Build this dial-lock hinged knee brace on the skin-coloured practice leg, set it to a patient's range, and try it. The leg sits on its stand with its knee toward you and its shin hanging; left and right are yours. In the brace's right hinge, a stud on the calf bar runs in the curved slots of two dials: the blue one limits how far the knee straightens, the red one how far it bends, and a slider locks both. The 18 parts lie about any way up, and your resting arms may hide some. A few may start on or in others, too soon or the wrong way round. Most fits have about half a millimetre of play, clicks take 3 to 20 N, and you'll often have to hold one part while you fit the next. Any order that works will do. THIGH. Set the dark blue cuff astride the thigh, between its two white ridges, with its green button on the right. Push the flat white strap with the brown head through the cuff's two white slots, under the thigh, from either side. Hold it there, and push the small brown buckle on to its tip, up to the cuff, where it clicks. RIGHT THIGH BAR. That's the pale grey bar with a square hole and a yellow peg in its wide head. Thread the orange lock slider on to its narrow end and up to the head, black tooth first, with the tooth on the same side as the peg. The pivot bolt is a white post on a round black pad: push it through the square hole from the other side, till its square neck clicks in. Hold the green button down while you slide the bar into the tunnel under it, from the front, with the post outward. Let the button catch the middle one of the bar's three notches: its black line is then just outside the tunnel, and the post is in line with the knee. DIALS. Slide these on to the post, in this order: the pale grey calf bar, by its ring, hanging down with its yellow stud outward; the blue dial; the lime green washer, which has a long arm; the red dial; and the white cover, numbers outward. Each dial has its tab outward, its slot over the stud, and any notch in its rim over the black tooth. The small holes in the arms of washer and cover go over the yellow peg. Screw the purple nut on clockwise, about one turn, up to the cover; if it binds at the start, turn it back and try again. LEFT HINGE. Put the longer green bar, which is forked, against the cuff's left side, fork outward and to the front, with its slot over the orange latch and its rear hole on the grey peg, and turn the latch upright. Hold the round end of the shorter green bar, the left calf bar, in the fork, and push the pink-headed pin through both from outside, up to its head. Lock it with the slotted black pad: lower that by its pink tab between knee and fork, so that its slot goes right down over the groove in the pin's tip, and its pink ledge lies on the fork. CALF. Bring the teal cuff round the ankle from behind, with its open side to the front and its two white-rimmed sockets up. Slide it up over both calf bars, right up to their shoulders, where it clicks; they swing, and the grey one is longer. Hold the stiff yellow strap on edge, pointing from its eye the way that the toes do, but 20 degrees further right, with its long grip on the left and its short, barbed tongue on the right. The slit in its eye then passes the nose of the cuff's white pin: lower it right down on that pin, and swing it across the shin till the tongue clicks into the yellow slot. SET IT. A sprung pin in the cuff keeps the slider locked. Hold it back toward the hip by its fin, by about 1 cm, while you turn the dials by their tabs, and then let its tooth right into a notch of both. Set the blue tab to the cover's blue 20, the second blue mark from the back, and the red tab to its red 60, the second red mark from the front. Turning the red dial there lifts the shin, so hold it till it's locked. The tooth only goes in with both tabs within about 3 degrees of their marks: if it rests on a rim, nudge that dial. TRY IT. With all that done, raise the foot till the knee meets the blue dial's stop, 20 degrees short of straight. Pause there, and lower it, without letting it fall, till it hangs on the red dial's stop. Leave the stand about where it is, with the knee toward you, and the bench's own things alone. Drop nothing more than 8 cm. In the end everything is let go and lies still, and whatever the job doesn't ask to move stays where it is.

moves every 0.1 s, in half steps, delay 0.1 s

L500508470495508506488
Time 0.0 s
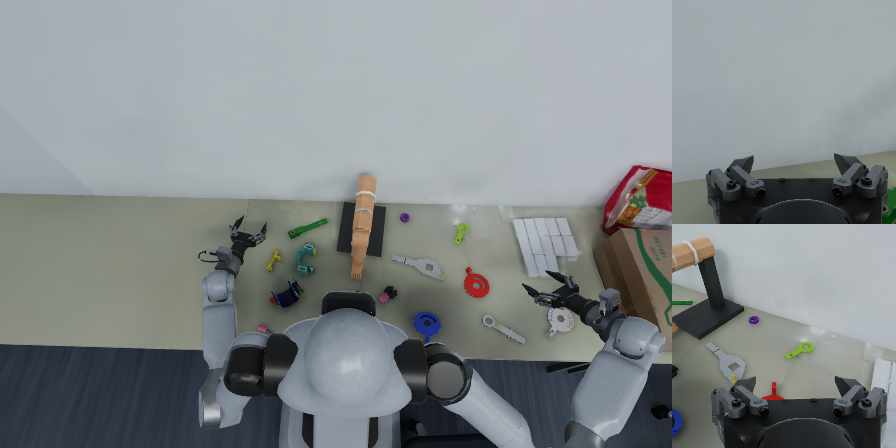C562 R651775351462557573589500546090e626748226 L429807420526523594596498473090e422801260

L499514442491516515488
L495508458495510510491
L499508458493510511500
L505514439489516515500
L499512436489516517500
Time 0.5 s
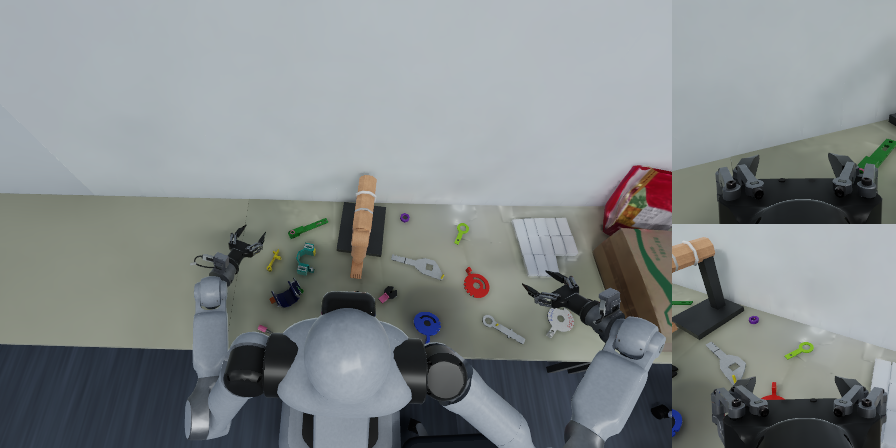C562 R651775351462557573589500546090e626748226 L429810409534532589593505463078e415795253

L503514436489518515500
L504514431487520515500
L503514438487518515500
L505514437487518515500
L508516431487518513500
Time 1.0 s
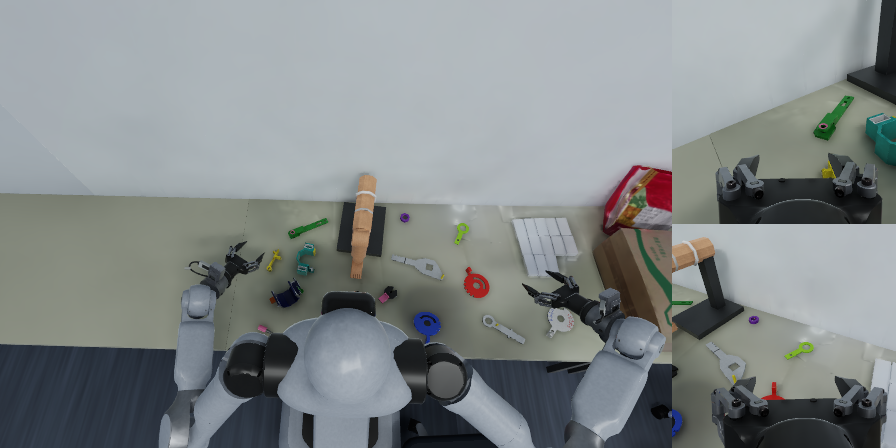C562 R651775351462557573589500546090e626748226 L430814394542545579585511449078e406785244

L507514435487516513500
L509514437487518513500e466446475
L510514433487520513500e464444477
L510516433485518511500
L512516433485518511500
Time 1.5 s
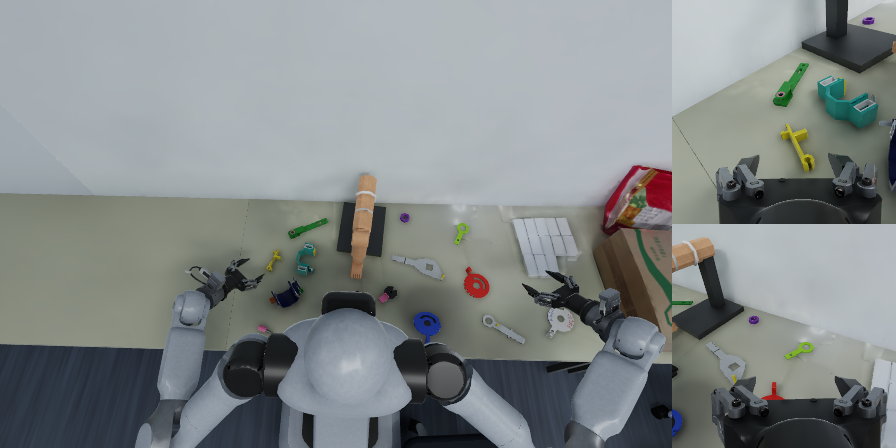C562 R651775351462557573589500546090e626748226 L433819375548560564573513433078e397771237

L516516432485518511500
L518516430485518511500
L513508459493512507500
L521506464492510503500
L530508453488514503500
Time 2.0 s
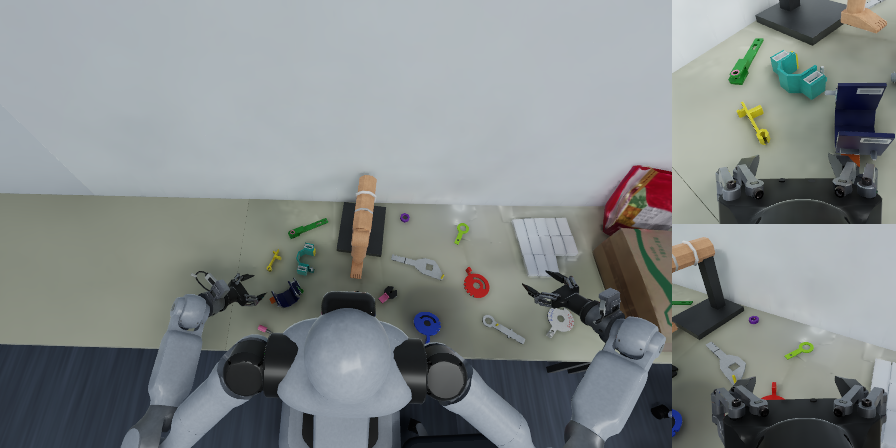C562 R651775351462557573589500546090e626748226 L437823360551571549562510422078e393762233

L532508451488516505500
L527506460490512505500
L516502479494506500500
L517500487496504500500
L519500484496506500500e487484507
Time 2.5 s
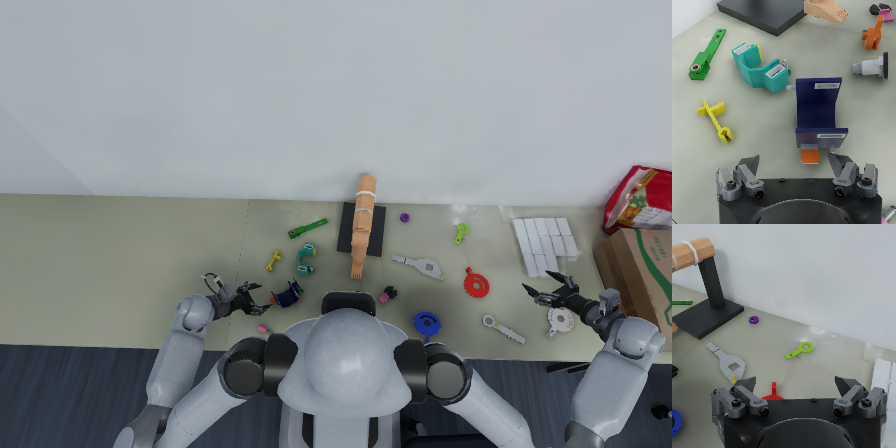C562 R651775351462557573589500546090e626748226 L443824352553575539555505416078e391758233

L523500484496506500500e485482509
L517502487496504500500
L517500489496504500500
L515500489
L517500489496504500500
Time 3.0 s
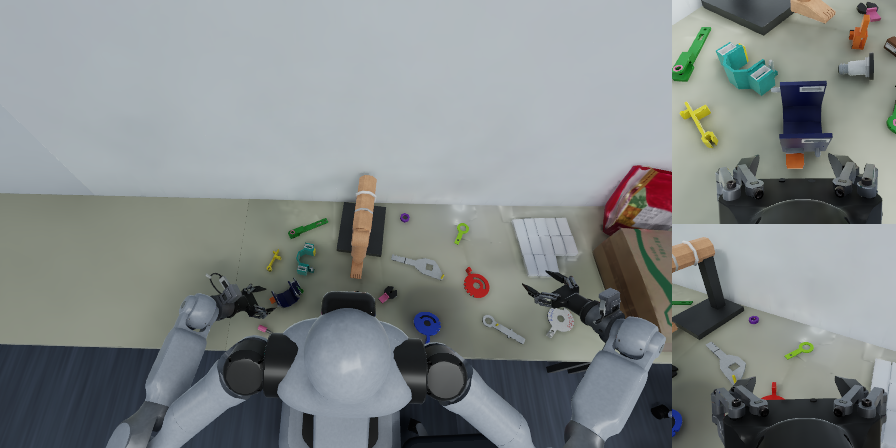C562 R651775351462557573589500546090e626748226 L447824349554577535552502414078e388755234

L515502489e487488509
L511500493498504498500
L506500496
hold
hold
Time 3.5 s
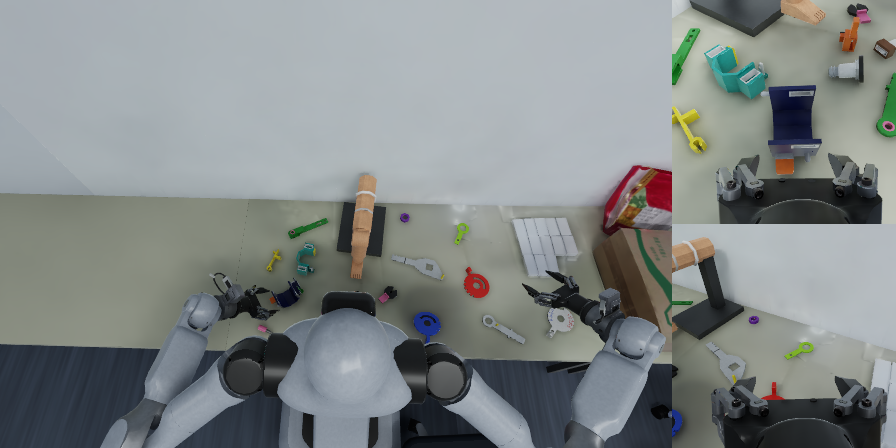C562 R651775351462557573589500546090e626748226 L450824347555577532550500413078e387754236

hold
L510518503
L519532506
L519534506500498502500
L513526507
L512518505e488498519
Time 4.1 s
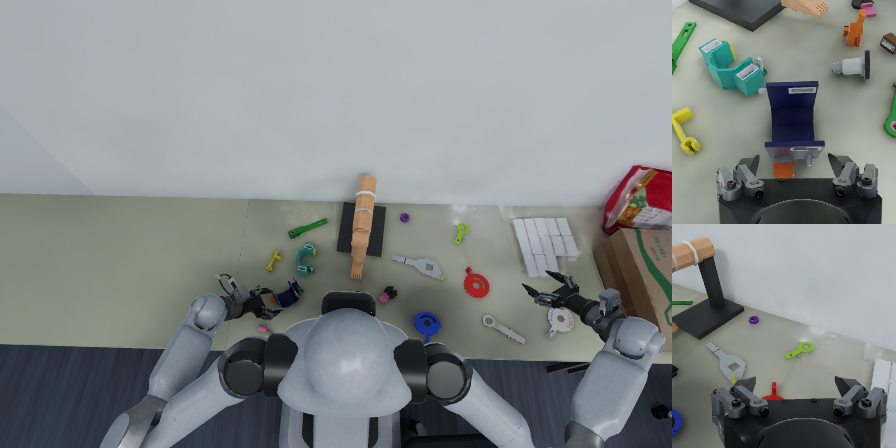C562 R651775351462557573589500546090e626748226 L453829348554577532551501414078e386755238

L509516507e486496519
L508514503
L506508501
L504508504
L504510506
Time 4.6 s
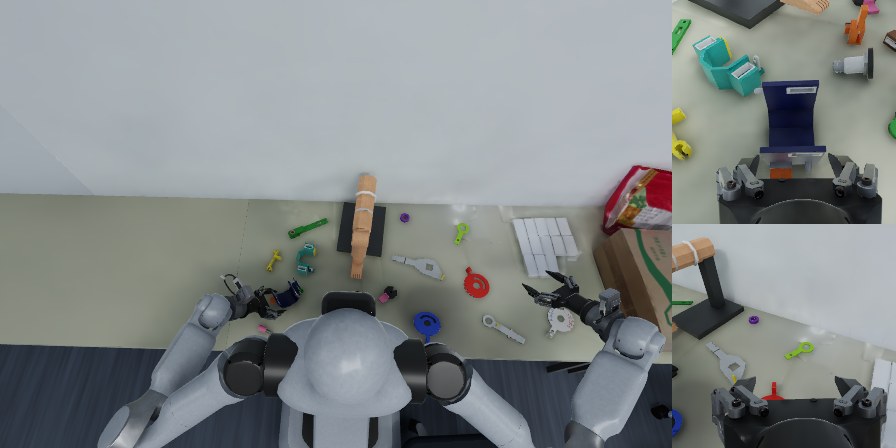C562 R651775351462557573589500546090e626748226 L455833349554577532551500414078e384755241

L506512505
L506512505e487494517
L502506502500500500460e489490513
L500502498498502500460
L498502500500500500460
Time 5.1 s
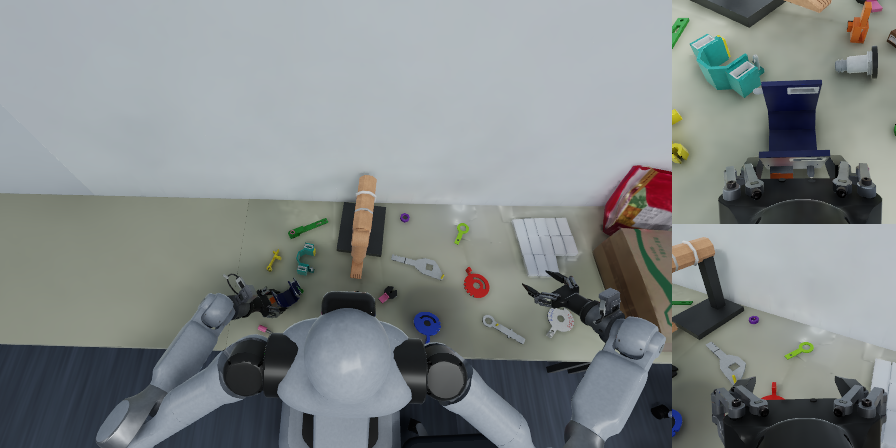C562 R651775351462557573589500546090e626748226 L456834350554577532550500414061e383755244

L498502502500500500460
L498502500500500500460
L498500500500500500460
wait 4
L500486500
L500470500
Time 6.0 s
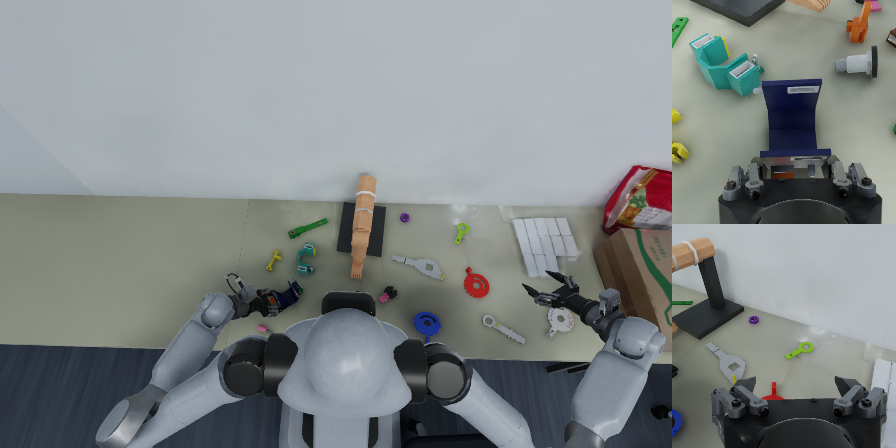C562 R651775351462557573589500546090e626747226 L456834350554578532550500414056e382754244

Re503466490 L504458502
Re505456488 L504458502
R500504498 L523468508510508501490e490484505
L543476512520514502490e487486513
L563478511526520502490
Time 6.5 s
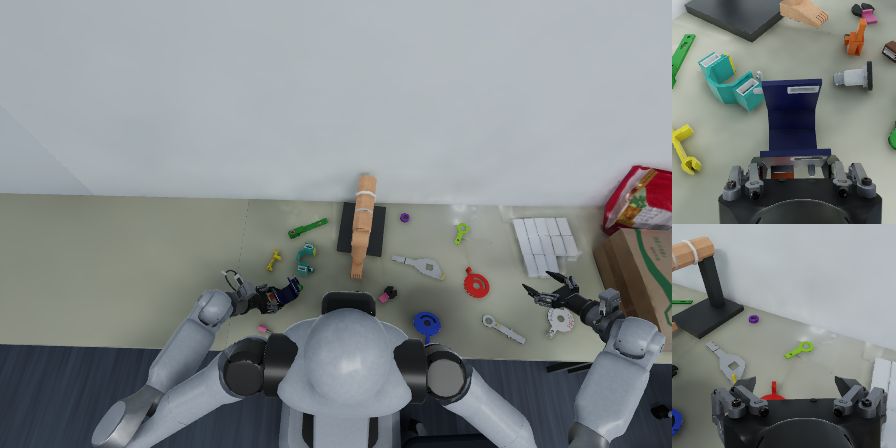C562 R651775351462557573589500546090e627743225 L457827352554577534548505412056e381752244

Re503458492 L571476510528524502490
Re505454492 L573474512530524504490
L573474514532524503490
L577472512532524501490
L575472512530524502490
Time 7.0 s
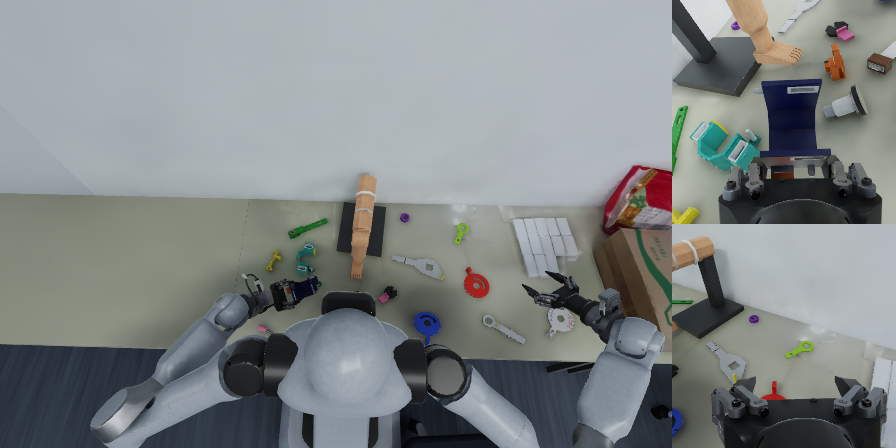C562 R651775351462558573589501546090e627739224 L473822356559568543529532410056e379752250

Re504468496 L575472510530524502490
Re504466496 L573472512532524501490
L573472510532524501490
L573470512530524502490
R472502502500496500460 L573470512530524502490
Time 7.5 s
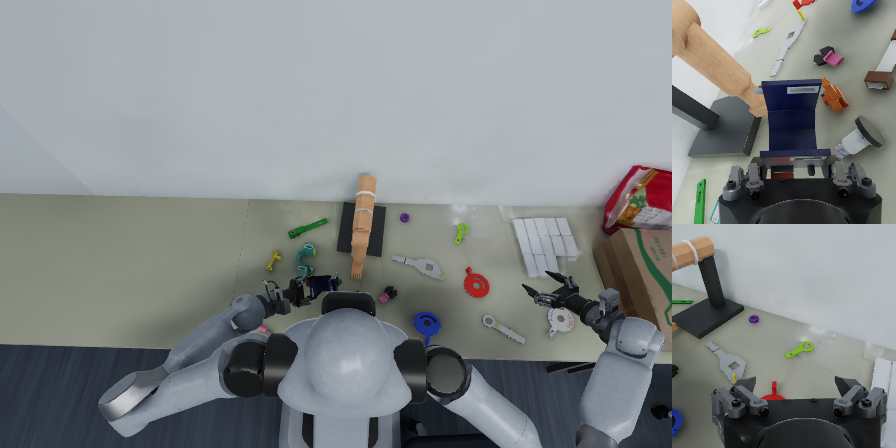C562 R651775351462558573589501546090e627735223 L490816360566557548509557419056e378757259

R442508503498494500460 L571470514532524501490
R426512500498492502464e488480481 L563476511528520502490
R424514498498492502483e489478483 L555478509524516502490
R431516496496492500493 L549480508520514500490
R431514496496492502500 L547480508520514500490
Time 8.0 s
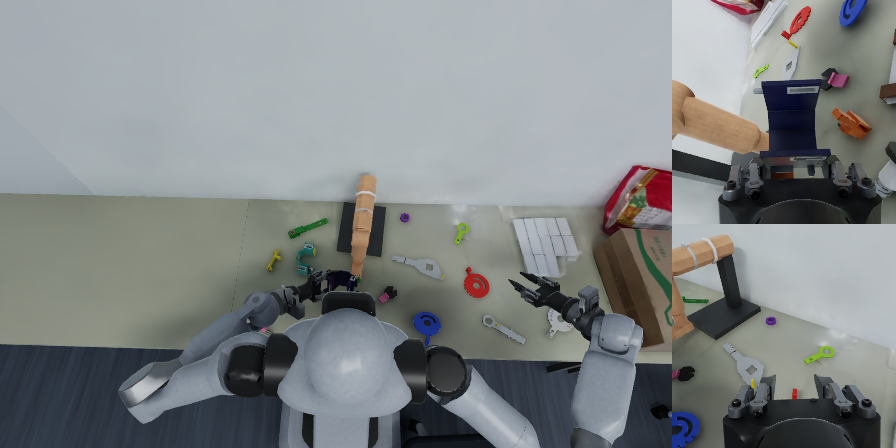C562 R636776352458558570586501551045e625733221 L506810363574547549493576436056e382768267

R430516498498492502500 L547480510522516502490
R432514498498492502500 L547482508520516500490
R430514498498492502500 L547482508520514500490
R428514498498494500500 L549480508522514502490
R430512498496494500500 L547478506522514502490
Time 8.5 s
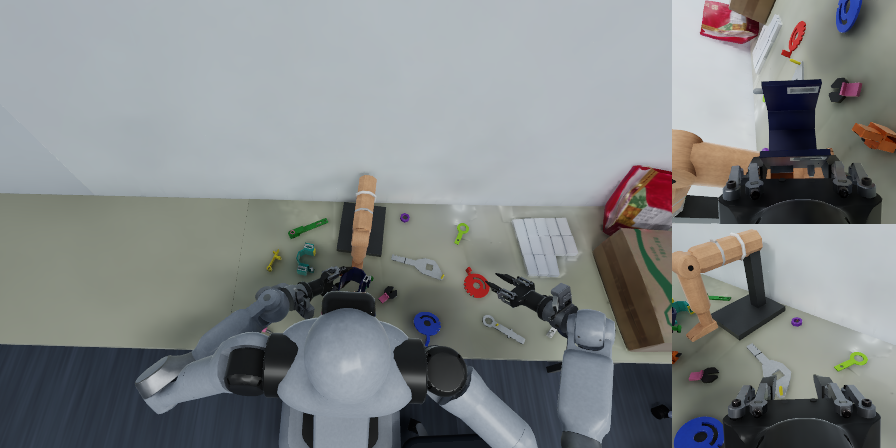C562 R619780352453559566582502557044e623733219 L517806366579540547484587453056e387777272

R430512498496492502500 L547480506522514502490
R428514498498492502500 L549480506522514502490
R429514496498492502500 L547480506522514500490
R429512496498492502500 L547478506522514500490
R427514496498494502500 L549480508522514502490
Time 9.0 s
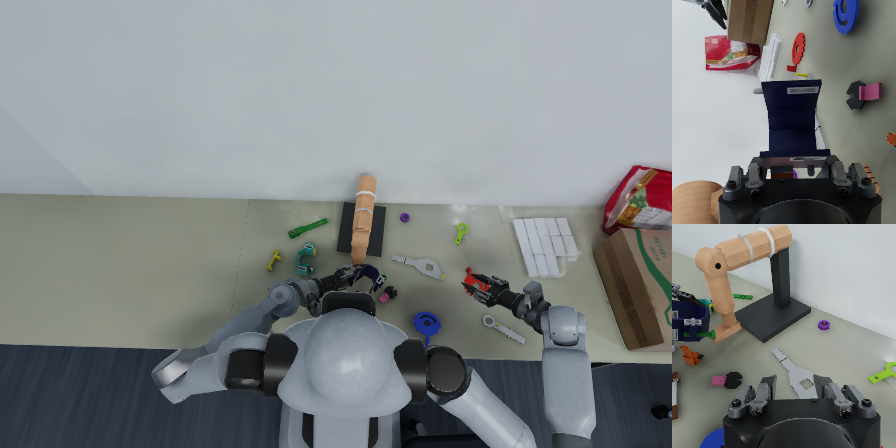C562 R602783352449560562578503562044e623733218 L528802367583533544477594474056e393784279

R429512496496494502500e506480503 L547478506520514502490
R429512496496492502500e509476507 L547478508520516502490
R427514494498492502500 L549478510522516502490
R427512494498492502500 L545478510520516502490
R429512494496492502500 L543478506520516502490
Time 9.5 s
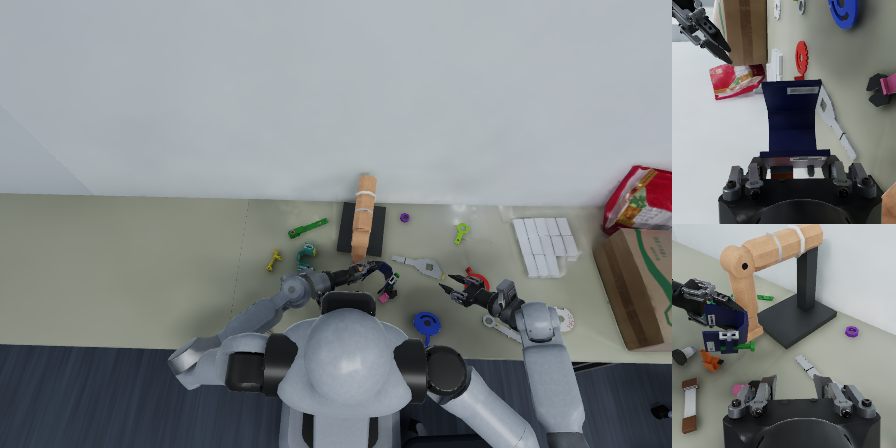C562 R585785352446561558575503566044e624731219 L540798369588528538471596496056e400790288

R433510495498494502500 L541478509520514502490
R441508495498494504500 L537482505516512503490
R451508494498494504500e515476515 L531484505514510501490
R463508495e513472515 L524486504510508501490
R469508493 L520490502508506501490
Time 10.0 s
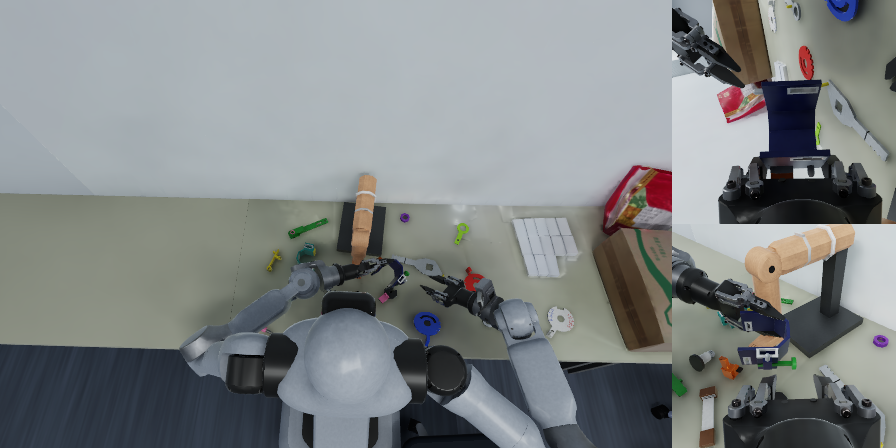C562 R572787352442560555571504570044e627730222 L548794371591525533469594513056e405793296

R476504496496498502500 L516488501508506499490
R480504496 L514490499506506500490
R484504497 L512492501504504500490
R484504497e507480507 L512492499504504500490
R484504497498498500500e509476509 L510492499504504500490
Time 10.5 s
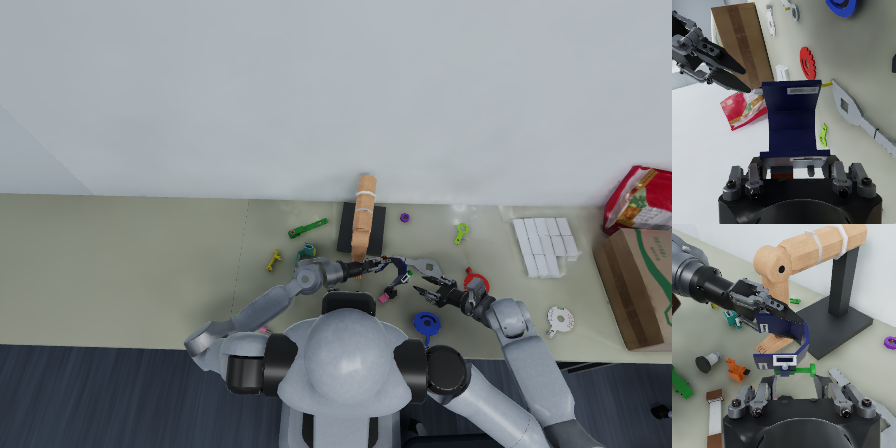C562 R566788351441561553570505571044e629729224 L551793372592525530469593519056e407793300

R486504495 L510492499504504500490
R488502497 L512492499506502500490
R492502497 L508492497
R496504496 L506492496
R498504496 L504494498
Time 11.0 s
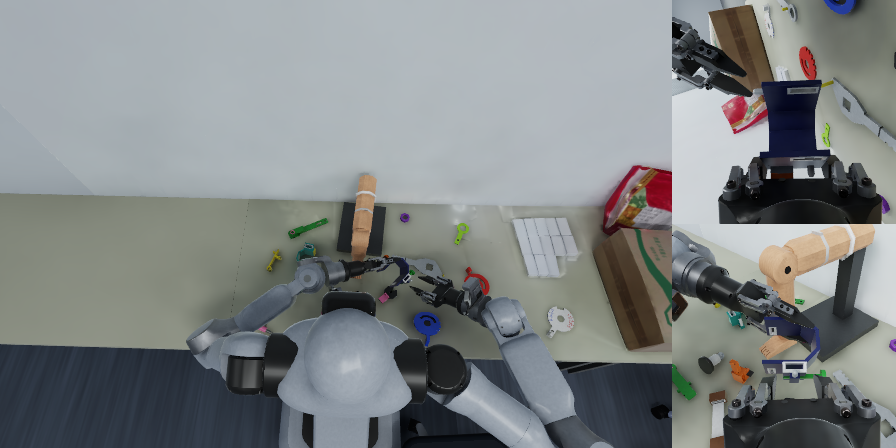C562 R564788351441561553569505572044e630726226 L553793372592524530468592522056e408794302

R498504496 L504494498
R498504498 L504494498
R498502498 L502494498
R498500498 L502494498
L502496498
hold
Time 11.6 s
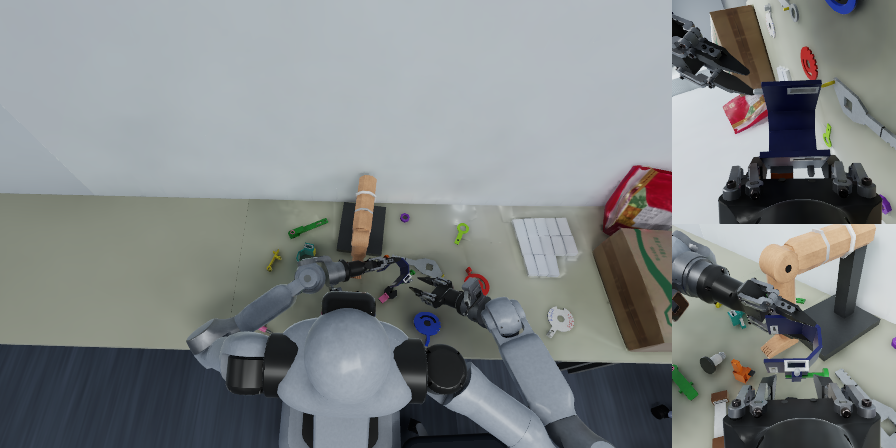C562 R563788351441561552569506572044e631726227 L553792372592524530469592523056e409794302

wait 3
R495510508
R487520517
R485520515
R489516511
R493514509
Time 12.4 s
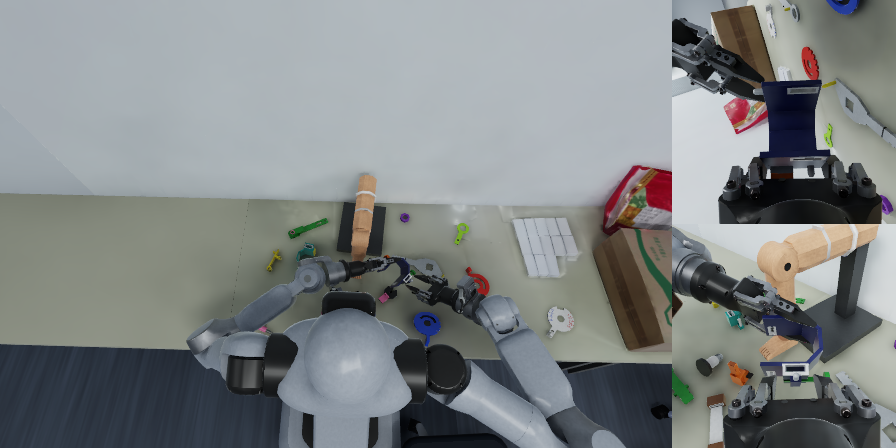C562 R561791353441561552569505572044e633726231 L553792372593524529469592523056e409794302

R493512507e514490523
R496508504e509488517
R498508504
R499508506
R497508506
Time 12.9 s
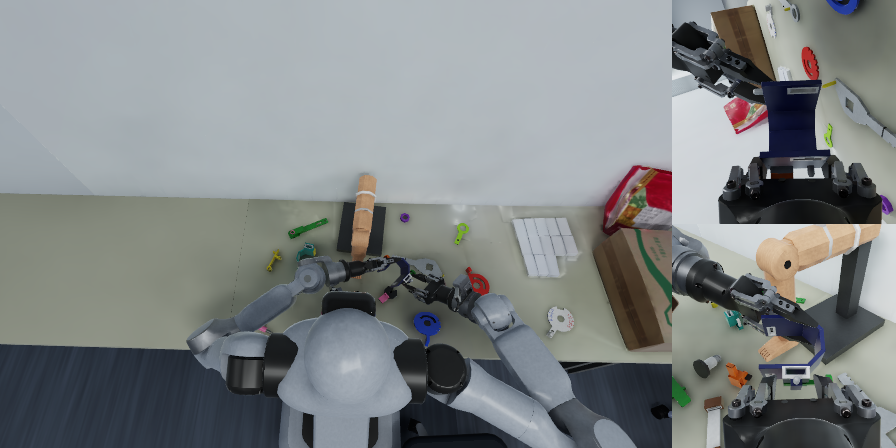C562 R559793355441561553569505572044e636724235 L553792372593524529469592523056e409794302

R495510506
R496508504
R500504502500498500460
R502502502500500500460
R502502500498500500468
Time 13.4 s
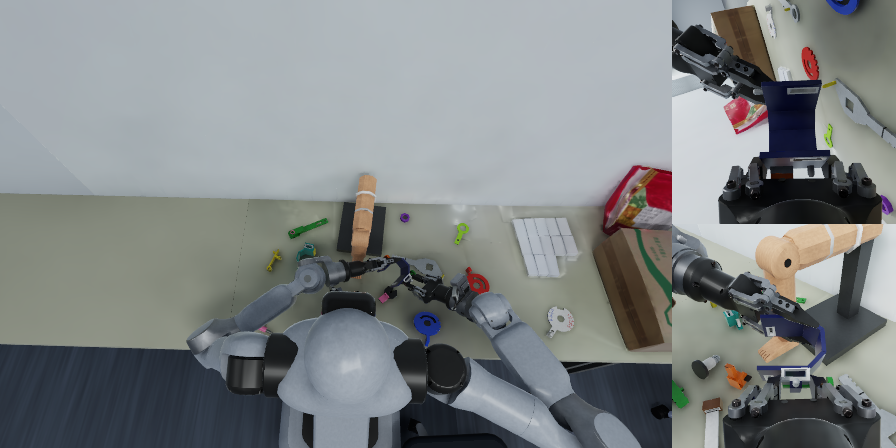C562 R558794356441561552569506572031e637724237 L553792372593524529469592523056e409794302

R502502500498500500469
R502502500500500500469
R502502500500500500469
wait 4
L498500502500500500515
L500500502500500500515
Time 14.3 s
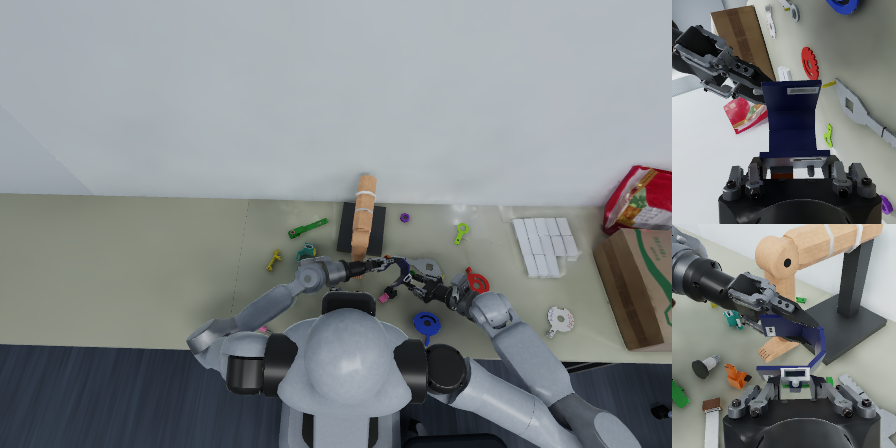C562 R558794356440561552569506572031e637724238 L553792372593524529469592523056e409794302

L500500502500500500512
hold
hold
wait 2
L479496494
L461492489
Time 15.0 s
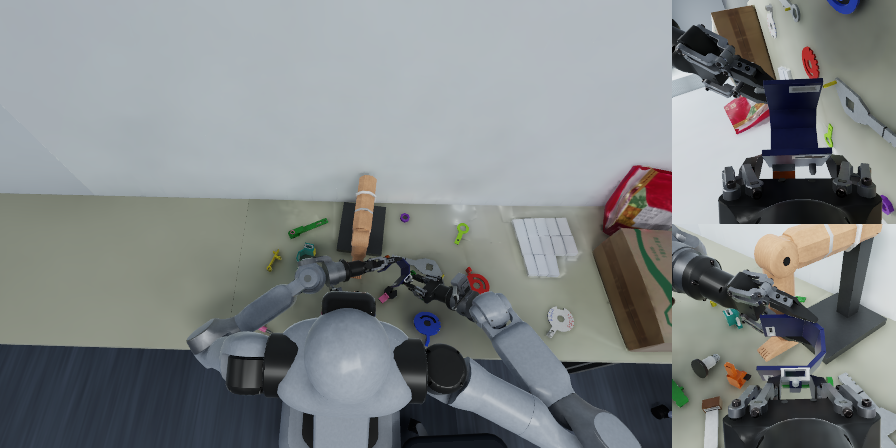C562 R558795356441561552569506572031e637724238 L553792372593524529469592523069e409794302

L454488484
L456486482
L456486482
L456486484
L454486484
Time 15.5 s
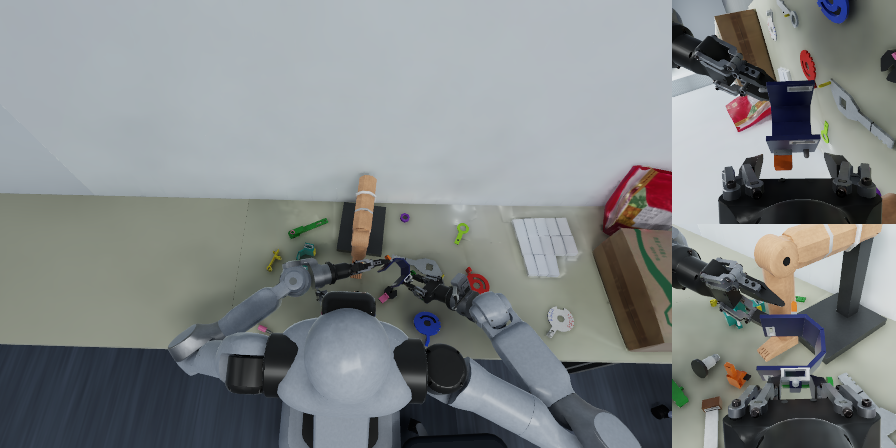C562 R558795356441561552569506572031e637724238 L543789369593524529469592523069e399788296

L454486484
R522490518506504498490 L475492488
R545480536514506497490 L493498493
R539486531512504497490 L502498496
R543486529512506495490
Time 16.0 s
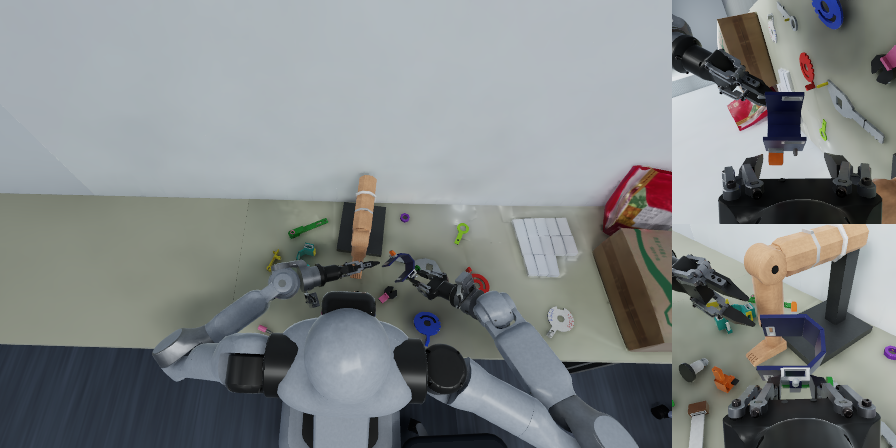C562 R563792360442559557571501571031e636725236 L535787366593524530469592523069e391781292

R551478534516508495490
R563476539518512495490
R540486525510508495490
R542484523510508495490
R554476528516510495490
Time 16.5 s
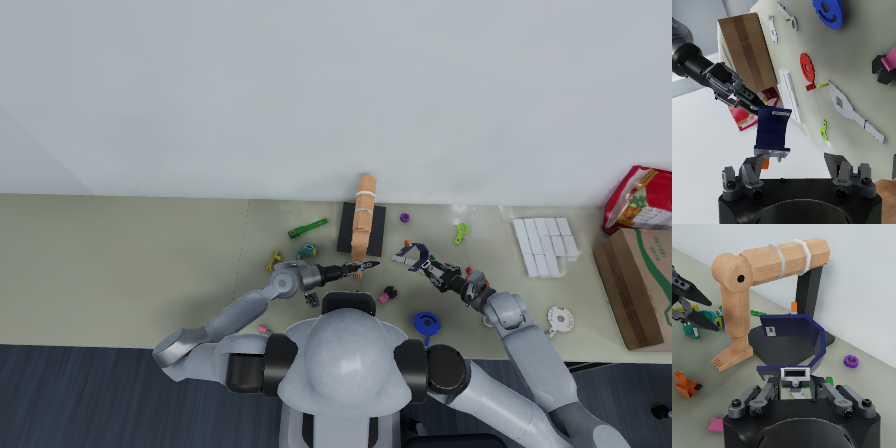C562 R574788367449554567575491565031e634726232 L535787366593524529469592523069e391781292

R567474535518512495490
R542486521510508497490
R544484518512510495490
R558478521516512495490
R568476524518514497490
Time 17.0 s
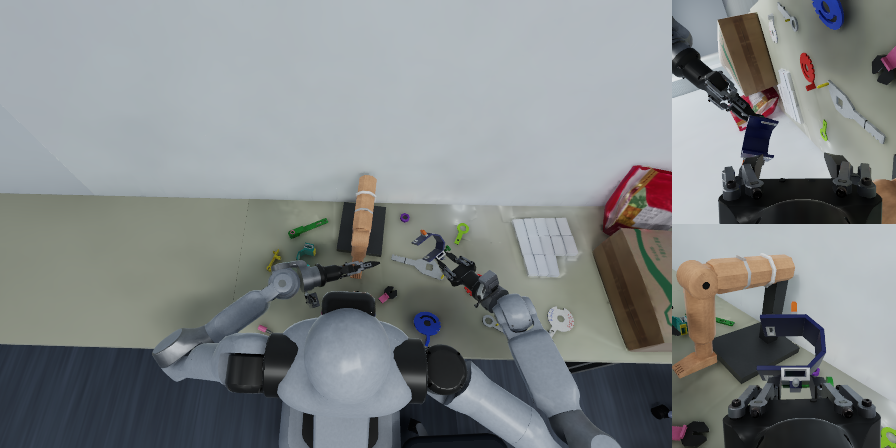C562 R586782373457547577580480557031e632727228 L535787366593524529469592523069e391781292

R544488516510510497490
R543488512510512497490
R558480517516516499490
R562482517518518499490
R558486521520520500490
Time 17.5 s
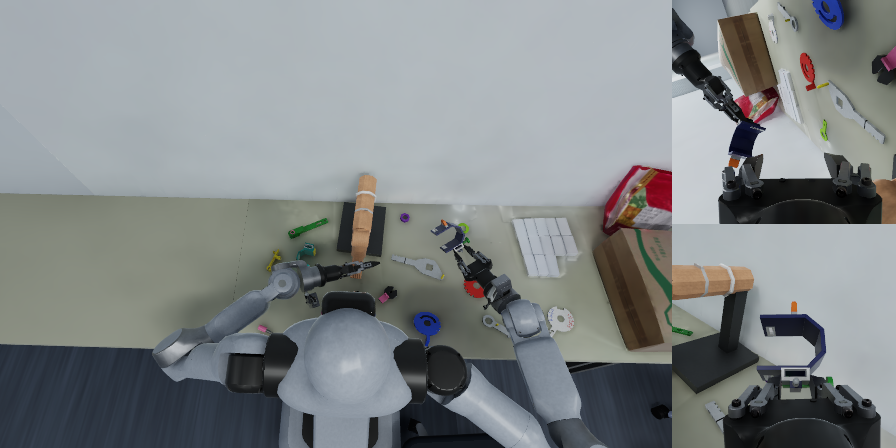C562 R600776378468536588586471543031e629730225 L535787366593524529469592523069e391781292

R554486526522524504490
R529486534525524508490
R500484544527522510490e516538529
R464482545523512508490e528534544
R444476545519504506490
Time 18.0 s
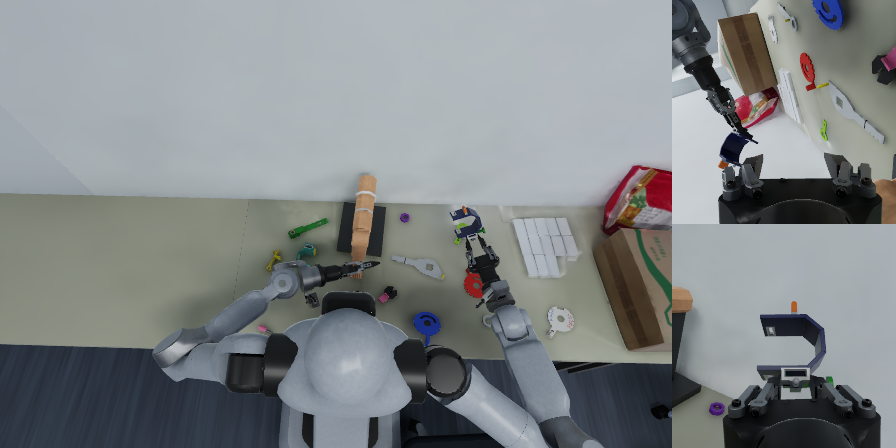C562 R608771387488514598594469516031e630736227 L535787366593524529469592523069e391781292

R439472543516502505490
R460484525510500501490
R460480521508498497490
R452470528510498497490
R436462531512496495490
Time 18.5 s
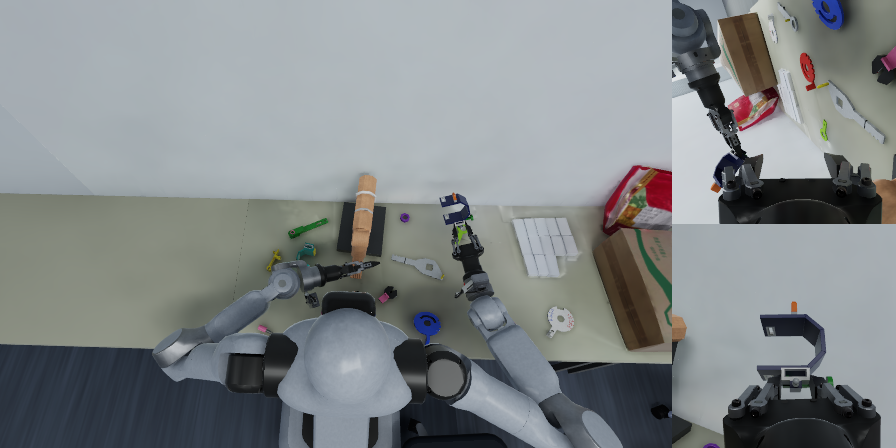C562 R598765396491502600594469510031e637738240 L535787366593524529469592523069e391781292

R459478519508498497490
R457478516508496495490
R452468522509496491490
R438456525511494489490
R461474513507496491490
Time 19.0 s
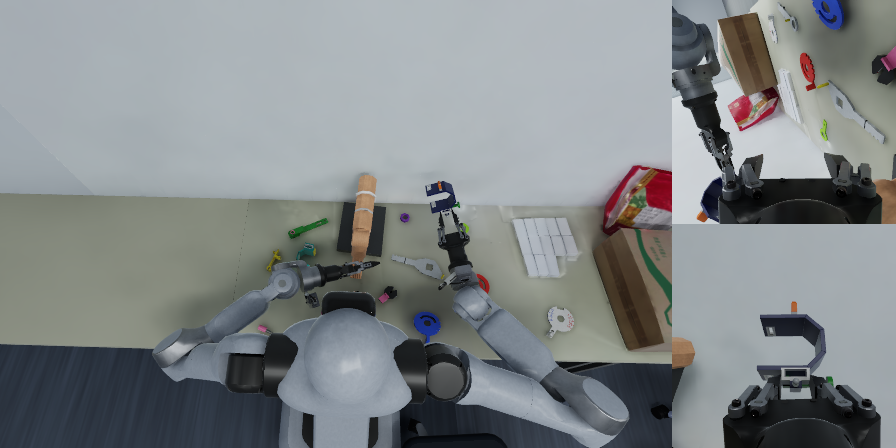C562 R586757402489494599593463508031e643733256 L535787366593524529469592523069e391781292

R457478510507496489490
R449470514509498483490
R431460516510492481490
R459476509507494489490
R458480507507496485490
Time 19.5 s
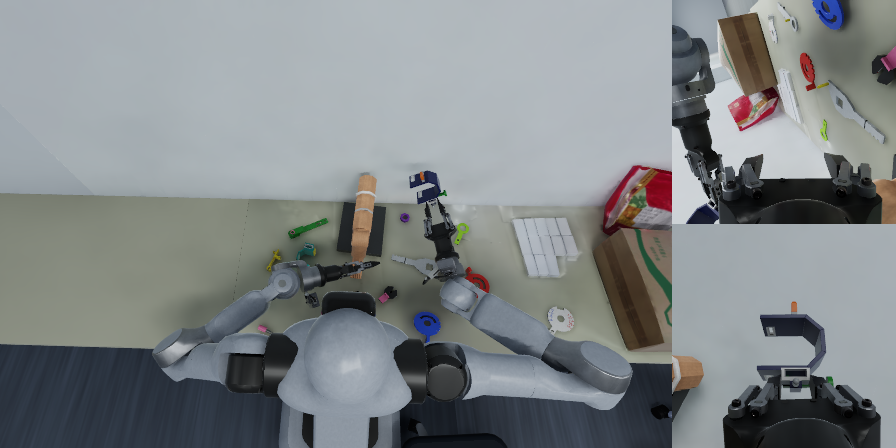C562 R575749406485487598587452507031e647723274 L535787366593524529469592523069e391781292

R445472509510496477490
R438472507508494477490
R440476507508494473490
R434474505511494467490
R430482504511492463490
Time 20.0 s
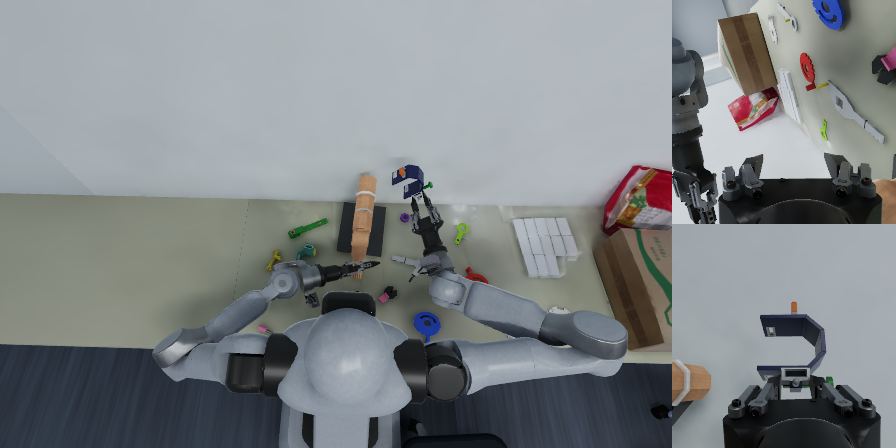C562 R562742408479484596575434505031e645714290 L535787366593524529469592523069e391781292

R432492502509492463490
R440502501507494463490
R444508501507496463490
R450514500507496463490
R454518500507494463490
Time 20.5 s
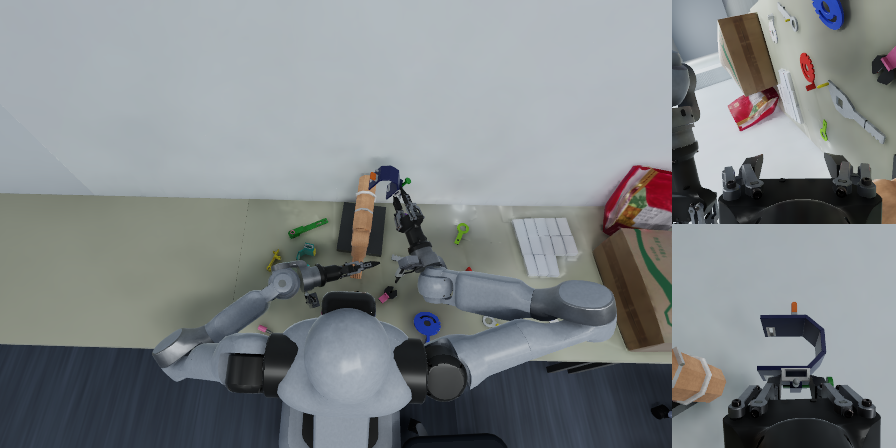C562 R547742409470486594548412503031e640705305 L535787366593524529469592523069e391781292

R462528501505496463490
R468536505503498462490
R480522504502498478490
R488520505501498482490
R488526505502498478490
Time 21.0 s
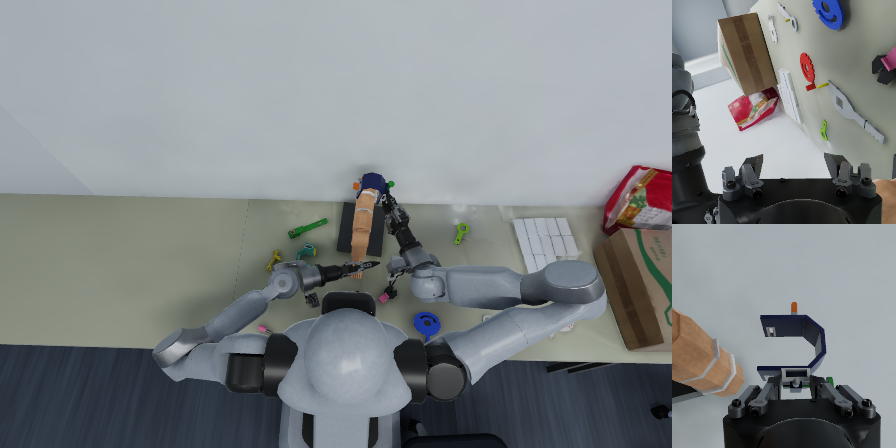C562 R539748409464493593522403501031e635700315 L535787366593524529469592523069e391781292

R488524503502498480490e471470535
R492522503501500484490e471470533
R494516504501500486490
R496514504501500490490
R498512504501500490490
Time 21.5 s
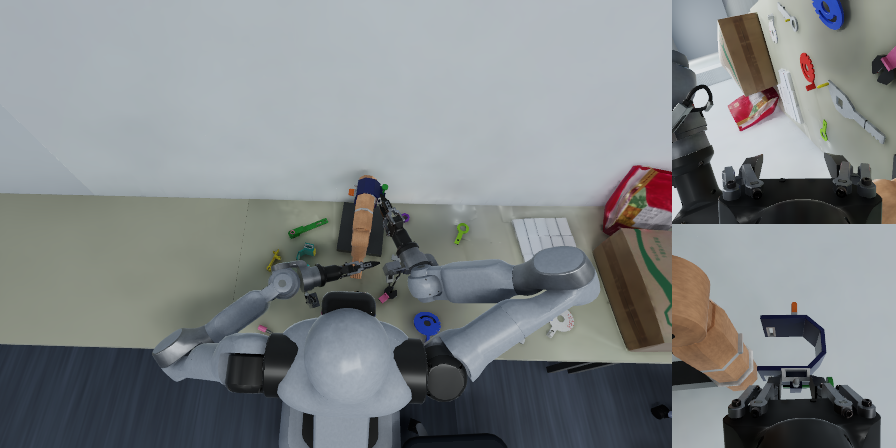C562 R536754409463497593508400500031e629695321 L535787366593524529469592523069e391781292

R498512502499500490490e472472522
R496512504499500490490e466466527
R494510502501498490490
R498508502501500494490
hold
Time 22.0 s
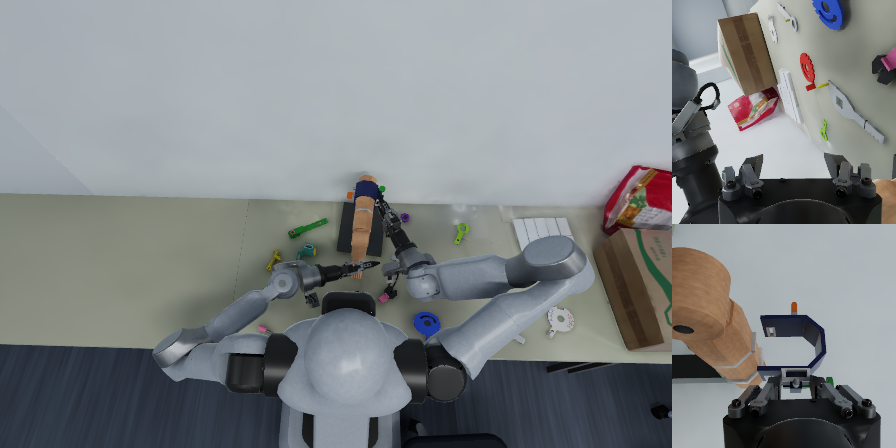C562 R535757409462500593501400501031e625690325 L535787366593524529469592523069e391781292

Re485486509
Re485484509
hold
hold
hold
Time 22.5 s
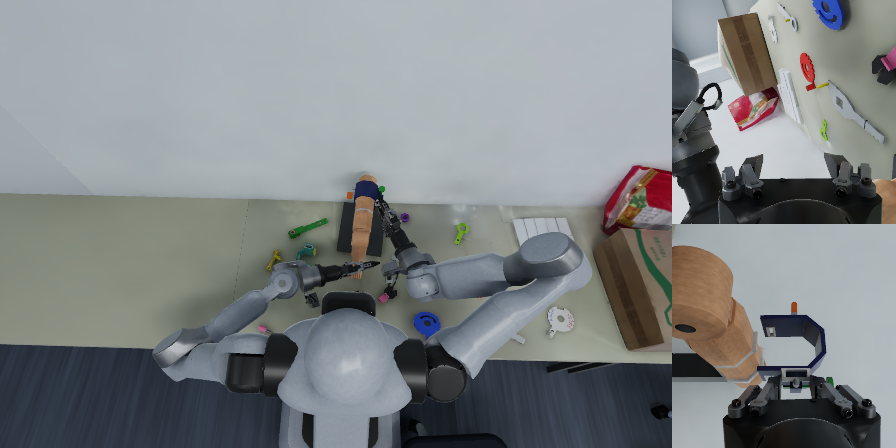C562 R535757409462500593500400500031e623689327 L535787366593524529469592523069e391781292

hold
R500506500
R500512500
R500518500e478492522
R500516500e470486527
R500518500
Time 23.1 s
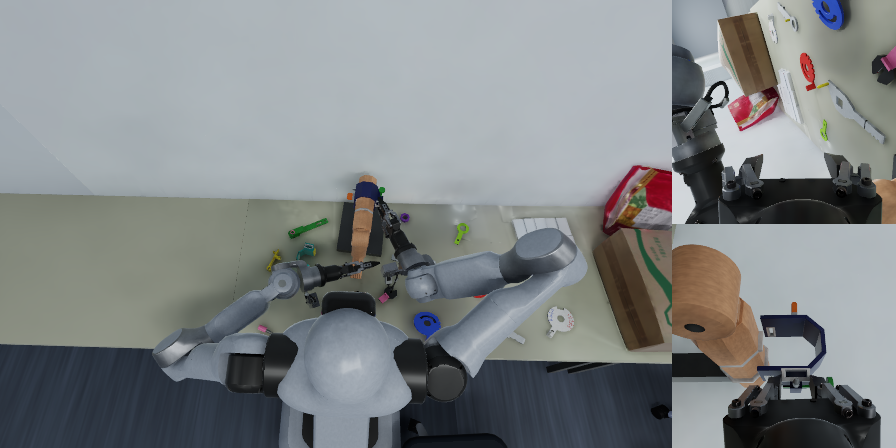C562 R535759410463500593500400500031e621689330 L535787366593524529469592523069e391781292

R500518500
R500514500
R500508500e477488516
R500506500e475486516
R500508500
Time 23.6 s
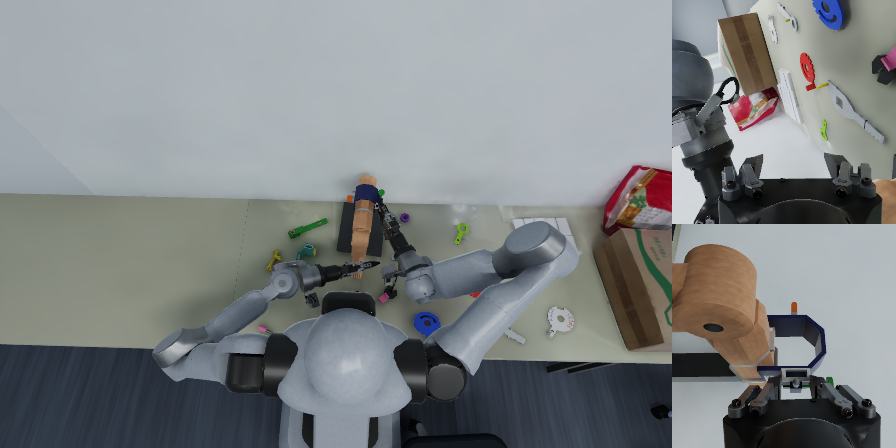C562 R535762409463500593500400500031e617689334 L535787366593524529469592523069e391781292

R502510502
R500510500
R500508500
R500508500e487496511
R500512502e485500513
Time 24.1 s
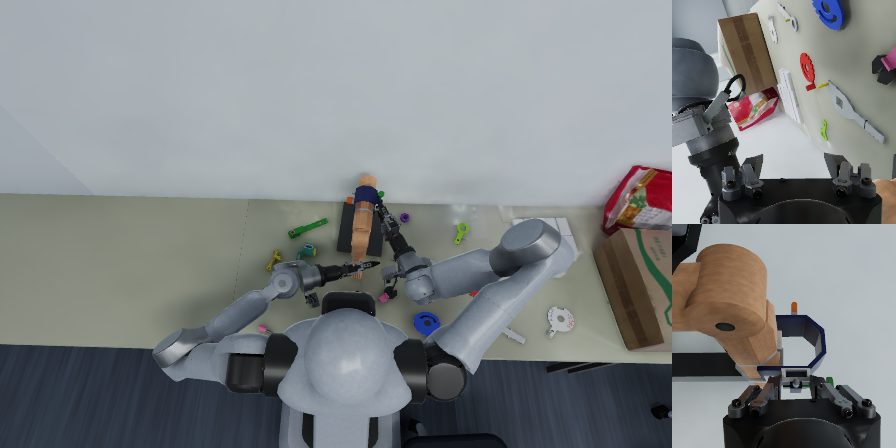C562 R536764410463500593500400500031e615690336 L535787366593524529469592523069e391781292

R500518500
R500520500
R500520502
R500518502
R500518502
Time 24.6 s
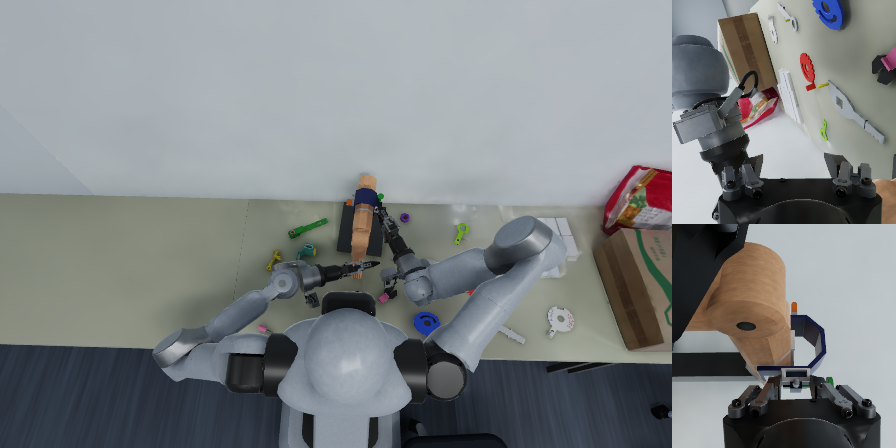C562 R536768410463500593500400500031e613692339 L535787366593524529469592523069e391781292

R500518502
R500518502
R500518502
R500518502
R500512502
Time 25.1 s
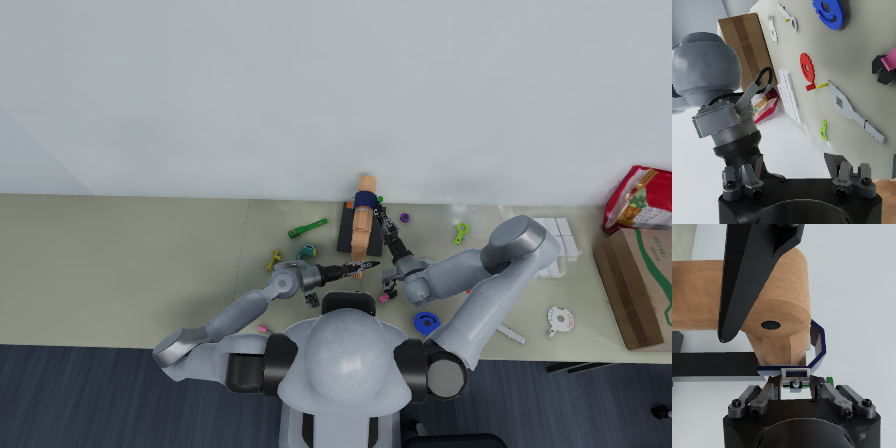C562 R536773410462500593500400500031e613696341 L535787366593524529469592523069e391781292

R500510504e508512497
R500508506e510512497
R502506506
R500506504
R500508502
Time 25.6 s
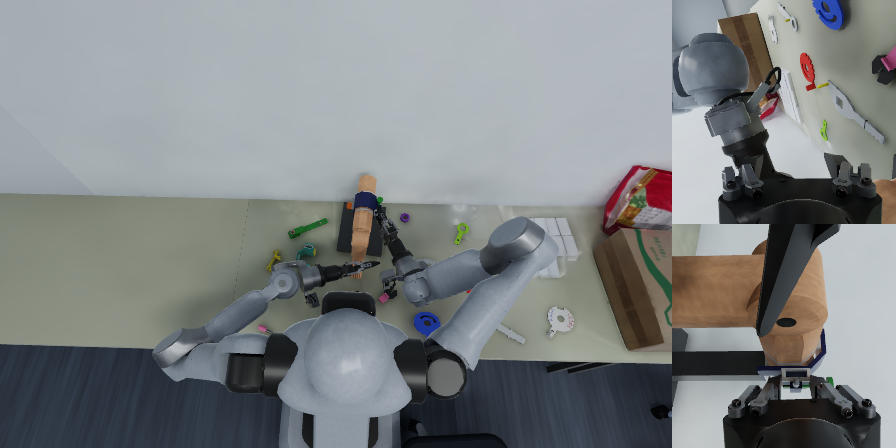C562 R536775411462500593500400500031e613699342 L535787366593524529469592523069e391781292

R500508502
R500508502
R500504502
hold
hold
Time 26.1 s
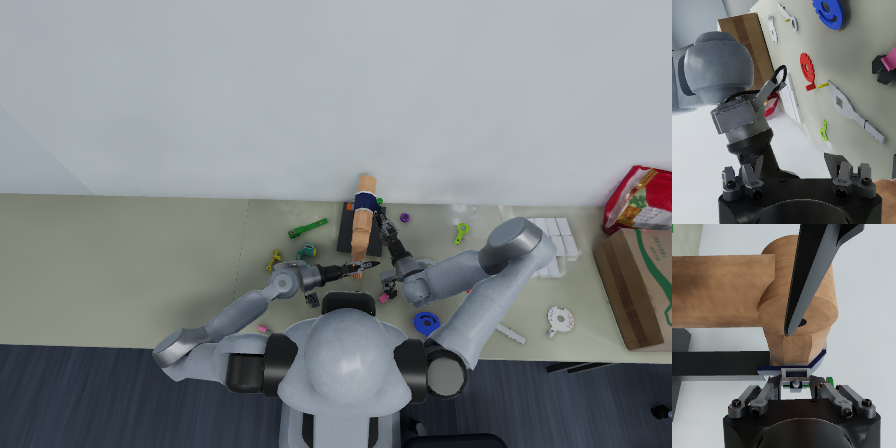C562 R536777411462500593500400500031e613700342 L535787366593524529469592523069e391781292

hold
R500500502500500498514
R500500502500500498513
R500500502500500500511
hold
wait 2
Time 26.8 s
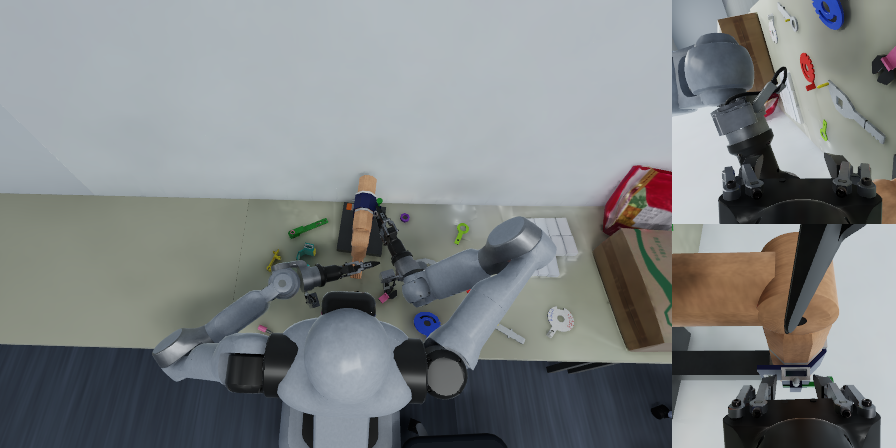C562 R536777411462500593499400500043e614700342 L535787366593524529469592523069e391781292

hold
R508500477
R518500454
R523504444
R522502446e543516464
R514516451491498507505e547518462
R510532453481498514505
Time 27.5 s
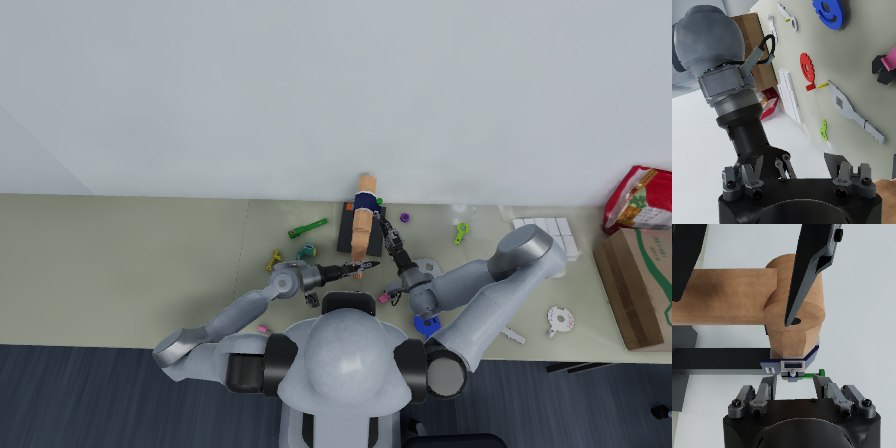C562 R539776402462500592499400499043e619702338 L535787366593524529469592523069e391781292

R506540447477498518500
R505544441474496520500
R505532459481498514500e535516463
R507528461483498513500e540520455
R506536449478498520500
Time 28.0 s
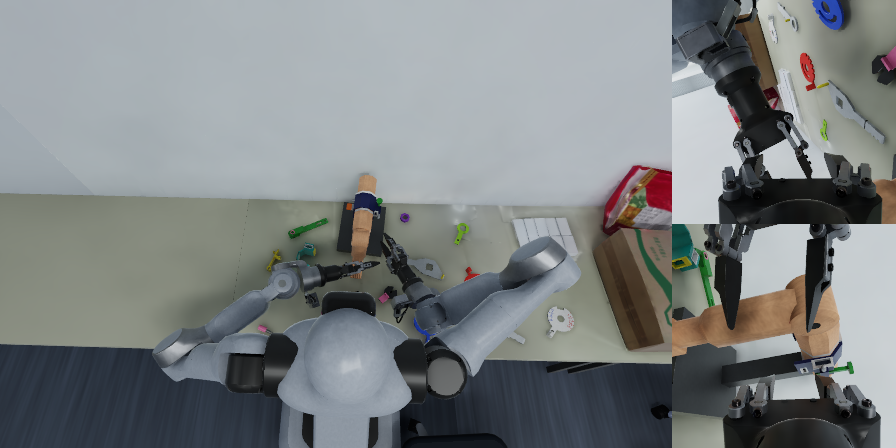C562 R541785390459511590513402518047e626705331 L535787366593524529469592523069e391781292

R505530459481500514500
R505530457481498514500e523510468
R504538448476496520500e529512459
R507530461483500513500
R505528459483500513500
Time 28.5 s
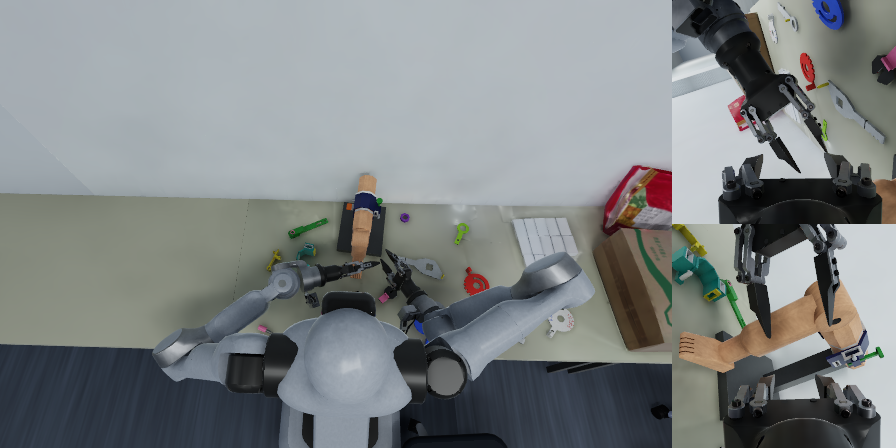C562 R542795378454521586528412537047e633708322 L535787366593524529469592523069e391781292

R504538446475498518500
R506532457481498514500
R505526459483498513500
R506536447477498516500
R507530459481500512500e514502473
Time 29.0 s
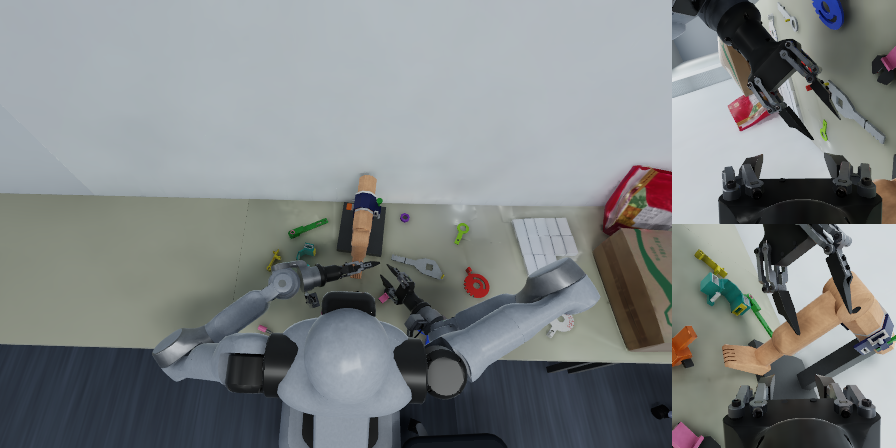C562 R542803366448529580539425553047e635708319 L535787366593524529469592523069e391781292

R506528457481498512500e516500471
R508530447477498516500
R509528459483500509500
R509528459481498512500
R507532443475496516500
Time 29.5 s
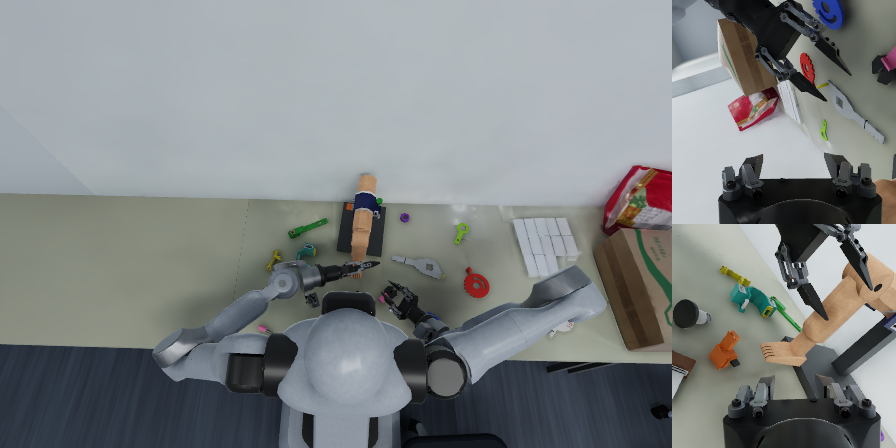C562 R543809355444536574546439564047e637708315 L535787366593524529469592523069e391781292

R510528457483498509500
R508528457481498510500e505500490
R509532443475496516500e505500490
R512524457481498512500
R512526455481498510500
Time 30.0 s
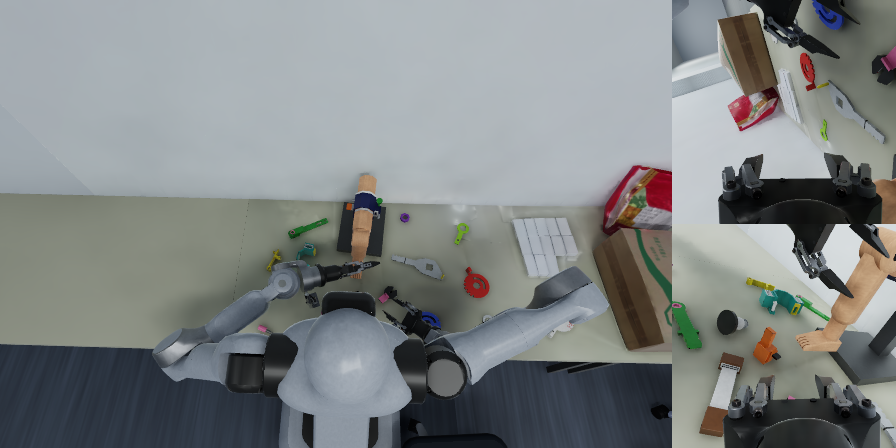C562 R545817341436543564551462577047e638708314 L535787366593524529469592523069e391781292

R509530443475498514500
R512528453481498510500e507508487
R513524459483498507500e510506481
R511522461483498509500
R511520463485498509500
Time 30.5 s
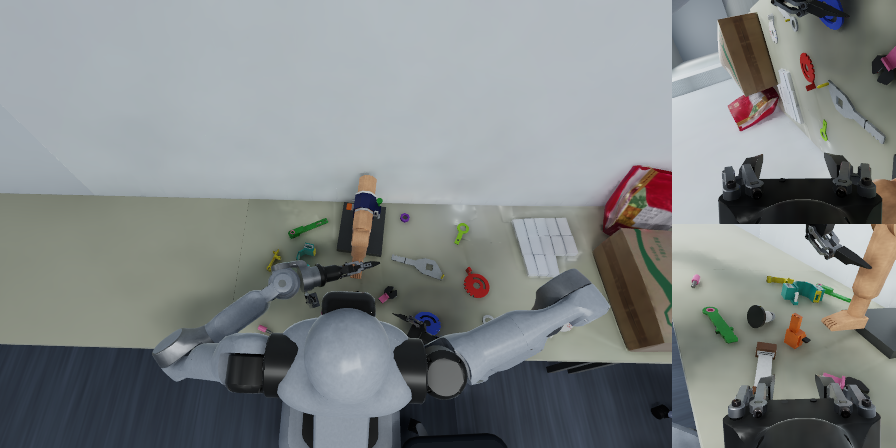C562 R546822329430546554552482583047e638709312 L535787366593524529469592523069e391781292

R509518467487500507500
R508516473488500505500e512506475
R506512477492500505500e513504469
R507508487494500504500
R505508486494498502500
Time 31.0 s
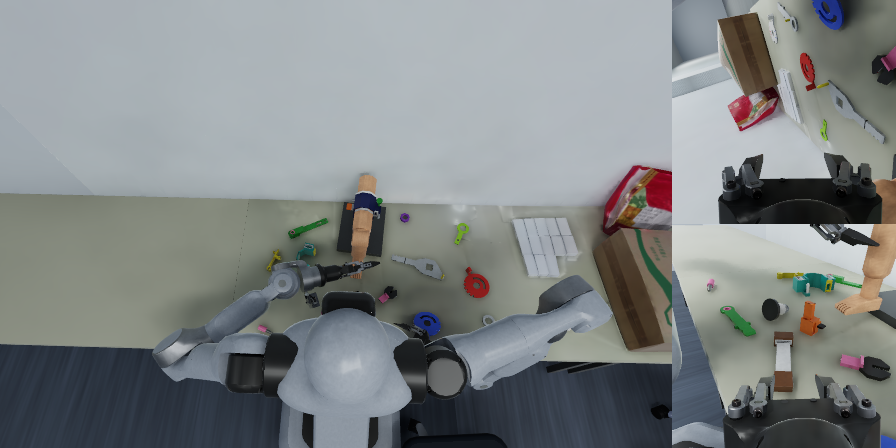C562 R548826322426547549552494585047e640711309 L535787366593524529469592523069e391781292

R503506488496500502500e510500475
R503506488496500502500e513500465
R505506492496500502500
R505506492496500502500
R503504494
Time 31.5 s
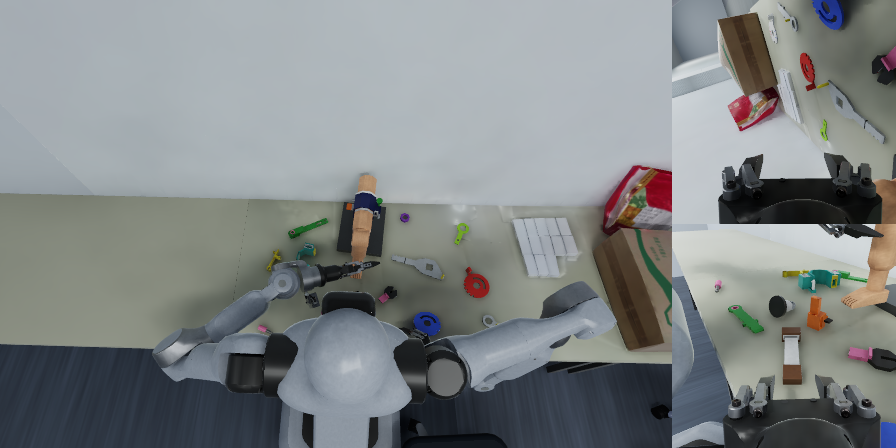C562 R548827319424547546551499586047e641711306 L535787366593524529469592523069e391781292

Re508498475
Re508498477
hold
hold
hold
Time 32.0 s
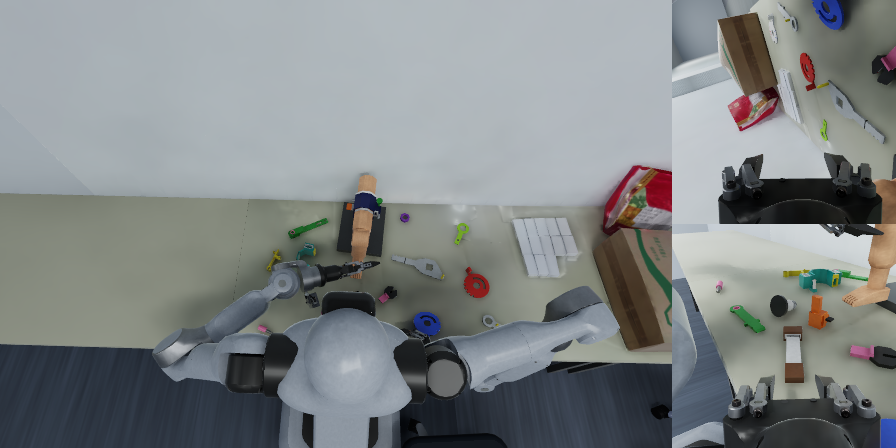C562 R548827319424546546551500586047e642711303 L535787366593524529469592523069e391781292

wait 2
R487514507
R477524514
R475522518
R483516513e515524439
R485510513e515520435
R487506515
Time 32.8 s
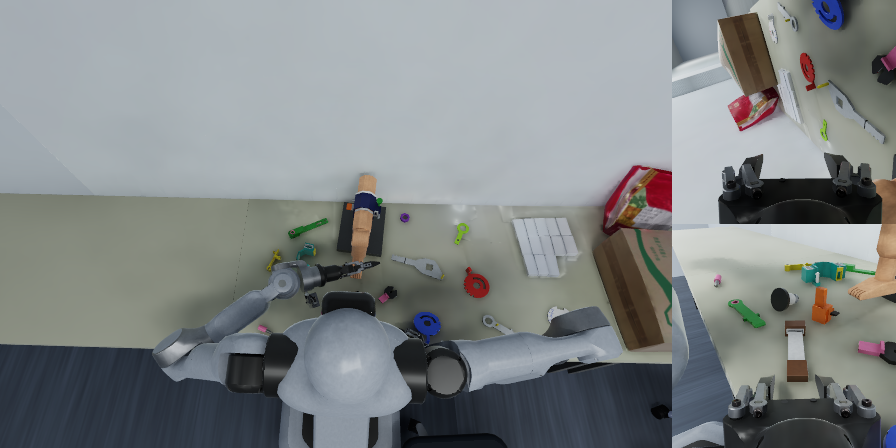C562 R544832320424547545551500586047e645718294 L535787366593524529469592523069e391781292

R487504513
R493502507
R495502506e504512446
R493504507e504514446
R495502512
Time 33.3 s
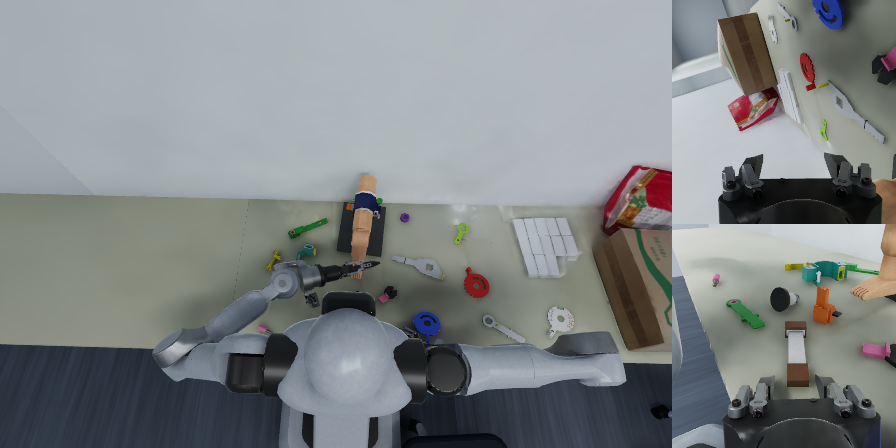C562 R541834322424547545551500586047e647722282 L535787366593524529469592523069e391781292

R493504509
R490504505
R494502500498498500460
R498500500498498500460
R500500502500500500464
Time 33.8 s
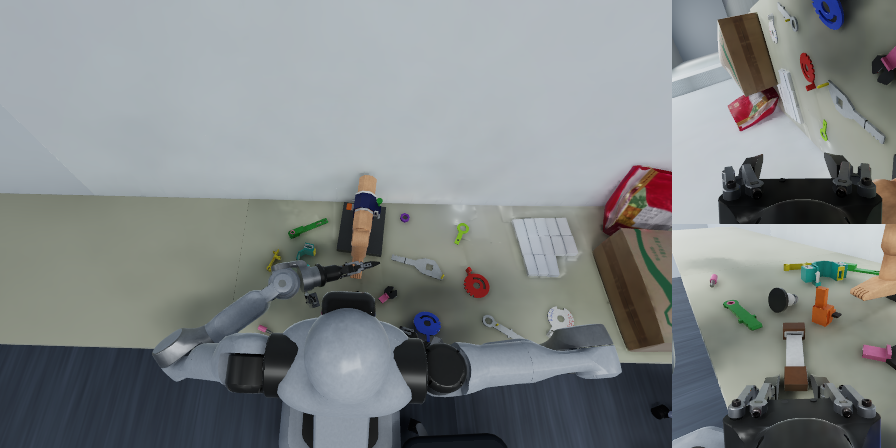C562 R540835324424547545551500586031e647723286 L535787366593524529469592523069e391781292

R500500500500500500475
R500500500500500500475
R500500500500500500475
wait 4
L498488498510506499477
L496474498520510498477
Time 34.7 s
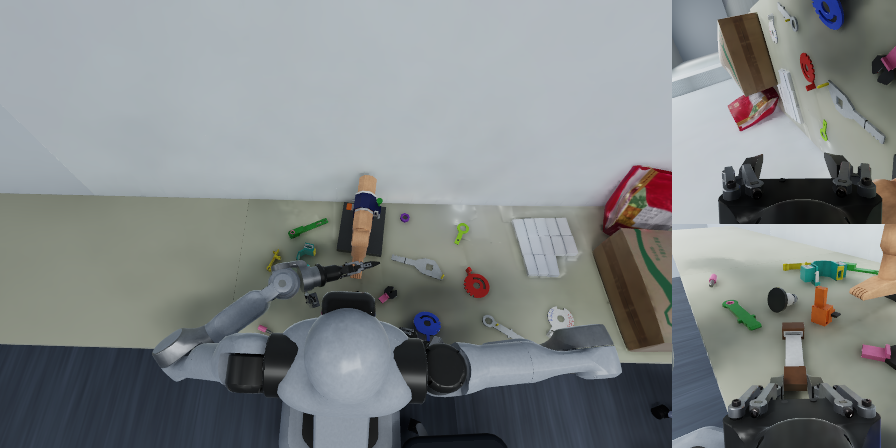C562 R540835324424547545551500586026e646724283 L535786366593523529470592525066e391781292

R500486500 L490466503526512498484
R500470500 L488460501530514498500
R496458504e472518286 L488460501532514497500
R500450520506506501490e472500382 L488460501534514497500
R515468535504498498490 L488460501532514499500e480466526
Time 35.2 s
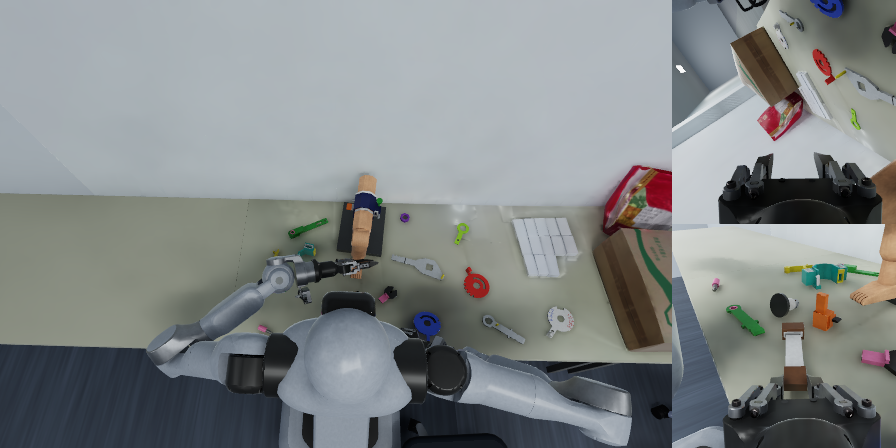C562 R540830323424548545551501586026e644725255 L533776364597513521477583551046e388777294

R532484552500494496490 L486458503530514502500e479462532
R528492542 L492476503520510500500
R522490542502496496490 L495480506514508501500
R525484554500494496490 L493476509516512503500
R530478570501494494490 L491466513520512504500e493472539
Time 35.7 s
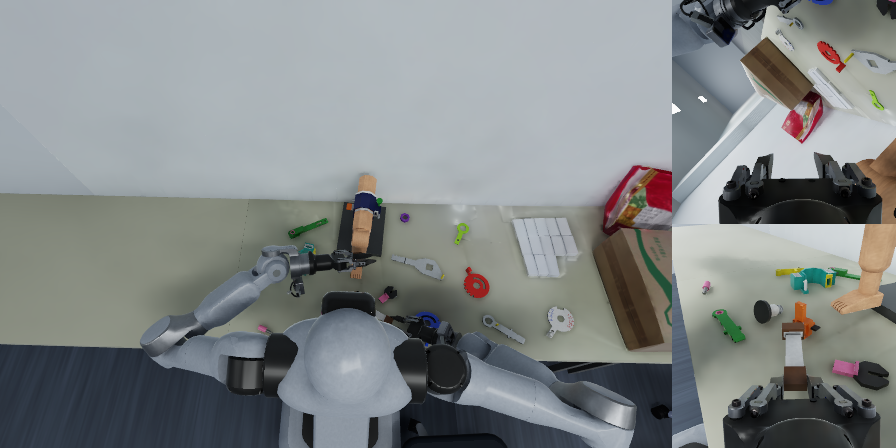C562 R546826333424550542548500587026e643724252 L531768364599510512485570570046e386772300

R526468566498492496490 L492472523520512504500e494468547
R519458563496490500490 L496480522521514506500
R517456565498490502490 L494486527519514508500
R515456561498490502490 L498486526519514506500
R511454561498488500490 L500492530518514504500e506472552
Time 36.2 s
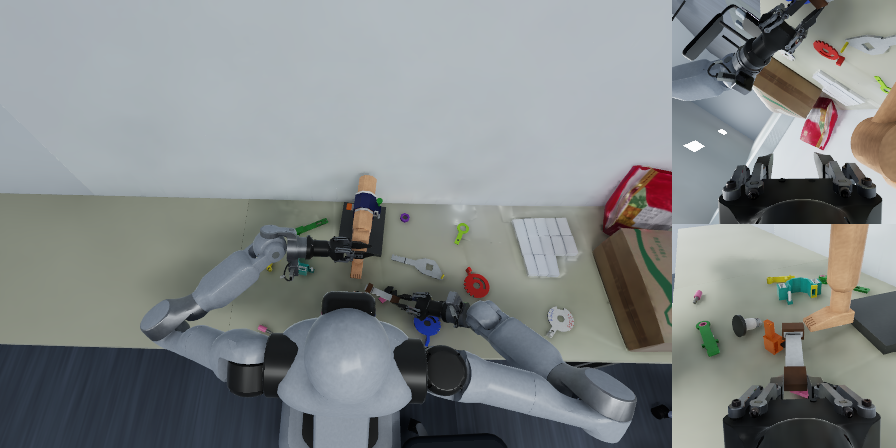C562 R551818348421552534542504591026e645725259 L530761367599514501492555583046e386767311

R509452561498488500490 L502496530516514505500e506464554
R511448559498490500490 L502502530517514507500
R513448555498492500490 L506502528517514507500
R513446555498492500490 L506502528517516507500
R514442551498494498490 L506500528517516507500e517466555
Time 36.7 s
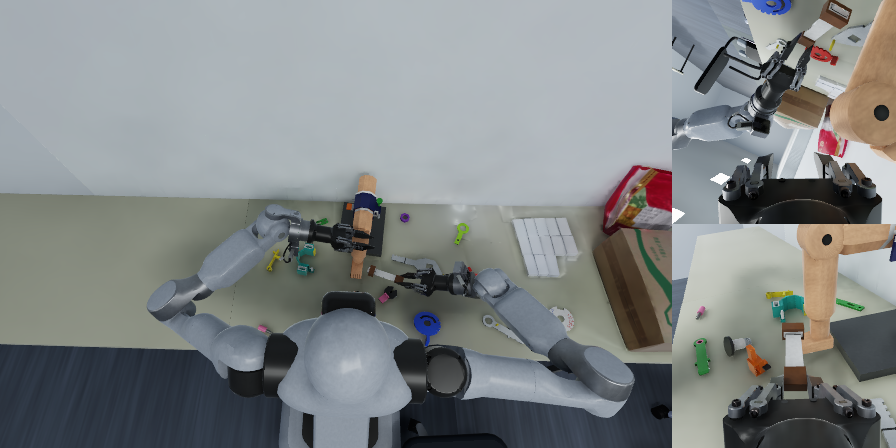C562 R554806361418552524533508594026e647724269 L531760373598519489502540591046e390762324

R516438547 L507500532517514507500e517458555
R514436543500496498490 L506504530517514509500
R515434533 L506504528517516509500
R514428529 L506500528517516507500
R514428525502498500490 L506500530517514507500
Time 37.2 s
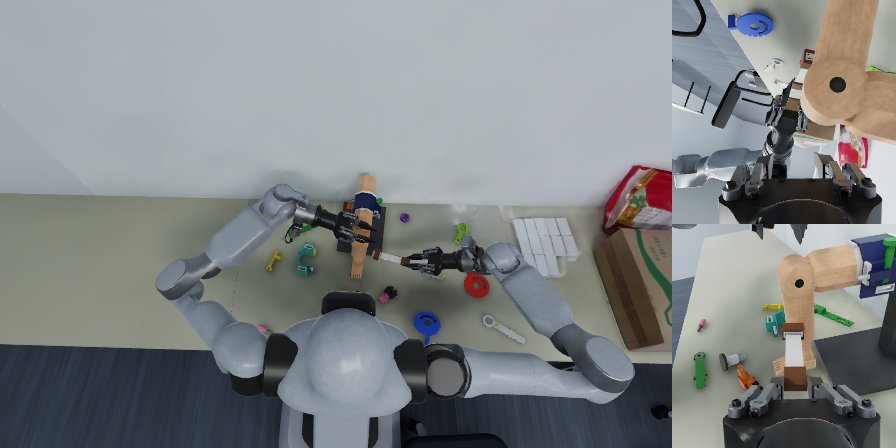C562 R558790370418554520530510595026e647723275 L533761379593528478515526595046e396755336

R516426525 L508502529517514509500e528460546
R516432521502500498490 L508500525515514507500e528458542
R513442517 L504502524513512507500
R509452513 L504504520508510505500
R509460511502502500490 L503500516506508503500
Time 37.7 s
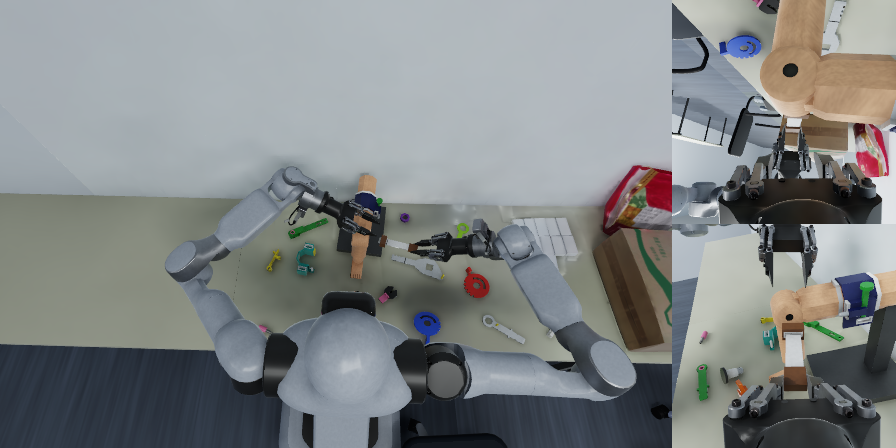C562 R562775375419555520530510595026e647723275 L535761384588536470526514595046e403747346

R505466508 L503502514506506503500
R504472506 L501500512506504503500
R504478506502502500490 L501500510504502504500
R504482504 L501500508504502502500
R502484502 L500502506
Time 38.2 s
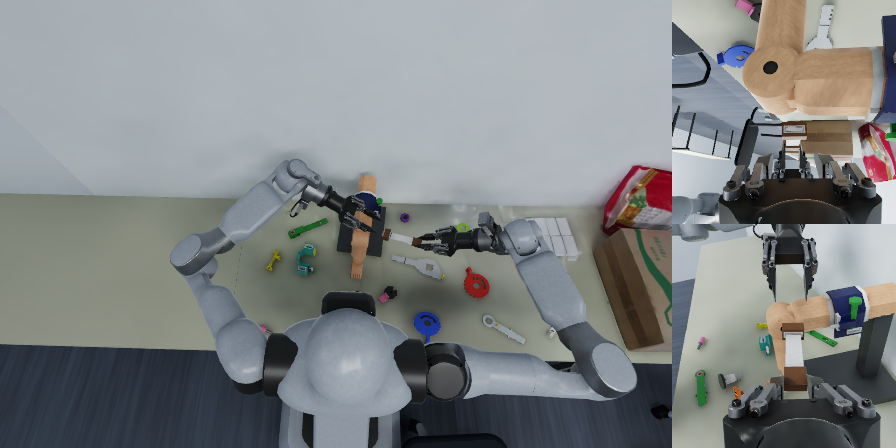C562 R564769377419555522532509594026e647723274 L535760386586540468530510595046e406744350

R500484500 L500502504502504502500e503480508
R500484502 L500502504e503476510
R502484504 L500502506502502502500
R500488502 L500504506
R498492502
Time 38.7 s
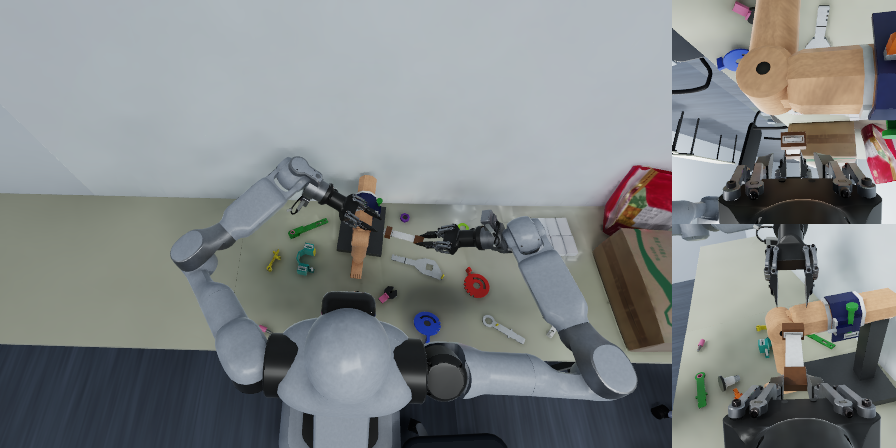C562 R564766377419555522532509594026e647723274 L536761387585542467532508594046e407741351

R498494500
R498496500
R498496500
R498496500
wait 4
L513506493502500502500
L523512490
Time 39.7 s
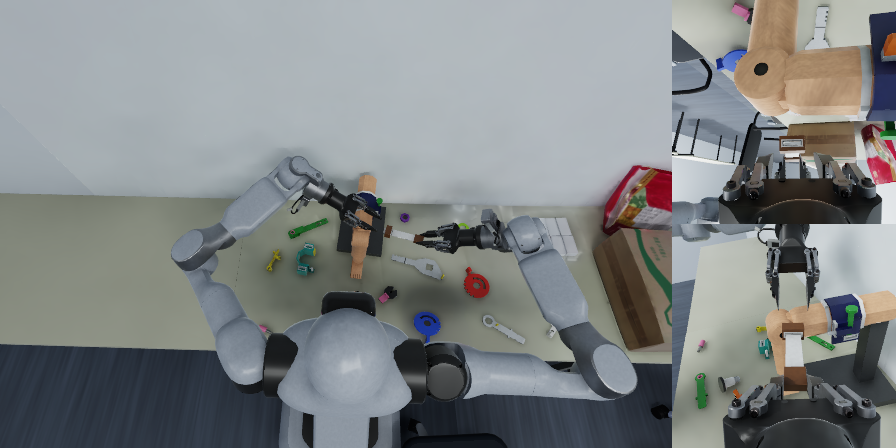C562 R564765377419555522531509595026e647723274 L536761388585542467532508594046e407741351

L527514484
L515510491
L511508491
L513508493
L515508491
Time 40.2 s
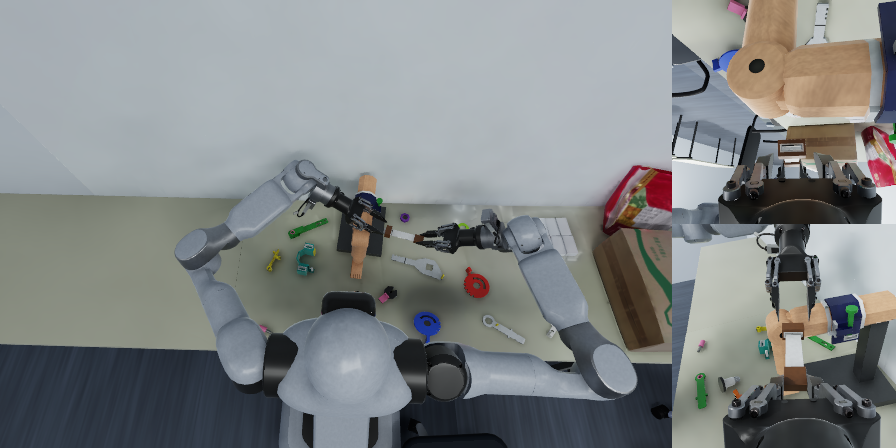C562 R564765377419555522531509595026e647723274 L541763386584543468532508594046e409742352

L513508493e502494504
L513508493e502494504
L511508493
L509504493
L506502496500500500460
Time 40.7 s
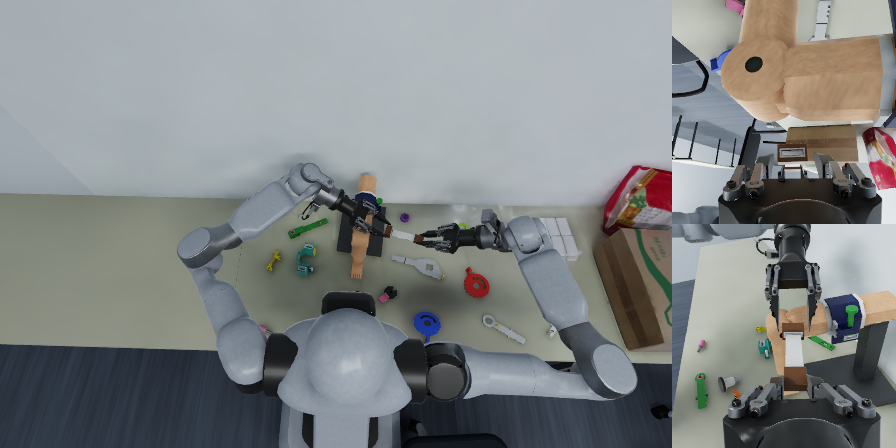C562 R564765377419555522531509595026e647723274 L544765384584543468532508594046e410742353

L502500498500500502460
L502500498500500500466
L502500498500500500468
L502500498500500500468
L500500498500500500468
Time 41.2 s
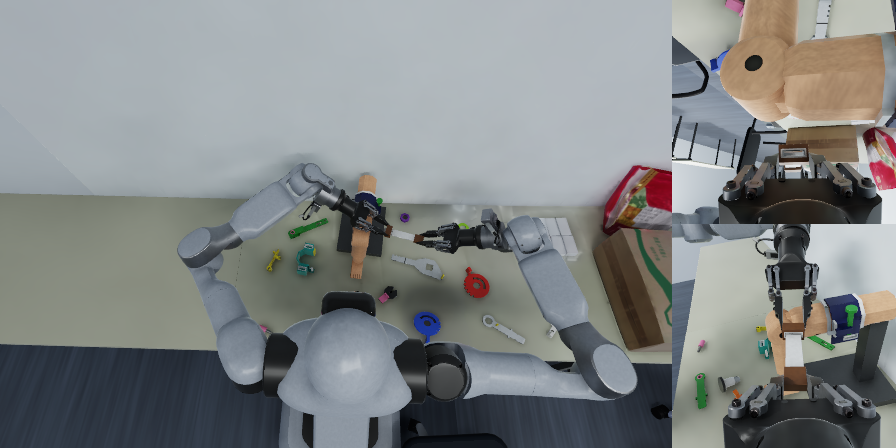C562 R564765377419555522532509595026e647723274 L544765384584543468532508594033e410742353

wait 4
L498500500
L496500500
L492500503
L490500503
L490502505
L491502507
L491502507
L493502507
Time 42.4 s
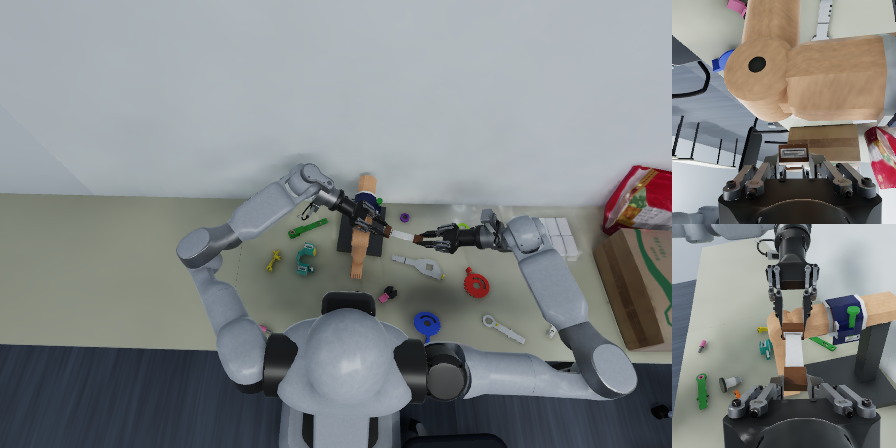C562 R564765377419554522531509595026e647723274 L543765384584543467533507594033e410742353

L493502507
L495502506
L495502506
L496502504
L498502504
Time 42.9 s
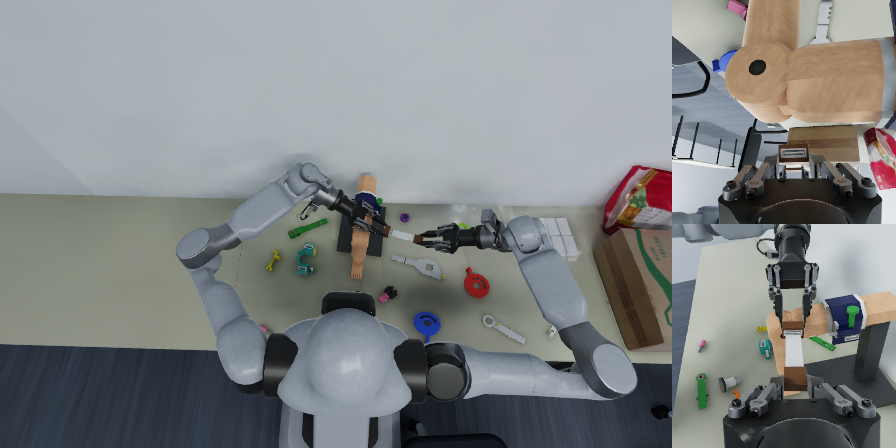C562 R564765377419555522531509595026e647723274 L542765384584543467533508594033e409742353

L498500502
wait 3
L494500502
L488500505
L484502505
L484502505
L480500506
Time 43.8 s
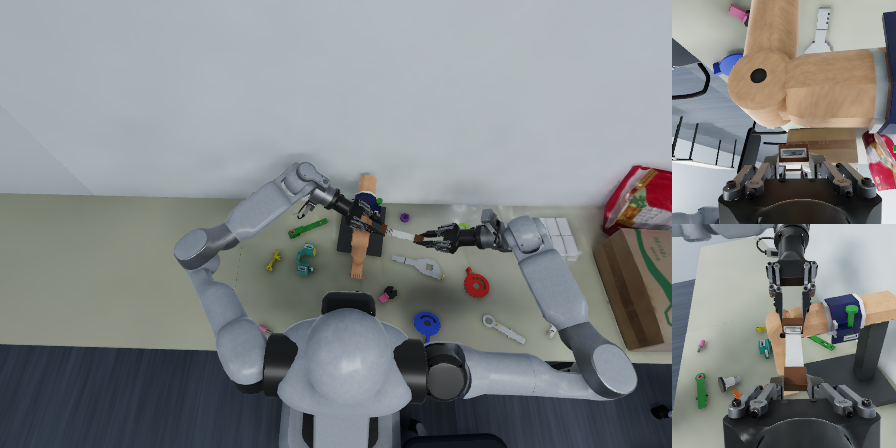C562 R564765377419555522531509595026e647723275 L540766385584543468532508594033e408742352

L478500506
R517510517502496500490 L488500505
R537522533504494500490
R530538550500494498490 L491490515500494500490
R513544557500494498490 L480484530500490500490
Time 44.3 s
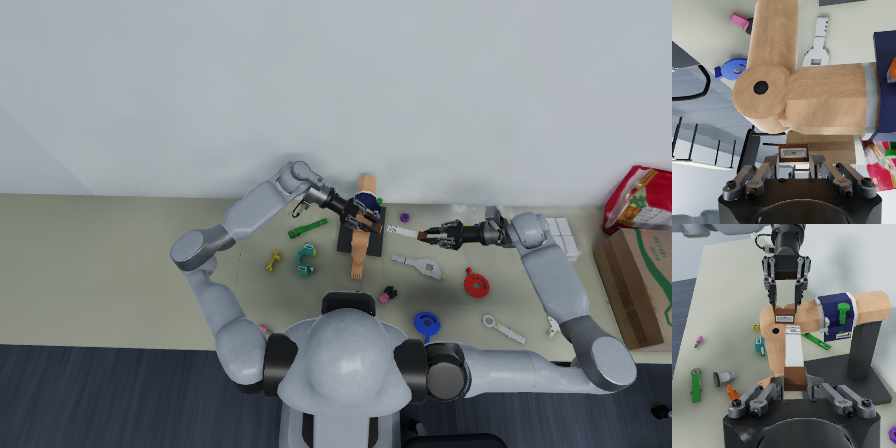C562 R567766380418554521529506595026e647722277 L536766387584544468532508594033e406741351

R504538552500494498490 L477480534502490500490e483478493
R504540552500494498490 L473478540504488500490e483476493
R501542556500494500490 L464480551504486502490
R500542552500494500490 L464482549502486502490
R494540553500494500490 L462486549504488500490
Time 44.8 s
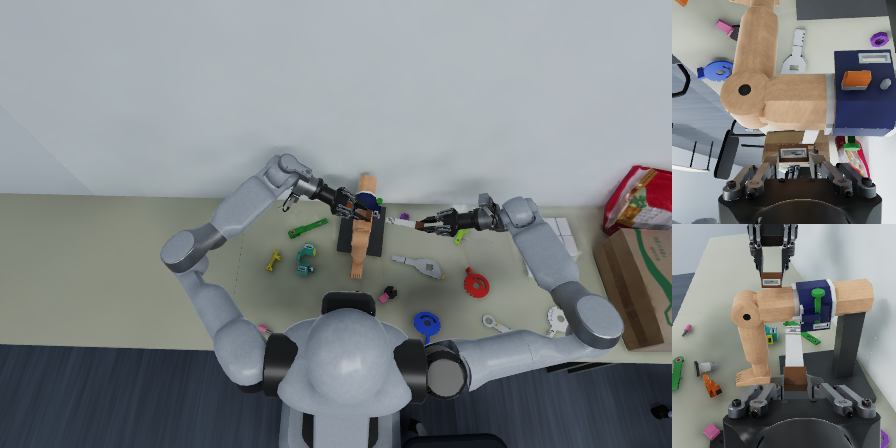C562 R569777396418554516523505597026e644715298 L528762398586546479521507598033e402737348

R487540555502494500490 L458492554506488498490
R486538549502494502490 L462496549504490498490
R486528543502494504490 L466508547504490498490
R482518544502492506490 L466520551506492500490
R479510540502492506490 L466524549506492500490
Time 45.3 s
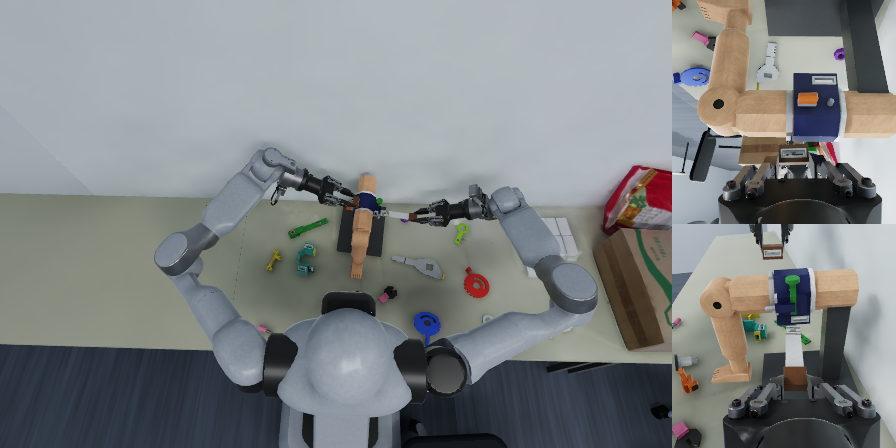C562 R565785409415552513517503599026e638714315 L518762410588546489511503599033e399736346

R492508523 L470530547504492500490
R499502506 L472540546504494500490
L475538542504494500490
L482544528504498502490
L487548517502502502490
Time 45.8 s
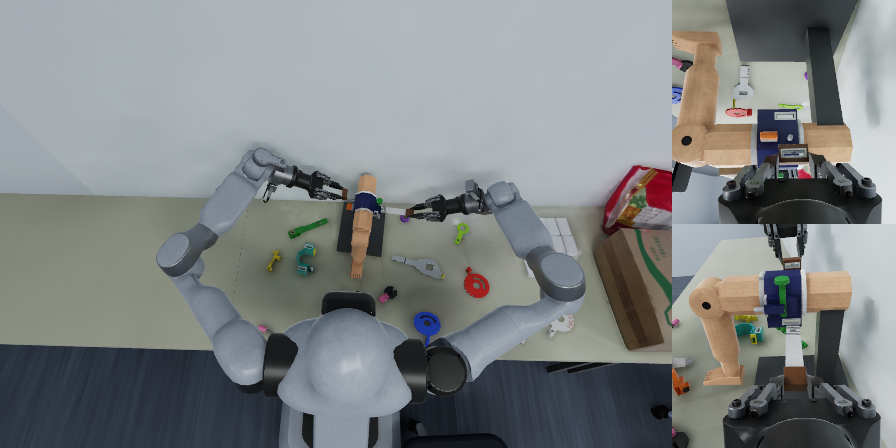C562 R564786413414551511514503599026e635716321 L510771422588546496506497600033e400738346

L491548509500504502490
L493538509e509496507
L500528498500504502490e509494507
L503522492498506502490
L507514487498508500490
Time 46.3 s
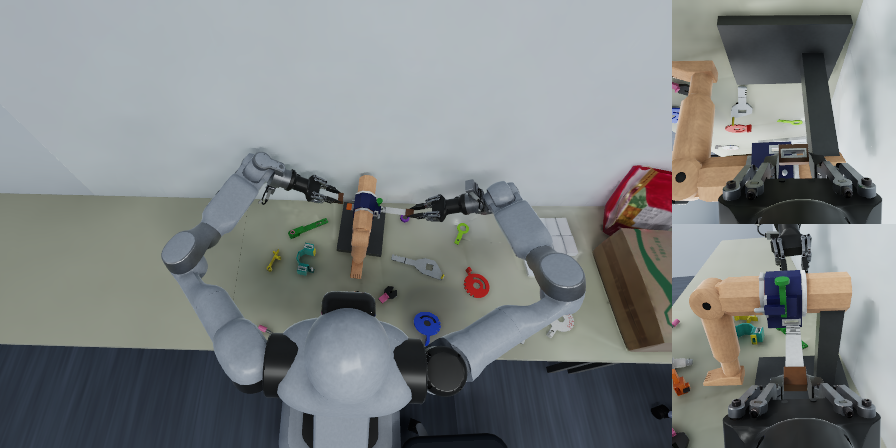C562 R563786412414550511514503599026e635716321 L507780424587548495508497600033e402739348

L505514490498506500490
L505512492498506498490
L505510492
L503510494498504500490e504492506
L505510492e504488506
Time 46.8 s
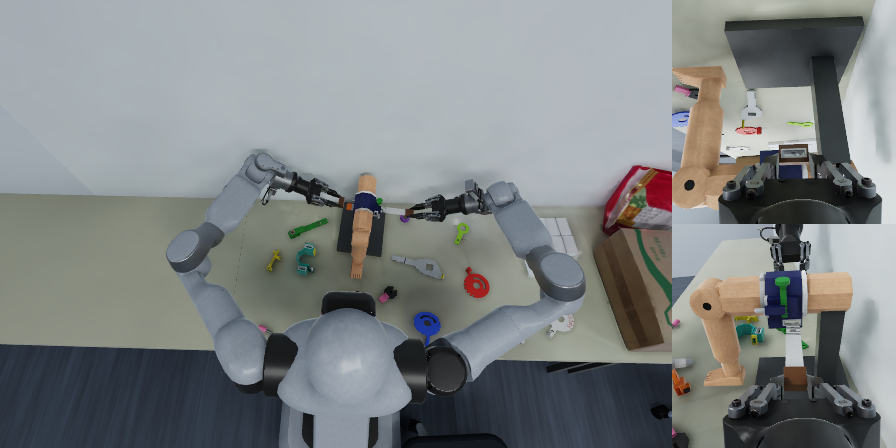C562 R563786412414550511514503599026e635716321 L508784421587548489513499599033e404740349

L503508494
L504504496
Re496490502 L506498498
Re496490502 L506498498
R502504500 L506498498
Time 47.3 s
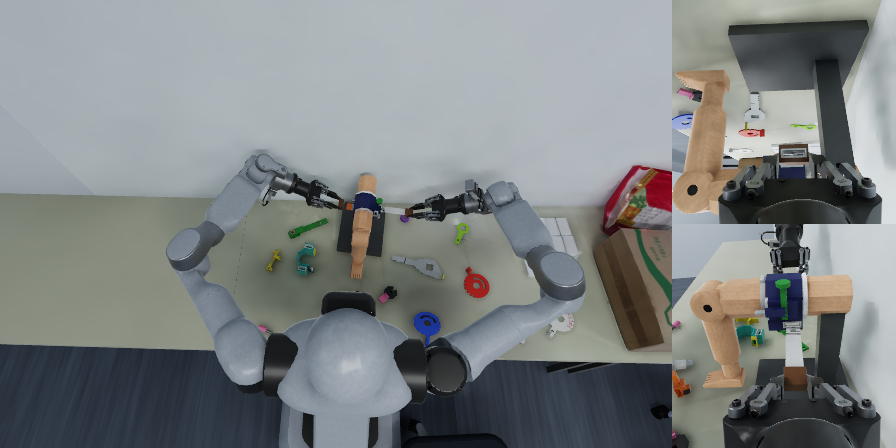C562 R563786412414550511514502599026e635715322 L507785421586549488514499599033e404739349

R502504500 L506498498
L504498498
hold
hold
hold
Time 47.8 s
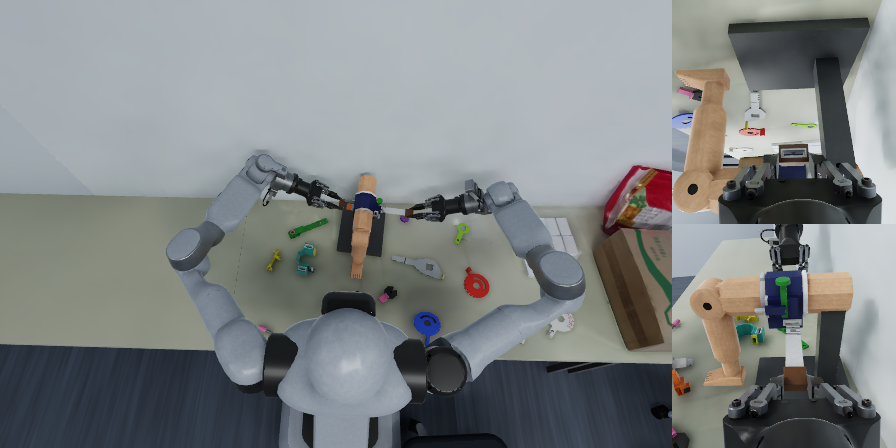C562 R563786412414550511514503599026e634715322 L508785420587548488514499599033e404739349

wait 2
R498500500
R494498500
R490498499
R486500499
R486502501
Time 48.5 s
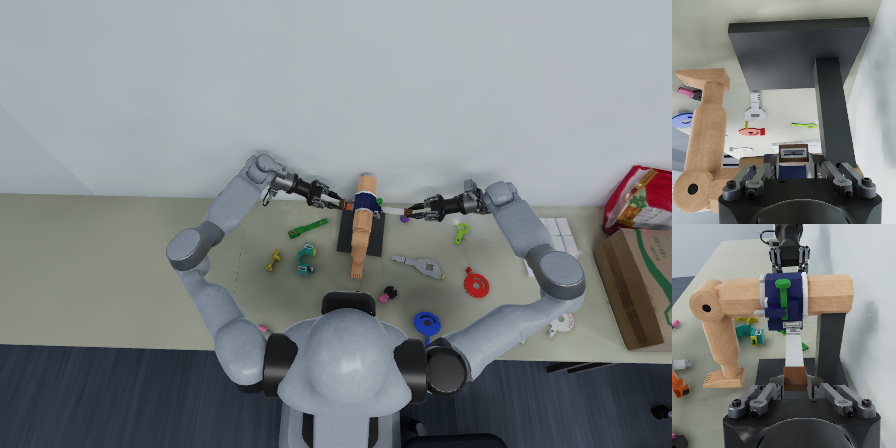C562 R562786413414550511514502599026e634714322 L508785420587548488514499599033e404739349

R490502501
R494500500
R496500500
R496500500
R494500500
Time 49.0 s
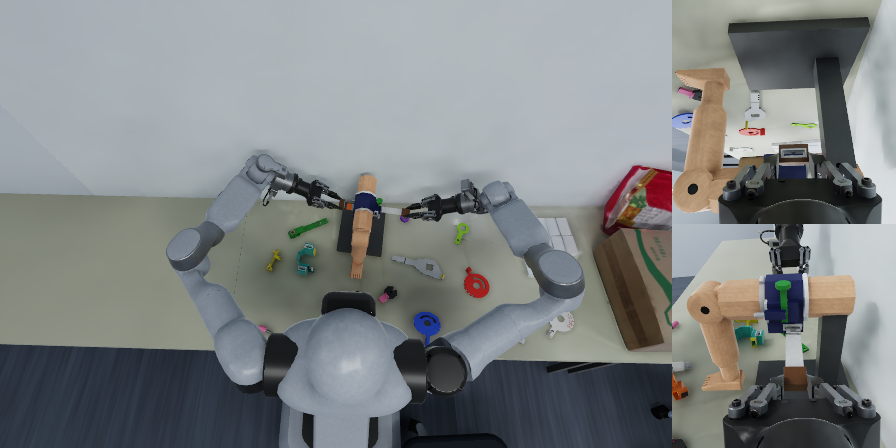C562 R560786413414550511514502599026e634714322 L508785420587548488514499599033e404739349

R494500500
R494500500
R496500500
hold
hold
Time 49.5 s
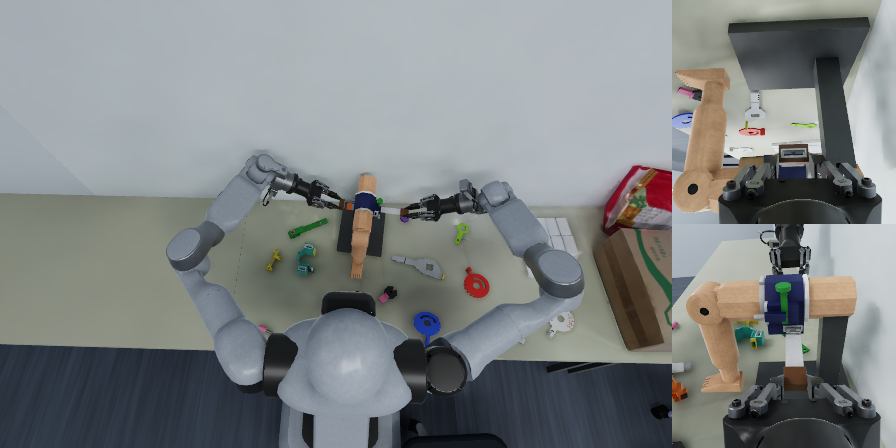C562 R559786413414550511514503599026e634714323 L508785420587548488514499599033e404739349

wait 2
R488500501
R478500504
R472500504500500502490
R474498504
R476498504
R472498504
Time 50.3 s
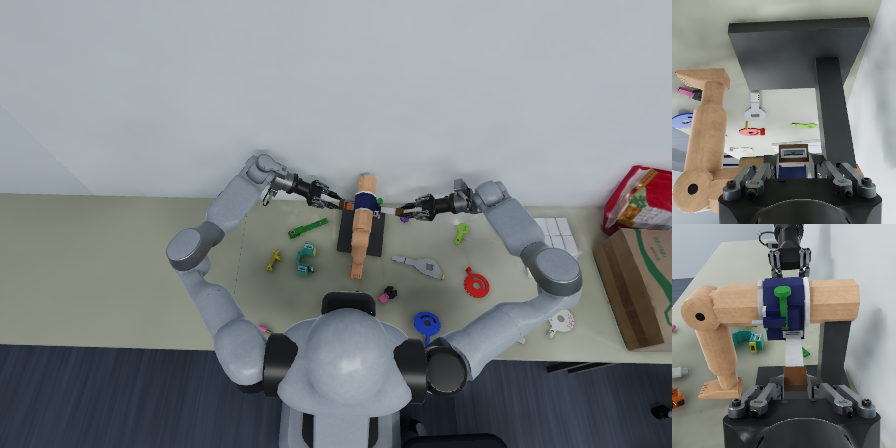C562 R554786413414550511514503599026e633714324 L508785420587548488514499599033e404739349

R472498504502500502490
R472498504
R474500504
R474500504500498502490
R484498501
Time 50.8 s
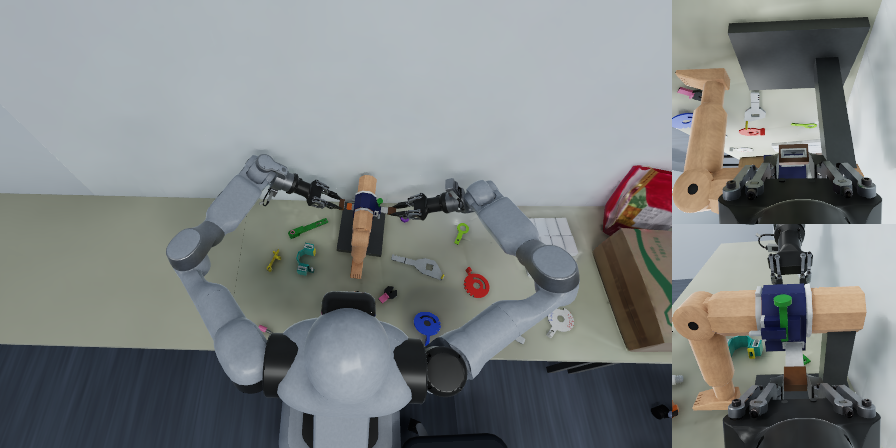C562 R548786414414549511514502599026e632714326 L508785420587548488514499599033e404739349

R490500501
R488500503
R486500501
R488500501500500502490
R492500501
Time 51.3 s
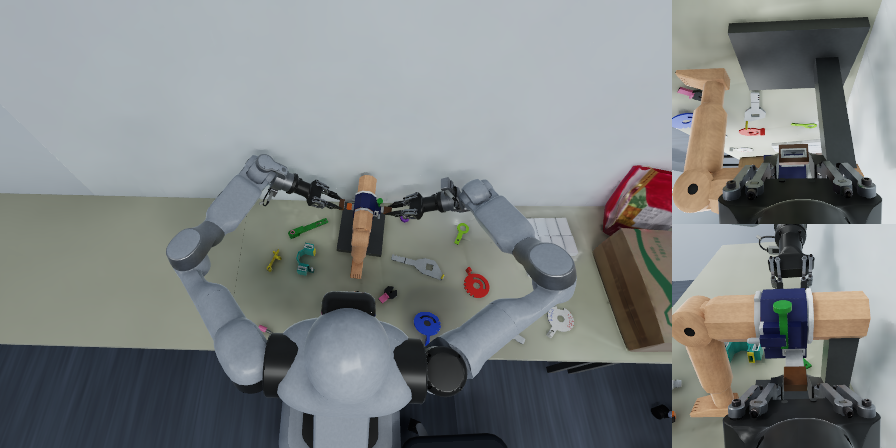C562 R545786415413549511513502599026e631714327 L508785420587548488514499599033e404739349

R494500500
R492500501
R490500501
R490500501
R488500501
R488500501
R488500501
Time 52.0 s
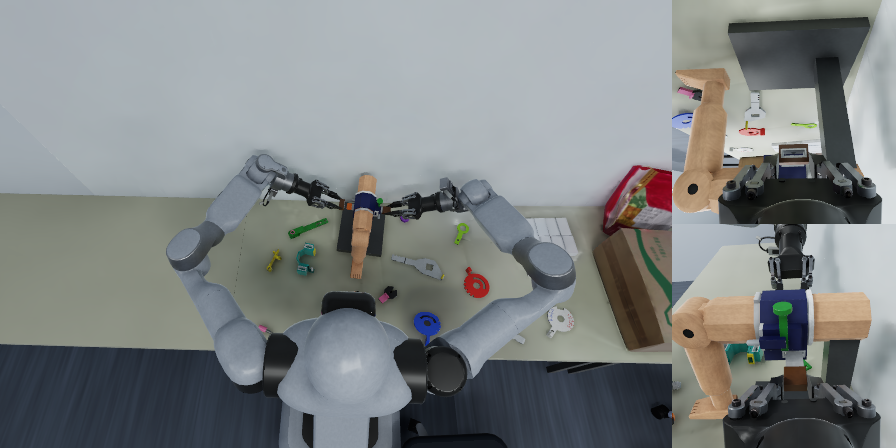C562 R544786415413549511513502599026e631714328 L508785420587548488514499599033e404739349

R490500501
R492500501
R494500500
R494500500
R494500500
R496500500
R496500500
R494500500
R494500500
R494500500
R496500500
R496500500
R494500500
R490500501
R484498501
R480498502
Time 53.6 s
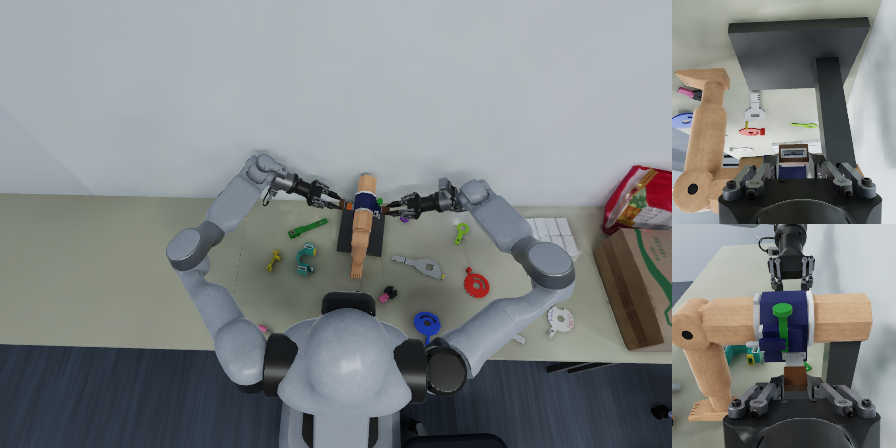C562 R543786415413549511514502599026e630714328 L508785420587548488514499599033e404739349

R476498504
R478498502
R482498501
R482498501
R486498501
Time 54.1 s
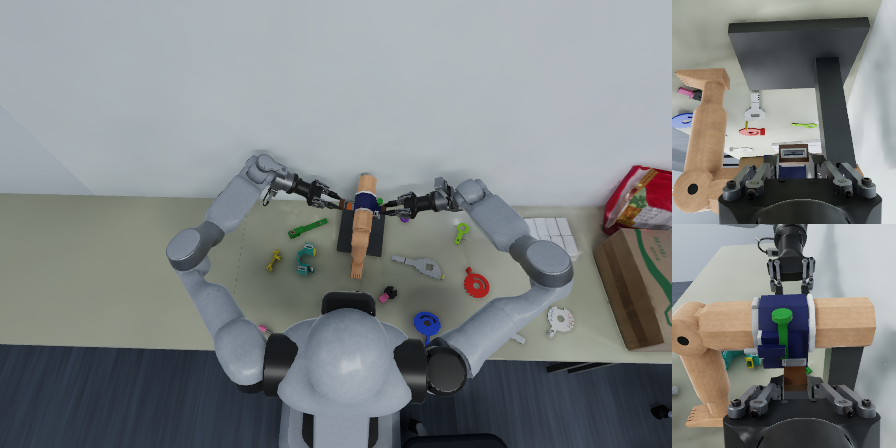C562 R540786416413549511514502599026e629714329 L508785420587548488514499599033e404739349

R486498501
R484498501
R486498501
R492498501
R496498500
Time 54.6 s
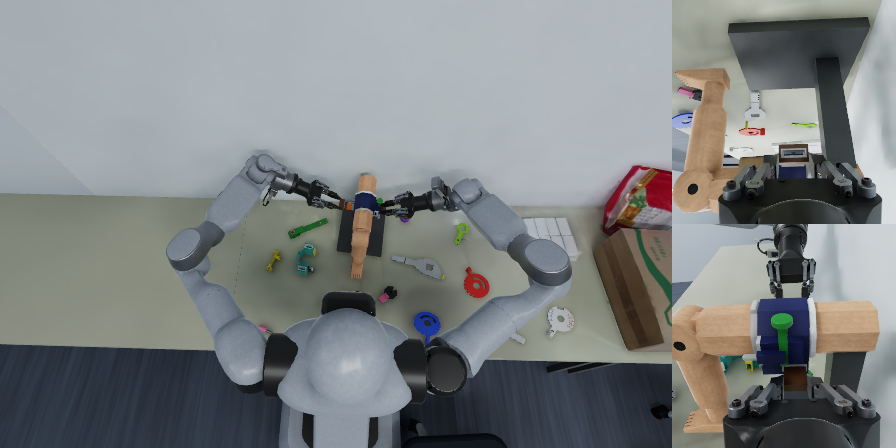C562 R538786416413549511514502599026e629714330 L508785420587548488514499599033e404739349

hold
hold
hold
hold
R496500500
R494500500
R496500500
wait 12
L502500500500502500490
L504498500
L502498500500500504490
hold
L502496498
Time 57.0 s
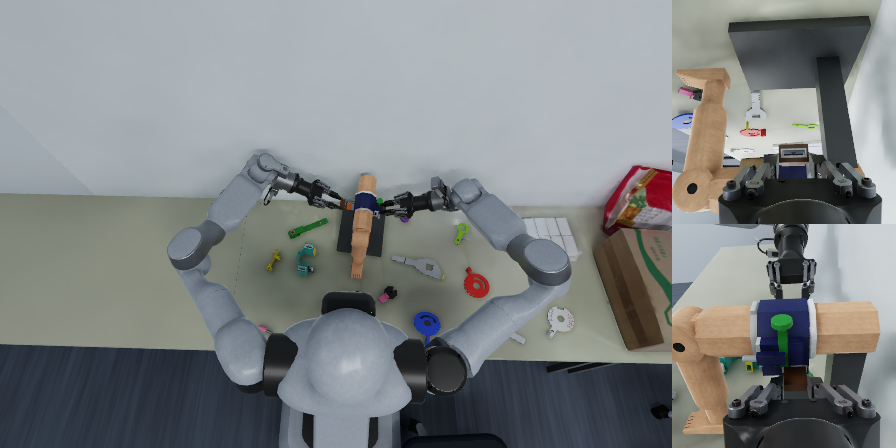C562 R537786416413548511514502599026e629714330 L509785420586549487515499599033e404738350

L502500500500500504490
L506500500e502482506
L512498499e504484506
L510502497
L508502497
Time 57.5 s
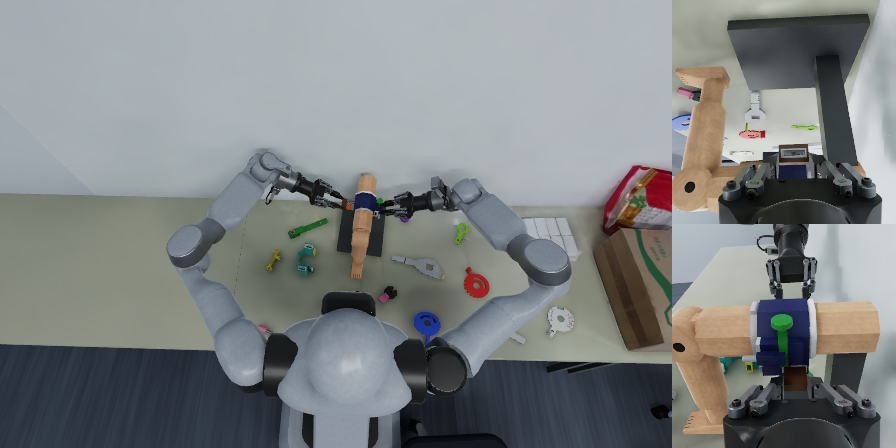C562 R537786416413548511514502599026e629714330 L510784420585551488515499599033e405736351

L506500498
L504500498
L504500498
L506500500
L506500500
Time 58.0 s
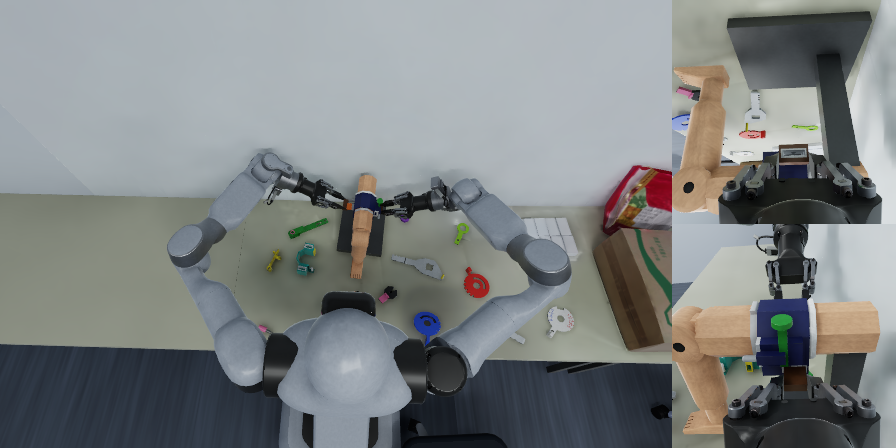C562 R537786416413548511514502599026e629714330 L511785420585551488515499599033e405736351

L506500498e502488504
L506500500e502486504
hold
hold
hold
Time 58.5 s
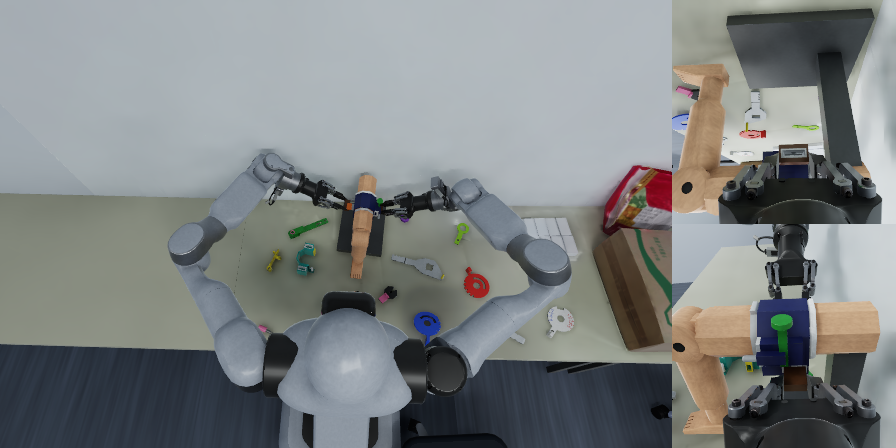C562 R537786416413548511514502599026e629714330 L513785419585551487515499599033e405734351

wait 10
L506498500
L512500497
L516500497
L520500496
L520500496
L520500496
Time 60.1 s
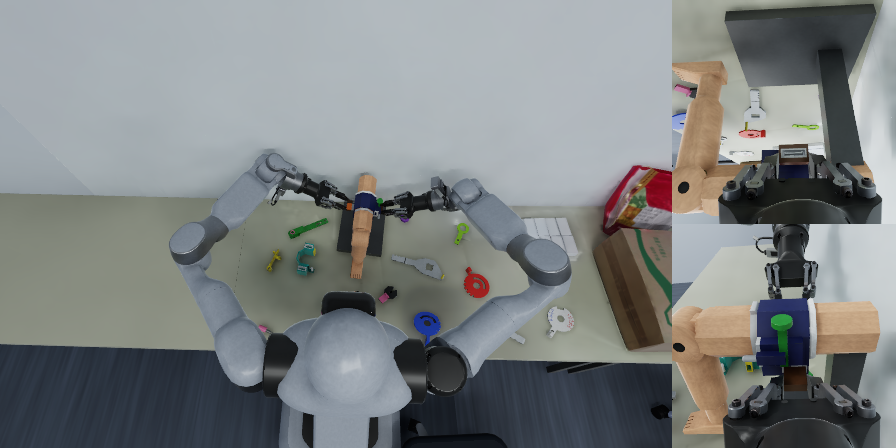C562 R537786416413548511514502599026e629714330 L515785419585551487515499599033e406734352

L514500499
L508498499
L506498500
L506500500
L506500500
L506498500
L506498500
L506500500
L504500500
L504498500
L506498500
L506500500
L504500500
R498500500
R500500500 L502500500
R500500500500500500514 L502500500500500500514
R500500500500500500514 L502500500500500500514
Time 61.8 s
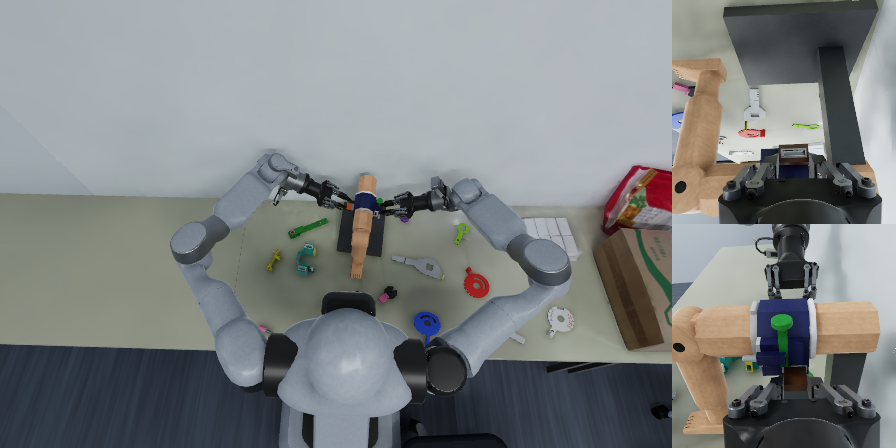C562 R537786416413548511514502599026e629714330 L516785419585551487515499599033e407734352

R500500500500500500511 L502500500500500500512
R504504500
R504504500
R504502500
hold
R518494499 L482490503
R534484497 L464480505
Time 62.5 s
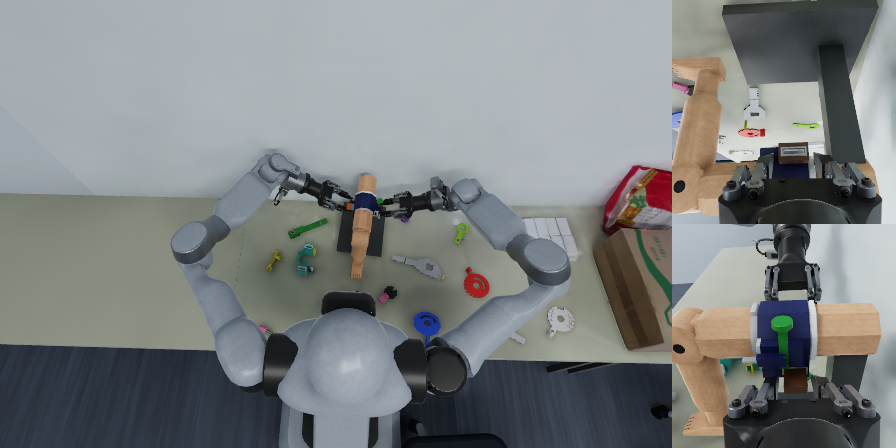C562 R537786416413548510513502599038e629714330 L516785419585551487515499599046e406734352

R542478499 L455472510
R542478499 L457472510
R547506486500502496540 L469506495504504498500
R550534474500504494540 L482542479508510495500
R532530475498504496536 L490546477502508498500
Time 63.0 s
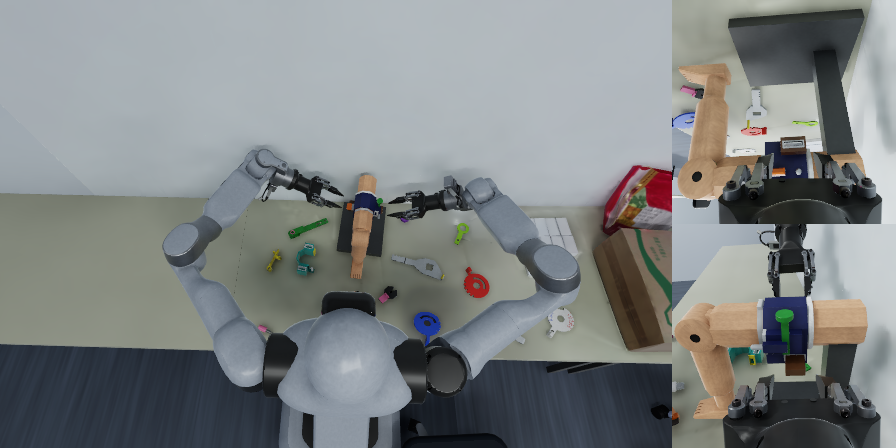C562 R546783414413549511514502599049e632713326 L508780420585551487516497599046e403732350

R528528476498502494518 L499538466500512502500e500498500
R540536471499502492507 L504534453504518502500e502492502
R549544466500504494500 L507542441504522504500
R528528478 L507528459502516504500
R528528476498502496500 L501524460504516502500
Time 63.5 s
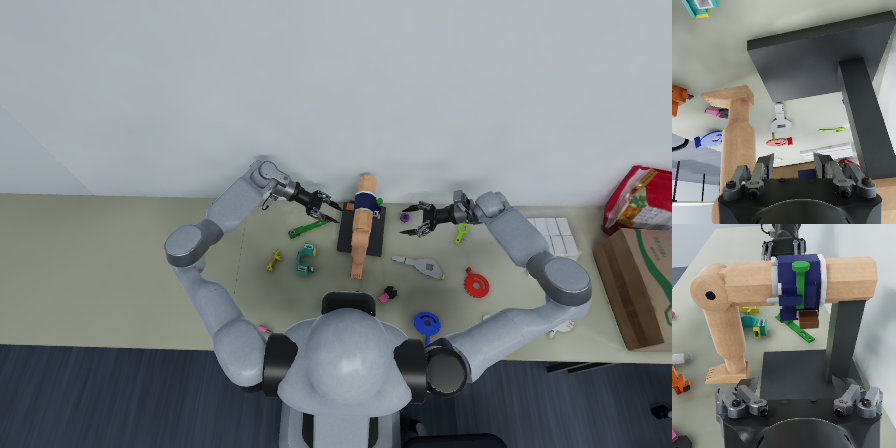C562 R557792407417554513517501599085e637714318 L507790411583551478529493595046e403734350

R540536471497504492500 L492528449508520501500
R549544466497506492500 L487538439506522503500
R526524478 L491524459502514502500
R528526476500502496500 L493522460504514502500e494488499
R538536471500502494500 L488530449508518501500e494484497
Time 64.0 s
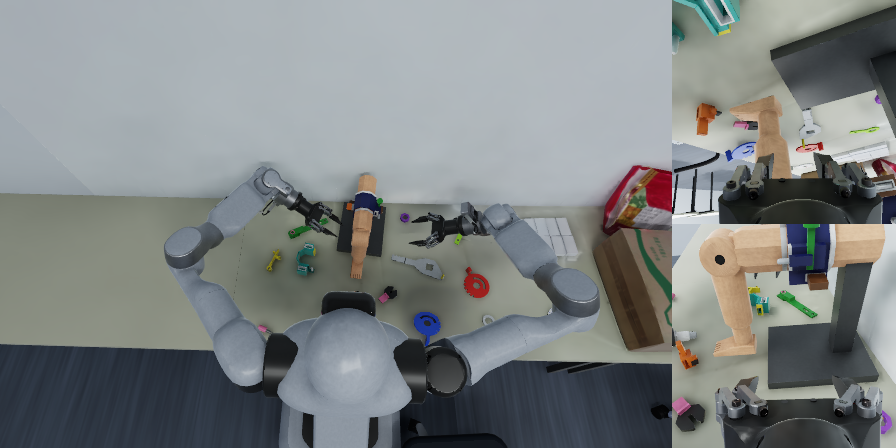C562 R566800401420558515520502598085e640715311 L506797400579554469543489590046e402735349

R549544464497504492500 L487536439506522503500
R528526478 L491524461502514504500
R528526478500504496500 L493520460504514502500
R538536471500504494500 L490528447508520501500
R549544462497504492500 L487536437506524501500
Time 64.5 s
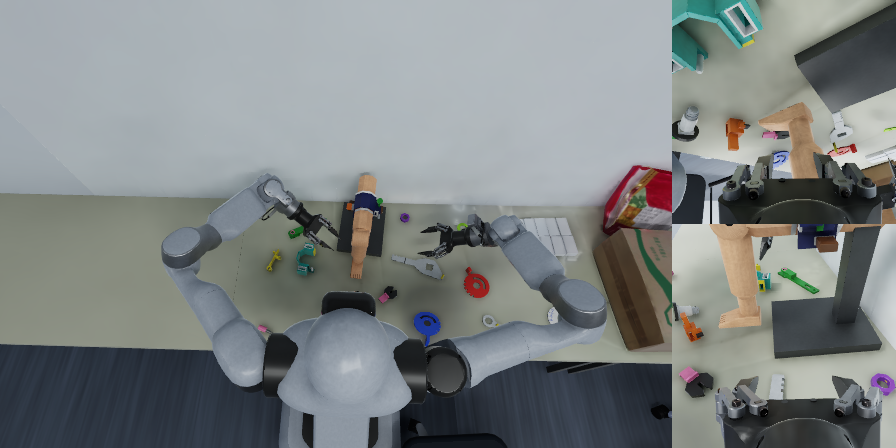C562 R576810394424563517523501597085e642717304 L503803388572557461557483580046e400733348

R528526478 L493522458502514502500
R528526478500504496500 L493522460502514502500
R540536471500504494500 L488528451506520501500
R547544460497506492500 L487534439506522501500
R528526478500504494500 L491522459502514502500
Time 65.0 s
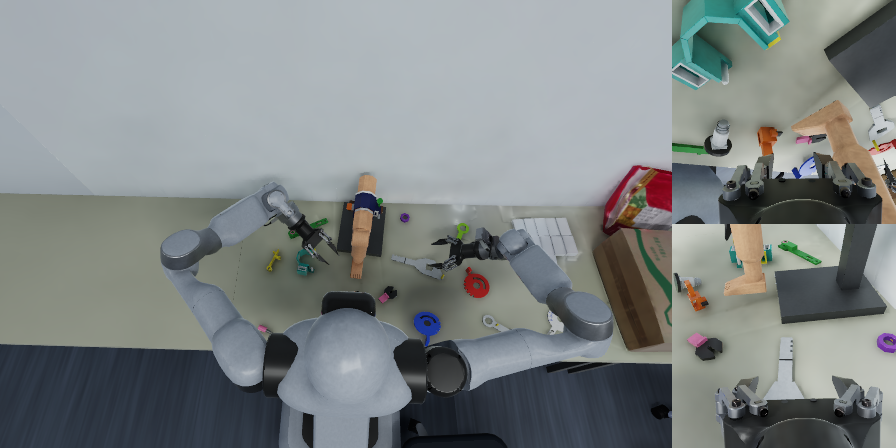C562 R586819386429567519526500597085e644719298 L501810376564561453570480569046e399734347

R524524480500502496500 L492524456504516502500e500494500
R530528475500502496500 L485532443506524501500e500496500
R536532473498504494500 L487530439504524502500
R521518486 L487528445504522502500
R506504498 L488526449504522502500
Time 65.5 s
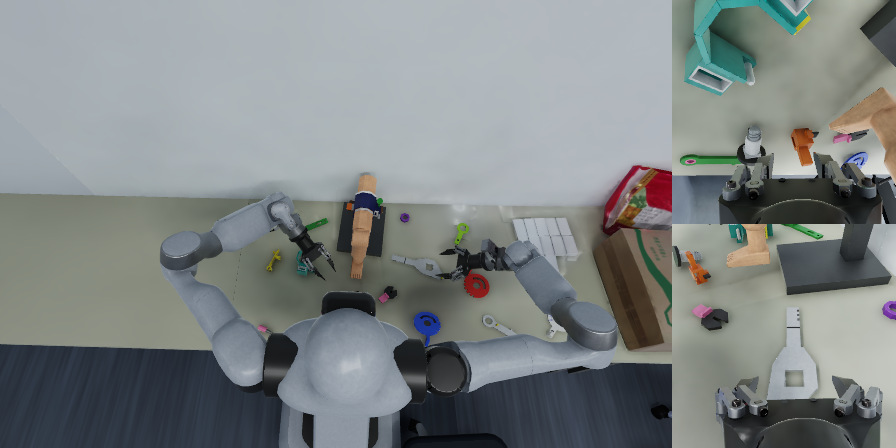C562 R594825381432570520528500596085e646720293 L498817364554564446581477554046e399734346

L488524455502518502500
L491520463500516502500
L493516468500514502500
L494514474502510502500
L494512478500508502500
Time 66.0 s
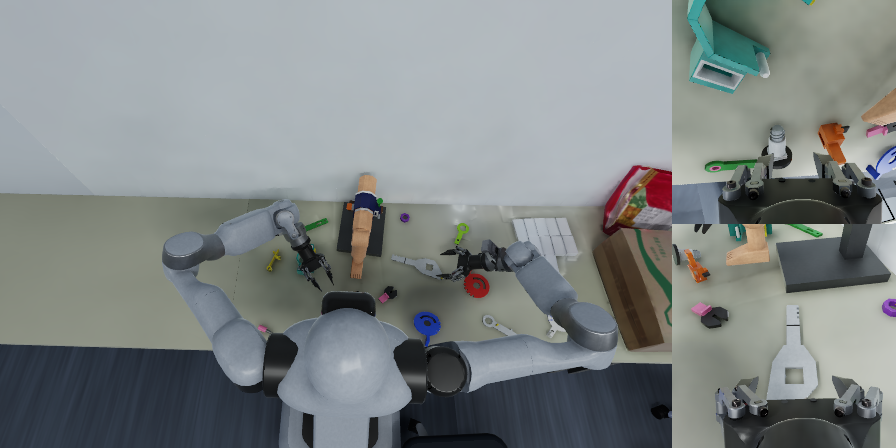C562 R594825380432571520529500596085e646720292 L495822356546566441588477542046e400735347

L495508482500508500500
L495508484500506500500
L495508484500506502500
L495508484500506502500
L497508484500506500500
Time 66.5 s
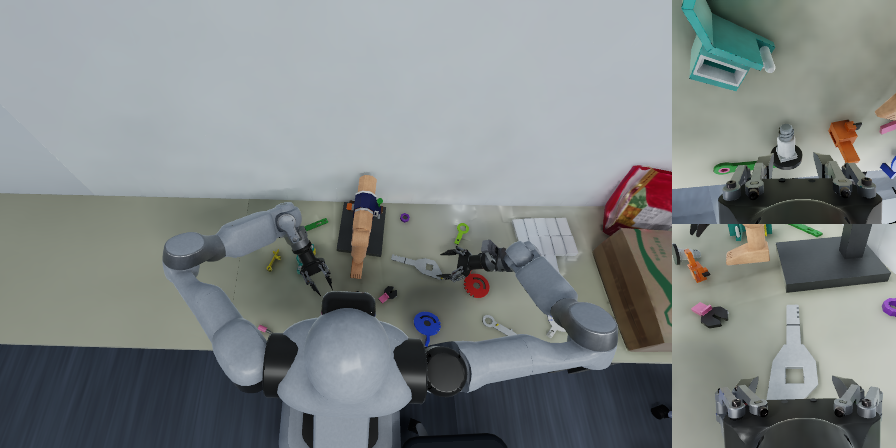C562 R594825380432571520529500596085e646720292 L494823353542567439590477537046e400736347

L497506488e504490506
L497504492e504488506
L498502496
hold
L500500496
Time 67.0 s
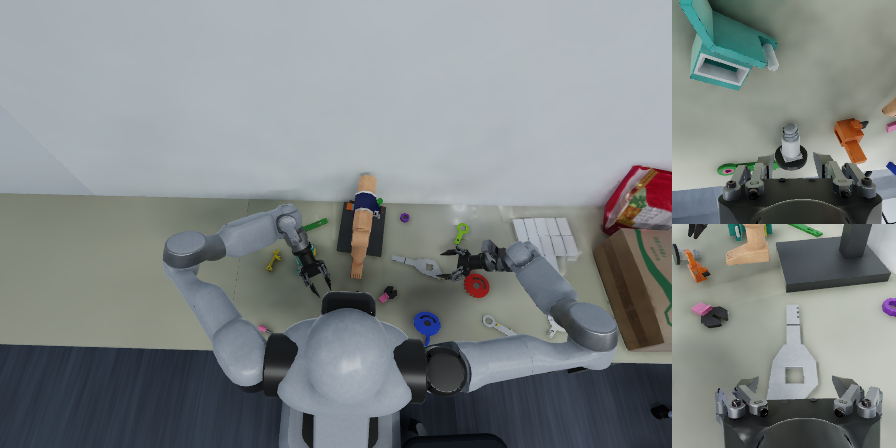C562 R594825380432571520529500596085e646720293 L494824351541567438591477535046e400735347

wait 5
R490516503 L507516489
R480530506 L512530481
R476532502 L512532477
R484522501 L509524483
R486518503 L509518487
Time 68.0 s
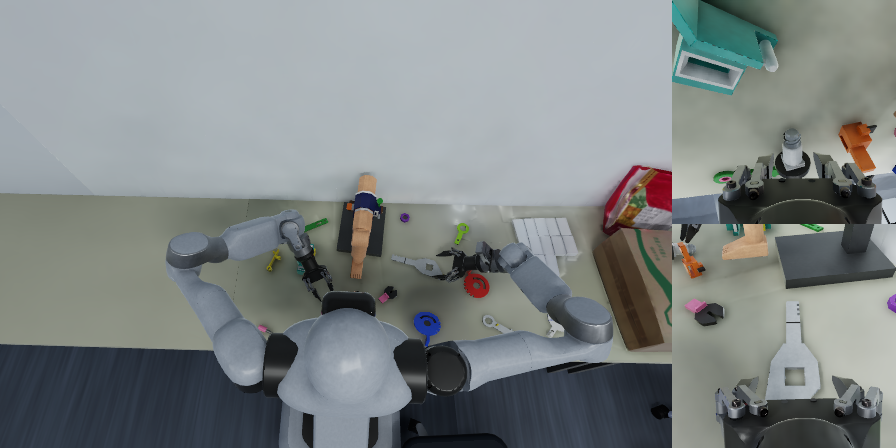C562 R591830381433571521529500596085e645720296 L496829348541567438591477535046e401737348

R486514505 L507514487
R486512503 L507512487
R492506503 L503508492
R494506502 L503506494
R492506503 L503508494
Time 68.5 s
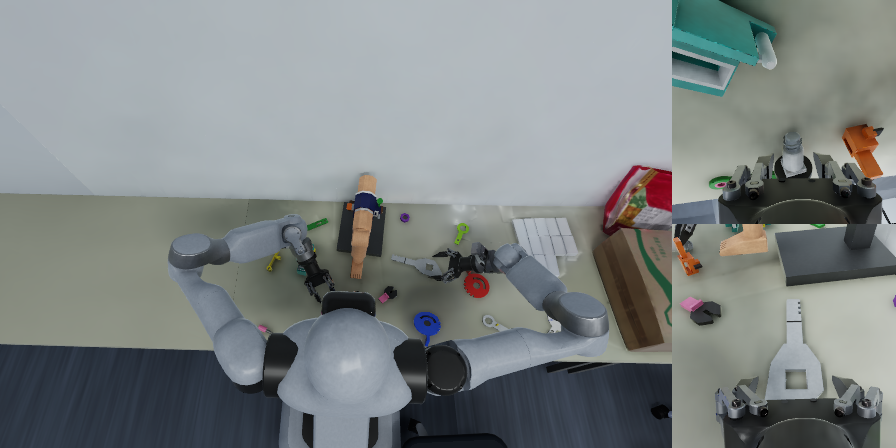C562 R589833382433571520529500596085e644721299 L497832346541567438591477535046e402739348

R490508503 L505510492
R488508503 L505510492
R490508501 L503508492
R494504500500500502460 L502506496500500500460
R496500500500500502460 L500502498500500500460
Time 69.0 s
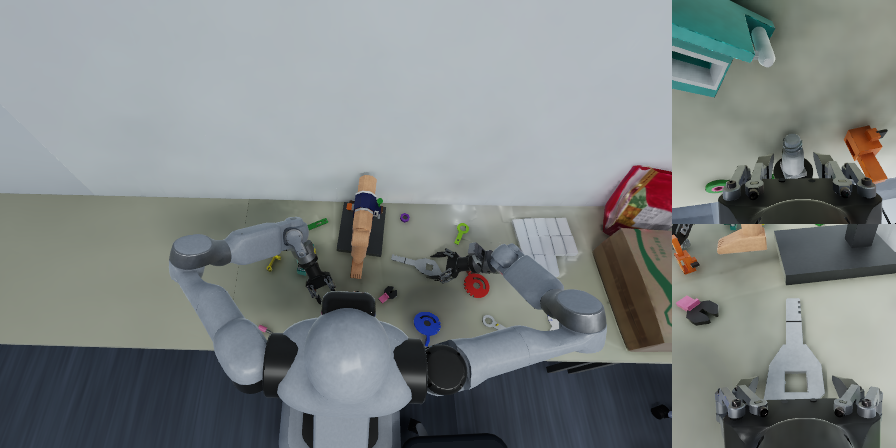C562 R587835382432571521529500596080e644721301 L498833344541567438591477535040e402740348

R498500502500500500460 L500502500500500500467
R498500502500500500460 L500502500500500500477
R498500502500500500460 L500502500500500500477
R498500500500500500460 L500502500500500502477
hold
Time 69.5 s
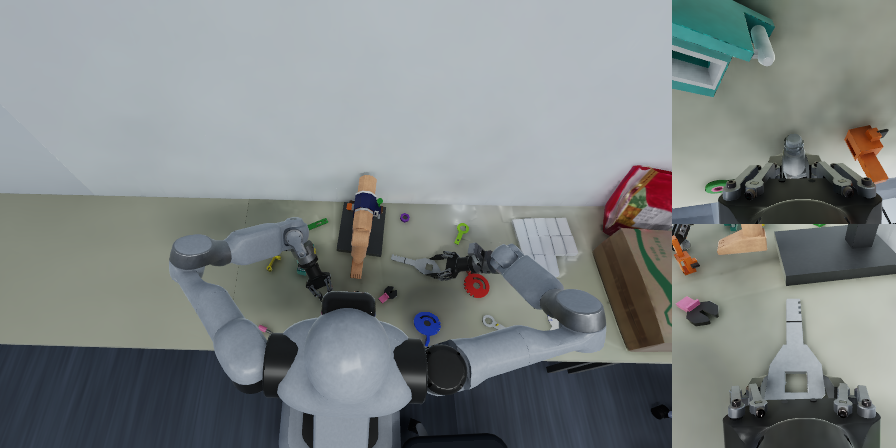C562 R587835382432571521529500596064e644721301 L499833344541567438591477535024e402740348

hold
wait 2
L498486500
L498470500
L502460502
L502458502
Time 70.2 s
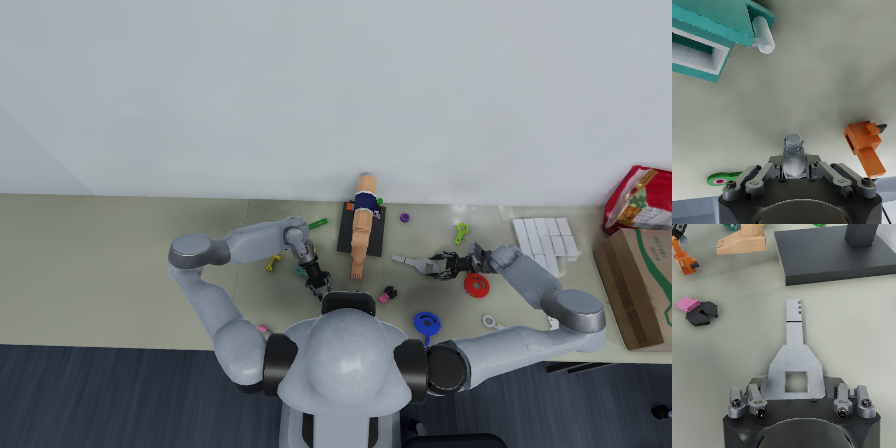C562 R587835383432571521529500596064e644721301 L498830344540567438591478535024e402738348

L508470499492492501490
L514482497484486503490
L514490497478480506490
L516490495475476508490
L514490495473476510490
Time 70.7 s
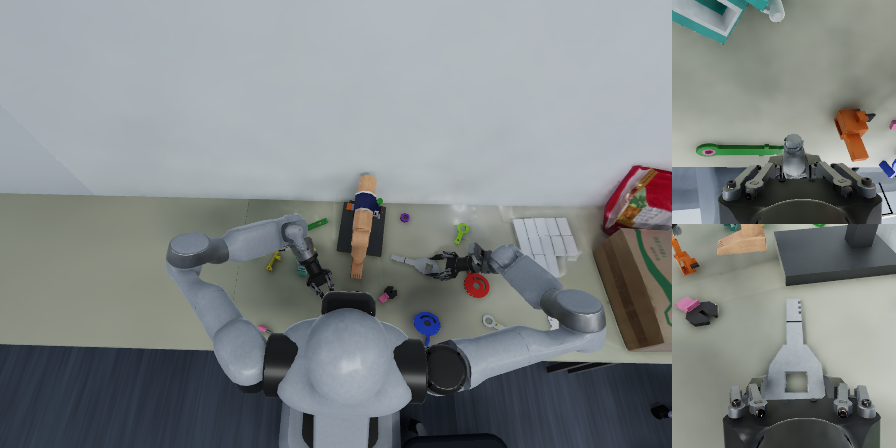C562 R587835383432571521529500596064e644721301 L500825343544562435588485545024e401737348

L516490495473476510490
L516492497473476508490
L514492495473476508490
L514492497473476510490
L516490497473478510490
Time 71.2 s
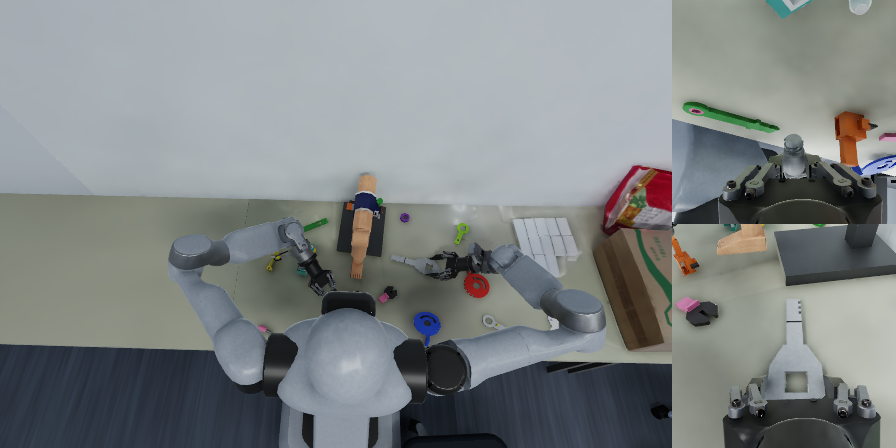C562 R587835383432571521529500596064e644721301 L505822341555548432574509566024e401739347

L516490497473478508490e502498502
L516490497471476508490e500496502
L514492499473476510490
L514492499473478510490
L514490495471478510490
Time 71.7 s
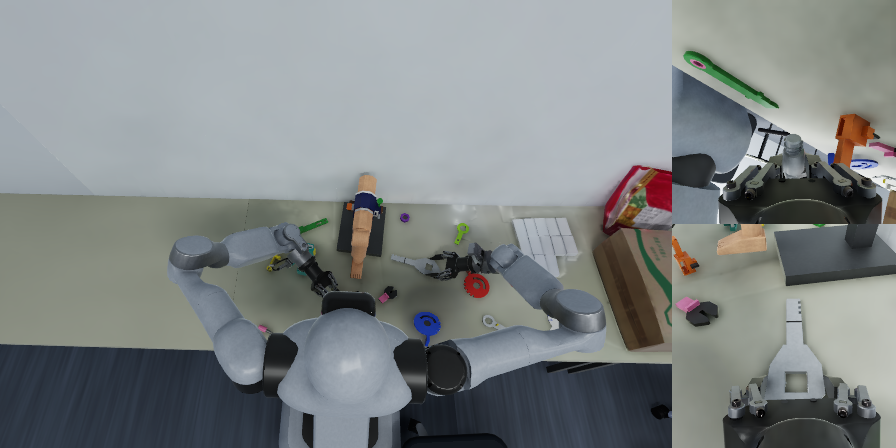C562 R587835383432571521529500596064e644721301 L509820340564537433559532574024e401740347

L516490495471478510490
L516490497473478508490
L518488495473478508490
L516488495471478510490
L516488495471478508490
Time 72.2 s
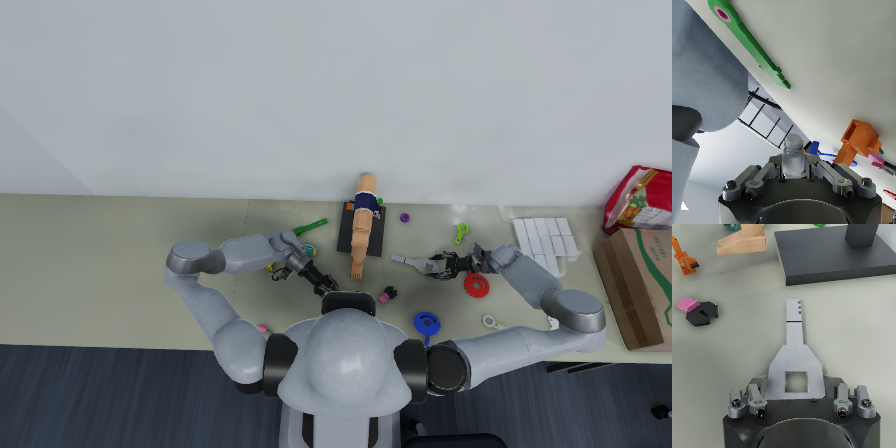C562 R587835383432571521529500596064e644721301 L513817339575526440537559572024e398742344

L516488495471478508490
L515488493471478510490
L515486493471480510490
L515484491471480510490
L517488491473478510490
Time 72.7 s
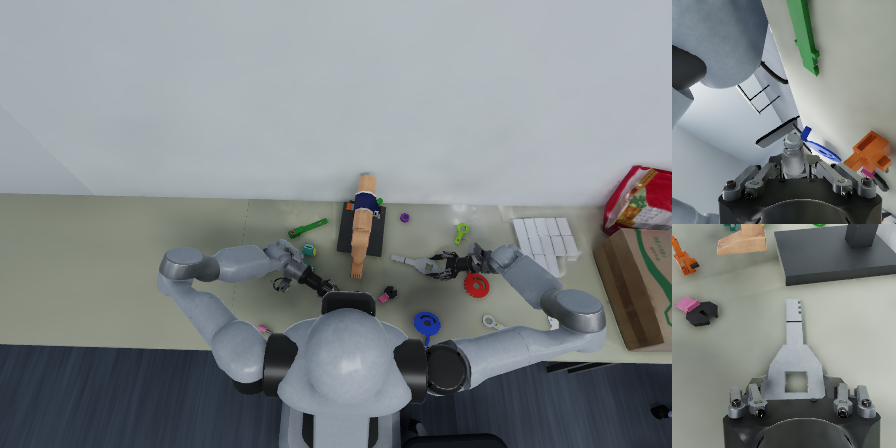C562 R587835383432571521529500596064e644721301 L517814338584519450517580558024e394743340

L517490491473478510490
L519494490471480510490
L519496492469480509490
L521500492469480509490
L521502492471482510490
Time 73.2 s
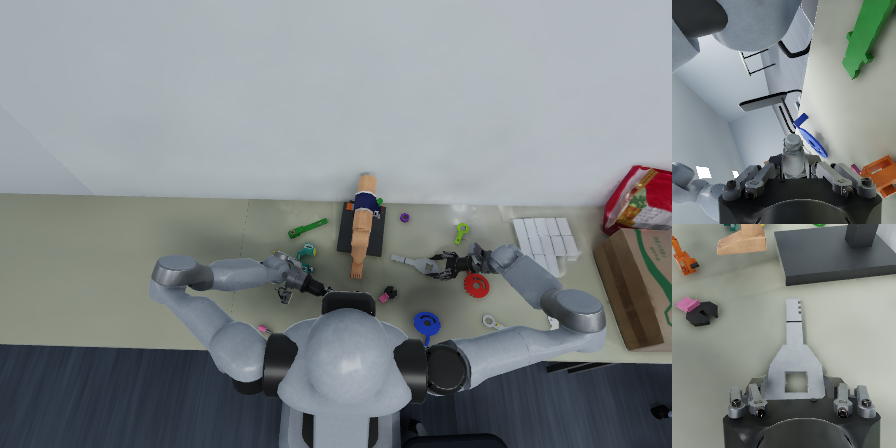C562 R587835383432571521529500596064e644721301 L521813338591516461500592538024e391744335

L523500492471482510490
L524500494469482509490
L521502492469482509490
L521504492469482511490
L521502490469482509490
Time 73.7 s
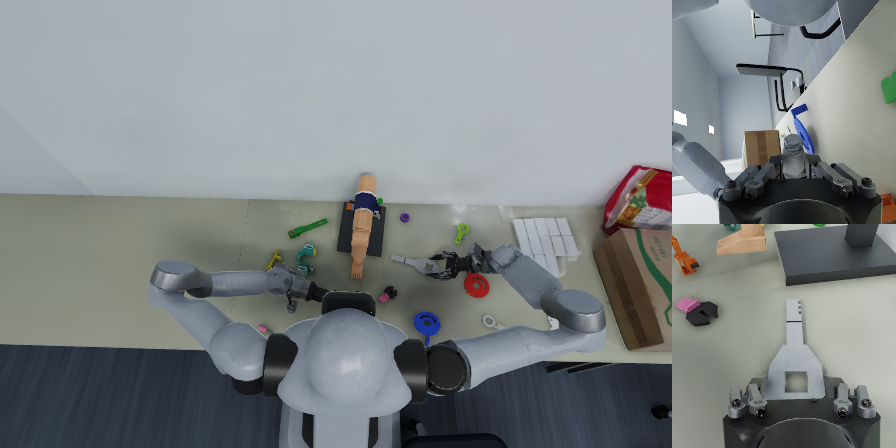C562 R587835383432571521529500596064e644721301 L527815337595517474484599506024e389746333

L523500490469484509490
L521502492469484511490
L523500492469484511490
L523502490469484509490e497514488
L521502490469484509490e497516488
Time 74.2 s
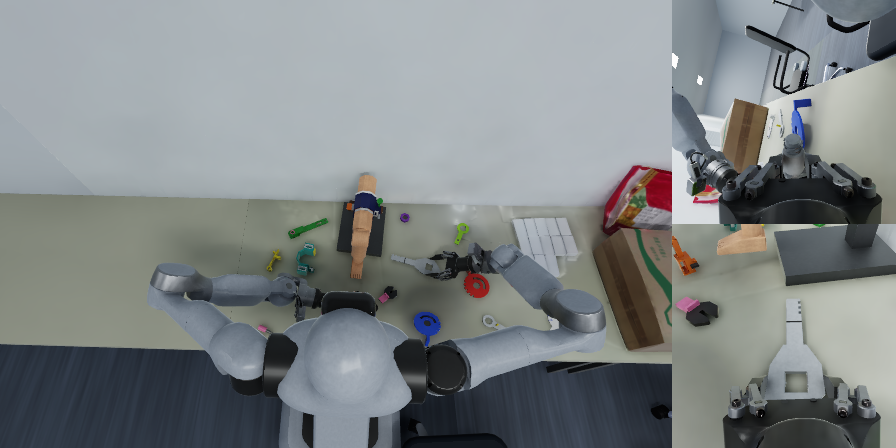C562 R587835383432571521529500596064e644721301 L533817335597520484476594474024e389748332

L522500496469482509490
L524498498469484511490
L524500496469484511490
L524498498469484509490
L524498498469486509490
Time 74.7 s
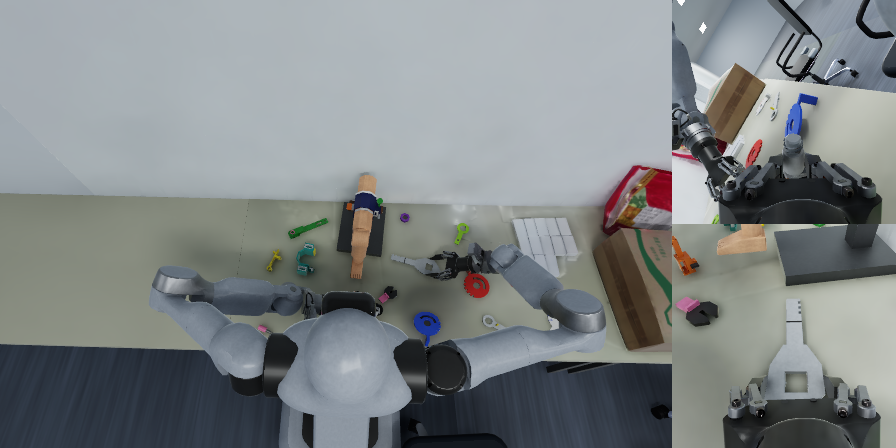C562 R587835383432571521529500596064e644721301 L538819334596527493474578444024e389750331

L524498500469486511490
L524498498469484511490
L524496498469484509490e508518499
L524498494469486509490e508522497
L524498496469484509490
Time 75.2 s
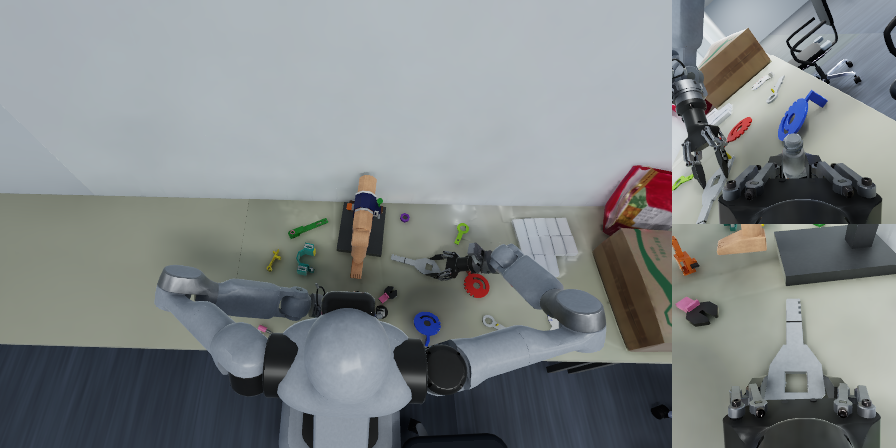C562 R587835383432571521529500596064e644721301 L543821334593535497477555420024e392753332

L524496496469484509490
L524496494469486509490
L524496496469486509490
L524498496469486509490
R500488500 L522498496471486508490
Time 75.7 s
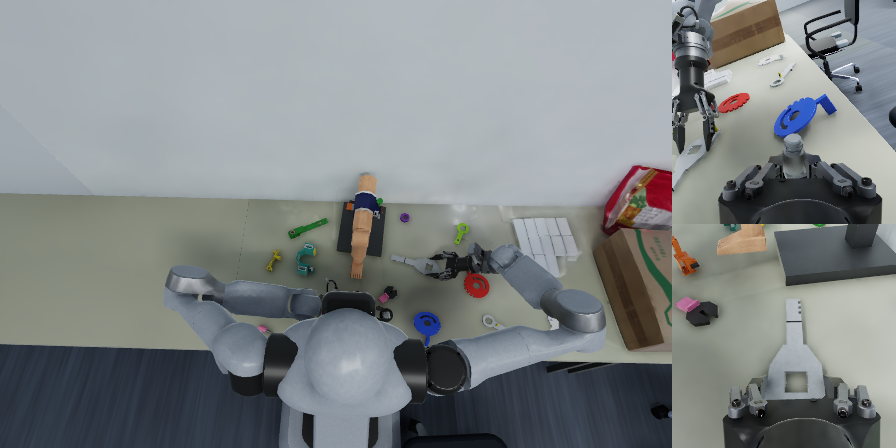C562 R587835383432571521529500596064e644721301 L548822334590543499485529405024e395757334

R500478500 L518496497476488506490
R500474502 L516494499482492503490
R498484504 L510494499490496503490
R498486504 L506496501494496502490e501512494
R498486502 L506496500492496503490e501514492
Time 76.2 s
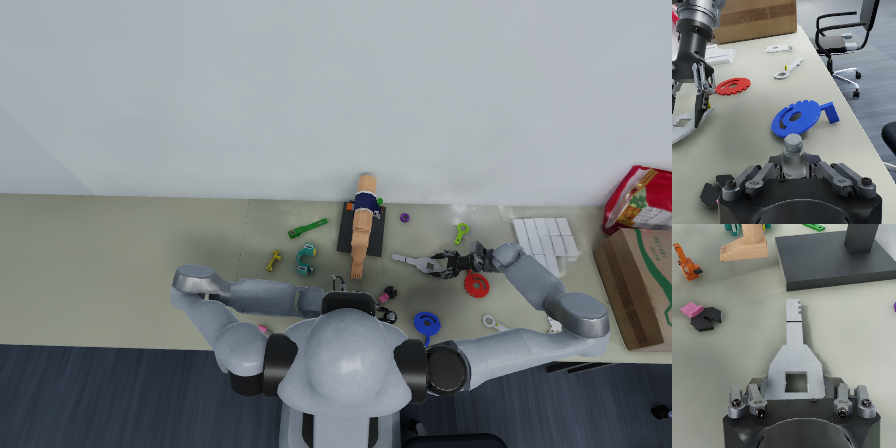C562 R587832382432571520529500596064e644720299 L551823333587549498493509401024e398760335

R498484504 L508496497490496501490
R498484504 L506494500492496501490
R498484504 L504498502492496503490
R498486504 L506496501492498501490
R498490502 L506496501
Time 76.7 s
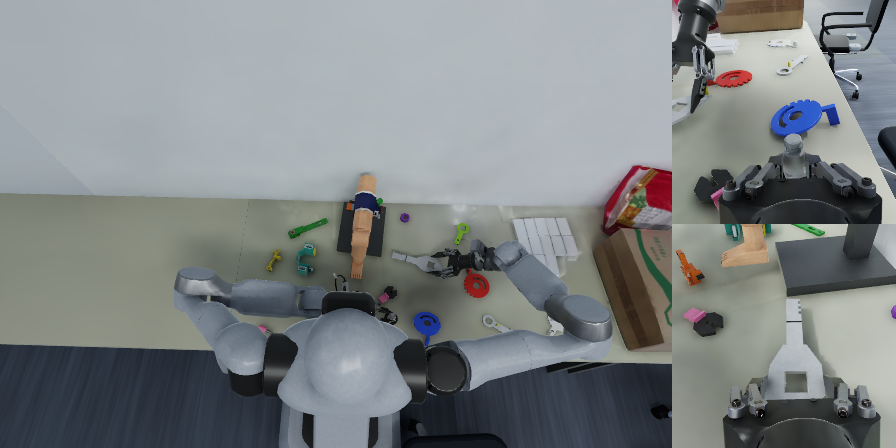C562 R587829382432571520529500596064e645720297 L552823332586550498496502400024e399762335

R498494502 L502498504
R500496502
R500496502
R500496504
hold
hold
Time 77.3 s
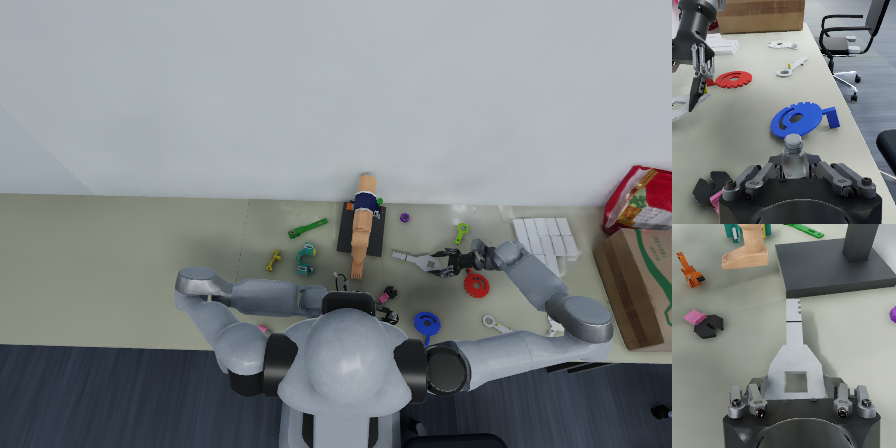C562 R587828382432571521529500596064e645720296 L553823332587550497497500400024e400763335

hold
L498510500
L498520500
L498518498
L498516496
L498516498
L498520498
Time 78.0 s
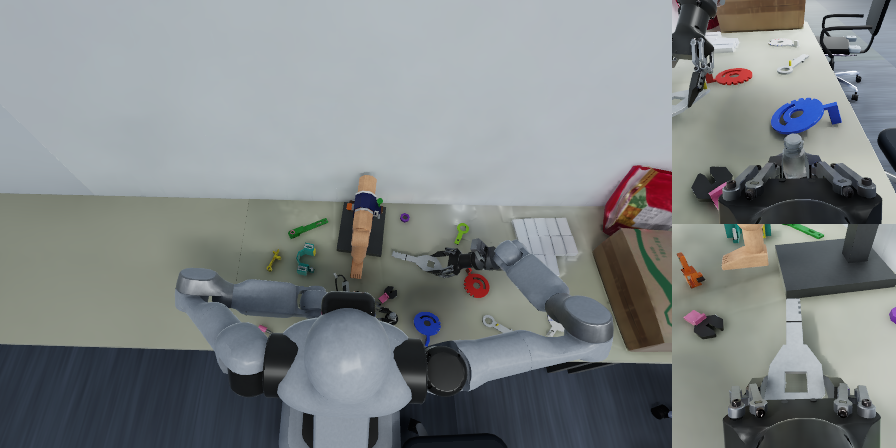C562 R587828382432571521529500596064e645720296 L553826333587550497497500400024e400764334

L498518498
L498516498
L500516498
L500516498
L498510496
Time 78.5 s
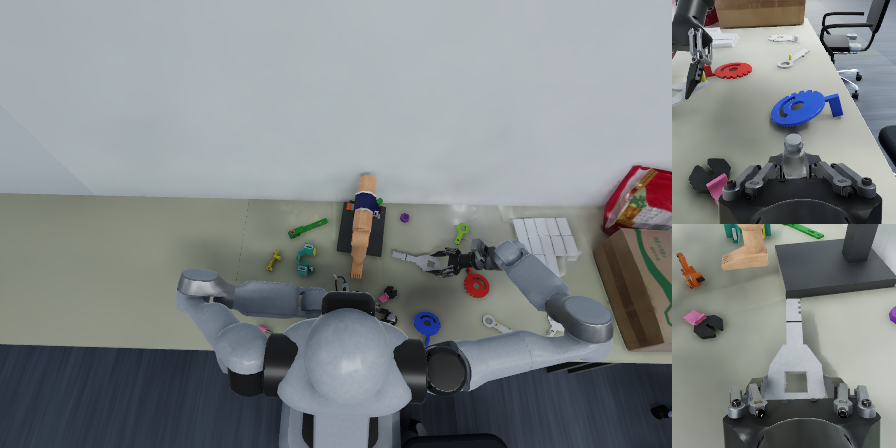C562 R587828383432571521529500596064e645720296 L553829333587550497497500400024e400765334

L498506498
L500502498500498500514
L500502498500498500514
L500500496500500500512
hold
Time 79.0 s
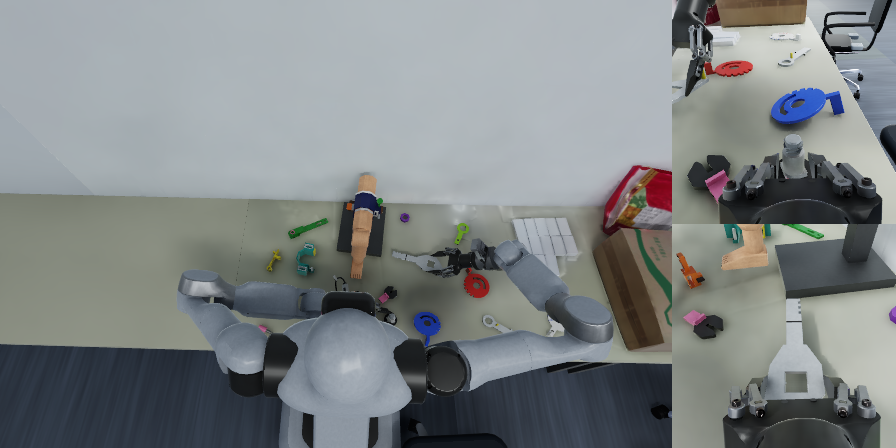C562 R587828383432571521529500596064e645720296 L552830333587550498498500400035e400765334

hold
hold
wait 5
L482490501
L464480501
L456474502
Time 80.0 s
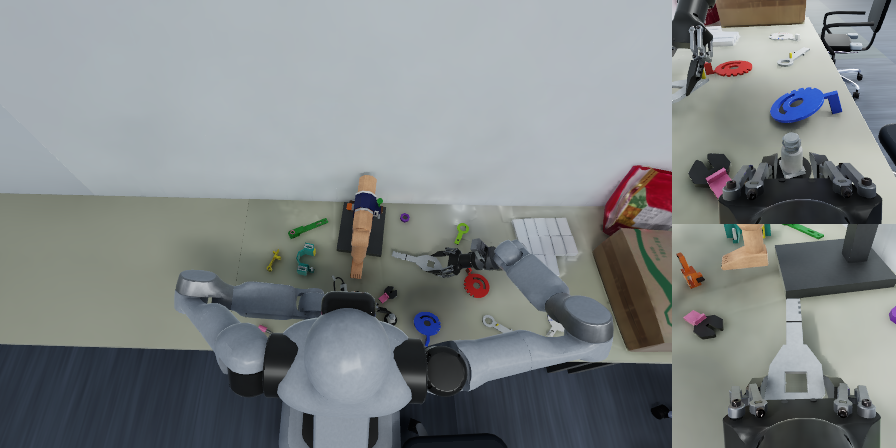C562 R587828383432571521529500596064e645720296 L550829333587550498497500400037e398764333

L458474499
L463472517
L466468531
L466462549
L462460553
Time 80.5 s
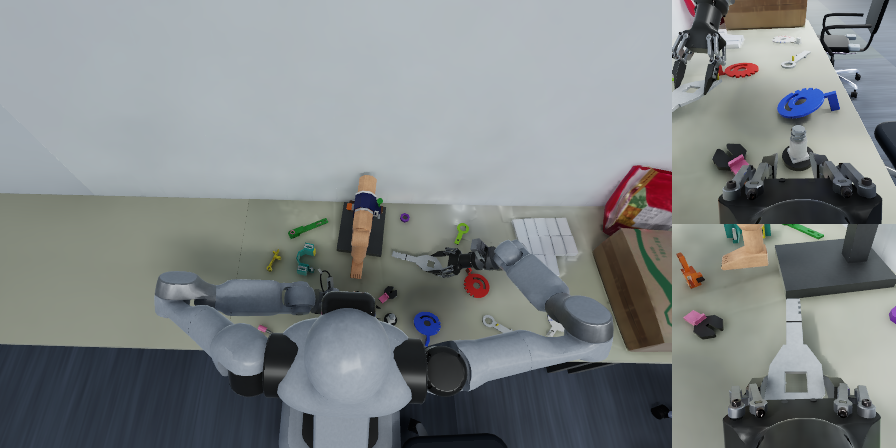C562 R587828383432571521529500596064e645720296 L540823335586550497497499400037e390756329

L471470543e478480480
R484496481500494500490 L472472544e480482480
R471492462500488500490 L466468547
R471494462500488502490 L470472549
R466492457500486502490 L475476538
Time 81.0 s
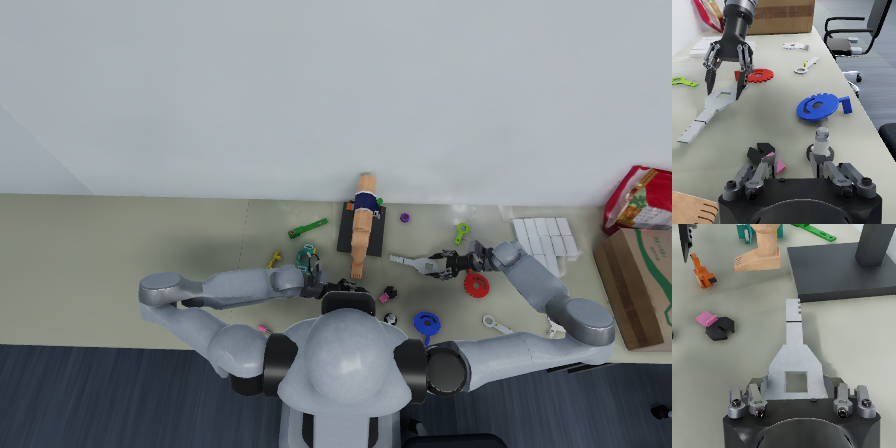C562 R584827379431571517524500597064e645720294 L531814347587550497497500400037e384748324

R459490445500482500490 L477478532
R458488447500484502490 L477478534
R458488447500484502490 L474496520500492504508
R455490440500482500490 L466512507499486508508
R457490445500484500490 L469514491499488506505
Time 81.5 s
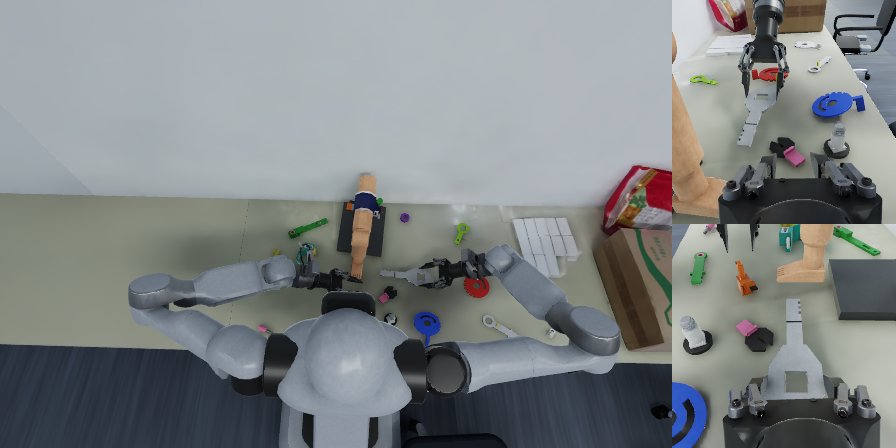C562 R574824367429570508510499599064e646720290 L524811354585552501501500400041e380743320

R457488445500484502490 L463518487497486508500
R455488442502482502490 L453524486495480512500
R457488445500484502490 L457520486495482510500
R457488445500484500490 L470522482497484512500
R457488443502482500490 L477526486499482516500e494508478
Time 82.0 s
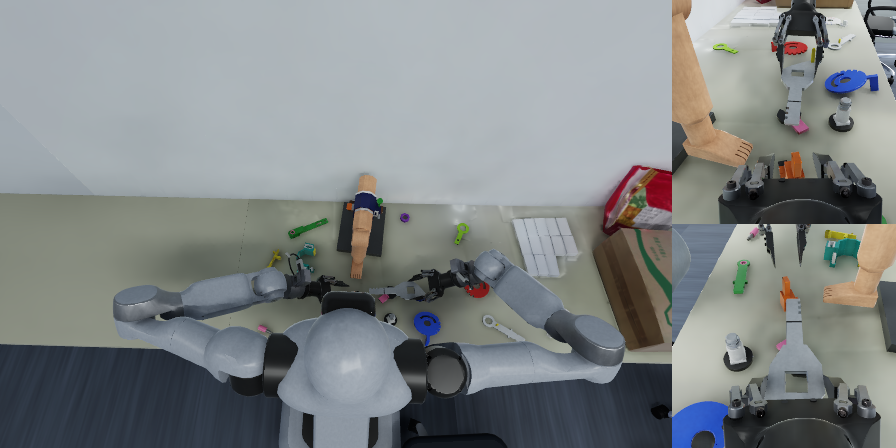C562 R564821354429570498496498600064e647720285 L514817352579560513517499401044e375740311

R457486445502484502490 L484522479497486512500e497512486
R459488447500484500490 L491518487497488510500
R464490449500484500490 L494520495499488510500
R468492454502486500490 L499518492499492506500
R475494464500490500490 L499518490498494504500
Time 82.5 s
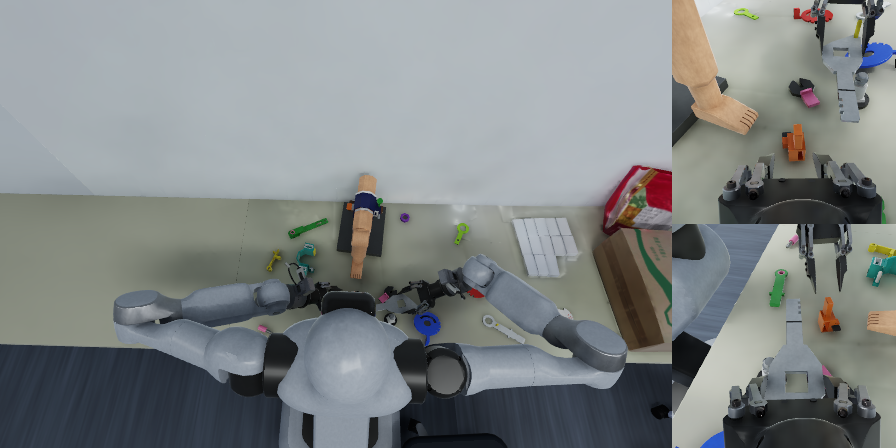C562 R555818341430571489482497598064e647721283 L509823350569569522530501404044e375742309

R477498470498492500490 L500510494
R482502475498492500490 L503502492
R484504479498492500490
R487504483498494500490
R489504485 Le503492512
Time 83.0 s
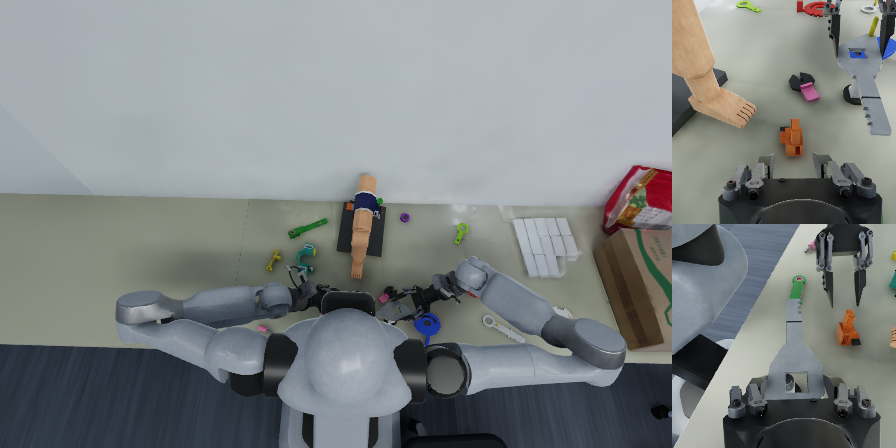C562 R550818336431571483475498597064e647721284 L509825349567570523532501405044e375743310

R491504485498496500490 Le503492512
R491504485
R491504485498496500490
R491504485498496500490
R495502490
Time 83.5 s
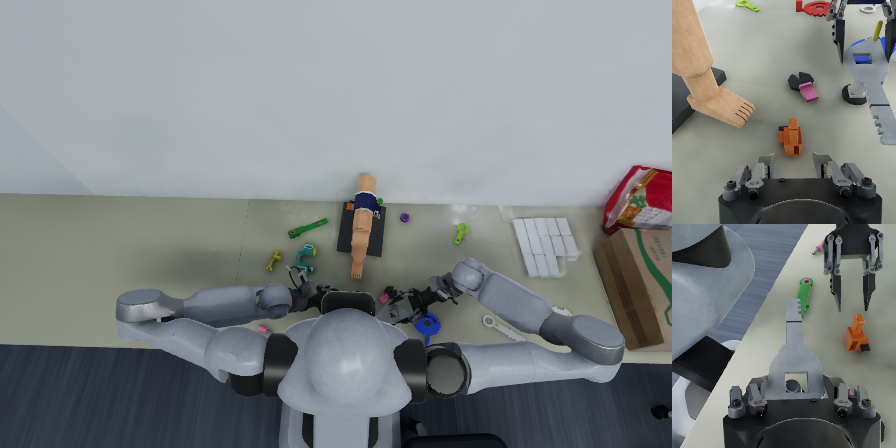C562 R548819333432570481473500596064e646720286 L509825349567570523532501405044e376742311

R498502494
R498502494
R498502494
R500502496
hold
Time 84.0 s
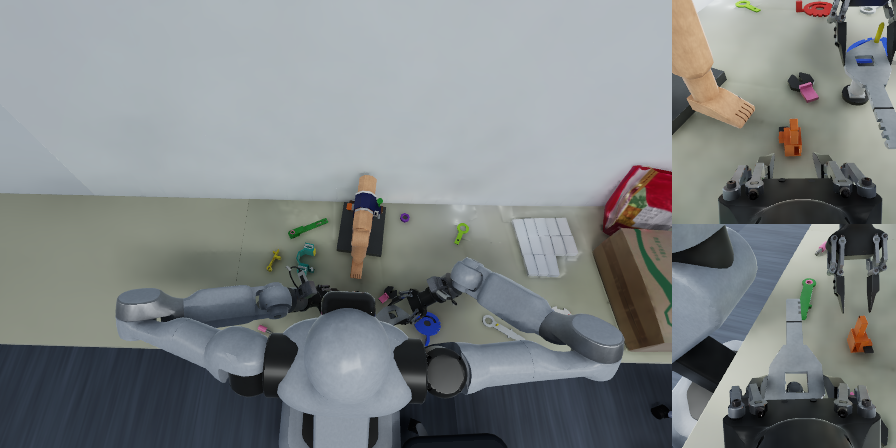C562 R548819332432570480472500596064e646720287 L509825349567570523531501405044e376742311

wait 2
R500506498
R500510498
R500516500
R502520502
R502522502
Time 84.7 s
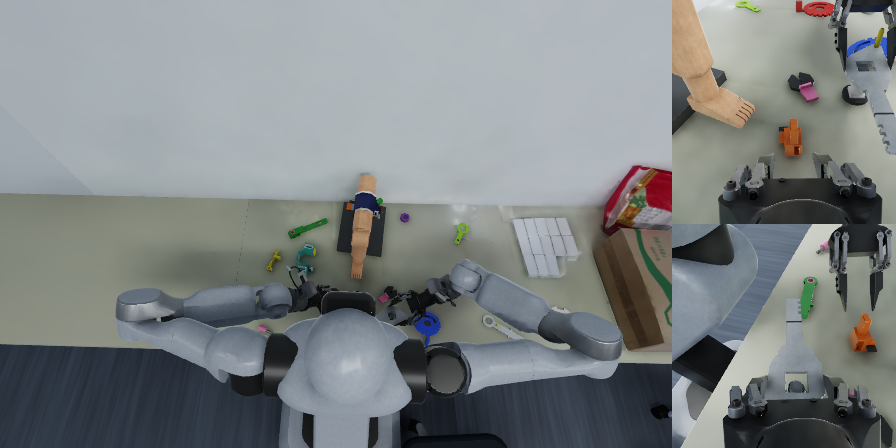C562 R547821332432570480472500596064e646720288 L509825349567570523531501405044e376742311

R502522502
R502516502
R502510500
R502508502
R502508502
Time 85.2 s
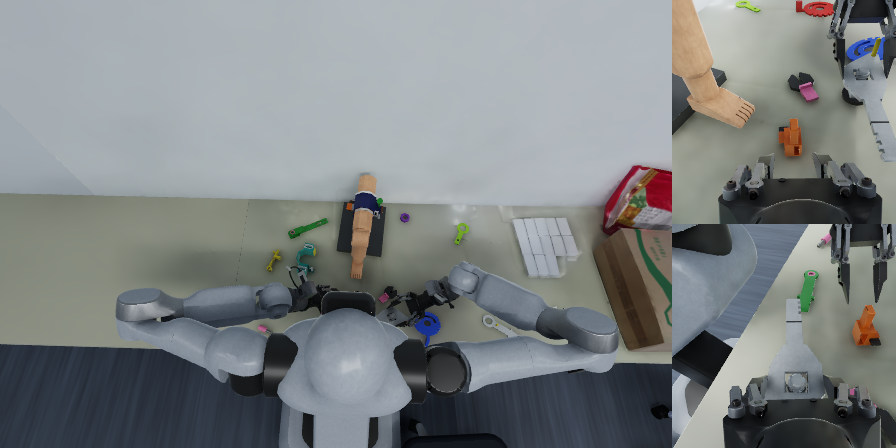C562 R547825332432570480472500596064e646720291 L509825349567570523531501405044e376742311

R502508502
R502508502
R502516502
R502524502
R502526500
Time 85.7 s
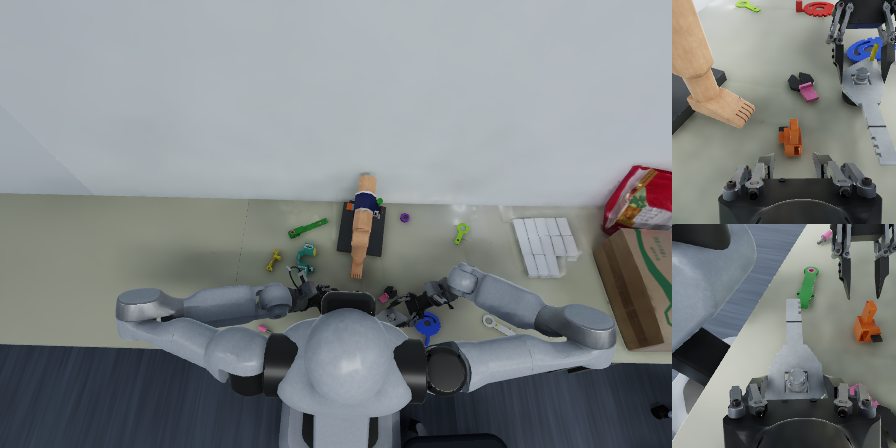C562 R547828332431570480472500596064e645720293 L509825349567570523531501405044e376742311

R504522502
R504518502
R504510502
R502508500
R502508502
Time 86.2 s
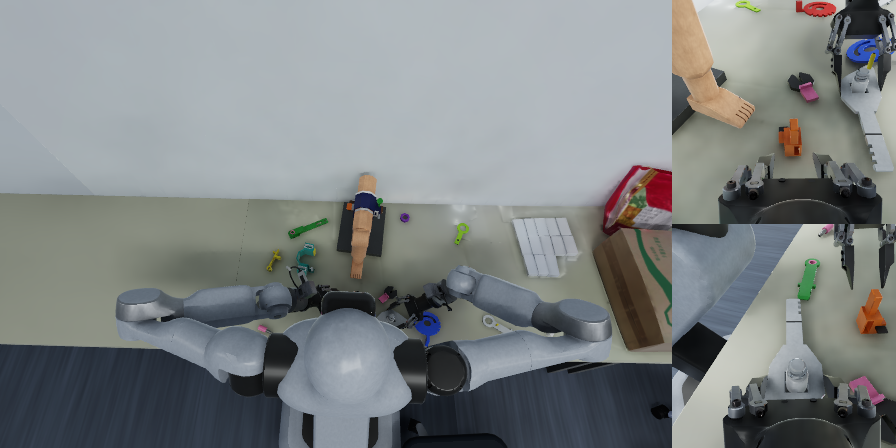C562 R547832332432570480472500596064e645721296 L509825349567570523531501405044e376742311

R502510502
R502510502
R502512502
R504512502
R504508500
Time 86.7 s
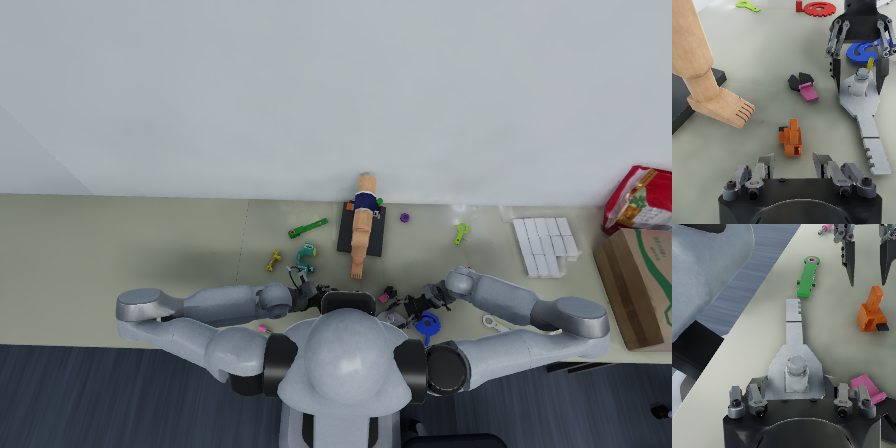C562 R547833332431570480472500596064e644721298 L509825349567570523531501405044e376742311

R504506502
R504506502
R504506502
R504506502
R506506501
R506506501
R506506501
R506506501
R506506501
R506506501
R506506501
R506506501
R502504500 L514522505
R500502500 L527540510
R500500500500500500490 L521540508
R502484500 L511526507
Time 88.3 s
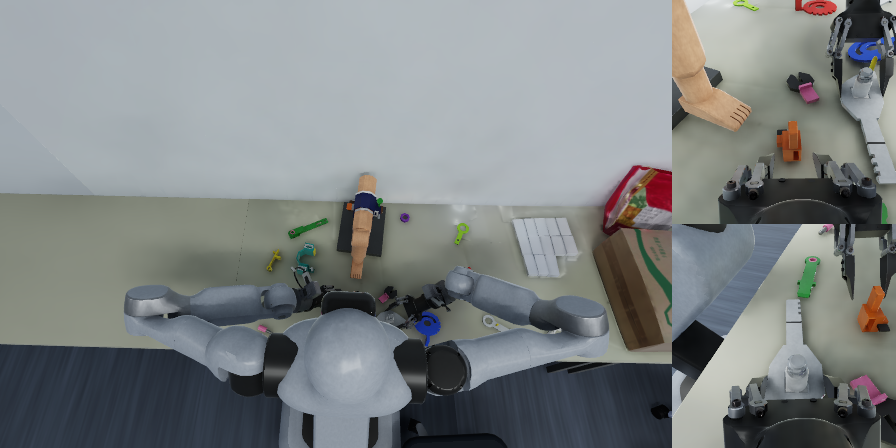C562 R547833332431570480471500596064e644721298 L513829350568570523531501405044e378746315

R502472500 L508518505
R498468504 L508516505
R496480504 L504510504
R498484504 L502510504
R500482502 L502510504e507496515
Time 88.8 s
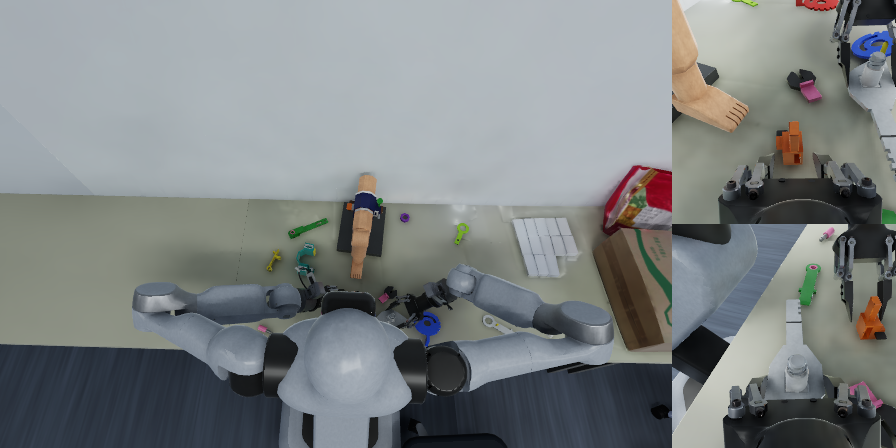C562 R547829331431570479471500596064e645720295 L516832351568570523531501405044e381749318

R498480504 L502510502e507494517
R498484504 L500508504
R498484504 L500508504
R498484502 L502508504
R498484502 L502508504
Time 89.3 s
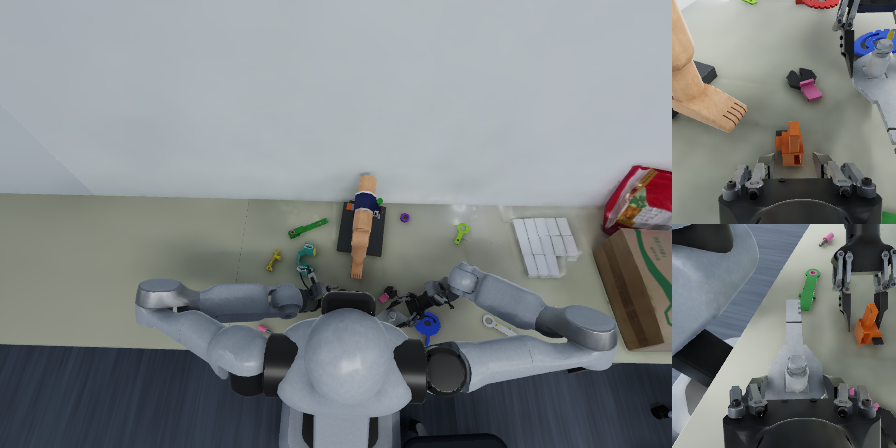C562 R547825331432570479471500596064e646720292 L517833351568570523531501405044e382749321

R498488502 L500506502
R498494504 L498504502498500502460
R498496504 L498504502500500502460
R498498504 L498502504500500500469
R500498502 L498502502500500500479
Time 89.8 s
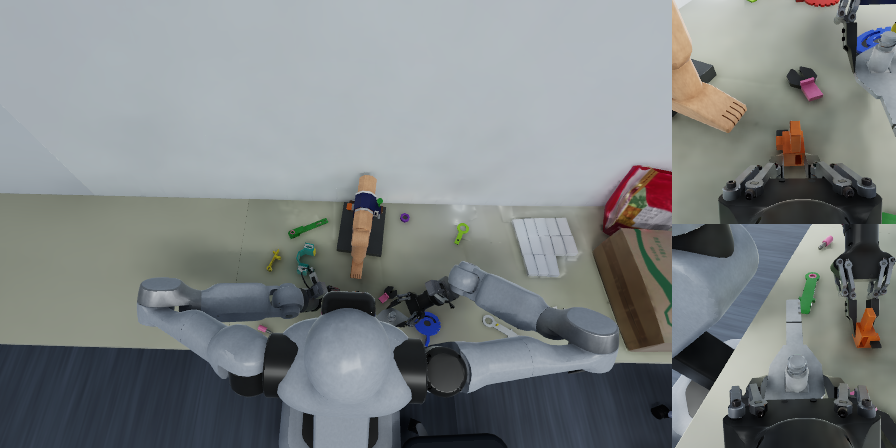C562 R547824331431570479471500596064e646720291 L517834351567570523531501405022e383749322

L498502500500500500479
L498500500500500500479
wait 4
L500486500
L500470500
L506458500
L506456500
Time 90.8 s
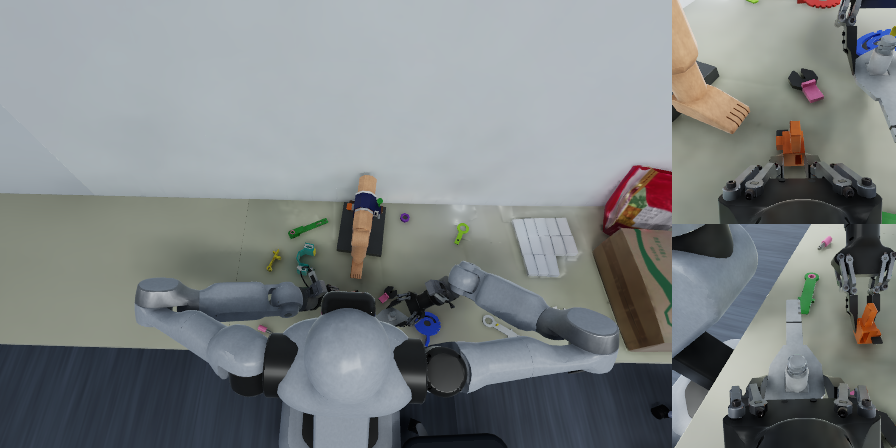C562 R547824332431570480471500596064e646720290 L516831352567571523531501405022e382748321

L504466506508508499490
L505474512516516501490
L503478514520522500490
L501476514522528502490e497468508
L498478518524528502490e497466510
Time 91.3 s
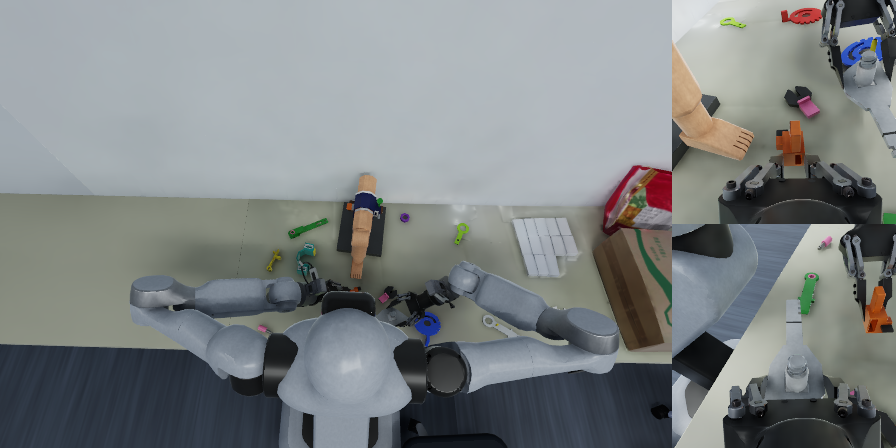C562 R547824332431570480471500596064e646720290 L517824353570568521518512402022e381743321

L500476520526528502490
L498480518524526504490
L499476518524526502490
L499476518524528502490
L499478518524528504490
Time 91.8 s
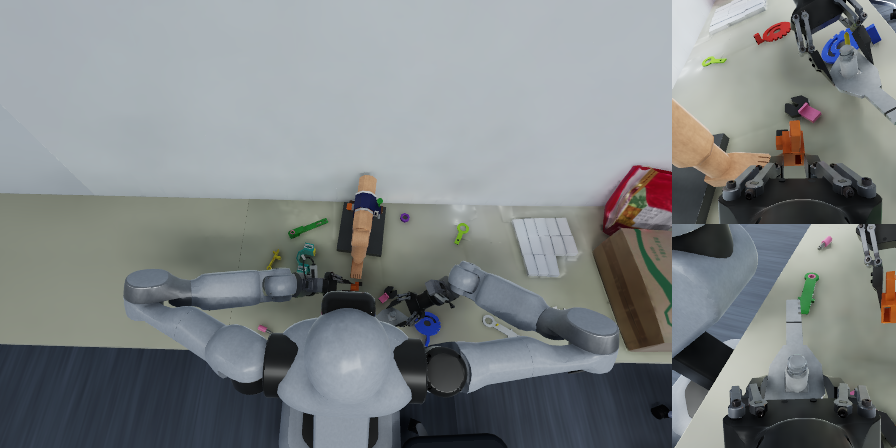C562 R547824332431570480471500596064e646720290 L517818357574565518492535407022e380736323

R498496502496508504490 L500478520524528502490
R496492504491516509490 L499478518524528502490
R496492504487524511490 L498478520524526504490
R499494506485528511490 L499476518524526504490
R498494504485530511490 L501476518526528502490e500496500
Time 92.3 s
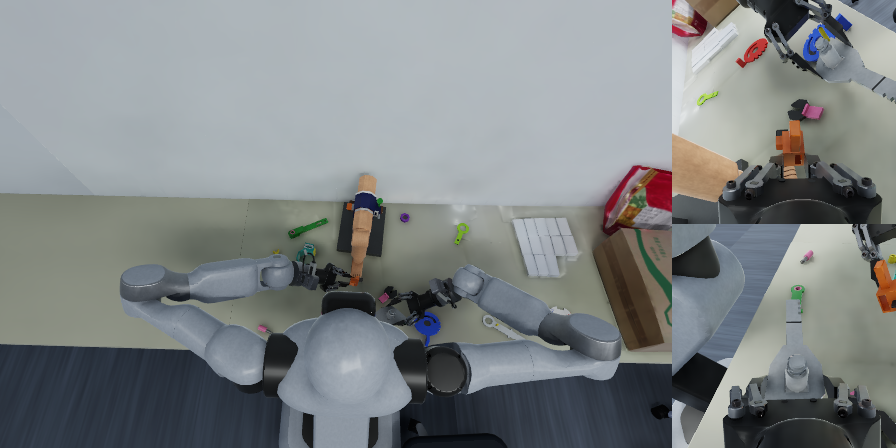C562 R546821333424563484484505599064e646721286 L517812362576564513468554422022e380732324

R498494504485528513490 L501476516524528502490e500498502
R498494502485528513490 L501474518524526504490
R498494504485528513490 L502474520526528504490
R498494504483528513490 L504472520526528502490
R498494504483528513490 L500474522524528504490
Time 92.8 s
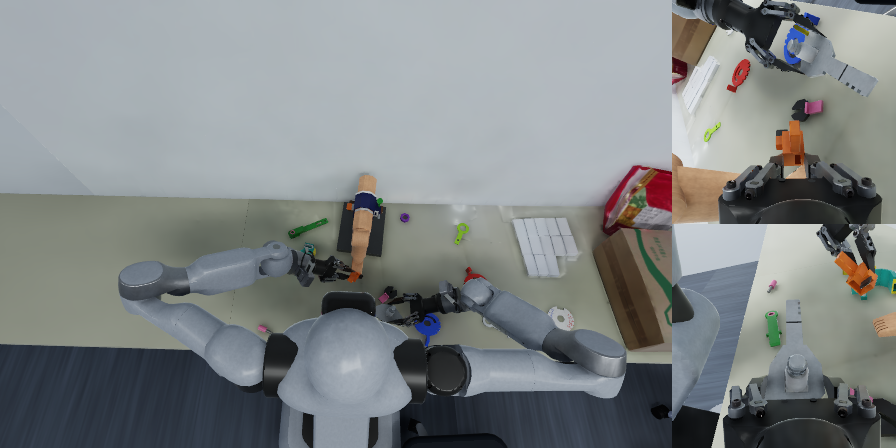C562 R544818334414552498508518598064e647723278 L517806365576564508449568447022e380730325

R498496504483528513490 L499474518524528504490
R498496502483528513490 L502472520526528504490
R498500500491516509490 L503484512514516501490
R496498500491514509490 L503486512512512501490
R494494504487522513490 L501486508514516503490
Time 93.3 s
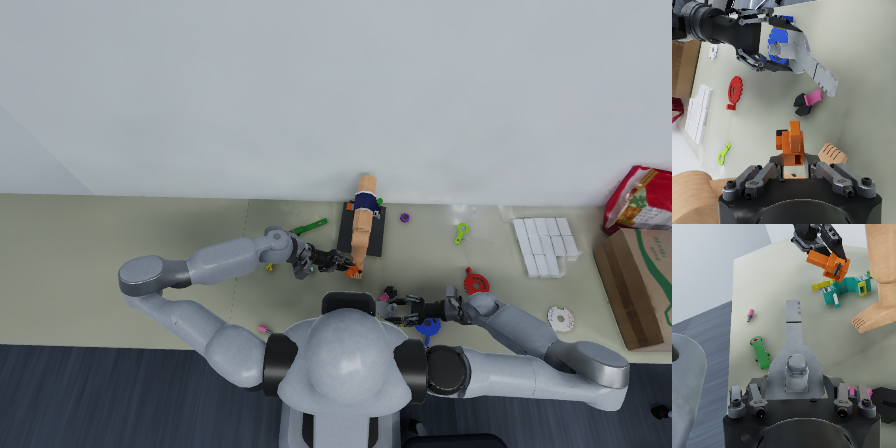C562 R543816336410542511526532591064e647724272 L517801369576565504438574473022e382727327

R498500500491514509490 L503486508510512501490
R496500498489514509490 L502492506e500508500
R495494506487522513490 Le500510498
R496500498491514509490
R494500499491512511490
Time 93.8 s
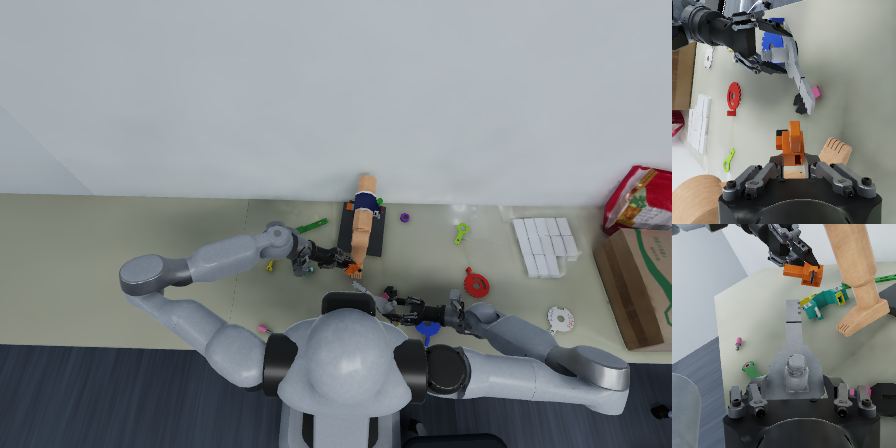C562 R542815338409535522537544582064e647724270 L517799370575566502436574481022e382727328

R493498507487520515490
R496504500489514509490
R496504498491512509490
R494498504489516513490
R496504496493508507490
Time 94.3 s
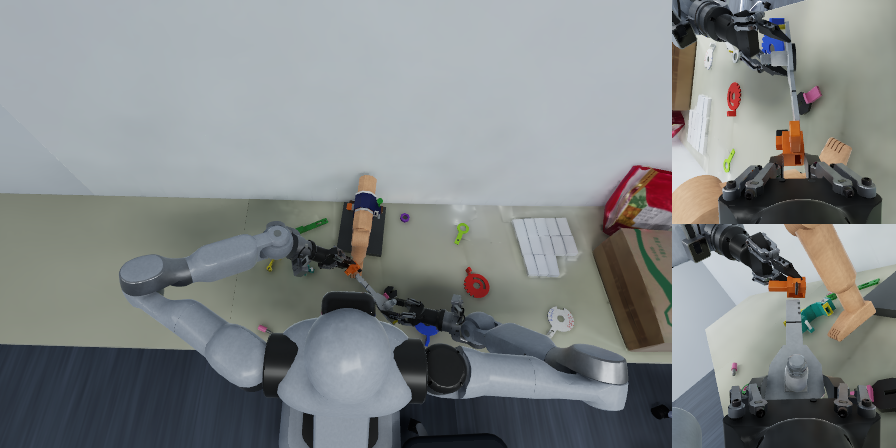C562 R541813340410527533543555572064e647723272 L517799370575566502436574481022e382728328

R498504494
R498502496
R498502496
R498502496
R498502496
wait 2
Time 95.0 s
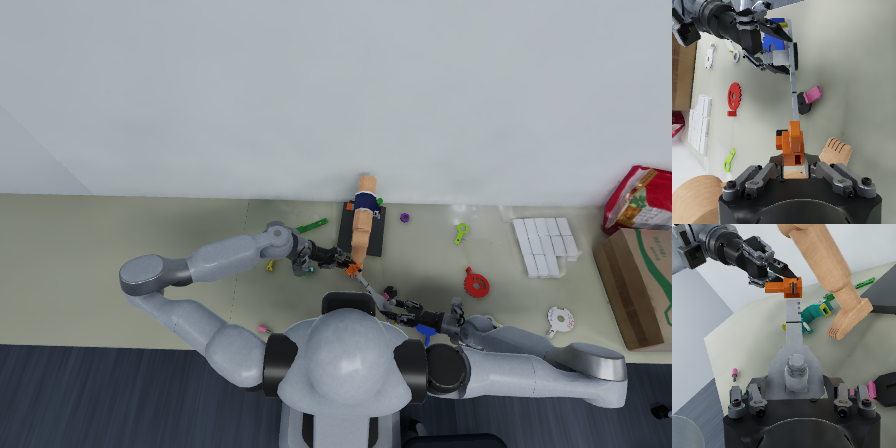C562 R541814339410526534543557570064e647723273 L517799370575566502436574481022e382728328

hold
L502502496
L505504494
L507504489
L509504487498500500490
L509504487
L509504487
L507504487
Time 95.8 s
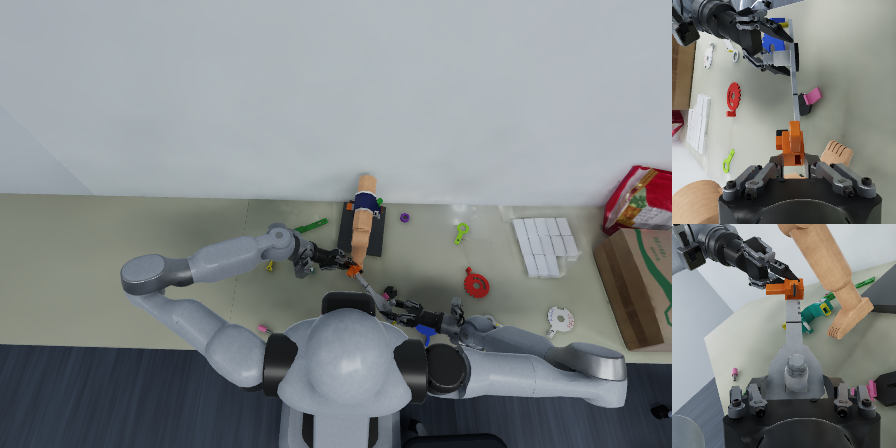C562 R541814339410526534543557570064e647723273 L519800369575566503436574481022e382728328

L505504490
L503504492
L503502492
L505502492
L505502492
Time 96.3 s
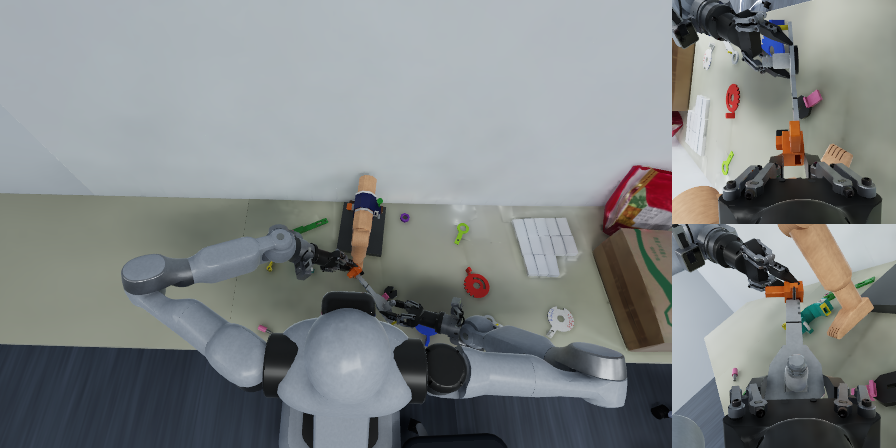C562 R541814339410526534543557570064e647723273 L519801368575566503436574480022e383728329

L505502492
L505502492
L505502492
L505502492
L505502492
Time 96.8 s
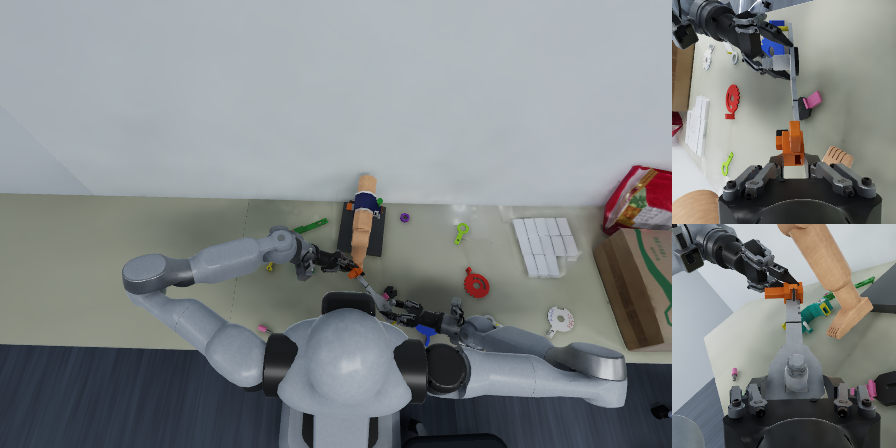C562 R541814339410526534543557570064e647723273 L520801367575566503435574480022e383728329

L505502492
L503502494
L503500494
L503500494
L504500496
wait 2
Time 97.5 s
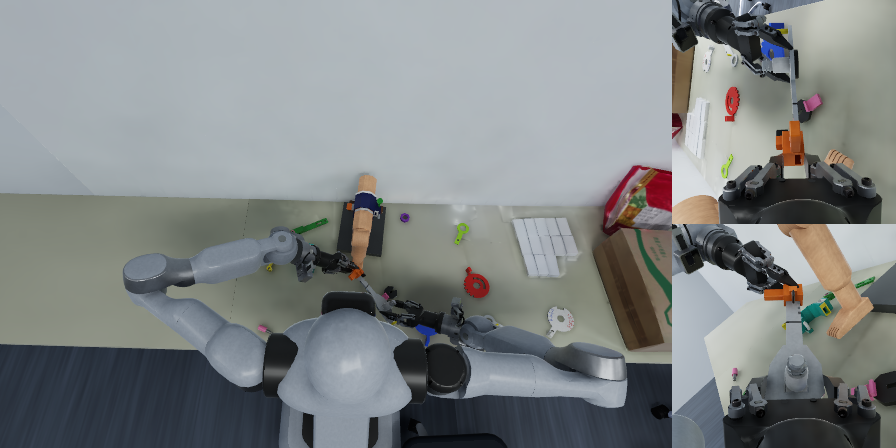C562 R541814339410526534543557570064e647723273 L520801366575566502435574481022e383729329

hold
L505504494
L511506487
L514508481
L515510483
L515510483
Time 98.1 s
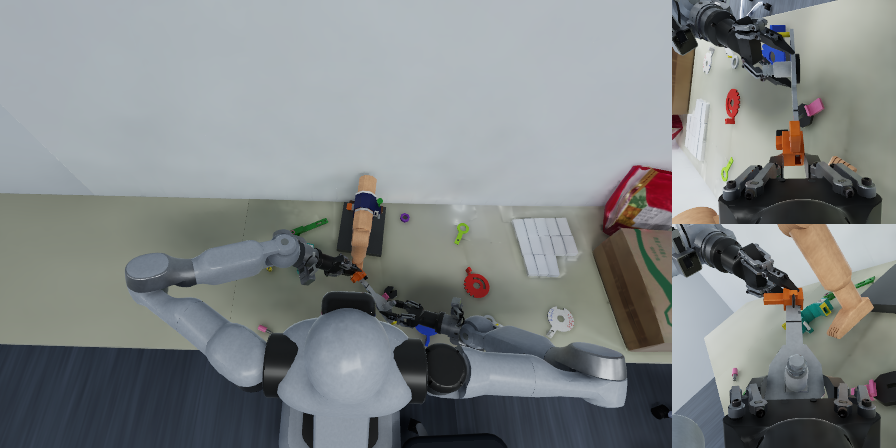C562 R541814339410526534543557570064e647723273 L523802364575566502436574480022e384729330

L513510483
L513510483
L513510483
L513510483
L513510485
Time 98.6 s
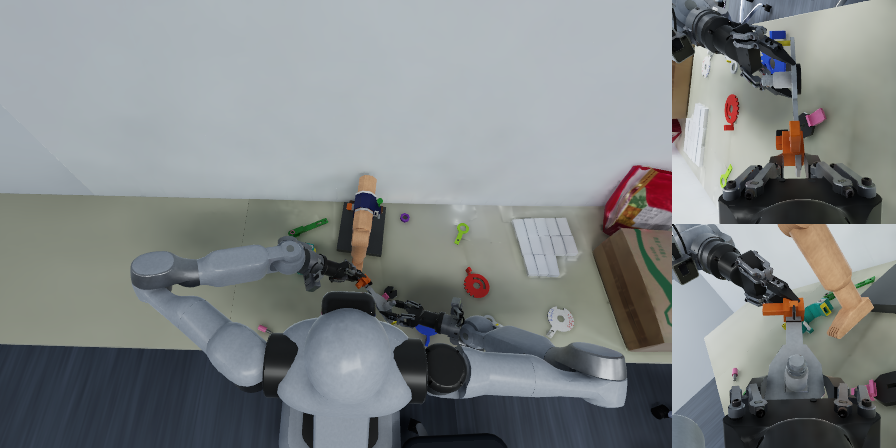C562 R541814339410526534543557570064e647723273 L526804360575566502436574480022e386731333

L513510485
L513510483
L513510483
L513510483
L507506491
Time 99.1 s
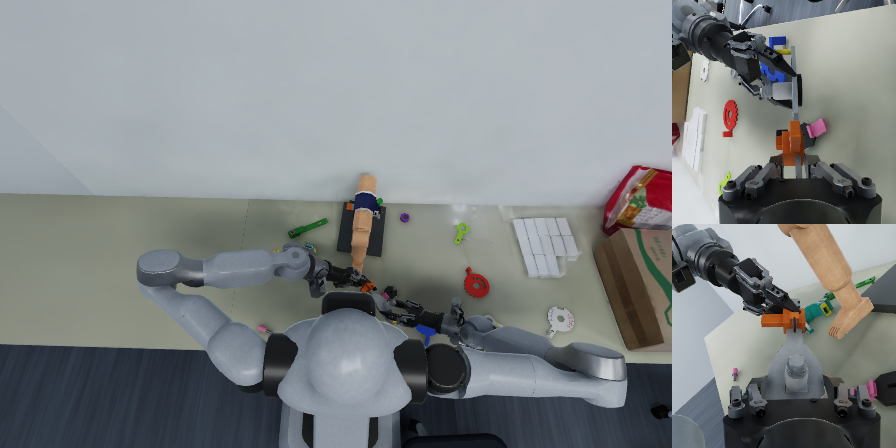C562 R541814339410526534543557570064e647723273 L530807356575566502436574480022e387733335

L507506491
L507506491
L507506489
L507506489
L507508489
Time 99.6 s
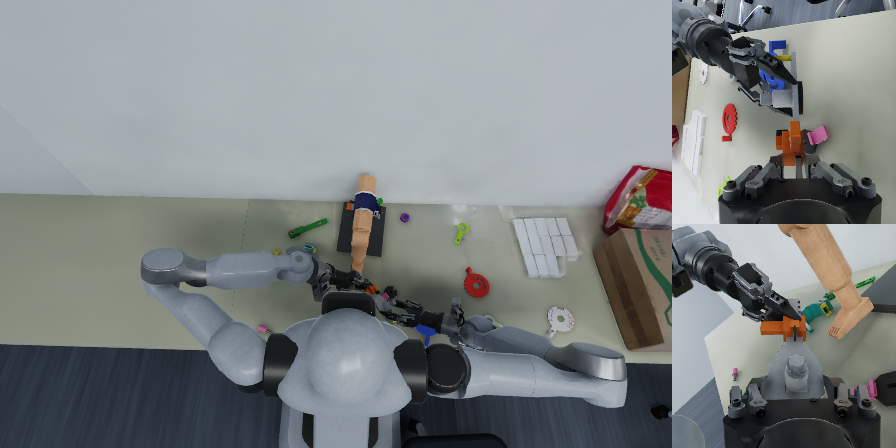C562 R541814339410526534543557570064e647723273 L532808354575566502436574480022e389734336

L509508489498500502490
L505504494
Le500510498
Le498510494
hold
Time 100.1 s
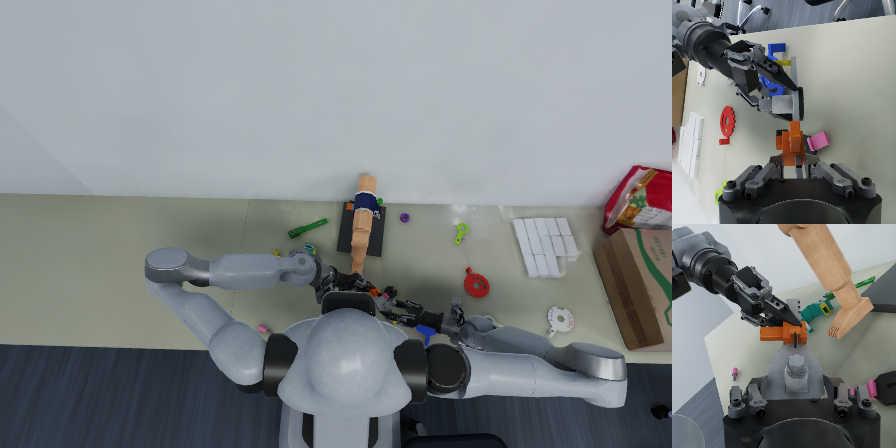C562 R541814339410526534543557570064e647723273 L534809352575566502435573480022e390736338

hold
hold
L498500500500500500515
L498500500500500500515
L500500500500500500512
hold
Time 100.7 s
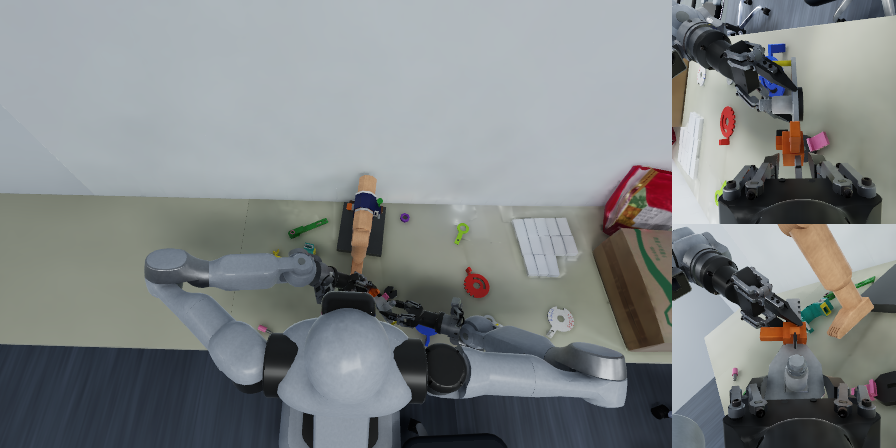C562 R541814339410526534543557570064e647723273 L534809352575566502435573480034e390736337

hold
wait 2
L486488499
L470476500
L466468501
L466466501
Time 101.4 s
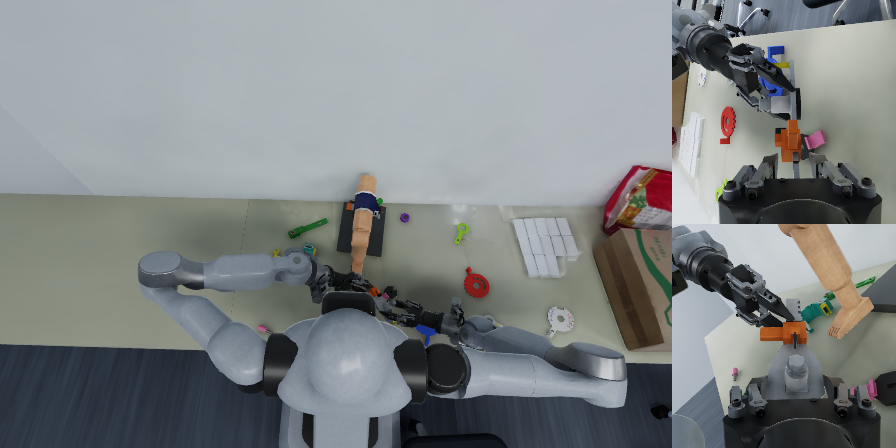C562 R541814339410526534543557570064e647723273 L531807352575567501435573479035e387735334

L466466499
L466466501
L466468523502500502465
L464470547502502504465
L476482544502500504477
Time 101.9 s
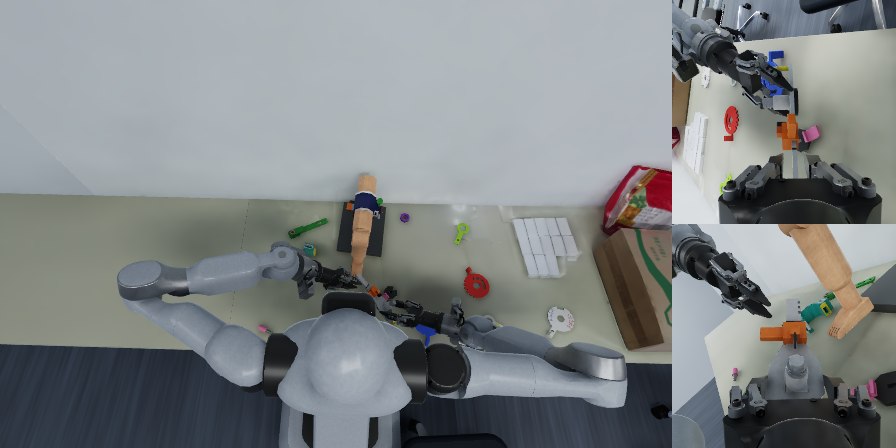C562 R541814339410526534543557570064e647723273 L521798353574567500434573480014e380729325

L478482552504498504500
L476476554504500506500e500498500
L472470573507498507500e502496504
R501492508494506504490 L472468569504498506500
R501482514491510509490 L469466567505498508500
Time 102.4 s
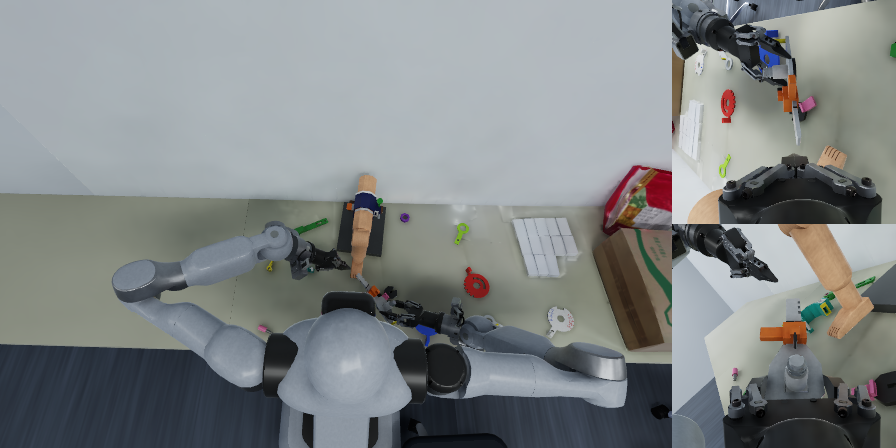C562 R541814339410526535543558569064e647723273 L514793366570571502430569483000e380727325

R501478514491512509490 L467466565507498507500
R501476518491514511490 L473460562508500505500
R500472522489516515490 L479456562508500505500
R500472522487516515490 L483454562510500505500
R501474516487516515490 L499448556510500499500
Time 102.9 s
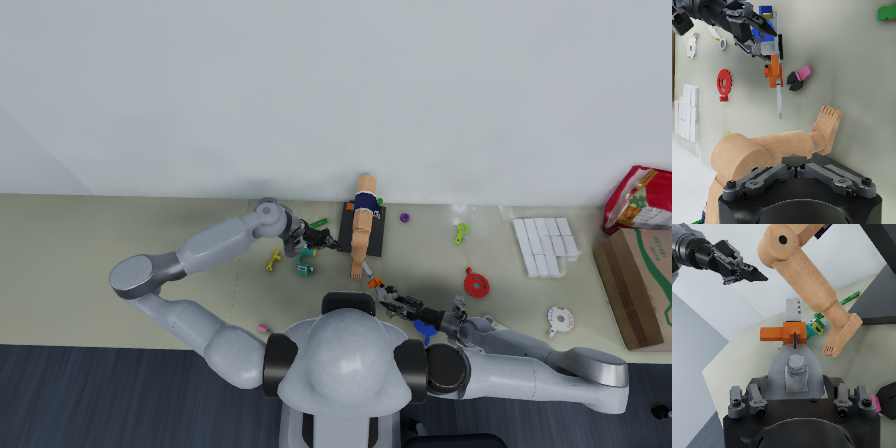C562 R541807345413520544545568557064e647723270 L507784381566575506426566487000e381723327

R505474514489516517490 L512444551510500495500
R507476509489516517490 L516444547509500493500e512504519
R501476510487516517490e499502482 L524446546512498495500e514506521
R493472513487514517490 L532450548516494495500
R487470515487514517490 L538452545516494495500
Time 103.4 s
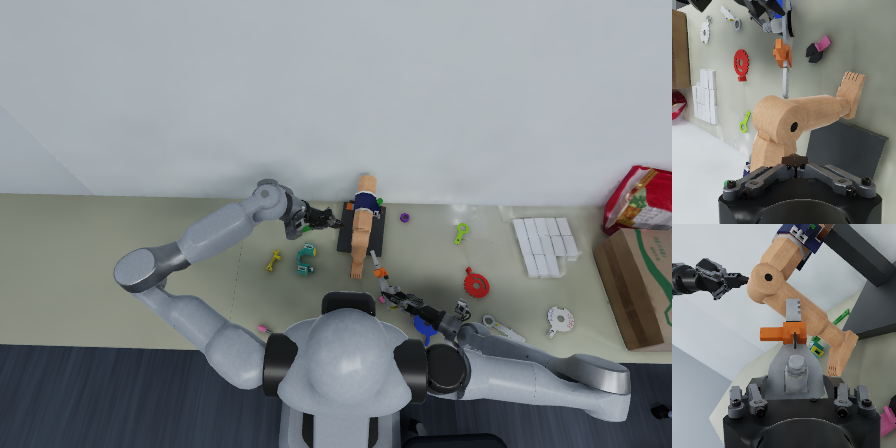C562 R542801349418513555541580543064e646723267 L511771393568572514428569493000e385721332

R487470515488514519490 L546466542510498499500
R485470513488512519490 L554480544506502505500
R483472513487512517490 L556488546505504508500
R481472516487512517490 L556488548504502506500
R481470516488512519490 L554490548506502505500
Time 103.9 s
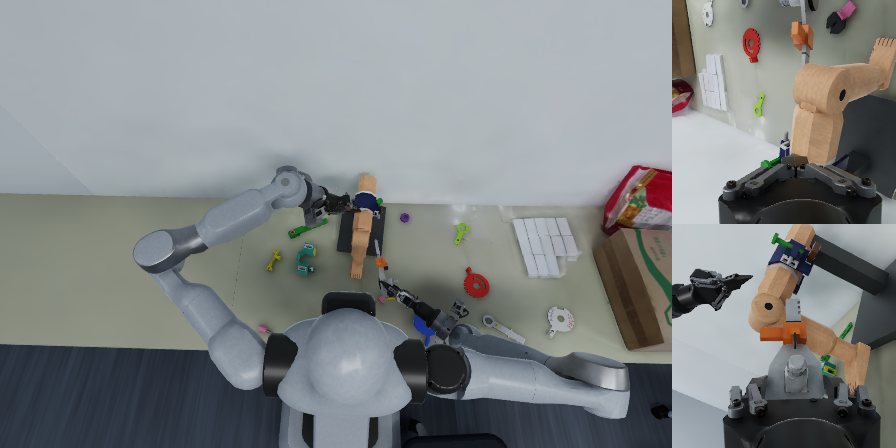C562 R539793355424507565532590528064e646724269 L524764403566572519426568499000e395719344

R481472516488512519490 L554490546507502507500e560500549
R477466518486514523490 L556498542507502509500e566502549
R475464518484514523490 L559502533504502506500
R479474508489508517490 L538506523
R483474509491508517490 L513504513
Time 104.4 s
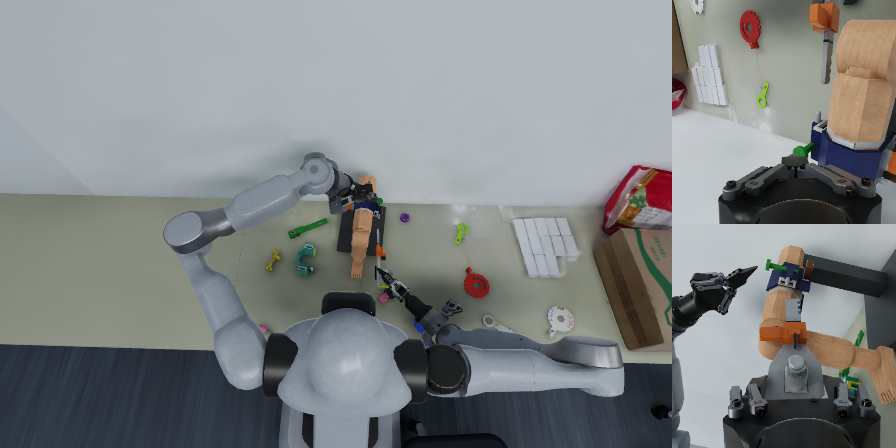C562 R535785360432502574517598514064e647723279 L539763412562575521423563505000e410718355

R483474515487510517490 L499504506
R481472514489508517490 L498504502
R487480507495504512490
R489488507497502508490
R493490509495502508490
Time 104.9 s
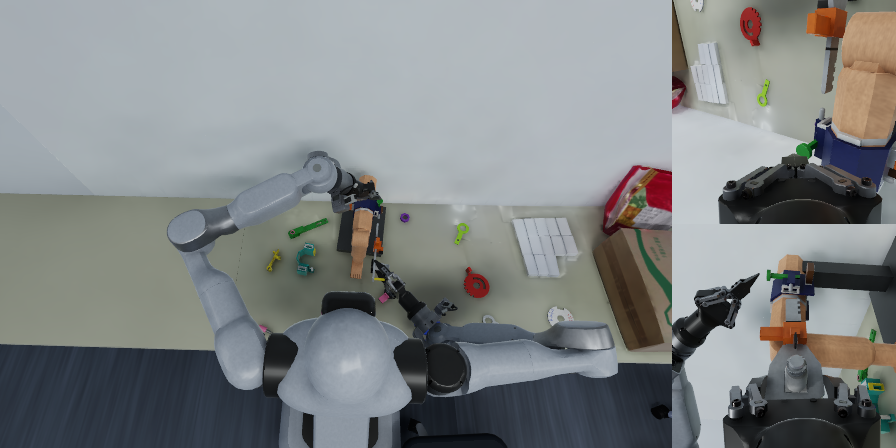C562 R532780364438500579506600505064e646724288 L539763413562575522422563504000e412718356

R491488509497500508490
R493490507499500506490
R493492507499500506490
R495492506497502506490
R495492506
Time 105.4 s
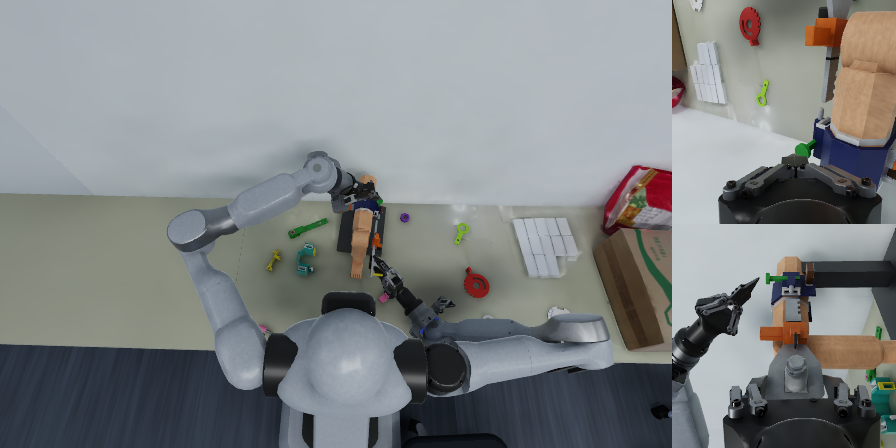C562 R530778367439499579500600502064e646724292 L539764413562575522422563504000e412718356

R494492504498500504490
R496496502
R498496500
hold
hold
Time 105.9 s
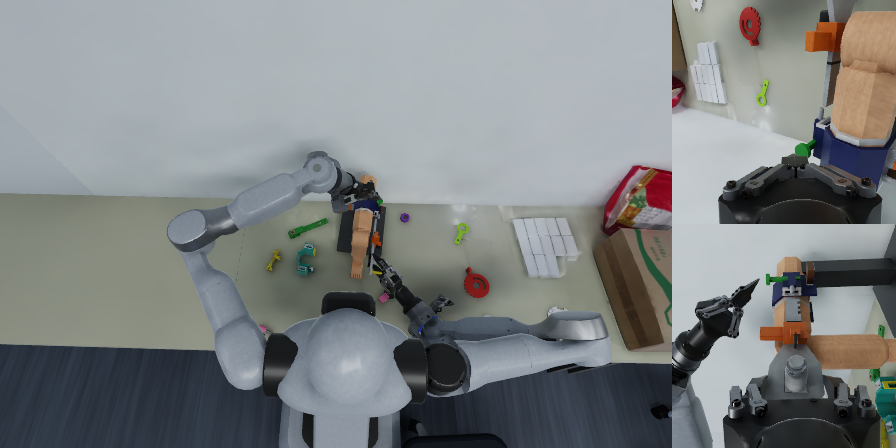C562 R529777368440498580498600500064e645724294 L539764413562575522422563504000e412718356

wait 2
R500500504 L500508500
R499500508 L500514502
R499500508 L500514500
R501502510 L500510500
R501502512 L500508500
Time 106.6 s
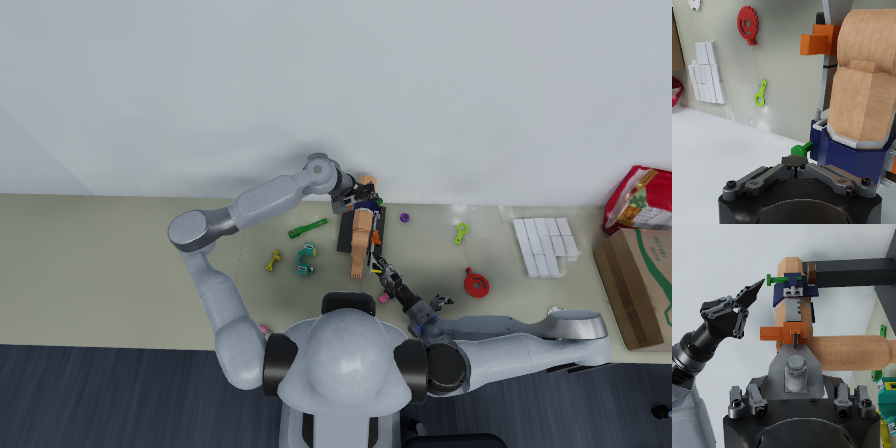C562 R529776369440498580497600500064e645724294 L539766414562575522422563504000e412719356

R501502510 L500508498
R501502510 L500508498
R499504512 L498510498
R499502510 L498510498
R500502504 L498508496
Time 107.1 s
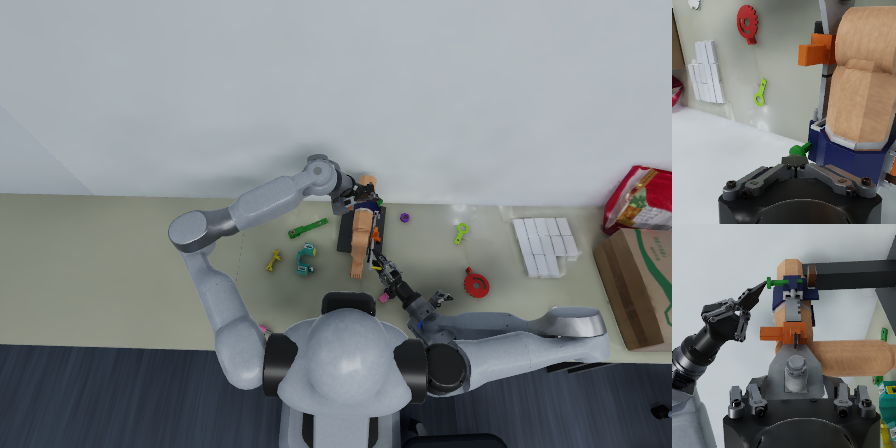C562 R529776371440498580497600500064e645724296 L539767414562575522423563504000e411719356

L498506496
L500506498
L500506498
L498506498
L500504498
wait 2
R500500502
R500500504
R501500508
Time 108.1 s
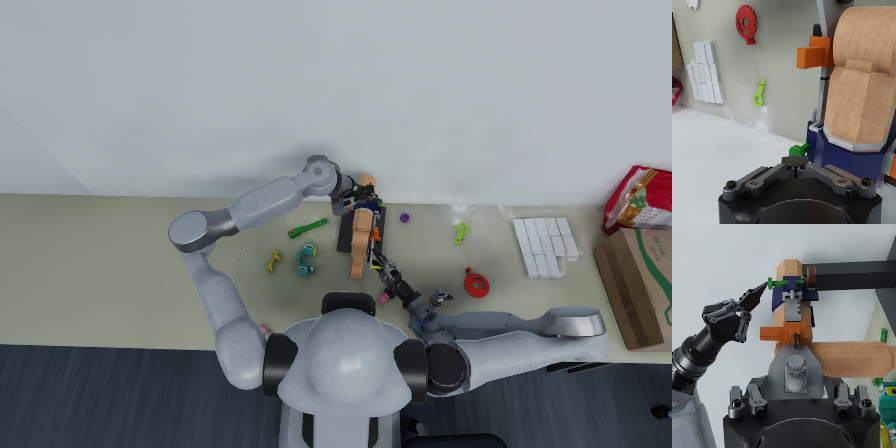C562 R529777372440498580497600500064e645724296 L539768414562575522423563504000e411720356

R501500510
R503500512
R503500512
R501500512
R501498510
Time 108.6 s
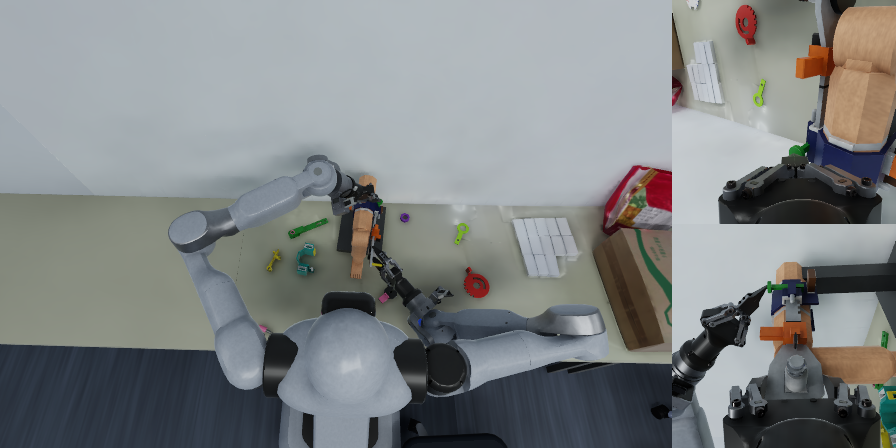C562 R530777374440498580497600500064e645724297 L539768414562575522423563504000e411720356

R503500514e501504494
R503500518
R503500518
R503500518
R504500520
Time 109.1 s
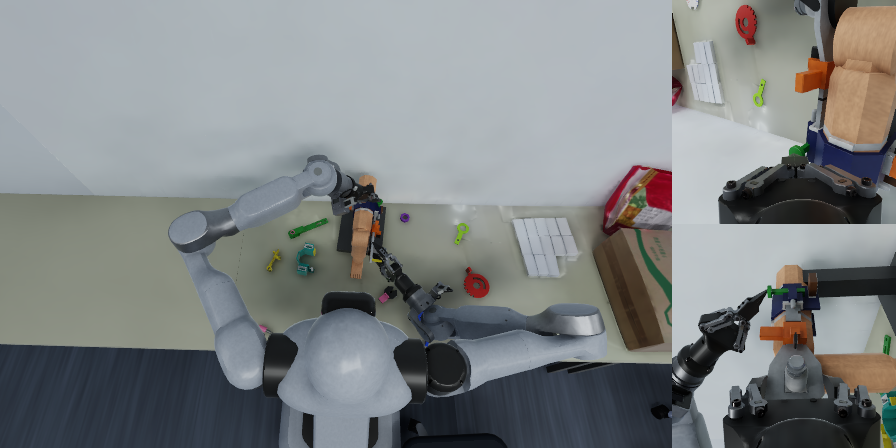C562 R530777377439498580497600500064e645724297 L539768414562575522422563504000e411720356

R504500520
R503500518
R503500516
R503500514
R503500512
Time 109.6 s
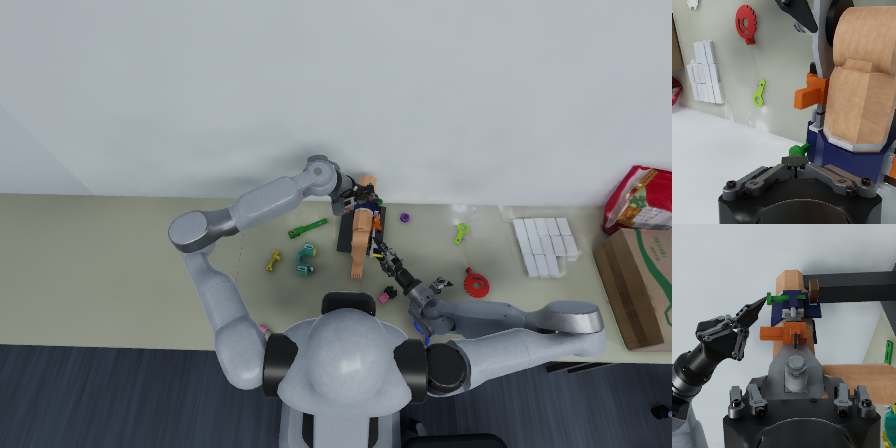C562 R531777382439498580497600500064e644724299 L539768414562575522422563504000e411720356

R503500512
R501500514
R501500510e501508494
R500500504e503508492
hold
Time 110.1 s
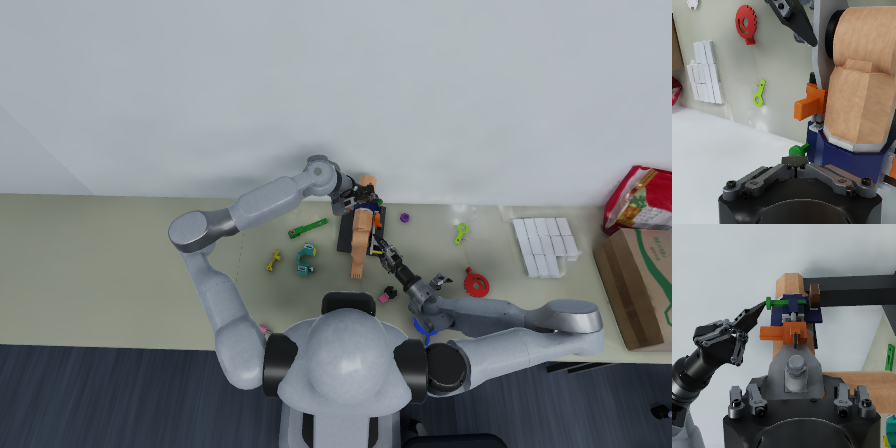C562 R531777384440498580497600500064e644725300 L539768414562575522422563504000e411720356

hold
hold
L500492500
L500484498
L500476500
L500470504
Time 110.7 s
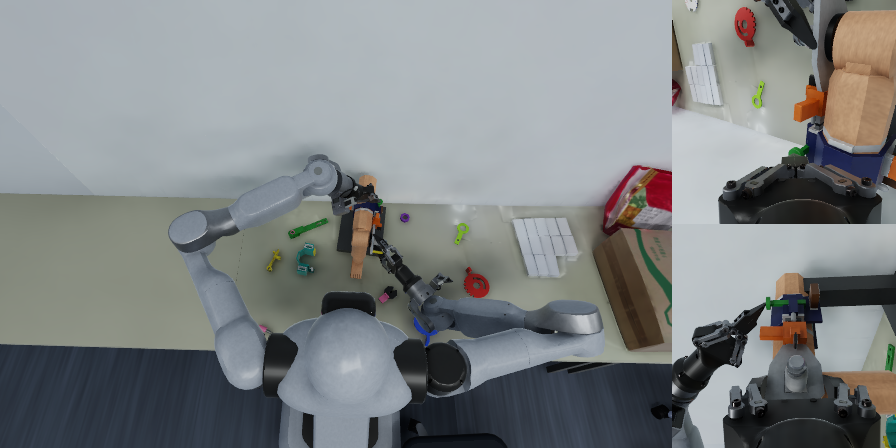C562 R531777384440498580497600500064e644725299 L539768413562576521422562504000e412719356

L502474506
R502500502 L503472508
L503470508
L505466510
L505470508
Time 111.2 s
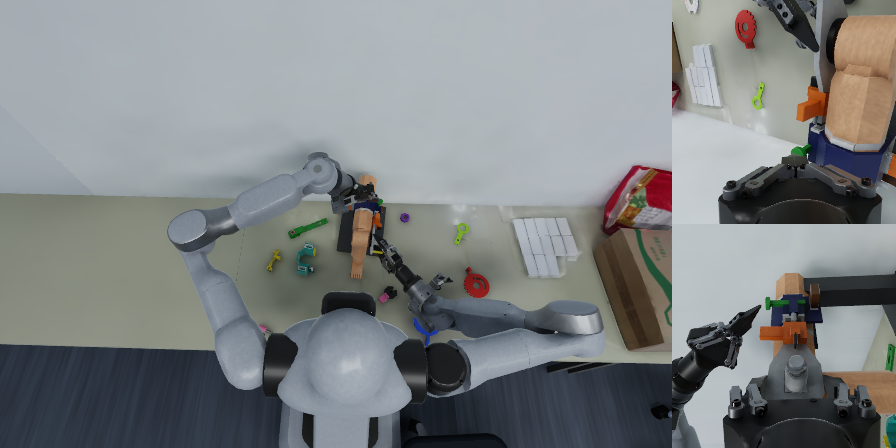C562 R531777384439498580497600500064e644725299 L539766413561577520421562504000e412718356

R500502504 L503476508
R500502506 L503480508
R500500506 L503480508
L503480508
R500500504 L503480508
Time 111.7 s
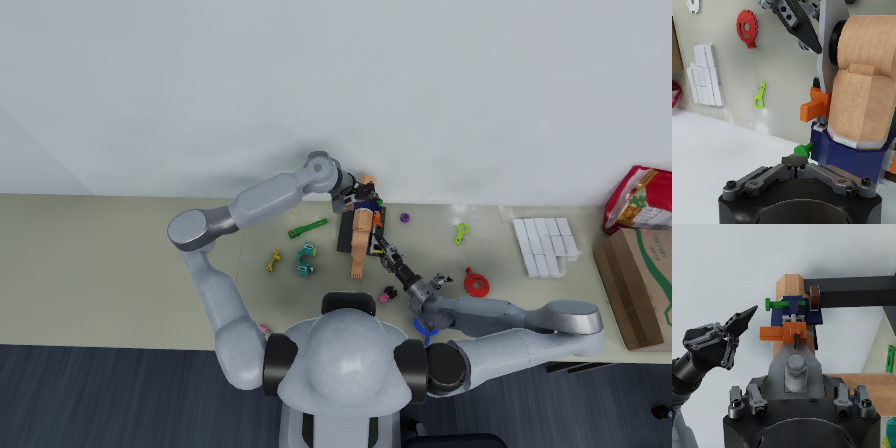C562 R531777385439498580497600501064e644725299 L539764413561576521421562504000e412717356

R500500504 L502486506
R500500506 L500492504
R500500506 L500496502
R500500504
R500500504
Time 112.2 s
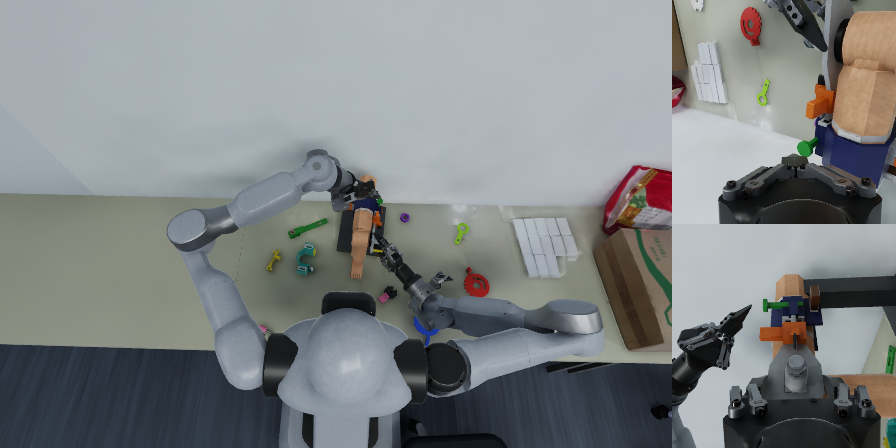C562 R531777385439498579497600500064e644725299 L539762413562575521422563504000e412717356

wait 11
R502500500
R500500498
R500500498500500500514
R500500498500500500513
R500500498500500500511
hold
hold
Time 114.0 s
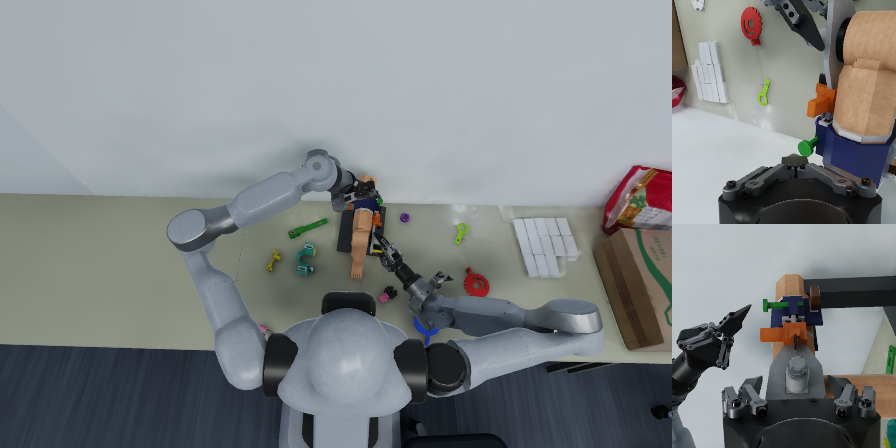C562 R531777385439498580497600500076e644725299 L539762413562575522422563504000e412717356

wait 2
R511500483
R523502466
R529504459
R529502459
R527502462
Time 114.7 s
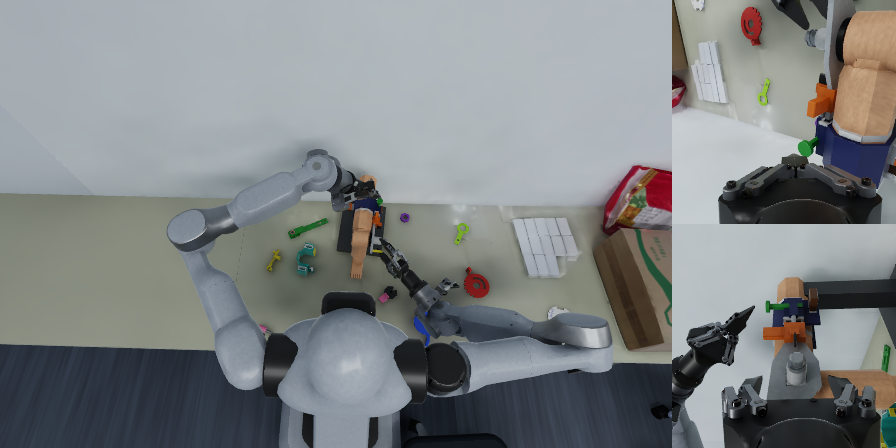C562 R536777379439498579497600501076e646724289 L539762413562575522422563504000e412717356

R527502462
R529502459
R529502461
R526500474503494494468
R525498484511486487468
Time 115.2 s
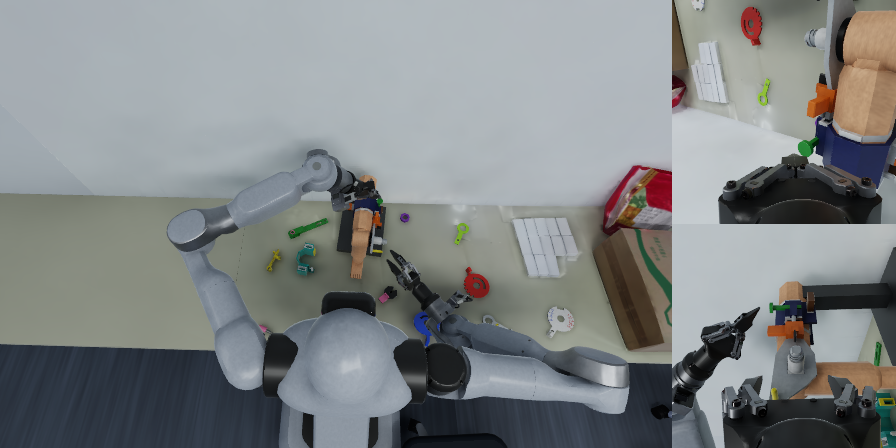C562 R543777369438498579498600501072e646723268 L539762413562575522422563504000e412717356

R545510486514482479477
R560526479514478473493e481506419
R570532478514480473500e480508427
R571528480512482473500
R547520488506490481500
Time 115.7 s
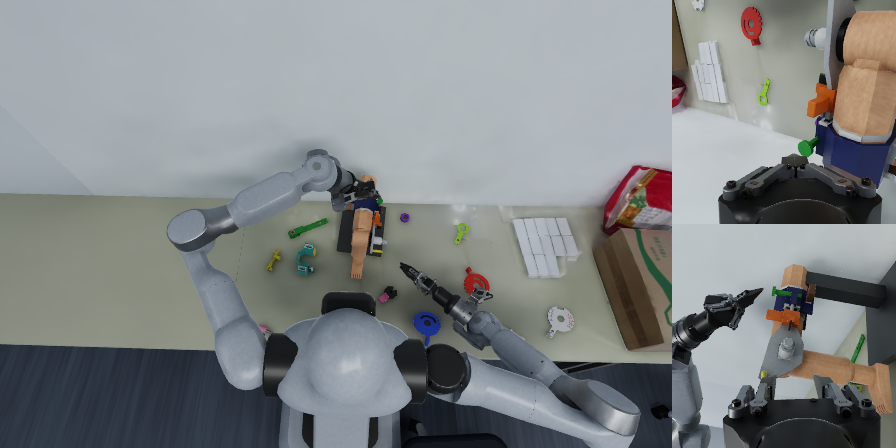C562 R554781362424503565516598514044e643724250 L539762413562575522422563504000e412717356

R547516486506490481500
R554522471508482475500
R551518484506488481500
R549518484504488482500
R556522471506482475500
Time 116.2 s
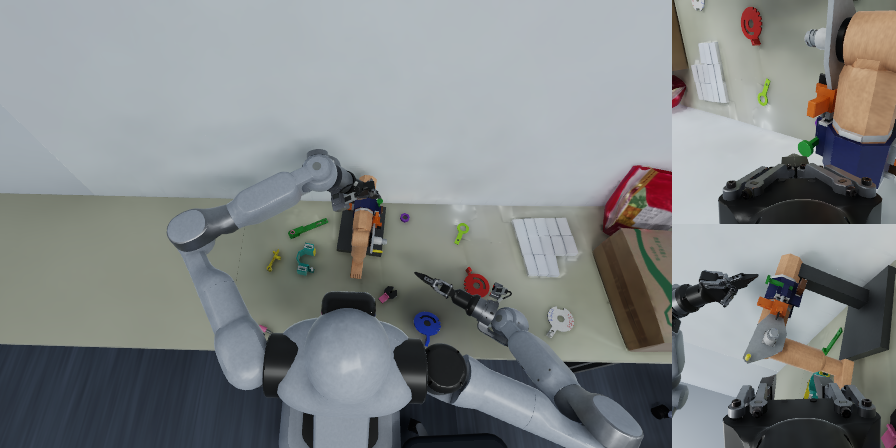C562 R565786356417513555531592524044e640724244 L539762413562575522422563504000e412717356

R549516486504490482500
R549516486504488480500
R554520471506480473500
R545514486504490482500
R543514486502490480500
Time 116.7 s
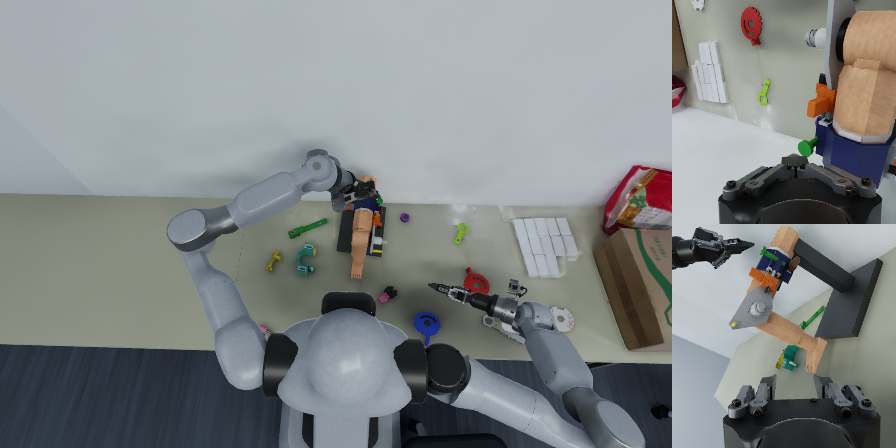C562 R577790350414528543544583534044e639723241 L539762413562575522422563504000e412717356

R552522474504482472500
R564524477505482469500
R564526477505480467500
R562528477505480467500
R559528481503480468500
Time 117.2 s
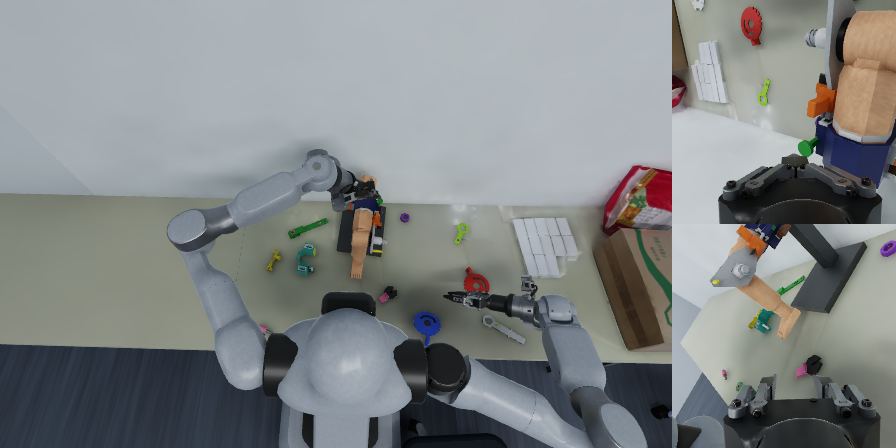C562 R589796343417546531556570544044e639722241 L539762413562575522422563504000e412717356

R559528481501480468500
R559526481503480468500
R559530481503482468500
R557532483501482468500
R557532483501482468500
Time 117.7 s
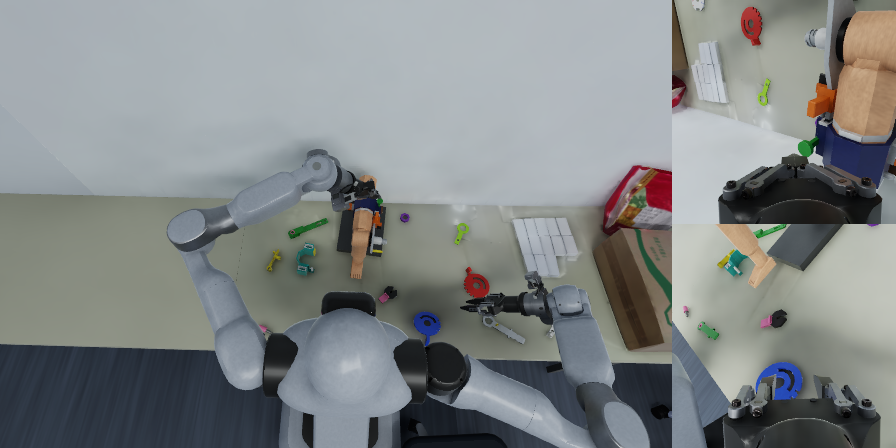C562 R606805337432571517565548558044e639720242 L539762413562575522422563504000e412717356

R557532483501482466500
R557532483501482466500e500508496
R557530483501482468500e500510496
R557526483499482468500
R559526481499482466500
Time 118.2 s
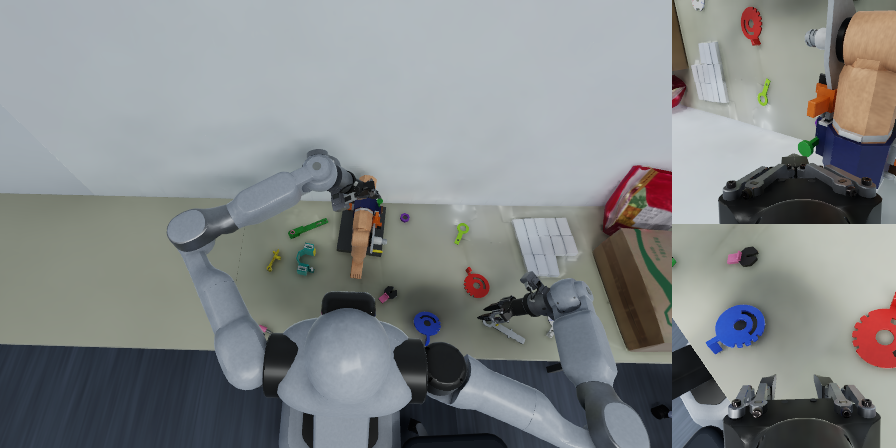C562 R623814332456589508566527570044e639720242 L539762413562575522422563504000e412717356

R531514491501488482500
R533514489499490482500
R553520484498486472500
R535512489498490480500e498512494
R527510492499492484500e497516492
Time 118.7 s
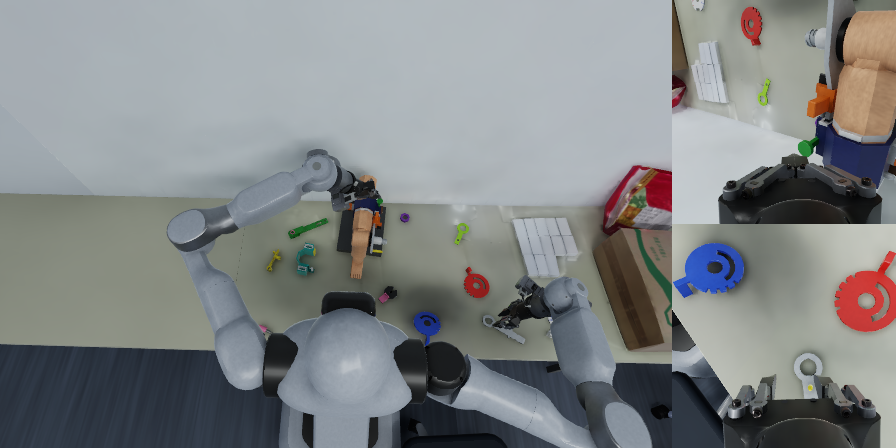C562 R635818328475597503562514577044e639718242 L539762413562575522422563504000e412717356

R533512491501490482500
R531512489499490484500
R523510490499492488500
R520508494499494488500
R516506495499496490500
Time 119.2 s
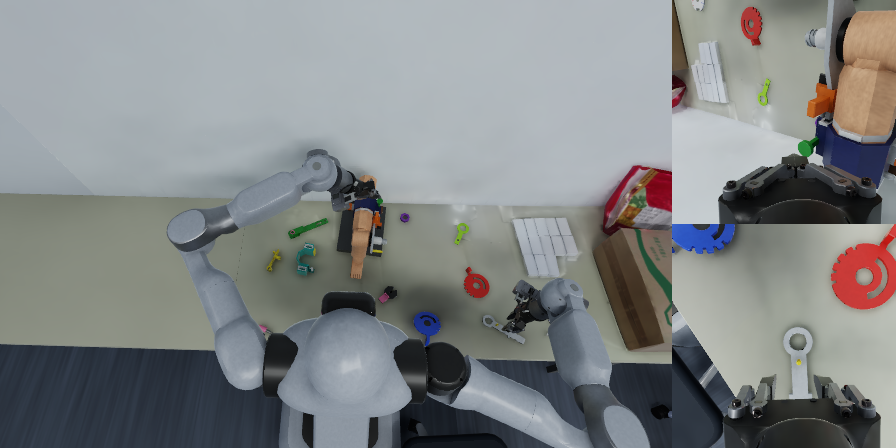C562 R643821326489599501558506582044e639720241 L539762413562575522422563504000e412717356

R514504495499496492500e498510494
R512504495500496494500e497512492
R508504497500496496500
R510504497500496494500
R510504497500498494500
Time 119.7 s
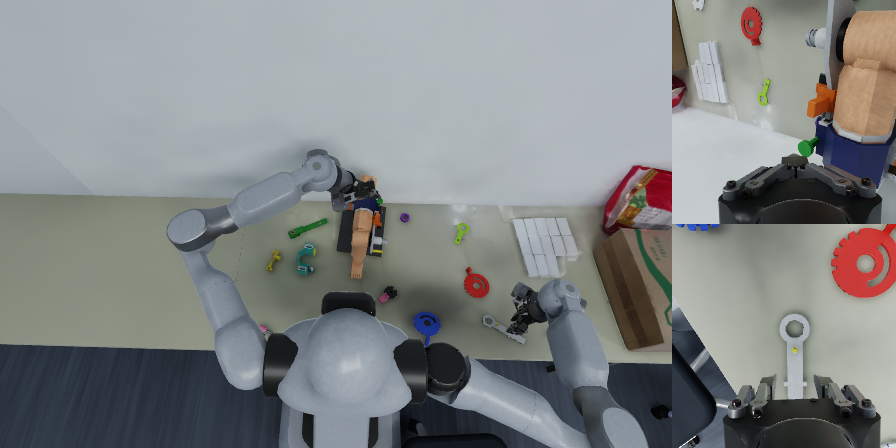C562 R647822324497600500555502584044e638721240 L539762413562575522422563504000e412717356

R506504496
R504502496
hold
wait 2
R500522500
R498538498
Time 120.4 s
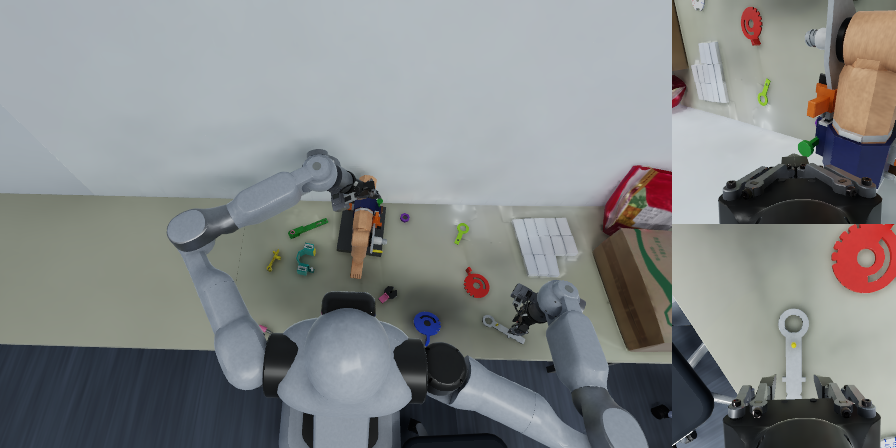C562 R648823324499600500554501584044e638720240 L539762413562575522422563504000e412717356

R496538496
R498528498
R500522500
R500520500e500514502
R498518500e500516500
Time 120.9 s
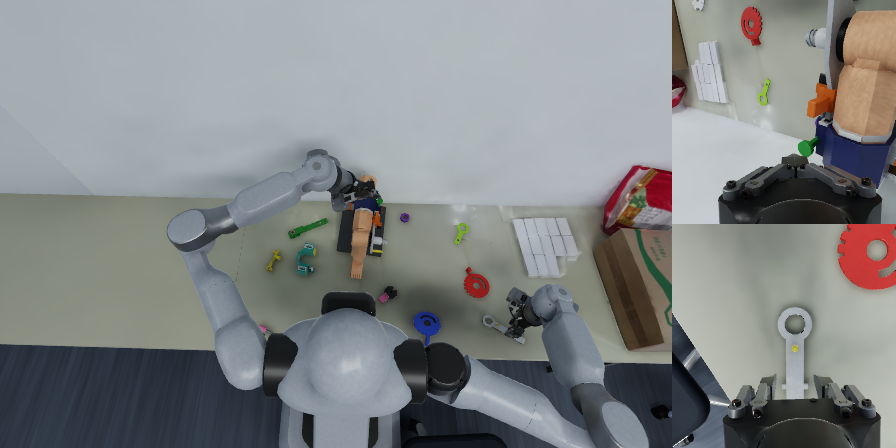C562 R648831324499600500554501584044e639721242 L539762413562575522422563504000e412717356

R498510502
R502508502
R502510504
R500512502
R500512502
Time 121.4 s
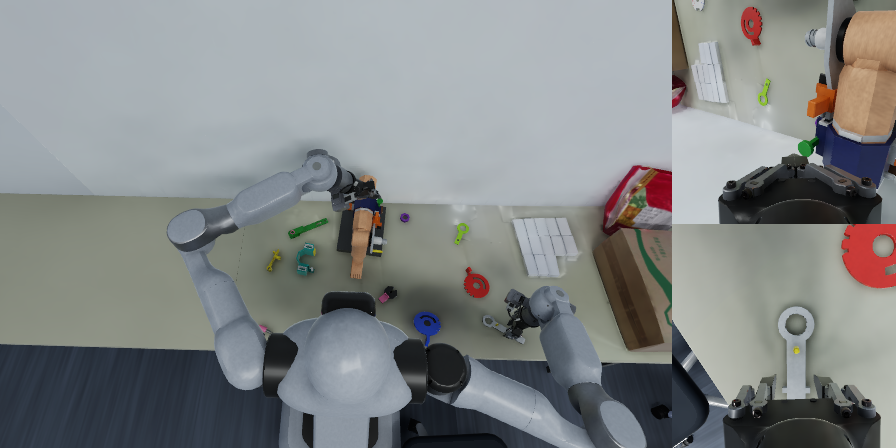C562 R648834323499600499554501584044e640723243 L539762413562575522422563504000e412717356

R500510502
R500504502500502500460
R500500502500502500460
R500500502502500500468
R500500502502500500479
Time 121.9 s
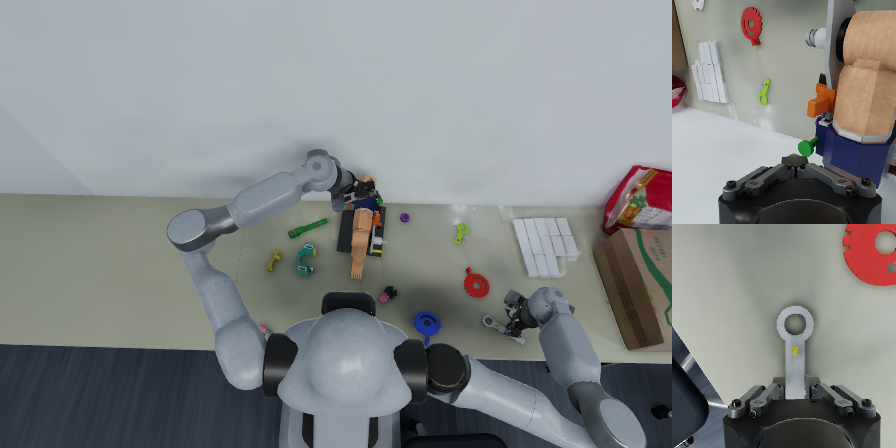C562 R648835323499600499554501584022e640723243 L539762413562575522422563504000e412717356

R498500502500500500479
R498500502500500500479
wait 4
R500486500
R500470500
R502462502
R502462502
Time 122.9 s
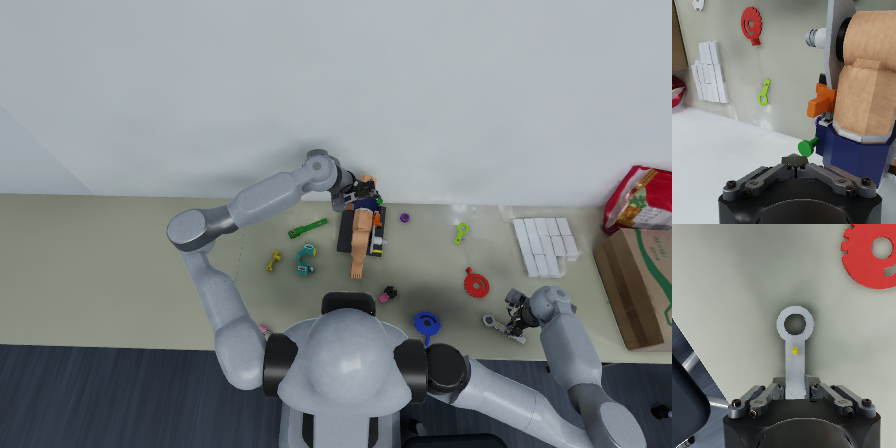C562 R647832323498600500554501584022e639723242 L539762413562575522422563504000e412717356

R477470518505498508490
R452480532509498517490
R462488525507498513490
R462490525505496514490
R447486533508494521490
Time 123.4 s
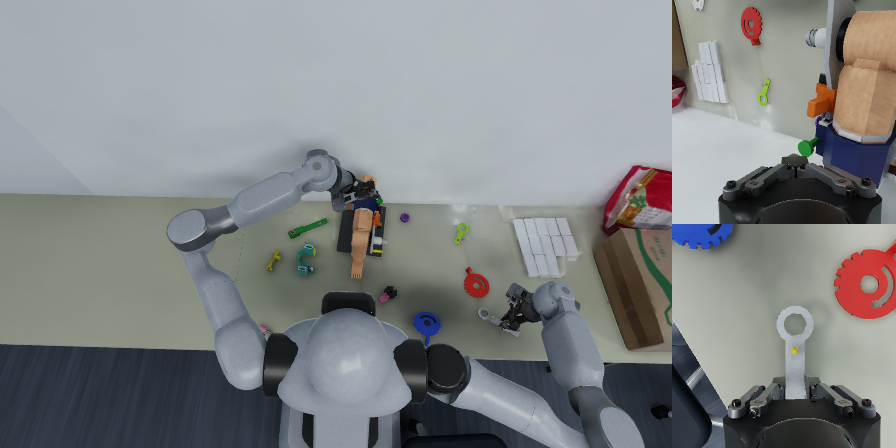C562 R640826328489599504553502585022e639724241 L539762413562575522422563504000e412717356

R443484537510496521490
R468492521505498512490
R466490523507498513490e505490512
R448486532510496521490e505490514
R447484535510496521490
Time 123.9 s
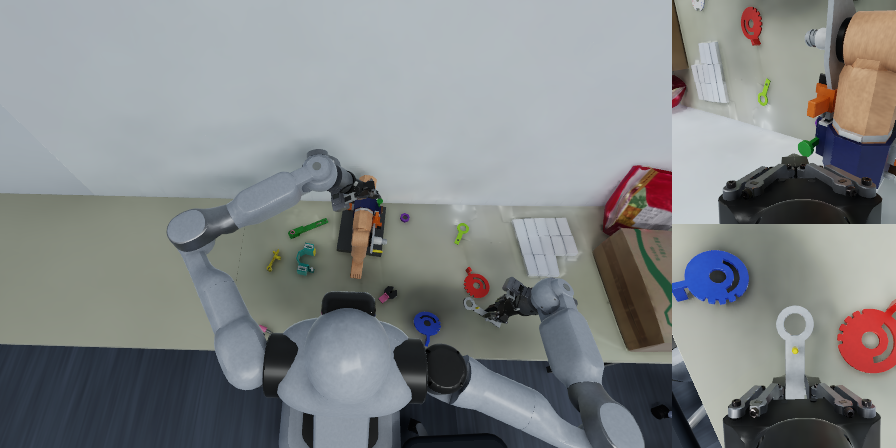C562 R626822336471595511550505587022e640724243 L539762413562575522422563504000e412717356

R470492523505498512490
R468492523505498512490
R450484532510496519490
R443482537510496521490
R470492521505498512490
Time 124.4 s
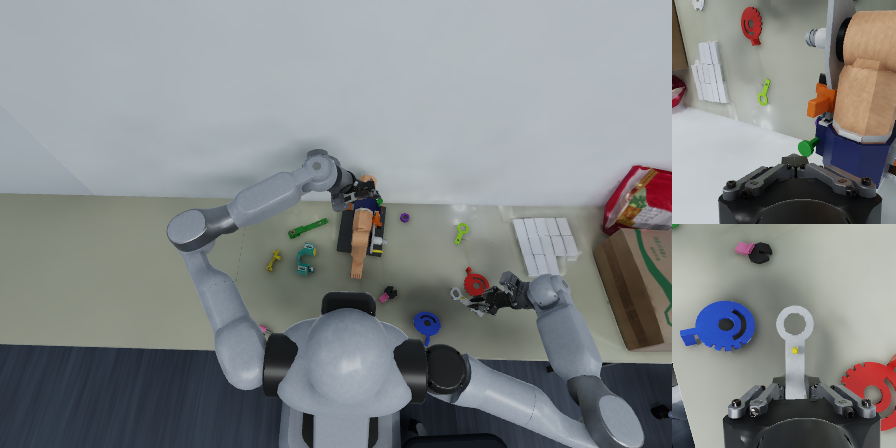C562 R613819344456588517546507588021e641725246 L539762413562575522422563504000e412717356

R468490521507496513490
R452484532510496521490
R449484534510496521490
R448484532508494521490
R445482533508494523490e511492539
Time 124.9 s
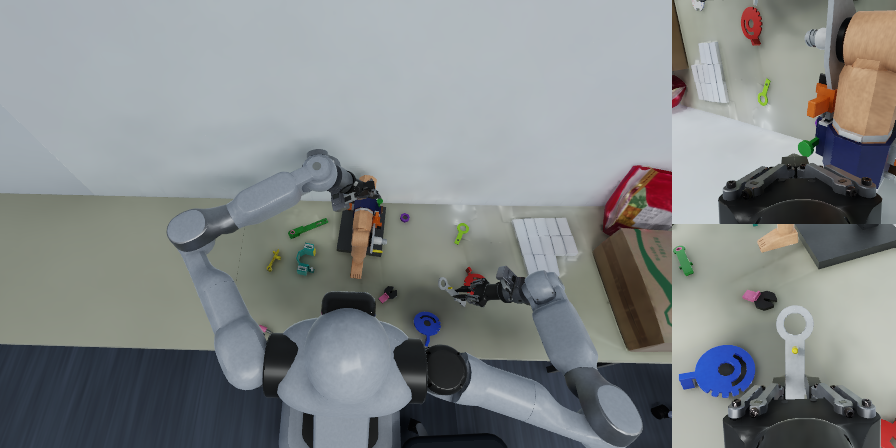C562 R600814351440577521541507591021e643725252 L539762413562575522422563504000e412717356

R450484532510494521490
R452486528508494521490
R446484529508494523490
R452486526508494521490
R452486526508494521490
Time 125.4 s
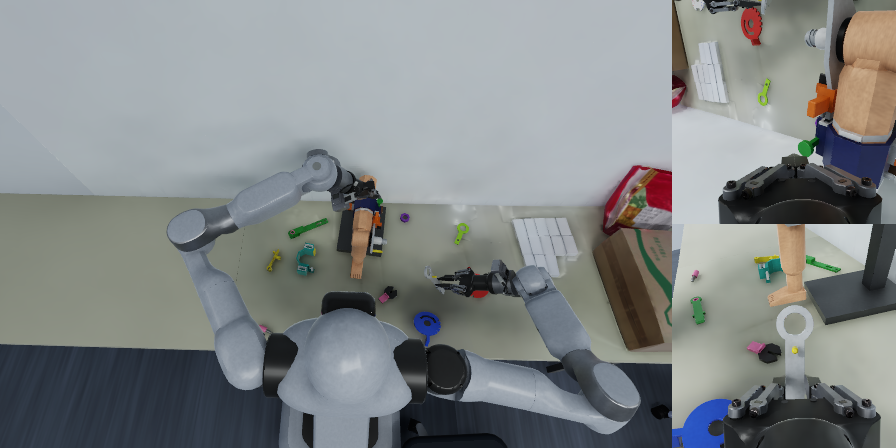C562 R586809359425562523535508593021e645724261 L539762413562575522422563504000e412717356

R448484530510494523490
R454486526508494521490
R454486526506494522490
R448484530508494523490
R454488526508494519490
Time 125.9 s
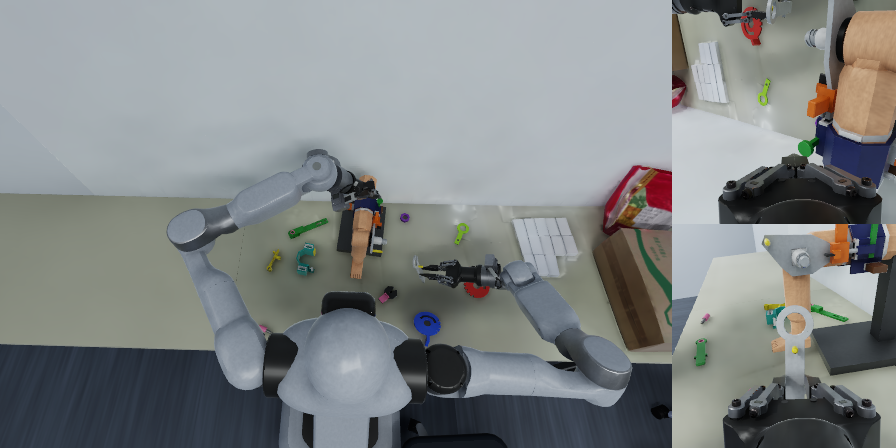C562 R571803367411540523527506596021e647723276 L539762413562575522422563504000e412717356

R456488524508494521490
R448482528510494525490
R454488524508494519490
R458490524505494518490
R460488523506494520490
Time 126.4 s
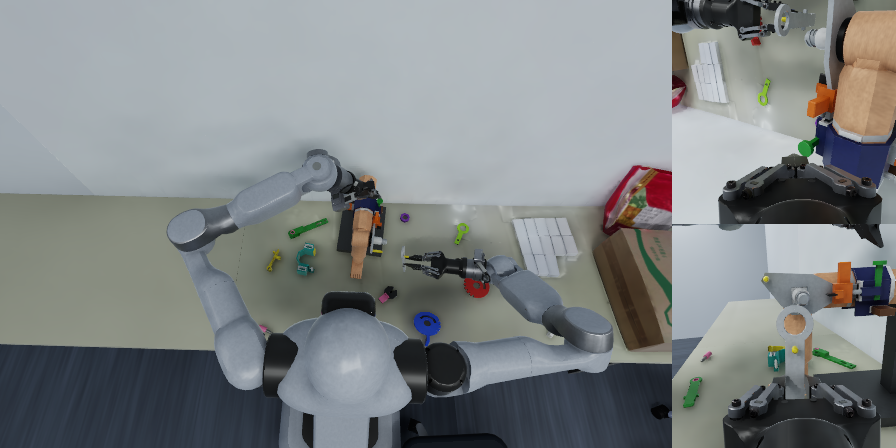C562 R557797374404518520521503598021e646725292 L539762413562575522422563504000e412717356

R464490521507494515490
R473492518505496512490
R485494511503498508490
R489496509502498506490e490500529
R487496509505496508490e489502531
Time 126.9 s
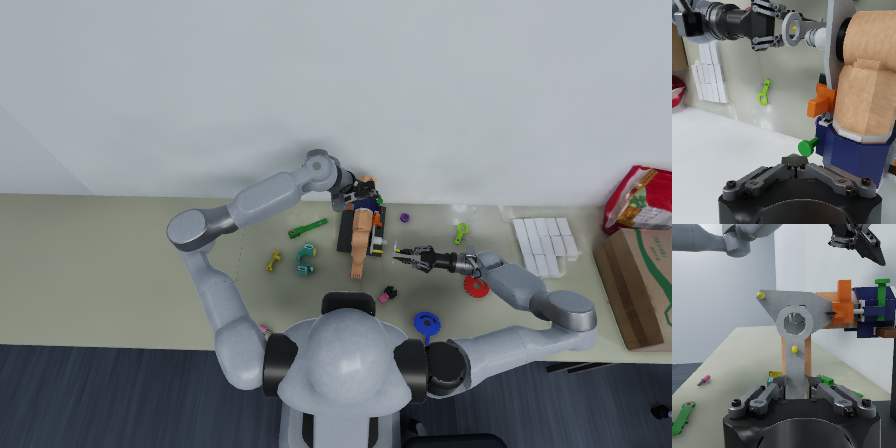C562 R550795378402506517517502598021e643728303 L539762413562575522422563504000e412717356

R485498507504496506490
R491500509502498504490
R493496509502498504490
R493496507502498504490
R491496507502498504490
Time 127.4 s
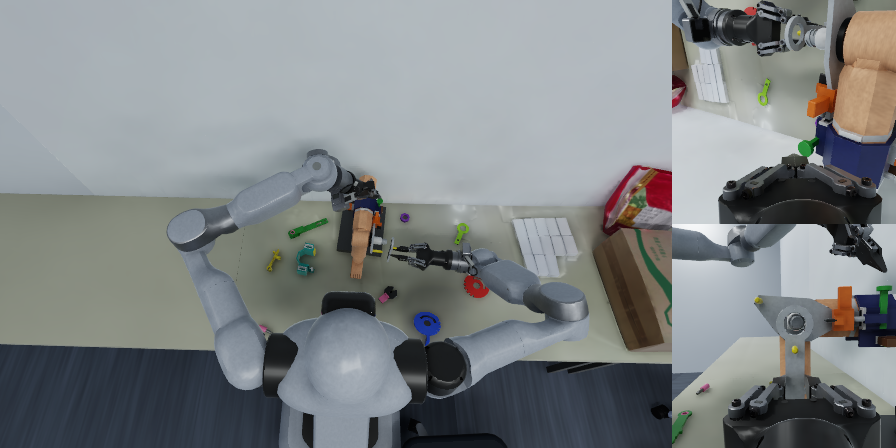C562 R547793380401500515515500599021e641729309 L539762413562575522422563504000e412717356

R491496507502498504490
R495496506
hold
hold
hold
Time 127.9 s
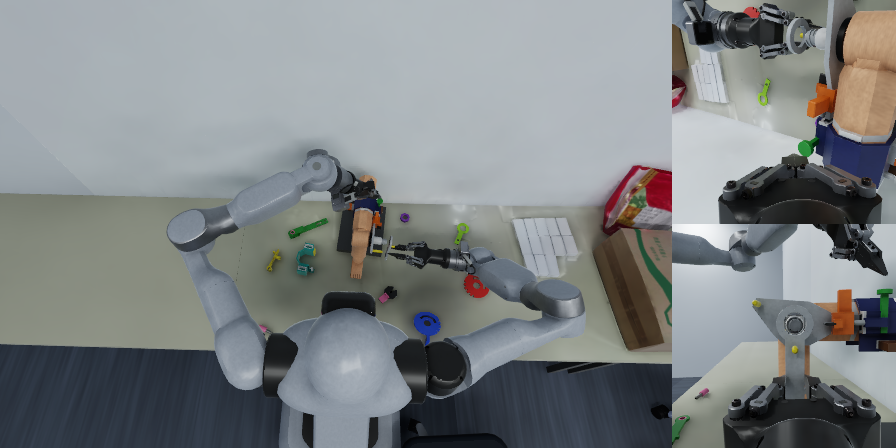C562 R545793381401498514514500599021e640730311 L539762413562575522422563504000e412717356

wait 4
R498502500
R496502500
R496502500
R496502500
R496504500
R496504498
R490502501
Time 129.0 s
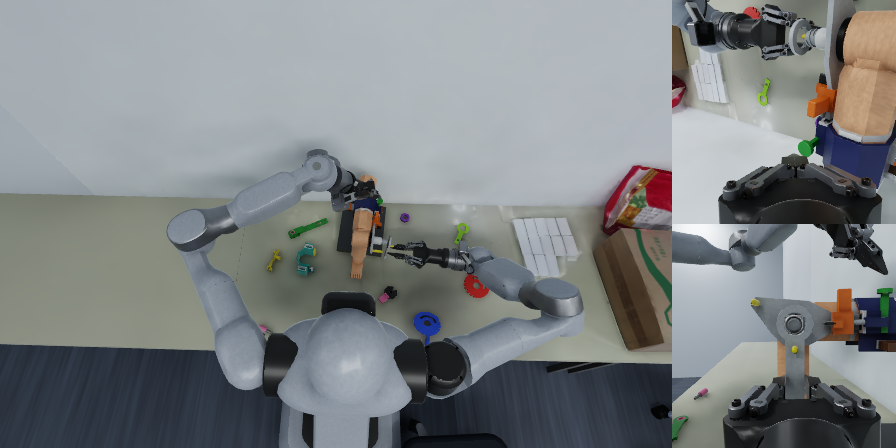C562 R544793381401498514514500599021e640730312 L539762413562575522422563504000e412717356

R484502501
R480500498
R482500498
R488500497
R490500497
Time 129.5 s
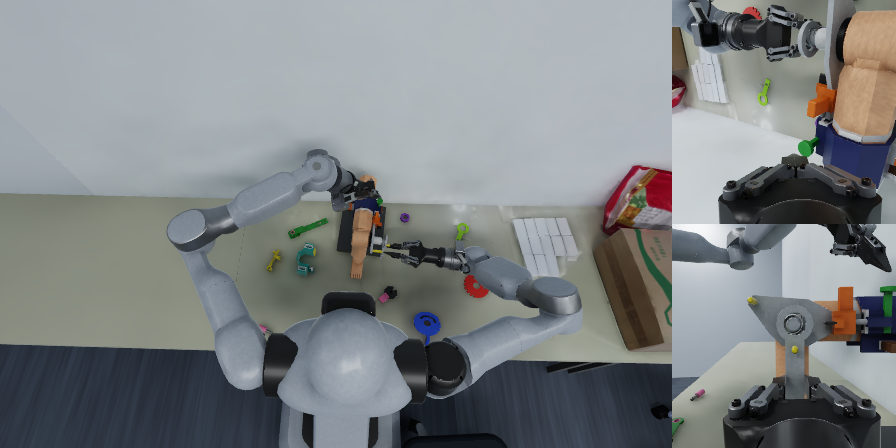C562 R541793382401498514514499599021e639730313 L539762413562575522422563504000e412717356

R488502499
R486502497
R490502497
R494500497
R494500499
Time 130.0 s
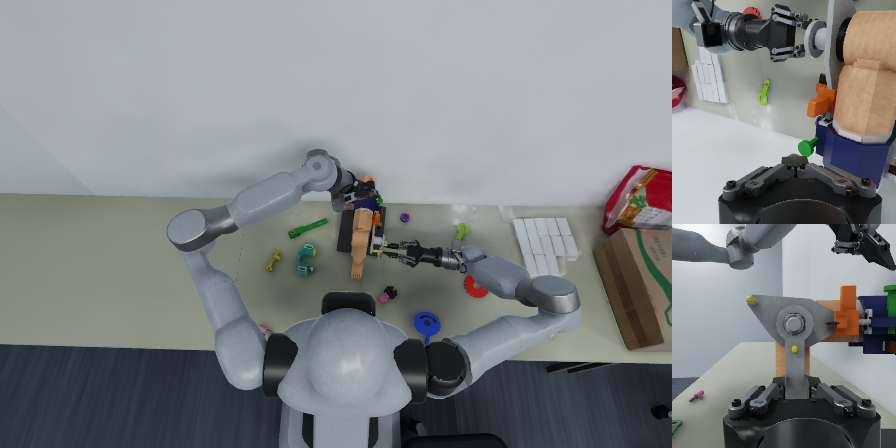C562 R539793382401498514514499599021e639730314 L539762413562575522422563504000e412717356

R494502497
R492502497
R492502499
R494500499
hold
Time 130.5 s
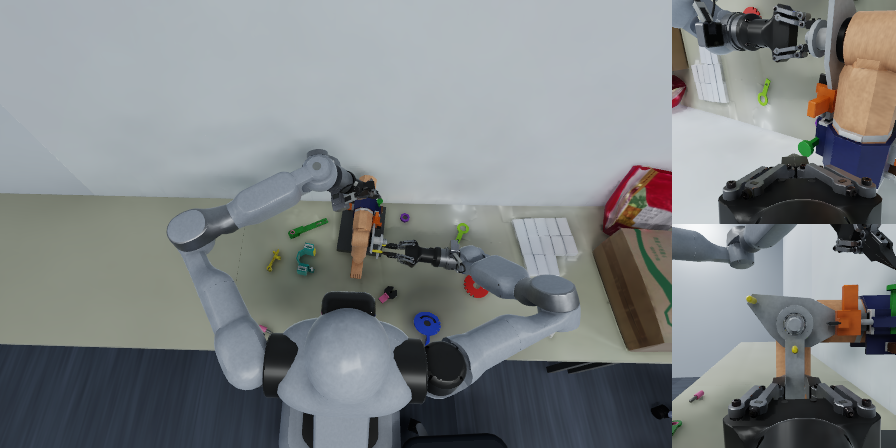C562 R538793382401498514514499599021e638730315 L539762413562575522422563504000e412717356

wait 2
R494500499
R488500501
R486500501
R486500501
R492500501
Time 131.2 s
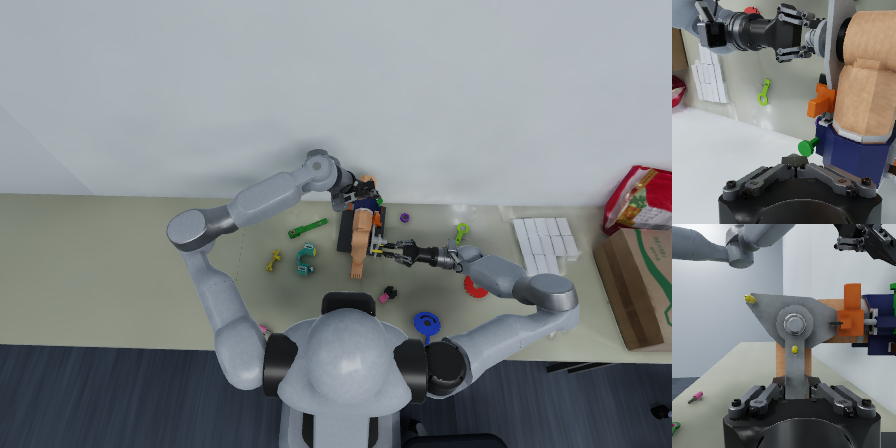C562 R535793383401498514514499599021e638730316 L539762413562575522422563504000e412717356

R490500501502500500490
R488500501
R490500499
R492500499
R490500499
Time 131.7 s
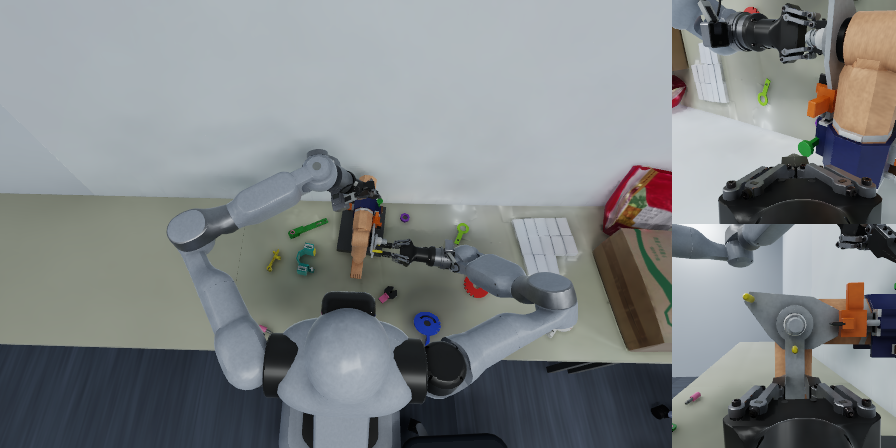C562 R533793383401498514514499599021e638731317 L539762413562575522422563504000e412717356

R490500499
R494500499
hold
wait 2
R498500498500500500514
R500500498500500500514
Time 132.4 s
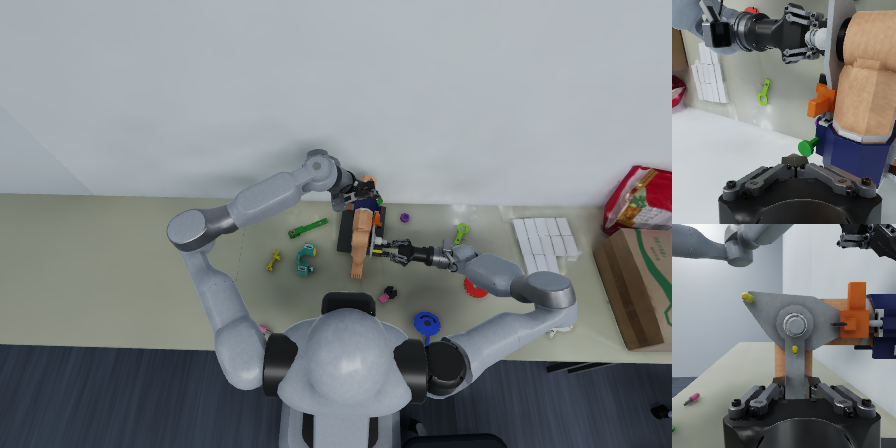C562 R532793383401498514514498599022e637731317 L539762413562575522422563504000e412717356

R500500498500500500512
hold
hold
hold
hold
R522500498
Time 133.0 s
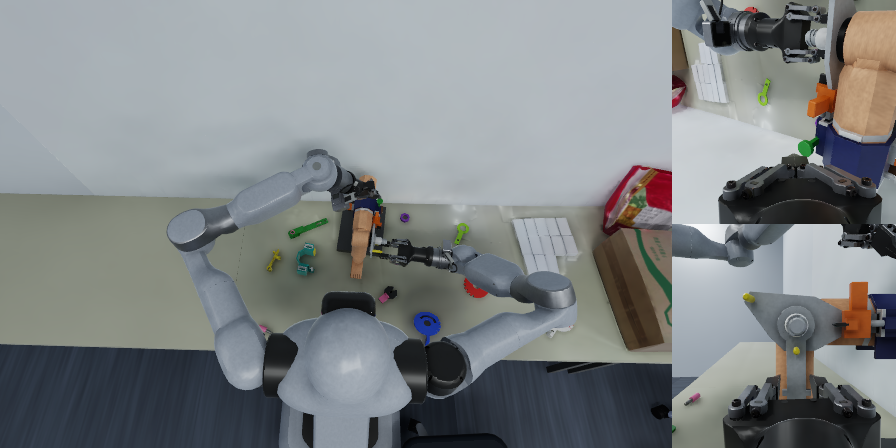C562 R532793383401498514514498599034e638730316 L539762413562575522422563504000e412717356

R542502495
R543510480494512497496
R531518463489522493500
R525518440485524493500
R525514436485526493500
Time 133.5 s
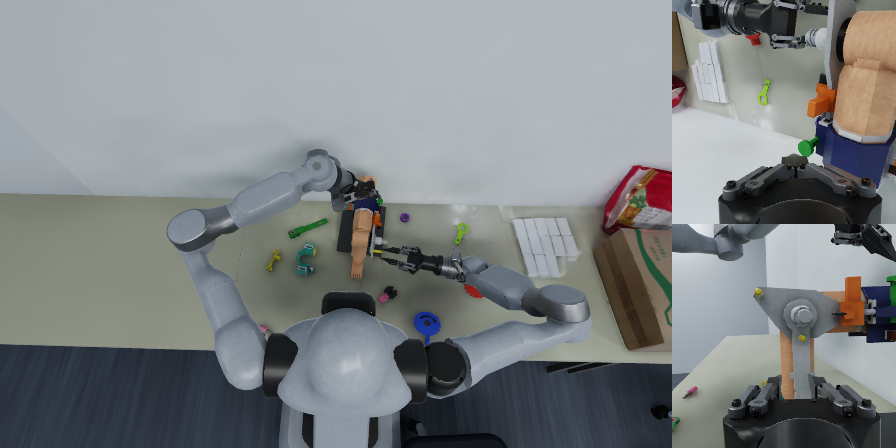C562 R540796377403503524524502597031e642728305 L539762413562575522422563504000e412717356

R518510448490520495500
R516508449490520497500
R521514444487524493500
R518512450490520495500
R516508451492522497500
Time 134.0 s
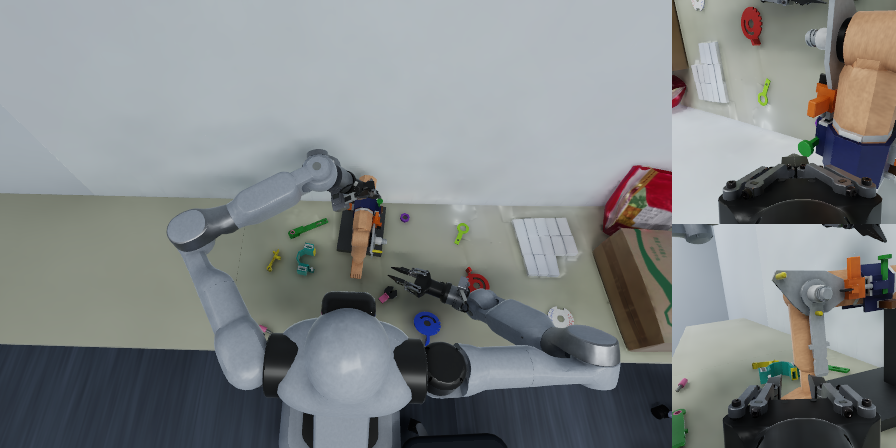C562 R547800365410512542543509590031e647724282 L539762413562575522422563504000e412717356

R523516444490528495500
R518516448490522497500
R516514451492522497500e479506391
R523518444490528495500e462510361
R514510457492522499500
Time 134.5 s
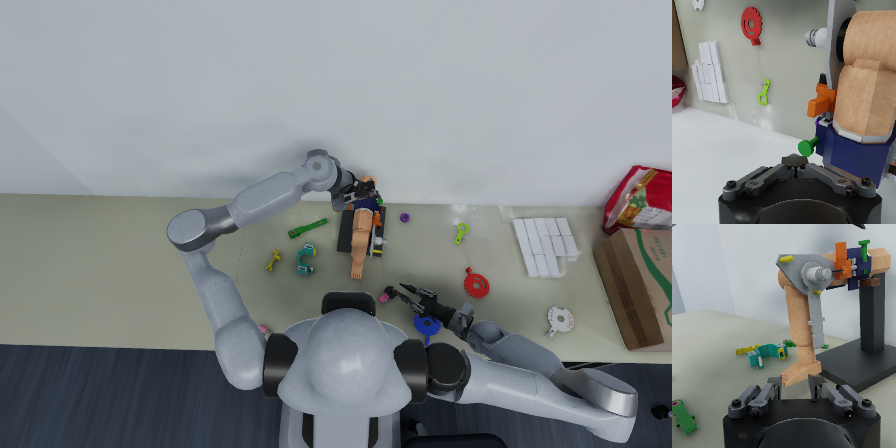C562 R553805351423522561564513576031e643722255 L539762413562575522422563504000e412717356

R515510459492522497500
R526520446489530493500e440494381
R516516454492522497500e441502396
R515512461494522497500
R522520450491530493500
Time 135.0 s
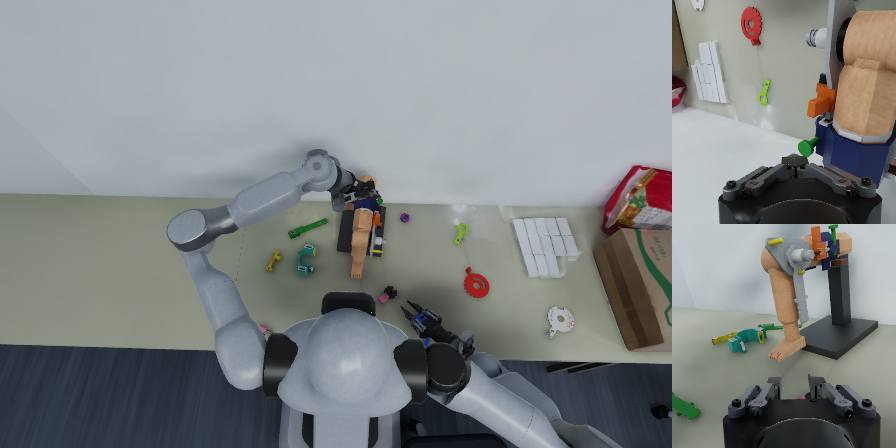C562 R558809339439529574579514559031e631721227 L539762413562575522422563504000e412717356

R515516459492522497500e436490425
R513516459492522497500e423492422
R526522452491530491500
R515516461492522497500
R513516461492522497500e426484450
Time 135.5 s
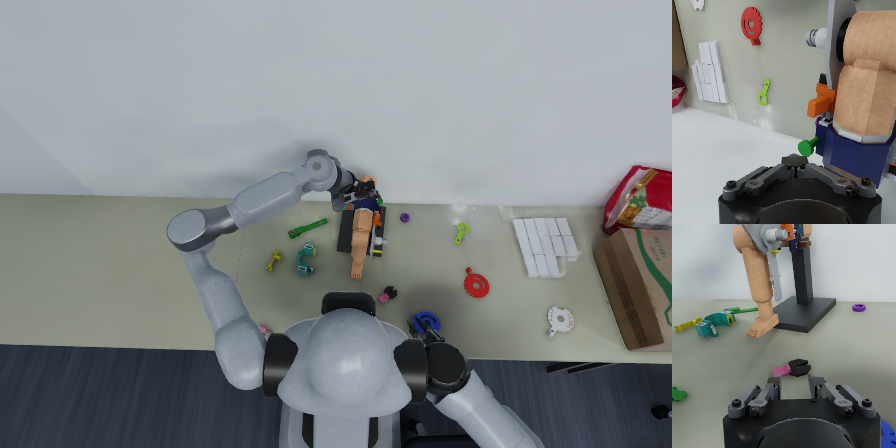C562 R564814329459538583591512540031e615717210 L539762413562575522422563504000e412717356

R522524448489530491500e396480436
R515518463492522495500
R513516463492522497500
R520522452491528493500
R511516461492520495500e421486470
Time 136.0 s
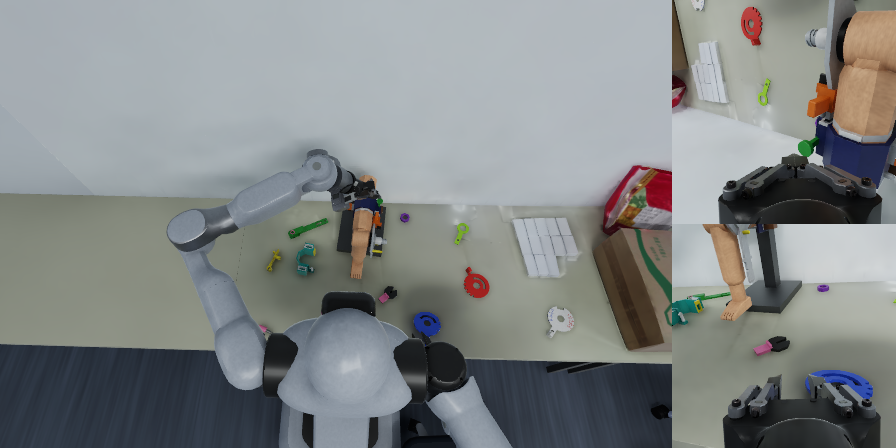C562 R569819317481546587598508517031e595713199 L539762413562575522422563504000e412717356

R516516473494518497500e432494478
R526518474496520494500
R524522472494518495500
R518518474494514495500
R509512483496508498500
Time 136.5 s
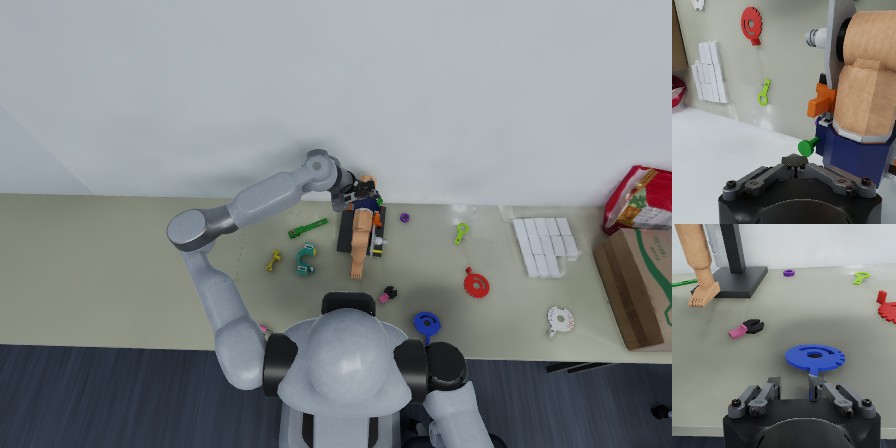C562 R573823310498551586600504500031e581710194 L539762413562575522422563504000e412717356

R509512485496508498500e518496504
R513512487496508498500e523494506
R505510486496506498500
R509508487498506498500
R509508487498506498500e512498503
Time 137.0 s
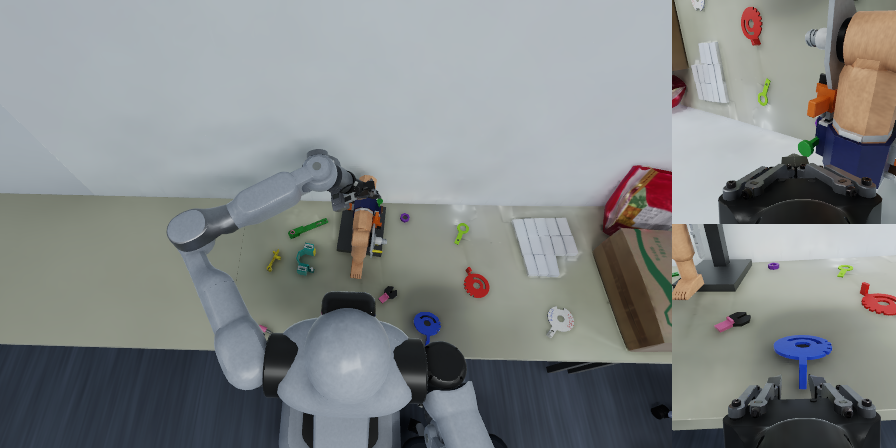C562 R576825308505553585600502493031e581710194 L539762413562575522422563504000e412717356

R511510489496506498500e519498506
R505510490496504498500
R505506492
R501504494
R501504494e512498503
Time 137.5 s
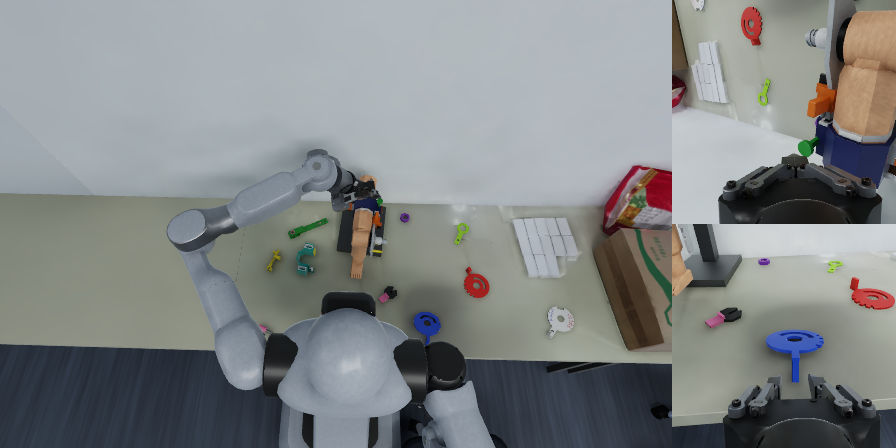C562 R578826306509554583599500489031e582709194 L539762413562575522422563504000e412717356

R502504496e512498503
R500504496
R500504496
hold
hold
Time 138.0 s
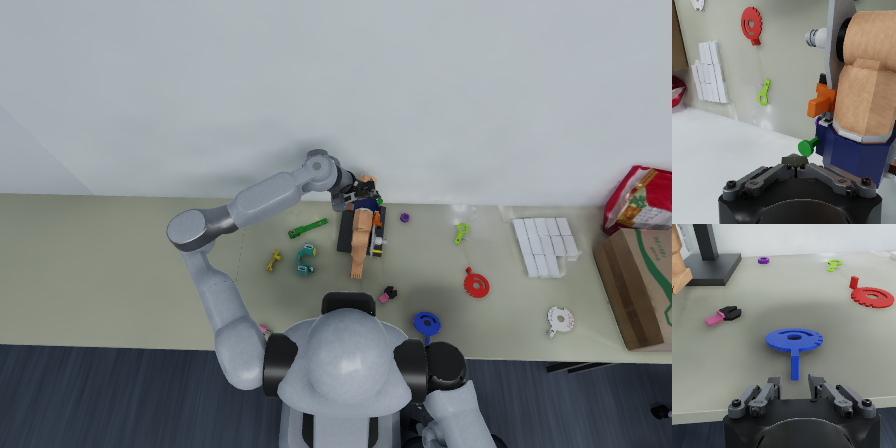C562 R578826306509555583599500489031e583710195 L539762413562575522422563504000e412717356

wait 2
R503514514
R504524526
R504524528
R504518520
R503514518e518528504
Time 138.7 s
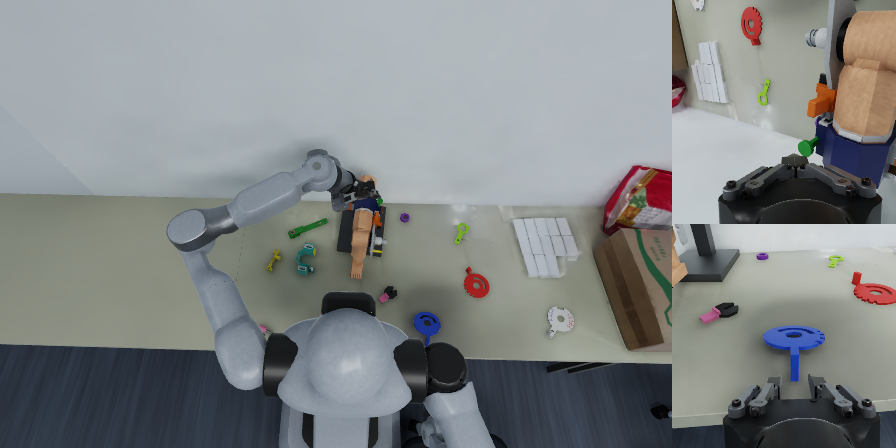C562 R578831310509555583599500489031e584716194 L539762413562575522422563504000e412717356

R501512516e520524504
R499510514
R501506508
R501504508
R501506510
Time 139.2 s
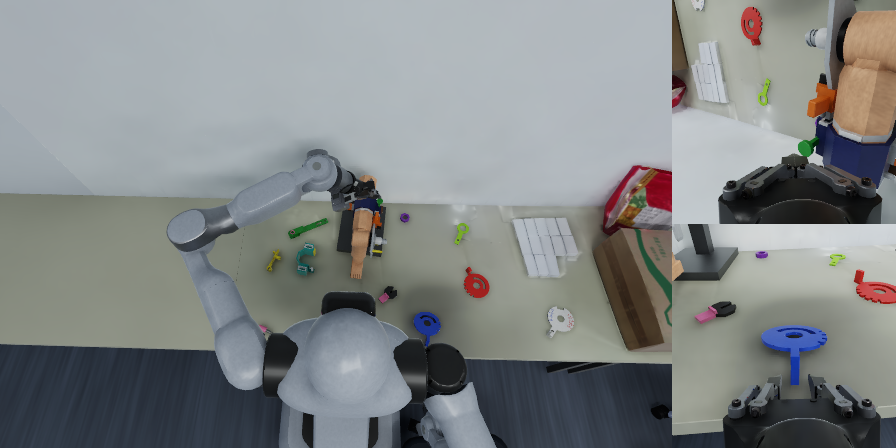C562 R579833313509555583599500489031e587722195 L539762413562575522422563504000e412717356

R501506510
R501506510
R501506508
R500502506500500502469
R502502502500500502469
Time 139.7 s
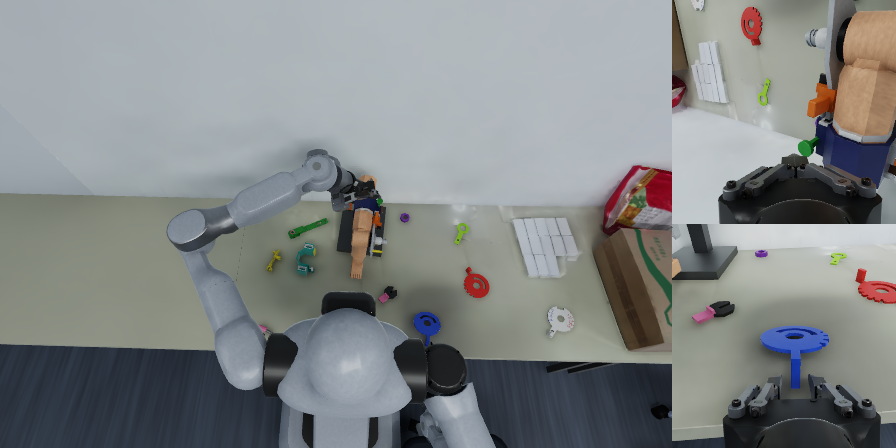C562 R579834315509555583599500489026e587724195 L539762413562575522422563504000e412717356

R500500500500500500480
R502500500500500498491
R502500500500500500491
R500500502500500500491
hold
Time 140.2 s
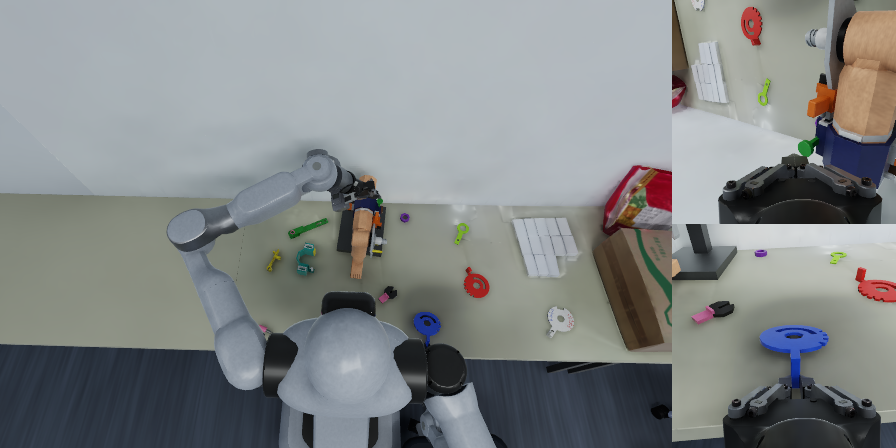C562 R579835315509555583599501489010e588725195 L539762413562575522422563504000e412717356

hold
hold
hold
R500484500
R500470500
R500460502
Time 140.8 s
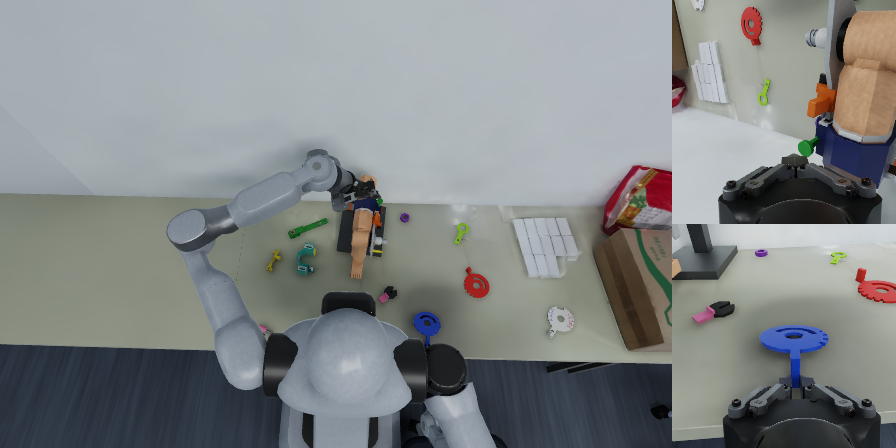C562 R579833315509555583599500489010e588723195 L539762413562575522422563504000e412717356

R500458502
R502466520502490498491
R503476536503480494491
R504476550505472490491e539508515
R505474556505466488491e544510518
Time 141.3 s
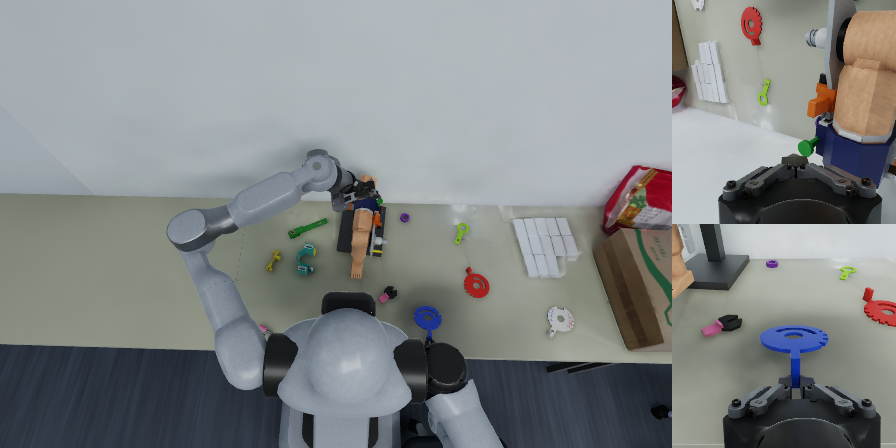C562 R579826317504555583600498496010e592717197 L539762413562575522422563504000e412717356

R507470560507466485490
R507470560507466485490
R503468560505464486490 L508496495510506503500
R503466560505464486490 L513492491520512502500
R503464558503466486490e540518525 L522492480524518502522
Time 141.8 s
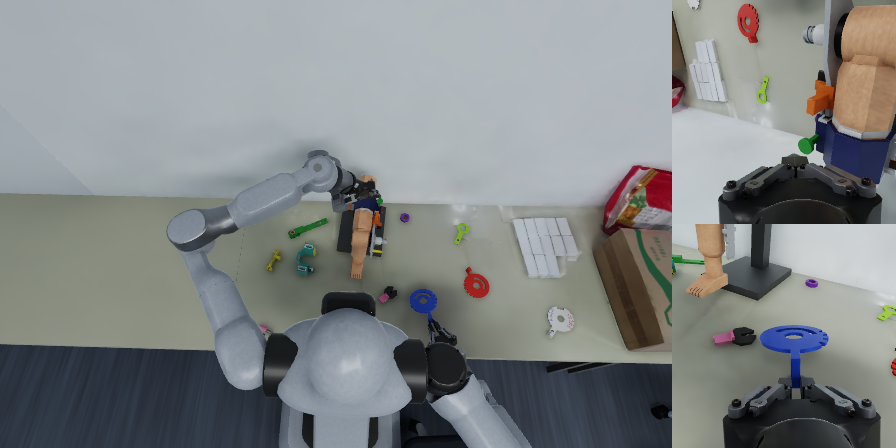C562 R581820333483553583594485530010e607719204 L540761414562575524422562509000e412717356

R503466558501466484490e534522525 L520498476526520504522
R503458564502466482490 L522502472529522506517
R499456562502466482490 L522504472529524506500
R497456558500468480490 L522504470527524506500
R497456556498470478490 L520504472527522506500
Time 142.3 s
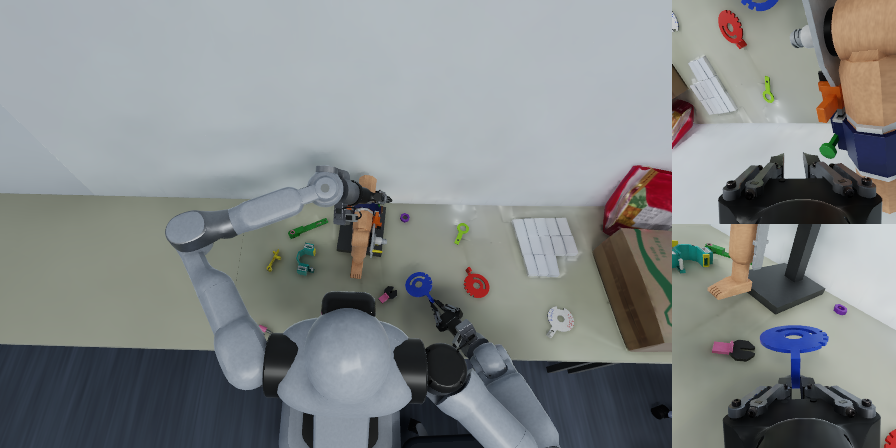C562 R581812347467558574578472557010e619723214 L545760409565570531424552540021e411717356

R493450559498470478490e551520556 L522504472527522506500
R493448559498470478490e551520564 L522506472527522508500
R493444559498472474490 L522506472527522508500
R494446555498474472490 L524504470527522506500
R491442555498474472490 L522504470529522506500
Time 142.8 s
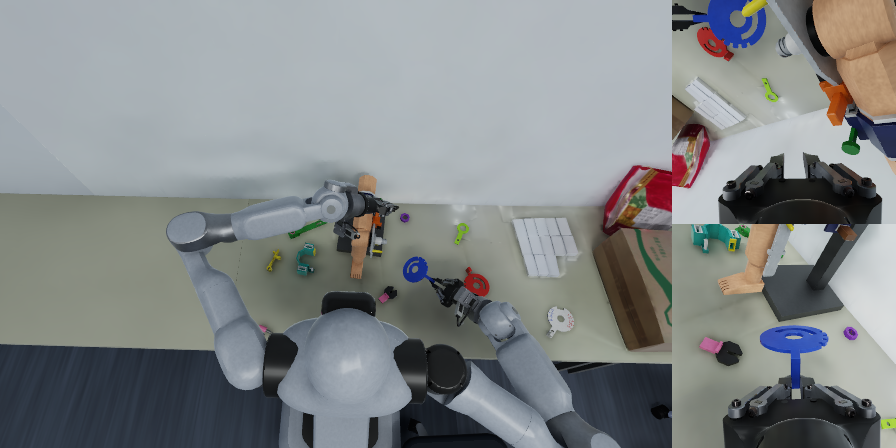C562 R581802359463568563556462574010e632726228 L550760404567565536431536563021e411717356

R493444555498476472490 L522506470527524506500
R493442557500474472490 L521506468527524506500
R494444555498474472490 L520504472527522506500
R496442554498476472490 L522506470527522508500e504478502
R494440555498476474490 L522504472529522508500e506472501
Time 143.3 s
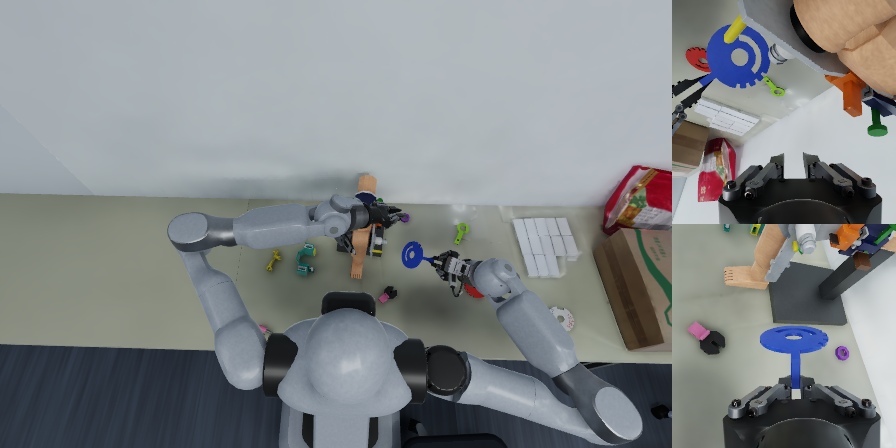C562 R578788372469581550523455586010e644725256 L556760397572558539446511584021e411717356

R494440555496476472490 L520502472529522506500
R494440555496478470490 L520504472527522506500
R495462535501488484490 L512506481514512505500
R494468529501490486491 L513504483512510503500
R496468528496488480490 L513500483518512504500e508476501
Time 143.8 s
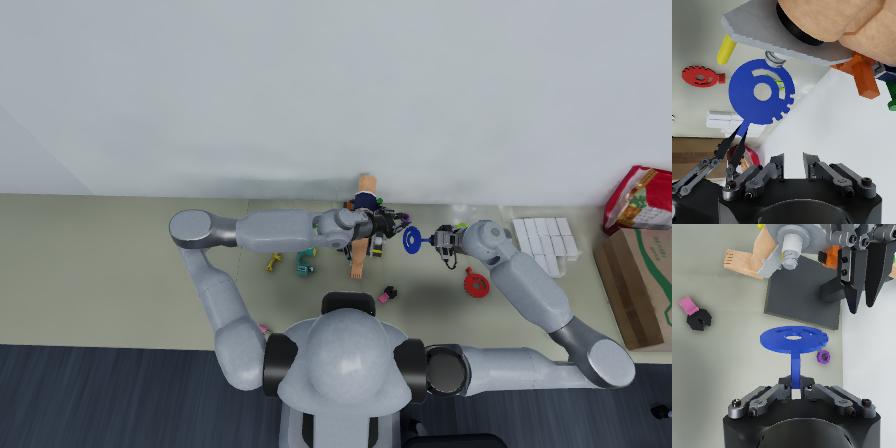C562 R577776383480588542498456590010e647722281 L560760392576553539460489591021e413713356

R493460533499488482490 L512502481516514505500e508474501
R498476520499494492490 L507502487510508503500
R497482516499494492490 L507504491510508503500
R497482514497494490490 L511502487514510503500
R495480514499492490490 L509502487512510503500
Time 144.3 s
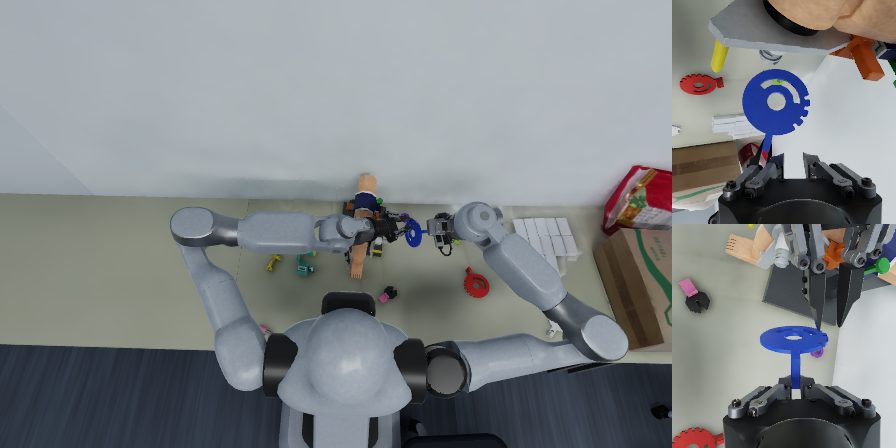C562 R577770388488591539486459590010e645718294 L563760389578550539469476592021e414710357

R499484514499494492490e492470519 L509502487508508503500
R499490510500496494490e493466515 L507502491508506501500
R500494506 L505502492506504501500
L503504490504506504500
L507500489508508503500
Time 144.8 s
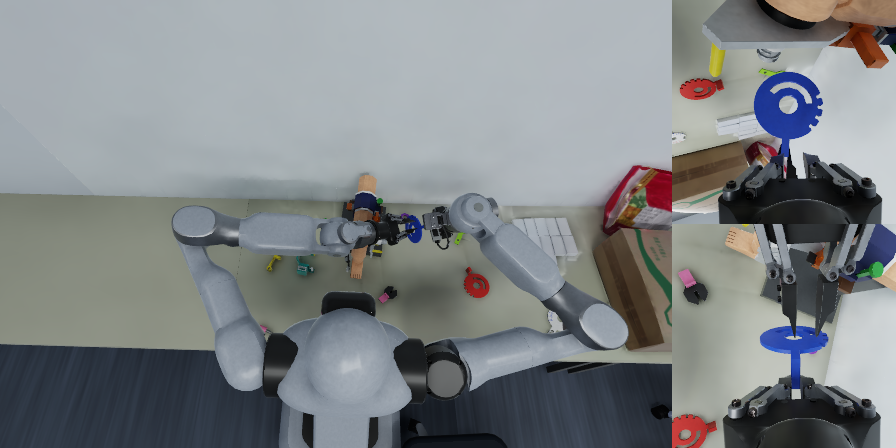C562 R576767391492592539481460590010e644712298 L564760387579548538475468592021e415709357

L507502491510508503500
Re498480498 L509504489510508501500
Re498480498 L505502492506504501500
L501504494
hold
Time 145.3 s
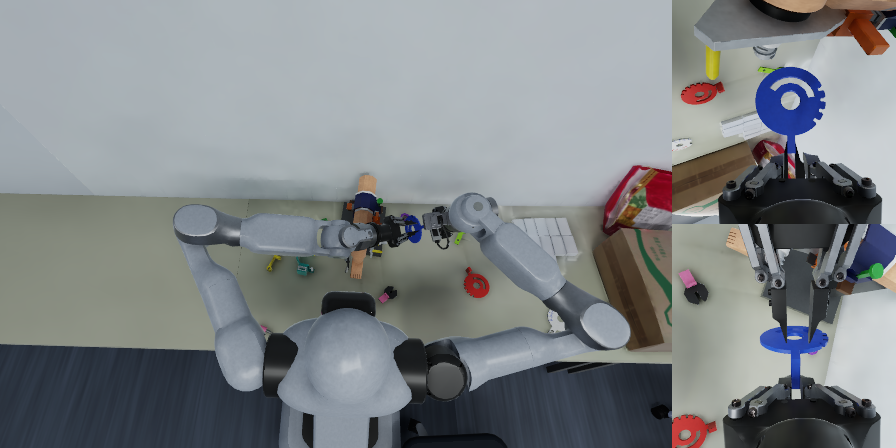C562 R576767390491592538481461590010e643711298 L566760386580547537480461590021e416708357

hold
hold
hold
hold
hold
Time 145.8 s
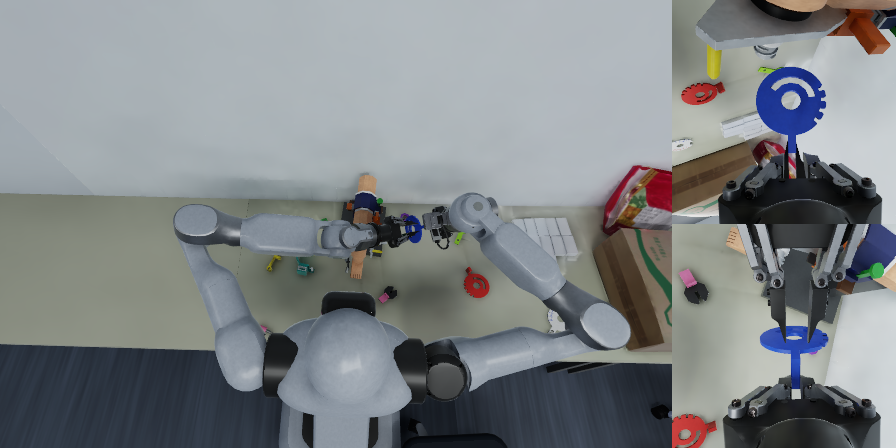C562 R576767391492592538480461590010e643710298 L566760385580547537481461590021e416708357

hold
L512508505
L523514510
L523516514
L513510511
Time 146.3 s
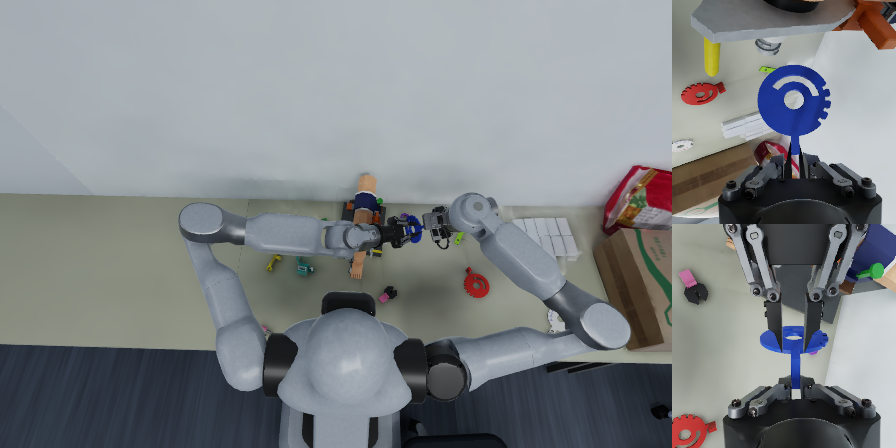C562 R576767391491592538480461590010e643710298 L568761385580547537481461590021e418708359

L511508509
L513508511
L511508511
L511506511
L511506509
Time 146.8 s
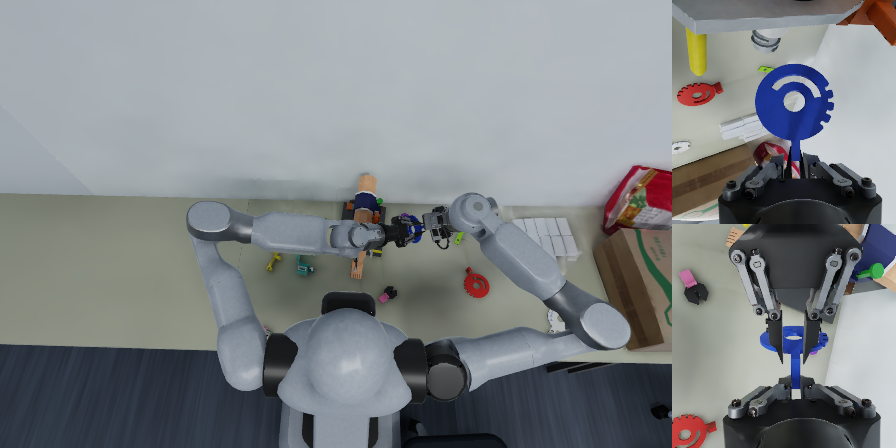C562 R576767390491592538481461590010e643710298 L572764387580547537481461590021e422710360

L511508509
L509506509
L505502508500500500479
L500500504500500498479
L500500502500500498488
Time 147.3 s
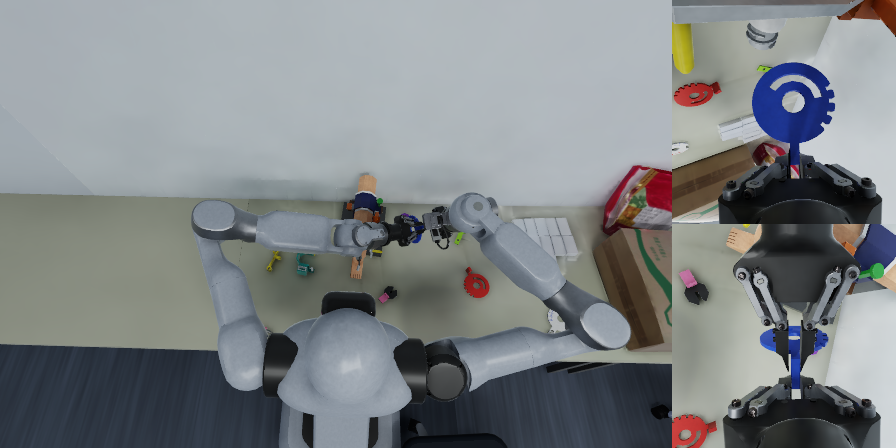C562 R576767390491592538481461590010e643710298 L574765389580547537481461590011e425710361

L500500500500500500491
L500500500500500500491
L500500500500500500491
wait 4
R500500500500500500515
R500500500500500500515
R500500500500500500512
hold
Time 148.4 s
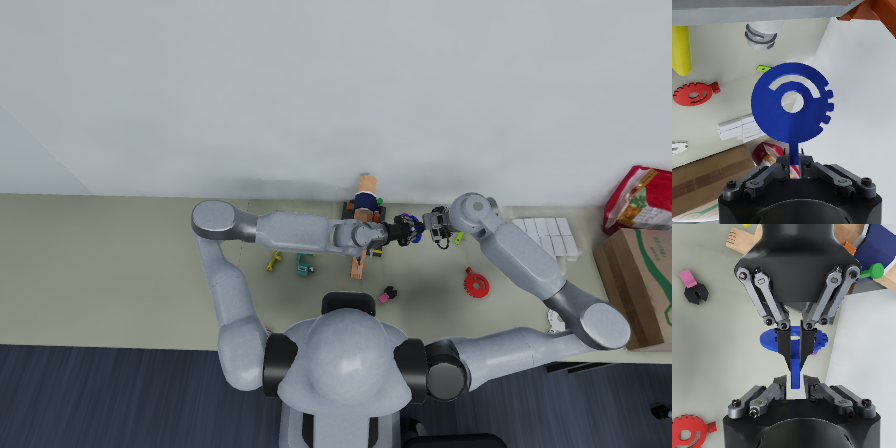C562 R576767390491592538481461590021e643710298 L574765389580547537481461590010e424710361

hold
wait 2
R501484494
R503468488
R503460486
R505462484
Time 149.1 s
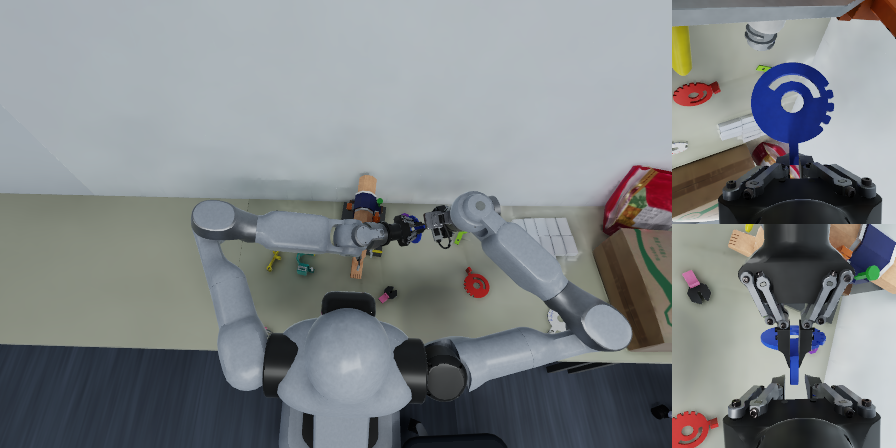C562 R576763389492592538480461590023e643709297 L574765389580547537481461590010e424710361

R503478490e499476486 L492500501490504497491
R500492496e497474490 L486500501481510494491
R502502498 L477496514477510492491
L473496512473512490491
L471496512471514488491
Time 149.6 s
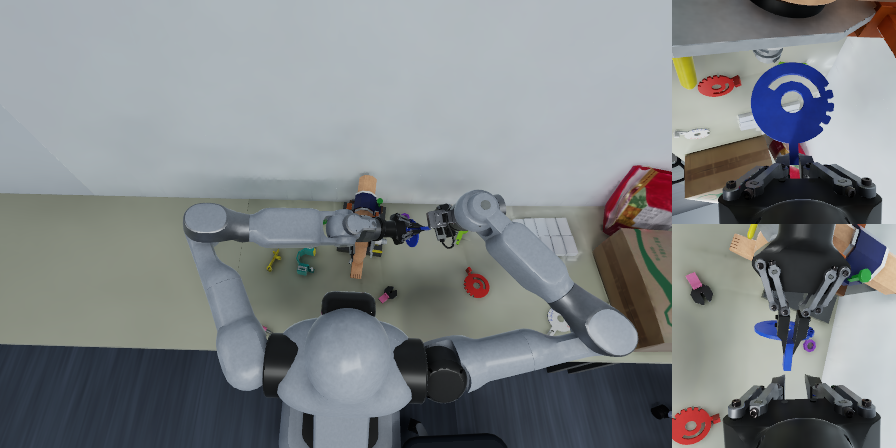C562 R577759388492592539480460590023e643706295 L571765387585548523488476596010e419712359

L469498515471514490491
Re495478492 L469498517471512490491
Re495472492 L469496517471512488491
R504500500 L473494514471514488491
L477490512471514488491
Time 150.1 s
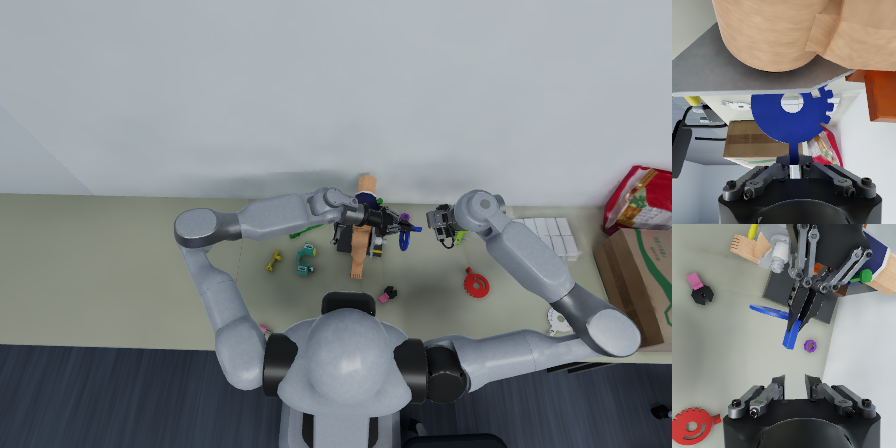C562 R577759387491592538481461590023e643703294 L564765386591542496503504600010e413717357

L471488512475510490491
Re495474492 L465492509481506492491
Re493472491 L465494509485502493491e479524490
L472496506487502493491e483522491
L484494503494500495491
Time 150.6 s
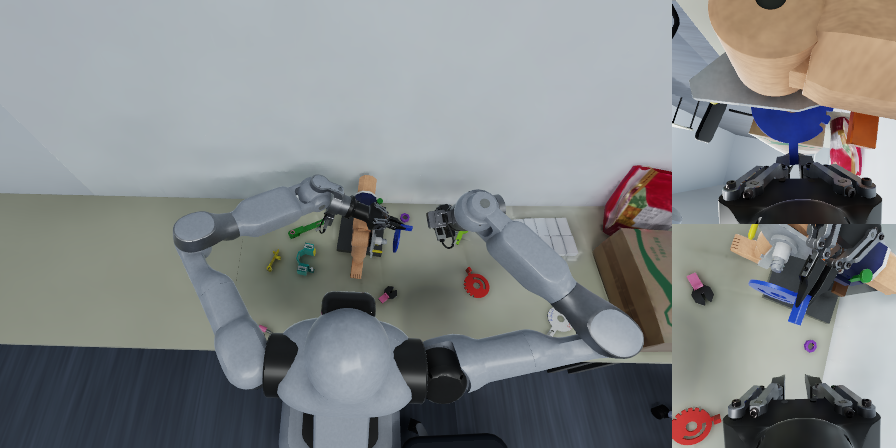C562 R577759387491592538481461590023e642700293 L556763386593533481512523597010e410721356

L488500503494500499491
Re493474493 L490502495494500499491
Re493470491 L488504497494500499491
R504500500 L488504495494500499491
L490504497492500499491
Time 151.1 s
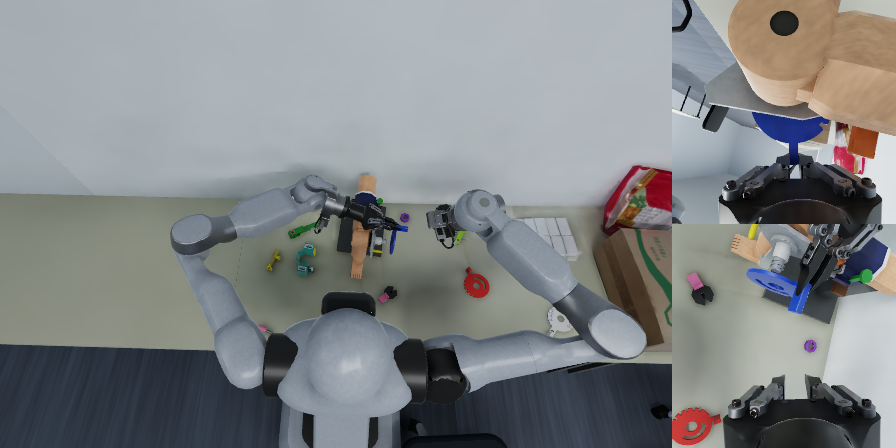C562 R577759387491592538480461590023e642697292 L553763386593529478513528595010e409723354

L490506495492500499491
Re491472493 L490506497494500499491
Re491474493 L492504501
R504498500
hold
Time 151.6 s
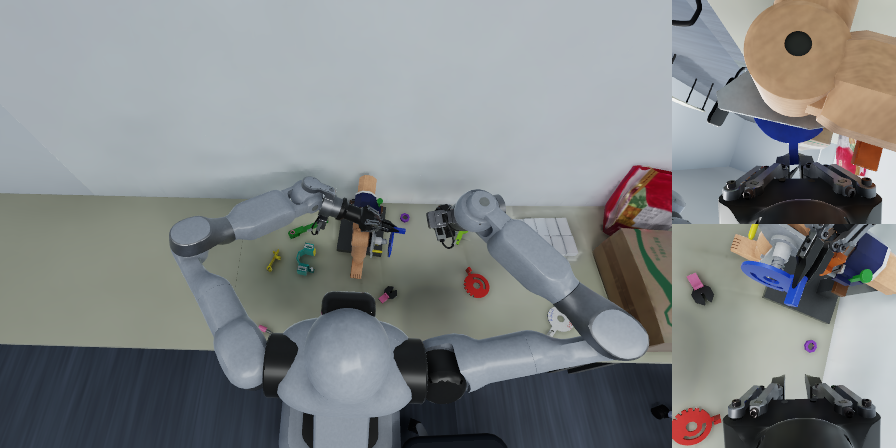C562 R577759387491592538480461590023e641695291 L552764384593527477514533593010e407725354

hold
hold
hold
hold
hold
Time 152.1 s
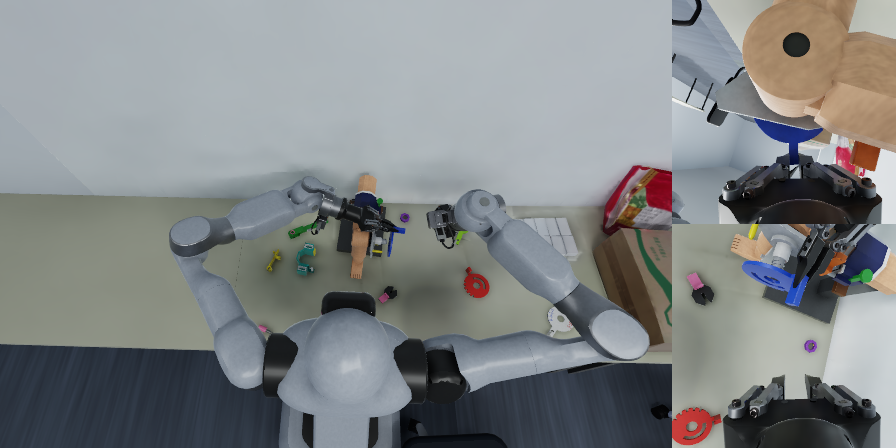C562 R577759387491592538481461590023e641695291 L551764385593527477514533593010e407725354

hold
hold
L496500500
L492500501
L488500503
L484500501
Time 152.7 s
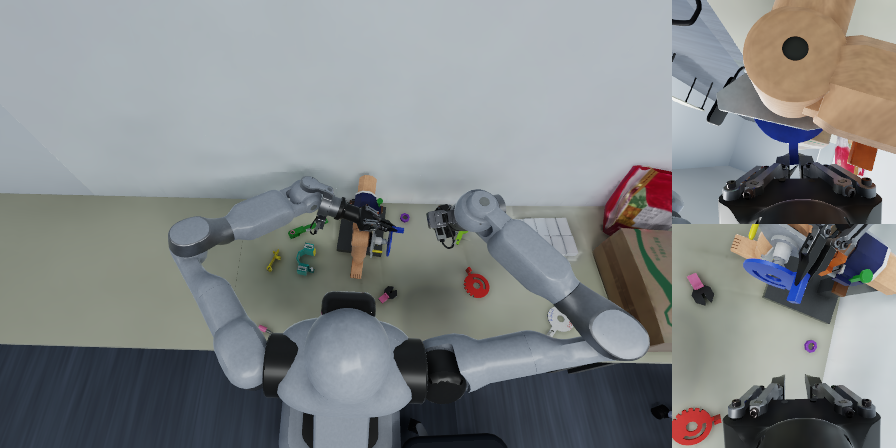C562 R577759387491592538481461590023e641694291 L550764385593527477514533593010e407725353

L482500503
L484500501
L492500501
L492500499
L490498499
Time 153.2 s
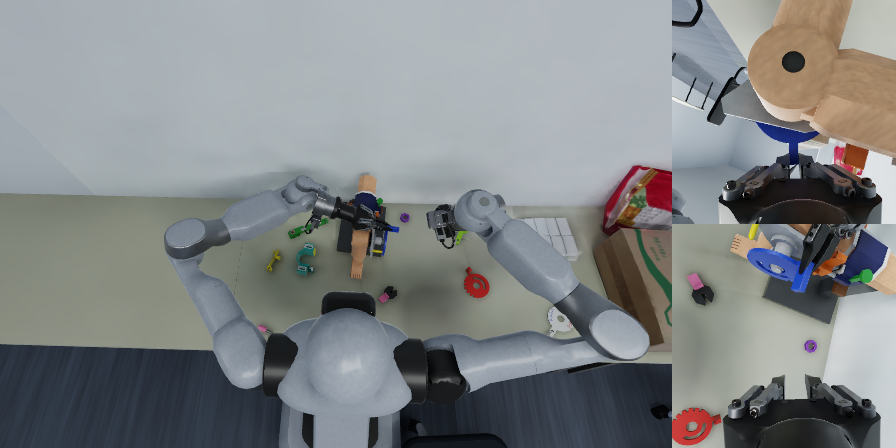C562 R577759387491592538481461590023e641694291 L547764386593527477513533593010e405724352

L490498501
L494500499
L496500498
L496500498
L496500498
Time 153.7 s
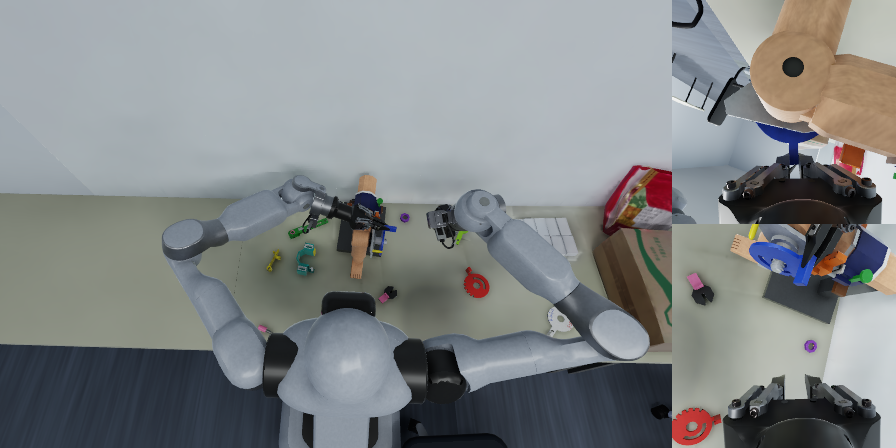C562 R577759387491592538481461590023e641694291 L545764386593527477513533593010e403724351

L496500498
L496498498
hold
hold
hold
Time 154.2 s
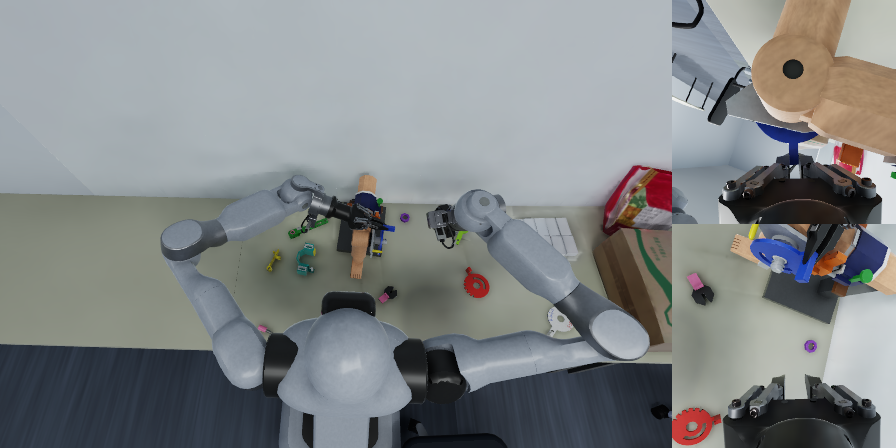C562 R577759387491592538481461590023e641694291 L544764386593527477514533593010e403724351

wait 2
L498500498
L496500500
L496500500
L496500500
L496500500
L496500500
L496500500
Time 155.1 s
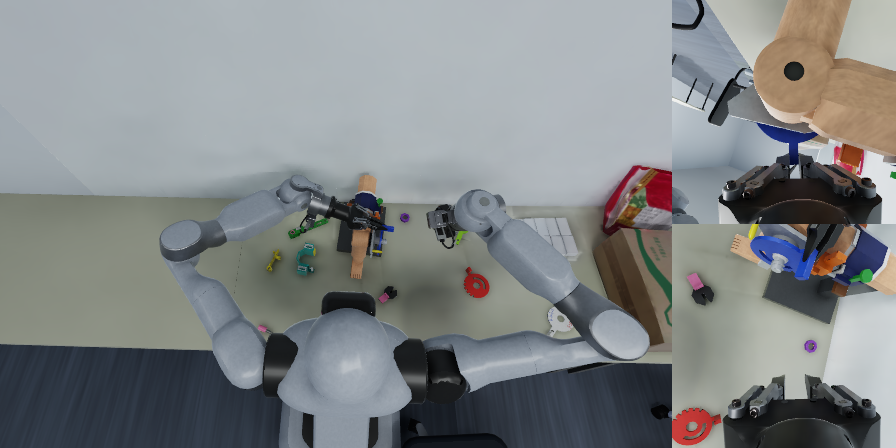C562 R577759387491592538481461590023e641694291 L543764386593527477514533593010e402724350

hold
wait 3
L494500500
L488500503
L486500503
L486500503
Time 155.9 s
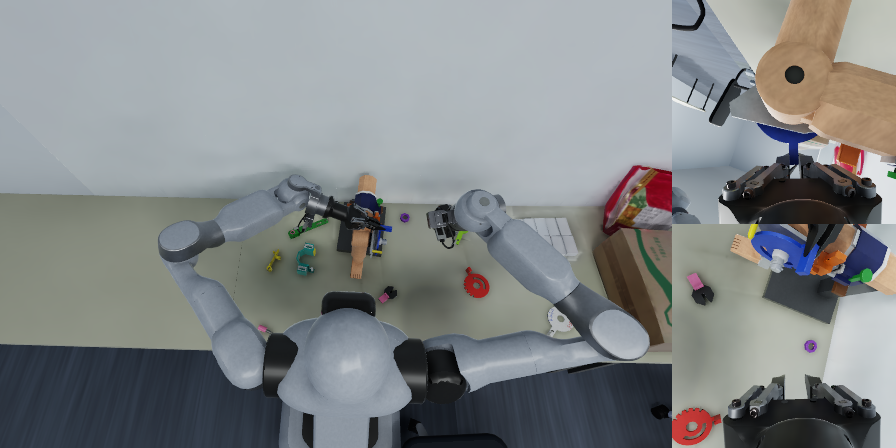C562 R577759387491592538481461590023e641694291 L541764386593527477514533593010e402724350

L492500503
hold
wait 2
L500500502502500500514
L500500502502500500513
L500500500500500500510
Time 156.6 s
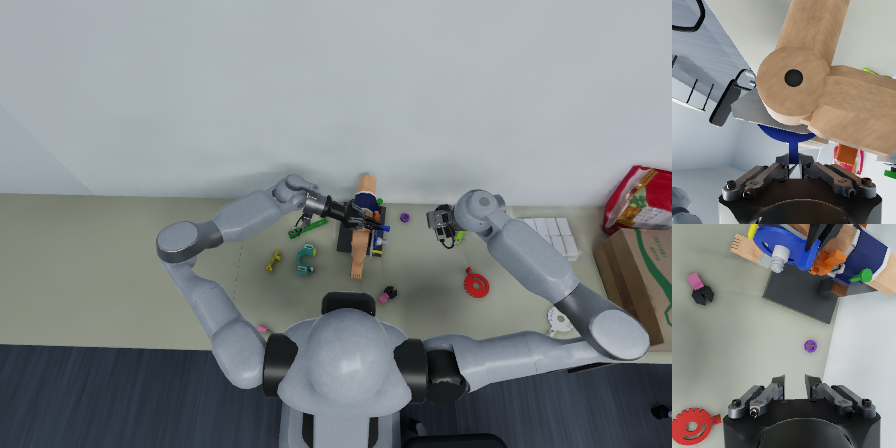C562 R577759387491592538481461590023e641694291 L540764386593527477514532594015e401724349

hold
hold
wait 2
L484496505
L471492508
L463490513
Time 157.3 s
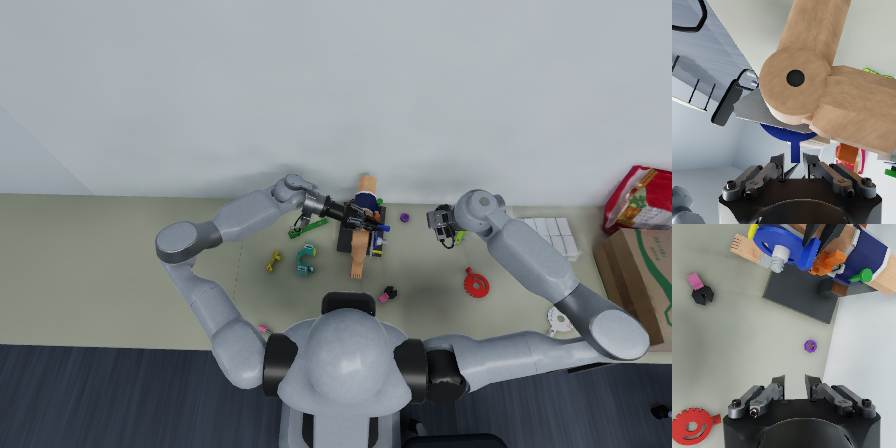C562 R577759387491592538481461590023e641694291 L538763387593527476514533593021e400723348

Re492478495 L463490511
R515520513496498498540e488474503 L451498520502494506523
R536540523492498497540 L438508529505490512523
R528534518492500499533 L457506518505494508515
R528534518492502499514 L463512515505494508500
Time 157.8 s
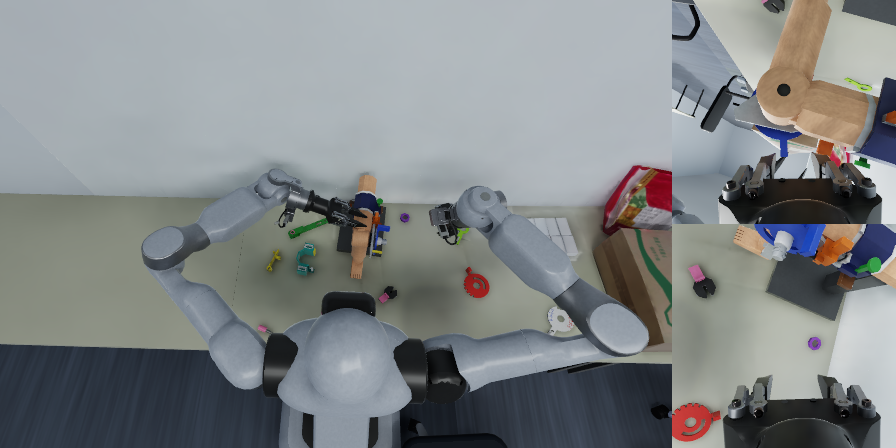C562 R580764390492593535479464591058e639691292 L526763392593532481509531595042e394721343

R532542525492500499505 L451524520505492512500
R541550529490500499500 L440526527507488513500
R541548529490500499500e484480529 L448538524505490516500e478504476
R543548531492500497500e483480532 L455550520503492516500e487508485
R543550529492500497500 L462552523503490516500
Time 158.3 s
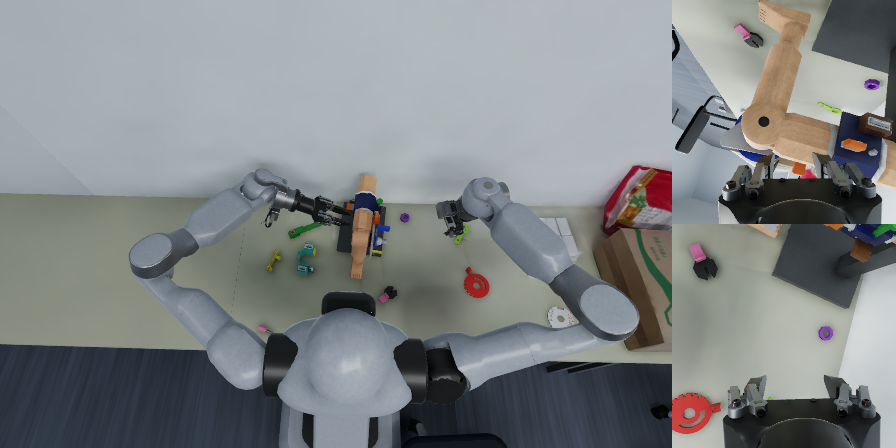C562 R588774396493596528477471593067e637689299 L513771397589543490498527596044e389720337

R525530516 L475532516501494510500
R527530516494500499500 L475532512501496510500
R534540525492498499500 L463544519503492516500
R543550529492500499500 L454554526503490518500
R526528518 L473530514503494510500
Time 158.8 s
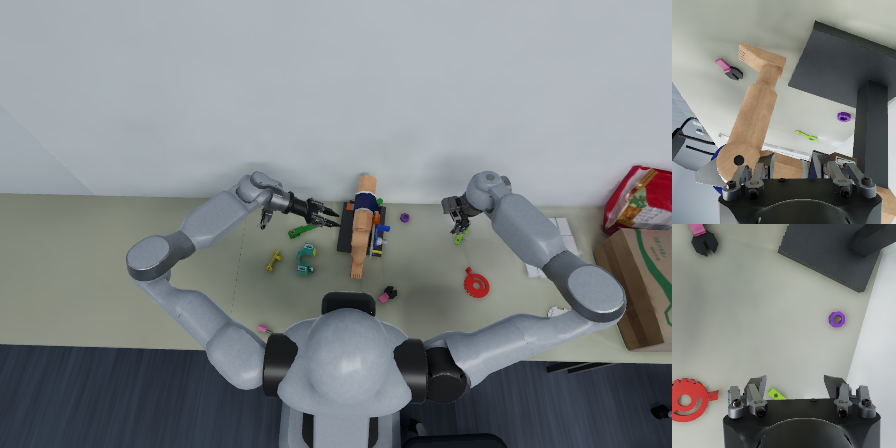C562 R596783401494597522475477594067e635689305 L505781402584553496489524596044e388720336

R525528516494502499500 L473532514503494510500
R532538523492498499500 L463544519503494516500
R541548529492500499500 L456554522503492518500
R526528520 L473530516503494510500
R526528518496500500500 L473532514501494510500
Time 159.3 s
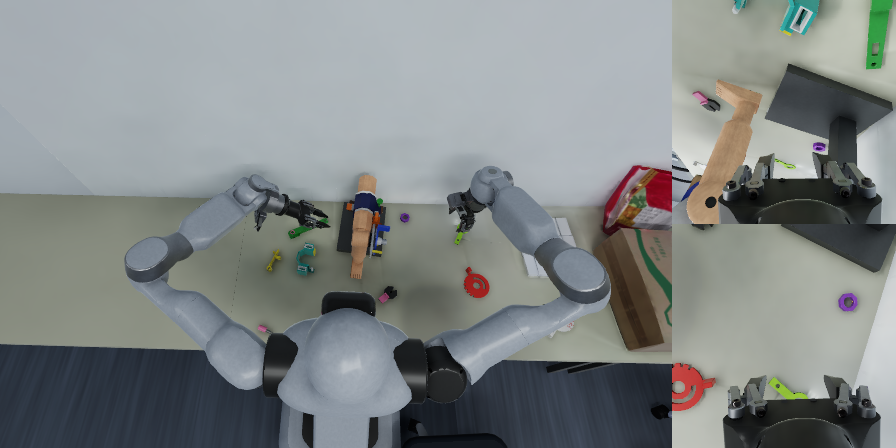C562 R604794407495599515474484595067e631691315 L496792407577564503480519596044e387720335

R532538525494498499500 L462546521503492516500
R543548529492500499500 L454554524504490520500
R524526520 L473532512503494510500
R526526520498502498500 L473530514503494510500e498512496
R530536528496500498500 L461546519503492516500
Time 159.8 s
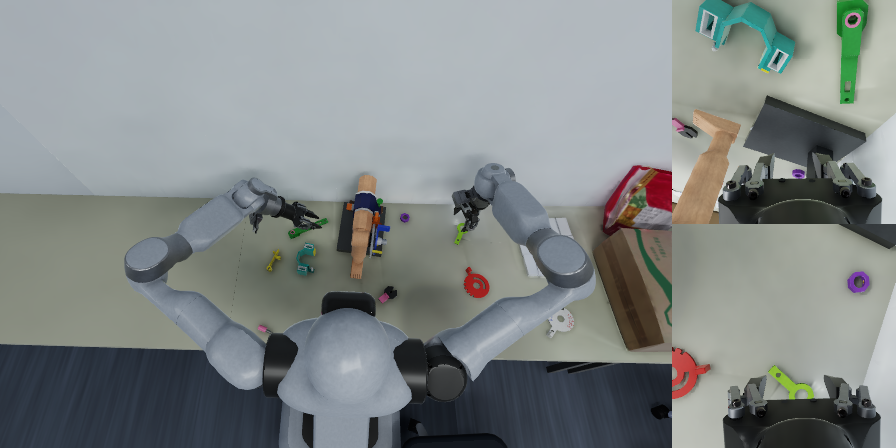C562 R611803412496599509473490596067e628694324 L487802411568573509472514595044e386720334

R541546529494500499500 L458550524503492518500
R528526520 L475530514503494510500
R526524520498500498500 L475532512503494510500
R526532526496498498500 L465542515503494514500
R530536524496500498500 L465544515501494514500
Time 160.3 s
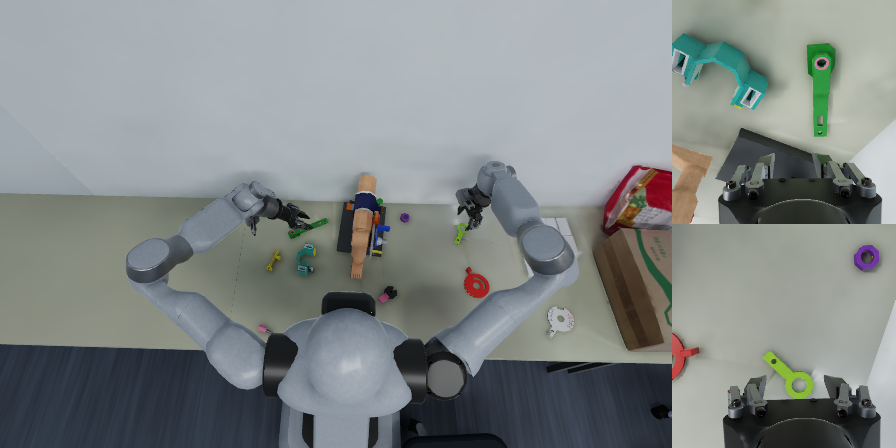C562 R619813417497600505471495596067e623699332 L479812416558580516465507593044e386722334

R528526522496502498500 L471536514501494512500
R515510515 L485520507500496506500
R511508515 L488516505500498504500
R511510513 L487518507502498506500
R511512511500500500500 L485520507502498506500
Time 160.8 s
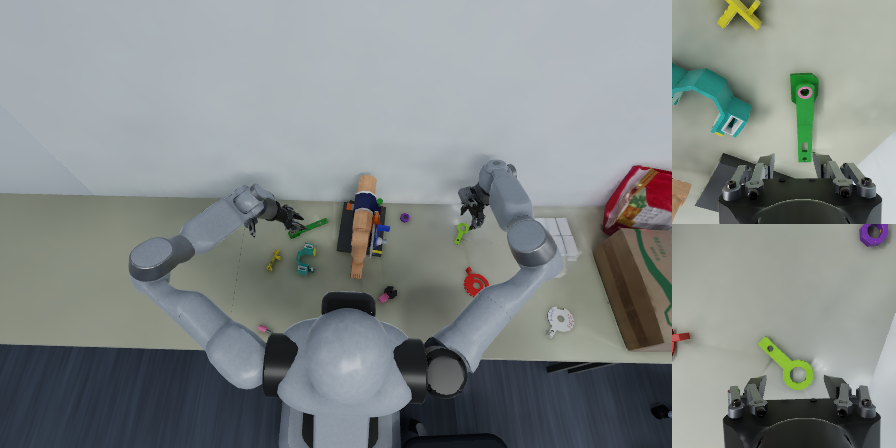C562 R624819420498600501472498596067e620705338 L473819419551584519461503592044e387722335

R509508513 L488516505500498506500
R507506511 L490512505
R507504509500500500500 L492510505500498504500
R503502510 L492512505
R503502512 L494510502500498504500
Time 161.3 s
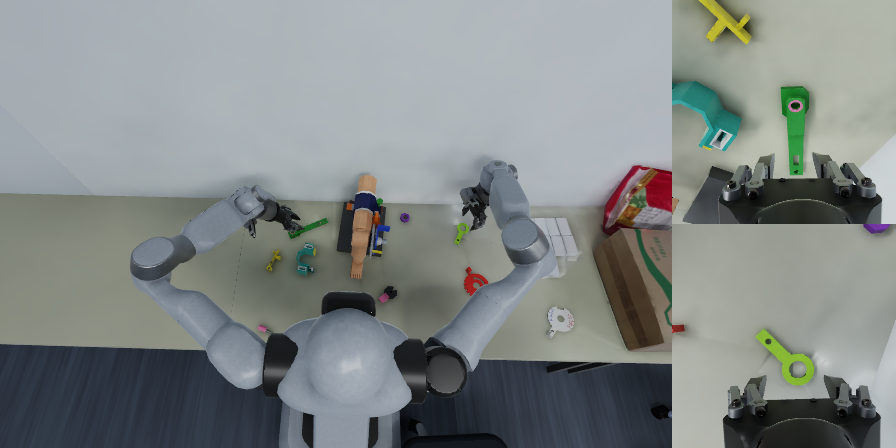C562 R626822422499600500472499596067e618709341 L470822420547586520459501591044e388722336

R505502510500498500500 L492510503
R503500508 L496508502e504488504
R501498508 L498506500e504488504
R499496506
R496494504
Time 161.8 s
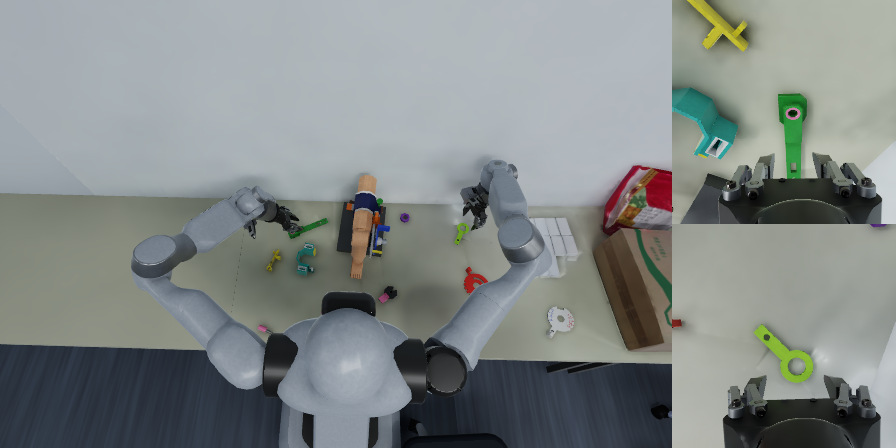C562 R628823422499600499471500596067e617710342 L469824421546587520459501591044e388721337

R497494506
R497494506
R498496502
hold
hold
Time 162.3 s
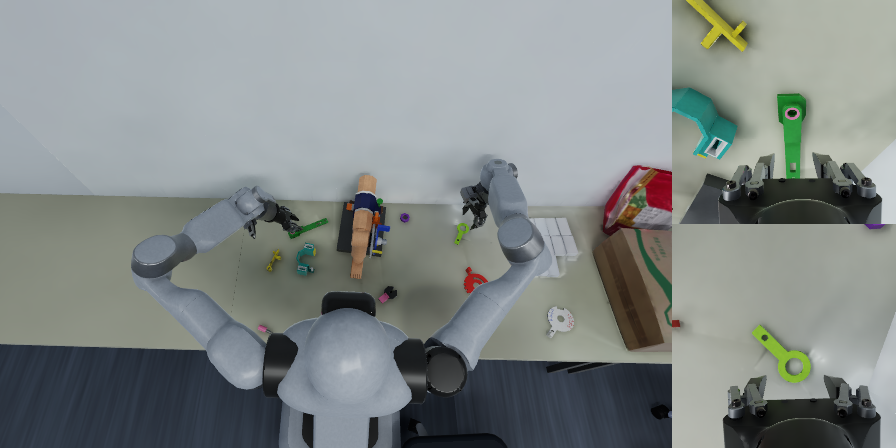C562 R627822423499600500471500596067e617710342 L469824421546587520459500591044e388721337

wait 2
R500520500
R500536500
R500540498498502498500
R500526500
R500520502
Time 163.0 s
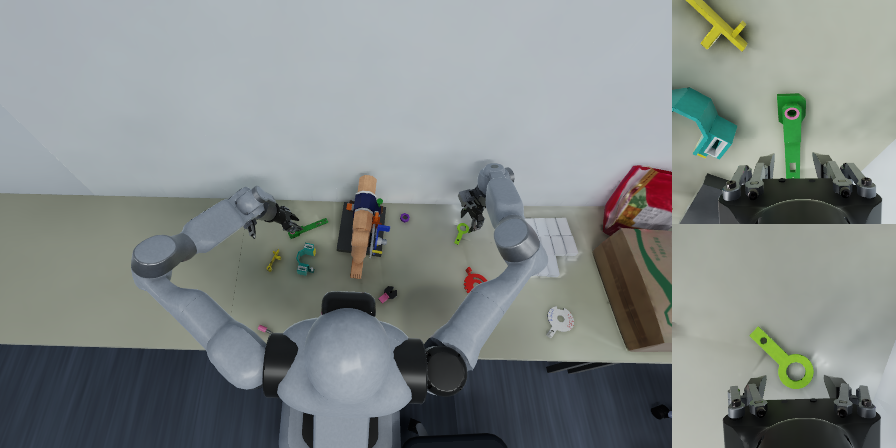C562 R627828423499600500471500596067e616713344 L469824421546587520459500591044e388721337

R502518502
R500518502
R500510502
R500506502
R498508504
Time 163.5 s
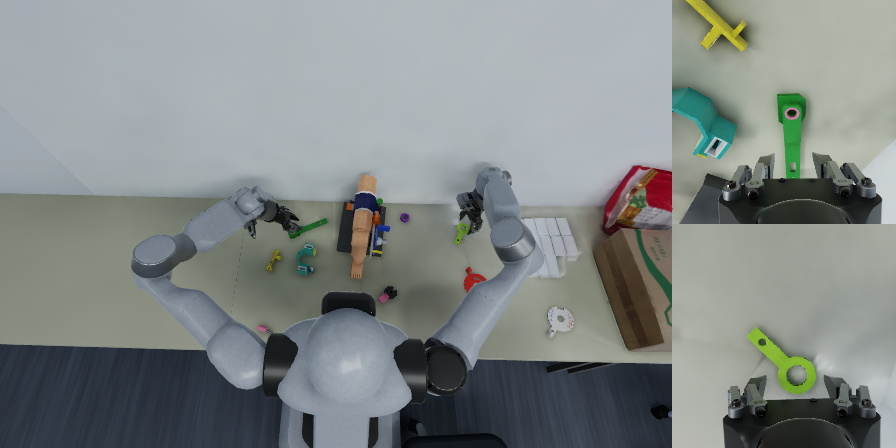C562 R627832423499600499472500596067e615715345 L469824421546587520459500591044e388721337

R498512502
R498512502
R498508502
R498504502500498500460
R498500504502498500460
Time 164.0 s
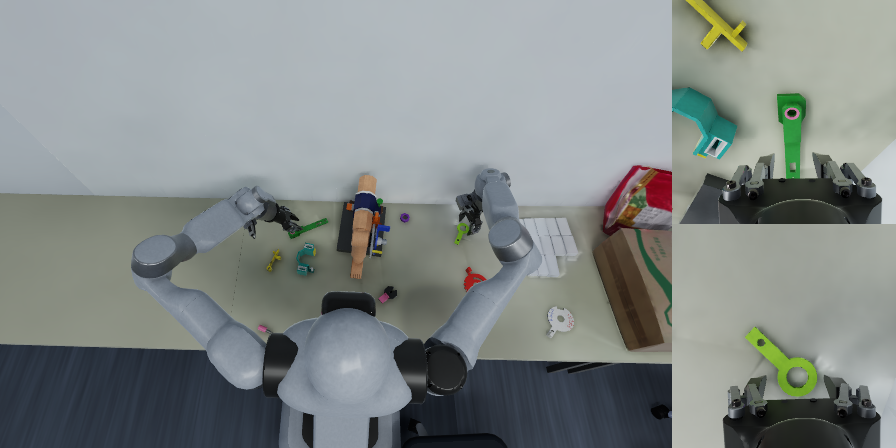C562 R627835423499600499472500596062e614717345 L469824421546587520459500591044e388721337

R500500504502500500460
R500500500500500500460
R502500498500500500460
R502500500500500500460
hold
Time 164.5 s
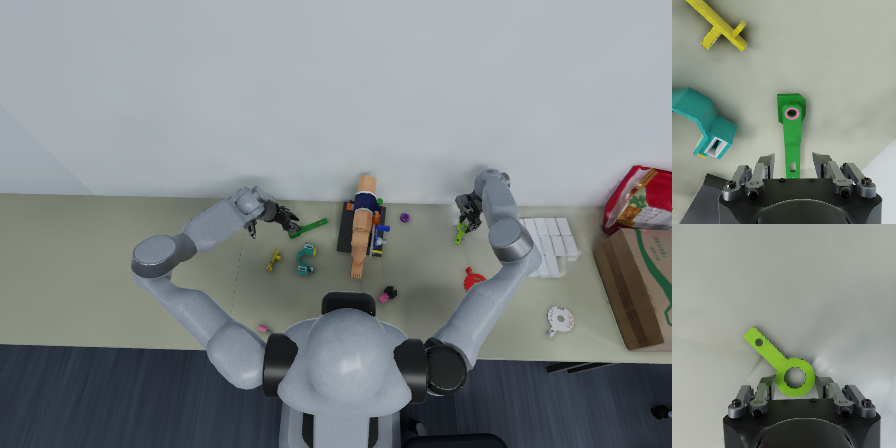C562 R627835423499600500471500596045e614716345 L469824421546587520459500591044e388721337

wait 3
R500484500
R500470500
R498462502
R498462500
R487454483498508504490
R477444468495514508490
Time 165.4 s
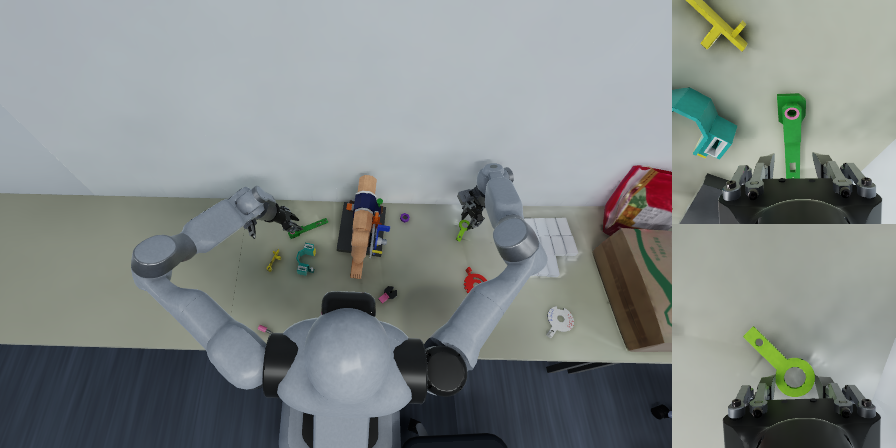C562 R627827423499600500472500596045e616712343 L469824421546587520459500591044e388721337

R462430457495518512490
R454418452495522514490
R452414448495522516490
R452416448497522516490
R450416448499522518490
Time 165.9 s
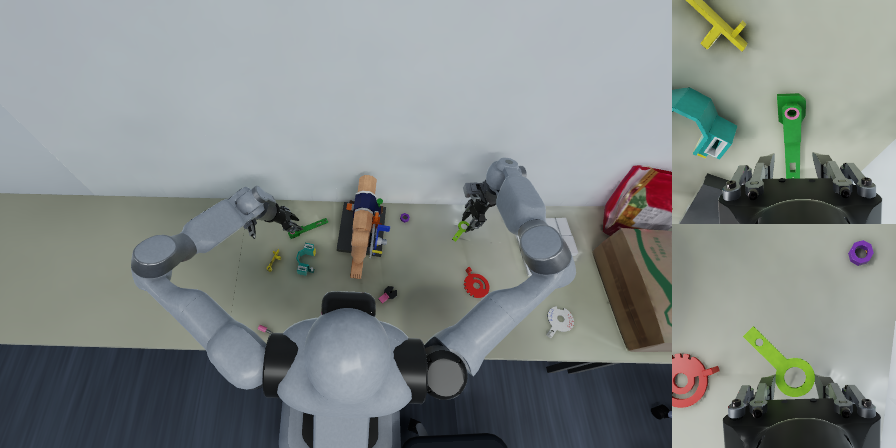C562 R618808411488599496492503600045e625700330 L469824421546587520459500591044e388721337

R447416446501522518490
R445418446503520518490e533462419
R441420447504520520490e529468417
R445422444506520520490
R441424445508520521490
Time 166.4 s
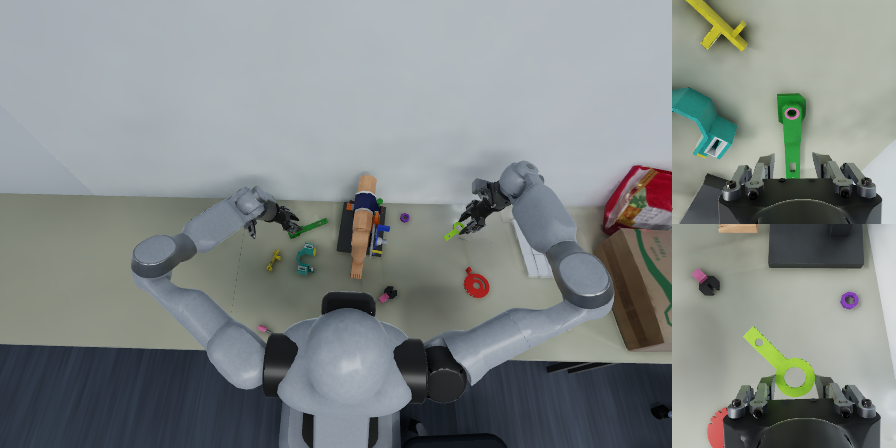C562 R606789399473596502511501599045e633692312 L469824421546587520459500591044e388721337

R431428445510518525490
R425432448514514527490
R430446456516510527490
R435458463516506527490e524572424
R452474476512502519490e514554449
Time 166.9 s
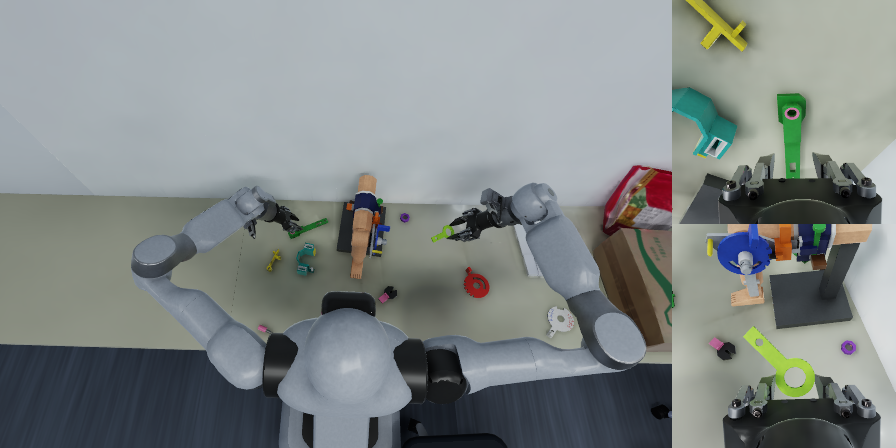C562 R590770386452586519528494596045e644706285 L469824421546587520459500591044e388721337

R450482478514500523490
R440482479518500529490
R436488479519496533490
R436492483521494532490
R441500489519492533490
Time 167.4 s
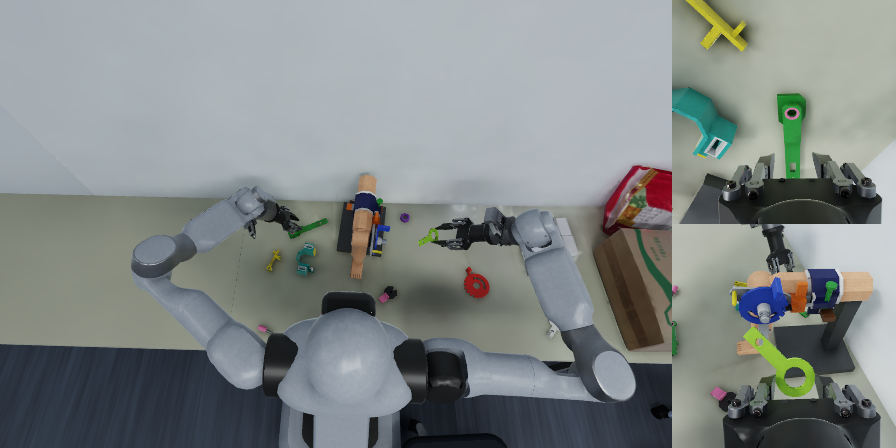C562 R576766381433568530530487595045e647727273 L469824421546587520459500591044e388721337

R441504491517490531490
R447516492515490531490
R449522492515488531490
R452526496513486531490
R456526500513486531490
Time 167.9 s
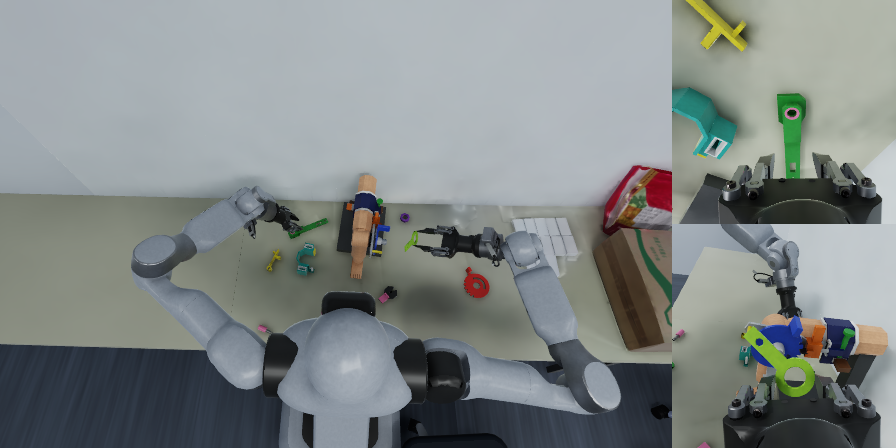C562 R561767379414540532525479595045e645740269 L469824421546587520459500591044e388721337

R460532501510486529490
R464534503508488527490
R472520504505492518490
R476512506505494516490
R478510506507492517490
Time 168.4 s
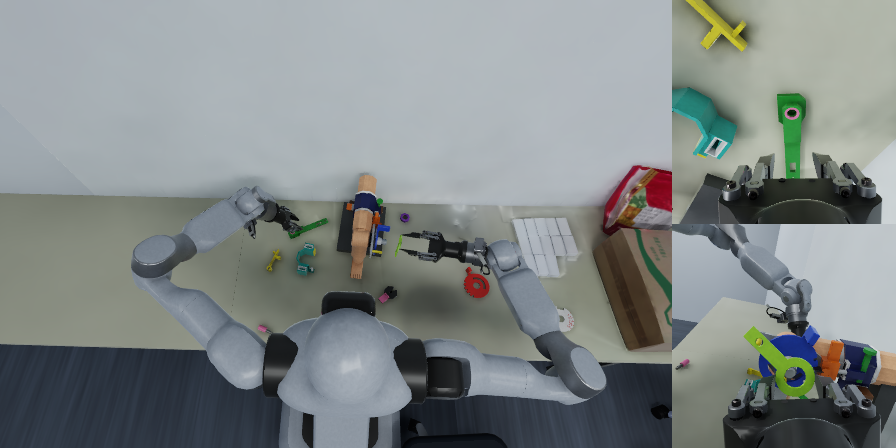C562 R552773380404517524520475595046e643748275 L469824421546587520459500591044e388721337

R478518504505492518490
R484512505505494514490
R486508503505494510490
R488508503503496508490
R490506503503496508490
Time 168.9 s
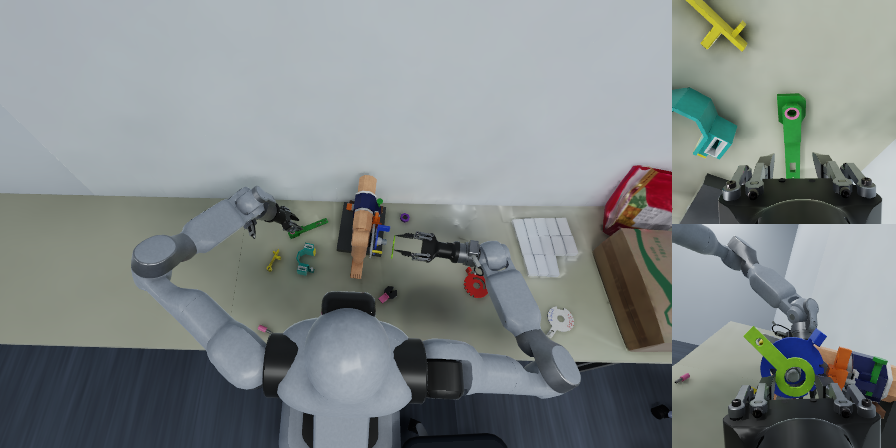C562 R547776380402504519517472595046e638762279 L469824421546587520459500591044e388721337

R490508501503496508490e495510514
R490508503502496506490e497506514
R492508503500496506490
R494502502
hold
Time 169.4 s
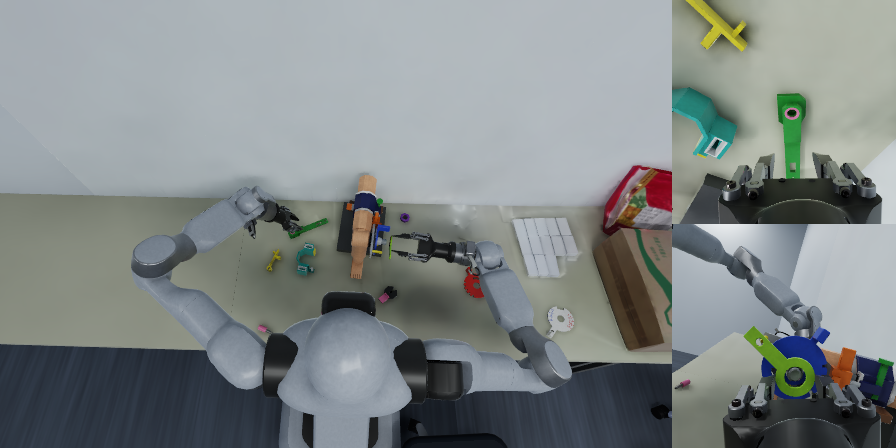C562 R545778380401498515515471595046e636766282 L469824421546587520459500591044e388721337

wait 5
R496500500
R492502501
R486502503
R482500501
R482498499e503494510
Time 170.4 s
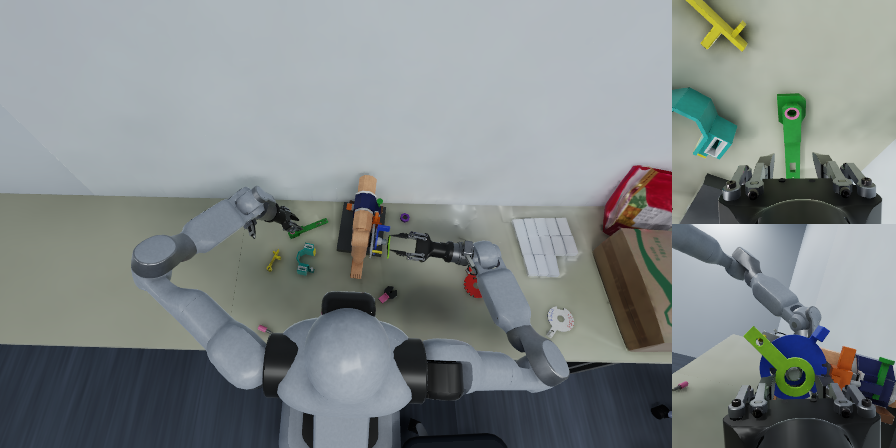C562 R543778381401497515516472595046e635767283 L469824421546587520459500591044e388721337

R482500499e505492510
R490500499
R490498499
R488498501
R486500499
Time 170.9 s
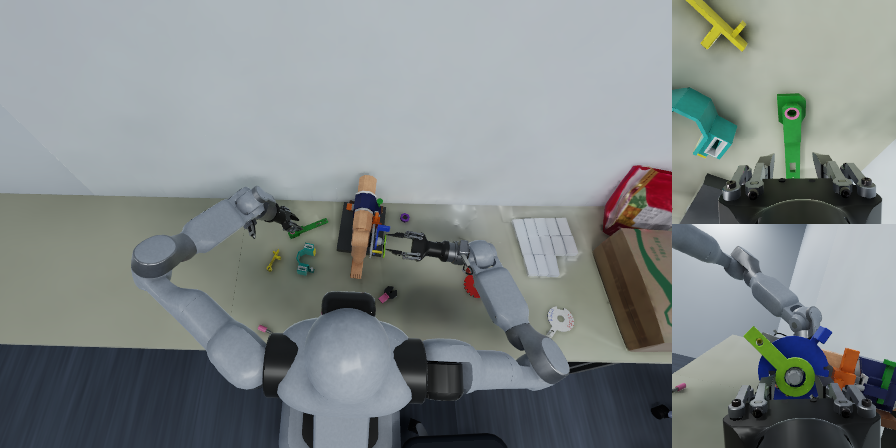C562 R540778382401497515516472595046e636767284 L469824421546587520459500591044e388721337

R490500499
R492500499
R494500499e504490506
R494500499e504490506
R494500499
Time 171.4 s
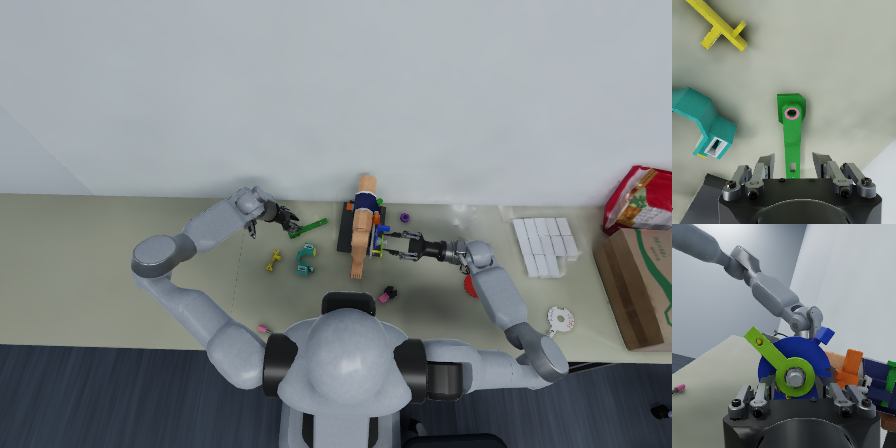C562 R538778382401497515515472595046e636767285 L469824421546587520459500591044e388721337

R494498500
R496498500
hold
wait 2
R494500500
R490500501
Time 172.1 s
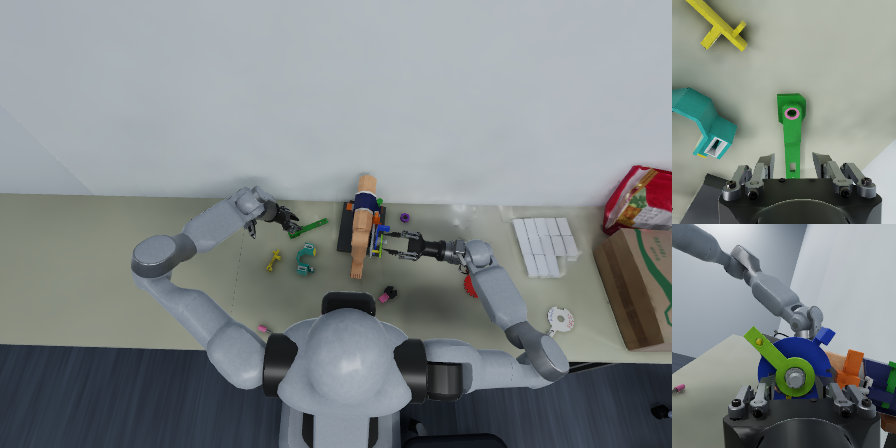C562 R538778382401497515515472595046e636766285 L469824421546587520459500591044e388721337

R490500501500498498490
R490500501
R490500501
R490500501
R494500500
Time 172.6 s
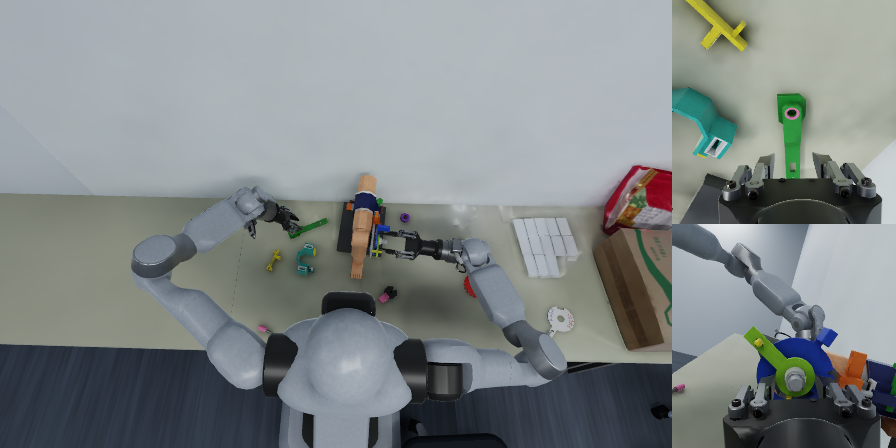C562 R535778382401498514514471595046e635767286 L469824421546587520459500591044e388721337

hold
hold
hold
R500500500500500498514
R500500500500500498514
R500500498500500500511
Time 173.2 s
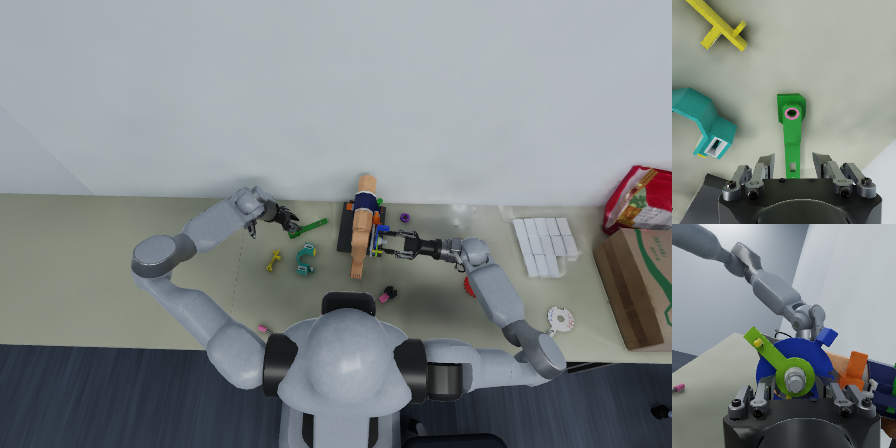C562 R535778383401498514514471595050e635767287 L469824421546587520459500591044e388721337

hold
hold
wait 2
R522500498
R544500494
R556504497
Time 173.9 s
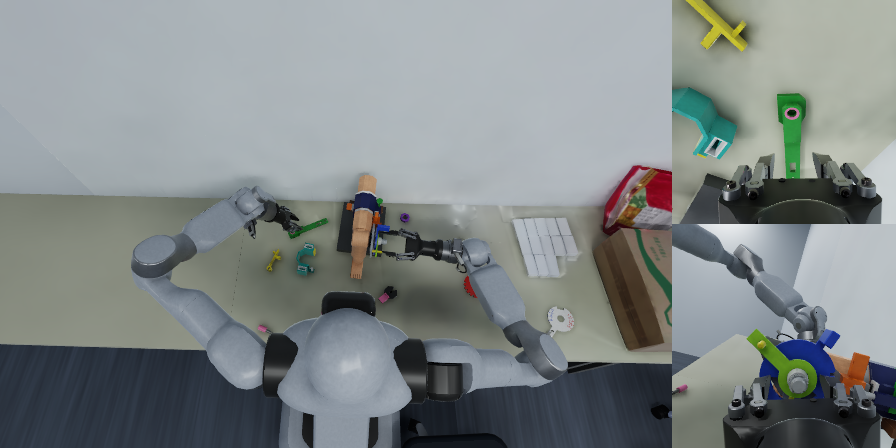C562 R537777381401498513514472595058e636766286 L469824421546587520459500591044e388721337

R556504497
R545514488501498488479
R534524479502496476480
R541528485503494468486
R551532490503494464500
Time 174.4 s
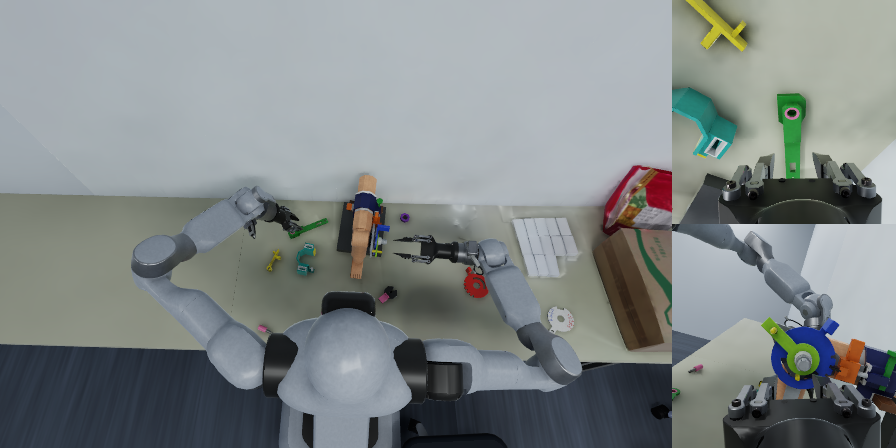C562 R548781378401509511508469595040e640758283 L469824421546587520459500591044e388721337

R562532501503496464500
R567532505501498462500
R567532507501498462500e514454503
R566532503503498464500
R542520501502500478500
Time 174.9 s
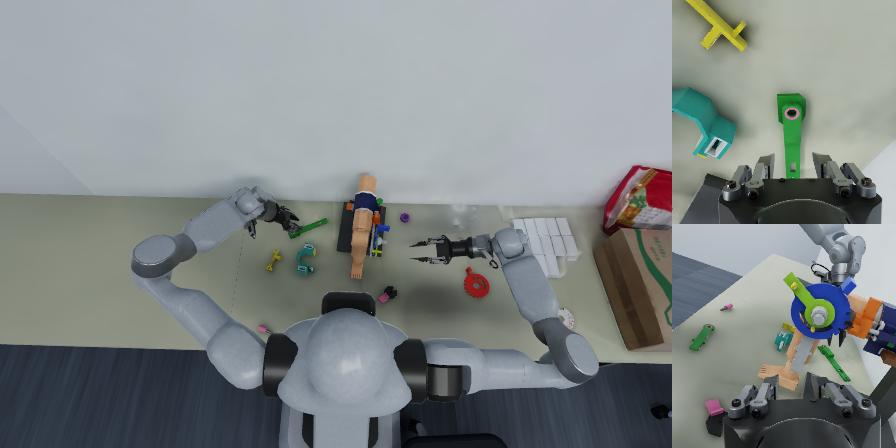C562 R564790377410542508493467594038e644747283 L469824421546587520459500591044e388721337

R540520501500498478500
R554534500499498468500
R543518505502500478500
R542520501502498478500
R556532499502498470500
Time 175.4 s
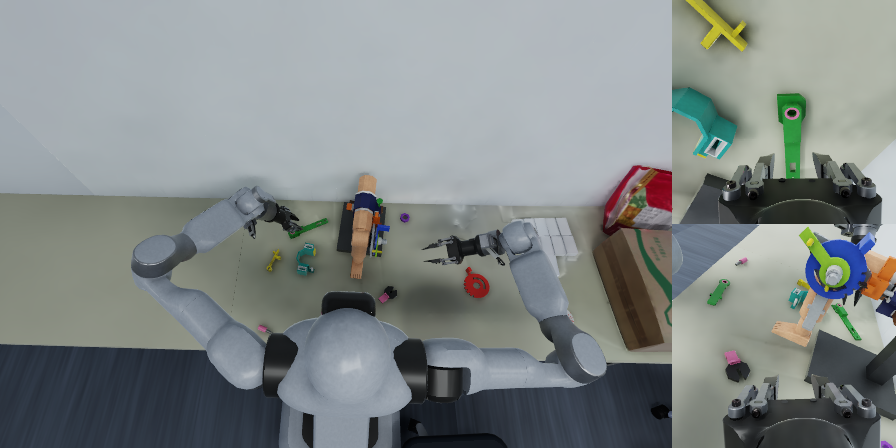C562 R576796377421561507485469594038e645742283 L469824421546587520459500591044e388721337

R542520501500500478500e504474502
R540522501500500478500e504476504
R556532499500498470500
R542522501500498478500
R540522503500500478500
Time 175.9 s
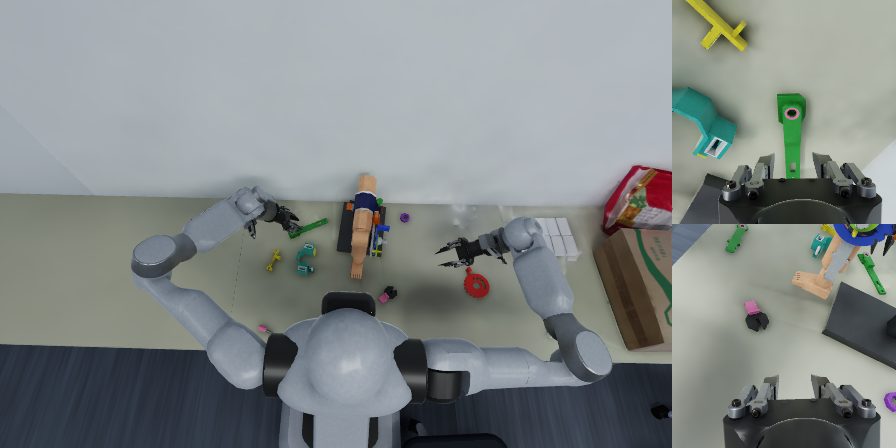C562 R589804377438578507476473593038e646738283 L469824421546587520459500591044e388721337

R556532501502500470500
R542522501502498478500
R542522501500498478500
R556530501498498470500
R538522503498498478500e501490510
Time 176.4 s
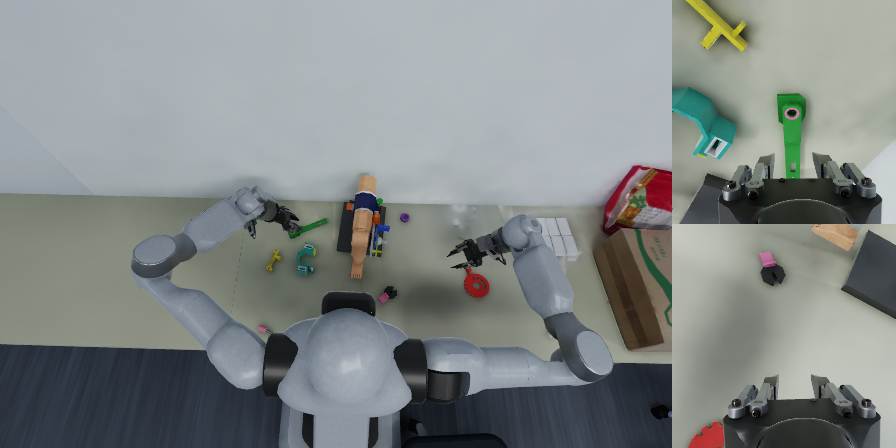C562 R602811377458590506470479593038e646738284 L469824421546587520459500591044e388721337

R539520505498498478500e499492514
R558524503495498468500
R536516503496498480500
R526514504499498484500
R538518503498498478500
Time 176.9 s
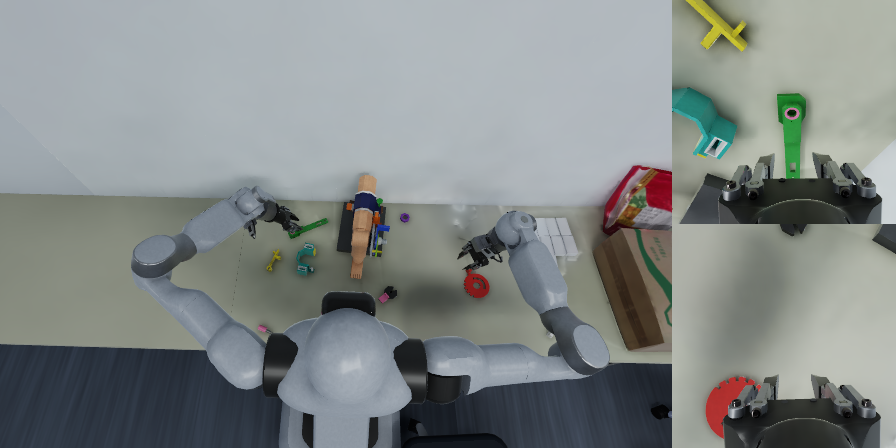C562 R613816377478597503464489593038e645738287 L469824421546587520459500591044e388721337

R530516504497498482500
R524512502497498486500
R516506503499500492500
R514506503499500492500
R516506503499500490500
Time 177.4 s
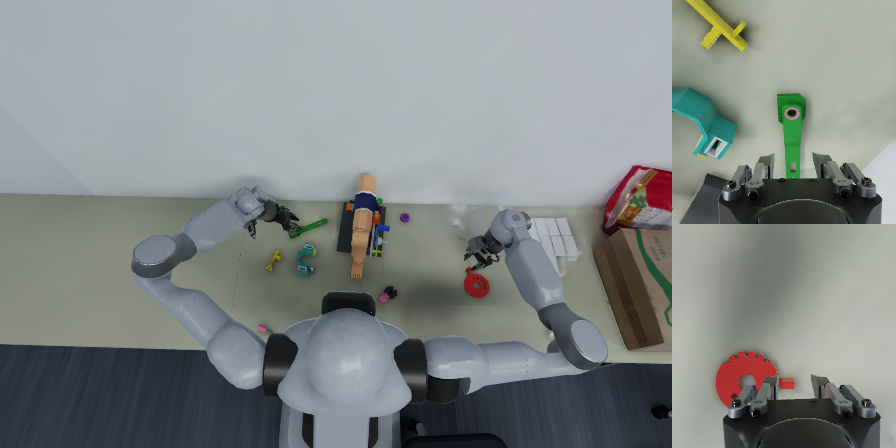C562 R620819378491600501462495592038e645738290 L469824421546587520459500591044e388721337

R512506501497498492500
R510504501498498494500
R512504503500500494500
R514504503500500494500
R512506501500500494500
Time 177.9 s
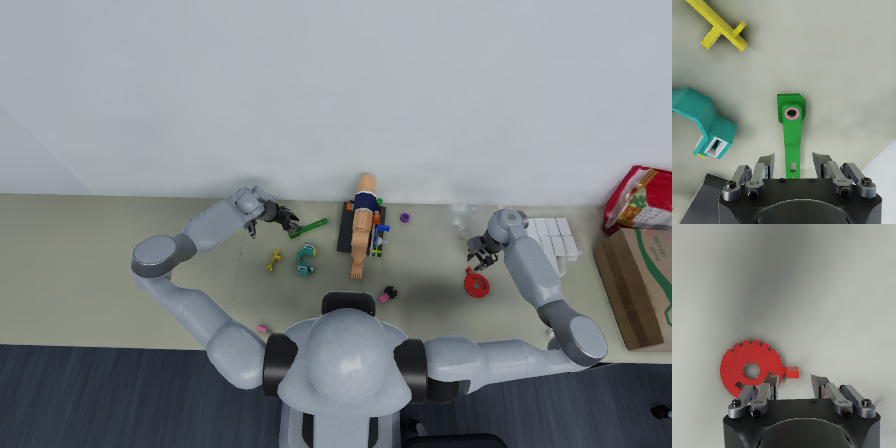C562 R623820378497600500461499592038e645736291 L469824421546587520459500591044e388721337

R510504503
R504502502
Re500490506
Re500490506
hold
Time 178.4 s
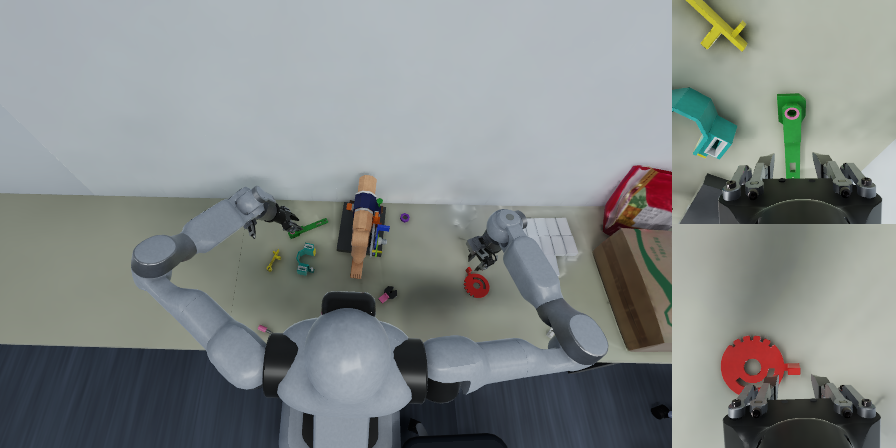C562 R624821378499600500460500592038e645736292 L469824421546587520459500591044e388721337

hold
hold
hold
hold
hold
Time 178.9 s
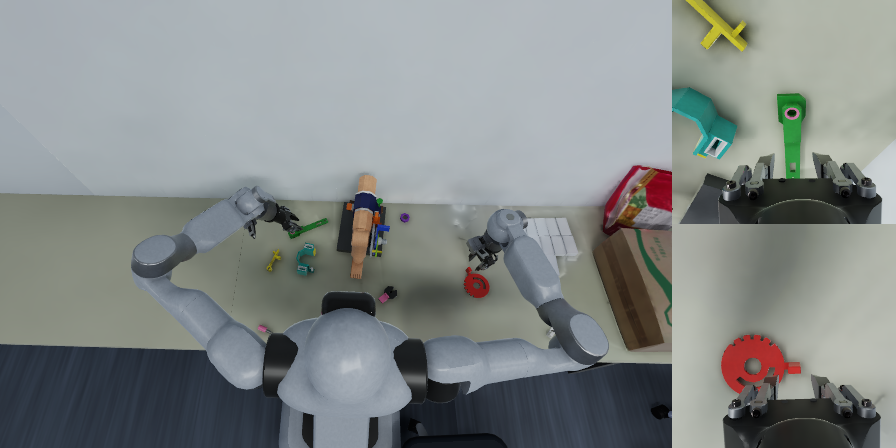C562 R624821378499600500461500592038e645735292 L469824421546587520459500591044e388721337

R500520500
R500536500
R498540496
R498530498498498498500
R498524500
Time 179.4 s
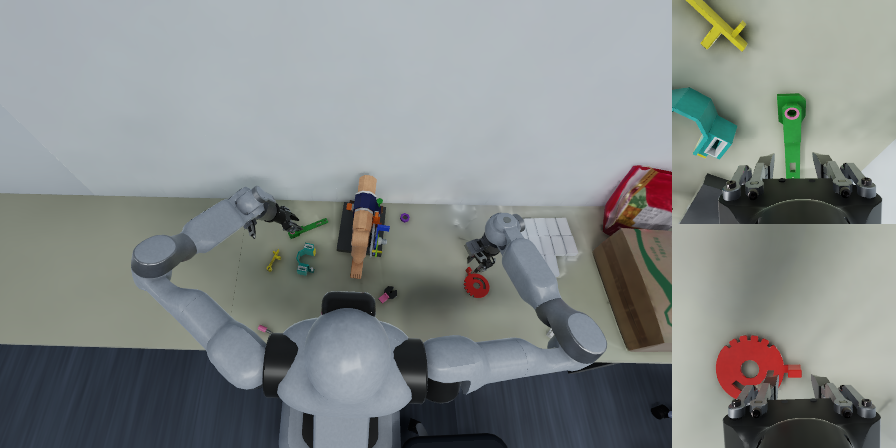C562 R625827378500600500461500592038e645736292 L469824421546587520459500591044e388721337

R498520500
R498518498e500490504
R498512498e500486504
R500508498
R502508500
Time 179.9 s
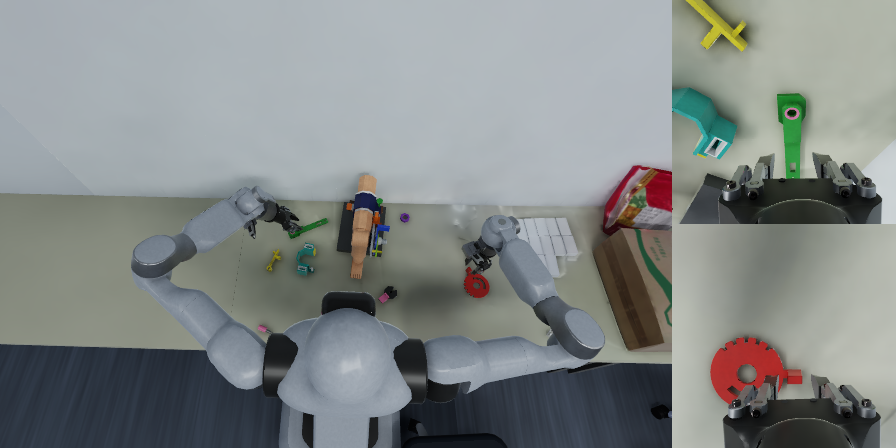C562 R624831378500600499460501592038e645736294 L469824421546587520459500591044e388721337

R500512500
R500514500
R498512498
R498506498500500500462
R498504500500500500462
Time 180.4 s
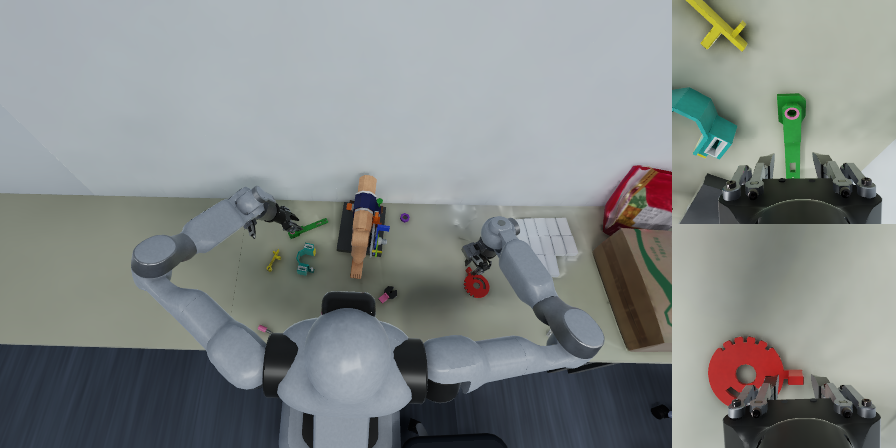C562 R625833378500600500460500592038e645736294 L469824421546587520459500591044e388721337

R498502500500500500474
R498502500500500500484
R498502500500498500483
R498502500500498500483
hold
hold
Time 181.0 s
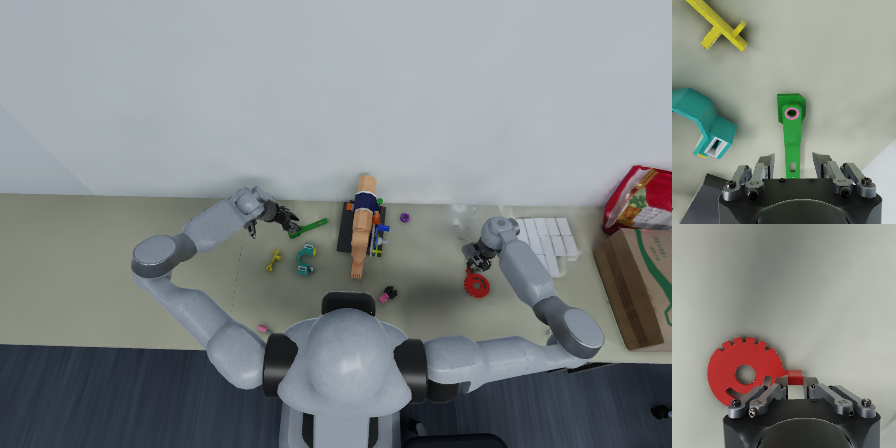C562 R625833378500600500460500592017e645736294 L469824421546587520459500591044e388721337

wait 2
R498486498
R498472498
R498460500
R500456504
R486470503501508508490
R470484502499516516490
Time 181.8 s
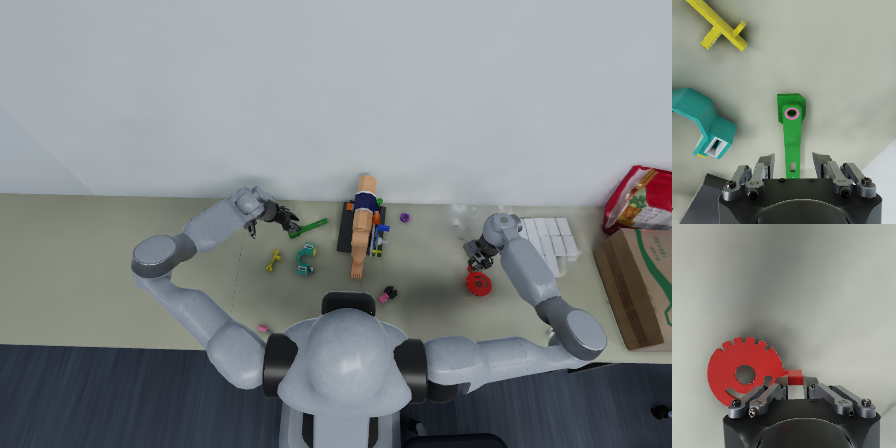C562 R624827378499600499461500592017e645735293 L469824421546587520459500591044e388721337

R462488501498524522490
R458486501498526524490
R458486503498526524490
R456486502496528524490
R456484502494528525490e502490500
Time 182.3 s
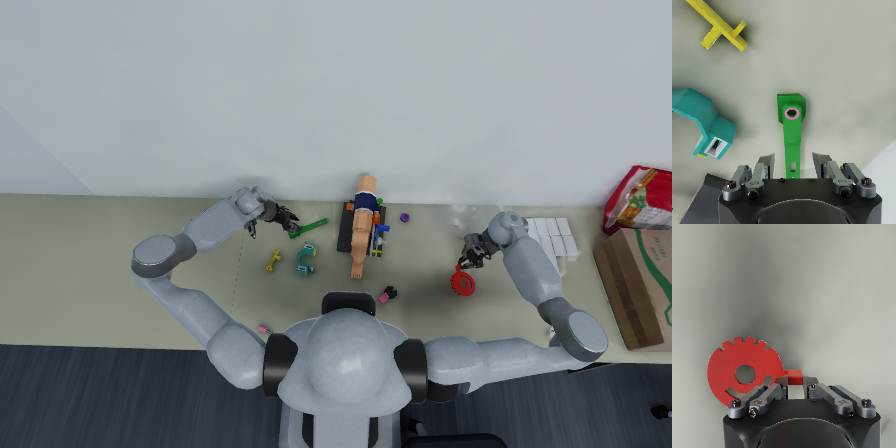C562 R611824378478598499482497598017e645734293 L469824421546587520459500591044e388721337

R456482504492526525490e500490502
R460480503490526523490
R458480503488526525490
R454480504488524525490
R456480506486522523490
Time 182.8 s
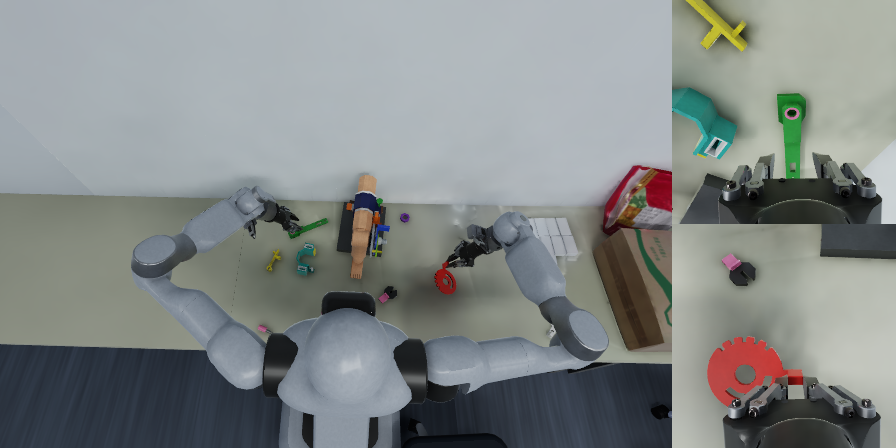C562 R599820378456590498506505600017e645734293 L469824421546587520459500591044e388721337

R454478506486522525490
R454478506484522525490
R458478505484522523490
R454476508484522525490
R458476507482520526490
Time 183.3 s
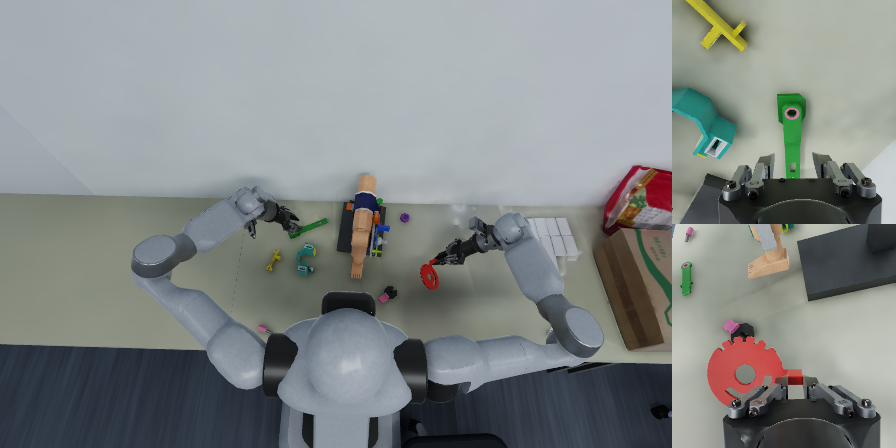C562 R586814379436577497523523595017e644736295 L469824421546587520459500591044e388721337

R458476507482520526490
R458474507482520526490
R460476505480518524490
R460476507480516526490
R461474509480516526490
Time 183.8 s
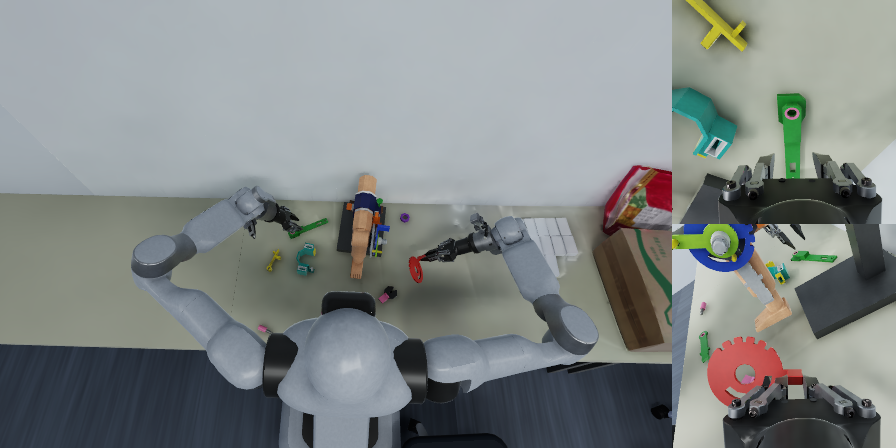C562 R575808380420559497531546583017e643739297 L469824421546587520459500591044e388721337

R462474507478516526490e497502510
R463474509480516526490e497500510
R464478507478514526490
R462476507478514526490
R464478507478514526490
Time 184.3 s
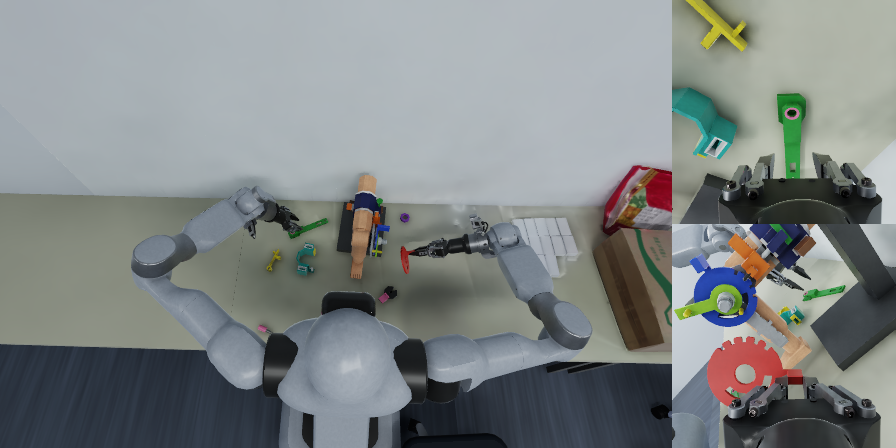C562 R564802382407538500528568568017e642741299 L469824421546587520459500591044e388721337

R464476507478514526490
R462474507478514528490
R464474507480512526490
R476484502489506515490e499498508
R480484504491506513490e499494508
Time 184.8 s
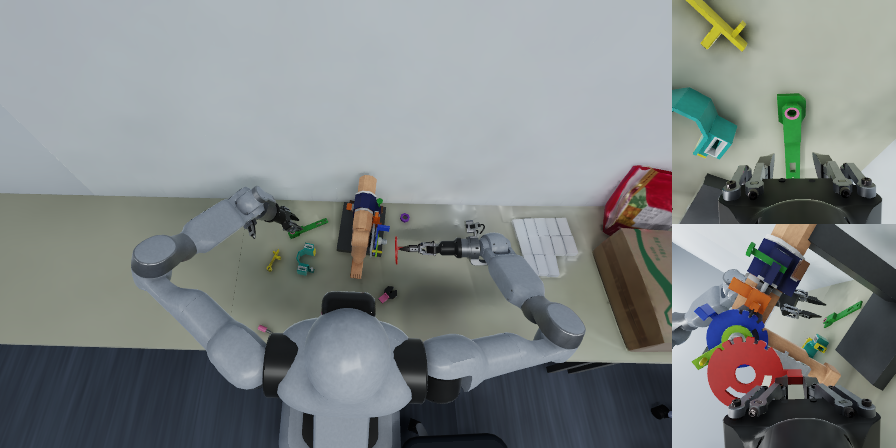C562 R556797384402518506518584550017e641745299 L469824421546587520459500591044e388721337

R480484504489506515490
R480486502489506515490
R482488501491504513490
R486488501493504511490
R488488503495504508490
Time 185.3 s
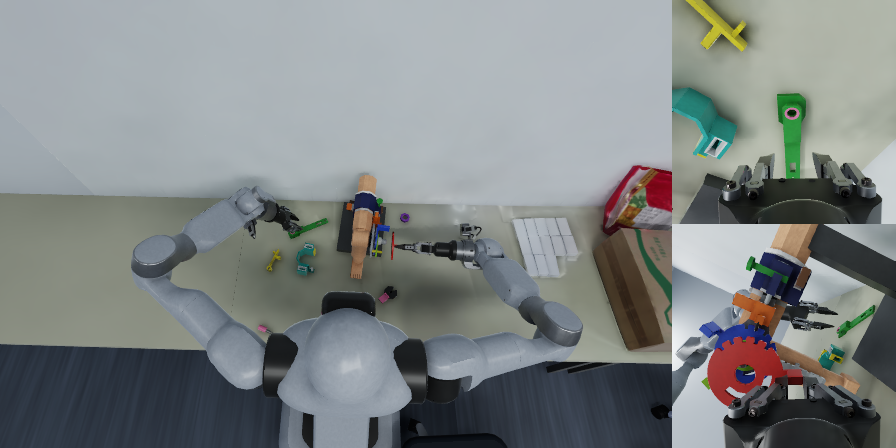C562 R551794385401506511510591541017e641746300 L469824421546587520459500591044e388721337

R488490501495502506490e501488508
R488488503495502508490e501488510
R488490501495502508490
R492492501497502506490
R496494500
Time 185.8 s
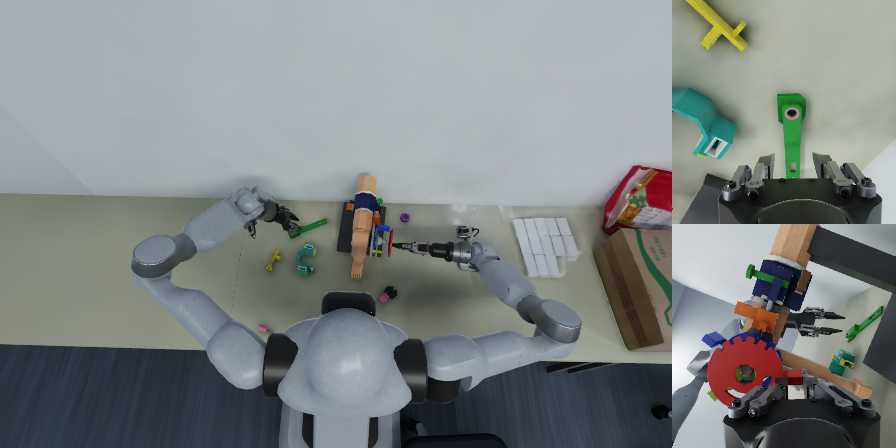C562 R548792385401501513506593536017e641745302 L469824421546587520459500591044e388721337

R498494500
R498494500
R500494500
R500496502
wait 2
R498498502
R494498502502502500490
R488498501
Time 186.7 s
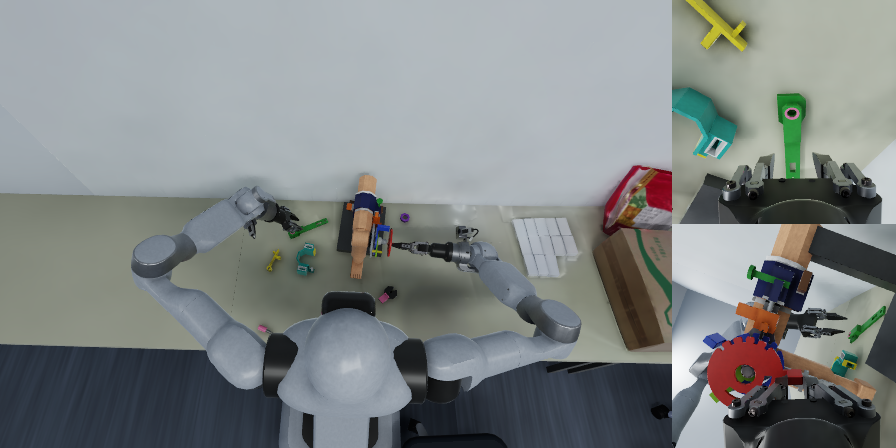C562 R547792385401500514505593536017e641745302 L469824421546587520459500591044e388721337

R484500499
R484500501
R482500503
R488500501e499490512
R490500501e499488512
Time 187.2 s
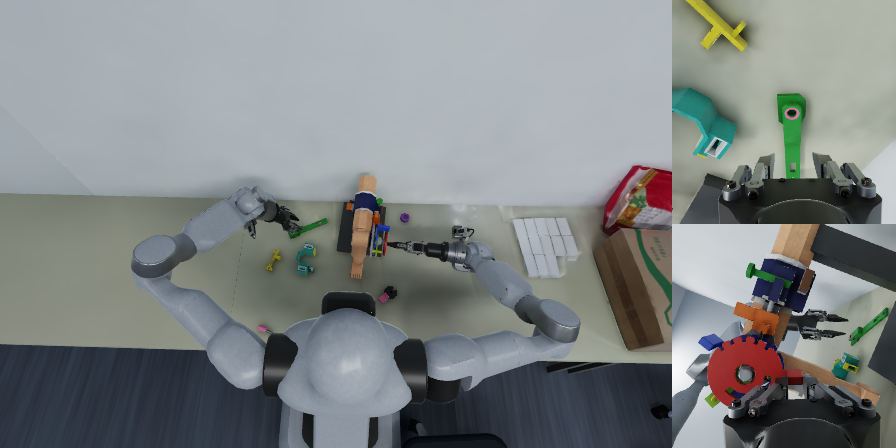C562 R544791386401500514505593537017e641746302 L469824421546587520459500591044e388721337

R490502499
R488502499
R490502501
R492500501
R494500500
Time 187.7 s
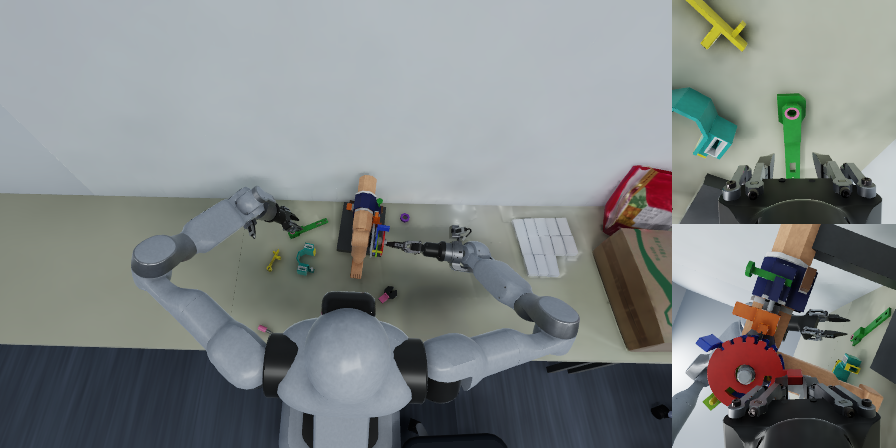C562 R542791386401500514505593537017e640744304 L469824421546587520459500591044e388721337

R494500500
R494502500e499490512
R492502501e499488512
R494502499
hold
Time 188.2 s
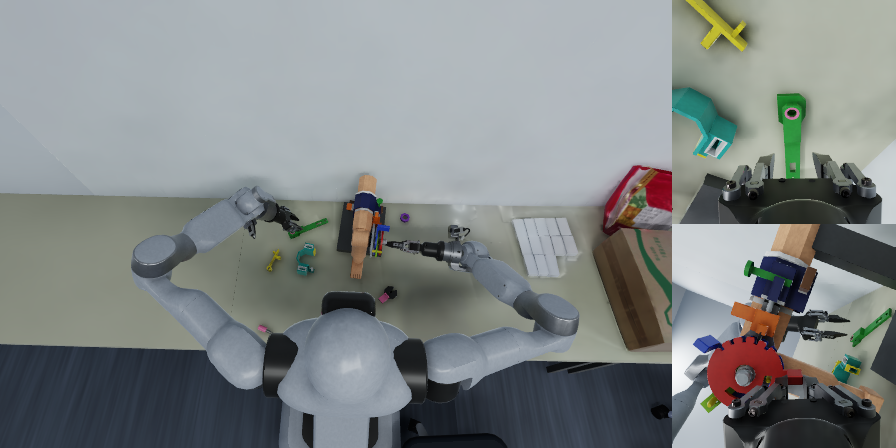C562 R541791387401500514505593537017e640743305 L469824421546587520459500591044e388721337

hold
hold
R496500500
R496500500
R496500500
R494500500
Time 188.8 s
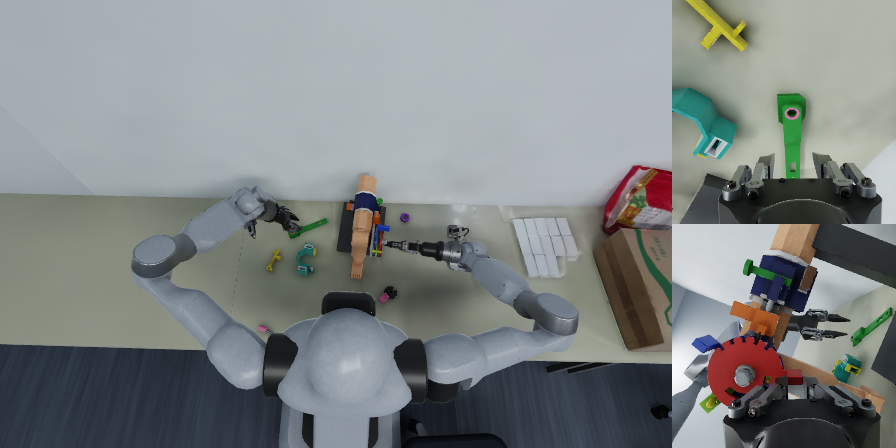C562 R540792387401500514505593536017e640743306 L469824421546587520459500591044e388721337

R494500500
R494500500
hold
Re500490506
Re500490504
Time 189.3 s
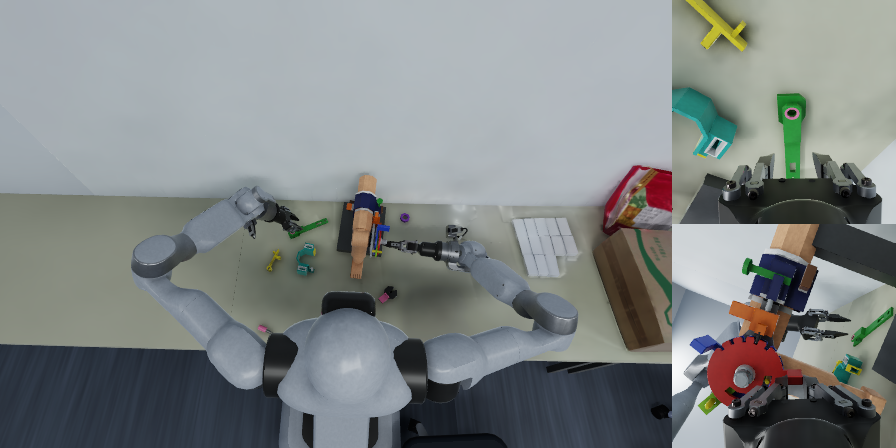C562 R539792387401500514505593536017e640743306 L469824421546587520459500591044e388721337

hold
hold
hold
hold
R500498500500502500514
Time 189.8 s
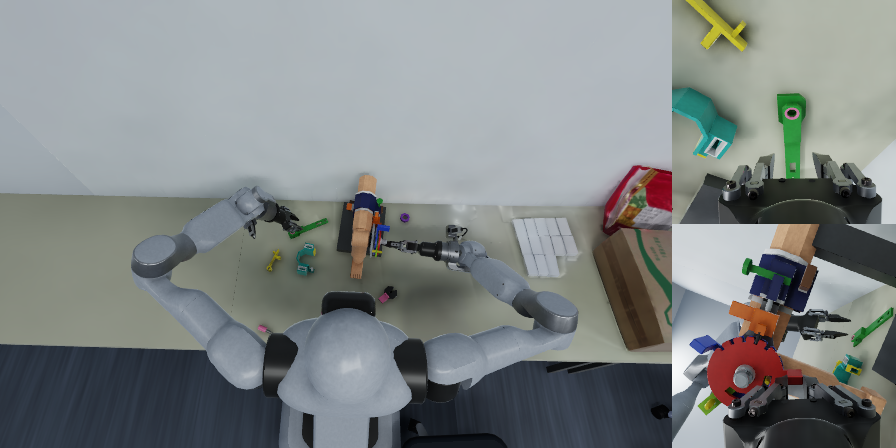C562 R539792387401500514505593536017e640743306 L469824421546587520459500591044e388721337

R500500500500502500512
R502500500500500500510
hold
R502502502
hold
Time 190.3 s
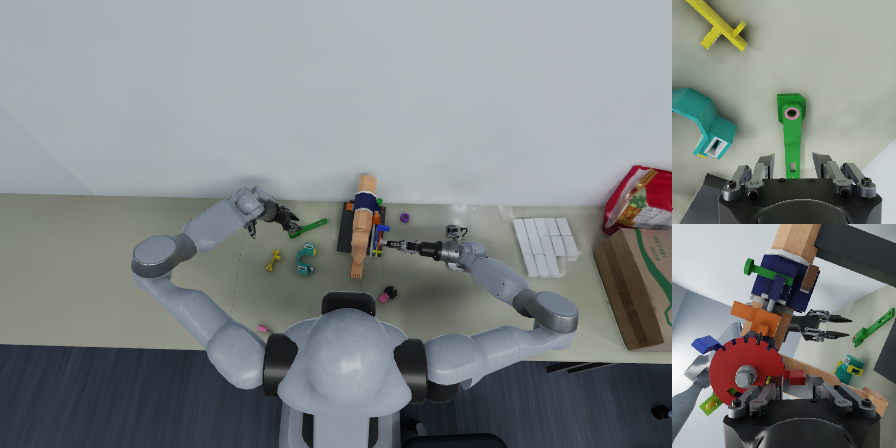C562 R539791387401499515505593537028e640742306 L469824421546587520459500591044e388721337

hold
R516500499
R530500496
R540502497
R538502497
R549512488503500490509
R560520477504498482509
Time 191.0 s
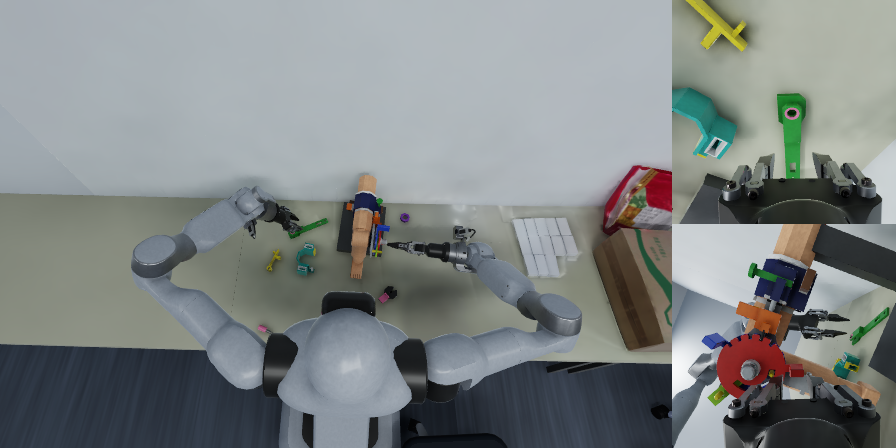C562 R545791385401499514505593536028e641741305 L469824421546587520459500591044e388721337

R545512484503500486506
R543512484505500486500
R554518473506496479500
R566518470506498477500
R539508483503500488500
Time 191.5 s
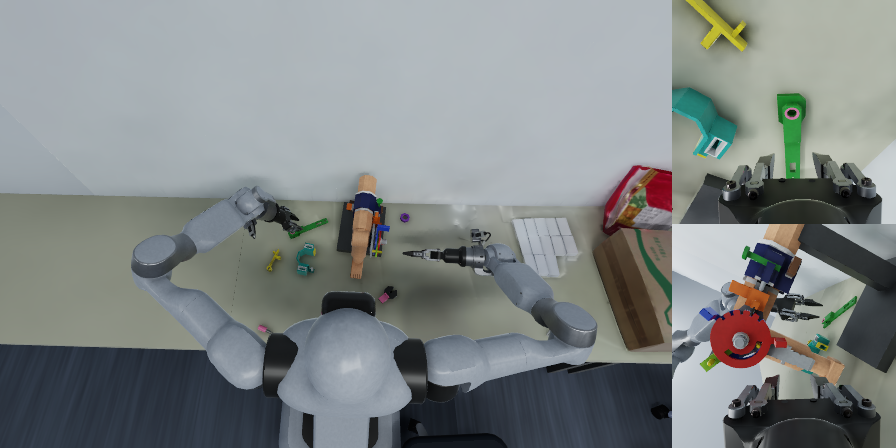C562 R560797379402517513521589541036e644735296 L469824421546587520459500591044e388721337

R537508481503498488500
R550516474504496482500
R566516472506498477500
R539510483503498488500
R537508483503498488500
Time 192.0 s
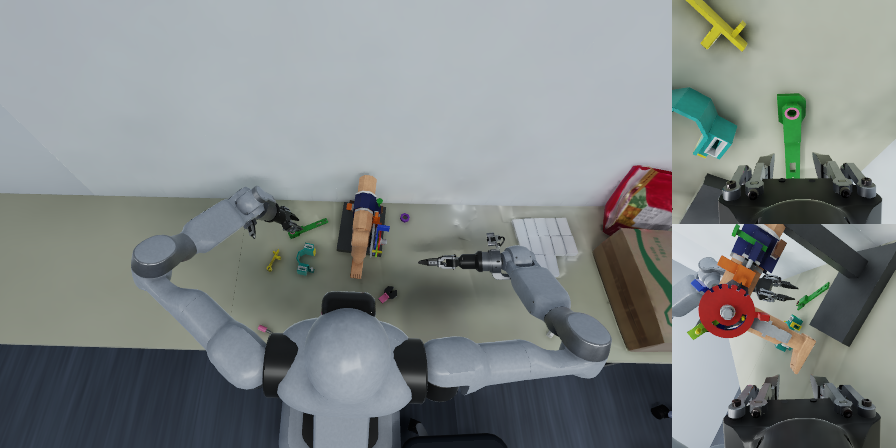C562 R572801373406531512533583545036e646730289 L469824421546587520459500591044e388721337

R554516475504496480500
R566514472506498477500
R539506485503500488500
R537506483503498488500
R552512476504496482500
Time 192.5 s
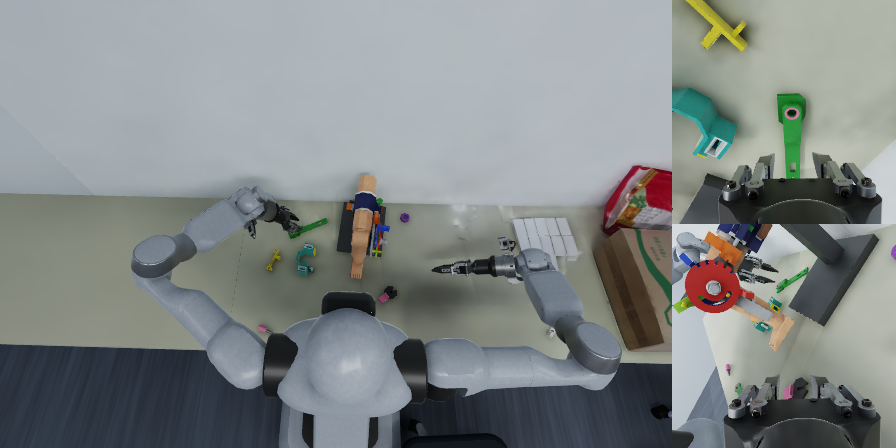C562 R585805367412545510544576548036e647727282 L469824421546587520459500591044e388721337

R564512475506498479500
R539506485505498488500
R537506485503498488500
R552510478504496482500
R564510473506498477500
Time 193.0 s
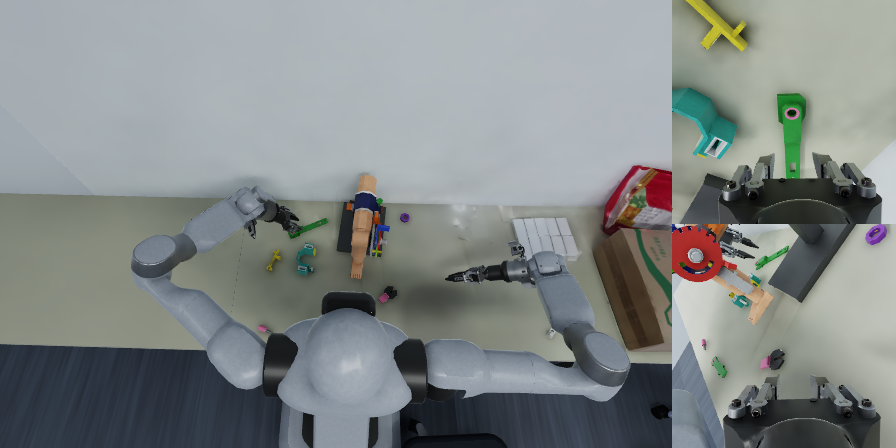C562 R598809361420559510554566552036e647724276 L469824421546587520459500591044e388721337

R539504485505498488500
R537506485503498488500
R554512477502496482500
R566510472504496478500
R539504485503498488500
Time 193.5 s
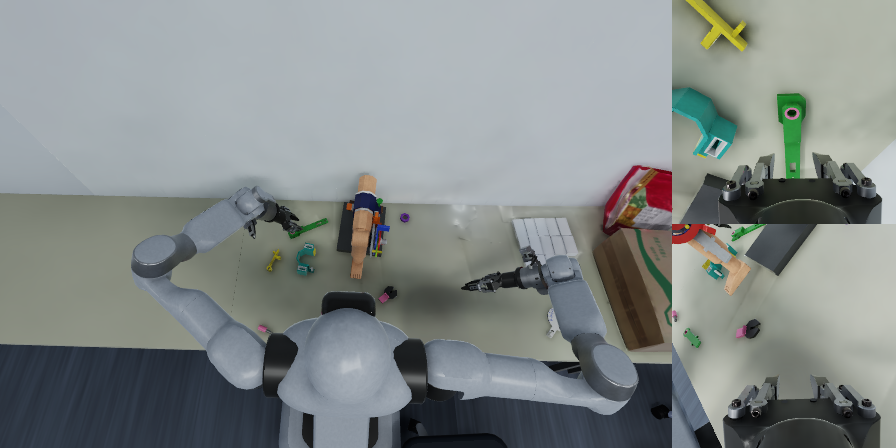C562 R612812355430571509563555555036e646721269 L469824421546587520459500591044e388721337

R539502485503498488500
R554508475502496482500
R564508473504496480500
R537504485503496488500e497480492
R539504483501496488500e498476494
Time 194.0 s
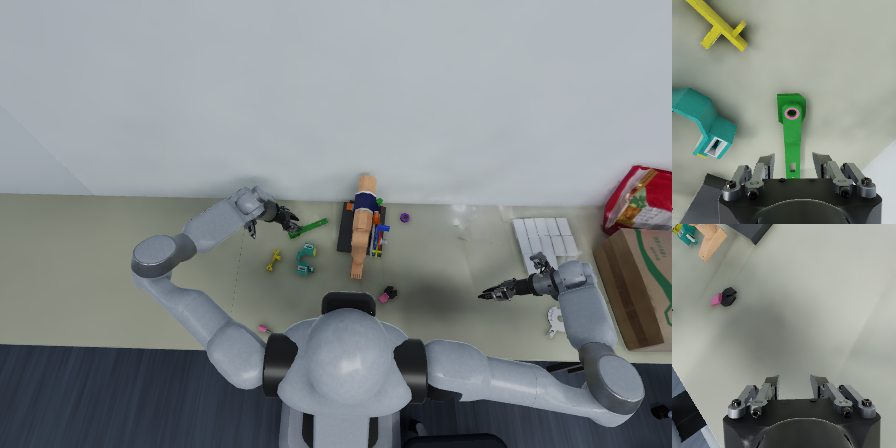C562 R624815349441580509569544558036e646720264 L469824421546587520459500591044e388721337

R554510473501494484500
R568510470502496480500
R543504482501498488500
R541502483501498488500
R556506475501494482500
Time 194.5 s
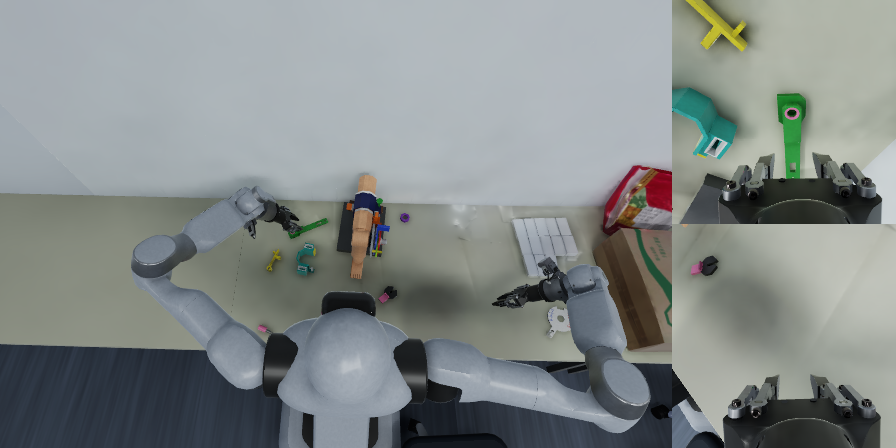C562 R637817343452587508572534561036e645715261 L469824421546587520459500591044e388721337

R568506470500494480500
R541502485499498488500e498480500
R545502482499498488500e496476502
R558506473499494484500
R572506468498494480500
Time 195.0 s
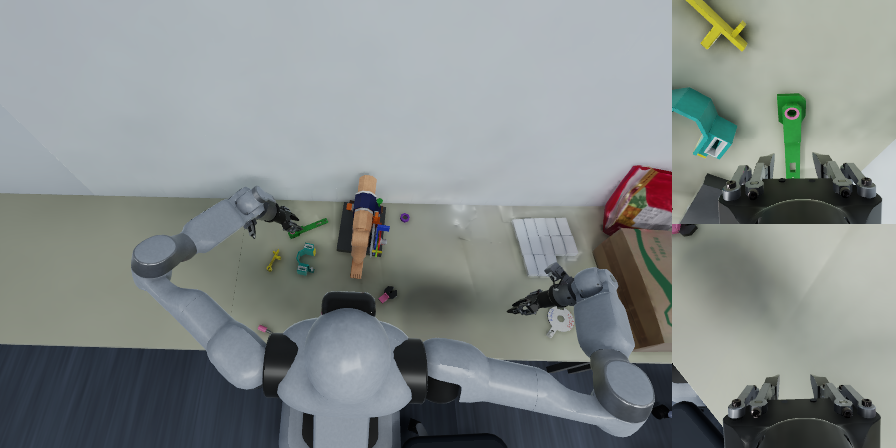C562 R648818338463593506573525564036e644711260 L469824421546587520459500591044e388721337

R543502482501496488500
R543500482501498488500
R558504471499496484500
R567506464497494482500e494474500
R542504478499496488500e496476504
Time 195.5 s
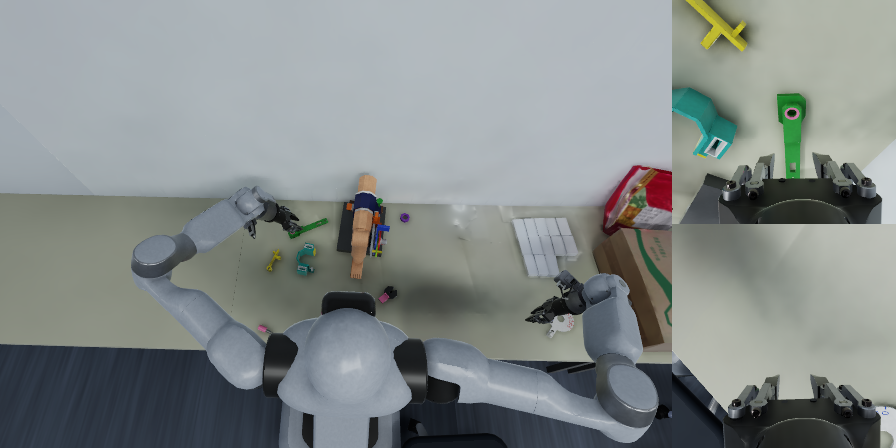C562 R663819332476597504573515567036e643709257 L469824421546587520459500591044e388721337

R542500478499496488500
R550500476499496484500
R554502473499496484500
R542502476497496488500
R525500486498498494500
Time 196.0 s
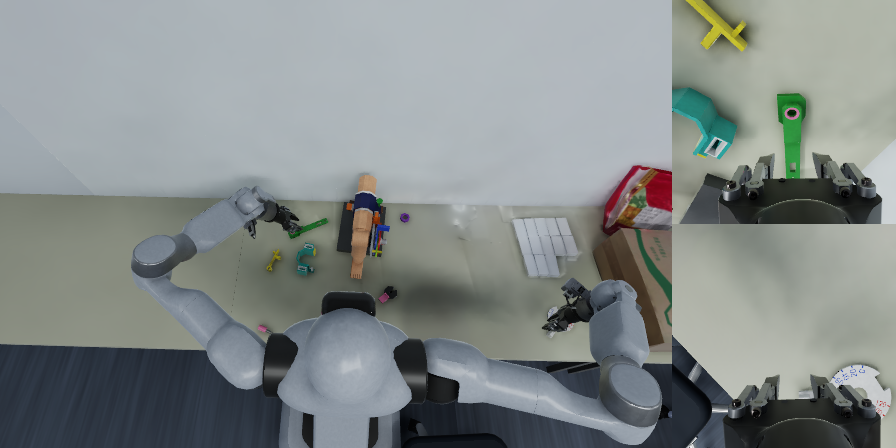C562 R677820325490600501571506570036e642704257 L469824421546587520459500591044e388721337

R521500490500498494500
R525500488499498492500
R523500486500498494500e496484504
R517500489500498496500e499486506
R515498491
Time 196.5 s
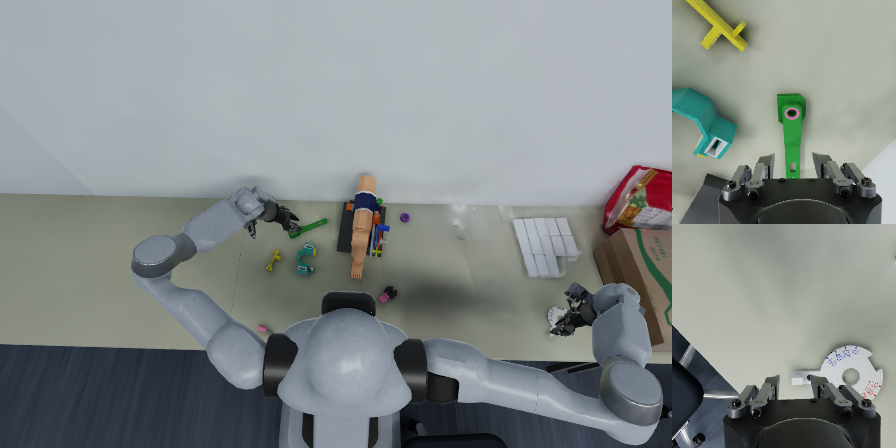C562 R682821322496600501570503571036e642702257 L469824421546587520459500591044e388721337

R514498495500500496500
R516498495
R513498493500498496500
R513500493
R509500493500500496500
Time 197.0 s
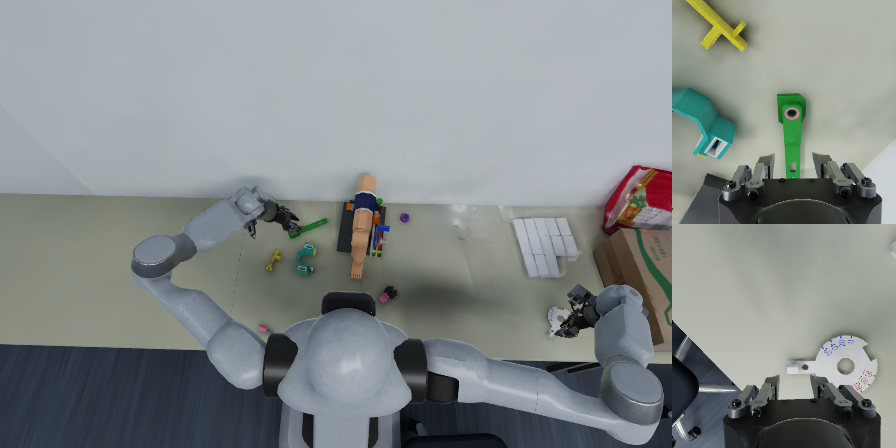C562 R686821321498600500570501572036e641701257 L469824421546587520459500591044e388721337

R506500496
hold
hold
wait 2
R496520500498498500500
R494536500
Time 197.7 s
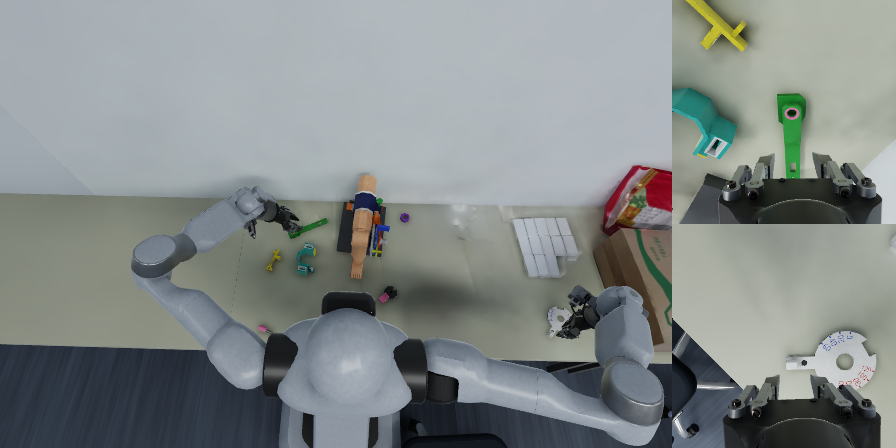C562 R687821320500600500569500572036e641701257 L469824421546587520459500591044e388721337

R492540501500498502500
R498528498
R500522500
R498520502
R498518502
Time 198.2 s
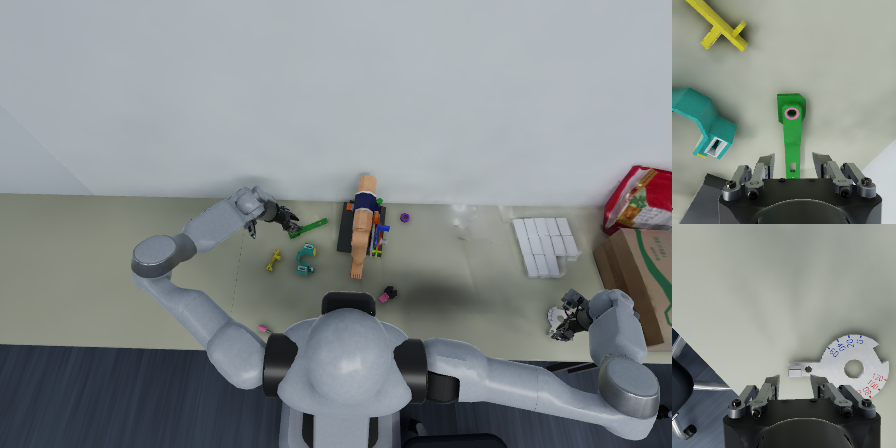C562 R686828320500600500569500573036e642703259 L469824421546587520459500591044e388721337

R498512502
R500510502
R500510502
R498512502
R498514502
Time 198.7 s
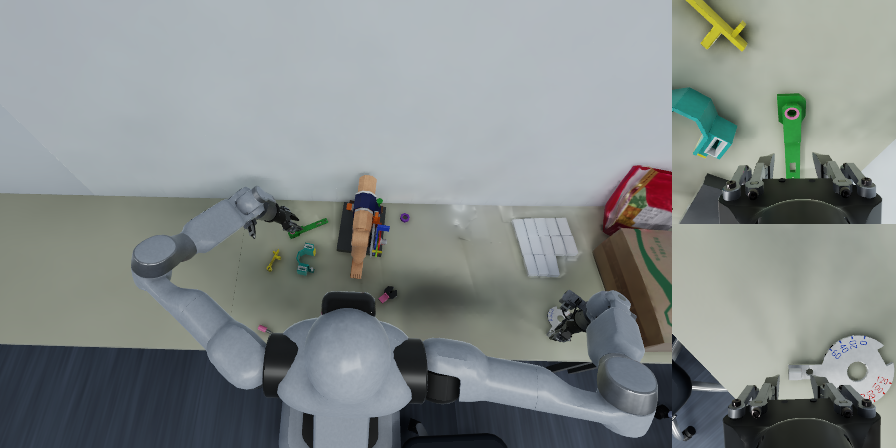C562 R686831320500600500569500573036e643705260 L469824421546587520459500591044e388721337

R498512502
R500506502500500500463
R500502502500500500463
R500502502500500500475
R500502502500500500485
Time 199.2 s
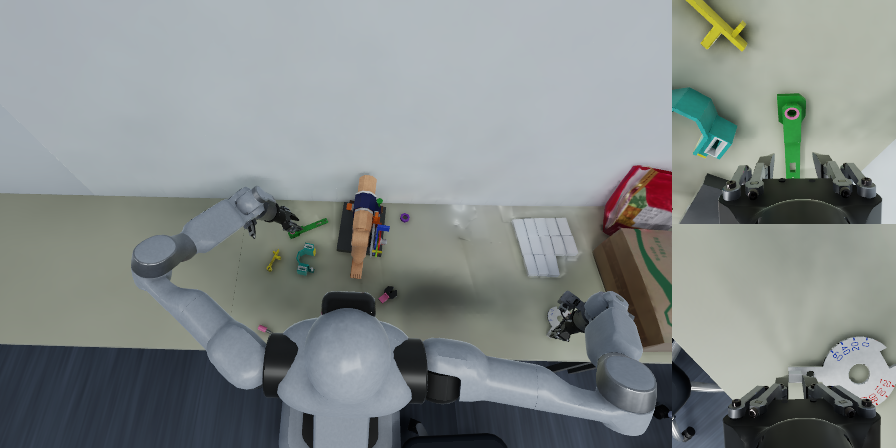C562 R686833320500600500569500573016e643705261 L469824421546587520459500591044e388721337

R500502502500500500485
R500500502500500500485
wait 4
R498486500
R500470500
R502460502
R502460502
R475478518505498510490
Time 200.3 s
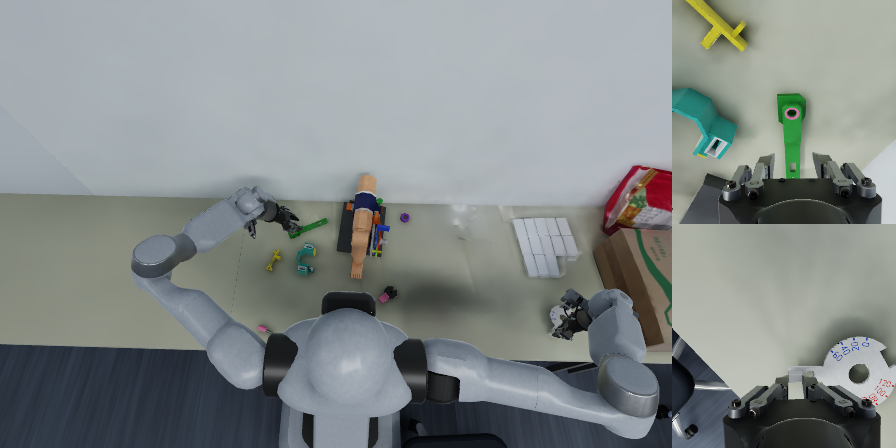C562 R686828320499600499569501573016e643704260 L469824421546587520459500591044e388721337

R451492536508498519490
R439494539506498526490
R439486535504498526490
R450484528504500522490
R448480526506500520490e501494510
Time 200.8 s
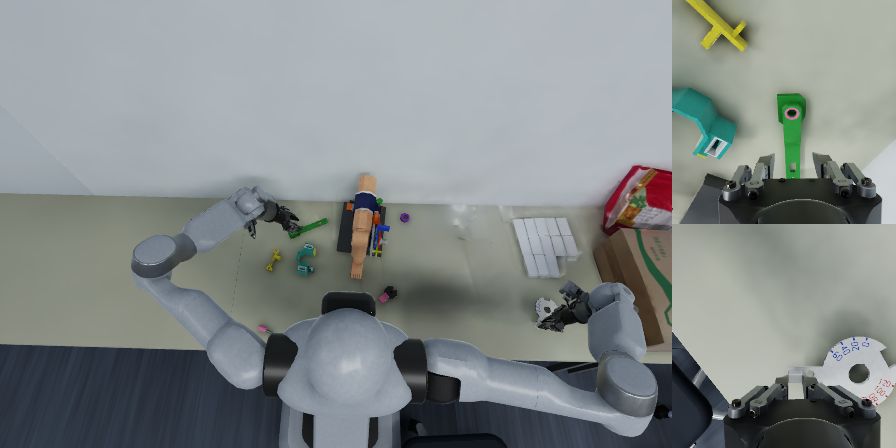C562 R673825326482598502567510574016e643706261 L469824421546587520459500591044e388721337

R442474523503500518490e499486506
R441472517501498516490
R438472521503498518490
R436472521505500518490
R438472521505500518490
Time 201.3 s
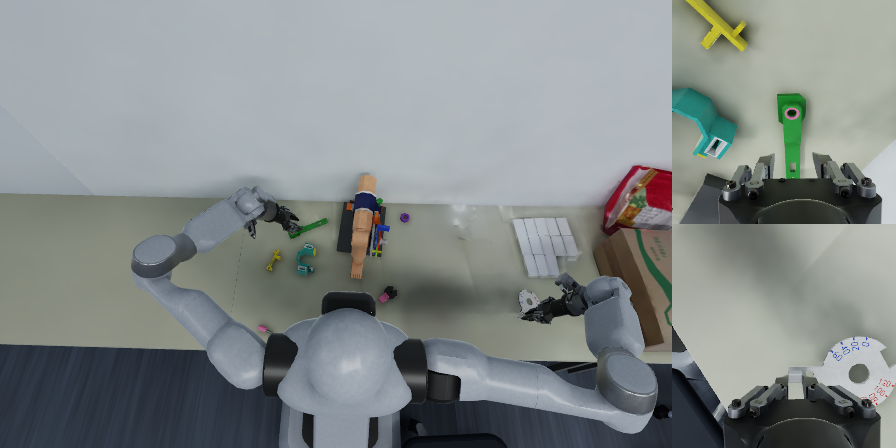C562 R658820332466594505564520575016e643705262 L469824421546587520459500591044e388721337

R437470519503500518490
R436470521505500518490e496482504
R435470519505498518490e497478506
R439472513503498516490
R435470517505500518490
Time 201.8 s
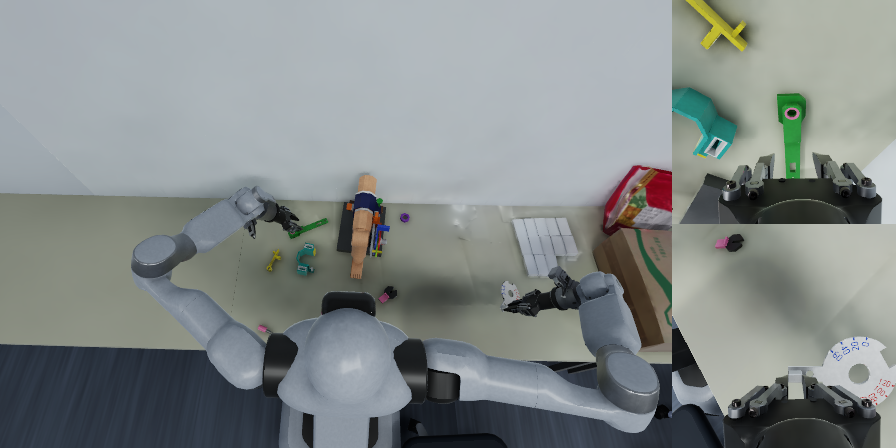C562 R640812337450586509560527576016e643703262 L469824421546587520459500591044e388721337

R435470517505500518490
R435472515505498518490
R435472515505498518490
R435472515505500518490e497486508
R433472516503500518490e499484510
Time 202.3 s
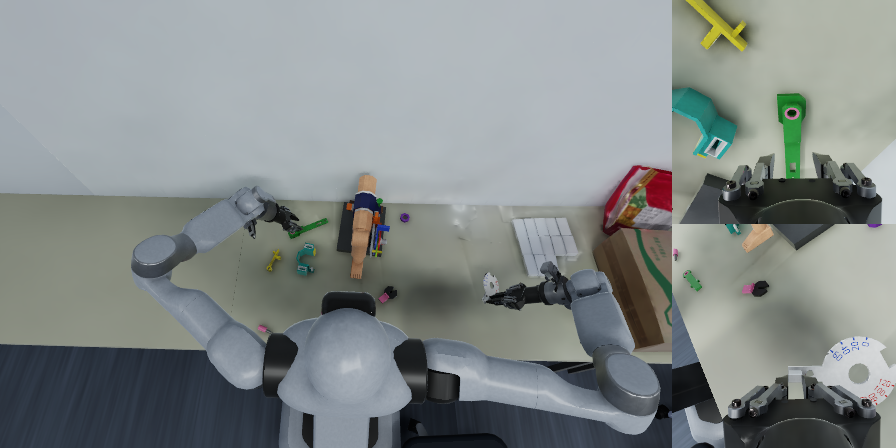C562 R625806342438577512555532577016e643703261 L469824421546587520459500591044e388721337

R437472515503498518490
R437470517505498518490
R433470518506498520490
R431470518506498520490
R433472516504498520490
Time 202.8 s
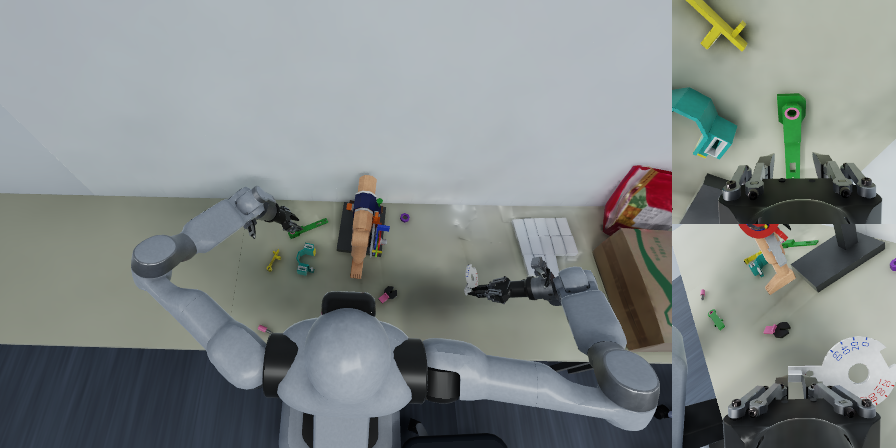C562 R607798347425564515548538579016e643702263 L469824421546587520459500591044e388721337

R435470515504498520490e503502514
R433468516504496520490e503504516
R435470515504496520490
R433470516504496520490
R433470516504496520490
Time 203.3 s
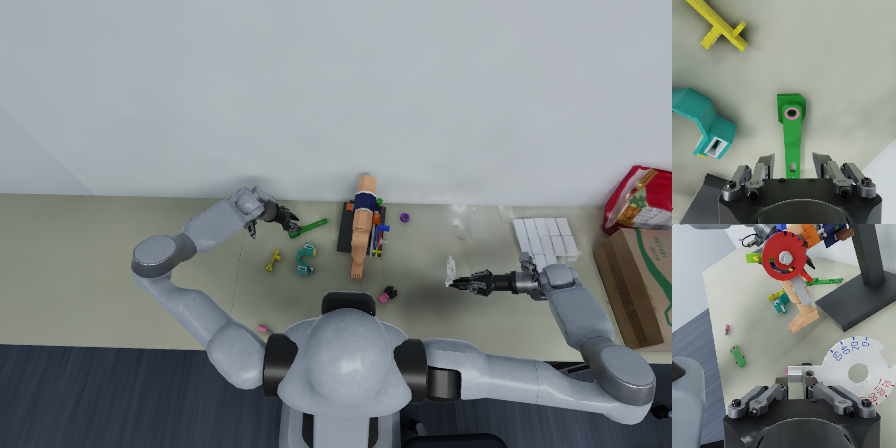C562 R590791351414549515539544581016e644705266 L469824421546587520459500591044e388721337

R435466517506498522490
R435468517506498522490
R435468517504498520490
R435468517504498520490
R435466517506498520490
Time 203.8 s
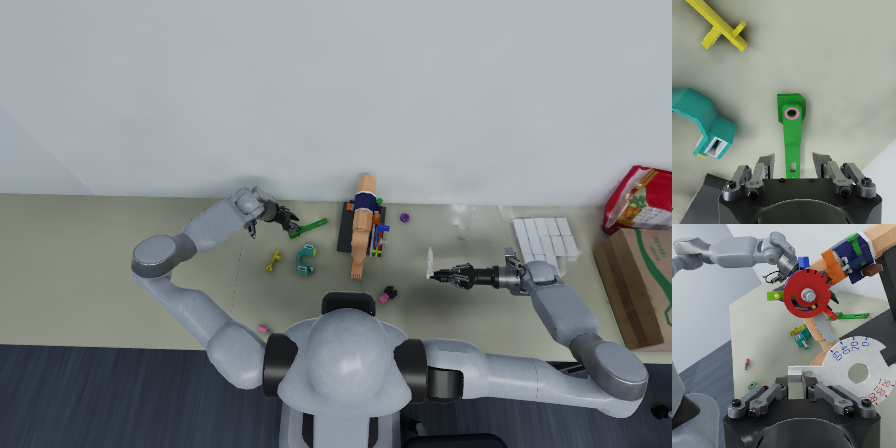C562 R574783356406532515529547583016e646712269 L469824421546587520459500591044e388721337

R433466518506498520490
R435466515506498520490
R437466515506498520490
R441468515504498520490
R449470512503498516490
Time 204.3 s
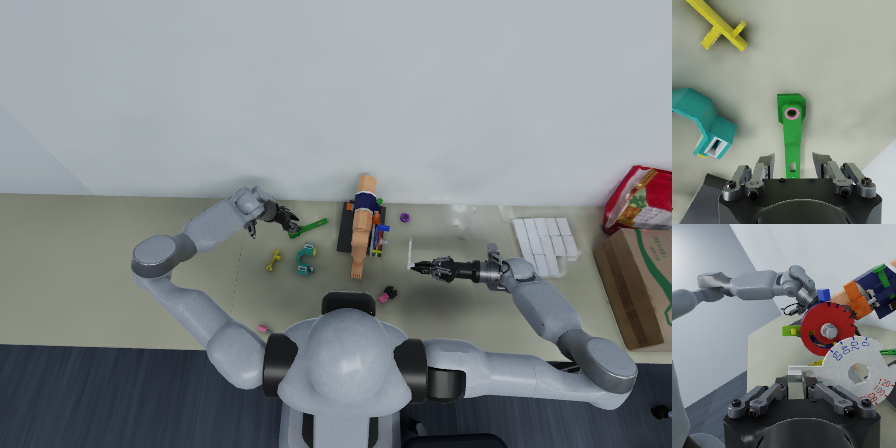C562 R558776360402515515520549585016e647721273 L469824421546587520459500591044e388721337

R459476509503500512490
R467480509503500510490
R472484506503498510490
R478484506503500508490
R484486505502500506490
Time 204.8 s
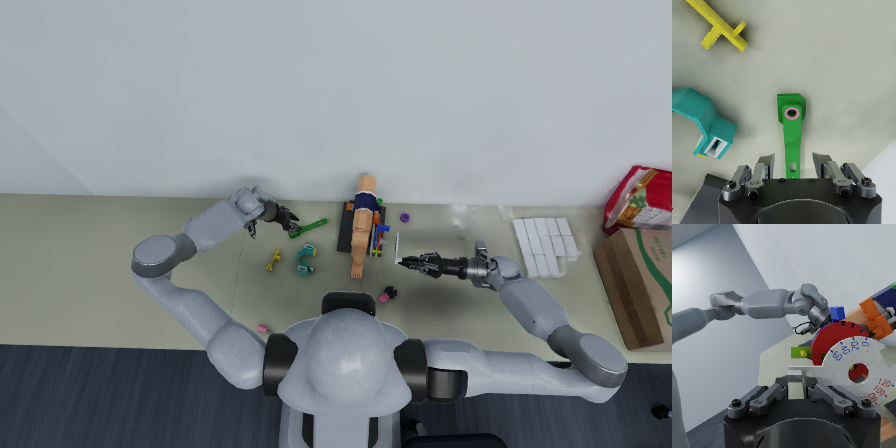C562 R549771362401505514514549586016e647727276 L469824421546587520459500591044e388721337

R486490503
R488490503502500504490
R488490503
R488490503500500504490
R488490503500500506490e498518502
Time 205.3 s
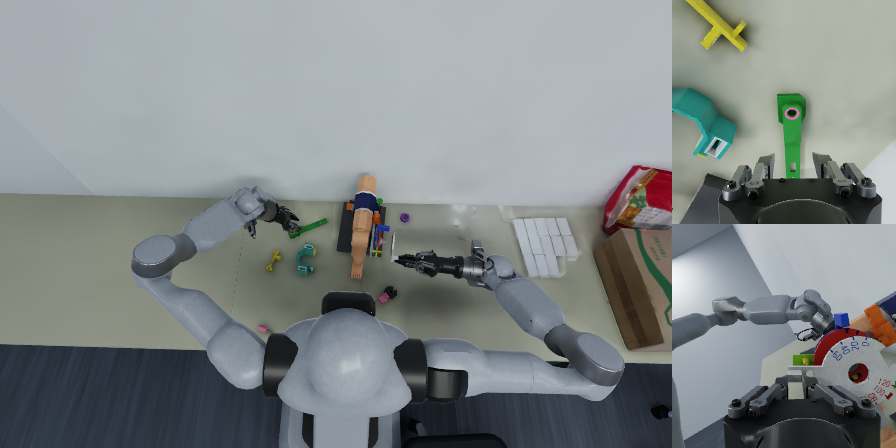C562 R546770363401502514513548587016e647729277 L469824421546587520459500591044e388721337

R492492503
R496496500
hold
hold
hold
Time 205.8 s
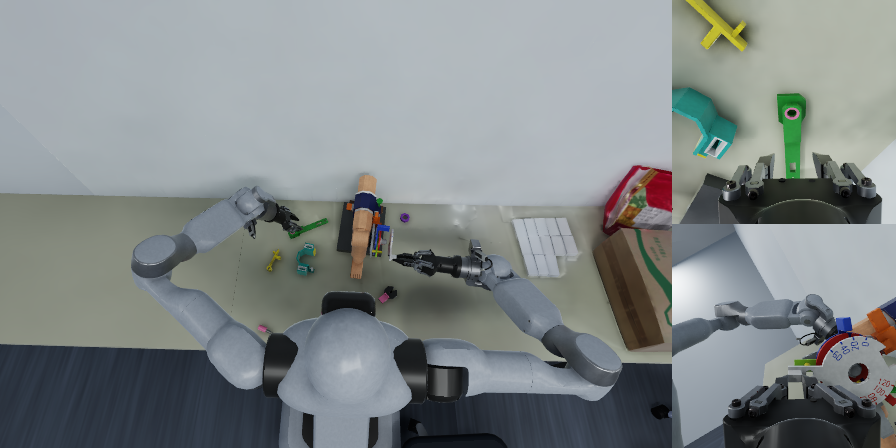C562 R545769364401499514512548587016e647731277 L469824421546587520459500591044e388721337

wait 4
R496500502
R494502502
R488500501
R482500501
R480500502
R482498501
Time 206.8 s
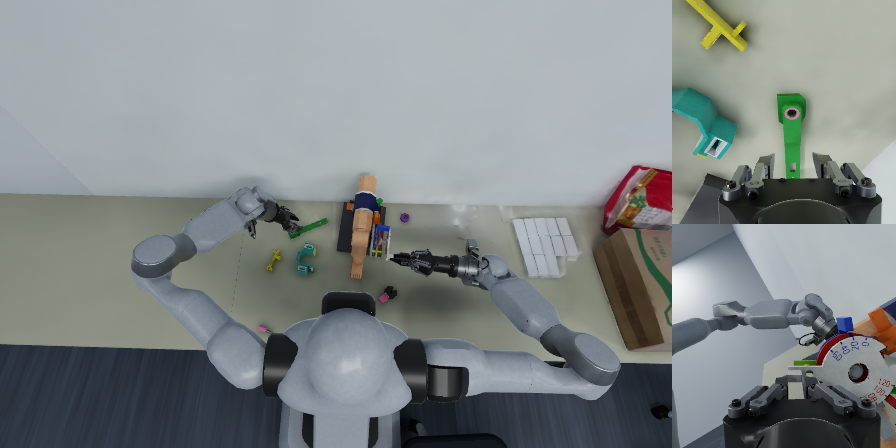C562 R543769364401500514512549587016e647732278 L469824421546587520459500591044e388721337

R484498499
R484498499
R486500501
R492500501
R494498500
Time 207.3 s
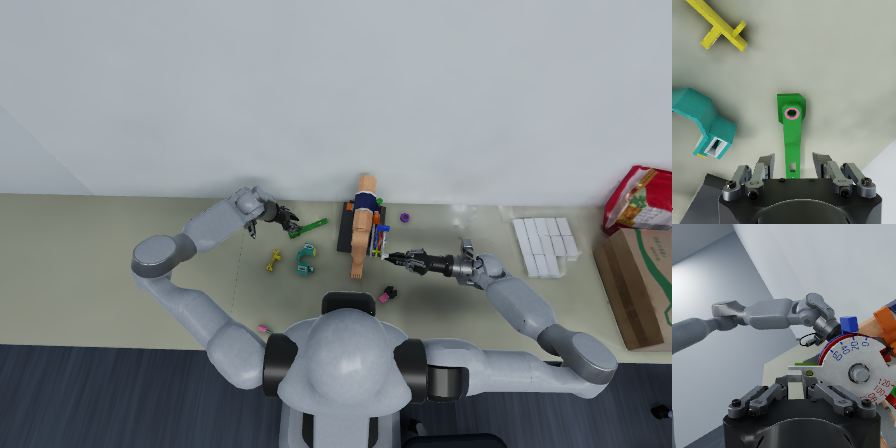C562 R539769365401500514512549587016e646734279 L469824421546587520459500591044e388721337

R494498500
R494498500
R494500500
R494500500
R494500499
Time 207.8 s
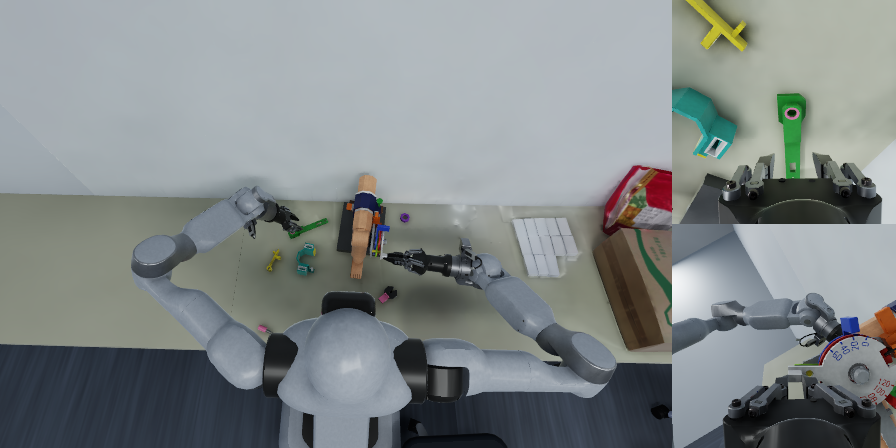C562 R538769365401500514512549587016e646735279 L469824421546587520459500591044e388721337

R494500500
R494500500
hold
hold
hold
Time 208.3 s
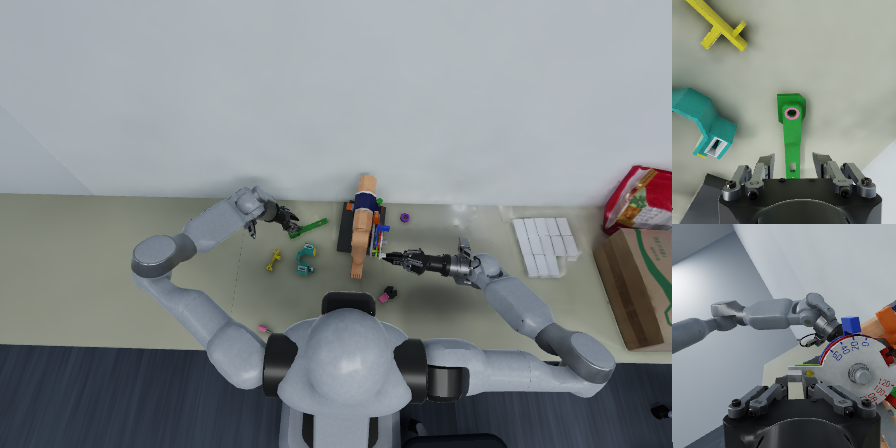C562 R537769365401499514512549587016e646735279 L469824421546587520459500591044e388721337

hold
R500498498502500500514
R500498498502500500513
R500500500500500500510
hold
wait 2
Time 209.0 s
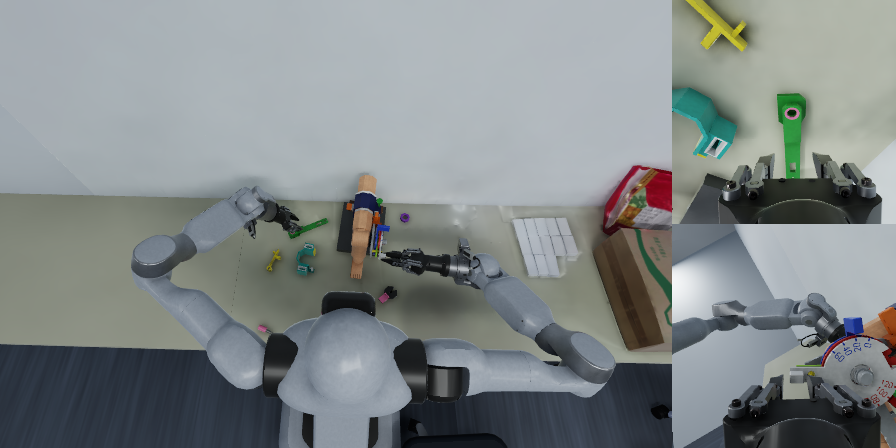C562 R537769365401499514512548587027e646735279 L469824421546587520459500591044e388721337

hold
R524500498
R546500494
R554504496
R550504496
R533518507507498491529
R516530521515494483529
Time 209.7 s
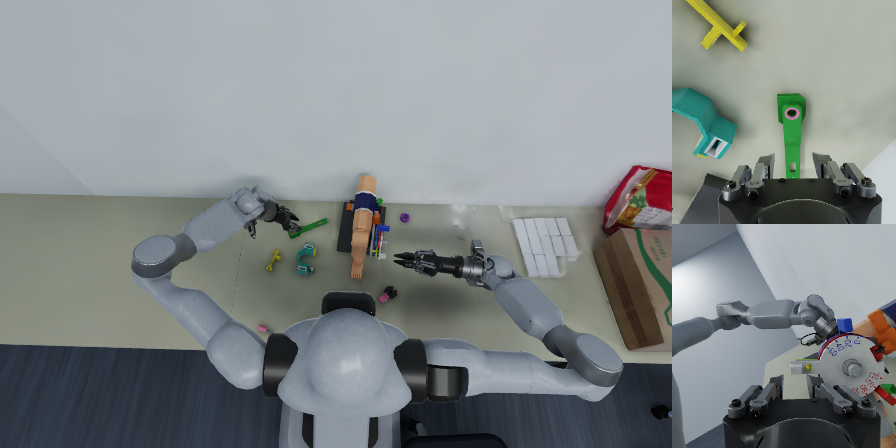C562 R547770363401501513512547588032e647731277 L469824421546587520459500591044e388721337

R509534531520492480519
R511538537524490476505
R511542539524488474500
R512538543524488476500
R510538543522488476500
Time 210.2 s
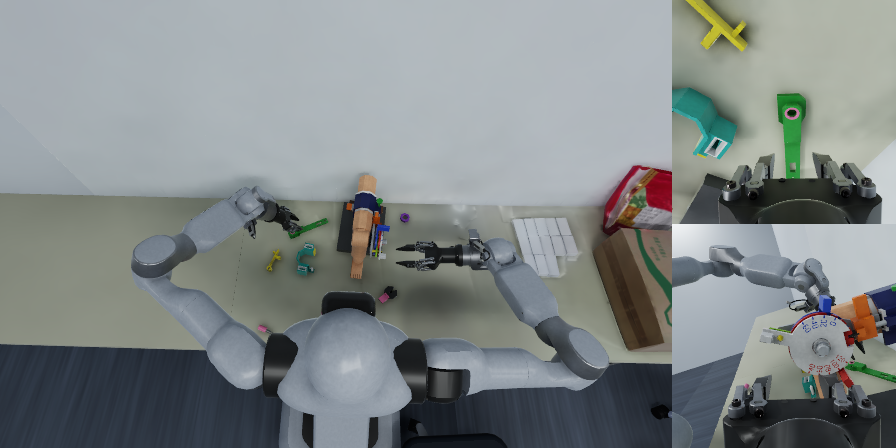C562 R550781371402521506511526596055e645740284 L469824421546587520459500591044e388721337

R510540543522488474500
R509538541524488474500
R509540541524486474500
R509540539522486474500
R507540540522486476500
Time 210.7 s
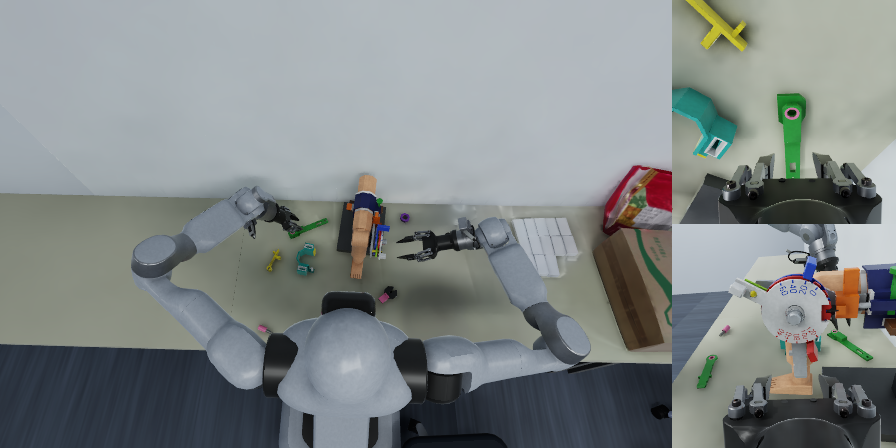C562 R553793381410544501502503600055e642748295 L469824421546587520459500591044e388721337

R509540539522484474500
R507540540520484474500
R507536542520484474500
R509540539520484474500
R509538539520482474500e486488545
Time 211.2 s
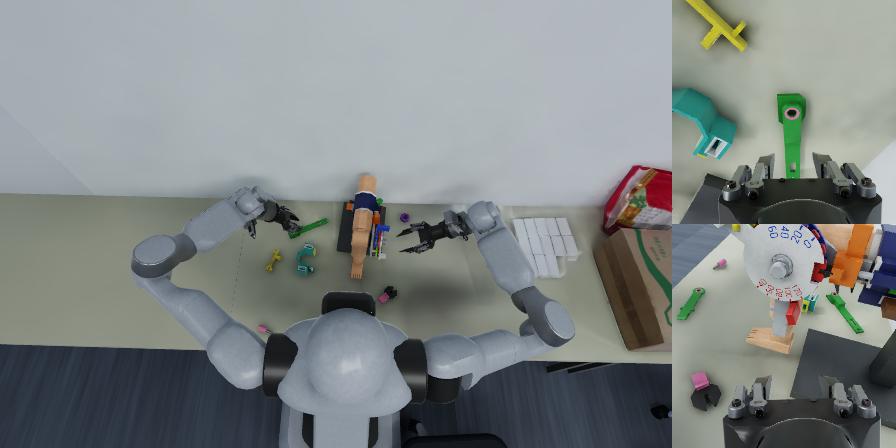C562 R556804392424565500486484598055e637752306 L469824421546587520459500591044e388721337

R509538537518480474500e486482547
R509538539518480472500
R509538539518482472500
R509534539516480473500
R511534541516480473500e480480548
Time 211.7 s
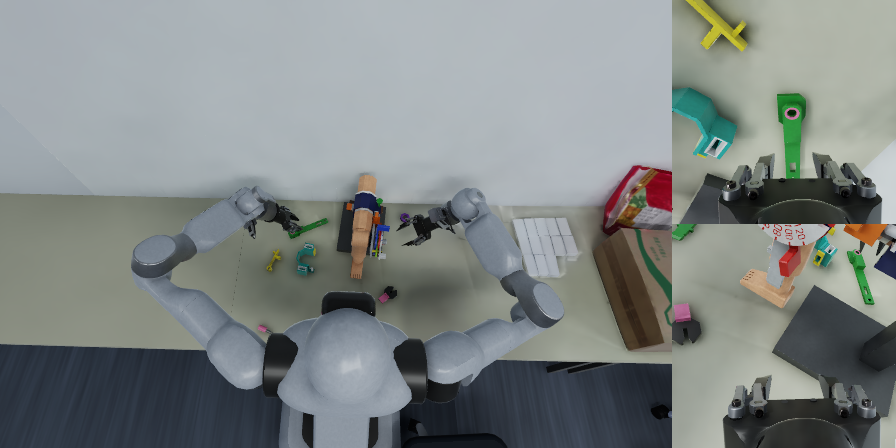C562 R559814403443582501464474590055e633750318 L469824421546587520459500591044e388721337

R509534537514478473500e480474546
R511538533512478471500
R507542532512478473500
R508544529512478473500
R511536531512478471500e477476540
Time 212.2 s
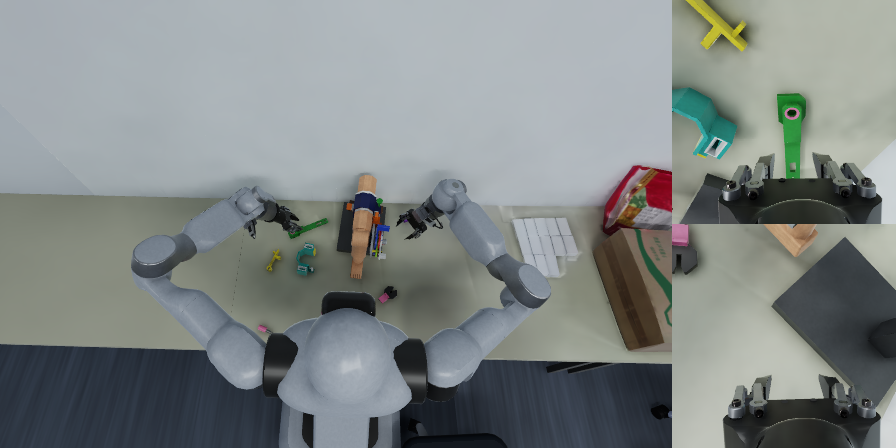C562 R563823412466594504441475577055e627747329 L469824421546587520459500591044e388721337

R511526533512478471500e477468540
R515504535514478471500
R513490535514478473500
R507484536516478473500
R505486532514478475500e484466525
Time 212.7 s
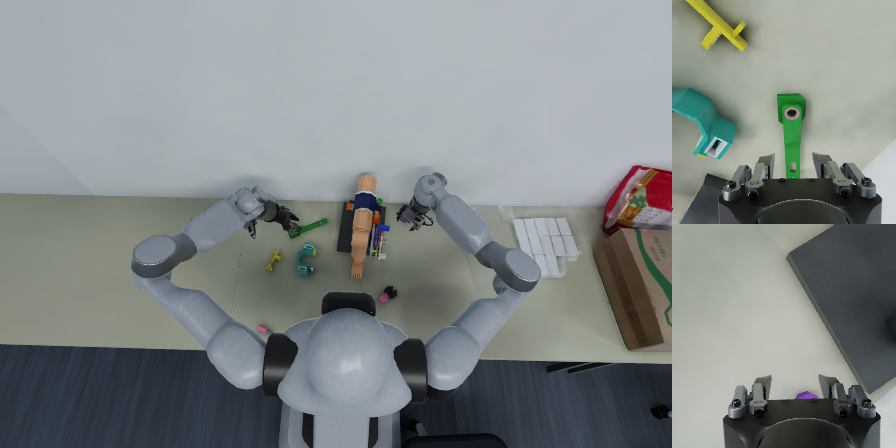C562 R567826422490599513422484561055e621742337 L469824421546587520459500591044e388721337

R499494514507486485500e490464519
R505494516507488485500
R505496516507486483500
R497496514507486485500
R501498512505490488500
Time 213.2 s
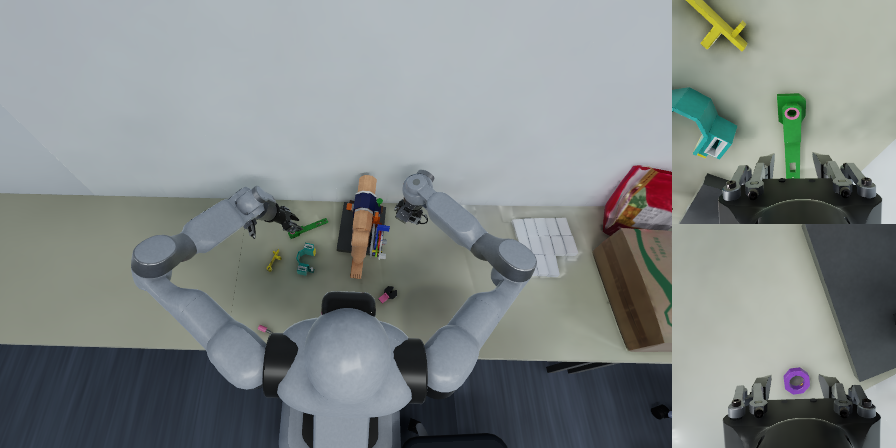C562 R569824428503598521413493549055e618736341 L469824421546587520459500591044e388721337

R501498508503492492500e493472511
R501496508503492492500e493466511
R505496508505494490500
R499498506505494492500
R497498506503492494500
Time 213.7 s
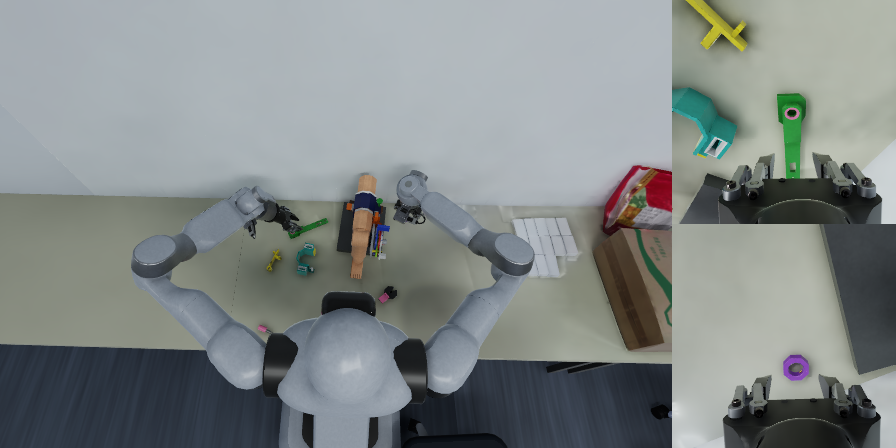C562 R570822431511596525410498543055e616732344 L469824421546587520459500591044e388721337

R498498504502494496500e495484506
Re494486504
hold
R496502496
R494502497
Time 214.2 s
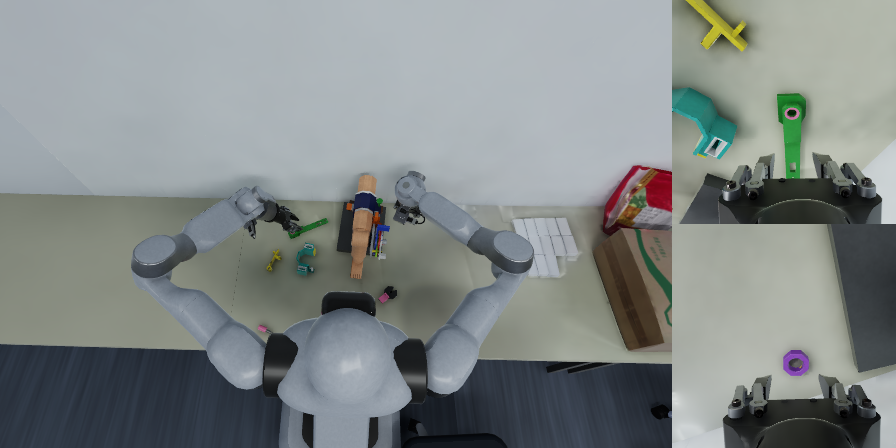C562 R570822432512595527409500541055e616730344 L469824421546587520459500591044e388721337

R496502498
hold
hold
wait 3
R500520504 L508518503
R502536506500502500500 L515532507
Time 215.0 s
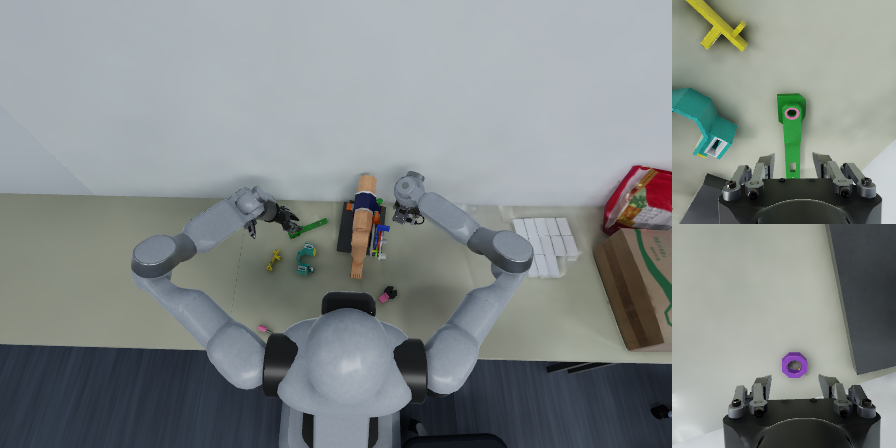C562 R569823432512596527408500540055e615730345 L469824421546587521459500591044e389722337

R508540505 L514536505
R508528505 L506526505
R506520505 L506520505
R504518506 L506518505
R504516506 L506514505
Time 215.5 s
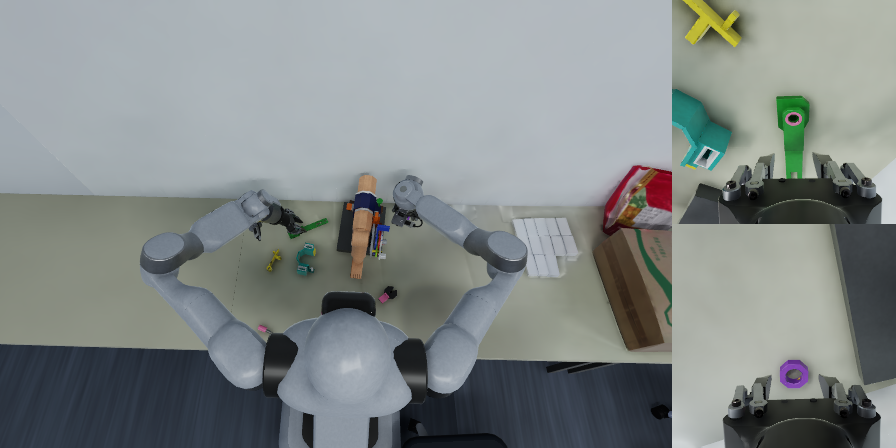C562 R570830433512596527409500541055e614733346 L472831422546587520459500591044e392725340

R506510503 L502508504
R506510503 L504506506
R504510506e494494504 L504508506
R504512504e494494504 L506510505
R506510505 L504510506
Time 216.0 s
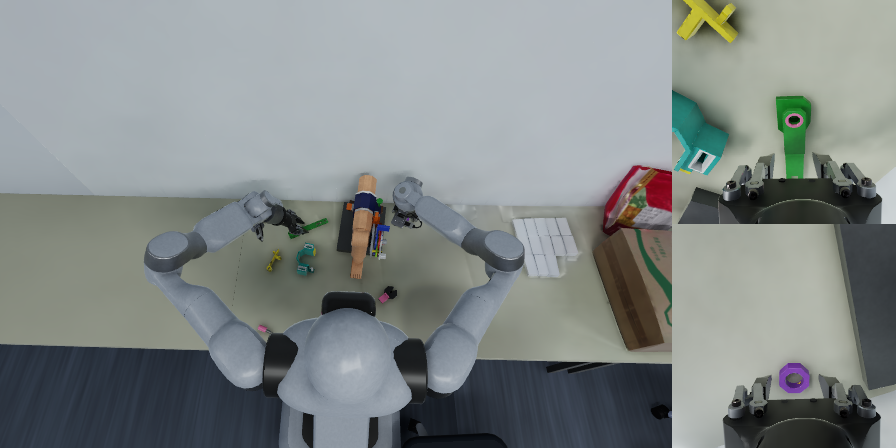C562 R570833434512596527409500541055e613733346 L473834423545587520459500591044e393726342

R504510506 L504508504
R504506502500502500460 L502504504502500500460
R504502502500500500460 L500500502502500500460
R504500502500500500460 L500500502500500500469
R504500502500500500466 L500500500500500500479
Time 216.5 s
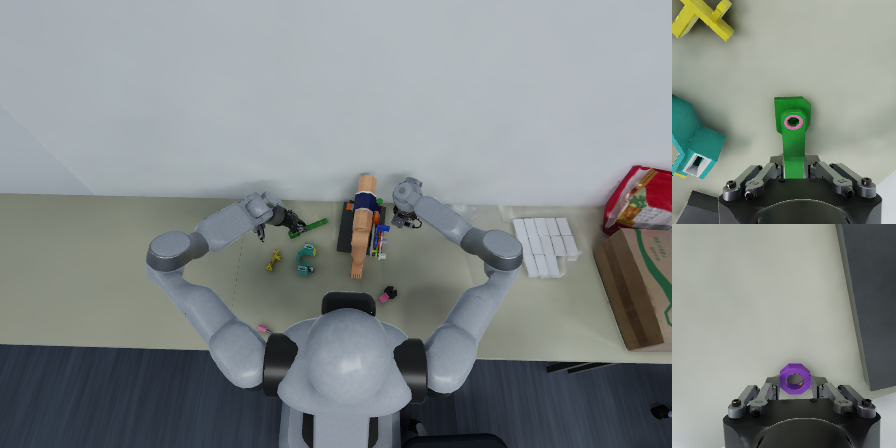C562 R570834435512596527409500541035e612733347 L474835423545587521459500591022e394727342

R504500502502502500466 L500498502500500500479
R504500500502502498466 L500498500500500500479
hold
hold
hold
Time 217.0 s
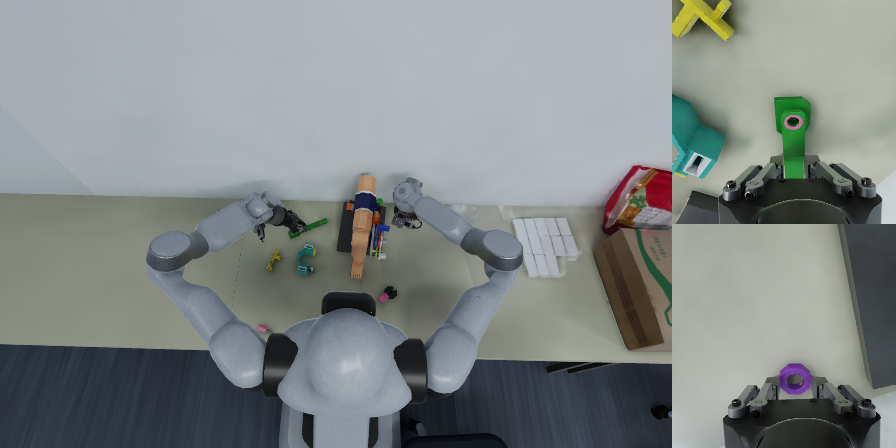C562 R571834435513595527409500542035e612733347 L474835423545587521459500591022e394727342

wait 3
R500486500
R500470500
R498460502
R498458504
R494466497505490508490
R491474489509480511490
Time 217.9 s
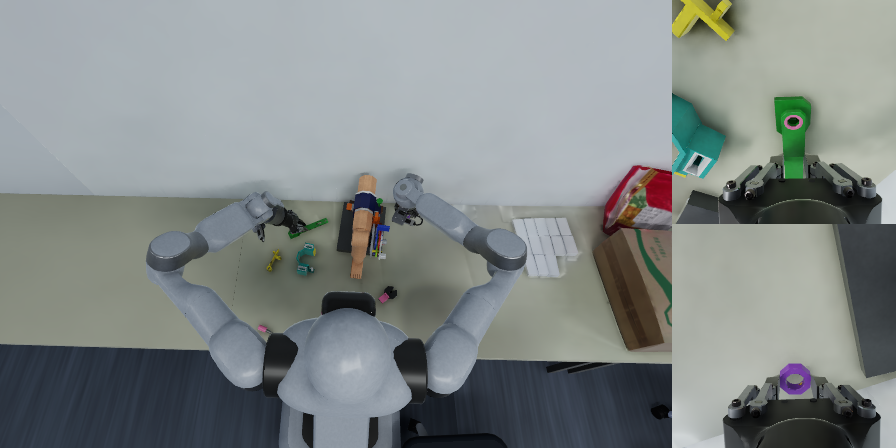C562 R571828434513595527409501542035e613731346 L474835423545587521459500591022e394727342

R492474481513474513490
R482470475517470517490
R484466473517470517490 L500486500
R484468471517470517490 L500470500
R484466473519470516490 L502462502
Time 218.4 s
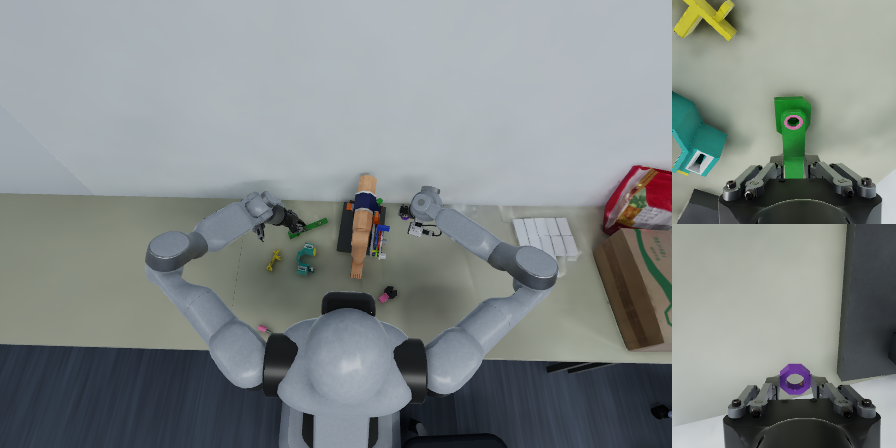C562 R568822430494592540403485519035e627728333 L474834423545587520459500591022e393726342

R485468469517470515490 L504462502
R483468467517470515490 L512466495495494490490
R483466469519472516490 L517470491489488483490
R485468467519474516490 L521472484484486477490
R485468465521474514490 L525468484482484473490
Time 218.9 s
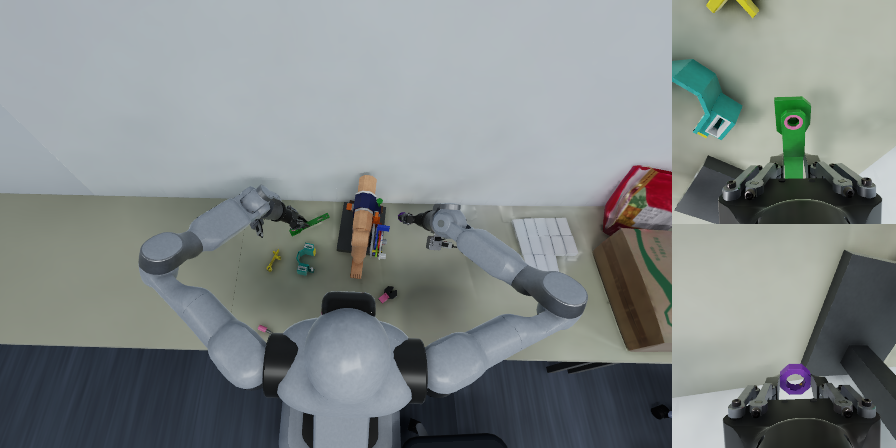C562 R564812422466579551406470484035e639727313 L477824421552584518454509588022e391724339

R485468467523476516490 L521464486482482471490
R487472465523478516490 L523464486482482471490
R489478465525478516490 L523466484480482472490
R487478465525478516490 L525466482480484472490e489502485
R489480465523480516490 L525466482482484473490e489500485
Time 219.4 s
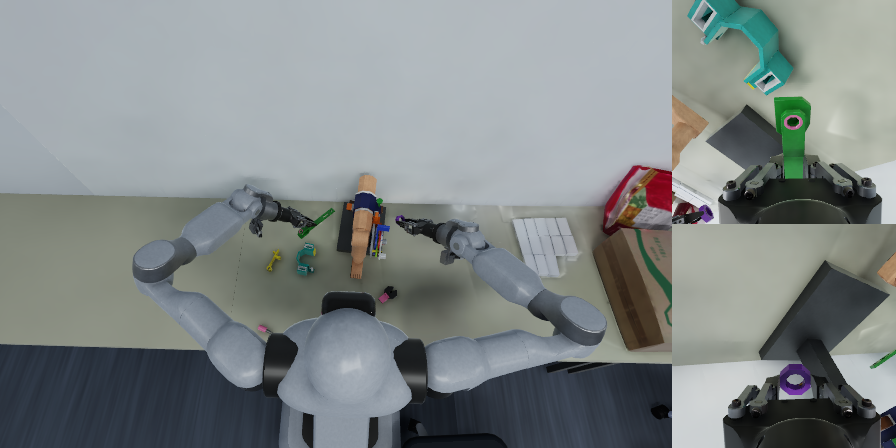C562 R559803414443559557418464456035e644727298 L484814417570570514447537576022e387727335

R489476467525480516490 L522468480482484473490
R491478467525480516490 L524468480480484472490
R495480468525480516490 L525468482480484472490
R497482468525480514490 L525466482480484472490
R498482470525482514490 L525466482480484472490
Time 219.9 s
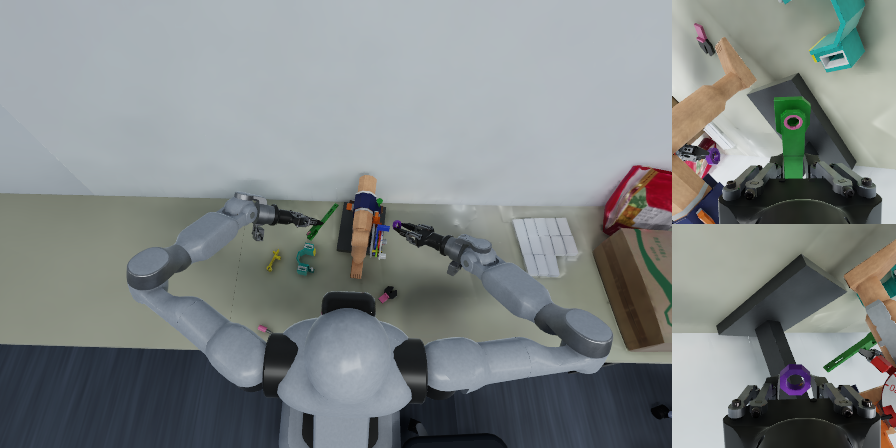C562 R555796405424534555435467432035e646728291 L490804413584552515451564559022e384729331

R498480470525482516490 L525468482480484474490
R495480468525480516490 L525468482480484474490
R493482468525480514490e497524508 L526466480480486472490
R494482470525480514490e497528510 L526466480480486472490
R496476470527480516490 L525468482478486472490
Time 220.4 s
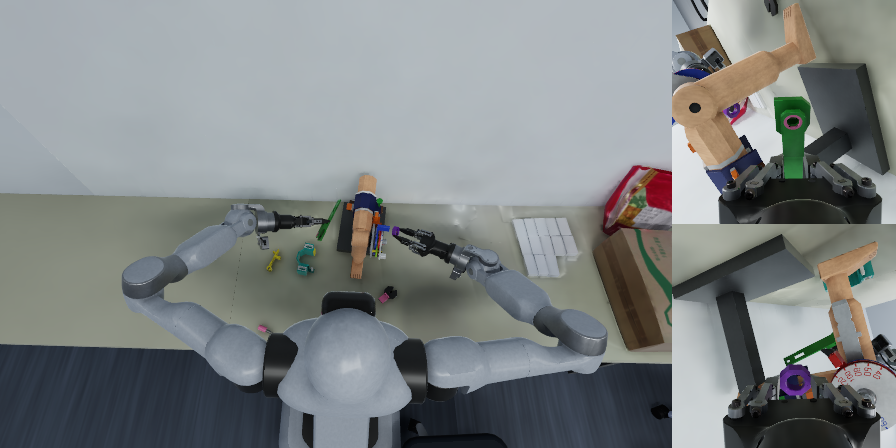C562 R552790397412512546452476415035e646731292 L496794409592534519461583540022e381731326

R496474472527482516490 L525466482478486472490
R496478472527482514490 L525468482480484472490
R494478472527482516490 L526468480480484472490
R492476473527482516490 L528468478478486474490
R490476471527482516490e486564503 L526464480478486474490
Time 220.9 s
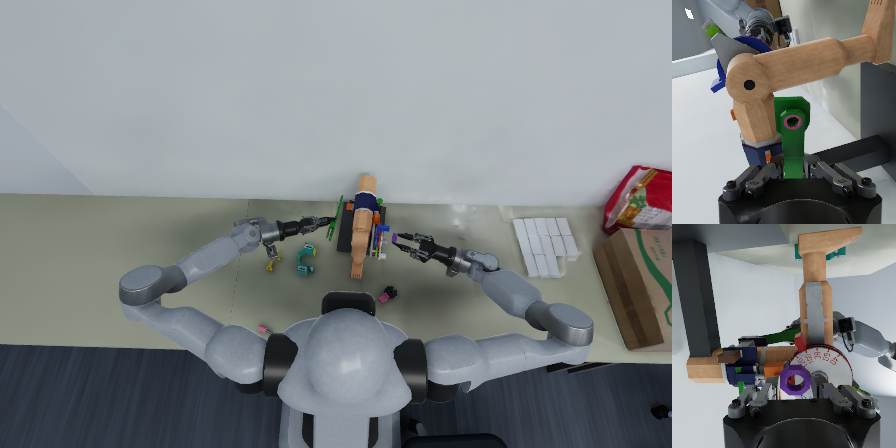C562 R549782386404486526474496403035e643738297 L503783405595511530484597516022e379734322

R486474477523484514490e485576489 L525468482480488476490
R487476483521488512490 L521474482482490479490
R494484495513494507490 L513486489491496489490
R502494502 L505498494
R504498504
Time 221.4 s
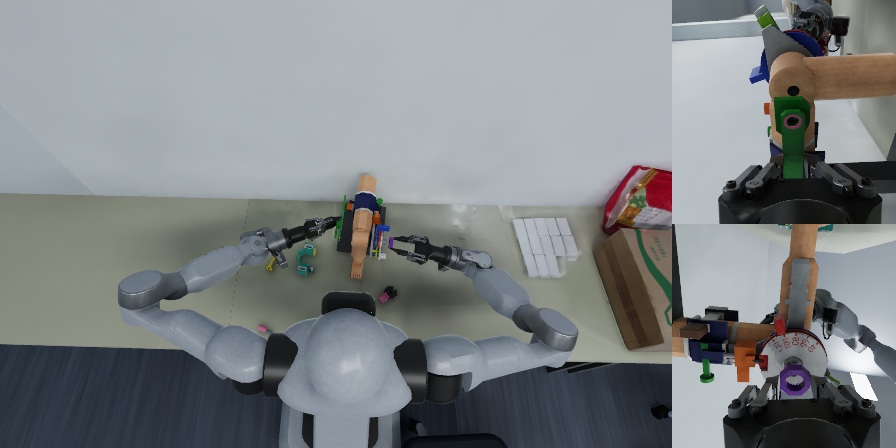C562 R545777380404474511486511402035e640751298 L507776402593499537500600502022e378736319

R502498504
R502498504
R502498504
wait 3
R498500500500500502490
hold
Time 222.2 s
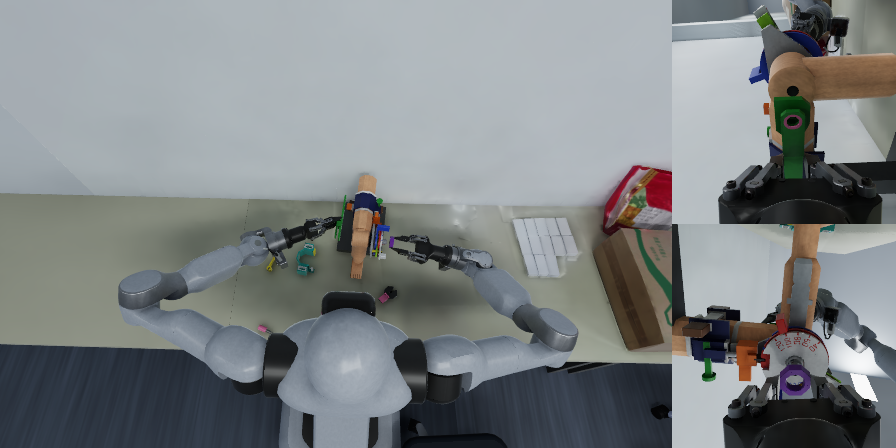C562 R546777381404473511485511402035e640751297 L507777402593499537500600502022e378736320

R496504500500500504490
R496502500502500506490e489534491
R494504500e487538491
R496504500500500504490
R494502500
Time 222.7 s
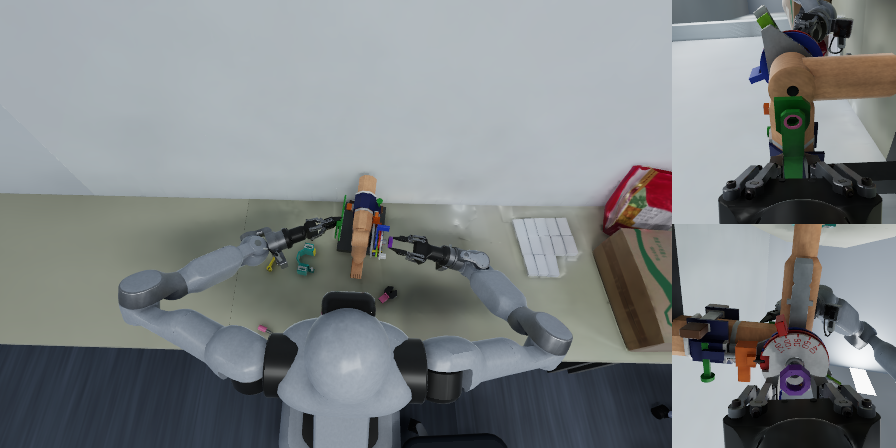C562 R545777381405471511485511402035e639756296 L507777402593499537500600502022e378736320

R492502501
R492500501e491528489
R490500499e489534485
R492496501
R492498501
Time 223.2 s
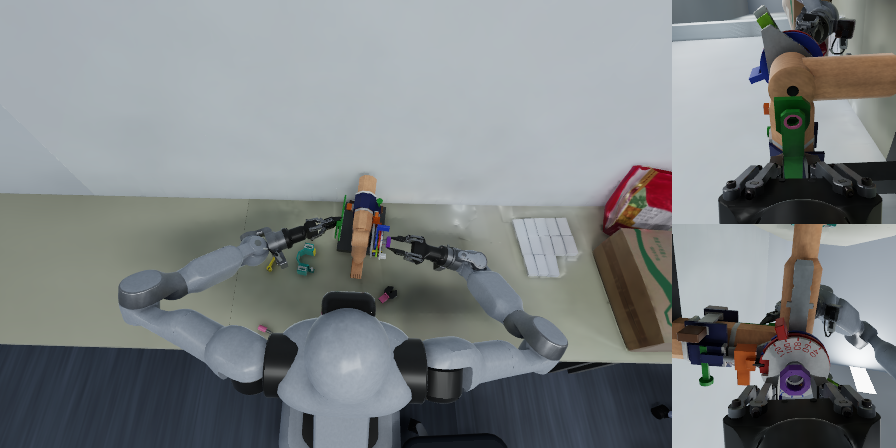C562 R543778381405470511485511402035e637761295 L507777402593499537500600502022e378736320

R492500499
R492500499e489526489
R492500499e487532487
R492498499
R490500497
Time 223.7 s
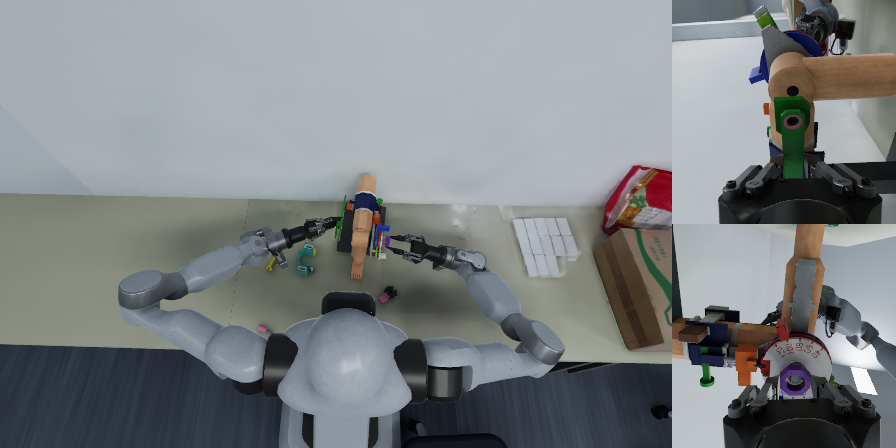C562 R543778382405470511485511402035e635765293 L507777402593499537500600502022e378736320

R488500497
R488500497e490522495
R488500497e490522495
R488498497
R488498495
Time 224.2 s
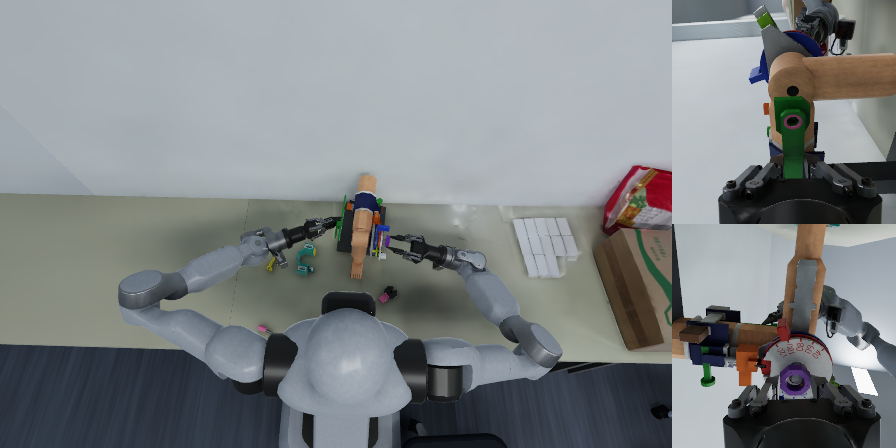C562 R543778382405470512484512402035e634767291 L507777402593499537500600502022e378736320

R488500495
R488500497
R488500497
R488500497
R488500495
R488500495
R488500497
R488500497
R488500497
R494500495
R498500494
R498500494
R501500494e489522489
R508500495e487524487
R508498499
R504500502
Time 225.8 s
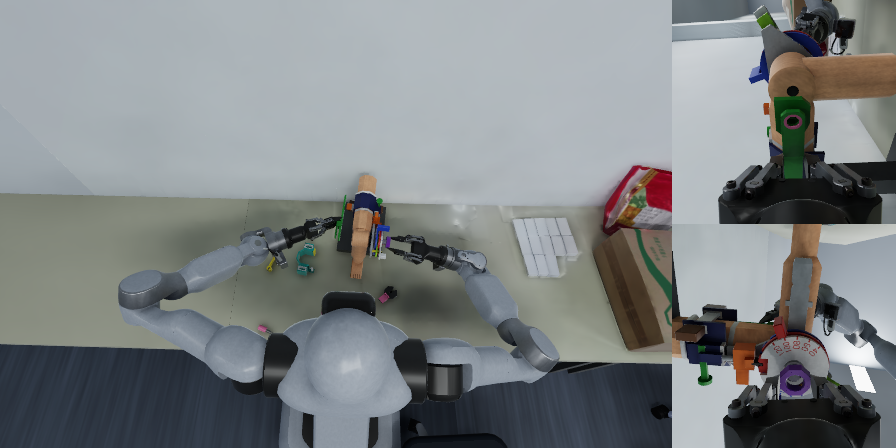C562 R543777381405469511485511402035e633770290 L507777402593499537500600502022e378736320

hold
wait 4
R496502500
R494502500
R494502500
R494500500e490518495
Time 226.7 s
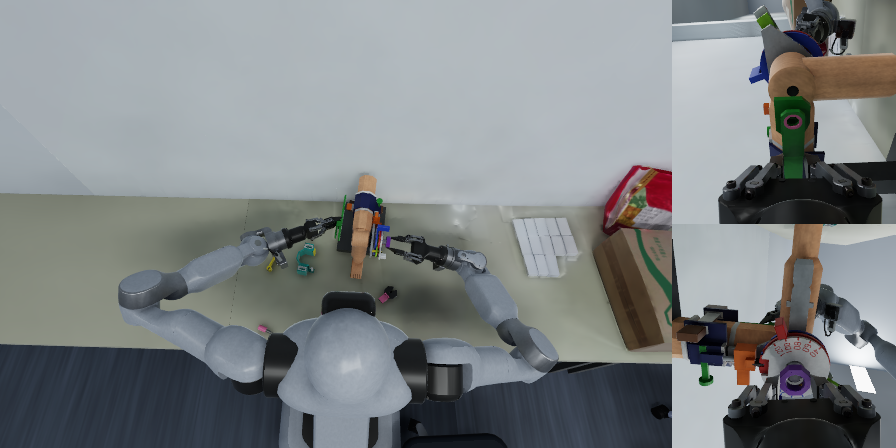C562 R543778381405470511485511402035e633770290 L507777402593499537500600502022e378736320

R494500500e487522493
R494496500
R494498499
R492498499
R492498499
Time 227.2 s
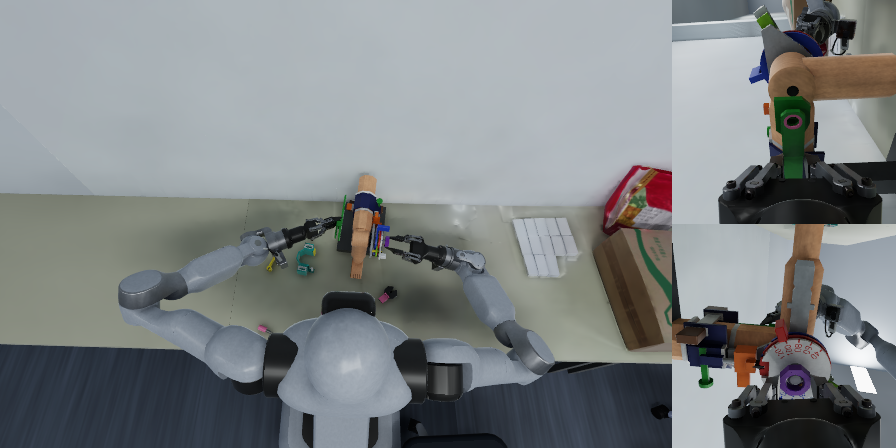C562 R542778381405470511485511402035e631773289 L507777402593499537500600502022e378736320

R492498501e488518495
R494500500e490516495
hold
hold
hold
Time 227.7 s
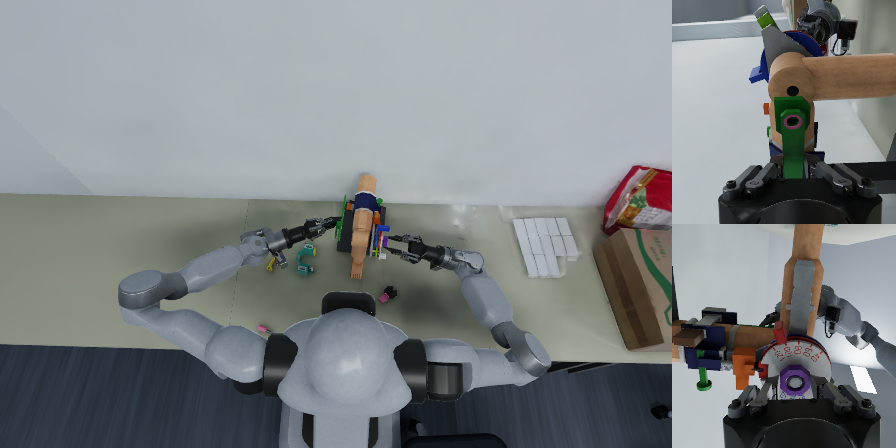C562 R541778382405470511485511402035e630775288 L507777402593499537500600502022e378736320

R498498500
R496500500
R496500500
R496500500
R496500498
hold
Re494508500
Re494508500
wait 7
R496500498474498502490
R496500498444498507490
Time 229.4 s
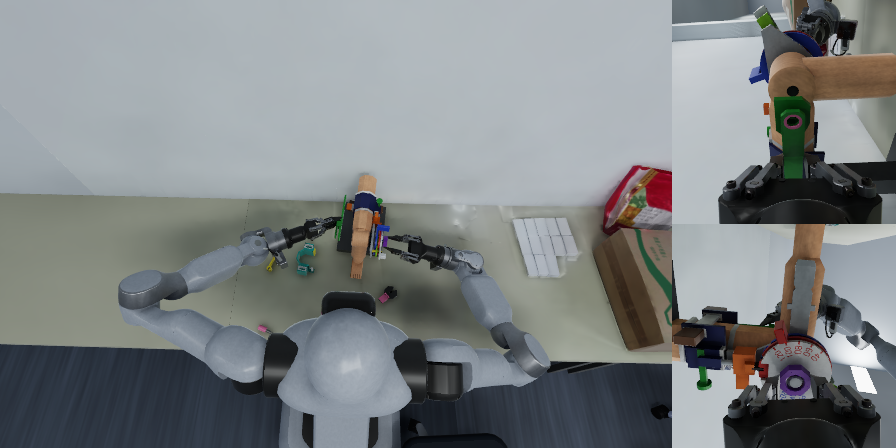C562 R541778382405470512485508401035e630775287 L507777402593499537500600502022e378736320

R496500496437500509490
R496500496437500509490
R496500496437498509490
R496498494437498509490
R496498496437500509490
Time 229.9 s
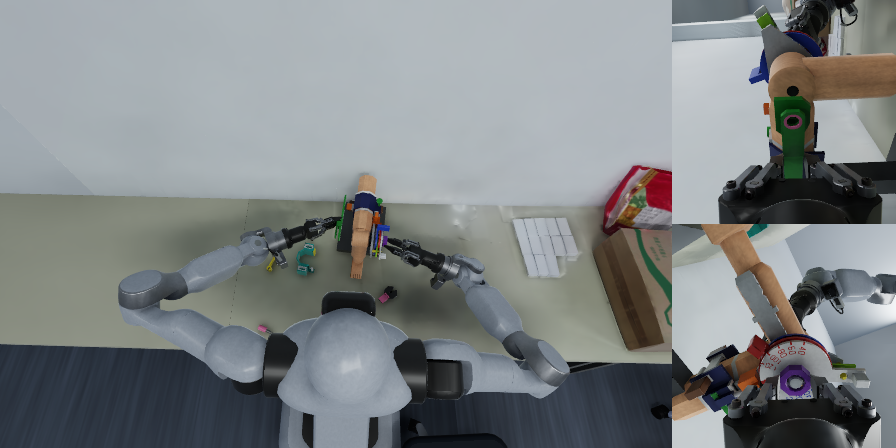C562 R541778382408473528488451414035e636765280 L507777402593499537500600502022e378736320

R496498496437500509490
R496498496437500509490
R496498496437500509490
R496496496436498507490
R496496496436498507490e513452489
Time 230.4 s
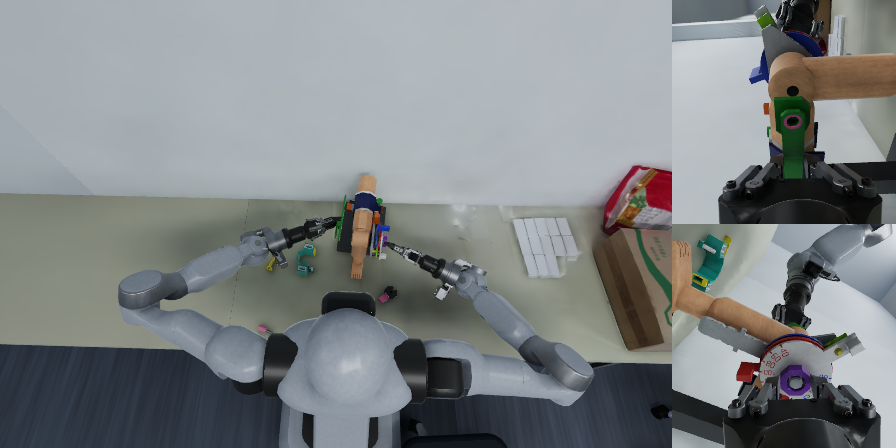C562 R540778382410484540494412452035e642752276 L507777402593499537500600502022e378736320

R496496498439500509490e511456491
R496496498439500509490
R496496498438498507490
R496496498438498507490
R496496500439500509490
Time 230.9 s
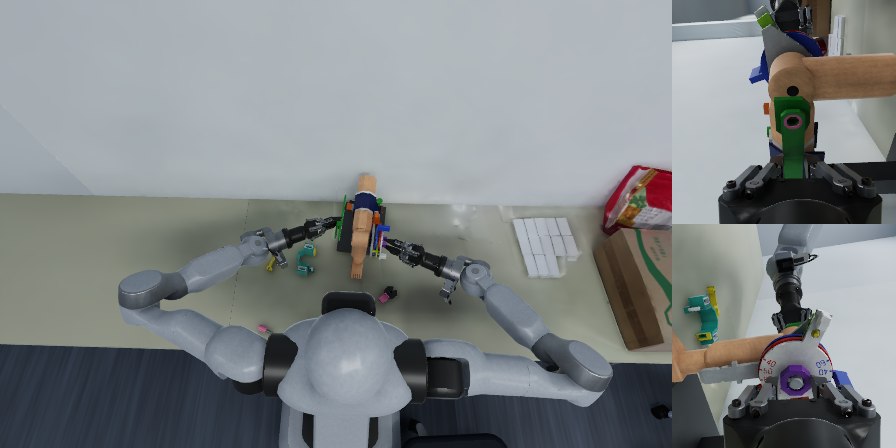C562 R540778381410504543504402517035e646739275 L507777402593499537500600502022e378736320

R496496500439500509490
R496496500439500509490
R496496500439500509490
R498496502439500509490
R498496502439498509490
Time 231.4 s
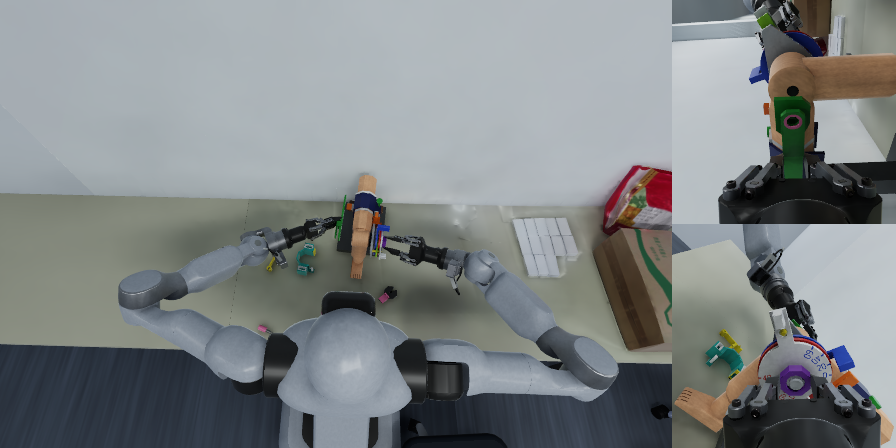C562 R540777381409520536512429570035e646736277 L507777402593499537500600502022e378736320

R498498502439498509490e492552521
R498498504439500511490e488558525
R498498504437500511490
R498498504437500509490
R498498504437500511490
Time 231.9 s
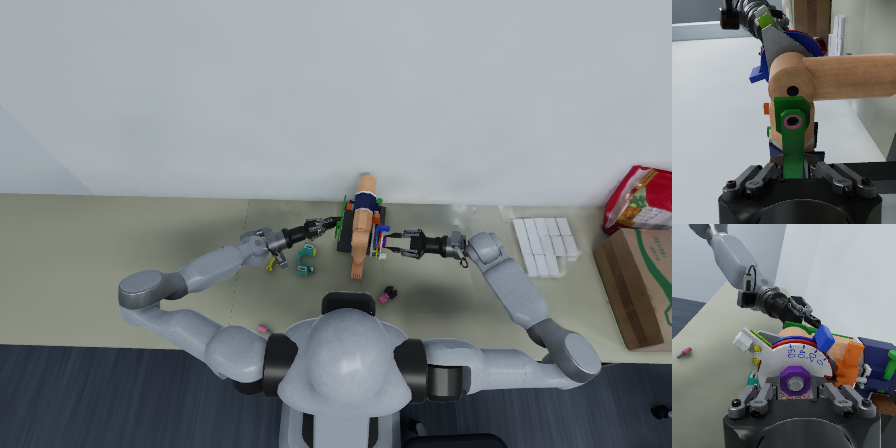C562 R539777382406529520515482597035e644747284 L507777402593499537500600502022e378736320

R498500504437500511490
R499500506437500511490
R498500504437500511490
R498502504437500511490
R498502504437500509490
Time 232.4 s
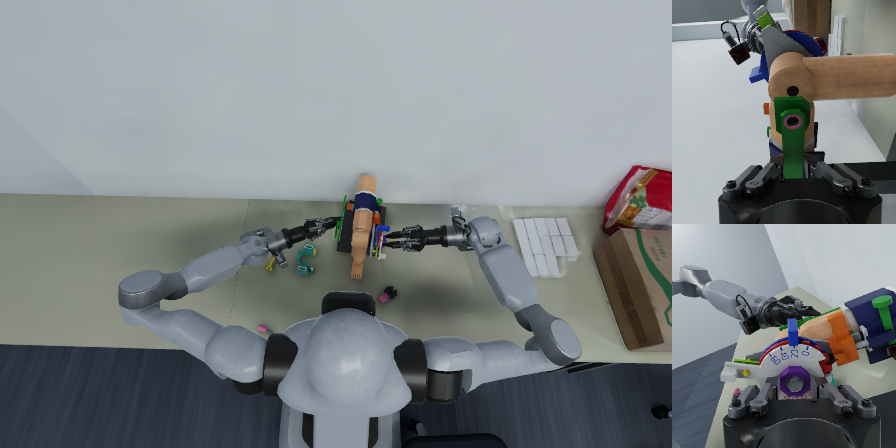C562 R539777382404527503514541590035e640754295 L507777402593499537500600502022e378736320

R500502504441500509490
R500502502447500508490
R500502502452500508490
R502504500456500506490
R500504500462500505490
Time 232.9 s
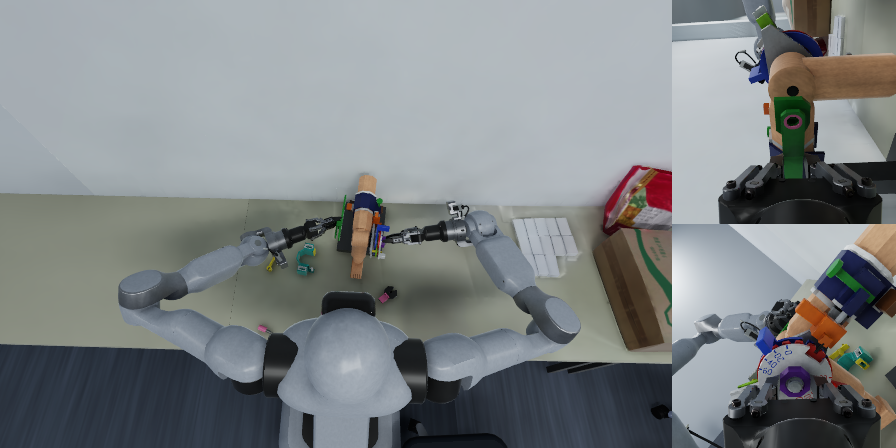C562 R539777382402517492509580559035e639745306 L507777402593499537500600502022e378736320

R500504500466498503490
R500504500470498502490e490432547
R500504500474500502490
R500504500476500502490
R500502498476500502490
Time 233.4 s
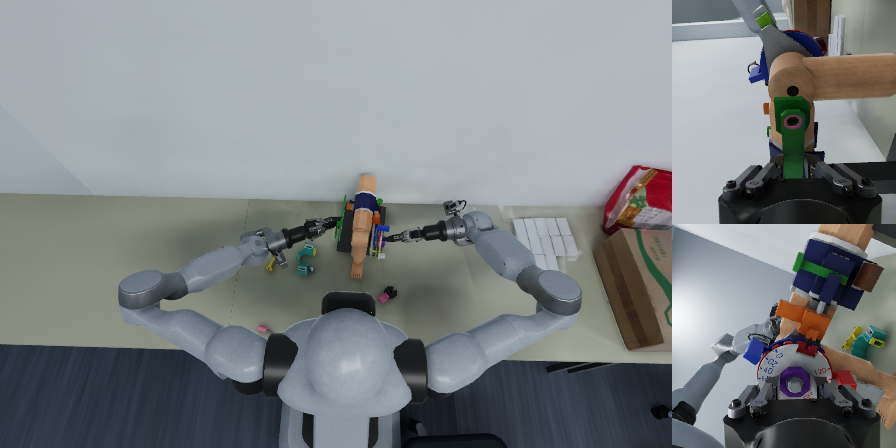C562 R539777382401510488505594535035e638729316 L507777402593499537500600502022e378736320

R500502498486498501490
hold
hold
hold
hold
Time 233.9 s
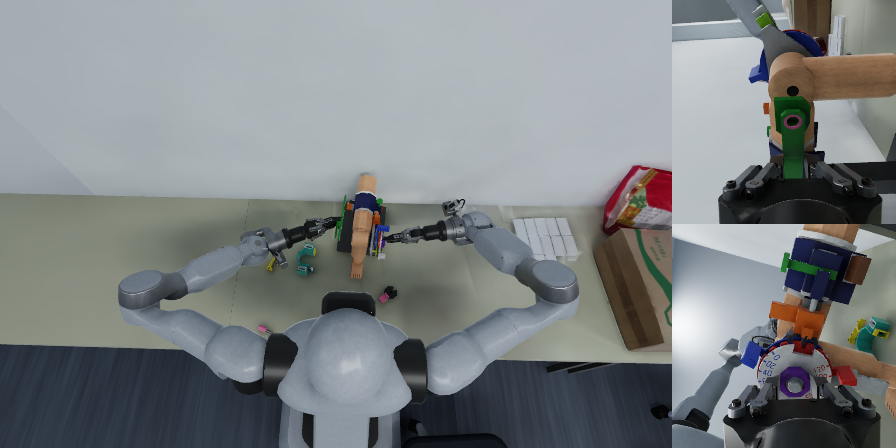C562 R539777382401508486504596527035e636724321 L507777402593499537500600502022e378736320

R500502500500500500514
R500502500500500500514
R500502500500500500512
hold
hold
hold
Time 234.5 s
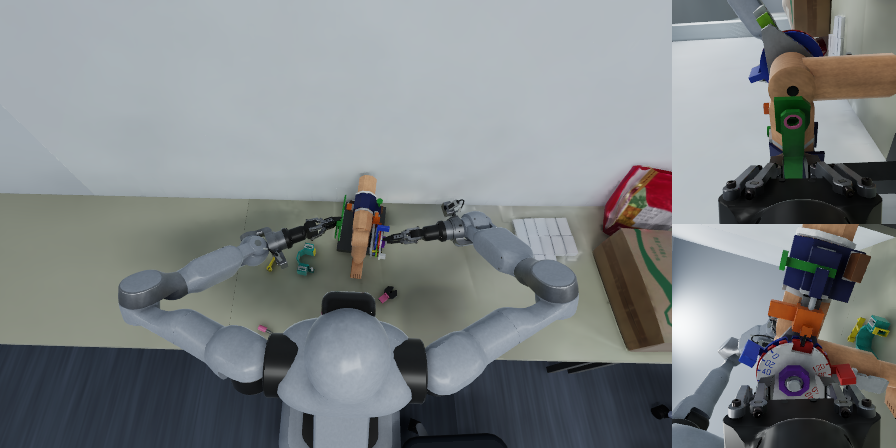C562 R539778382401508486504596527047e636724320 L507777402593499537500600502022e378736320

hold
R512498501516502497500 L502502500
R522498498532502495500
R524494498536500495500 L502502500
R518494497530500496500 L502502500
R514494499522500496500
R512496497518500497500e505486488 L504502500
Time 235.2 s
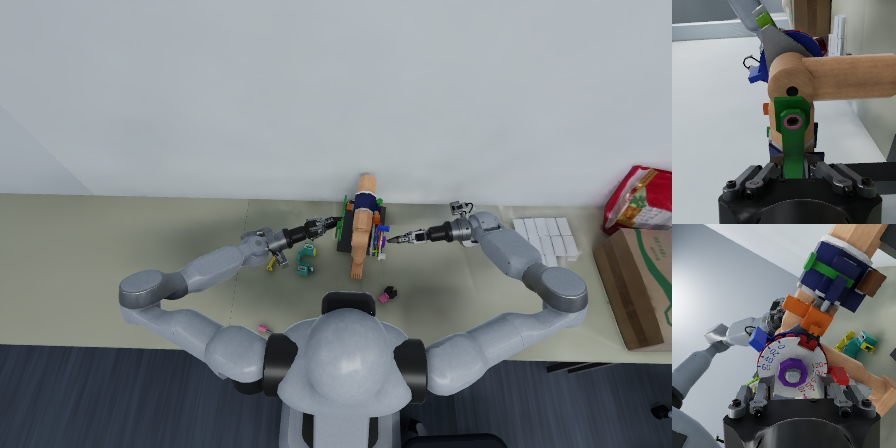C562 R544778381402515489508587549047e639722315 L508777402593499537500600502022e378736320

R512496499518500499500e505486490
R512500497516500497500
R512502497516500497500 L502502500
R510498497514500497500
R504498500506500500500 L504502498
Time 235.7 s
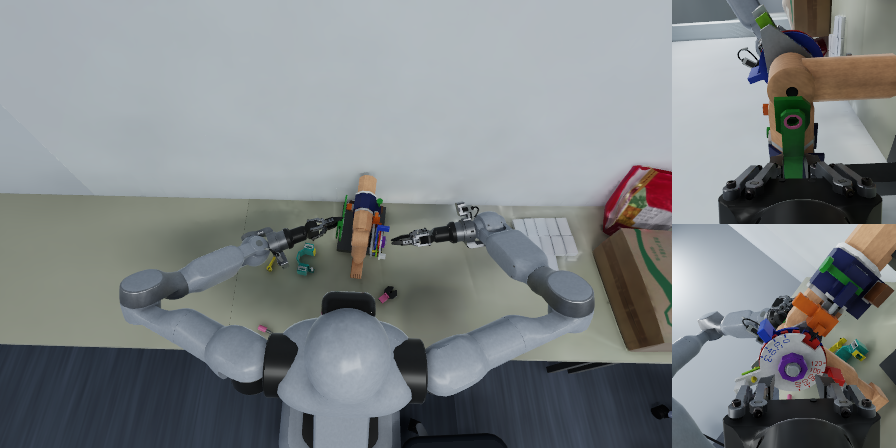C562 R546778381402518492509579561047e640721312 L508777402593499537500600502022e379736320

L504502498
L504500498
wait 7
L502500500
L506500498
L506500498
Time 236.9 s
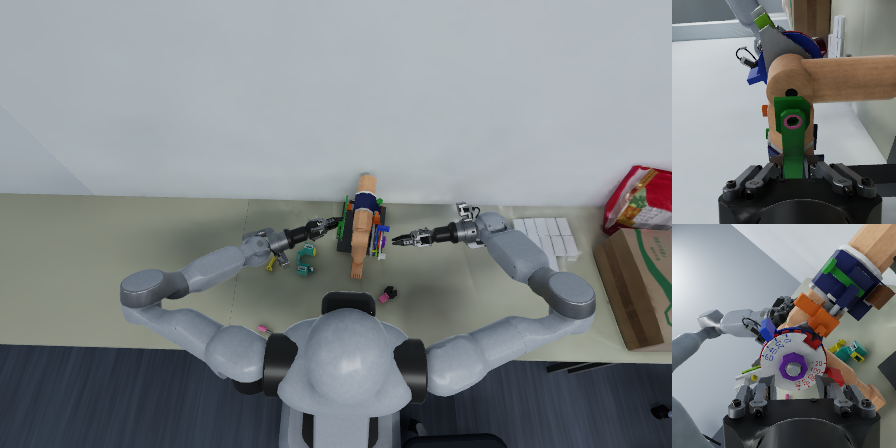C562 R547777381402519492510577563047e640720311 L509777402593499537500600502022e379737320

L506500498
L504502500
L504500500
L504500500
L504500500
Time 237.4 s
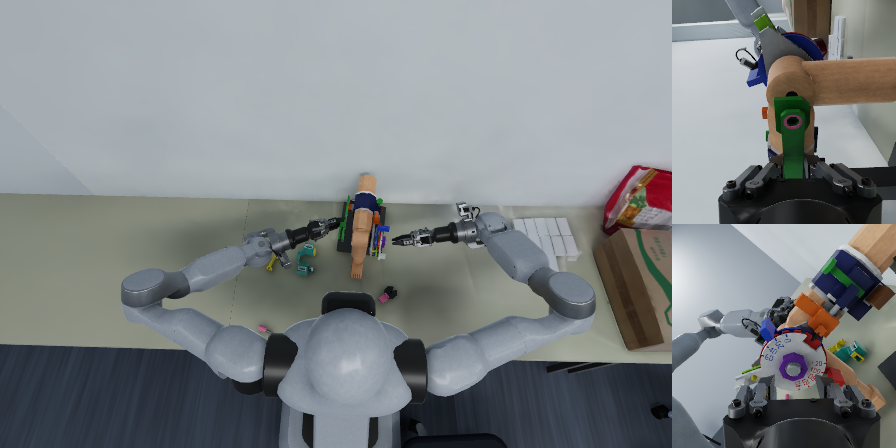C562 R547777381402519492510577563047e640720311 L510777402593499537500600502022e379737321

L504500500
L504500500
hold
hold
hold
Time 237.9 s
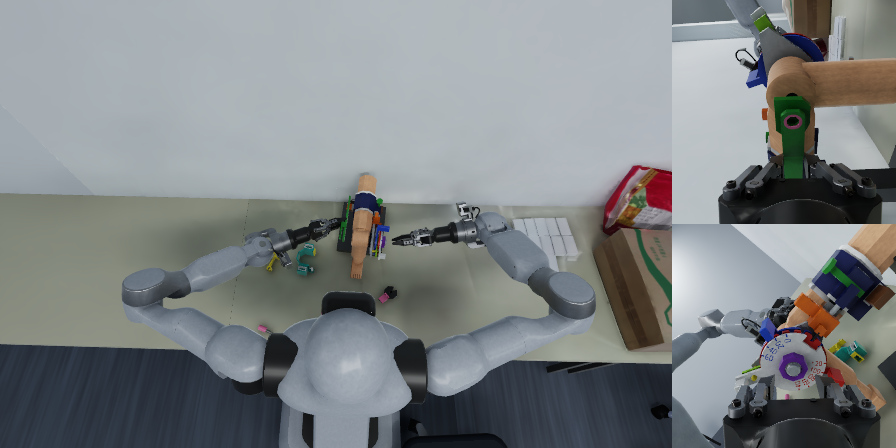C562 R547777381402519492510577563047e640720311 L511777401593499537500600502022e379737322

hold
L506500500
L512502499
L512500497
L508500497
L504500500
L506500500
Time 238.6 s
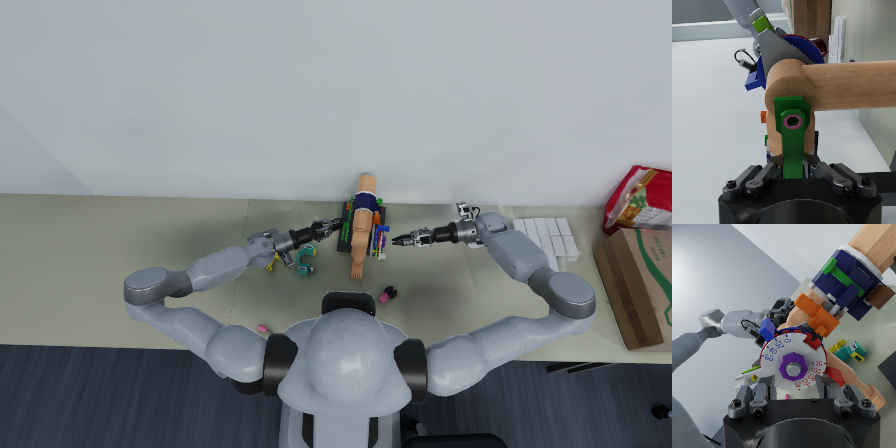C562 R547777381402519492510577563047e640720311 L513777401593499537500600502022e380738322

L506500500
L506500500
L506500500
L506500500
L506500498
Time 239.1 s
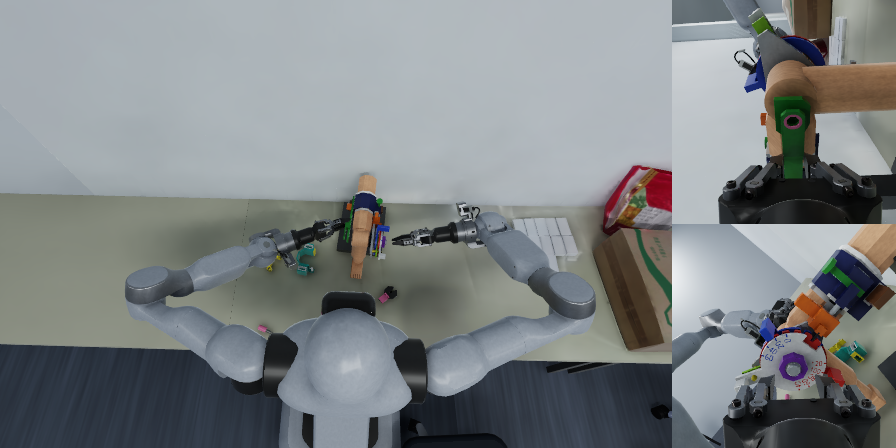C562 R547777381402519492510577563047e640720311 L515777401593499537500600502022e380738323

hold
hold
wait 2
L502500500500502500514
L502500500500502500514
L500500500500500500512
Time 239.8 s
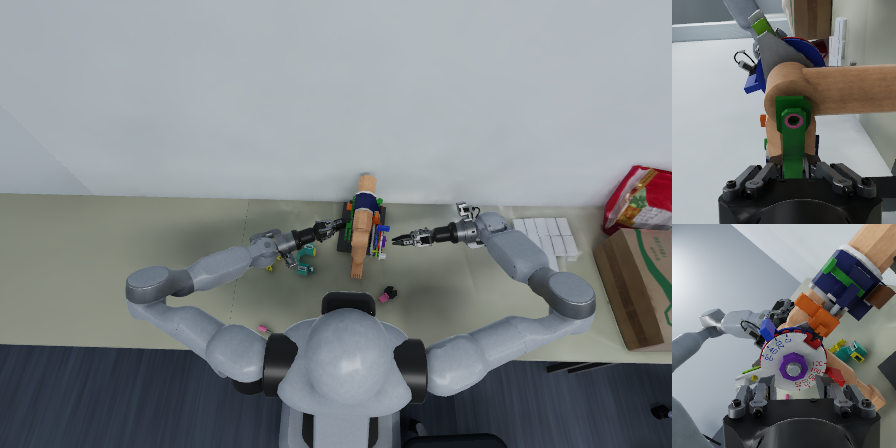C562 R547777381402519492510577563047e640720311 L515777401593499536500600502027e381738323

L496500504
L496500502
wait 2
L479498494
L463500487
L454502482
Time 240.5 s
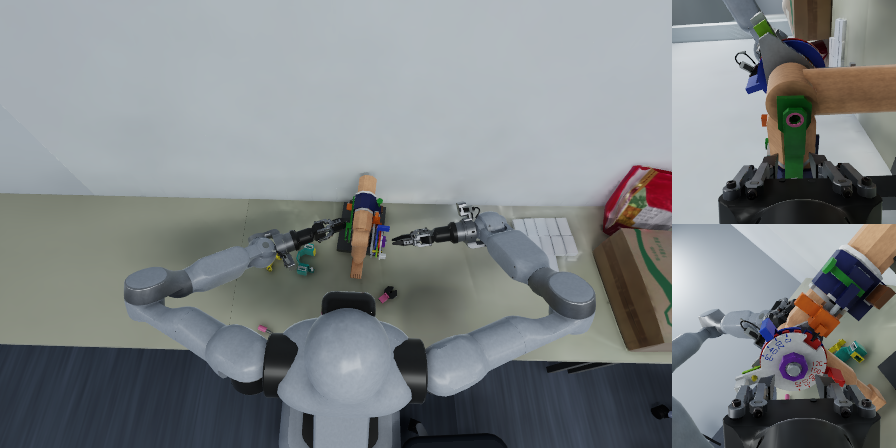C562 R547777381402519492510577563047e640720311 L513777400593499537500600502035e380738322

L456502478
L479502508498500500482
L503502534498500500482
L509500541500500500488
L502500526
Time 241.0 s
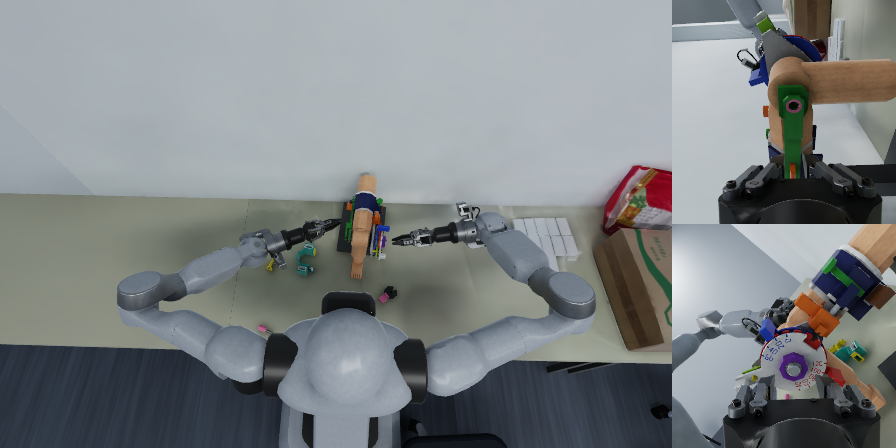C562 R547777381402519492510577563047e640720311 L507777401593499536500600501020e378736319

L502502522
L506500522
L506498522e507512509
L503500518e504512506
L503502516
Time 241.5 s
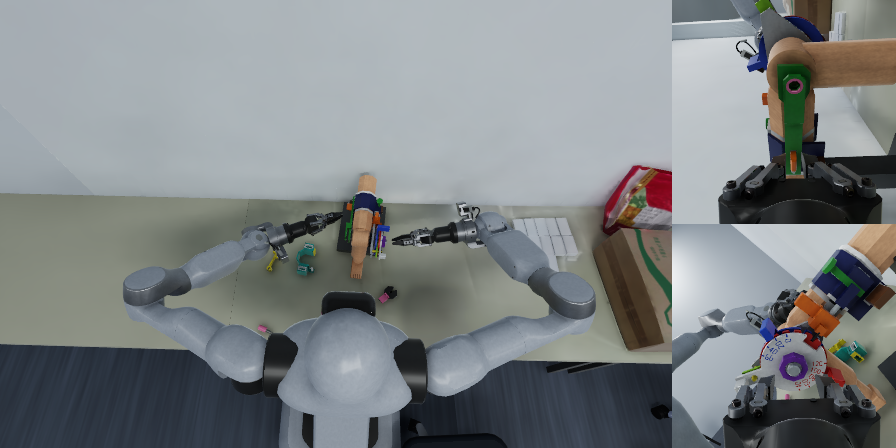C562 R547777381402519492510577563047e640720311 L508777407593499537500600502018e380738322

L503502516
L503500516
L503500516
L503498508
L500500504
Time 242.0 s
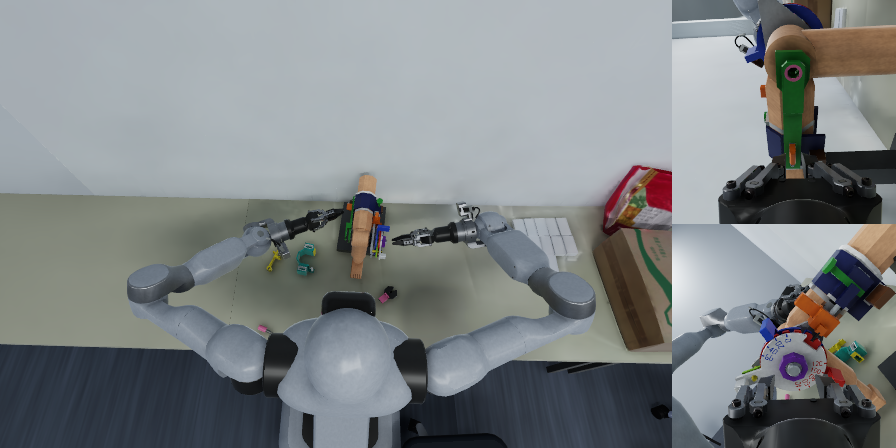C562 R547777381402519492510577563047e640720311 L509777410593499537500600502018e381739325

hold
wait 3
L508498505498498500500
L519498508
L522496504
L520498504
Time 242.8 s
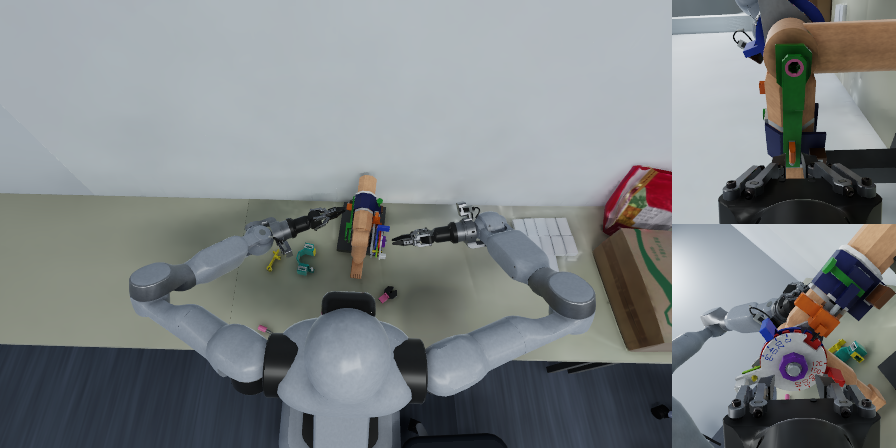C562 R547777381402519492510577563047e640720311 L511777412593500538500600501018e382739326

L517500507
L515500507
L515500507
L515500509
L508500505498500500482
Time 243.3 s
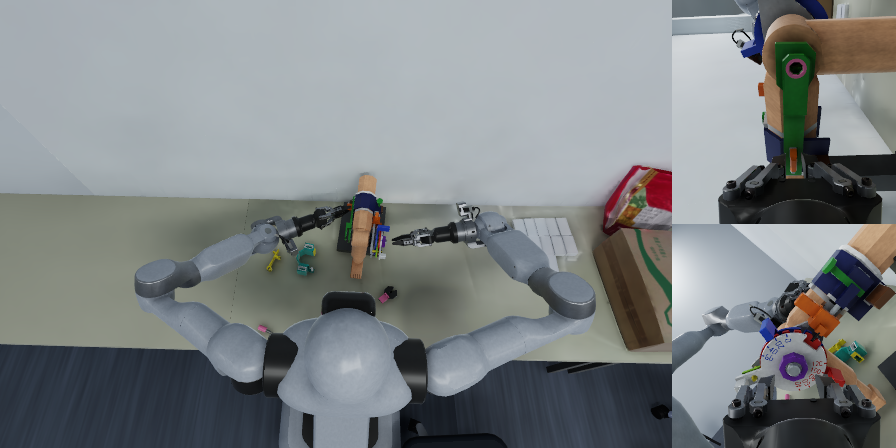C562 R547777381402519492510577563047e640720311 L515777413593500537500600501018e384740329

L504500502498500500483
L502498498500500500492
L502500498500500500494
L502500498500500500494
L502500498500500500494
L502500498478500504494
L502500498456500506494
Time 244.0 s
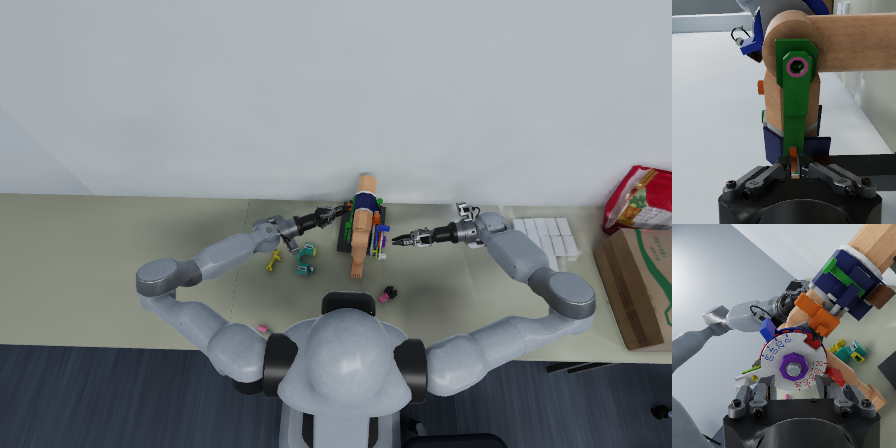C562 R547777381402519492510577563047e640720311 L516777414593502538500600496007e385740329

L502498498452502508494
L502498498452502508494
L502498498451500508494e500486504
L502498498451500508494e503490508
L502498500452500508494
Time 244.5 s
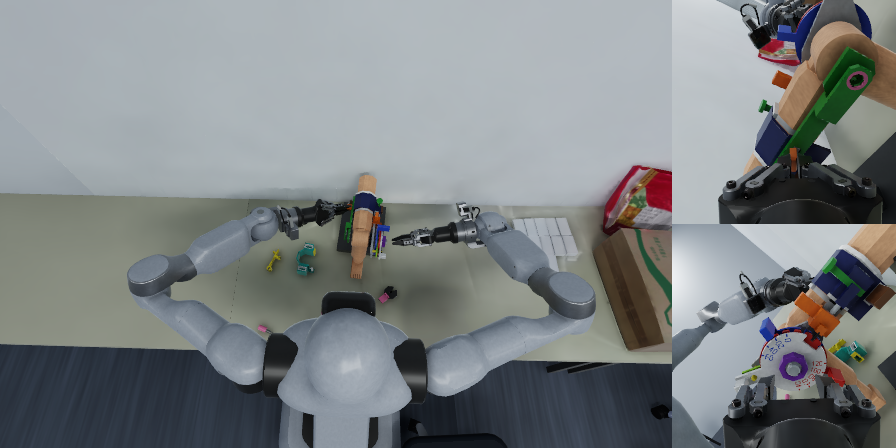C562 R547777381402519492510577563047e640720311 L516777414592525532493587452008e384734330

L502500500452502508494
L502500500450502506494
L502500500450500506494
L502500500451500508494
L502500500451502508494
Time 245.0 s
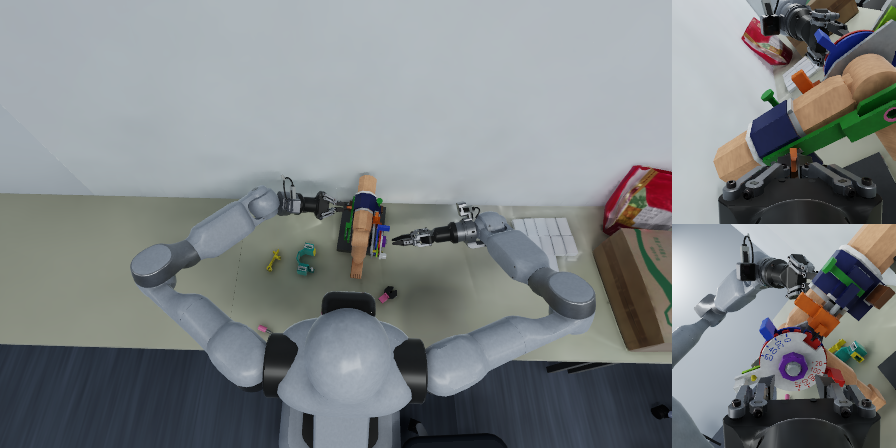C562 R547777381402519492510577563047e640720311 L516778413589542516489555417008e388730336

L502500502452502508494e533504537
L502500502451500508494e537508537
L502500502448500506494
L502500502450500506494
L502500502472500502494
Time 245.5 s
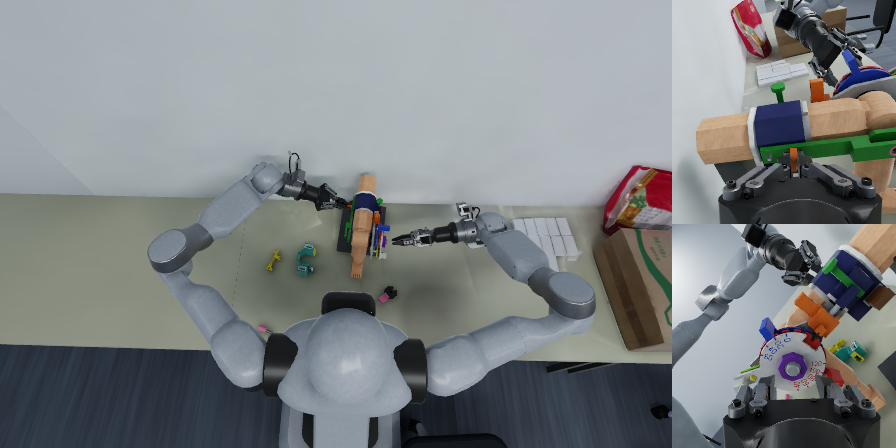C562 R547777381402519492510577563047e640720311 L516778413586551493486510401007e396729345

L502500502494500500494
hold
hold
L502500500500500500514
L502500500500500500514
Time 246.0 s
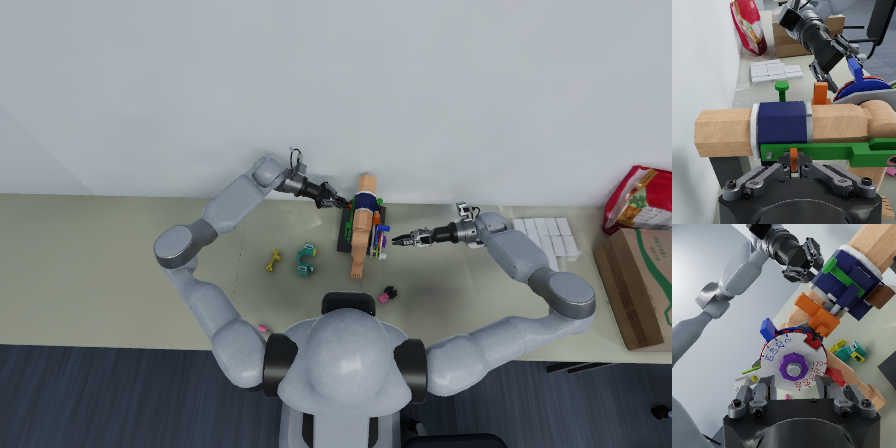C562 R547777381402519492510577563047e640720311 L516777413586551489486502401008e399728347

L502500500500500500511
L504502496
L503502494
L503502494
L504502496
R520496500 L490494497
R540492503 L476486498
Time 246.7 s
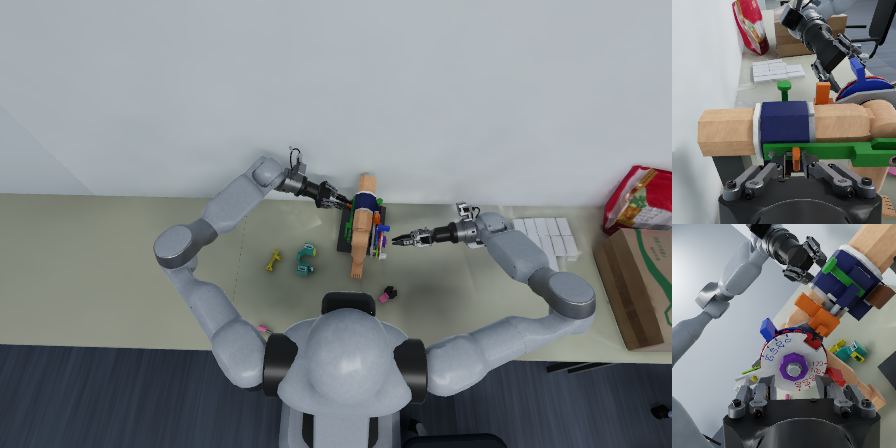C562 R547777381402519492509577563047e640720311 L515777414586551490487502401019e399728347

R528504494510498497500 L466480505
R502516482522492494500 L459480513
R484520471528486494500 L455500494500500500520
R479520470532484495500 L450520472498502502519
R488512479518490499500 L464522475496502502513
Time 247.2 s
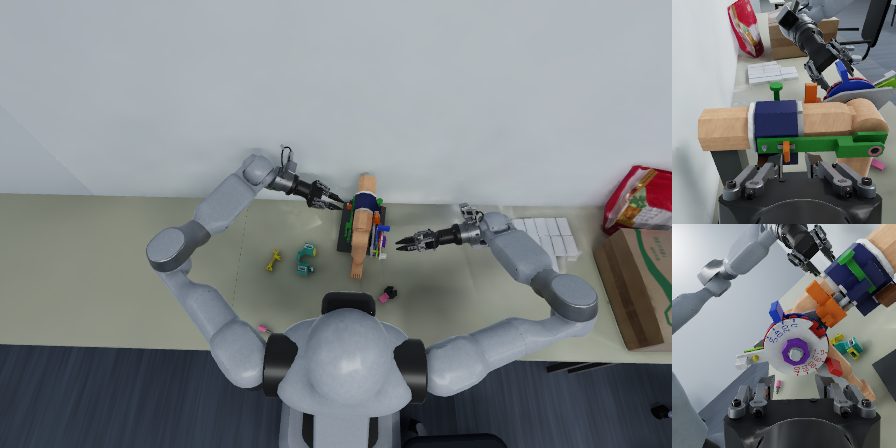C562 R550780377404524488507565576047e641720310 L508775411585550487484502401031e395727344

R491510483514492499500 L468522473496502502500
R490514479520490496500 L457528463498502504500
R488514477522488496500e503510490 L448536456496502504500
R488514477522488498500 L450534454496504504500
R486514479522488498500 L450536454496504504500
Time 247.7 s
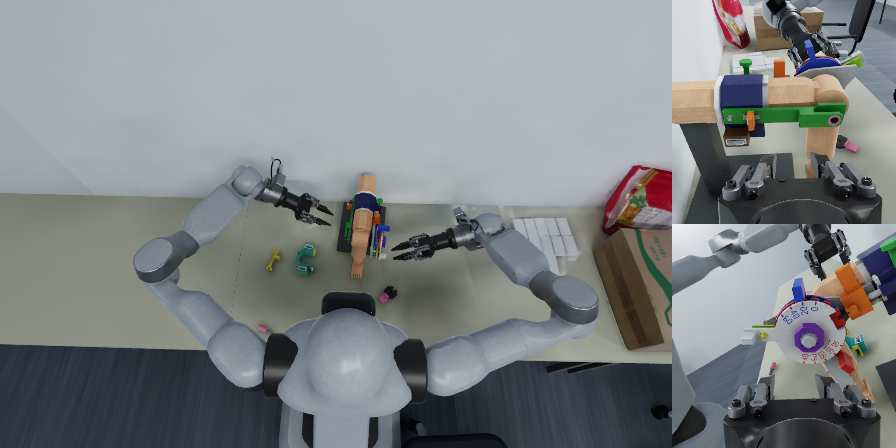C562 R547784372406529484500550587047e641721309 L498781401584552483481499402039e389728337

R488516477520486498500 L450534456496502504500e471512460
R488514477520486498500 L450536454496502504500
R488516477520486498500 L452530454496502502500
R488514479520486498500 L452530456496504504500
R488514479520486498500 L452534454496504504500
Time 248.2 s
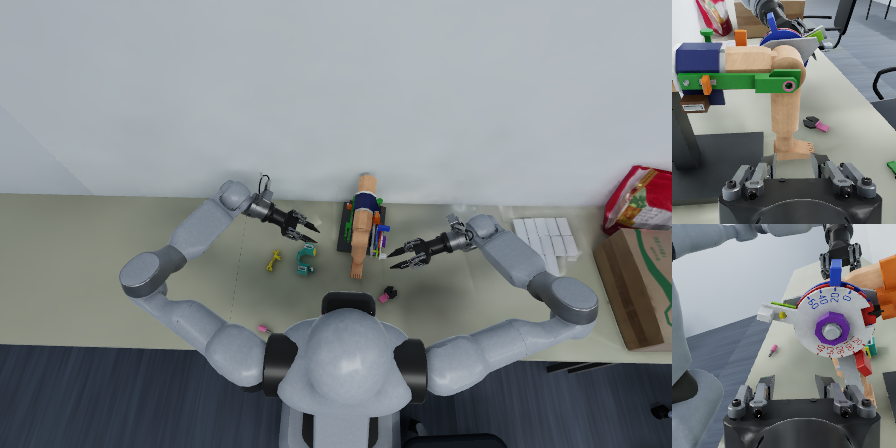C562 R544788367408534478490533594047e641722309 L487789389582554478477495403039e382730327

R486514479522484498500 L452534454496502504500
R486514479522484498500 L450534454496502504500
R486514479520484498500 L450532454496502504500
R486514479520484498500 L450534454496502504500
R486514479520486500500 L452534454496502504500
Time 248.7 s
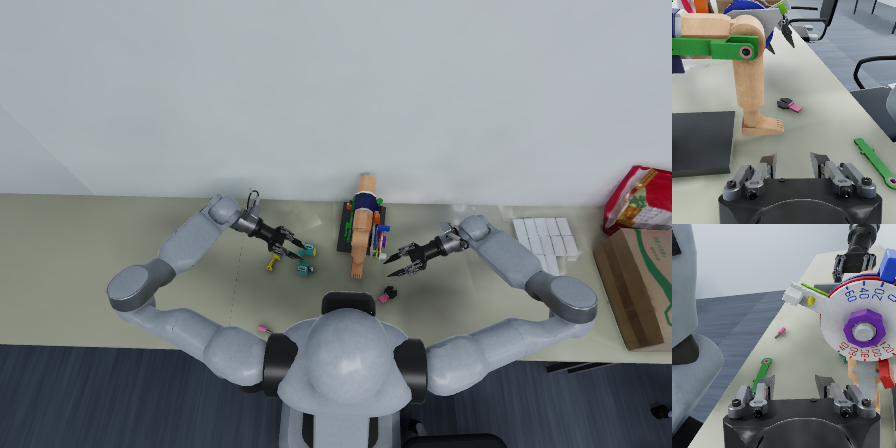C562 R542792362413541473477514596047e641722310 L475797377579555474474492404039e377729318

R488514477520486500500 L452534452496502504500
R490516477520484500500 L450534452496502504500
R490514479520486500500 L450534454496502504500
R490516477520486500500 L452534454496502504500
R490516475520484500500 L450534452496502504500
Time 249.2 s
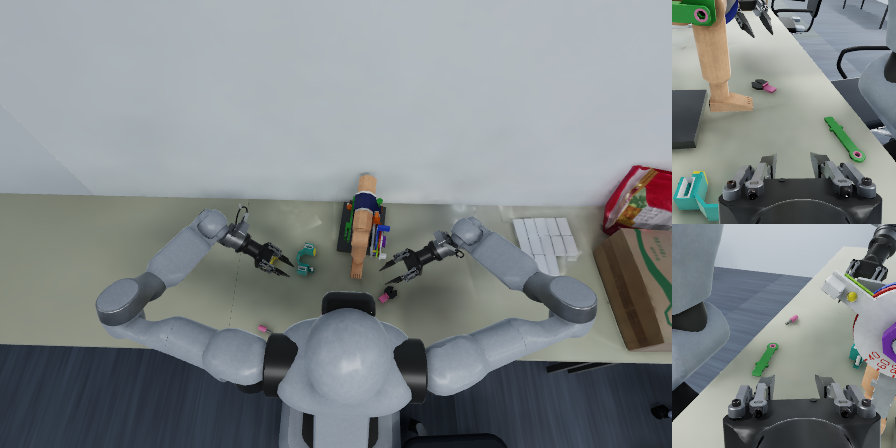C562 R540796358416546470466498594048e641722310 L465804366577557471472489405039e373729310

R492516477520484500500 L450532452496502504500
R490512479520484500500 L452532452496502504500
R486510479520484500500 L452534450496502504500
R486510479520484500500 L452534452496502504500
R484510481520484500500 L450532452496502504500
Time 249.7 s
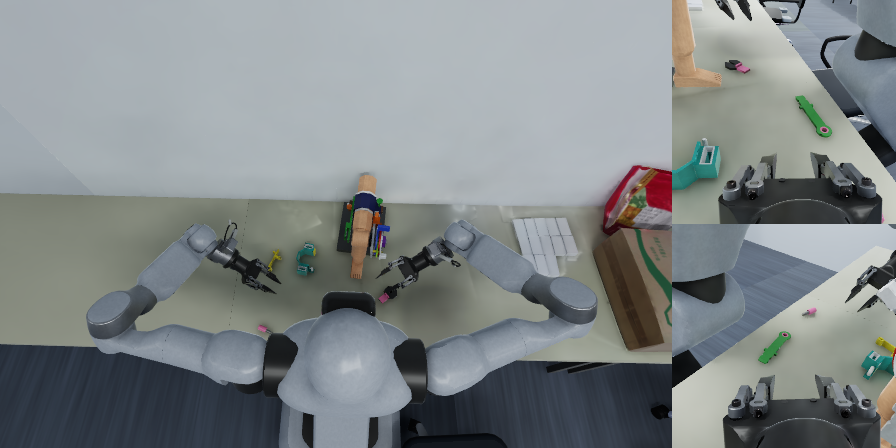C562 R537801352421553467451479585048e641722309 L453812352574558466469486406039e370728301

R484508481520484500500 L450532452496502504500
R484506481518484501500 L450532452495502506500
R482508481518484501500 L450532452497502506500
R482508481520484500500e502516496 L450534452496502504500
R482508481520482500500e501520494 L450534450496500504500
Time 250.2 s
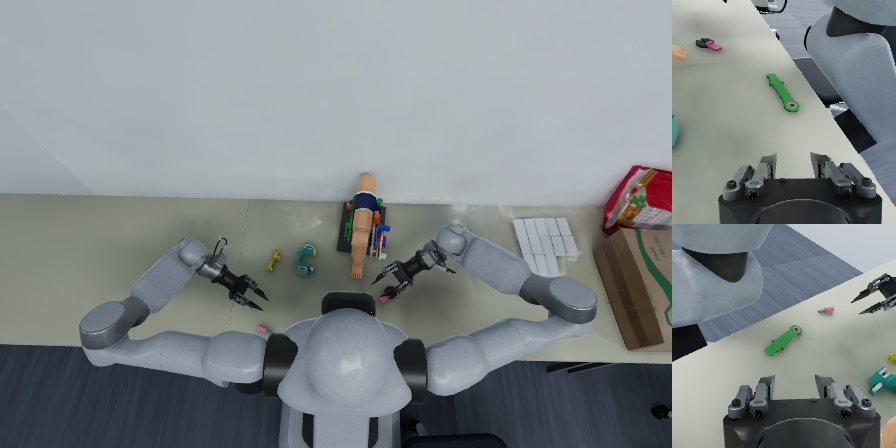C562 R534804348426559467440465572048e641723310 L442820339571559462466482408039e369726294

R482508479524480500500 L448530452495502506500
R480512478526478500500 L444526452495502506500
R484504481516486503500 L461516471
R482506481516486503500 L479510490
R482514479526480500500 L492504501
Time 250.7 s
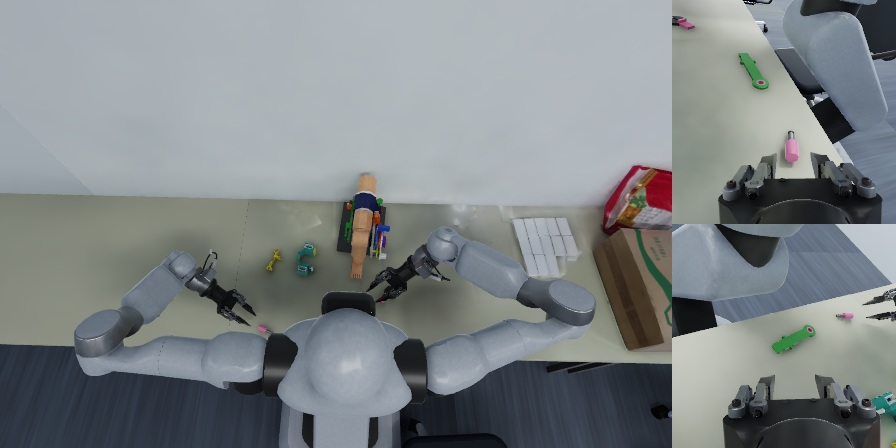C562 R530807344432565468430453553048e641726309 L432825329568560459464478409039e368725289

R476514474528474502500 L492504501
R474514472528474502500e500524500 L492504501
R476516474528474504500e500526498 L492504501
R476514474527474506500 L494502500
R482512477526474504500
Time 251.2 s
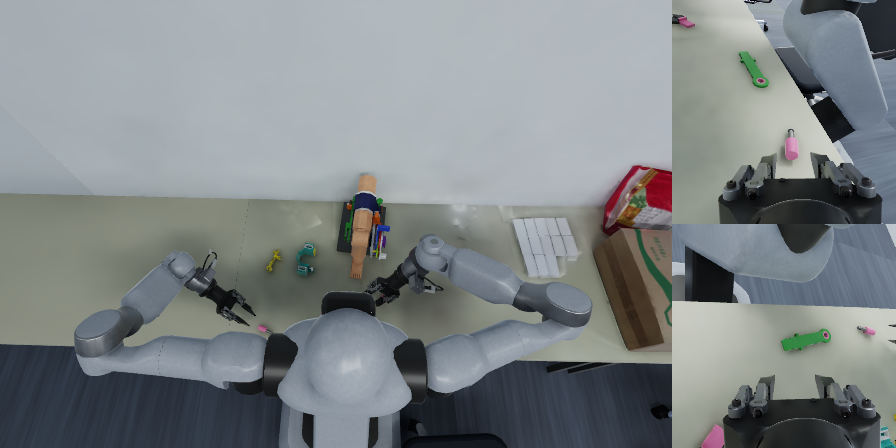C562 R525812340438573472422442523048e641729309 L432825329568560459464478409039e368725289

R482510477527474506500
R482508477527474508500
R484506477527474506500
R482504481526474504500
R478504482524472504500
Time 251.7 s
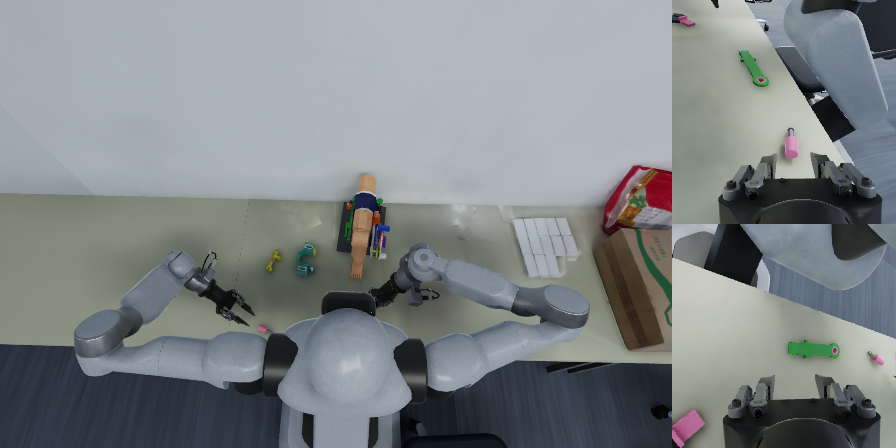C562 R521815335441577477423437488048e641732309 L431825329568560459465478409039e368725289

R474506482524472504500
R473506484524472504500
R473506484524470504500
R473506486524470502500
R473506486522470502500e483494538
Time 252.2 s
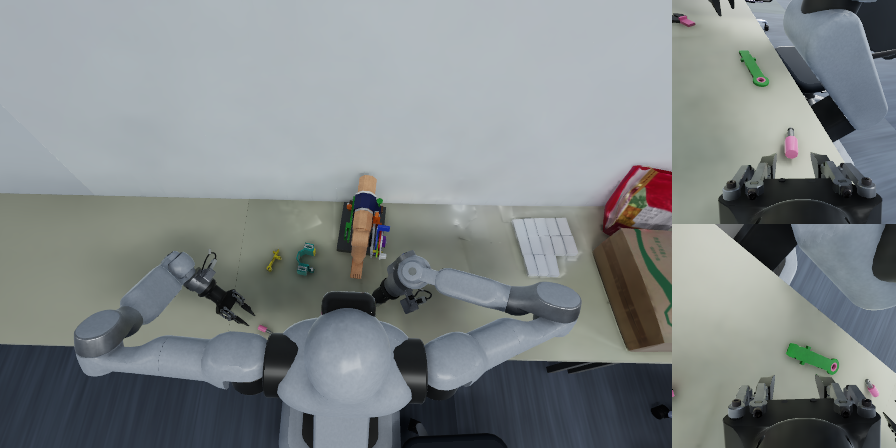C562 R516817333445581481432443455048e638735314 L431825329568560459465478409039e368725289

R473506486522470502500e481486540
R477510490524470500500
R473508488524470502500
R473508486522470502500
R475508484522470502500e477482540
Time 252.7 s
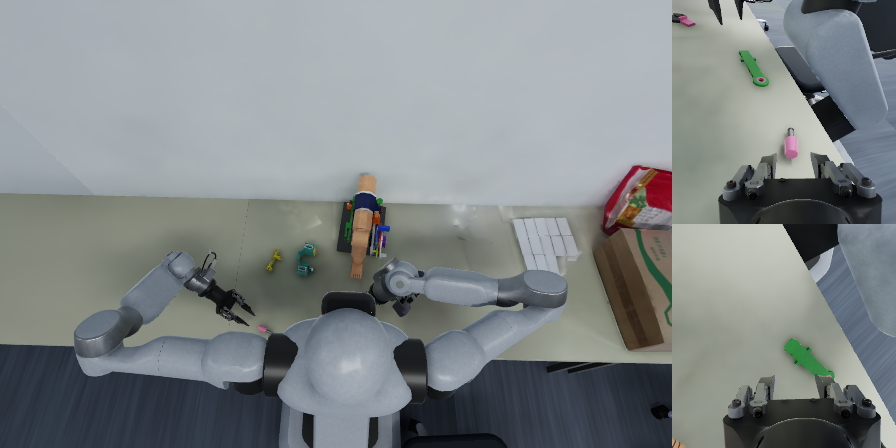C562 R509819332448584485449456426048e634735323 L431825329568560459465478409039e368725289

R475508484522470502500e474472544
R477508488524470502500
R479508486522470502500
R480506482522470502500e473476538
R480506480522470502500e467466543
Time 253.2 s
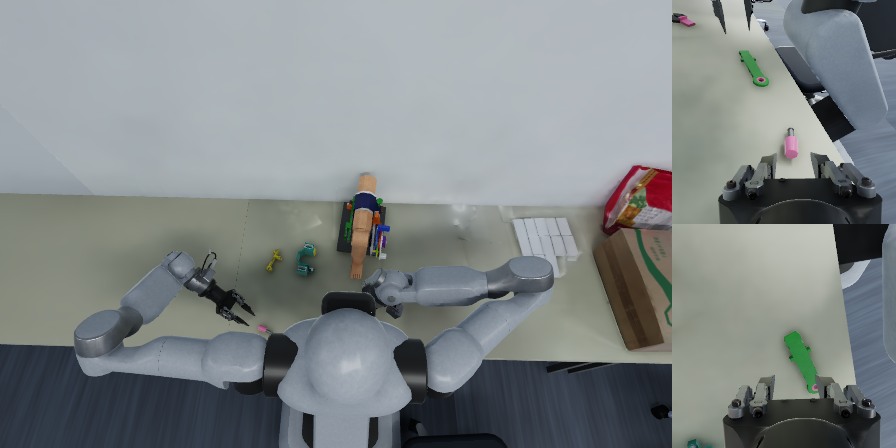C562 R503822330450586491472474408048e628733332 L431825329568560459465478409039e368725289

R484506479522470500500
R491504485512482501500
R491502487510486501500
R491502491512484501500e469456533
R489502487512482501500e461444539
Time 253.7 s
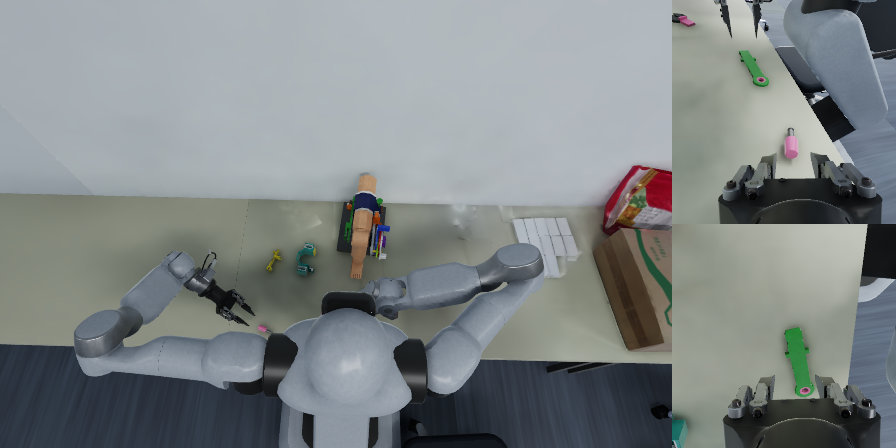C562 R499823327450587494491488401048e621728339 L431825329568560459465478409039e368725289

R497504492512486499500
R495504490510488501500
R493502491510486501500e470466525
R493502489510486501500e462458529
R500502494506490500500
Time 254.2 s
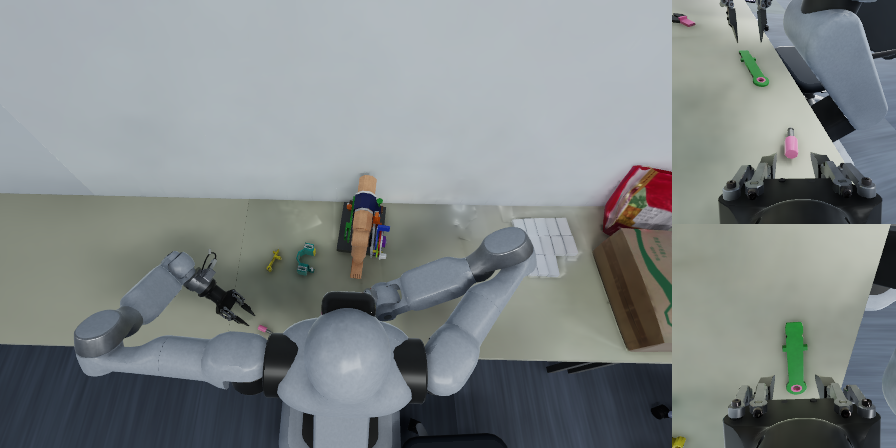C562 R497824325450586497504499400048e614720346 L431825329568560459465478409039e368725289

R501500494
hold
hold
hold
L510512495512504495500
L517522489523506490500
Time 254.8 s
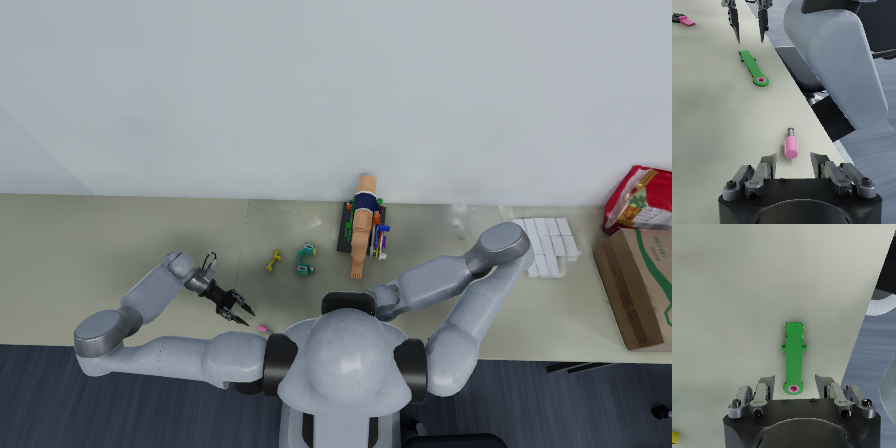C562 R497824324450587497507500400048e611717348 L431826330568561460464480409039e368724288

R492518499 L521520482521504490500
R484534499e460508527 L517516485517504493500
R486536499500502500500e458508528 L515512489513504493500
R494528502 L513508491510502495500
R494522500 L513508491
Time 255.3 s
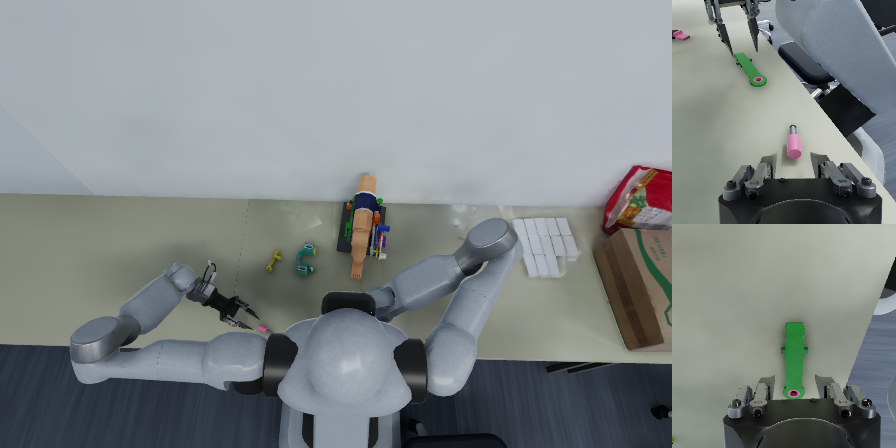C562 R494829324450586497507501400048e606718352 L435831327571563468460498408039e368723285

R492518501 L517508493
R492516501 L517508493
R494510502 L512504495
R496508502e485496509 L510504495
R494510502e483496509 L512506497
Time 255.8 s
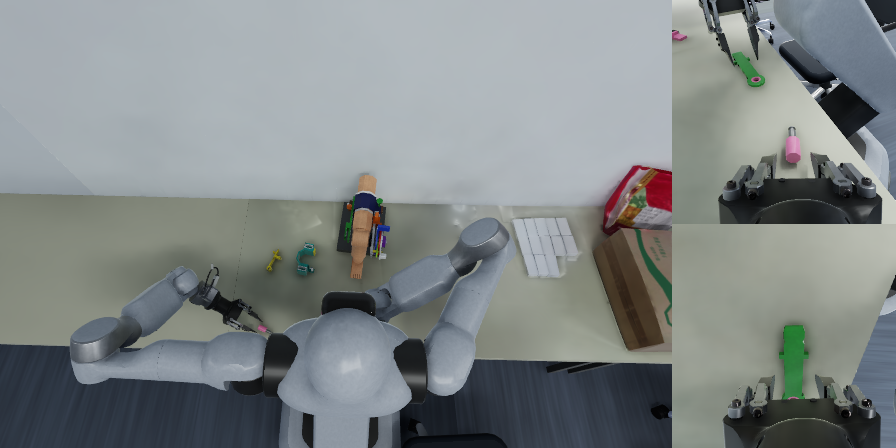C562 R492832324450586497507500400048e603722354 L437833326571563469460500408039e368723285

R496512502 L514506495
R496512502 L514506495
R496510500 L512506495
R498506502500502500460 L508502497500502498461
R500502502500502500460 L506500498500502500461
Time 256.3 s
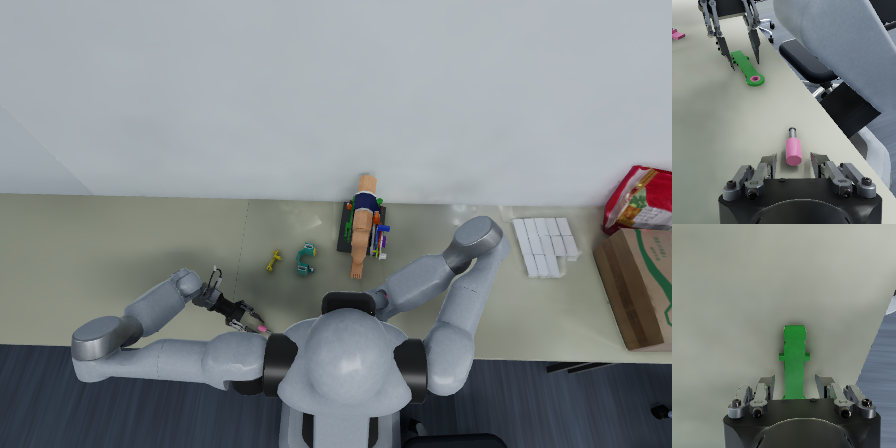C562 R491835324450586497507501400042e600722355 L439834325571563469460500408033e368723286

R502502500500500500463 L504500500500500500474
R502502500500500500479 L502498500500500500485
R500500502500500500479 L502498500500500500484
R502500502500500500479 L502500500500500500484
R502500500
R500500502
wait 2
R500486500 L502484502
R500470500 L502470502
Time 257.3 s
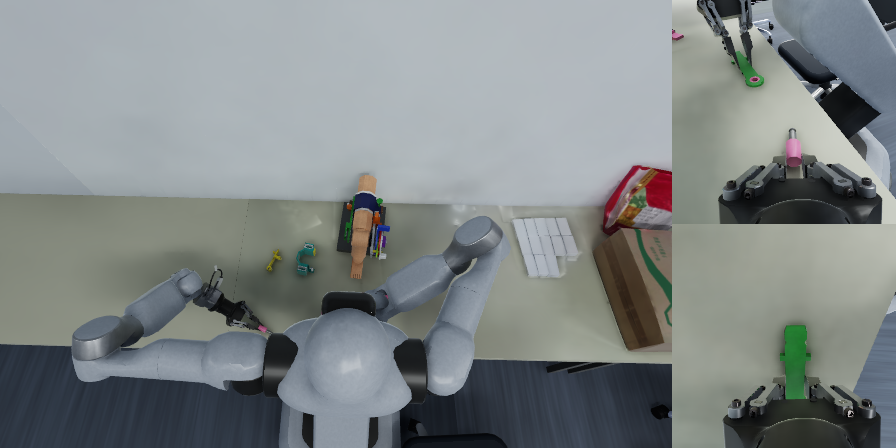C562 R491835324450586497506501400022e600722355 L439834324571563468460499408017e368723285

R498460498 L500460504
R496460496 L500460502
R499466506495506508490 L520462522504498498490
R499472514491512517490 L538462543506496496490
R503486514495510510490 L531474534504498496490
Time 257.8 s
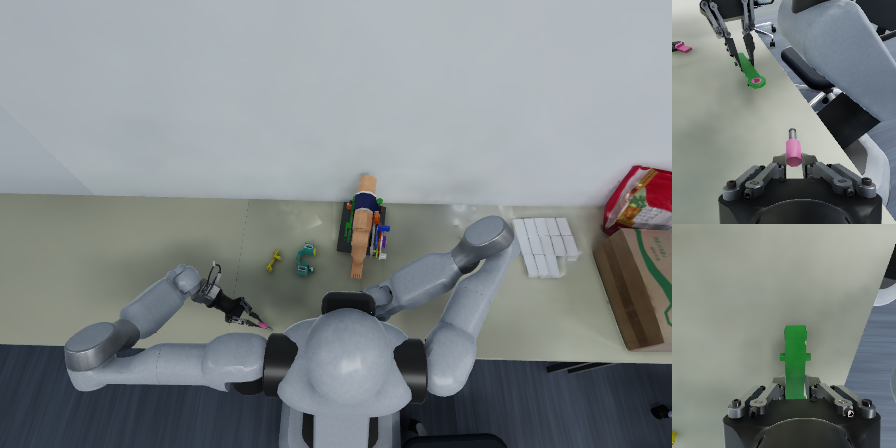C562 R491826325446584497503499400022e605717352 L441825327572562470461500408017e368722281

R503488510493508511490 L531474534504498496490
R501480514489510517490 L538468543506496496490
R506482524489514517490 L544462551507496493490
R503490518495508510490 L529476532504498496490
R503490516495508510490 L529476532504498496490
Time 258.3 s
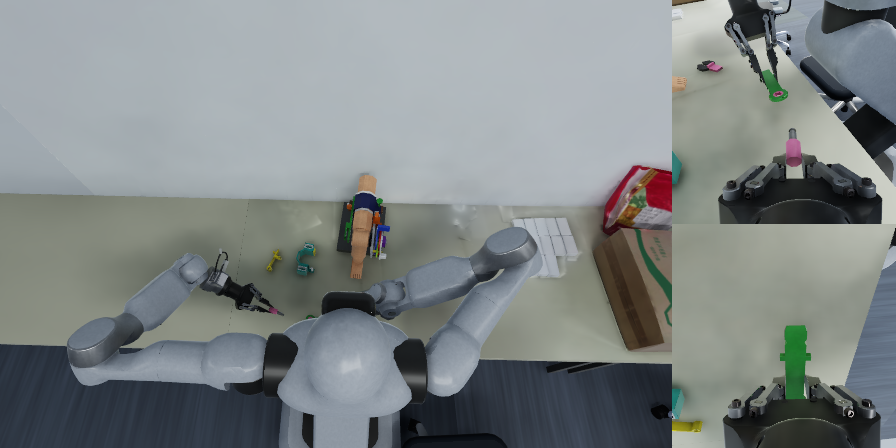C562 R492822329436577496495491401022e617717344 L450818337575560474464505407017e368723284

R503482516489512517490 L538468543506496496490
R506482522490514519490 L546462550508496495490
R503492516495508510490 L529474532504498496490
R505490514493508511490 L529474532504498496490
R503482516489510517490 L536470541506494498490
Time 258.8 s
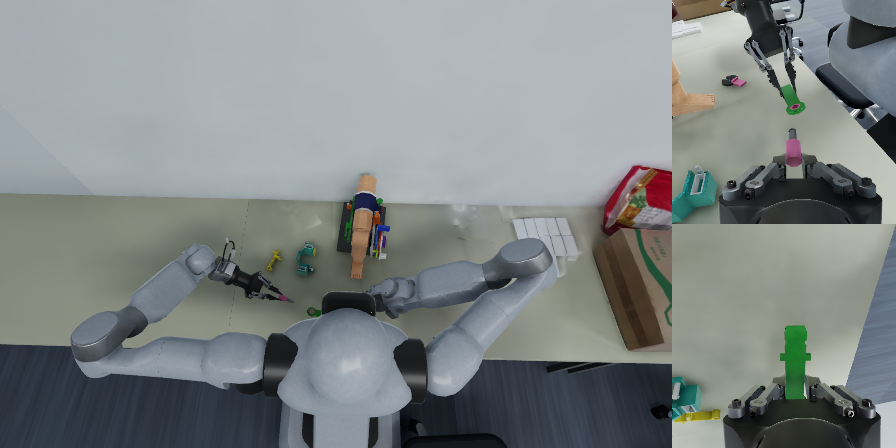C562 R492818333427568497488483402022e624719336 L459812346578559479467509406017e368724288

R508484523490514519490 L544462551508494495490
R505490514495510510490 L529474530504498496490
R505490512493508511490 L529474532504498496490
R503482516491510517490 L538468543506496496490
R508484523490514519490 L544460551508496495490
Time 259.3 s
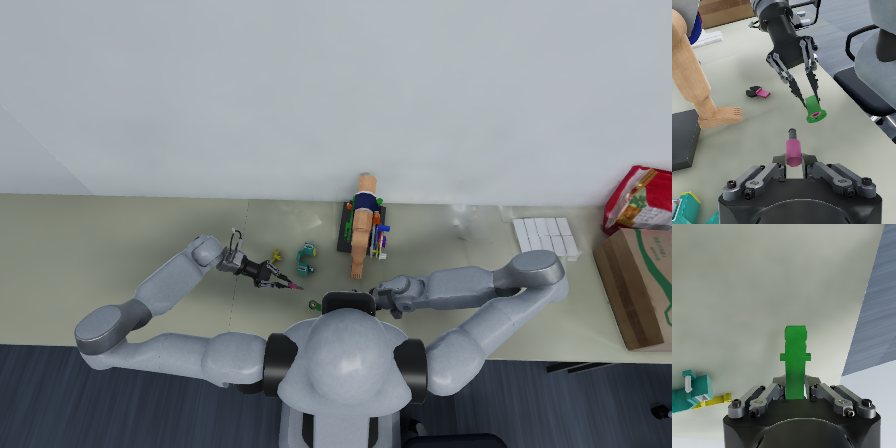C562 R493814337418557499483474405022e630721329 L467805355581557484472513405017e369725293

R505490514493508513490 L529474530504498498490
R507490513493508511490 L529474530504496496490
R505482518491512517490 L538468541506494496490
R508482521490514519490e519522466 L544460549508496495490
R505490514493508511490e512518477 L529472532506498496490e505516518
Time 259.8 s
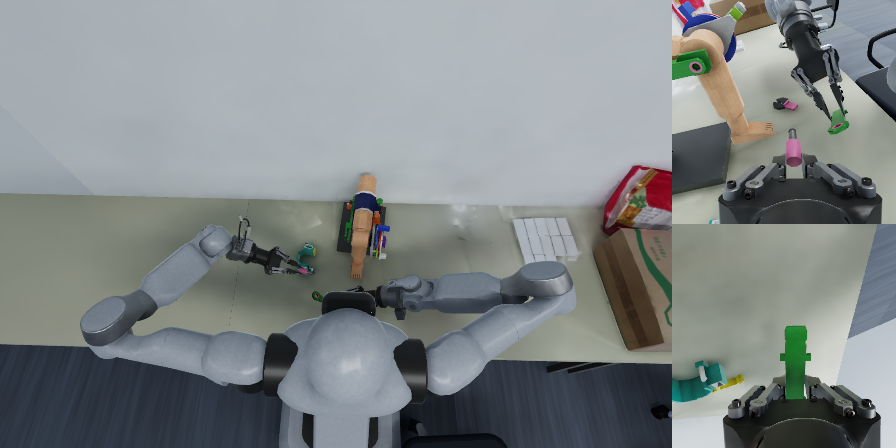C562 R495810341410544504478464409022e634724323 L477797365583555490476518405017e370727299

R505486518495508512490 L527474532504498496490e505518518
R506478520494512519490 L536470541504494496490
R510482523490514519490 L544462549508494495490
R505488514493508511490 L527474530504498498490
R505488516495508510490 L529472530504498496490
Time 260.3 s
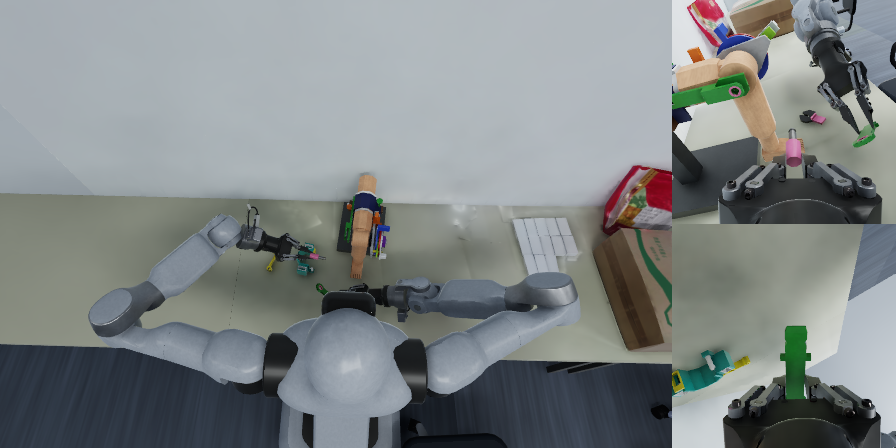C562 R497806345406533509476454414022e637728317 L486790374585552495480523405017e372729305

R506480520493510517490 L534468545506494496490
R510482521492512519490 L542460551508494495490
R505488516495508512490 L527472532504496498490
R507484517491512517490 L527474532504496496490
R510472527488516525490 L536468545506494496490
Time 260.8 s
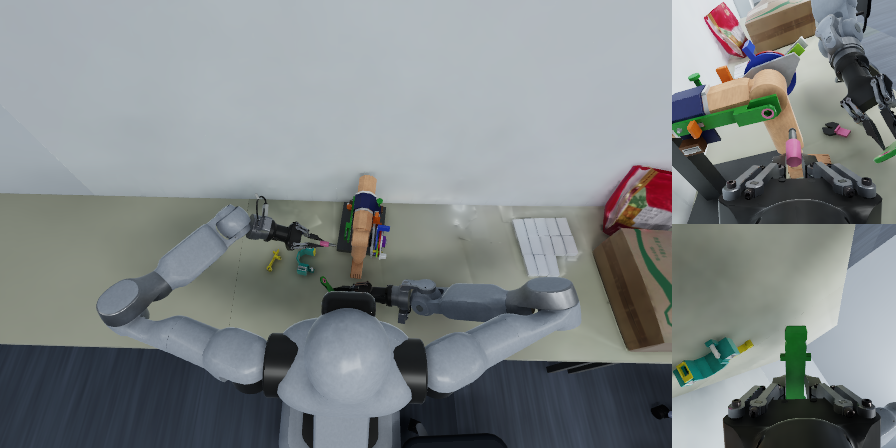C562 R498802349403520516476446420022e638730315 L494783383587550500485527405017e374730312

R510486519491512517490 L529472534506496498490
R510482521491512517490e506524481 L509484515
R512470527488518527490e506532475 L498496504
R517470533486520529490 L498498504
R517472531486520529490 L500498504
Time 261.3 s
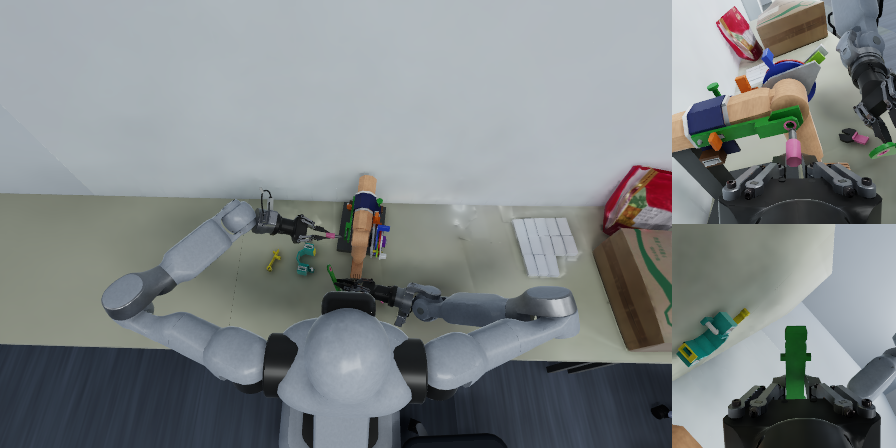C562 R501795355404502528478433429022e639736311 L498780388587549503487529405017e375731315

R515470533486520529490 L498498504
R512472527486516527490e500540480 L498496502
R505482516493510517490e502534476 L500498502
R509486515493510515490
R510480519493512517490
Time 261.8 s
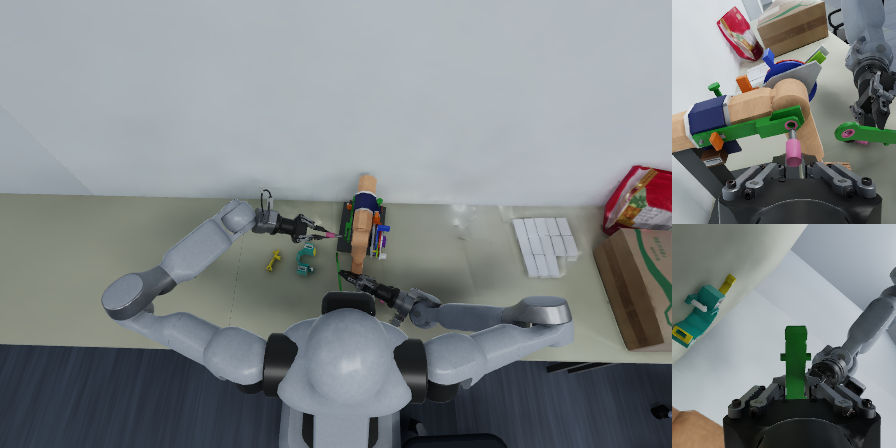C562 R505789362410485542485421440022e639744308 L498780388587549503487529405017e375731315

R507482517493510517490
R503484512495508514490e499528482
R503490510497506510490e500526478
R505490510495506508490
R507490511495506508490
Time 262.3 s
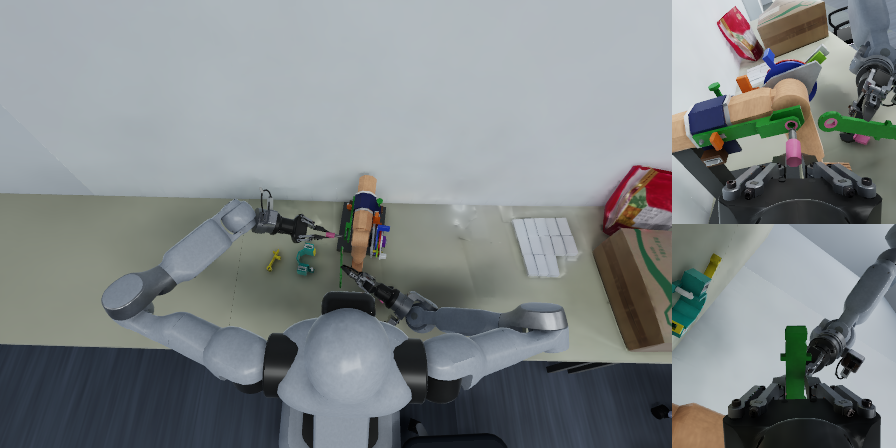C562 R507786365416478550490417445022e639749305 L498780388587549503487529405017e375731315

R505488508497506508490
R503488508497506508490e499522482
R498488504499502508490e498522478
R498492502
R500496502
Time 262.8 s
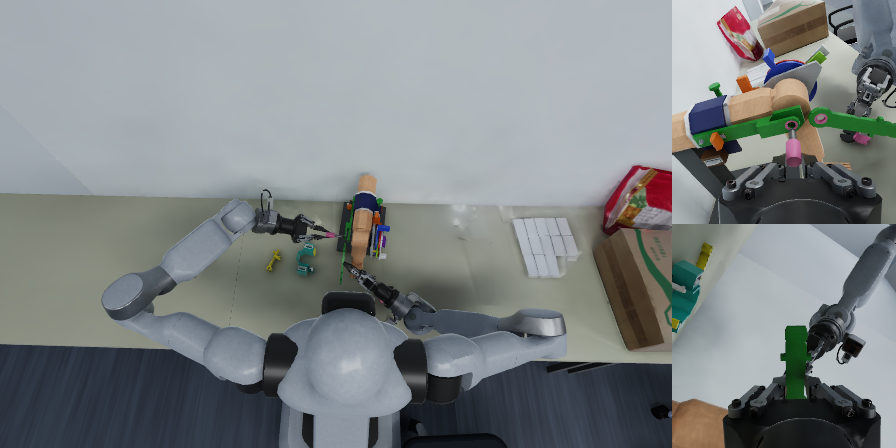C562 R508784367420474554493415448022e639752302 L498780388587549503487529405017e375731315

hold
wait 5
R500498504500502498490
R499498508
R501496512
R503496514e499512486
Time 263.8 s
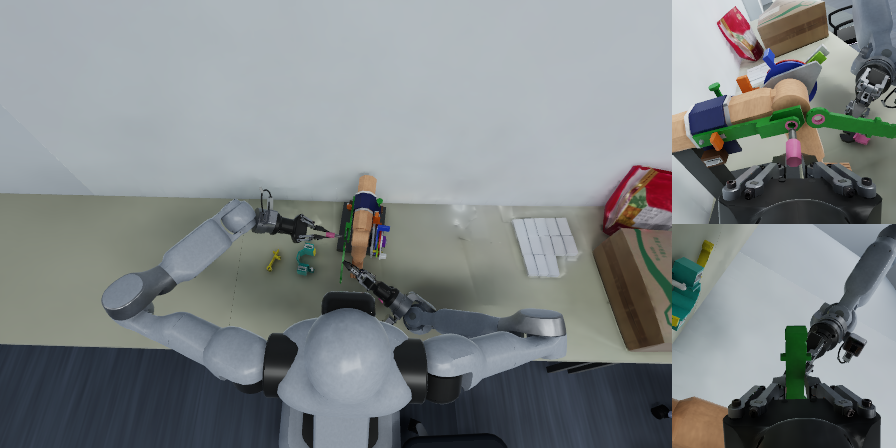C562 R508784368420474554492415448022e639753302 L498780388587549503487529405017e375731315

R503498510e501514482
R506502505
R506502503
R506502501
R508500501
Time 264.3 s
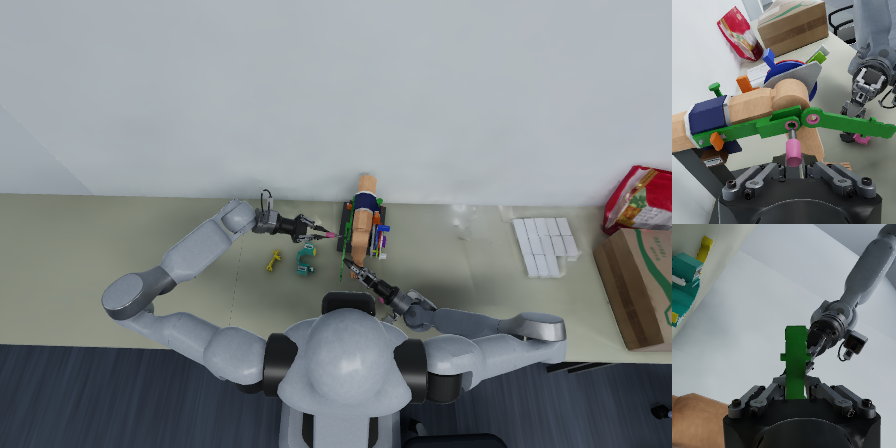C562 R508784369420474554492415448022e639754299 L498780388587549503487529405017e375731315

R506502503e501508484
R505502508e501512482
R505502508
R505500508
R503502508
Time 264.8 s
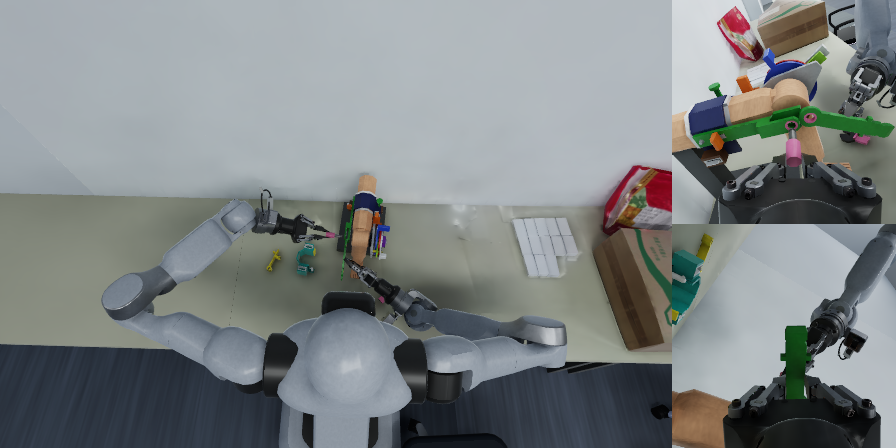C562 R509783370420474554493415448022e639755297 L498780388587549503487529405017e375731315

R503502508
R502500506
R502500504e499508492
R502500504e499508492
hold
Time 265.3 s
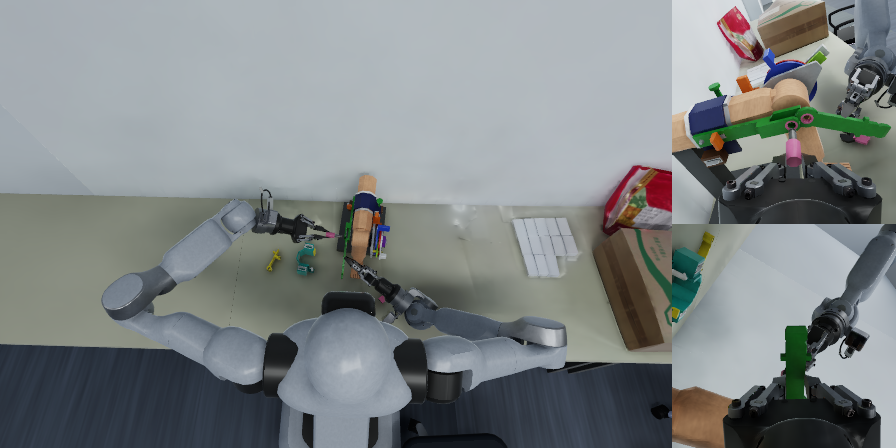C562 R509783371420474554492415448022e639756297 L498780388587549503487529405017e375731315

hold
hold
hold
hold
hold
hold
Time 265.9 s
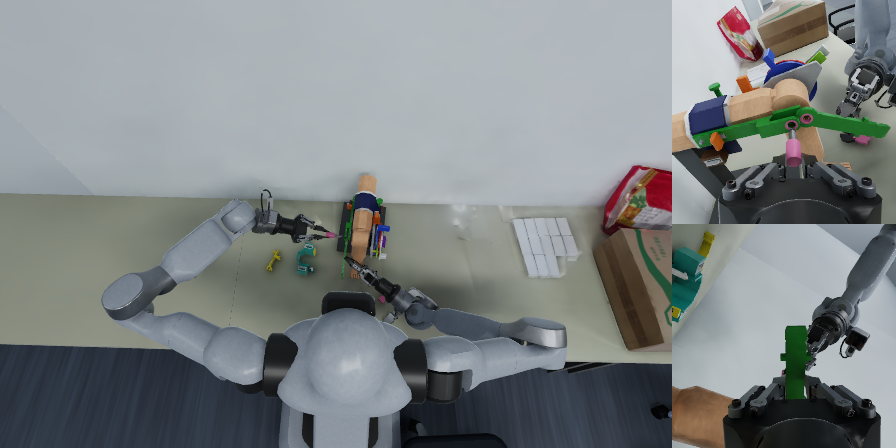C562 R509784371420474554492415448022e639756296 L498780388587549503487529405017e375731315

R500500506
R501500514
R501500518
R501498516
R501498512
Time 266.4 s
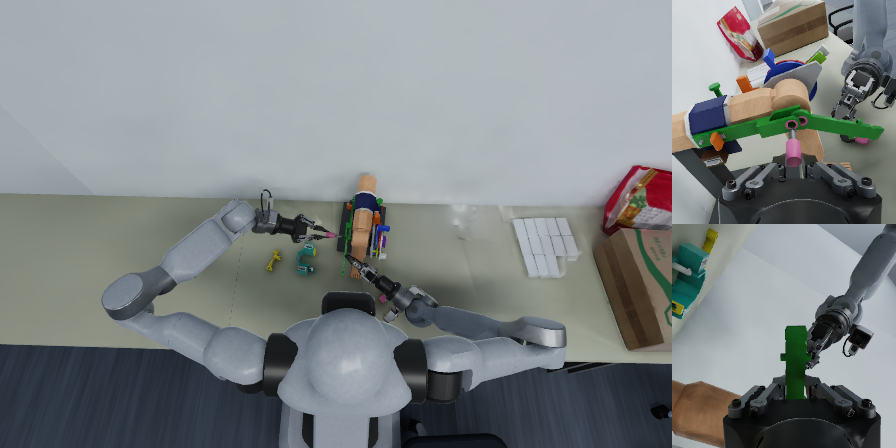C562 R510784373420475554492415448022e639756297 L498780388587549503487529405017e375731315

R499496512e497512492
R499496512e495514492
R501498512
R499498506
R494498502
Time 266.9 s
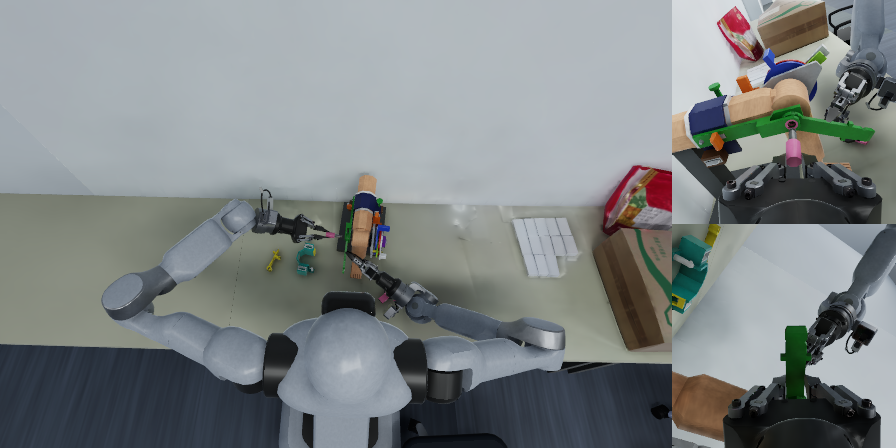C562 R510784376420475554492415448022e638758296 L498780388587549503487529405017e375731315

R494498502
R496496500
R498498500
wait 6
R500496500
R500496500
hold
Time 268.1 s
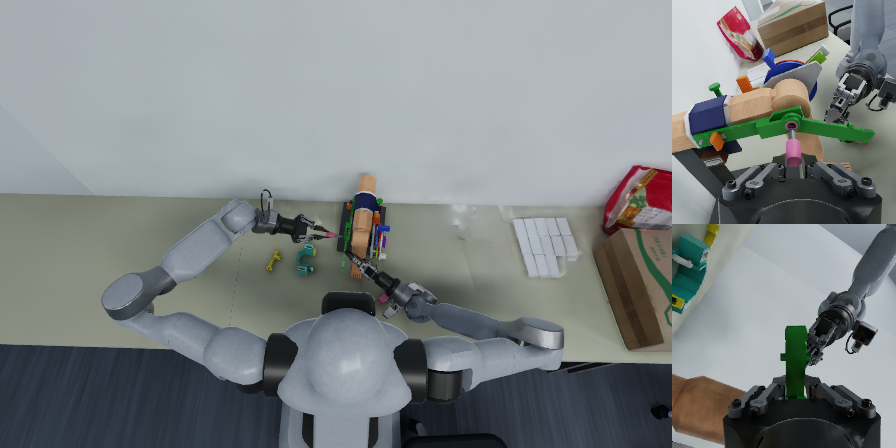C562 R509784376420474554492415448022e638758296 L498780388587549503487529405017e376731315

hold
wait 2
L506498500498502498490
L512498501498504498490
L510500499
L504498500
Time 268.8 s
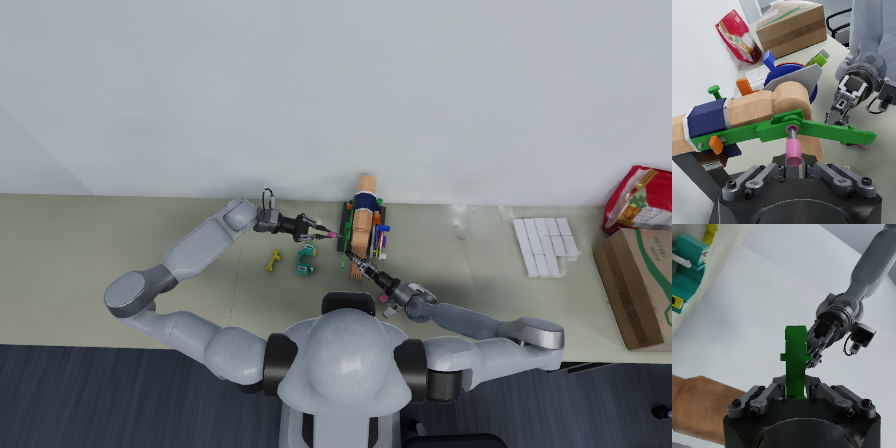C562 R509783376420474554492415448022e638758296 L500779388588548502486529405017e376731317

L504498500
L504498498
L506500498
L506500498
L506498498
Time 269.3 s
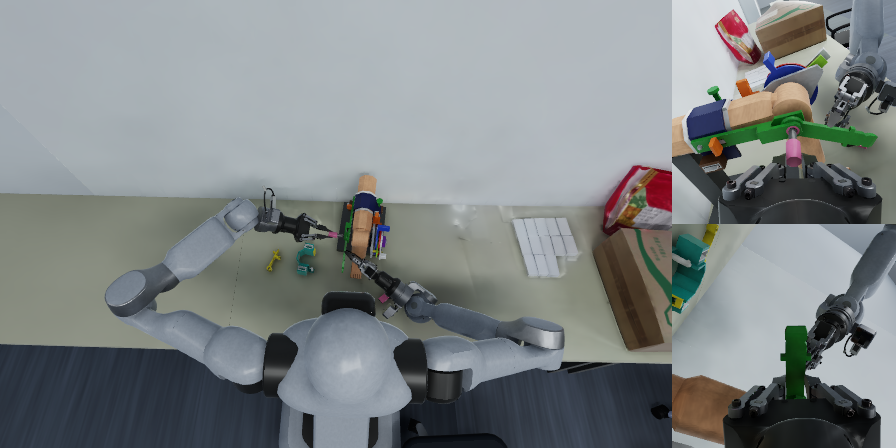C562 R509783376420474554492415448022e638758296 L500779388588548502486529405017e377731317

L506498498
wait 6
L502500500
L504500500500500504490
L504498500
L506496498500500504490
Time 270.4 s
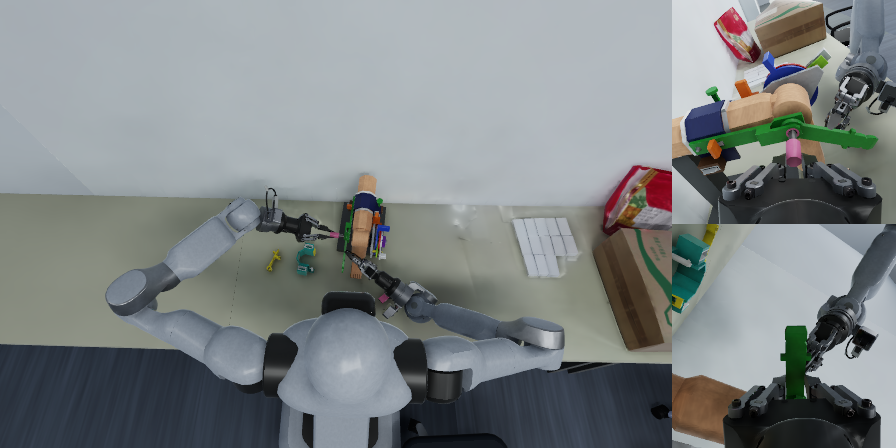C562 R509783377420474554492415448022e638758296 L501779388587549502486528405017e377731318

L504498498
L506498498500500504490
R500500500 L506498500
L506496498500500504490
hold
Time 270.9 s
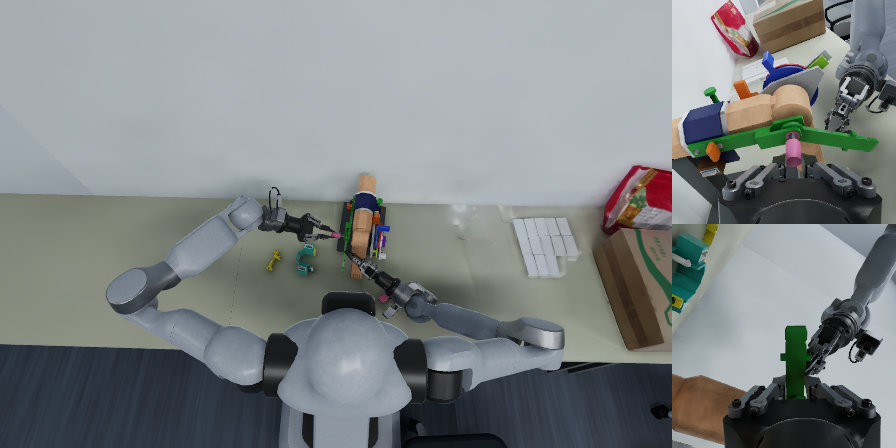C562 R509783376420474554492415448022e638758296 L503779388585552502485528405017e377731319

Re499506492
Re499506492
hold
hold
hold
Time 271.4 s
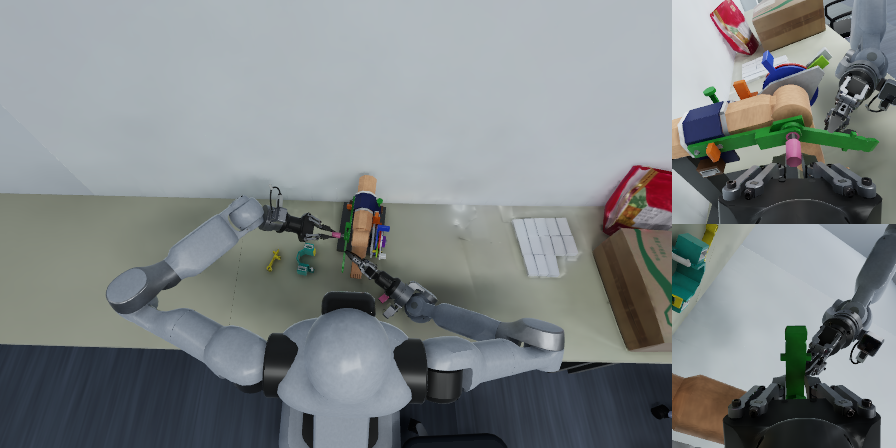C562 R509783377420474554492415448022e638759295 L503779388585553502485528405017e377731319

hold
L504500500
L508500499
L510500499
L508500499500500498490
L508500499
L510502497
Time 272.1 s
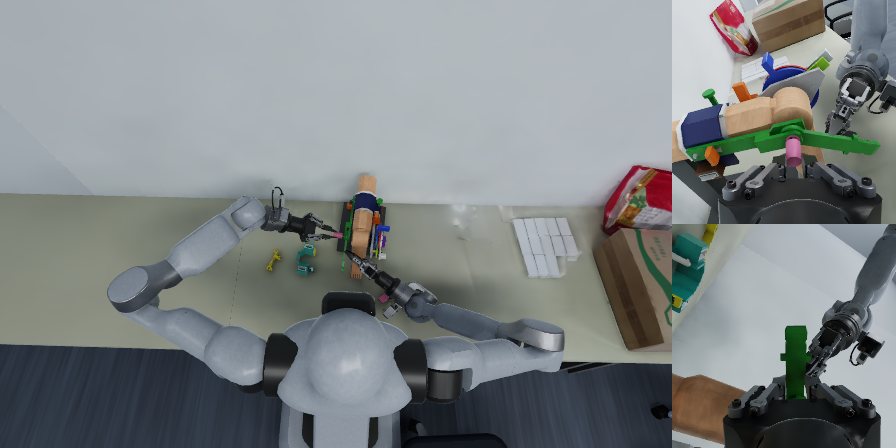C562 R509783377420474554492415448022e638759295 L504779388585553502485528405017e378731320

L510500497
L510500497498500498490
L506500500
hold
hold
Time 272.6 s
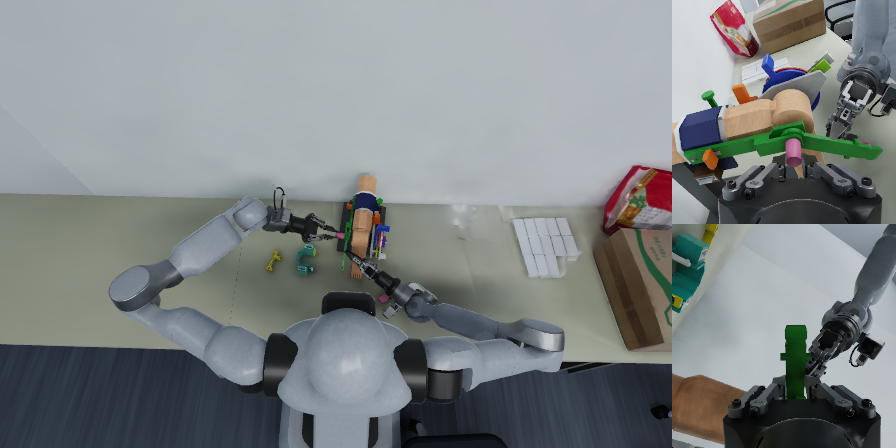C562 R509783377420474554492415448022e638759295 L506779387585552502486527405017e378731321

hold
R498500500
hold
hold
hold
R498500500502500500514
R498500500502500500512
R500498500500500500509
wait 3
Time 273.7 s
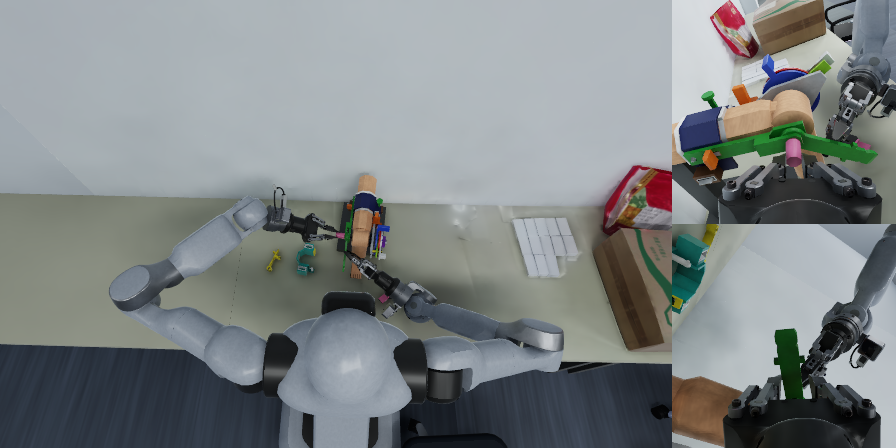C562 R509783377420474554492415448032e638759295 L506779387586552502486527405017e378731321

hold
R513504491
R527508482
R534514479
R534514479
R534514479
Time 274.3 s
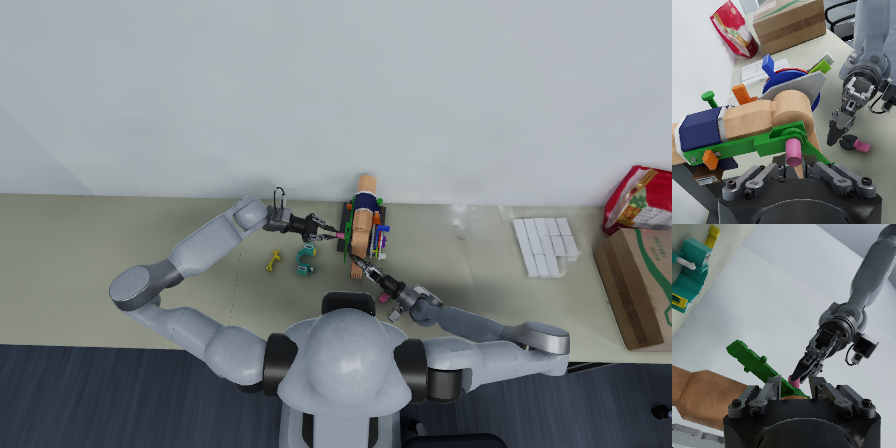C562 R514784373420474554493415447032e640756292 L506779387586552502486527405017e378731321

R534516479e509488469
R537516483505494494513e510484475
R537514487513488487513
R546516496521484482509
R548516496524480480500
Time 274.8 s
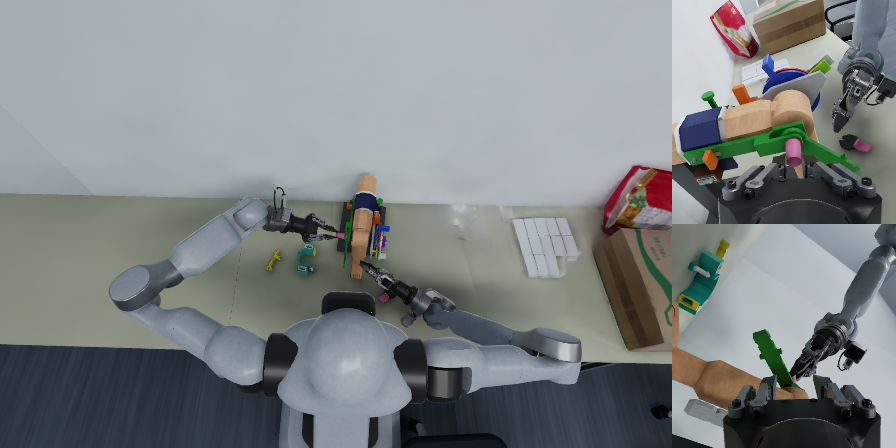C562 R522787368416475549492418444042e642751287 L506779387586552502486527405017e378731321

R552516504524480478500
R553514506522480480500
R551514506522482478500
R548514504522484474500
R543516512522488472500
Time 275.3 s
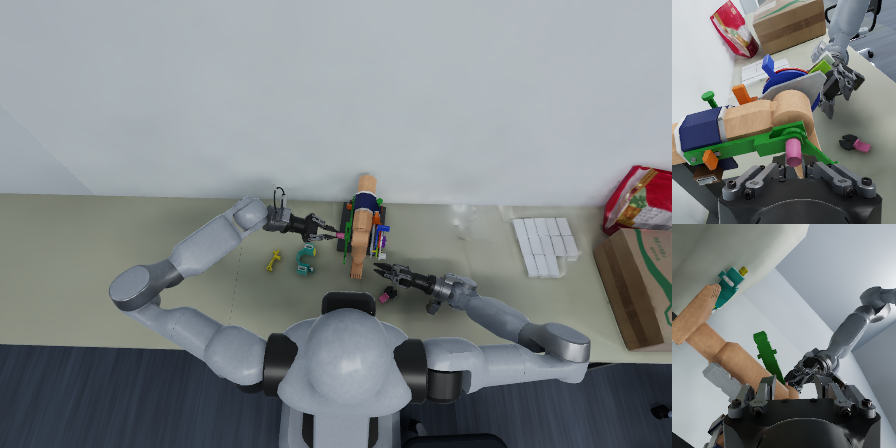C562 R534790365404484524492434425044e644745288 L506779387586552502486527405017e378731321

R538518523524494472500
R526524526528496476500
R518528527530496477500
R508530529530496477500
R505528532530496477500e495518508
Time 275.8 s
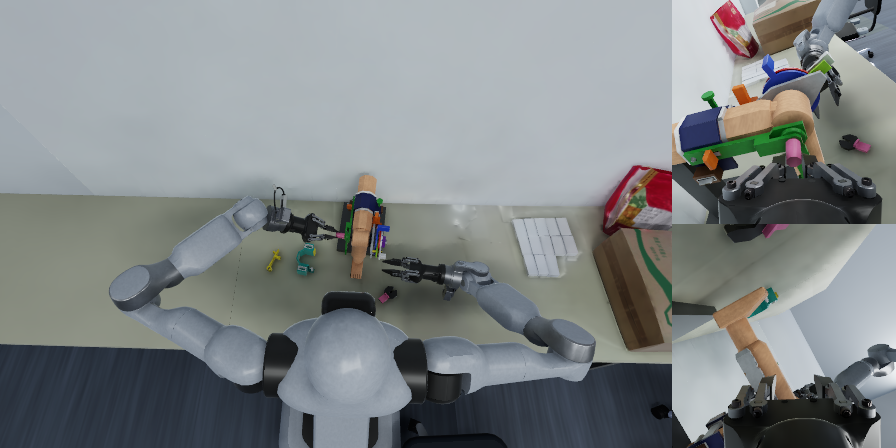C562 R541797369401503516485457411044e644743289 L506779387586552502486527405017e378731321

R507526534530496477500e495518508
R511524533528496480500
R508514523517498489500
R508512521515498491500 L500500500
R508516519517498489500
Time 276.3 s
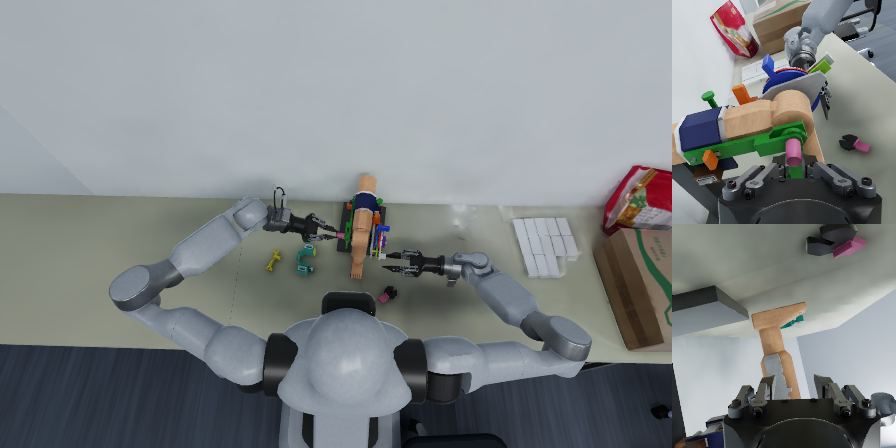C562 R542803375402516514483481403044e643745291 L506779387586552502486527405017e378731321

R508512521517498489500 L498500500
R505510516513498491500
R503506516509498493500
R503506516508498495500
R501506516508500495500
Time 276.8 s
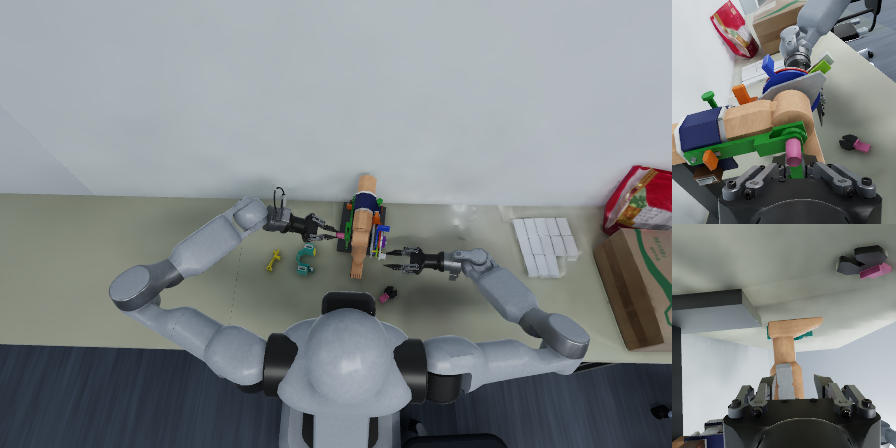C562 R543806378403522513485493401044e643746293 L506779387586552502485527405017e378731321

R501508514509500493500
R501506512509498493500
R499502510506498498500
R501500508
R502500504
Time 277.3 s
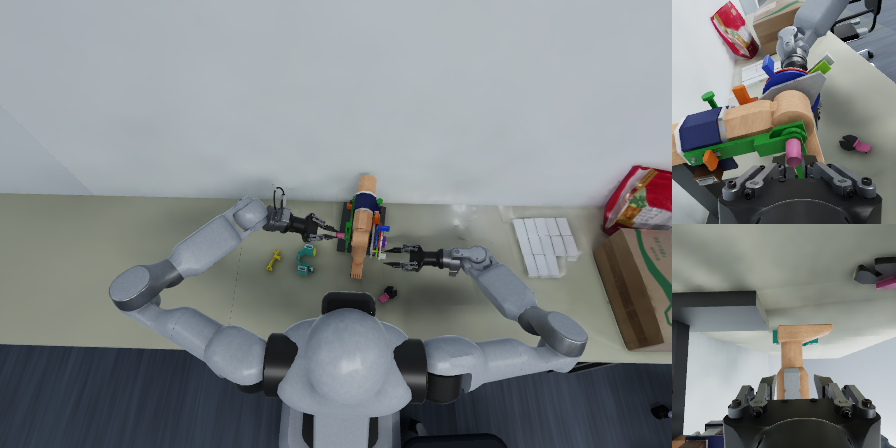C562 R543807381404526514486499401044e642747294 L506779387586552502486527405017e378731321

hold
hold
hold
hold
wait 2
L498500500500500502518
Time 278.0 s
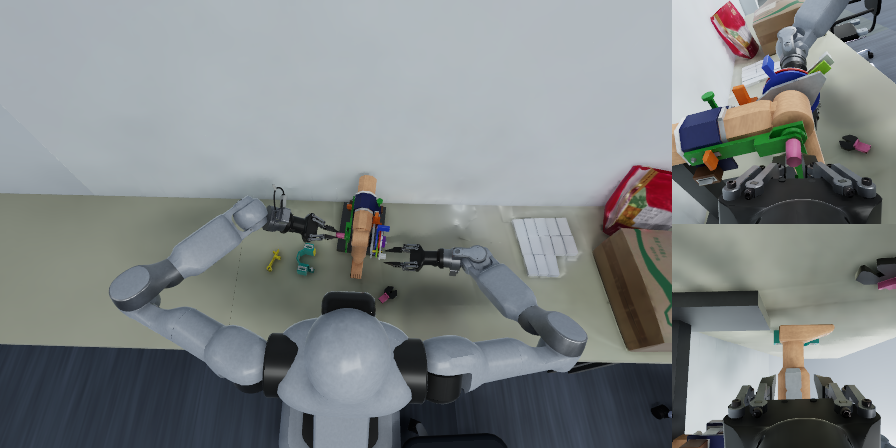C562 R544807381404525514486500401044e642747294 L506779387586552502486527405017e378731321

L498500500500500502518
L500500502500500500515
L500502500500500500505
hold
hold
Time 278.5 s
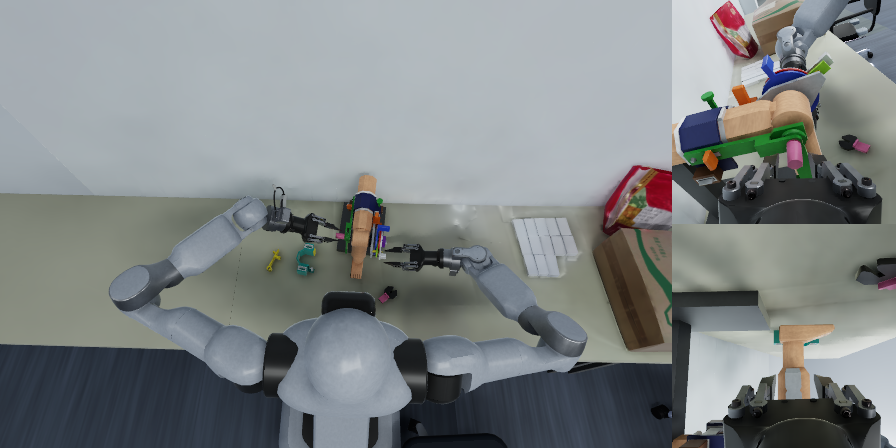C562 R544807381404525514486500401044e642747294 L506778387586552501485527405034e378731321

hold
L488492501
L476486500
L468478503
L468478503
L488470481498490500510
L508464457496482500510
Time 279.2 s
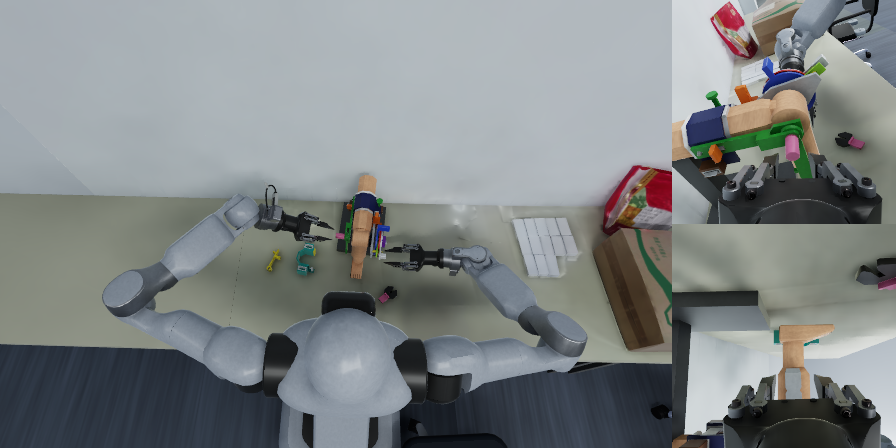C562 R544807381404525514486500401044e642747294 L500775387585552503487526404036e376729316

L524484432494482502506
L528510427490480505500
L525518436490484505500
L530532445492486505500
L537546457491482507500
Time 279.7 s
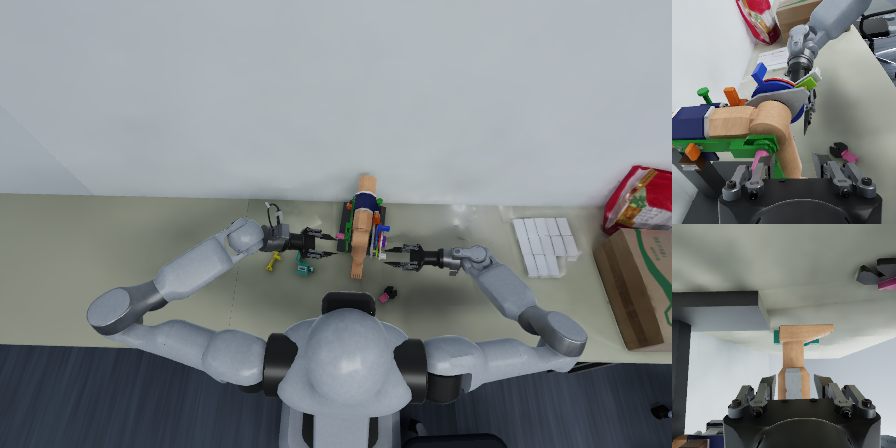C562 R544807381404525514486500401044e642747294 L504775375582556516505520402043e372728307

L538550453489484507500
L541548457488486505500
L541552460489484507500
L541552460489486507500
L543550460488486505500
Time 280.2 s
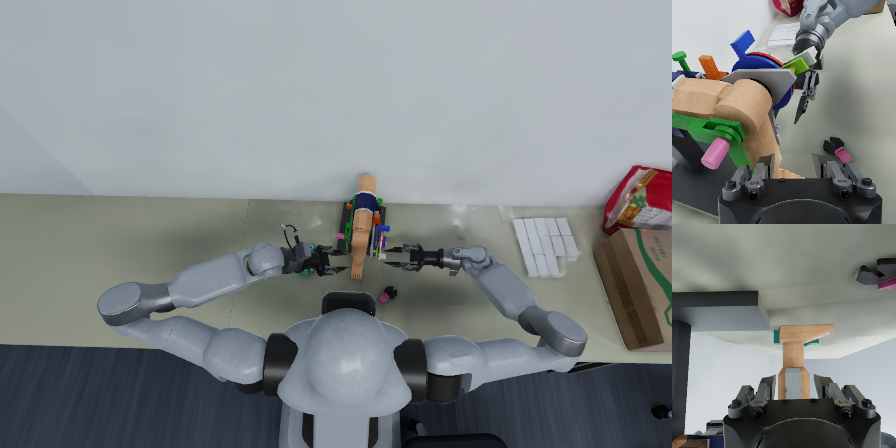C562 R544807381404525514486500401044e642747294 L513787367574562525522512403043e375732313

L543554464489482507500
L541552464491484507500
L543550464489486507500
L544554470487484509500e561536579
L544550472489486509500e565526579
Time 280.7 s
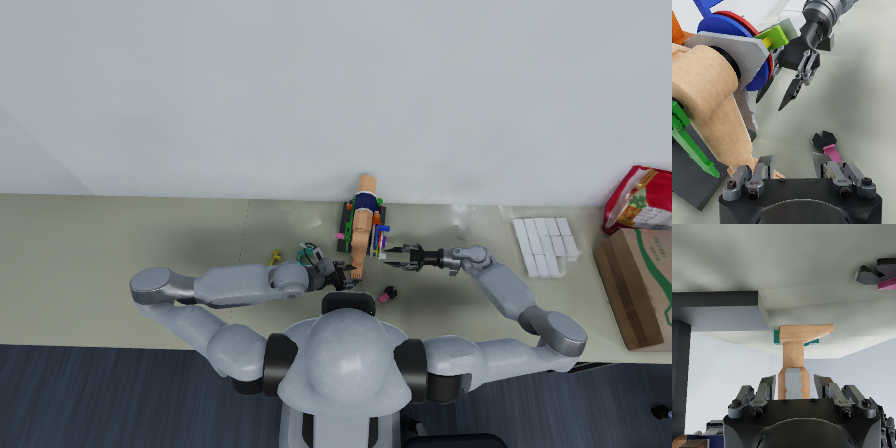C562 R544807381404525514486500401044e642747294 L523800361565570531538505408043e385743328

L540552479489486511500
L542554478487482513500
L539546481489486511500e584522567
L536540479491488509500e579504562
L525542484493486513500
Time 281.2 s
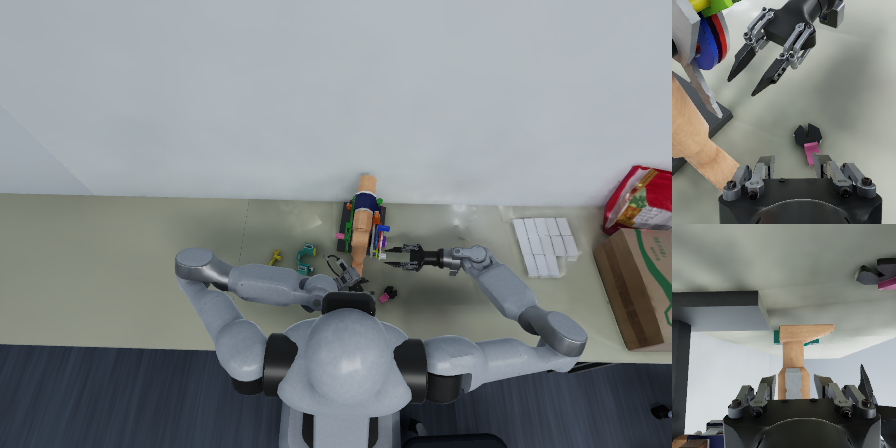C562 R544807381404525514486500401044e642747294 L533812355553579532551500414043e405751346

L524538478493488511500
L521530484495490506500e561490539
L511518491496494504500e539464535
L504514500499496506500
L506516496499494506500
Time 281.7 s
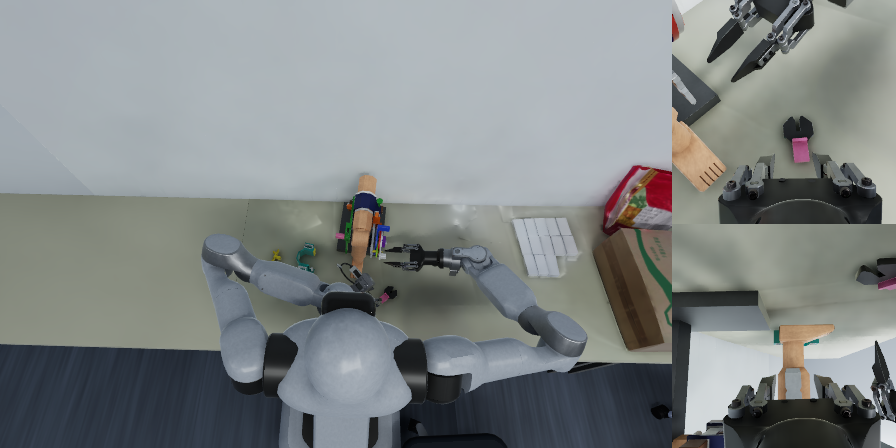C562 R544807381404525514486500401044e642747294 L538819351545583532558500419043e419750355

L509516493498494504500e538484521
L509514491496496504500e534474521
L506512498498496504500
L506512498498496504500
L505514492496496504500e527490512
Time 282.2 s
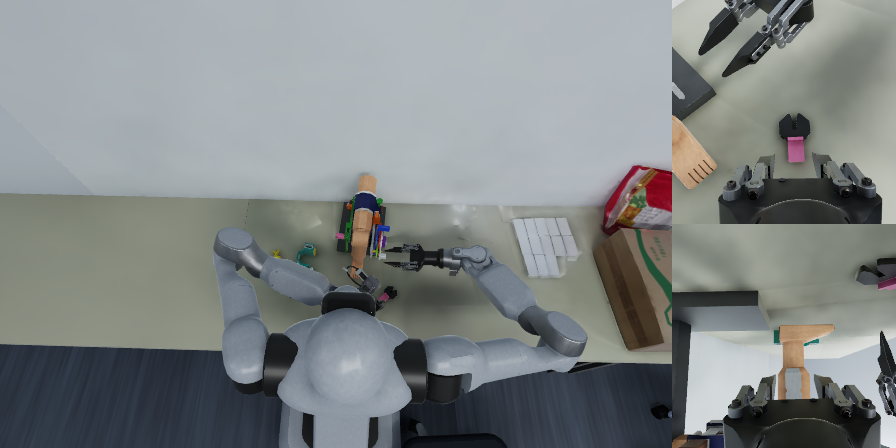C562 R544807381404525514486500401044e642747294 L540822350540586532562500422043e427748360

L504510496e523484512
L500506502
L498504502
hold
hold
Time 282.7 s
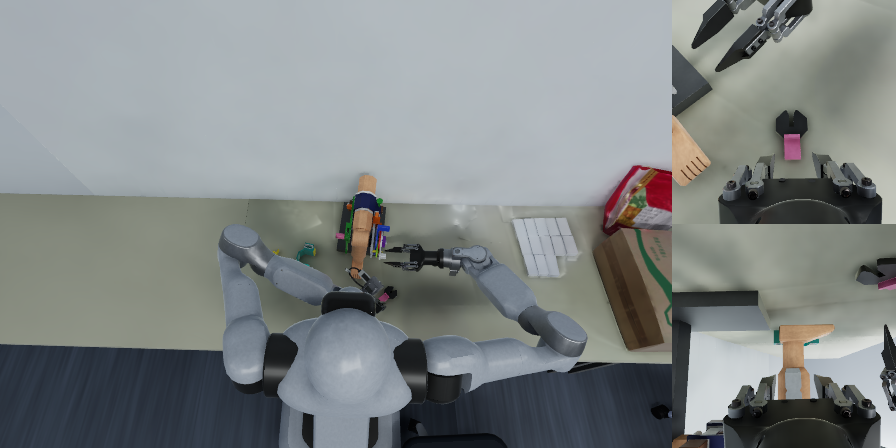C562 R544807381404525514486500401044e642747294 L541824349539587532563500422043e431747361

L504520504
L511534507
L509538507
L507530507
L504524506
L506518505
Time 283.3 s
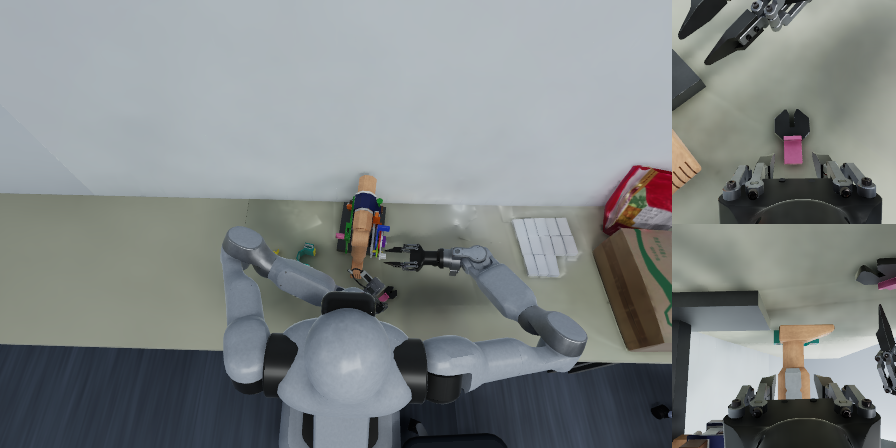C562 R544807381404525514486500401044e642747294 L543830351539587532563500422043e432749361

L506516505
L504510504
L502510502
L504512502
L504514504
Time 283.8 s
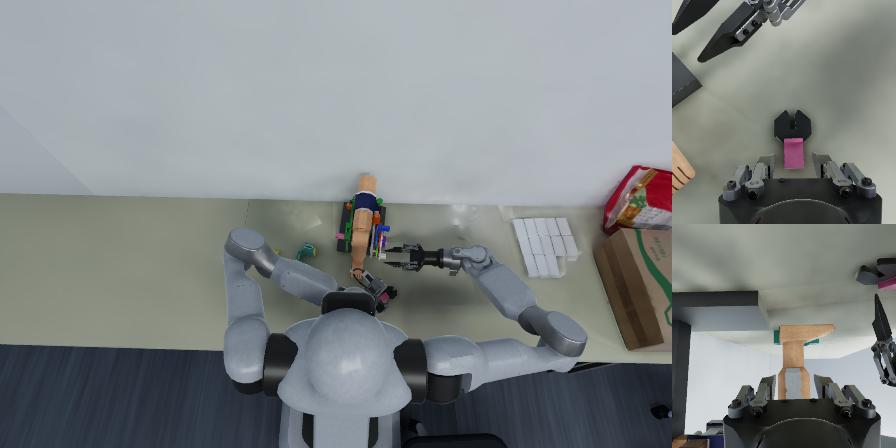C562 R544807381404525514486500401044e642747294 L544833352539587532563500423043e434751361

L504512504
L502508502500500500460
L500504500500500500460
L500502498500500500469
L500502498500500500480
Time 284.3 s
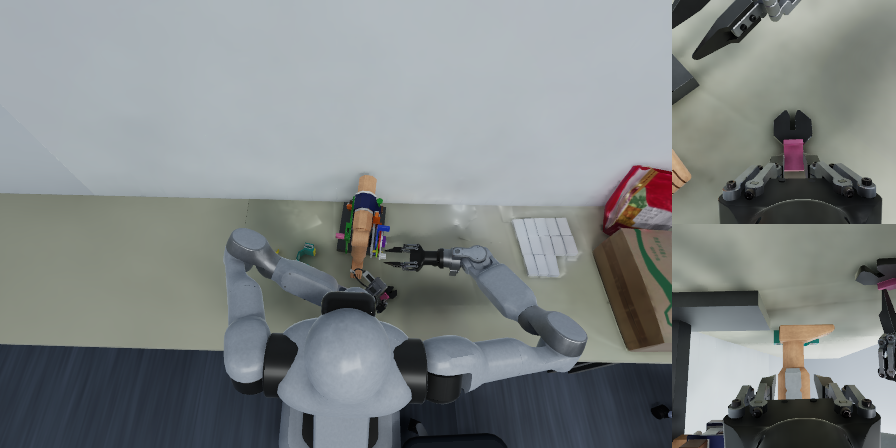C562 R544807381404525514486500401044e642747294 L545835353539587532563500423021e434751361

L500502498500500500480
L500500500500500500480
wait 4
L500486500
L500470500
L504458500
L504456502
L522436502506510498490
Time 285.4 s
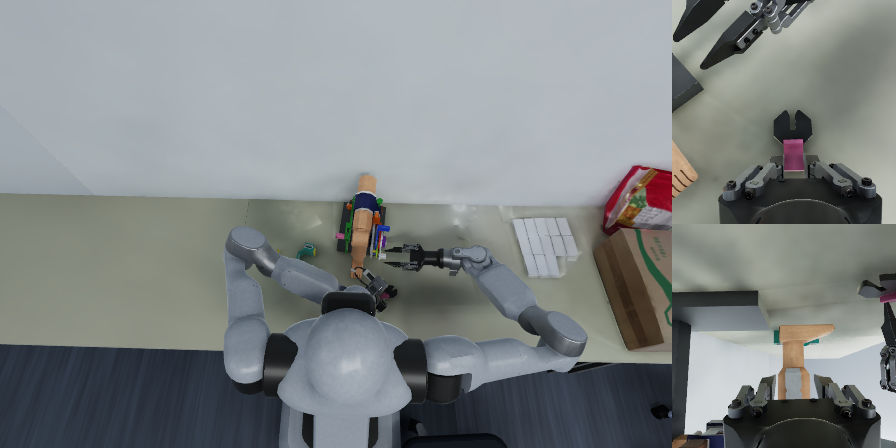C562 R544807381404525514486500401044e642747294 L545830352538587532563500423021e435748362

L541416505510520497490
L553394506515528493490
L553386508517532493490
L549384506519534492490e509400515
L547382508519532492490e505388512
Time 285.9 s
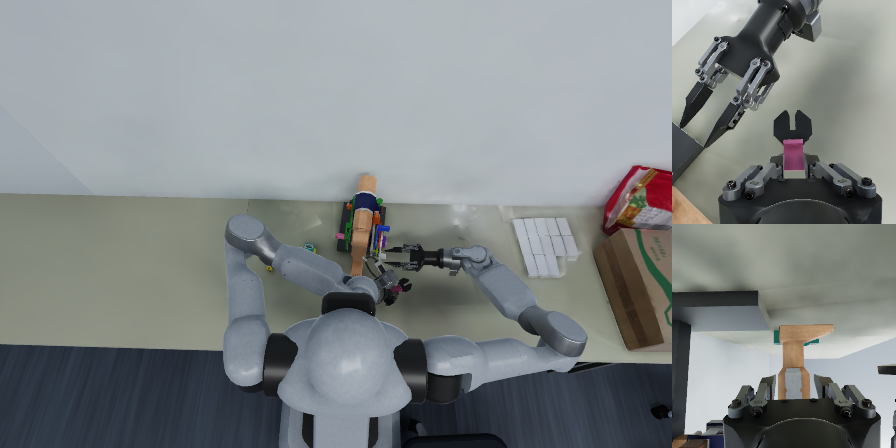C562 R544807381404525514486500401044e642747294 L555808353547582531545507411021e437735365

L539384513524532494490
L537386513525530492490
L531392513527528492490e489404491
L527394516528526494490e487396485
L518400527530524496490
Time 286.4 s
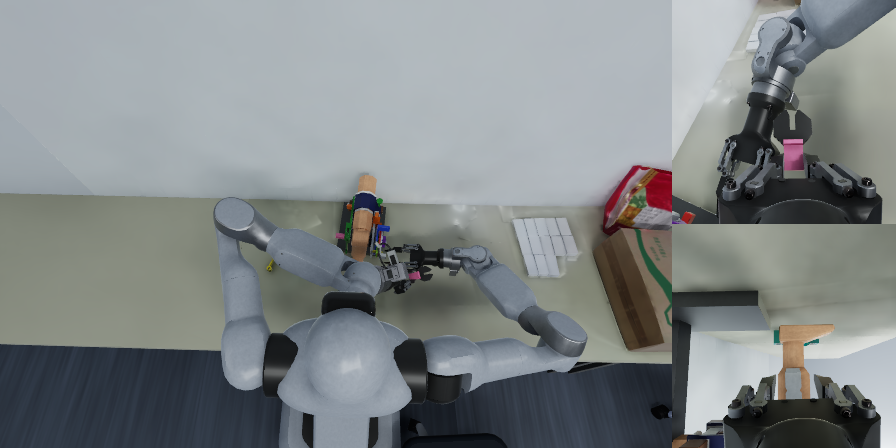C562 R544807381404525514486500401044e642747294 L564784355560574531522522405021e437714366

L515406531532522493490
L507414536532520493490e465428471
L503422536532520493490e463420465
L490432545534518495490
L481444542534516495490
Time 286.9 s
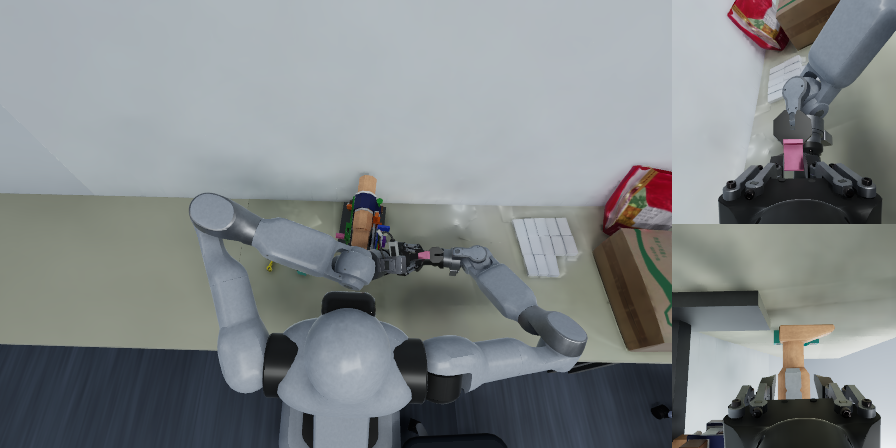C562 R544807381404525514486500401044e642747294 L568760363571560537504548412021e430695359

L475448540532516493490e448446454
L473452534532518495490e450442448
L467454541534516497490
L471458535532518495490
L470466529530518496490
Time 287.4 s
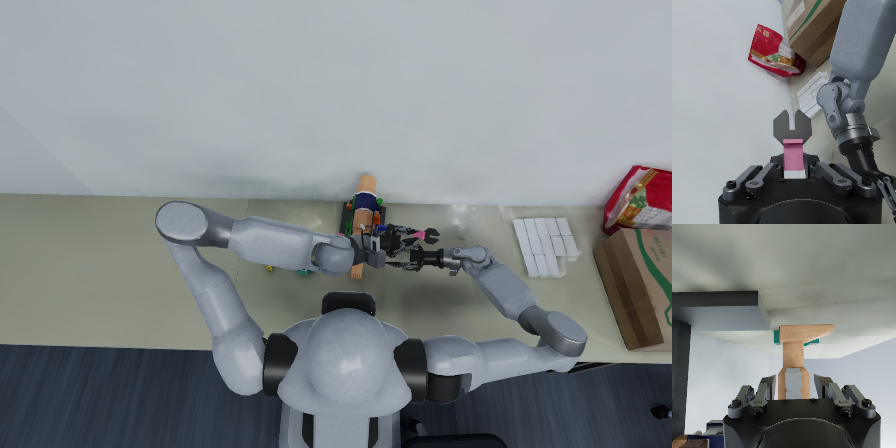C562 R544807381404525514486500401044e642747294 L562745374581543540493575434021e415685348

L468472527530516498490e453496466
L467478519532516497490
L467482511532516495490
L468490503532516497490
L470492498532516499490
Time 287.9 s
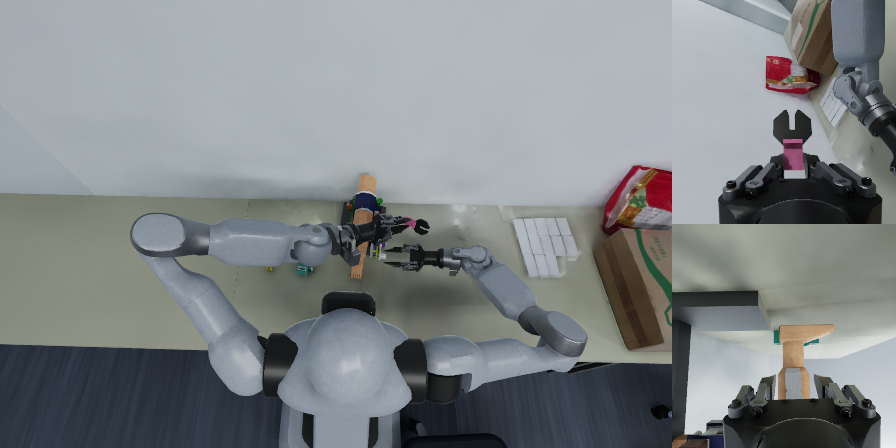C562 R544807381404525514486500401044e642747294 L555738378588529537488590458021e404685341

L472492496530516500490
L470492496530516500490
L470494498532516499490e464524477
L468494503532516499490e464528479
L466496503532514501490
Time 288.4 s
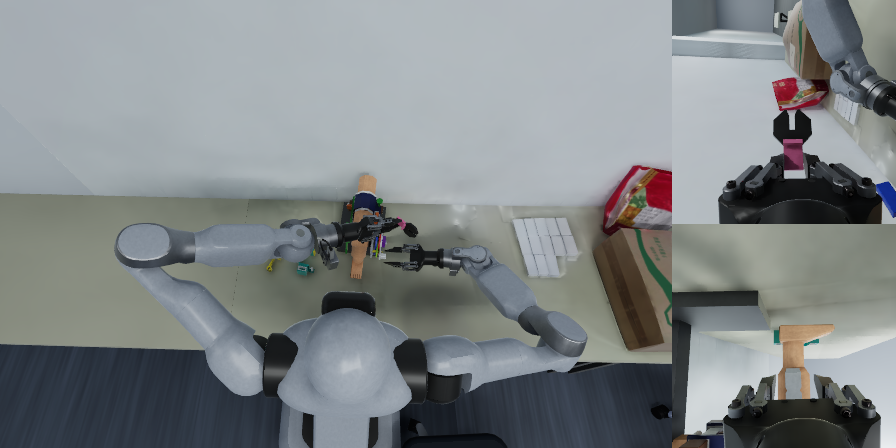C562 R544807381404525514486500401044e642747294 L547736377594518528484598493021e395689334

L464496505532514501490
L462496505532516501490
L459500511532516501490
L455502514532514503490
L453504516530514504490e472528476
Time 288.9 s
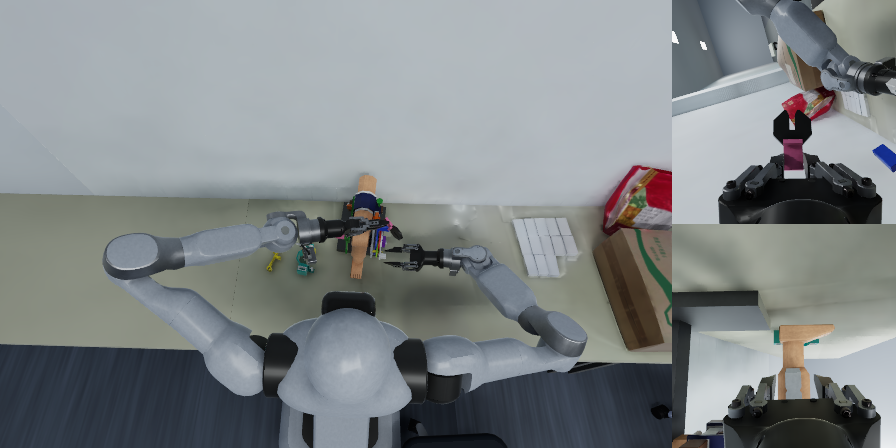C562 R544807381404525514486500401044e642747294 L538736376598512517484595526021e388693328

L451502518532514503490e474530478
L450502522532514503490
L450504522532516503490
L448510526533514505490
L448514526533514505490
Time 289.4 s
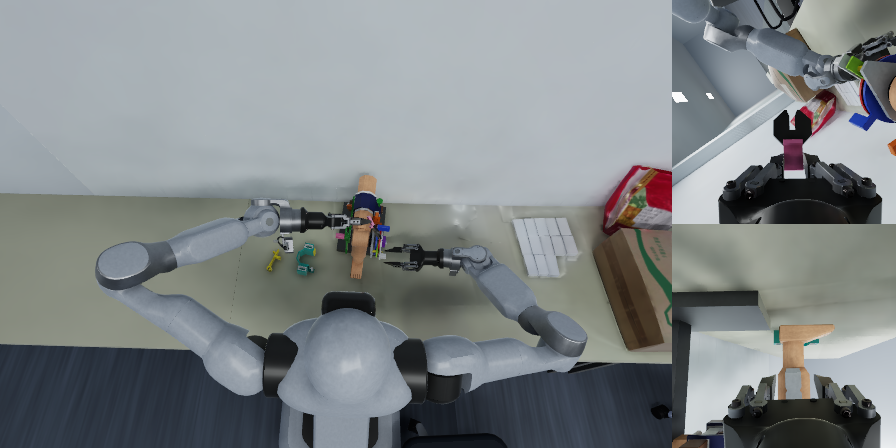C562 R544807381404525514486500401044e642747294 L526738379599513504487582556021e384698324

L450512524533514505490
L452514528531514505490e494516500
L456514526531514505490e496516504
L462514525533512507490
L468516525535512507490
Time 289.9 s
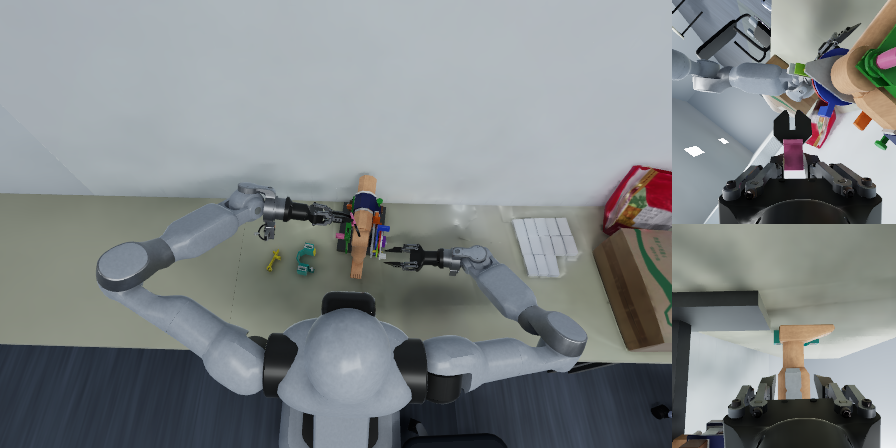C562 R544807381404525514486500401044e642747294 L515742383598519495492563577021e383701324

L475516518535514507490
L481518514533514507490
L489514509533514509490
L494514504531514511490
L504508502533514513490
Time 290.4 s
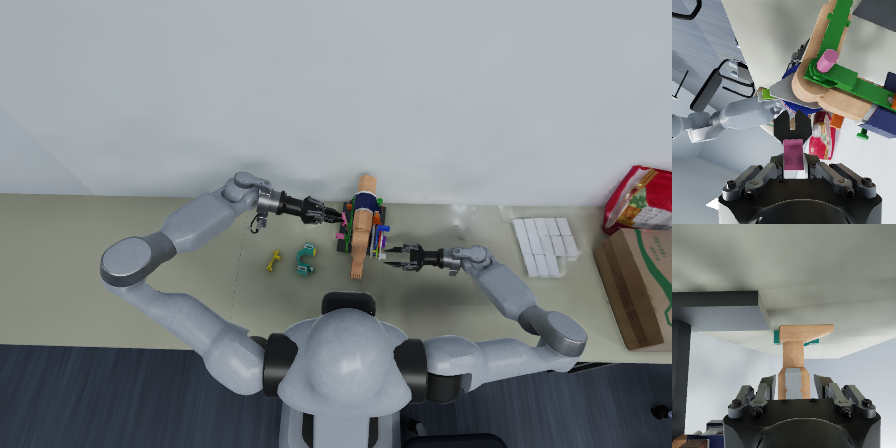C562 R544807381404525514486500401044e642747294 L509748386595529490499536593021e384700326

L508508501533514513490
L516510499533512513490e507496507
L518514499529510514490e505498508
L515506493519508506490
L513504493512506503490
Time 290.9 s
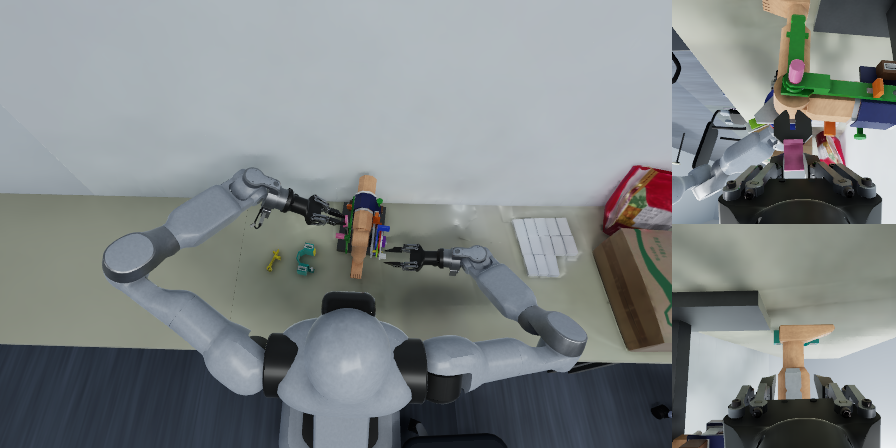C562 R544807381404525514486500401044e642747294 L511753387589545490508507599021e387697328

L512506495508504503490
L513506493508504503490
L514504495508504501490
L513504493508506501490
L513506493508504503490
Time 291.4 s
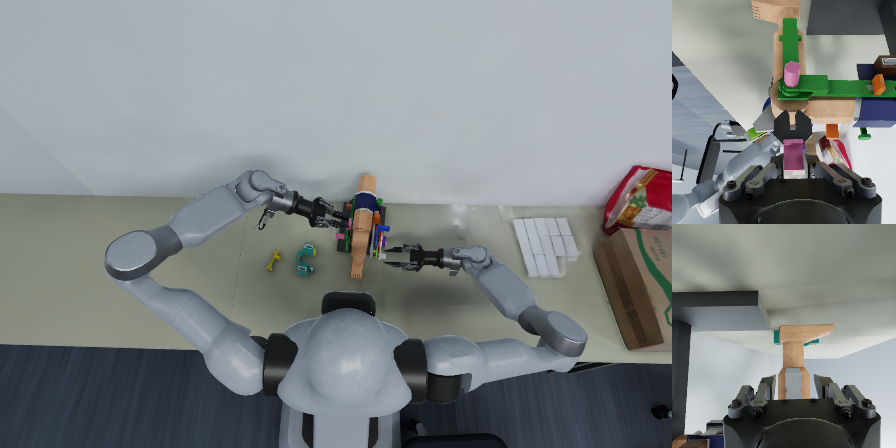C562 R544807381404525514486500401044e642747294 L513756386587548490511500599021e388696329

L510502495
L506496496
L502496500
L502496500
L502496500
hold
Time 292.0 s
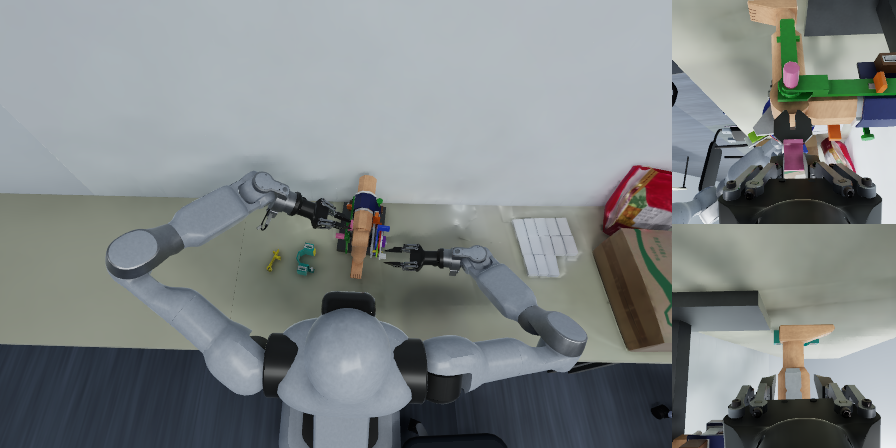C562 R544807381404525514486500401044e642747294 L515757385586550491512497599021e389696330

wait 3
L500504498
L500506498
L500508498
L500510500
L500512500
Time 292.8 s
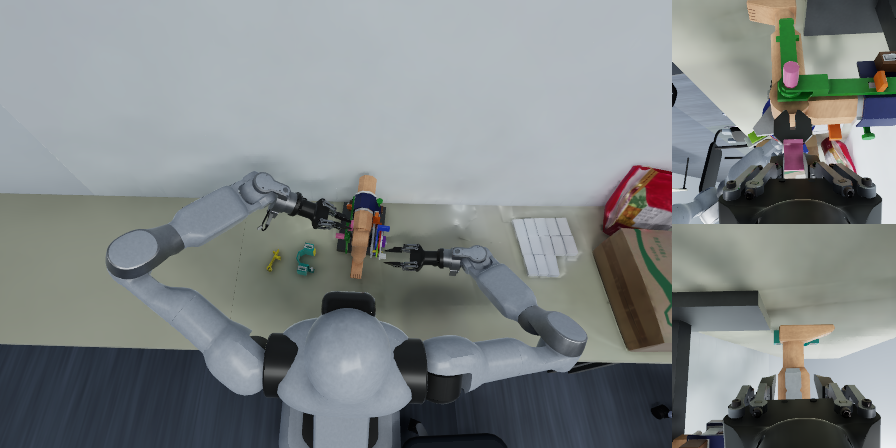C562 R544807381404525514486500401044e642747294 L515757385586550491512497599021e389696330

L498512500
L498514500
L498516500
L498516500
L498512500
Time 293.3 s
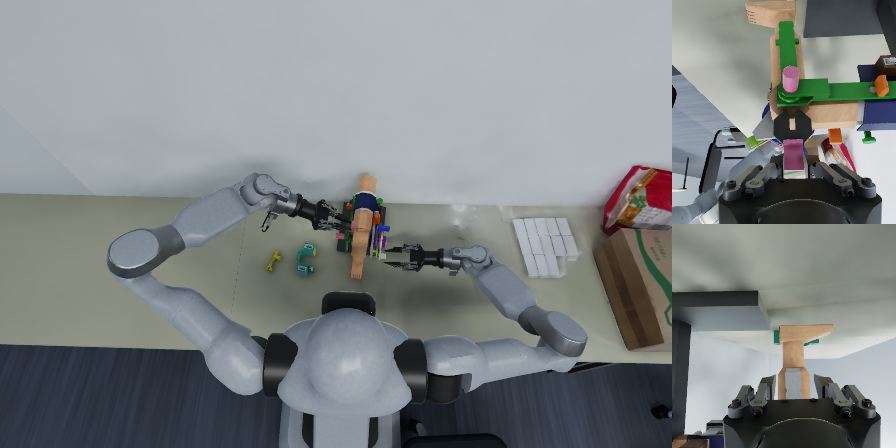C562 R544807381404525514486500401044e642747294 L515759385586549491512497599021e389696331

L498508500
L498508500
L498508500
L498510500
L498508500
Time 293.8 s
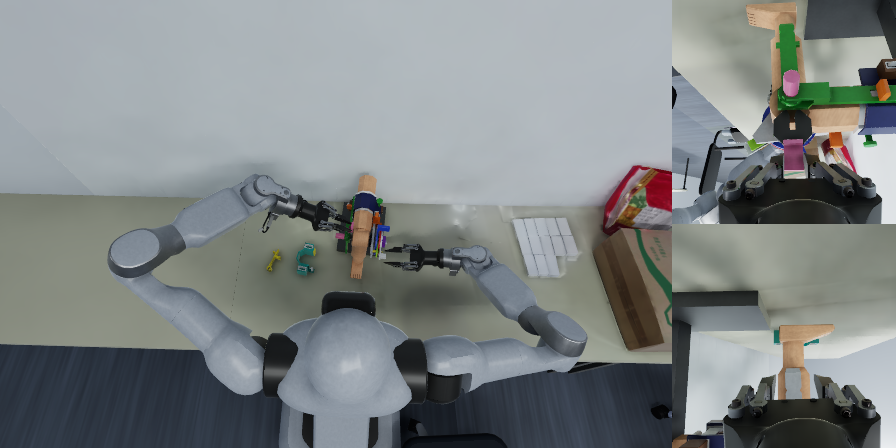C562 R544807381404525514486500401044e642747294 L515760385586549491512497599021e389697331

L498506500
hold
hold
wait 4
L498504500500502498490
L498510502
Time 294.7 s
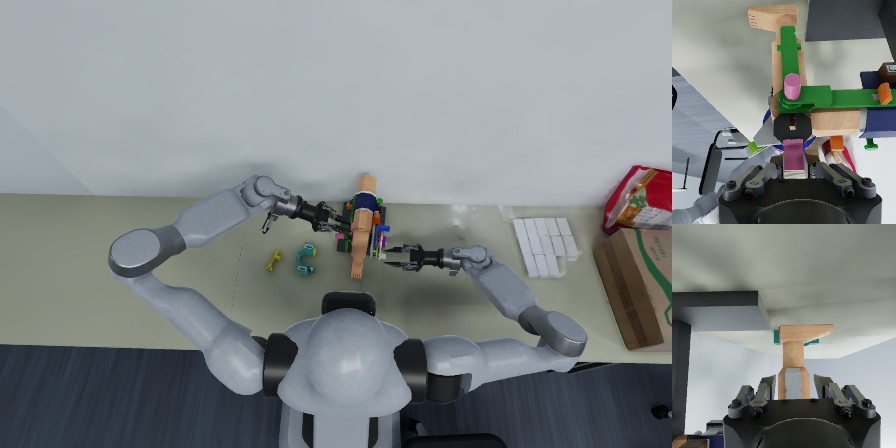C562 R544807381404525514486500401044e642747294 L515761385587549490513497599021e389697331

L498514502498500498490
L500514500
L498514500500500496490
L498512500
L498512500
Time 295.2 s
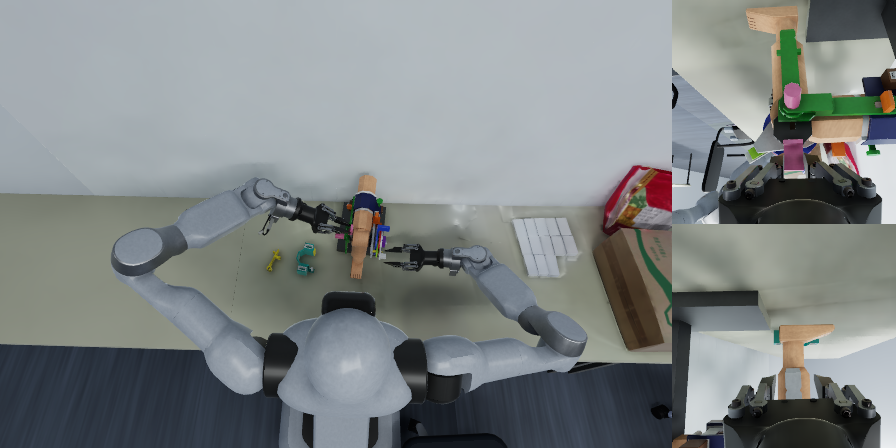C562 R544807381404525514486500401044e642747294 L515764385588547490513497599021e389699332

L500508500
L500506500
L500506502
L500506500
L500506500
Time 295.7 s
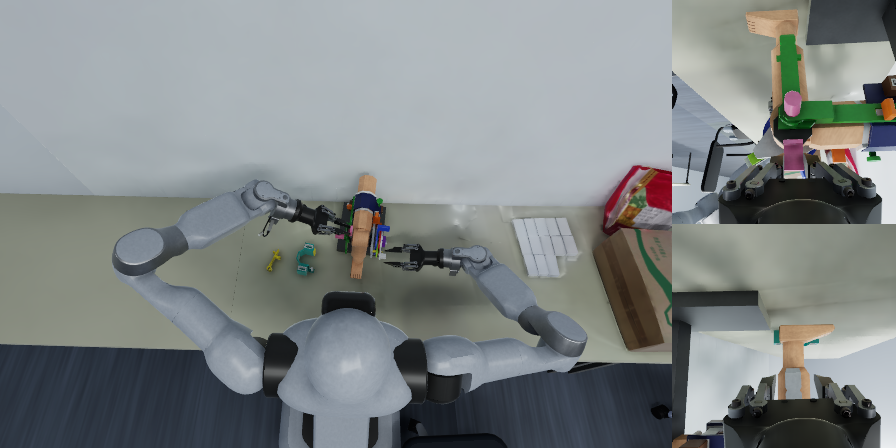C562 R544807381404525514486500401044e642747294 L515766385588547490513497599021e389700333

L500506500
L500508500
L500508500
L500506500
L500506500
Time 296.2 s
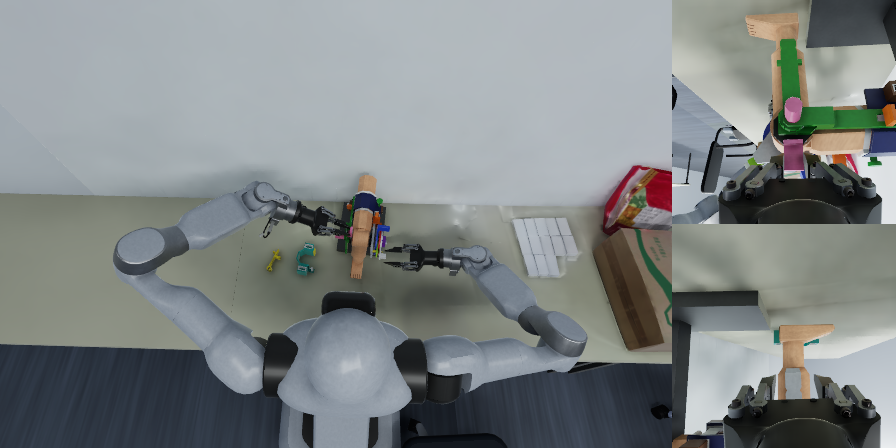C562 R544807381404525514486500401044e642747294 L514768385588547490513497599021e389701333

L500506500
L500508502
L500508502
L500504500
hold
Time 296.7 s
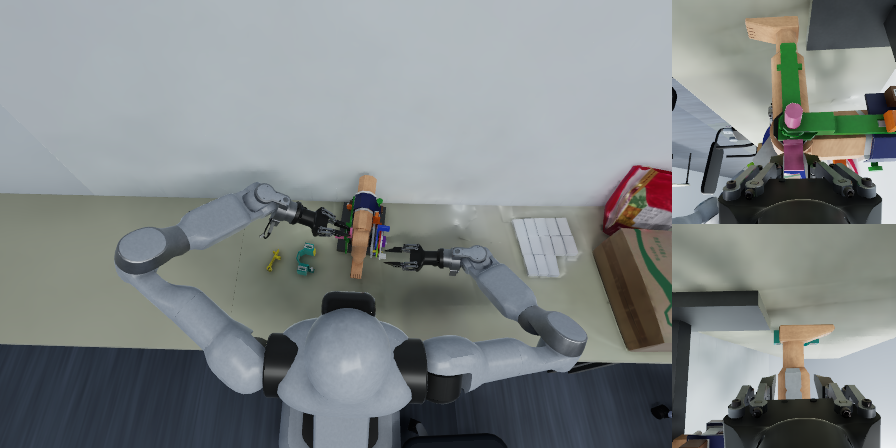C562 R544807381404525514486500401044e642747294 L515770385588547490513497599021e389701334

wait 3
L500500500500500500514
L500500500500500500514
L500500500500500500512
hold
hold
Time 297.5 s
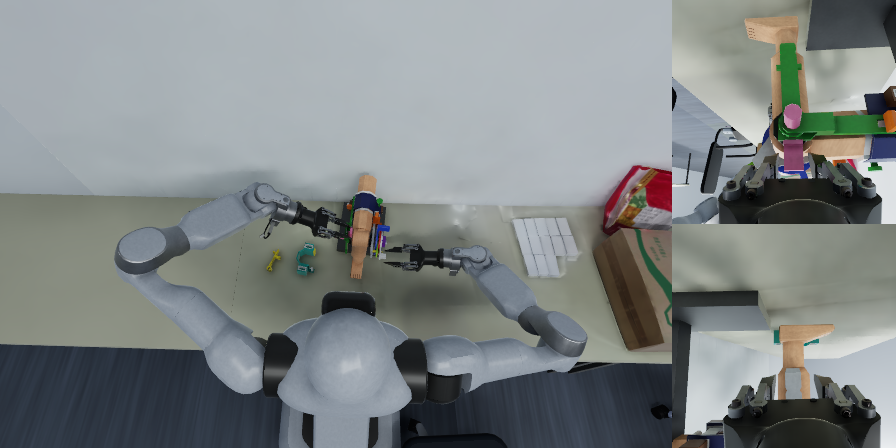C562 R544807381404525514486500401044e642747294 L515770385588547490513497599034e389701333

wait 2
L480490502
L460478503
L449470510
L445470513
L459486509492494495520
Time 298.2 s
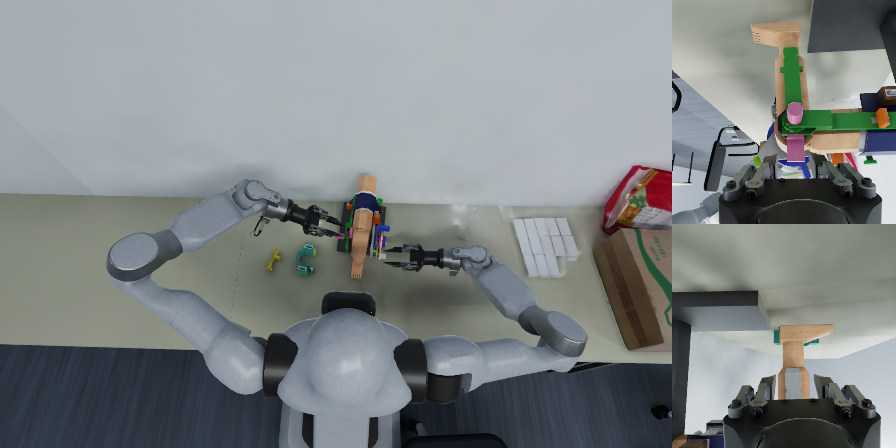C562 R544807381404525514486500401044e642747294 L508766385588547489514497599035e386701330

L476500504483490487520
L482514498473488484513
L480518498468488483500
L478518498468486483500
L478516498468486481500e485540487
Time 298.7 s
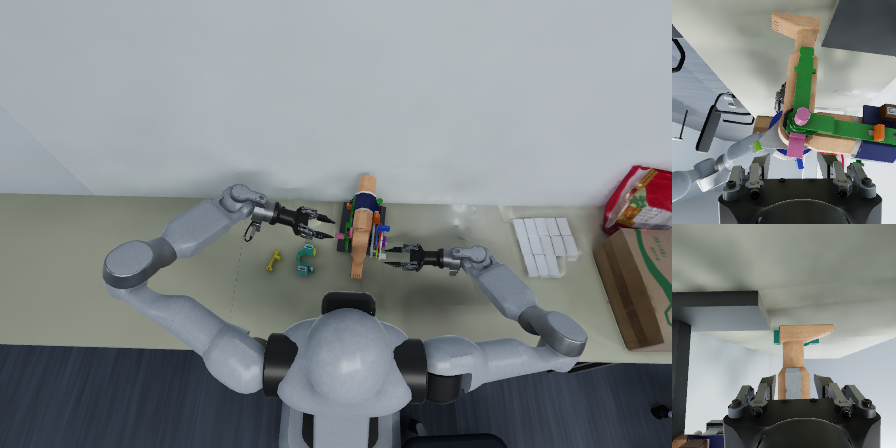C562 R544807381404525514486500401044e642747294 L501766385594533489505516599054e382707326

L480516498468486481500e485540487
L484514499470486480500
L486512499470486480500
L486512499468486483500
L486516497468486483500
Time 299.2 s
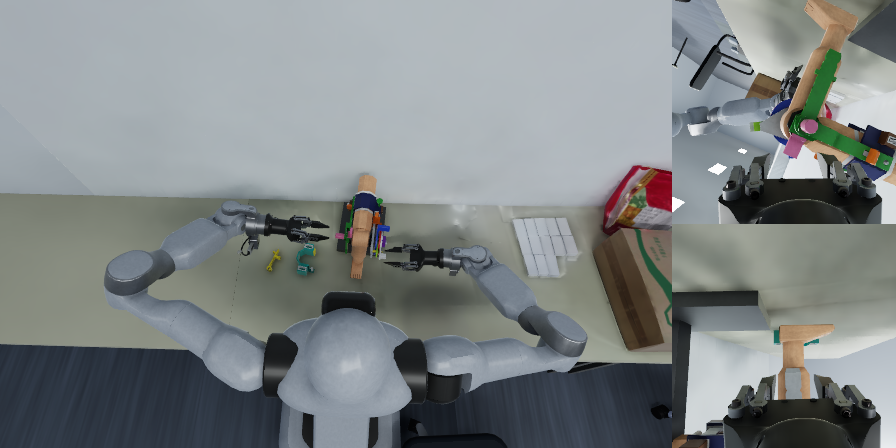C562 R544807381404525514486500401044e642747294 L497769385599513495499543590054e379715323

L488514495470486480500
L489516493468486481500
L491514493468486483500
L493512493468486483500
L493512493468486481500
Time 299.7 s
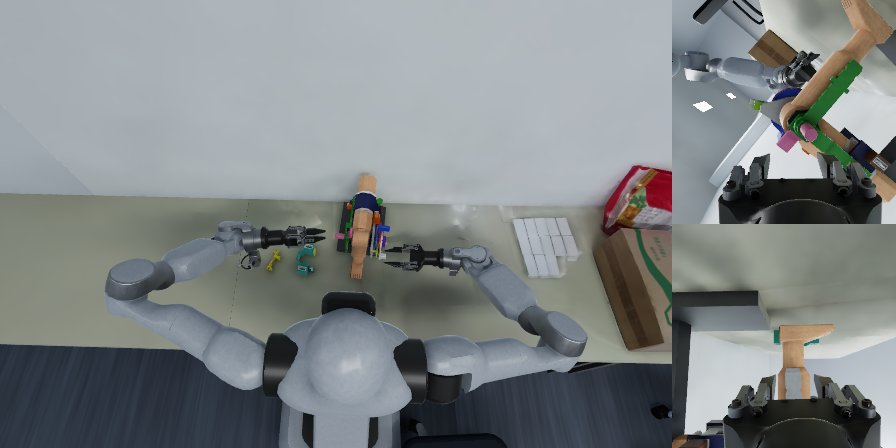C562 R544807381404525514486500401044e642747294 L494771385600496508497567574054e377720320

L493516493468486481500
L493516491468486481500e493528483
L493514491468486481500e492528481
L493512493470486480500
L493514493470486482500
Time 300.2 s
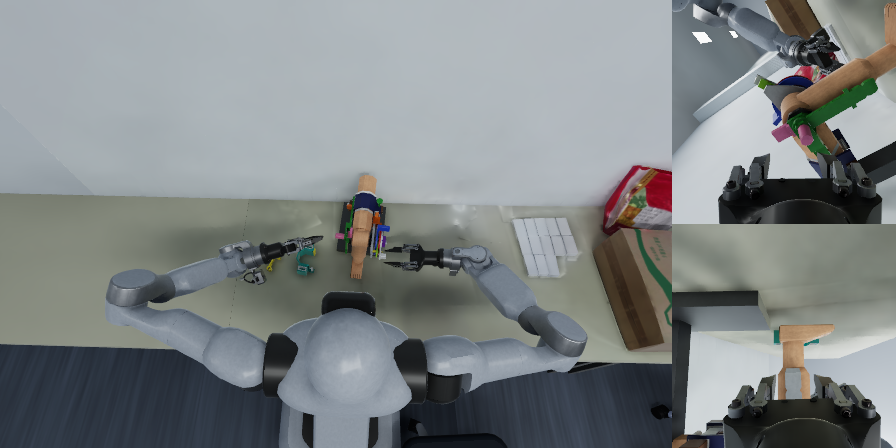C562 R544807381404525514486500401044e642747294 L492775384596483524502586551054e376726317

L491516493468486481500
L489520491468486481500
L489522489470486480500
L487522489470486480500
L487524487468486481500
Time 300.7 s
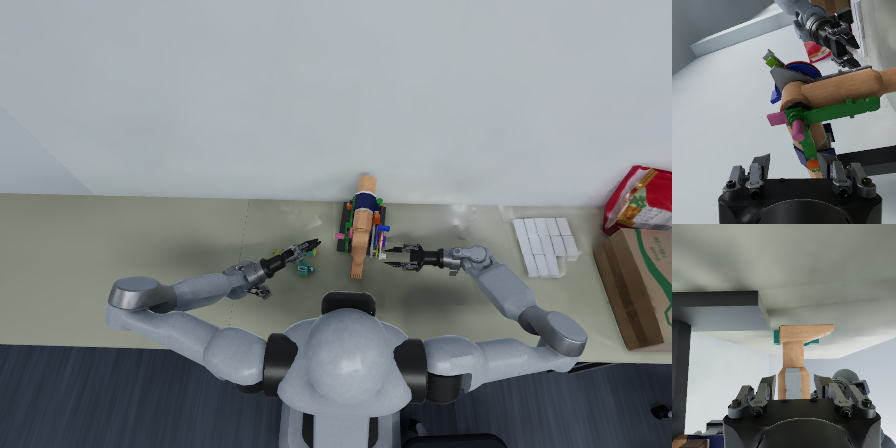C562 R544807381404525514486500401045e642747294 L489779383587477543513596527054e375730314

L485524487468486481500
L485526487468486481500
L485526489468486481500
L485526487470486480500e494520480
L483528487470486480500e494520480
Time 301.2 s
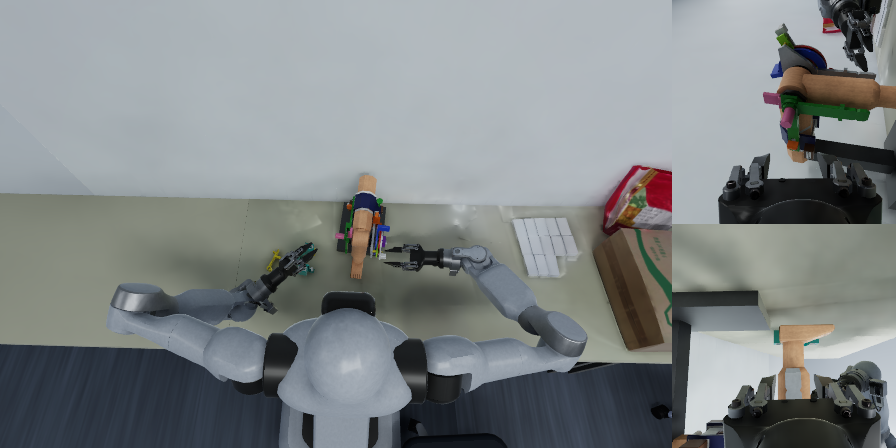C562 R544807381404525514486500401045e642747294 L485786381576477561528596501054e375734313

L479528492470484480500
L481526492470484480500
L483526489470486480500
L483526489470486480500
L481528490468486481500
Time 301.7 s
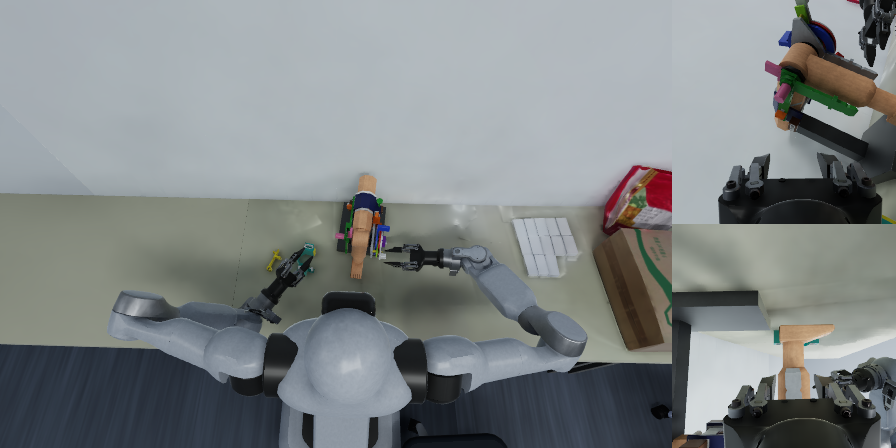C562 R544807381404525514486500401045e642747294 L479794379563484576545587481054e374738309

L481528490468484481500
L481528490470484480500
L485526489470486480500e496512478
L485528491470484480500e494512476
L485524493472482480500
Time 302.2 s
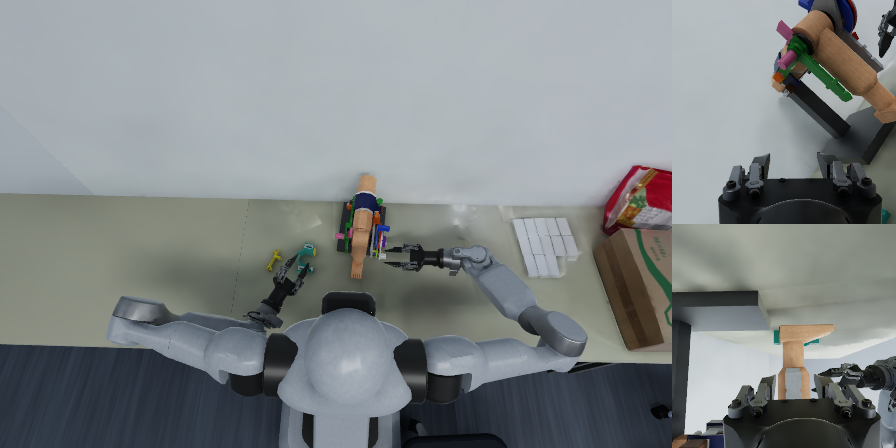C562 R544807381404525514486500401045e642747294 L474802377549498587563570466054e374740307

L487522491472484480500
L489520491472484480500
L491522491470484480500
L493522489470484480500
L493520489472484480500
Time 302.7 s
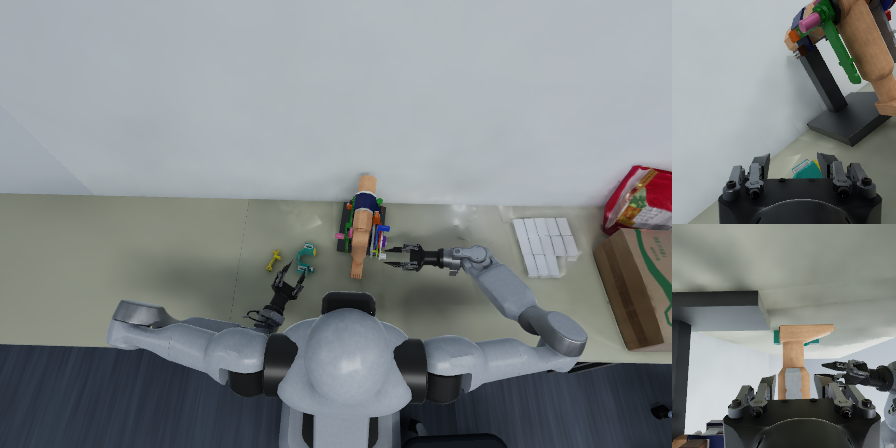C562 R544807381404525514486500401045e642747294 L470809375536515592579547461054e373741305

L495520488472484480500
L495520488472484480500e497502484
L497518488472484480500e497504484
L497518488472482480500
L501506494485490487500
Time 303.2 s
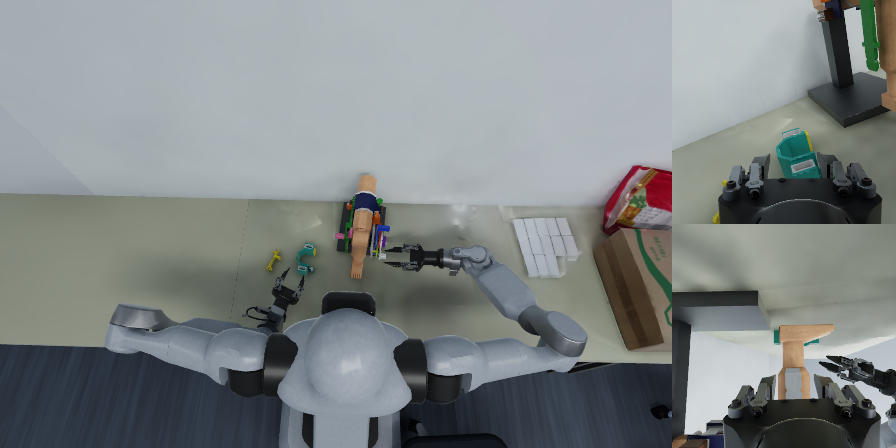C562 R544807381404525514486500401045e642747294 L468817371526535590591522465054e373741303

L505504494489492489500
L501512492485490489500
L503510492485490489500
L502504496491492493500
L504502496493494493500
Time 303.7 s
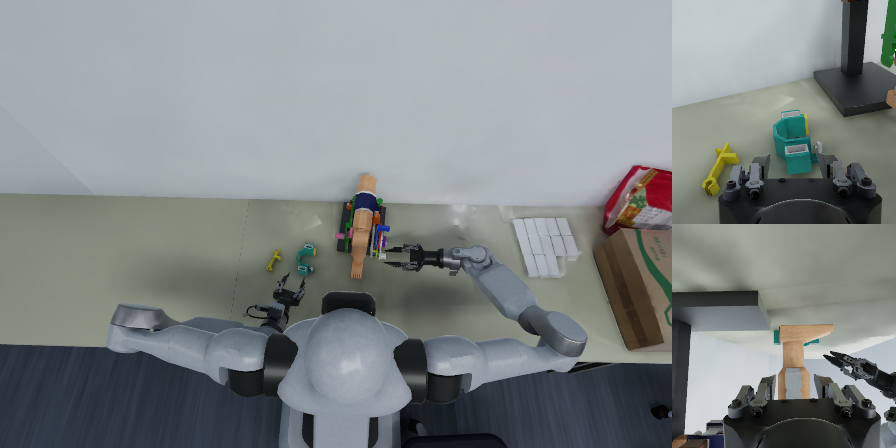C562 R544807381404525514486500401045e642747294 L468820369522545587595508471054e373742303

L503506494489492493500
L503508492489492493500
L506504496494494495500
hold
hold
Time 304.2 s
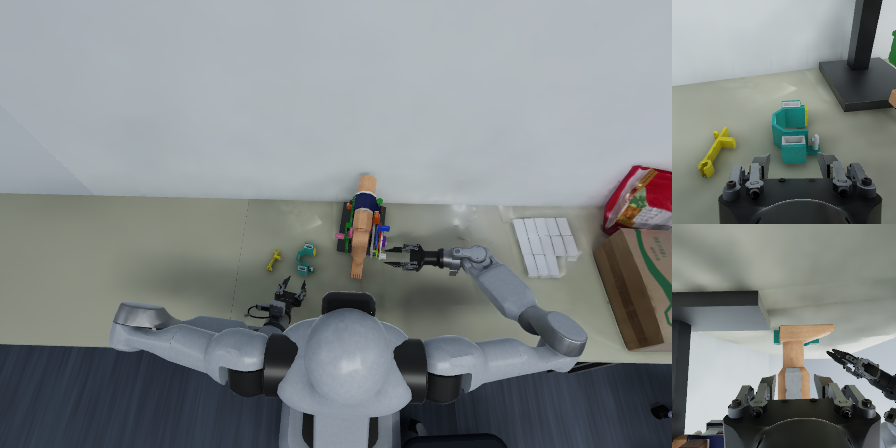C562 R544807381404525514486500401045e642747294 L469822367520550584597501477054e374743304

hold
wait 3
L503512514
L506524526
L505524532
L502518526
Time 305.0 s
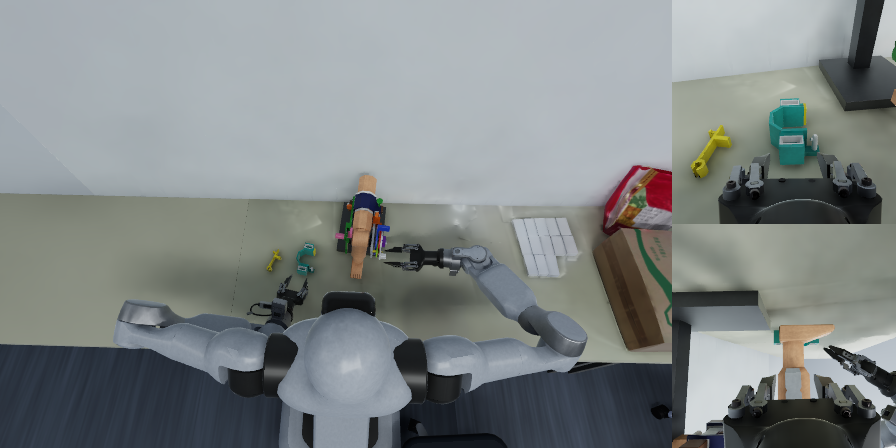C562 R544807381404525514486500401045e642747294 L470824369520551584597500477054e375745306

L502514522
L502510520
L501508518
L501504512
L501506510
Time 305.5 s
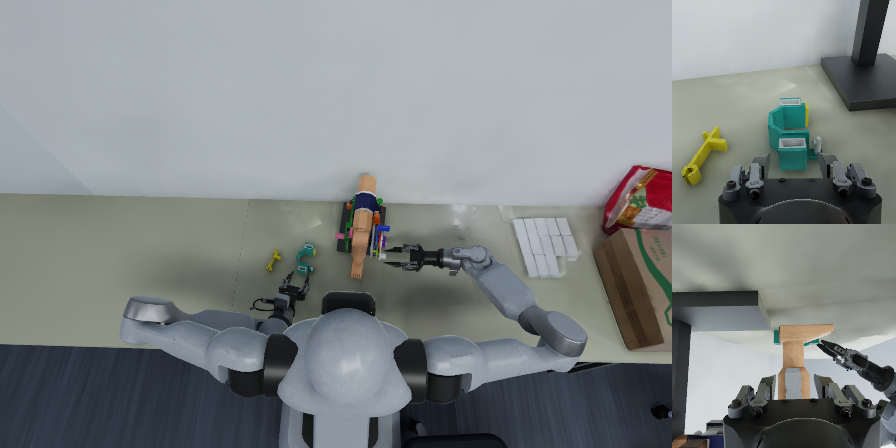C562 R544807381404525514486500401045e642747294 L471827374519550584597501477054e377748309

L501506512
L501508516
L501506514
L499504510502500500460
L498502504500500500460
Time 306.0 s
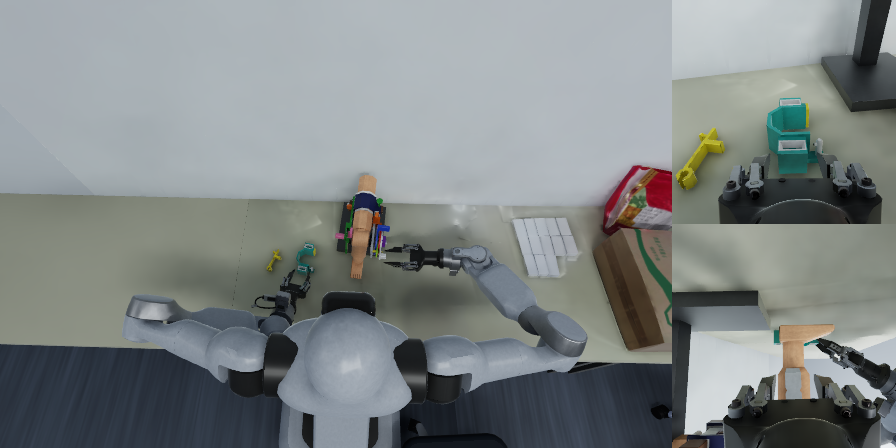C562 R544807381404525514486500401045e642747294 L471829376519550584597501477048e377749311

L498500502500500500460
L500500502500500500468
L500500500500500500468
L498500500500500500468
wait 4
L500486500
L500470500
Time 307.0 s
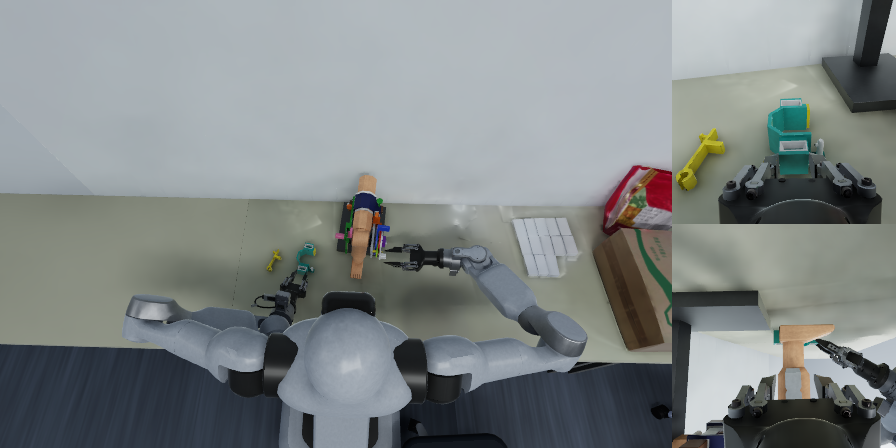C562 R544807381404525514486500401045e642747294 L471829377519550584597501477033e377748310

L502460502
L502458504
L515470511502512500490
L528484518504524500490
L530490528504530500490
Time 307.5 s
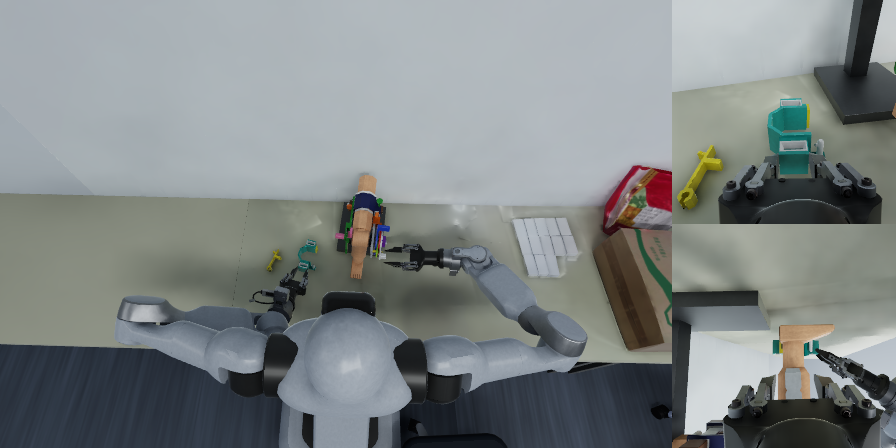C562 R544807381404525514486500401045e642747294 L474822377525550583596500471033e375743308

L533494531504534500490
L533490535506536500490
L531490536506536500490
L529490538506534500490
L529490540506534501490
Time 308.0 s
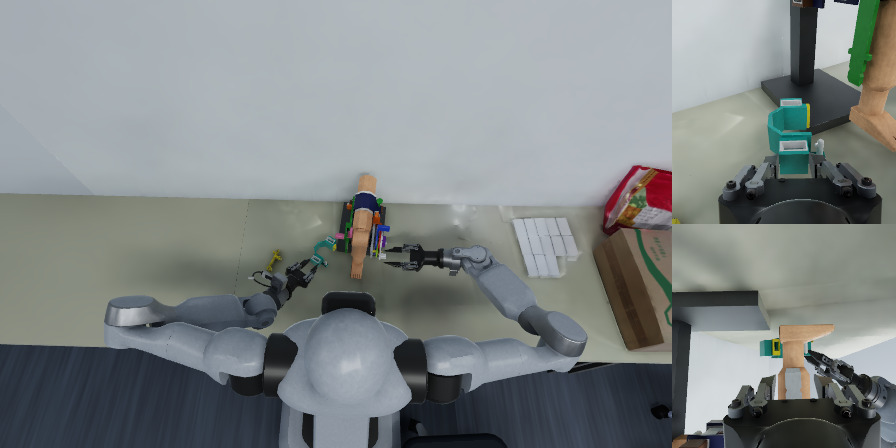C562 R544807381404525514486500401045e642747294 L485820383553547570580499440033e373737305

L529490538504536502490e502502506
L531490538504536500490e505508512
L527492538504536500490
L527496536502536500490
L525494540502536502490
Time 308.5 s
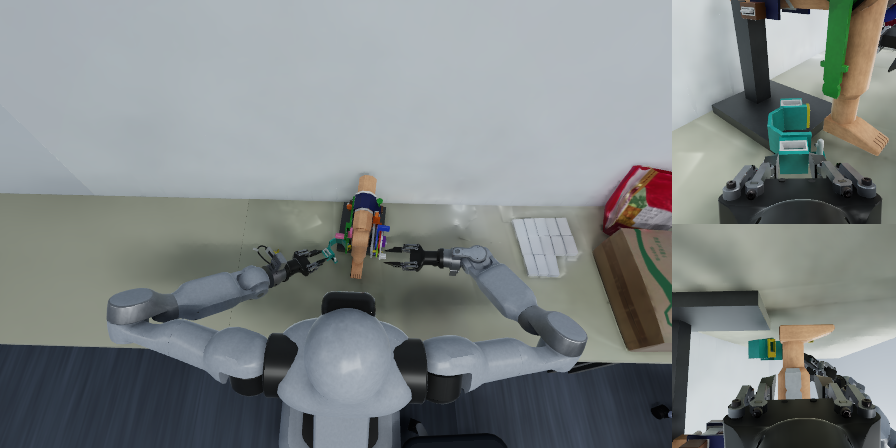C562 R544807381404525514486500401045e642747294 L494819389575546548554500416033e374737310

L527494538502536502490
L527492538502534502490
L527492538502536502490
L529490538502536502490
L527492540502532504490
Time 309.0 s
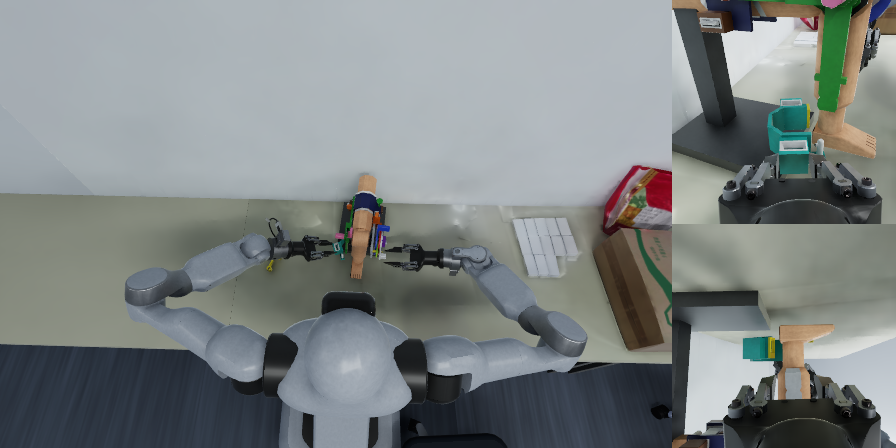C562 R544807381404525514486500401045e642747294 L503818395586547519521499402033e381739323

L516494529502518502490e527514536
L514494523502516502490e527514530
L517498515500520502490
L522492520502518502490
L512492519502514502490
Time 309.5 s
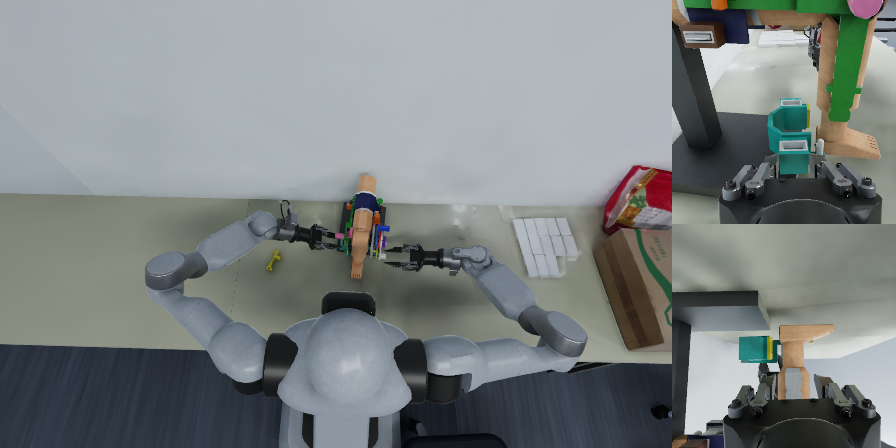C562 R544807381404525514486500401045e642747294 L508817399587549500500500400033e390742335

L511494515500512502490
L511496513500512502490
L513496511502512500490
L513496513502512500490
L509496511500508502490
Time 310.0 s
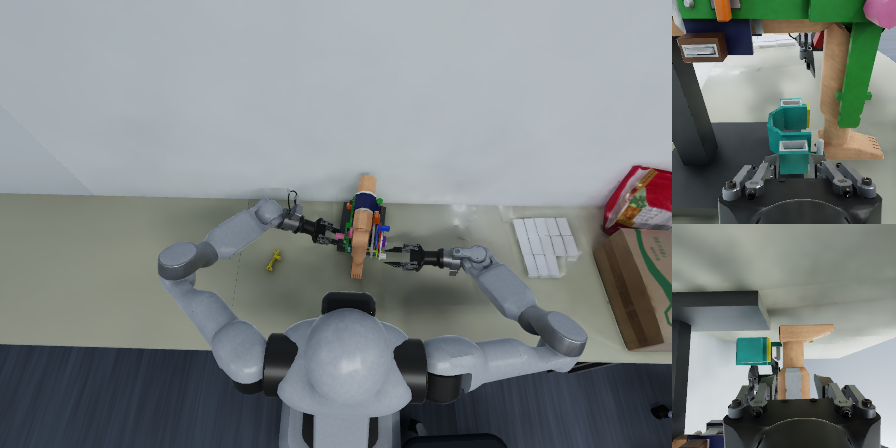C562 R544807381404525514486500401045e642747294 L511816401586549490488500401033e396742342

L505496510
L500498504
hold
hold
L500500494504500500490
L497500486
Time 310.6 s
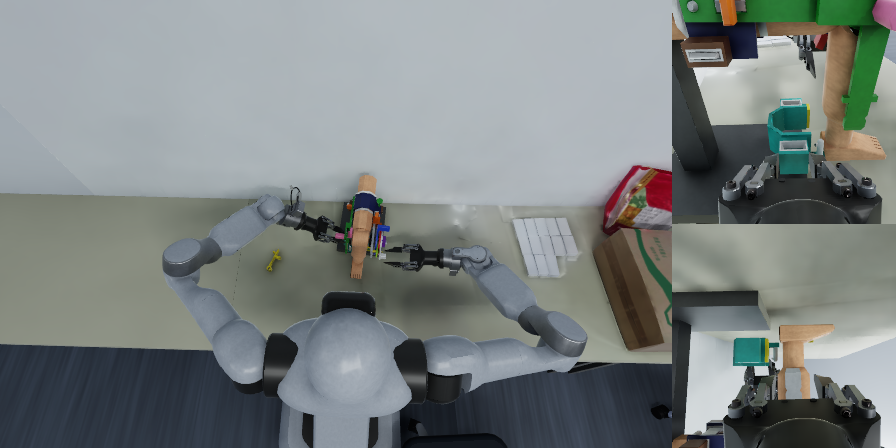C562 R544807381404525514486500401045e642747294 L512815402586550488486500401033e398742344

L496498472
L497500464
L497502460
L497502460
L497502460
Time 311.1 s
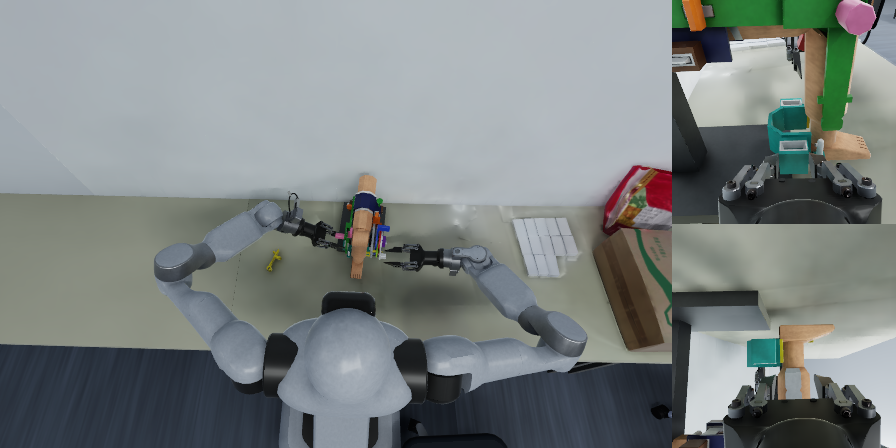C562 R544807381404525514486500401045e642747294 L511815397586550489486502401033e394741340

L497502460
L497502464
L500502470
L500502474e486508481
L499502482e491508485
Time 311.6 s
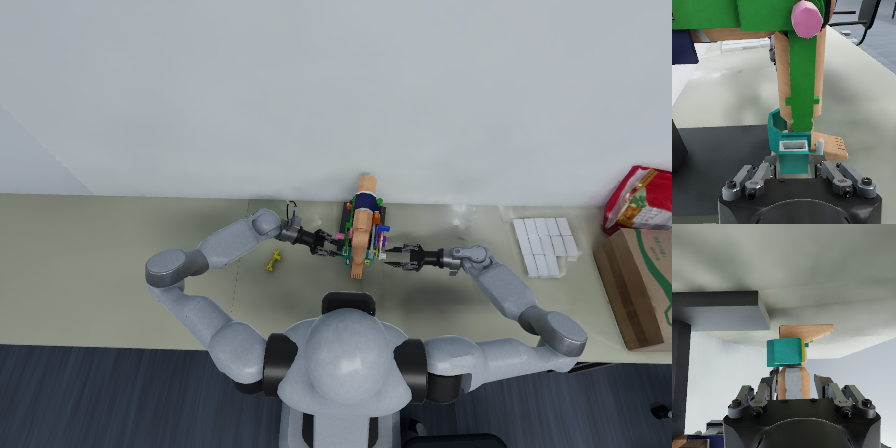C562 R544807381404525514486500401045e642747294 L510815389586550489486502401033e390740336

L501492492
L502488498
L502486498
L502486500
L502484498
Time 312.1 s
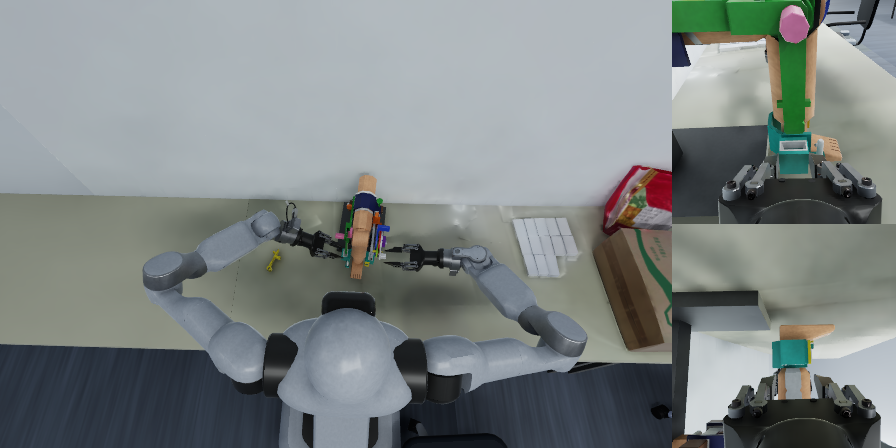C562 R544807381404525514486500401045e642747294 L510814387586551489486502401033e388741334

L502484498
L502490498
L502494500
L500498498
hold
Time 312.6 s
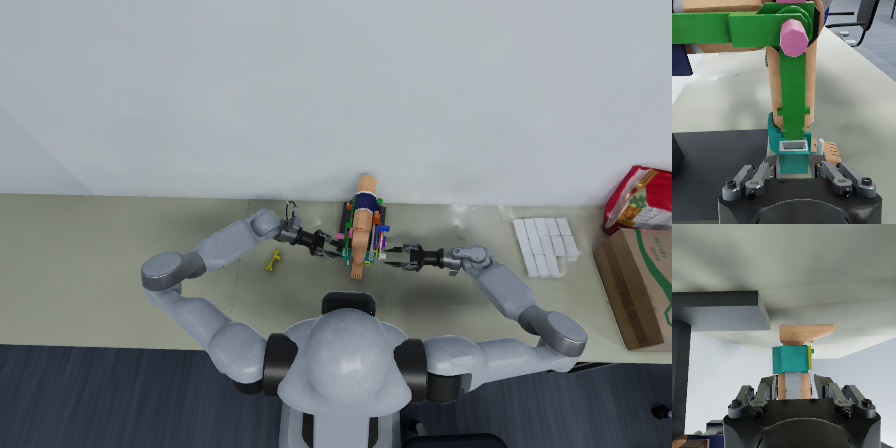C562 R544807381404525514486500401045e642747294 L510812387586550489486502401033e388740334

L502494498
L506490496
L504488498
L502488500
L500488500
L502486500
L502490500
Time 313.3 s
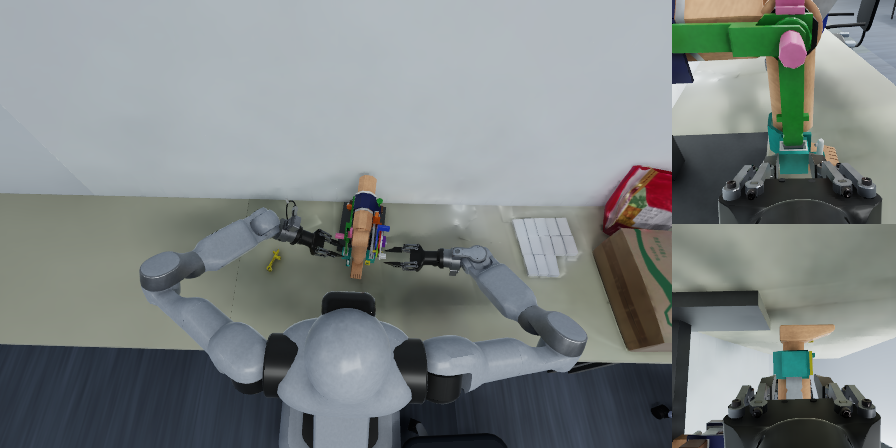C562 R544807381404525514486500401045e642747294 L510810386586551489486502401033e387739333

L502494500
hold
hold
R484508503502500500500
R472512504
R470512500
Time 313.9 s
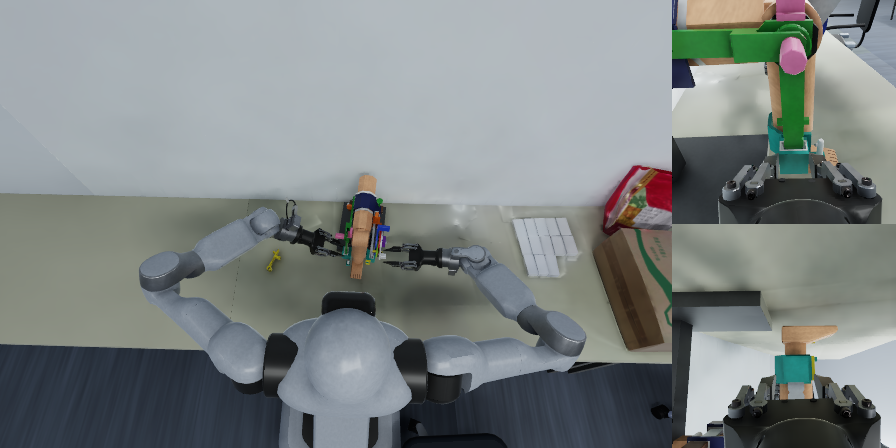C562 R542808382404526514485501401045e642748295 L510809386586550489486502401033e387739333

R482508499502500500500
R486506499
R484506499
R482506498
R490504497
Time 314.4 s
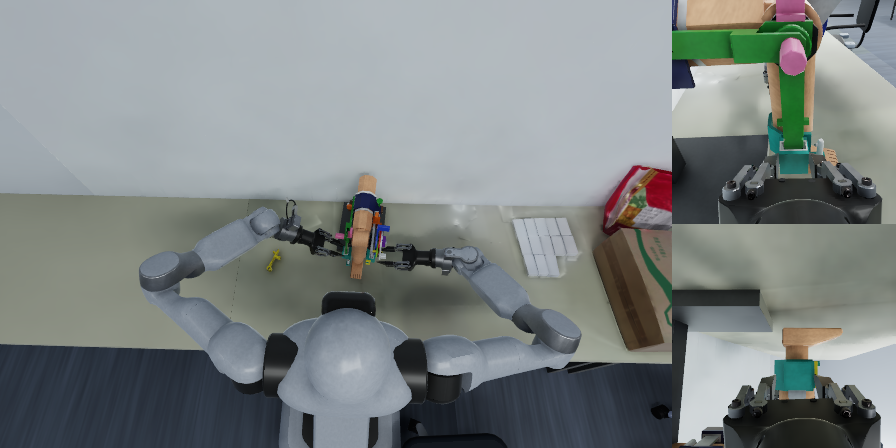C562 R538810383404525515485502401045e641750297 L510809386586550489486502401033e387739333

R492504497
R488504499
R486504499
R486504499
R490502499
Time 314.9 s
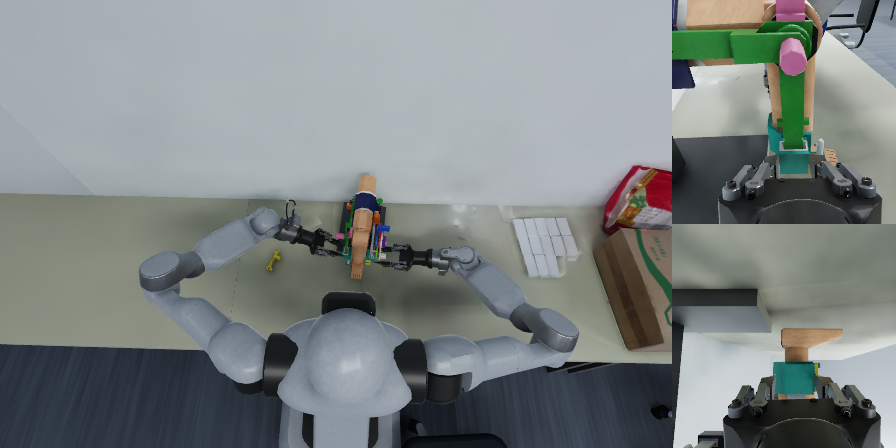C562 R535811383404525515485502401045e640751298 L510809386586550489486502401033e387739333

R494500497498500500460
R498502498498500500460
R500500500500500500467
R500500500500500500467
R500500500500500500467
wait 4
R500494500 L500494498
R500488500 L500490498
R500484500 L502486498
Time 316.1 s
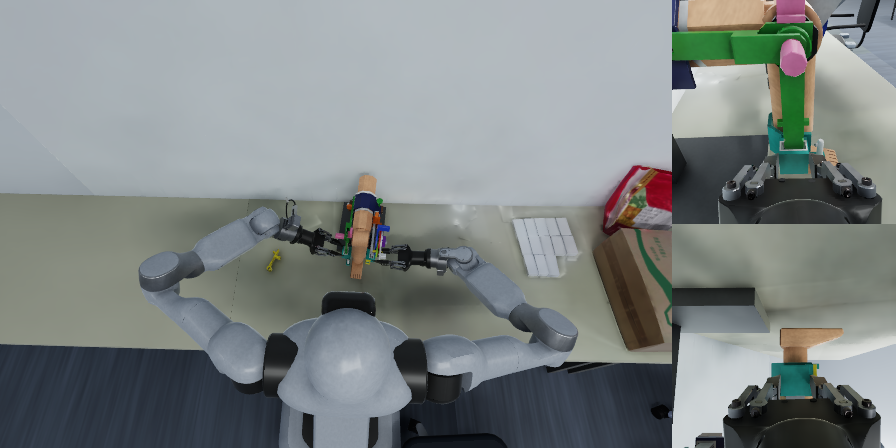C562 R534810383404525515485501401033e640751298 L510809386586550489486502401033e387738333

R502484500 L502484500
R500482502 L502482500
R500480502 L502482500
R500480502 L502482500
R500480502 L502482500
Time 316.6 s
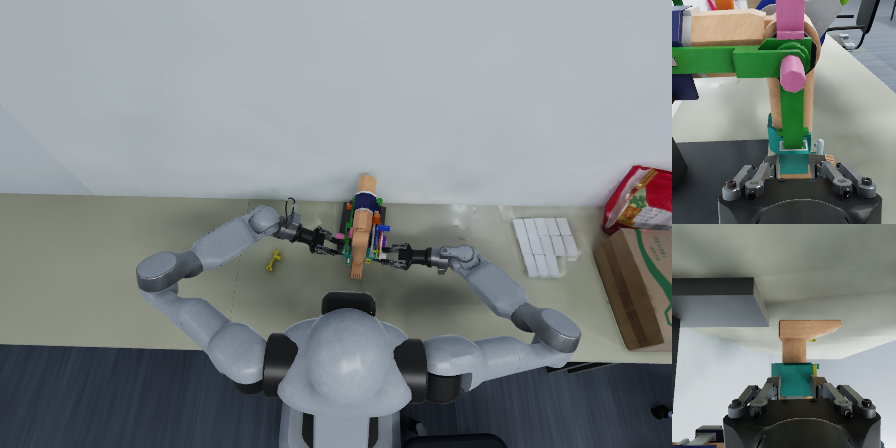C562 R534807383404526514485501401033e641749297 L510805386586551489486502401033e386737332

R500480502 L502482500
R500480502 L502482500
R500480502 L502482502
R500478502 L502482502
R500484502 L502486502
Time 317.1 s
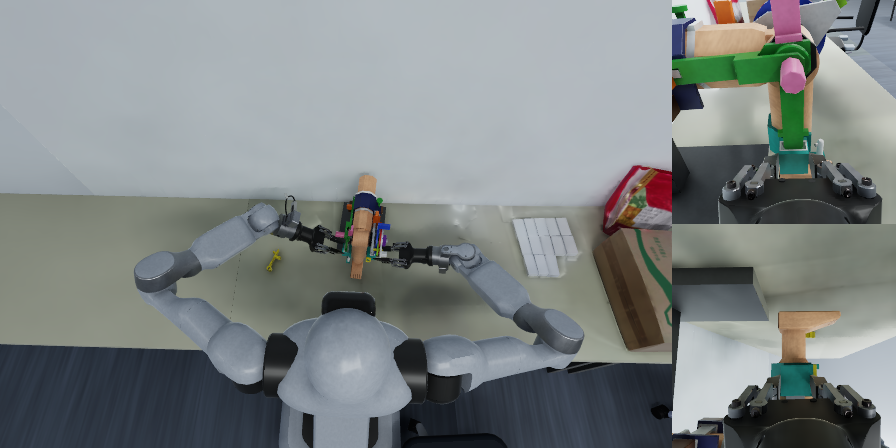C562 R534804382405526514485501401033e641748296 L510802386585551488486501401033e386736332

R500488502 L500492502
R500492502 L500496500
R500492502 L500496500
R500494502 L500496500
R500494502 L502496502
R500494502
R500496502
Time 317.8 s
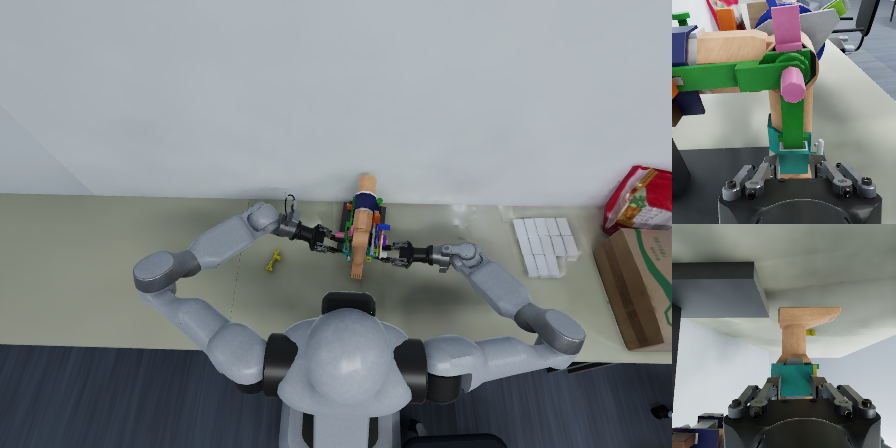C562 R534803382404526514485501401033e642747296 L510801386586550488486502401033e386736332

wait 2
R500494502 L500496500
R500490500 L500492500
R500488500 L500488500
R500490500 L500488500
R500494500 L500492500
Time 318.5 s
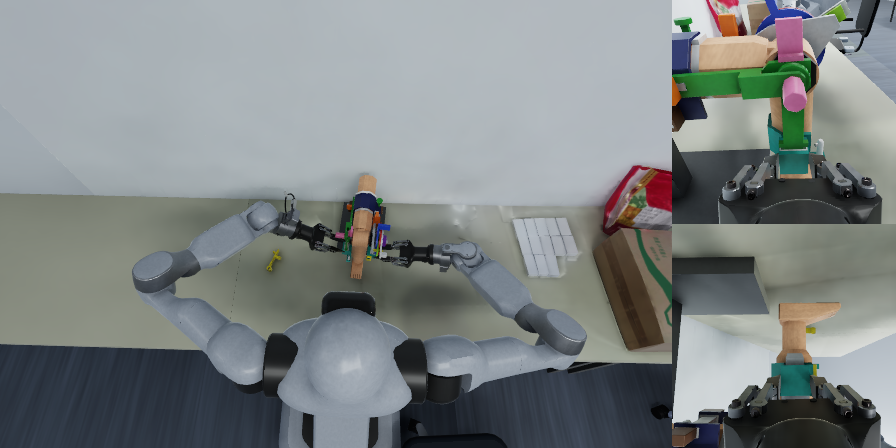C562 R534801382404526515485501401033e642747296 L510799386586550488486502401033e386735332

hold
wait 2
R500504500 L500504500
R500508500 L500508500
R500512500 L500510500
R500512500500500500514 L500510500500500500514
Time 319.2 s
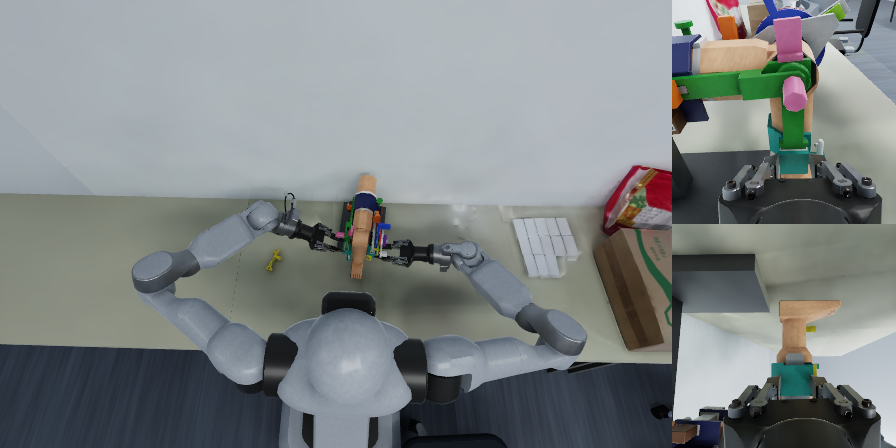C562 R534801383404525515485501401033e642747296 L510799386586550489486502401033e385735332

R500508500500500500512 L500506498500500502513
R500508498500500500510 L500506498500500502511
R500508498 L498508500
R502510498 L496508502
R502508498 L496508502
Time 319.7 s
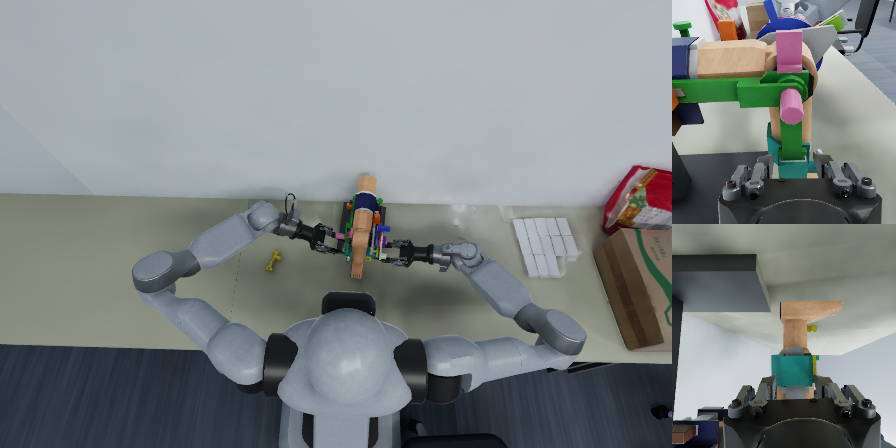C562 R534801383404525515485502401044e642747296 L511799386586550488485502401045e386735332

R500506498 L496506502
L498504500
hold
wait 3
R520494496
R540490493
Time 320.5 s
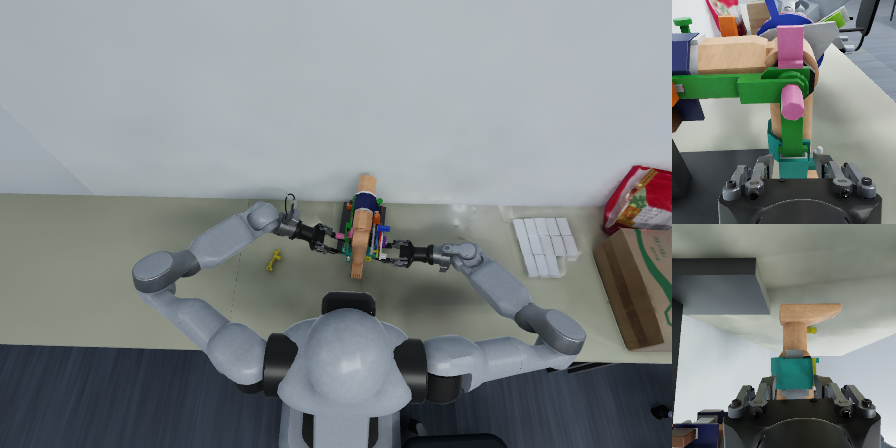C562 R535802382404525514485502401044e642747296 L510800386585551489486502401045e386735332

R538490499490504503484
R522492502481508508484
R510490499475512512489
R507490493471516512500
R503490492471514514500
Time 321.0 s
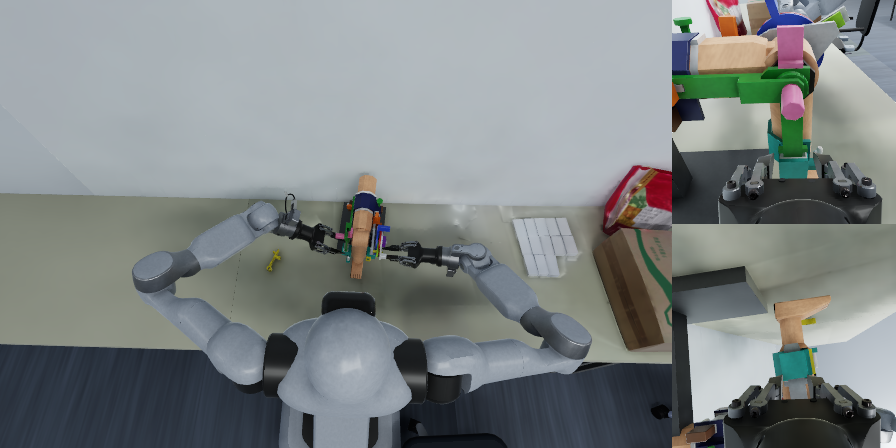C562 R541799382404521518479486403029e643745293 L510800386585551489486502401045e386735332

R499490492473512518500
R502494496474512520500
R502496496472512520500
R504494498472512520500 L480490502
R504494498472510520500 L462478505
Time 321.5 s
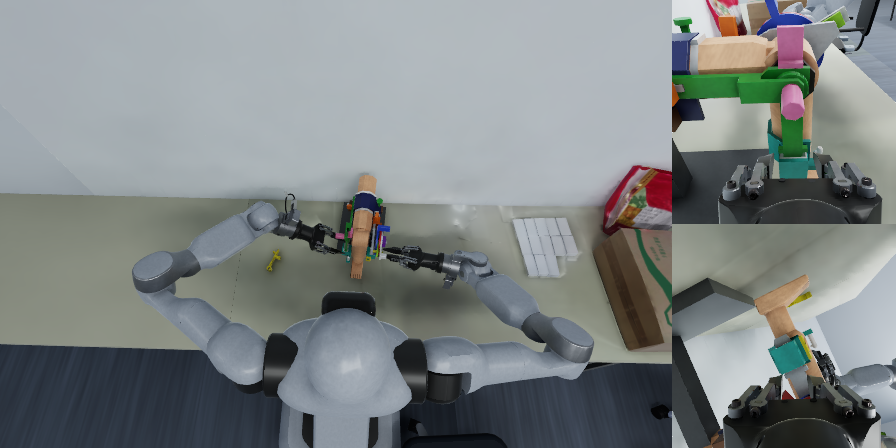C562 R541797381404510525473460412029e644744290 L510800386585551489486502401045e386735332

R502494496474510520500 L464460529502494504485
R502496498474510520500 L478448548507490509485
R502500496483506511500e499510488 L491458535506494505490
R502498498487504511500e499510488 L494456529506494505500
R502490502485508515500 L491452535505492512500
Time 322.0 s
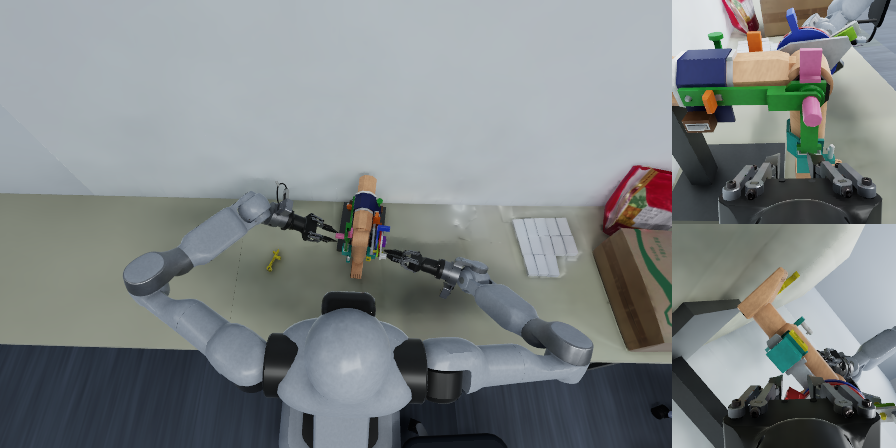C562 R542796381405500532475436427029e644745287 L503792393583556494491503401031e384730330

R504494502485508515500 L494434545509492511500
R506496498485508515500 L509432539507496513500e514484521
R506496500483510517500 L523434534505500516500e525482536
R506496498485510515500 L531432534507500513500
R506494498485510515500 L538440527505502518500
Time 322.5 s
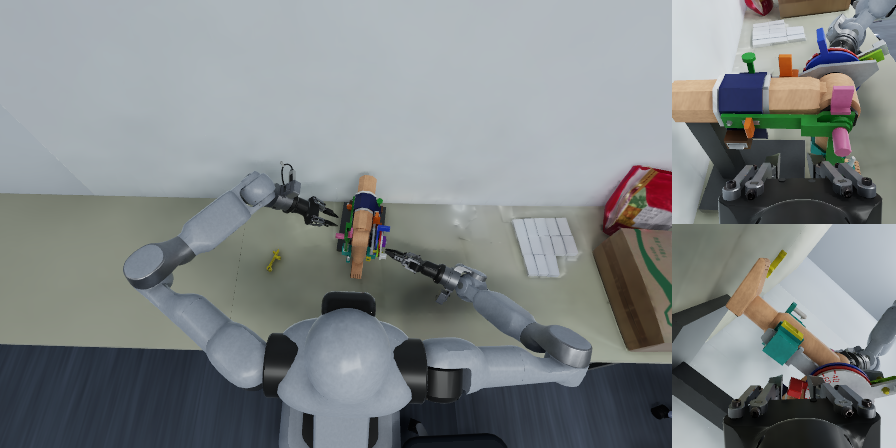C562 R544795382409492541480424439029e644746286 L505778402575567500495507400031e387725335

R506494501483510517500 L549446516504506520500
R506494500485508517500 L555448511502508520500
R506494500485508515500 L554458504500508520500
R504494500485508515500 L554466498501506518500
R504496500487506513500 L548472494501506516500e557434531
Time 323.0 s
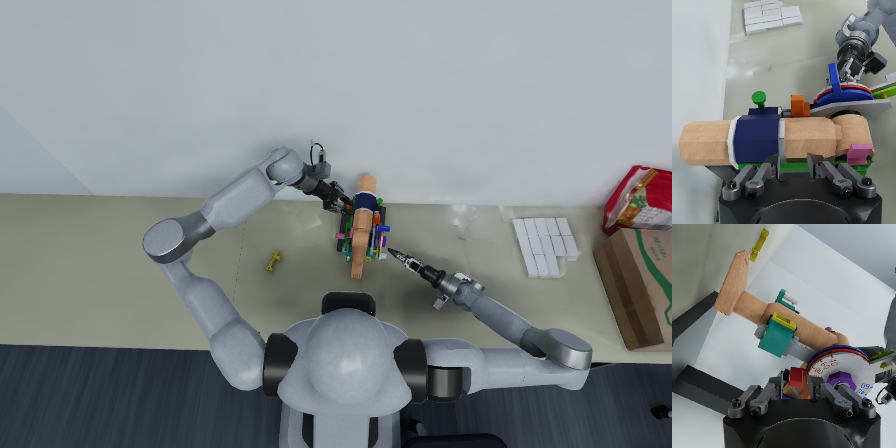C562 R546794383415485550487414451029e644747284 L517767404561579498488506401031e401714348

R502496498489504511500 L538478493499506514500e550432522
R502494500493504509500 L528486498501504512500
R502496500495504506500 L522494496499502508500
R502496500495504506500 L520496494
R502496498496502504500 L516496495500502504500e522458500
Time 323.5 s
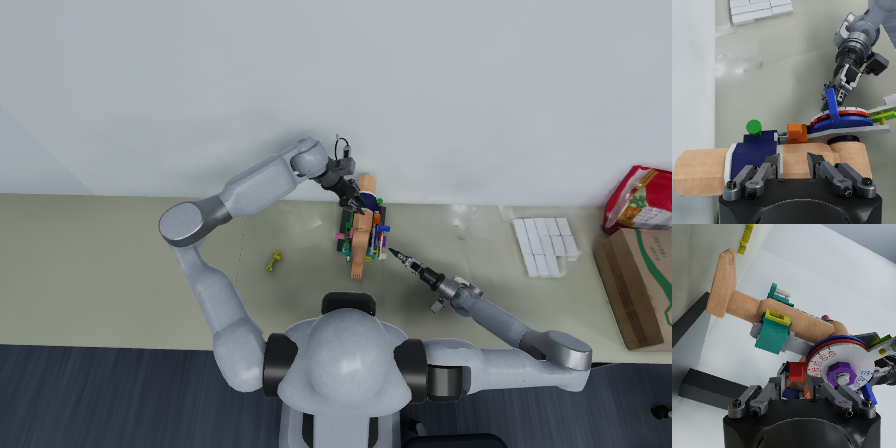C562 R547793383419482555492409459029e644747283 L526764402553585495484504401031e412703354

R502496498496502504500 L514496497e522450496
R502496500 L508496501500500506500
R500498500498502502500 L508498499
R502496500498502504500 L512496495
R502496500496502504500 L510496497500502502500e520460494
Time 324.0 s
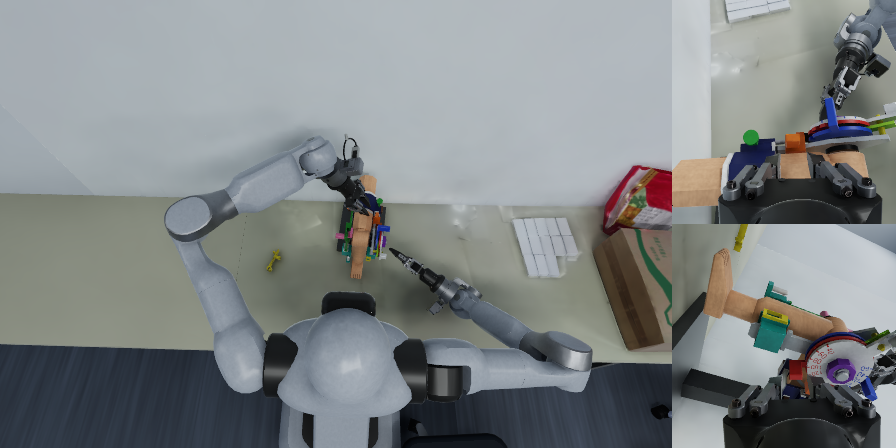C562 R547793383420481557494408461029e644747283 L529763401550586494483503401031e417696354

L508496497e521452492
L498498504
L498500504
hold
L502496502
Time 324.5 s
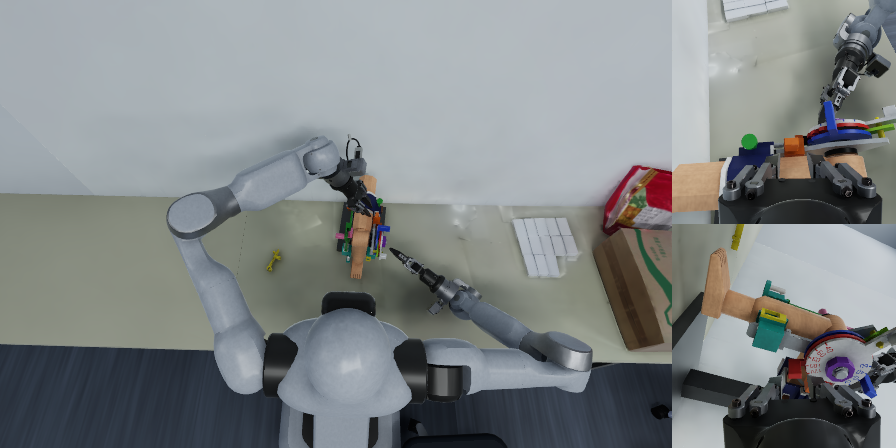C562 R547793383421481558495408462029e644746283 L530763400549587494482503402031e419691353

hold
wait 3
L510522499506496500500
L520544498512492497500
L519544486506496498500
L515530487e514480499
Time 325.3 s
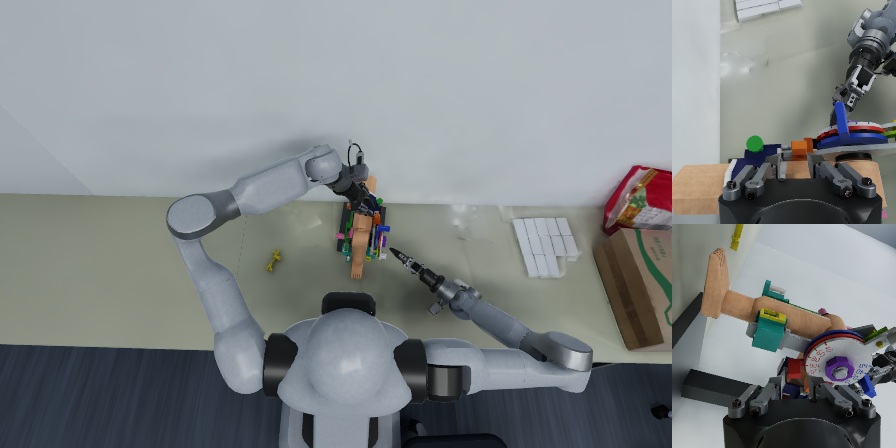C562 R547793383421481558495408462029e644746283 L533768401550586501486509401031e418692354

L514520497e524466496
L506526501
L502518504
L500508506
R487498509500500500495 L499502510e520470494
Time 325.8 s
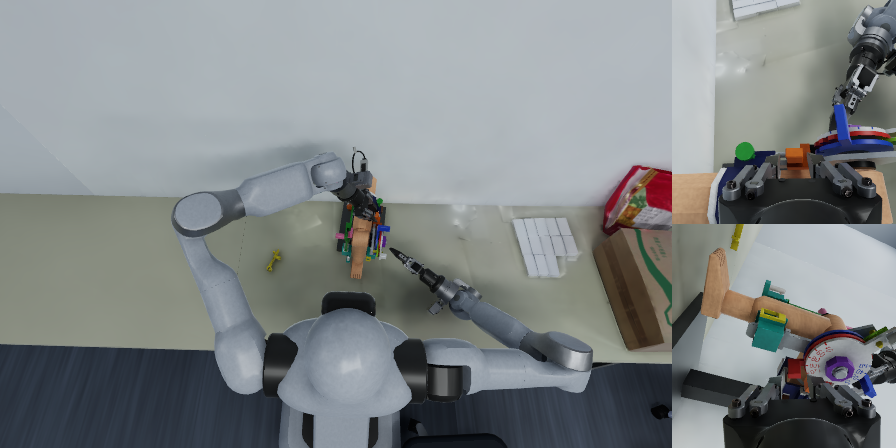C562 R547793383421481558495407462029e644747283 L536772401551586501486509401031e422689354

R477494518502500500495 L499504508e521462492
R473488518 L495502512
R485492511 L495502508
R487494509 L497502508
R487494511 L497502510e516478495
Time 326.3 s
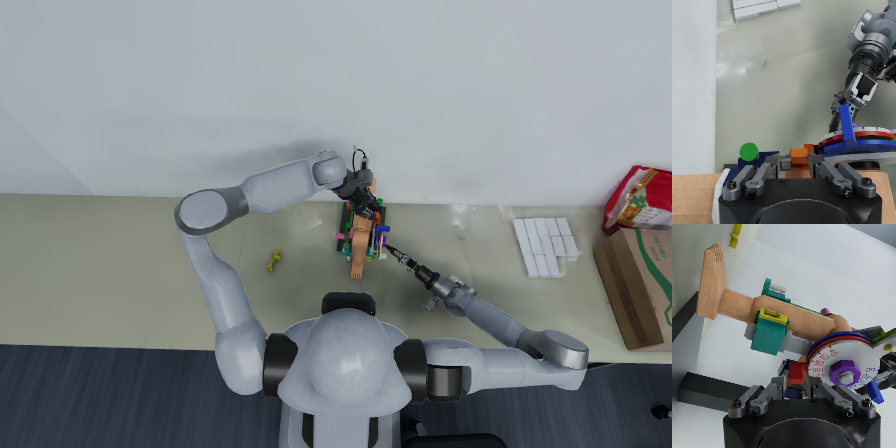C562 R544792386421481558495407462024e643749284 L536772402551586500486508401031e424685353

R487492511 L499502512e519472492
R491492507 L495502512
R490494505 L495502512
R489494507 L495502514
R489492509 L495500516e512486497
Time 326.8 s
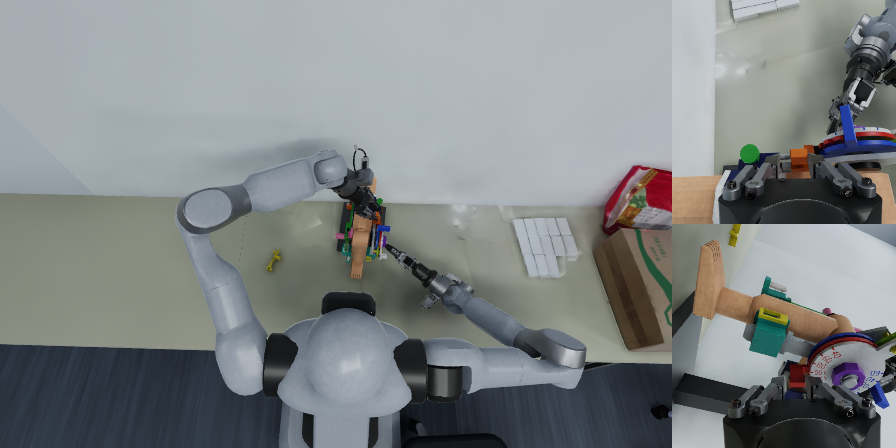C562 R542792387421481558495407462024e643750285 L537772402551586499485508401031e427681352

R489492509 L495500516e514484495
R493494507 L493500517
R494496502 L495500516
R496496502 L495500516
R498496502 L493500517
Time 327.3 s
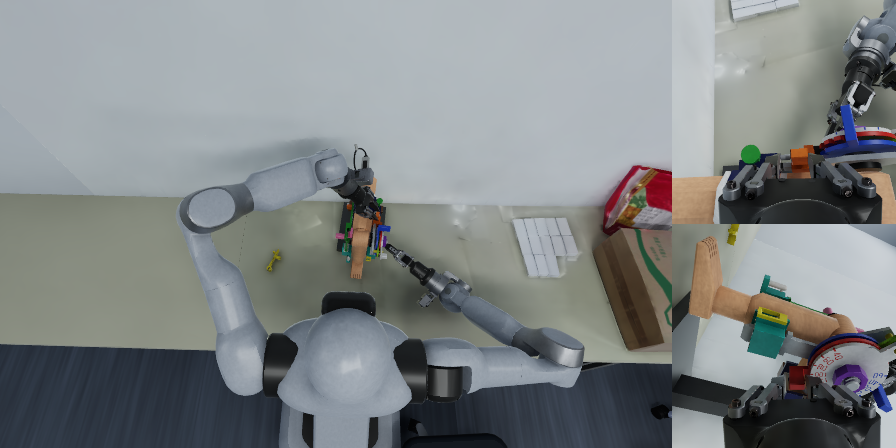C562 R540791389421481558495408462024e642751286 L537773402551586499485507401031e429679352

R498496500 L495500514
R498496500 L495500512
L495500508
L497502506
L496502504
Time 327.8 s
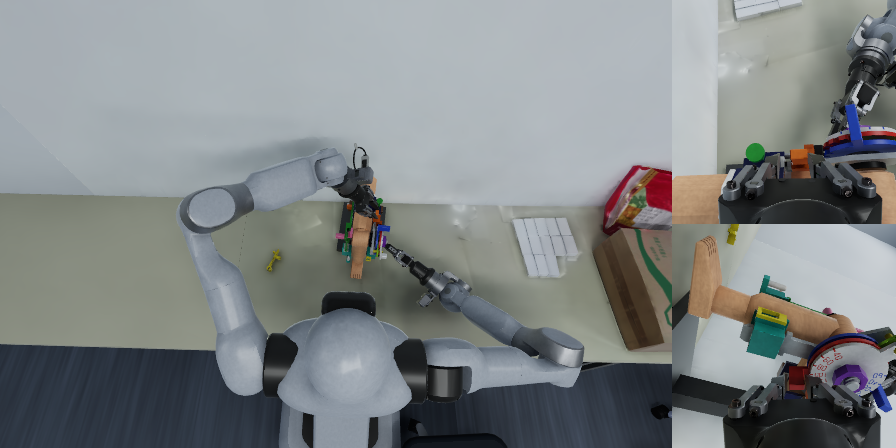C562 R540791389421481558495408462024e642751286 L537772403551586500486508401031e429679352

L496502504
L498502502
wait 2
R500498500 L497502506
R500498502 L495502510
R500500502500500498476 L497502508
R500502500500500498476 L497502506
R500500500500500500484 L497502506
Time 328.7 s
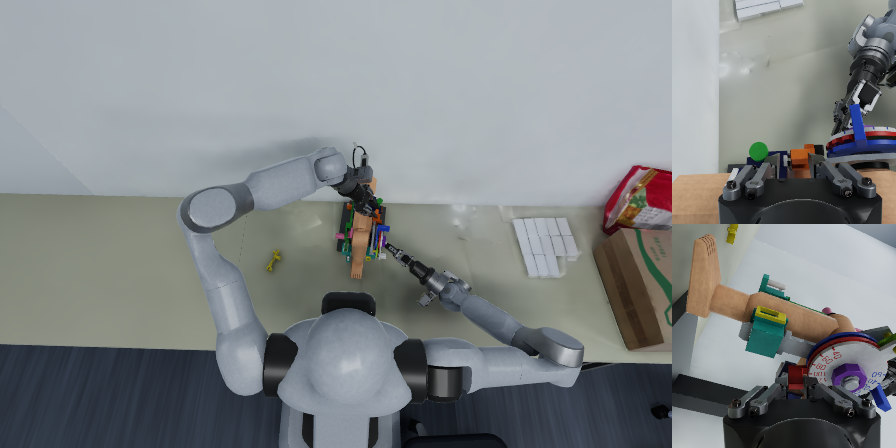C562 R539791389421481558495408462017e642751286 L536772404551586500486508401032e429680352

R500500500500500500484 L496502504
R500500500500500500484 L496502504
L496502504
L496502504
L496502504
L496502504
L496502504
L496502504
L496502504
L496502504
L496502504
L496502504
L496502504
L496502504
L496502504
R500502494488500501490 L496502504
R499506488476500504490 L496502504
R499506486472500504490 L496502504
R497506484472500504490 L496502502
R499504484474500504490 L496502502
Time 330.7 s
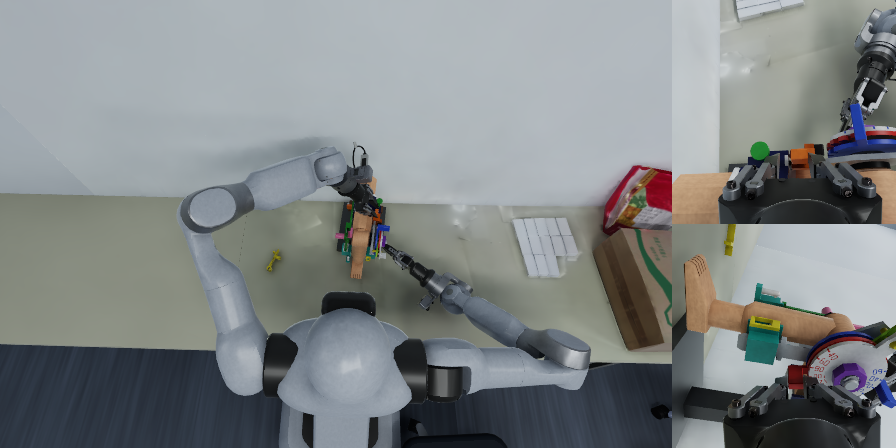C562 R539792387421488560497403477017e644747284 L536772405551586500486508401032e429680352

R499504484474500504490 L496502502
R497504484472500502490 L496502502
R497502482472500502490 L496502502
R497500484472500504490 L496502502
R497500484472498504490 L496502502
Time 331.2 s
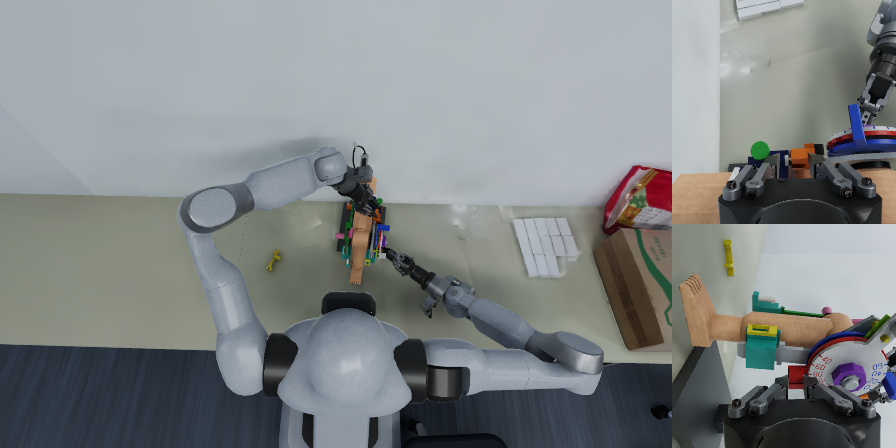C562 R539792383422501562500400501017e646739281 L536772405551586500486508401032e429680352

R499500490486498501490 L498502502
R499500490488500501490 L498502502
R497500488480500504490 L496502502
R497500488482500501490 L496502502
R497498488484500501490
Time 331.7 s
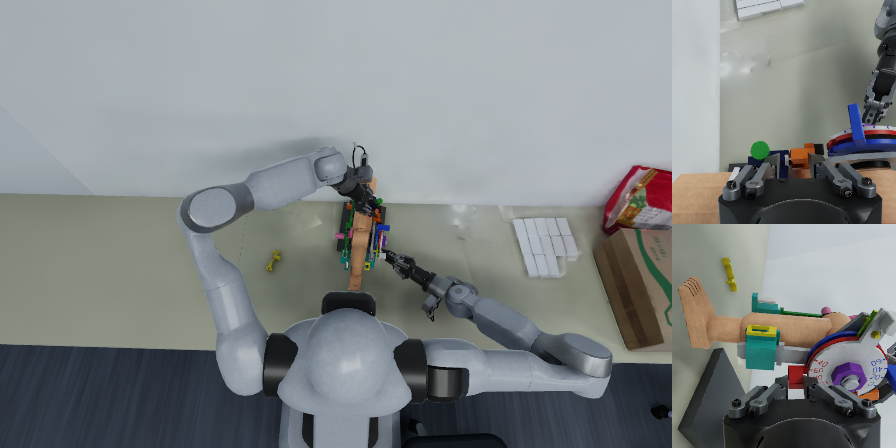C562 R538792381421509561503402518017e646734279 L536772405551586500486508401032e429680352

R497498488480500504490
R497498488482498501490
R500498494492498501490
hold
hold
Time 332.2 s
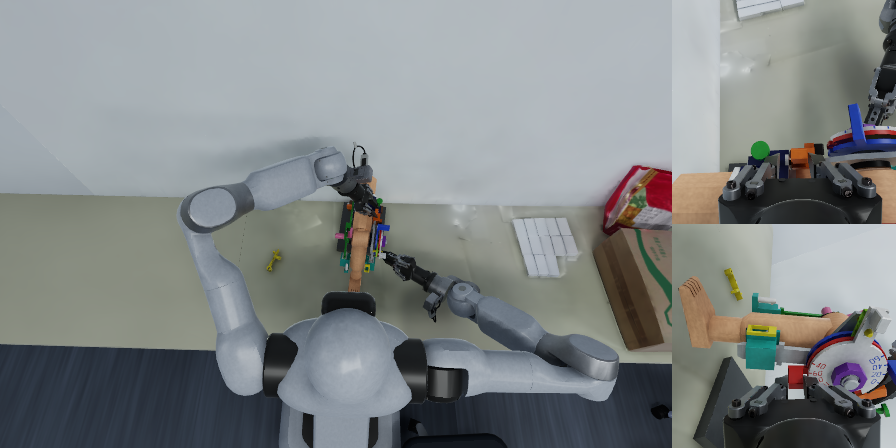C562 R538792379421515559504405530017e647730277 L536772405551586500486508401032e429680352

hold
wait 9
L498502496
L495502490
L495502490
L499502488
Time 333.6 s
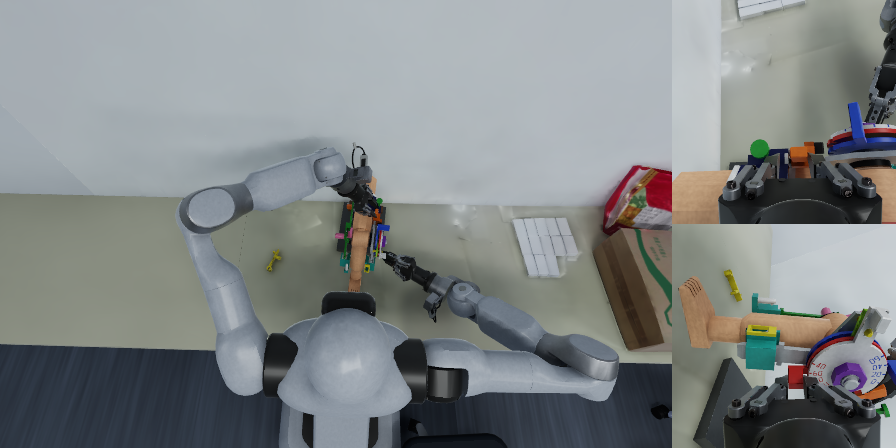C562 R538792379421515559505405530017e647730277 L536773405551586501486509401032e429679352

L501502484e505486494
L501500482e507484493
R500500498 L500502478
R500500498496500500490 L504502474496504502500
L506502473496504500500
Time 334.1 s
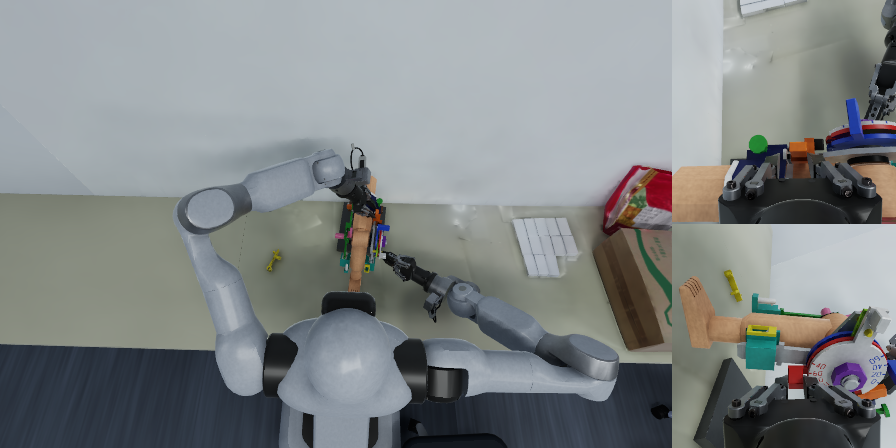C562 R538792379421515559505405530017e647730277 L535773404550586502487510401031e429677350

L506500479
L508500481
L508500481
L508500481
L508500481
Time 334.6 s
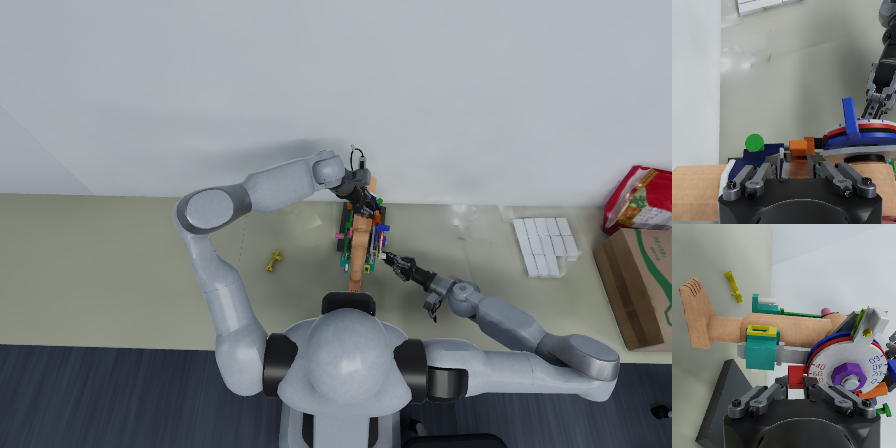C562 R538792379421516559505405531017e647730277 L534773403550587502487509401031e428677350

L507498487
L505498492
L503500494
L502500496
hold
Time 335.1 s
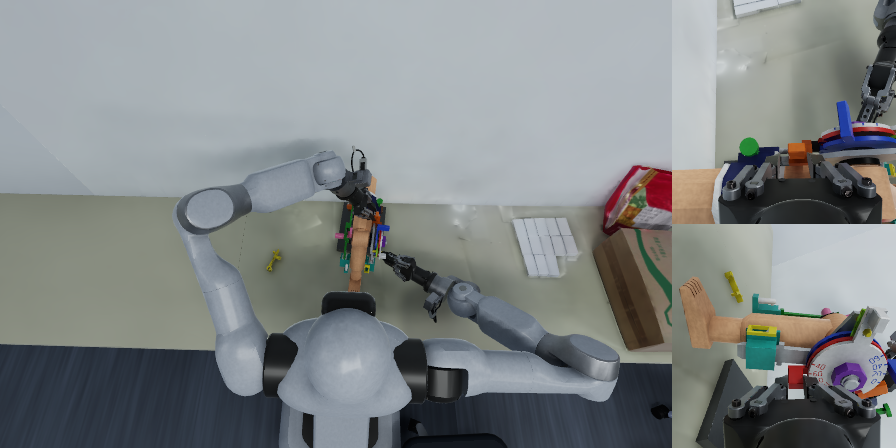C562 R538792379421516559505405532017e647730277 L535773402550586500486509401031e428677350

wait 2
R500500502502500500490
R500500502504500500490
R500502504506502500490
R500502504508502499490
hold
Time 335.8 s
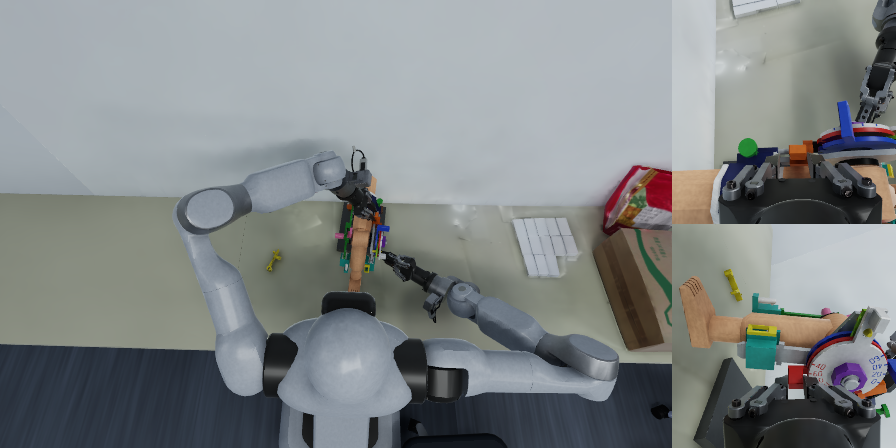C562 R538792379421515560504404529017e647730277 L535773401550586500486508401031e429677350

hold
hold
hold
R500500500500500500514
R500500500500500500508
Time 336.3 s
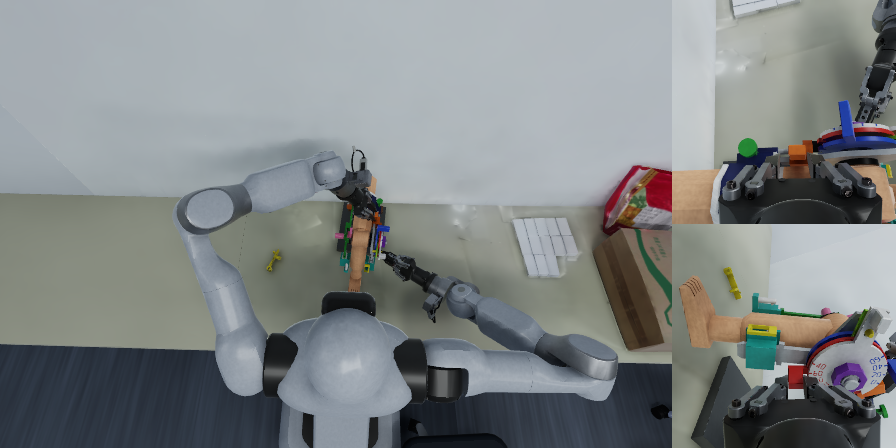C562 R538792379421514560504404528017e647731277 L535773401550586500486508401031e428677350

R500500500500500500505
hold
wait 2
R513498491 L490482499
R525496482 L480464500
R532498475 L474456504
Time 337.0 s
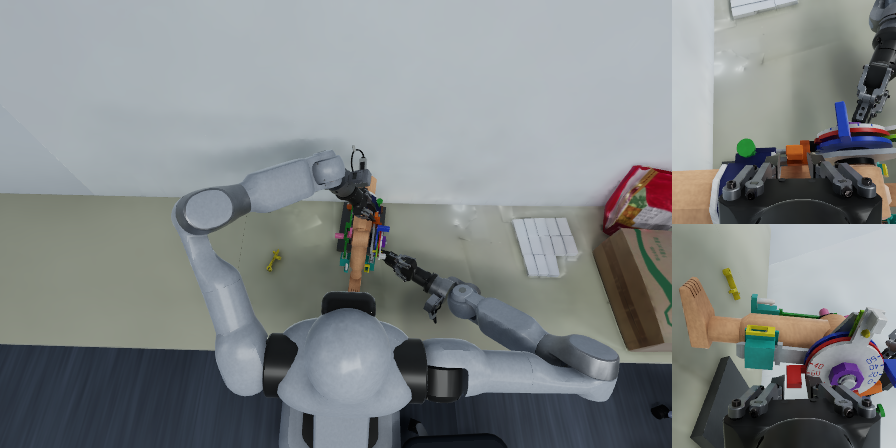C562 R539792378421513560505404527024e647729277 L534771401550586499485508401031e428676349

R532498473 L474458504
R519500484 L452476502503500508500
R506502496 L432492502505500512500
L426514500503500516500
L428528498503502518500
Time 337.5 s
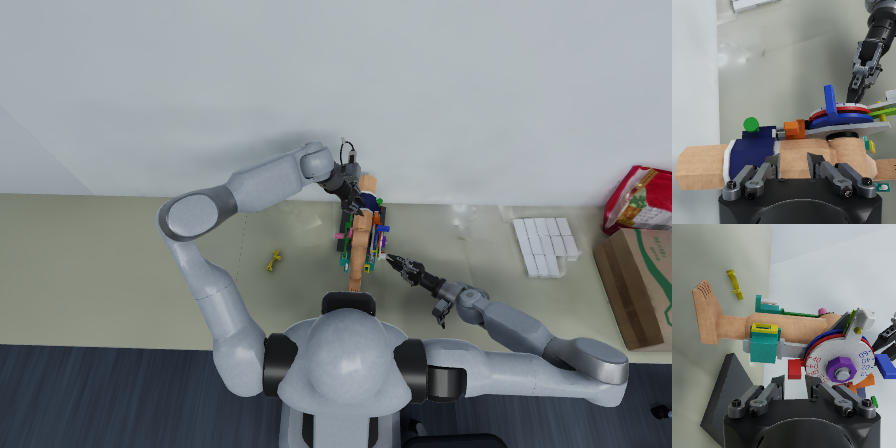C562 R544791375421514560504404527024e647723274 L523764401546589501484509402031e423671343

L436532499501502516500
L437536495501502516500
L437544493501504518500
L441542491499504516500
L445546491499502518500
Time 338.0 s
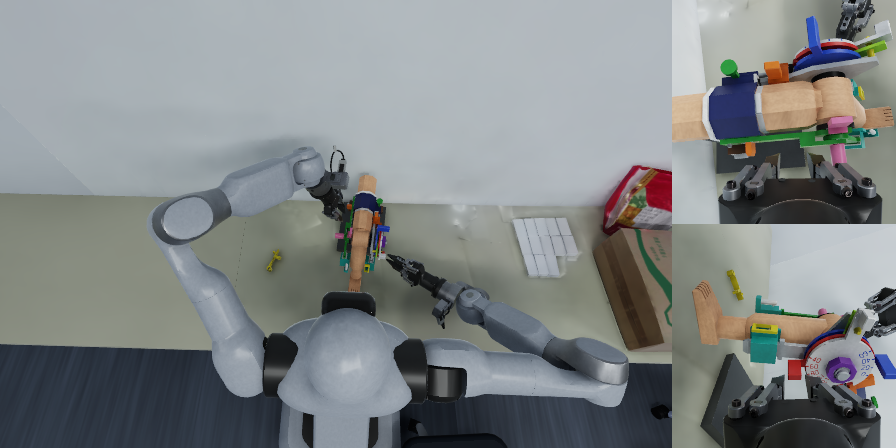C562 R544791374421514560504404528024e647723274 L507773400532595502479509403031e421669341

L445550489501502518500e510490495
L449550488503504518500
L445550489503502518500
L445550489501502518500
L445550489501502518500
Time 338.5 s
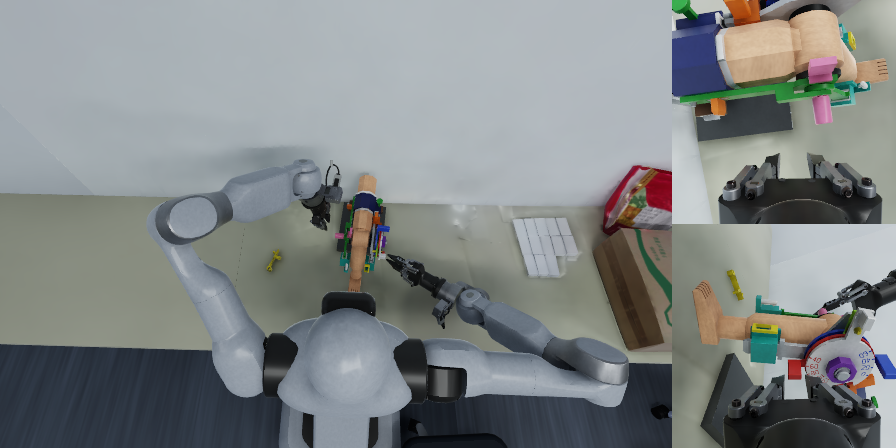C562 R544791374421514560504404528024e647723274 L495783398518598503476508403031e422668340

L447550488503502518500
L445552485504504520500
L447550484501504518500
L447550486501504516500
L443552489501504518500e527494508
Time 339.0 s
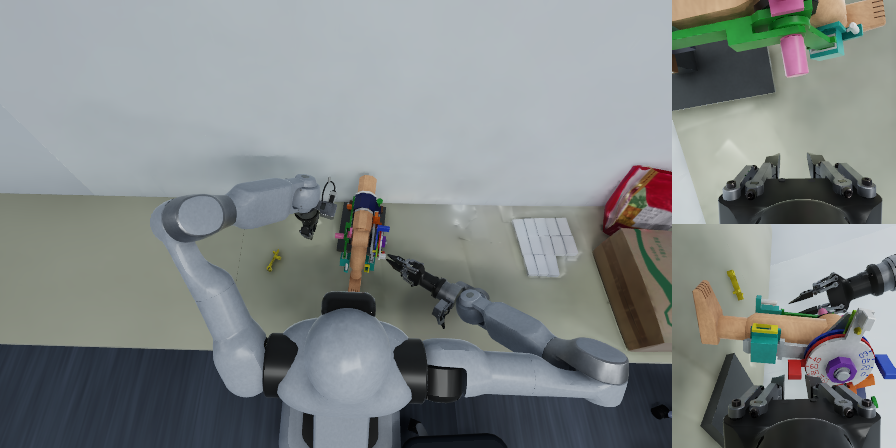C562 R544791374421514560504404528024e647723274 L481796395501600506471506404031e425668341

L445550487499504516500e531494509
L443548489501504516500
L439550491503504518500
L445550485501504516500
L447548486501504516500
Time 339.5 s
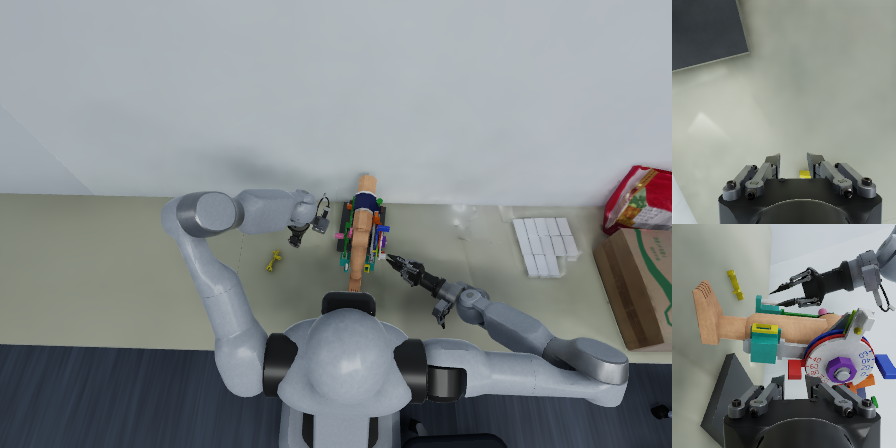C562 R544791374421514560504404528024e647723274 L467808393487599509466504406031e430668344

L449544488501504516500
L455540488501502514500
L463532491501502512500
L471526490501502508500e523504510
L475520494500502506500e523500508
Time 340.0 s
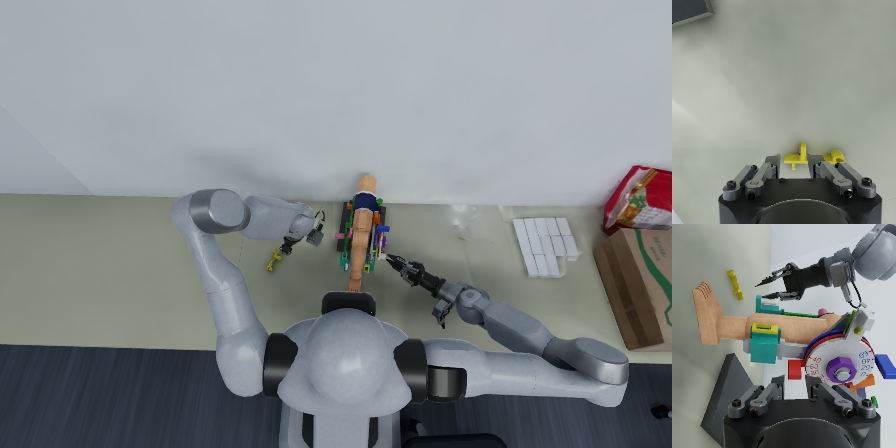C562 R544791374421514560504404528024e647723274 L457818391476597511463502407031e433672348

L475516494500502506500
L482514498500500506500
L486512495
L488510499500500504500
L486508501
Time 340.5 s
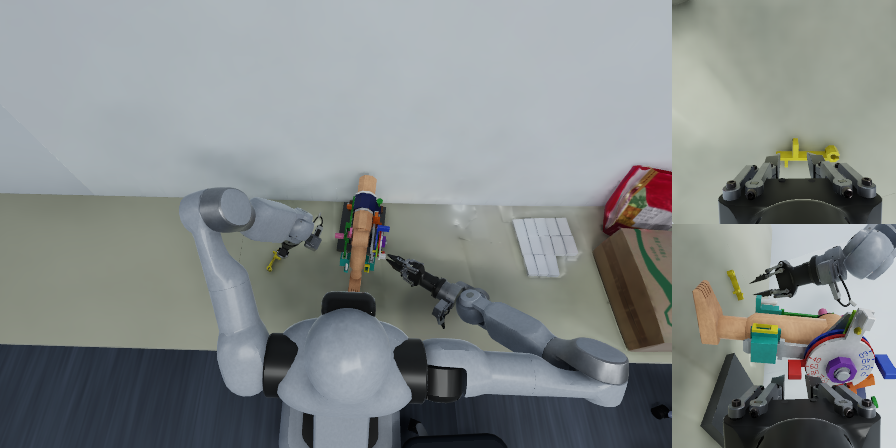C562 R544791374421514560504404528024e647723274 L453821390473596511463500407031e436672349

L486508499500502504500
L486508499
L490508499
L494504499e510498501
L496502500e512496501
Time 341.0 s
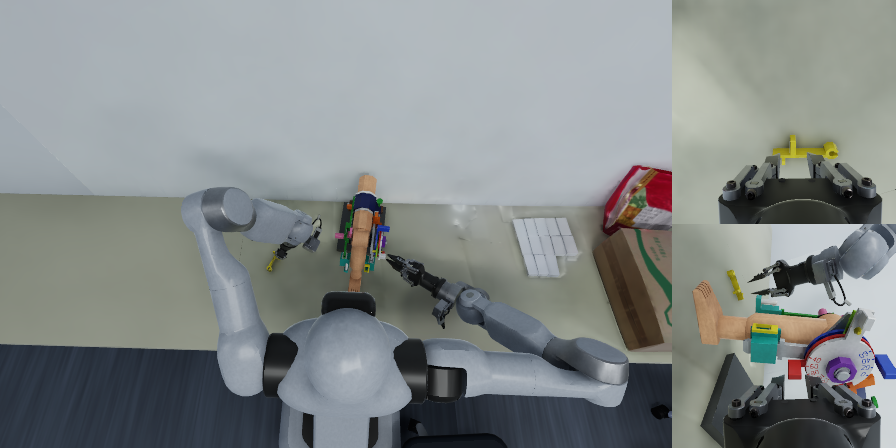C562 R544791374421514560504404528024e647723274 L451823390471595512462500408031e437673350

L496500502
L496500502
L496500502
hold
hold
hold
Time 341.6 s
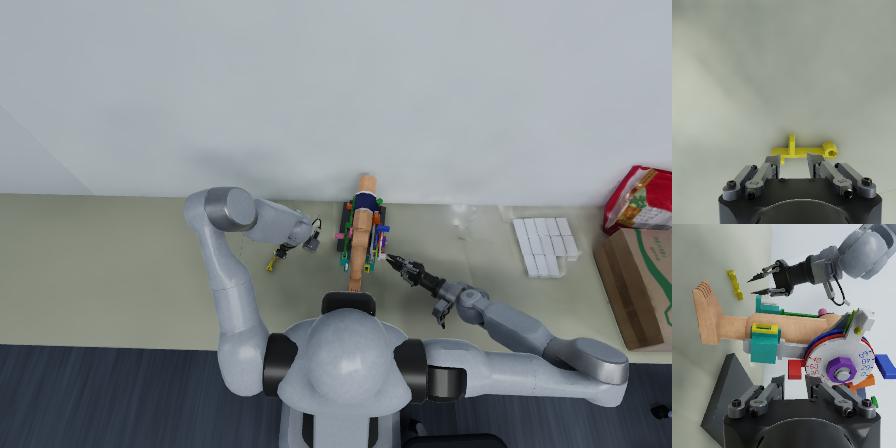C562 R544791374421514560504404528024e647723274 L450823389471595512462500408031e438673351

hold
L496520502502502500500
L492534505500504500500
L490540497
L494528500500502502500
L494522500
L494520500
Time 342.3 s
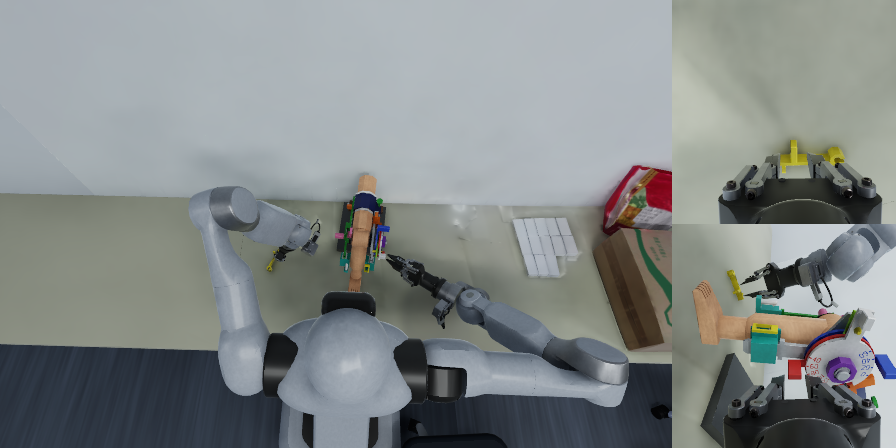C562 R544791374421514560504404528024e647723274 L449829390471595513460500408031e439678354

L494518500
L496510500
L496510500
L496512502
L496516500
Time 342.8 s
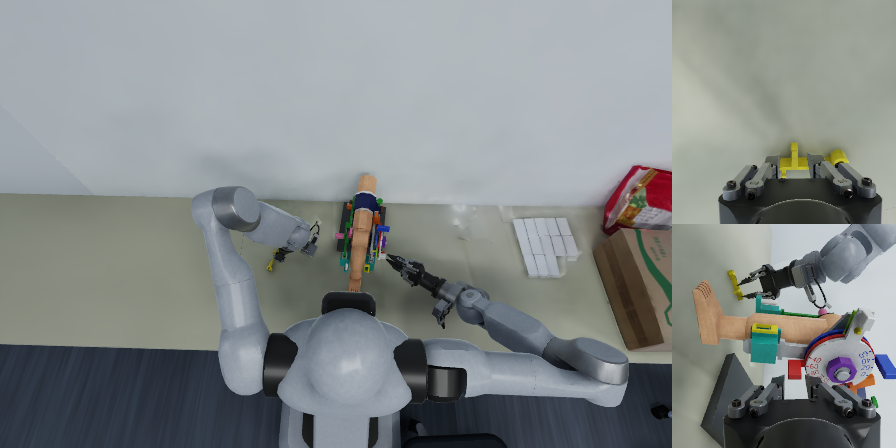C562 R544791374421514560504404528024e647723274 L448833391470595513459500409031e439680355

L496514500
L498508498500500500470
L498504498500500500470
L498502498498500500481
L500502498498500500494
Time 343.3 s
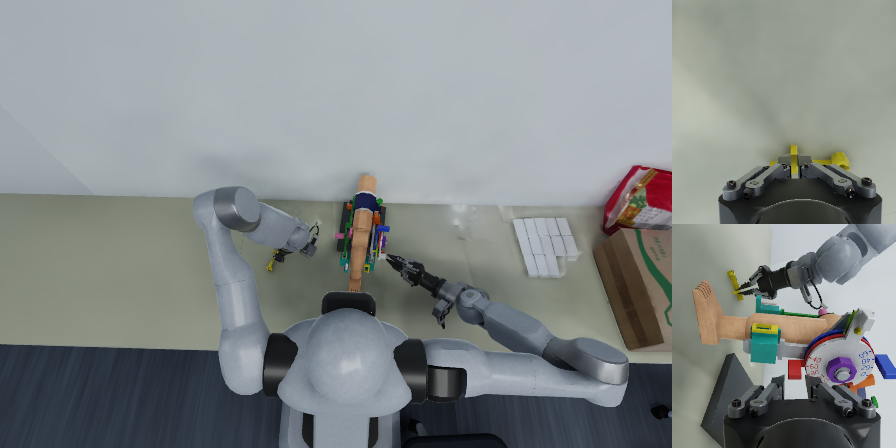C562 R544791374421514560504404528024e647723274 L448835391470595513459500409007e439682356

L500502498500500500494
L500502498500500500494
hold
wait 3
L500486496
L500470496
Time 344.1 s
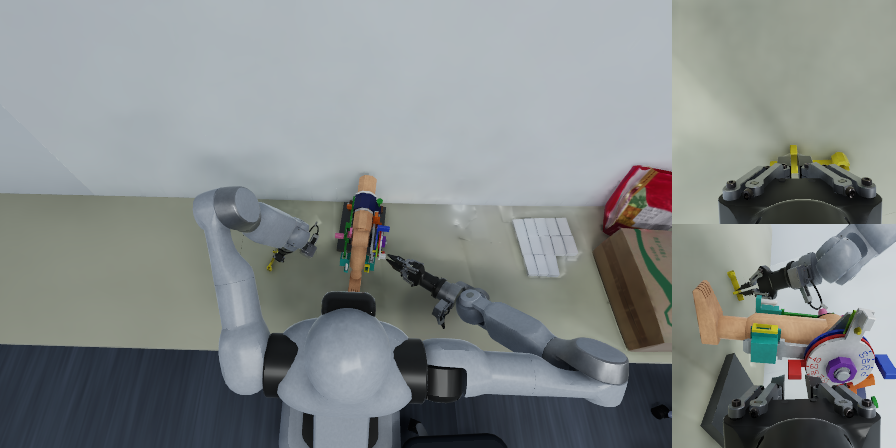C562 R544791374421514560504404528024e647723274 L447834391470595513459500409007e439681356

L500460504
L500460506
L508470499500510498494
L518480495500522494494
L523482488497530492494e476480480
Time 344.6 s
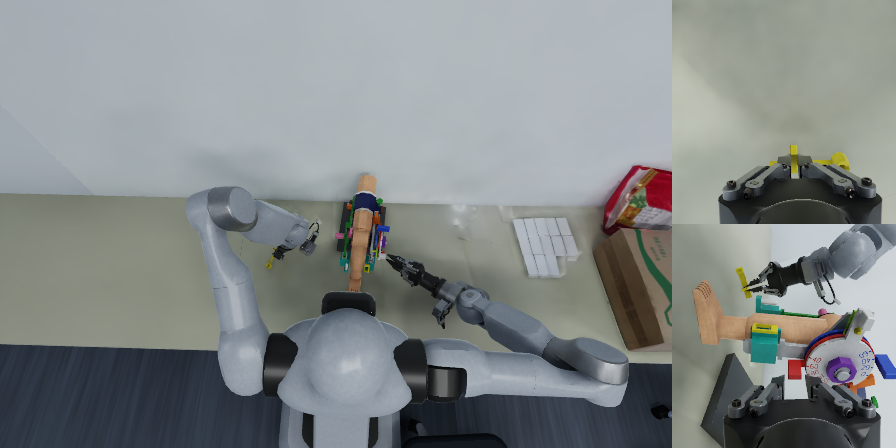C562 R544791374421514560504404528024e647723274 L449827390473595514454500411008e438675352

L525478488497534492493e470480476
L529476488499534492493
L529474490499536492493
L525476490499536492493
L523476490499534492493e464484473
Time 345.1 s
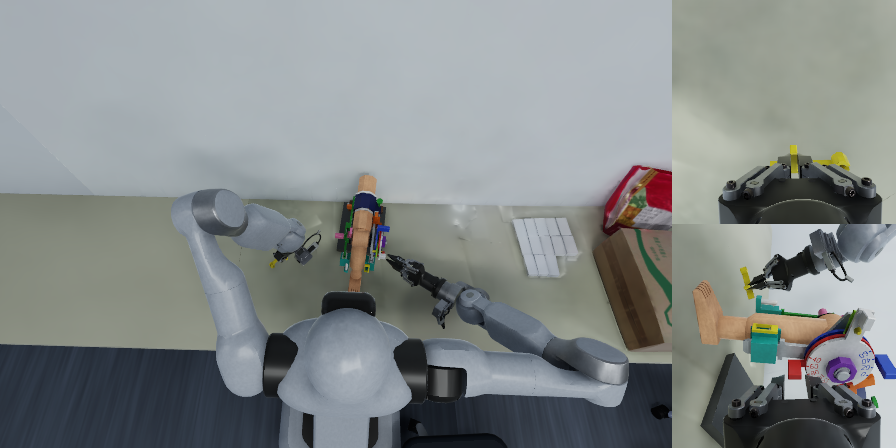C562 R544791374421514560504404528024e647723274 L456822387485597518428502430008e433670346

L527478486499534492493e462488475
L535480485499536490493
L535480485497536490493
L529480484497534492493
R506510496490498505523 L531478485497534492493
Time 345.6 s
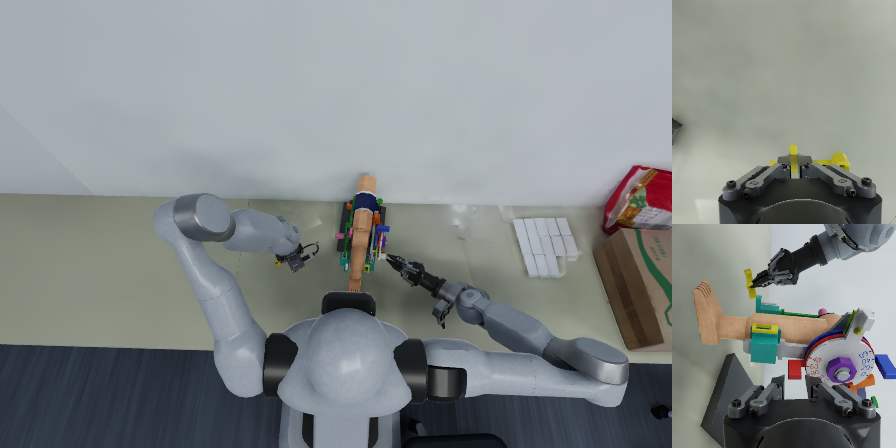C562 R544791374421514560504404528024e647723274 L464818382499598518409507458008e427666341

R509518493479496510523 L531478483497536490493
R516530497473496510516 L529478488499536490493e472494478
R514534497469496513500 L529478486497534492493e472496480
R504534500467498515500 L537476485497534490493
R498532502469496515500 L537474489499536490493
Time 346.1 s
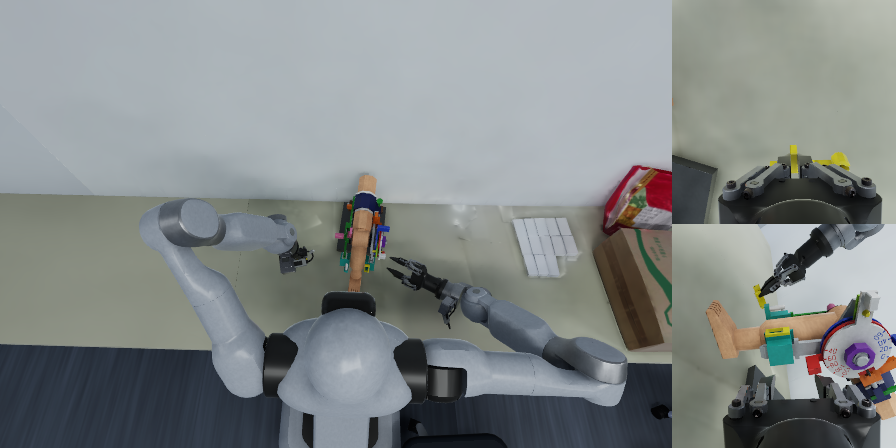C562 R546798372417519553512414550046e647725275 L471814377511599512401513490008e423664336

R488526503469496515500 L533474487499536490493
R487524507467496515500 L535474487499534490493
R480520506467494515500 L535472489499534490493
R483520507469496515500 L537472491499536490493
R484520505469496515500 L538472493499534490493
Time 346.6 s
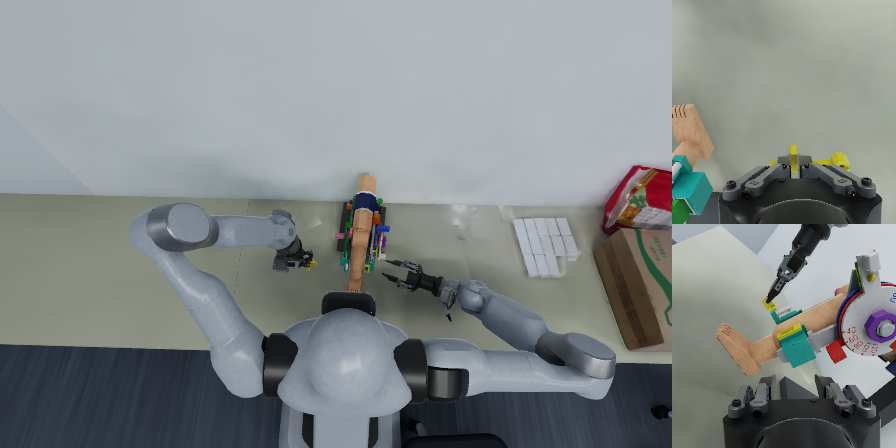C562 R542805371412522542520437575046e646733279 L480808371522597503405521523008e419663333

R486524503469496515500 L537472491499534490493
R488524505469496517500 L537472491499536492493
R488524503467494517500e489552515 L537472489499536492493
R488522505467494517500e487554513 L539470489499536490493
R489518507469496517500 L539470489499534490494
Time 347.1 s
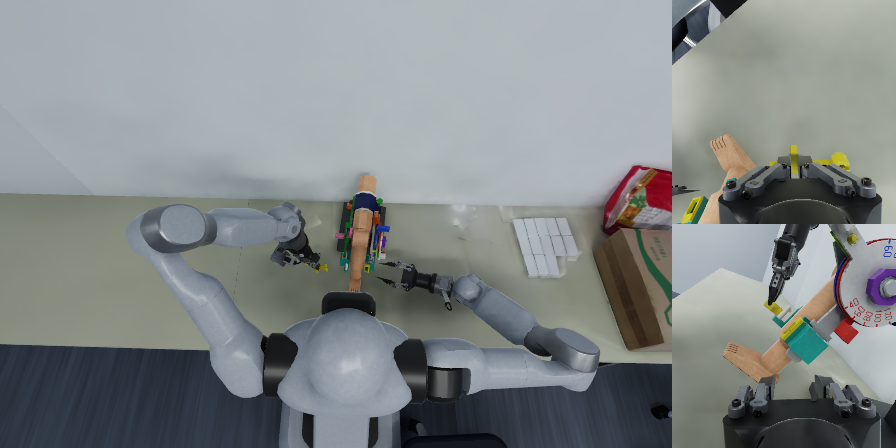C562 R537810370407519530523466591046e645743284 L488802366529595492420528552008e417665333

R486514505469496515500 L539470489499534490494e527488506
R482510503467496515500 L539470489499536490494e541480507
R480510502467496515500 L533472489501536492494
R480512502467496515500 L535472487499534492494
R482510499467496517500e481546512 L539470485497536492494e543484508
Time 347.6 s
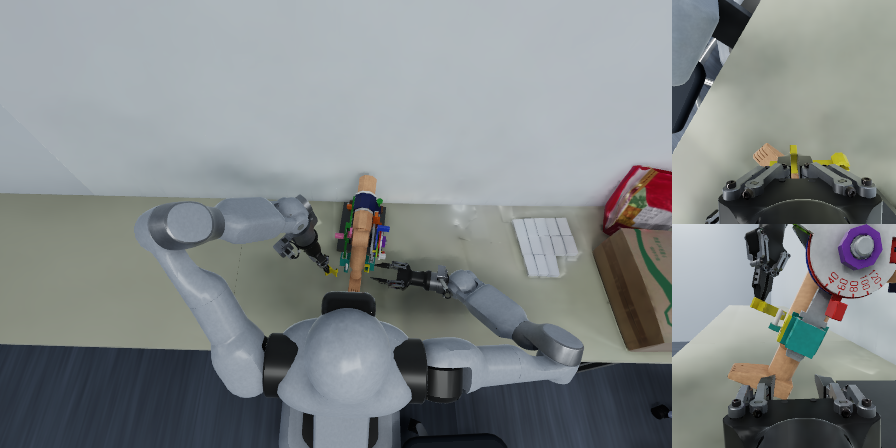C562 R532813370403513521521499598046e641753288 L497795361531593480444536575008e421664335

R484508499467496517500e481546508 L541470487499536492494e557476505
R492504505483498509500 L520482498502520496494
R496502504487500507500 L520484502502516496494
R494500500481500510500 L526480500502522496494e548480498
R492502497481498510500 L532480499502522496494e556476497
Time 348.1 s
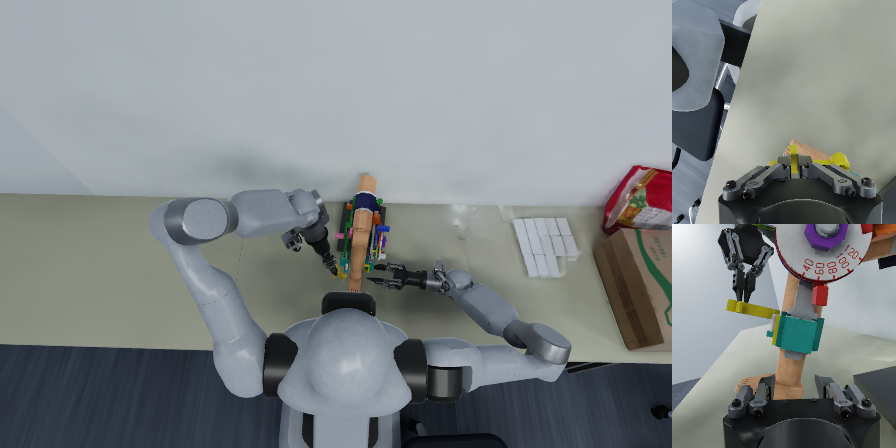C562 R529813369401505516517523596046e638760290 L504790357530591470465540585008e429662337

R496504498487498507500 L515488507504514498494
R498504500490500505500 L515490507504508498494
R498504500492500503500 L518488504502508498494e520492498
R498504498492498503500 L518490504502510498494
R498502500492500503500 L513492507504508498494
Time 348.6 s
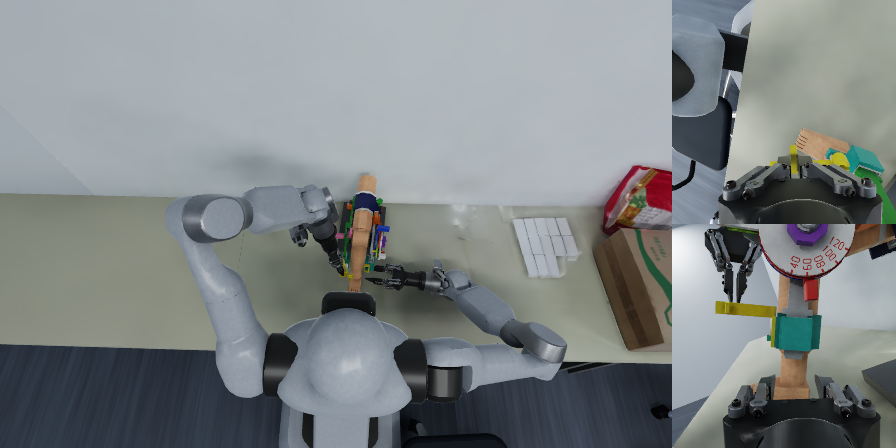C562 R528813368401502515514533593046e637762291 L508788357528590468475539589008e437659337

R498502502494500502500 L514490505502506496494
R498502500494500504500 L514490503502508496494
R498502500492500505500 L514492505502508498494
R498504500 L510494503
R498504500 L506496503
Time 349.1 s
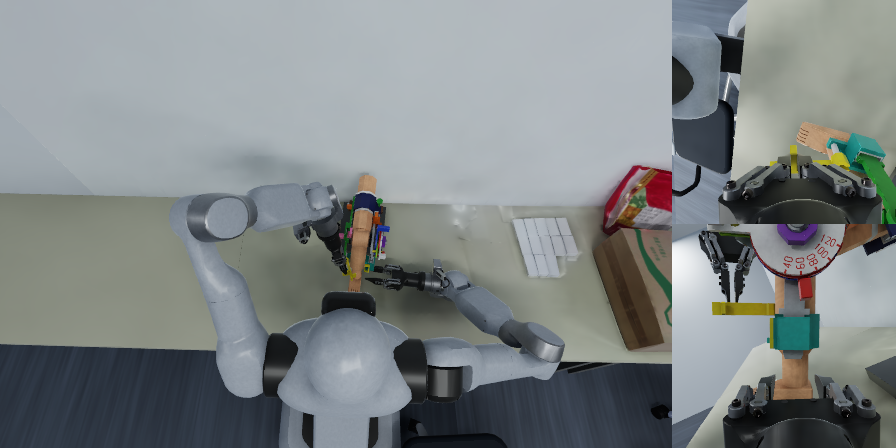C562 R527813368401499514513539591046e636763292 L511787357528590467482539590008e439659338

L504496502
L504496502
L502498502
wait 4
L502506500
L502512500
L500512498502498500493
L500512496
L497512492
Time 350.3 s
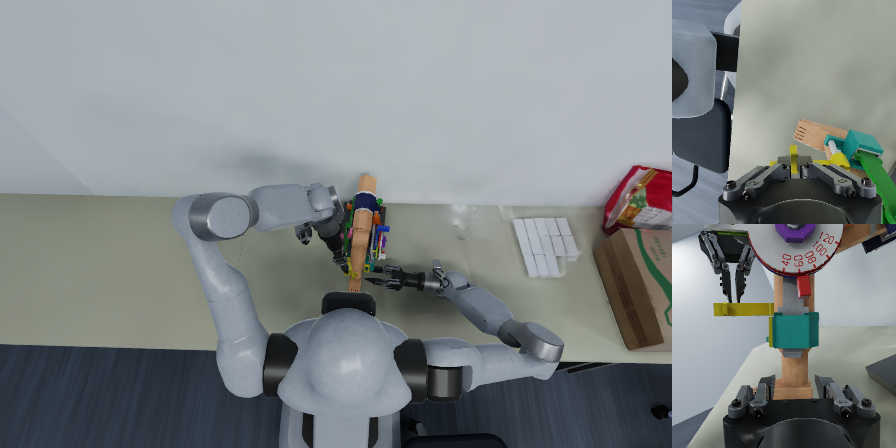C562 R527813368401499514513540591046e636763292 L512788358528591468482537591008e439659339

L498510494
L498510494
L498508494
L498508494
L498510494
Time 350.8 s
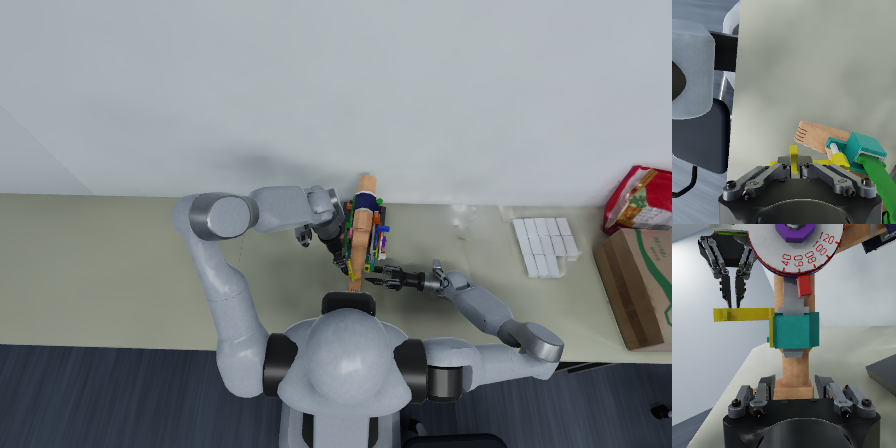C562 R527813368401499514513540591046e636763292 L512790357528591469482537591008e439660339

L498510494e491510509
L496508494e491508507
L498504494
L500502496
hold
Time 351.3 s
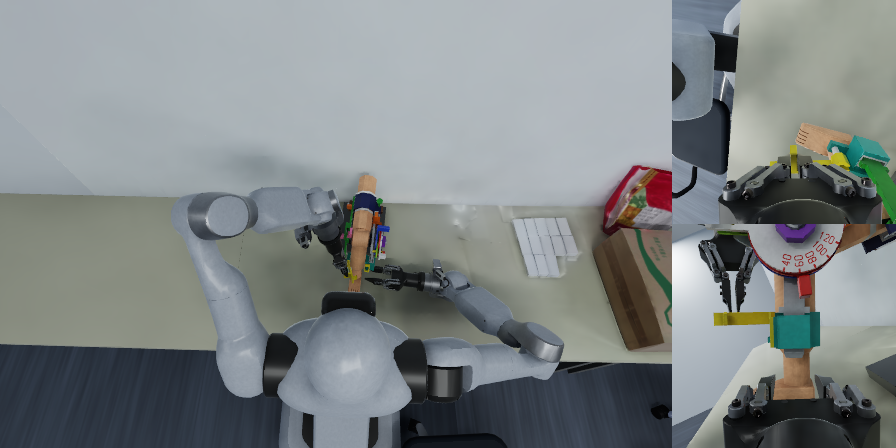C562 R527813368401499514513540591046e636763292 L511791357528591468482537591008e438661340

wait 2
L498504496
L498504496
L500506496
L498506498500502500493
L498508496
L500510494
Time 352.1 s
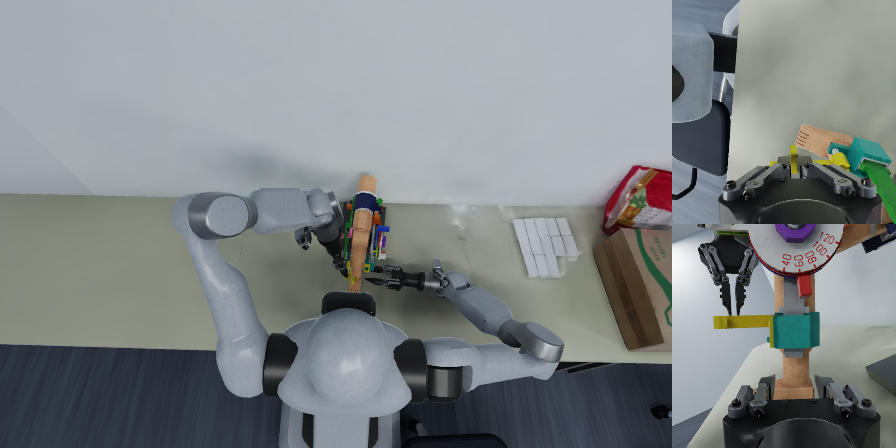C562 R527813368401499514513540591046e636763292 L511792356528591468483537591008e438661340

L500514494
L498514494
L498512494
L498512494
L498508496
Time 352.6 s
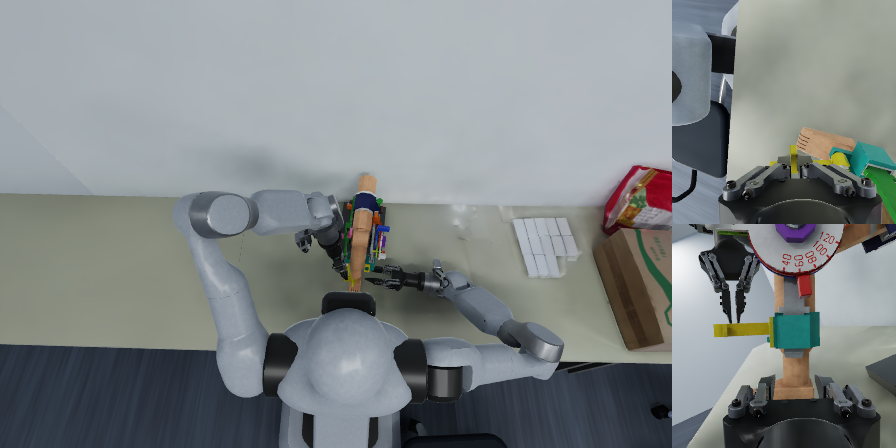C562 R527813368401499514513540591046e636763292 L511794355528591468483537591008e438662341

L498504498
hold
hold
L504502500500488506493
L510502499503478510493
L512500497503476512493
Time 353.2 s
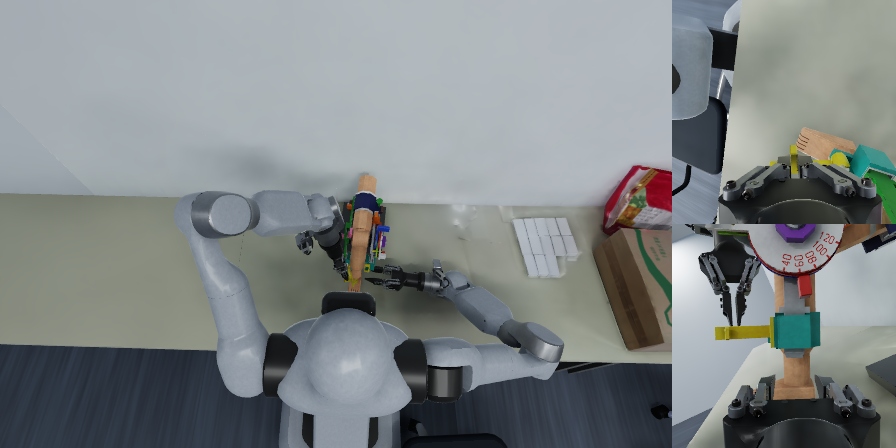C562 R527813368401499514513540591046e636763292 L512795355528591470476536590008e439662341

L512500499501476512493
L506500498500488506514
hold
hold
L500498502500500500493
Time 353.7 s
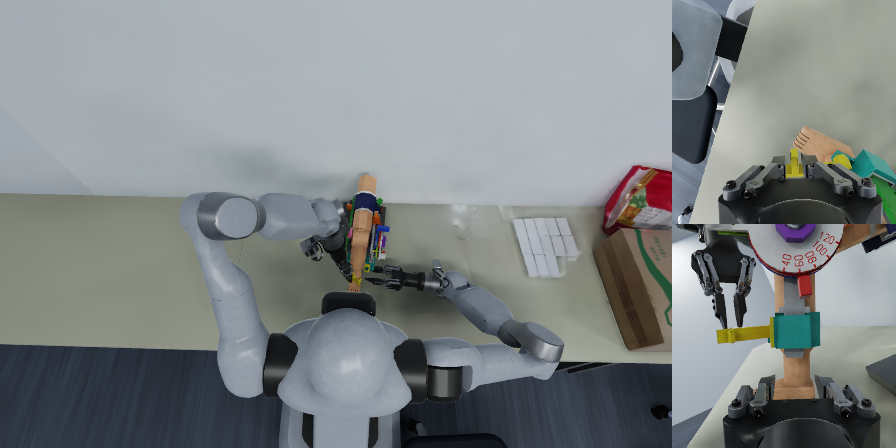C562 R527813368401499514513540591046e636763292 L514796355526593474463534586019e443659339

L500498502500500500490
L500498502500500500493
hold
hold
hold
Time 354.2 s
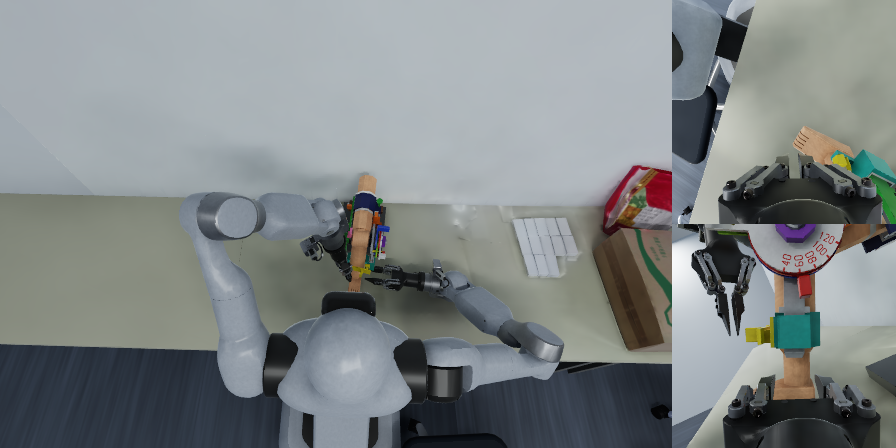C562 R527813368401499514513540591046e636763292 L514796355526593474463534586011e443659339

hold
L502500502505496490500
L502500502510492477500
L493504493510490475500e415516489
L493506489508490477500e415522489
L497504486508490475500
L497504488508490475500
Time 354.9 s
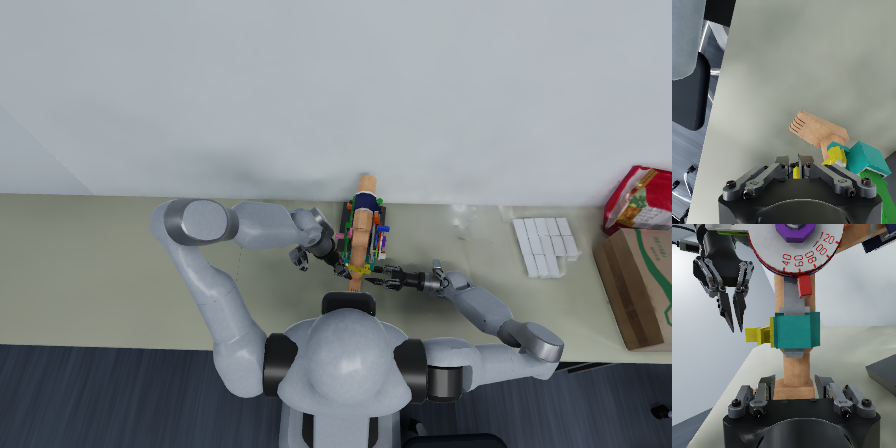C562 R527813368401499514513540591046e636763292 L515795357546588486463533587011e426663337

L495506488508490475500
L497506490508490475500
L495506488503494486490
L495506488498498498490
L500504496
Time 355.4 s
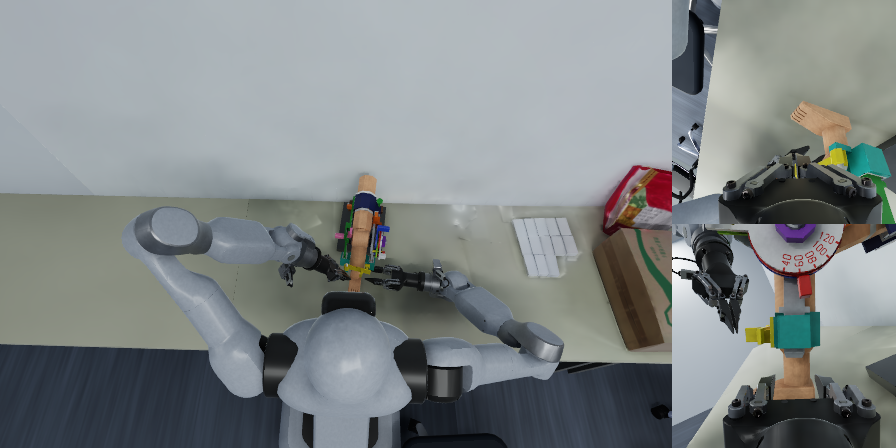C562 R527813368401499514513540591046e636763292 L514795356562579496463534587002e412669334

L500502496
hold
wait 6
L506502501502488504520
L510502503503476508520
L516502497501474512516
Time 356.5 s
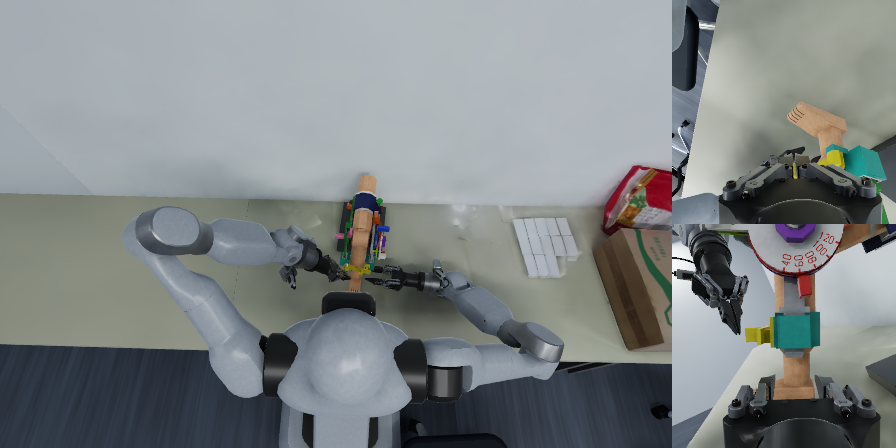C562 R527814368401499514513540591046e636763292 L515796357560580501456532584010e414668334

L518502501503470514500
L520502500503470514500
L520504498503470514500
L520504504503468514500e552492522
L520504502503468514500e552500526
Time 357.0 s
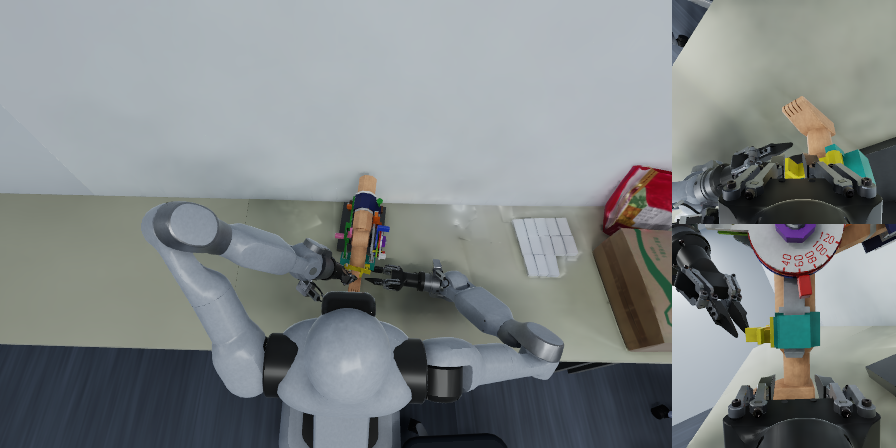C562 R527814368401499514513540591046e636763292 L518797358547586518431524568020e424663336

L520504504503468512500
L518504504503472512500
L514502505503484508500
L515500509502486506500e514524527
L509502511503478508500e517534537
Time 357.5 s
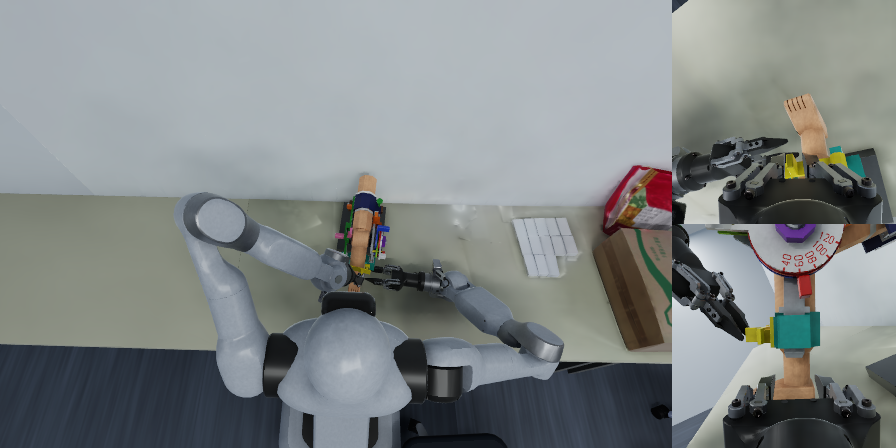C562 R527814368401499514513540591046e636763292 L521798360529591531412512547020e438663342

L515502507500484504500
L515500509500486504500
L509502511502482506500e518526527
L511502509502486504500e509536531
L510504503500488502500
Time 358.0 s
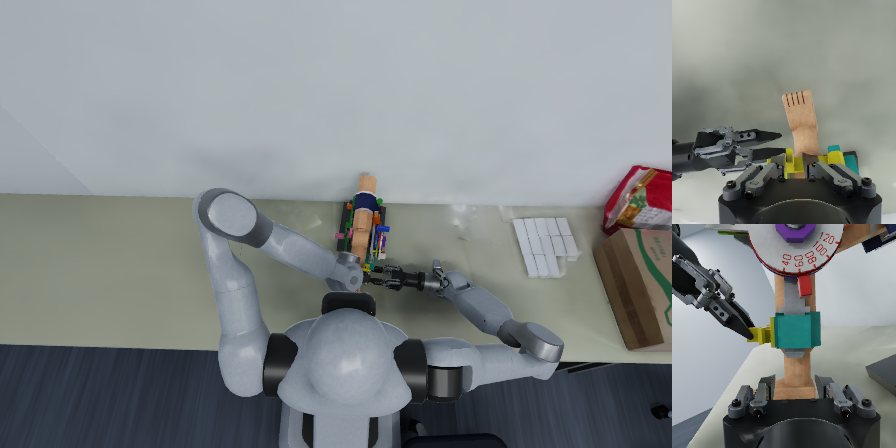C562 R527814368401499514513540591046e636763292 L522799362517592536405505532020e443668348

L506500505500494502480
L506498503500500500480e499510506
L502498504500498500490e493510507
L502500504500498498494
L502500504500500498494
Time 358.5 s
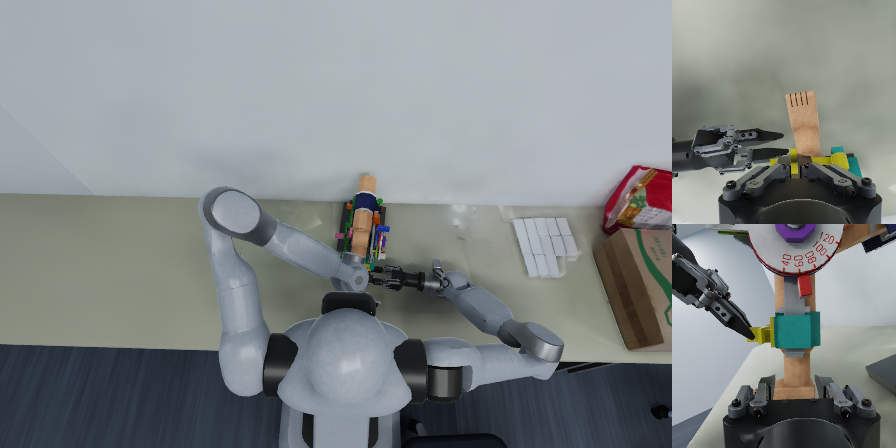C562 R527814368401499514513540591046e636763292 L523799362515592536404504529008e444672351

L500500504500500500494
hold
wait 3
L502500504500494502494
L502500506500488504494
L505502508500486504494e510528521
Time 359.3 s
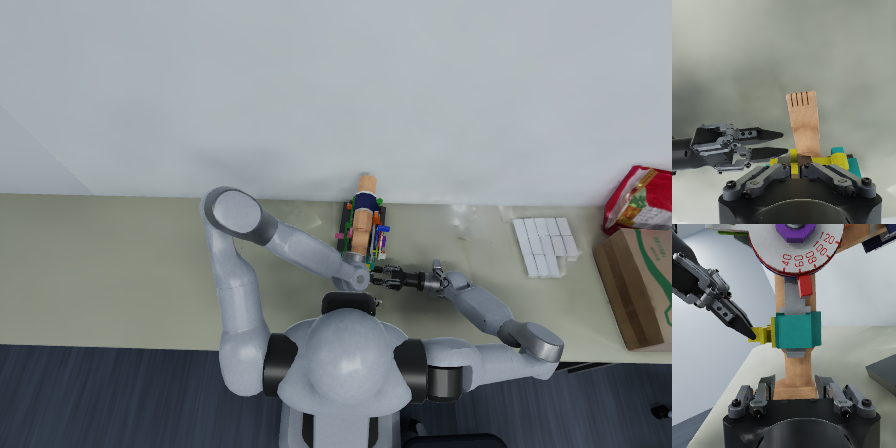C562 R527814368401499514513540591046e636763292 L523800362513592536403503526007e445673351

L505502508500488504494e504538526
L506502505498488504494
L504502504498486504494
L502502504500492502494e507520513
L500500504e497518510
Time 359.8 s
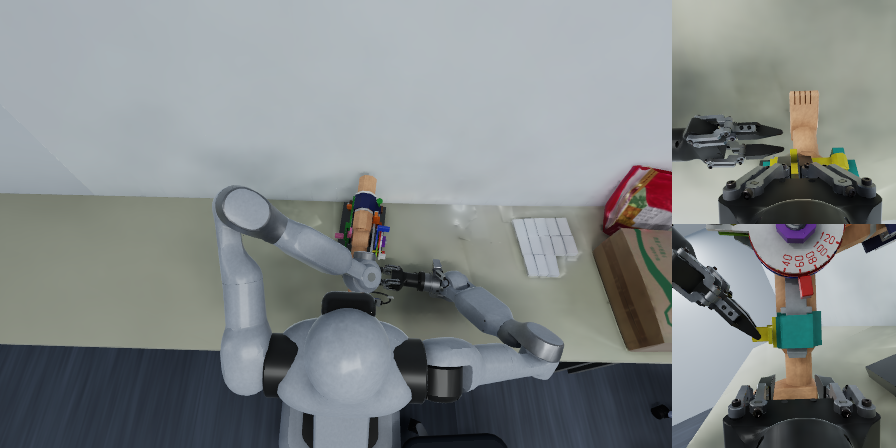C562 R527814368401499514513540591046e636763292 L524800364505593537401499515008e448677355

hold
hold
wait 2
L500498500498500500494
L500494496496502500494
L499492492494504499494
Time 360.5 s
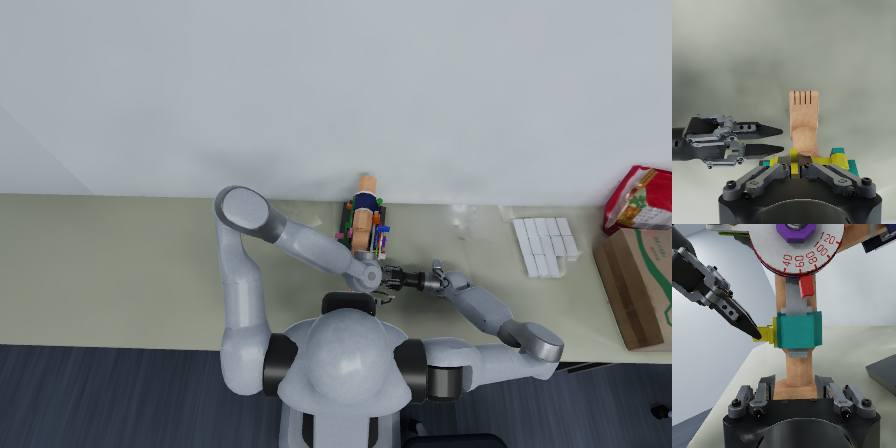C562 R527814368401499514513540591046e636763292 L524800364505593536401499515008e447680356

L499492490494504499494e469526511
L499496492e477526512
L501500490
L501500492
L499500492
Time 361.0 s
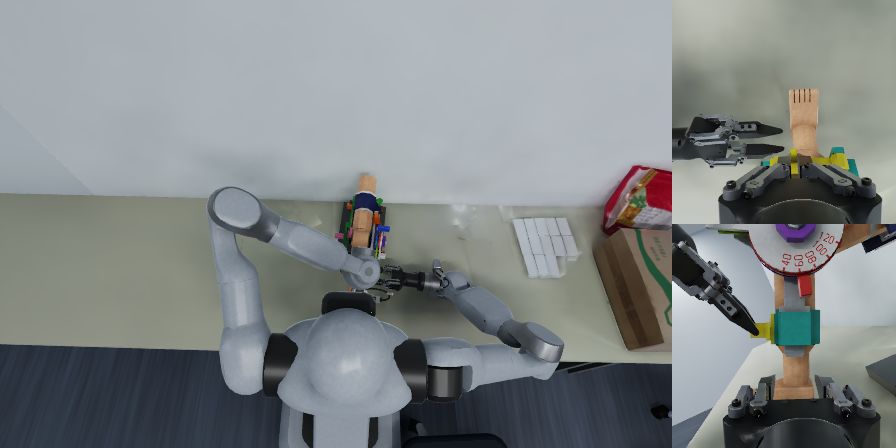C562 R527814368401499514513540591046e636763292 L523799363506594534401501516008e443683357

L499500492
L501500492
L501500492
L500502494
L500502496
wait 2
L500500498500502500516
L500500500500500500515
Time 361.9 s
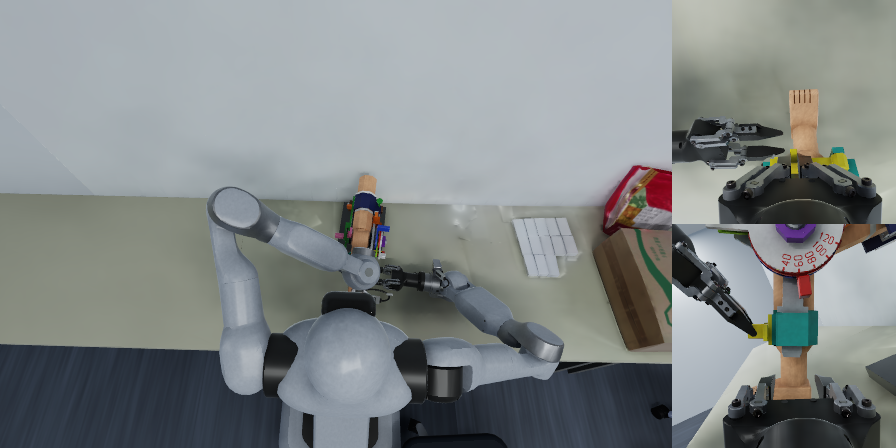C562 R527814368401499514513540591046e636763292 L523799363506594533401500517009e443683357

L500500500500500500512
hold
hold
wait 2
L500486496
L499472492
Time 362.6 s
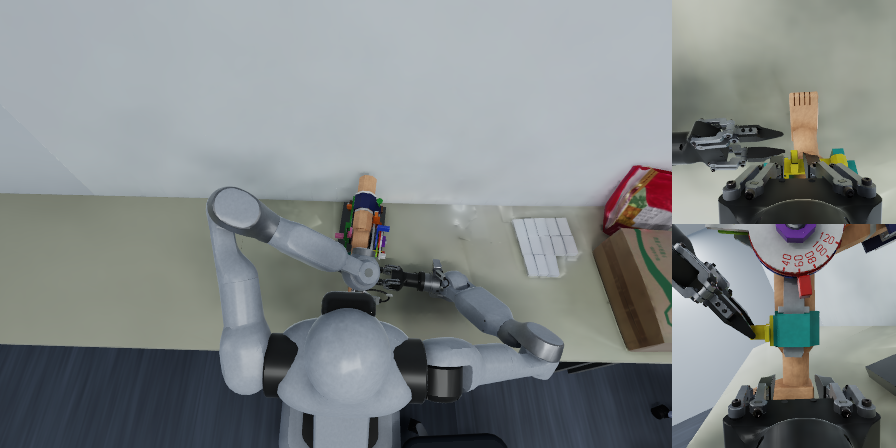C562 R527814368401499514513540591046e636763292 L523798362506594533401500517022e442682357

L499466490
L497466488e482504498
L479474492496502498500e453514496
L463484495492504497500
L442496505
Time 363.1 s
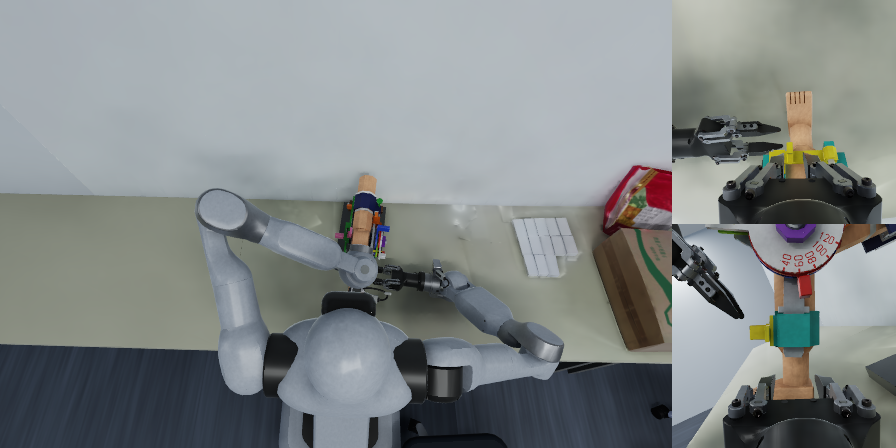C562 R527814368401499514513540591046e636763292 L521791360507595532402501518022e435682355

L430502508
L438506505
R484500501 L438504505
R468500505 L432504508502498502500
R466498501 L438504507
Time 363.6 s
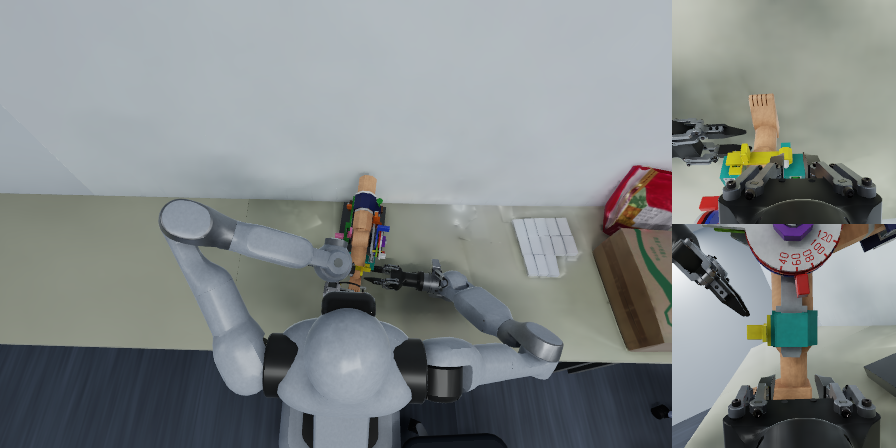C562 R526814368401500515513540591046e636764292 L505791363508595531402502518022e417683348

R476496498 L444504505e435524469
R484498499 L444504507e435528467
R486498499 L450506502
R488498499 L460506501
R488498499 L470504500
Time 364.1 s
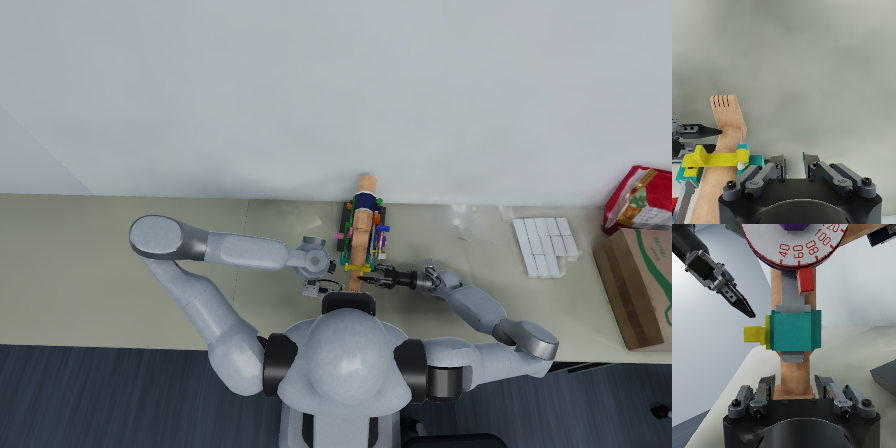C562 R521814369401499514513540591046e635766293 L493791365507595532402501518022e403687341

R488498499 L474502500502498500500
R490498499 L478502500
R492500499 L482502498
R492500499 L486502497
R494500499 L488502499
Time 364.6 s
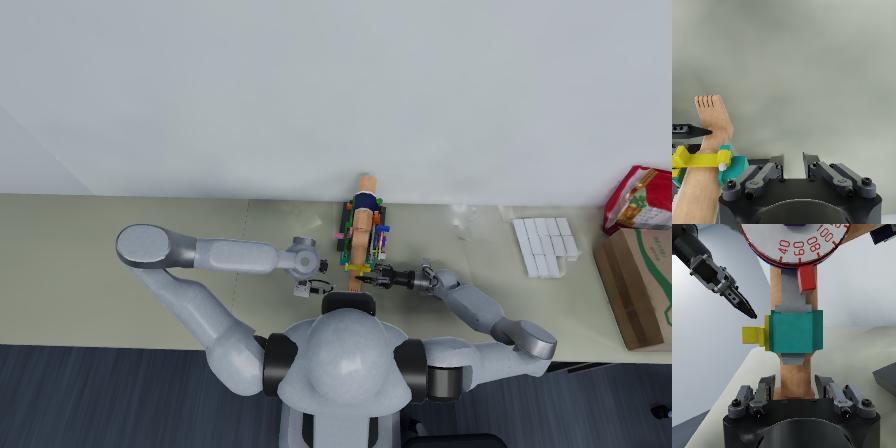C562 R519814369401499514513540591046e634767294 L486791366507594533401501517022e396689335

R494498499 L486502499500500502500
R494498499 L486502499
R494498497 L488502499
R496500496498500500460 L494502499
R496500496498500500460 L496502498
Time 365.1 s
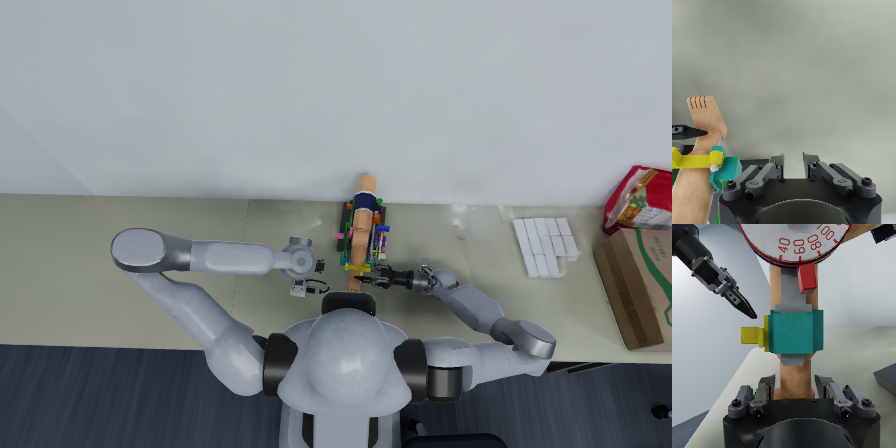C562 R518814369401500514513540591041e634767294 L484792366506594533401501517022e394690333

R498498498500498500465
R498498498500498500466
R498498498500500500466
R498498498500500500466
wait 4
R497492484488500501490
R494484470478500504490
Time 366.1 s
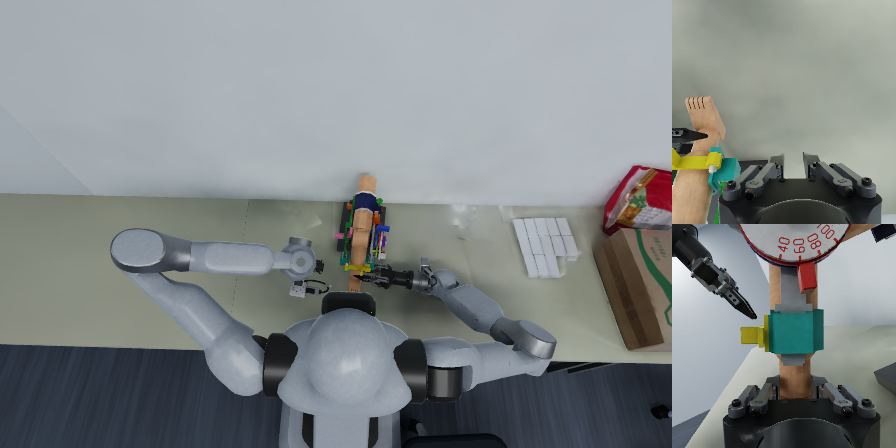C562 R518813369401500514513542590034e634767294 L484792366506594533401501517022e394690333

R493480466474500504490
R493478466474500504490
R493476468474500504490
R493476468474500504490
R494474470472500504490
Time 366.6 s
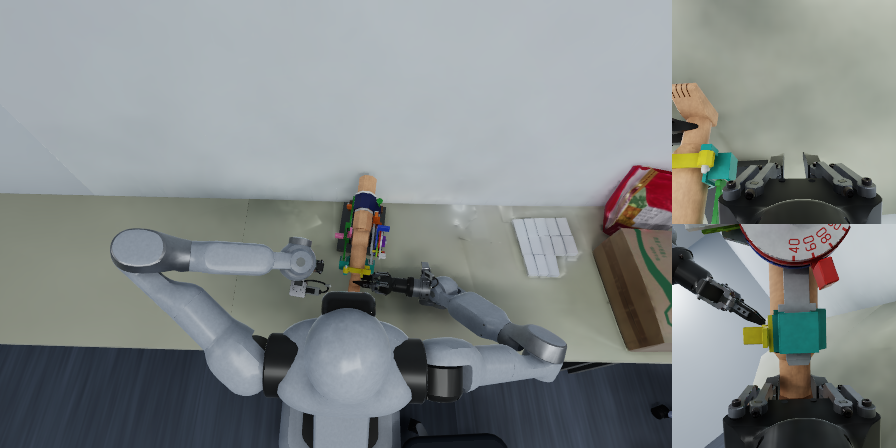C562 R517809361401500515511562578034e638761290 L484792366506594533401501517022e394690333

R494472470472498504490
R494470472474500504490
R494468474474500504490e510482477
R494466474474500504490e508482477
R496466476474500504490
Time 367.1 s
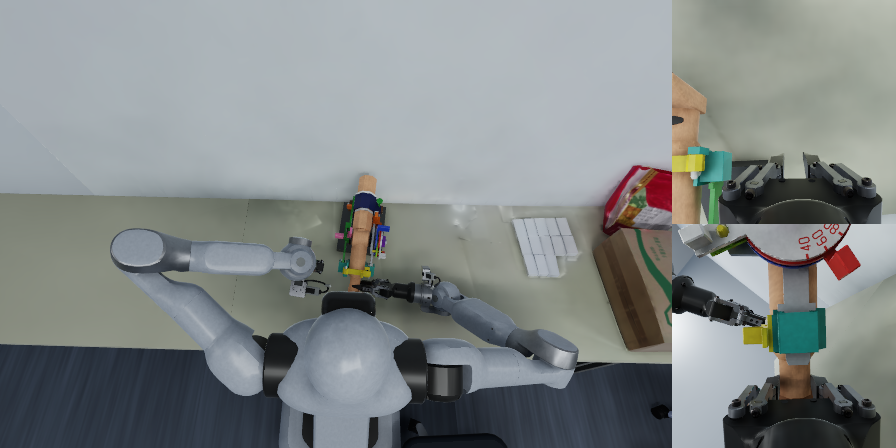C562 R516803354401500514509578562034e640756286 L484792366506594533401501517022e394690333

R496464478474500504490
R496464480474500504490
R497464482474500504490
R497462484474498504490
R497470488480498504490
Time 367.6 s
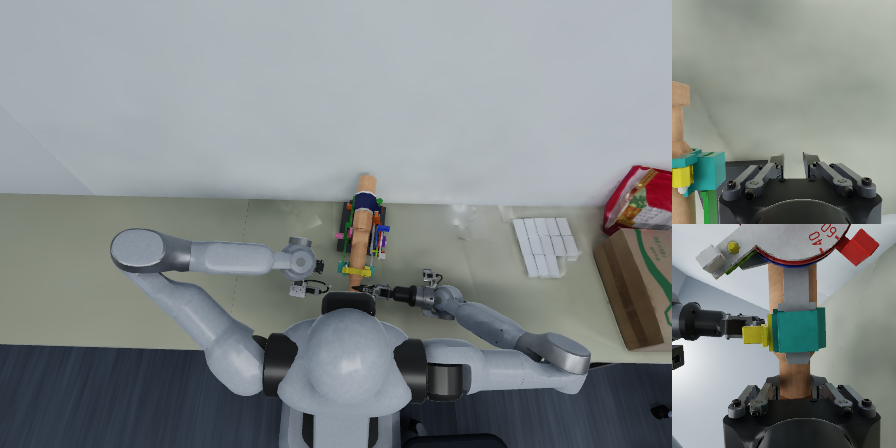C562 R515793349401500515506592538034e643749282 L484792366506594533401501517022e394690333

R497478492488500503490
R498480494490500503490
R498480494488500503490
R498486496494500500490
R498492498
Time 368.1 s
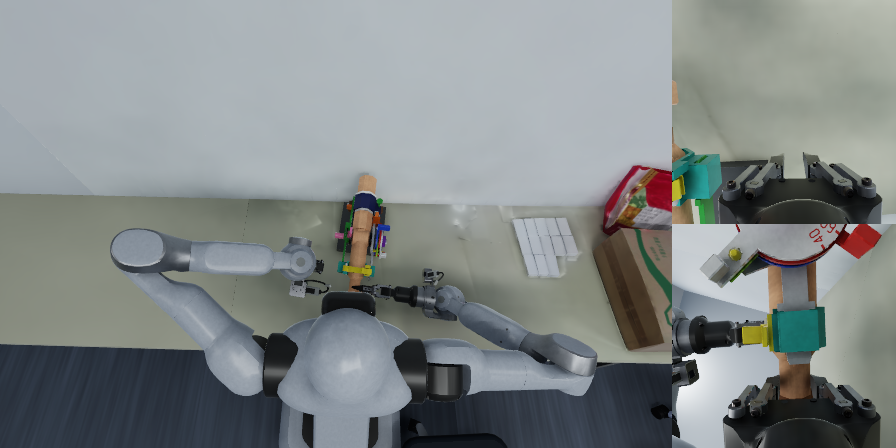C562 R515789347401500515504596527034e644745281 L484792366506594533401501517022e394690333

R498494500
R498494500
R498494500
R498494500
R498494500
R498494500
R498494500
R498494500
R498494500
R498494500
R498494500
R498494500
R498494500
R498494500
R498494500
R498494500
R498494500
R498494500
R498494500
R498494500
R498494500
R498494500
R498494500
R498494500
R498494500
R498494500
R498494500
R498490498496500502490
R498484496492500503490
R498486498
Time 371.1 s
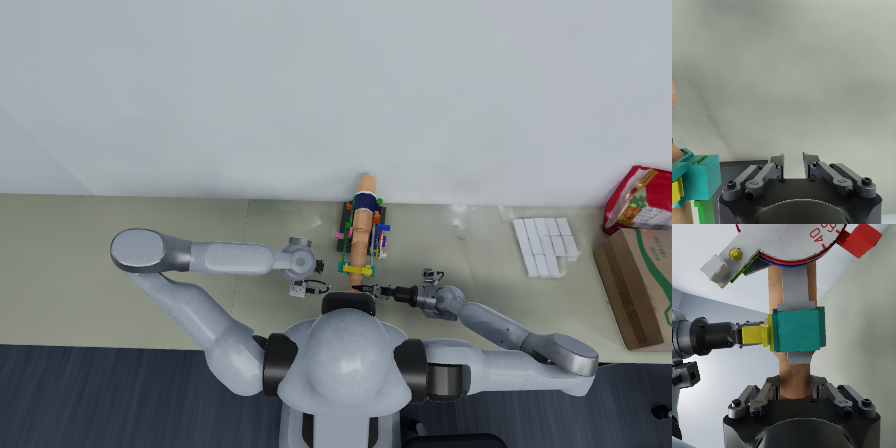C562 R514788347401500515504597525034e645744281 L484792366506594533401501517022e394690333

R498492498
R500494500
R500494500
R498494500
R498494500
R500496500
R500496500
R498496500
R498496500
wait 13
R500510504510498499490
R501522508520498498490
R501530512522500498490
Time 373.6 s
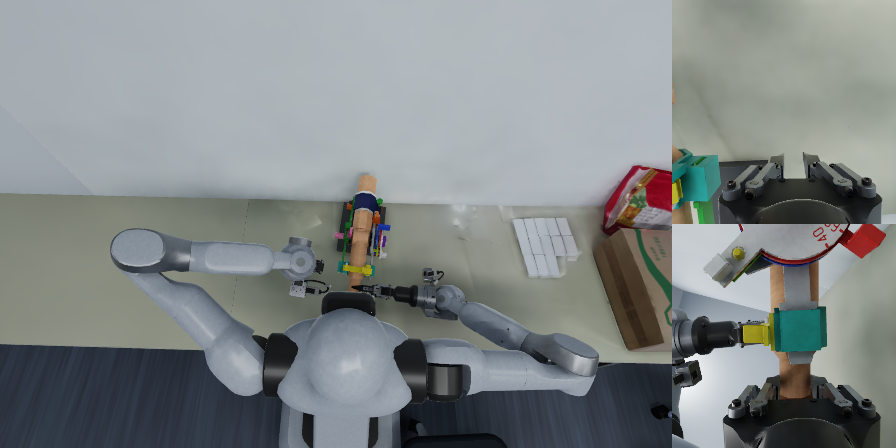C562 R514788347401500514504596528034e644745281 L484792366506594533401501517022e394690333

R501530512522502498490
R501530514522502498490
R501528516522500498490
R501528516522500498490
R501528518522502498490
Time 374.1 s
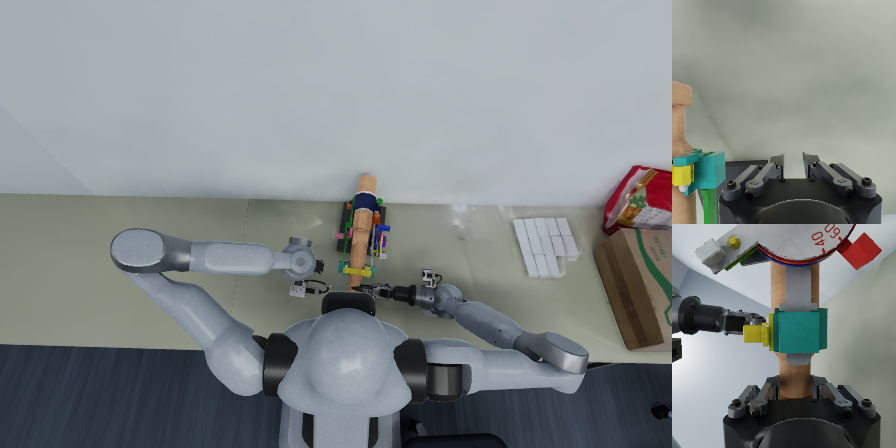C562 R515796350401500514507588547034e642751283 L484792366506594533401501517022e394690333

R504528520522502498490
R504526520522500498490
R502526522522500496490
R504526522522500496490
R504524524522500498490e486532503
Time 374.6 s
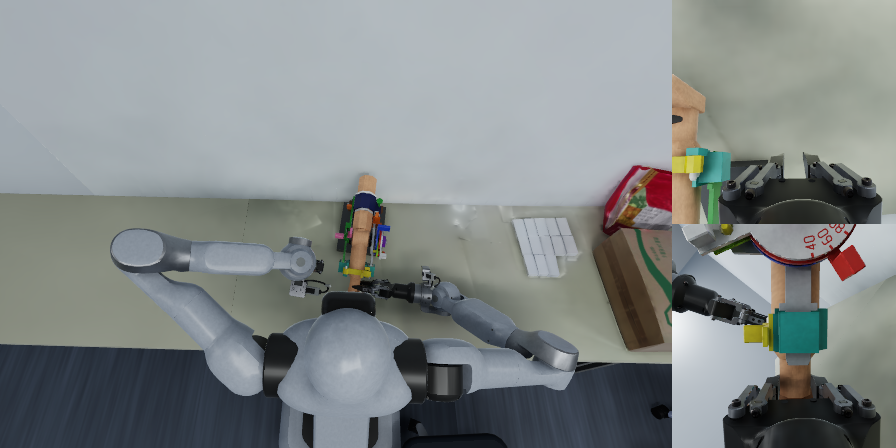C562 R515803354401500514509577564034e640757285 L484792366506594533401501517022e394690333

R504524526522502498490e484534503
R504522526522502498490
R504522526522500498490
R504522528522500498490
R504520530522502496490
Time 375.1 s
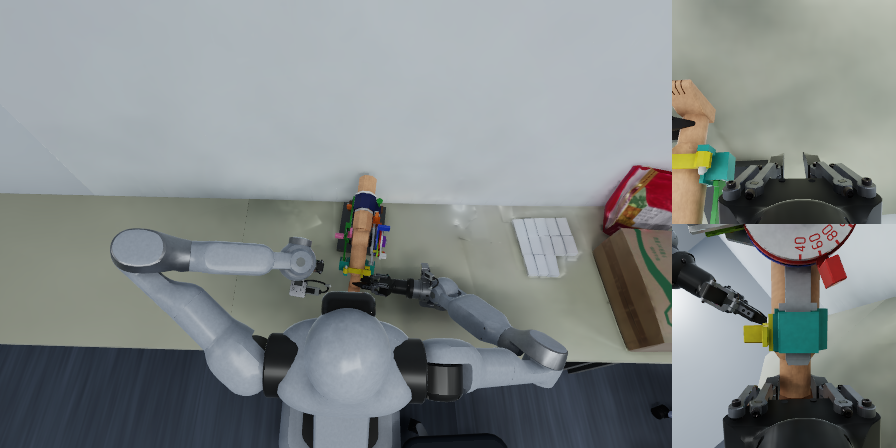C562 R516808360401500514511562578034e637764287 L484792366506594533401501517022e394690333

R504518528522502496490
R504514526518500499490
R504512522514500499490
R503508518512502499490
R503506516510502499490
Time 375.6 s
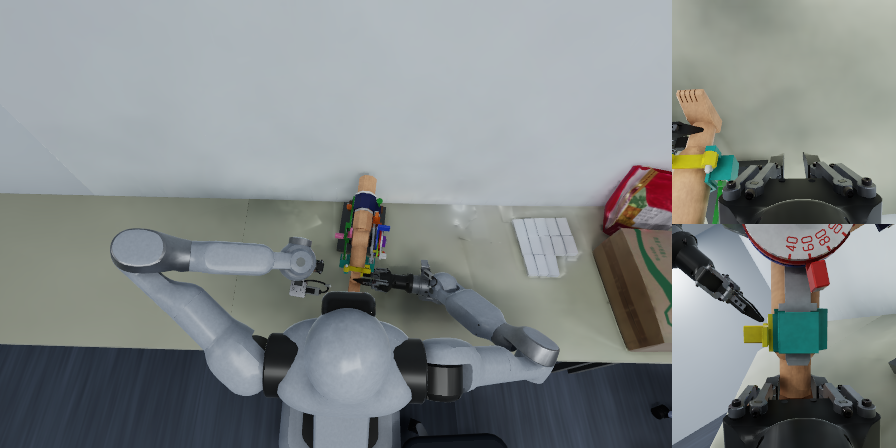C562 R517812365401500514512549587034e634768290 L484792366506594533401501517022e394690333

R503506516508500499490
R503506516508500499490
R501504512506502500490
R501504512506502500490
R503504514508502499490
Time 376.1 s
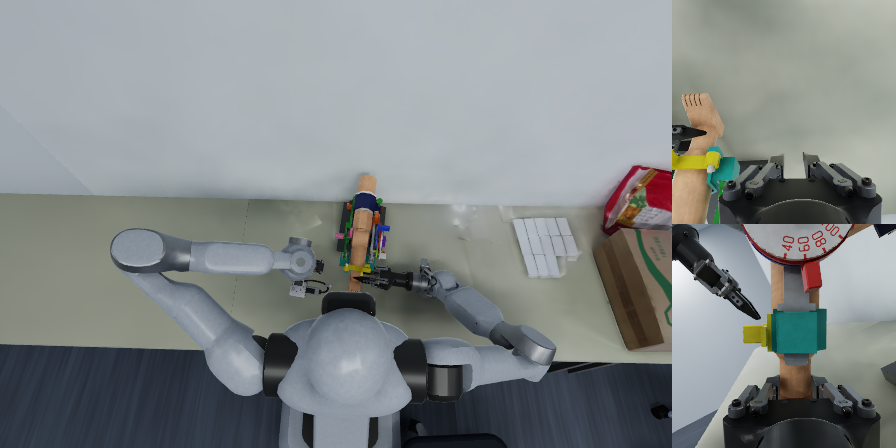C562 R517813367401500514512543589034e633769291 L484792366506594533401501517022e394690333

R503504510506502500490
R500502506e494510497
R500500506e494510497
R500500504
R500500504
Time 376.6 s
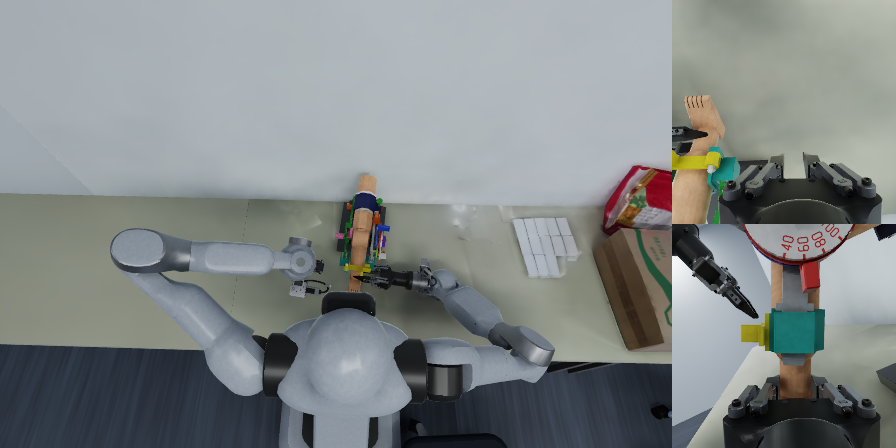C562 R517814368401500514513540591034e632770291 L484792366506594533401501517022e394690333

R500500504
R500500504
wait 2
R500500502500500500516
R500500502500500500516
R502500502500500500514
R504506498500500498505
R504506498
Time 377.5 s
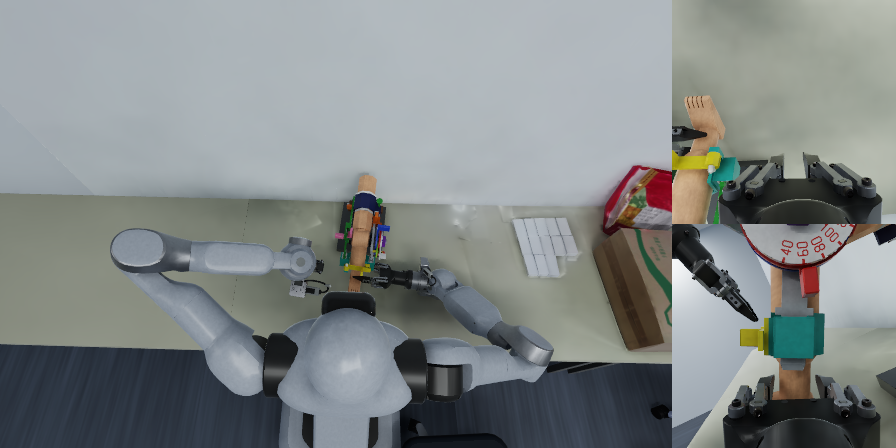C562 R517813369401499514513540591049e632771291 L484792366506594533401501517022e394690333

R504506498
R502504498
R520504496
R538502495
R544502496
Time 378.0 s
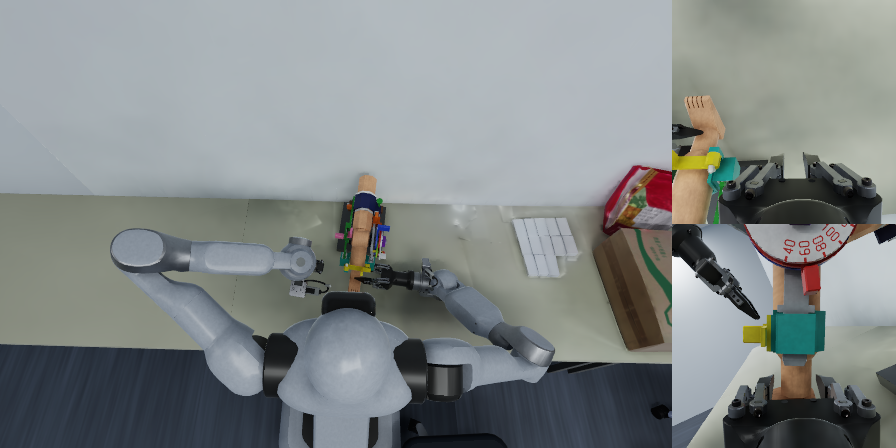C562 R520813368401500514512540591049e633770290 L484792366506594533401501517022e394690333

R536502497
R528502498
R524500500
R520500500
R516500501
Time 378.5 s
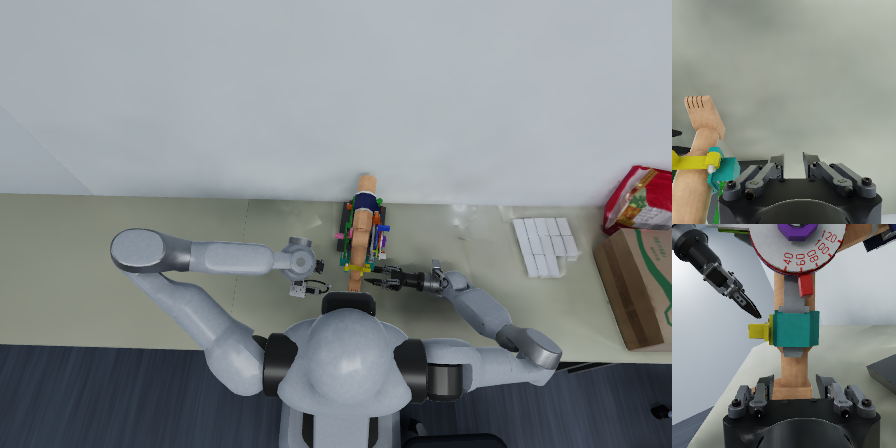C562 R527813367401500514513540591049e635767288 L484792366506594533401501517022e394690333

R514500501
R514500501
R514500499
R514500499
R510500501
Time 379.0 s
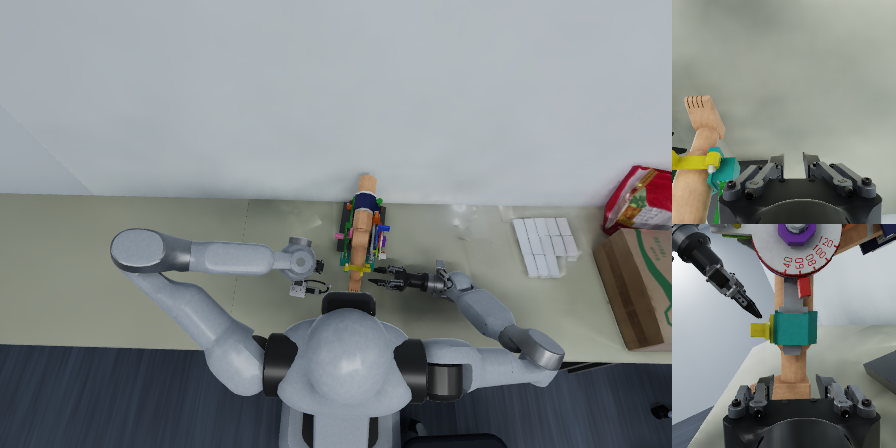C562 R530814367401500514513540591049e636765288 L484792366506594533401501517022e394690333

R506500501
hold
hold
hold
hold
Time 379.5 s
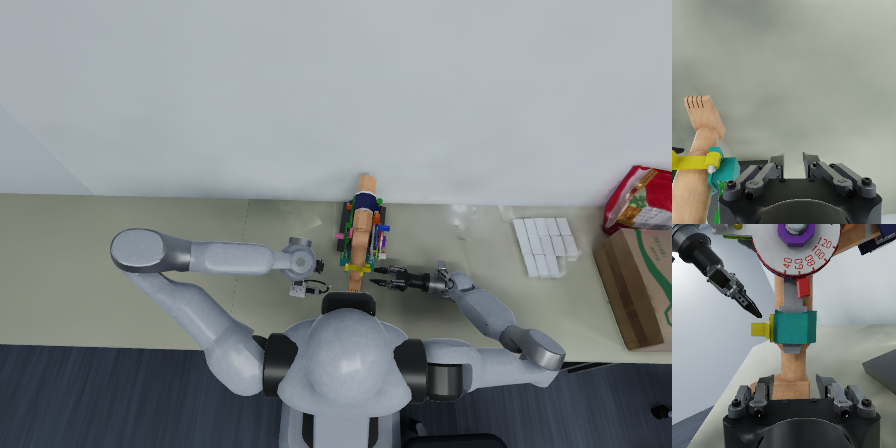C562 R531814367401500514513540591049e636765287 L484792366506594533401501517022e394690333

hold
hold
hold
hold
hold
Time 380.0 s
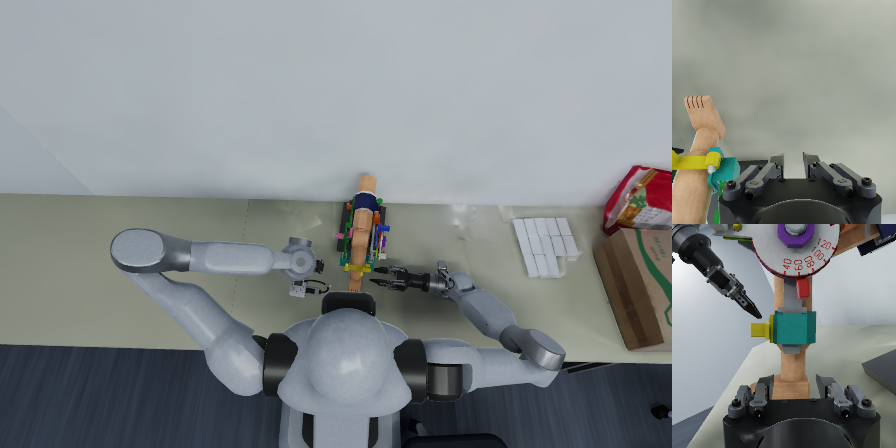C562 R531814367401500514513540591049e636765287 L484792366506594533401501517022e394690333

hold
hold
hold
hold
hold
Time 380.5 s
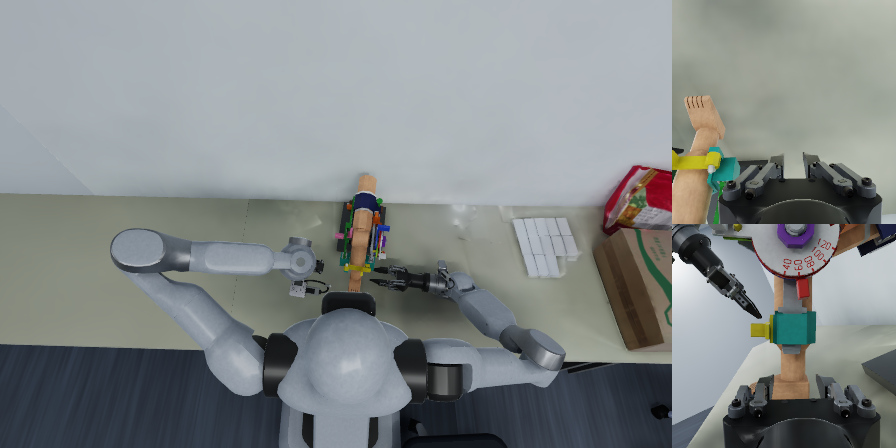C562 R531814367401500514513540591049e636765287 L484792366506594533401501517022e394690333

done
